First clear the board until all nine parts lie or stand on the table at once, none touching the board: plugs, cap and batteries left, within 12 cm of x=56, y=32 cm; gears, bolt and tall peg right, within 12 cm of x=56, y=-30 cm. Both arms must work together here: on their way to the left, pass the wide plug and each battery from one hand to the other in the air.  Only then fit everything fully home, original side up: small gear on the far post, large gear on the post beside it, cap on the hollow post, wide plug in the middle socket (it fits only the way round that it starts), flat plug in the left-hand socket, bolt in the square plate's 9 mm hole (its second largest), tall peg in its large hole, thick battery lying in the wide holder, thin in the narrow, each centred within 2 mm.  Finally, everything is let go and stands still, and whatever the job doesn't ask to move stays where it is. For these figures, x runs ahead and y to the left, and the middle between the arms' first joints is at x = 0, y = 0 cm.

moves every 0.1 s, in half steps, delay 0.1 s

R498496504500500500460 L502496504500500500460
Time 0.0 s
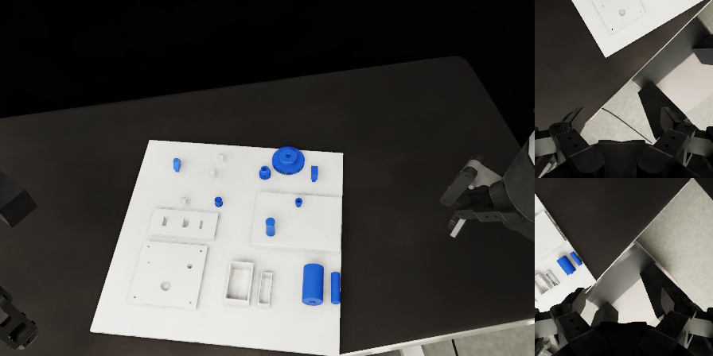C555 R555615308499600501579501439085 L429621296499600497582499442085

R495492510500498500460 L505492509500498500460
R488494519500498500460 L510494519500498500460
R484500527500496500490 L516500526500496500490
R479504534500494500472 L519506532500494500460
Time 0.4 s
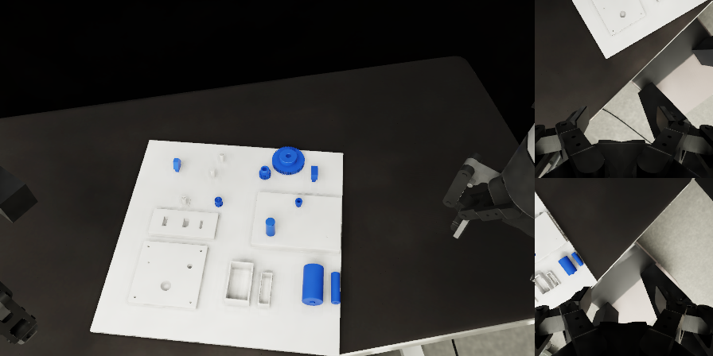C555 R554615309499600501580501440058 L430620297499600497582499443063

R476508538500494500486 L523510538500494500463
R476510540500494500500 L524512540500494500476
R479510536 L523510536500494500480
R479512536500494500500 L523512536500494500485
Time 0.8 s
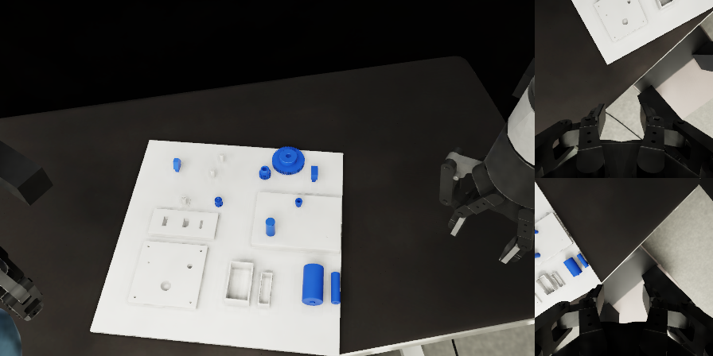C555 R551616314499600501581501442044 L432621302499600497584499445031

R479514536 L525514536500494500495
R476514538498494500500 L525514538
R476516540498494500500 L526516541500494500500
R476516540498494500500 L526516541500494500500
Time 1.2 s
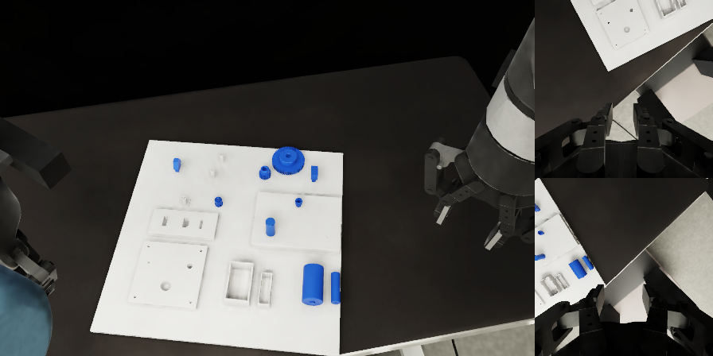C555 R549617318499600501583501444044 L435623306499600498585499447026

R476516542500494500500 L526518541500494500500
R476516542500494500500 L526518541500494500500
R476516540500494500500 L526518541500494500500
R474516540500494500500 L526518541500494500500
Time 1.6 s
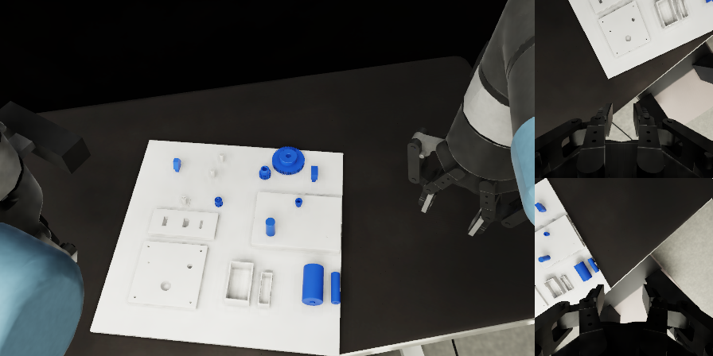C555 R546619324499600501584501446044 L438625312499600498586499450026

R474516540500492500500 L526518541500494500500
R474518540500492500500 L526518541500494500500
R474518540500492500500 L525520538498494500500
R476518540500494500500 L525520538498494500500
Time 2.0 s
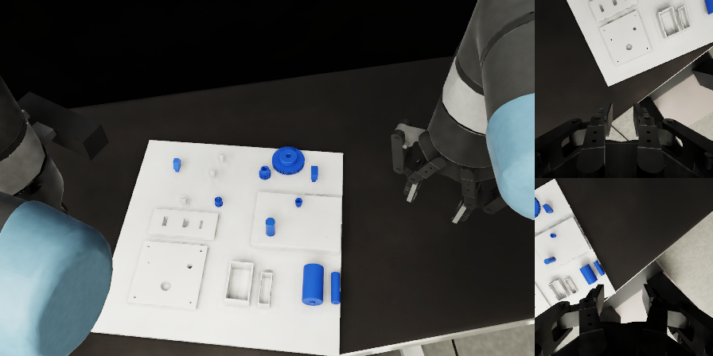C555 R543621328499600501586501448044 L441626316500600498588499452026

R476518540498494500500 L525520538498492500500
R476518540 L526520541500492500500
R476518540498494500500 L526520541500492500500
R481514530 L521516530
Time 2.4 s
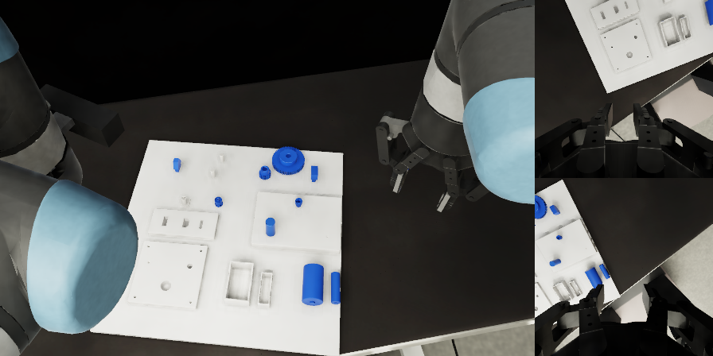C555 R540623333499600501587501450044 L443628321500600498589499455026

R481516530 L521516530
R481516532500494500500 L521518530500496500500
R479518534 L521520534
R478520538500494500500 L523522536500494500500
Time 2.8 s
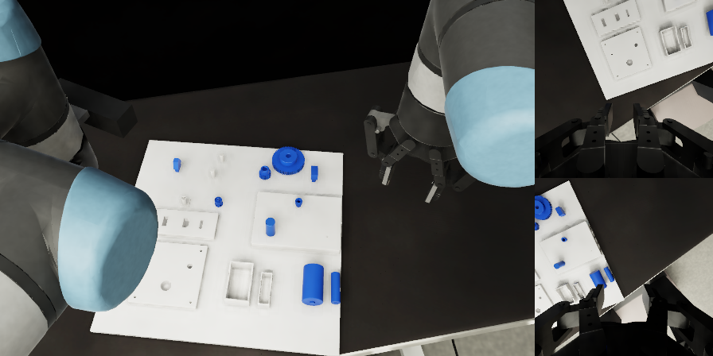C555 R538624337499600501588501452044 L446630324500600498590499456026

R476520538500494500500 L525522538500494500500
R476520540500494500500 L525522538500494500500
R476520540500494500500 L525522538500494500500
R476520540500494500500 L525522538500494500500
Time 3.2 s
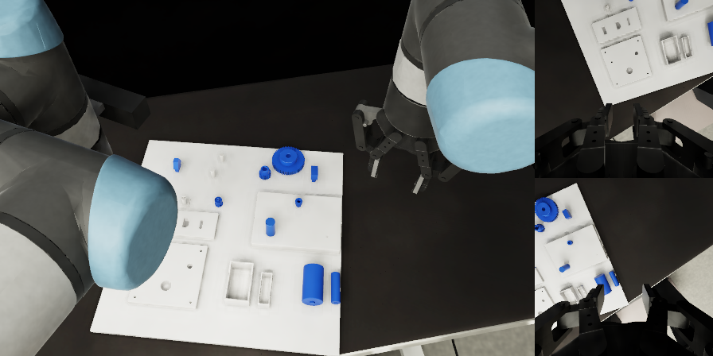C555 R535627342499600501589501454044 L449633330500600498591499459026

R481516530 L519518530
R481518530500494500500 L519520530500494500500
R481518530 L521520530
R479520532498494500500 L523522532500494500500
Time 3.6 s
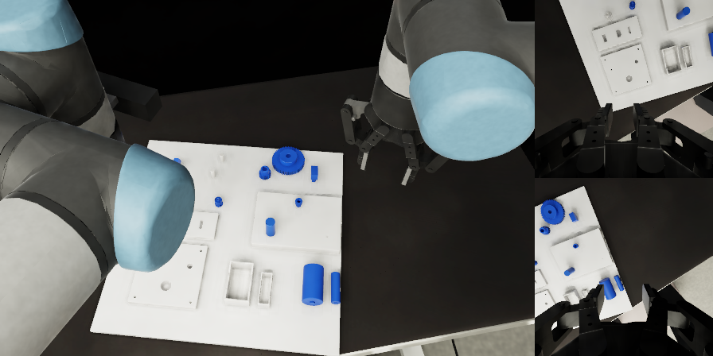C555 R533628346499600501590501456044 L451635333500600499592499461026

R477522536498494500500 L523524534500494500500
R477522536498494500500 L525524536500494500500
R476522538500492500500 L525526536500494500500
R476522538500492498500 L525526536500494500500
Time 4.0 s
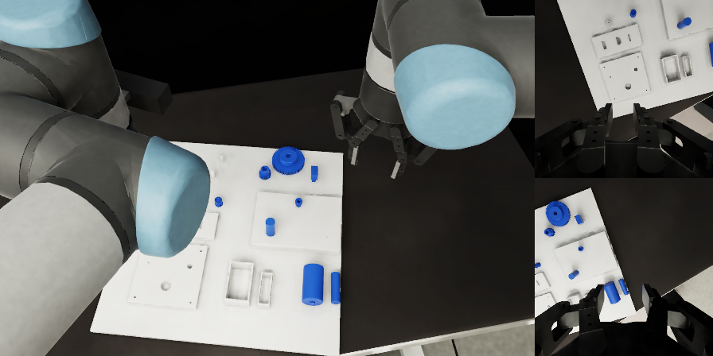C555 R531631350499600501591501458044 L453637337500600499593499463026

R476524538500492498500 L525526536500494500500
R481518530 L520520528
R481520530 L520522528498494500500
R481520530500496500500 L520522528
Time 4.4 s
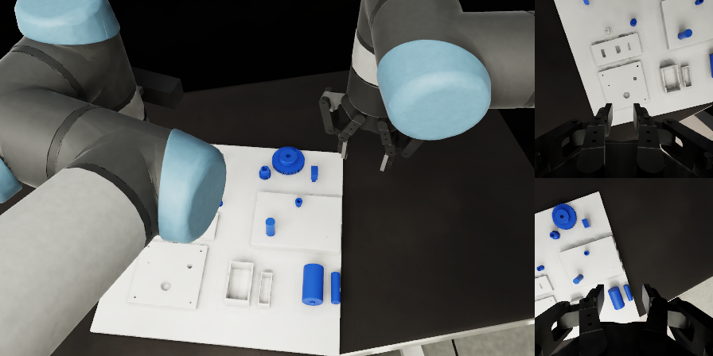C555 R528633354500600501592501461044 L456640341500600499594499466026

R481522532500494500500 L521524532498494500500
R479524534500494500500 L523526534500494500500
R477524536498494500500 L523528534500494502500
R477526536498494500500 L525530534500494502500
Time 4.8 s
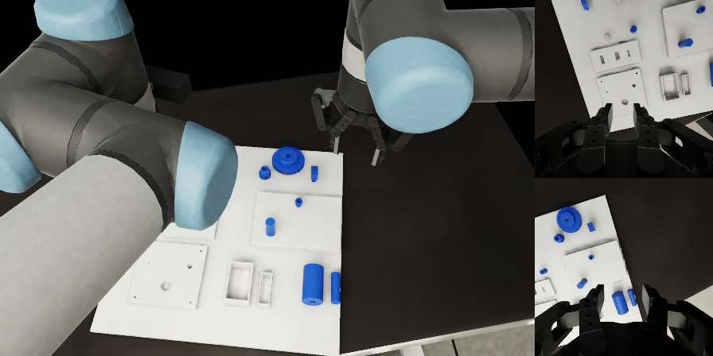C555 R526635359500600501593501463044 L458643346500600499595499468026

R476526538498494500500 L523530536500494502500
R476526538500492500500 L523530536500494500500
R481520528 L518524528
R481522528 L518524526500494500500
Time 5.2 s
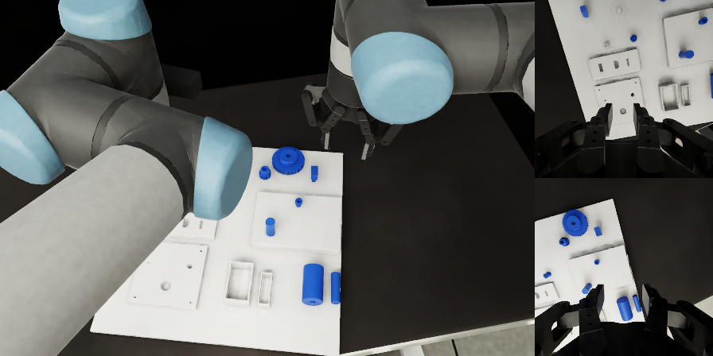C555 R523638363500600501594500465044 L461646350500600499596500471026

R481522528500494500500 L520526526
R481526530 L522528528500494500500
R479528532498494500500 L521530530
R479528534498494500500 L521532532500494500500
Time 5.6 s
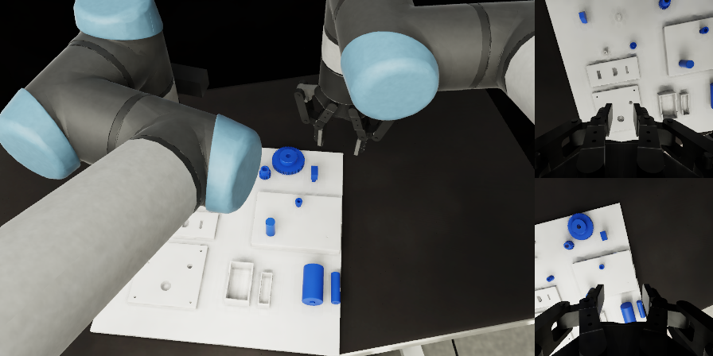C555 R521640366500600501594501467044 L462648353500600499596500473026

R477530536498494500500 L521534532500494500500
R477530536498492500500 L523534534500494500500
R477530536500492500500 L523534534500494500500
R482524526 L518528526
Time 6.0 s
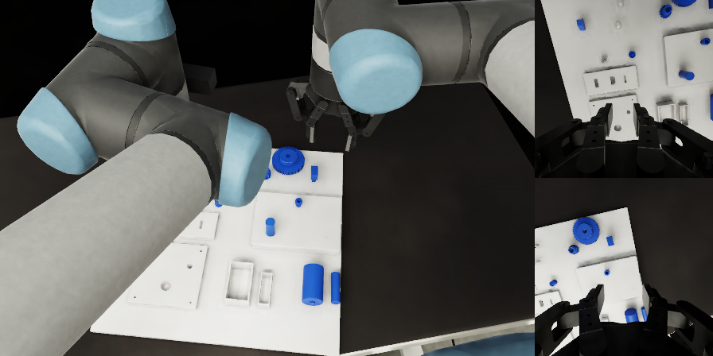C555 R519644371500600501595500470044 L465652357500600500597500475026

R484524527 L518528524498494500500
R484526527500494500500 L516530524
R481528528 L518534524498494500500
R479530530498494500500 L520538526500494500500
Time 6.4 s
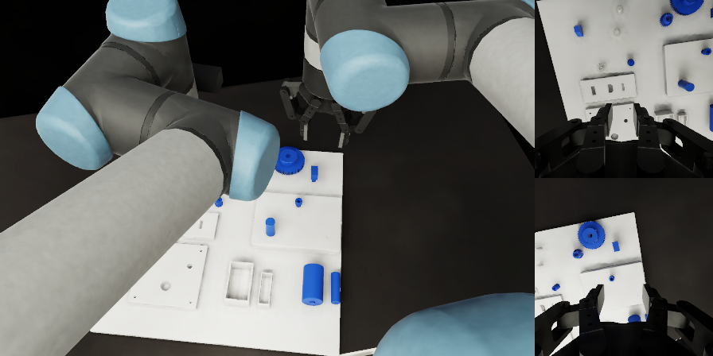C555 R517646374500600501596500472044 L467655360500600499597500477026

R479532532498494500500 L520540526500494500500
R479534532498494500500 L520540528500494500500
R479534534500494500500 L520540528500494500500
R479534532500494500500 L520540528500494502500
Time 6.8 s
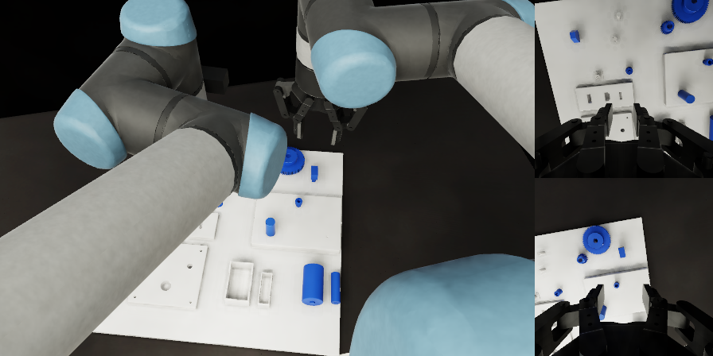C555 R515649378500600501596500474044 L469659363500600500598499480026

R479534532500492500500 L518542526500494502500
R479536530500492500500 L516544524500494502500
R481538530498492500500 L514546521500494500500
R481540528498494500500 L514548519500494500500
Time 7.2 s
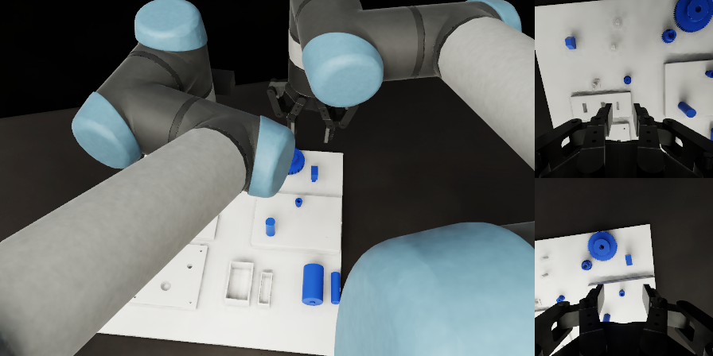C555 R512653382500600501597500476044 L470664367500600500598500483026

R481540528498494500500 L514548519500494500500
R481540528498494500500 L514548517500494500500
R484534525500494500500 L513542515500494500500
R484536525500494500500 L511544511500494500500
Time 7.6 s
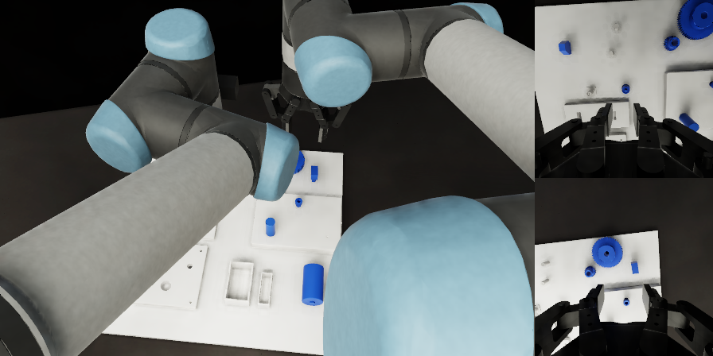C555 R510658386500600501598500479044 L472669369500600500599500486026

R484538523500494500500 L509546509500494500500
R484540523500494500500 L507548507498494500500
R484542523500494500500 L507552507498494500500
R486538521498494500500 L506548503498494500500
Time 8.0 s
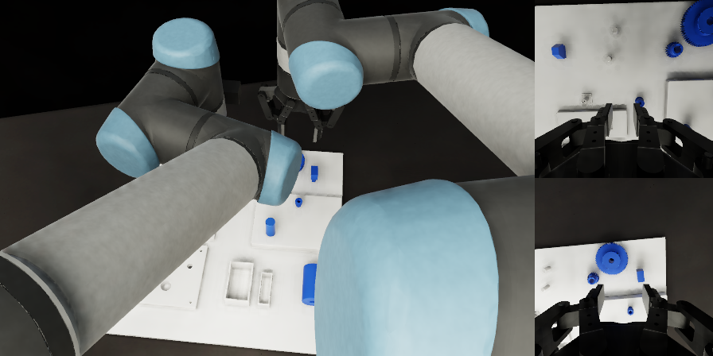C555 R509661389500600501598500481044 L473673371500600501599500488026

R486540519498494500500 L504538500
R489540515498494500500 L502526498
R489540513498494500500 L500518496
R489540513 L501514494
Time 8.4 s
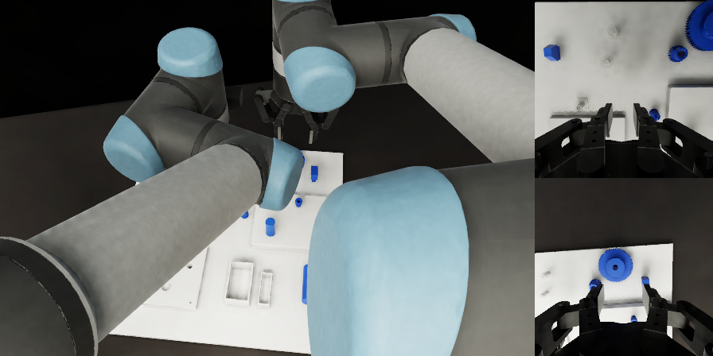C555 R507666391500600500599500483044 L473677372501600501599499490026

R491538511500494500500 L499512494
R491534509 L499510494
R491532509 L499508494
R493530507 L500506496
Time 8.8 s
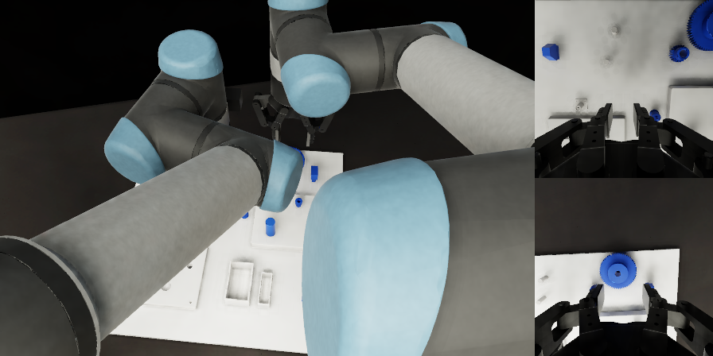C555 R507669392500600501599500485044 L473678371501600500599499490026

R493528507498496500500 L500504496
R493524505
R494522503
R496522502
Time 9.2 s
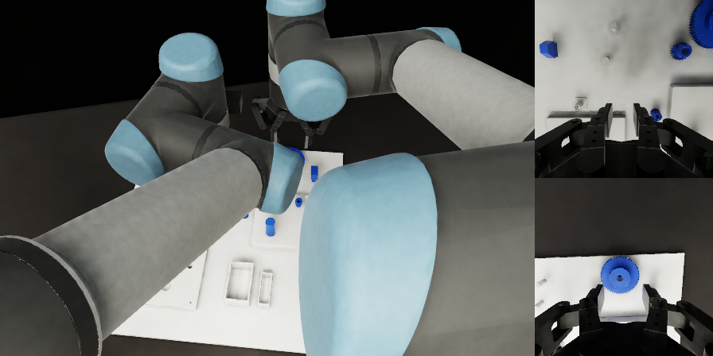C555 R506672394500600500599500486044 L473678371500600500599500490026

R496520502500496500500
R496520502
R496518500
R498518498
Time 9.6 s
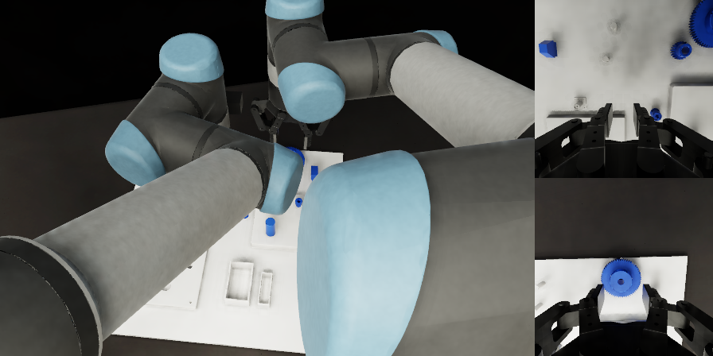C555 R506673394500600501599500487044 L473678370500600500599500490026

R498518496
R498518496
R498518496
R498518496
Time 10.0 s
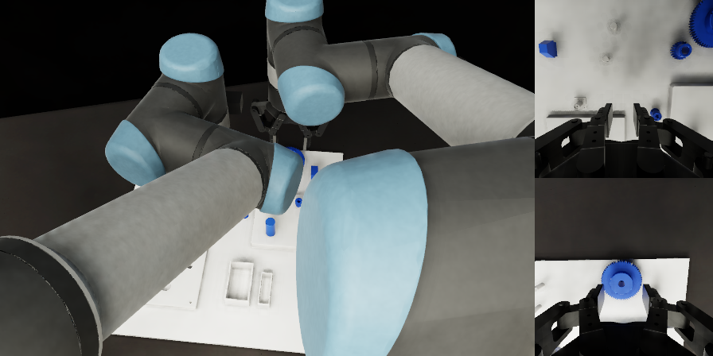C555 R506675395500600501599500488044 L473678370500600500599500490026

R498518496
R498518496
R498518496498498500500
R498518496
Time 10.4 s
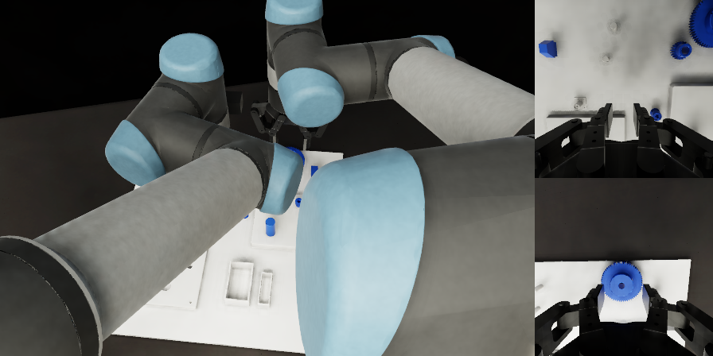C555 R506676395500600501599500488044 L473678370500600500599500490026

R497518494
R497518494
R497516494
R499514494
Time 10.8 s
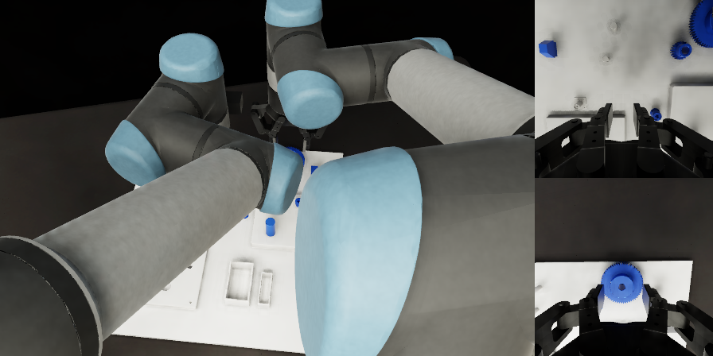C555 R505677395500600501599500488044 L473678370500600500599500490026

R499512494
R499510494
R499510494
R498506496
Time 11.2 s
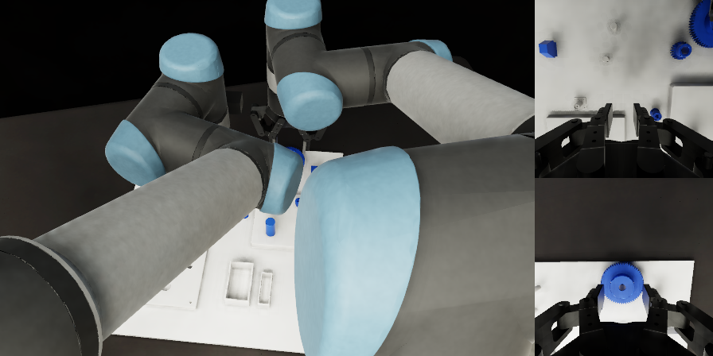C555 R505678394500600501599500489044 L473678371500600500599500490026

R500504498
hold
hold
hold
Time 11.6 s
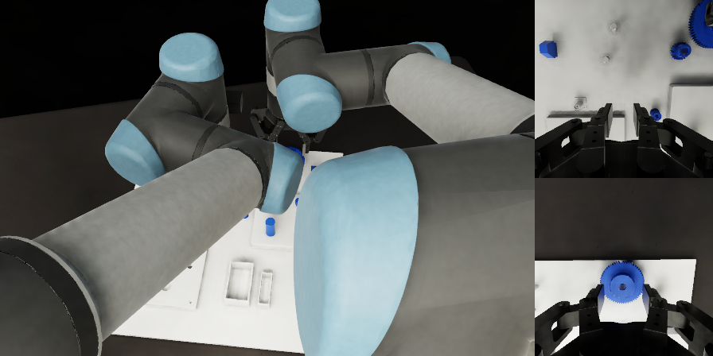C555 R505678394500600500599500489044 L473678371500600500599500490026

hold
R500506502
R498512502
R498518502
R498518502
R498518500
R498518500
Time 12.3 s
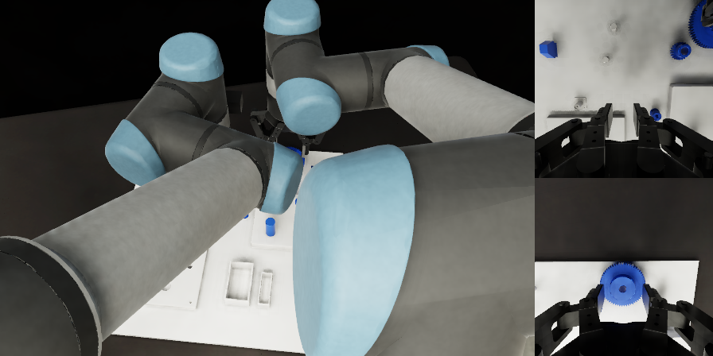C555 R505680394500600500599500489044 L473678371500600500599500490026

R498516500
R498516500
R498514500
R500510500
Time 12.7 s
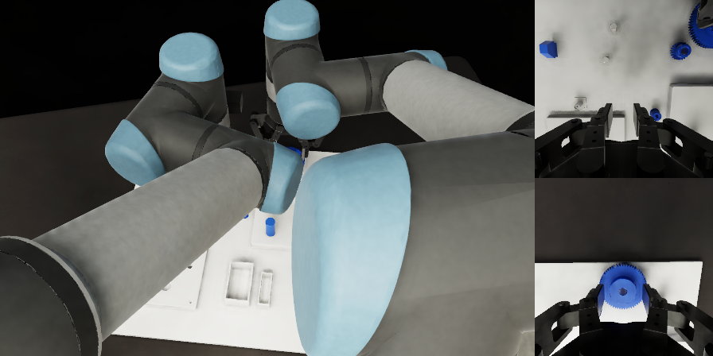C555 R505682394500600500599500489044 L473678371500600500599500490026

R500506500
hold
hold
R500502500500498500460
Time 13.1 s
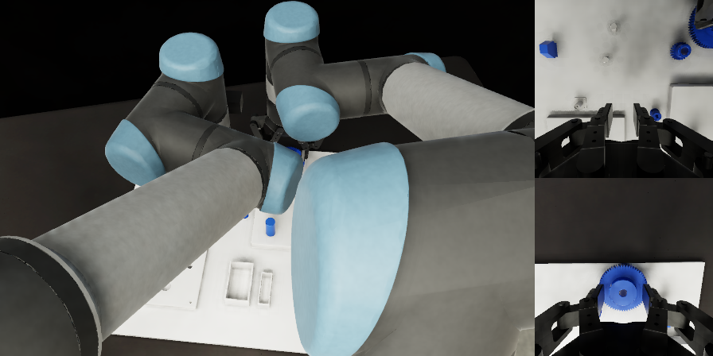C555 R505683394500600500599500489044 L473678371500600500599500490026

R500502500500498500460
R500500500500498500460
hold
R500500500500500500468
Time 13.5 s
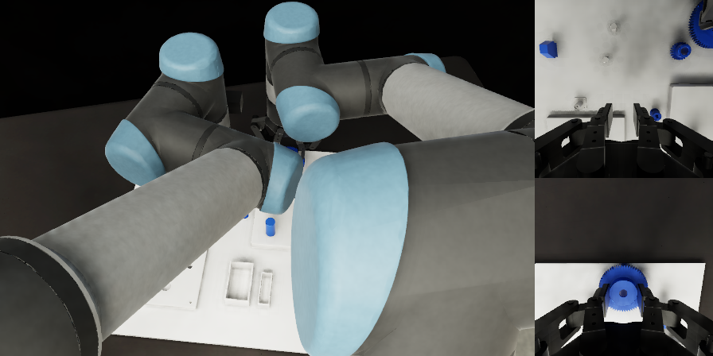C555 R505683394500600500599500490031 L473678371500600500599500490026

R500500500500500500469
R500500500500500500469
R500500500500500500469
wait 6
R500494500
R500488500
R500478500
R500468500
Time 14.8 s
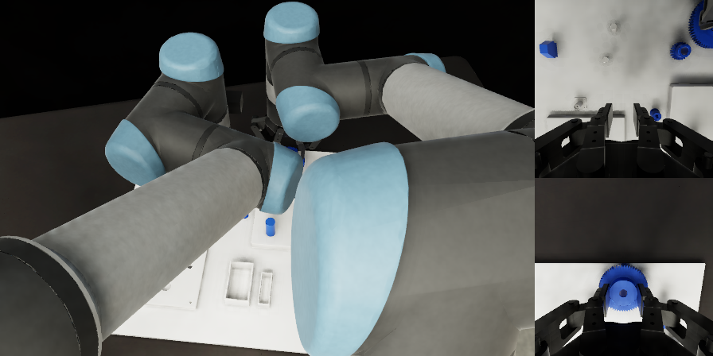C555 R505683394500600500599500490031 L473678371500600500599500490026

R500468502
R500472504
R500476504
R500480504
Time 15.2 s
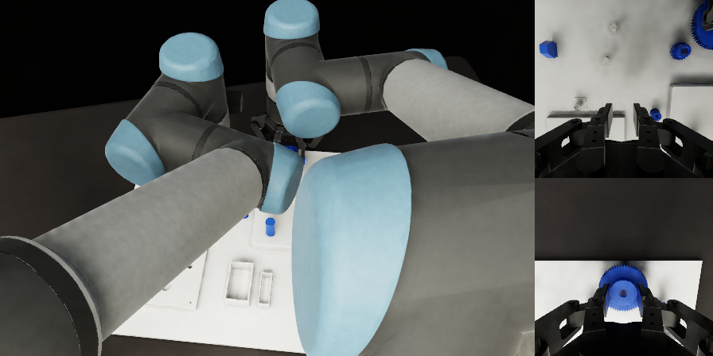C555 R505681394500600499599500490031 L473678371500600500599500490026

R500482504
R500486504
R500490504
R500494502
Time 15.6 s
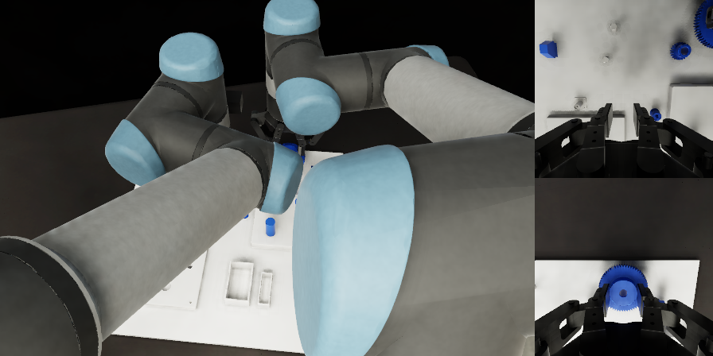C555 R505679394500600500599500490031 L473678371500600500599500490026

hold
hold
hold
hold
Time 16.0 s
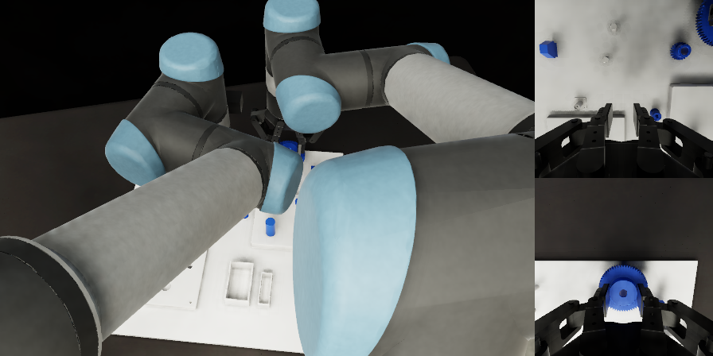C555 R505678394500600501599500490031 L473678371500600500599500490026

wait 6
R504492498 L502492500
R510482497 L504484498
R510482497 L504484498
R519478494 L515484493
R527476492 L525486488
R533474491 L536486483
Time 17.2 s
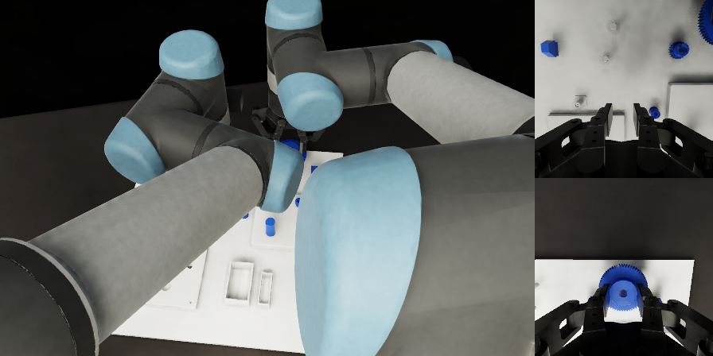C555 R506677394500600500599500490031 L474677370500600500599500490026

R533476493 L534488483
R537478491 L536494479
R541480490 L538500477
R543480490 L540504476
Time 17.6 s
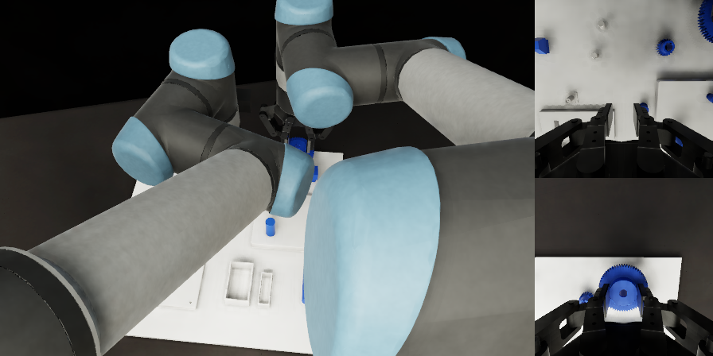C555 R510674393500600500599500490031 L478675368500600500599500490026

R545482488 L542506476
R547482488 L538512479500500500492
R549484488 L532518481500500500492
R549488488 L523516486500500500492
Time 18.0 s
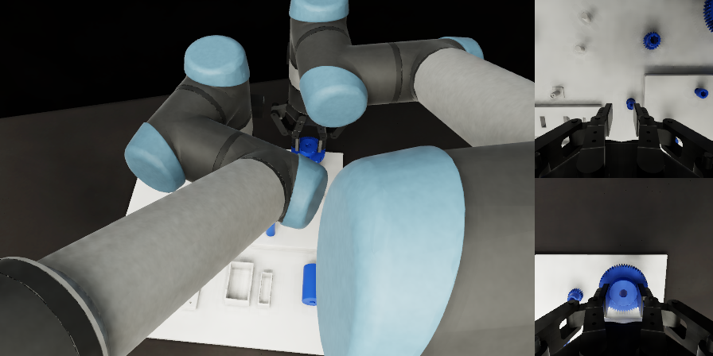C555 R516673392500600500599500490031 L483676366501600500599499490024

R551490489 L515514489
R551492489 L509512493
R551492489 L505510494
R551492489 L502508496
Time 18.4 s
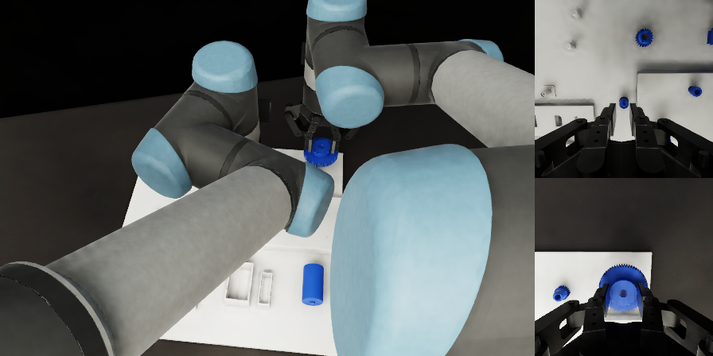C555 R521672390500600500599500490031 L485677365501600500599499490018

R551492489 L500508496
R551494489 L500506498
R547494490
R547496490
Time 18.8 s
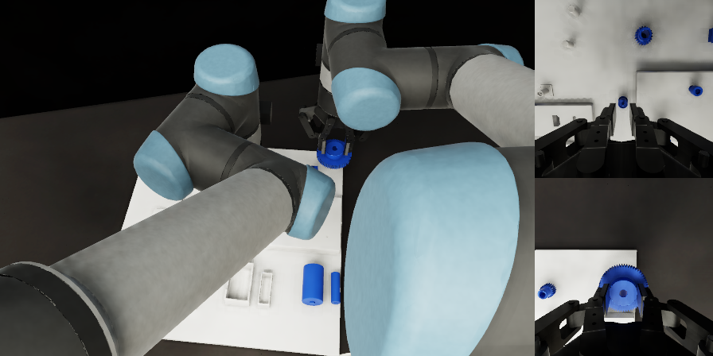C555 R527672389500600500599500490031 L485678365500600500599500490018

R547498490
R547500488
R549502488
R549502488
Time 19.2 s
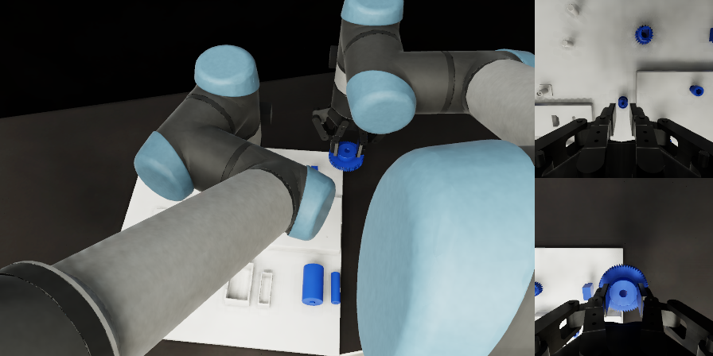C555 R532672388500600500599500490031 L485678365500600500599500490018

R549504488
R551504489
R543502490
R543506490
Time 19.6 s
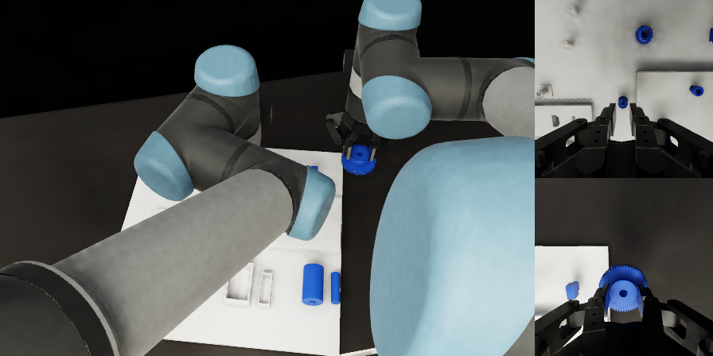C555 R538673386500600500599500490031 L485678365500600500599500490018

R543508492
R545512490
R545512490
R545514490
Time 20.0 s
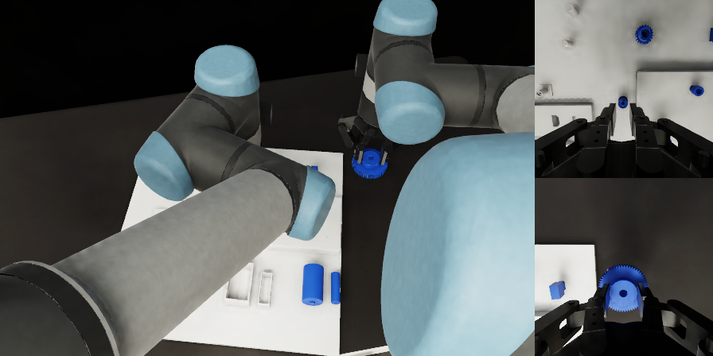C555 R543675385500600500599500490031 L485678364500600500599500490018

R543512490
R533508493
R529510495
R524512496
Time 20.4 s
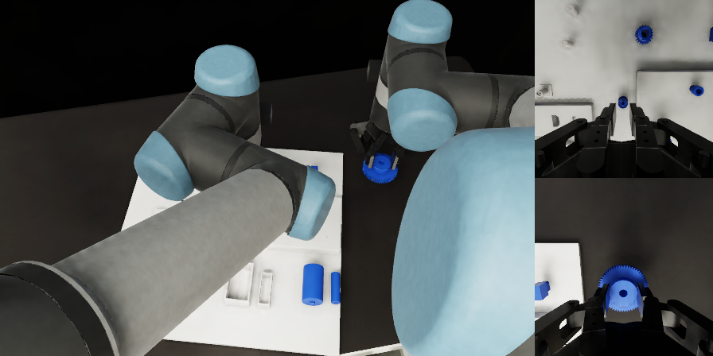C555 R547676384500600500599500490031 L485678365500600500599500490018

R522514496
R522516496
R520518496
R518520496
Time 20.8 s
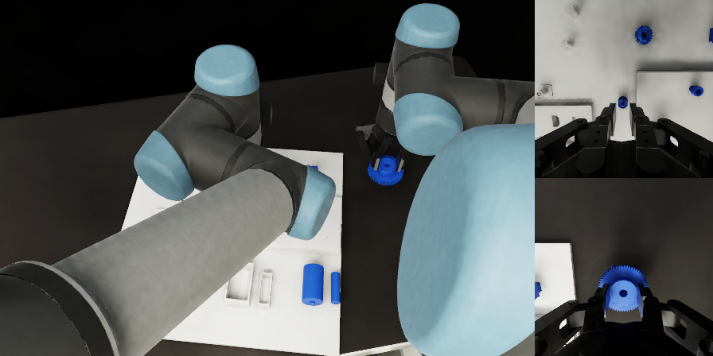C555 R549678384500600501599500490031 L485678365500600500599500490018

R516520495
R514520495
R512520495
R510520497
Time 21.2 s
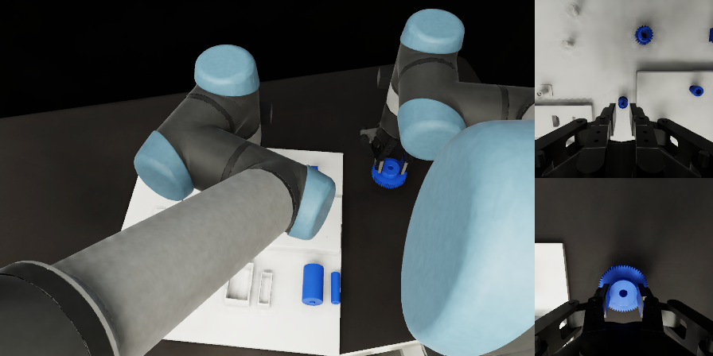C555 R551679383500600501599500490031 L485678365500600500599500490018

R508520497
R508518497
R506518497
R506516497
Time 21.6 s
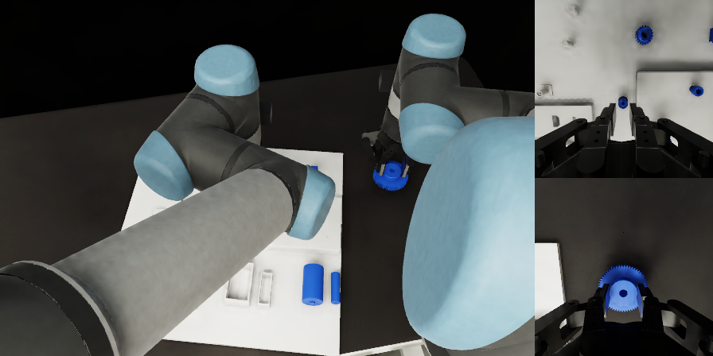C555 R552681383500600501599500490031 L485678365500600500599500490018

R506514499
R506514499
R504512498
R504512498
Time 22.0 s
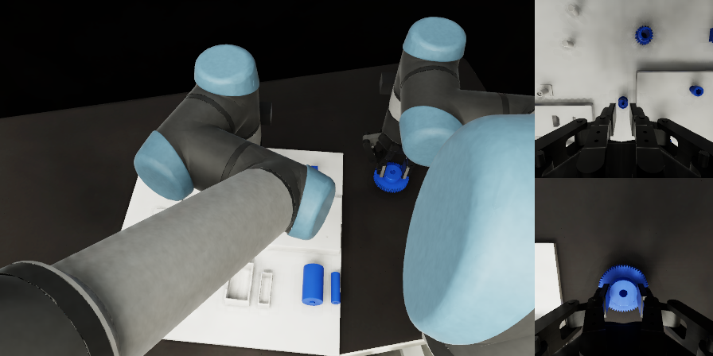C555 R552682383500600501599500490031 L485678365500600500599500490018

R504512498
R504514498
R504514498
R502514498
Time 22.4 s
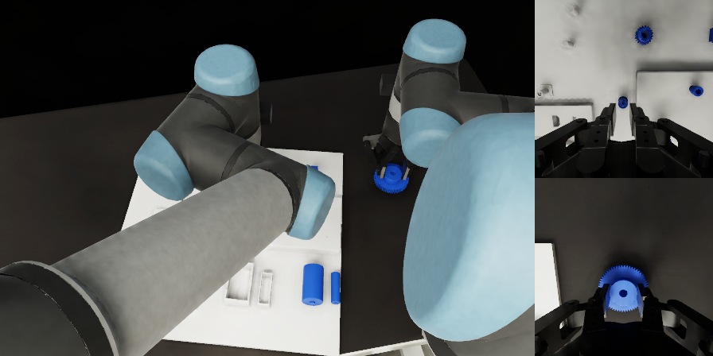C555 R552683383500600501599500490031 L485678365500600500599500490018

R502514498
R502514498
R502512498
R502510498
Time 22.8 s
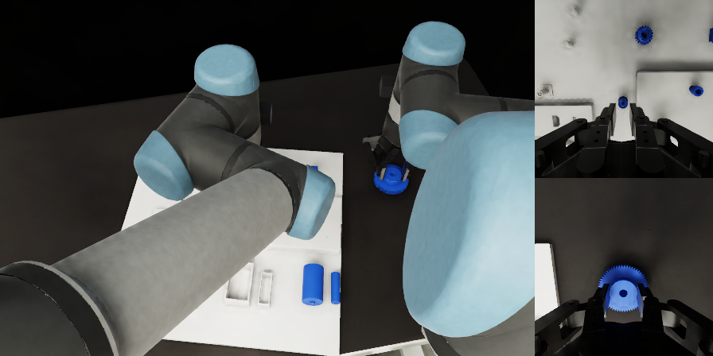C555 R552684383500600501599500490031 L485678365500600500599500490018

R502510498
R502508498
R502506498
R502504498500500500514
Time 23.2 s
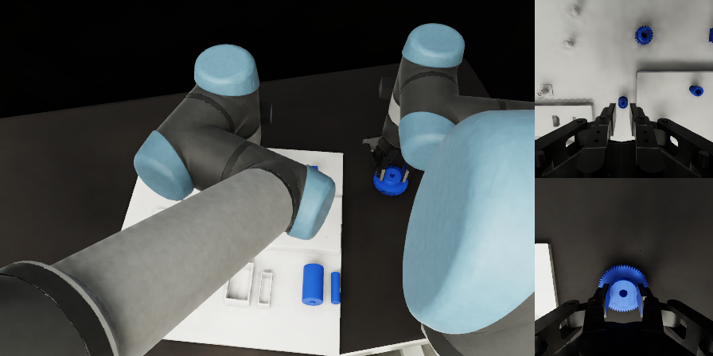C555 R552685383500600501599500490031 L485678365500600500599500490018

R502504498500500500511
R502504498500500500511
R502502498500500500511
R502502498500500500509
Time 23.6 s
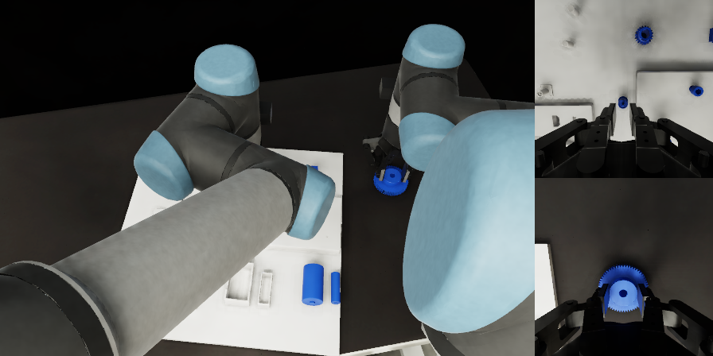C555 R552685383500600501599500490043 L485678365500600500599500490018

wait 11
L500510500
L500518500
L500524500
L500532498
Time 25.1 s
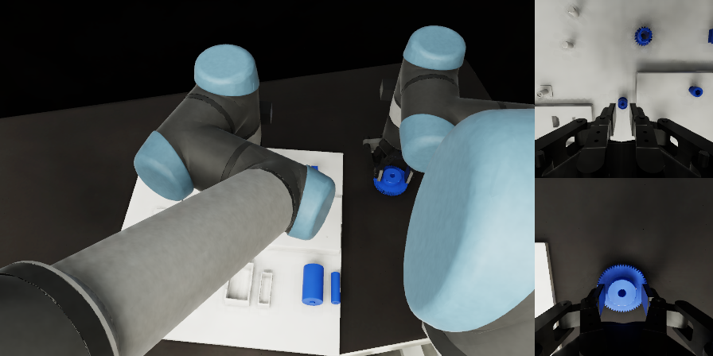C555 R553685383500600501599500490042 L485678365501600500599499490018

L498532498
L498532496
L498532496
L498530496
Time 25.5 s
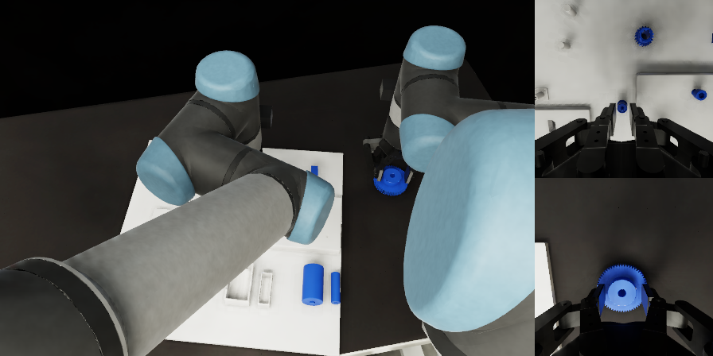C555 R553685383500600501599500490042 L485681365501600501599499490018

L498528496
L498526496
L498526496
L498522496
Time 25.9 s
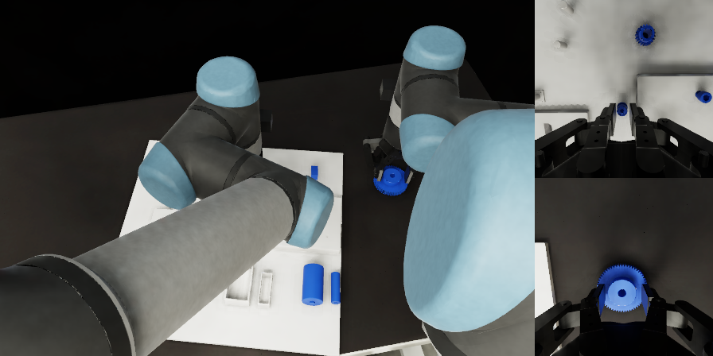C555 R553685383500600501599500490042 L485683365501600501599499490018

L498518496
L498516496
L498514496
L498512496
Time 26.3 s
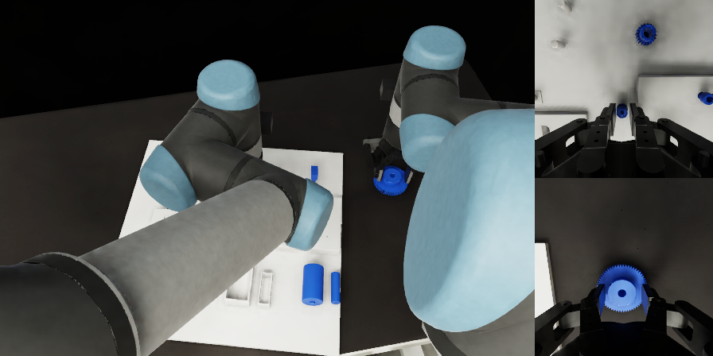C555 R553685383500600501599500490042 L485685365501600500599499490018

L498508496500500502482
L498504498500500502482
L500500500500500500482
hold
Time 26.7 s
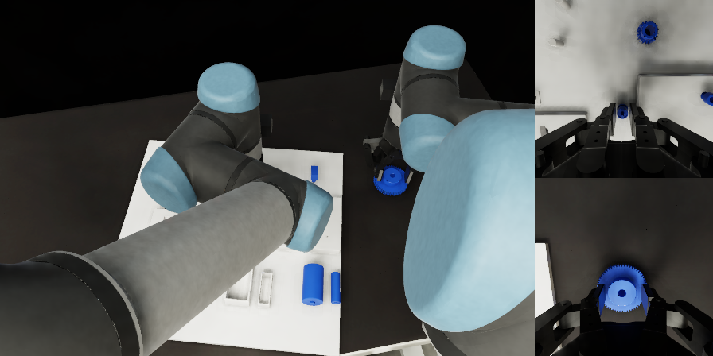C555 R553685383500600501599500490042 L485685365501600500599499490012

L504492498500500500488
L502492498500500500488
R500488500 L502480498500500500488
R498476500 L502470498
R498466500 L500458498
R498466500 L502454500
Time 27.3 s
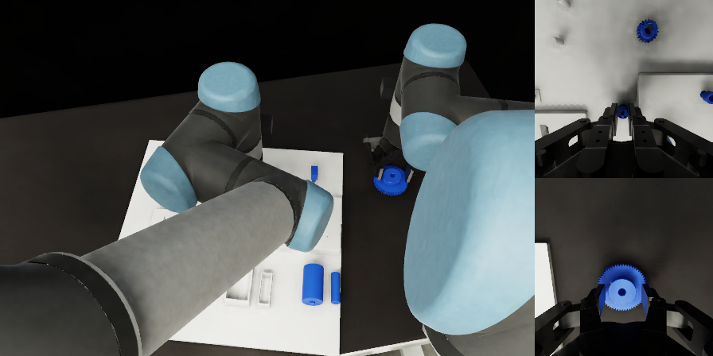C555 R553683383500600501599500490042 L485684364500600500599500490013

R492464497 L492458501
R484464495 L482462502
R484470495 L482470504
R477476492 L471474505
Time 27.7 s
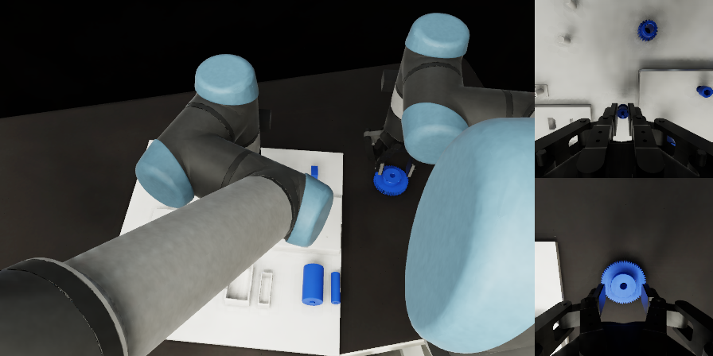C555 R552679382500600501599500490042 L484681364500600499599500490013

R469480489 L465478505
R463484487 L460480502
R457484486 L454482502
R455486484 L452484502
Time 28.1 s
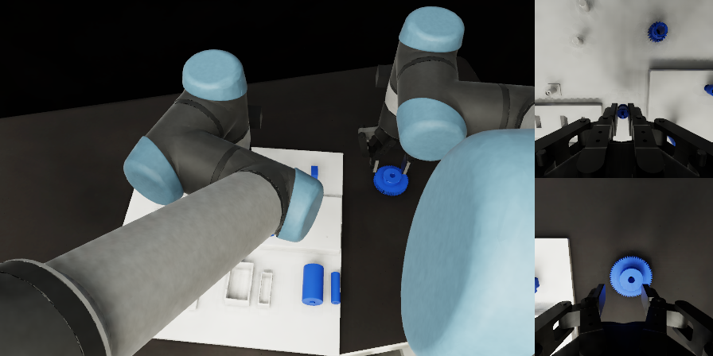C555 R548676382500600501599500490042 L479680364500600500599500490013

R461490484 L458484502
R461494484 L458486502
R459496482 L458486502
R457498482 L456486502
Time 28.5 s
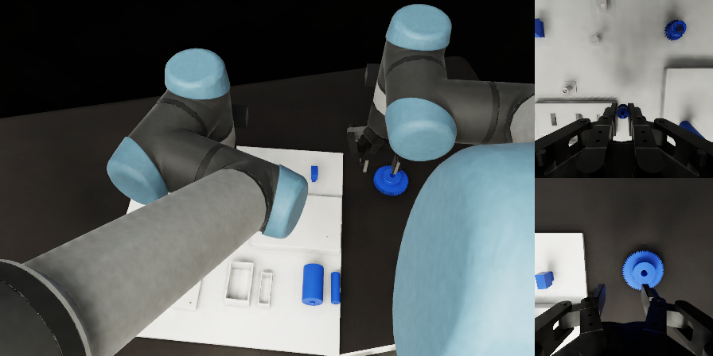C555 R543675380500600501599500490042 L474679364500600499599500490013

R454498480 L454486502
R452498480 L452486502
R452500480 L449486503
R452500480 L449486503
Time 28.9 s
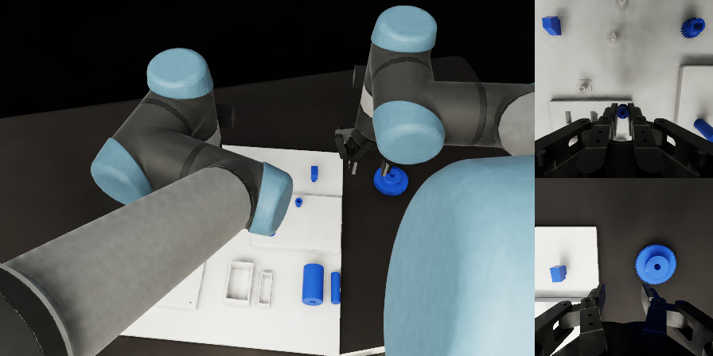C555 R537674378500600501599500490042 L468679364500600499599500490013

R452500480 L449486503
R463500483 L462486503
R473502487 L474488502
R485502491 L484488503
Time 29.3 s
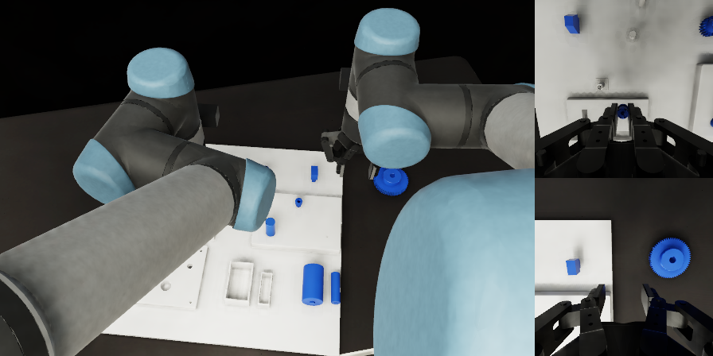C555 R533673377500600501599500490042 L463679364500600499599500490013

R481504488498500500483 L480488502
R473504486498500500483 L472488503
R463504483498500500483 L462488503
R457504482 L456488502
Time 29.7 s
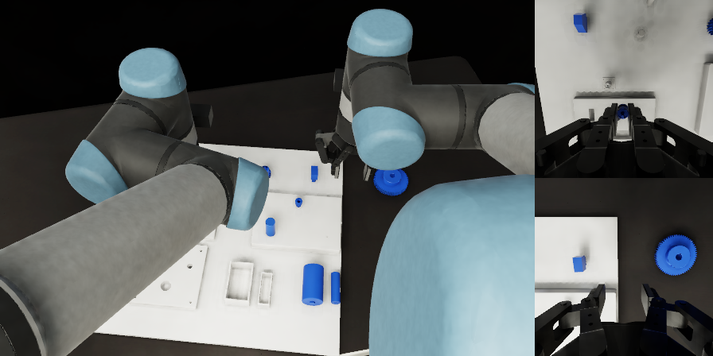C555 R530673376500600501599500490031 L461679364500600499599500490013

R454504480498500500494 L452488502
R454504480 L452488502
R454504480 L449488503
R454504480 L449488503
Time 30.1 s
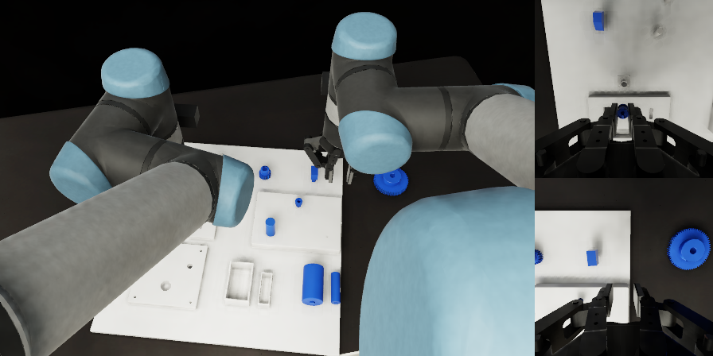C555 R525673374500600501599500490025 L455679364500600499599500490013

R452506480 L449488503
R452508480 L449488503
R452508480 L450488501
R452508480 L450490501
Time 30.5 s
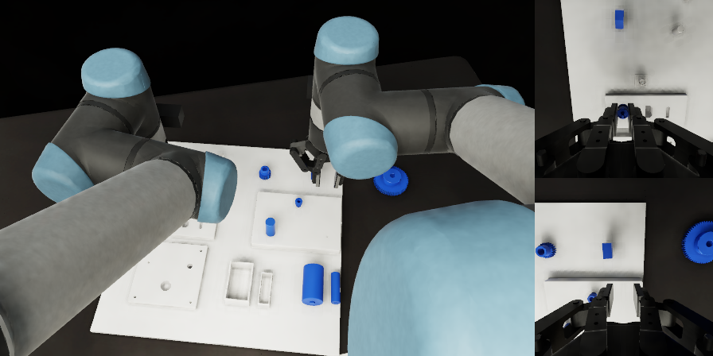C555 R519673372500600501599500489025 L449679364500600499599500490013

R454508480 L450490501
R454510480 L450490501
R463508485 L462490503
R463512485 L462490503
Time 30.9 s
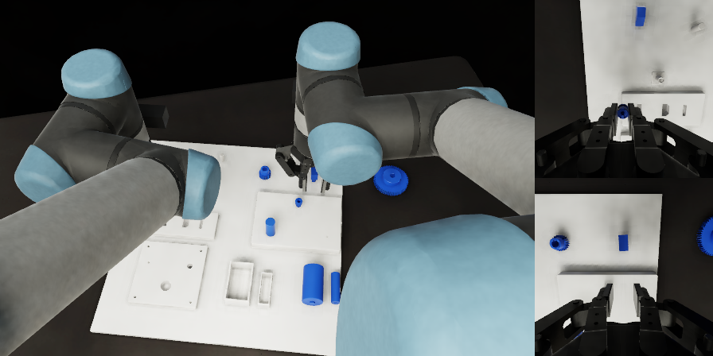C555 R513674370500600501599501489025 L442679364500600499599500490013

R463518485 L460490502
R467520485 L464490503
R475518488 L460490502
R485516491 L458490502
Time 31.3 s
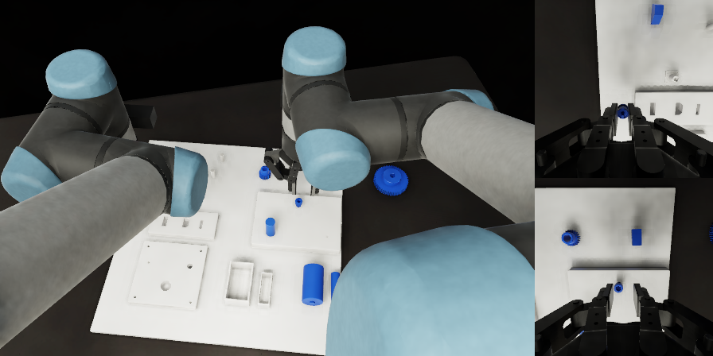C555 R510674369499600501599501489025 L439679364500600499599500490013

R493514493 L453490504
R497514494 L451492504504500500490
R498514496 L449492503
R498512496 L449492503
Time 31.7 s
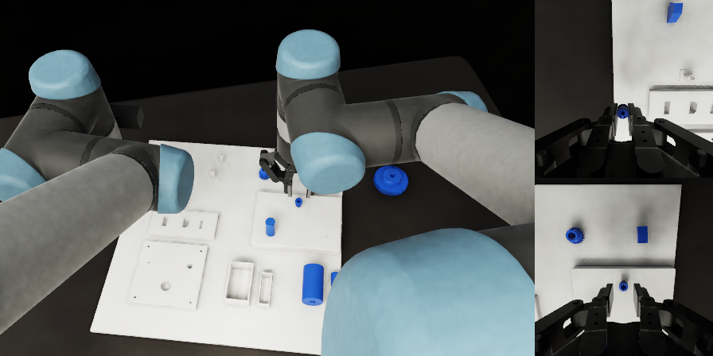C555 R509675368500600501599501490025 L433679364500600500599500490013

R500510496 L450494501
R500506498 L450494501
L450494501
L450496501
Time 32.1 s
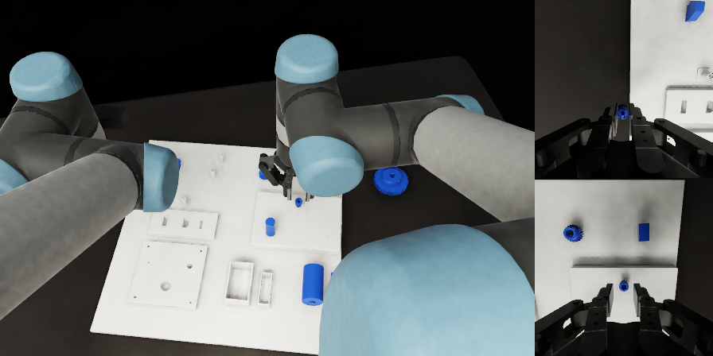C555 R508676368500600500599500490025 L427679364500600501599500490013

L448498501
L448500501
L447500503
L449500503
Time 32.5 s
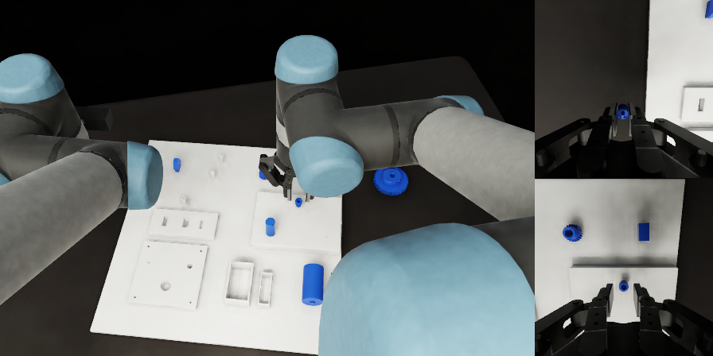C555 R508677368500600500599500490025 L421680364500600501599500490013

L451498506
L459498506
L461498507
L463500507
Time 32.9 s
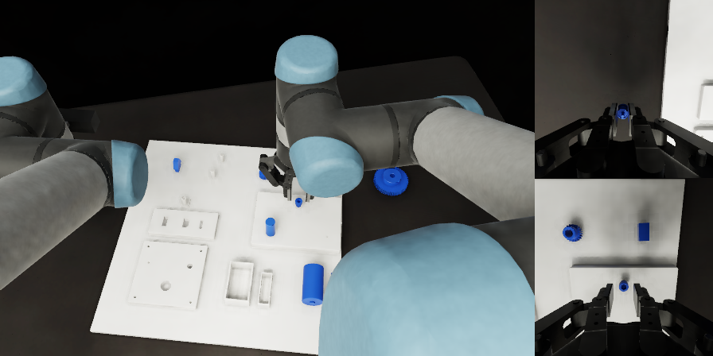C555 R508677368500600500599500490025 L416680364500600500599500490013

L465500505
L467500505
L469500505
L471500505
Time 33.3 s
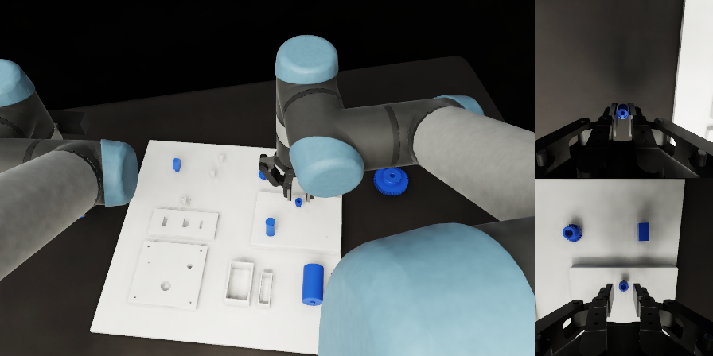C555 R508677368500600500599500490025 L412681364500600500599500490013

L473500506
L475498506
L479500506
L483502507
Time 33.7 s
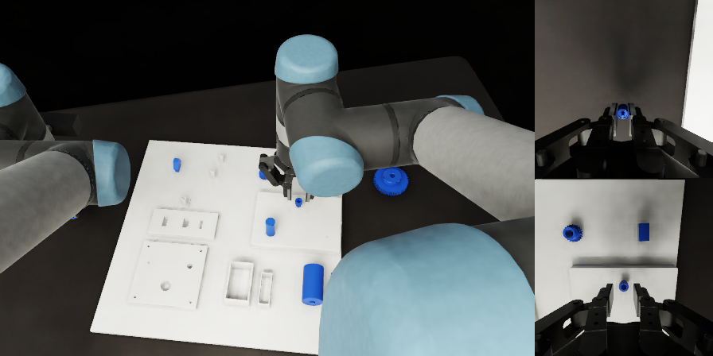C555 R508676368500600500599500490025 L409682364500600500599500490013

L485502507
L487502507
L489502507
L491502507
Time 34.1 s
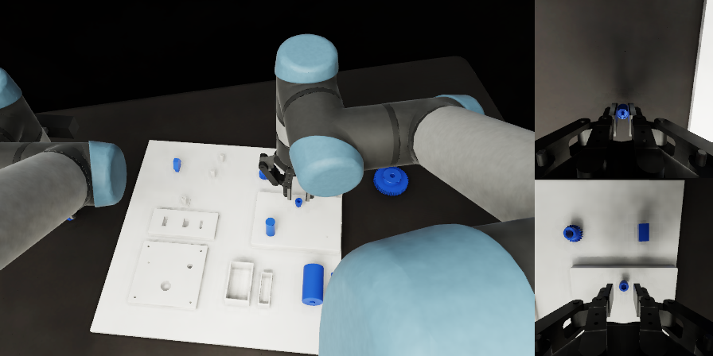C555 R508676368500600500599500490025 L407683364500600500599500490013

L493500507
L495500506
L495500506
L497500506
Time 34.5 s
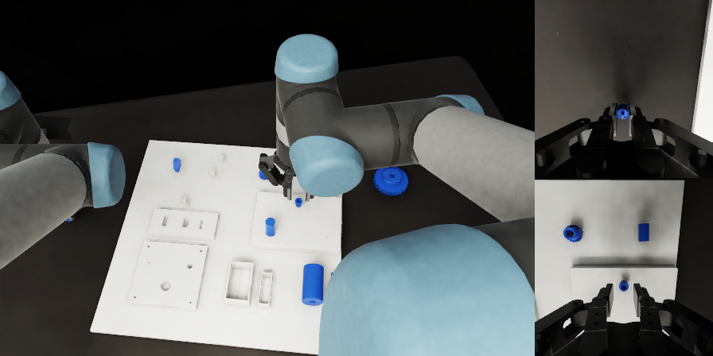C555 R508676368500600500599500490025 L407684364500600500599500490013

L497502506
L498502504
L498502504
L498502504
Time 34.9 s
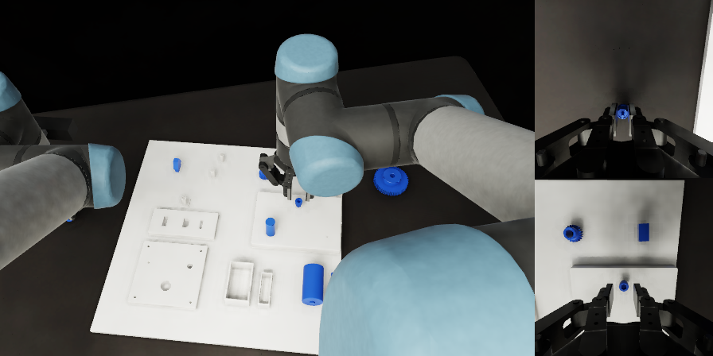C555 R508676368500600500599500490025 L407685364500600501599500490013

L498502502
L498504502
L500504502
L500504502
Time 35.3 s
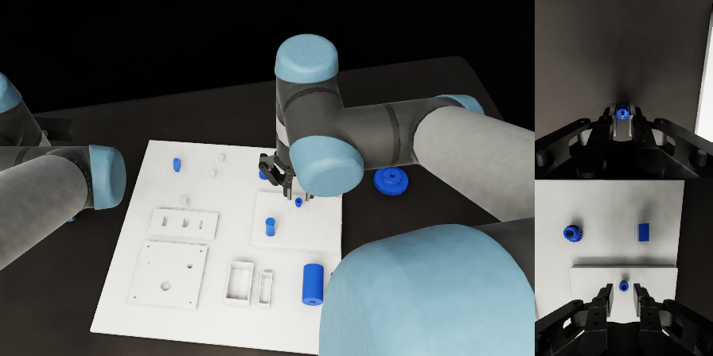C555 R508676368500600500599500490025 L407686364500600501599500490013

hold
hold
hold
hold
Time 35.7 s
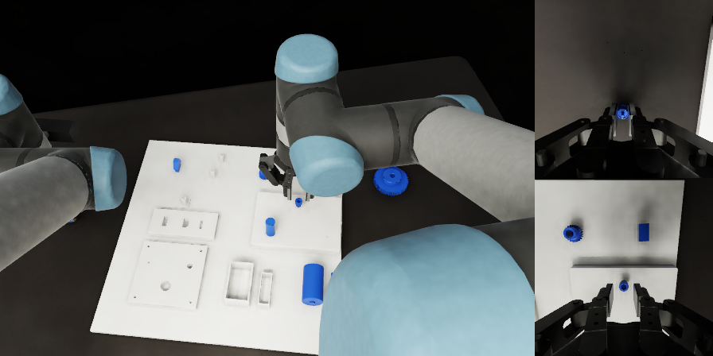C555 R508676368500600500599500490025 L407686365500600501599500490013

L500498500502500500514
L500498500502500500511
L498498500500500500511
L500496500500500500511
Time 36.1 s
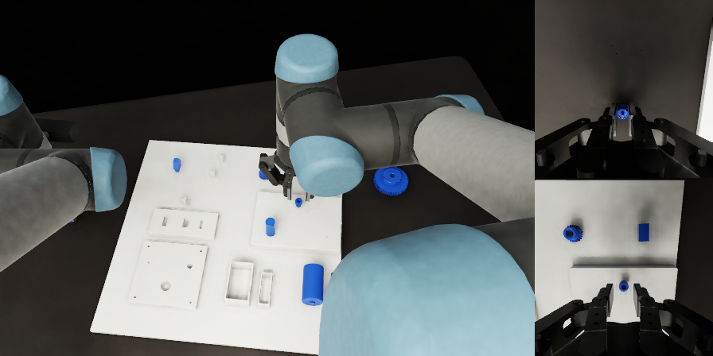C555 R509676368500600500599500490025 L407687365500600501599500490014

L500496502500500500510
L500496502
L500496502
L500496502
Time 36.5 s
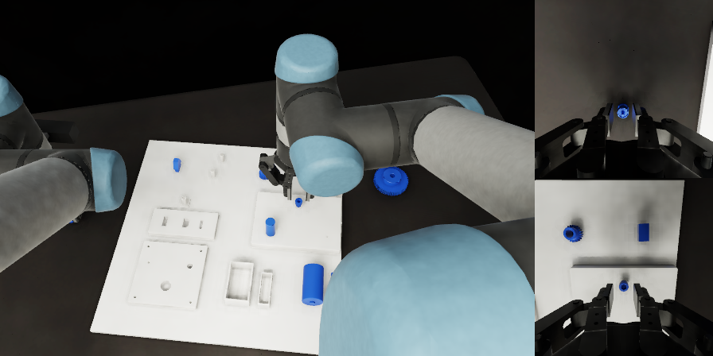C555 R509676368500600500599500490025 L407686364500600501599500490024

L500496502
L500496502
hold
hold
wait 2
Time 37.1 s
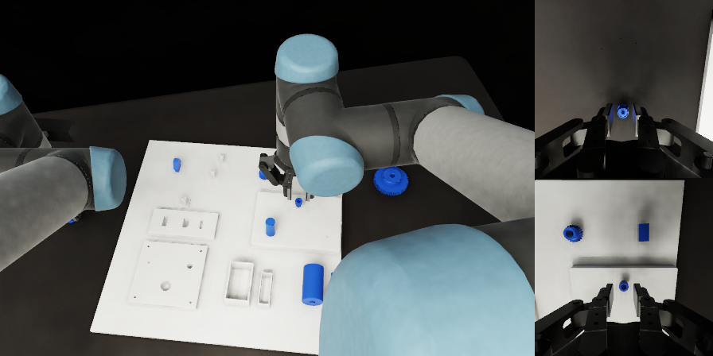C555 R508676368500600500599500490025 L407686365500600501599500490024

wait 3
R500512500 L500490500
R500524498 L500478500
R500528498 L500474500
R500532498 L500466500
R500534498 L502460502
R500532498 L508458505
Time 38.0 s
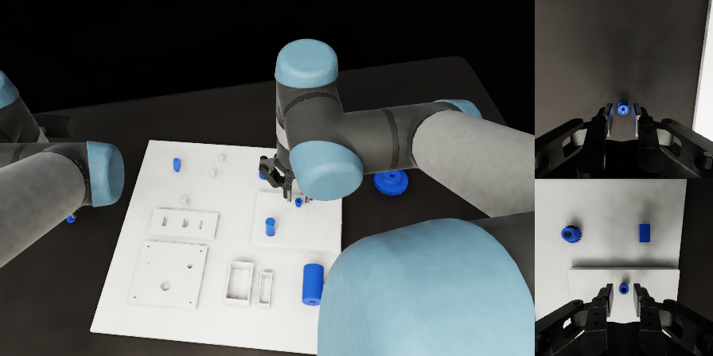C555 R508679368500600501599500490025 L406683365500600501599500490024

R500528496 L513458507
R500522496 L521464512
R500516496 L531470517
R500512496 L527480514
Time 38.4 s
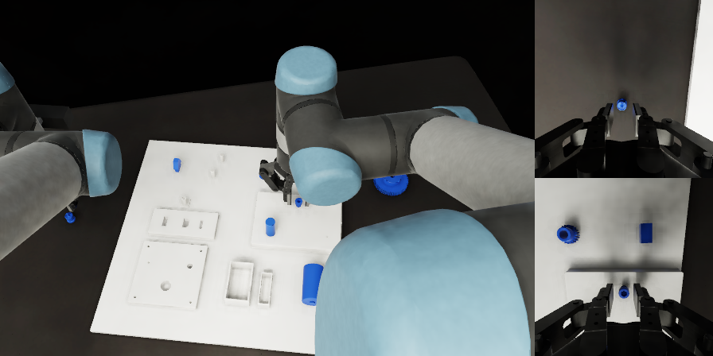C555 R508681368500600501599500490025 L408677366500600501599500490024

R500510496 L531482517500502500500
R500508498 L535484517
R500506498498500500475 L538486520
R500504500500500500475 L544488522
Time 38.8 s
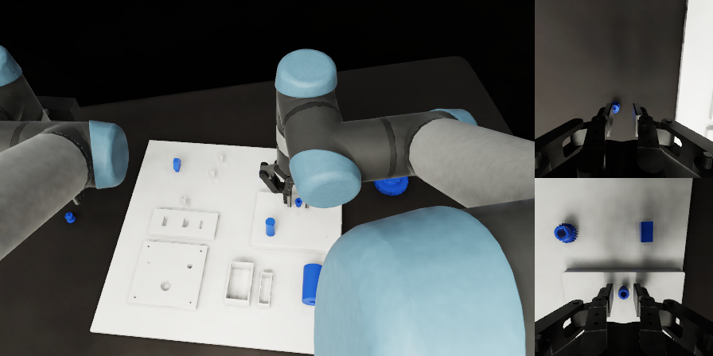C555 R509682368500600500599500490025 L411676367500600501599500489024

R500502500500500500475 L546492524500504500500
L548494524
R500498500500500500488 L536498519
R500488500500500500488 L536500519
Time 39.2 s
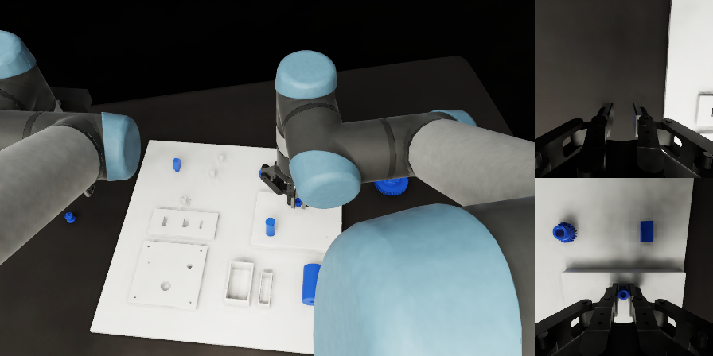C555 R509682368500600500599500490012 L416674370500600502599500488024

R500480500500500500488 L538502520
R500482500 L531504515
R500470500 L535504515
R500460502 L537504517
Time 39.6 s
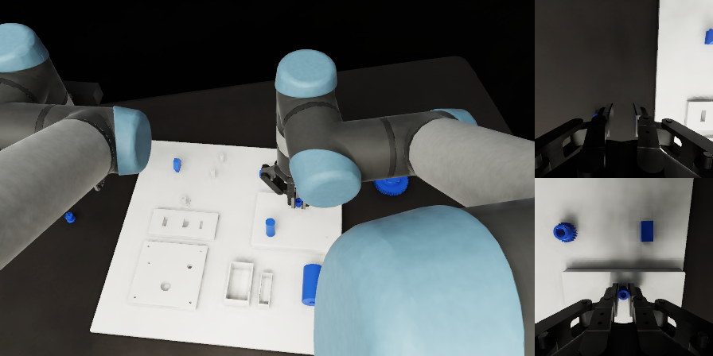C555 R509681367500600500599500490012 L420673373500600502599500488024

R500458502 L535504515
R500464502 L537504517
R500472502 L540506520498502502500
R500480504 L542506522
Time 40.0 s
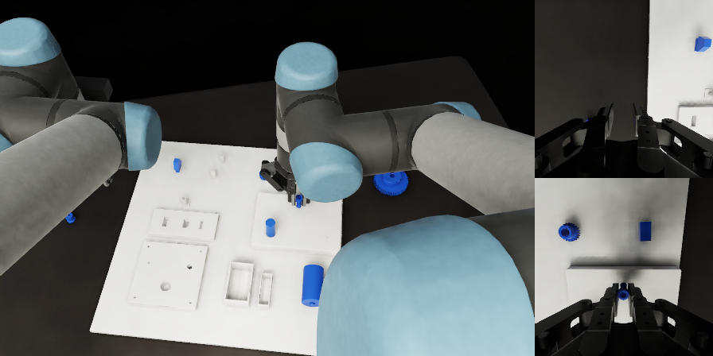C555 R509679367500600499599500490012 L423673375500600502599500488024

R500484504 L546506522
R500486504 L546506522
R500486504 L548506522498502500500
R500490504 L546506522
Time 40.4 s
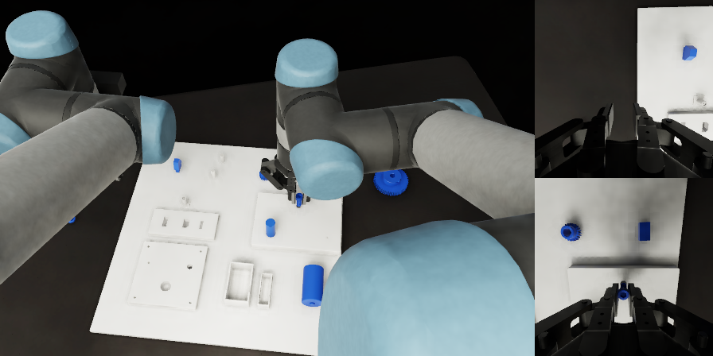C555 R509677367500600500599500490012 L429672378500600502599500487024

R500494502 L546508522
L546508522
L548510524498502500500
L548510524
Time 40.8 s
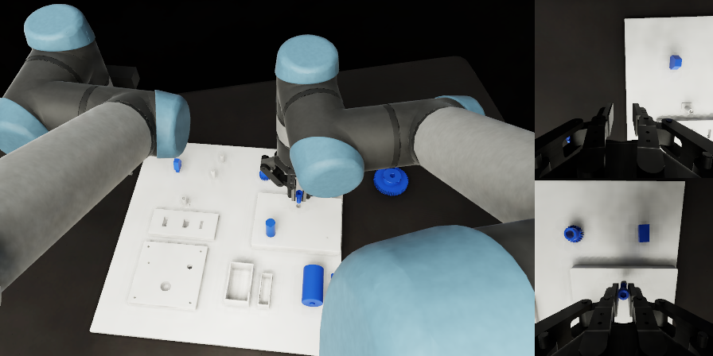C555 R509676368500600500599500490012 L433672380500600502599500487024

L548510524
L548510522498504500500
L548510522
L546510520
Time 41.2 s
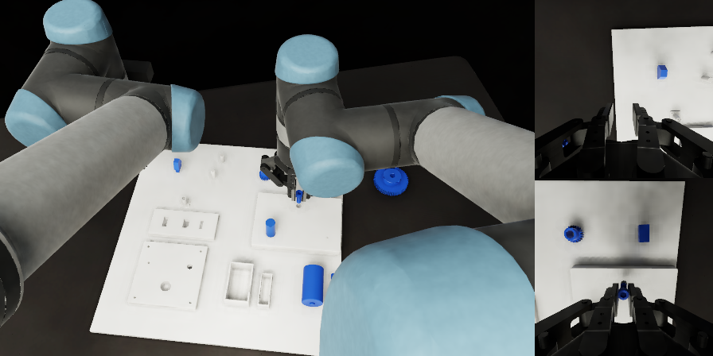C555 R509676368500600500599500490012 L439672384500600501599500486024

L544510520
L541512518
L539512518
L537512515
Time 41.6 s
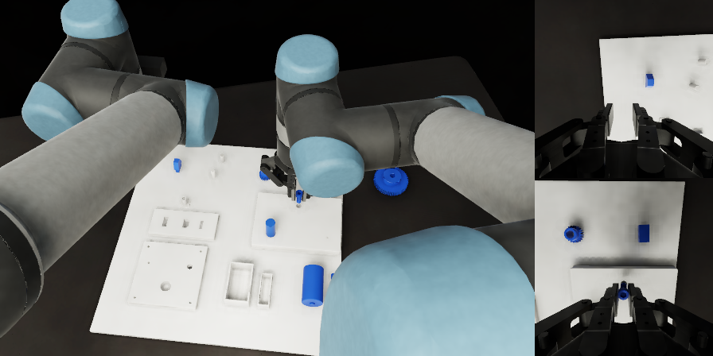C555 R509676368500600501599500490012 L443673386500600501599500485024

L533512515
L531512513
L529512511
L525512510
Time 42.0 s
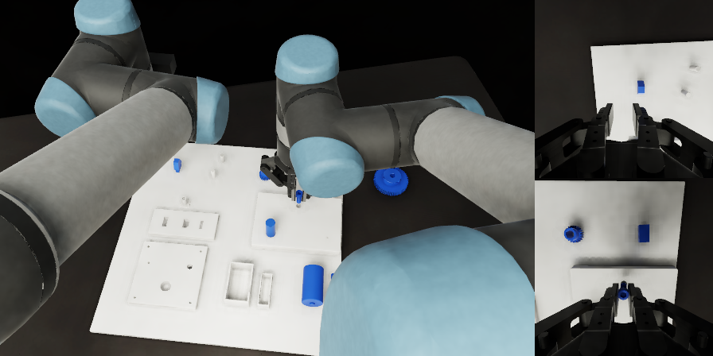C555 R509676368500600501599500490012 L446673388500600501599500485024

L523512508
L521512508498502502500
L522512506
L520512506
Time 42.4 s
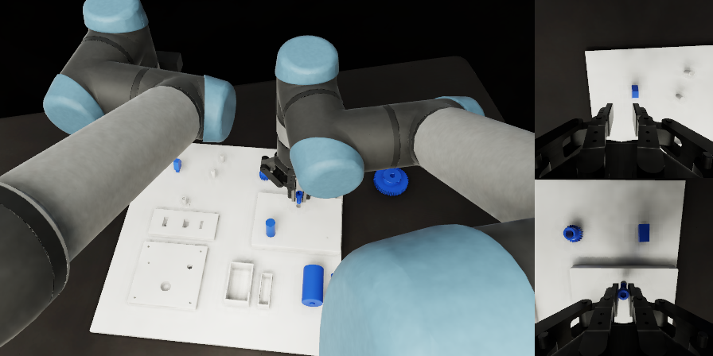C555 R509677368500600500599500490012 L448673389500600501599500485024

L518512506
L516512505
L514512503
L514512503
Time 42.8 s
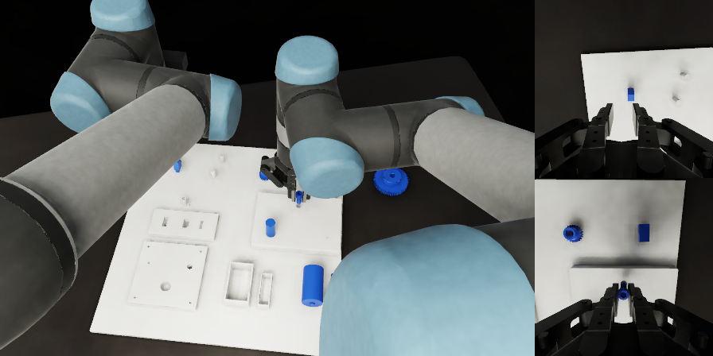C555 R509677368500600500599500490012 L450674390500600501599500484024

L512514503
L512514503
L512514503
L512512503
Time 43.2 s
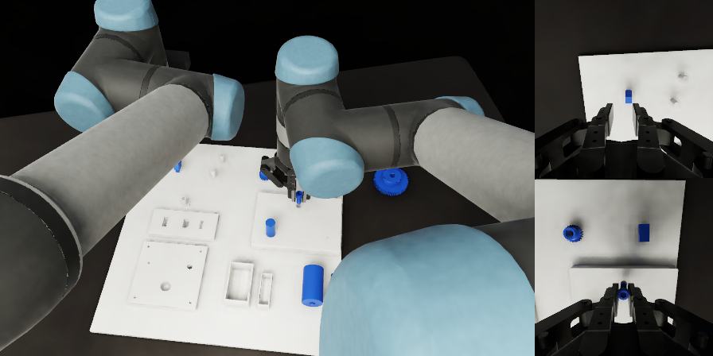C555 R509677368500600500599500490012 L451674390500600501599500484024

L512512501
L512512501
L512512501
L512514503
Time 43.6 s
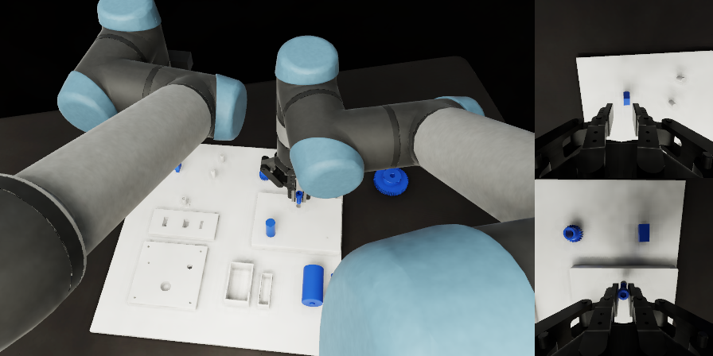C555 R509677368500600500599500490012 L451674391500600501599500484024

L512514503
L510512503
L508512501
L506510501
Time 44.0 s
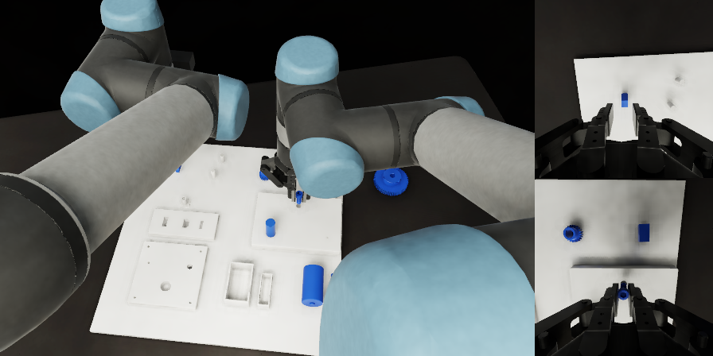C555 R509677368500600500599500490012 L452675391500600501599500484024

L506510499
L506508499
L506508499
L504506500
L502504500
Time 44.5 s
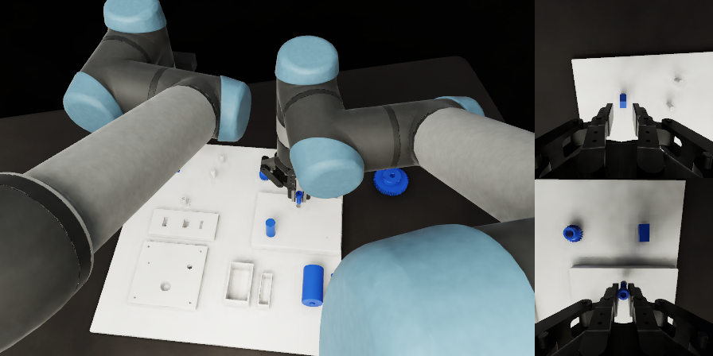C555 R509677368500600500599500490012 L453676391500600500599500484024

hold
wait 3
R510496497 L498510500
R521492492 L496522500500498498500
R523490490 L496524500
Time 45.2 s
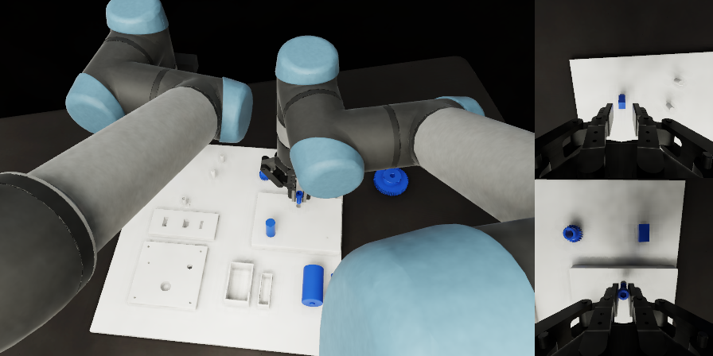C555 R510676367500600500599500490012 L453677391500600501599500484024

R529490487 L496532498
R534490485 L494536495498496500500
R529492487 L494532495
R534492485 L494530495
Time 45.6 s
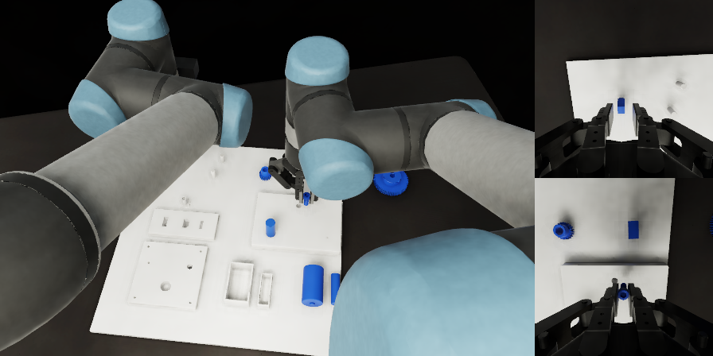C555 R513676366500600500599500490012 L453680391500600501599500485024

R536492483 L494528495
R540492484 L494522495
R542492482 L494518495
R544492482 L494512495
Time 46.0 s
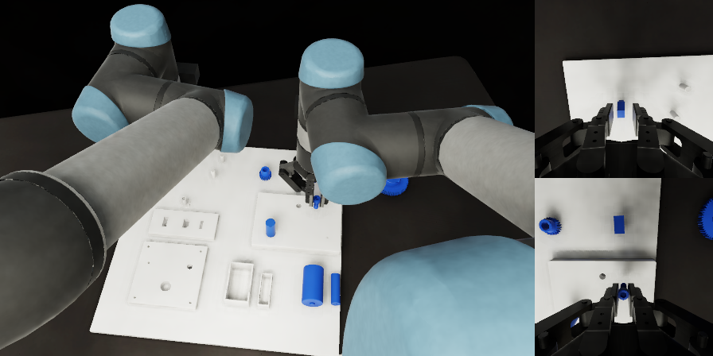C555 R518675364500600500599500490012 L453682391500600500599500486024

R544492480 L494510495
R536494483 L494506495
R529494489 L496504496
R529496489 L498502498500500500476
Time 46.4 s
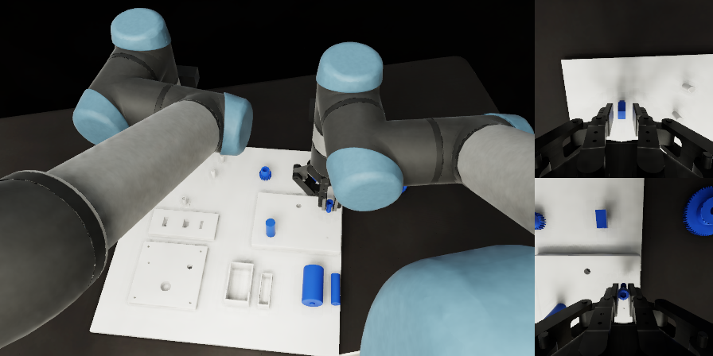C555 R522675362500600500599500490012 L453684391500600500599500486024

R533496487 L498500498500500500476
R538496483 L500498500500500498476
R542496482
R542496482 L502490502500500498485
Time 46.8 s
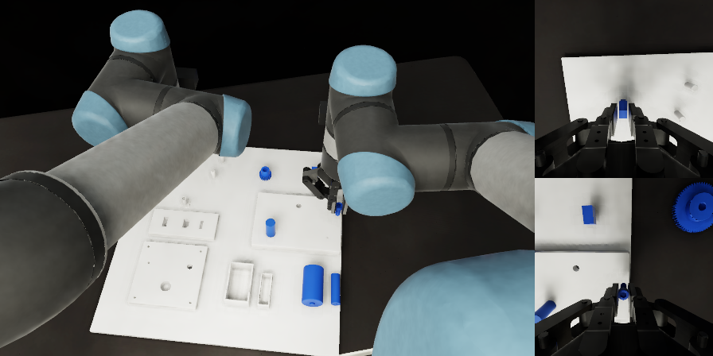C555 R526675360500600500599500490012 L452684391500600500599500486010

R544498482 L502484502500500500491
R544498480 L502474502500500500491
R544500480 L502464502502500500491
R544502480 L502466504
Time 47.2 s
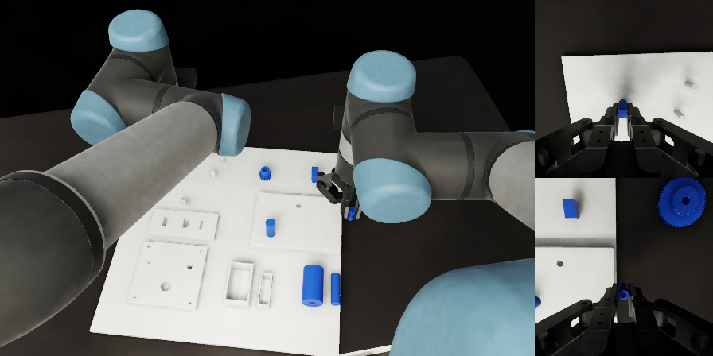C555 R532675357500600500599500490012 L452683390500600499599500486010

R544504480500500500490 L502472504
R544504482 L502478504
R544504482 L502482504
R542504484 L504486504
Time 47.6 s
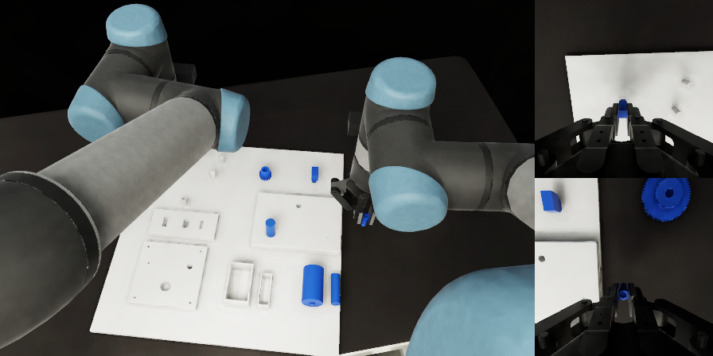C555 R537676355500600499599500489012 L452681390500600500599500486010

R538504483 L502488504
R531504487 L502488504
R527504488 L502492504
R525506490 L502494502
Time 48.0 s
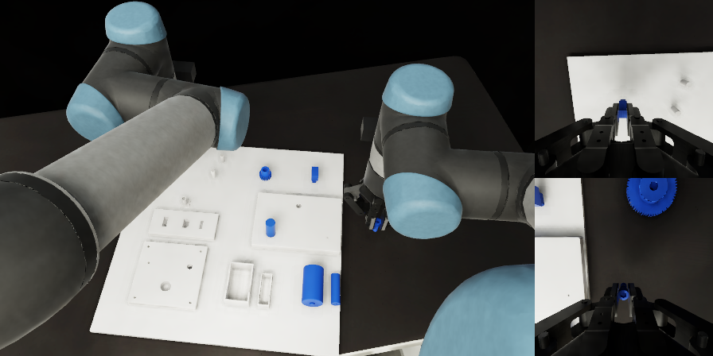C555 R541677353500600499599500489012 L452680391500600500599500486010

R523508490
R521508492
R519508492
R517506493
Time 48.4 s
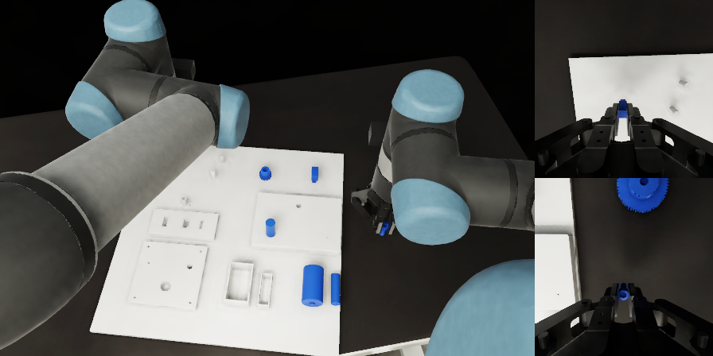C555 R544679352500600499599500489012 L452679391500600501599500486010

R515506493
R512506495
R508506497
R506508499
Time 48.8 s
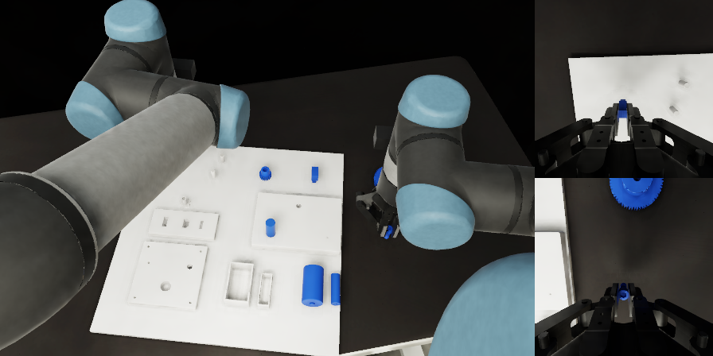C555 R545680352500600499599500489012 L452679391500600501599500486010

R504508498
R504510498
R504510498
R502510498
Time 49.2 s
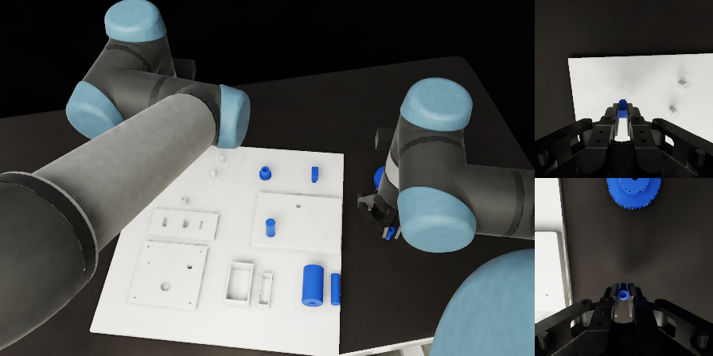C555 R546680351500600500599500489012 L452679391500600501599500486010

R502510498
R502510498
R500510498
R500510498
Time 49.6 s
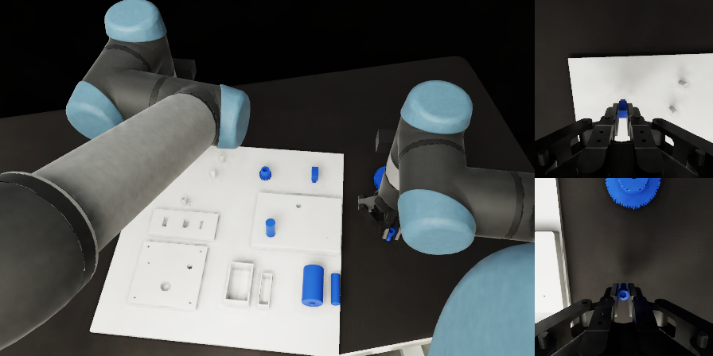C555 R546681351500600500599500489012 L452679391500600501599500486010

R500510500
R500510500
R500510500
R500510500
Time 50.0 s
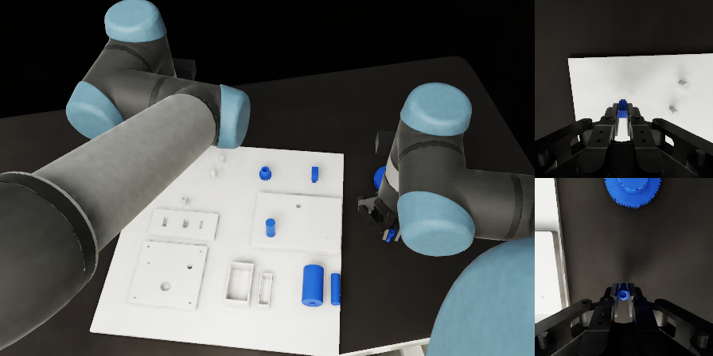C555 R546682351500600500599500489012 L452679391500600501599500486010

R500510498
R500510498
R500508498
R500506498
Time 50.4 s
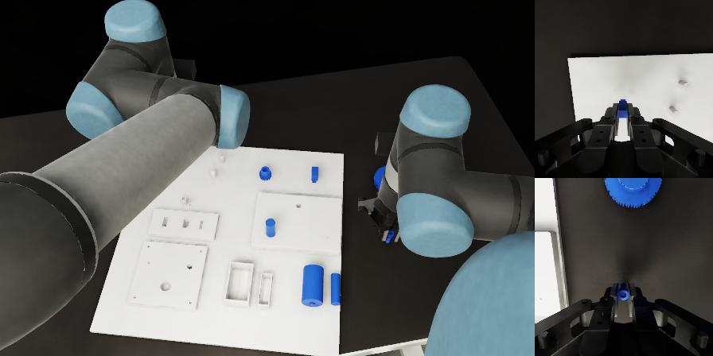C555 R546683351500600500599500489012 L452679391500600500599500486010

R500504498
hold
R500502500498500500514
R500502500498500500511
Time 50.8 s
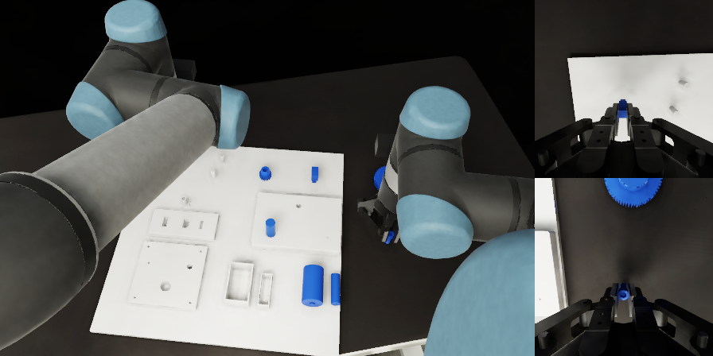C555 R546683351500600500599500489012 L452679391500600500599500486010

R500502500498500500511
R500500502500500500511
R500498502500500500505
hold
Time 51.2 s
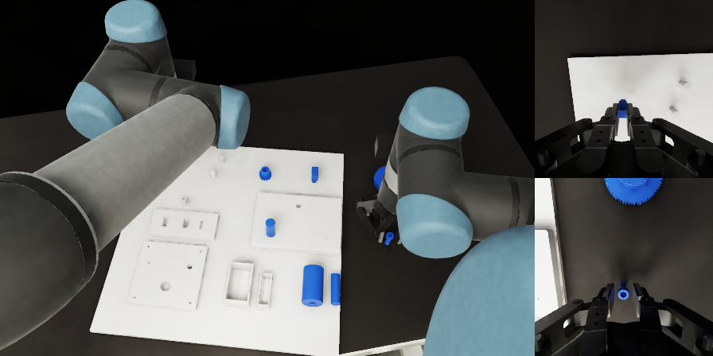C555 R546684351500600499599500489023 L452680391500600500599500486010

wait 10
R500488500 L494490497
R500476500 L488480495
R500474500 L486478495
R498466500 L477474492
R494462501 L471474489
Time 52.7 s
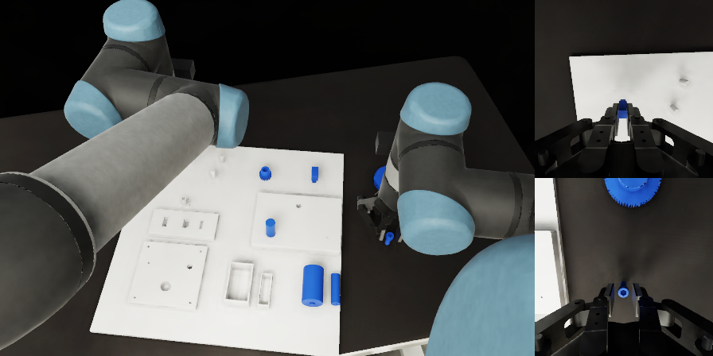C555 R546681351500600499599500489023 L451678390500600500599500486010

R494460501 L467476487
R492464501 L469478487
R492468501 L471480489
R484472503500500500506 L469482487
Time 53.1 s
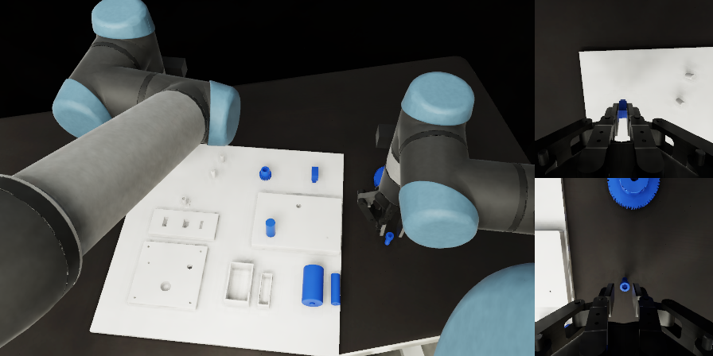C555 R545677351500600499599500489023 L448677389500600500599500486010

R476474502500500500506 L463482487
R468474503500500500506 L459482484
R468476503502500500506 L461482484
R464478503 L459484484500498500491
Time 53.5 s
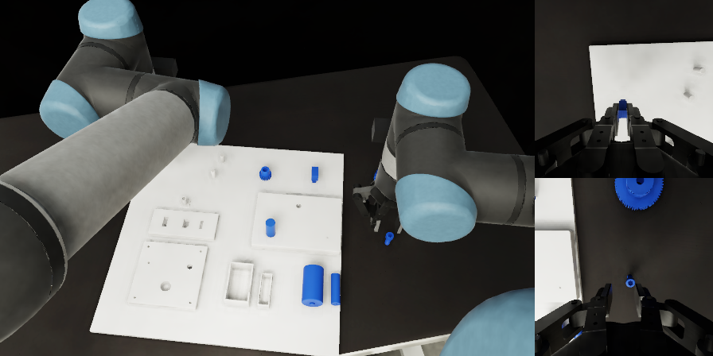C555 R543674351500600499599500489029 L444675387500600500599500486010

R460482502 L457484484
R455484504 L455486484
R453486504 L453486482
R451486504 L453486482
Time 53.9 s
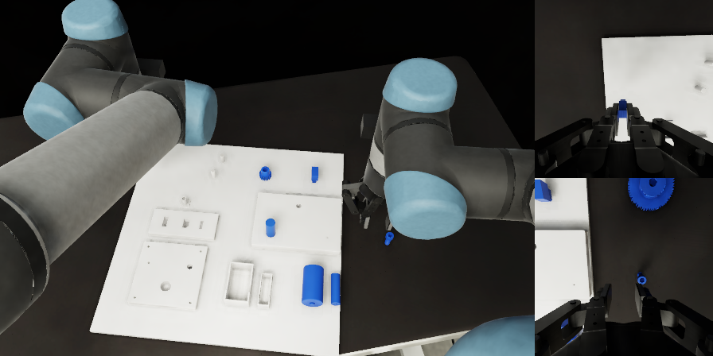C555 R538672352500600499599500489029 L439675385500600499599500487010

R449486503 L451486482
R453488504 L455486482
R453490504 L455486482
R453492504 L455488482
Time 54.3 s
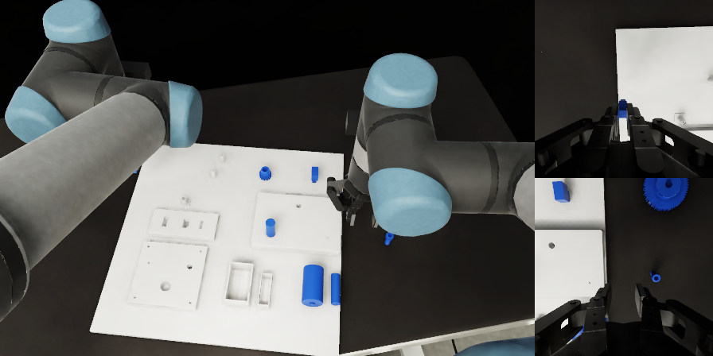C555 R532671352500600500599500489029 L434674383500600499599500487010

R451496504 L453490482
R449498503 L451490482
R449498503 L451490482
R449498503 L451490482
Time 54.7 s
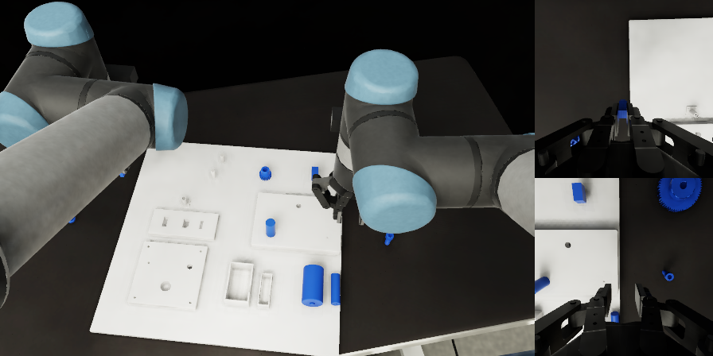C555 R527670353500600500599500489029 L429674381500600499599500487010

R450500501 L451492482500498500491
R456500502 L457492484
R456502502 L457494484
R454502502 L457494484
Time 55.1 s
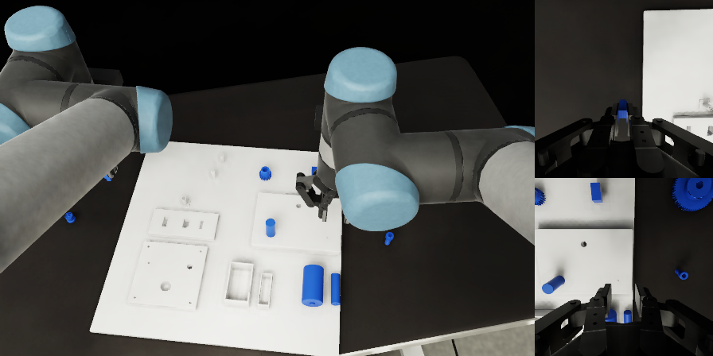C555 R521669353500600500599500489029 L423674378500600499599500487010

R452502502 L455494482
R450504501 L453496482
R449504503 L451496482
R449504503 L451496482
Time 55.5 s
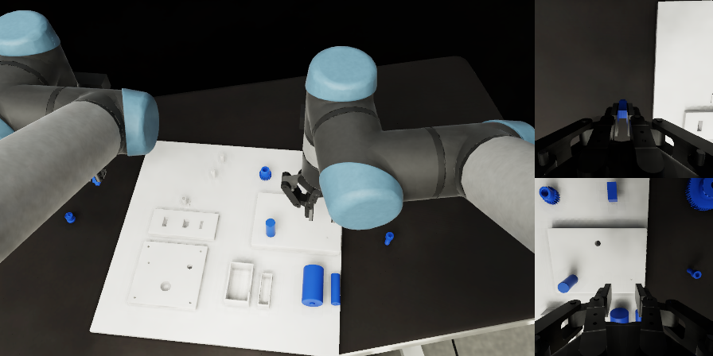C555 R515669353500600500599500489029 L418674376500600499599500488010

R449504503 L451496482
R456504502 L459496484
R456504502 L459496484
R456506502 L457498484
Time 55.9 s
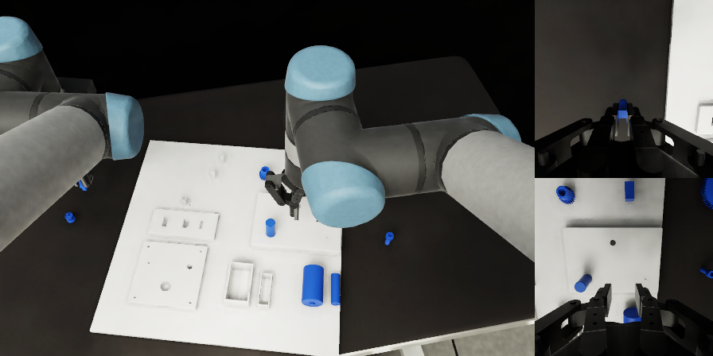C555 R510669354500600500599500489029 L414674374500600499599500488010

R454506502 L455500484
R452506502 L453502484
R450506501 L453502482
R454506502 L457502484
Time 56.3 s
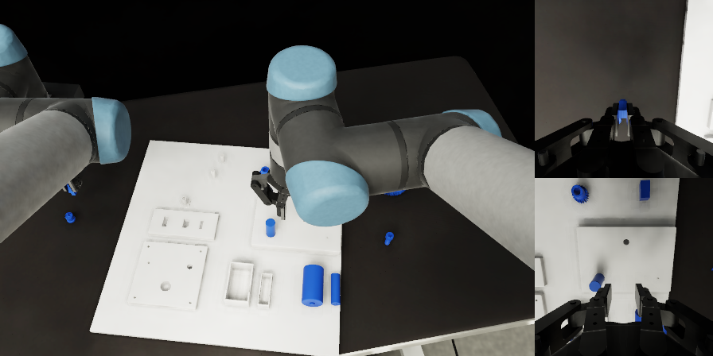C555 R504669354500600500599500489029 L408676372500600499599500488010

R454508502 L457504484
R454512502 L457504484
R456512502500500500500 L459506484500498500491
R466512501 L461508484
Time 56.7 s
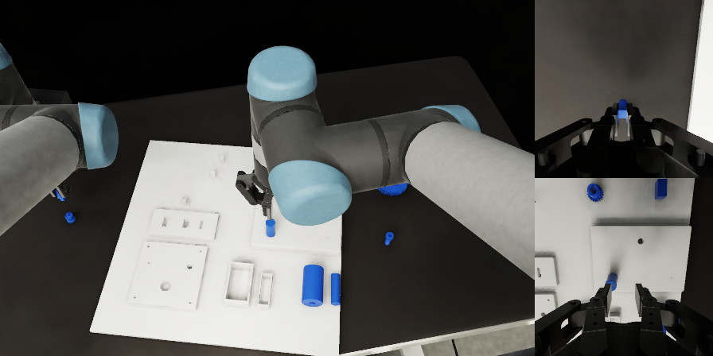C555 R499669354500600500599500489029 L404677370500600499599500488010

R476510502 L463510487
R486506501 L465512487
R492506501 L469514487
R496504502 L471514489
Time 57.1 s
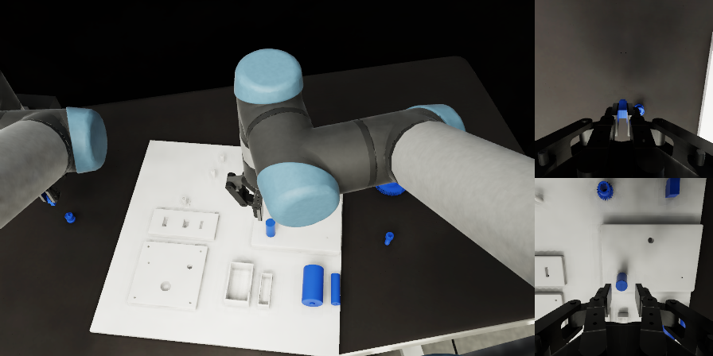C555 R497670354500600500599500489029 L400678368500600498599499488010

R498504502 L475514490
R498504502 L477514490
L481512492
L485512493
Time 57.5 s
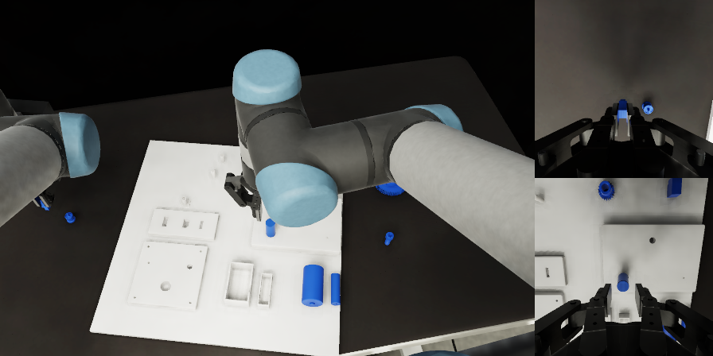C555 R496671354500600500599500489029 L397679367500600499599499488010

L486512495
L488514495
L488514495
L490514495
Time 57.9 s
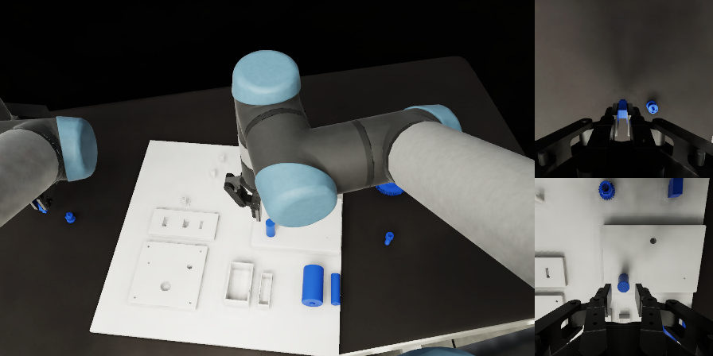C555 R496671354500600500599500489029 L396681367500600499599499488010

L490512497
L490512497
L490510497
L492510497
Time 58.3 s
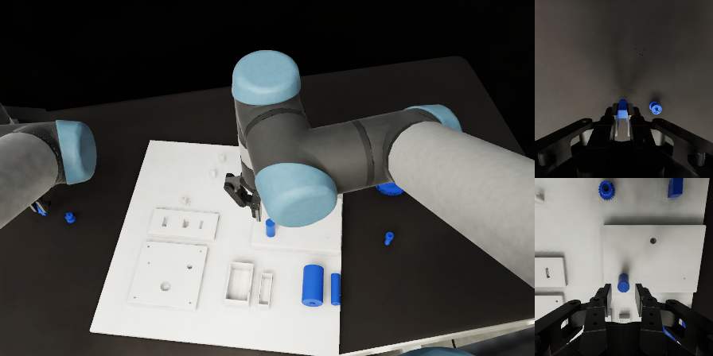C555 R496671354500600500599500489029 L395682367500600499599499488010

L492508497
L494508497
L494508497
L496510498
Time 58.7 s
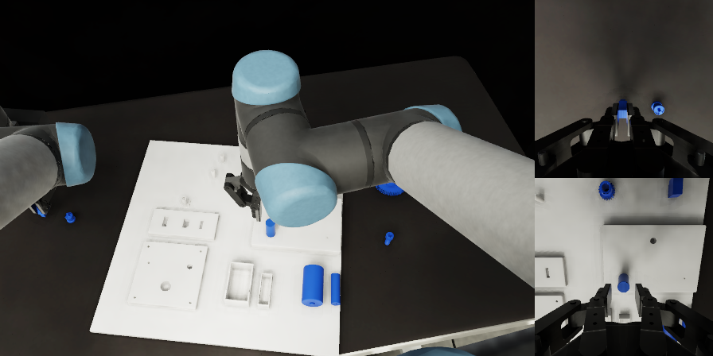C555 R496671354500600500599500489029 L395683366500600499599499488010

L496510498
L496510498
L496508498
L496508500
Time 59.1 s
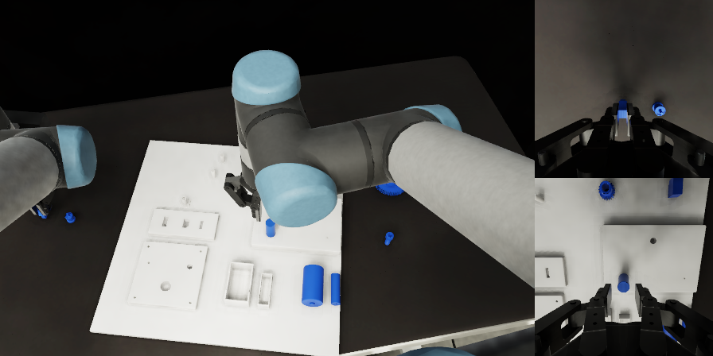C555 R496671354500600500599500489029 L395684366500600499599499488010

L496508500
L496508500
L496506500
L496504498
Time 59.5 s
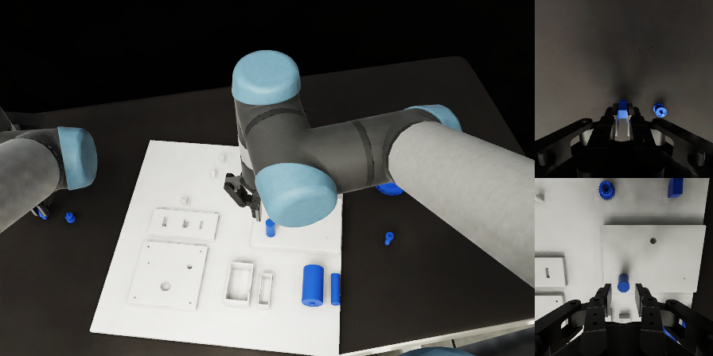C555 R496671354500600500599500489029 L395685366500600499599499488010

L496502498
L496502498
L496502498500498500514
L498500500500498500510
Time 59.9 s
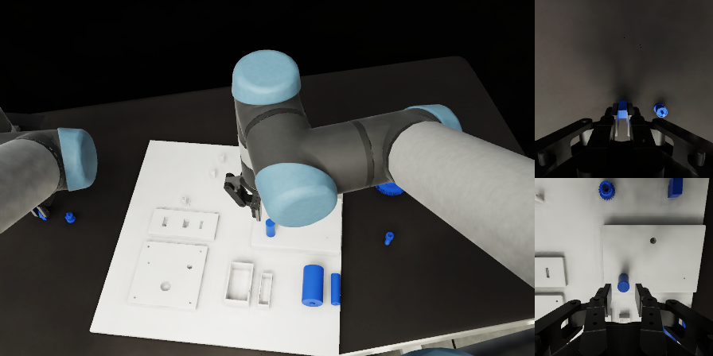C555 R496671354500600500599500489029 L395685366500600499599499489010

L498500500500500500510
L500500500500500500510
L500500500500500500509
hold
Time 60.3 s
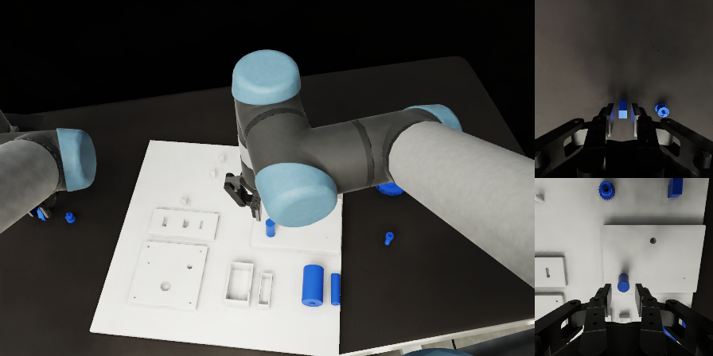C555 R496671354500600500599500489029 L394685366500600499599499489020

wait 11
R500510500
R500520498
R500530500
R500536500
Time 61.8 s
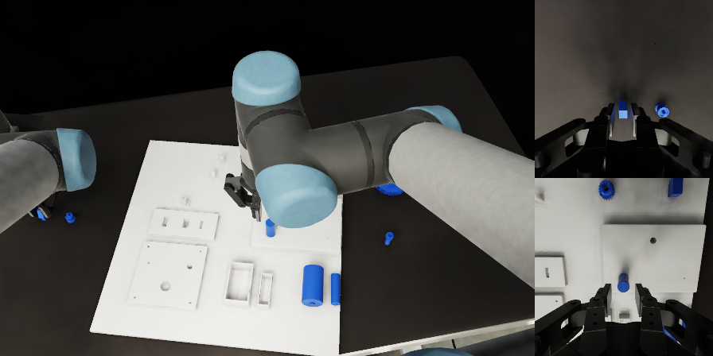C555 R496671354500600500599500489029 L394685366500600499599499489020

R500532500
R500530500
R500530500
R500530500
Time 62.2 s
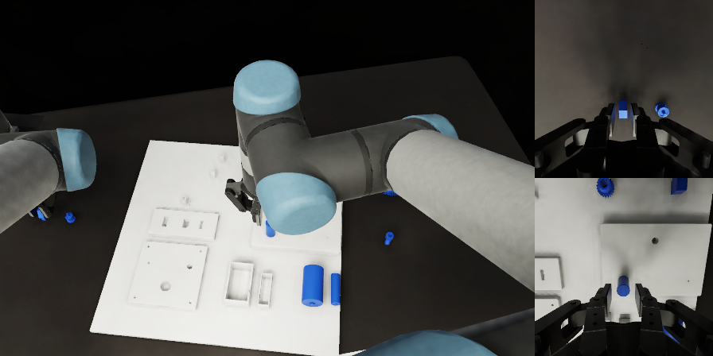C555 R496675354500600500599500489029 L394685366500600499599499489020

R500524500
R500524500
R500522500
R500518500
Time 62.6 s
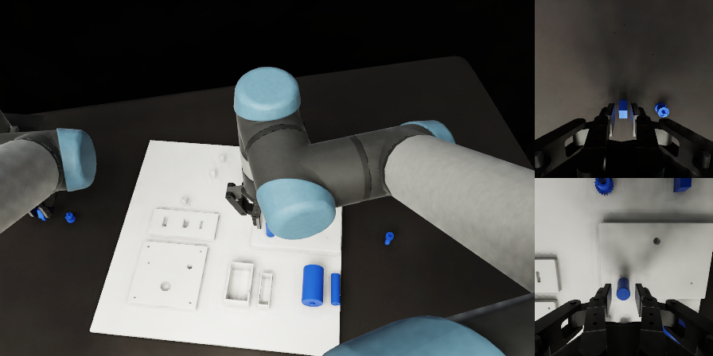C555 R496677354500600500599500489029 L394685366500600499599499489020

R500514500
R500510500
R500508500
R500506500500500498472
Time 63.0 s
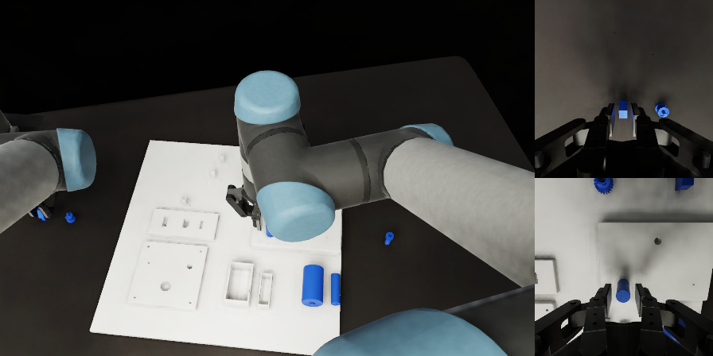C555 R496678354500600500599500489029 L394685366500600499599499489020

R500506500500500498472
R500502500500500498472
hold
R498500500500500500484
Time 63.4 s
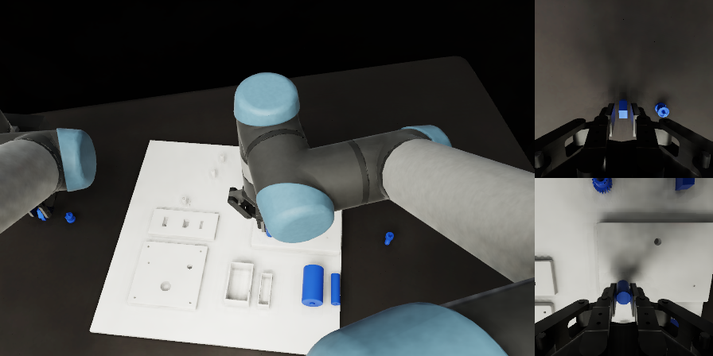C555 R496679354500600500599500489015 L394685366500600499599499489020

R498500500500500500485
R500500500500500500485
R500500500500500500485
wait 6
R500492500
R500484500
R500472500
R500460500
R500458502
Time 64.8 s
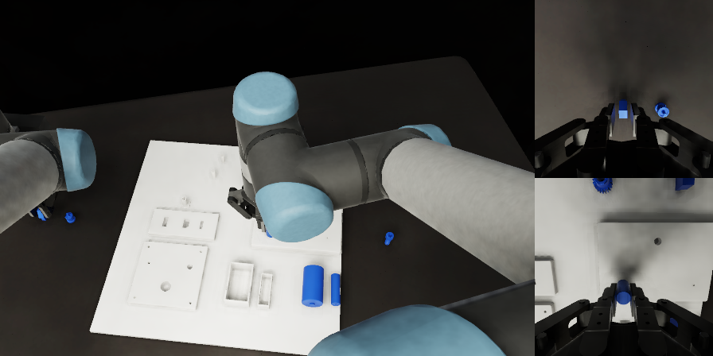C555 R496678354501600500599499489015 L394685366500600499599499489020

R498464502
R498472502
R498480502
R498484502
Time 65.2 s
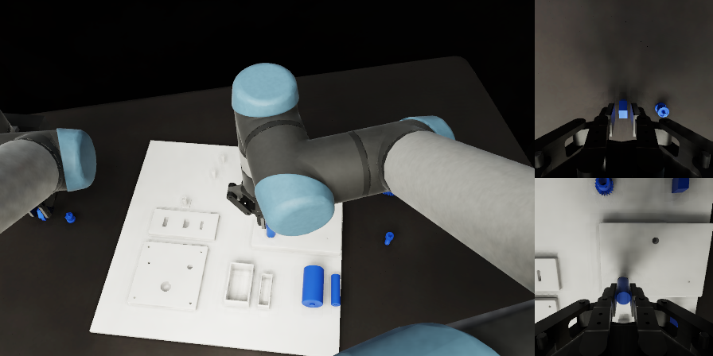C555 R496675354501600500599499489015 L394685366500600499599499489020

R500486504
R500488504
R500492504
R500496502
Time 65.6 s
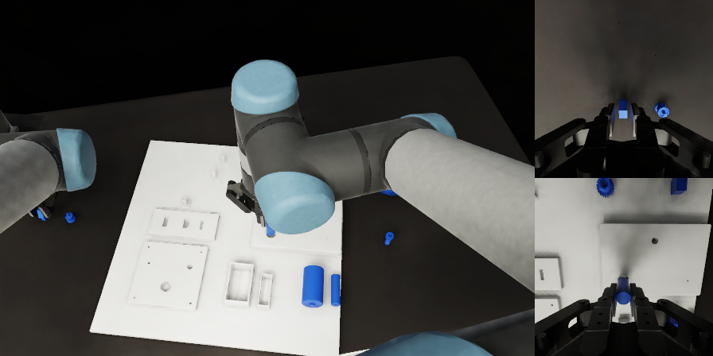C555 R496674354501600500599499489015 L394685366500600499599499489020

hold
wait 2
R510496501
R520490502
R522490502
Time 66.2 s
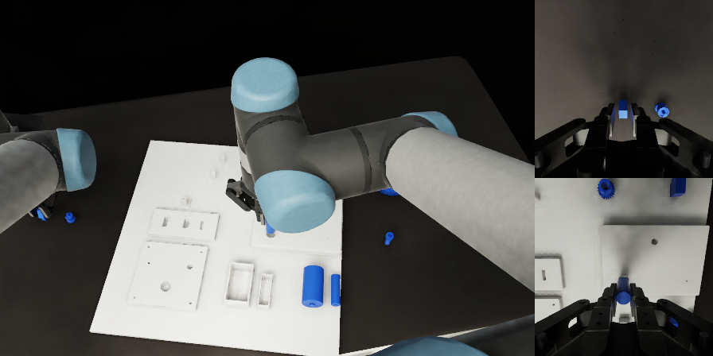C555 R497673354500600501599500489015 L394685366500600499599499489020

R530490503
R536492501
R542494502
R548496502
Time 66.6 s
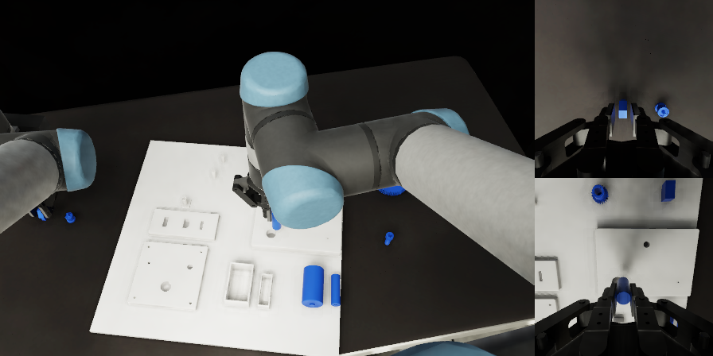C555 R500671355500600501599500489015 L394685366500600499599499489020

R550496503
R552498503
R552498501
R552498501
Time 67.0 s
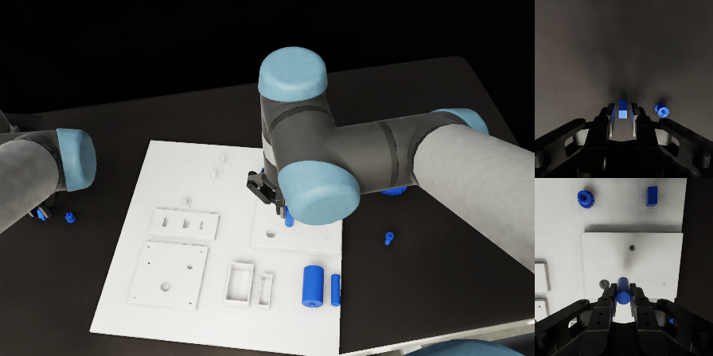C555 R506670356500600501599500489015 L394685366500600499599499489020

R552500501
R552502501
R552502501
R552502503
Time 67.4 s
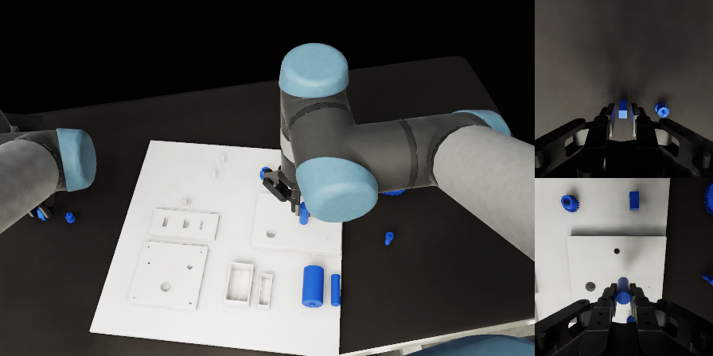C555 R512670357501600501599500489015 L394685366500600499599499489020

R552502503496500500490
R552502503
R550502503
R550504503
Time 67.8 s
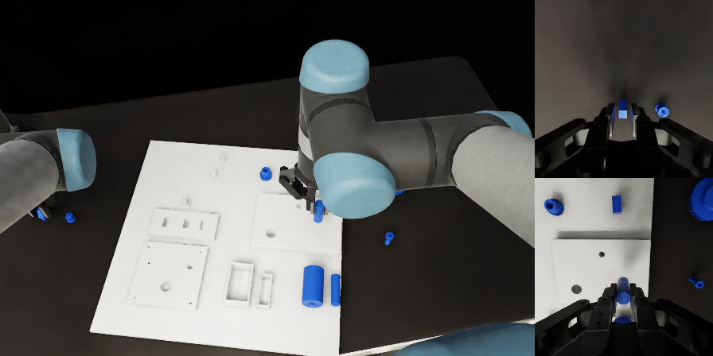C555 R518669357501600500599499489015 L394685366500600499599499489020

R550504501
R550506501
R550506501
R552506501
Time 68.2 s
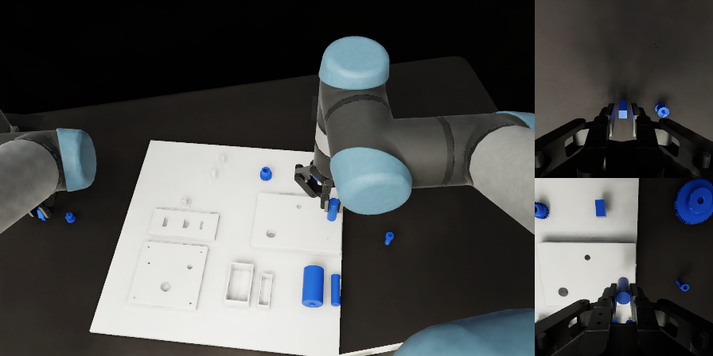C555 R523670358501600500599499489015 L394685366500600499599499489020

R552506503
R552506503
R550506503
R550506503
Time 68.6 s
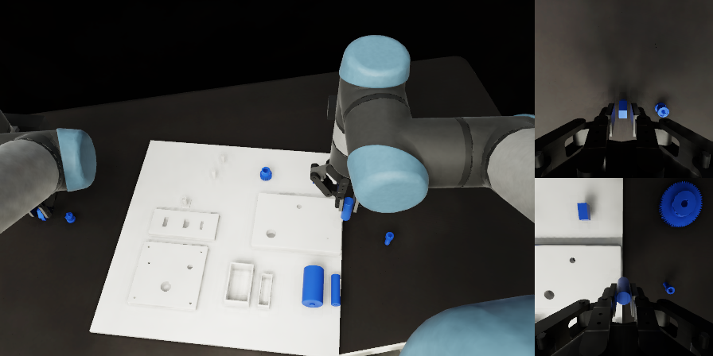C555 R530670359501600500599499489015 L394685366500600499599499489020

R550508503
R550508503
R550510503
R552510503
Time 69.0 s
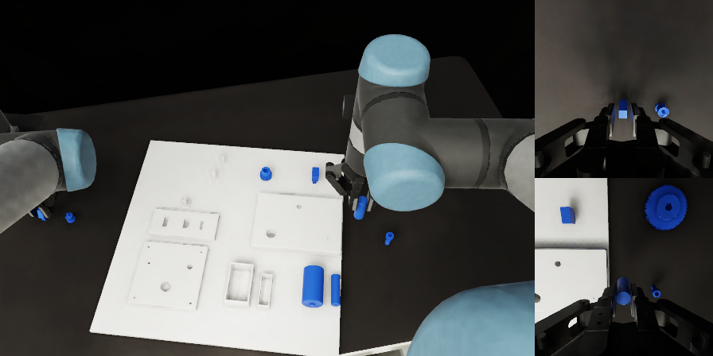C555 R535670359501600500599499489015 L394685366500600499599499489020

R550510503
R550510503
R540510502
R536512501
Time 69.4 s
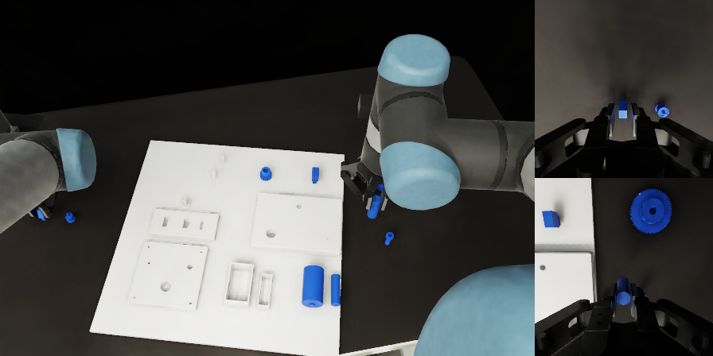C555 R541671360501600500599499489015 L394685366500600499599499489020

R532516501
R530518501
R530520501
R528522499
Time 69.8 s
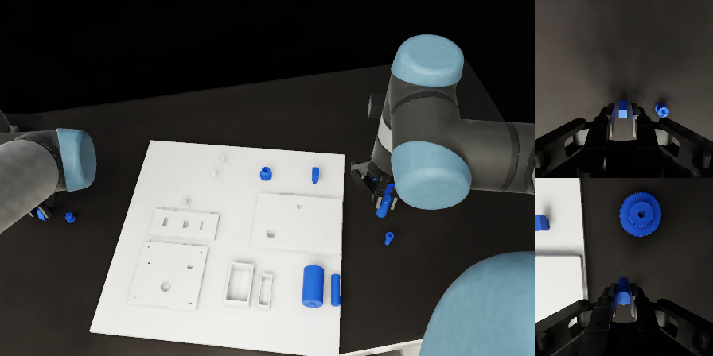C555 R544672360501600500599499489015 L394685366500600499599499489020

R522520498
R516522497
R510524497
R506526497
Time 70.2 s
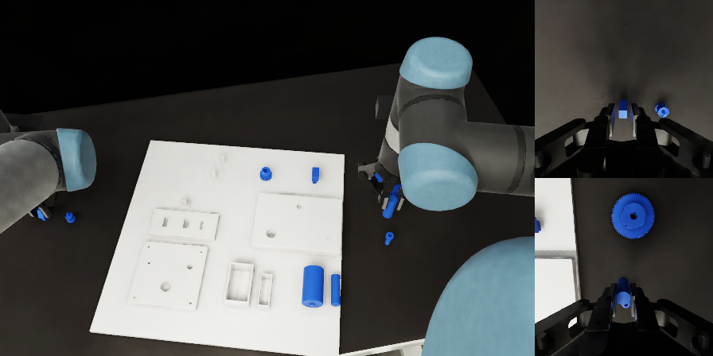C555 R546673361501600500599499489015 L394685366500600499599499489020

R504526496
R504526496
R504526496
R504524496
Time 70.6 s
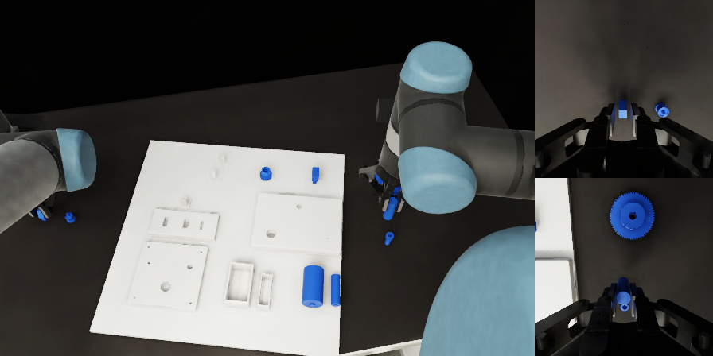C555 R547675361501600500599499489015 L394685366500600499599499489020

R503522494
R503520494
R503520494
R503520494
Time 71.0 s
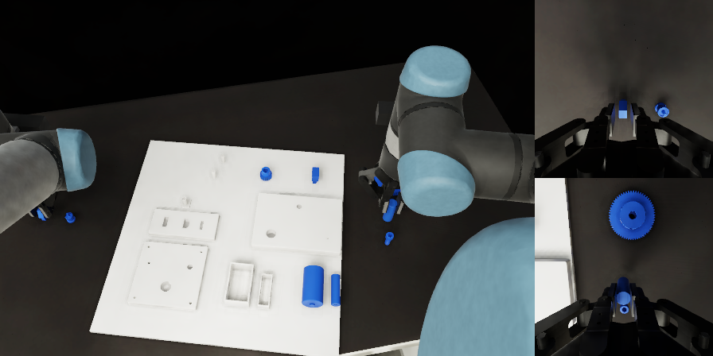C555 R547676361501600500599499489015 L394685366500600499599499489020

R502520496
R502520496
R502520496
R502518496
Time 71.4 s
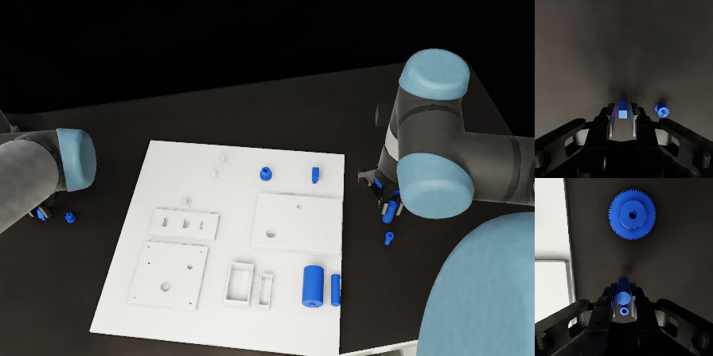C555 R547677361501600500599499489015 L394685366500600499599499489020

R503518494
R503518494
R503518494
R503518494
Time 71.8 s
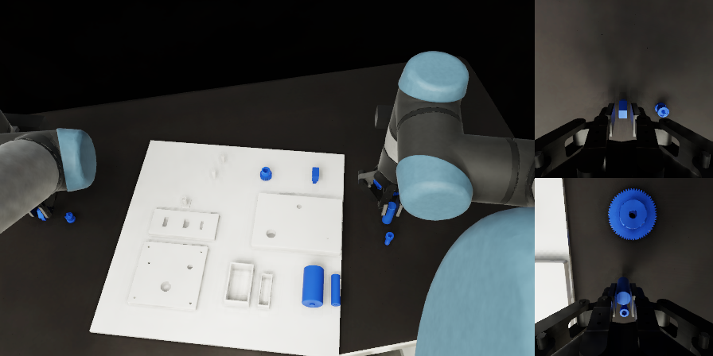C555 R547678361501600500599499489015 L394685366500600499599499489020

R502518496
R502516496
R502514496
R503514494
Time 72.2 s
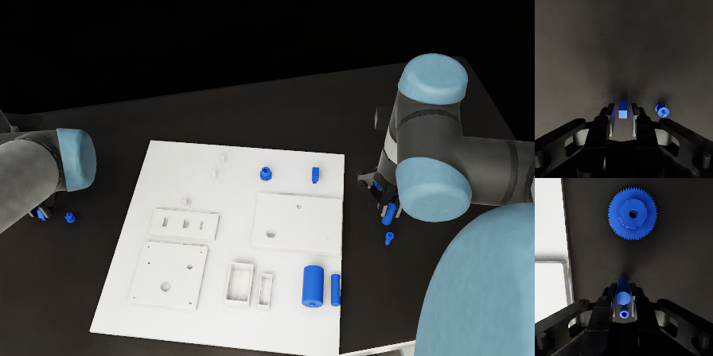C555 R547679361501600500599499489015 L394685366500600499599499489020

R503512494
R503510494496502500514
R502508496496502500511
R500504498498502500511
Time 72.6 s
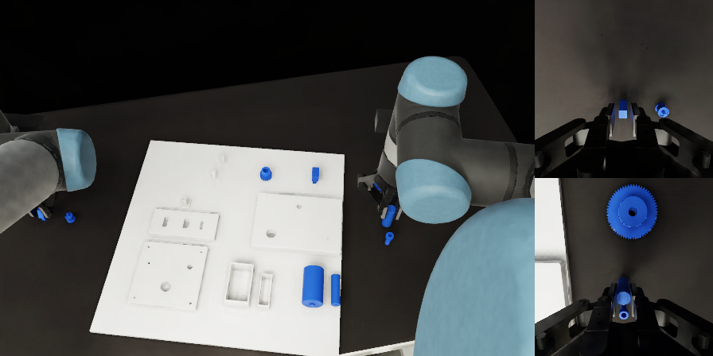C555 R547680360501600499599499489015 L394685366500600499599499489020

R500502500498500500511
R500498502500500500506
R500496502
R500496502
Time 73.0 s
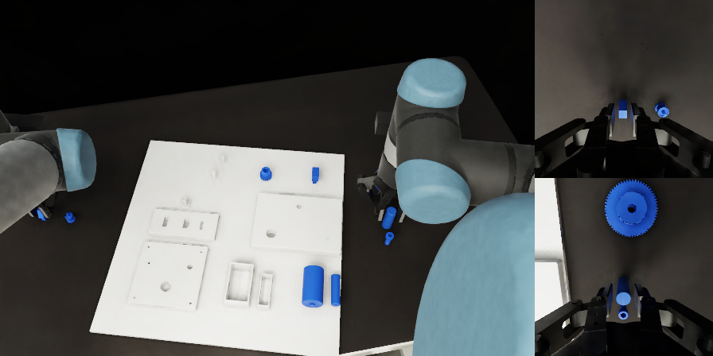C555 R547680360501600499599499489026 L394685366500600499599499489020

R500496502
R500496502
R500496502
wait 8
R500490500
R500478500
R500466500
R500462500
R494460503
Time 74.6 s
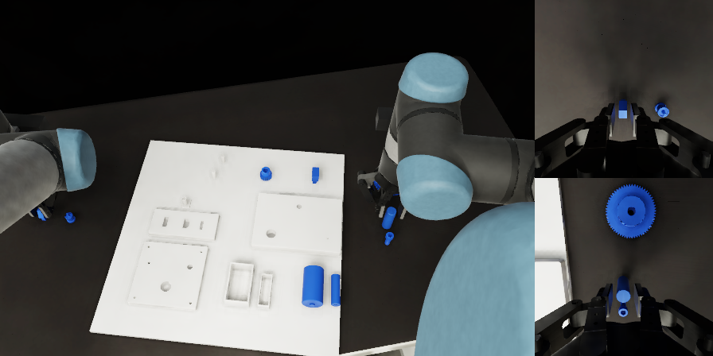C555 R547677360501600499599499489026 L394685366500600499599499489020

R488460505
R488468505
R477478508
R471486511
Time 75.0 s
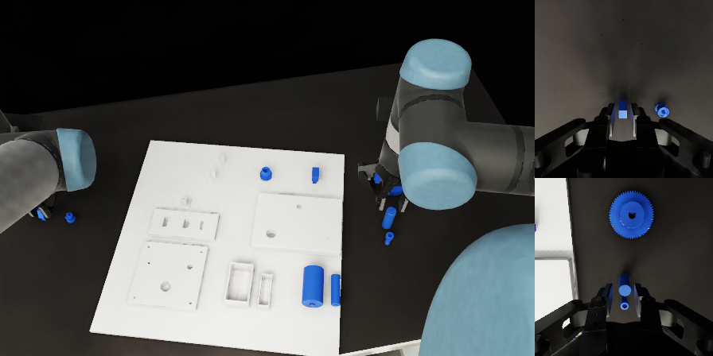C555 R546673361501600499599499489026 L394685366500600499599499489020

R462492517
R458494518
R454498520
R452500520
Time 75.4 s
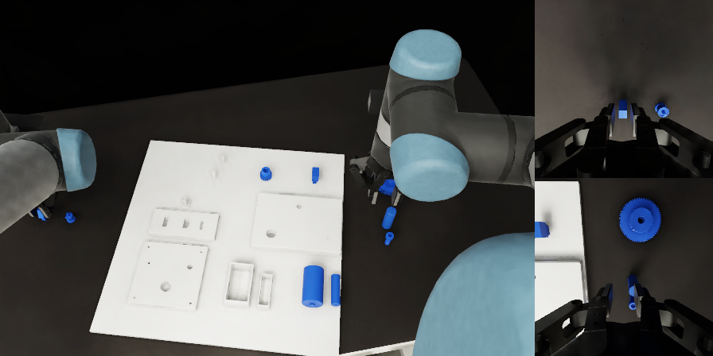C555 R542671363501600499599499489026 L394685366500600499599499489020

R452502520
R458504516
R458506516
R458506516
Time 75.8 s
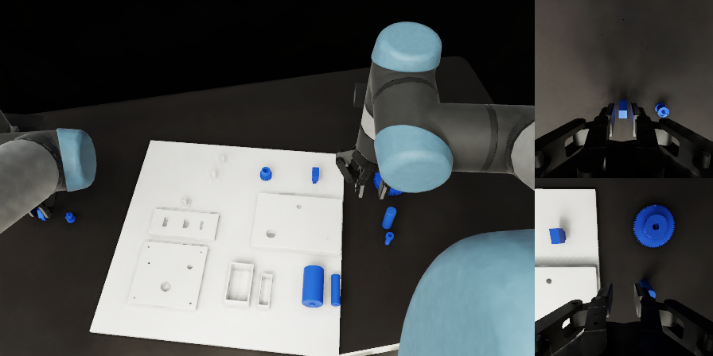C555 R537671366501600499599499489026 L394685366500600499599499489020

R456508518
R454508518
R452508518
R452508518
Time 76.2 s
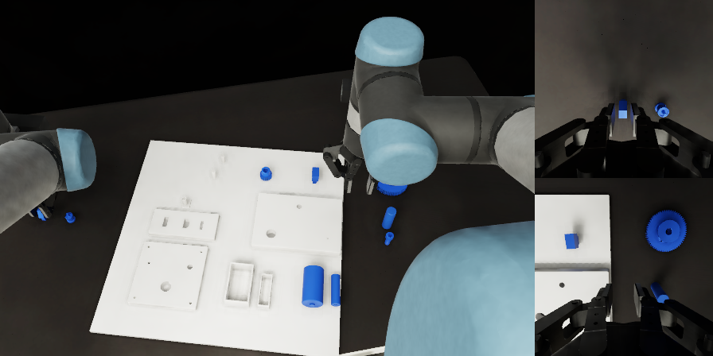C555 R532670368501600500599499489026 L394685366500600499599499489020

R452508520
R452508520
R461508514
R461508514
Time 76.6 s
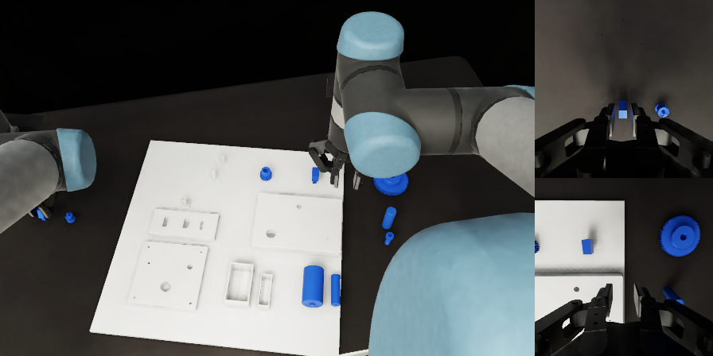C555 R527670371501600500599499489026 L394685366500600499599499489020

R461510514
R458510516
R456510518
R454510518500500500500
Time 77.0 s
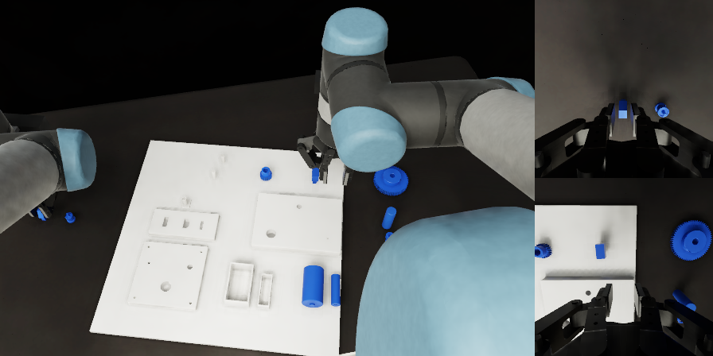C555 R523670373501600500599499489026 L394685366500600499599499489020

R452510518
R452512518
R452512520
R463510515
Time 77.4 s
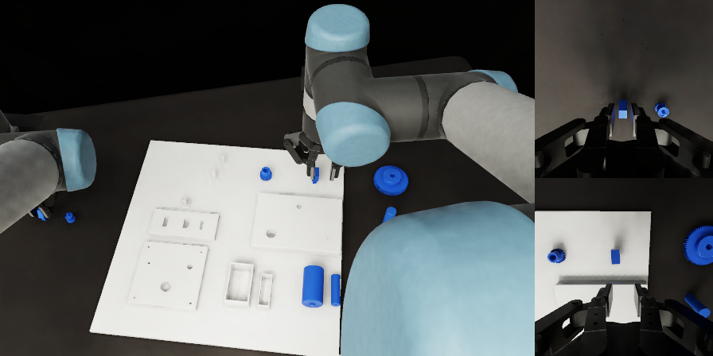C555 R517671375501600500599499489026 L394685366500600499599499489020

R463512515
R461512514
R458514516
R454514516
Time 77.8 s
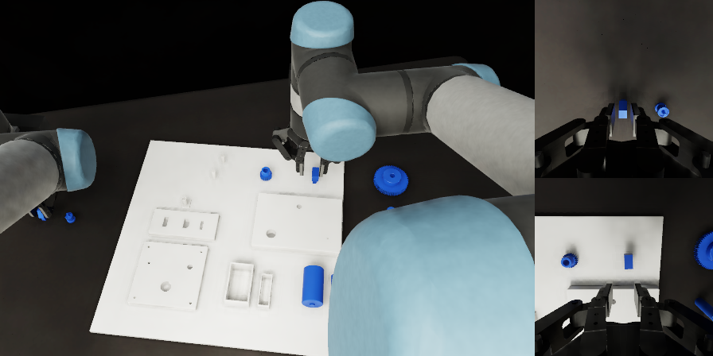C555 R512671378501600500599499489026 L394685366500600499599499489020

R452514518
R452514518
R452514518
R454514518
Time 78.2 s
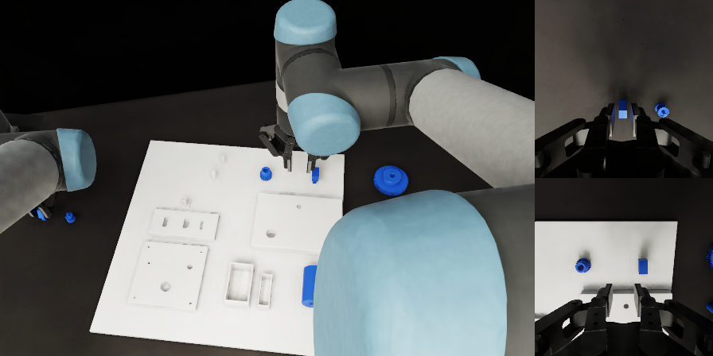C555 R507671380501600500599499489026 L394685366500600499599499489020

R465514513
R467516511
R469516509
R469518509
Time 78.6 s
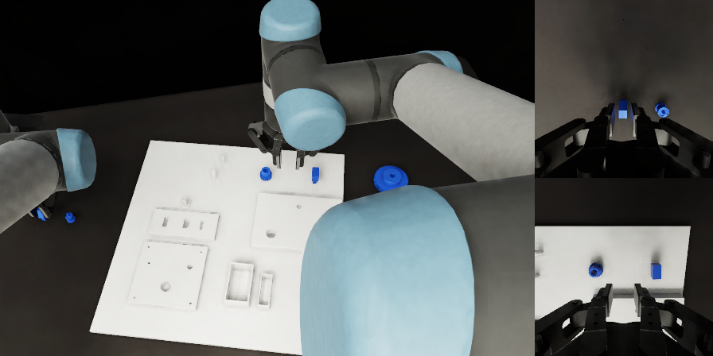C555 R504672382501600500599499489026 L394685366500600499599499489020

R471518509
R471518509
R473518508
R475516508
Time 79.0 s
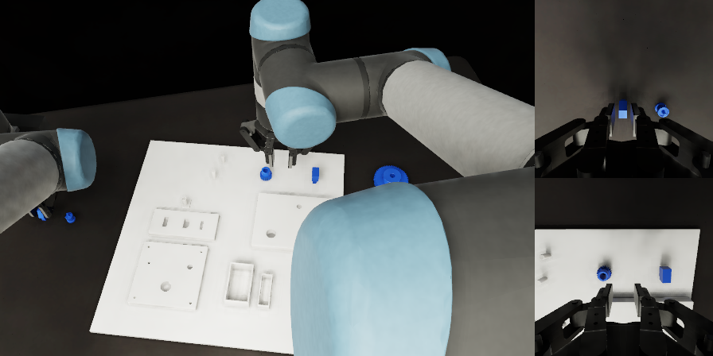C555 R500673384501600500599499489026 L394685366500600499599499489020

R477516506
R479516506
R482516504
R482516504
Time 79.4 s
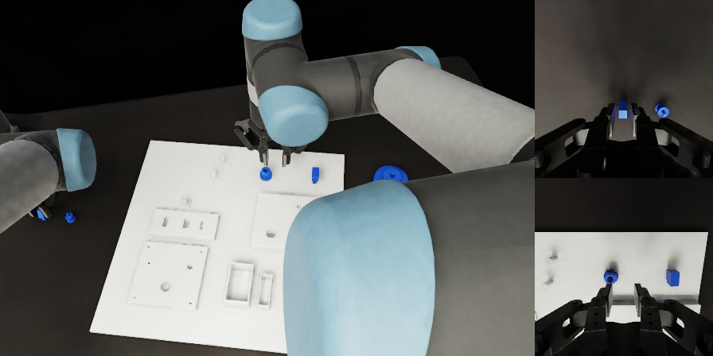C555 R498674385501600500599499489026 L394685366500600499599499489020

R484514503
R486514501
R488514501
R490516499
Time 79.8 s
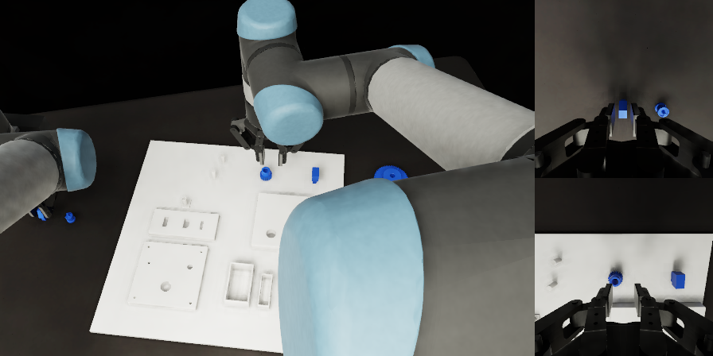C555 R497674385501600500599499489026 L394685366500600499599499489020

R490516499
R490516499
R490516499
R492516499500500502500
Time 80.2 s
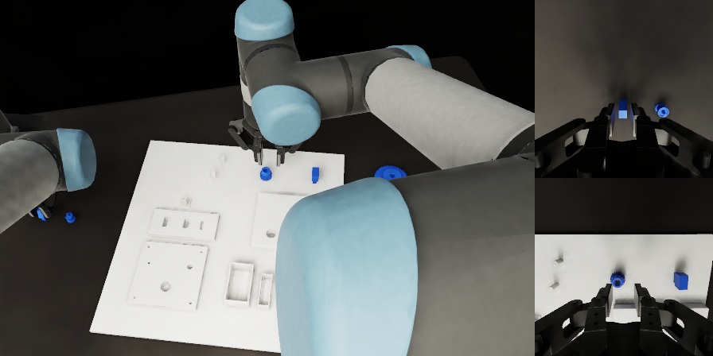C555 R496675386501600500599499489026 L394685366500600499599499489020

R492516499
R492518499
R492518499
R492520497
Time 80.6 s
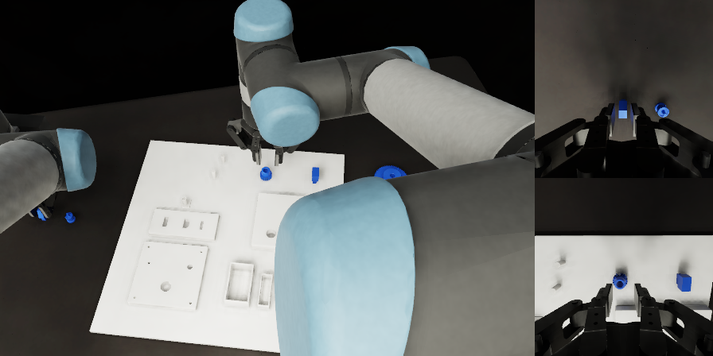C555 R495675386500600501599500489026 L394685366500600499599499489020

R492520497
R492520497
R492518497
R494516497
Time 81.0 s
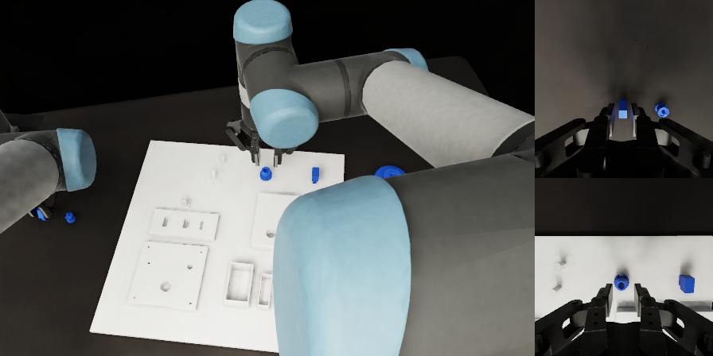C555 R495676386500600501599500489026 L394685366500600499599499489020

R494512497
R496512498
R496510498
R498508500
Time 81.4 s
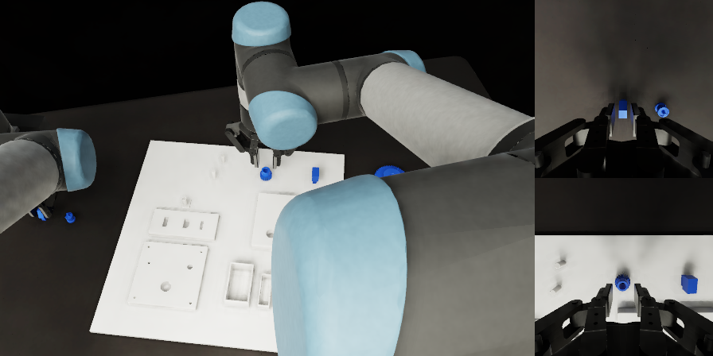C555 R494677386500600500599500489026 L394685366500600499599499489020

R498504500
hold
hold
hold
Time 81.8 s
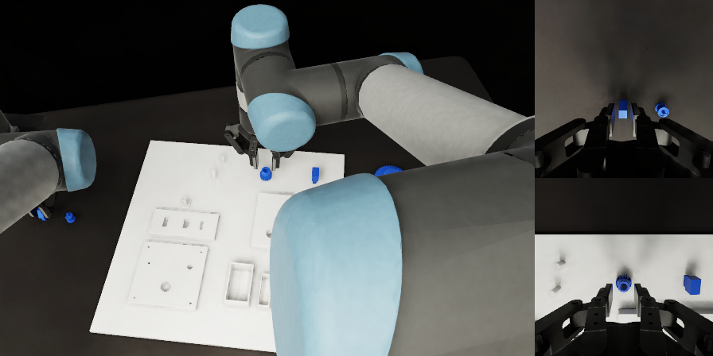C555 R494678386500600500599500489026 L394685366500600499599499489020

hold
R502504500
R502512500
R502518500
R502520498
R502522498
R502522496
R502522496
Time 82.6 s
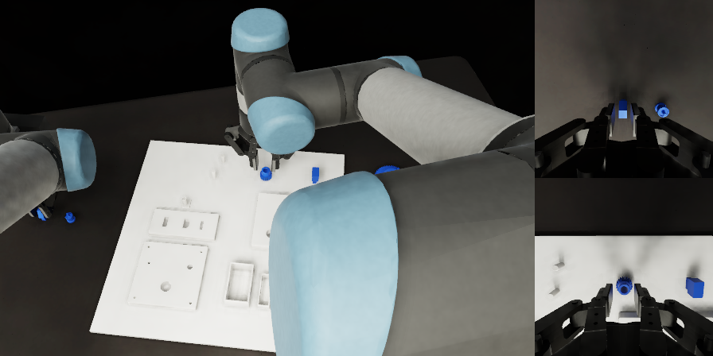C555 R494680386500600501599500489026 L394685366500600499599499489020

R502520496
R502518496
R502514496
R502512496
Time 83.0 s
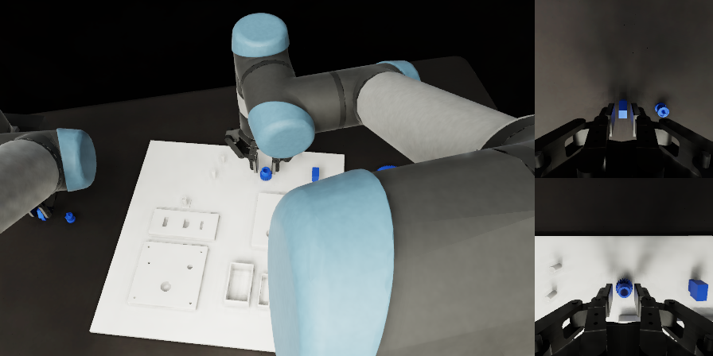C555 R494682386500600501599500489026 L394685366500600499599499489020

R502508496
R502506496
R502506496500500498474
R502506496500500498474
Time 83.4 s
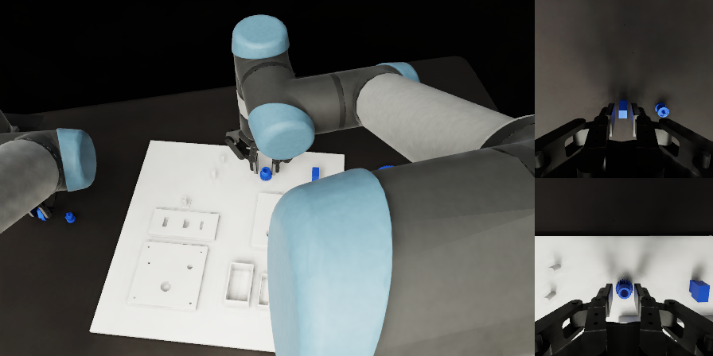C555 R494682386500600501599500489026 L394685366500600499599499489020

R502506498500500500474
R500504498
R500502498498500500485
R500500498498500500486
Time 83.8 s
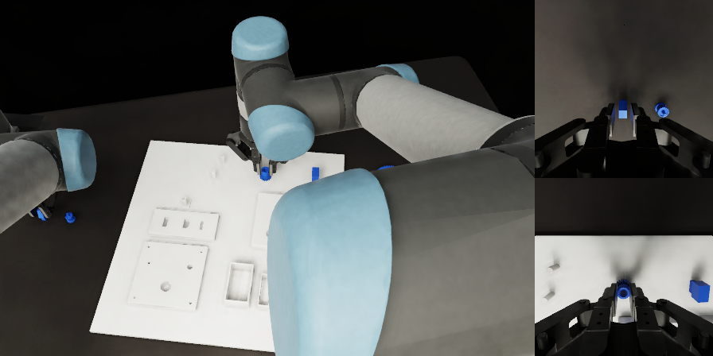C555 R494683386500600501599500489015 L394685366500600499599499489020

R500500498498500500486
hold
hold
hold
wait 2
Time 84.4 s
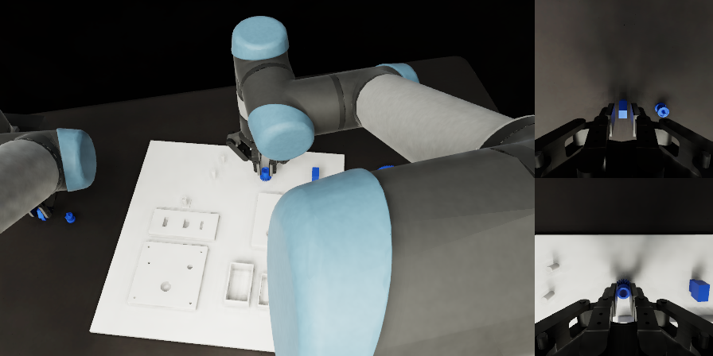C555 R494683386500600500599500489015 L394685366500600499599499489020

hold
R500494500
R500490500
R500480500
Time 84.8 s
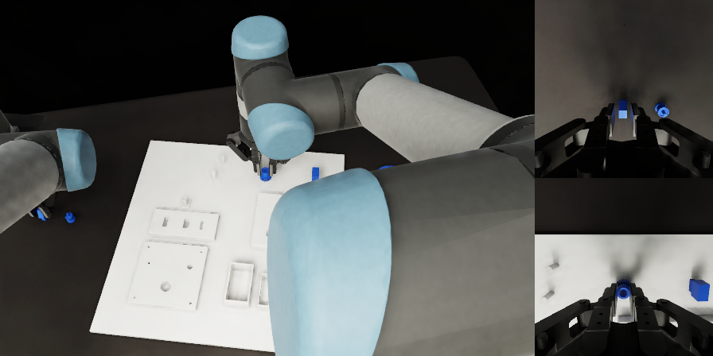C555 R494683386500600500599500489015 L394685366500600499599499489020

R500470500
R500470502
R500472502
R500476504
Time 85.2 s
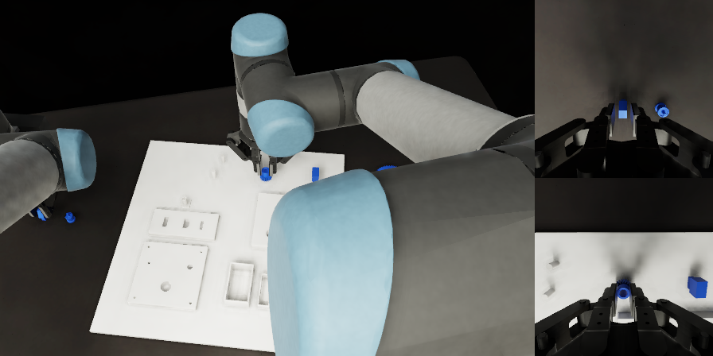C555 R494681385500600499599499489015 L394685366500600499599499489020

R500480504
R500482504
R499484506
R500484504
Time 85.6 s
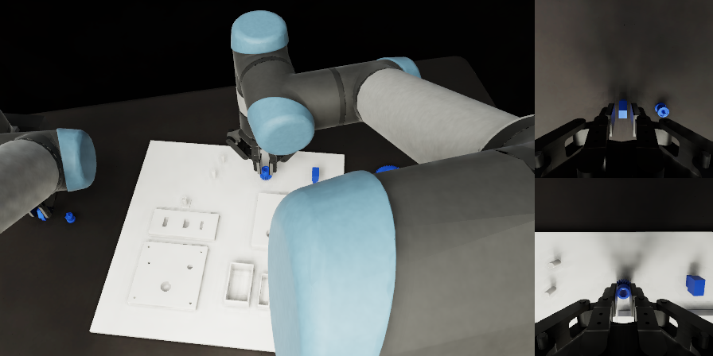C555 R494680385500600499599500489015 L394685366500600499599499489020

R500488504
R500492504
hold
hold
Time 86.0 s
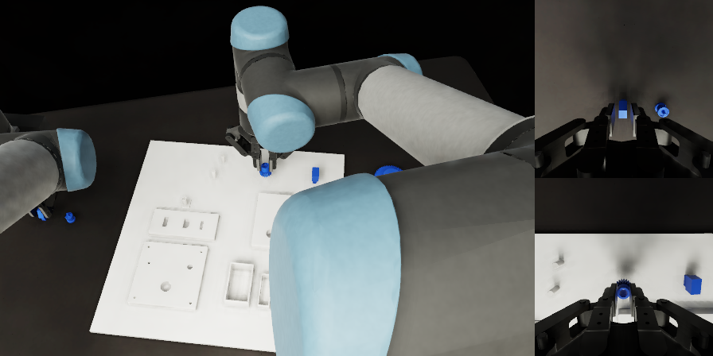C555 R494678386500600500599500489015 L394685366500600499599499489020

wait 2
R500504498
R500504498
R500504498
R500504498
R500504498
R500504498
R508494497
R515486493
R517484493
R525480490
R531480489
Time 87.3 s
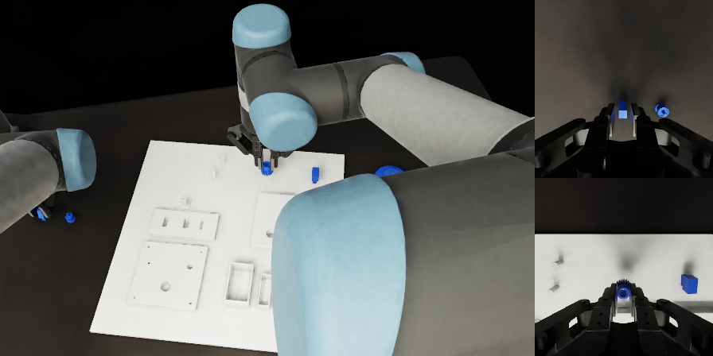C555 R496677385500600500599500489015 L394685366500600499599499489020

R539480488
R543480486
R545480486
R539482490
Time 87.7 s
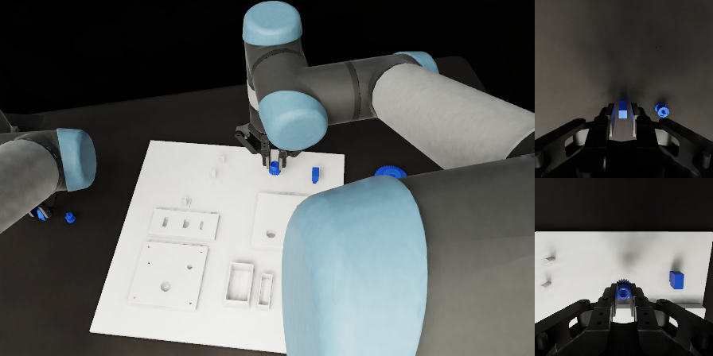C555 R500675384500600500599500489015 L394685366500600499599499489020

R541484490
R541486488
R545486488
R547488486
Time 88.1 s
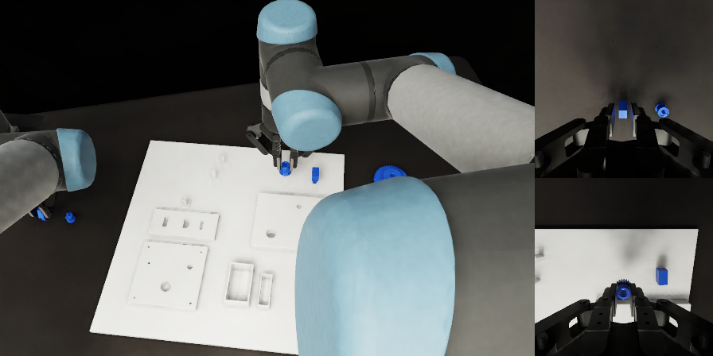C555 R505674382500600500599500489015 L394685366500600499599499489020

R547488486
R549488486
R549488486
R547488486
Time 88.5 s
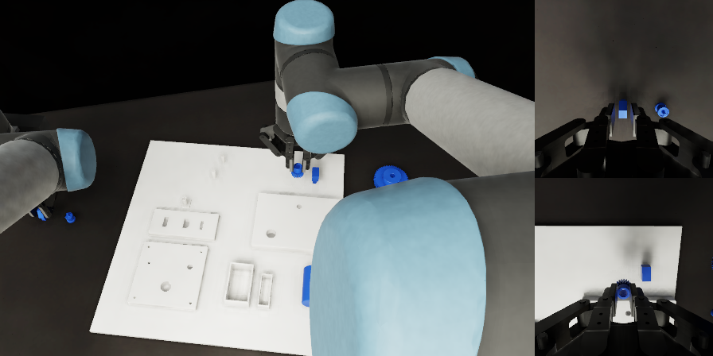C555 R510673381500600500599500489015 L394685366500600499599499489020

R547490486
R547490486
R549492486498500500490
R549492486
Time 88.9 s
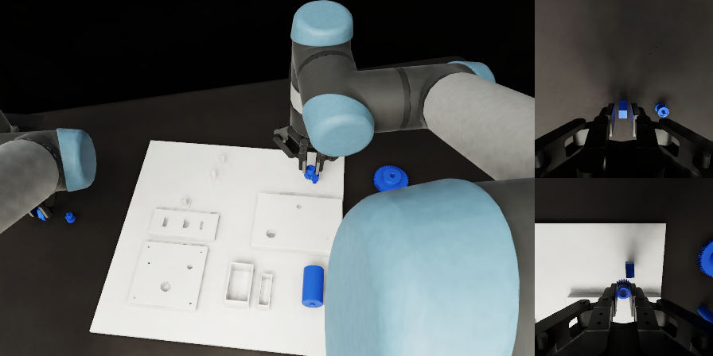C555 R515673379500600500599500489015 L394685366500600499599499489020

R550492484
R550494484
R550494484
R550494484
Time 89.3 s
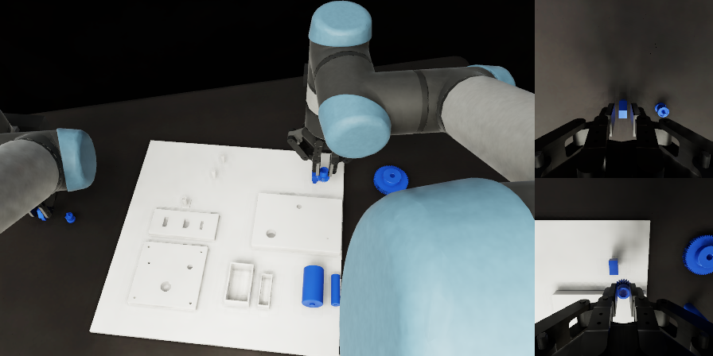C555 R521672378500600499599500489015 L394685366500600499599499489020

R550494484
R550494484
R550496484
R549496486
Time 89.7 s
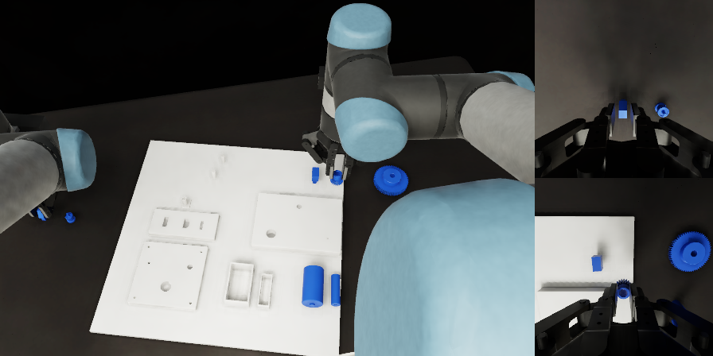C555 R527672376500600498599500489015 L394685366500600499599499489020

R549496486
R549496486
R549496486
R549496486
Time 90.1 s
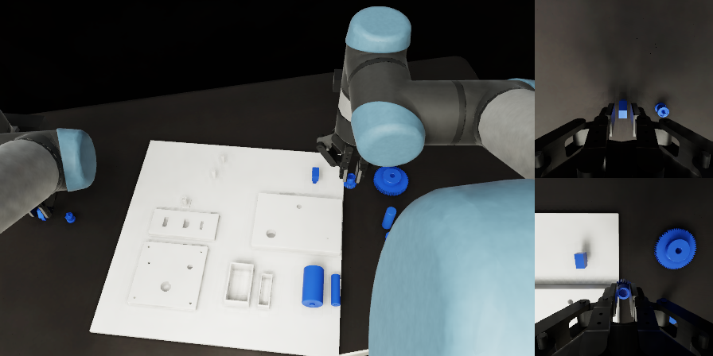C555 R532672374500600498599500489015 L394685366500600499599499489020

R550498484
R550500484
R550500484
R552502485
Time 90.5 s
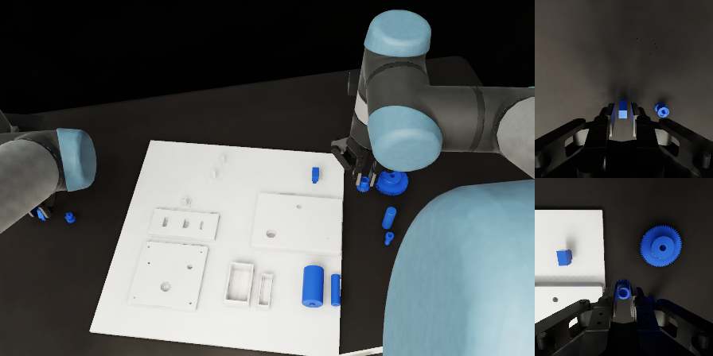C555 R538673372500600499599500489015 L394685366500600499599499489020

R551502487
R549502486
R547502486
R539508490
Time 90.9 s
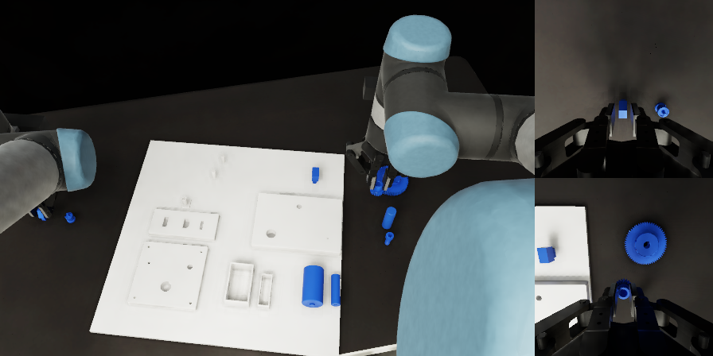C555 R544674370500600499599500489015 L394685366500600499599499489020

R533514491
R525514494
R516518495
R510522497
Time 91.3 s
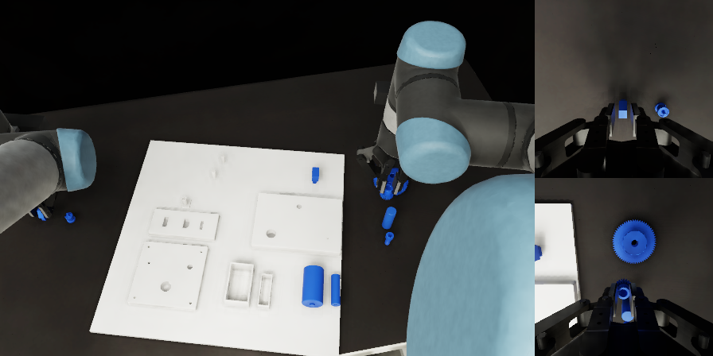C555 R547675370500600499599500489015 L394685366500600499599499489020

R506524497
R504526498
R504526498
R504526498
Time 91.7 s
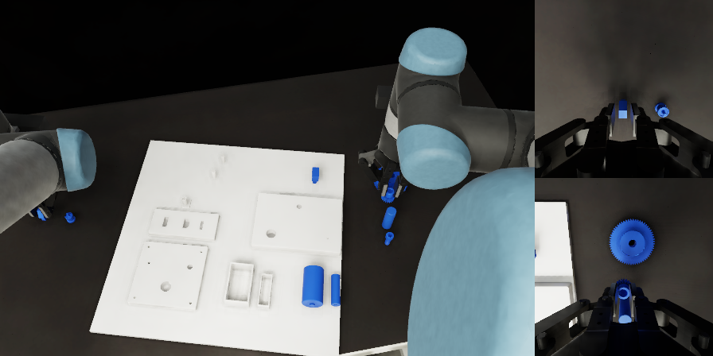C555 R548677370500600499599500489015 L394685366500600499599499489020

R504524498
R502522498
R502520498
R502516498
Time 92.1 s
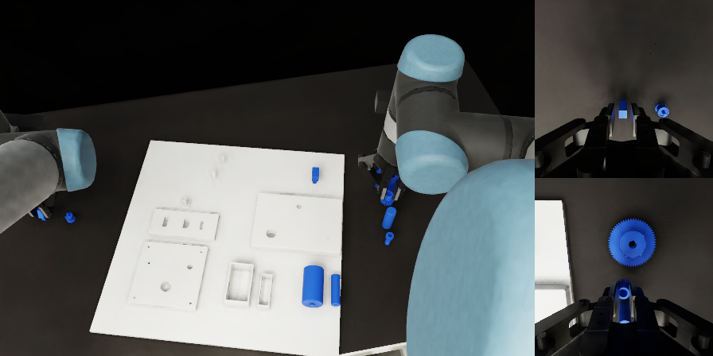C555 R548680370500600499599500489015 L394685366500600499599499489020

R502516498
R502514498
R502514498
R502514498
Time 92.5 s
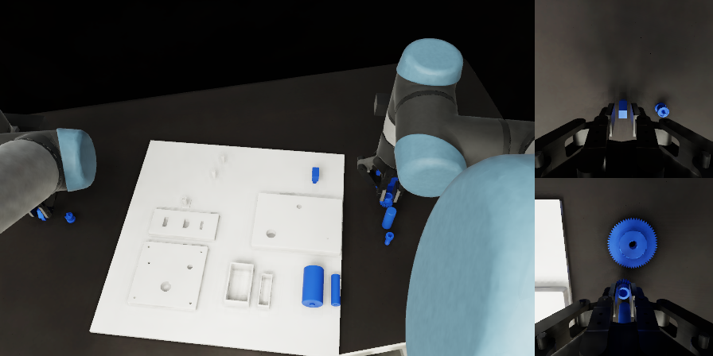C555 R548681370500600499599500489015 L394685366500600499599499489020

R502512498
R502512498
R502512498
R502512498
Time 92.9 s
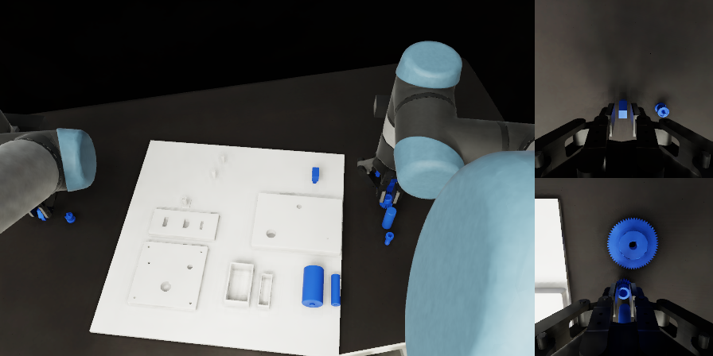C555 R548682370500600499599500489015 L394685366500600499599499489020

R502512498
R502512498
R502512498
R502512496
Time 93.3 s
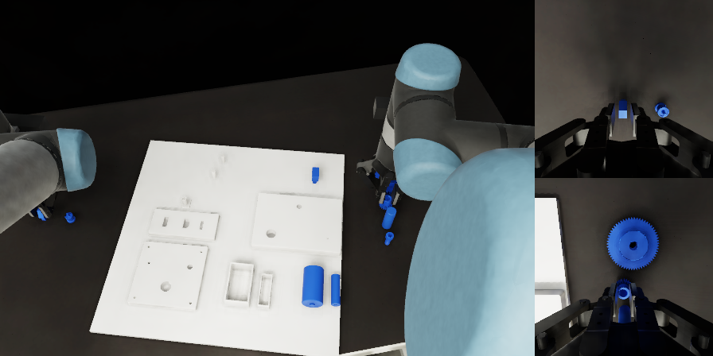C555 R548683370500600499599500489015 L394685366500600499599499489020

R502512496
R502510496
R502510498
R502508498
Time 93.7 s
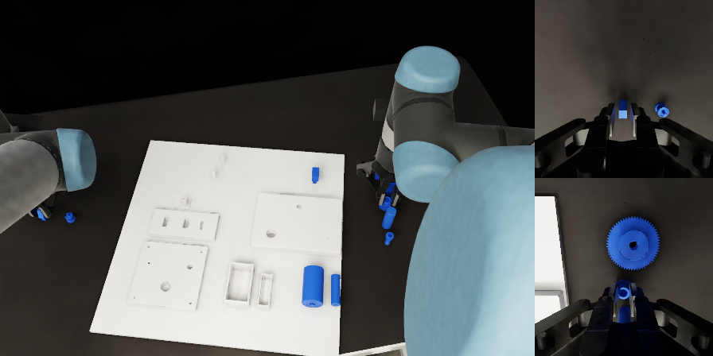C555 R548684370500600499599500489015 L394685366500600499599499489020

R502506498
R502504498
R502504498498500500514
R502504498498500500511
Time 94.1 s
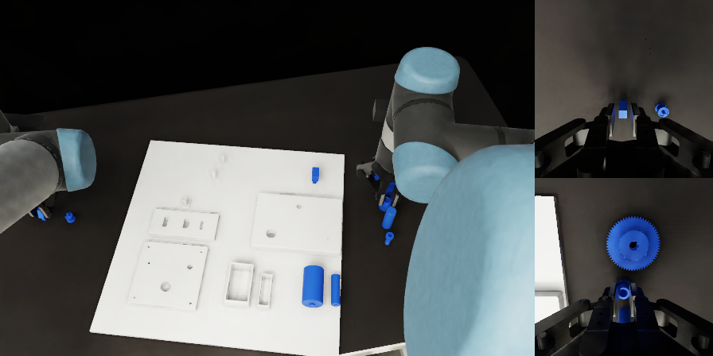C555 R548684370500600499599500489015 L394685366500600499599499489020

R502504498498500500511
R502504498498500500511
R502502498498500500506
hold
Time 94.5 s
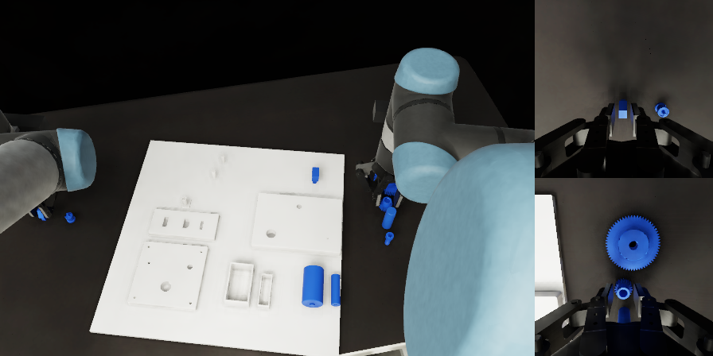C555 R548685369500600499599500489025 L394685366500600499599499489020

hold
hold
hold
hold
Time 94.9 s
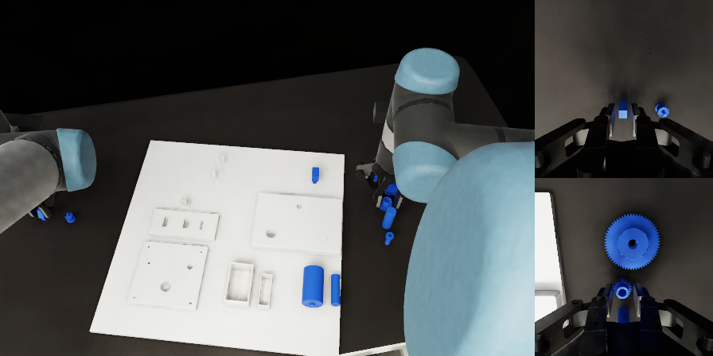C555 R548685369500600498599500489025 L394685366500600499599499489020

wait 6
R500488500
R500476500
R500464500
R500464502
R498460502498500500500
R496456504496500502500
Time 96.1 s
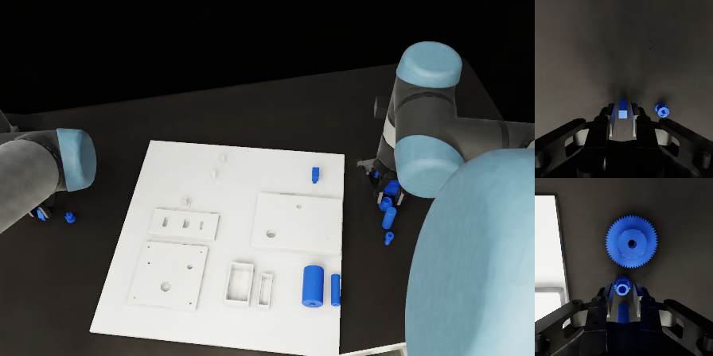C555 R548681369500600498599500489025 L394685366500600499599499489020

R496458504494500501500
R485460507488500501500
R477464512484498501500
R468468515480498502500
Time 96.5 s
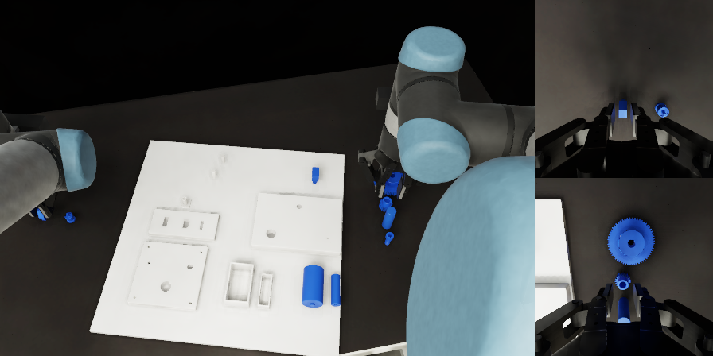C555 R548677370500600494599500489025 L394685366500600499599499489020

R473478514484498501500
R468484515482498502500
R465490515480498502500
R460492518478498502500
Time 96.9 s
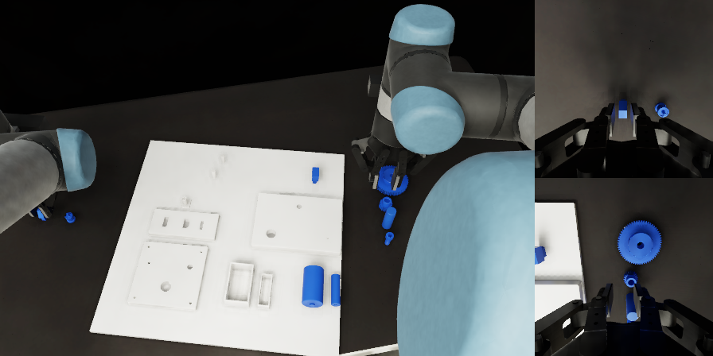C555 R544674372499599486599500490025 L394685366500600499599499489020

R456494520476498502500
R456494520476498502500
R465496515482498502500
R463498515480498502500
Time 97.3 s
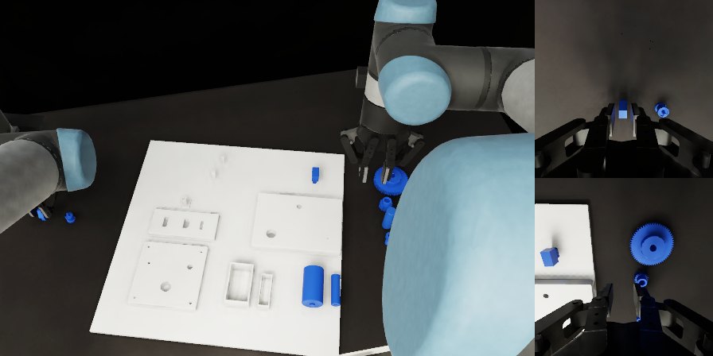C555 R540673375499597478600499491025 L394685366500600499599499489020

R462498517480498502500
R458500518478498502500
R456500520476498502500
R454500522476496502500
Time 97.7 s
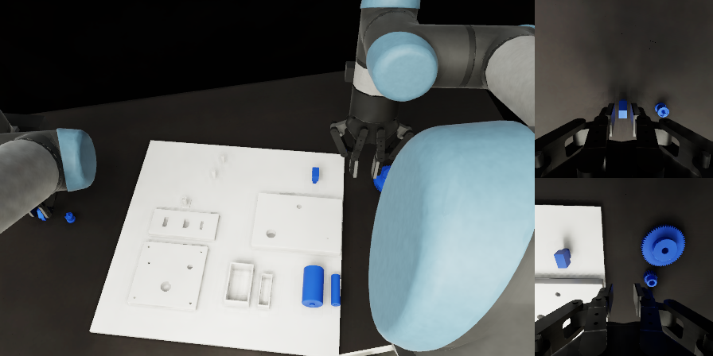C555 R536672377498595470600499491025 L394685366500600499599499489020

R462502517480498502500
R462502517480498502500
R462504517480498502500
R458504518478498502500
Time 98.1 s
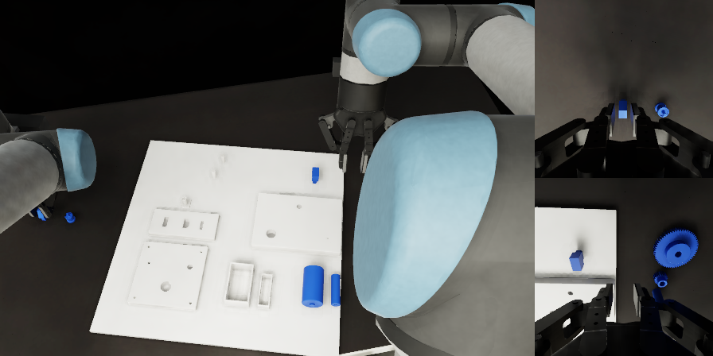C555 R532672379498592462600499492025 L394685366500600499599499489020

R458504518478498502500
R458504518478498502500
R463504515480498502500
R465506515482498502500
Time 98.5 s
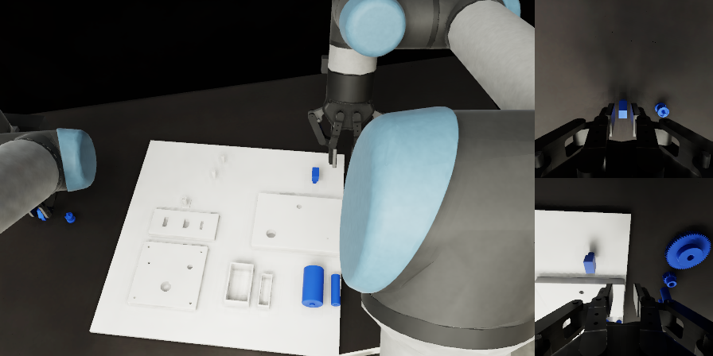C555 R527672382497588453600499493025 L394685366500600499599499489020

R467506513484498501500
R469508511484498501500
R471508509486498501500
R473508510486498501500
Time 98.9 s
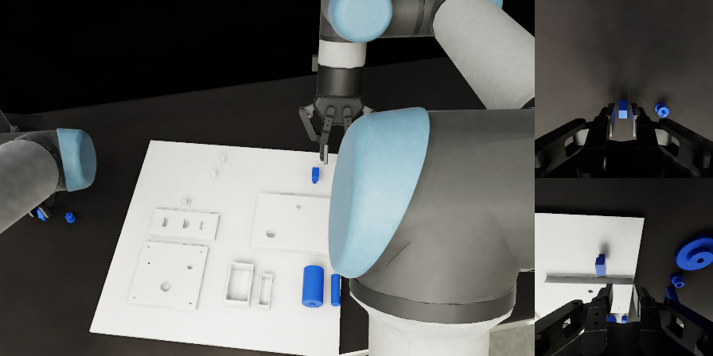C555 R524672384497585447600499494025 L394685366500600499599499489020

R475508508488498501500
R477508508488498501500
R479508506490500501500
R481506506490500501500
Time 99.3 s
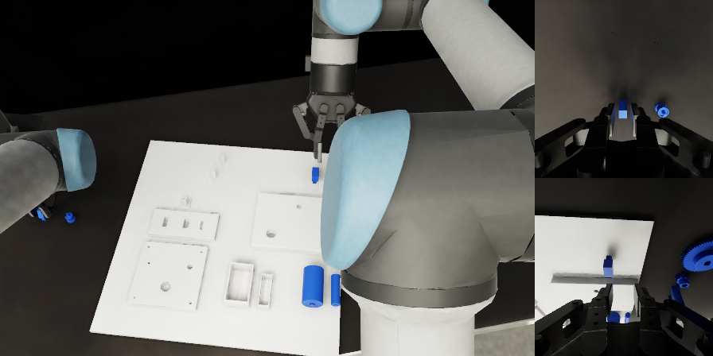C555 R522673385497583444600499495025 L394685366500600499599499489020

R484506505492500501500
R484506505492500501500
R484506503492500501500
R486506503494500501500
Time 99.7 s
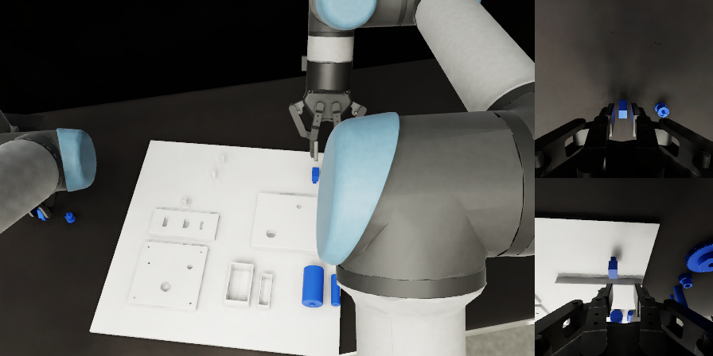C555 R520673386497581441600500495025 L394685366500600499599499489020

R488506501
R488508501494498499500
R490508501
R490510501
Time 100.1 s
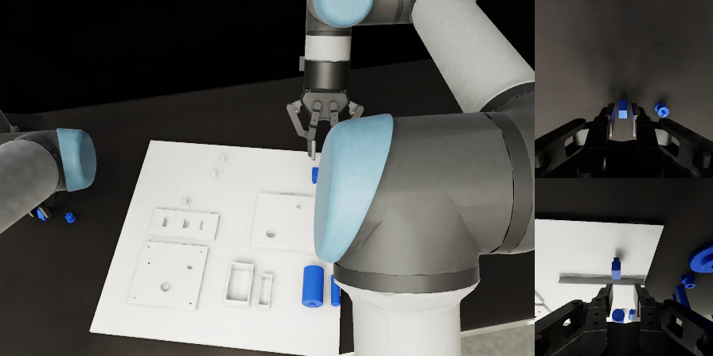C555 R519673386497580440600500495025 L394685366500600499599499489020

R490510501494498499500
R490510501
R490510501494500501500
R490510499
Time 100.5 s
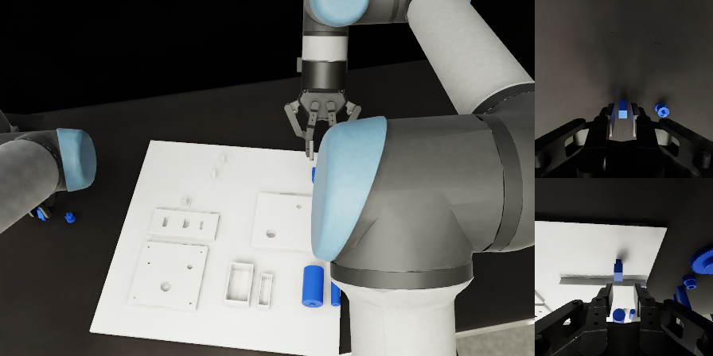C555 R519674387497579438600500495025 L394685366500600499599499489020

R490510499494500501500
R490510499
R492508499
R492506499
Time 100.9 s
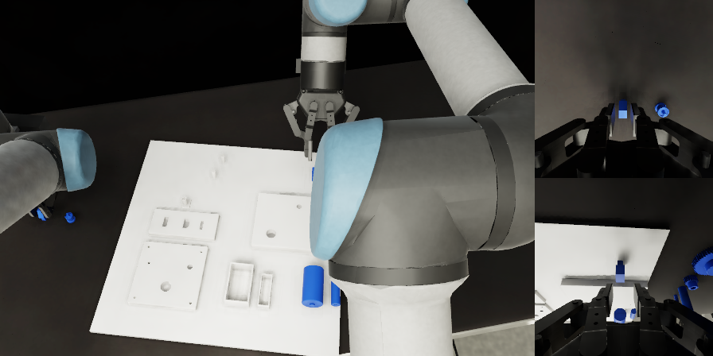C555 R518675387497578437600500495025 L394685366500600499599499489020

R494506499
R494504499
R494504497
R496502498
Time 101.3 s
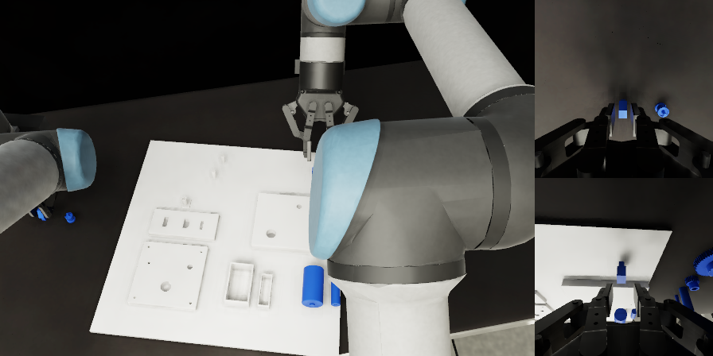C555 R518675387497577436600500495025 L394685366500600499599499489020

hold
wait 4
R500510498
R500520498500504500500
R500528498
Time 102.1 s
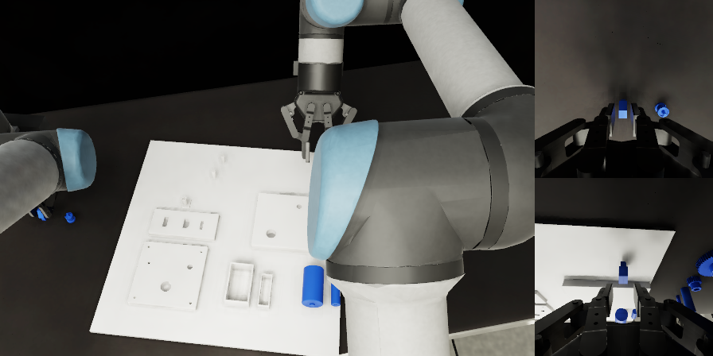C555 R517676387497577436600500495025 L394685366500600499599499489020

R500528498
R502530500
R504528500500504500500
R504528500
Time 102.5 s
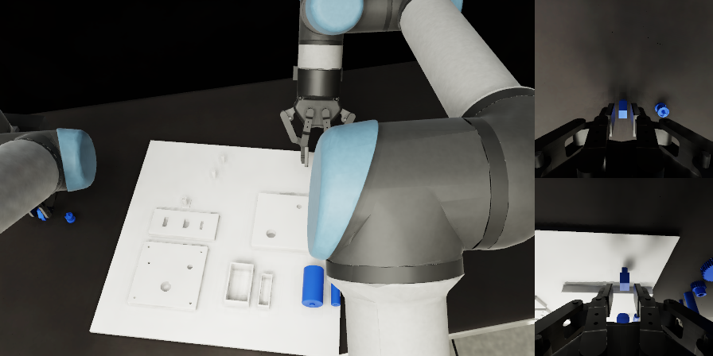C555 R517679386496577436600500494025 L394685366500600499599499489020

R504526502
R504524502
R504522502
R504518500
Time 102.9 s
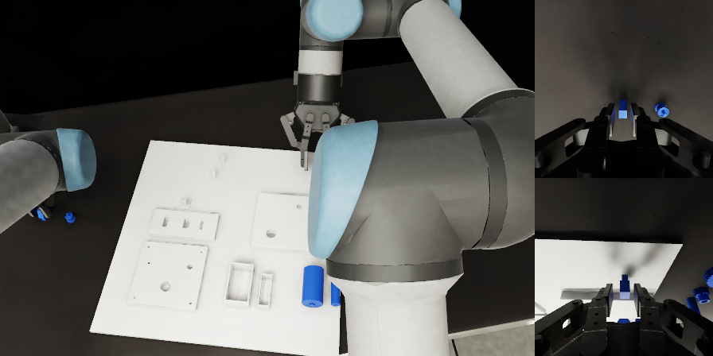C555 R517682386495577436600500493025 L394685366500600499599499489020

R504518500
R504516500
R504512500
R504510502
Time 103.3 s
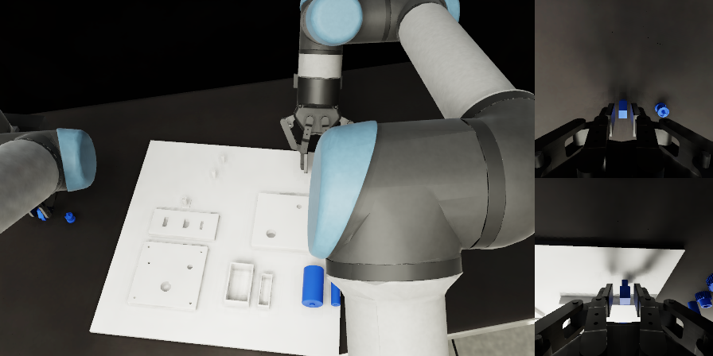C555 R517684386495577436600500493025 L394685366500600499599499489020

R504506502
R504504502
R504502502500502500475
R504502502500502500475
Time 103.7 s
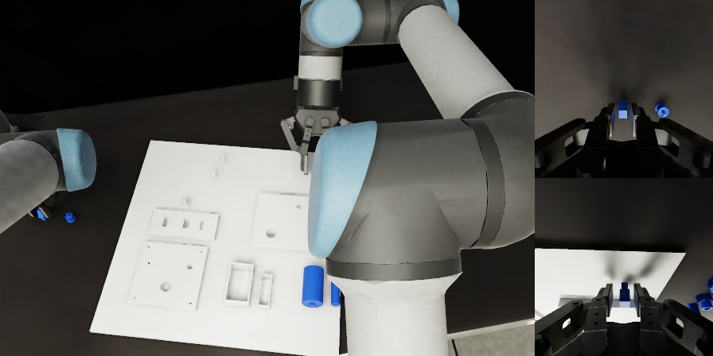C555 R517684386495577436600500493025 L394685366500600499599499489020

R502500502500500500475
hold
R500498500500500500487
R500498500500500500488
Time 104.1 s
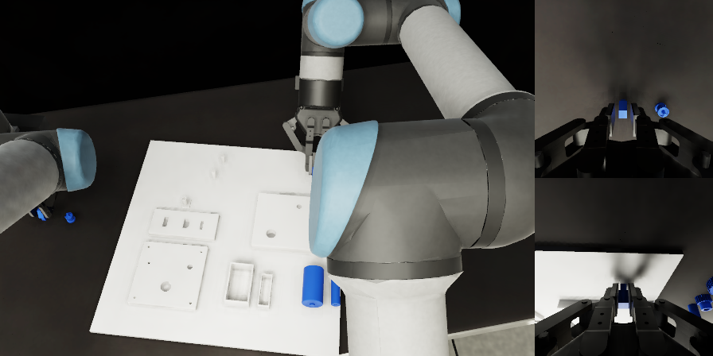C555 R517684387495577436600500492012 L394685366500600499599499489020

R500498500500500500488
R500498500500500500488
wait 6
R500494500
R500488500
R500478500
R500468500
R500470500
R500474502
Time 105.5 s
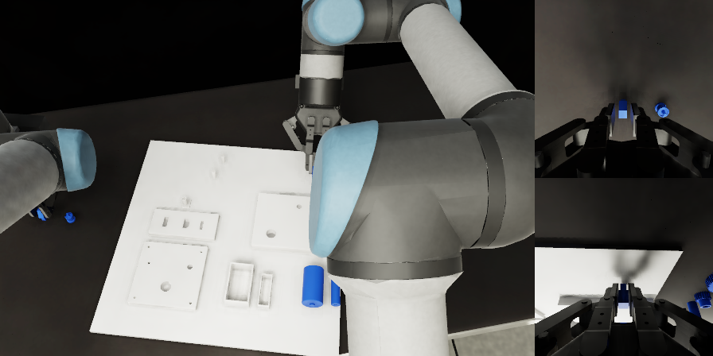C555 R517683386495576436600500492012 L394685366500600499599499489020

R500482502
R500486502
R500488502
R500490502
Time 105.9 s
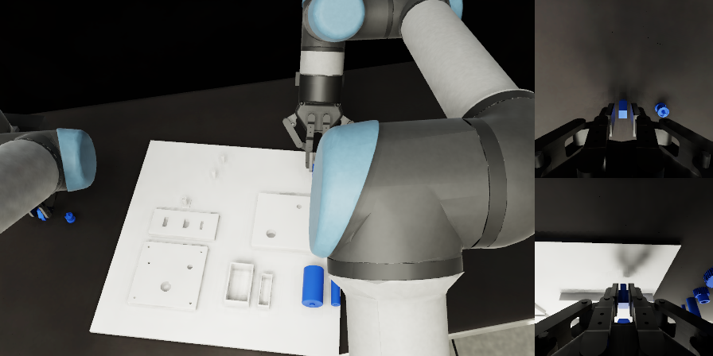C555 R517682386495576436600500492012 L394685366500600499599499489020

R500490502
R500492502
R500496500
hold
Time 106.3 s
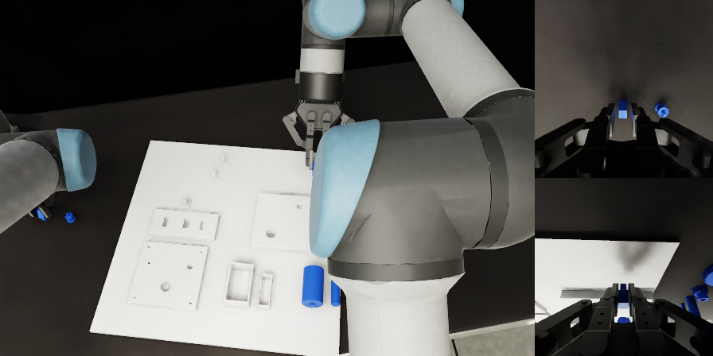C555 R517680387495577436600500492012 L394685366500600499599499489020

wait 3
R500504498
hold
hold
R494492497500502500490 L500488500
R488480497500504500490 L500476500
R484474497500506500490 L500470500
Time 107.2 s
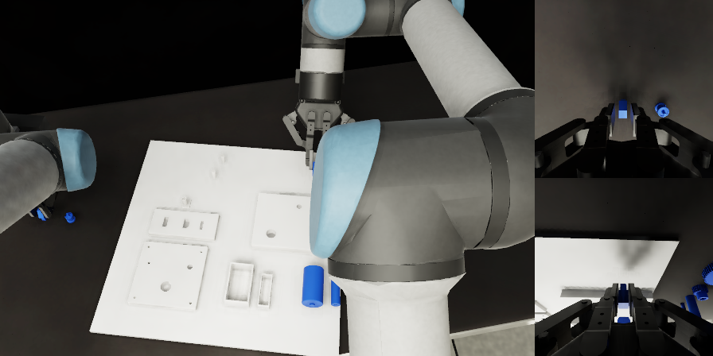C555 R517680386494577436600500492012 L394685366500600498599499489020

R476472494500508500490 L502460502504502500500
R467472493500508500490 L506454503506502499500
R461474492500510500490 L508450503508504499500
R463478493500508500490 L508456503508504497500
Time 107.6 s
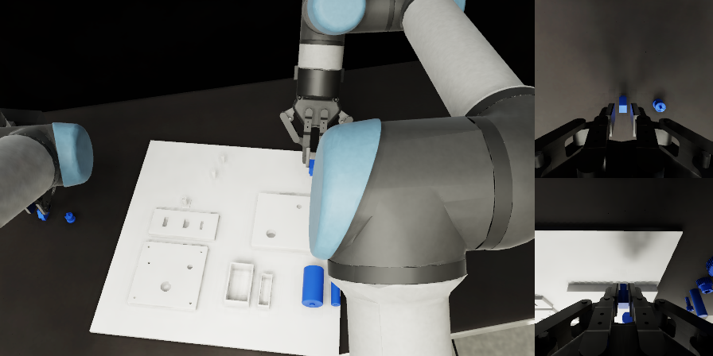C555 R514677386493577436599500489012 L395681366501600500599499488020

R467482493500506500490 L508464501508504497500
R472484493 L506470501506504497500
R469486491500506500490 L514472499510504497506
R463486491500506500490 L520470498512506497506
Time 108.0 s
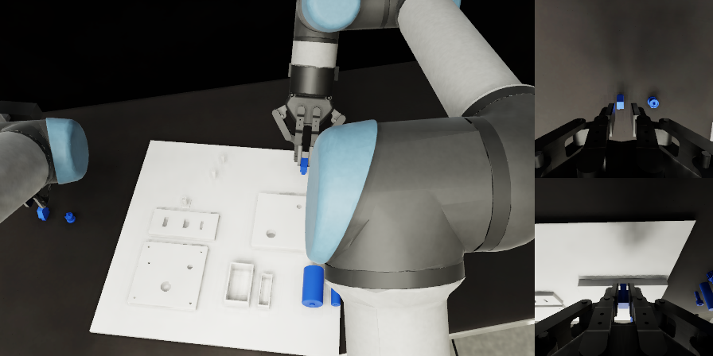C555 R511675385491577437599500486012 L396676366502600503599498487020

R457486488500508500490 L528468497516506495506
R455488488500508500490 L532468497516506495506
R453488488500510500490 L537470495519508494500
R451490487500510500490 L541474496519508494500
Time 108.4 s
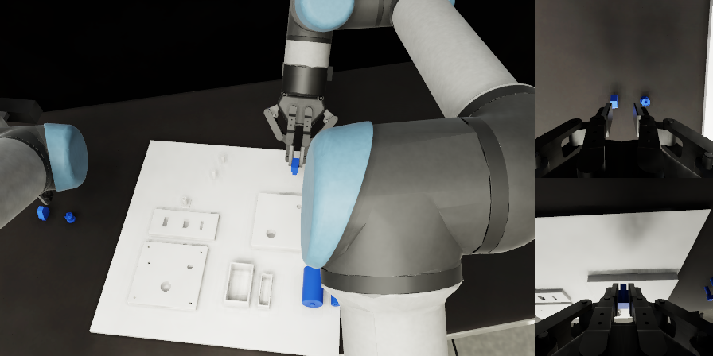C555 R507674384489577437598500483012 L399673366504600509599498484026

R449490487500510500490 L543476496519508494500
R447490487500510500490 L547478496519508494500
R447490487500510500490 L547478494519508494500
R449490487500508500490 L547478494519508494500
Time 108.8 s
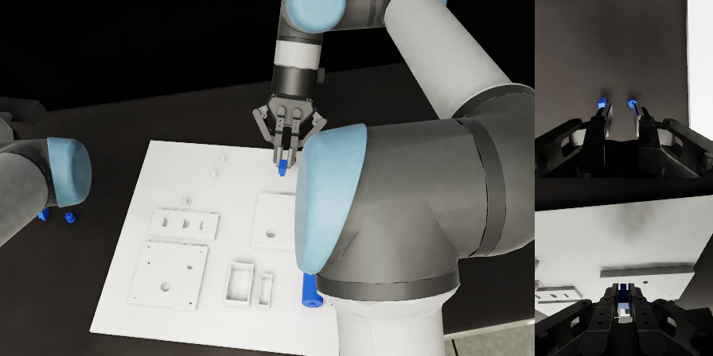C555 R501673382486577437598500478012 L404671366507598516598496481026

R449490487500508500490 L547480494519510494500
R449492487500508500490 L549482494519510494500
R449492487502510500490 L549484494521510494500
R447494487502510500490 L551486495521510494500
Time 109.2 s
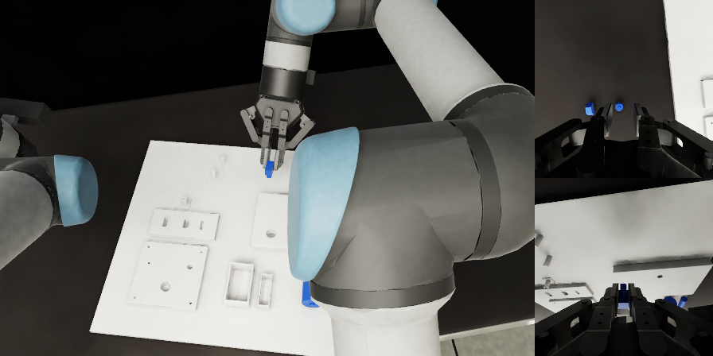C555 R495672381484577438597500475012 L409669365510597523597496477026

R447494487502510500490 L551486495521508494500
R447494487500510500490 L551486495521508494500
R457494490500508500490 L541488496514506495500
R457496490500508500490 L541490496514506495500
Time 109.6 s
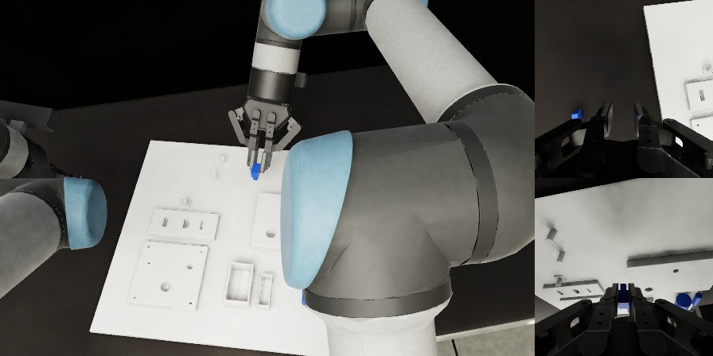C555 R490672380481577439596500470012 L415668364513594531596495473026

R457496490500508500490 L541490496514508495500
R453496488500508500490 L545490494516508495500
R449496487500508500490 L547490494519508494500
R447496487500508500490 L549490494519508494500
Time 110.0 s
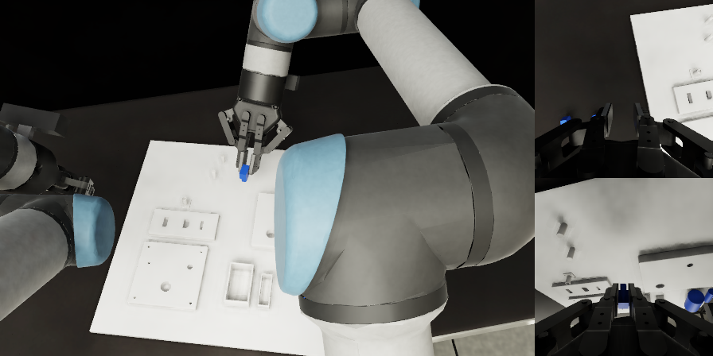C555 R485672379479577440594500467012 L420667364516592536595495470026

R447496487500510500490 L551490495521508494500
R457496490500508500490 L541492496516506495500
R457498490500508500490 L541492494516508495500
R457498488500508500490 L543492494516508495500
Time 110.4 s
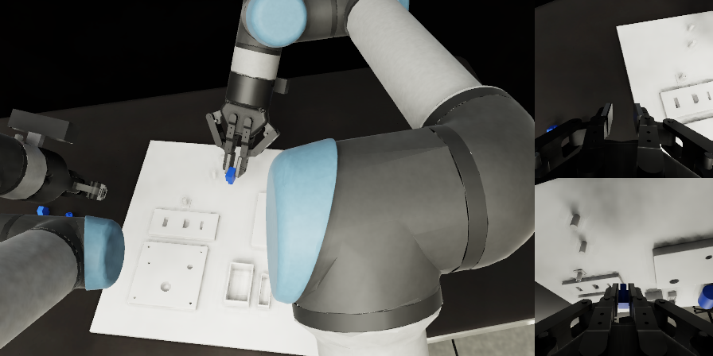C555 R480672377477577440593500464012 L425666364519589542594495467026

R453498488502508500490 L545492494517508493500
R451498487502508500490 L549492494519508494500
R449498487502510500490 L551494495519508494500
R447498487500510500490 L551494495519508494500
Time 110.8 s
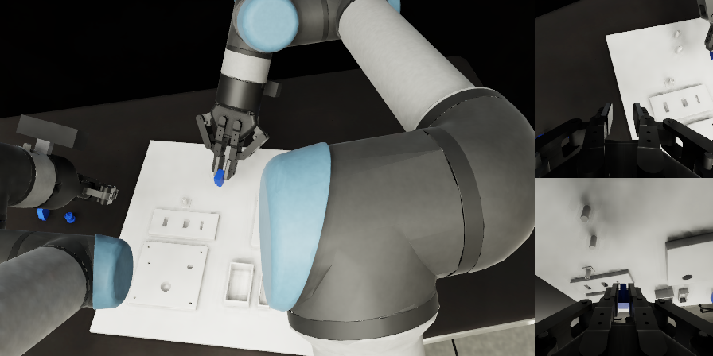C555 R475672376475577442592500460012 L430665363523585548593496464026

R457498488500508500490 L541496496514506495500
R457498488500508500490 L541498494514506495500
R457500488500508500490 L543500494514508495500
R453500488500508500490 L545500494517508493500
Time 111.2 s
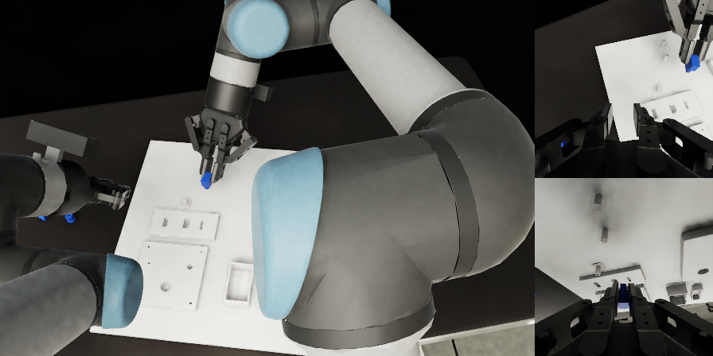C555 R470672375473577443590500457012 L435664363526581553592496461026

R451500487500508500490 L549502494517508493500
R449500487500508500490 L549502494517508493500
R451502487500508500490 L549502494517508493500
R453502488500508500490 L545502494516508495500
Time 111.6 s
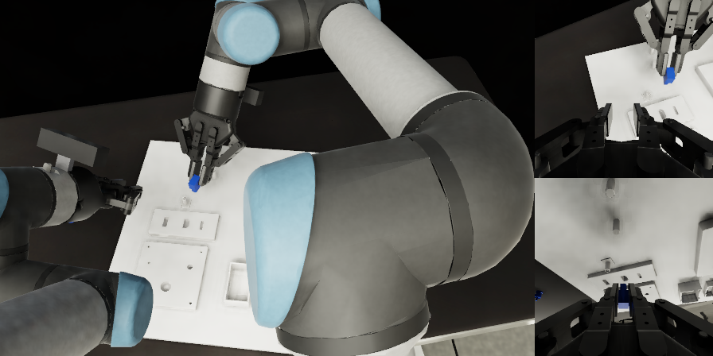C555 R464672374471577443589500454012 L441664362530576558590497458026

R463502491500506500490 L535502495512506495500
R473500491 L533504495510506497500
R482500494 L530504497510504497500
R488498497 L530506497508504497500
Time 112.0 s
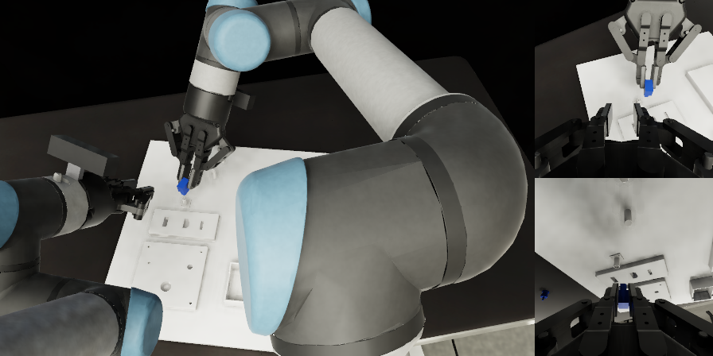C555 R461673373469577444587499451012 L445664362532572561589498455026

R492498497 L530506497508504497500
R494498497 L528506497508504497500
R496498498 L524506496508504497500
L522506498508504497500
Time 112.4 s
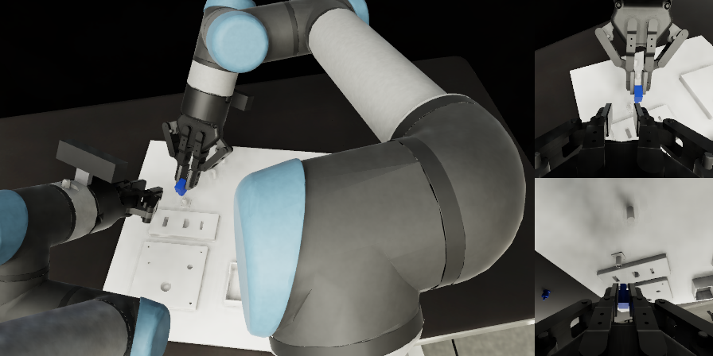C555 R460672372469577444587499451012 L449664362534569564589499454026

L520506498508504497500
L518506498506504497500
L518504498506504499500
L516504497
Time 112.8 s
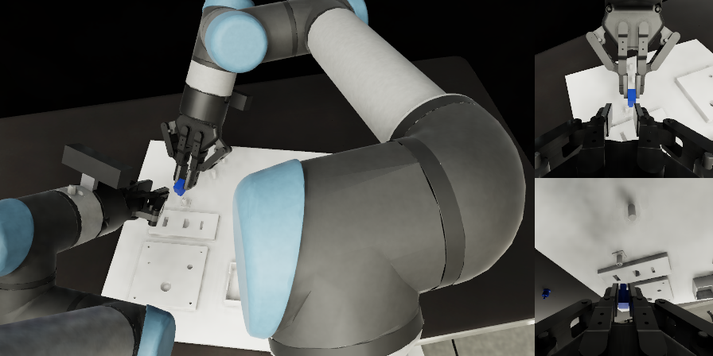C555 R460672372469577444587500451012 L451664362536566565588499452026

L514504497
L512506499502502498500
L510508501
L508508503
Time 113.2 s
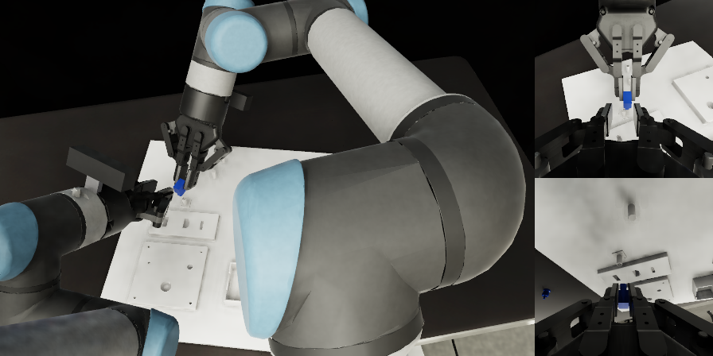C555 R460672372469577444587500451012 L453664362537565566587500451026

L508508503
L508508503
L508506505
L508506505
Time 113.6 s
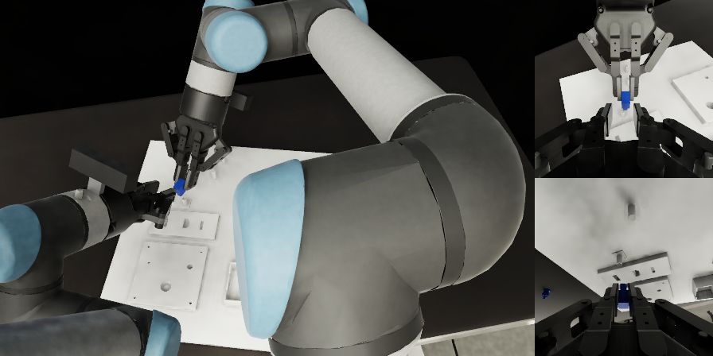C555 R460672372469577444587500451012 L453665362538565566587499451026

L505506507502500500500
L505506507
L505506507
L505506507
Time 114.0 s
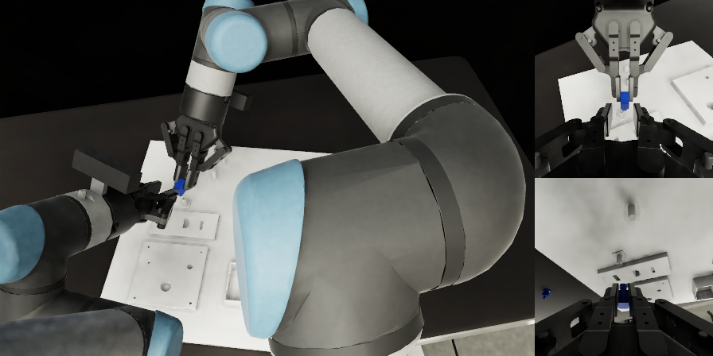C555 R460672372469577444587500451012 L454666362537565566587500451026

L505504507
L505502507
L504502504
L504500504
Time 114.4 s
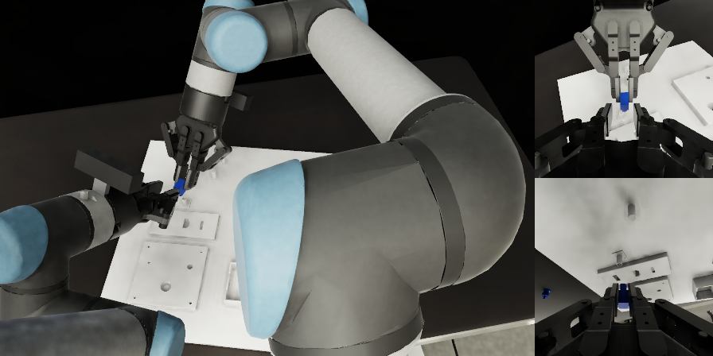C555 R460672372469577444587500451012 L455666363537565566587500451026

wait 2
L504504504
L505508507
L507510509
L507512509
L507510509
L507510509498500500500
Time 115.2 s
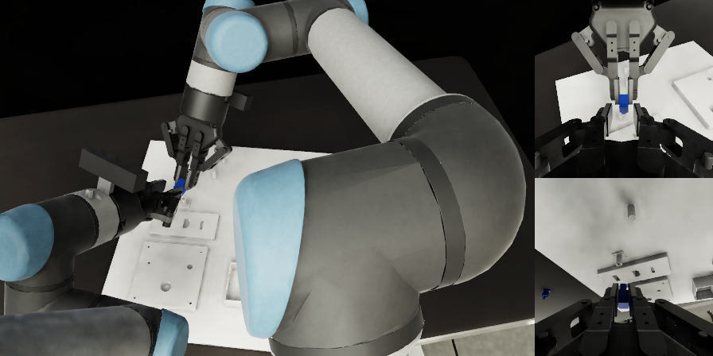C555 R460672372469577444587500451012 L455667364537565566587500451026

L505510509
L503506506
L504506504
L504506504
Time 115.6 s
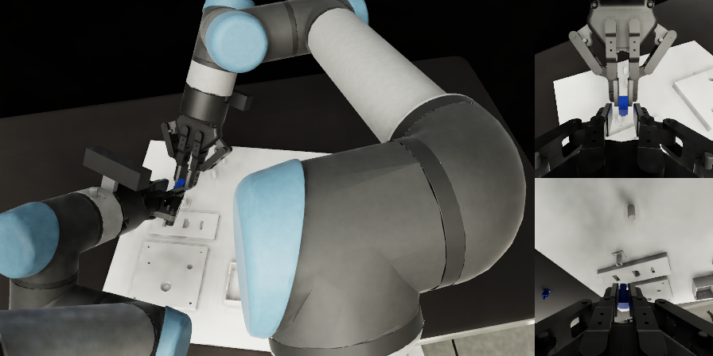C555 R460672372469577444587500451012 L456668365538565566587499451026

L504506504
L504508504
L504508504
L504506504
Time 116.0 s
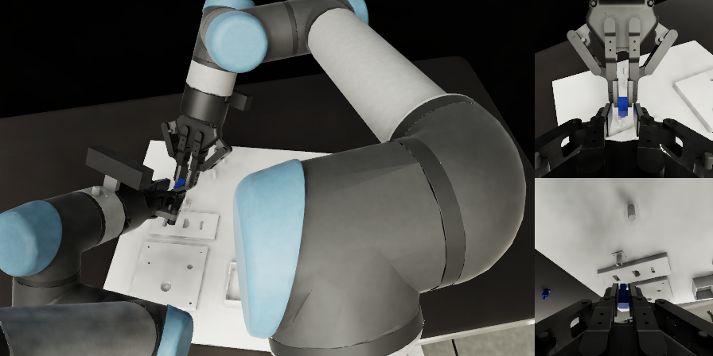C555 R460672372469577444587500451012 L457669366538565566587499451026

L501506506
L501506506
L501506506
L502506504
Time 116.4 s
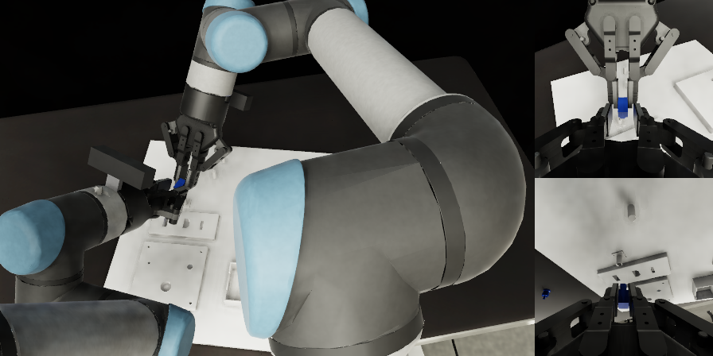C555 R460672372469577444587500451012 L457670367538565566587499451026

L504506504
L504506504
L502504504
L502502502
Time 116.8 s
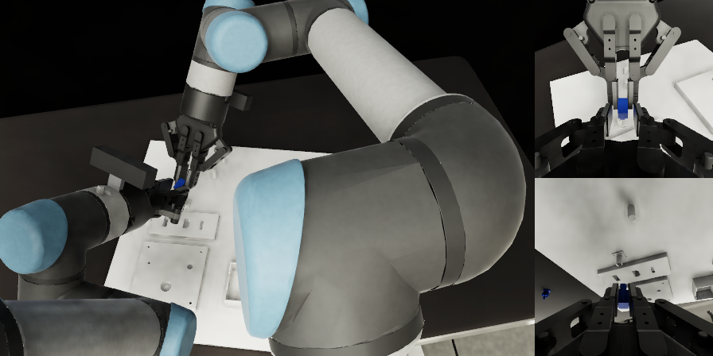C555 R460672372469577444587500451012 L457670367538565566587499451026

hold
hold
hold
L500500500500500500474
L500500500500500500474
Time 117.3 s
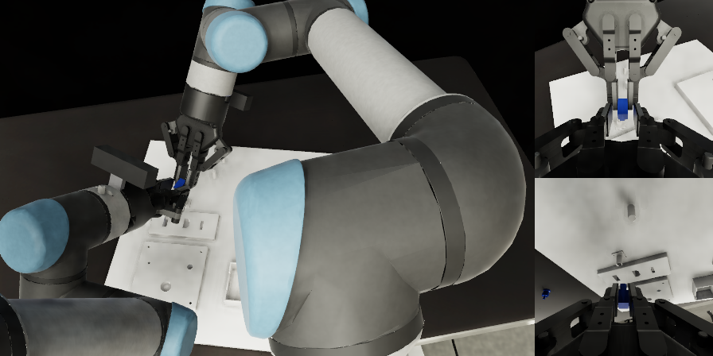C555 R460672372469577444587500451012 L457671367538565566587499451026

L500500500500500500474
hold
L500500500500500500482
L500500500500500500488
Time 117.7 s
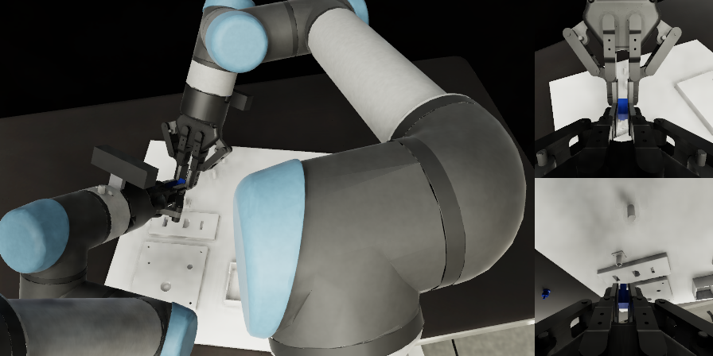C555 R460672372469577444587500451012 L457671367538565566587499451012

L500500500500500500488
L500500500500500500488
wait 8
R500500500500500500514
R500500500500500500513
R500500500500500500513
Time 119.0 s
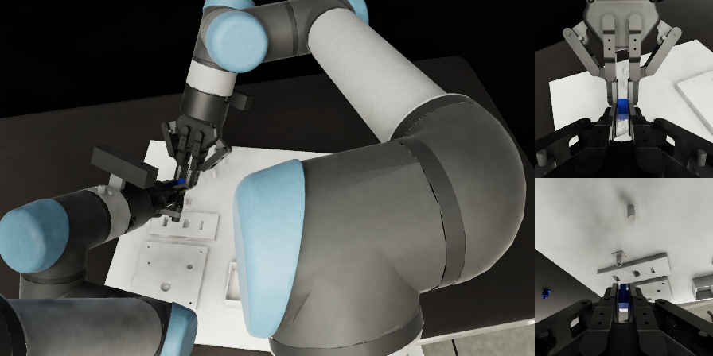C555 R460672372469577444587500451012 L457671367538565566587499451012

R500500500500500500513
R500500500500500502507
hold
hold
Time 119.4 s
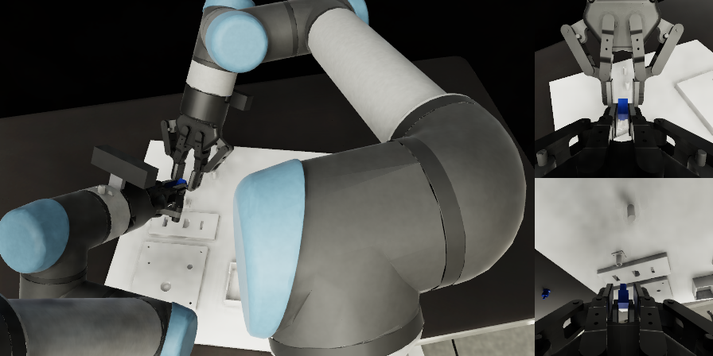C555 R460672372469577444587500451025 L457671367538565566587499451012

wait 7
R502494504
R503490508
R507480513 L494496495
R510474517 L489490489500498500490
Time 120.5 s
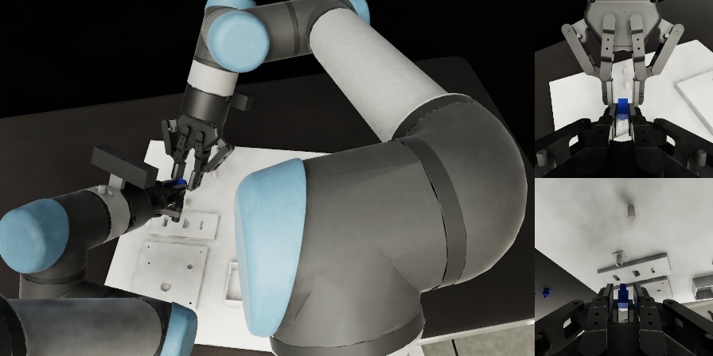C555 R460671373469577444587500451025 L457671367538565566587499451012

R519476508502498498500 L477490486500496500490
R528480499504496498500 L465492483500494500490
R527488494504496498500 L467494487500494500490
R529490487504494498513 L463496487500492500490
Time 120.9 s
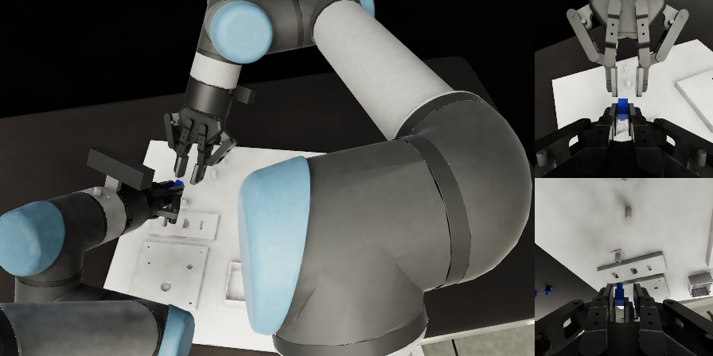C555 R462669373469577445588500452025 L455670366537565566588499452012

R532492481504494498513 L459496488500492500490
R534494477504492498513 L455496488500492500490
R539494473504492498513 L451496487500490500490
R539496471506490499500 L447496485502490500490
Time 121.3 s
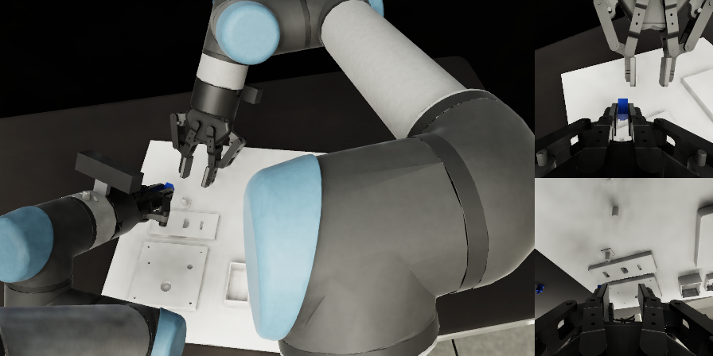C555 R467669371471579445589501455037 L450670365534566567589499455012

R541496472506490497500 L447496485502490500490
R534496475506492499500 L453496488502492500490
R534496475504492498500 L455496488502492500490
R535496473504492498500 L453498488502492500490
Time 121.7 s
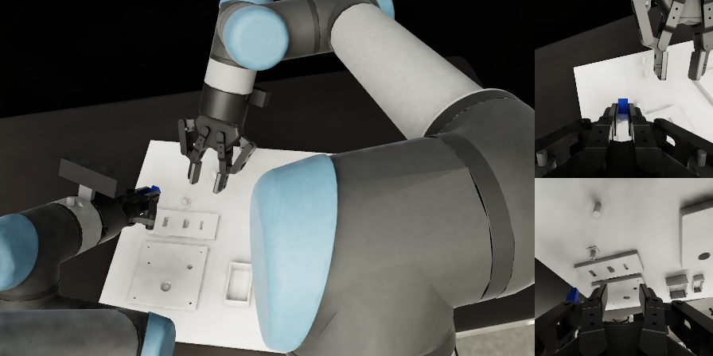C555 R470668368474580446591501458037 L445670363532565569591499458012

R537496473504492498500 L451498487502492500490
R539496471506492499500 L449498487500490500490
R539496469506492499500 L447500487500490500490
R539498469506492497500 L447500485500490500490
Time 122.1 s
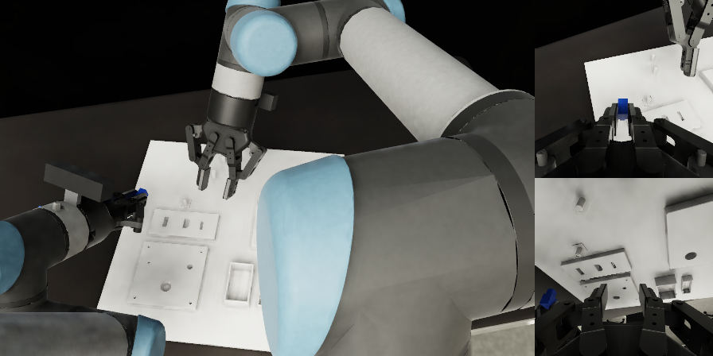C555 R475668364476581446592501461037 L440671362530565570592500461012

R539498469506490497500 L447500485502490500490
R534498475504492498500 L455498488502492500490
R534498475504492498500 L455500488502492500490
R535498473504492498500 L453502488502492500490
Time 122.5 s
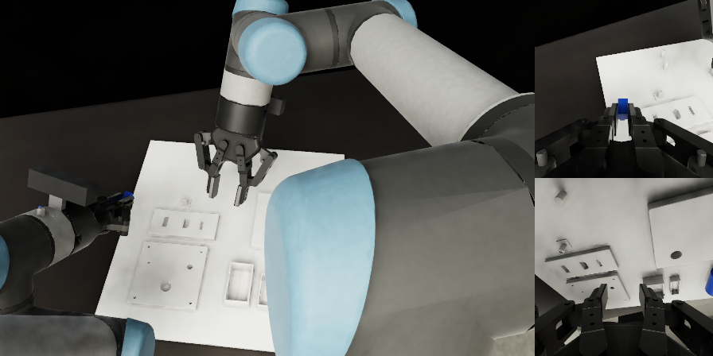C555 R479668361478582447593501464037 L435671361527565571593500464012

R537498471506492499500 L451504487500490500490
R539498469506492499500 L449506487500490500490
R539498469506490499500 L449506485500490500490
R539500469506490499500 L447508485500490500490
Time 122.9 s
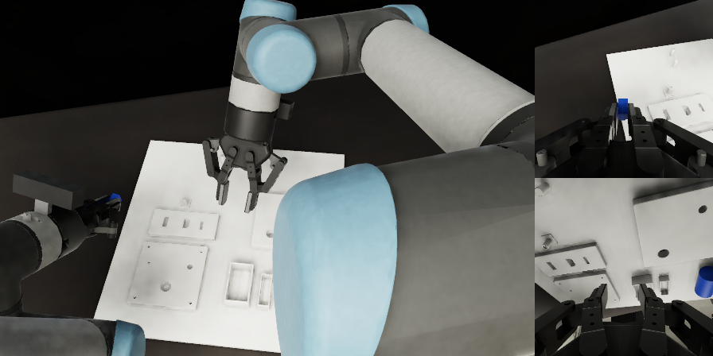C555 R484668357480583448594502467037 L429671360525565572595500468012

R539500469506490499500 L447508485500490500490
R535500473504492498500 L453508488500492500490
R535500473504492498500 L455510488500492500490
R535500473504492498500 L455510488500492500490
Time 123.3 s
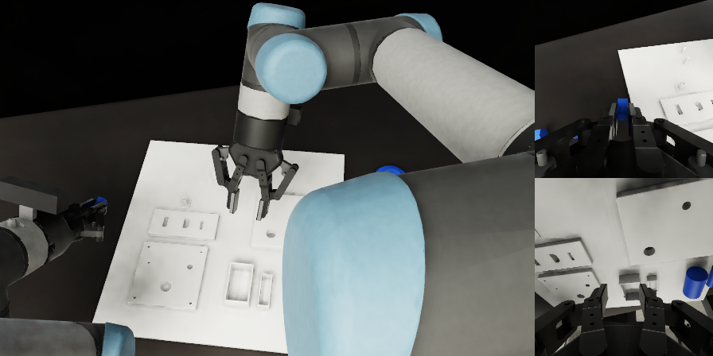C555 R488668354483584449596502470037 L424672359522564573596500471012

R537500471504492496500 L453512486500492500490
R539500471506492497500 L451512486500492500490
R539500469506492497500 L449512485500490500490
R539502469506492499500 L449512485500490500490
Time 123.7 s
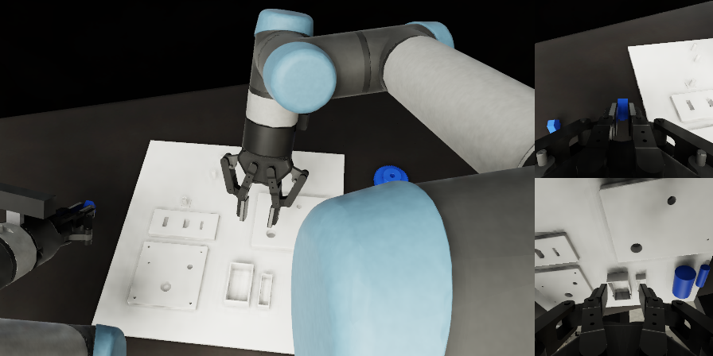C555 R492668350485586450596501474037 L418673358520564574597500474012

R539502469506490499500 L447512485500490500490
R535502473504492498500 L455512486500492500490
R535502473504492498500 L455514488500492500490
R535502473504492498500 L455516488500492500490
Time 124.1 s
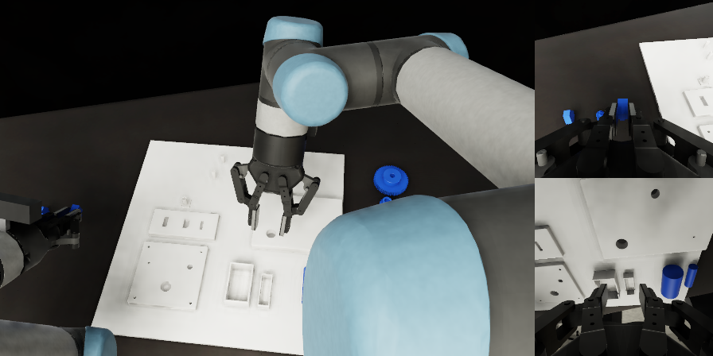C555 R497669347487587452597501477037 L413674356517564575598500478012

R537502471504492498500 L455518488500492500490
R537504471506492499500 L453520486500490500490
R539504469506490499500 L453520486500490500490
R539504471506490499500 L453520486500490500490
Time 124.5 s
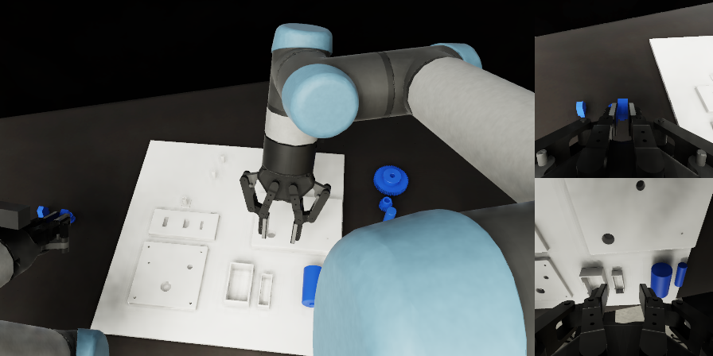C555 R501669343490588453598501481037 L407676355514564576598500482012

R532504477504492498500 L461516488500492500490
R530504477504494498500 L465518489500492500490
R528504478504494498500 L469520491500494500490
R526506478504494498500 L471522491500494500490
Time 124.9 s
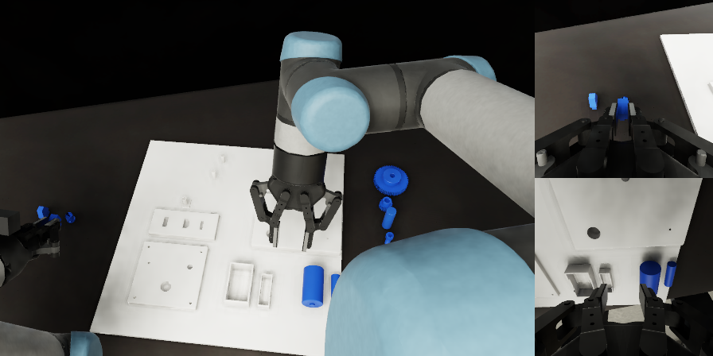C555 R505670340491589455599501484037 L403679354512564576599500485012

R526506480504494498500 L471522491500494500490
R524506480504494498500 L472520493500494500490
R519504486 L478516494
R517504488 L484514497
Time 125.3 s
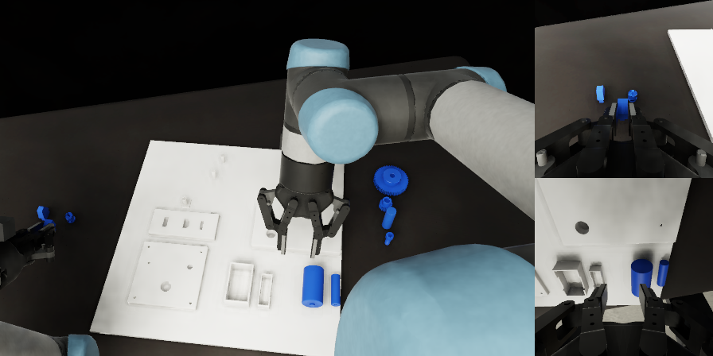C555 R508671338493589456599501486037 L401681353511564576599500486012

R517504490502496498500 L488514497
R515504489 L492512499
R515504489 L492512499500496500490
R515504489502496498500 L494512499
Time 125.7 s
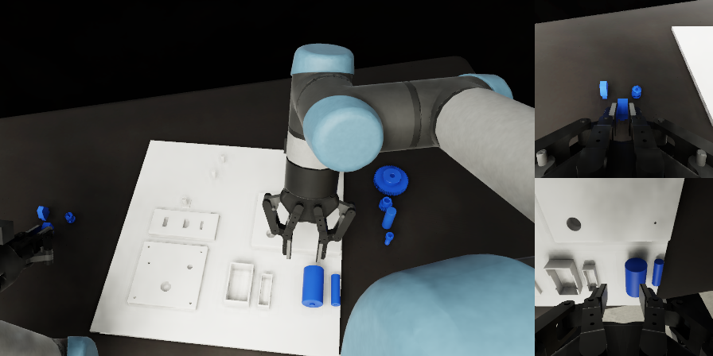C555 R509671337494590456599501487037 L400683353510564576599500487012

R511502491 L494508499
R511504493 L496506500
R511504493 L496504500
R509504493502498500500 L498504500
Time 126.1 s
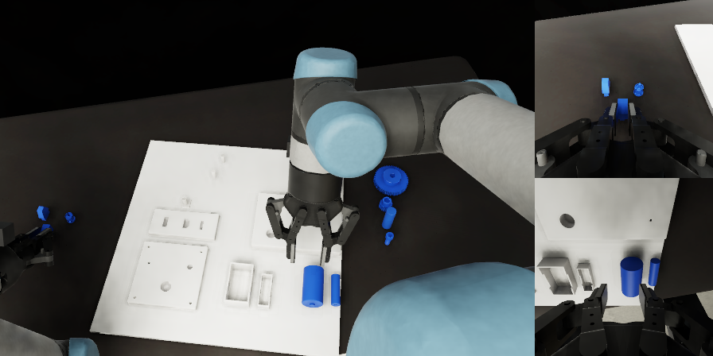C555 R511672335494590457599500488037 L399684353509564576599500488012

R509504495
R509504495502496500500
R509504495 L498502500
R509504495
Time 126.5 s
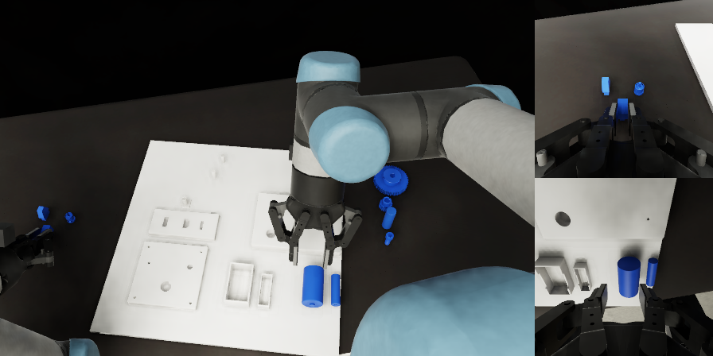C555 R512672335495590457599501489037 L399684353509564576599500489012

R506504497 L498502500
R506504497
R504502496
R504502496
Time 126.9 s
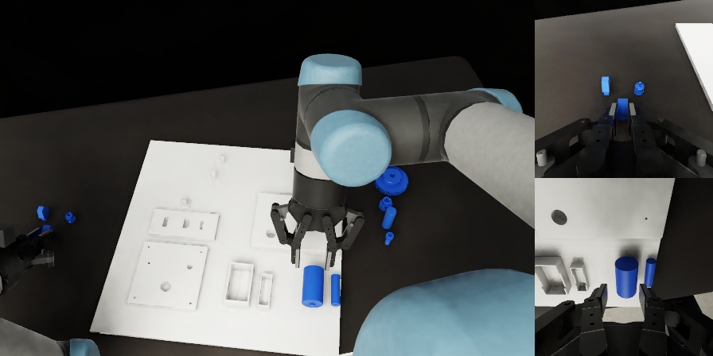C555 R512673334495590457599501490037 L399684353509564576599500489012

R504504496502498498500
R506504497
R506506499
R506506499
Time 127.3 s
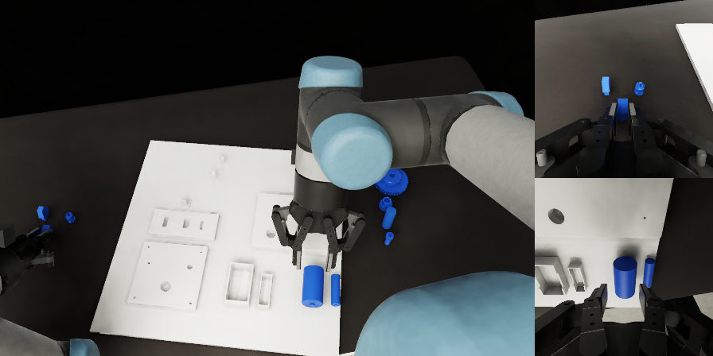C555 R513674334495591458600500490037 L399684353509564576599500489012

R504504498
R504504498
hold
hold
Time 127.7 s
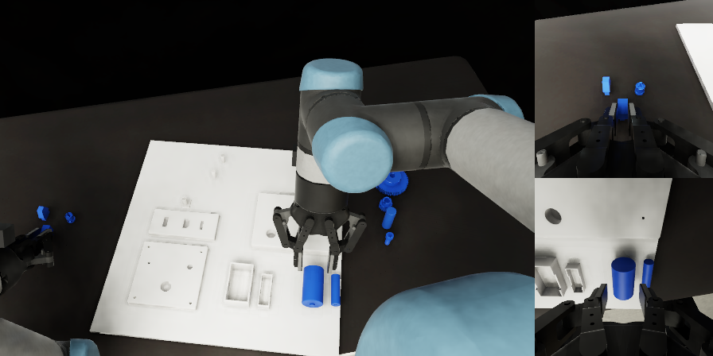C555 R513674334496591458600500490037 L399684353509564576599500489012

hold
L500502500500500500514
L500502500500500500511
L500502500500500500511
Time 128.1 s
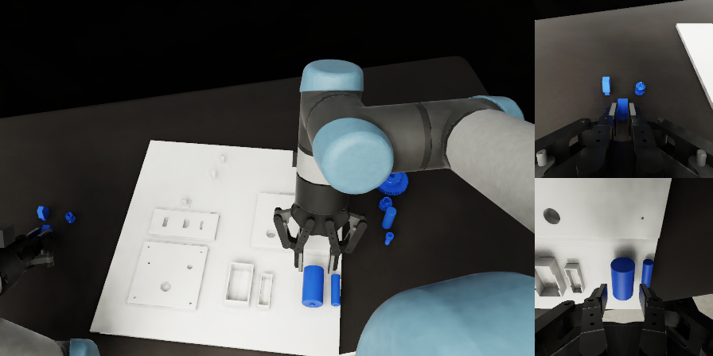C555 R513674333496591458600500490037 L399684353509564576599500489012

L500502500500500500511
L500502500500500500509
hold
hold
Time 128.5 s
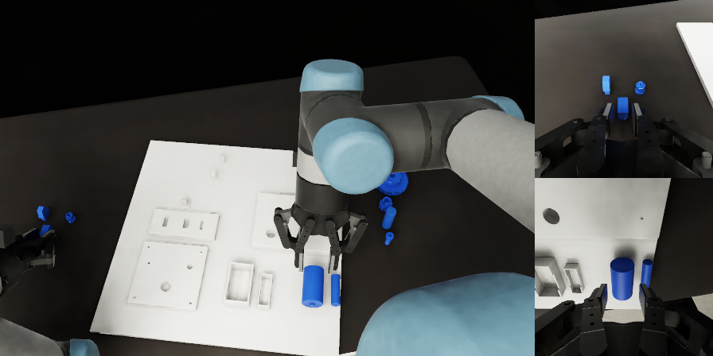C555 R514674333496591458600500491037 L399685353509564576599500489023

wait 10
R498510500
R498520498
R498528498
R498530496
R498532496
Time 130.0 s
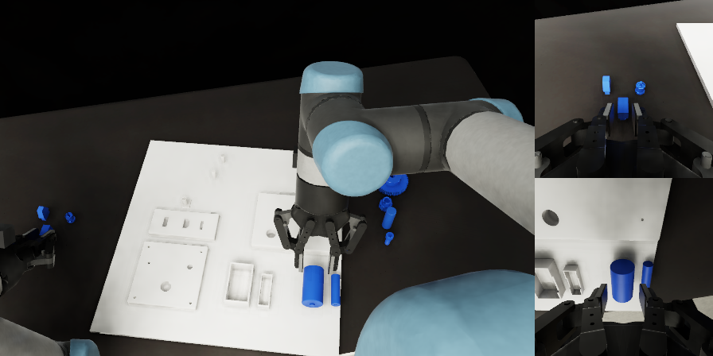C555 R514676334496591459600500491037 L399685353509564576599500489023

R498532498
R498532498
R498530498
R498528498
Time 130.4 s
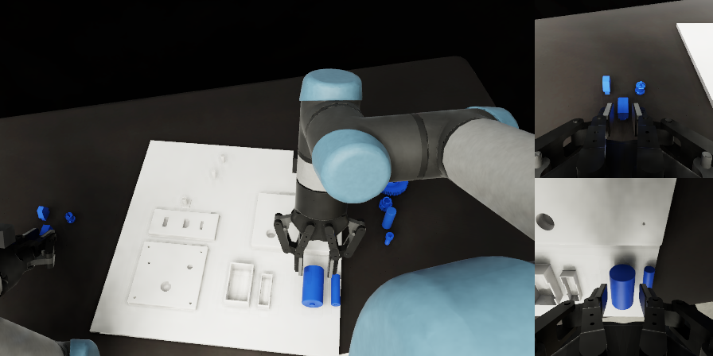C555 R514679334496591459600500491037 L399685353509564576599500489023

R498528498
R498524496
R498522496
R498520496
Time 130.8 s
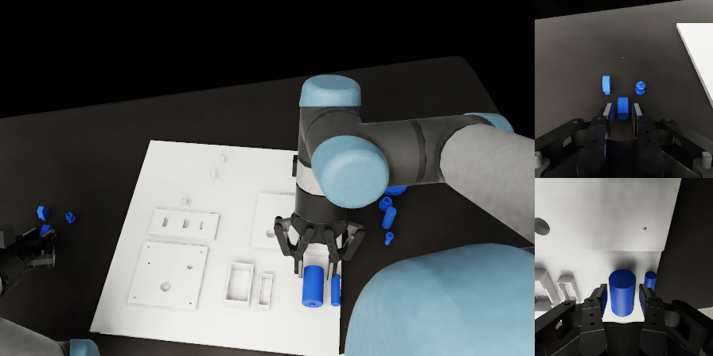C555 R514681334496591459600500491037 L399685353509564576599500489023

R498516496
R498512498
R498510498
R498508498
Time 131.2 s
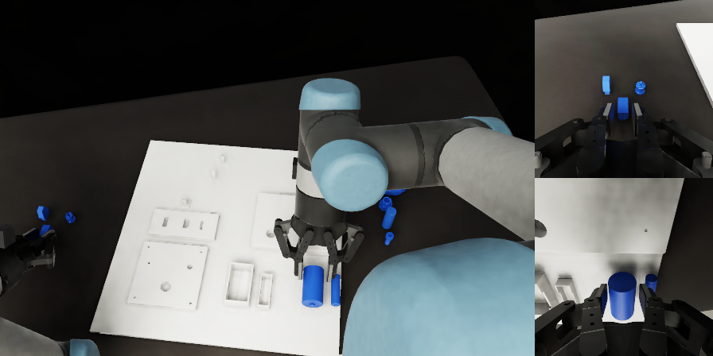C555 R514682334496591459600500491037 L399685353509564576599500489023

R498508498498500500463
R498506498500500500463
R498504498500500500463
hold
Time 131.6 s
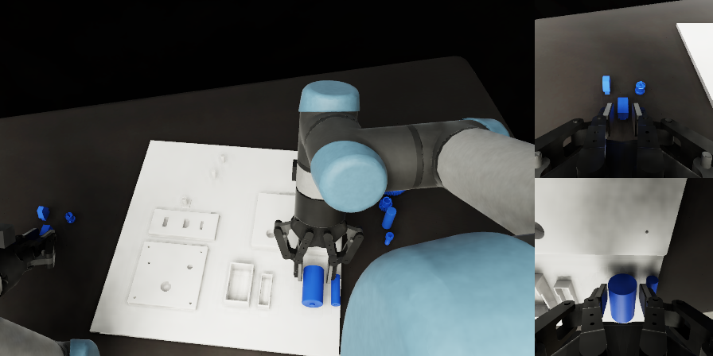C555 R513683333496591458600500490031 L399685353509564576599500489023

R500496498500500500469
R500490498500500500469
R500490498500500500469
R500490498
R500490498
R500490500
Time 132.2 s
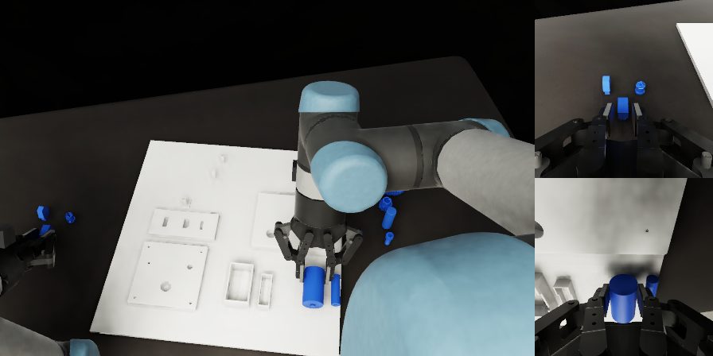C555 R513683333496591458600500490031 L399685353509564576599500489023

R500492500
R500494500
R500496502
R500492502
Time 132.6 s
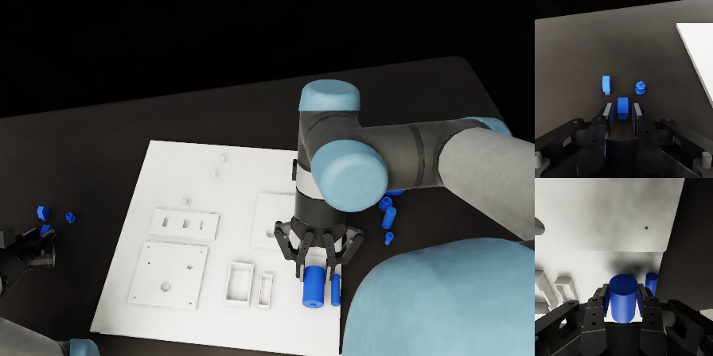C555 R513682333496591458600500490031 L399685353509564576599500489023

R500488502
R500480502
R500472502
R500476502
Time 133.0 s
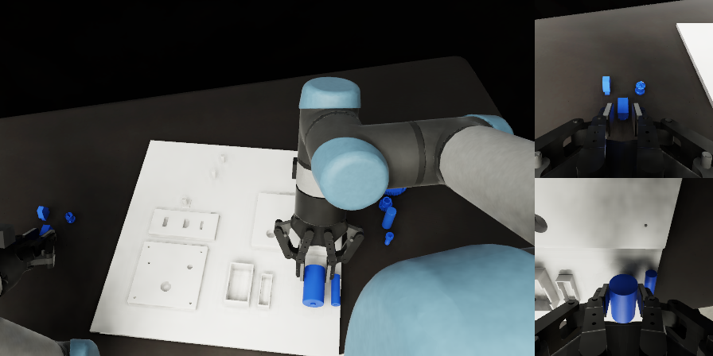C555 R513680333496591458600500490031 L399685353509564576599500489023

R500482502
R500490502
R500494502
hold
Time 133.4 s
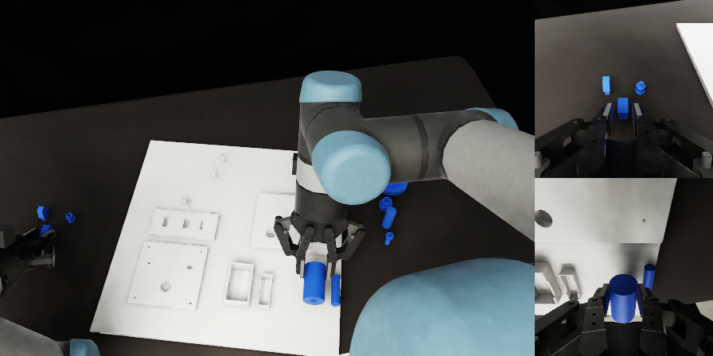C555 R513678333496591458600500490031 L399685353509564576599500489023

hold
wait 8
R496492500500502500490 L499492490
R492480499500504500490 L498484482
R490476501 L498482478
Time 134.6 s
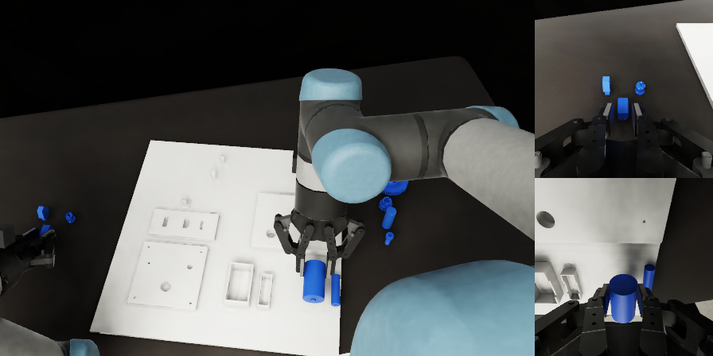C555 R513677333496591458599500490031 L399684352509564576599500489023

R482472502500506500490 L497478472
R474472504500508500490 L497476468
R465472505500510500490 L495474463498502500500
R461474505500510500490 L495472461
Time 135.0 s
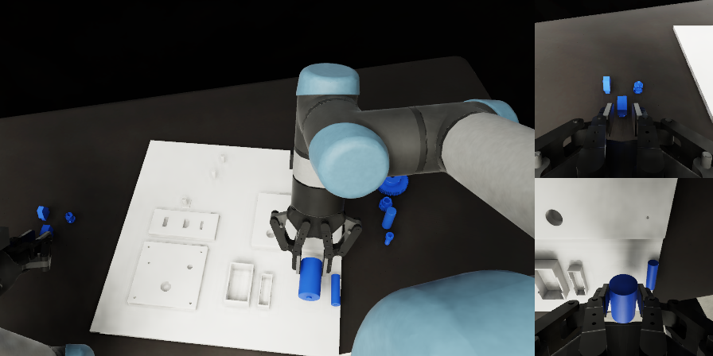C555 R511675333495591458599500487031 L399681350509564577599500488023

R457476504500510500490 L496472459
R453480504500510500490 L496472459498502502500
R459484504500510500490 L497476464
R457486504500510500490 L503476464496504502525
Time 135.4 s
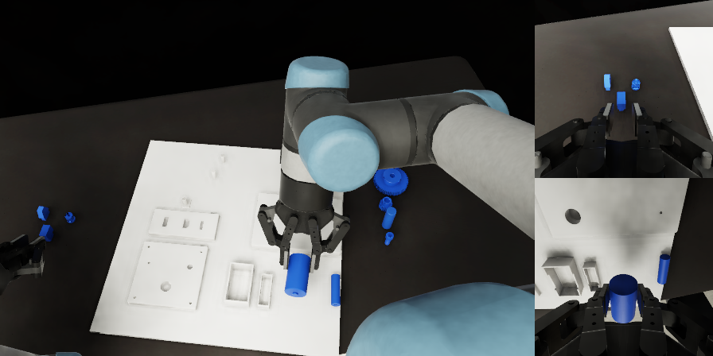C555 R506672334493591459599500483031 L399677345510564576599500487023

R457488504500510500490 L509476465496506502525
R455490504500510500490 L515476465494508501525
R453490504500510500490 L519476464494508501525
R464494503498508500490 L517482471496506502516
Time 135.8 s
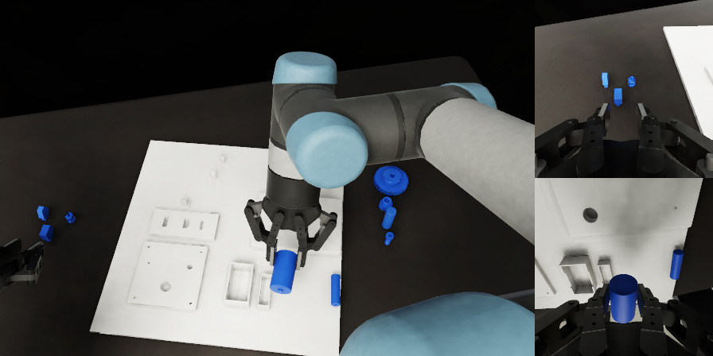C555 R501671334491591459598500479031 L400674342511566575599500485045

R462494503498508500490 L520484474496506502500
R462496503498508500490 L526484476496506502500
R457496504498510500490 L532484477494508501500
R453496504500510502490 L536484475494508501500
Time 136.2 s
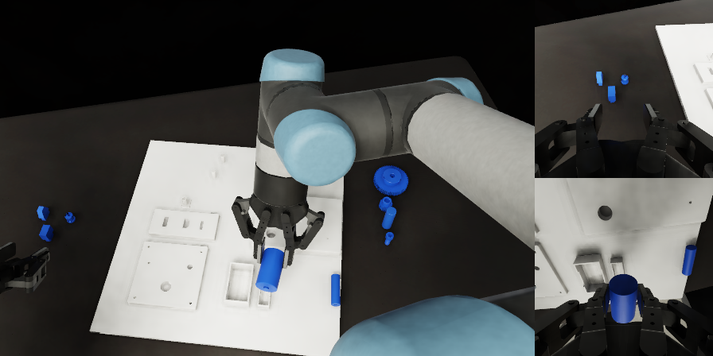C555 R495670335490591459597500475031 L403671338513567573598501482047

R451496504500510502490 L539484473494510501500
R451496506500510500490 L539484473494510501500
R459498504500508500490 L532488477494508501500
R459498504498508500490 L534488479494508501500
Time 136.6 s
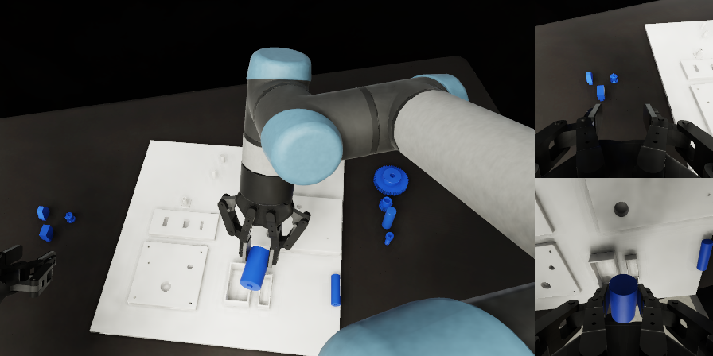C555 R490670335488591460596500472031 L407669336515568571598501479047

R457498504498510500490 L536490481494508501500
R455500506498510500490 L540490482494508503500
R451500506500510500490 L542490482494508503500
R451500506500510500490 L544490480494508503500
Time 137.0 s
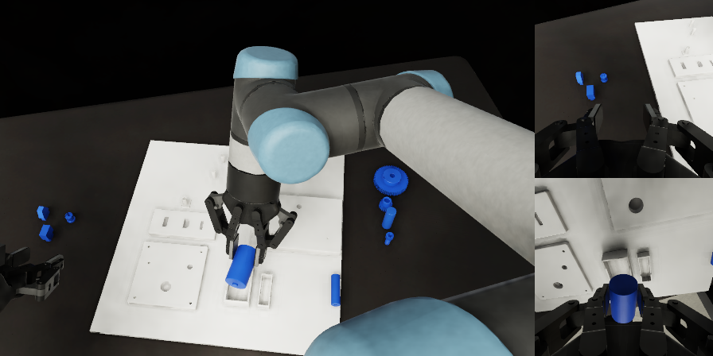C555 R485670336487591460595500468031 L411668334517570569597501475047

R449500505500510500490 L546488480494508501500
R449500505500510500490 L546488480494508501500
R453500506500510500490 L542490482494508501500
R453500506500510500490 L542492484494508501500
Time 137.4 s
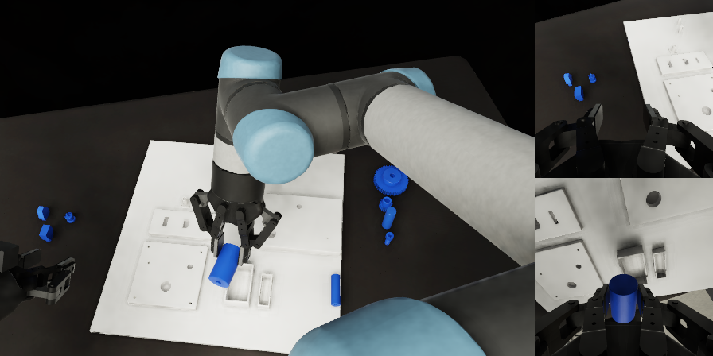C555 R479670336485591461594500465031 L417666332519572567596501472047

R453500506500510500490 L544492484494508501500
R451502506500510502490 L544492484494508501500
R451502506500510502490 L546492484494508501500
R449502505498510502490 L546494484494508503500
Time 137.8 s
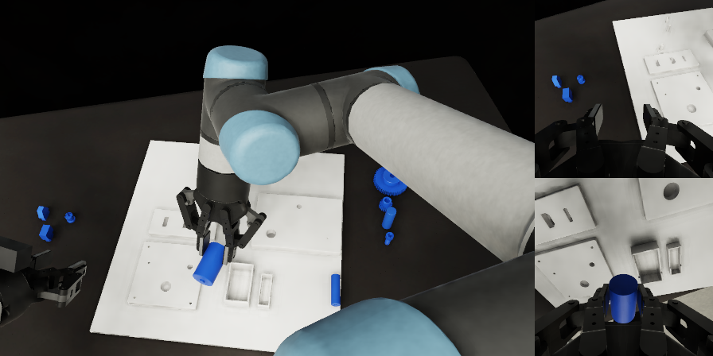C555 R474670337483591461592500461031 L422665331520573565595501469047

R449502505498512500490 L548494484494508503500
R455502506498510500490 L541494486494508501500
R455504506500510500490 L541494486494508501500
R455506506500510500490 L541496486494508501500
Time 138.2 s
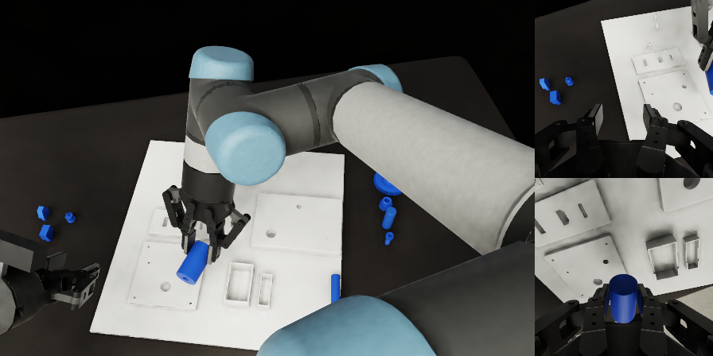C555 R468670338481590462590500456031 L428663329522575562594501465047

R453508506500510500490 L543496486494508501500
R455508506500510500490 L541496488494508501500
R461508505500508500490 L537498489494506501500
R468508503500508500490 L531498491496506502500
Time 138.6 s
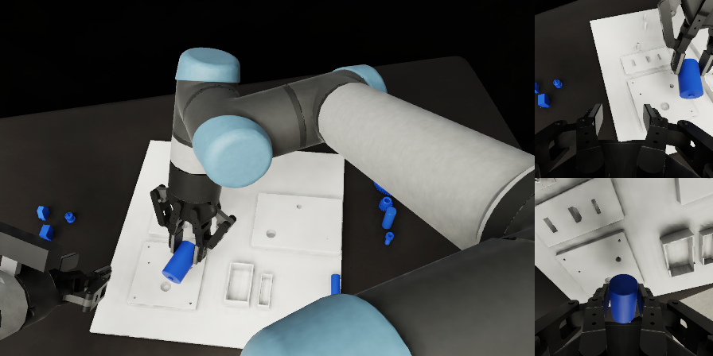C555 R462671338480591463588500453031 L433662328524576560593501462047

R478506502 L533498491496506502500
R486504503 L537498491496508502500
R492502501 L541498490494508503500
R496502502 L545498490494508503500
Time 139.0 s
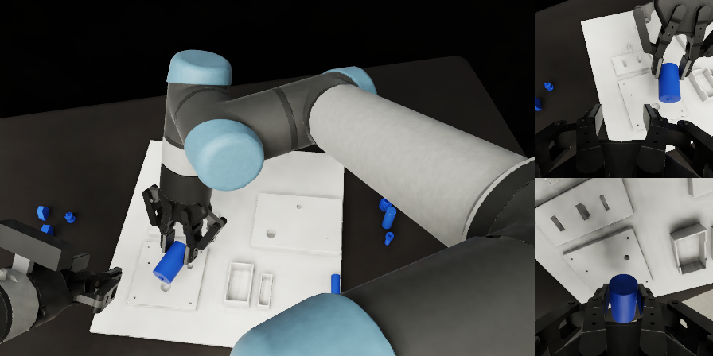C555 R460671338479591463587500451031 L437662327525577558592501460047

L545498490494508503500
L545496490494508501500
L541496492494508501500
L539496493496506502500
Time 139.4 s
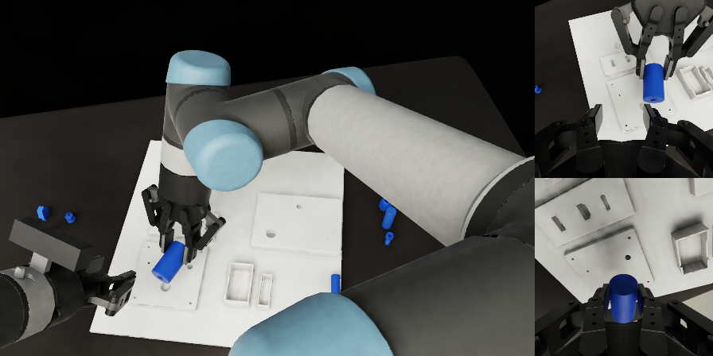C555 R460671338479591463587500451031 L442662326526579555590501457047

L530496497496504502500
L528498499498504502500
L526498498
L524500500498504500500
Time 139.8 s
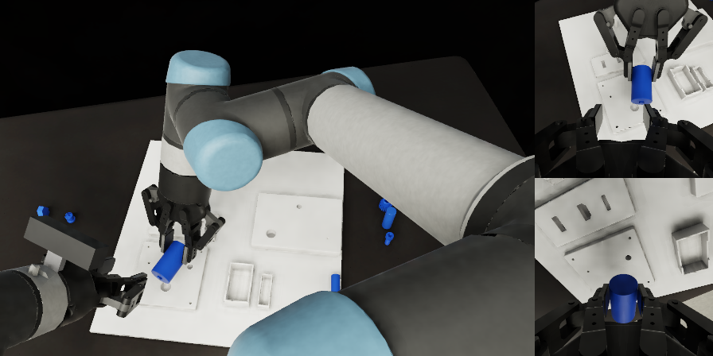C555 R460671339479591463587500451031 L446661325527580553589501455047

L524500500
L522500500498504500500
L520500500
L518502500498504502500
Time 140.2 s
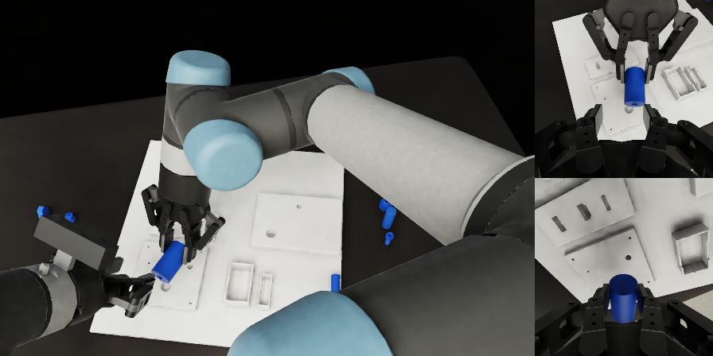C555 R460671339479591463587500451031 L449661325528581552588500453047

L516502501
L516502501
L514500501498502500500
L514500501
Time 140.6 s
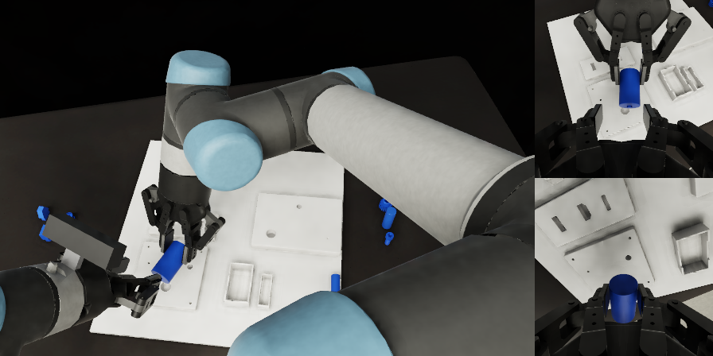C555 R460671339479591463587500451031 L451662325528581552588500452047

L512500501
L510500501498502500500
L508502503
L508504503
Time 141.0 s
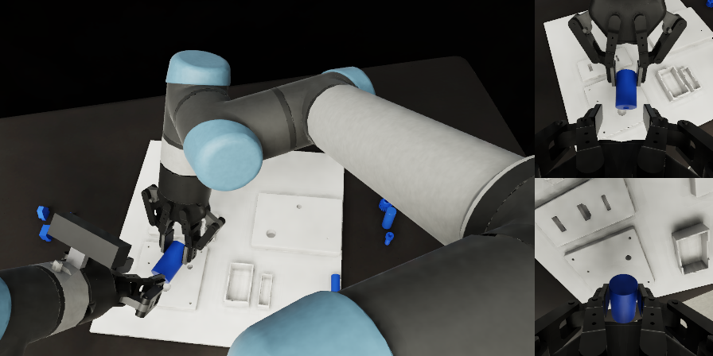C555 R460671339479591463587500451031 L452662325528581551588500452047

L508504505
L506506505
L506508505
L506508505
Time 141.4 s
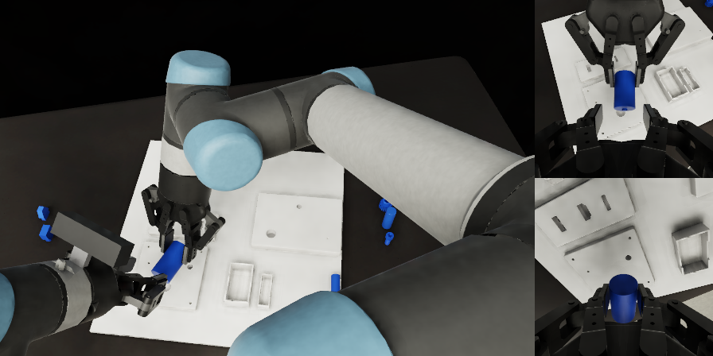C555 R460671339479591463587500451031 L453662325528581551587500451047

L506508505
L506508505
L506508505
L504506504
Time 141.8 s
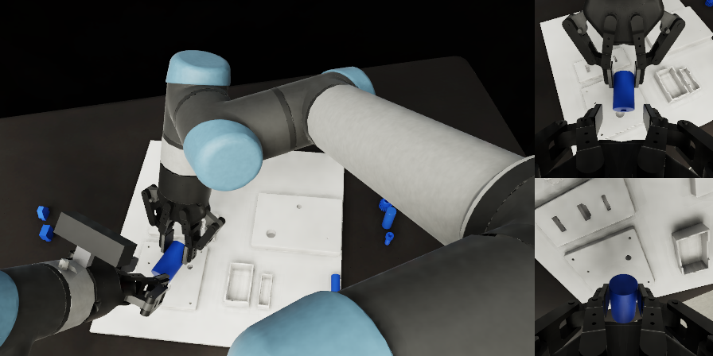C555 R460671339479591463587500451031 L453663326528581550587500451047

L504504504
L502504502
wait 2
L503510506
L505514509
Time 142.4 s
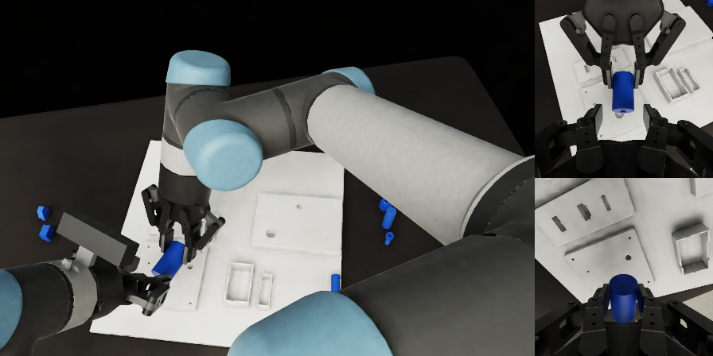C555 R460671339479591463587500451031 L453663326528582550587500451047

L507520513
L507522513
L507522513
L507520513
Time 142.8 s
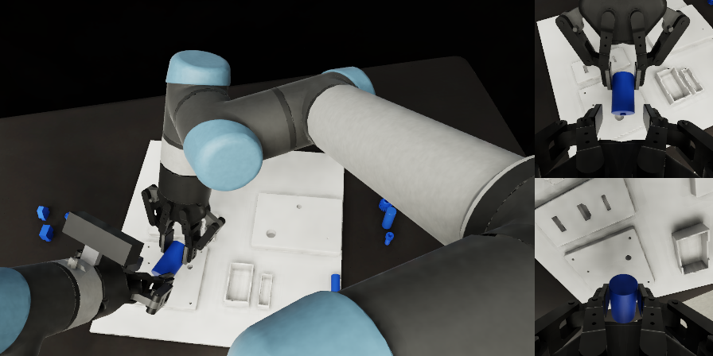C555 R460671339479591463587500451031 L454666327528582550587500451047

L505518512500502502500
L505516511
L505514511
L505514509
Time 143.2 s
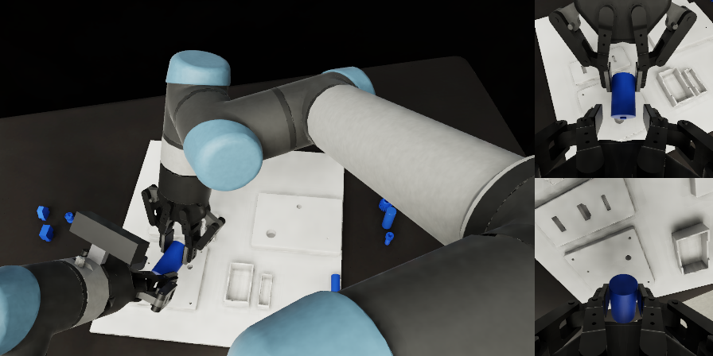C555 R460671339479591463587500451031 L455668329528582550587500451047

L505512509
L503512506
L503510506
L503510506
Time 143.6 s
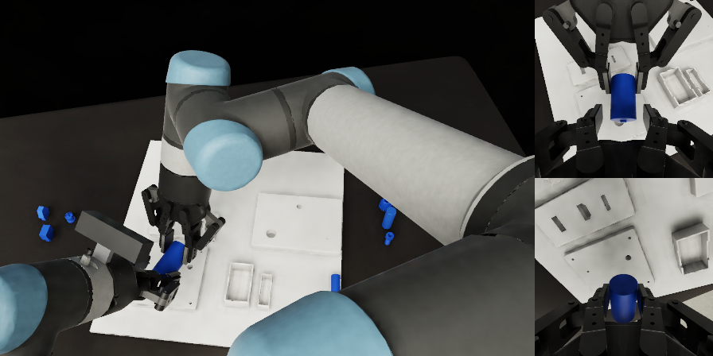C555 R460671339479590463587500451031 L456669330528582550587500451047

L504508504
L502508504
L502506504
L502506504
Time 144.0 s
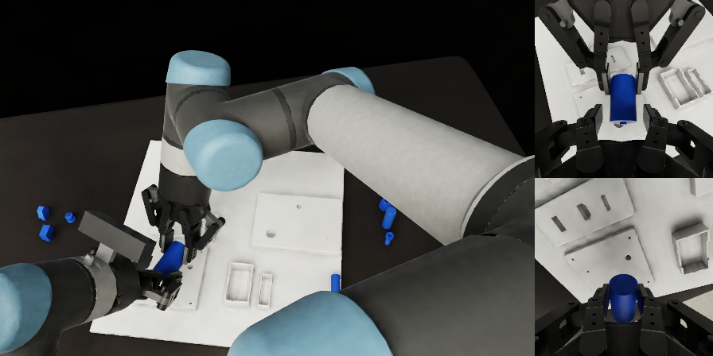C555 R460671339479590463587500451031 L456670330528582550587500451047

L502506504
L502506504
L502506504
L502506504
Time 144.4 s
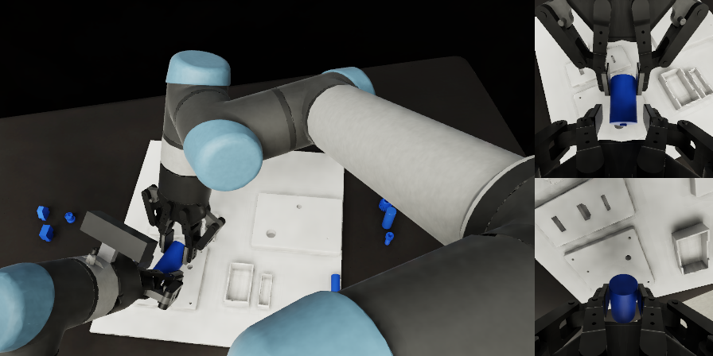C555 R460671339479590463587500451031 L456671331528582550587500451047

L502506504
L502506504
L502506504
L502504502
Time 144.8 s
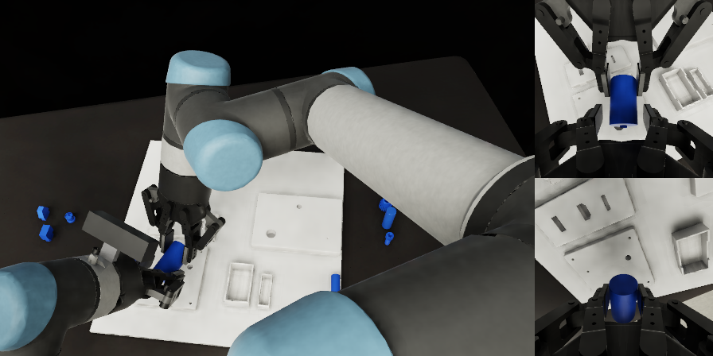C555 R460671339479590463587500451031 L456672331528582550587500451047

hold
hold
hold
L500500500500500500460
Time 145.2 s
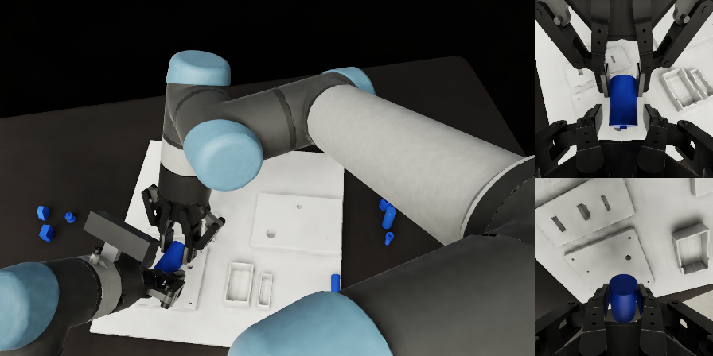C555 R460671339479591463587500451031 L456672331528582550587500451047

L500500500500500500460
L500500500500500500460
hold
L500500500500500500461
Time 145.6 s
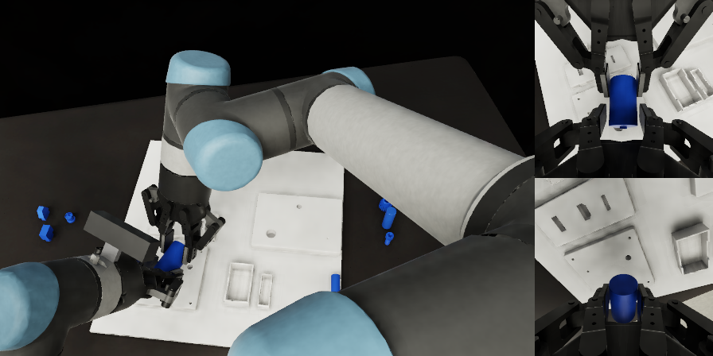C555 R460671339479591463587500451031 L457672331528582550587500450031

L500500500500500500469
L500500500500500500469
L500500500500500500469
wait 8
R500500500500500500514
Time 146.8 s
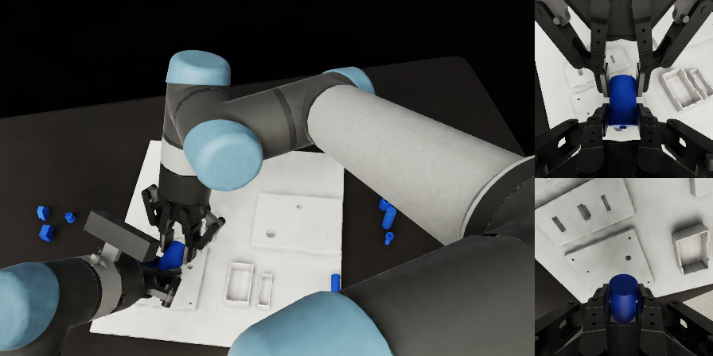C555 R460671339479591463587500451031 L457672331528582550587500450031

R500500500500500500513
R500500500500500500513
R500500500500500500513
R500500500500500500511
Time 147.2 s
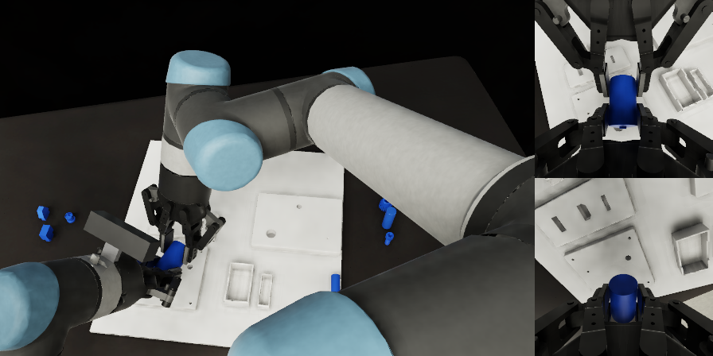C555 R460671339479591463587500451044 L457672332528582550587500451031

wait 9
R500494502
R502488504
R505478509 L496494496
R507468513 L493488493
R515466515500498500500 L480488494500496500490
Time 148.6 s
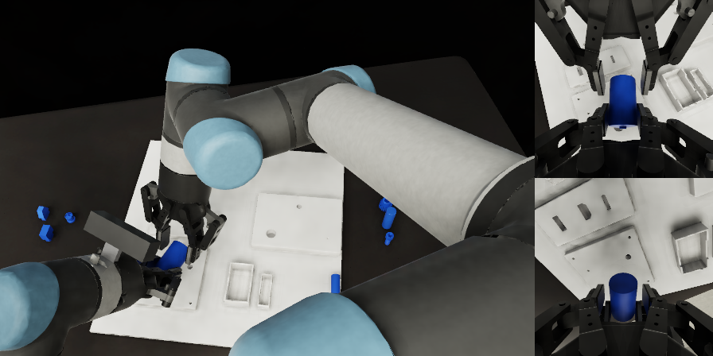C555 R460670339479591463587500451044 L457672331528582550587500450031

R521464516 L468488495500494500490
R519472512 L470492495500494500490
R527480509500496500500 L462496497500492500490
R534488503500494500500 L458498498500492500490
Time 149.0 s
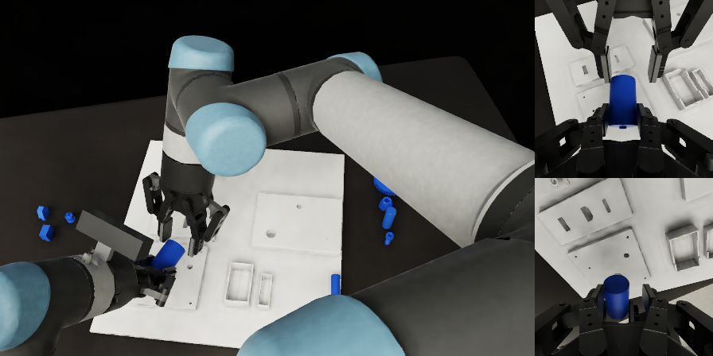C555 R462666340479590463588501452044 L453671331527582551588500452031

R542492500500492500500 L452500500500490500490
R548496498500490500500 L448500501500490500490
R551498497500490500500 L448500501500490500490
R551500495500492498500 L450500501500490500490
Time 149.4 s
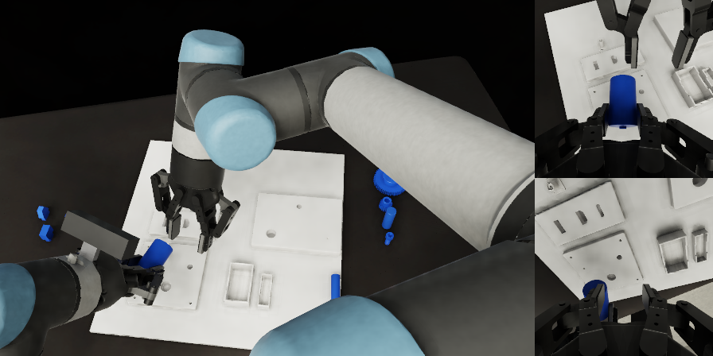C555 R467665340480591462589501455044 L449671332525582552590500455031

R551500495498492498500 L450502501500490500490
R553502493498492498500 L450504501500490500490
R553502493498490500500 L447504503500490500490
R553504493500490500500 L447504503500490500490
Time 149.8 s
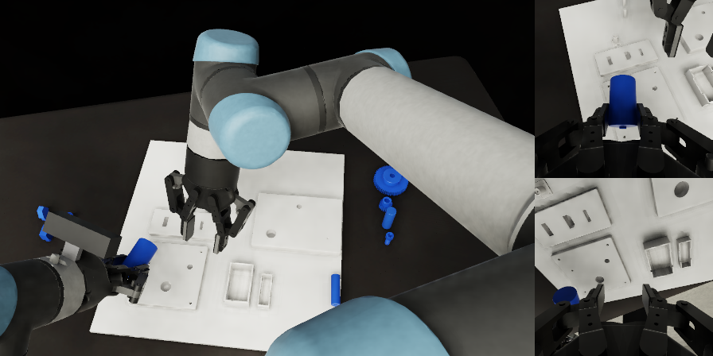C555 R472665340482591462591501458044 L443671332523582553591500459031

R553504493500490500500 L447504503500490500490
R553504493500490500500 L447504505500490500490
R553504493500490498500 L447504505500490500490
R545504494498492498500 L457504504500492500490
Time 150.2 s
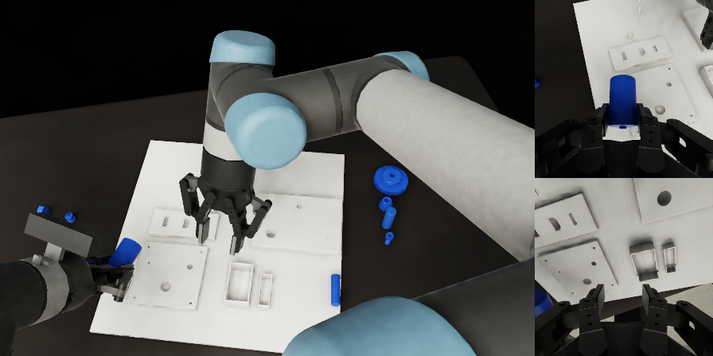C555 R478666339483591461593501462044 L437672332521582553593500463031

R545504494498492498500 L457504504500492500490
R545504492498494500500 L457506504500492500490
R549504492500492500500 L453506506500490500490
R551506493500492500500 L451508506500490500490
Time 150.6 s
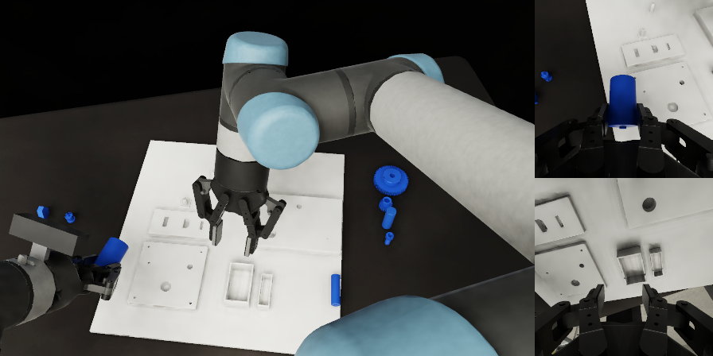C555 R484666338485591460594501466044 L431672333519582554594500467031

R553506493500492500500 L449508505500490500490
R553506493500490500500 L449508505500490500490
R553506493500490498500 L449508505500490500490
R545506494500492498500 L457506506500492500490
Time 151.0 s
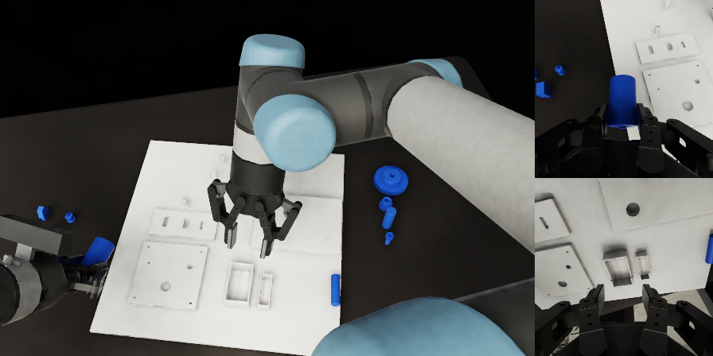C555 R489667337486591460595501469044 L426673333517582555595500470031

R539504493500494498500 L463506505500492500490
R533504495 L469504505500494500490
R535506495498494500483 L465506505500492500490
R539506493498494500483 L461510505500492500490
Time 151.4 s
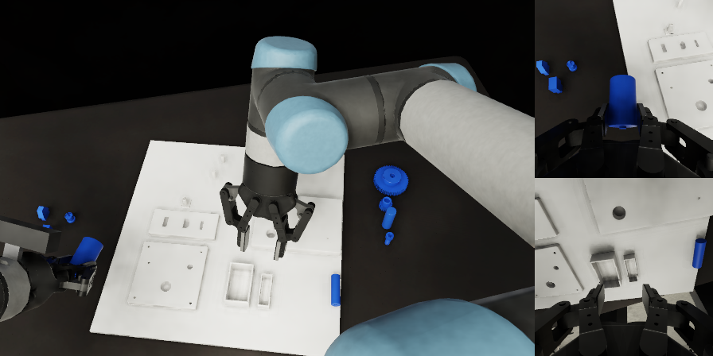C555 R493667337488591460596500471044 L422674334515582555596500473031

R545508494498492500483 L457512504500490500490
R549508492500490500490 L453514506500490500490
R551510493500490500495 L451514506500490500490
R551510493500490500500 L451514506500490500490
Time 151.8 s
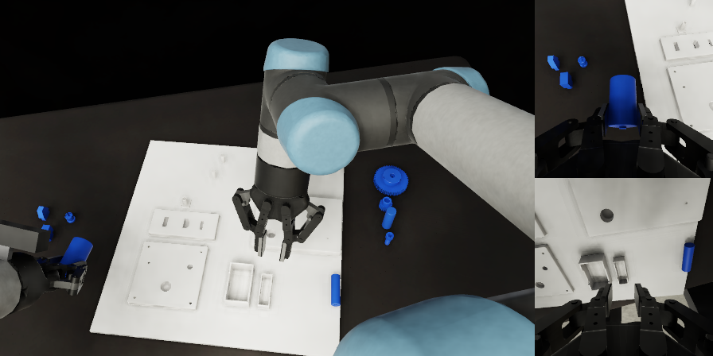C555 R498668336489591459597501475027 L417676335513582555597500477031

R551510493500490500500 L451514506500490500490
R551512493500490498500 L451516506502490500490
R551512493500492498500 L453518506502490500490
R551514493500492498500 L453522506502490500490
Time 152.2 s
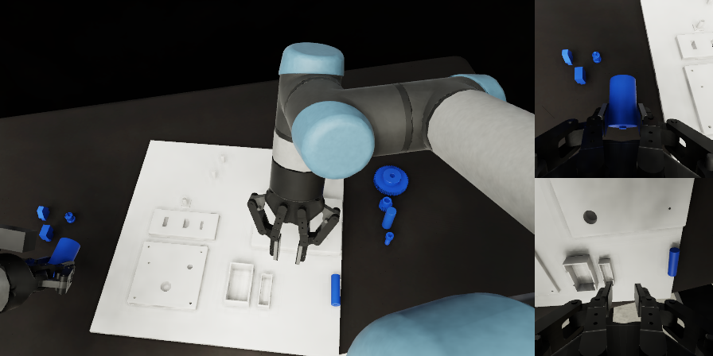C555 R504669335491591459598501479027 L411677335511582556598500481031

R551514493500492500500 L455522506500490498490
R549514492500492500500 L457522504500490498490
R549514492500492500500 L463524505500490500490
R547514494500492500500 L468526503500492500490
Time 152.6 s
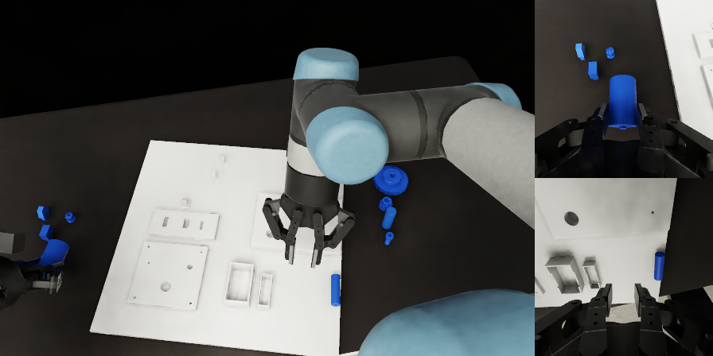C555 R510671334492591459598501482027 L406680336509582557599500485031

R543512494500492500500 L472528501500492500490
R535510495500492500500 L478524502500494500490
R531512495498494500500 L484520501
R528512497498494498500 L490518501
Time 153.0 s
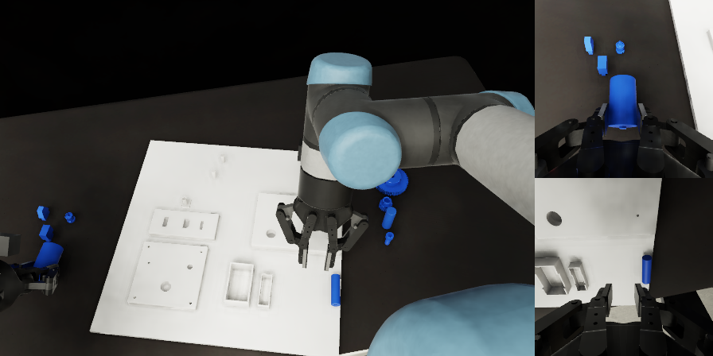C555 R514672334493591459599501485027 L404683336507582557599500487031

R528514497 L492516499
R524514496500496498500 L494512499
R522514496 L494510499
R522514496500496500500 L496506500
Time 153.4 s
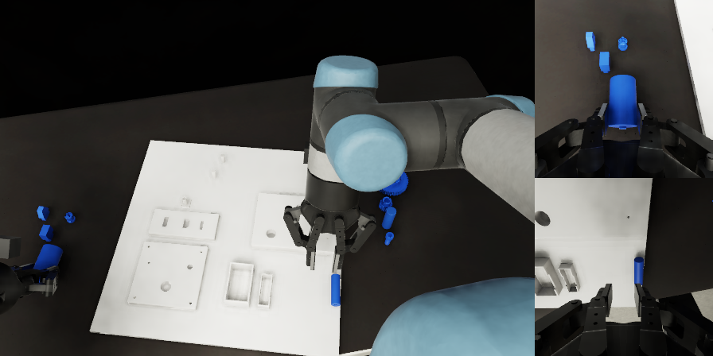C555 R517673333494591458599500487027 L403685336507582557599500488031

R520512498 L496506500
R520512498 L496504500
R518510498500496500500 L496504500
R516510497
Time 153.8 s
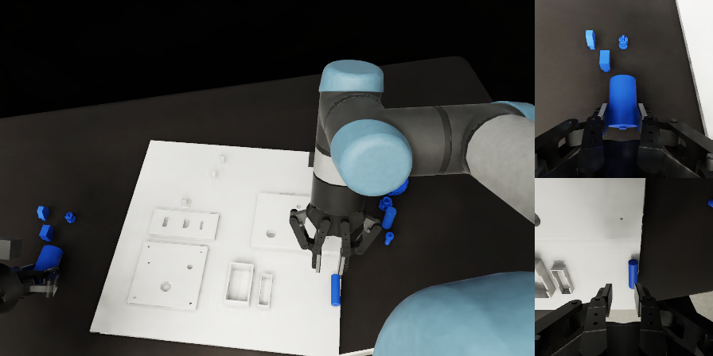C555 R519675333495591459599500489027 L403686337507582557599500488031

R514510497
R512510499
R510510499498498500500
R508510499
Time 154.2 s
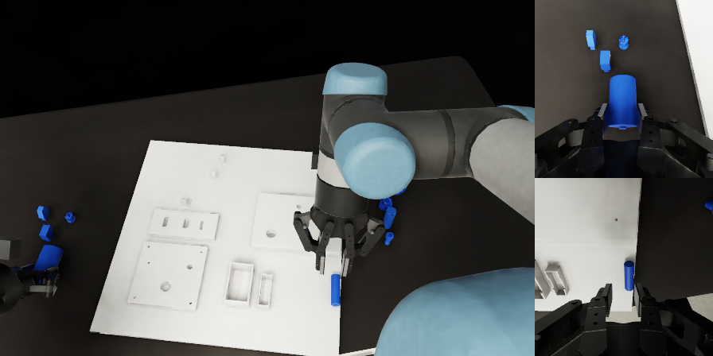C555 R520675333495591459599501490027 L403686337507582557599500488031

R508512499
R508512499498498500500
R508514499
R508514497
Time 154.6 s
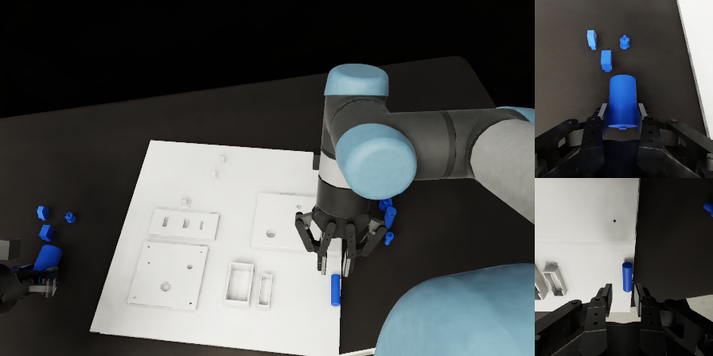C555 R521676333495591459600501490027 L402686337507582557599500488031

R506514497498498498500
R506514497
R506514497
R506514499498498500500
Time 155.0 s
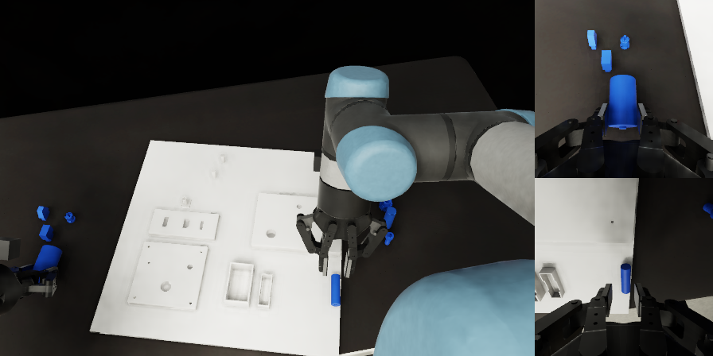C555 R522677333496591459600500491027 L402686337507582557599500488031

R506514499
R506514499
R506512499
R504510496
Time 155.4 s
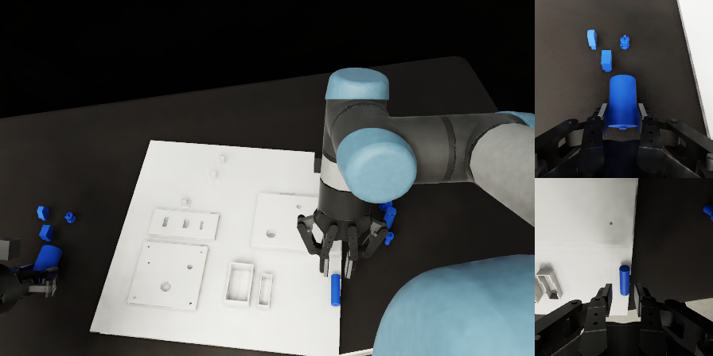C555 R522678333496591459600500492027 L402686337507582557599500488031

R504508496 L500500500500498500514
R502508496 L500500500500498500512
R502506498 L500500500500498500512
R502504498 L502500498500498500512
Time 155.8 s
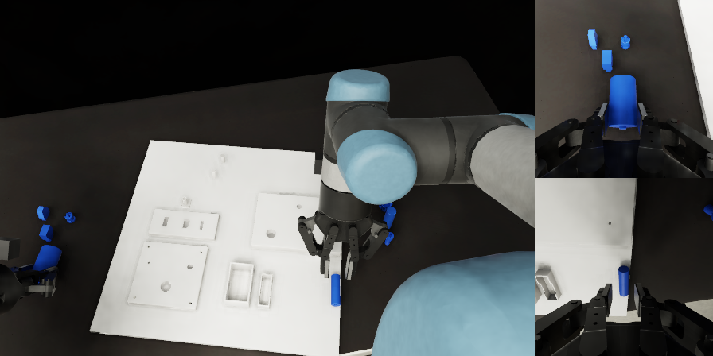C555 R522678333496591458600500492027 L402686337506582557599500489037

L502502498500500500512
hold
hold
hold
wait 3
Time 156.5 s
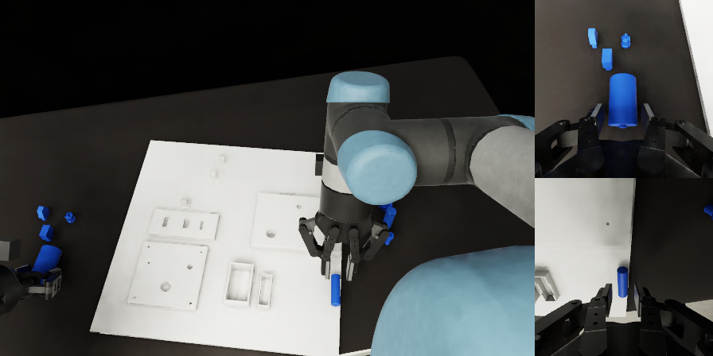C555 R522679332496590458600500492027 L403686336507582557599500488043

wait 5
R500508502502498500500
R498516502
R498522502
R498526500
R498522500
R498524498
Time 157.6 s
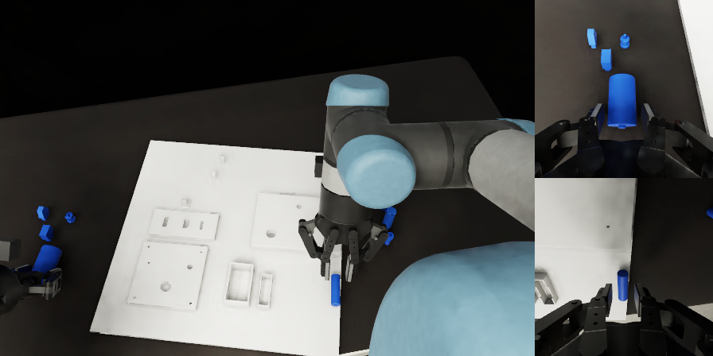C555 R522681333496591458600500492027 L403686336507582557599500488043

R498522498
R498524498
R498520498
R498518498
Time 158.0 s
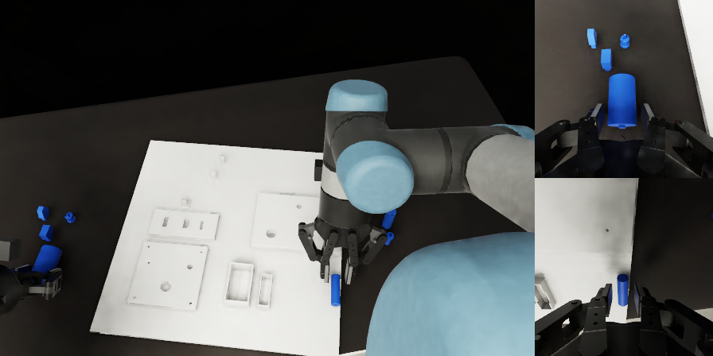C555 R522683333496591459600500492027 L403686336507582557599500488043

R498518500
R498514500
R498512500
R498508498
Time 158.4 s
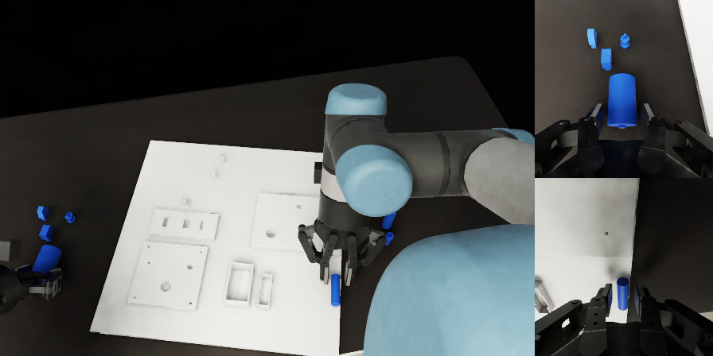C555 R522684333496591459600500492027 L403686336507582557599500488043

R498506498
R498506498500498500473
R500504498500498500473
R500502500500498500473
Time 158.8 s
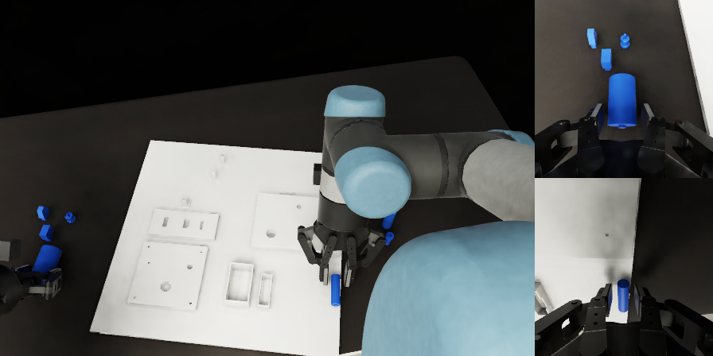C555 R522685332497591458600500493027 L403686336507582557599500488043

hold
R500498500500500500485
R500494500500500500487
R500494500500500500487
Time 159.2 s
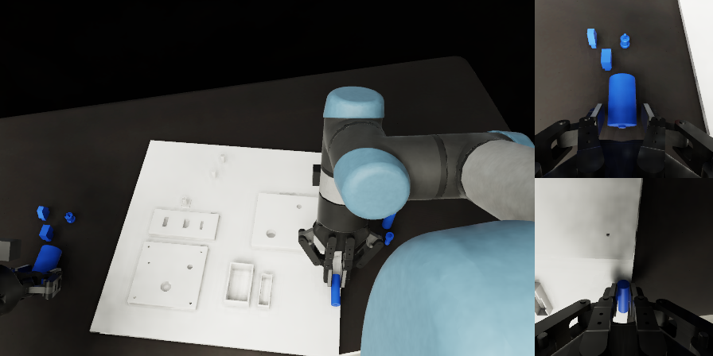C555 R522685332497591458600500493014 L403686336507582557599500489043

R500494500500500500487
R500494500
R500494500
R500494500
R500494502
R500496502
R502496502
R502490504
R502484504
R500476502
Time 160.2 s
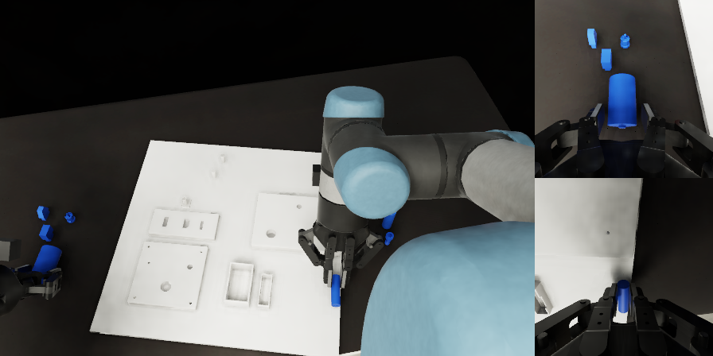C555 R522684332497591458600500493014 L403686336507582557599500489043

R500468502
R500474502
R502480502
R502488502
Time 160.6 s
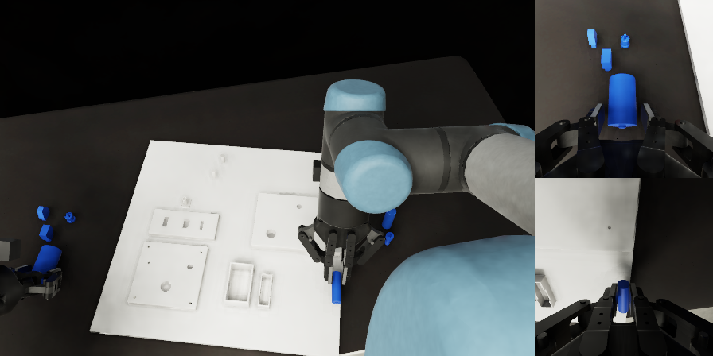C555 R522681332497591458600500493014 L403686336507582557599500489043

R502494502
hold
hold
hold
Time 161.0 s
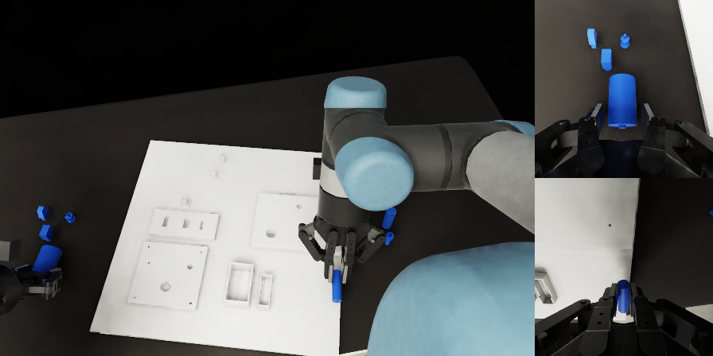C555 R522680332497591458600500493014 L403686336507582557599500489043

hold
R494490501500504500490 L501490494
R488480503 L499480488
R486478503500506500490 L499476484
R476476502500508500490 L498472478
R468478501500508500490 L498468474
R462478503500508500490 L499466472
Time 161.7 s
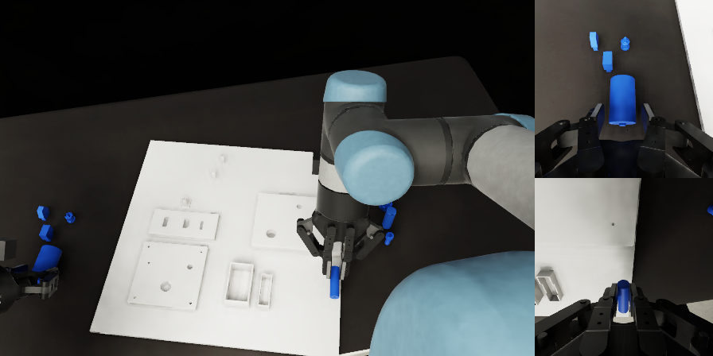C555 R520678333496591459600500490014 L402683335506582558599500489043

R456478502500508500490 L499464470
R462484501500508500490 L498470474
R460486502500508500490 L500470474498504500500
R458488502500508500490 L504470474
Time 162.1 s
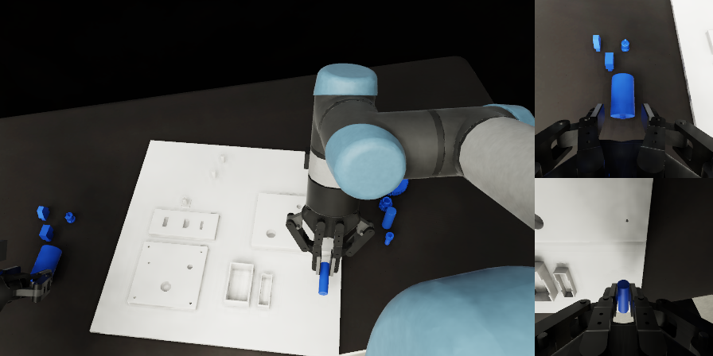C555 R516675333495591459599500487014 L402678332506582558599500489043

R454490502500508500490 L507468472498506500500
R454492502500508500490 L509468473
R452492502498508500490 L516470473500508500500
R450494501498508500490 L522472476500508500500
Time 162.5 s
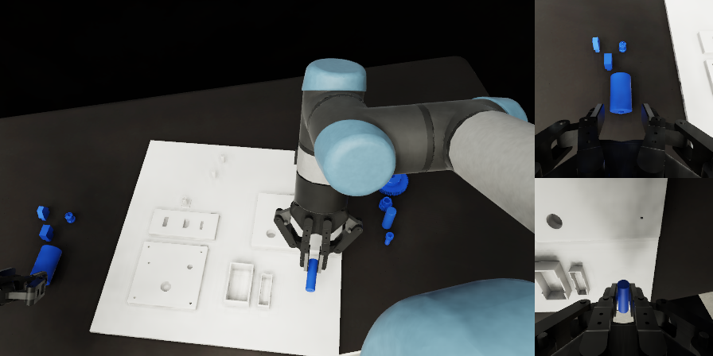C555 R511674334493591460599500484014 L403674329508582557599500487043

R450496501498508500490 L530474477500510500500
R452498500498508500490 L532476481500510500500
R452498500498508500490 L538480483498510500500
R450500501498508500490 L541482486498512500500
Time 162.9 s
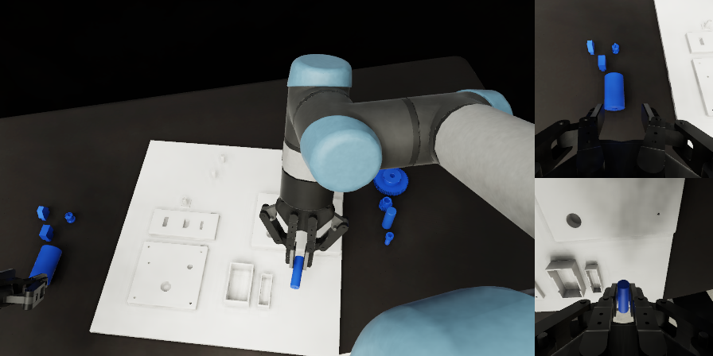C555 R506672335492591460598500480014 L406671327510581557599500483043

R448500501498508500490 L545484486498512500500
R448502501498510500490 L549486488498512500500
R446502501498510500490 L549486488500512500500
R448502501498510500490 L549488488500512500500
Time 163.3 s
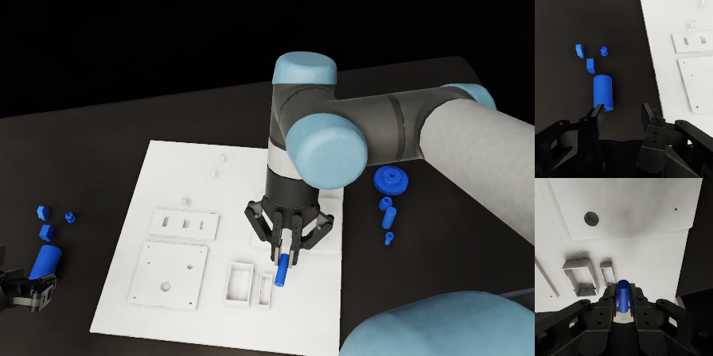C555 R500672335491591460597500477014 L411668326512582556598500479043

R448504501498510500490 L551490491500512500500
R448504501498508500490 L551490491500512500500
R446504501500508502490 L551492493498512500500
R446504501500508502490 L551492493498512500500
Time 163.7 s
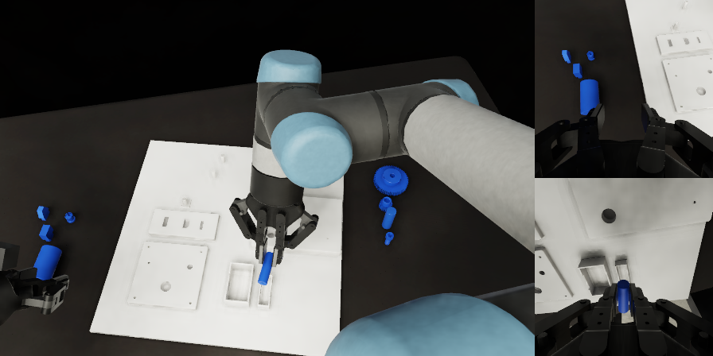C555 R494671336489591461596500473014 L416667326515581556597500474043

R446504501500508502490 L553494493498510500500
R446504501498510500490 L553494493498510500500
R445504503498510500490 L553494493500510500500
R454506502498508500490 L545496494500510502500
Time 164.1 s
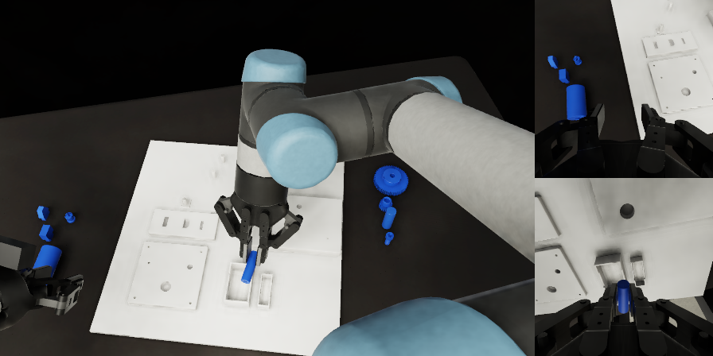C555 R488671336487591461595500469014 L422665325517582555596500470043

R454506502498508500490 L545496494500510502500
R454506502500508500490 L545496496498510502500
R450506501500508500490 L547496496498510500500
R460506500500506500490 L539498495498508500500
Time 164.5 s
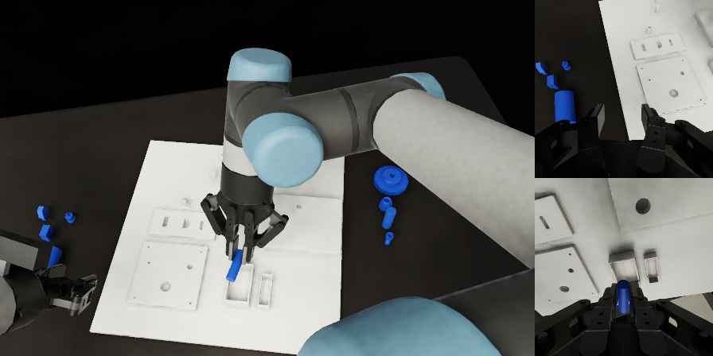C555 R482670337486591462594500465014 L428664325519582554594500466043

R458508500498506500490 L541500496498510500486
R456508502498506500490 L542500498500510500486
R452508502498508500490 L544500498500510500486
R450508501498508500490 L548500498500510500490
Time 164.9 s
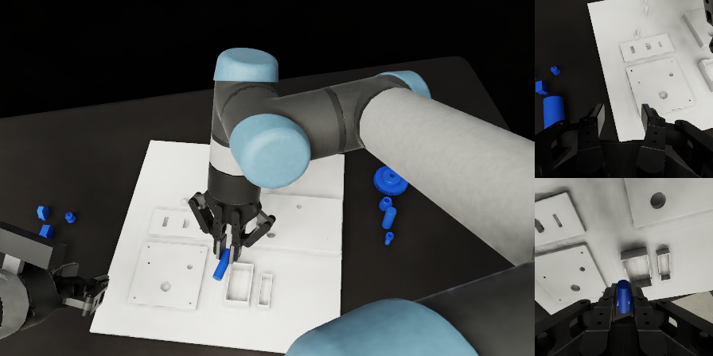C555 R478670337485591462593500463014 L432664325521582554593500463036

R448508501500510500490 L550500499500510500493
R447508503500510500490 L550500499500512500500
R447508503500510500490 L550500499500512500500
R458508502498508500490 L540500498500510500500
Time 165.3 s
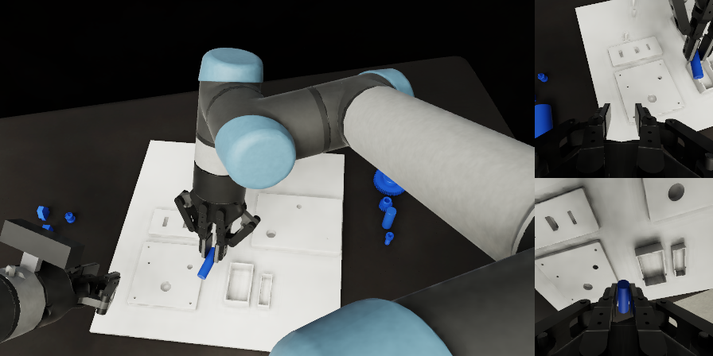C555 R472671338483592463591500459014 L439664325524582553591500459029

R460508500498506500490 L538500499500508500500
R462510501 L536500499500508500500
R462510501498506500490 L536500501500508500500
R464510501 L534502501500508500500
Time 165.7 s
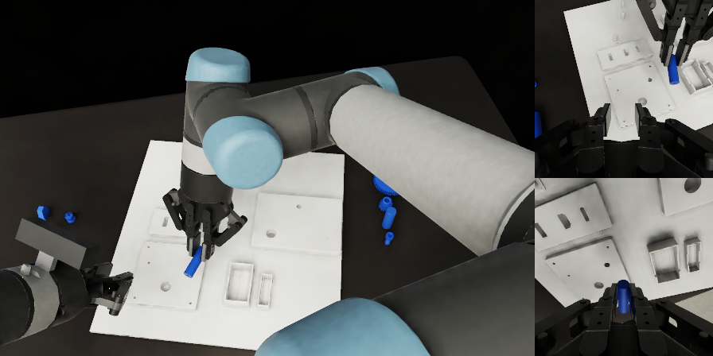C555 R468671338483591463590500457014 L442664325525582552590500456029

R466510499 L534502503500506500500
R468510499500506500490 L530502503500506500500
R472510499 L528502503
R474510500 L526502502500506500500
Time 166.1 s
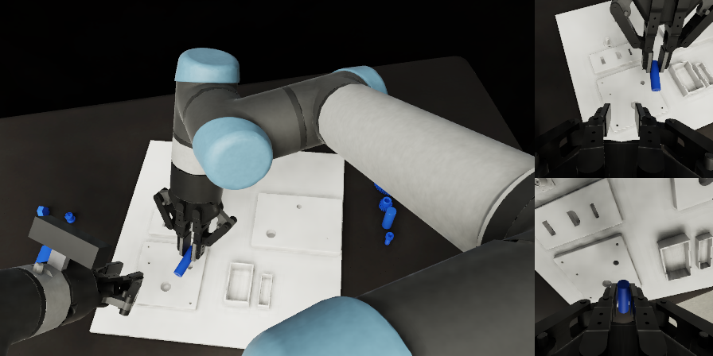C555 R465671339482592464589500455014 L446664326527581551589500454029

R476508498 L524502502
R478508498498504500490 L522502502
R480508498 L520502502498504502500
R480510498 L516504503
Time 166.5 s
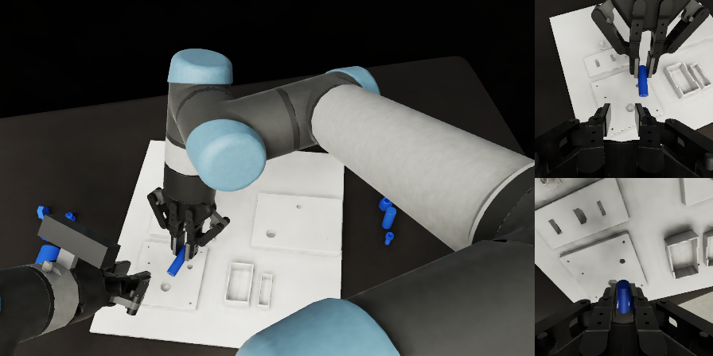C555 R462671339481592465589500454014 L448664326527581551588500453029

R482510498 L514506503
R484510499 L512508503
R484510499 L510510503
R486510497498502502490 L508510503
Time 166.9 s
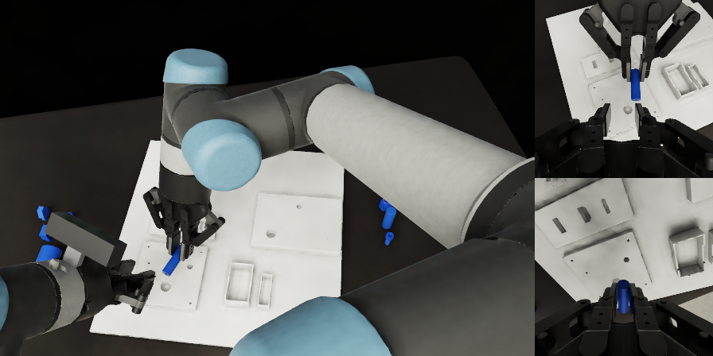C555 R461671339481592464588500453014 L450664326527582550588500452029

R486510497 L508508505
R486510497 L508508505500502500500
R486510497 L508508505
R488510497500502500490 L508508505
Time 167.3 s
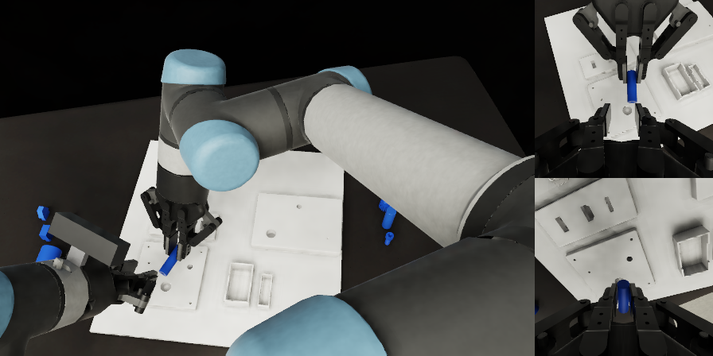C555 R460671339480591464588500452014 L450665327527582550588500452029

R488510497 L508508503
R488510497 L508508503
R488510497 L508508503
R490510497 L508508503
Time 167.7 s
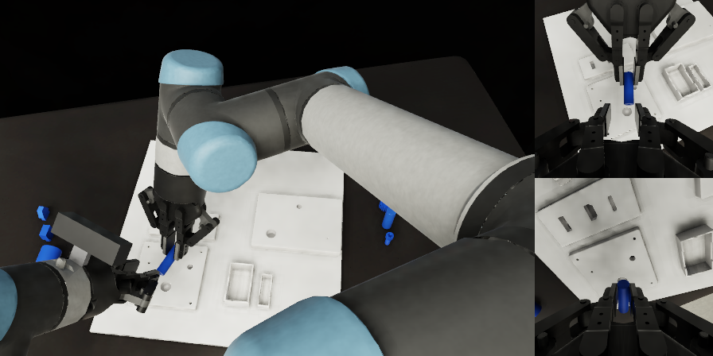C555 R459671339480592465588501452014 L450666327528582550588500452029

R490510497 L508506503
R492508497 L506504503
R492508497 L506504501
R492508497 L504504500
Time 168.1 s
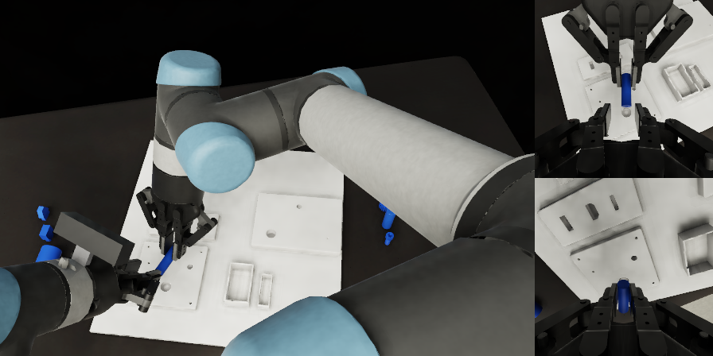C555 R458671339480592465588501452014 L451666328528582550587500452029

R492510497 L504502500
R494508495
R496506498
R498504498
R498504498
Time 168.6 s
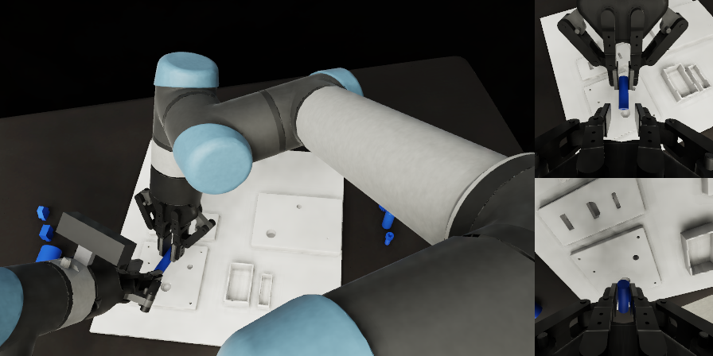C555 R457672339480591465588501452014 L451666328528582550587500451029

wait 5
L502506504
L503510506
L505514511
L505514511
L507514511
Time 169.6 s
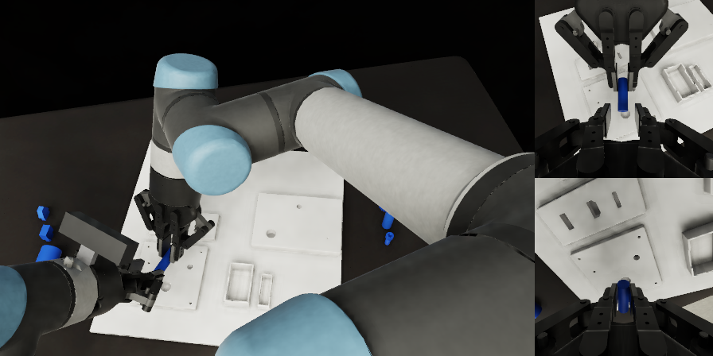C555 R457673339480591465588500452014 L452668328528582550587500451029

L507514511
L507512511
L505510509
L505508509
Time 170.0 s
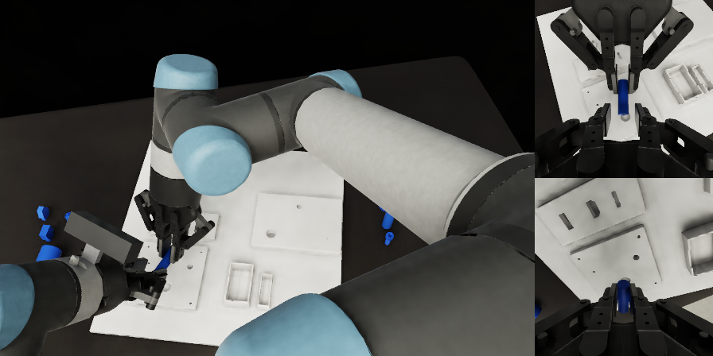C555 R457673339480591465588500452014 L452669330528582550587500451029

L503508506
L503508506
L503508506
L504508504
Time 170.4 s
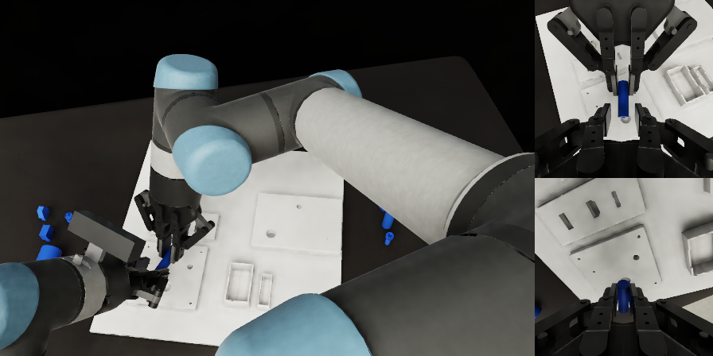C555 R457673339480591465588500452014 L453670330528582550587500451029

L504508504
L504508504
L504506504
L504506504
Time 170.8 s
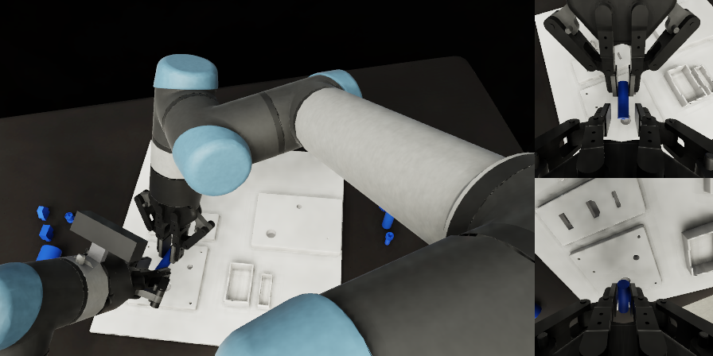C555 R457673339480591465588500452014 L453671331528582550587500451029

L504506504
L504506504
L504506504
L504506504
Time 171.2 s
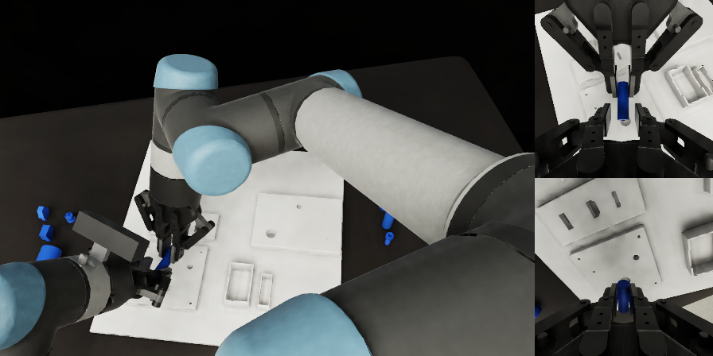C555 R457673339480591465588500452014 L453672331528582550587500451029

L504506504
L504506504
L502504504
L502502502
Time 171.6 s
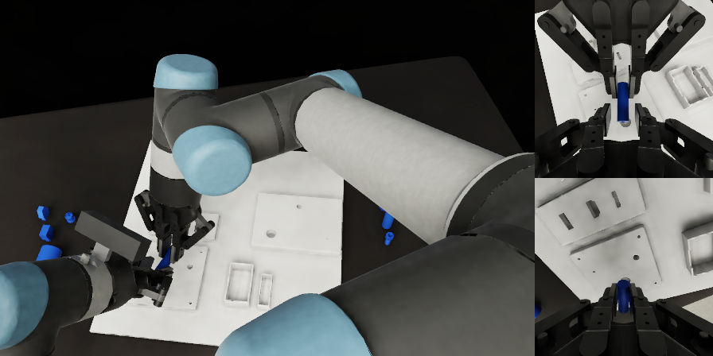C555 R457673339480591465588500452014 L454673332528582550587500451029

hold
hold
L500500502500500500471
L500500502500500500471
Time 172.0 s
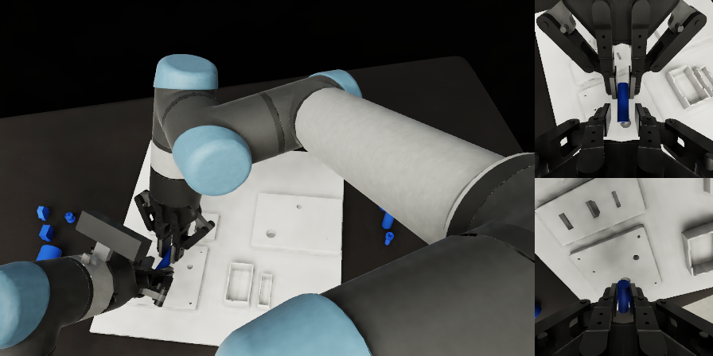C555 R457673339480591464588500452014 L454673332528582550587500451029

L500500500500500500471
L500500500
L500500500500500500479
L500502500500498500487
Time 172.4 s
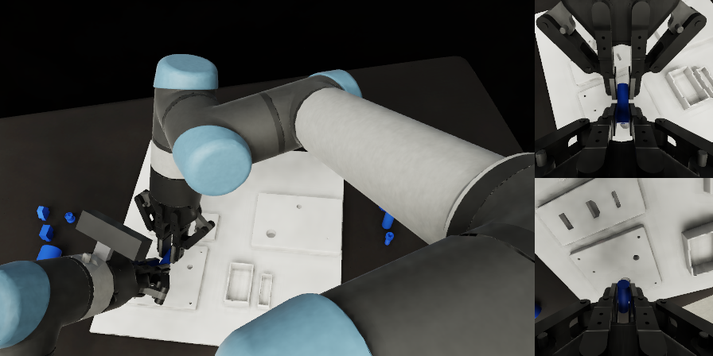C555 R457673339480591465588500452014 L454673332528582550587500451014

L500502500500498500487
L500502500500500500487
hold
hold
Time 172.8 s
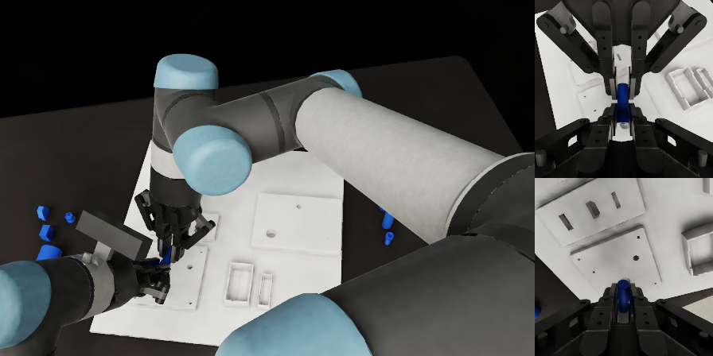C555 R457673339480591465588500452014 L454673332528582550587500451014

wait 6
R498498500500502500514
R498498500500502500513
R498498500500502500513
R498498500500502500513
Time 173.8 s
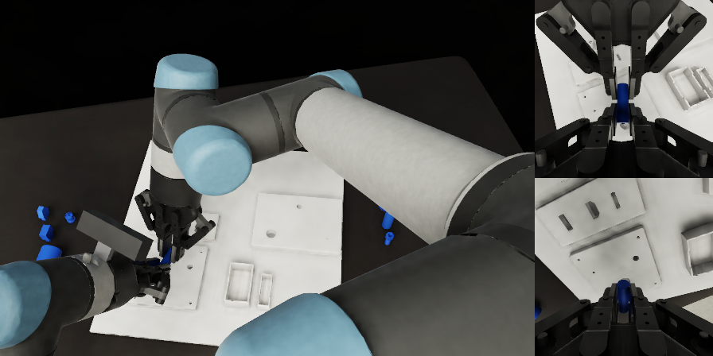C555 R457673339480591465587500451023 L454673332528582550587500451014

R500498500500500500507
hold
hold
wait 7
R500496502
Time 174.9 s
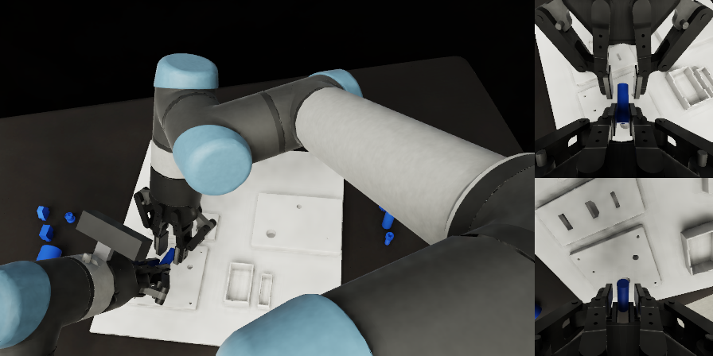C555 R457672339480591465587500451026 L454673332528582550587500451014

R502490504
R503480508 L494494495
R507470513 L491488491500498500490
R519472516 L479486492500496500490
R528476519502498500500 L468486495500494500490
R538484520504496498500 L460488498500492500490
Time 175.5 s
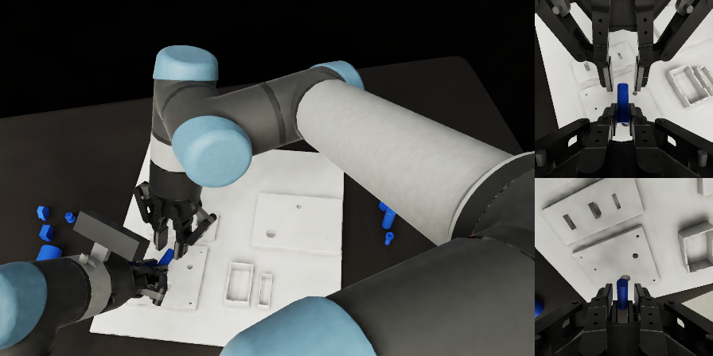C555 R458669340480591465588500452026 L452672331527582550588500452014

R541490518504496498500 L460490500500492500490
R543494518506496499500 L456492502500492500490
R547496516506496499500 L455492504502492500490
R549498516506496499500 L453492504502492500490
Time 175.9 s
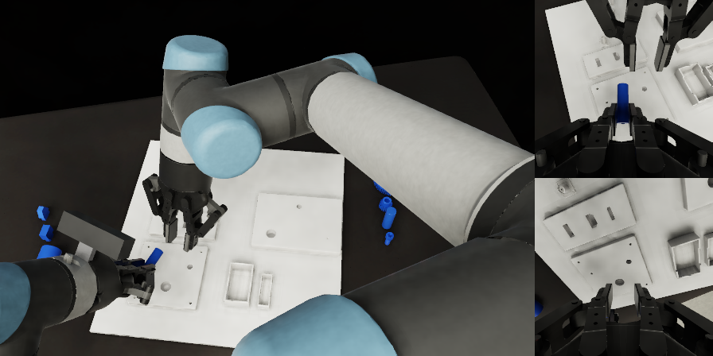C555 R463668342482592466589501453026 L447671331525582551589500455014

R549500516506496499500 L451492506502492500490
R551502515506496499500 L451492506502492500490
R551502515506494499500 L451492506502492498490
R551502515504494498500 L451492508502492498490
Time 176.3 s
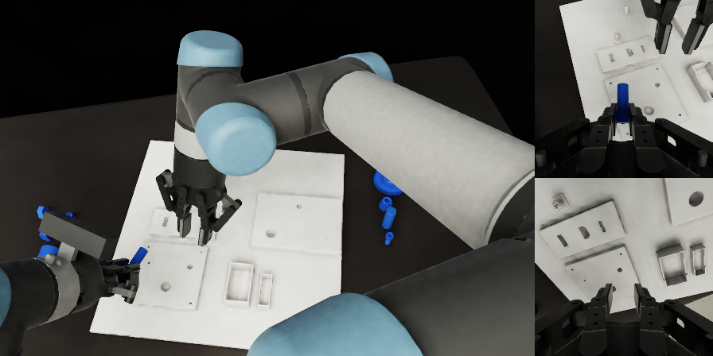C555 R468667344483593468589501455026 L441671331523582552591500458014

R541502512504496498500 L461492507502494498490
R541502514504496498500 L461492507502494500490
R543502514504496498500 L461494509500494500490
R545502514504496498500 L457496508500494500490
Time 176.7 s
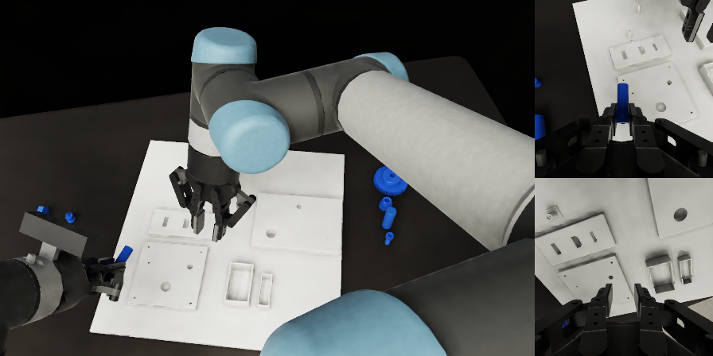C555 R473667346484594470591502458026 L436671332522582553592500461014

R549504514506496499500 L453496508500492500490
R551504515506496497500 L453496510502492500490
R551504515506496497500 L451496510502492500490
R551504515506494497500 L451496510502492500490
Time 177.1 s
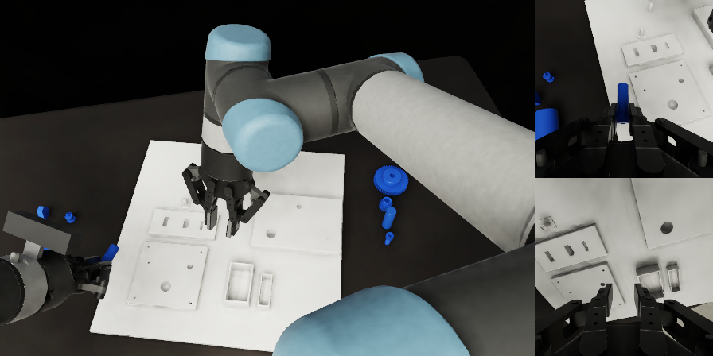C555 R479667348486595472591502459026 L430671332520582553593500464014

R551504515506494499500 L451496510502492500490
R551504515506494499500 L451496510500492500490
R551504515506496499500 L451498508500492500490
R551504515504496498500 L451498508500492500490
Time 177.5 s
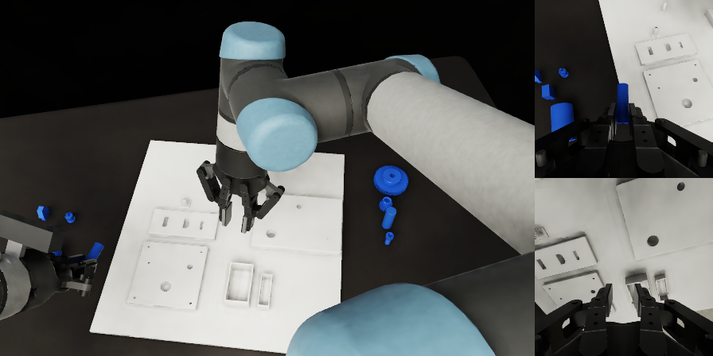C555 R484667349487596474593502462026 L425670333519582554594500467014

R551504515504496498500 L451500508500492500490
R551504515504496498500 L451500510502492498490
R551504515506494499500 L451500510502492498490
R551504515506494499500 L451498510502492500490
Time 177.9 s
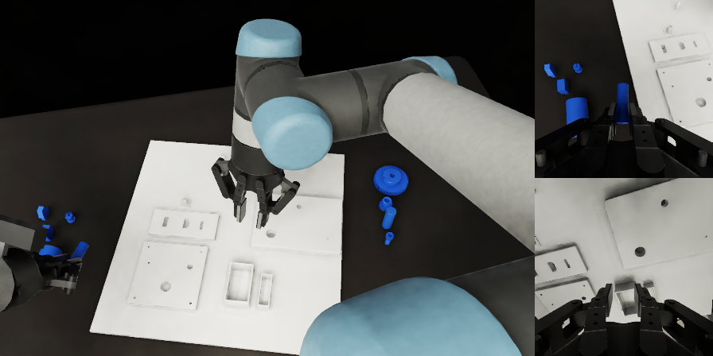C555 R490667351488596476593502464026 L419671334517582554595500470014

R551504515506494499500 L451498510502492500490
R551504515506494499500 L451498510500492500490
R551506515506496497500 L451500510500492500490
R551506515506496497500 L451500510500492500490
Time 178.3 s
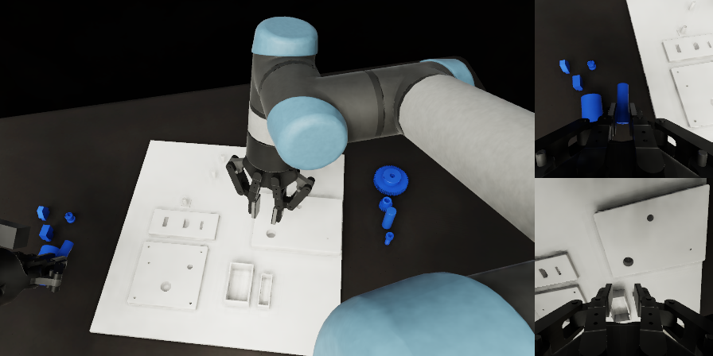C555 R496668353490597478594502467026 L413671334515582555596500474014

R551506515506496497500 L451502510500492500490
R551506515506496499500 L451502510502492500490
R551506515506494499500 L451502510502492500490
R551506515506494499500 L451502510502492500490
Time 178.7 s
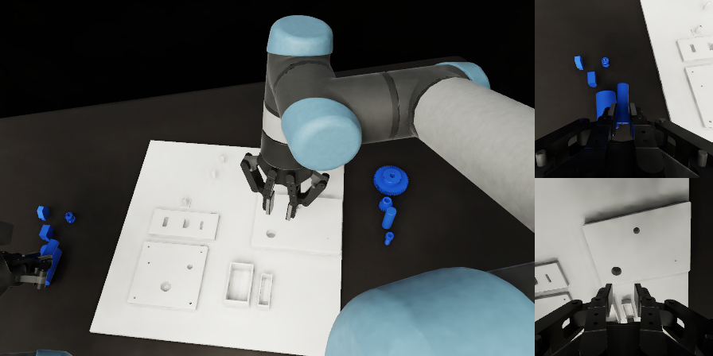C555 R501668355491598481595502469026 L407671335513582556597500477014

R549506513504494498500 L451502510502492500490
R549506513504496498500 L451502510500492500490
R549506513504496498500 L451504510500492500490
R551506515506496499500 L451506510500492500490
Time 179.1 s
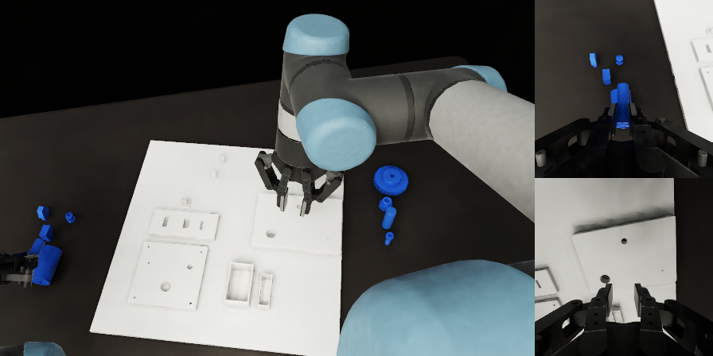C555 R508668357493598483596502472026 L400672336511582556598500481014

R551506515506496499500 L451508510502492500490
R551506515506494499500 L451508510502492500490
R551506515506494499500 L451508510502492500490
R543506512504496498500 L459506508502492500490
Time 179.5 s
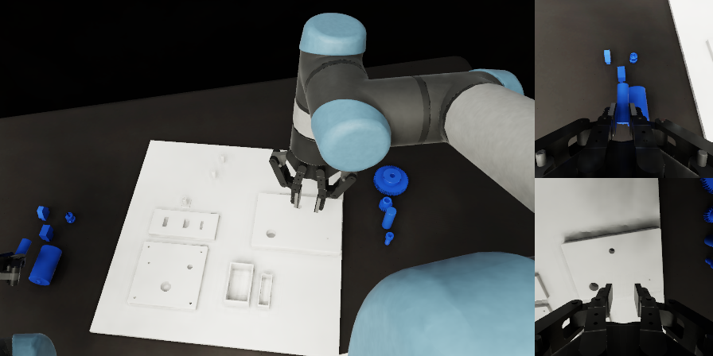C555 R513669359493599485596502474026 L395673336509582556599500484014

R543506510504496498500 L463510509502492500490
R543508510504496498500 L465514507500494500490
R547508512506496499500 L467520507500494500490
R539508510504496498500 L473516508
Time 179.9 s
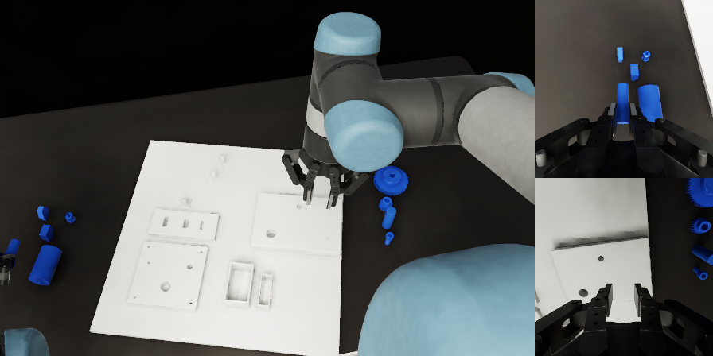C555 R518669360494599487597502476026 L391675337508582557599500487014

R541508510504496498500 L479524506
R541508510504496498500 L487530507
R545508512504496498500 L491536505502498500490
R541506510504496498500 L493534505
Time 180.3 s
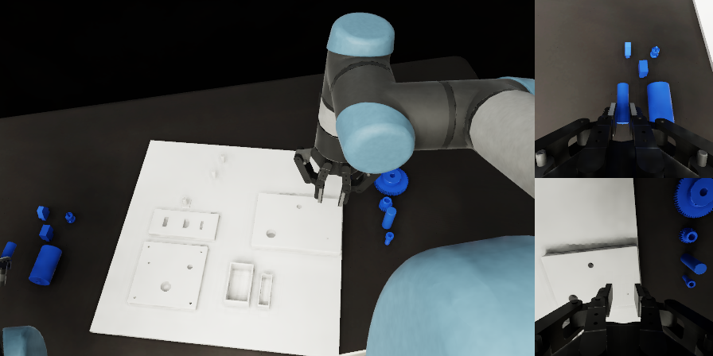C555 R522670362495599489597502478026 L389678337507582556599500488014

R543508512506496499500 L496536504
R543508512506496499500 L498538504
R541508512506496499500 L498538502
R543508512504496498500 L500534500
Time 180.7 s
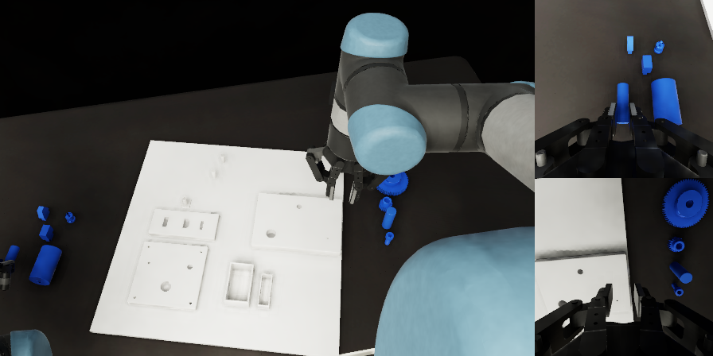C555 R527670363496600491598502480026 L388683338507582557599500488014

R545508512504496498500 L500532500
R547510512504496496500 L500524500
R549512513506496497500 L500518500
R539512508 L500512500
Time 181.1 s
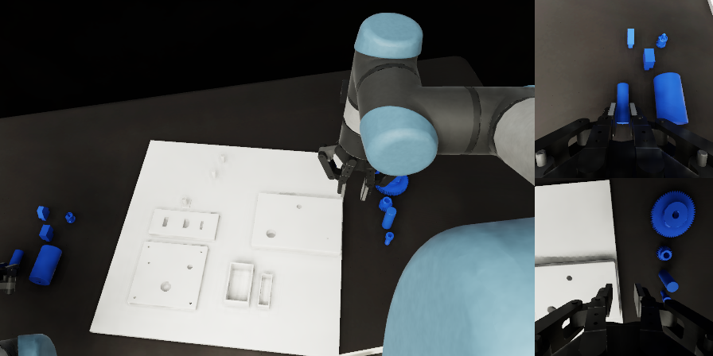C555 R532670365497600493598501482026 L388686338507582557599500488014

R539512508504496498500 L500506500
R539512510 L500504500
R532510507502496500500 L500504498
R528510507 L500504498
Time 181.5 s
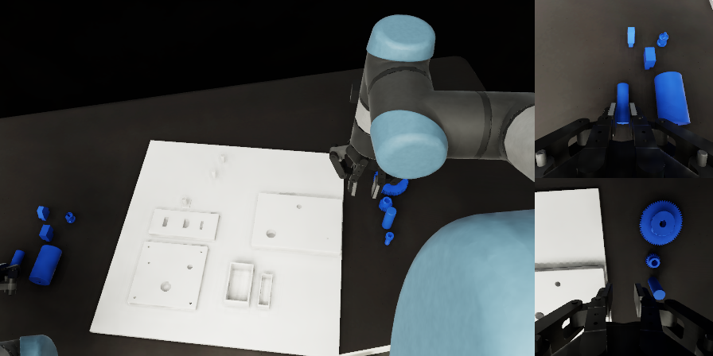C555 R536671366498600495599501484026 L388687338507582558599500488014

R522512504502498500500 L500504498
R526514504 L500504498500500500514
R530516505502498498500 L500504498500500500511
R530516505 L500504498500500500511
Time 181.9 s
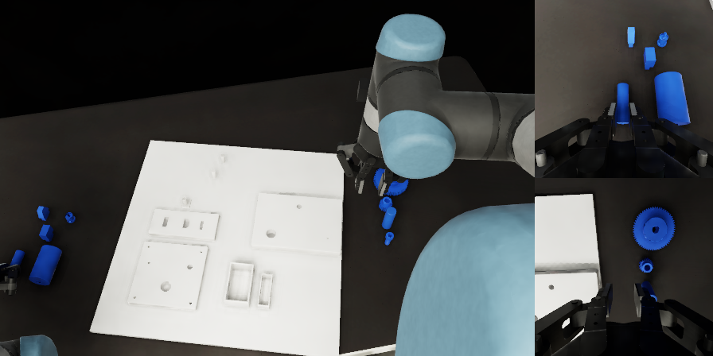C555 R539671367498600496599501485026 L388687338507581558599500488014

R530518505502498498500 L500504498498498500511
R530520505502498498500 L500504498498498500510
R528522505
R526522504502498500500
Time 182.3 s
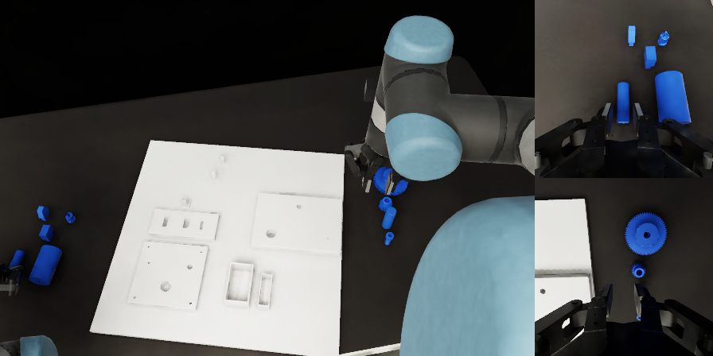C555 R543672369499600498599500486026 L388687337506582557599500489025

R524522504
R522522502502498500500
R520520502
R518520502
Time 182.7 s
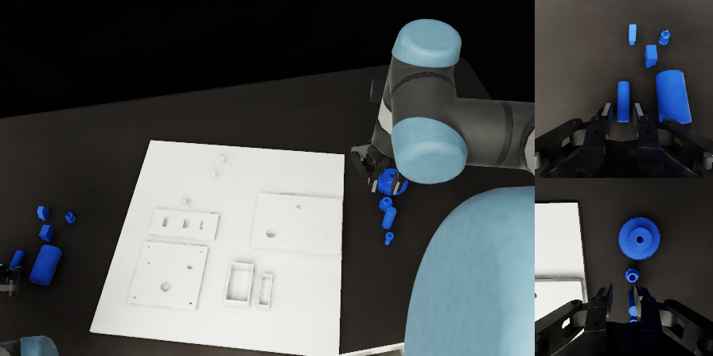C555 R545673369500600500599500487026 L388687337506582557599500489025

R516520501500498500500
R514518499
R512516499
R510518499
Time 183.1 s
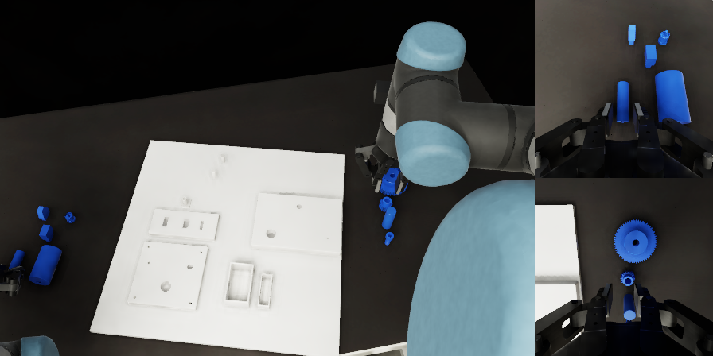C555 R546674370500600500599500488026 L388687337506582557599500489025

R508518497
R506520497
R504520496
R504520496
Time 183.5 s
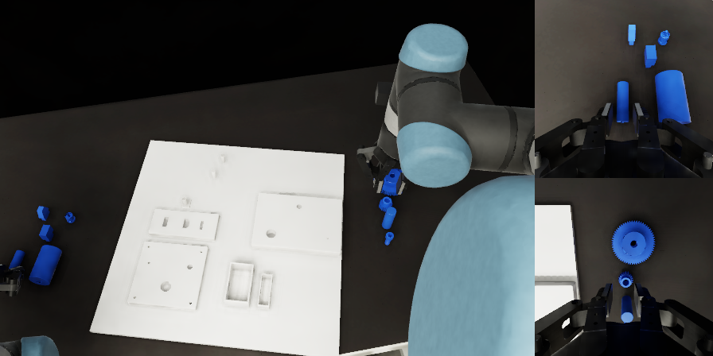C555 R547675370500600500599500488026 L388687337506582557599500489025

R504520496500500500500
R504520496
R504520496
R504520496
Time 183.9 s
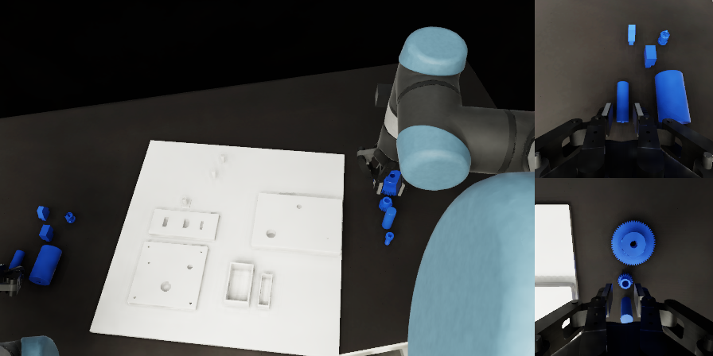C555 R547676370500600501599500489026 L388687337506582557599500489025

R504520496
R504520496
R504520496
R504518496
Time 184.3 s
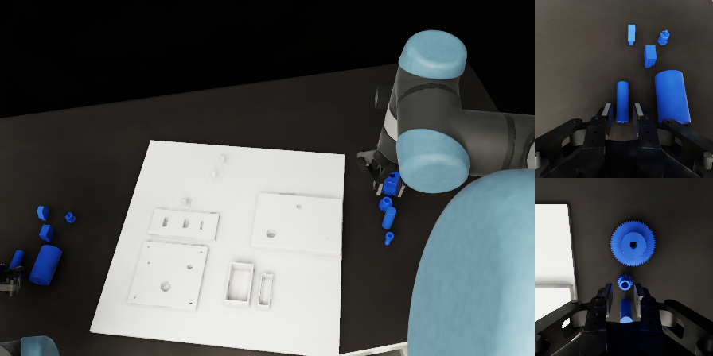C555 R547677370500600501599500489026 L388687337506582557599500489025

R504516496
R502514496
R502512496
R502510496
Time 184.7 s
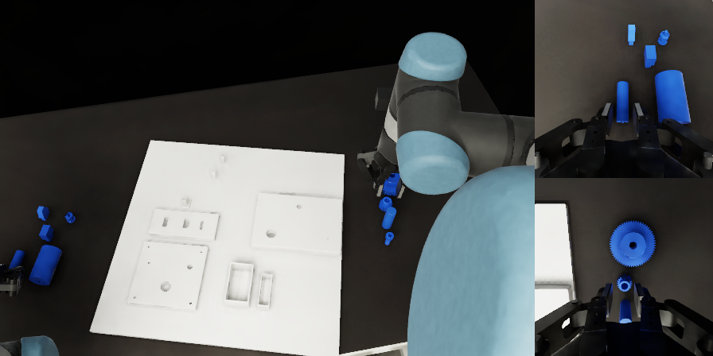C555 R548678370500600501599500489026 L388687337506582557599500489025

R502508498
R502504498
R500502500
hold
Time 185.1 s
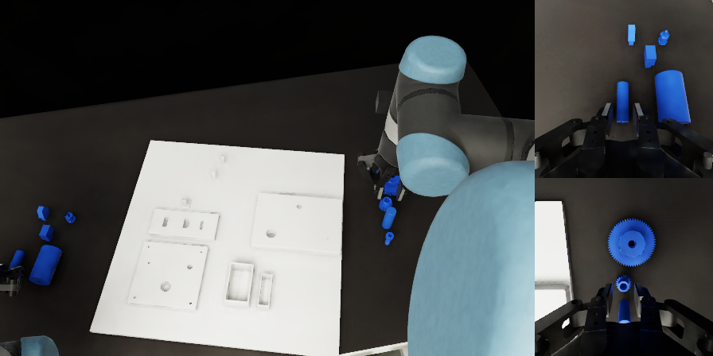C555 R548679370500600500599500488026 L388687337506582557599500489025

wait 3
L499490494
L497480488
L498472480
L498474480
L498472478
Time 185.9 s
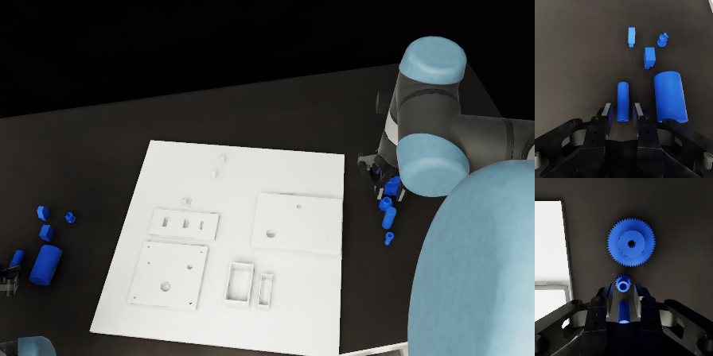C555 R548679370500600500599500488026 L388684336506582557599500489025

L498470476
L496466474496500500500
L497466472
L502468482490500501500
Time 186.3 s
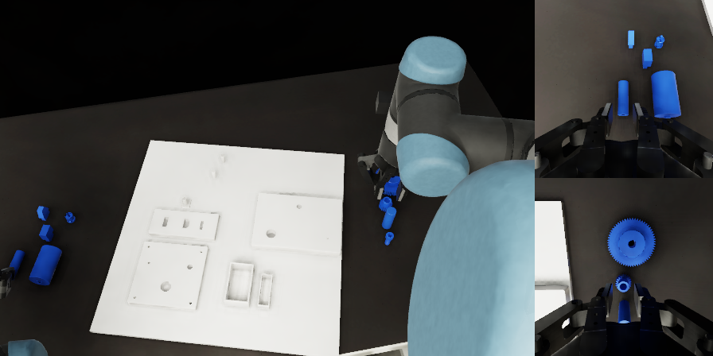C555 R548679370500600500599500488026 L388680333506582557599500489025

L505472492486500501500
L511478507482500502500
L516482522478500502500
L519484532476500502500
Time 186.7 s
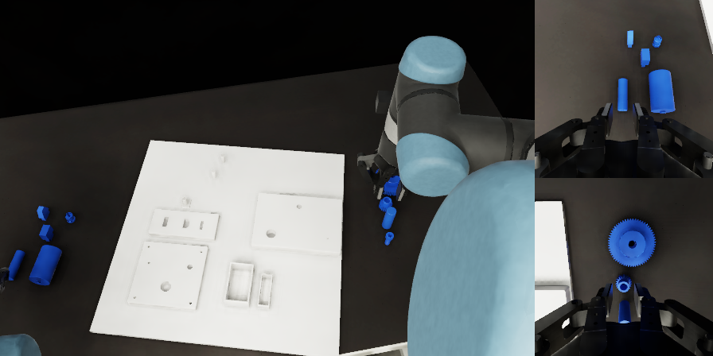C555 R548679370500600500599500488026 L388677333506585552599500489025

L521486536474500504500
L522490540474500504500
L522492542472500503500
L522494542472500503500
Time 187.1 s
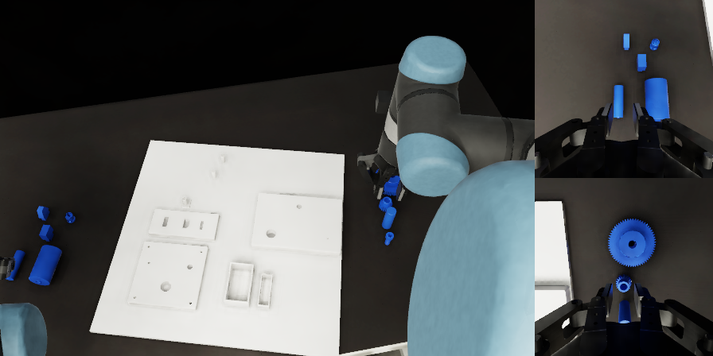C555 R548679370500600500599500488026 L390676337505590542599500489025

L522494544472500503500
L521496538476500502500
L521498538476500502500
L521500538476500502500
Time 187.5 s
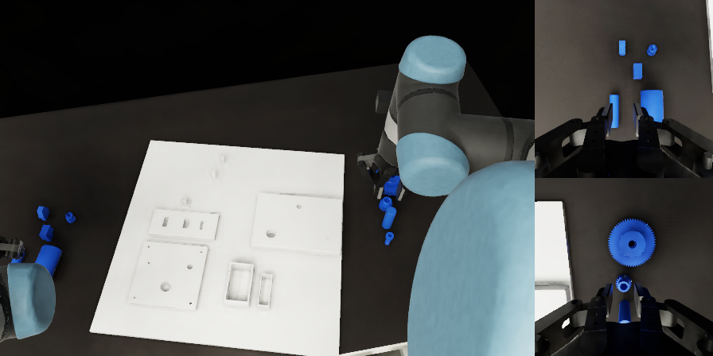C555 R548679370500600500599500488026 L393675343503595531599500489025

L521504538476500502500
L519504536476500504500
L519506534478500504500
L515506530480500502500
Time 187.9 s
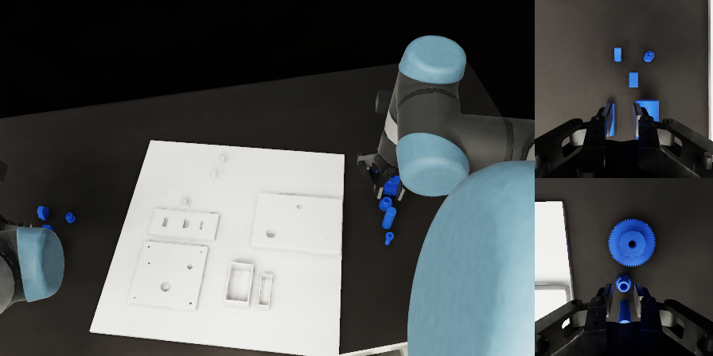C555 R548679370500600500599500488026 L395675346503597523599500489025

L516508528482500502500
L514508525484500501500
L512508523484500501500
L512510521486500501500
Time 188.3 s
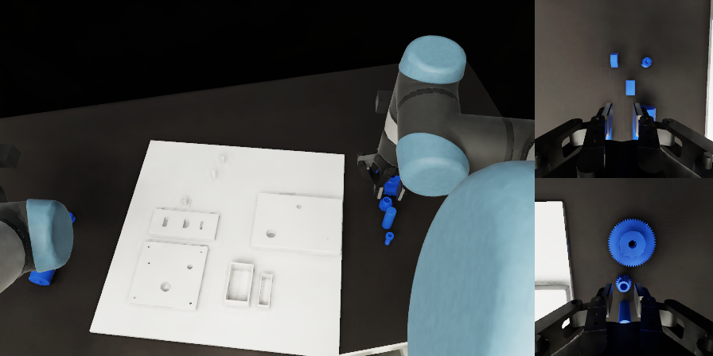C555 R548679370500600500599500488026 L396675350502599516599500490025

L510510519486502501500
L510510517488502503500
L510510517488500503500
L509508515490500501500
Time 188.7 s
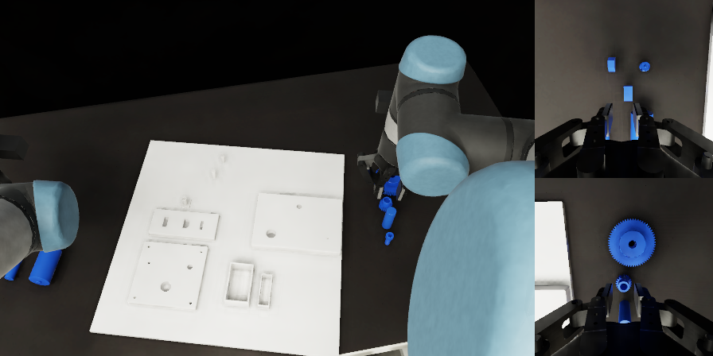C555 R548679370500600500599500488026 L397676352501599511599500489025

L509508513490500501500
L509508513490500501500
L507508511492500501500
L507508511492500501500
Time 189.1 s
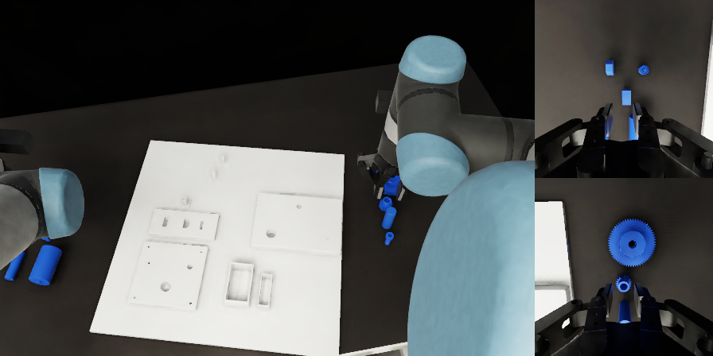C555 R548679370500600500599500488026 L398676353501600508599500489025

L505508509
L505508507
L505508507494500499500
L505510507
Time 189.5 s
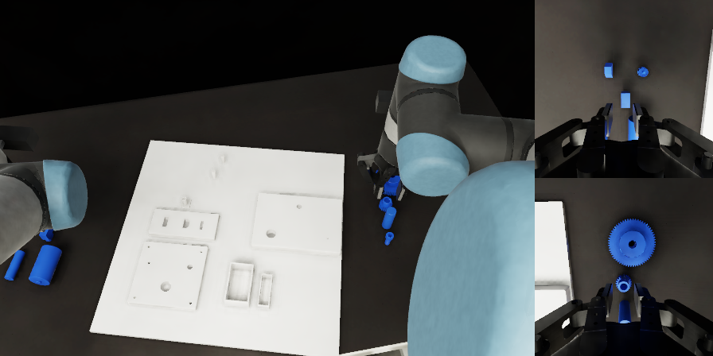C555 R548679370500600500599500488026 L398677354501600505599500489025

L505510507494500501500
L504510504
L504510504494500501500
L504508504
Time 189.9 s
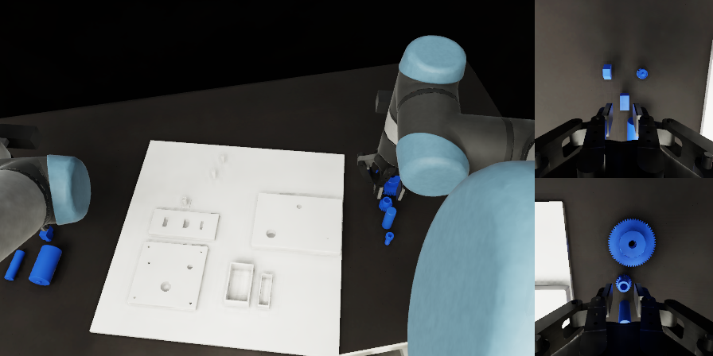C555 R548679370500600500599500488026 L399677355500600503599500489025

L504508504494500499500
L504508504
L504508504494500499500
L504506502
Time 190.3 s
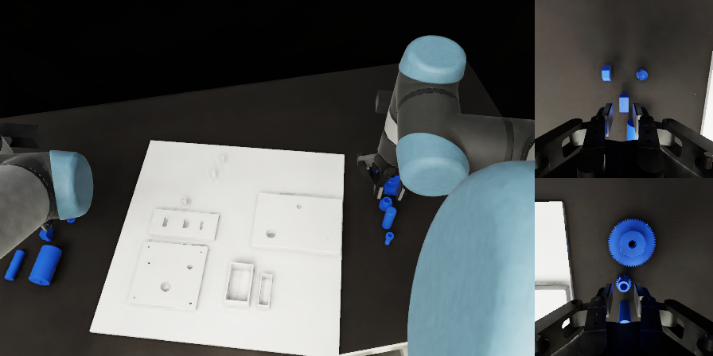C555 R548679370500600500599500488026 L399678355500600501599500490025

L502506502
L502504500
L502504500
hold
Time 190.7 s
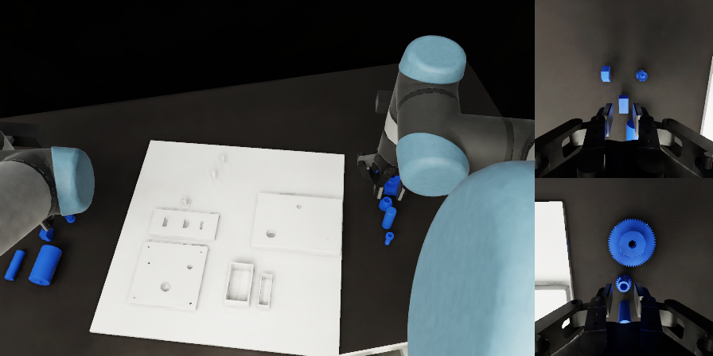C555 R548679370500600500599500488026 L399678355500600500599500490025

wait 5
R500506500 L500504500
R500510500 L500510500
R500514498 L500514500
R500518498 L500516500
R500520498 L500518498
R500520498 L498518496
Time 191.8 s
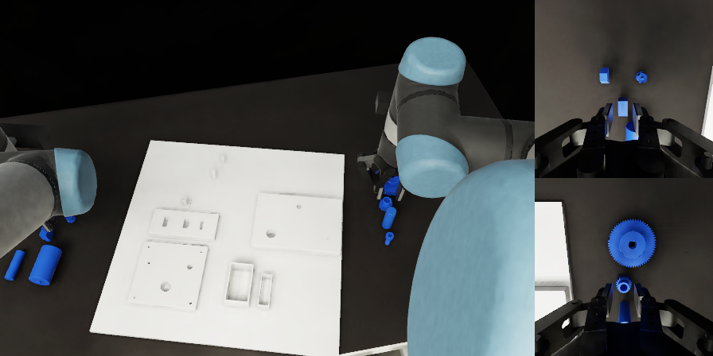C555 R548680370500600501599500488026 L399680356500600500599500489025

R500518498 L498516496
R500516498 L498514496
R500514498 L498514496
R500514498 L498514496
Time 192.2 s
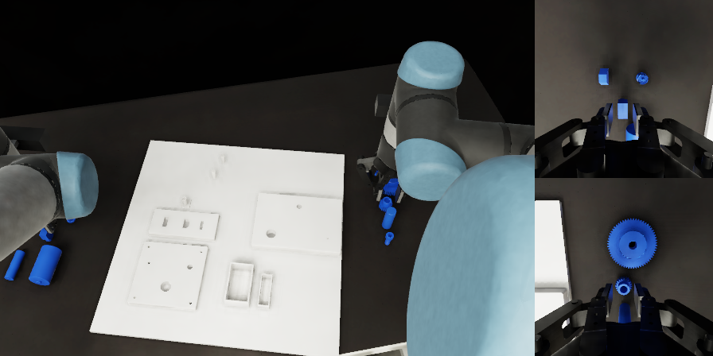C555 R548681370500600501599500488026 L399681356500600500599500489025

R500514498 L498514496
R500514498 L498512496
R500514498 L498512496
R500512498 L498512496
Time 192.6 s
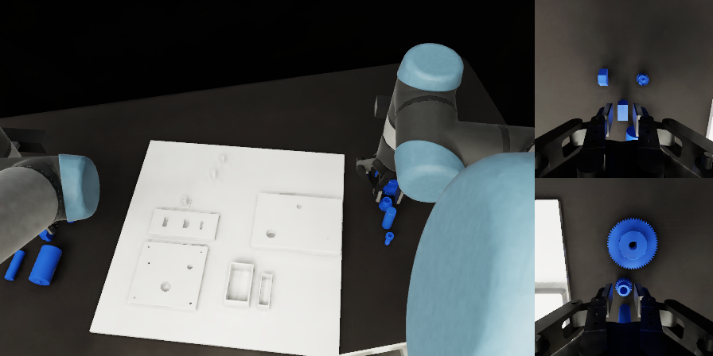C555 R548682370500600501599500488026 L399683356500600500599500489025

R500512498 L498512496
R500512498 L498510496
R500512498 L498510496
R500512498 L498510496
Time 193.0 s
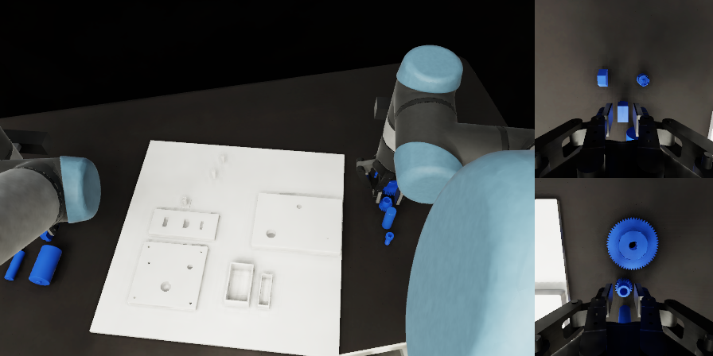C555 R548683370500600501599500488026 L399684356500600500599500489025

R500510498 L498512496
R500510498 L498512496
R500508498 L499510494
R500508498 L499508494
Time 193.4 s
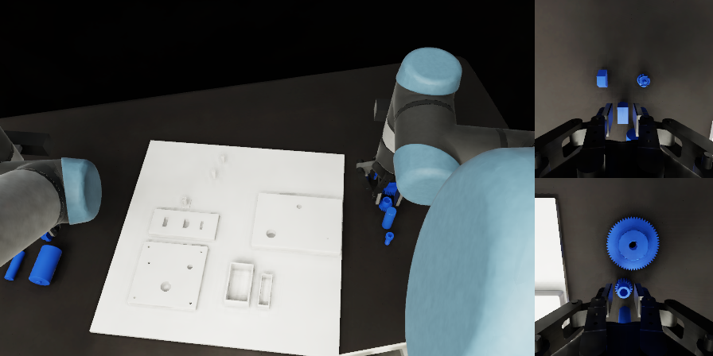C555 R548684370500600501599500488026 L399684356500600500599500489025

R500506498 L499508494
R500506498 L498506496
R500504500 L498506496
L498504496
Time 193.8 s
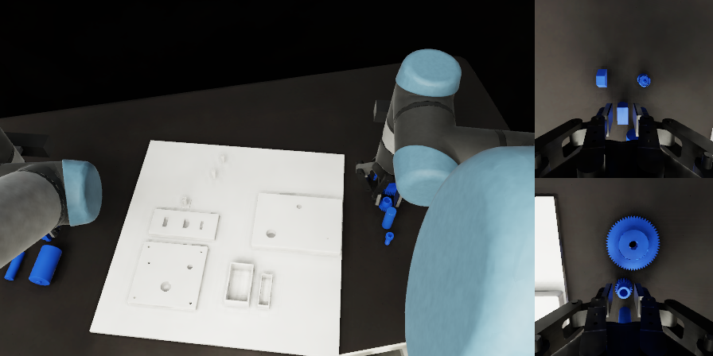C555 R548684369500600500599500488026 L399685356500600500599500489025

L500502498
R500500500500500500474 L500502498500500502475
R500498500500500500474 L500500500502500502475
R500498500500500498474 L500500500502500502475
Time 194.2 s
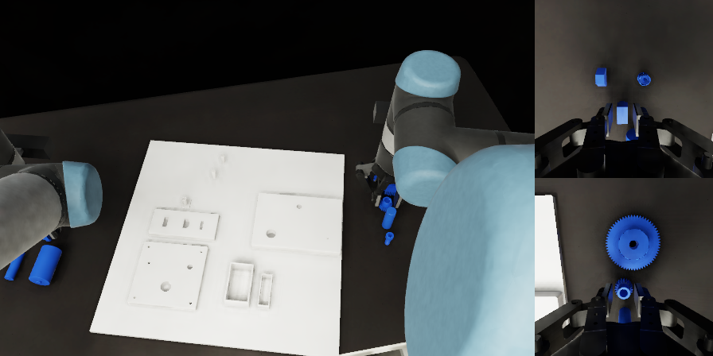C555 R548685369500600500599500488026 L399686355500600500599500489025

hold
R500498500500500500485 L500498502500500500484
R500498500500500500486 L500496502500500500488
R500498502500500500486 L500498502500500500488
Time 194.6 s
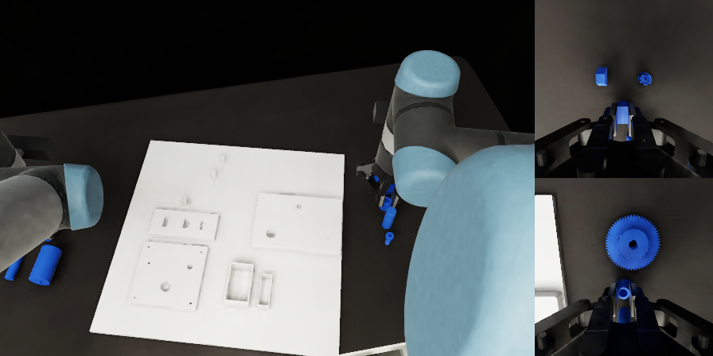C555 R548684370500600500599500488015 L399686355500600500599500489012

L500498502500500500488
L500498502
L500498502
L500498502
L500498502
L500498502
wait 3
L500488500
L500476500
L500464498
L502454500
L504450500
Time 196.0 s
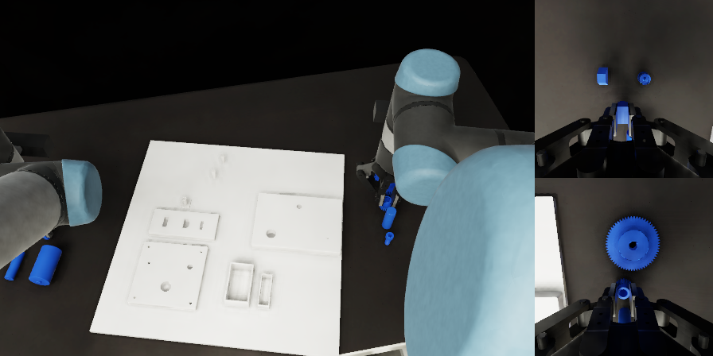C555 R548684370500600500599500488015 L399683355500600500599500489012

L506450501
L518460502
L528468503
L538476503
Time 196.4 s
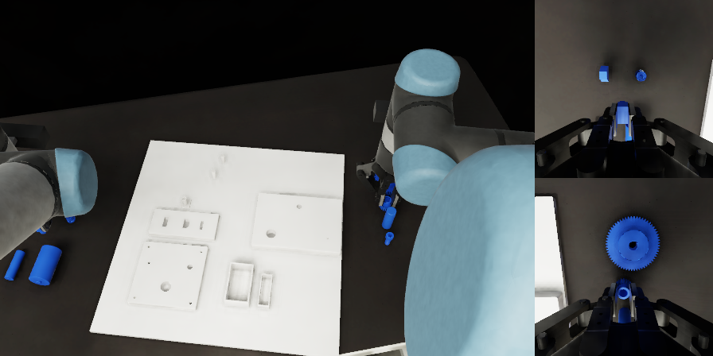C555 R548684370500600500599500488015 L400678355500600500599500490012

L544480504
L544484504
L546486502
L548490502
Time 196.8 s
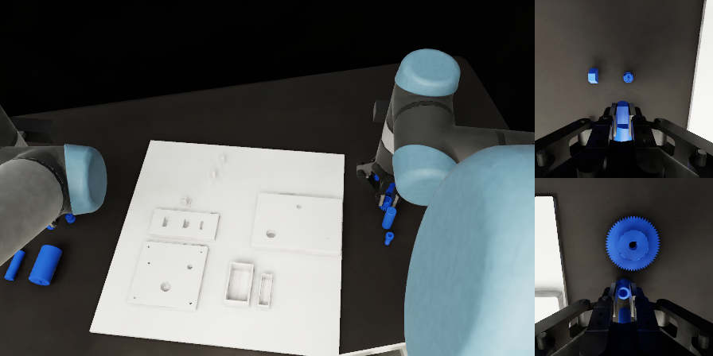C555 R548684370500600500599500488015 L405676356500600500599500490012

L550492501
L550494501
L550496499
L550496499
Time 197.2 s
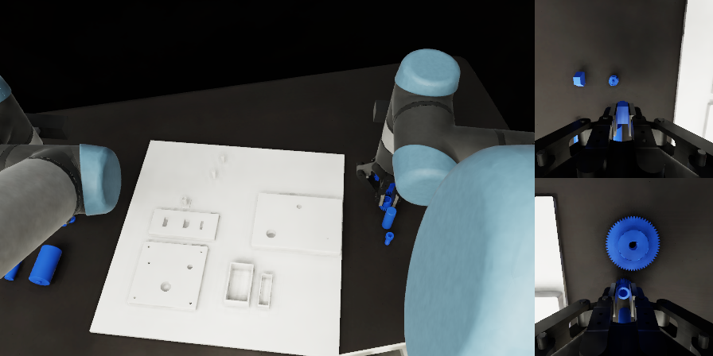C555 R548684370500600500599500488015 L411675357500600500599500490012

L550496499
L548498498
L548498498
L550498499
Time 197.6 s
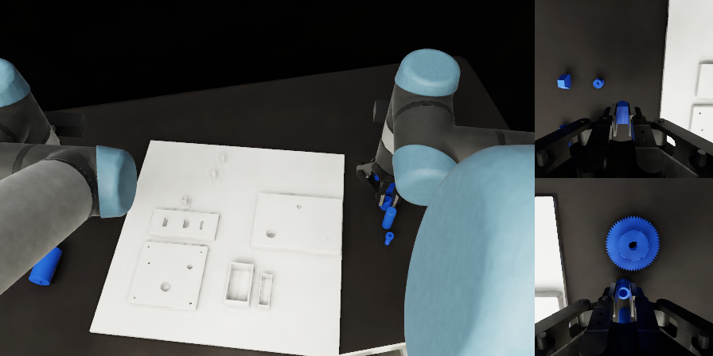C555 R548684370500600500599500488015 L417675357500600500599500490012

L550500499
L550500499
L550500499
L550500499
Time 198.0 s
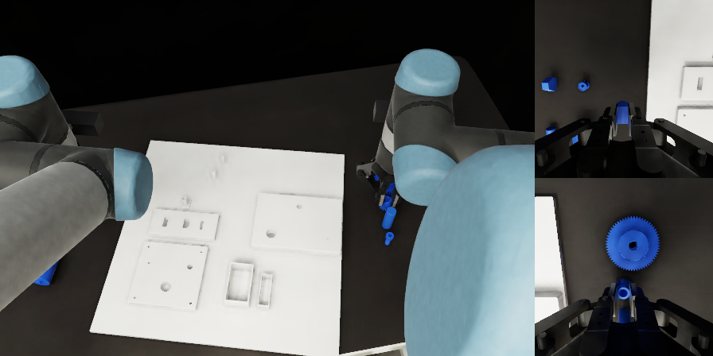C555 R548684370500600500599500488015 L423674358500600500599500490012

L550500499
L548500498
L548500498
L548500498
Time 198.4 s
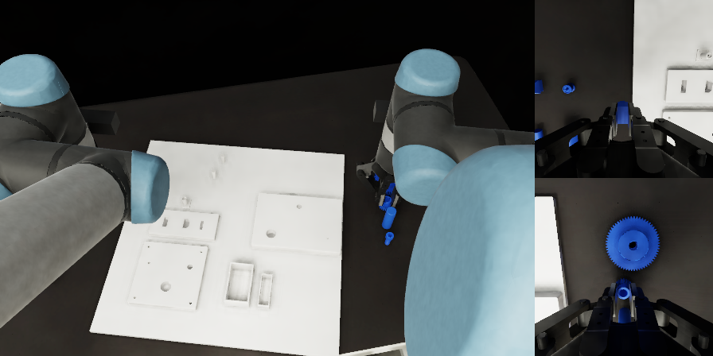C555 R548684370500600500599500488015 L429674358500600500599500490012

L548500498
L550502499
L550502499
L550502501
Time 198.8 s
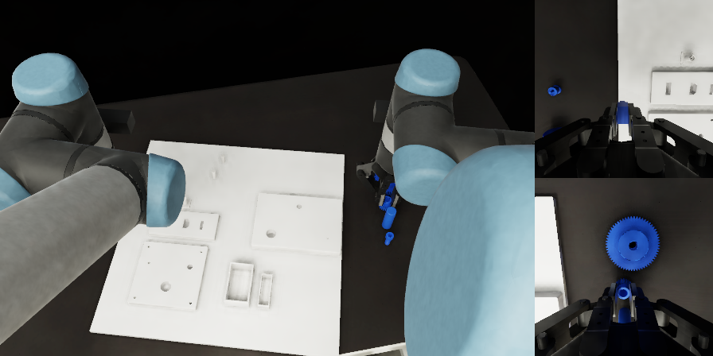C555 R548684370500600500599500488015 L434674358500600500599500490012

L550502501
L548502500
L548504502500502500490
L548506502
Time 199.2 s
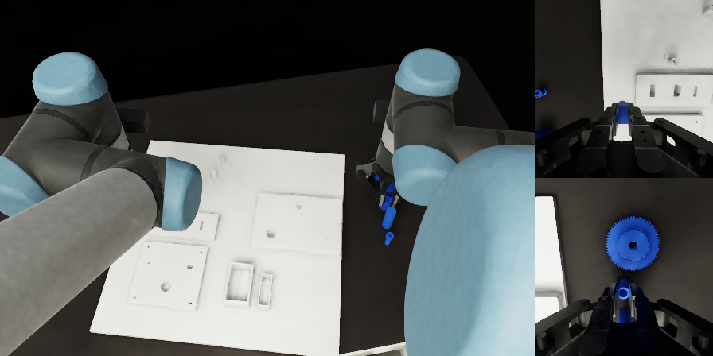C555 R548684370500600500599500488015 L440674358500600500599500489012

L550508503
L550508503
L550508503
L550508503
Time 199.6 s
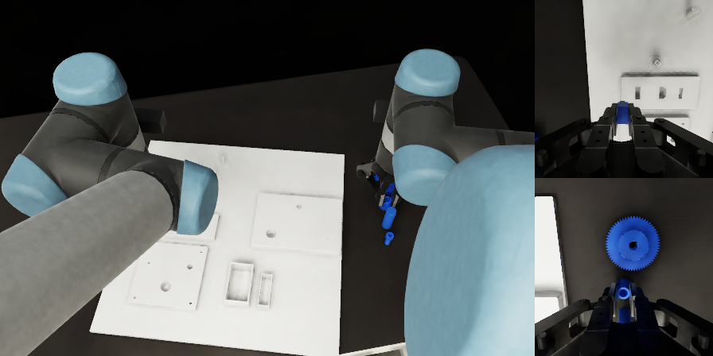C555 R548684370500600500599500488015 L446675359500600500599500489012

L548508502
L538506503
L534508503
L532508503
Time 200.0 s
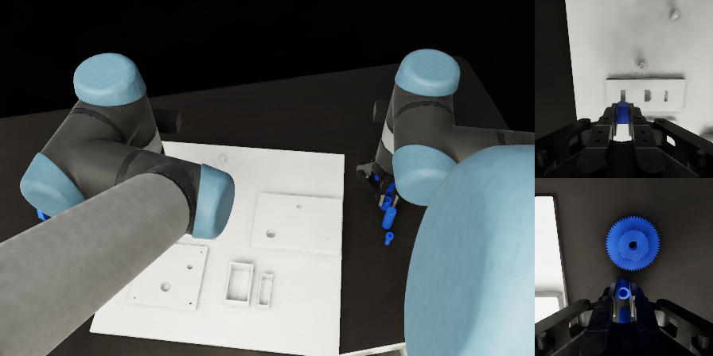C555 R548684370500600500599500488015 L451676359500600500599500489012

L530508503
L530510503
L528510503
L526510502
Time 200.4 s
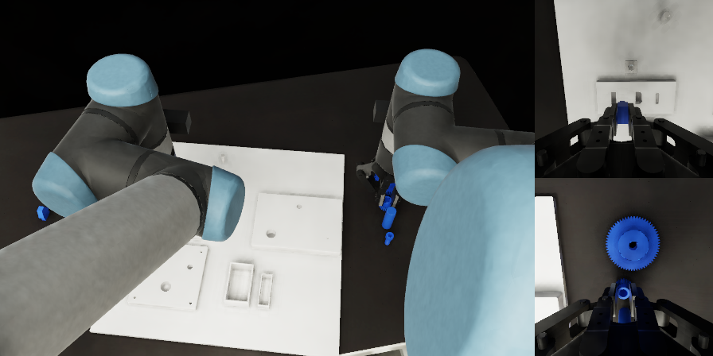C555 R548684370500600500599500488015 L454676359500600500599500489012

L522508502
L520508502
L518506502
L516506501
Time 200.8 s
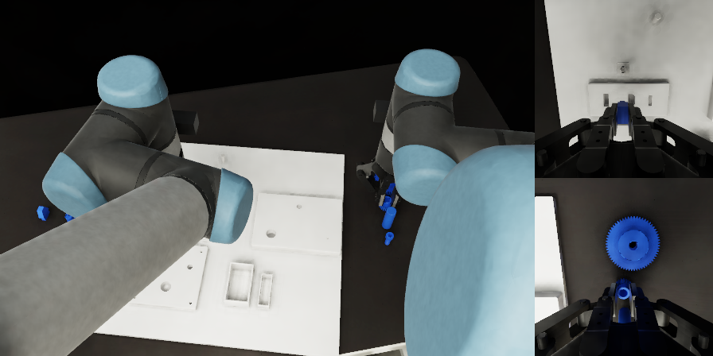C555 R548684370500600500599500488015 L457677359500600500599500489012

L514508501
L512510501
L510510501
L508510501
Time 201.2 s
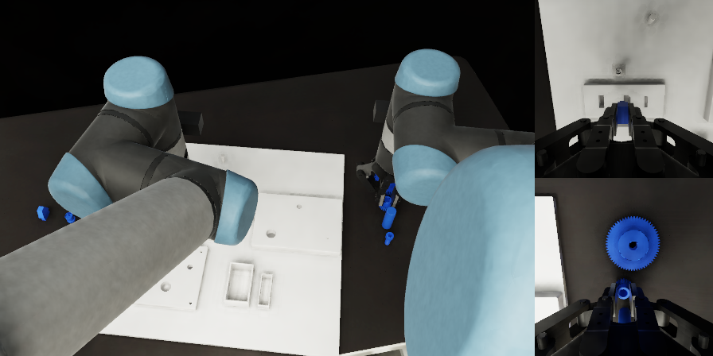C555 R548684370500600500599500488015 L458678360500600500599500489012

L508510501
L506510501
L506512501
L506510499
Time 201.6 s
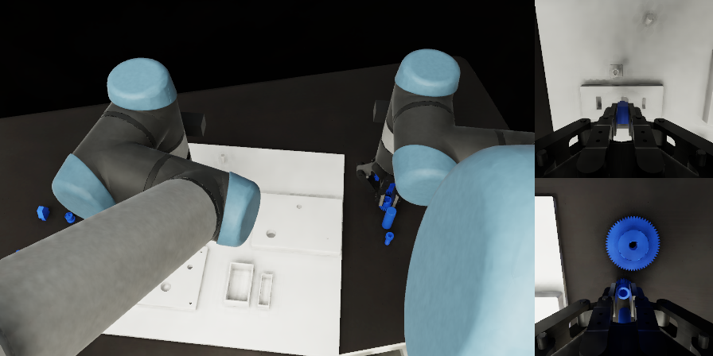C555 R548684370500600500599500488015 L459678360500600500599500489012

L504512498
L504512498
L502512498
L500514498
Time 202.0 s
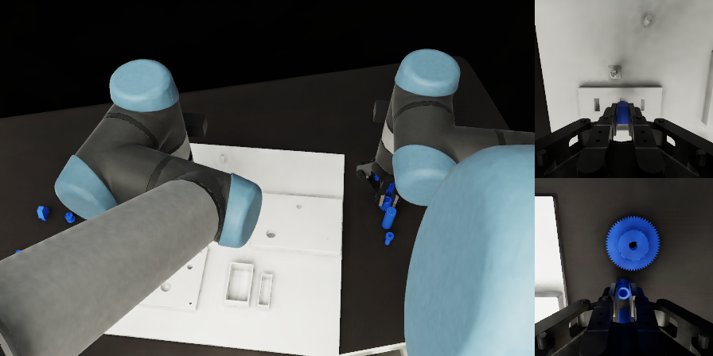C555 R548684370500600500599500488015 L460679360500600501599500489012

L500514496
L500514496
L500512496
L500512496
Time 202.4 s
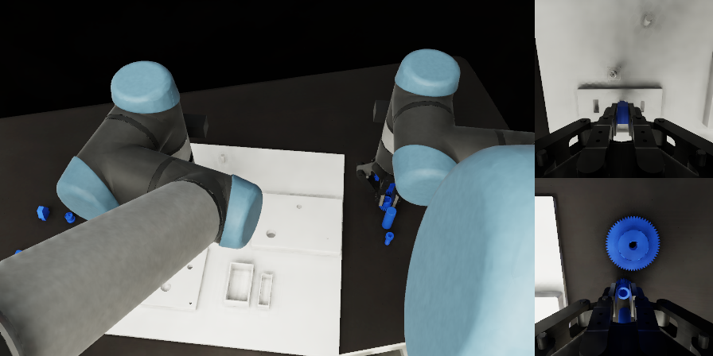C555 R548684370500600500599500488015 L460680360500600501599500489012

L500510496
L499508494
L499508494
L499508494
L500506496
L500504496
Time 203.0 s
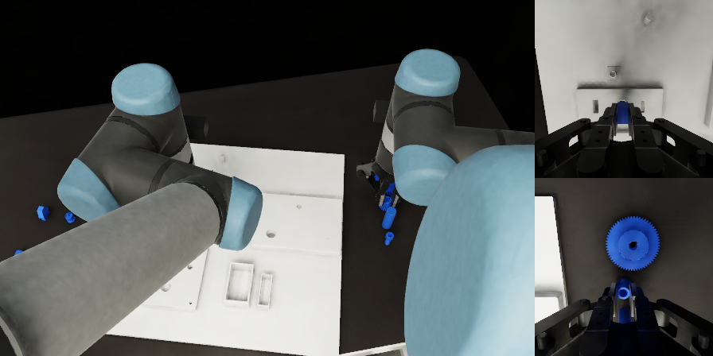C555 R548684370500600500599500488015 L460681360500600501599500489012

hold
hold
hold
hold
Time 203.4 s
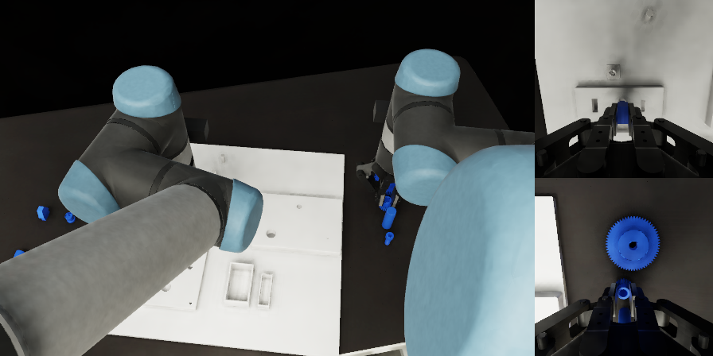C555 R548684370500600500599500488015 L460682360500600500599500489012

hold
L500502502
hold
L500504502
L500504502
L500506502
L498504500
L498504500
L498504500
L498504500
L498506500
L498506500
L498506500
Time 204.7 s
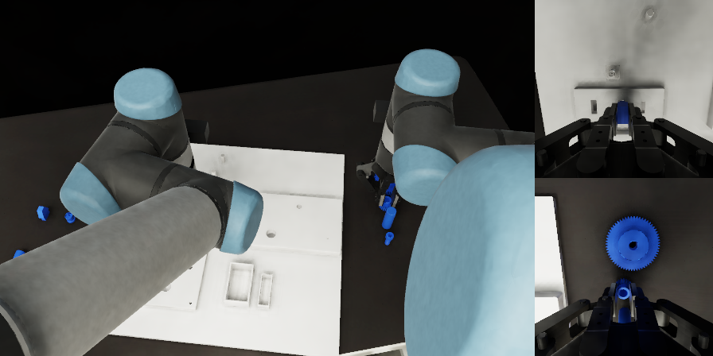C555 R548684370500600500599500488015 L460682360500600500599500489012

L498506500
L498506500
L498506498
L498506498
L498506498
L498506498
L498506498
L498506498
L498506498
L498504498
L498504498
L498506498
L498506498
L498506498
L498504500
L498504500
L498506500
L498506500
L498506500
L498506500
L498506500
L498506500
L498506500
L498506500
L498506500
L498506500
L498506500
L498506500
L498506500
L498506500
L498506500
L498504500
L498500498
L498498498
L498494498
L498494498
L498494498
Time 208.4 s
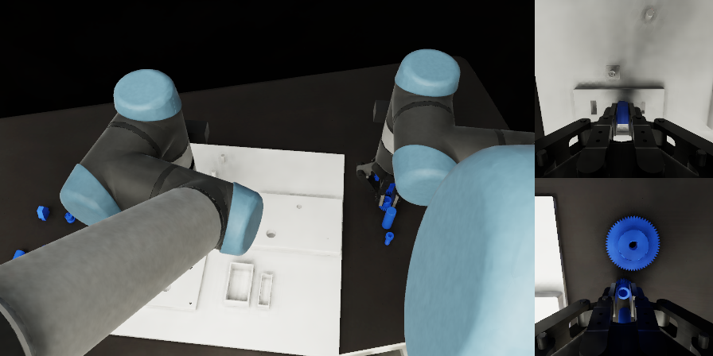C555 R548684370500600500599500488015 L460682360500600501599500489012

L498496500
hold
L500498500
L500500500
hold
L500502500
L498502498
L498502496
L496502498
L496502500
L496500502
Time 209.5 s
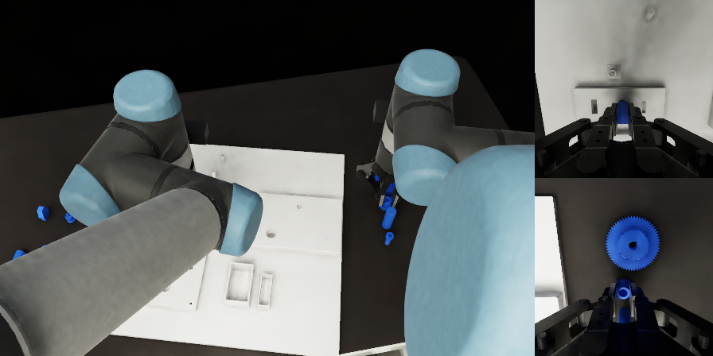C555 R548684370500600500599500488015 L460683359499600500599501489012

L496500504
L500500504
L501500506
L504500504
L506500503
L504500498
L504500496
L500500496
L498500496
L496500498
L496498500
L496498502
L496498504
L497498506
L501498506
L501498506
L504498504
L504498502
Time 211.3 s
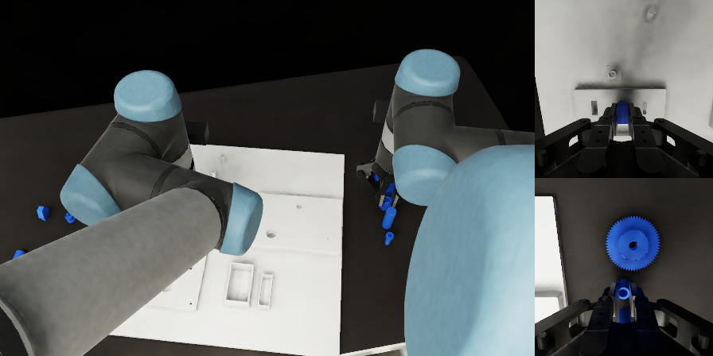C555 R548684370500600500599500488015 L460683359499600500599501489012

L504500500
L504500498
L502500496
L502500496
L500500498
L500498500
L500498502
L500500502
L500502500
L500502500
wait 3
L500502500
L500504500
L500506502
L500506502
L500506502
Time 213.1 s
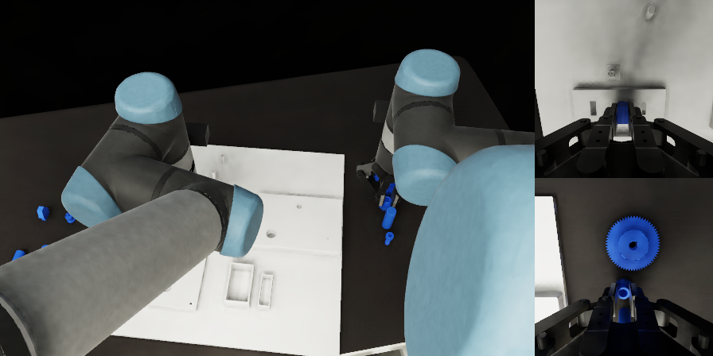C555 R548684370500600500599500488015 L460684359500600500599500489012

L500506502
L500504502
L500504502
hold
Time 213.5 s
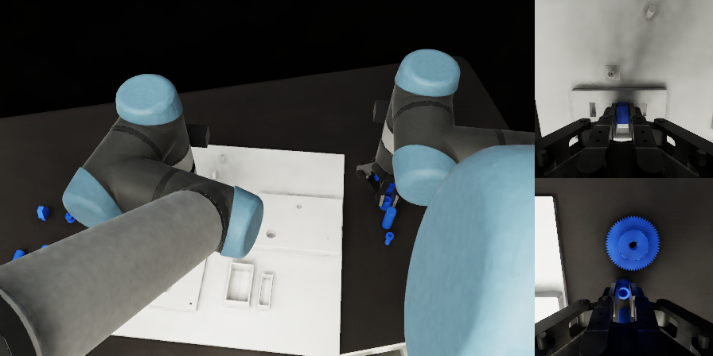C555 R548684370500600500599500488015 L460685359500600500599500489012

L500502500
L500502500
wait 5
R500488500 L500502500502500500514
R500476500 L500502500502500500513
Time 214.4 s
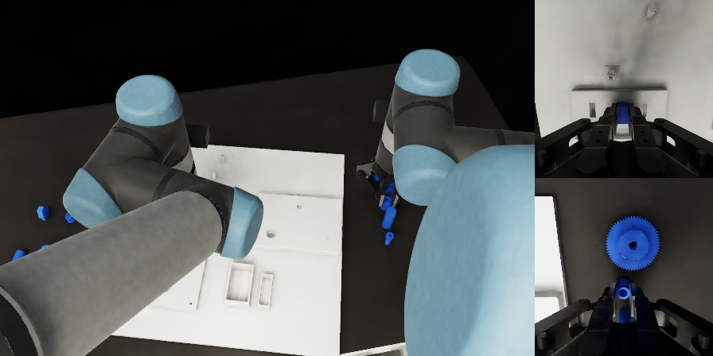C555 R548684370500600500599500488015 L460685359500600500599500489012

R500476500 L500502500502500500513
R500466500 L500502500500500500513
R500460502 L500502500500500500512
R500464502
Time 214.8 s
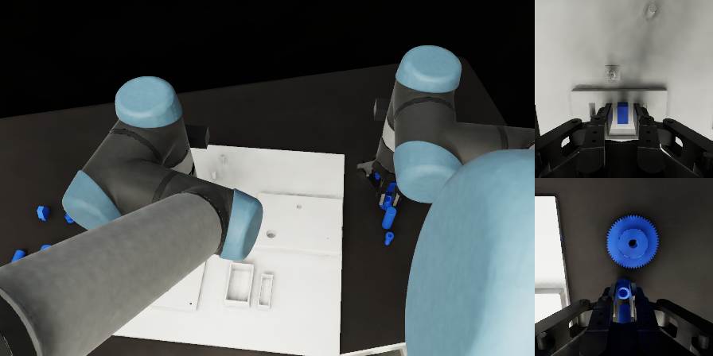C555 R548682369500600499599500488015 L460685359500600501599500489026

R500460502 L500488500
R500456502 L500476502
R500450504 L500464500
R500452504 L500460502
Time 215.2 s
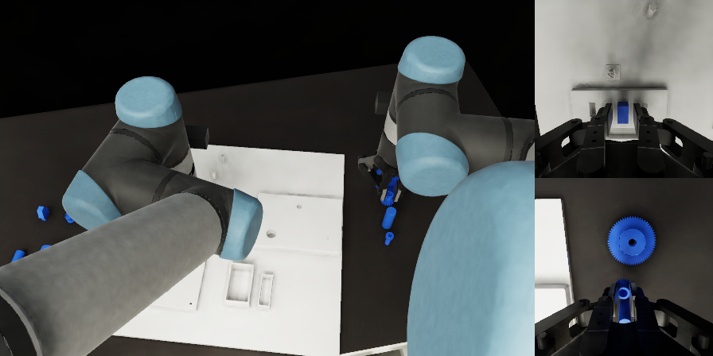C555 R548678369500600499599500488015 L459684359500600500599500489026

R489458507 L496454504
R479464510 L493450505
R479472510 L493456505
R471478511 L481462506
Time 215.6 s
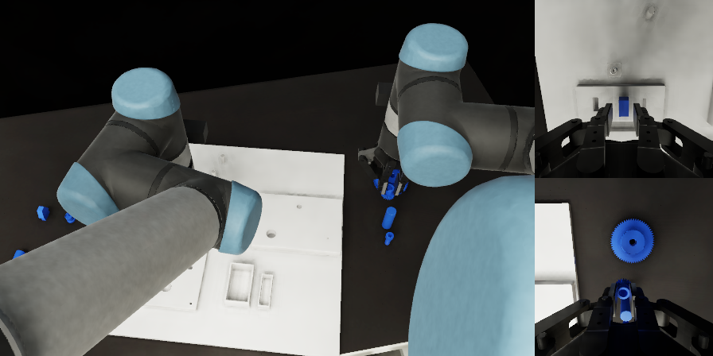C555 R546674370500600499599500488015 L459680359499600500599501488026

R467482513 L473470508
R460484516 L463474509
R456486516 L457476510
R454488518 L453476510
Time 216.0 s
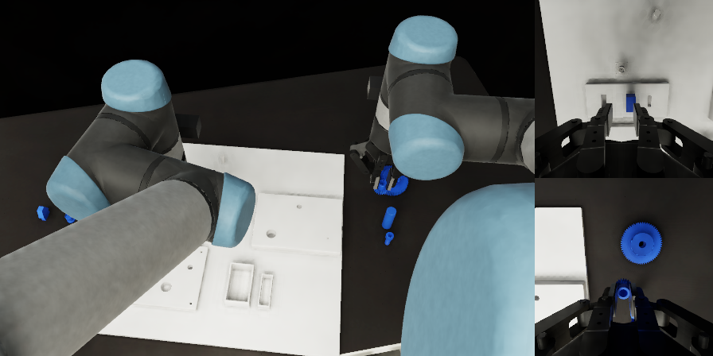C555 R543672371500600500599500488015 L456678359499600500599501488026

R461492514 L461478510
R459494514 L459480510
R459496514 L459482510
R456496516 L455482510
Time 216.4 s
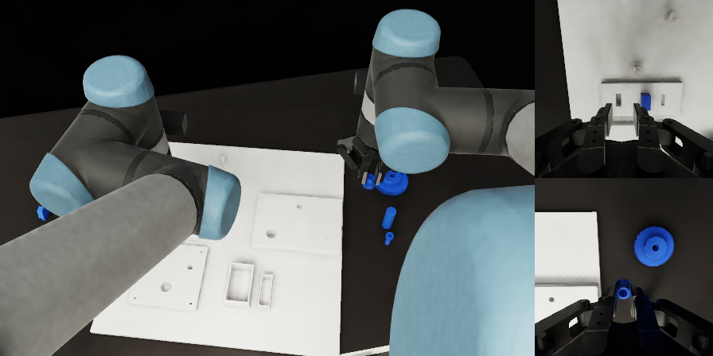C555 R538671373500600500599500488015 L451677360499600500599501488026

R454496516 L453484510
R452496518 L451484510
R452496518 L451484510
R450496518 L451484512
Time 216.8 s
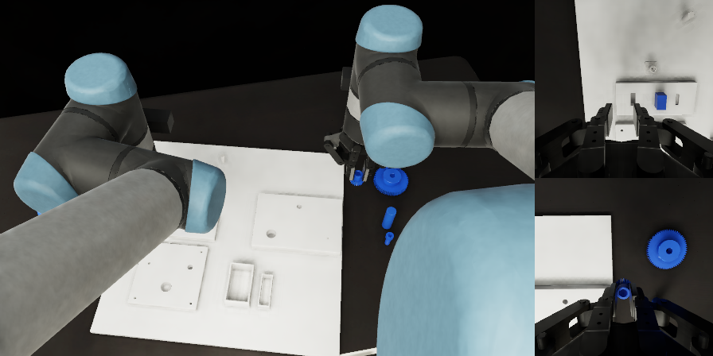C555 R532671375500600500599500488015 L444676360499600500599501488026

R454496516 L453484510
R454498516 L453484510
R454498516 L453486510502498498500
R454498516 L453486510
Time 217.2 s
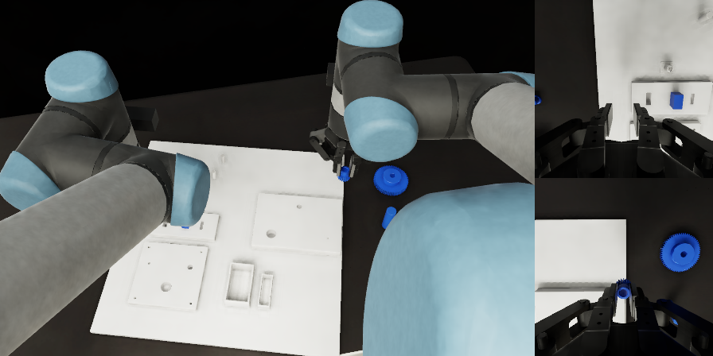C555 R527671377500600500599500488015 L440676361500600500599501488026

R452498516 L451486510
R452498516 L451488510
R452498518 L449488509
R452500518 L449490509
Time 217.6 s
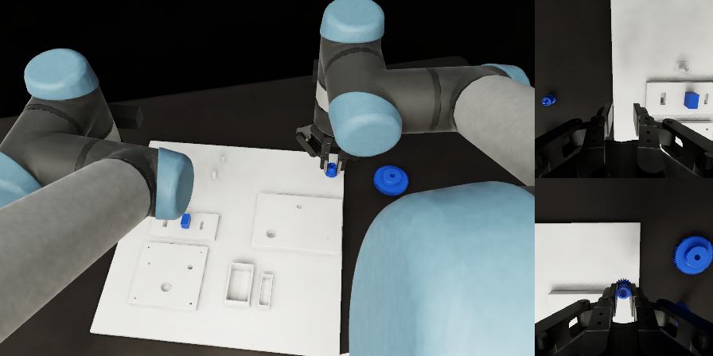C555 R521670379500600500599500488015 L433675362500600501599500489026

R454500516 L453490510
R465500513 L463492509
R475500508 L475494508
R473500510 L473494508
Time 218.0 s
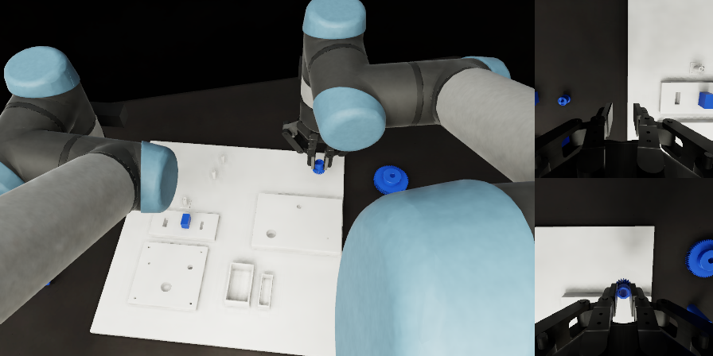C555 R517670381500600500599500488015 L429675362500600501599500489026

R469500511 L467496507
R463500513 L459496508
R457500514 L455496508500498500500
R454500516 L451496508
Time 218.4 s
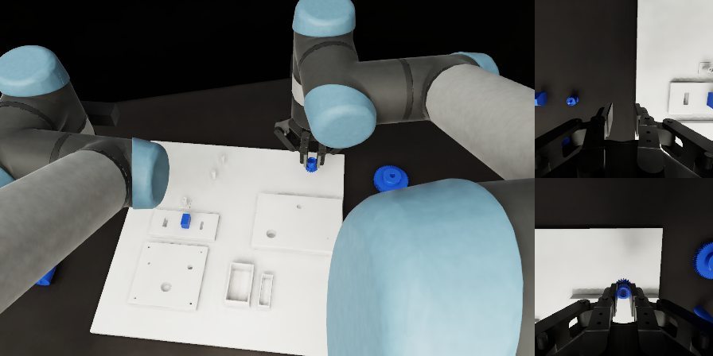C555 R513670382500600500599500488015 L425675363500600501599500489026

R452500516 L451496508
R450500518 L449496509
R454500516 L451496508
R454500516 L451496510
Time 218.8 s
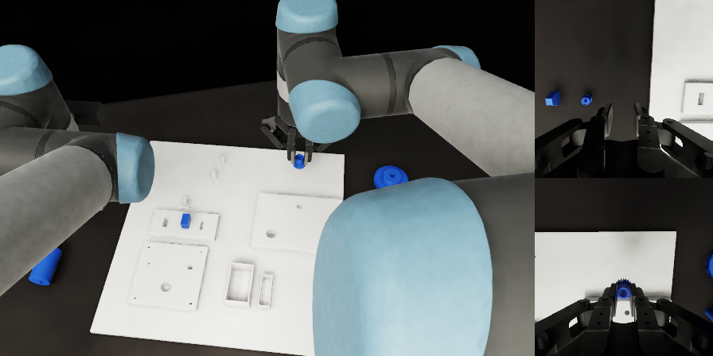C555 R508670384500600500599500488015 L419675363500600501599500490026

R454502516 L451496508
R452502516 L451498510
R452502516 L449498509
R452502516 L449498509
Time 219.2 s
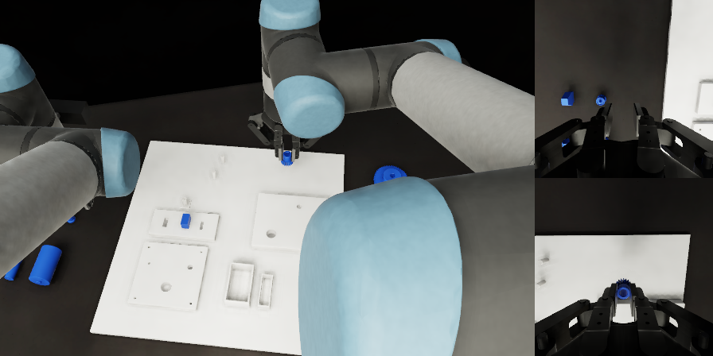C555 R502670386500600500599500488015 L413675364500600501599500490026

R452502516 L449498509
R450502518 L449498507
R457502514 L455498508
R457502514 L455500508
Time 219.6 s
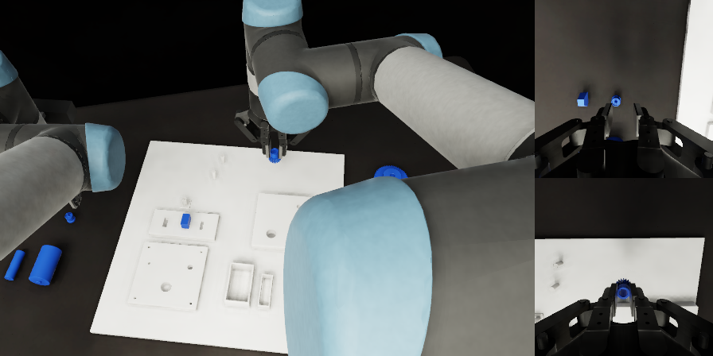C555 R497671387500600500599500488015 L408676365500600501599500490026

R457504514 L455502508
R454504516 L453502508
R452504516 L451504508500498500500
R452504516 L449504507
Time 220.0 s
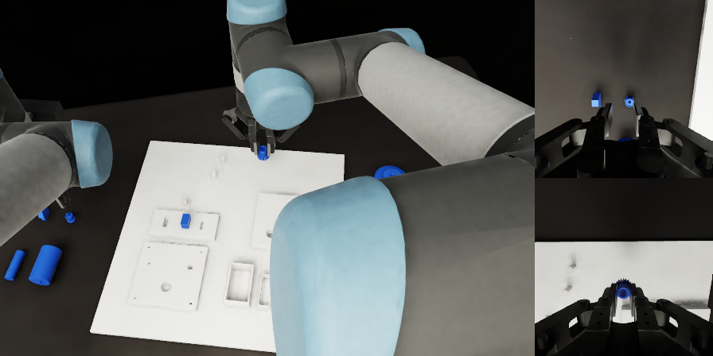C555 R492671389500600500599500488015 L403676365500600500599500490026

R457504514 L453502508
R457504514 L455508508
R457504514 L457512508
R465504513 L467510507
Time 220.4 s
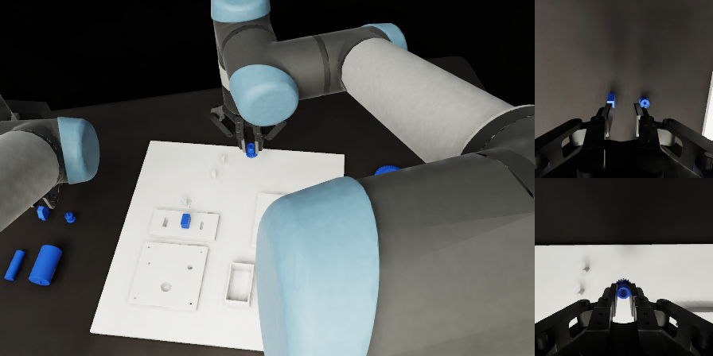C555 R487671391500600500599500488015 L398678366500600500600500490026

R475504508 L475506506
R486502505 L486502505
R481504506 L492498503
R477504508 L496498504
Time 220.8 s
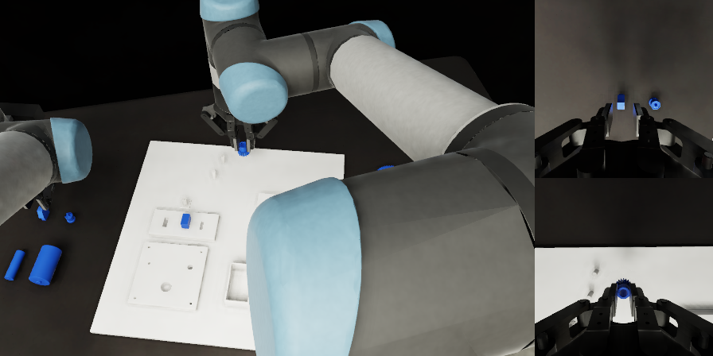C555 R484672392500600500599500488015 L395679366500600500600500491026

R471506509 L498496504
R469506511
R469506509
R471506509
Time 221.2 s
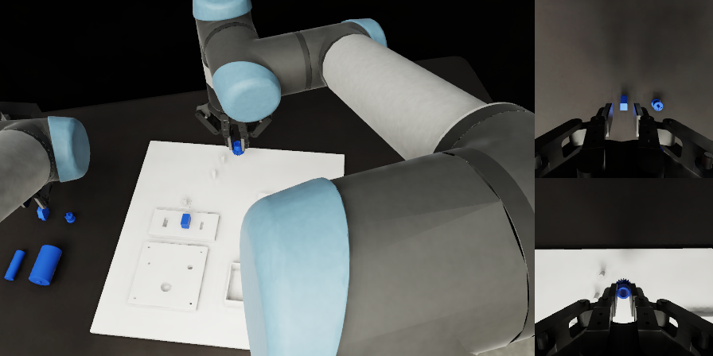C555 R481672393500600500599500488015 L394678367500600501600500491026

R473506510
R475506508
R479506506
R482506504
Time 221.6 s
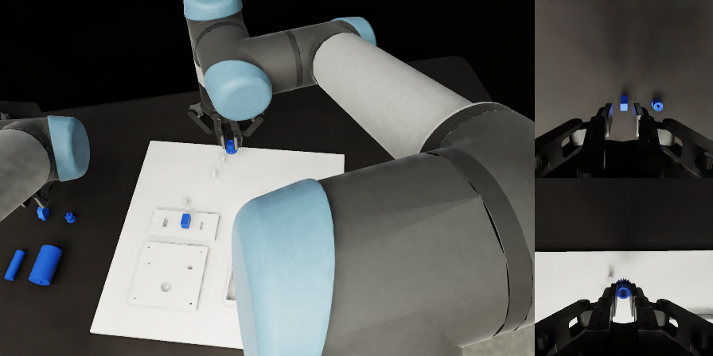C555 R478673394500600500599500488015 L394678367500600501600500491026

R484506505
R486508505
R486508505
R488508505
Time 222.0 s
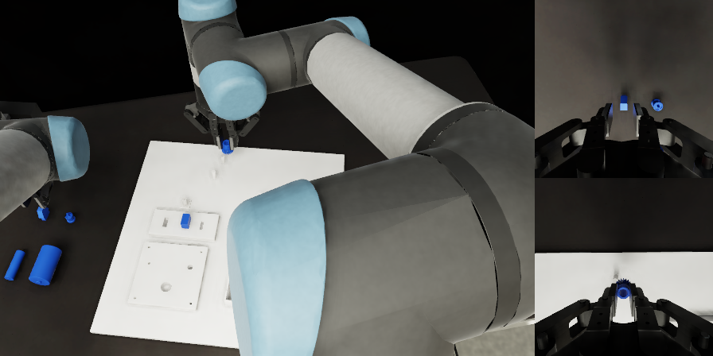C555 R476674395500600500599500488015 L394678367500600500600500491026

R488508503
R488506503
R490506503
R490506503
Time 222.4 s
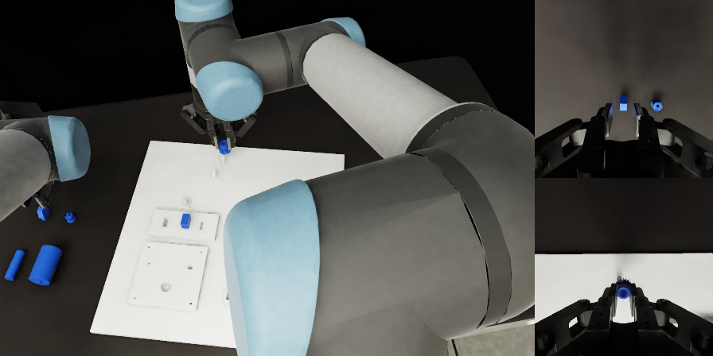C555 R475675395500600500599500488015 L394678367500600500600500491026

R492506501
R494506501
R494508499
R496508502
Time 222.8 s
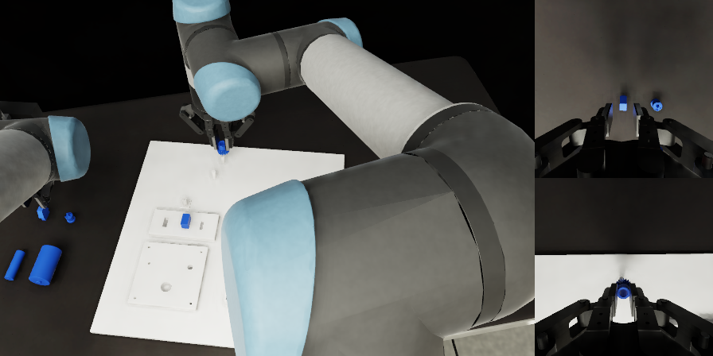C555 R474675395500600500599500488015 L394679367500600500600500491026

R496508502
R496508502
R496508502
R496508502
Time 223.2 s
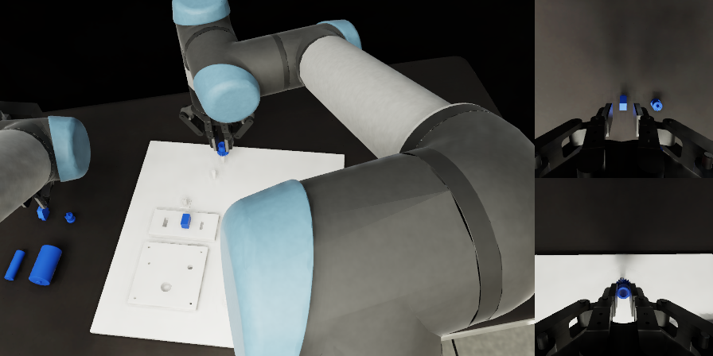C555 R474676395500600500599500488015 L394678367500600500600500491026

R496508502
R496506502
R498506500
R498504500
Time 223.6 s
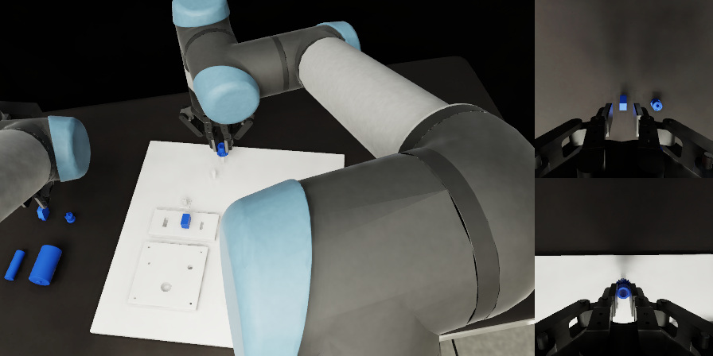C555 R474677395500600500599500488015 L394678367500600500600500491026

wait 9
L500506500
R500502500 L500512498
L500516498500502500500
R500504500 L500520498
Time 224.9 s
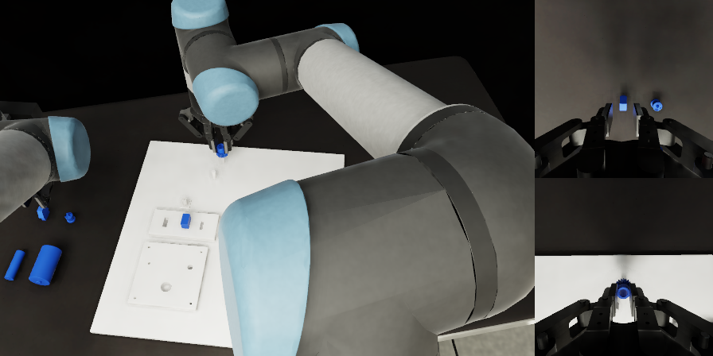C555 R474677395500600500599500488015 L394679367500600501600500491026

R502504500 L500522498498504500500
L500524498
L500524498
R500502500 L500522498
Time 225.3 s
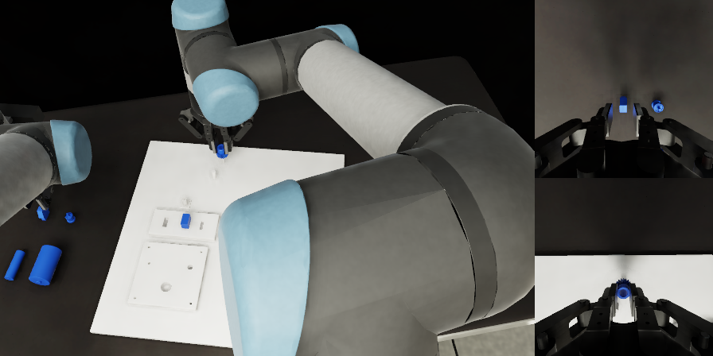C555 R474678395500600500599500488015 L394680367500600501599500489026

L500522498
L500520498
R500502500 L500520498498502500500
L500518496
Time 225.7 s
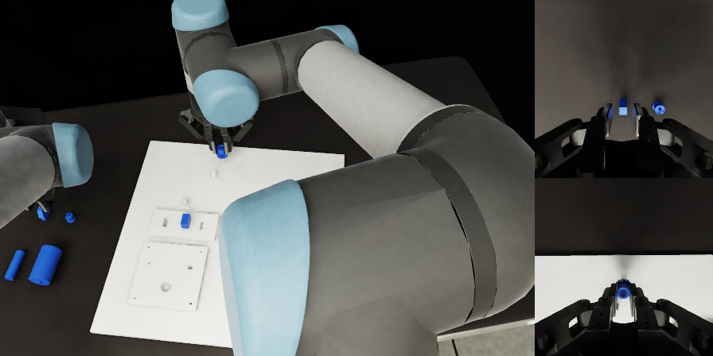C555 R474678395500600500599500488015 L394682367500600501599500489026

L500518496
L500518496
L500518498
R500502500 L500518498
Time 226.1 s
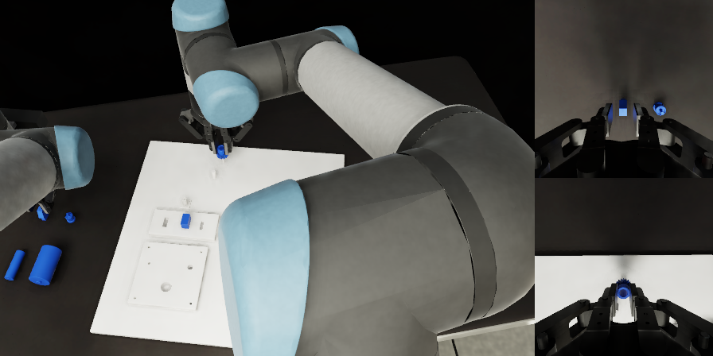C555 R474678395500600500599500488015 L394683367500600501599500488026

L500516498
L500516498
R502502500 L500516498
R502504500 L500514498
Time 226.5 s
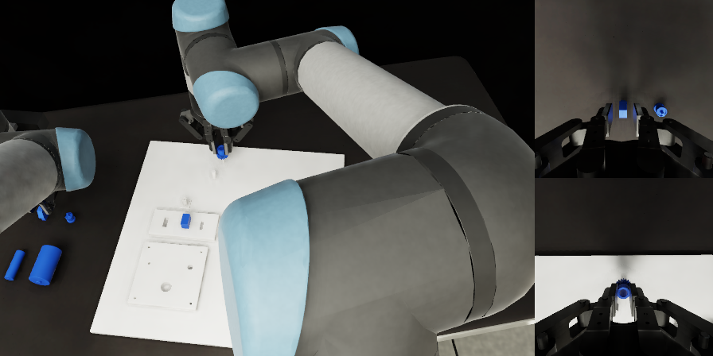C555 R474678395500600500599500488015 L394684367500600501599500488026

L500512496
L500510496
R500502500 L500510496
R500502500 L500508498500500500475
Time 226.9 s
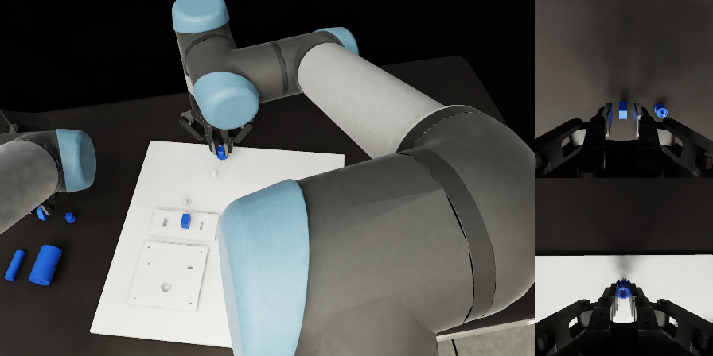C555 R474679395500600500599500488015 L394685367500600500599500488026

R502504500 L500506498500500500475
L500504500500500500475
hold
L500500500500500500483
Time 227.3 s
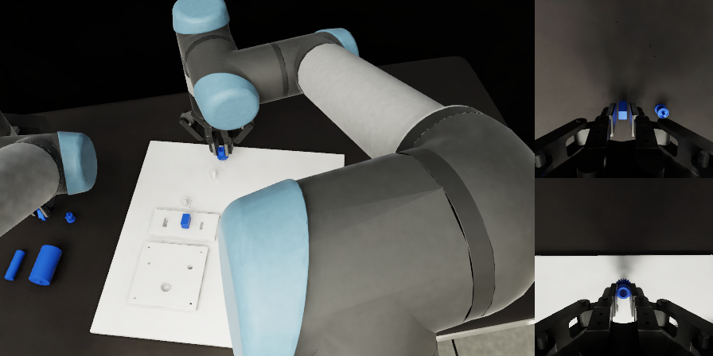C555 R474679395500600500599500488015 L394686366500600500599500488010

L500498500500500500491
L500498500500500500491
L500498500500500500491
R500502502 L502486500
R498506504 L504474500
R498506504 L504476500
R498506504 L510466501
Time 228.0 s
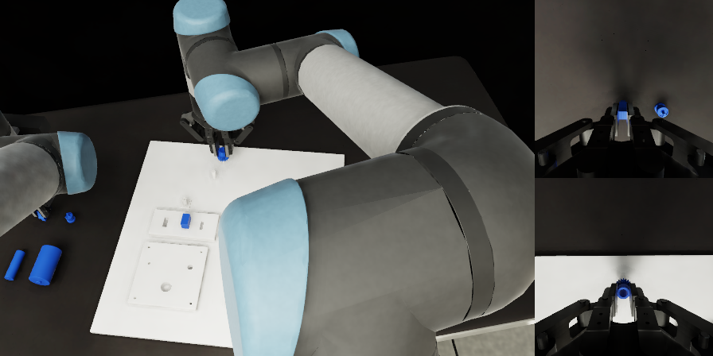C555 R474680395500600500599500488015 L395685366500600500599500488010

R498506504 L514462503
R500508504 L522456502
R500508502 L528454503
R500510502 L534456503
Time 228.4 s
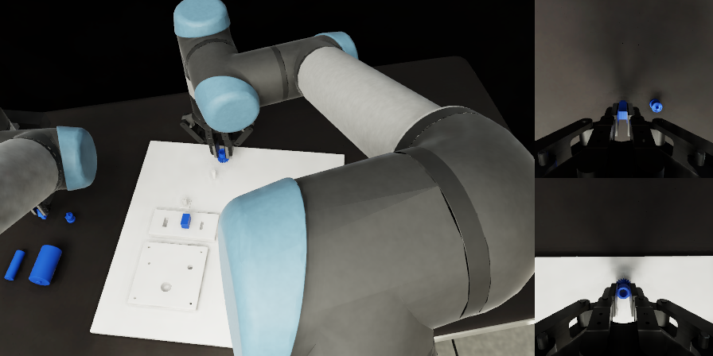C555 R474681395500600500599500488015 L397681365500600499599500488010

R500510502 L538458501
R500508502 L532468503
R500506502 L534470501
R500506502 L536472499
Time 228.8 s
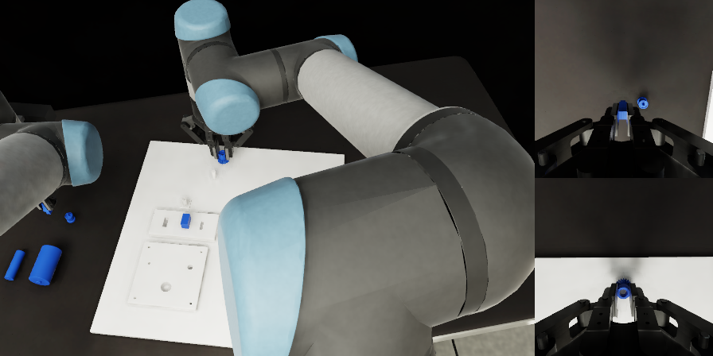C555 R474682395500600500599500488015 L401678366500600500599500488010

R500504502 L528478499
L532478497
L534478497
R500502502 L541480496
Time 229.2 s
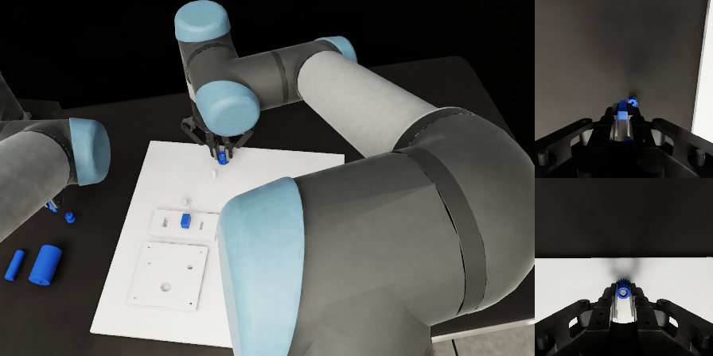C555 R474683395500600500599500488015 L404676365500600500599500488010

L545480496
L536484497
L536484497
R500502502 L538484497
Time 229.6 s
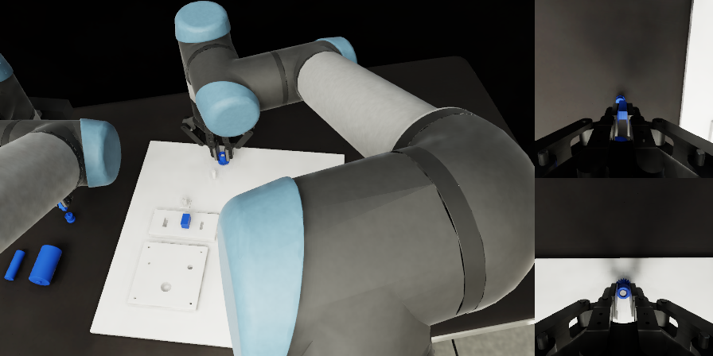C555 R474683395500600500599500488015 L409675365500600500599500488010

L530486497
L534486497
L539486495
L543486496
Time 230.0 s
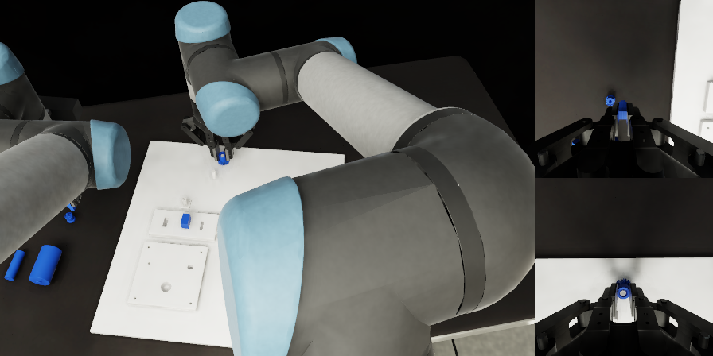C555 R474683395500600500599500488015 L413674365500600500599500488010

L547486496
L549486494
L549488494
L551488495
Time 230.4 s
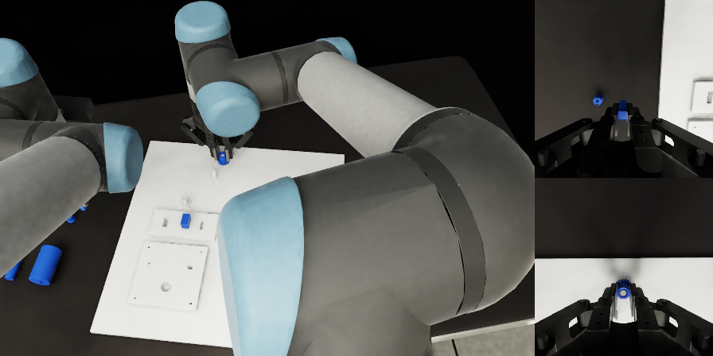C555 R474683395500600500599500488015 L418673364500600500599500488010

L549488494
L549488496
L549490496
L549490496
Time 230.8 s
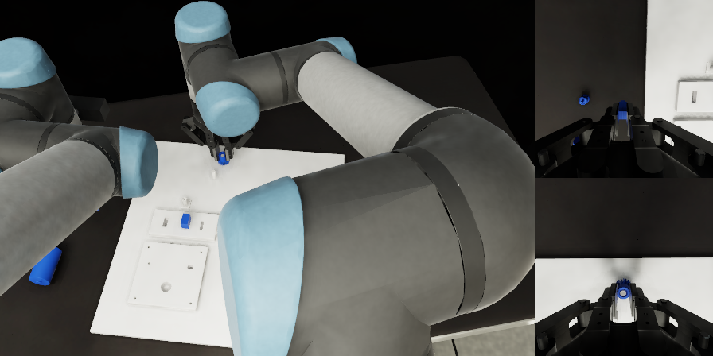C555 R474683395500600500599500488015 L425673363500600500599500488010

L549492494
L551492495
L551492497
L551492497
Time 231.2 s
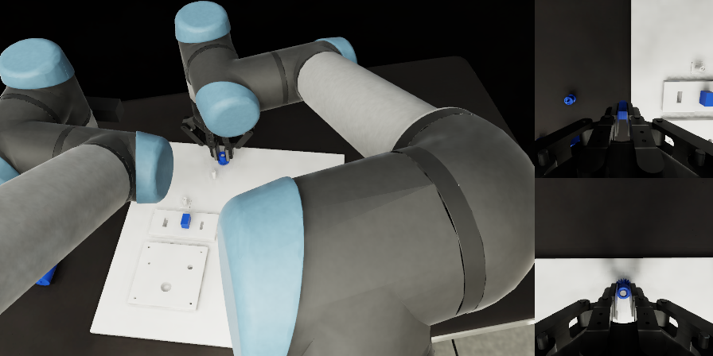C555 R474683395500600500599500488015 L430673363500600500599500488010

L549492496
L549494496
L549496496
L549496496
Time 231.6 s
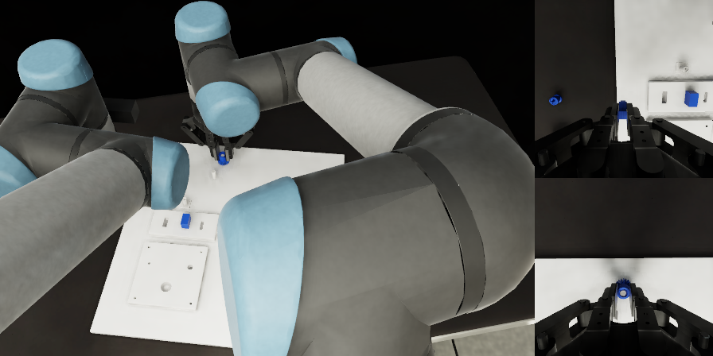C555 R474683395500600500599500488015 L435673362500600500599500488010

L549498496
L549498496
L549498496
L544498498
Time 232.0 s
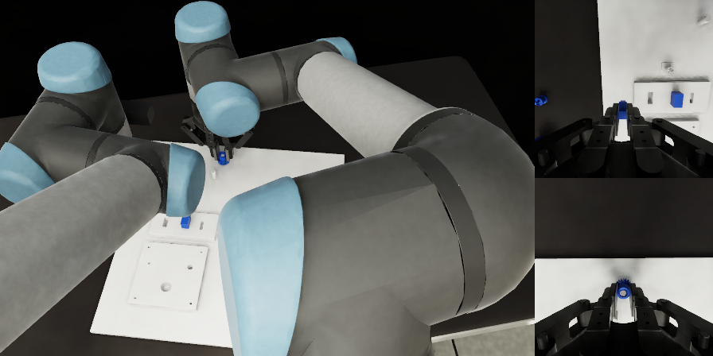C555 R474683395500600500599500488015 L441674361500600500599500488010

L540500498
L536502497
L534504499
L530506499
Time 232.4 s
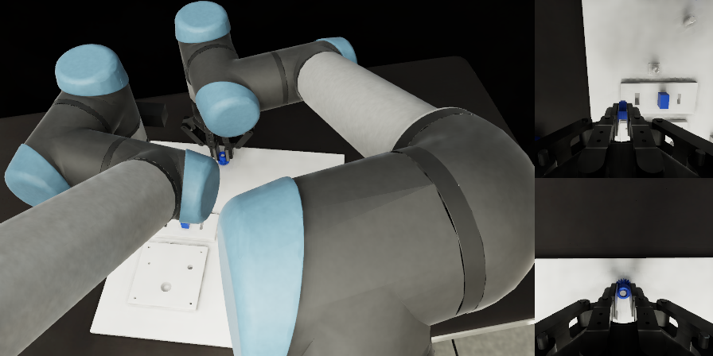C555 R474683395500600500599500488015 L446674361500600500599500488010

L528506499
L522506498
L518508500502498500491
L512512499
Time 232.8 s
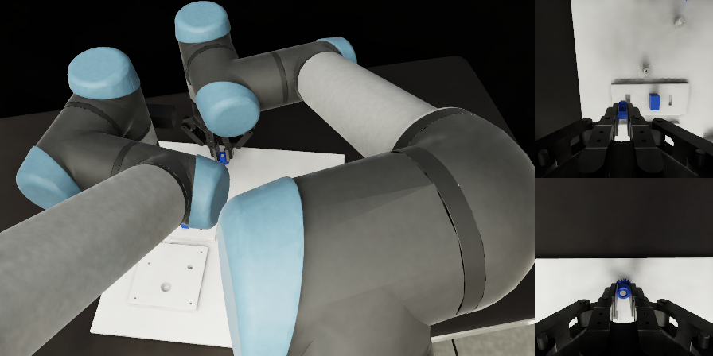C555 R474683395500600500599500488015 L449675361500600500599500488010

L508514499
L506514501
L506514501
L504512500
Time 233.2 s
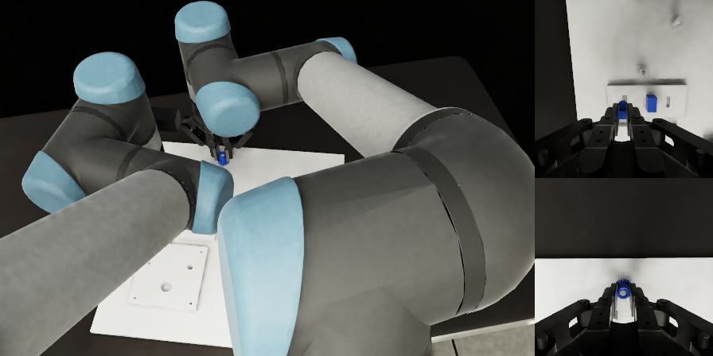C555 R474683395500600500599500488015 L450677361500600501599500489010

L504510500
L502510500
L502510500
L502508500
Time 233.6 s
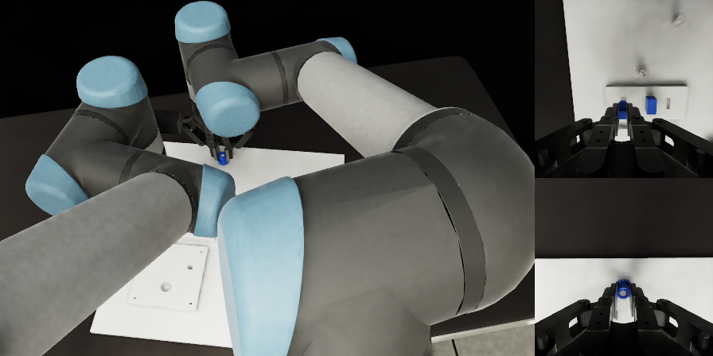C555 R474683395500600500599500488015 L450678361500600501599500489010

L502508500
L502508500
L502508500
L500508500
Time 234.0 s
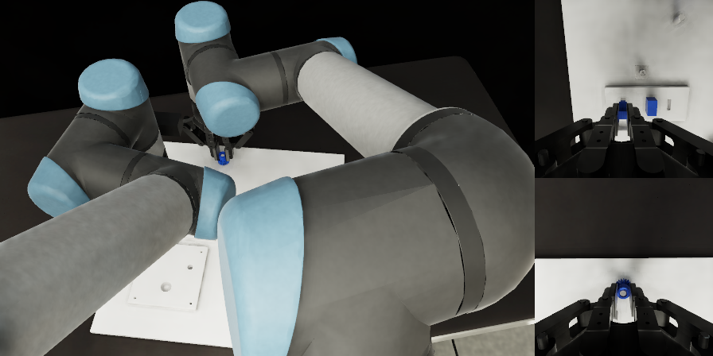C555 R474683395500600500599500488015 L450679361500600501599500489010

L500508500
L500508500
L500508500
L500508500
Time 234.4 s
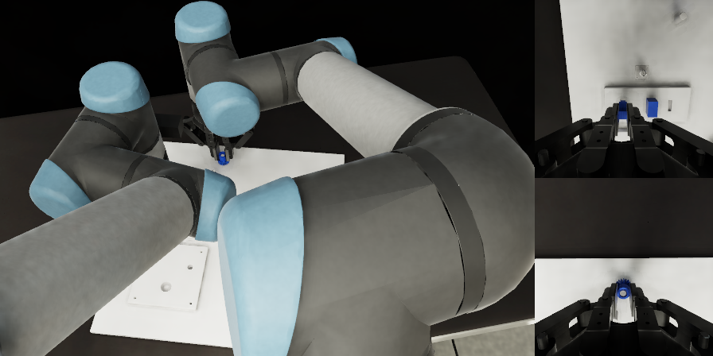C555 R474683395500600500599500488015 L450680361500600501599500489010

L500506500
L500504500
hold
hold
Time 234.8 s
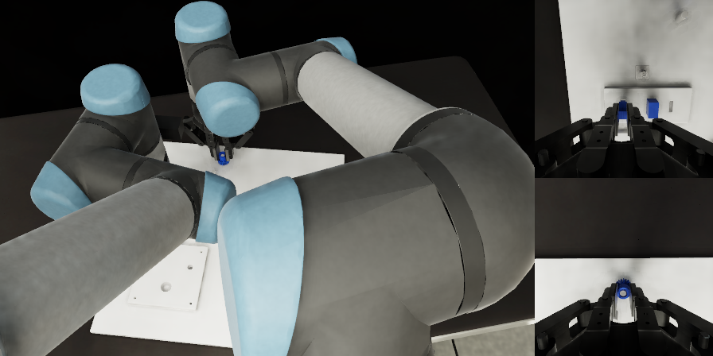C555 R474683395500600500599500488015 L450681361500600501599500489010

hold
hold
R500502502500498500514 L502502500
R500502502500498500513 L502504498
R500502502500498500513 L502506498
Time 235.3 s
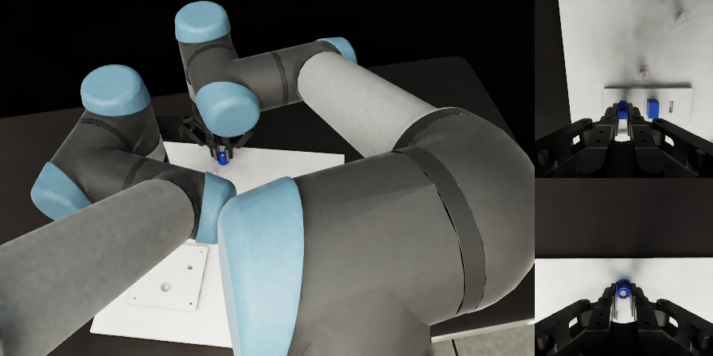C555 R474683395500600500599500489015 L450681361500600501599500489010

R500502502500500500513 L500506498
R500488502500500500508 L500506500
R500474502 L500504500
R502464500 L500504500
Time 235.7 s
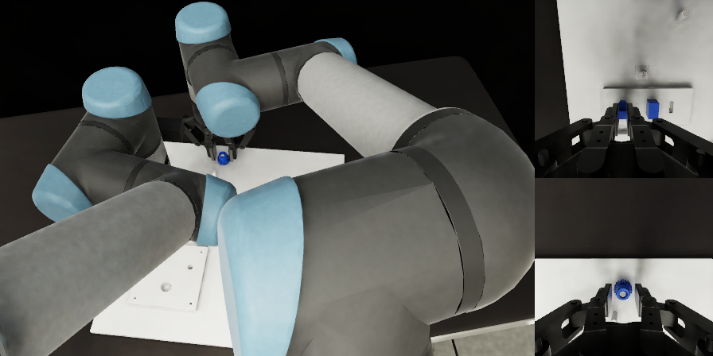C555 R474683395500600500599500489028 L450682361500600501599500489010

R504456500 L500504500
R510456499 L500504500
R514460499 L500504500
R524466498502500500517 L500504498
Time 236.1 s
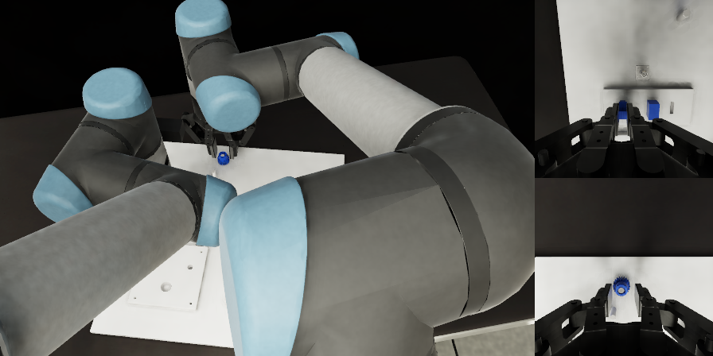C555 R475680395500600499599500489027 L450682361500600501599500489010

R533472495502500500517 L500506498
R529478495502500500517 L500506498
R524480496502500500517 L500506498
R520482496502500500505 L500504500
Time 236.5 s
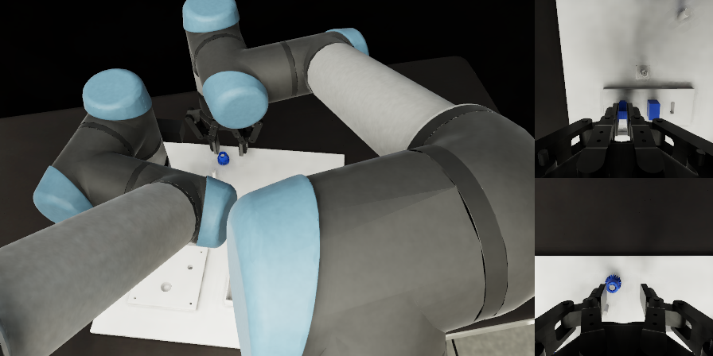C555 R478679395500600499599500489045 L450683360500600501599500489010

R524482496
R533482495
R539482493
R545482494
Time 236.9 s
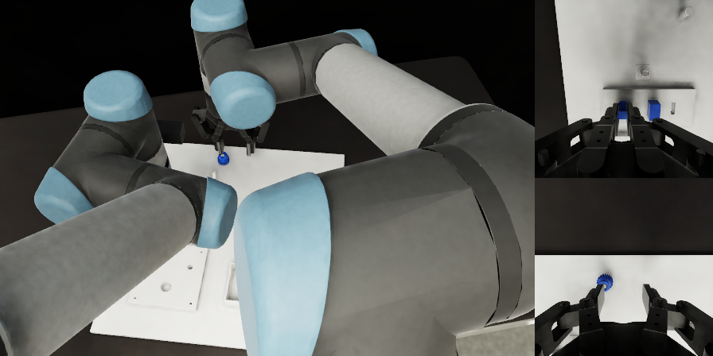C555 R482678394500600499599500489044 L450683360500600501599500489010

R547480492
R549480492
R549480492
R537482493
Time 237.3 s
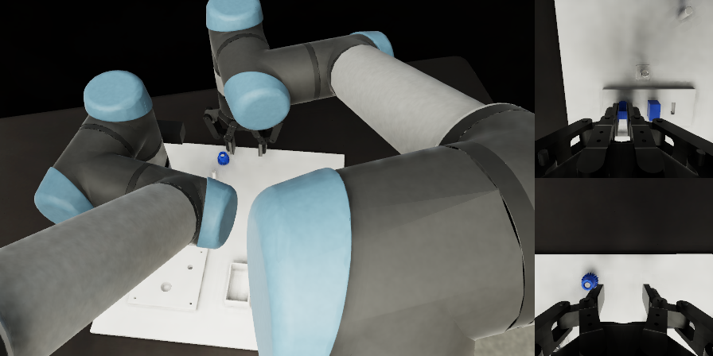C555 R487677393500600499599500489044 L450683360500600501599500489010

R537484493
R539484493
R543486494
R545486494
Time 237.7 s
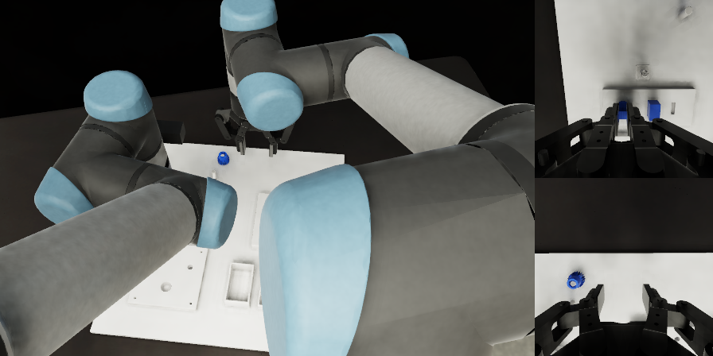C555 R492677393500600499599500489044 L450683360500600501599500489010

R547486492
R549484492
R549484492
R545484492
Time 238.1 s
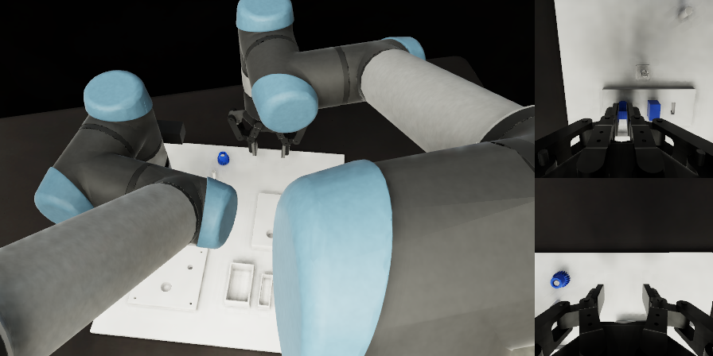C555 R498677392500600499599500489044 L450683360500600501599500489010

R545486492
R545486492
R547488492
R547488492
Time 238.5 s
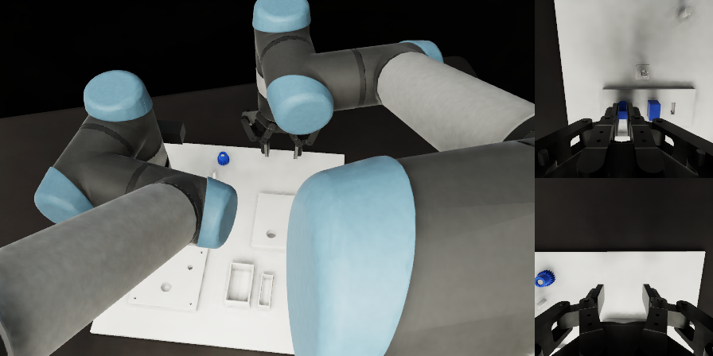C555 R503676391500600499599500489044 L450683360500600501599500489010

R547488492
R549486492
R549486492
R545486492
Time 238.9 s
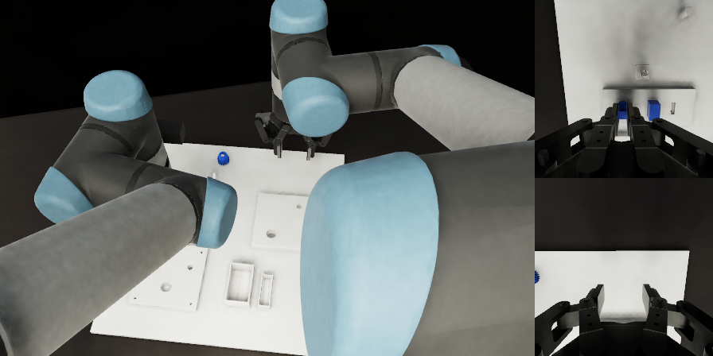C555 R509676390500600499599500489044 L450683360500600501599500489010

R545488492
R545488492
R545488492
R547488492
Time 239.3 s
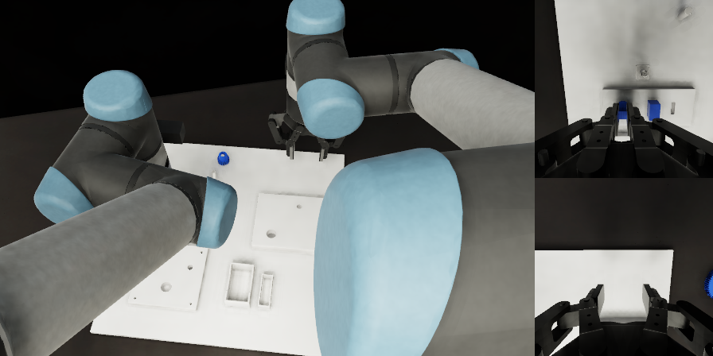C555 R515676389500600499599500489044 L450683360500600501599500489010

R547490492
R549490492
R549490492
R545490494
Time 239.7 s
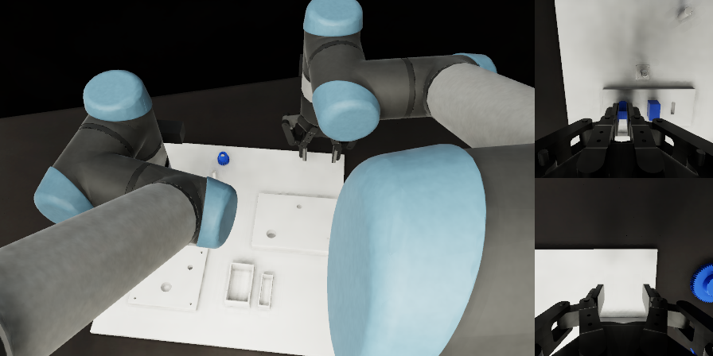C555 R520676388500600499599500489044 L450683360500600501599500489010

R545490494
R545490492
R545490492
R547490492
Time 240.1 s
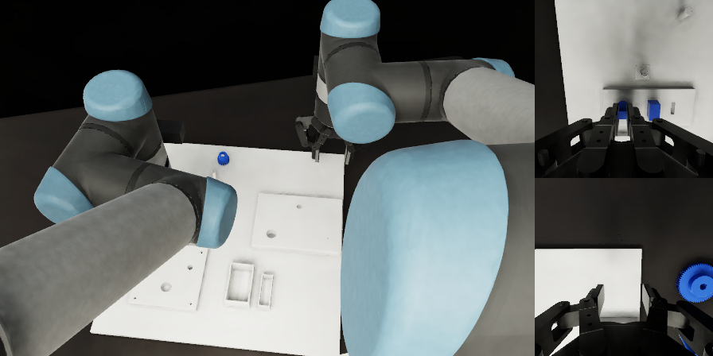C555 R526677387500600499599500489044 L450683360500600501599500489010

R547490492
R549490492
R549492492
R543492492
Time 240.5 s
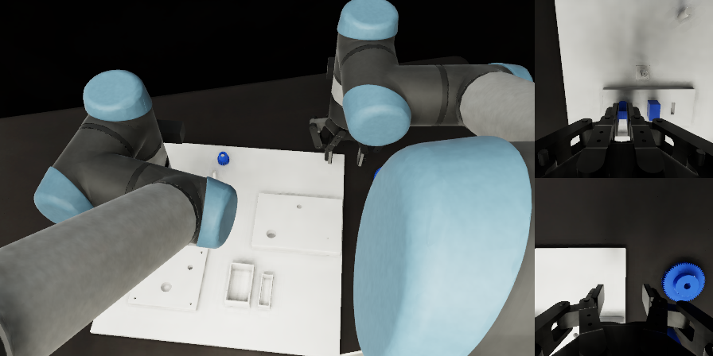C555 R531677386500600499599500489044 L450683360500600501599500489010

R543492492
R543492492
R545494492
R545494492
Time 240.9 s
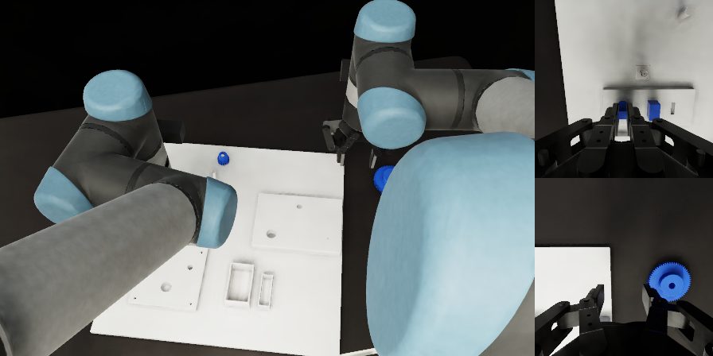C555 R537677385500600500599500489044 L450683360500600501599500489010

R543494494
R541494494
R537494495
R535492495
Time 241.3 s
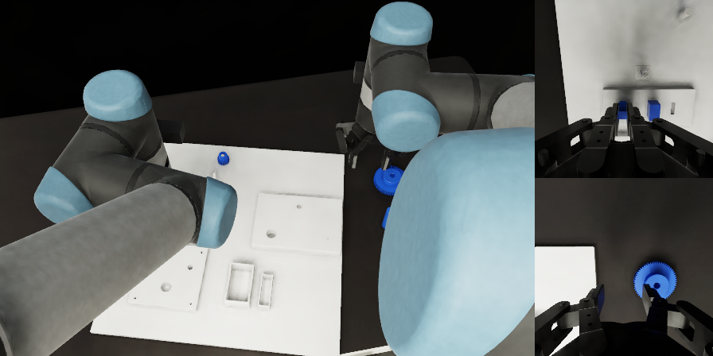C555 R542678385500600500599500489044 L450683360500600501599500489010

R531494495
R527494494
R524494496
R522494496
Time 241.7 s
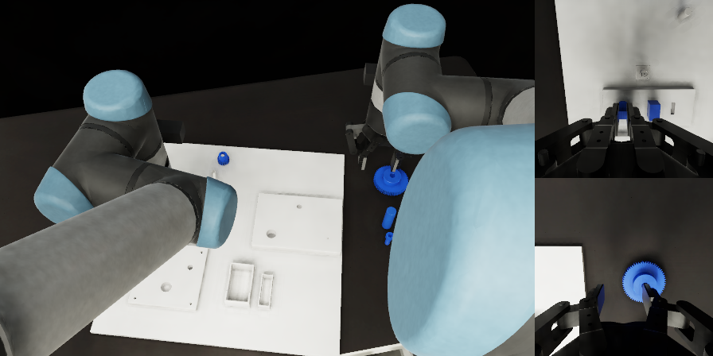C555 R546678384500600500599500489044 L450683360500600501599500489010

R520494498
R518494498
R514494497
R514494497
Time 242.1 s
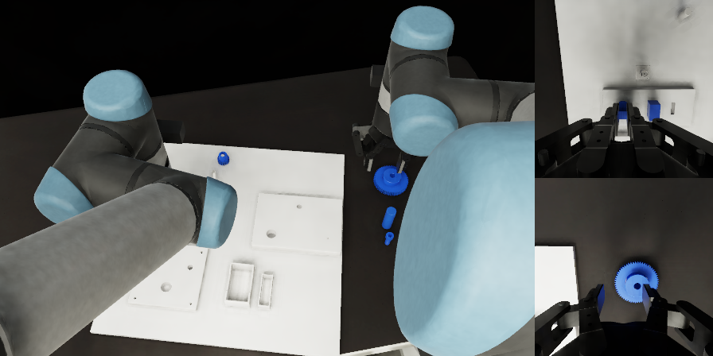C555 R548679384500600500599500489044 L450683360500600501599500489010

R512494497
R510492499
R510492499
R508492499
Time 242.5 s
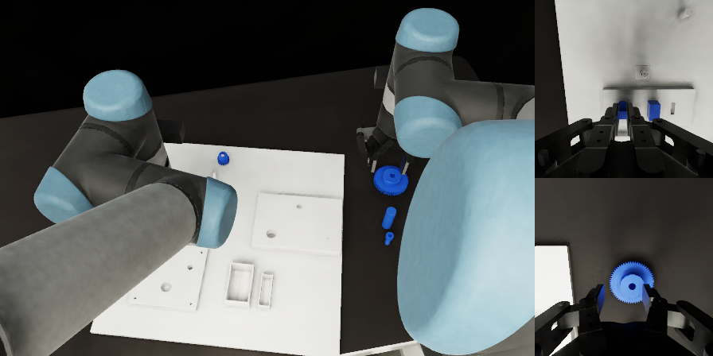C555 R550679383500600500599500489044 L450683360500600501599500489010

R508492499
R506492499
R506492499
R506492499
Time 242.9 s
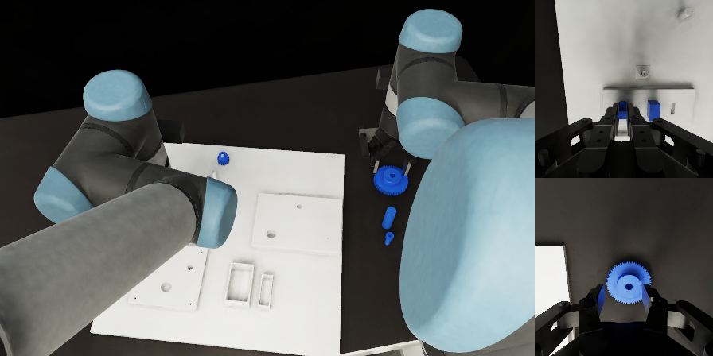C555 R550680383500600500599500489044 L450683360500600501599500489010

R506492499
R506494501
R506494501
R506494501
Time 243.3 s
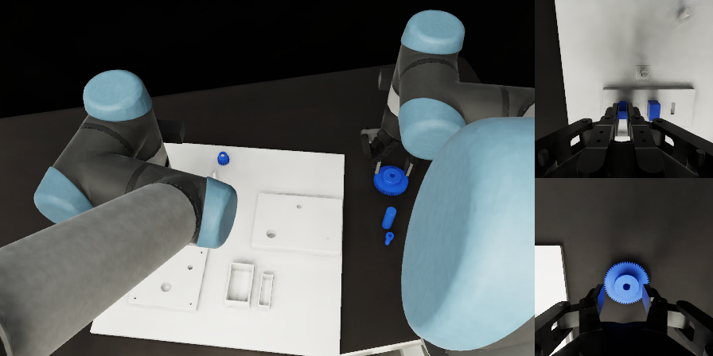C555 R551680383500600500599500489044 L450683360500600501599500489010

R506496499
R506496499
R504496498
R502494498
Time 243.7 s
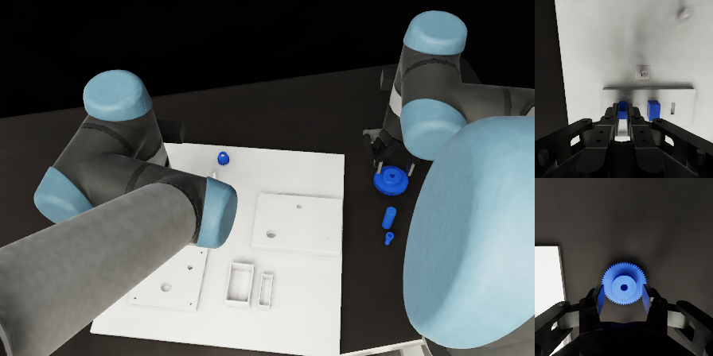C555 R552680383500600500599500489044 L450683360500600501599500489010

R500494500
R500494500
R500494500
R500494500
R500494500
R500496500
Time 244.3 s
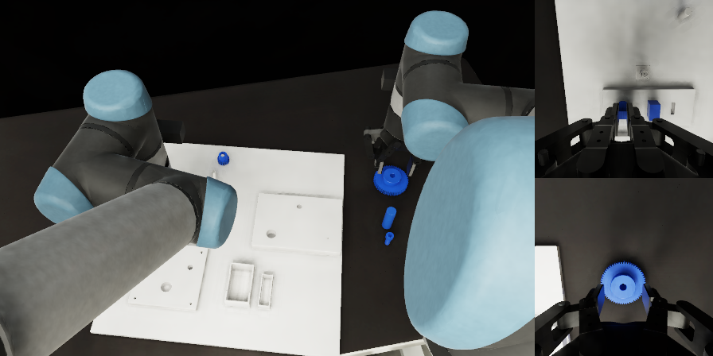C555 R552680383500600500599500489044 L450683360500600501599500489010

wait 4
R500506500 L500502500
R498510500
R498514500 L500504500
R498518500 L500504500
R498520500 L500506500
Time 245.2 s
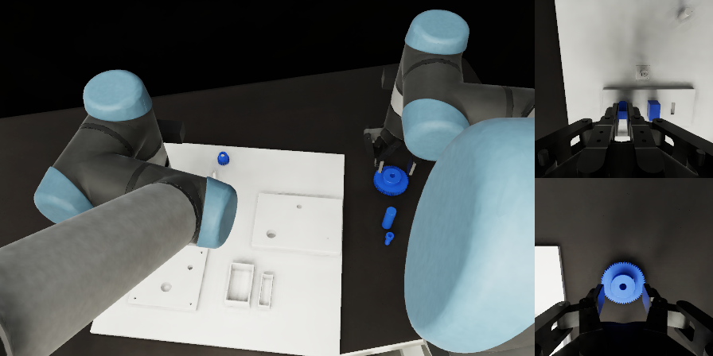C555 R552680383500600501599500489044 L450683361500600501599500489010

R498520500 L500506500
R498520498 L500506500
R498518498 L500506500
R498518498 L500506500
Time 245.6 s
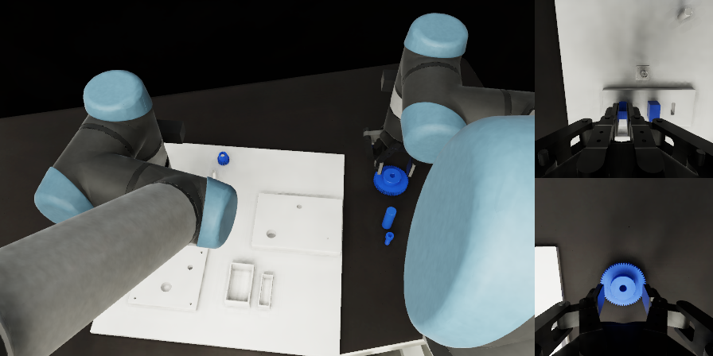C555 R552681383500600501599500489044 L450683361500600501599500489010

R498518500 L500506500
R498518500 L500506500
R498518500 L500504500
R498518500
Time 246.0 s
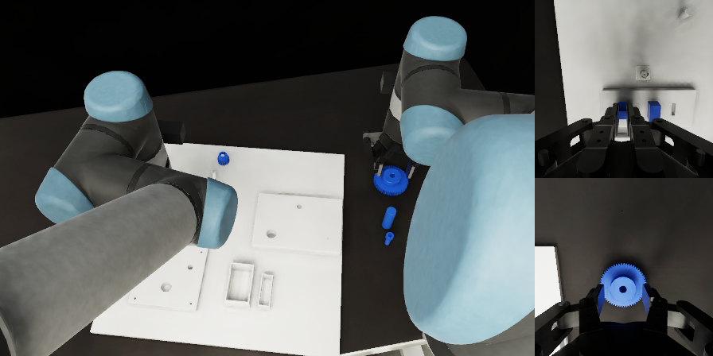C555 R552682383500600501599500489044 L450684361500600501599500489010

R498516500 L500502500
R498516500
R498516500 L500502500
R498516500
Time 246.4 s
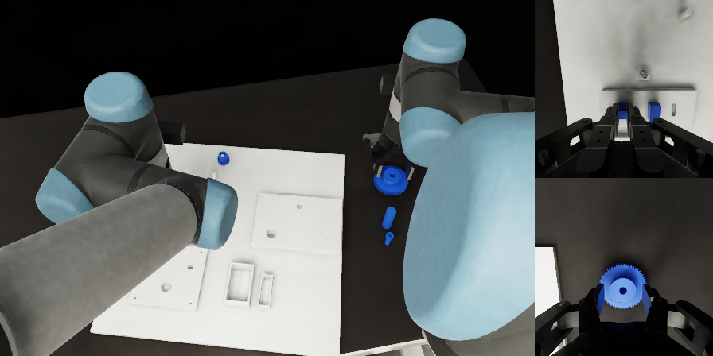C555 R552683383500600501599500489044 L450684361500600501599500489010

R498516500
R498514500 L500502500
R498512500 L500504500
R498512500
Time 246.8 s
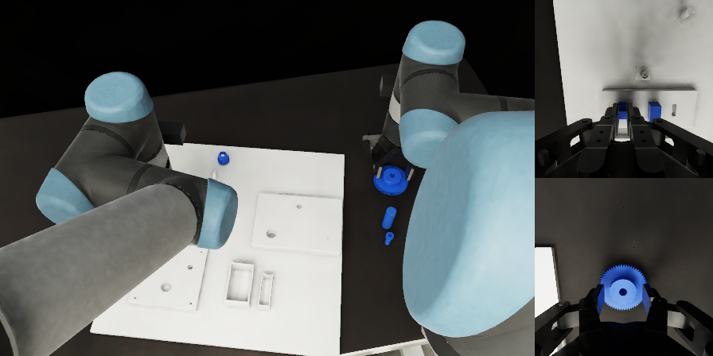C555 R552684383500600501599500489044 L450684361500600501599500489010

R498510498
R498510498
R498506498
R498504500500498500460
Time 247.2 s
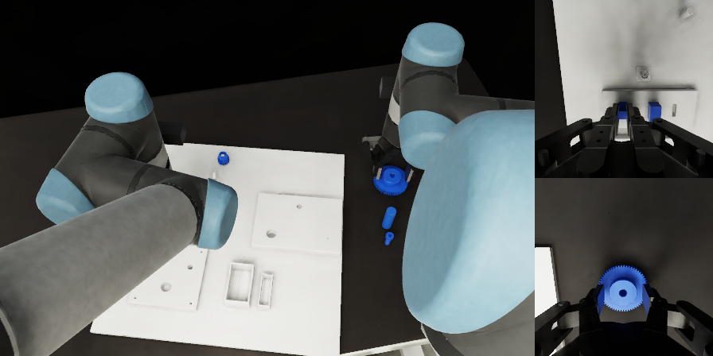C555 R552685383500600500599500489044 L450684361500600501599500489010

R498502500500498500460
R500500500500498500460
hold
R500498500500500500468
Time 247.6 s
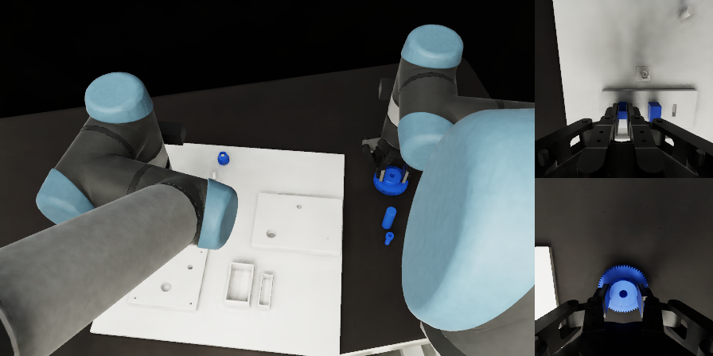C555 R552685383500600500599500489031 L450684361500600501599500489010

R500494500500500500469
R500494500500500500469
R500494500500500500469
R500494500
R500494500
R500494500
R500494500
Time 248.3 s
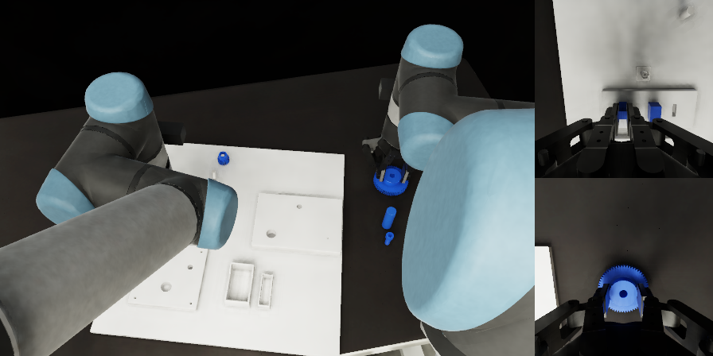C555 R552685383500600500599500489031 L450684361500600501599500489010

R500494500
R500494502
R500496502
hold
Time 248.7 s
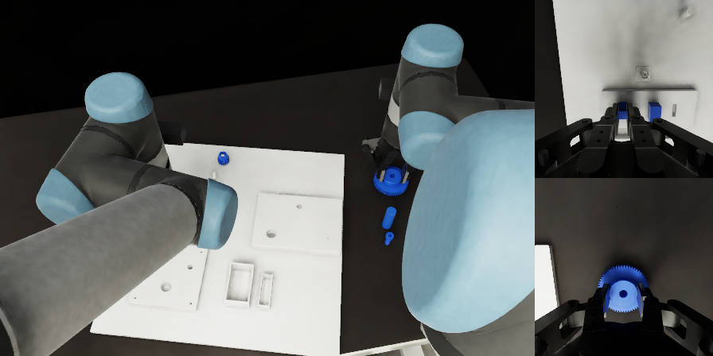C555 R552685383500600500599500489031 L450684361500600501599500489010

hold
hold
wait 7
R498488500 L500504500500500500514
R496476500 L500504500500500500513
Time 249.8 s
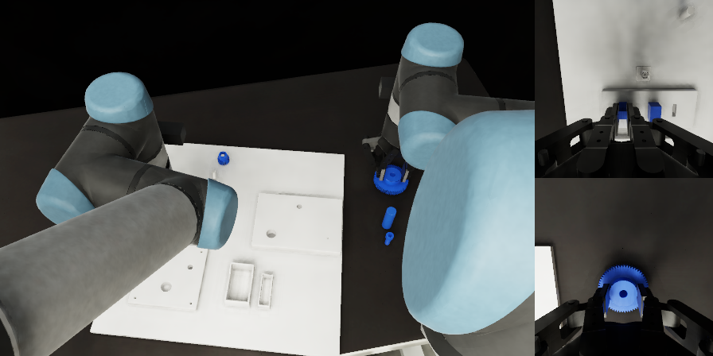C555 R552684383500600500599500489031 L450684361500600501599500489010

R488470499 L500502500500500500513
R478468500 L500502500500500500513
R470470501 L500490500500500500510
R462474501 L500478498
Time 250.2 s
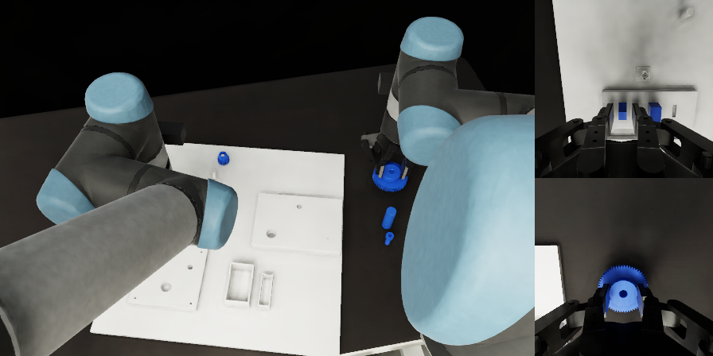C555 R550681383500600500599500489031 L450684361500600501599500489023

R458476500 L500466498
R460480500 L500460500
R460482500 L494454501
R458484500 L490452501
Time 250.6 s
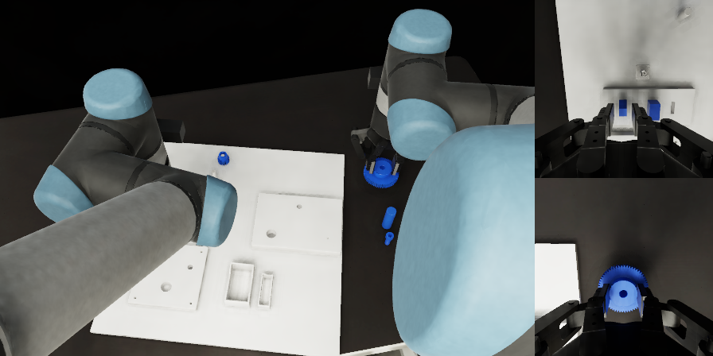C555 R545678383500600500599500489031 L450682360500600501599500489022

R468488501 L490462501
R466490501 L480468502
R464490501 L472474503
R460490500 L461478505
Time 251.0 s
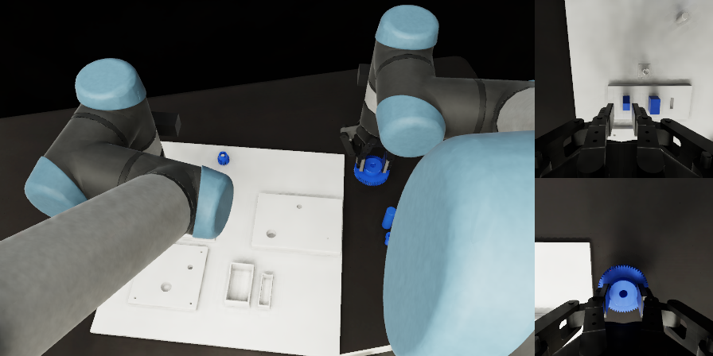C555 R541677383500600500599500489031 L448678361500600500599500489022

R456490500 L455480506
R452490502 L453482506
R452490502 L451482506
R452492502 L451484506
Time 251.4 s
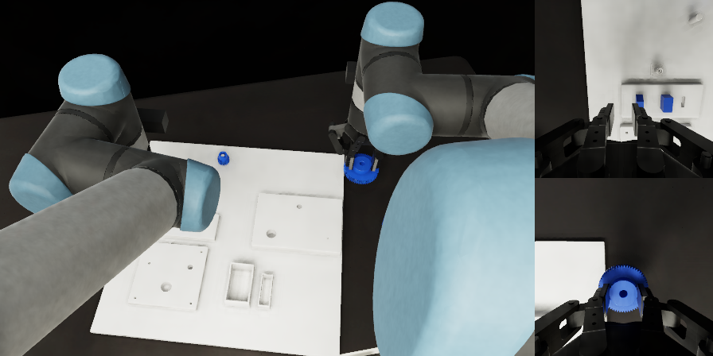C555 R535676384500600501599500489031 L443677361500600500599500489022

R452494502 L451484506
R452496500 L451486506
R450498499 L451488506
R450500499 L451488506
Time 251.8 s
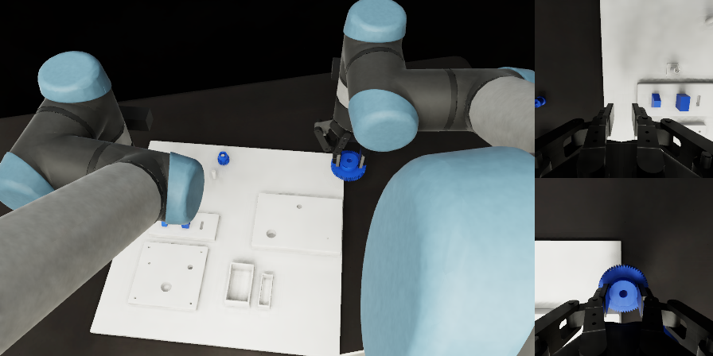C555 R530674384500600501599500489031 L437676362500600501599500489022

R450502499 L451488506
R452502500 L451490506
R452502500 L449490505
R452504500 L449492503
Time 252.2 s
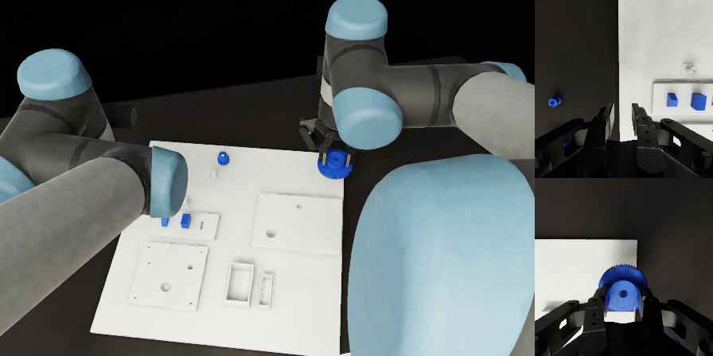C555 R524673384500600501599500489031 L431676362500600501599500489022

R452504500 L449496503
R450506499 L449498503
R450506499 L451500504
R450506499 L451500504
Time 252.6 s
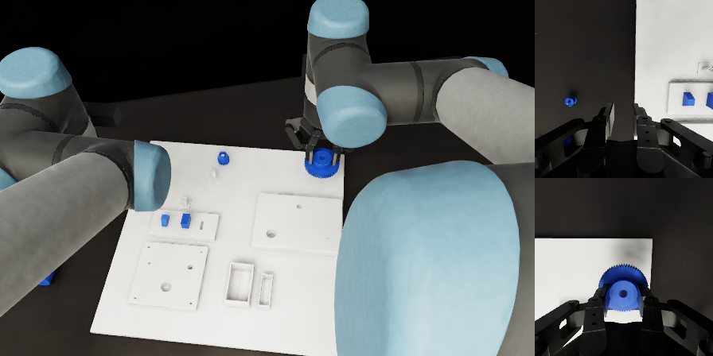C555 R517673384500600501599500489031 L425675363500600501599500489022

R452506500 L451500504
R452506500 L451500504
R456506500 L453500504
R454506500 L453502504
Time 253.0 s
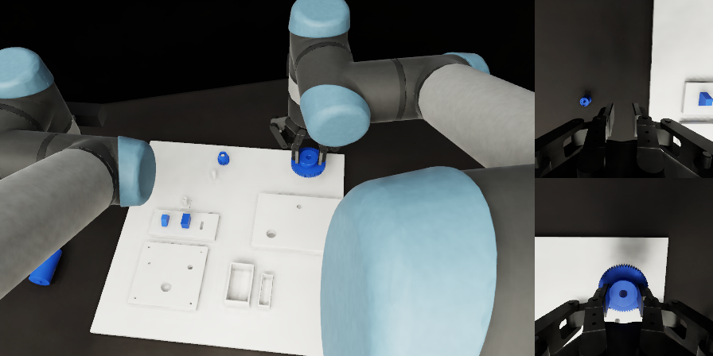C555 R512673385500600501599500489031 L420676363500600501599500489022

R454506500 L453504504
R452506500 L453506504
R452506500 L451508504
R452506500 L451508506
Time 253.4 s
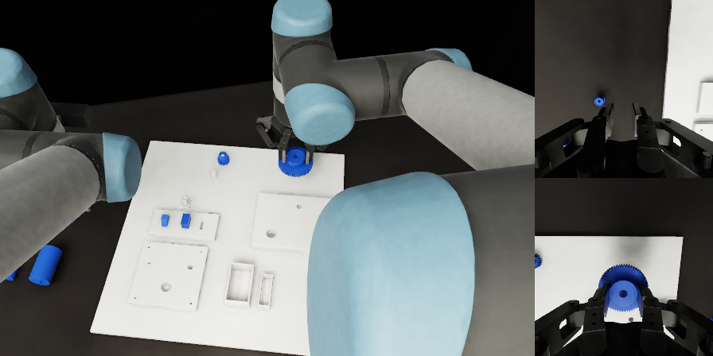C555 R506672385500600501599500489031 L414676364500600501599500489022

R458508498 L457508504498500500500
R458508498 L461514505
R456508498 L463520505
R466508499 L474516504
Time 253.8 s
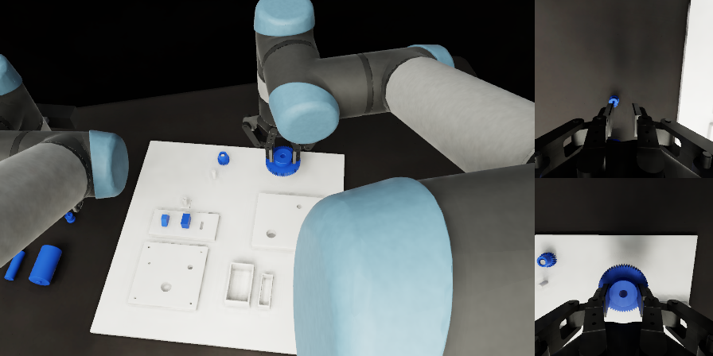C555 R501672385500600501599500489031 L409678364500600500599500489022

R464508499 L482512502
R464510499 L490506501
R460510500 L496502502
R456510500
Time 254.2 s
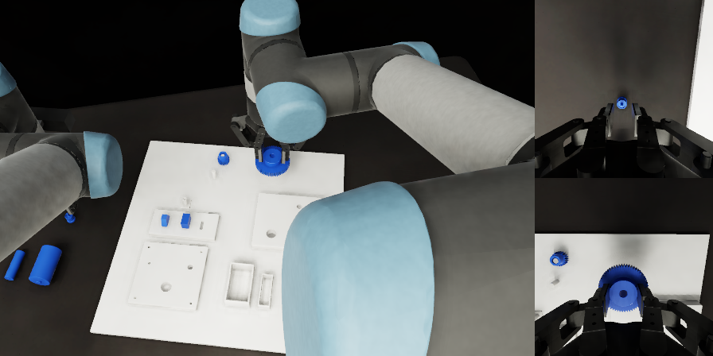C555 R496672385500600501599500489031 L407680364500600500599500489022

R454510500
R452510500
R452510500
R454510500
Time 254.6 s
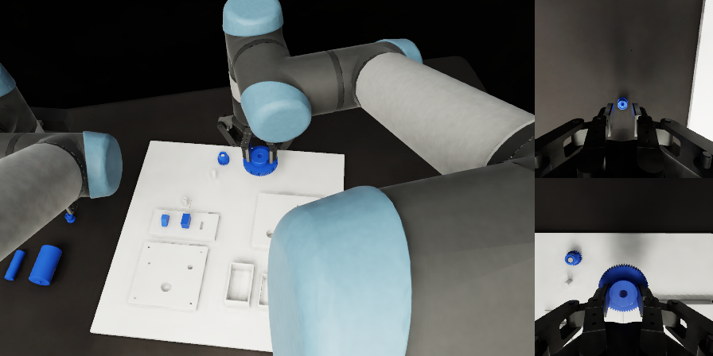C555 R490672386500600501599500489031 L407680364500600500599500489022

R454510500
R454510500
R454510500
R454510500
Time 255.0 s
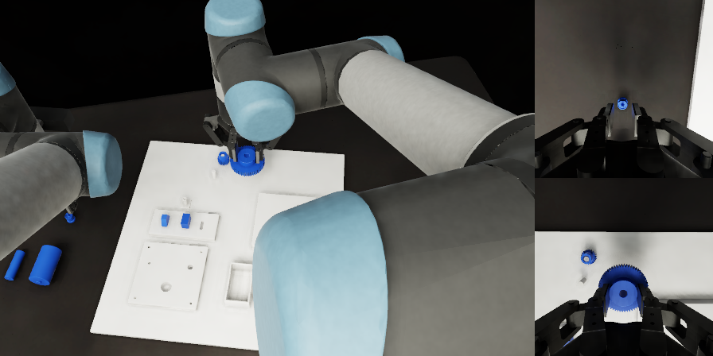C555 R485672386500600501599500489031 L407680364500600500599500489022

R456512500
R458512500
R462512499
R468512499
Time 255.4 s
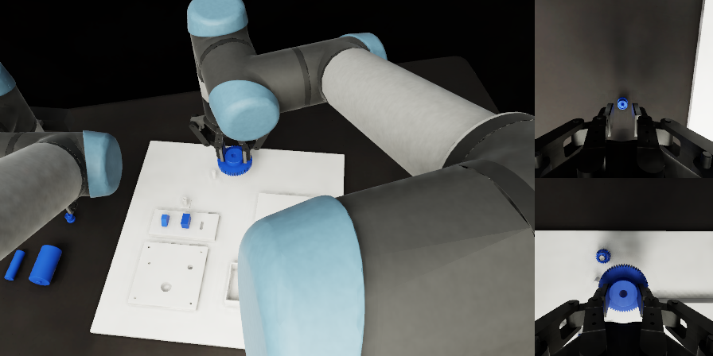C555 R479672386500600501599500489031 L407680364500600500599500489022

R472512499
R474512498500500500490
R476512498
R478512498
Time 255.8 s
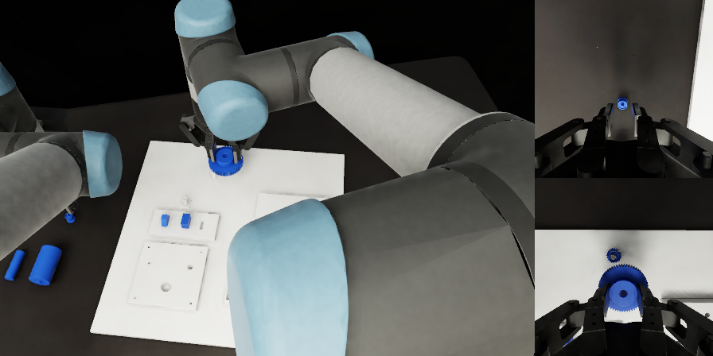C555 R476673386500600501599500489031 L407680364500600500599500489022

R480512500
R480512500
R482512500
R484512501
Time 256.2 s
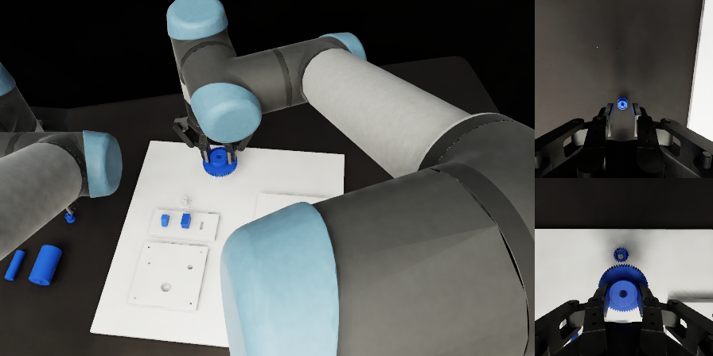C555 R473673386499600502599501489031 L407680364500600500599500489022

R486512499
R488512499
R490514499
R492514497
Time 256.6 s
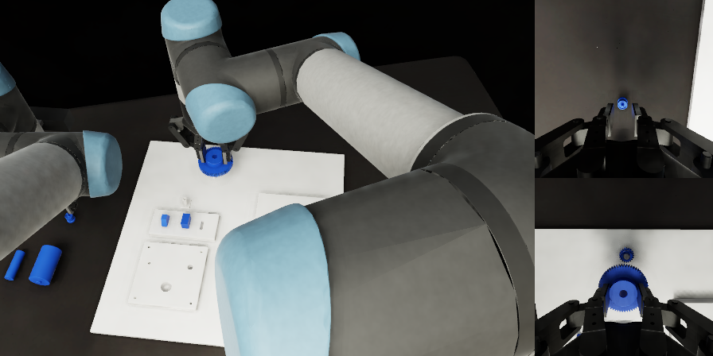C555 R471673386499600502599501489031 L407680364500600500599500489022

R494516497
R494516497
R494516497
R494516499
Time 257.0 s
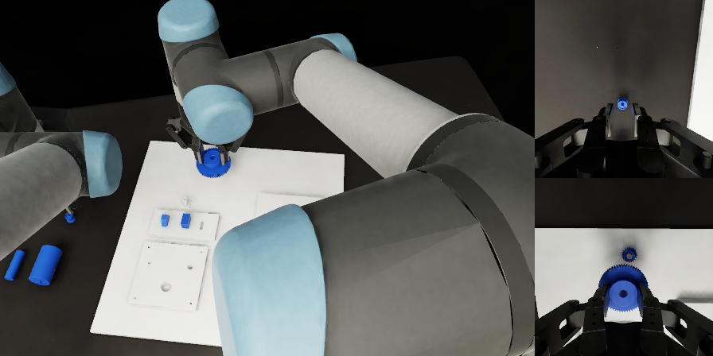C555 R471674386499600502599501489031 L407680364500600500599500489022

R494516499
R496516500
R498516500
R500516500
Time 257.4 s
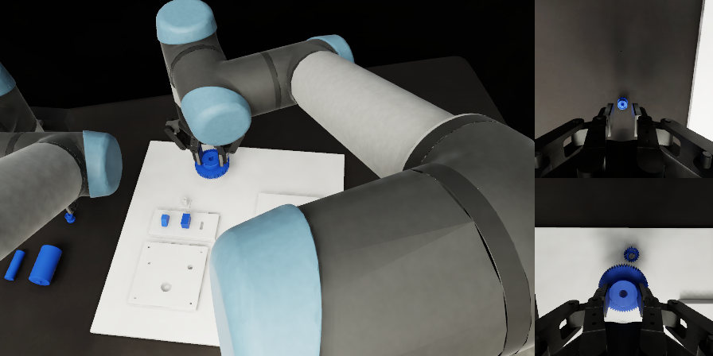C555 R470675386499600502599501489031 L407680364500600500599500489022

R500518500
R500518500
R500516498
R500514498
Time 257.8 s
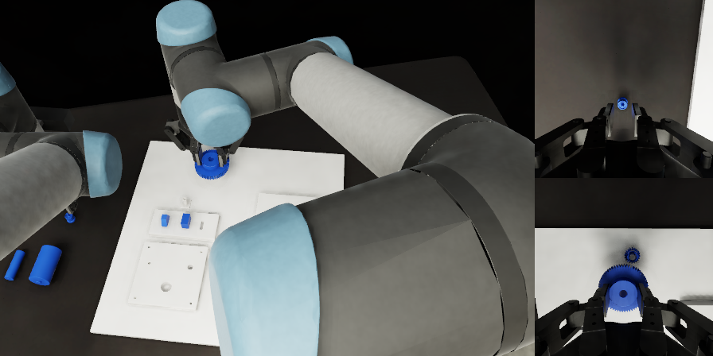C555 R470675386499600502599501489031 L407680364500600500599500489022

R502512498
R502512496
R502512496
R502512496
R502510498
R502506498
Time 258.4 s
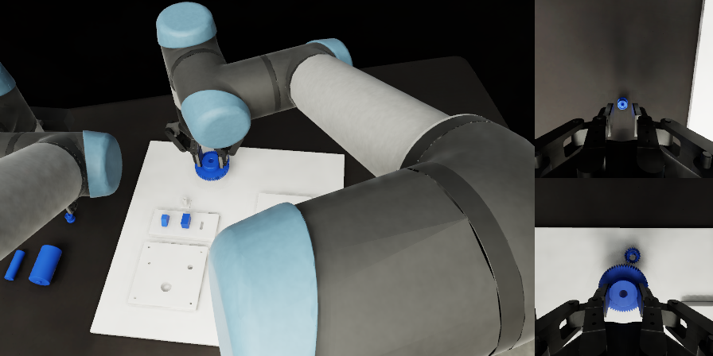C555 R470677386500600501599501489031 L407680364500600500599500489022

hold
hold
hold
hold
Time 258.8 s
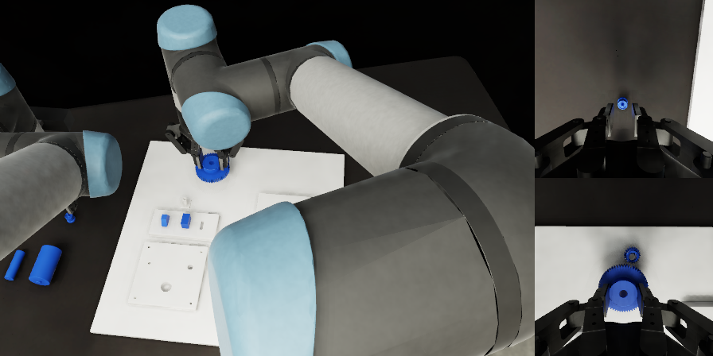C555 R470677386500600501599500489031 L407680364500600500599500489022

hold
R500500502 L498506500
L498512500
R500502500 L498516500
R502502500 L498522498
R502502500 L498522498
R502504500 L498522498
L498522498
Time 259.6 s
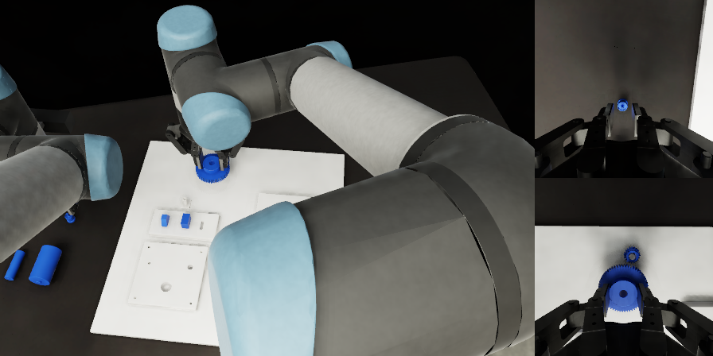C555 R470677386500600501599500489031 L407681365500600501599500489022

L498522498
L498522498
R500502502 L498522498
R500502500 L498520498
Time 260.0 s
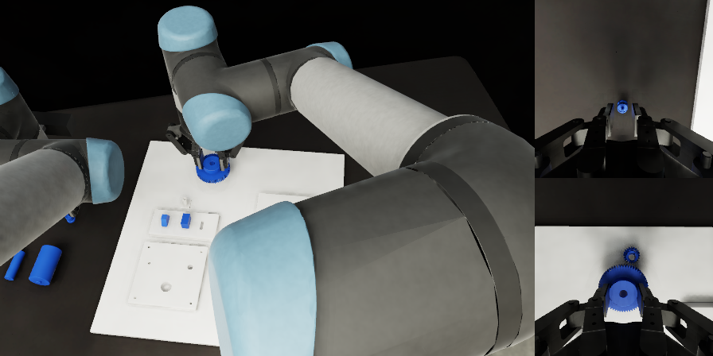C555 R470678386500600501599500489031 L407683365500600501599500489022

R500502500 L498518498
R500502500 L498518498
L498516498
L498516498
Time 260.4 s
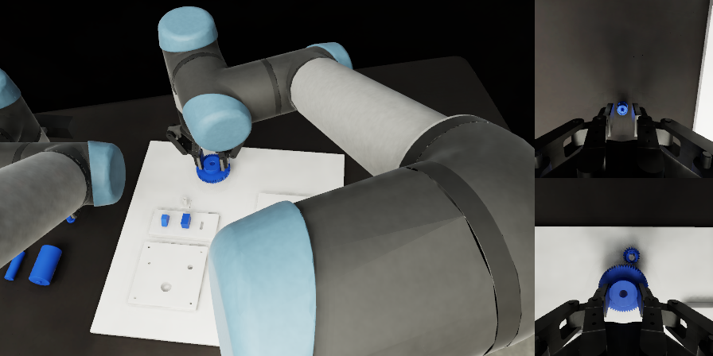C555 R470678386500600501599500489031 L407684365500600501599500489022

L498516498
R500502500 L498516498
L498518498
L498516498
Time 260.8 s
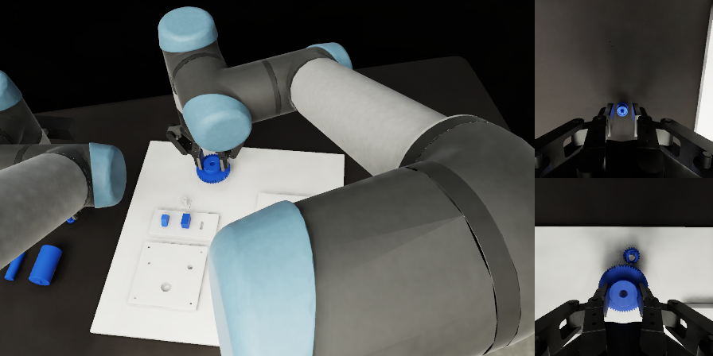C555 R470678386500600501599500489031 L407685365500600501599500489022

L498514498
R500502500 L498514498
R500504500 L498512498
R500504500 L498510498
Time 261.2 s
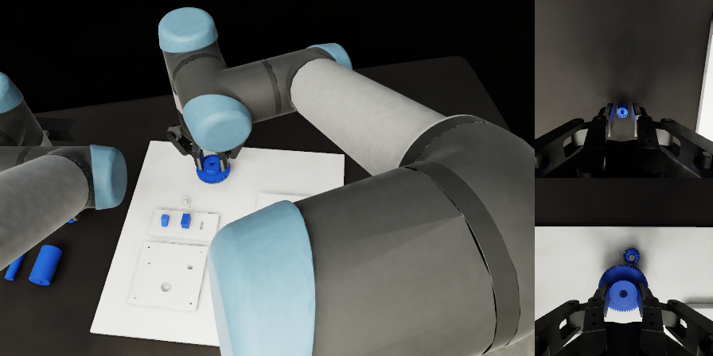C555 R470678386500600501599500489031 L407686365500600501599500489022

L498508498
R500504500 L500504498
L500502500500498500478
L500500500500498500478
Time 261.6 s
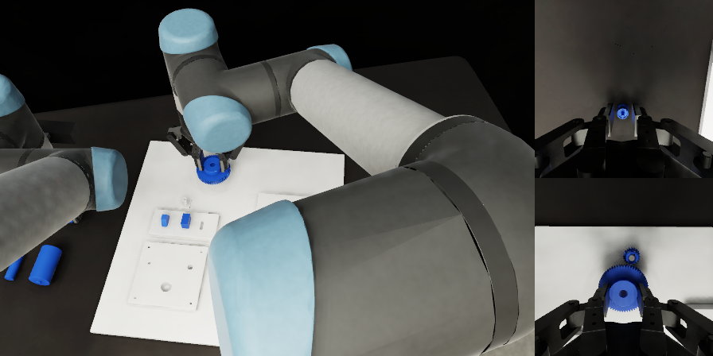C555 R470679386500600501599500489031 L407687364500600500599500489022

L500498500500500500478
hold
L500498500500500500486
L500498500500500500487
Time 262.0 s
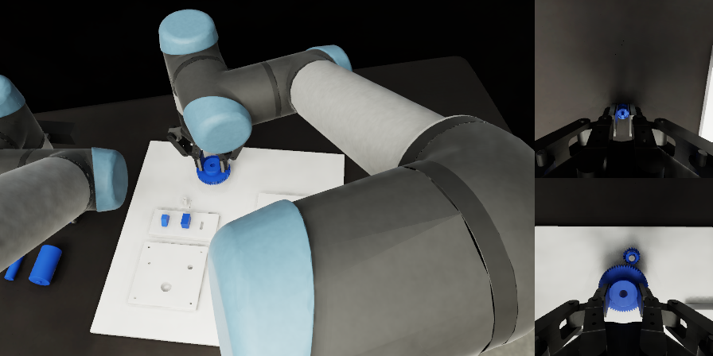C555 R470679386500600501599500489031 L407687364500600500599500489013

L500498500500500500487
L500498500500500500487
R500502500
R498504500
R498506500
R498508500
R498508500
R498508498
R498506498
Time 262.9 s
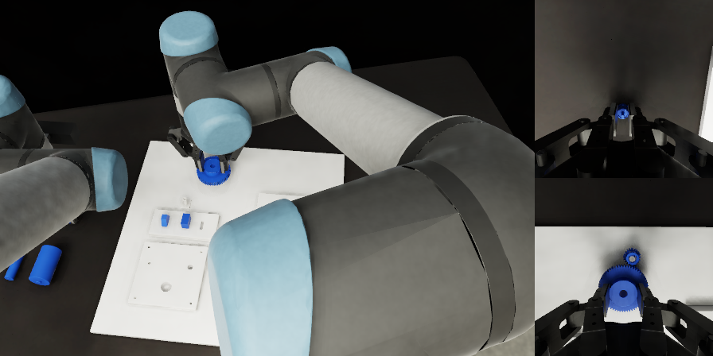C555 R470680386500600501599500489031 L407687364500600500599500489013

R498506498500496500490
R498504500500492500490
R498504500500490500490
R498504500500486500490
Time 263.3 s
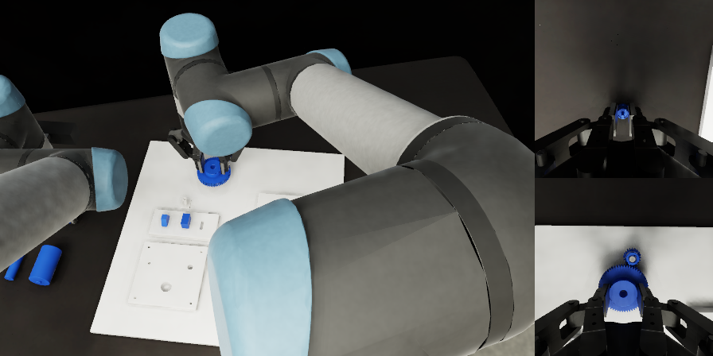C555 R470681386500600501600500491031 L407687364500600500599500489013

R498502500500492500490
R498502500500500500490
R498502500500506500490
R498502500500512500490
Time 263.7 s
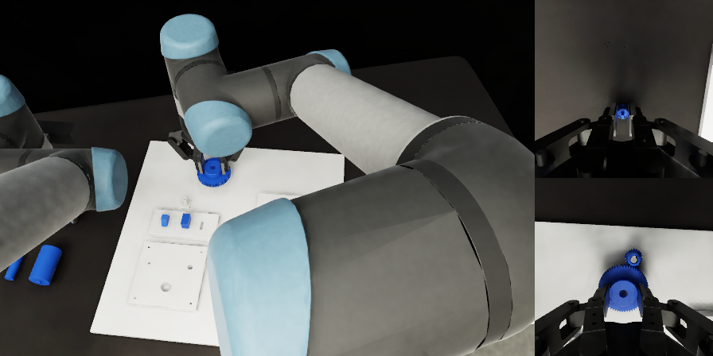C555 R470681386500600501600500494031 L407687364500600500599500489013

R498504500500510500490
R498504500500508500490
R498504500
hold
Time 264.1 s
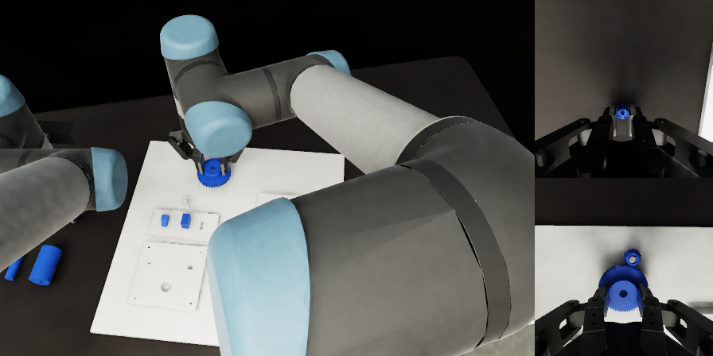C555 R470681386500600501599500489031 L407687364500600500599500489013

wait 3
R498502498
R498504498
R498506498
R500504500
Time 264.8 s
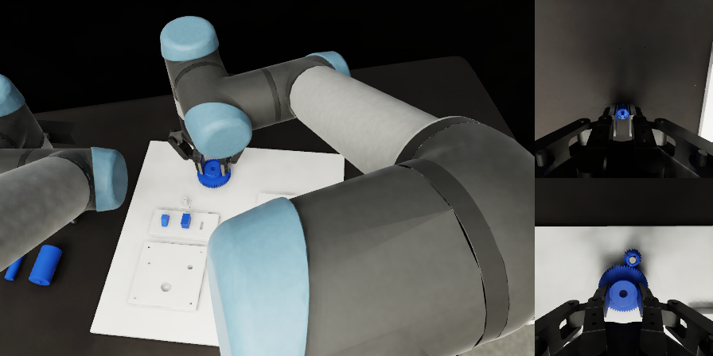C555 R470682386500600501599500489031 L407687364500600500599500489013

R500504500
R500504500
hold
R500504500
hold
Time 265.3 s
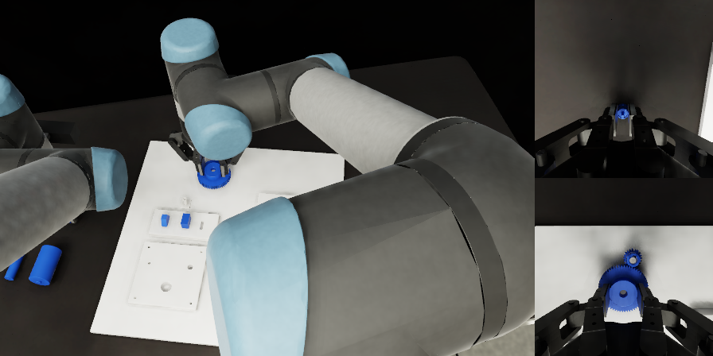C555 R470683386500600501599500489031 L407687364500600500599500489013

hold
R500502500
R500502500
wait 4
R500500500500500500514
R500500500500500500513
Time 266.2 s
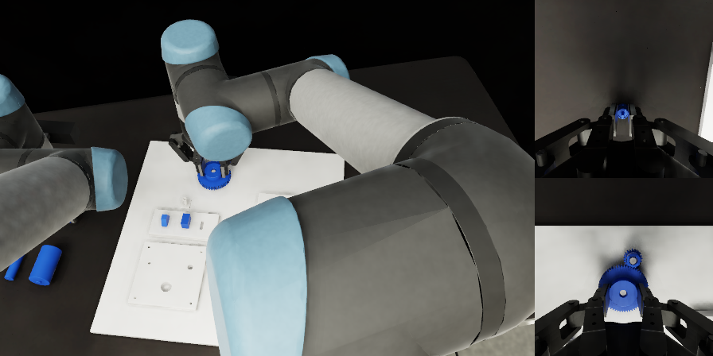C555 R470683386500600501599500489031 L407687364500600500599500489013

R500500500500500500513
R500500500500500500513
R500500500500500500510
hold
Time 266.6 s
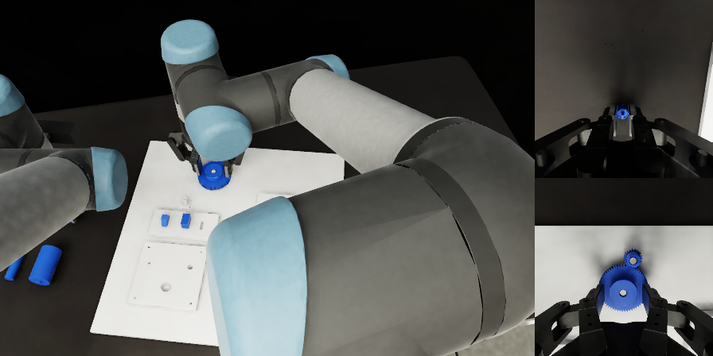C555 R470683386500600501599500489044 L407687364500600500599500489013

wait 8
R500488500 L500488500
R500476500 L502476500
R500470500 L502470500
R504460498 L510464503
R506454499 L518462504
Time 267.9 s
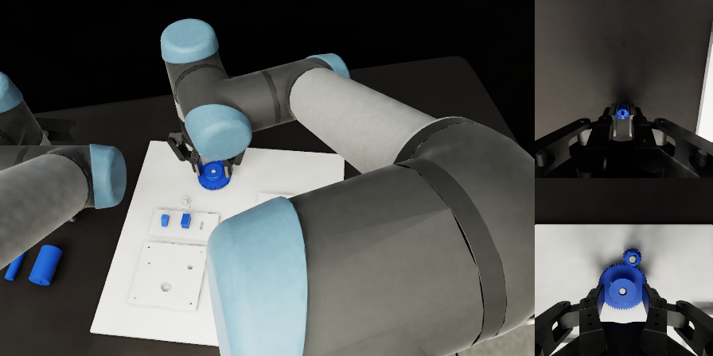C555 R470682386500600500599500489044 L407685364500600500599500490013

R508456499 L520468504
R516460495 L528472505
R525464492 L536478505
R533468489 L542480506
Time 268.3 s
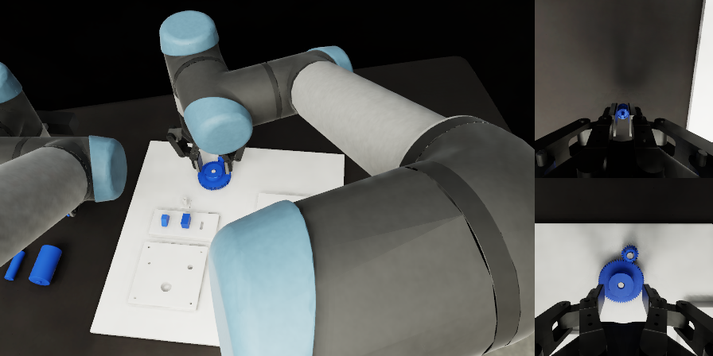C555 R471679385500600500599500489044 L409681364500600500599500490013

R539470488 L546480506
R537472489 L542484506
R539476488 L544486506
R539478486 L545488508
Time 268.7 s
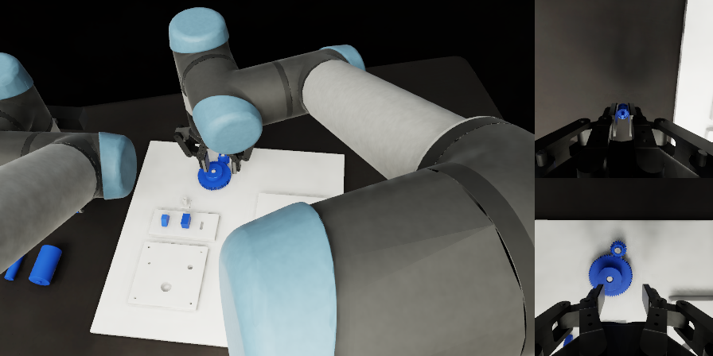C555 R475676383500600500599500489044 L413679365500600500599500490013

R542478484 L549490509
R544480484 L551490509
R546480484 L552490507
R548480484 L554490507
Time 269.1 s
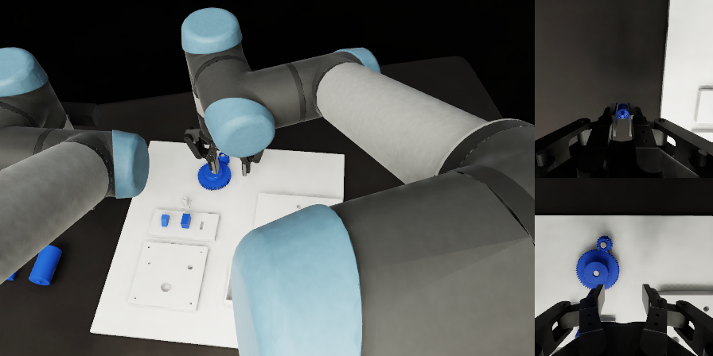C555 R480675381500600500599500489044 L419678366500600500599500490013

R548480484 L554490507
R537482487 L542492506
R537482487 L542494506
R537484487 L544494506
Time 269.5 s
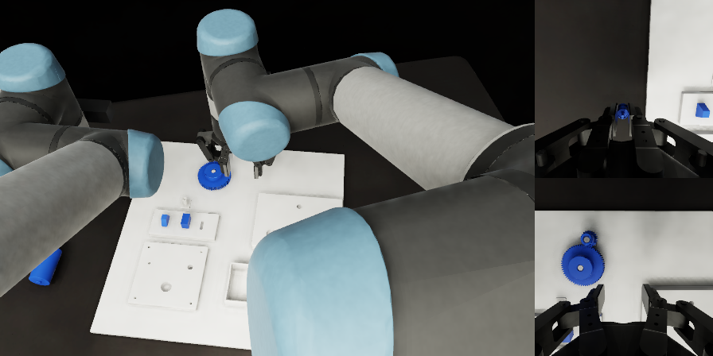C555 R485675379500600500599500489044 L424677367500600500599500490013

R541484486 L548494506
R544484484 L550494507
R546484482 L551494509
R548484482 L553496509
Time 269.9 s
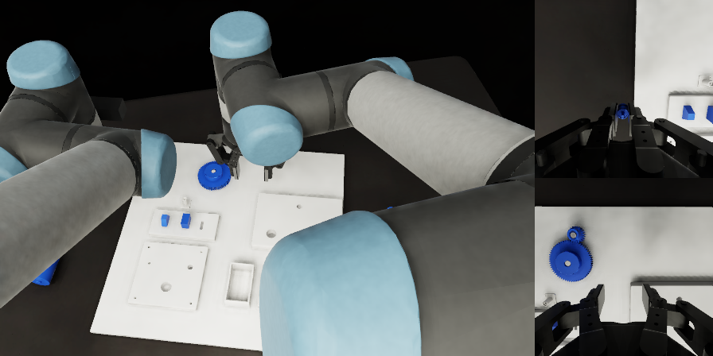C555 R490674377500600500599500489044 L429677367500600500599500490013

R548486482 L553496509
R544486484 L550496507
R544486484 L550500507
R544486484 L550502505
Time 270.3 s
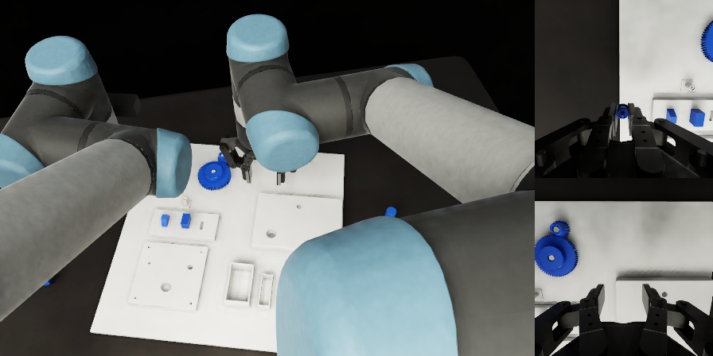C555 R495673374500600500599500489044 L435676368500600500599500490013

R544486484 L552502505
R546488482 L552504505
R546488482 L554506505
R548488482 L554506507
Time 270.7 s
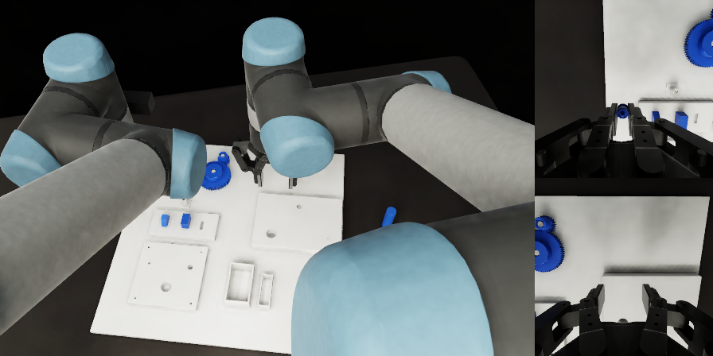C555 R501673371500600500599500489044 L441676369500600500599500490013

R548488482 L554506507
R537488487 L544506504
R537488487 L544508504
R537488485 L544508504
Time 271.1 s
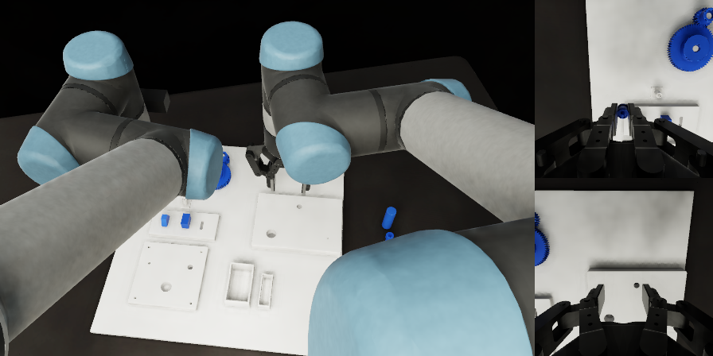C555 R506673369500600500599500489044 L446676370500600501599500490013

R533488487 L540508504
R537488485500500500481 L542510504
R539490486500500500481 L544510504
R542490484502500500481 L546512504
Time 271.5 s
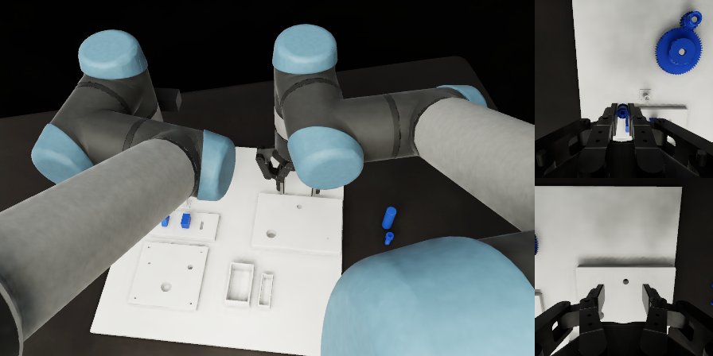C555 R509673368500600500599500489044 L450676370500600501599500490013

R544490484 L548512504
R546490482502500500493 L544516504
R548490482 L540520504
R546490482 L528524503
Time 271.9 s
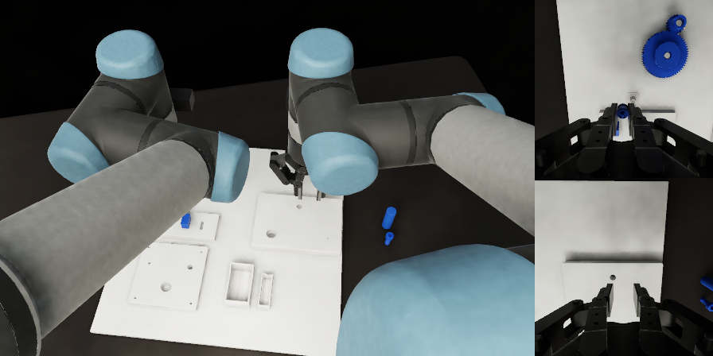C555 R515673365500600500599500490025 L456677371500600500599500490013

R546490484 L520526502
R544492484 L512522501
R546492484 L508516501
R546492482 L506512499
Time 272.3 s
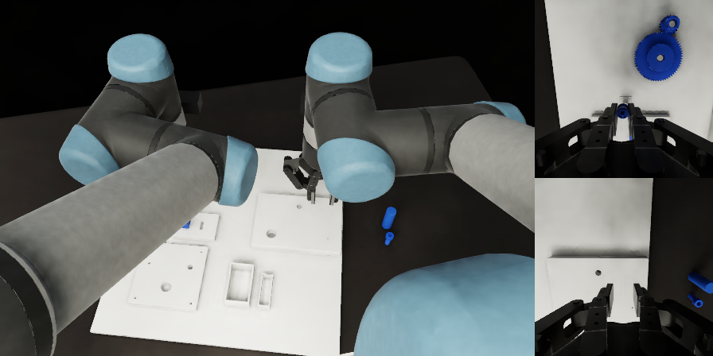C555 R520673363500600500599500490024 L457679371500600500599500490013

R548492482 L506510499
R548492482 L504510498
R548492482 L504508498
R548492482 L504508498
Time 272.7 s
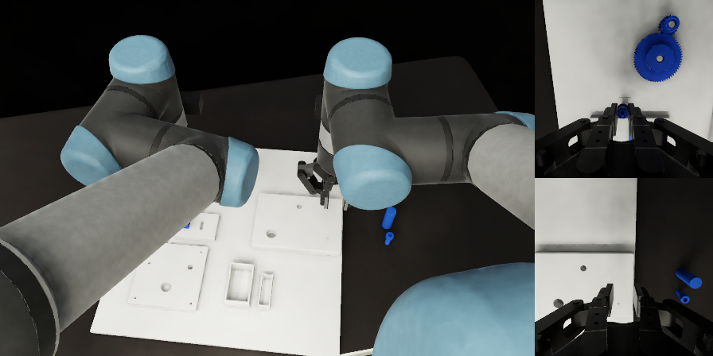C555 R525673360500600500599500490024 L457679371500600500599500490013

R544492482 L502506498
R544494482 L502504498
R544494482
R546494482
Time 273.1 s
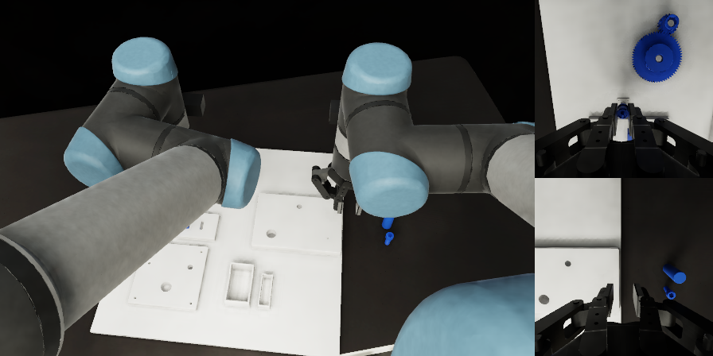C555 R530673358500600500599500490024 L458680371500600500599500489013

R546494482
R548494482
R546494482
R544494484
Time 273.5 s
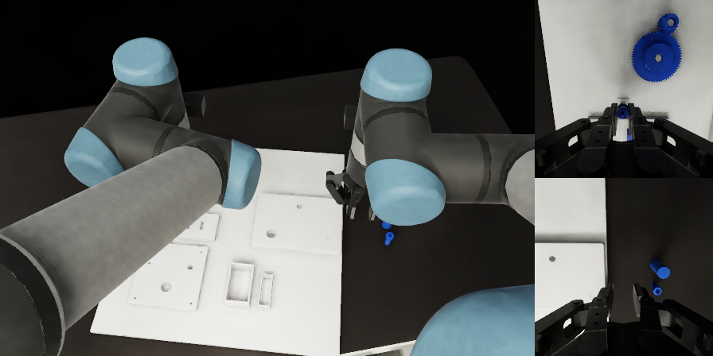C555 R535673356500600500599500490024 L458680371500600500599500489013

R539494486
R535496487
R533496489
R531498489
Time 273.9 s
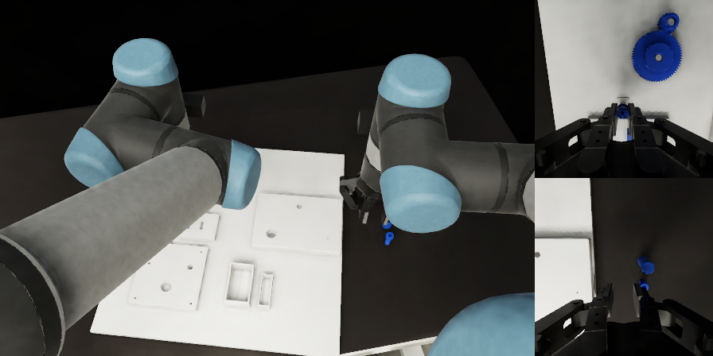C555 R540673354500600500599500490024 L458680371500600500599500489013

R529498491
R527498490
R523496492
R521496492
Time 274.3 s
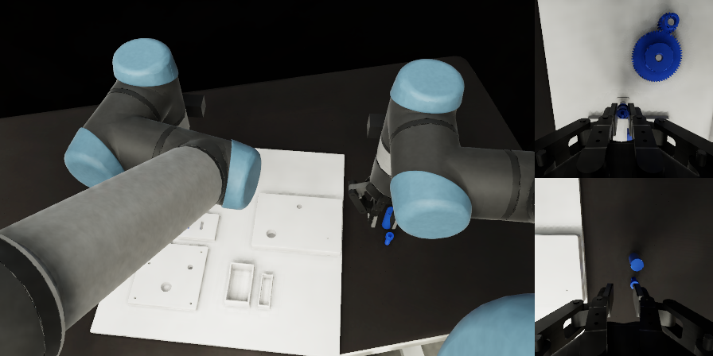C555 R543674352500600500599500490024 L458680371500600500599500489013

R519496494
R518496496
R516496495
R514494497
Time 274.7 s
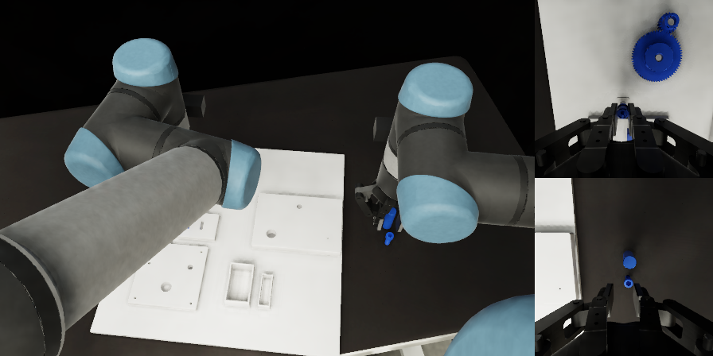C555 R545674351500600500599500490024 L458680371500600500599500489013

R510496499
R508498501
R504500500
R504502500
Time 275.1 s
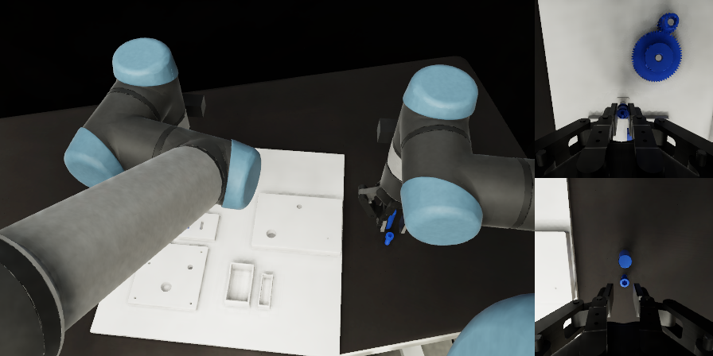C555 R546675351500600500599500490024 L458680371500600500599500489013

R502504500
R502504500
R502506500
R504506500
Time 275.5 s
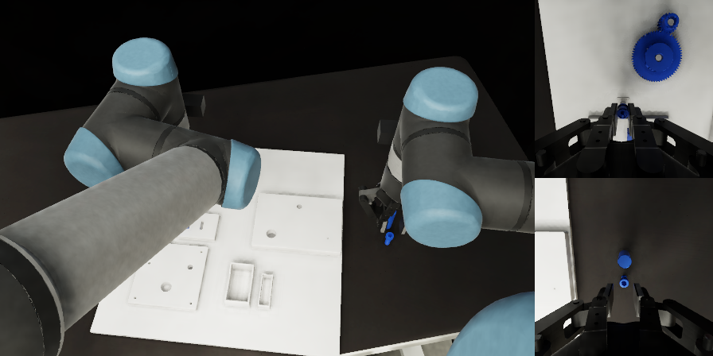C555 R546675351500600501599500490024 L458680371500600500599500489013

R504506500
R504506500
R502506502
R502506502
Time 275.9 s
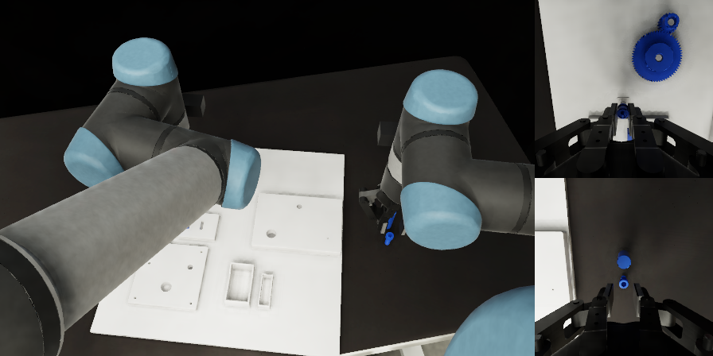C555 R546676351500600501599500490024 L458680371500600500599500490013

R502508502
R502506500
R502504500
hold
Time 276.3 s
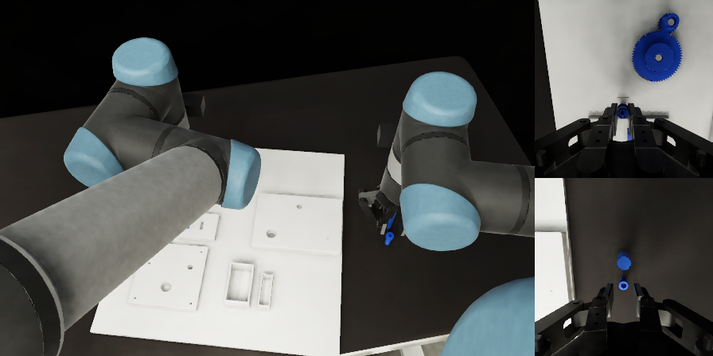C555 R546677351500600501599500490024 L458680371500600500599500490013

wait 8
R500504500
R498510500 L500502500
R498514500 L500504498
R498516500 L500504498
R498518500 L500504498
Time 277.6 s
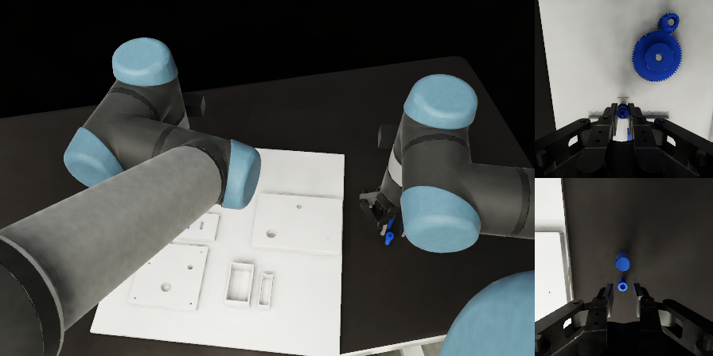C555 R546678351500600501599500489024 L458680371500600500599500490013

R498516500 L500504498
R498514500 L500504498
R498514500 L500504498
R498514498 L500504498
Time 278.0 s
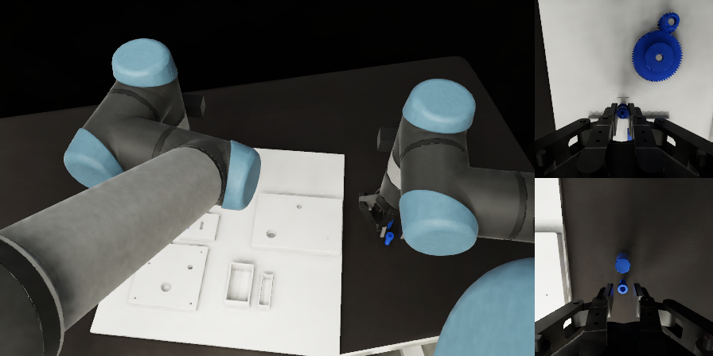C555 R546680351500600501599500489024 L458680371500600500599500490013

R498512498 L500504498
R498512498 L500504500
R498512500
R498510500 L500504500
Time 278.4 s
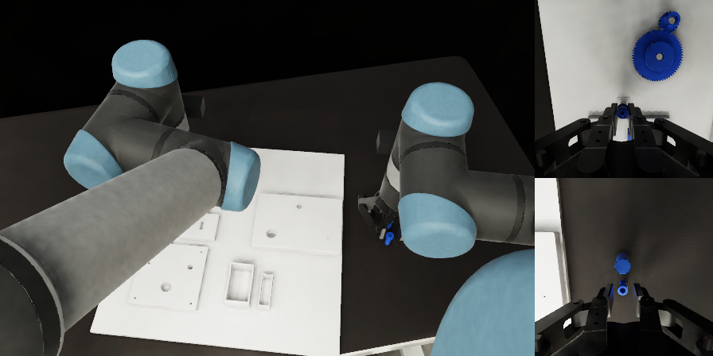C555 R546681351500600501599500489024 L458681371500600500599500490013

R498508500
R498508500
R498508500
R498510500
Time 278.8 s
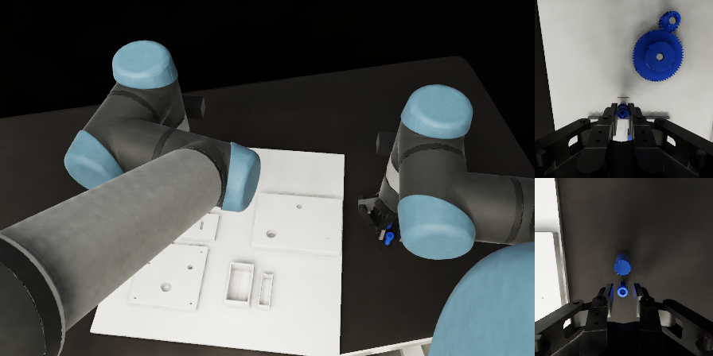C555 R546682351500600501599500489024 L458681371500600500599500490013

R498510500 L500502500
R498508500
R498506500
R498504498 L500502500
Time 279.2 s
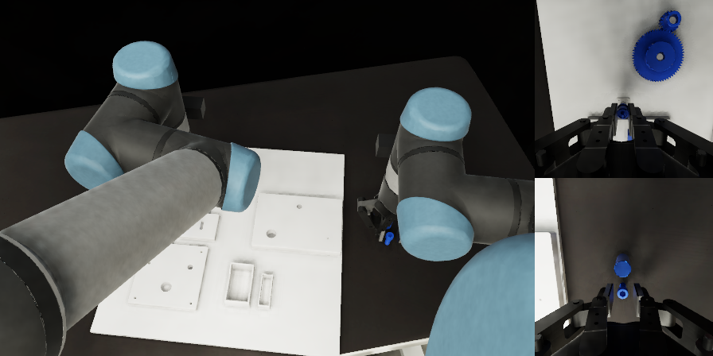C555 R546683351500600501599500489024 L458681371500600500599500490013

L500504500
hold
hold
hold
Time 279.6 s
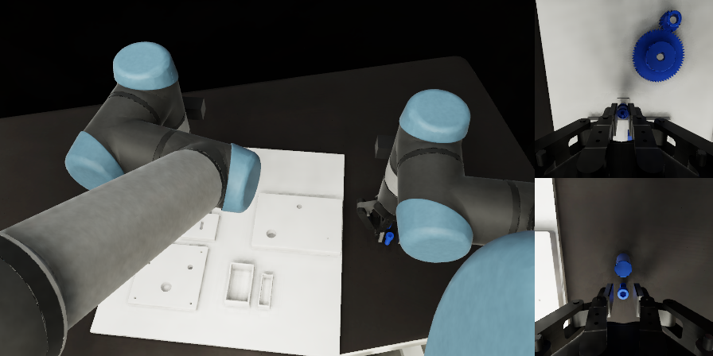C555 R546684351500600501599500489024 L458682371500600500599500490013

R500498500500502500476 L500502498
R500498500500502500476
R500498500500502500476
hold
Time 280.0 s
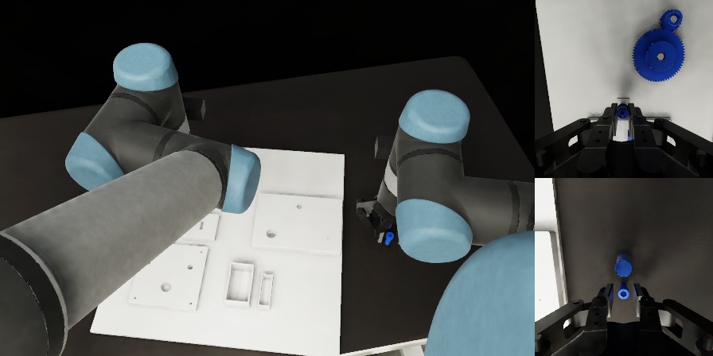C555 R546684351500600501599500489013 L458682371500600500599500490013

R500498502500500500488
R500498502500500500488
R500498502500500500488
R500498502
R500498502 L500502500
R502500502 L500504502
L500504502
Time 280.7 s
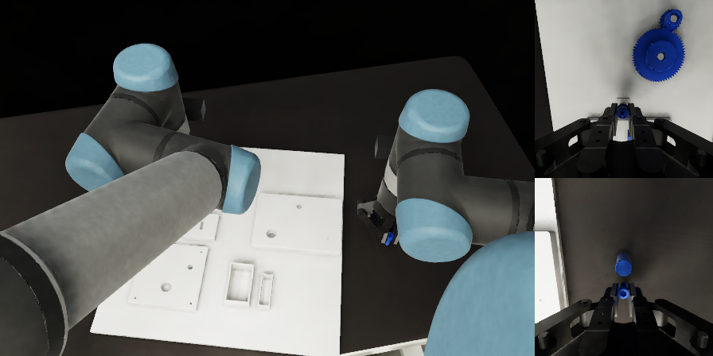C555 R546684351500600500599500488012 L458682371500600500599500490013

L500506502
L500506502
L500506502
L500504502
L500504502
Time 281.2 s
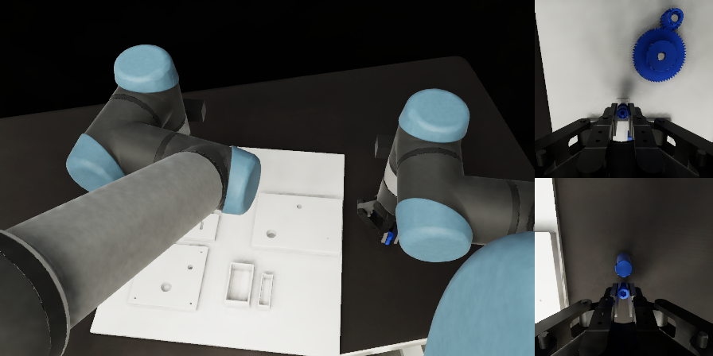C555 R546683351500600501599500488012 L458683371500600500599500490013

L500504502
L500504502
L500504502
L500504500
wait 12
R498488498 L500504500500500500514
R498476498 L500504500500500500513
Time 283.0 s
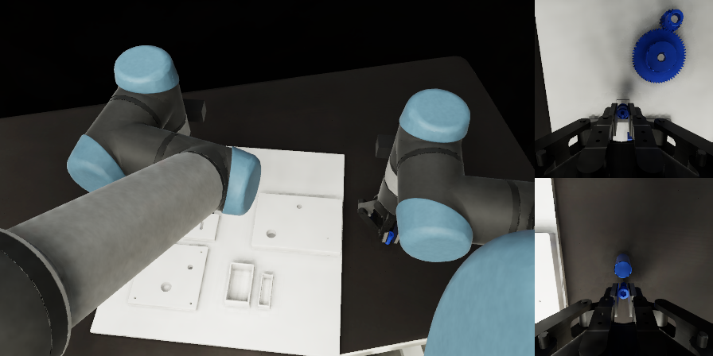C555 R546683351500600501599500488012 L458683371500600500599500490013

R498476500 L500504500500500500513
R500466502 L500504500500500500513
R500458502 L500504500500500500511
R500464502
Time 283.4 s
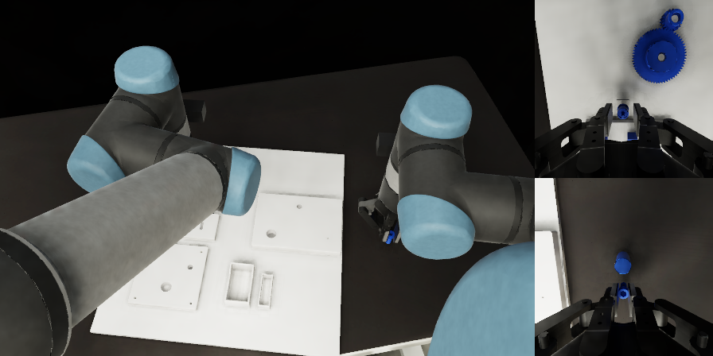C555 R546681351500600500599500488012 L458683371500600500599500490026

R500460502 L500488500
R500456502 L500476500
R500452504 L500464500
R500454504 L500460502
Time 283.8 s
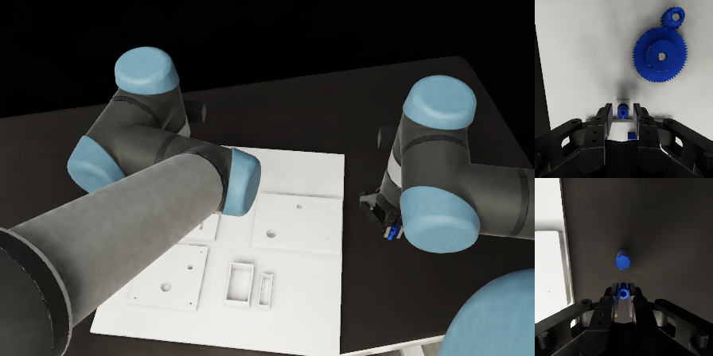C555 R546677351500600500599500488012 L458683371500600500599500490026

R496456504 L498452502
R492456501 L496448502
R492462501 L496452502
R480470500 L486458497502500500520
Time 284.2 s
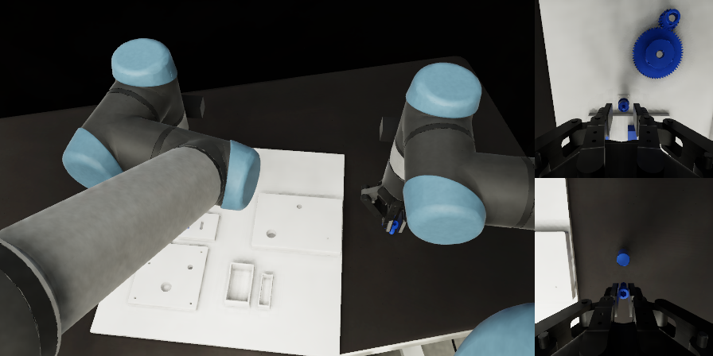C555 R546673351500600500599500488012 L458679370500600499599500489026

R470476499 L477464492502500500520
R460482496 L467470487502500500520
R454484496 L461474482502500500520
R458486496 L463478483500500500512
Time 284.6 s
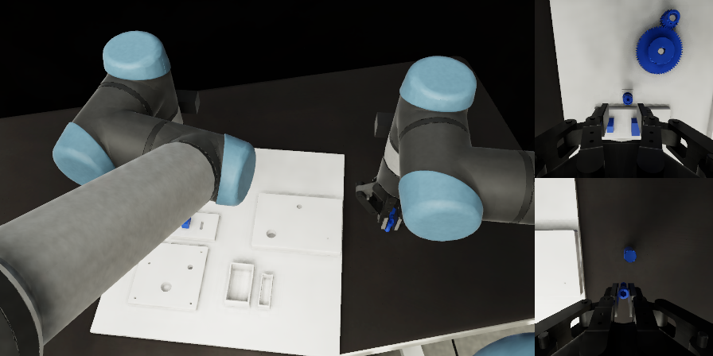C555 R542671350500600500599500488012 L455676369500600500599500489046

R456488496 L461482482
R456490496 L460484480
R452490496 L458486480
R450490495 L456486478
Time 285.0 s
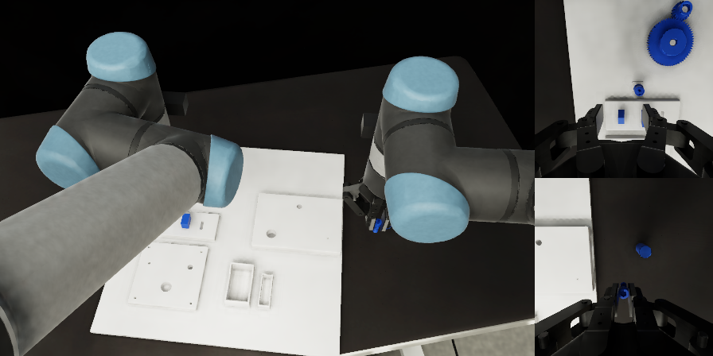C555 R537670349500600500599500488012 L451675367499600499599500489046

R450490495 L454486478
R448492495 L454486478
R448492495 L454486476
R456492496 L462486480
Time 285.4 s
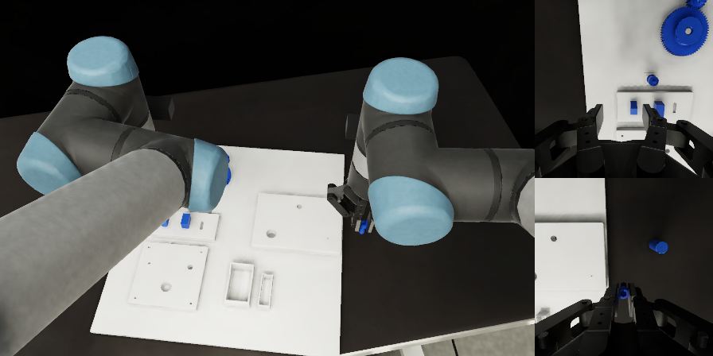C555 R531670349500600500599500488012 L446674364499600499599501489046

R456494496 L462488480
R456496496 L460488480
R454498496 L458488480
R452498494 L456488478
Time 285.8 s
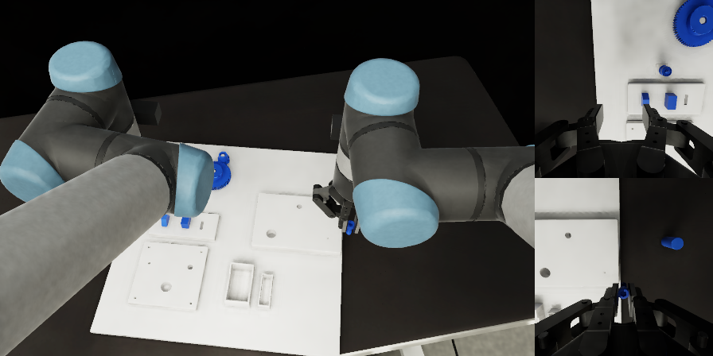C555 R526669348500600501599500488012 L441674361499600499599500489046

R450498493 L454490478
R450498493 L454490478
R448498493 L454490478
R452498494 L458490480
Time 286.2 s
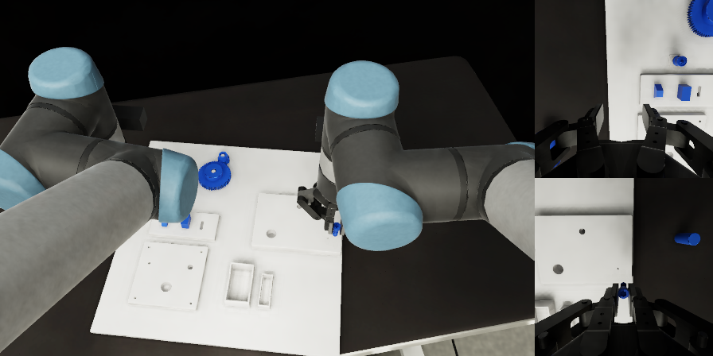C555 R521669347500600501599500488012 L436674358499600499599500489046

R452500494 L458490480
R452500494 L458490480
R452500494 L456492478
R450500495 L456492478
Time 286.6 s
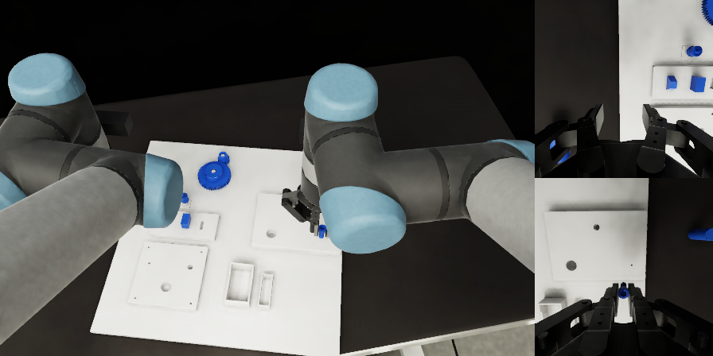C555 R515669346500600501599500488012 L431674356499600499599500489046

R450500495 L454492478
R448500495 L454492478
R448500493 L454492478
R454500494 L458492478
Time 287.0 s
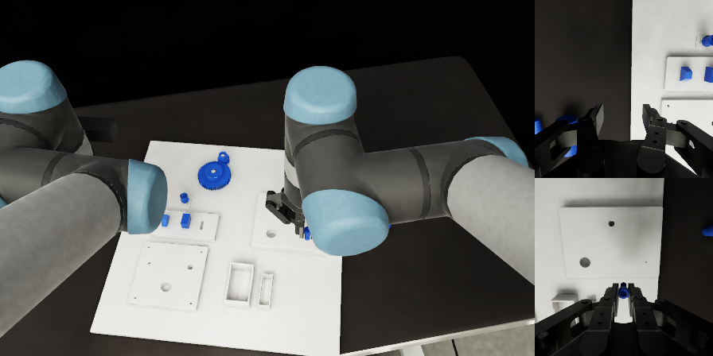C555 R509669346500600501599500488012 L426674353500600499599500489046

R454500494 L458492478
R452500494 L458494478
R452500494 L456494478
R450500493 L456494478502502500500
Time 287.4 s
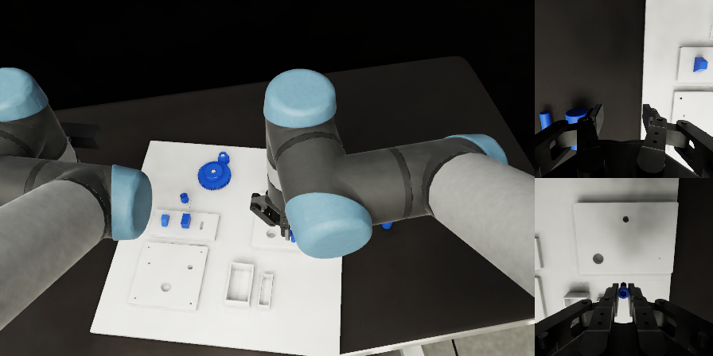C555 R504669345500600501599500488012 L421674350500600499599500489046

R448502493 L454494478
R448502493 L454494478
R448502493 L454494478
R456500494 L462494480
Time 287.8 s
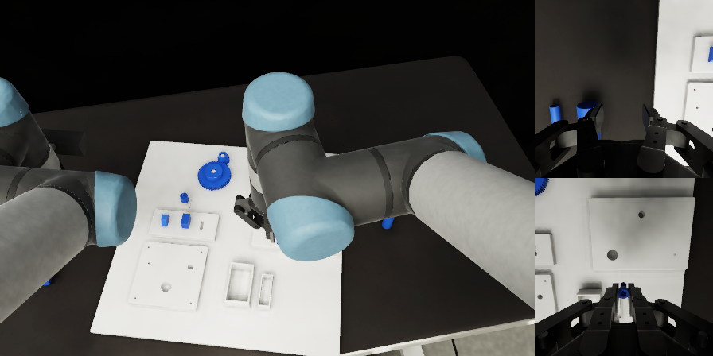C555 R498670344500600501599500488012 L416674347499600499599500488046

R456502494 L462496480
R456502494 L460498480
R454502494 L458500480
R452502494 L456500478
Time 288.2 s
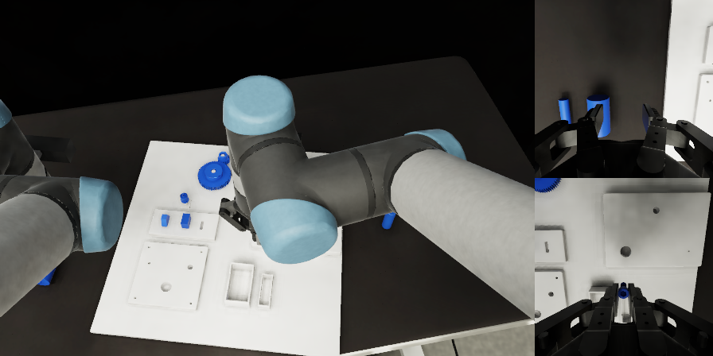C555 R493670343500600501599500488012 L412675345499600499599500488046

R450502493 L456500478
R454502494 L460500480
R454502494 L462504480
R452502494 L462508480
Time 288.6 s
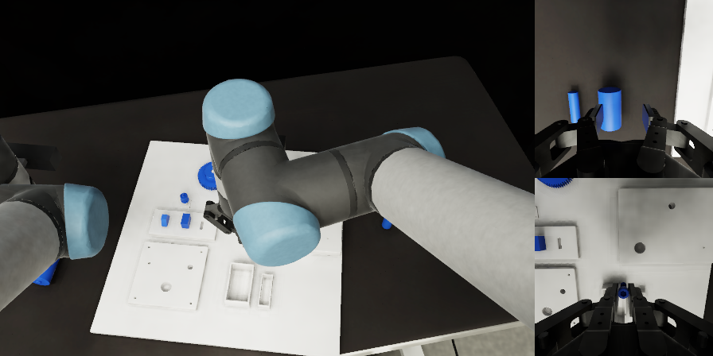C555 R488671343500600501599500488012 L407676342500600499599500488046

R458502496 L467508485
R468502497 L475504488
R478502498 L483502492
R474502498 L488500495
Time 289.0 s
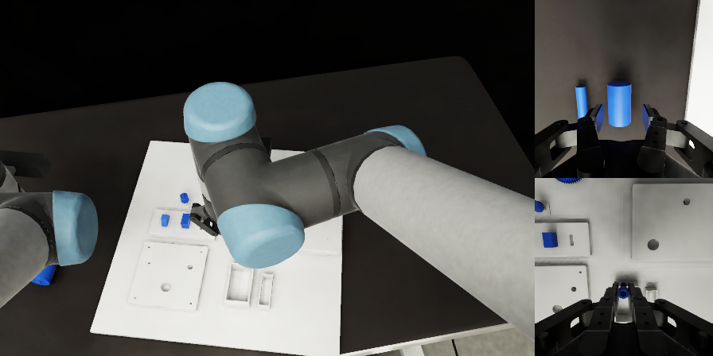C555 R483671342500600501599500488012 L404677340500600499599500488046

R468504495 L492498497
R460504494 L494498499
R456506494 L496496500
R454506494 L496496500
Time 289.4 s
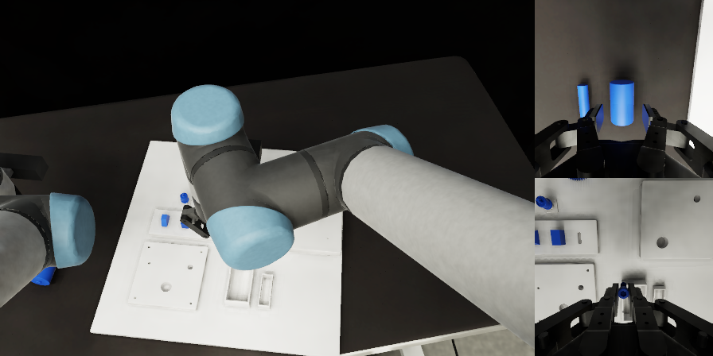C555 R479672342500600501599500488012 L403677340500600499599500488046

R452506494 L498496500
R452506494
R460504494
R462506495
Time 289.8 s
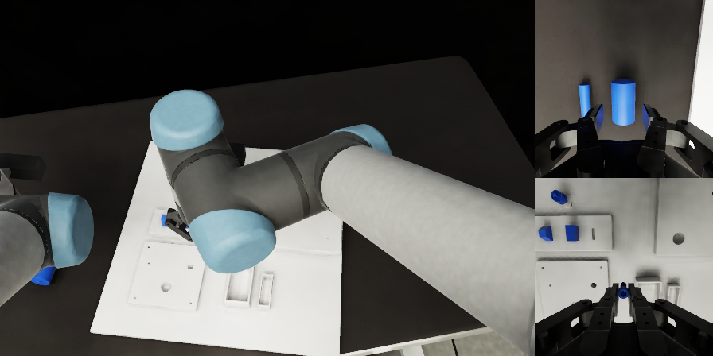C555 R474672341500600501599500488012 L403677340499600500599500488046

R466506495
R468508495
R470508497
R472508497
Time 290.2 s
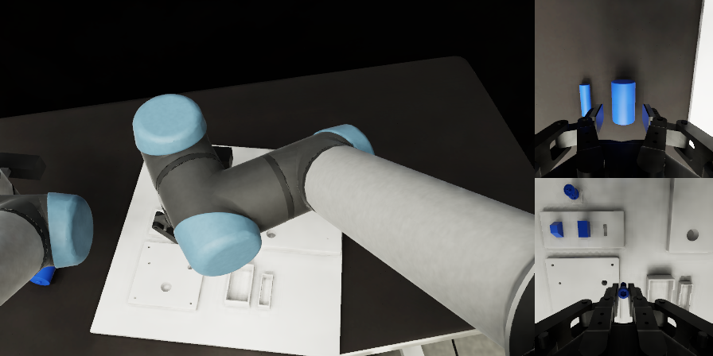C555 R469673340500600500599500488012 L403677340499600500599501488046

R474508498
R476506498
R478506498
R480504500
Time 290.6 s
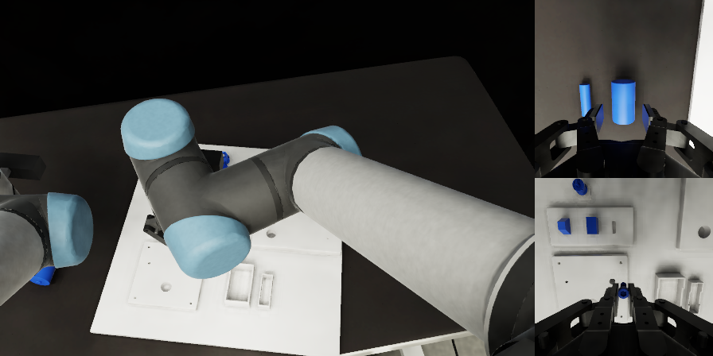C555 R466675339500600500599500488012 L403677340499600500599500488046

R486502501
R488504501
R490506501
R492506501
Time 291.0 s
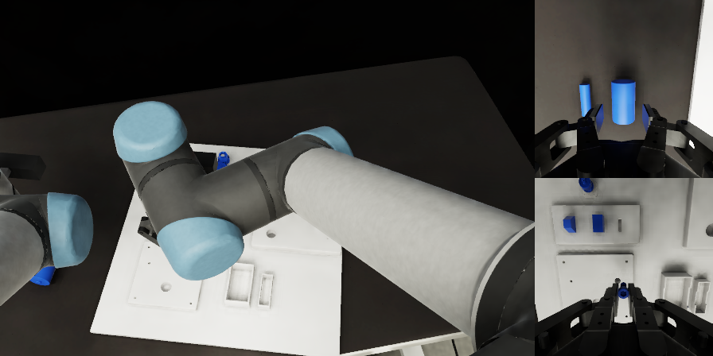C555 R464675339500600500599500488012 L403677340499600500599500488046

R492508501
R492506501
R494506501
R494506501
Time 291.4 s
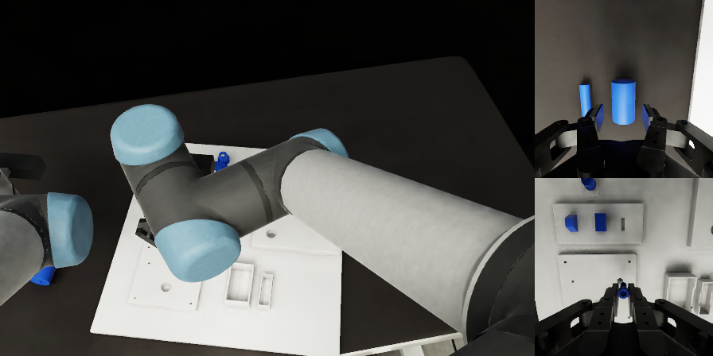C555 R464676339500600500599500488012 L403677340499600500599500489046

R494506501
R496504502
R496504502
R498504502
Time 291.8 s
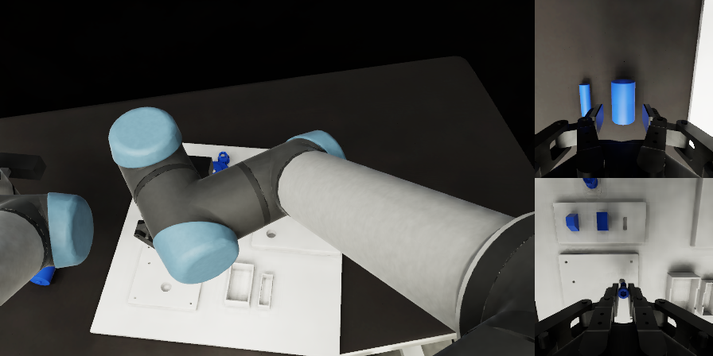C555 R463677339500600500599500488012 L403677340499600500599500488046

R498506502
R500506502
R500506502
R500508502
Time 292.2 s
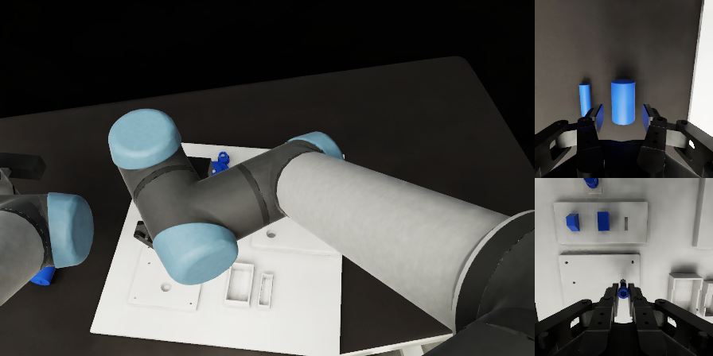C555 R463678339500600500599500488012 L403677340499600500599500488046

R500508500
R500506500
R500506498
R502504498
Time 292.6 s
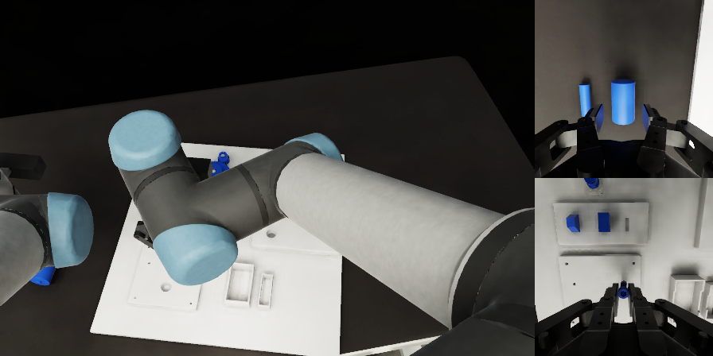C555 R463678340500600501599500488012 L403677340499600500599500488046

R502504498
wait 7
L500508500
R500500500 L500514500
R500502500 L500520500
L500522500
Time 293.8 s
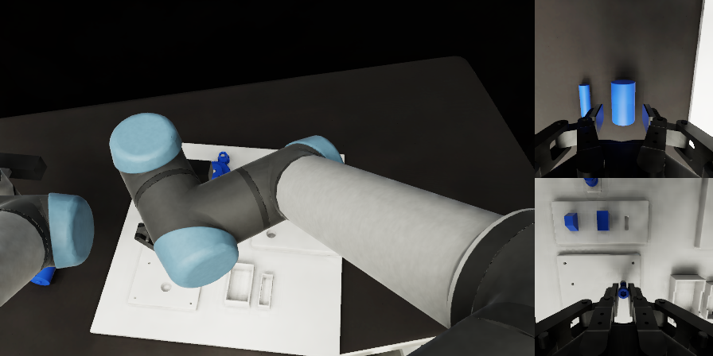C555 R463679339500600501599500488012 L403678340499600500599501488046

L500522500
R500504500 L500522500
L500520498
L500518498
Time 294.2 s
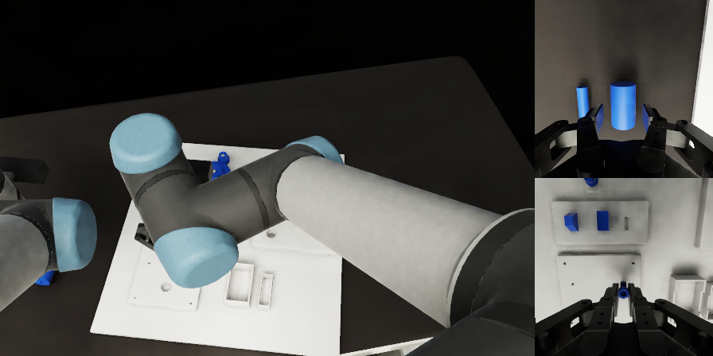C555 R463679339500600501599500488012 L403680340499600500599501488046

L500516498
L500516498
R500502500 L500512498
L500510498
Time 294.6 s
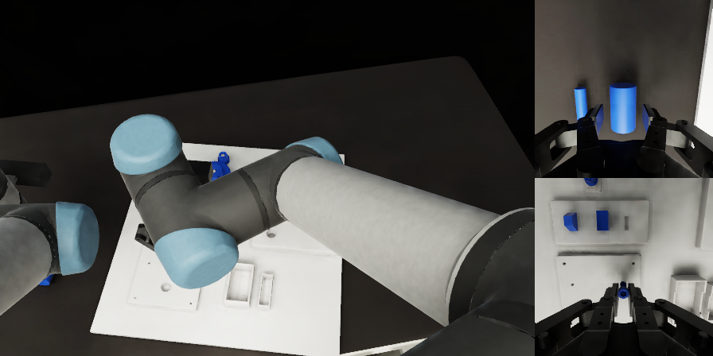C555 R463680339500600501599500488012 L403682340499600500599501488046

L500510498
L500510498500498498500
L500510498
L500510498
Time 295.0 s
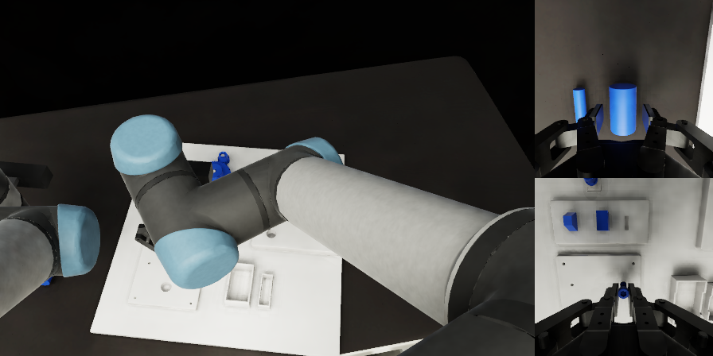C555 R463680339500600501599500488012 L403683340500600500599500489046

R500502500 L498510498
L498508498
L498508498
L498508498
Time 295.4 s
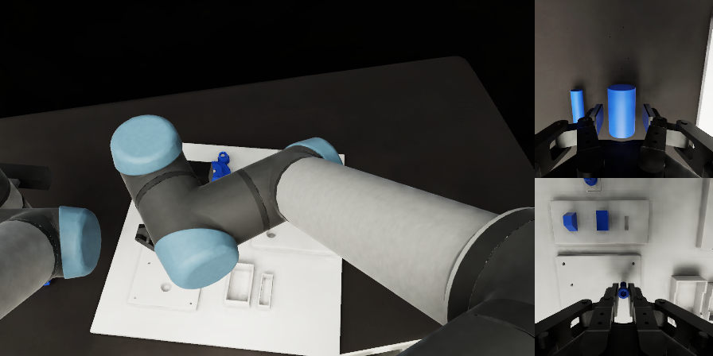C555 R463680339500600501599500488012 L403684340500600500599500489046

R500502500 L496508498
L496508498
R502502500 L496508498
R502502500 L498506498
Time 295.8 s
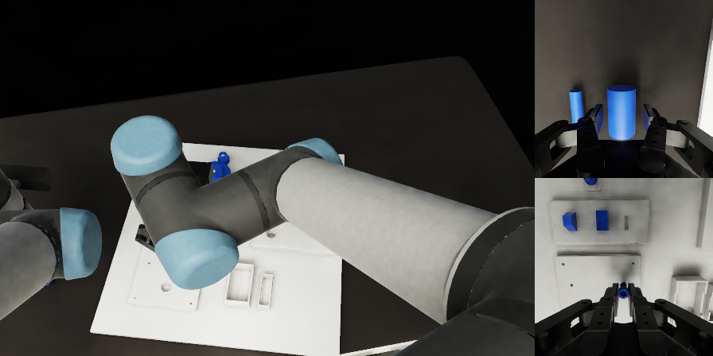C555 R463680339500600501599500488012 L403685340500600500599500489046

R502502500 L498506498
R502504500 L498504498
R500504498 L498502498
R500502498
R500502500 L498502498500500500460
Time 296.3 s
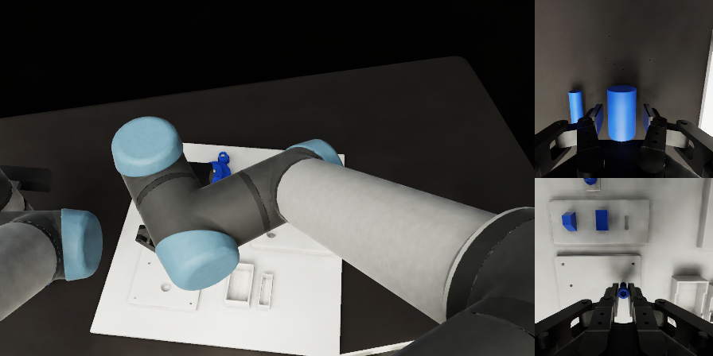C555 R463681339500600501599500488012 L403685340500600500599500489046

L498502498500500500460
L498502498500500500460
hold
L498500500500500500463
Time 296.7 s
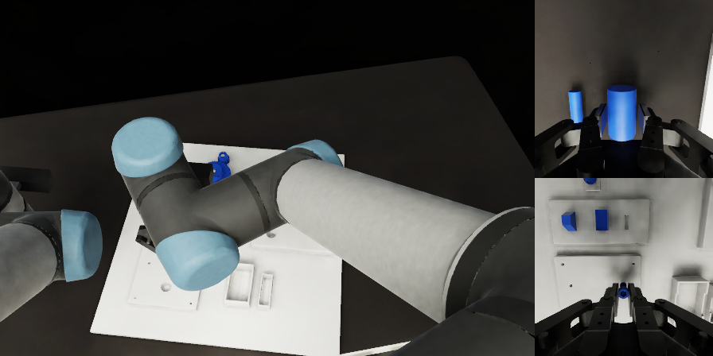C555 R463681339500600501599500488012 L403686340500600500599500489031

L498498500500500500469
L498498500500500500469
L498498500500500500469
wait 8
R500500500
R500502502
hold
R500504502
R500506502
R500506502
R500506502
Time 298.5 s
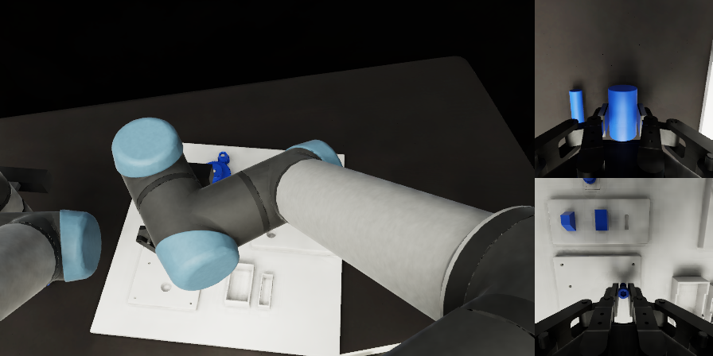C555 R463681339500600501599500488012 L403686340500600500599500489031

R500506500
R500506500
R500506500
R500506500
R500506500
R500504500
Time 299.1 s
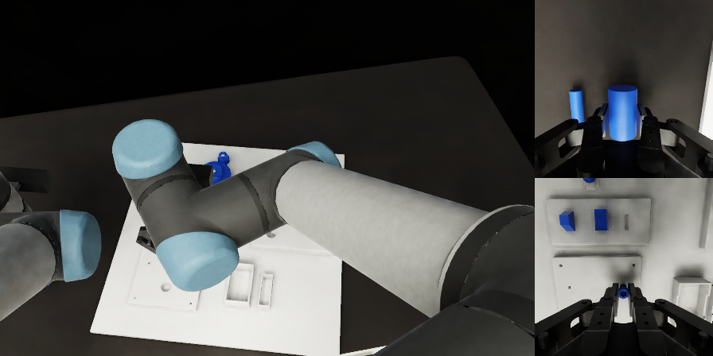C555 R463682339500600501599500488012 L403686340500600500599500489031

hold
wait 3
R500502500500500502514
R500502500500500502513
R500502500500500502513
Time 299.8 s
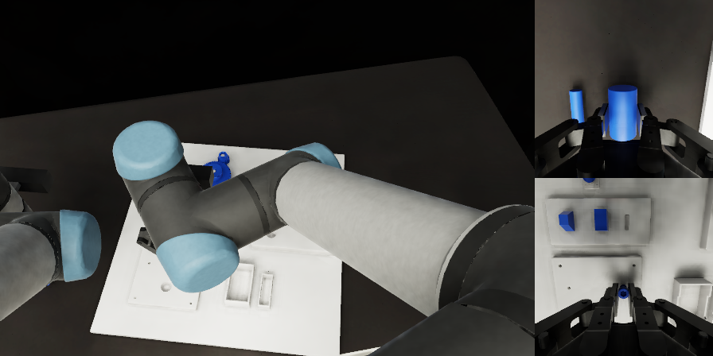C555 R463682339500600501599500489015 L403686340500600500599500489031

R500500500500500502513
R500500500500500500507
hold
hold
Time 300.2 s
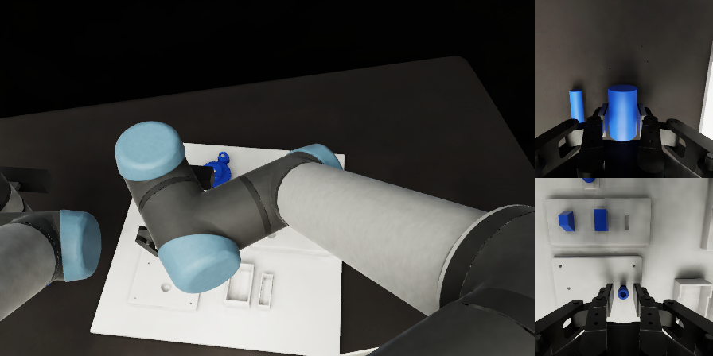C555 R463683339500600501599500488025 L403686340500600500599500489031

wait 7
R498488500 L500486500
R498476500 L500474500
R500466500 L500464500
R504456502 L504454502
R508450503 L508450505
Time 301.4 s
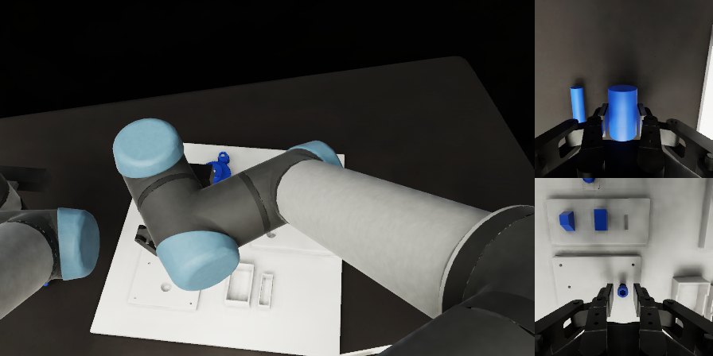C555 R463680339500600500599500488025 L403683339500600499599499489031

R508458503 L508456505
R508466503 L508466505
R506474505 L507474507
R515478507 L518478506
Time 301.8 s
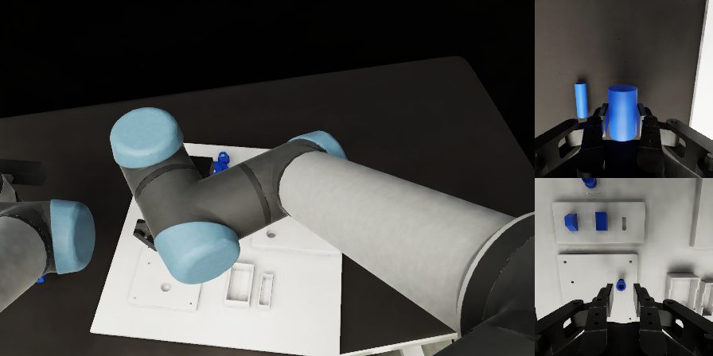C555 R464677339500600500599500489025 L403679339500600499599499489031

R525478510 L528480505
R535478511 L538478503
R541478512 L544478502
R535482509 L538482501
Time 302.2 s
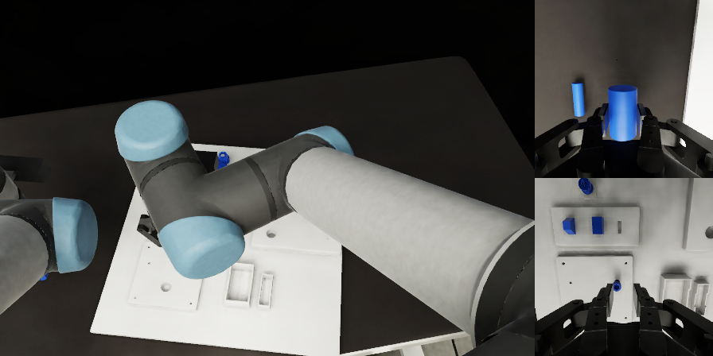C555 R466675340500600500599500489025 L406677339500600500599500489031

R539484508 L540484500
R541486508 L542488498
R545488508 L547488496
R547488510 L551490497
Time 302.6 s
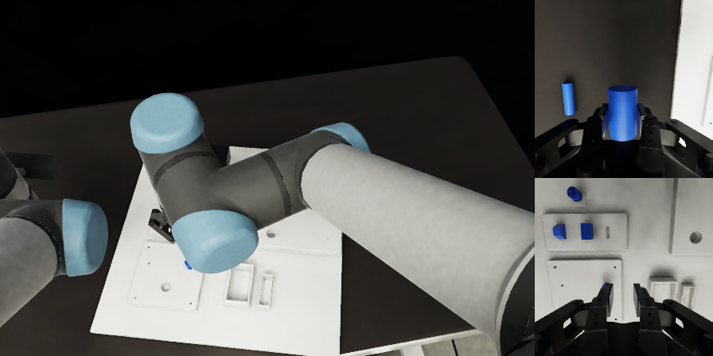C555 R471673341500600501599500489025 L410676339500600500599500489031

R549488511 L553490497
R549488511 L553490497
R551488511 L555490497
R543490508 L547490496
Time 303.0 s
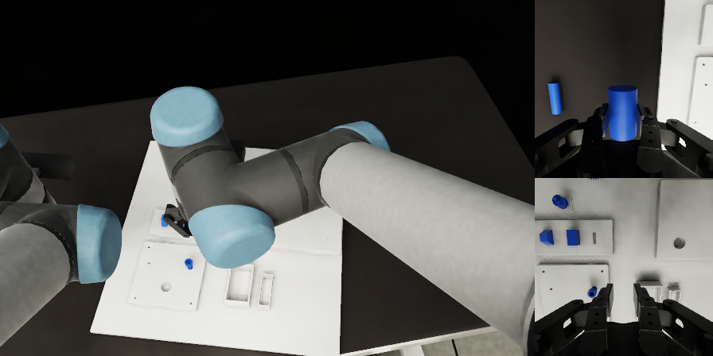C555 R476672343500600501599500489025 L416675338500600500599500489031

R545490508 L547492496
R545492508 L547492496
R547492508 L549494496
R549492511 L551494495
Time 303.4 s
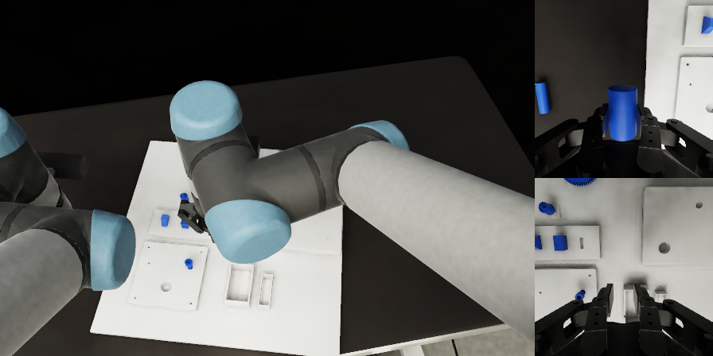C555 R481672344500600501599500489025 L421674338500600500599500489031

R549492511 L553494495
R551492511 L553494495
R551492511 L555494495
R545492508 L549494496
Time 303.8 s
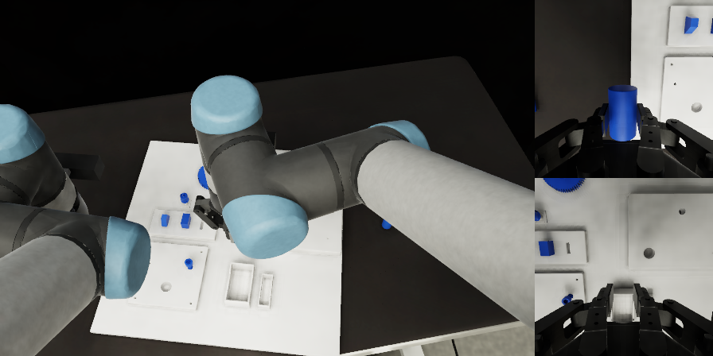C555 R487671345500600500599500489025 L427674337500600500599500489031

R545494508 L549494496
R545494510 L549494496
R547494510 L551494497
R549494511 L553494495
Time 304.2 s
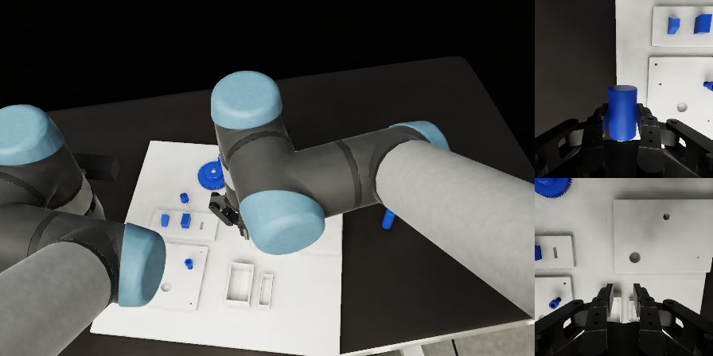C555 R492671347500600500599500489025 L433674336500600500599500489031

R549494511 L553494495
R549494511 L553496495
R549494511 L553496495
R545494510 L549496494
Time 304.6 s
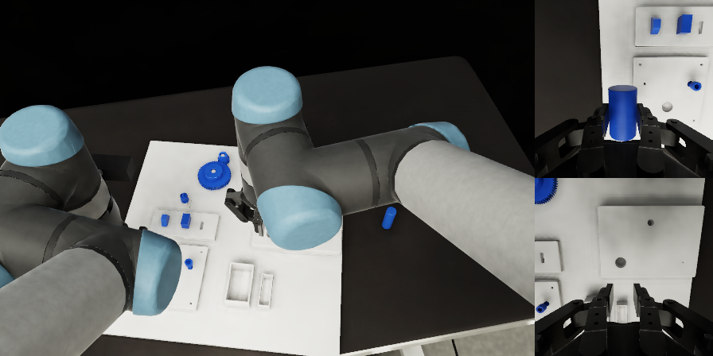C555 R498671348500600500599500489025 L438673336500600500599500489031

R545494510 L549496494
R545494510 L549496494
R547496510 L551496495
R547496510 L553496495
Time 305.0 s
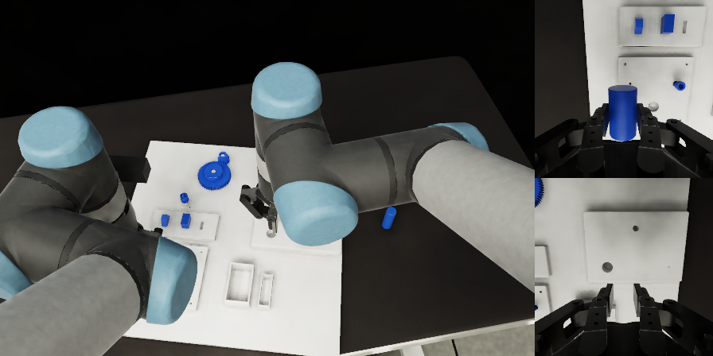C555 R503670349500600500599500489025 L444673335500600500599500489031

R549496511 L553496495
R549496511 L553496495
R549496511 L553496495
R543496510 L549498496
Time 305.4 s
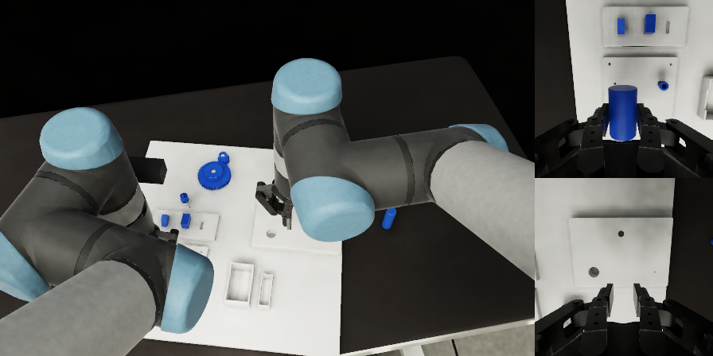C555 R509670351500600500599500489025 L450673334500600500599500489031

R543496510 L549498496
R545496510 L549498496
R547496510 L551498495
R549496511 L553498495
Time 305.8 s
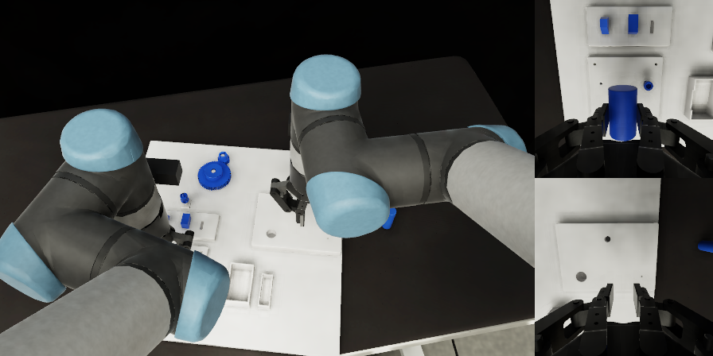C555 R514670352500600500599500489025 L455673334500600500599500489031

R549496511 L553498495
R549496511 L555500497
R549496511 L555500497
R543496510 L550500499
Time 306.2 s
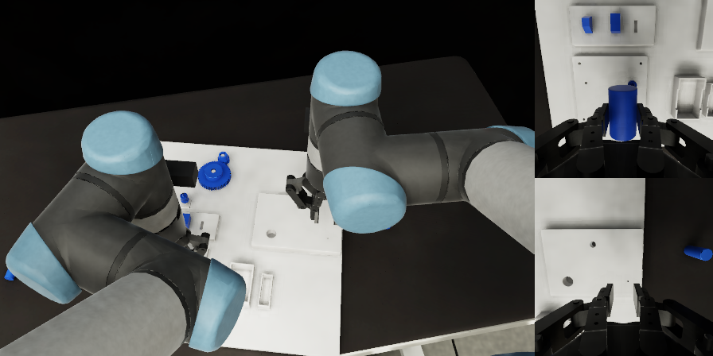C555 R520670353500600500599500489025 L461673333500600500599500489031

R543496510 L550500499
R545498510 L550500499
R547498510 L552500499
R547498510 L554500499
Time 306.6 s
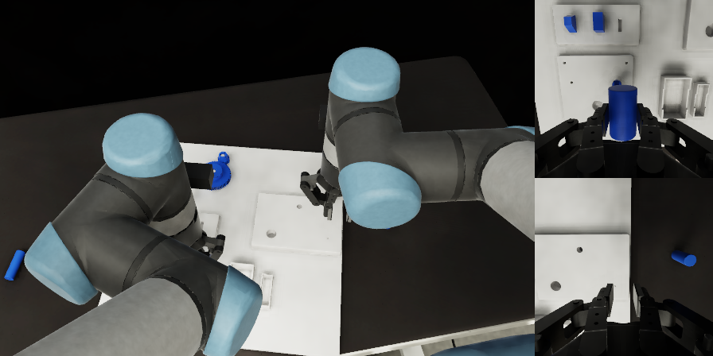C555 R525670355500600500599500489025 L466674332500600500599500489031

R549498511 L556500499
R549498511 L556500499
R545498510 L552500499
R545498510 L552502499
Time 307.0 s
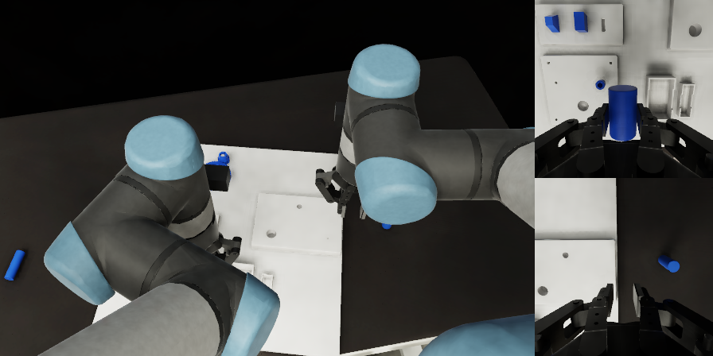C555 R531670356500600500599500489025 L472674332500600500599500489031

R543500510 L550502499
R541500508 L548502500
R539500508 L546502500
R535502507 L542502500
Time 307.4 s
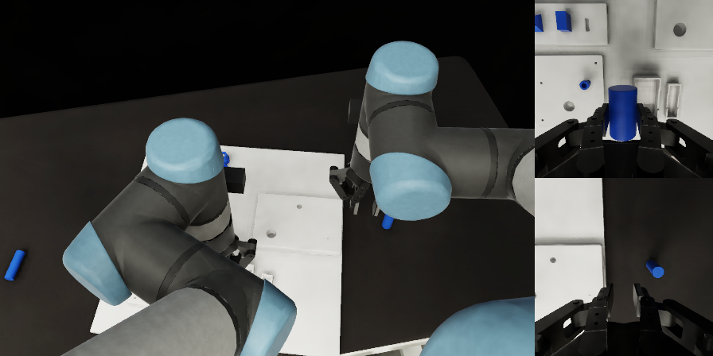C555 R536670357500600500599500489025 L477675331500600500599500489031

R532502507 L540502502
R526502504 L532502501
R524502504 L528502503
R522504504 L524504502
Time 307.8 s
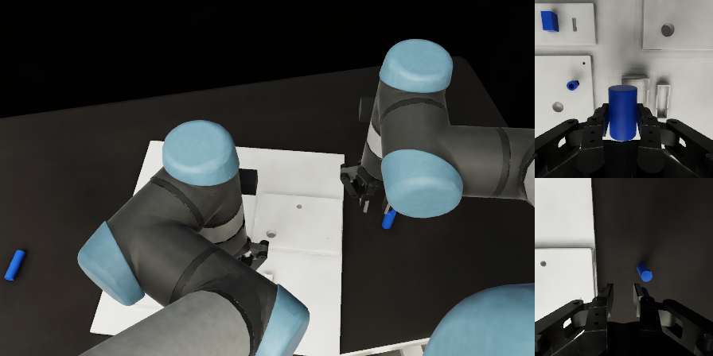C555 R540670358500600501599500489025 L480675331500600500599500489031

R520504504 L522504502
R520504504 L520504502
R518504504 L520504502
R518504504 L518504504
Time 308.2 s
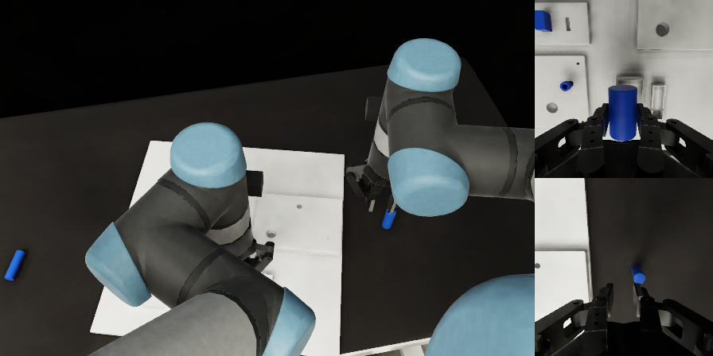C555 R542671358500600501599500489025 L482676330500600500599500489031

R514502503 L516502503
R512502503 L512502503
R512502503 L512502503
R512504503 L510502503
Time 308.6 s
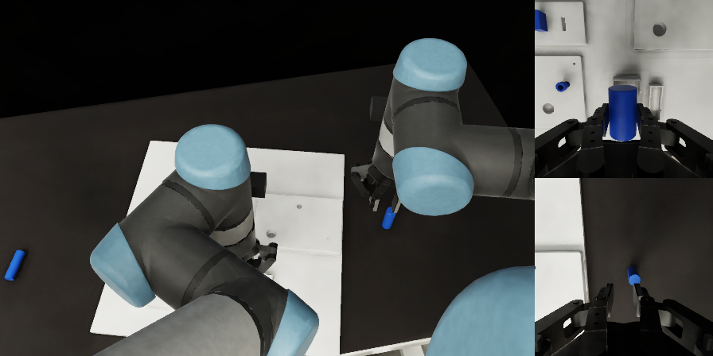C555 R544671359500600501599500489025 L483676331500600500599500489031

R512504503 L508504503
R510504503 L506504503
R510504503 L504504502
R510502503 L502504500
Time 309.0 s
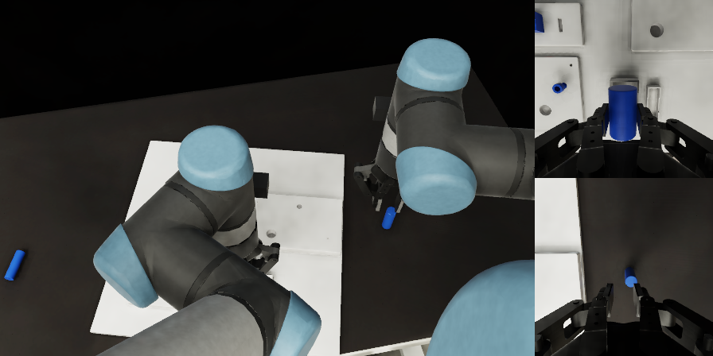C555 R545671359500600501599500489025 L483677331500600500599500489031

R510502503
R510502503 L502504500
R510504503 L502504500
R508504503 L500504500
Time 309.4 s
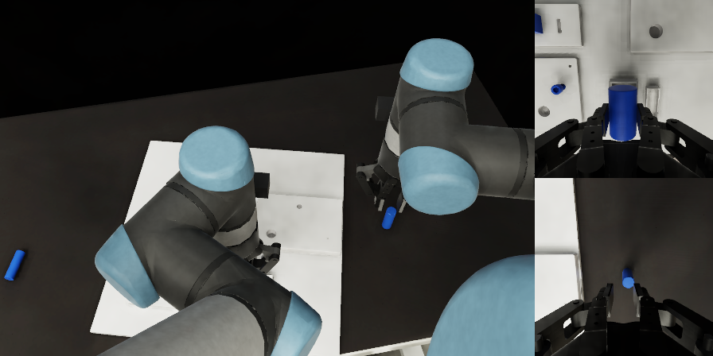C555 R546672359500600500599500489025 L484677331500600500599500489031

R508502503 L500504498
R508502503
R508502503
R508502503
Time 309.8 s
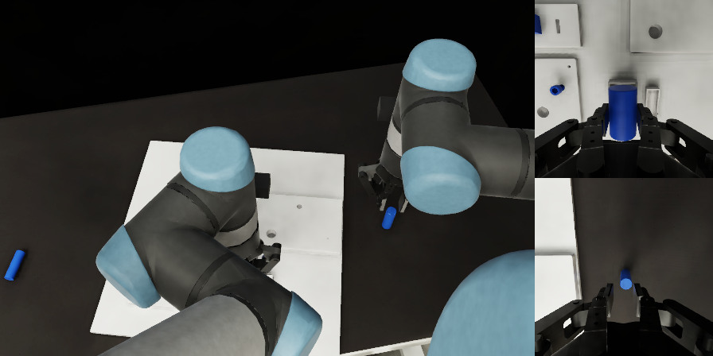C555 R546672359500600501599500489025 L484677331500600500599500489031

R506502503
R504502502
R504502502
hold
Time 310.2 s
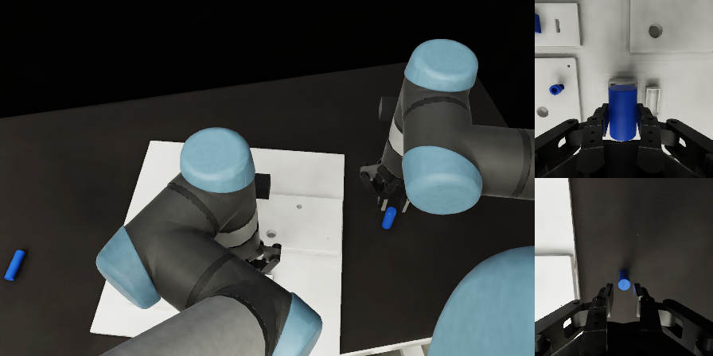C555 R547672360500600501599500489025 L484678331500600500599500489031

hold
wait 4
R498508498 L500502500
R498514498
R498520498 L500504500
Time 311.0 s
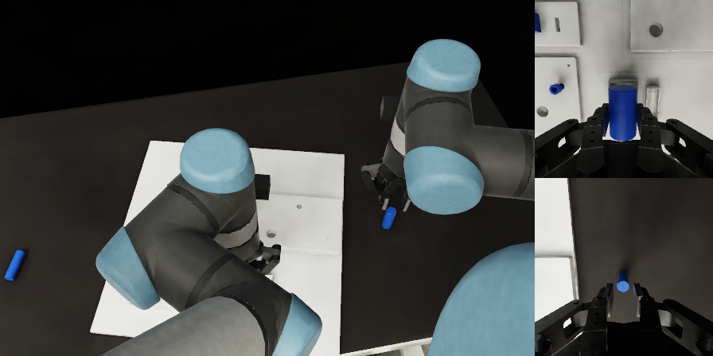C555 R547672360500600501599500489025 L484678331500600500599500489031

R498520498
R498522500
R498520500
R498520500 L500504500
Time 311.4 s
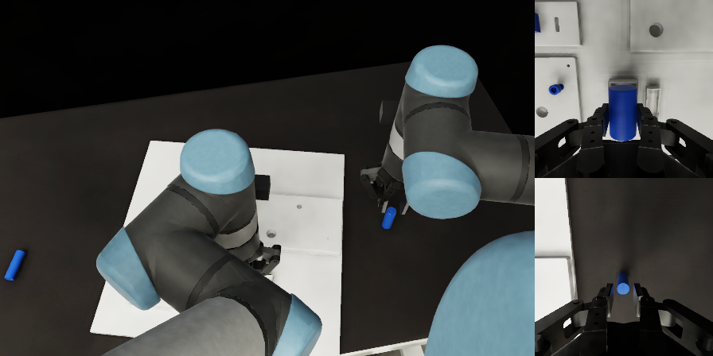C555 R547675360500600501599500489025 L484678331500600500599500489031

R498518500
R498518500
R498514498
R498514498
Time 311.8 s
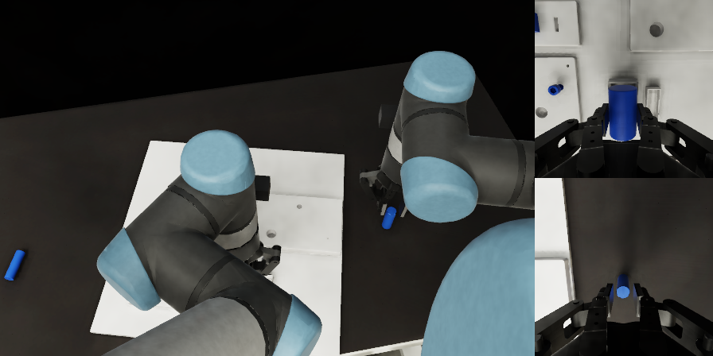C555 R547677360500600501599500489025 L484679331500600500599500489031

R498512498 L500502500
R498512498
R498510500
R498510500
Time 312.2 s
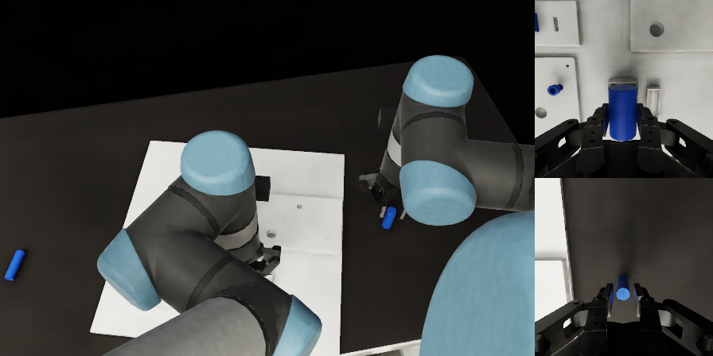C555 R547678360500600501599500489025 L484679331500600500599500489031

R498510500 L500502500
R498508500
R498508498
R498508498 L500504500
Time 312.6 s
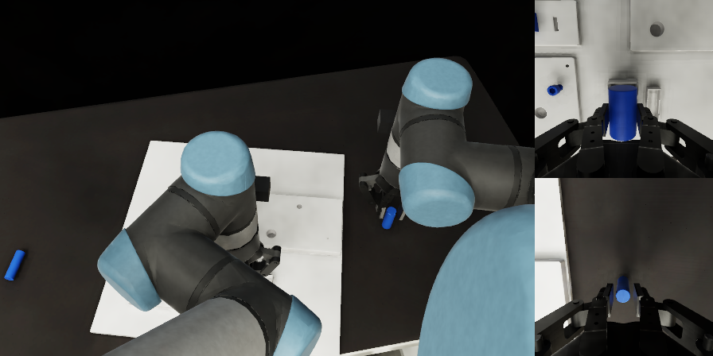C555 R547679360500600501599500489025 L484679331500600500599500489031

R498508498
R498506498 L500504500
R498504500 L500506500
L500506500
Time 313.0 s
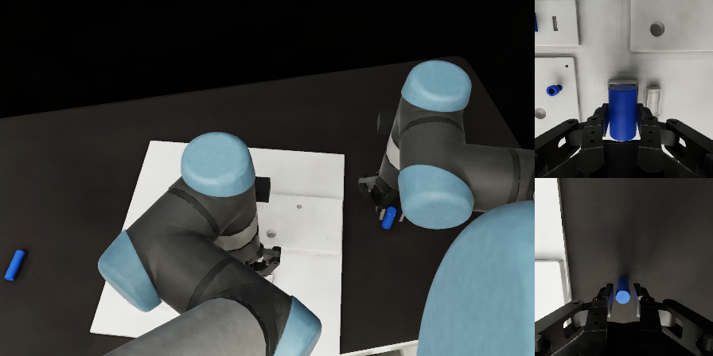C555 R547680360500600501599500489025 L484680331500600500599500489031

L500506500
R498502500498500500476 L500504500
R498500500498500500476
R498500500498500500476
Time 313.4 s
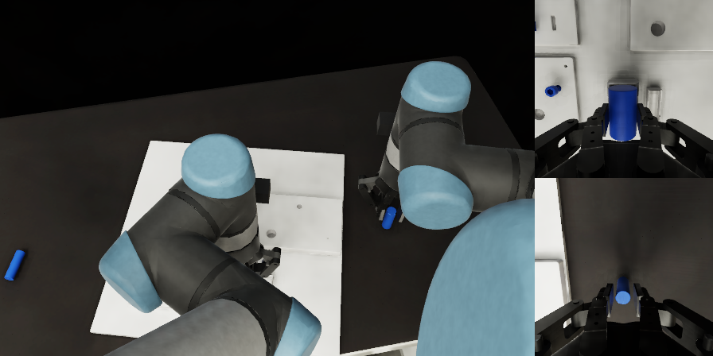C555 R547681360500600501599500488025 L484680331500600500599500489031

hold
R500498500500500500485
R500498500500500500485
R502498500500500500485
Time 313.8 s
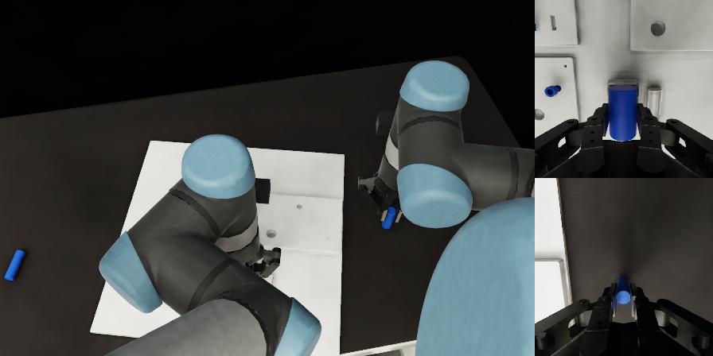C555 R547681360500600500599500488015 L484681331500600500599500489031

hold
L500502500
L500504502
L500504502
L500506502
L500506504
L500506504
L500506504
L500506504
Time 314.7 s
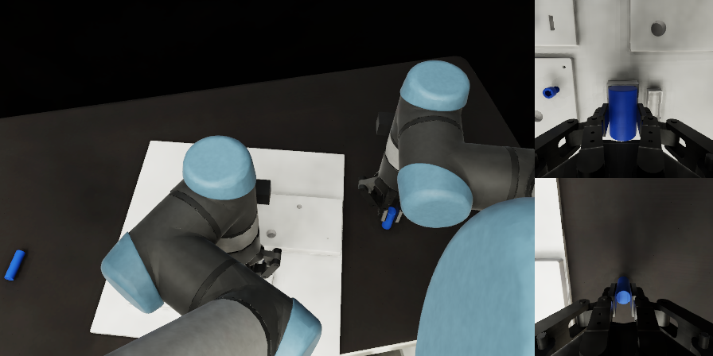C555 R547681360500600500599500488015 L484681331500600500599500489031

L500506504
L500506504
L500506504
L498506502
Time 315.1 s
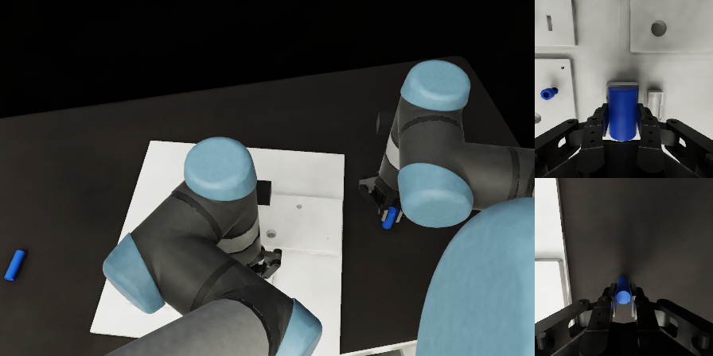C555 R547680360500600500599500488015 L484682331500600500599500489031

L498506502
L498506504
L498506504
L498504504
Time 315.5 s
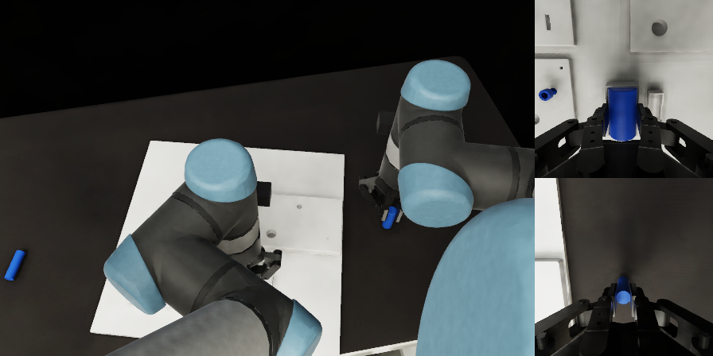C555 R547680360500600500599500488015 L484683331500600500599500489031

hold
hold
hold
L498502502500500500514
L498502502500500500511
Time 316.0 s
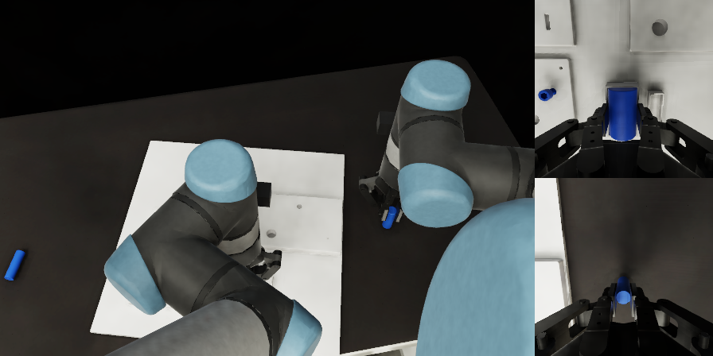C555 R547680360500600500599500488015 L484683331500600500599500489031

L498502502500500500511
L498502502500500500511
L498502502500500500511
L498500502
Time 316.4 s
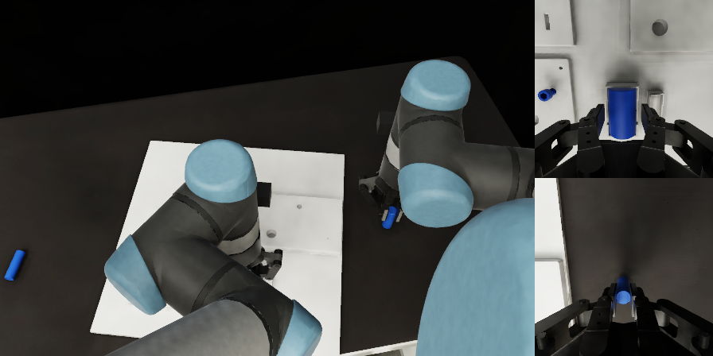C555 R547680360500600500599500488015 L484683331500600500599500489042

L498500502
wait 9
R498490500 L502488500
R498478500 L502476500
R498468500 L502466500
R492462497 L498458502
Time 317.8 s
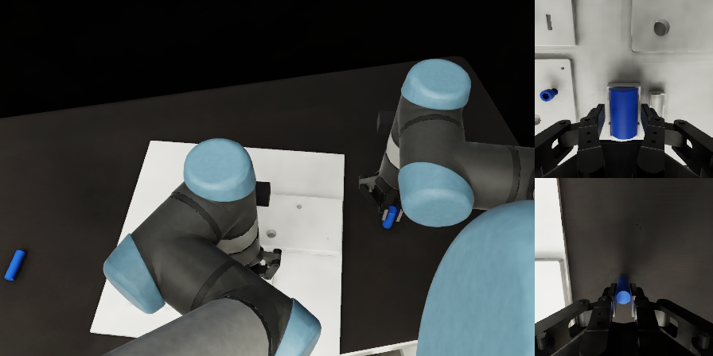C555 R547679360500600500599500488015 L484682331500600500599500489042

R484460497 L492456503
R482464494 L490460503
R474468494 L480468504
R469472491 L472476503
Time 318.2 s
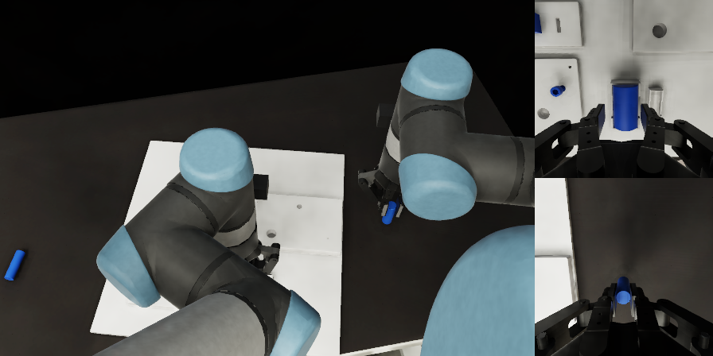C555 R545674359500600500599500488015 L482678331500600500599500489042

R463474491 L463480505
R459474488 L459484506
R457476488 L455488504
R455478486 L451490504
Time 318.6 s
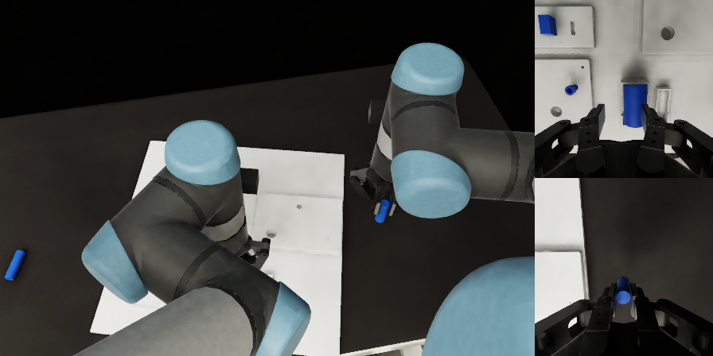C555 R541672358500600500599500488015 L479676332500600500599500489042

R455480486 L449494503
R453484486 L450494501
R453484486 L450496501
R453486486 L450496501
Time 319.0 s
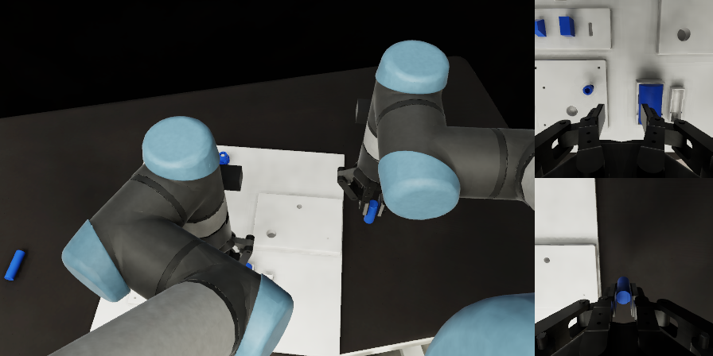C555 R536670356500600500599500488015 L473675333500600500599500489042

R451486486 L448496501
R451486486 L448496501
R455488486 L452498502
R455488486 L452498502
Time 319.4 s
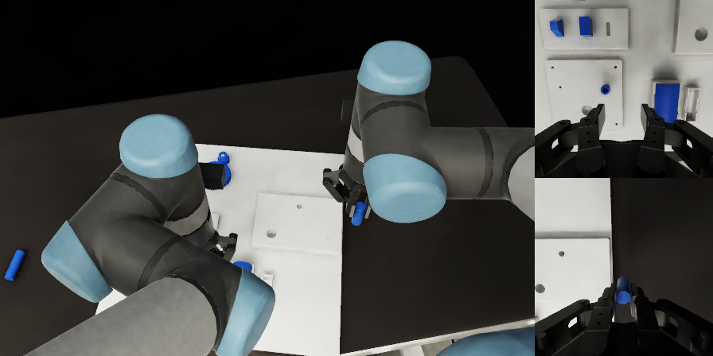C555 R530669355500600500599500488015 L467675333500600500599500489042

R455490486 L452498502
R453490486 L450498501
R453492486 L450498501
R451492486 L448498501
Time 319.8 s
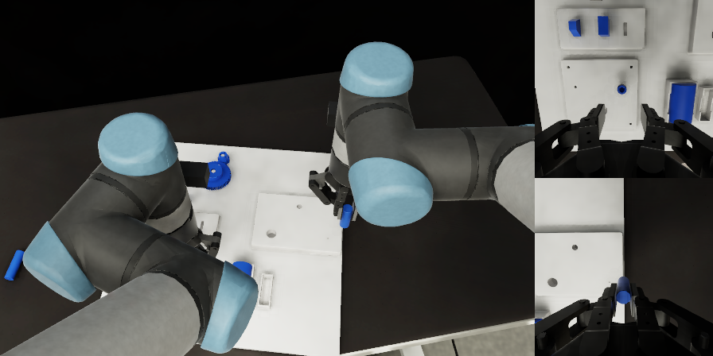C555 R524668353500600500599500488015 L461675334500600500599500489042

R451492486 L448498501
R451492486 L448498501
R453492486 L450498501
R453492486 L450498501
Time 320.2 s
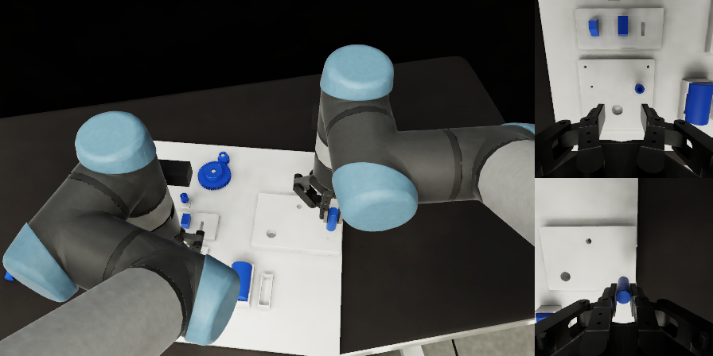C555 R520667351500600500599500488015 L455675335500600500599500489042

R453492486 L450500501
R451494486 L450500501
R451494486 L450500501
R451494486 L450500501500498500500
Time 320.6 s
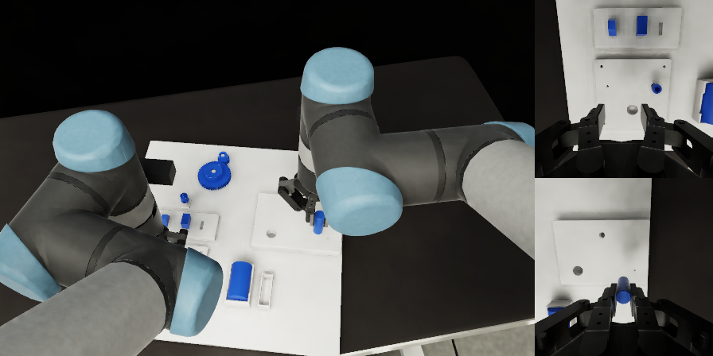C555 R514666349500600500599500488015 L449675335500600500599500489042

R451494486 L450500501
R451496486 L450500501
R453496486 L450500501
R451498486 L450500501
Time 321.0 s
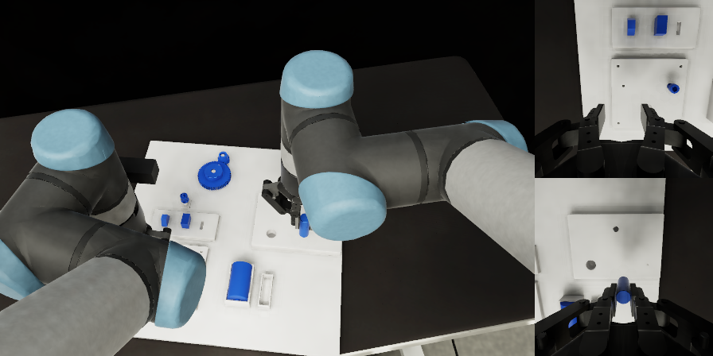C555 R508666348500600500599500488015 L444675336500600500599500490042

R451498486 L449500503
R451500486 L449500503
R453502486 L451500504
R453504486 L451502504500500500485
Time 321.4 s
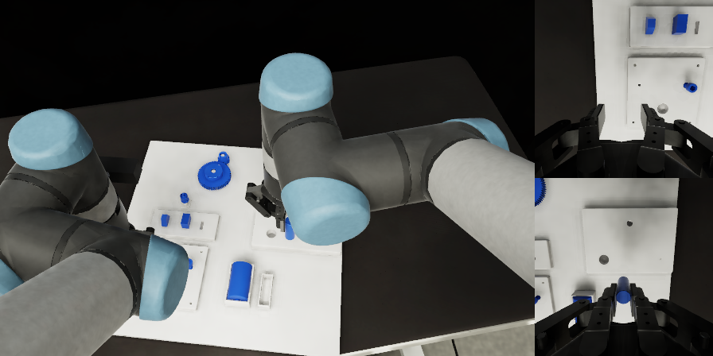C555 R503665346500600501599500488015 L438675336500600500599500490042

R453504484 L451502506500500500485
R453504484 L451502506500500500485
R453504484 L451502506
R451504484 L451502506500500500493
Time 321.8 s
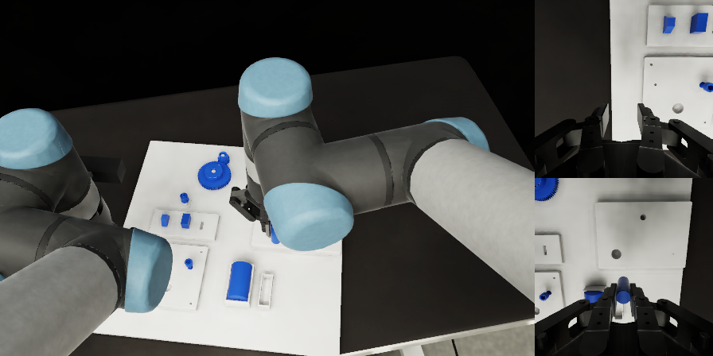C555 R496665344500600501599501488015 L431675336500600500600500490027

R451504484 L451502506
R451504484 L451502508
R453506486 L451500508
R453506486 L451502508
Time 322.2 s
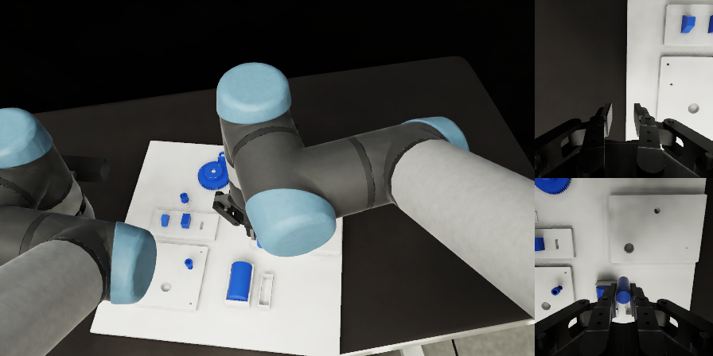C555 R491665342500600501599501488015 L425675337500600500600500490027

R453506486 L451502506
R451506484 L451502506
R451508484 L451502506
R451508484 L449502505
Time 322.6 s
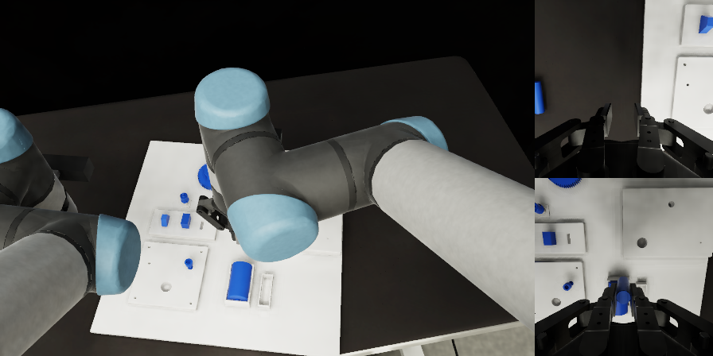C555 R486665341499600501599501488015 L420675338500600500600500490027

R451508484 L449504505
R451508484 L449504505
R453508484 L451504506
R453508484 L451504506
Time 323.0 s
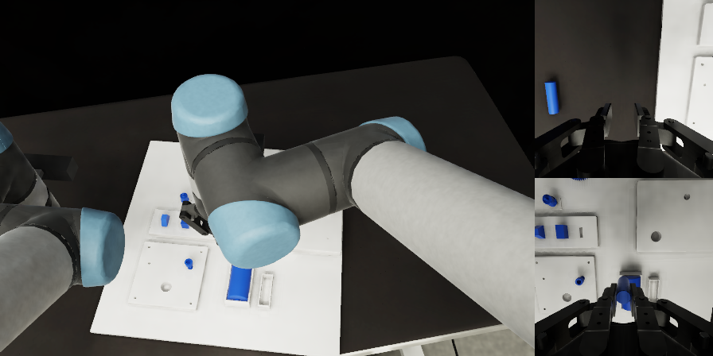C555 R480666339499600501599501488015 L414676338500600500600500490027

R453510486 L451504506
R453510486 L451504506
R453510486 L451504508500498500500
R451510484 L451504508
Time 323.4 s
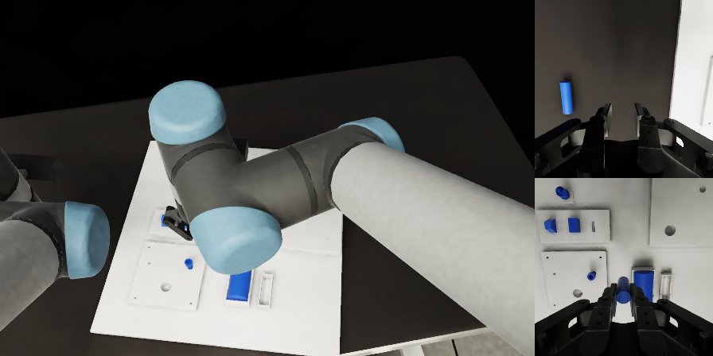C555 R475666338499600501599501488015 L408676339500600500600500490027

R451512484 L451504508
R451512484 L449506505
R457510486 L455506504
R457512486 L455506504
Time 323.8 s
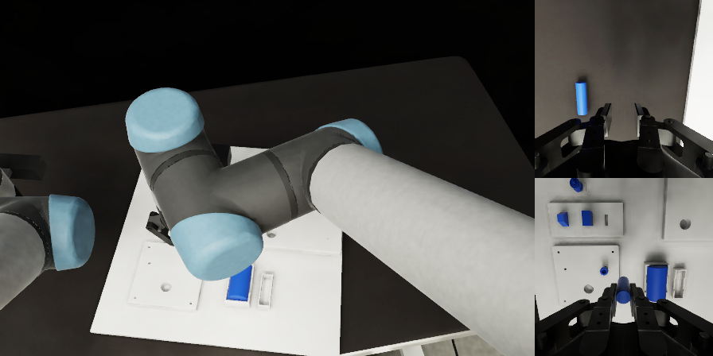C555 R469667336499600500599501488015 L403677339500600500600500491027

R457514486 L455508506
R457516486 L455508506
R457516486 L455508506
R459516486 L457508506
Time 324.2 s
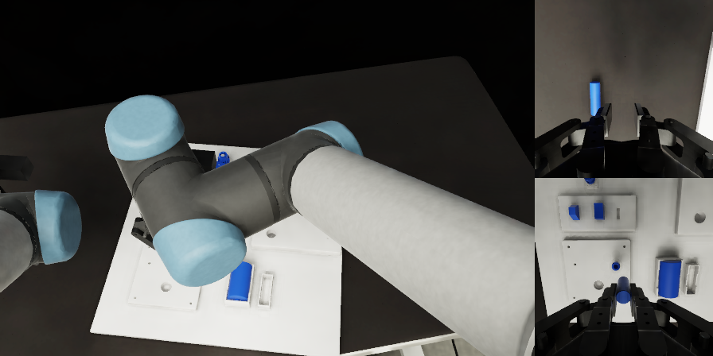C555 R464668334500600500599500488015 L397678340500600500600500491027

R461514488 L459508506
R465514489 L463508505
R473512491 L471506505
R476512494 L476508504
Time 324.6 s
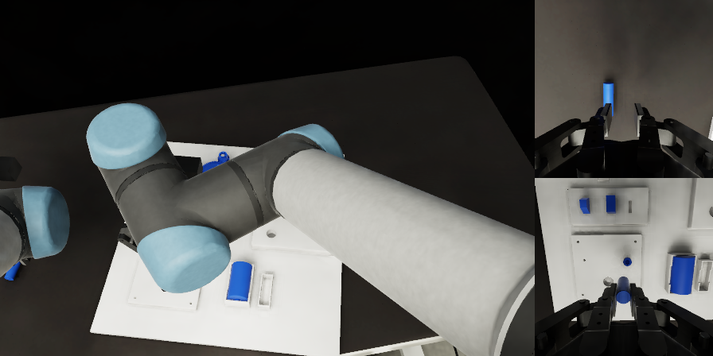C555 R460669333500600500599500488015 L393679340500600500600500491027

R478512494 L478510504
R478512494 L480510504
R478512494 L482512504
R480512494 L482512502
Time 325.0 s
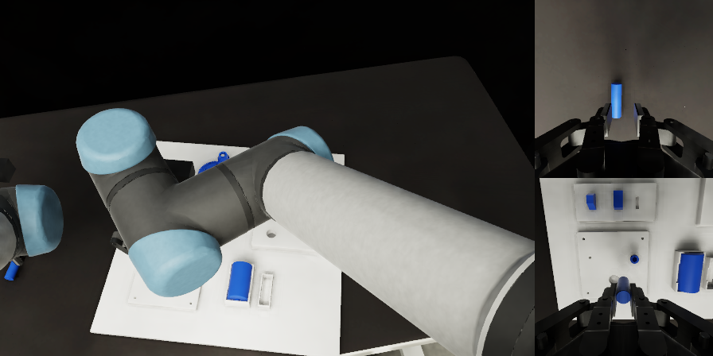C555 R457670332500600500599500488015 L390680340500600500600500491027

R480512494 L484510503
R486510497 L488508503
R490510497 L490506503
R492508499 L494504503
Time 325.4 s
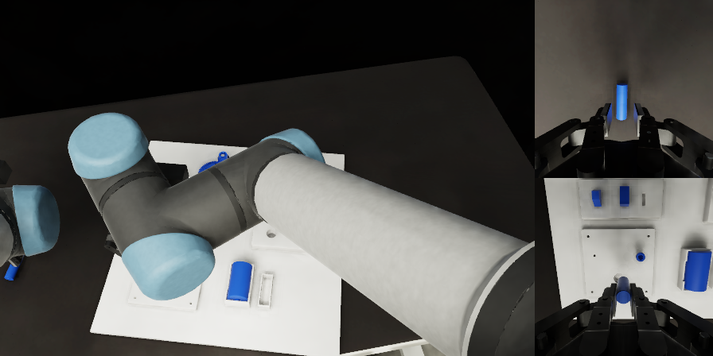C555 R455671331500600500599500488015 L388681341500600500600500491027

R494510499 L496502502
R494512499
R494514497
R494514497
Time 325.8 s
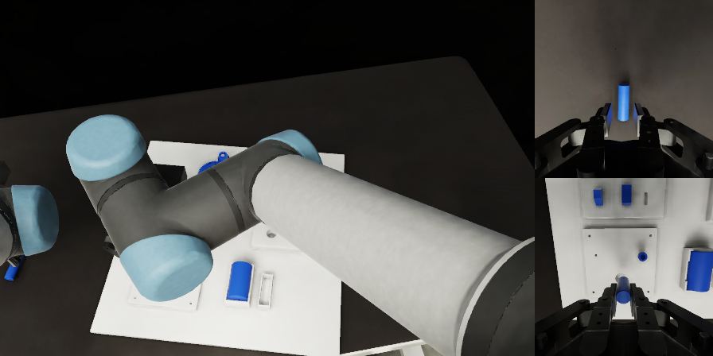C555 R455672331500600500599500488015 L388681341500600500600500491027

R494514497
R496514498
R496514498
R496516498
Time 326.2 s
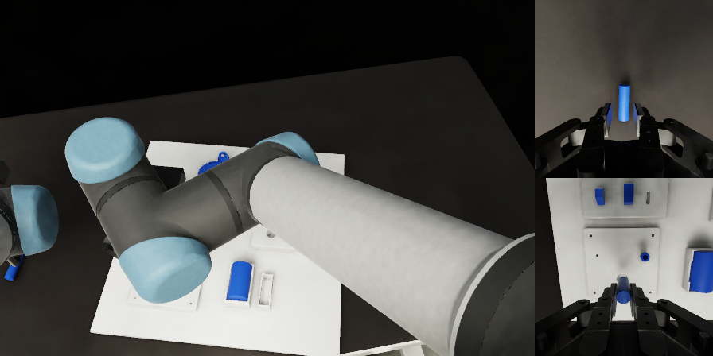C555 R454673331499600500599501488015 L388681341500600500600500491027

R496514496
R498516496
R498516496
R500516496
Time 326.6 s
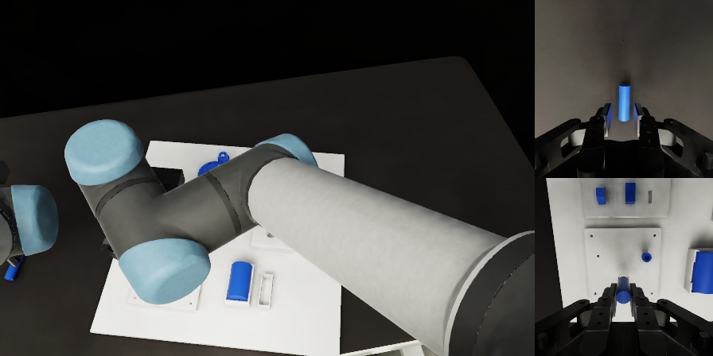C555 R454673331499600501599501488015 L388681341500600500600500491027

R500516496
R500516496
R500516496
R500514496
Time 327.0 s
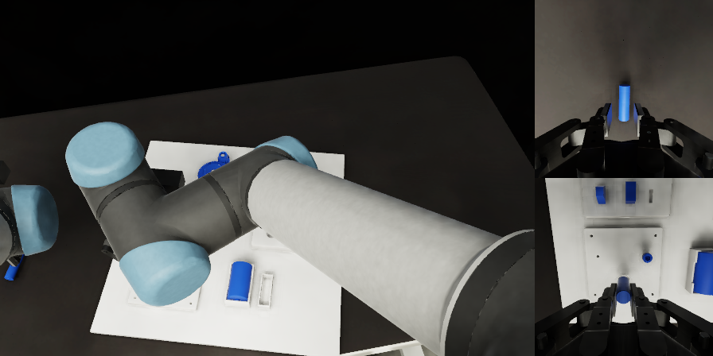C555 R454674331499600501599501488015 L388681341500600500600500491027

R500512496
R500510496
R500510496
R500508496
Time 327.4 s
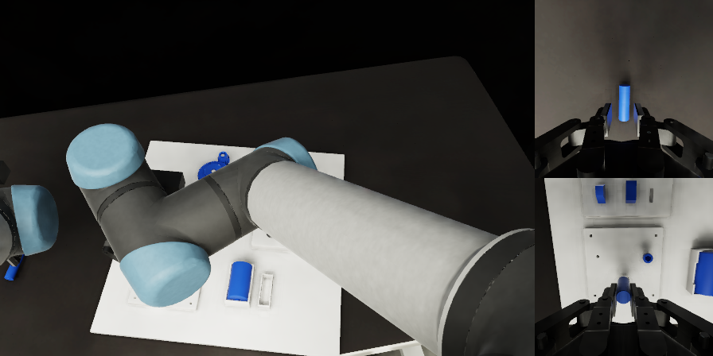C555 R454675331499600500599501488015 L388681341500600500600500491027

R500506498
R500504498
hold
hold
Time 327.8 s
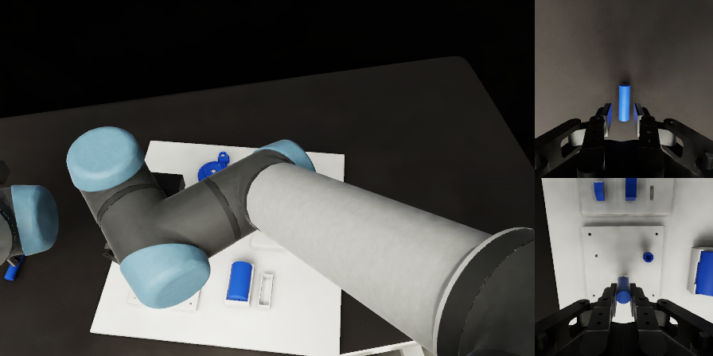C555 R454676331500600500599500488015 L388681341500600500600500491027

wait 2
L500506500
R500500500 L502510502502502500500
L502514502
R500502500 L502518502
L504520500500504500500
L504518498
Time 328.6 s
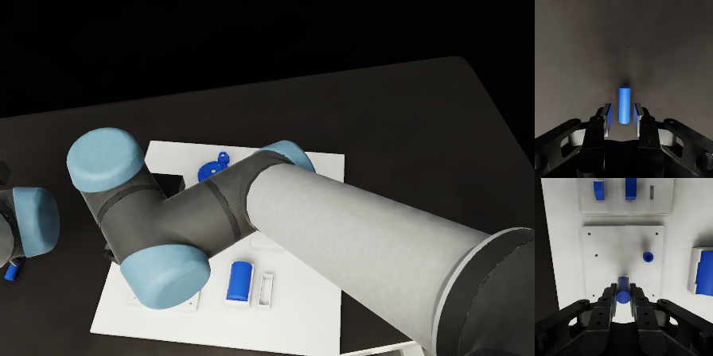C555 R454676331500600500599500488015 L388683341500600501600500490027

L504518498
R502502500 L504516498
L502516498
R502504500 L502514498
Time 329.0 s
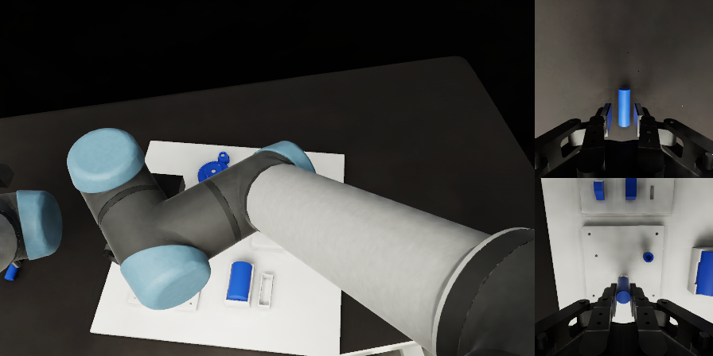C555 R454676331500600500599500488015 L388684341500600501599500489027

L502514498
L502514498
L502514498
L502514496
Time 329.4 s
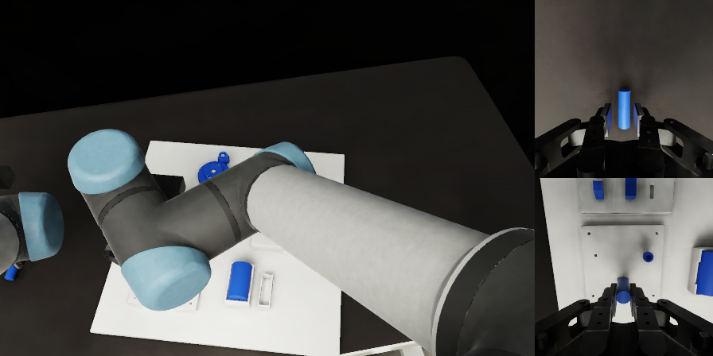C555 R454677331500600500599500488015 L388685342500600501599500489027

L502512496
R500502502 L502512496
L502512496
R500502500 L502512498
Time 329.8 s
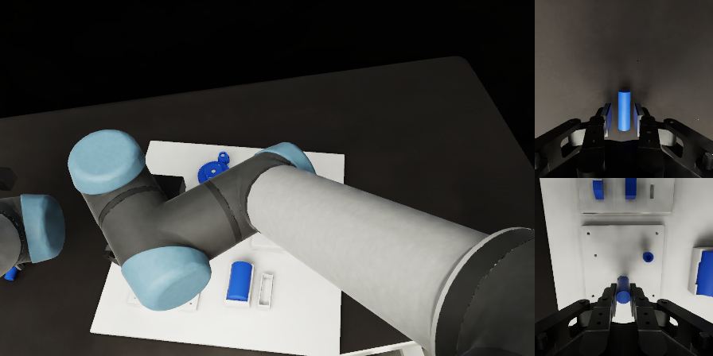C555 R454677331500600500599500488015 L388686342500600501599500489027

R500502500 L502510498
R500502500 L502508498
R500504500 L502506498
L502506496
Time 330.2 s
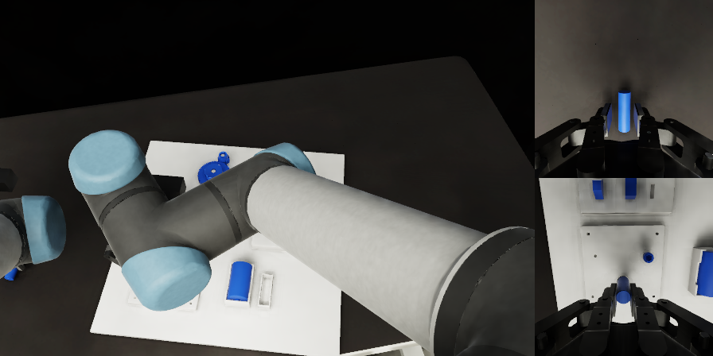C555 R454677331500600500599500488015 L388687342500600501599500489027

L502504496
L502504498500502500473
L502502498500500500473
L502500500500500500473
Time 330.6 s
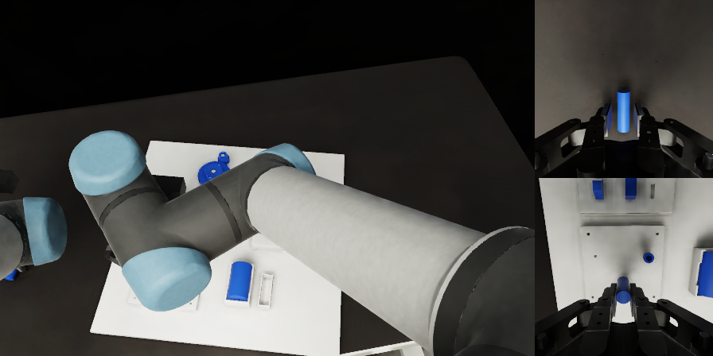C555 R454677331500600500599500488015 L388688341500600500599500489027

hold
L500498500500500500481
L500498500500500500487
L500498500500500500487
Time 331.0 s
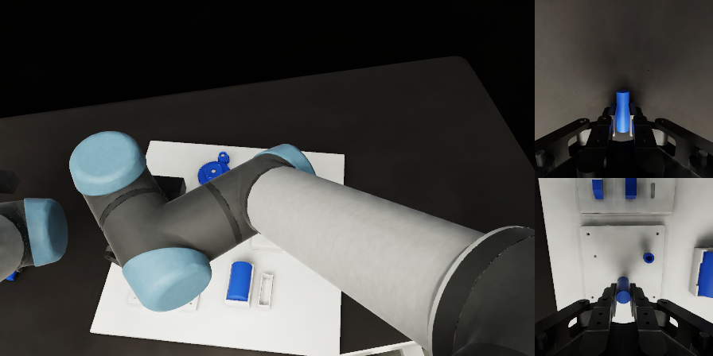C555 R454678331500600500599500488015 L389688341500600500599500489014

L500498500500500500487
R500502500
R500504500
R500504500
R500504500
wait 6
R500502500
hold
R500504500
R500504500
R500504500
hold
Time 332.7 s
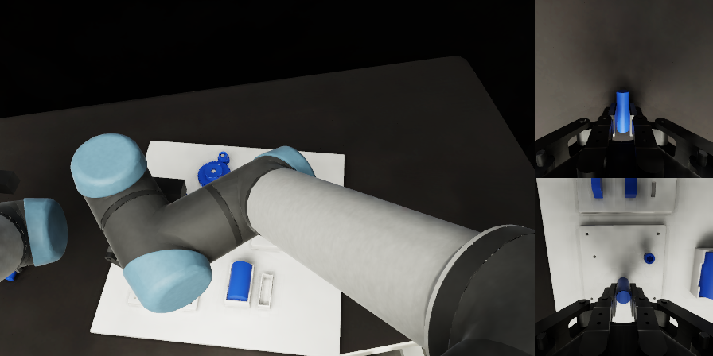C555 R454679331500600500599500488015 L389687341500600500599500489014

R500504500
hold
hold
hold
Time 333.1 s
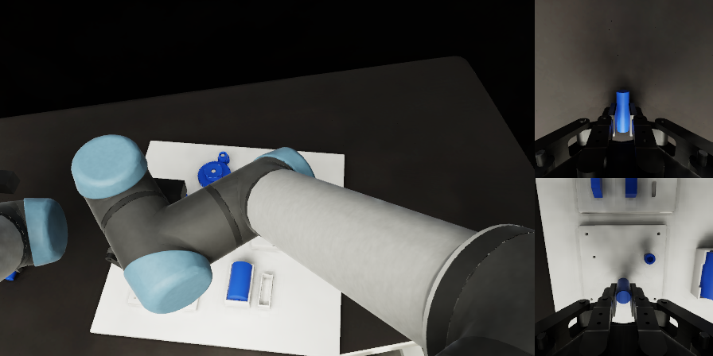C555 R454679331500600500599500488015 L389687341500600500599500489014

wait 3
R500502500500498500514
R500502500500498500513
R500500500500498500513
R500500500500500500513
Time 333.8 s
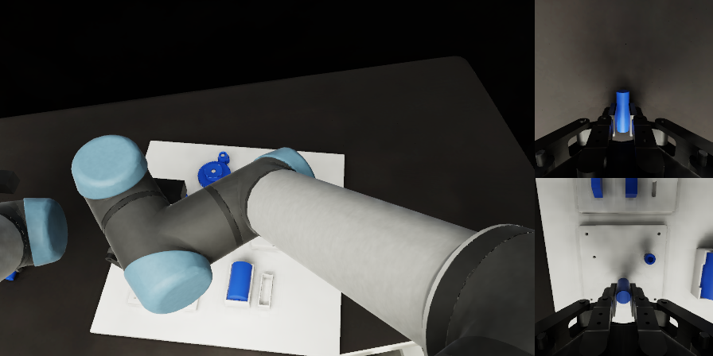C555 R454679331500600500599500489020 L389687341500600500599500489014

R500500500500500500508
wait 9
R500488500 L502488500
R500476500 L504476498
R500470500 L506470499
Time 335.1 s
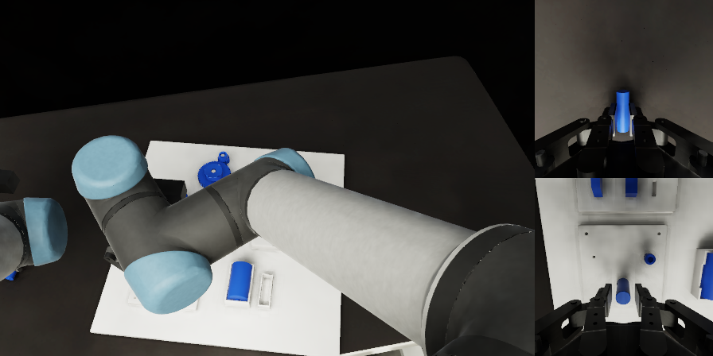C555 R454679331500600500599500489028 L389687341500600500599500489014

R500460502 L514466499
R502452504 L520466498
R502448504 L526466496
R502454504 L524472498
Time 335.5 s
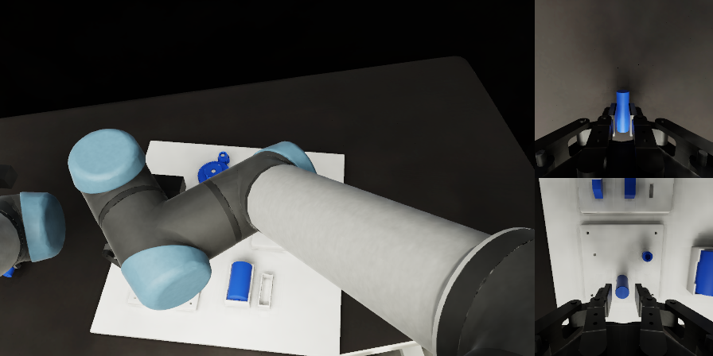C555 R454675331500600500599500489028 L391682341500600500599500489014

R509456507 L530474497
R515460507 L535478495
R523460510 L539480493
R519468510 L533486493
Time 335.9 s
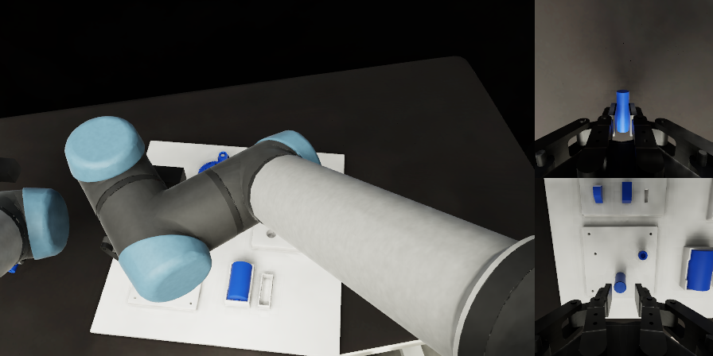C555 R456671331500600500599500489028 L394679341500600501599500489014

R525472510 L535488491
R531476513 L537490489
R537478513 L541488490
R541480514 L545488488
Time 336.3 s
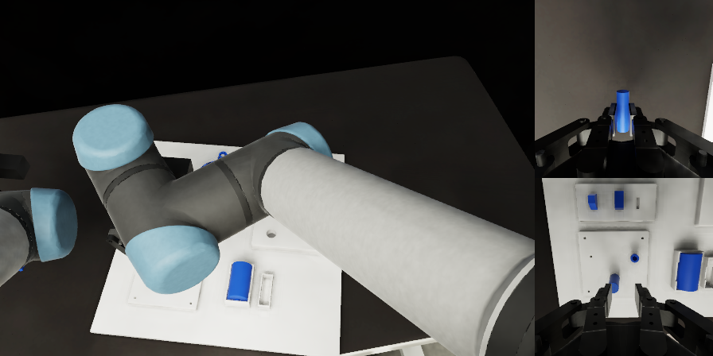C555 R459668333500600500599500489028 L398677341500600501599500489014

R545480514 L547488488
R543482512 L545488488
R545484512 L545490488
R545486512 L547492488
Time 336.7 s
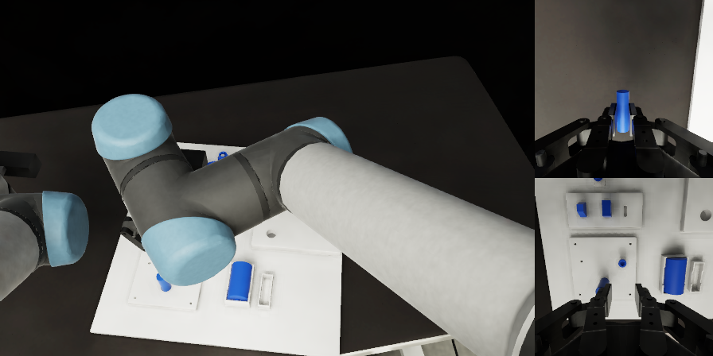C555 R464667334500600500599500489028 L403675340500600501599500489014

R547486512 L547492488
R547486514 L549494488
R547488514 L549494488
R547488514 L549494488
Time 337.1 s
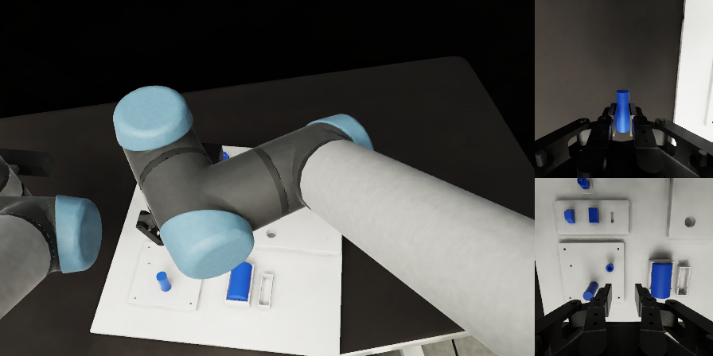C555 R469665336500600500599500489028 L409674339500600501599500489014

R547488514 L549494488
R541490512 L541496490
R541490512 L541496490
R541490510 L541498490
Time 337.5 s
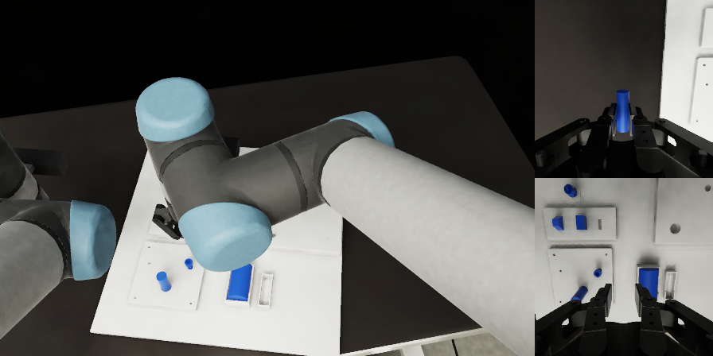C555 R475665338500600500599500489028 L415673339500600501599500489014

R543490512 L545498490
R545492512 L547498488
R547492512 L547498488
R547492512 L549498488
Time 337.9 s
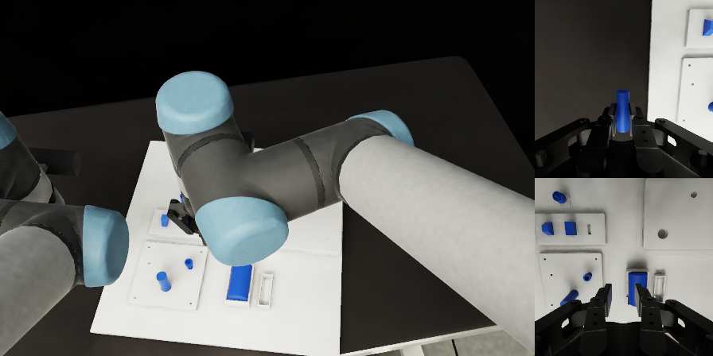C555 R480664340500600500599500489028 L420672338500600501599500489014

R549492514 L549498488
R543492512 L543498490
R543492512 L543500488
R543492512 L543500488
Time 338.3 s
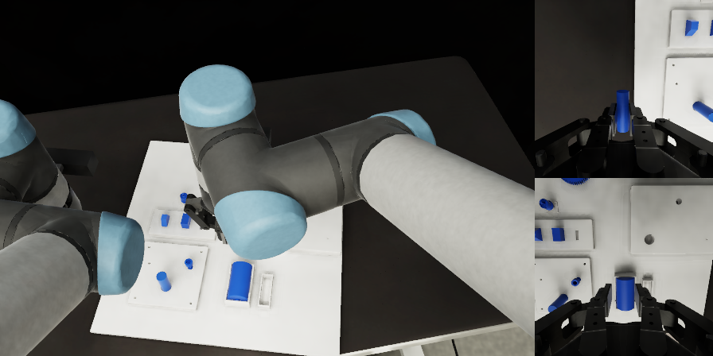C555 R486664341500600500599500489028 L426672337500600501599500489014

R545492512 L545500488
R545492512 L547500488
R547494514 L547500488
R547494514 L549500488
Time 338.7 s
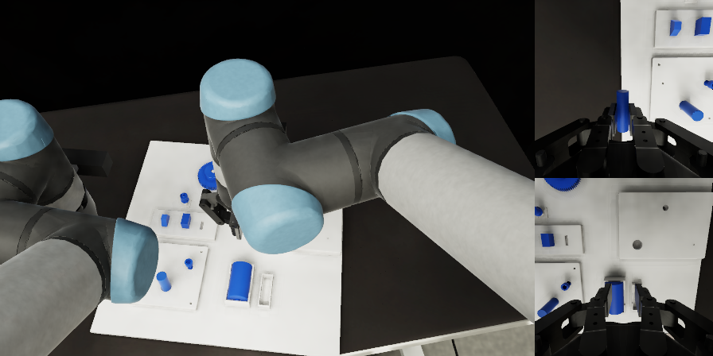C555 R491663343500600500599500489028 L432671337500600501599500489014

R547494514 L549500488
R543494512 L543500490
R543494512 L543502490
R543494512 L543502488
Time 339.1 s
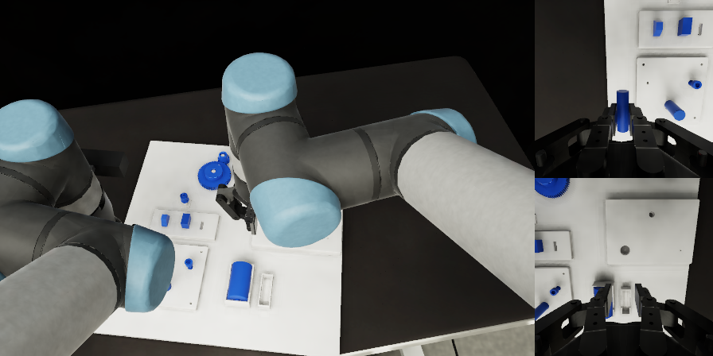C555 R496663344500600500599500489028 L437671336500600501599500489014

R545494512 L545502488
R545494512 L547502488
R547494512 L547502488
R547494514 L547502488
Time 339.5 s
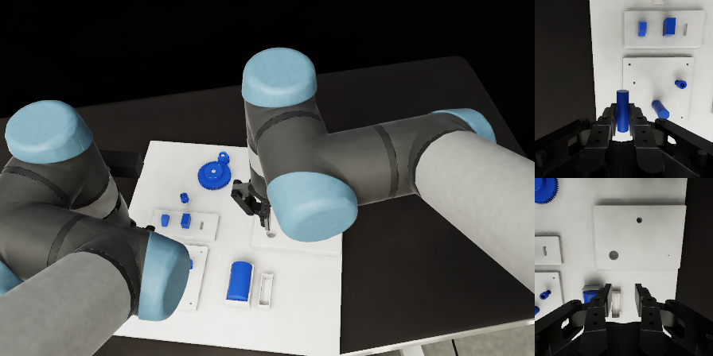C555 R501663346500600500599500489028 L442670335500600501599500489014

R547494514 L547502488
R541494512 L543502488
R541496512 L543504488
R543496512 L543504488
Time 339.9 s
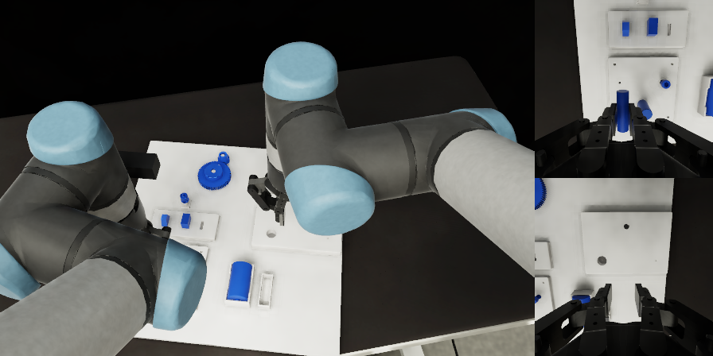C555 R507663348500600500599500489028 L448670335500600501599500489014

R545496512 L545504488
R547496512 L547504488
R547496514 L547504488
R547496514 L547504488500500502490
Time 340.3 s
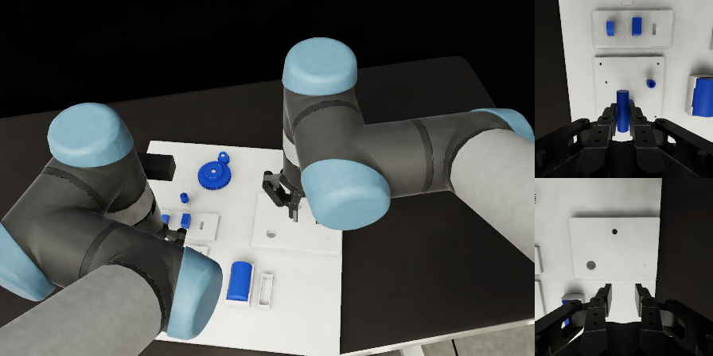C555 R512663349500600500599500489028 L453670334500600501599500489014

R547496514 L547504488
R541496512 L541504490
R541496512 L543504490
R543496512 L543504490
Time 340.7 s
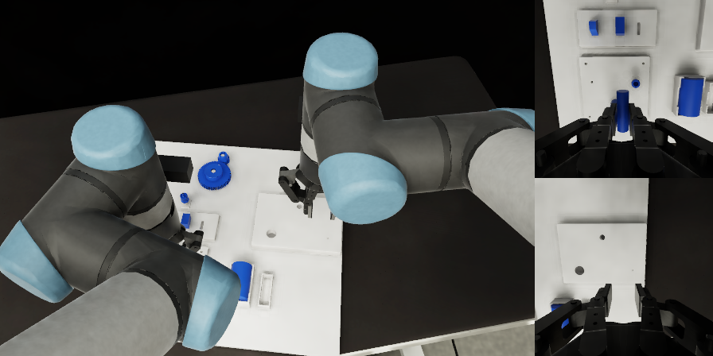C555 R517663351500600500599500489028 L459670333500600501599500489014

R545496514 L545506490
R545496514 L547506490
R547496514 L547506490
R547496514 L549506492
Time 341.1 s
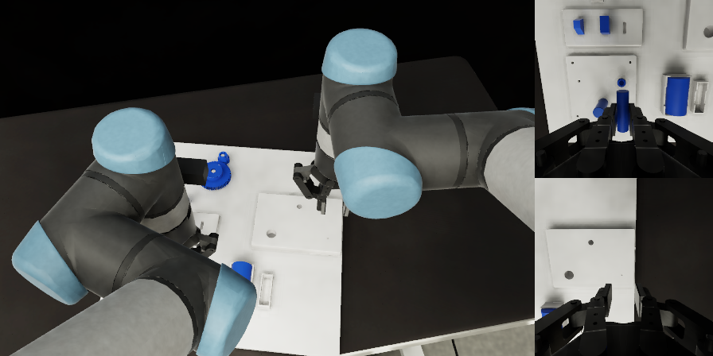C555 R523663353500600500599500489028 L464670332500600501599500489014

R547496514 L549506492
R541496514 L543506494
R541496514 L545506494
R541496514 L545506494
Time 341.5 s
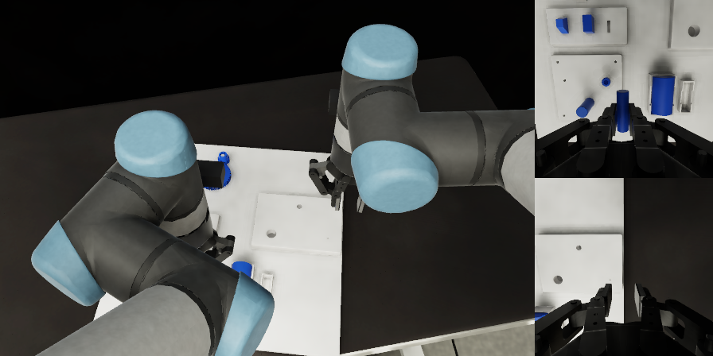C555 R529663355500600500599500489028 L470671331500600501599500489014

R543496514 L547508494
R545498516 L549508494
R547498516 L549508494
R547498518 L551508495
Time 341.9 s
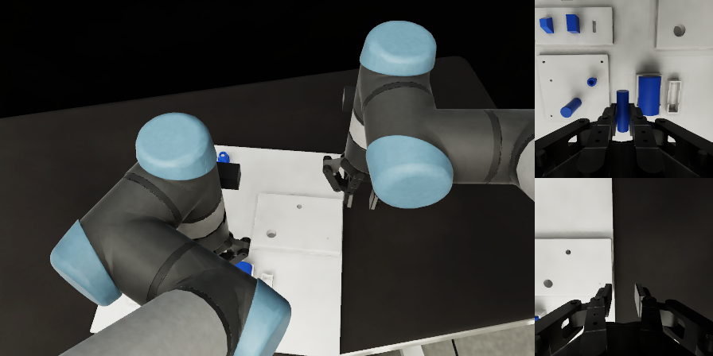C555 R534663356500600500599500489028 L476671330500600501599500489014

R539498516 L541508496
R539500516 L541508496
R541500516 L543508494500500500490
R543502516 L545510494
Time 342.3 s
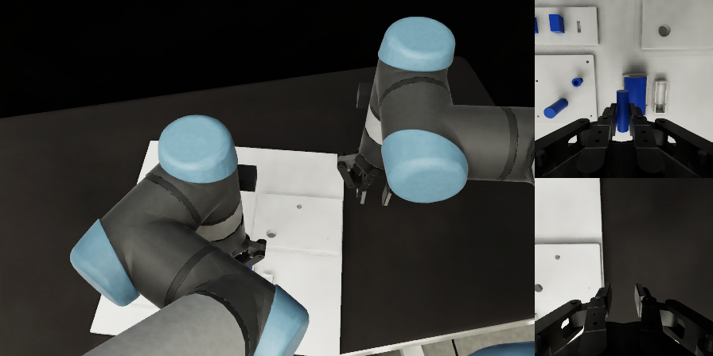C555 R538663357500600500599500489028 L480671330500600501599500489014

R545502518 L547510494
R539502516 L541510494
R531502515 L535510495
R521500512 L535512495
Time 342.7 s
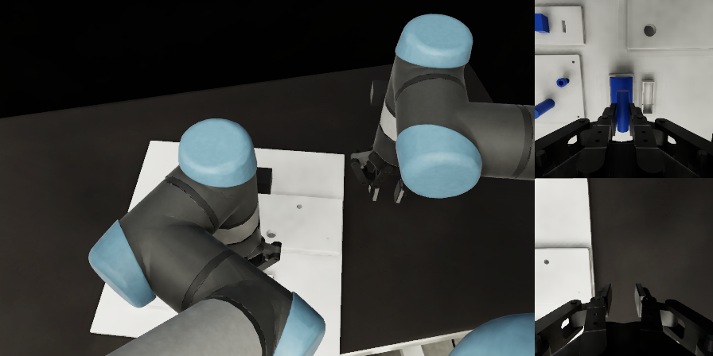C555 R544663359500600500599500489028 L486672329500600501599500489014

R513500509 L535514495
R507500507 L537514495
R504498504 L537516495
R502498504 L535516495
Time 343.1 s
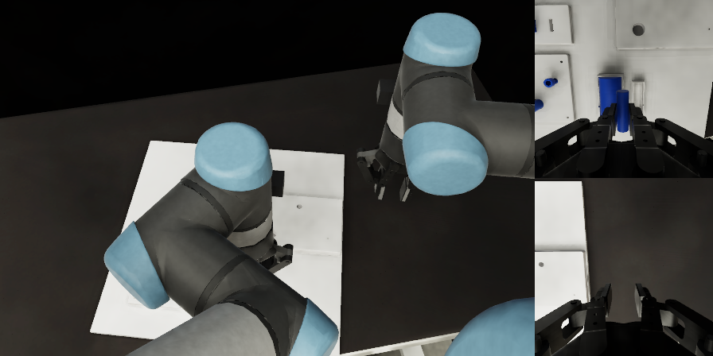C555 R545663359500600500599500489028 L490673329500600501599500489014

R502498504 L530514497
R500498504 L524512498
L518516498
L512518499
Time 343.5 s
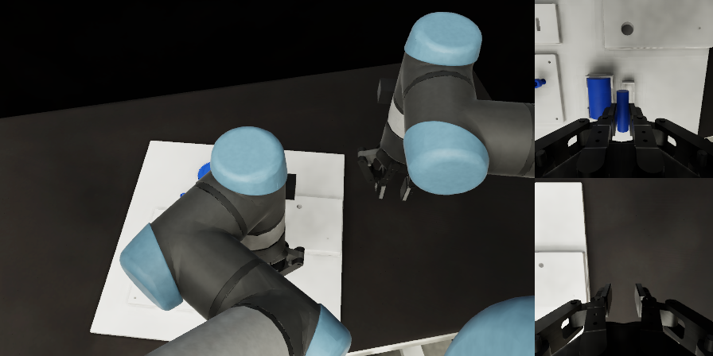C555 R545663360500600500599500489028 L493674329500600501599500489014

L508522499
L506522499
L504522498
L502520496
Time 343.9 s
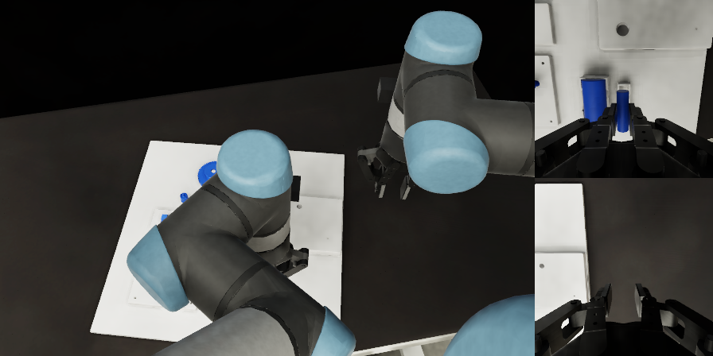C555 R545663360500600500599500489028 L494676329500600502599500489014

L500520496
L500520496
L498520496
L498520496
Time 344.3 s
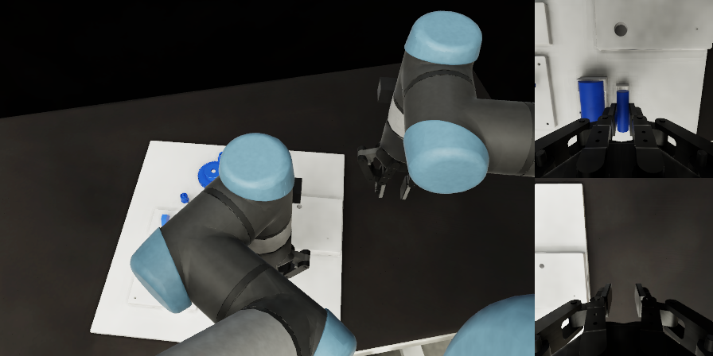C555 R545663360500600500599500489028 L495677329500600502599500489014

L498520496
L496520496
L497518494
L497518494
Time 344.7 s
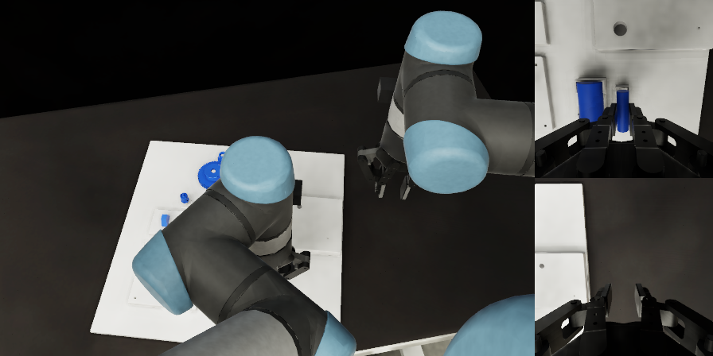C555 R545663360500600500599500489028 L495678329500600502599500489014

L497518494
L496518496
L496516496
L496516496
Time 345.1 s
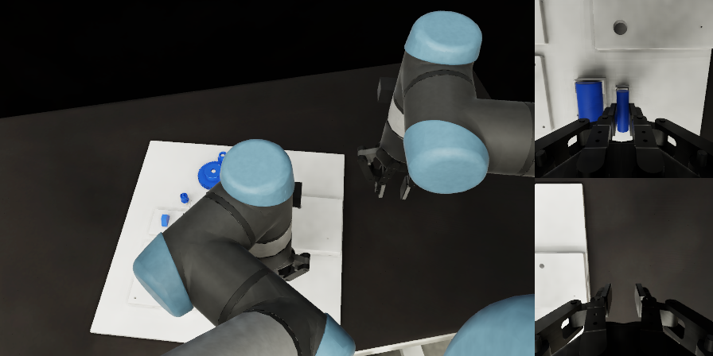C555 R545663360500600500599500489028 L495679329500600502599500489014

L496516496
L496518496
L496518496
L496516496
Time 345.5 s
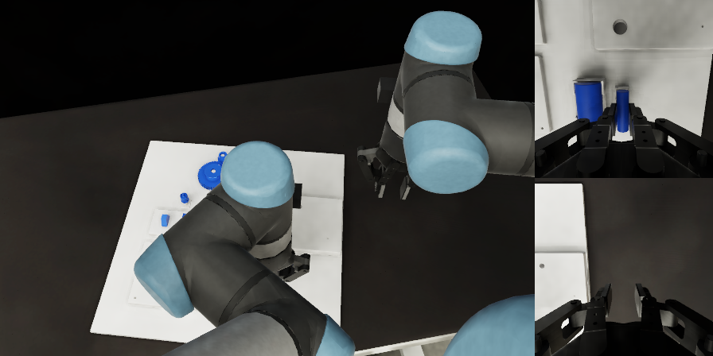C555 R545663360500600500599500489028 L495680329500600502599500489014

L496514496
L496512496
L496510496
L496510496
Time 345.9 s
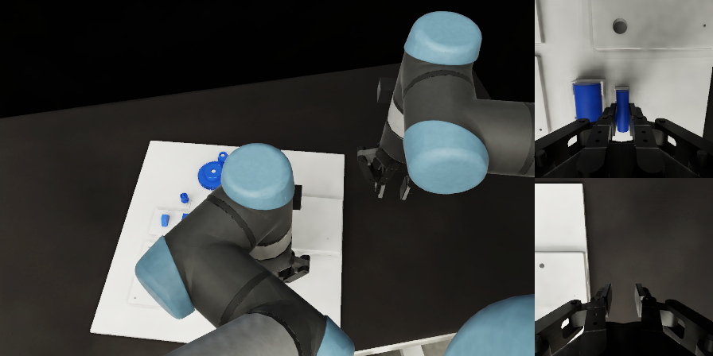C555 R545663360500600500599500489028 L494681329500600502599500489014

L498506496
L498504498
hold
hold
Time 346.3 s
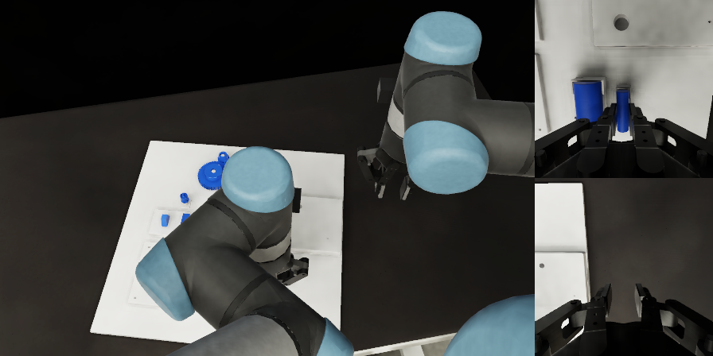C555 R545663360500600500599500489028 L494682328500600501599500489014

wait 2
L502500500
L502502498
hold
L500504498
L500506498
L500506500
L500506500
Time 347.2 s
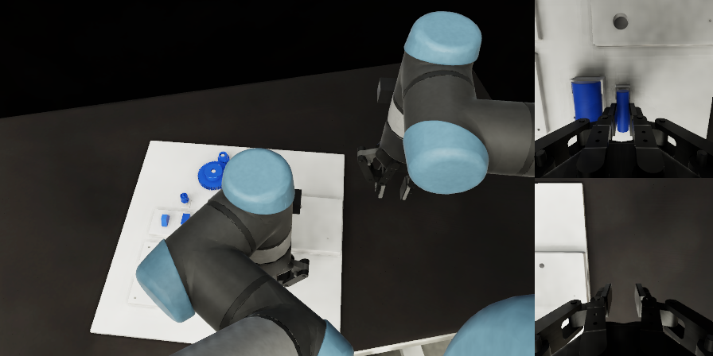C555 R545663360500600500599500489028 L494683328500600501599500489014

L500508500
L500508500
L500508500
L500506500
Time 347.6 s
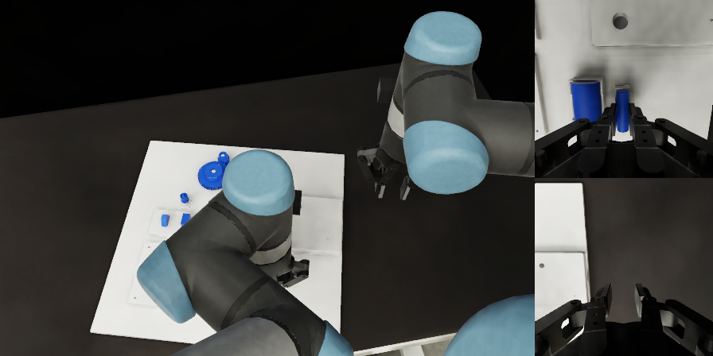C555 R545663360500600500599500489028 L494683328500600501599500489014

L500504500
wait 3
L500500502
L500498504
L500496504
L499496506
L499498506
L499498506
L499498506
L499498506
L499498506
L499498506
L499498506502498500514
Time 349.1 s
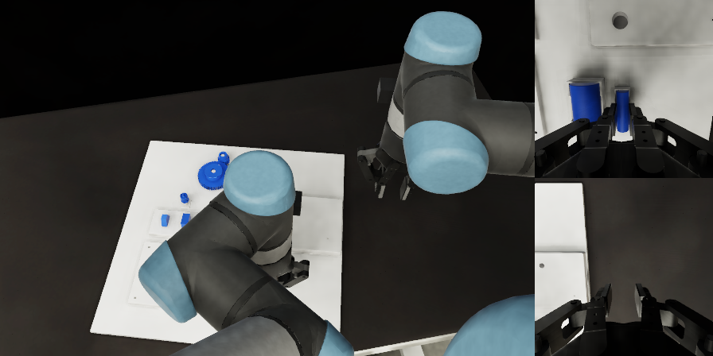C555 R545663360500600500599500489028 L494684328500600501599500489014

L499498506502498500509
L499498506502498500509
L499498506502500500509
L499498506502500500508
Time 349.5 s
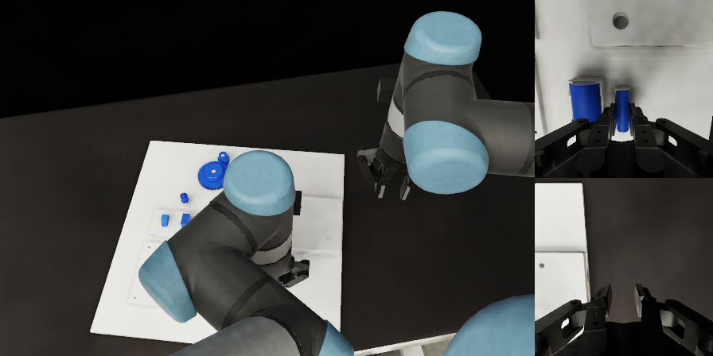C555 R545663360500600500599500489028 L494684329499600501599501489025

L500498504
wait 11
L500490500
L500480500
L500470500
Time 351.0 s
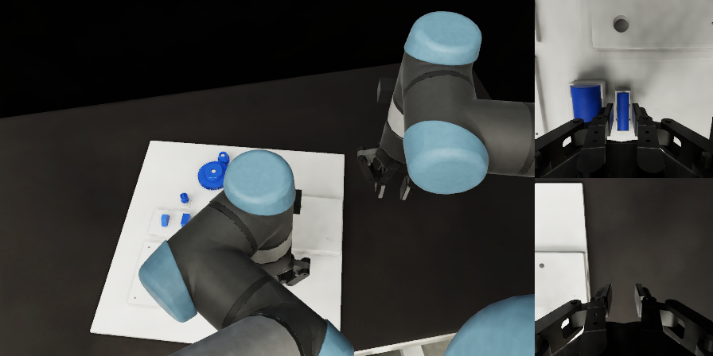C555 R545663360500600500599500489028 L494683329499600502599501489023

L500460500
L500458500
L500454502
L502452504
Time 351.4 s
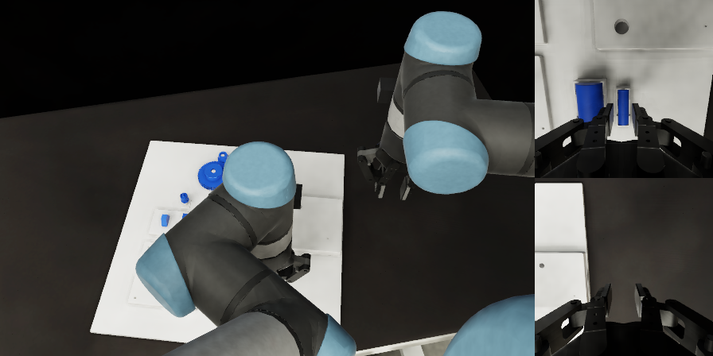C555 R545663360500600500599500489028 L494679329499600502599501489023

L502450504
L501450506
L501450506
L501450506
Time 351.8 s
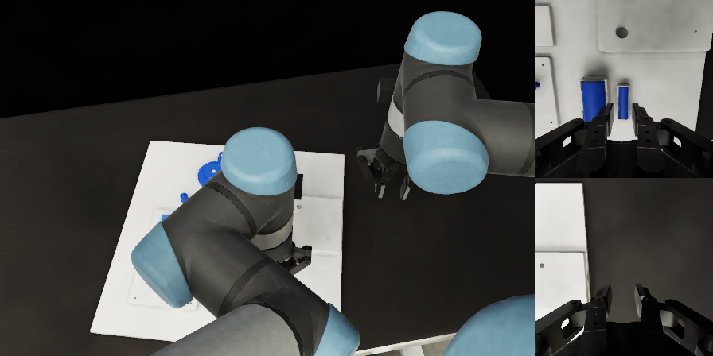C555 R545663360500600500599500489028 L494674330499600502599501489023

L501450506498500500500
L501448506
L501448508
L501448508
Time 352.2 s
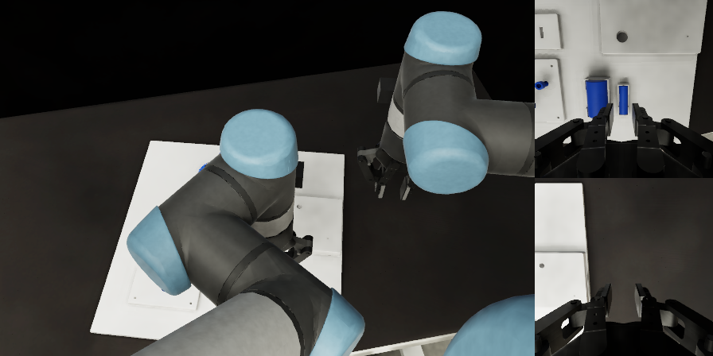C555 R545663360500600500599500489028 L495668330499600501599501489023

L501448508
L501450506
L502462504
L500474502
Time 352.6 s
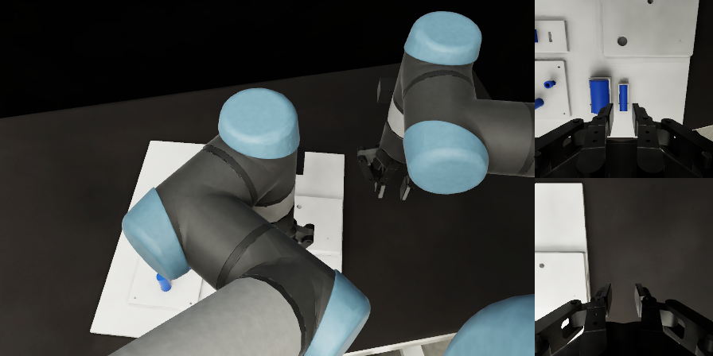C555 R545663360500600500599500489028 L495662331499600500599501489023

L500484502
L500490502
L500494500
L500494500
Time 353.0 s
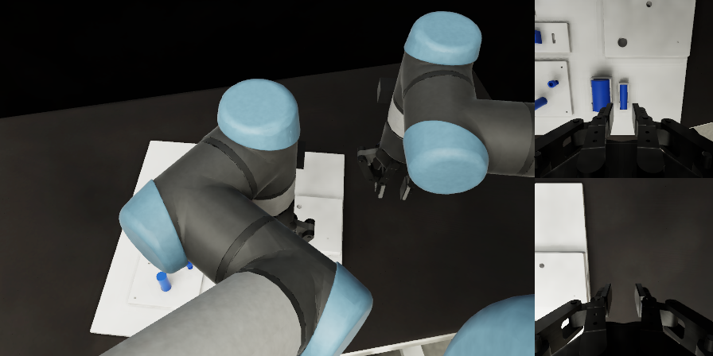C555 R545663360500600500599500489028 L495661331499600500599501489023

hold
hold
hold
hold
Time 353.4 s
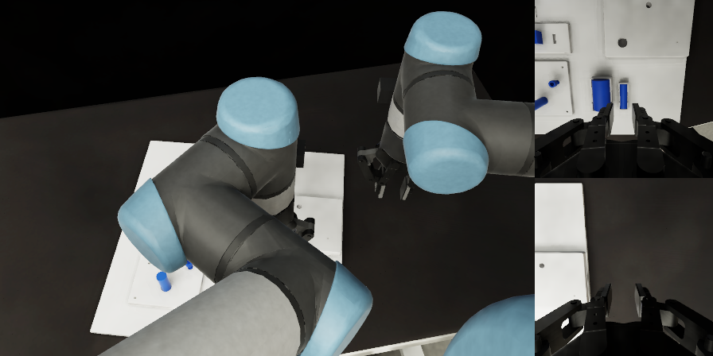C555 R545663360500600500599500489028 L495660331499600501599501489023

hold
hold
hold
hold
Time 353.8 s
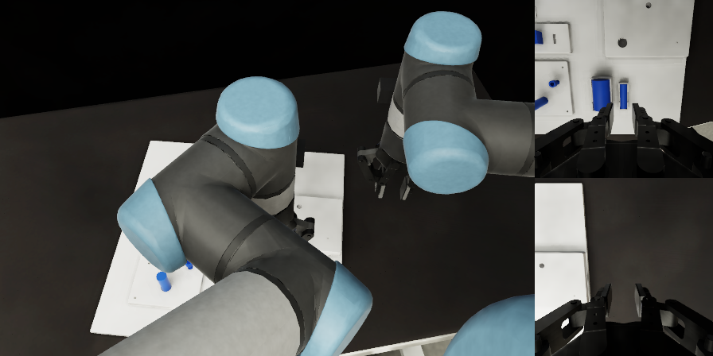C555 R545663360500600500599500489028 L495660331499600501599501489023

hold
hold
hold
hold
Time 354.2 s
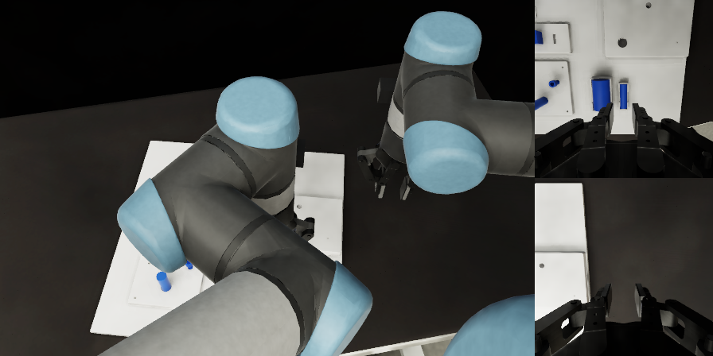C555 R545663360500600500599500489028 L495660331499600501599501489023

hold
hold
hold
hold
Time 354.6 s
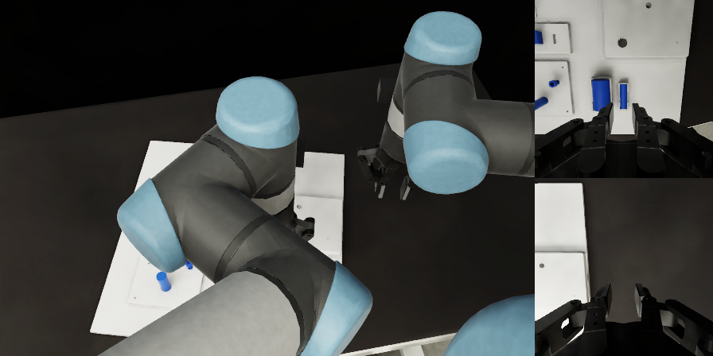C555 R545663360500600500599500489028 L495660331499600501599501489023

done
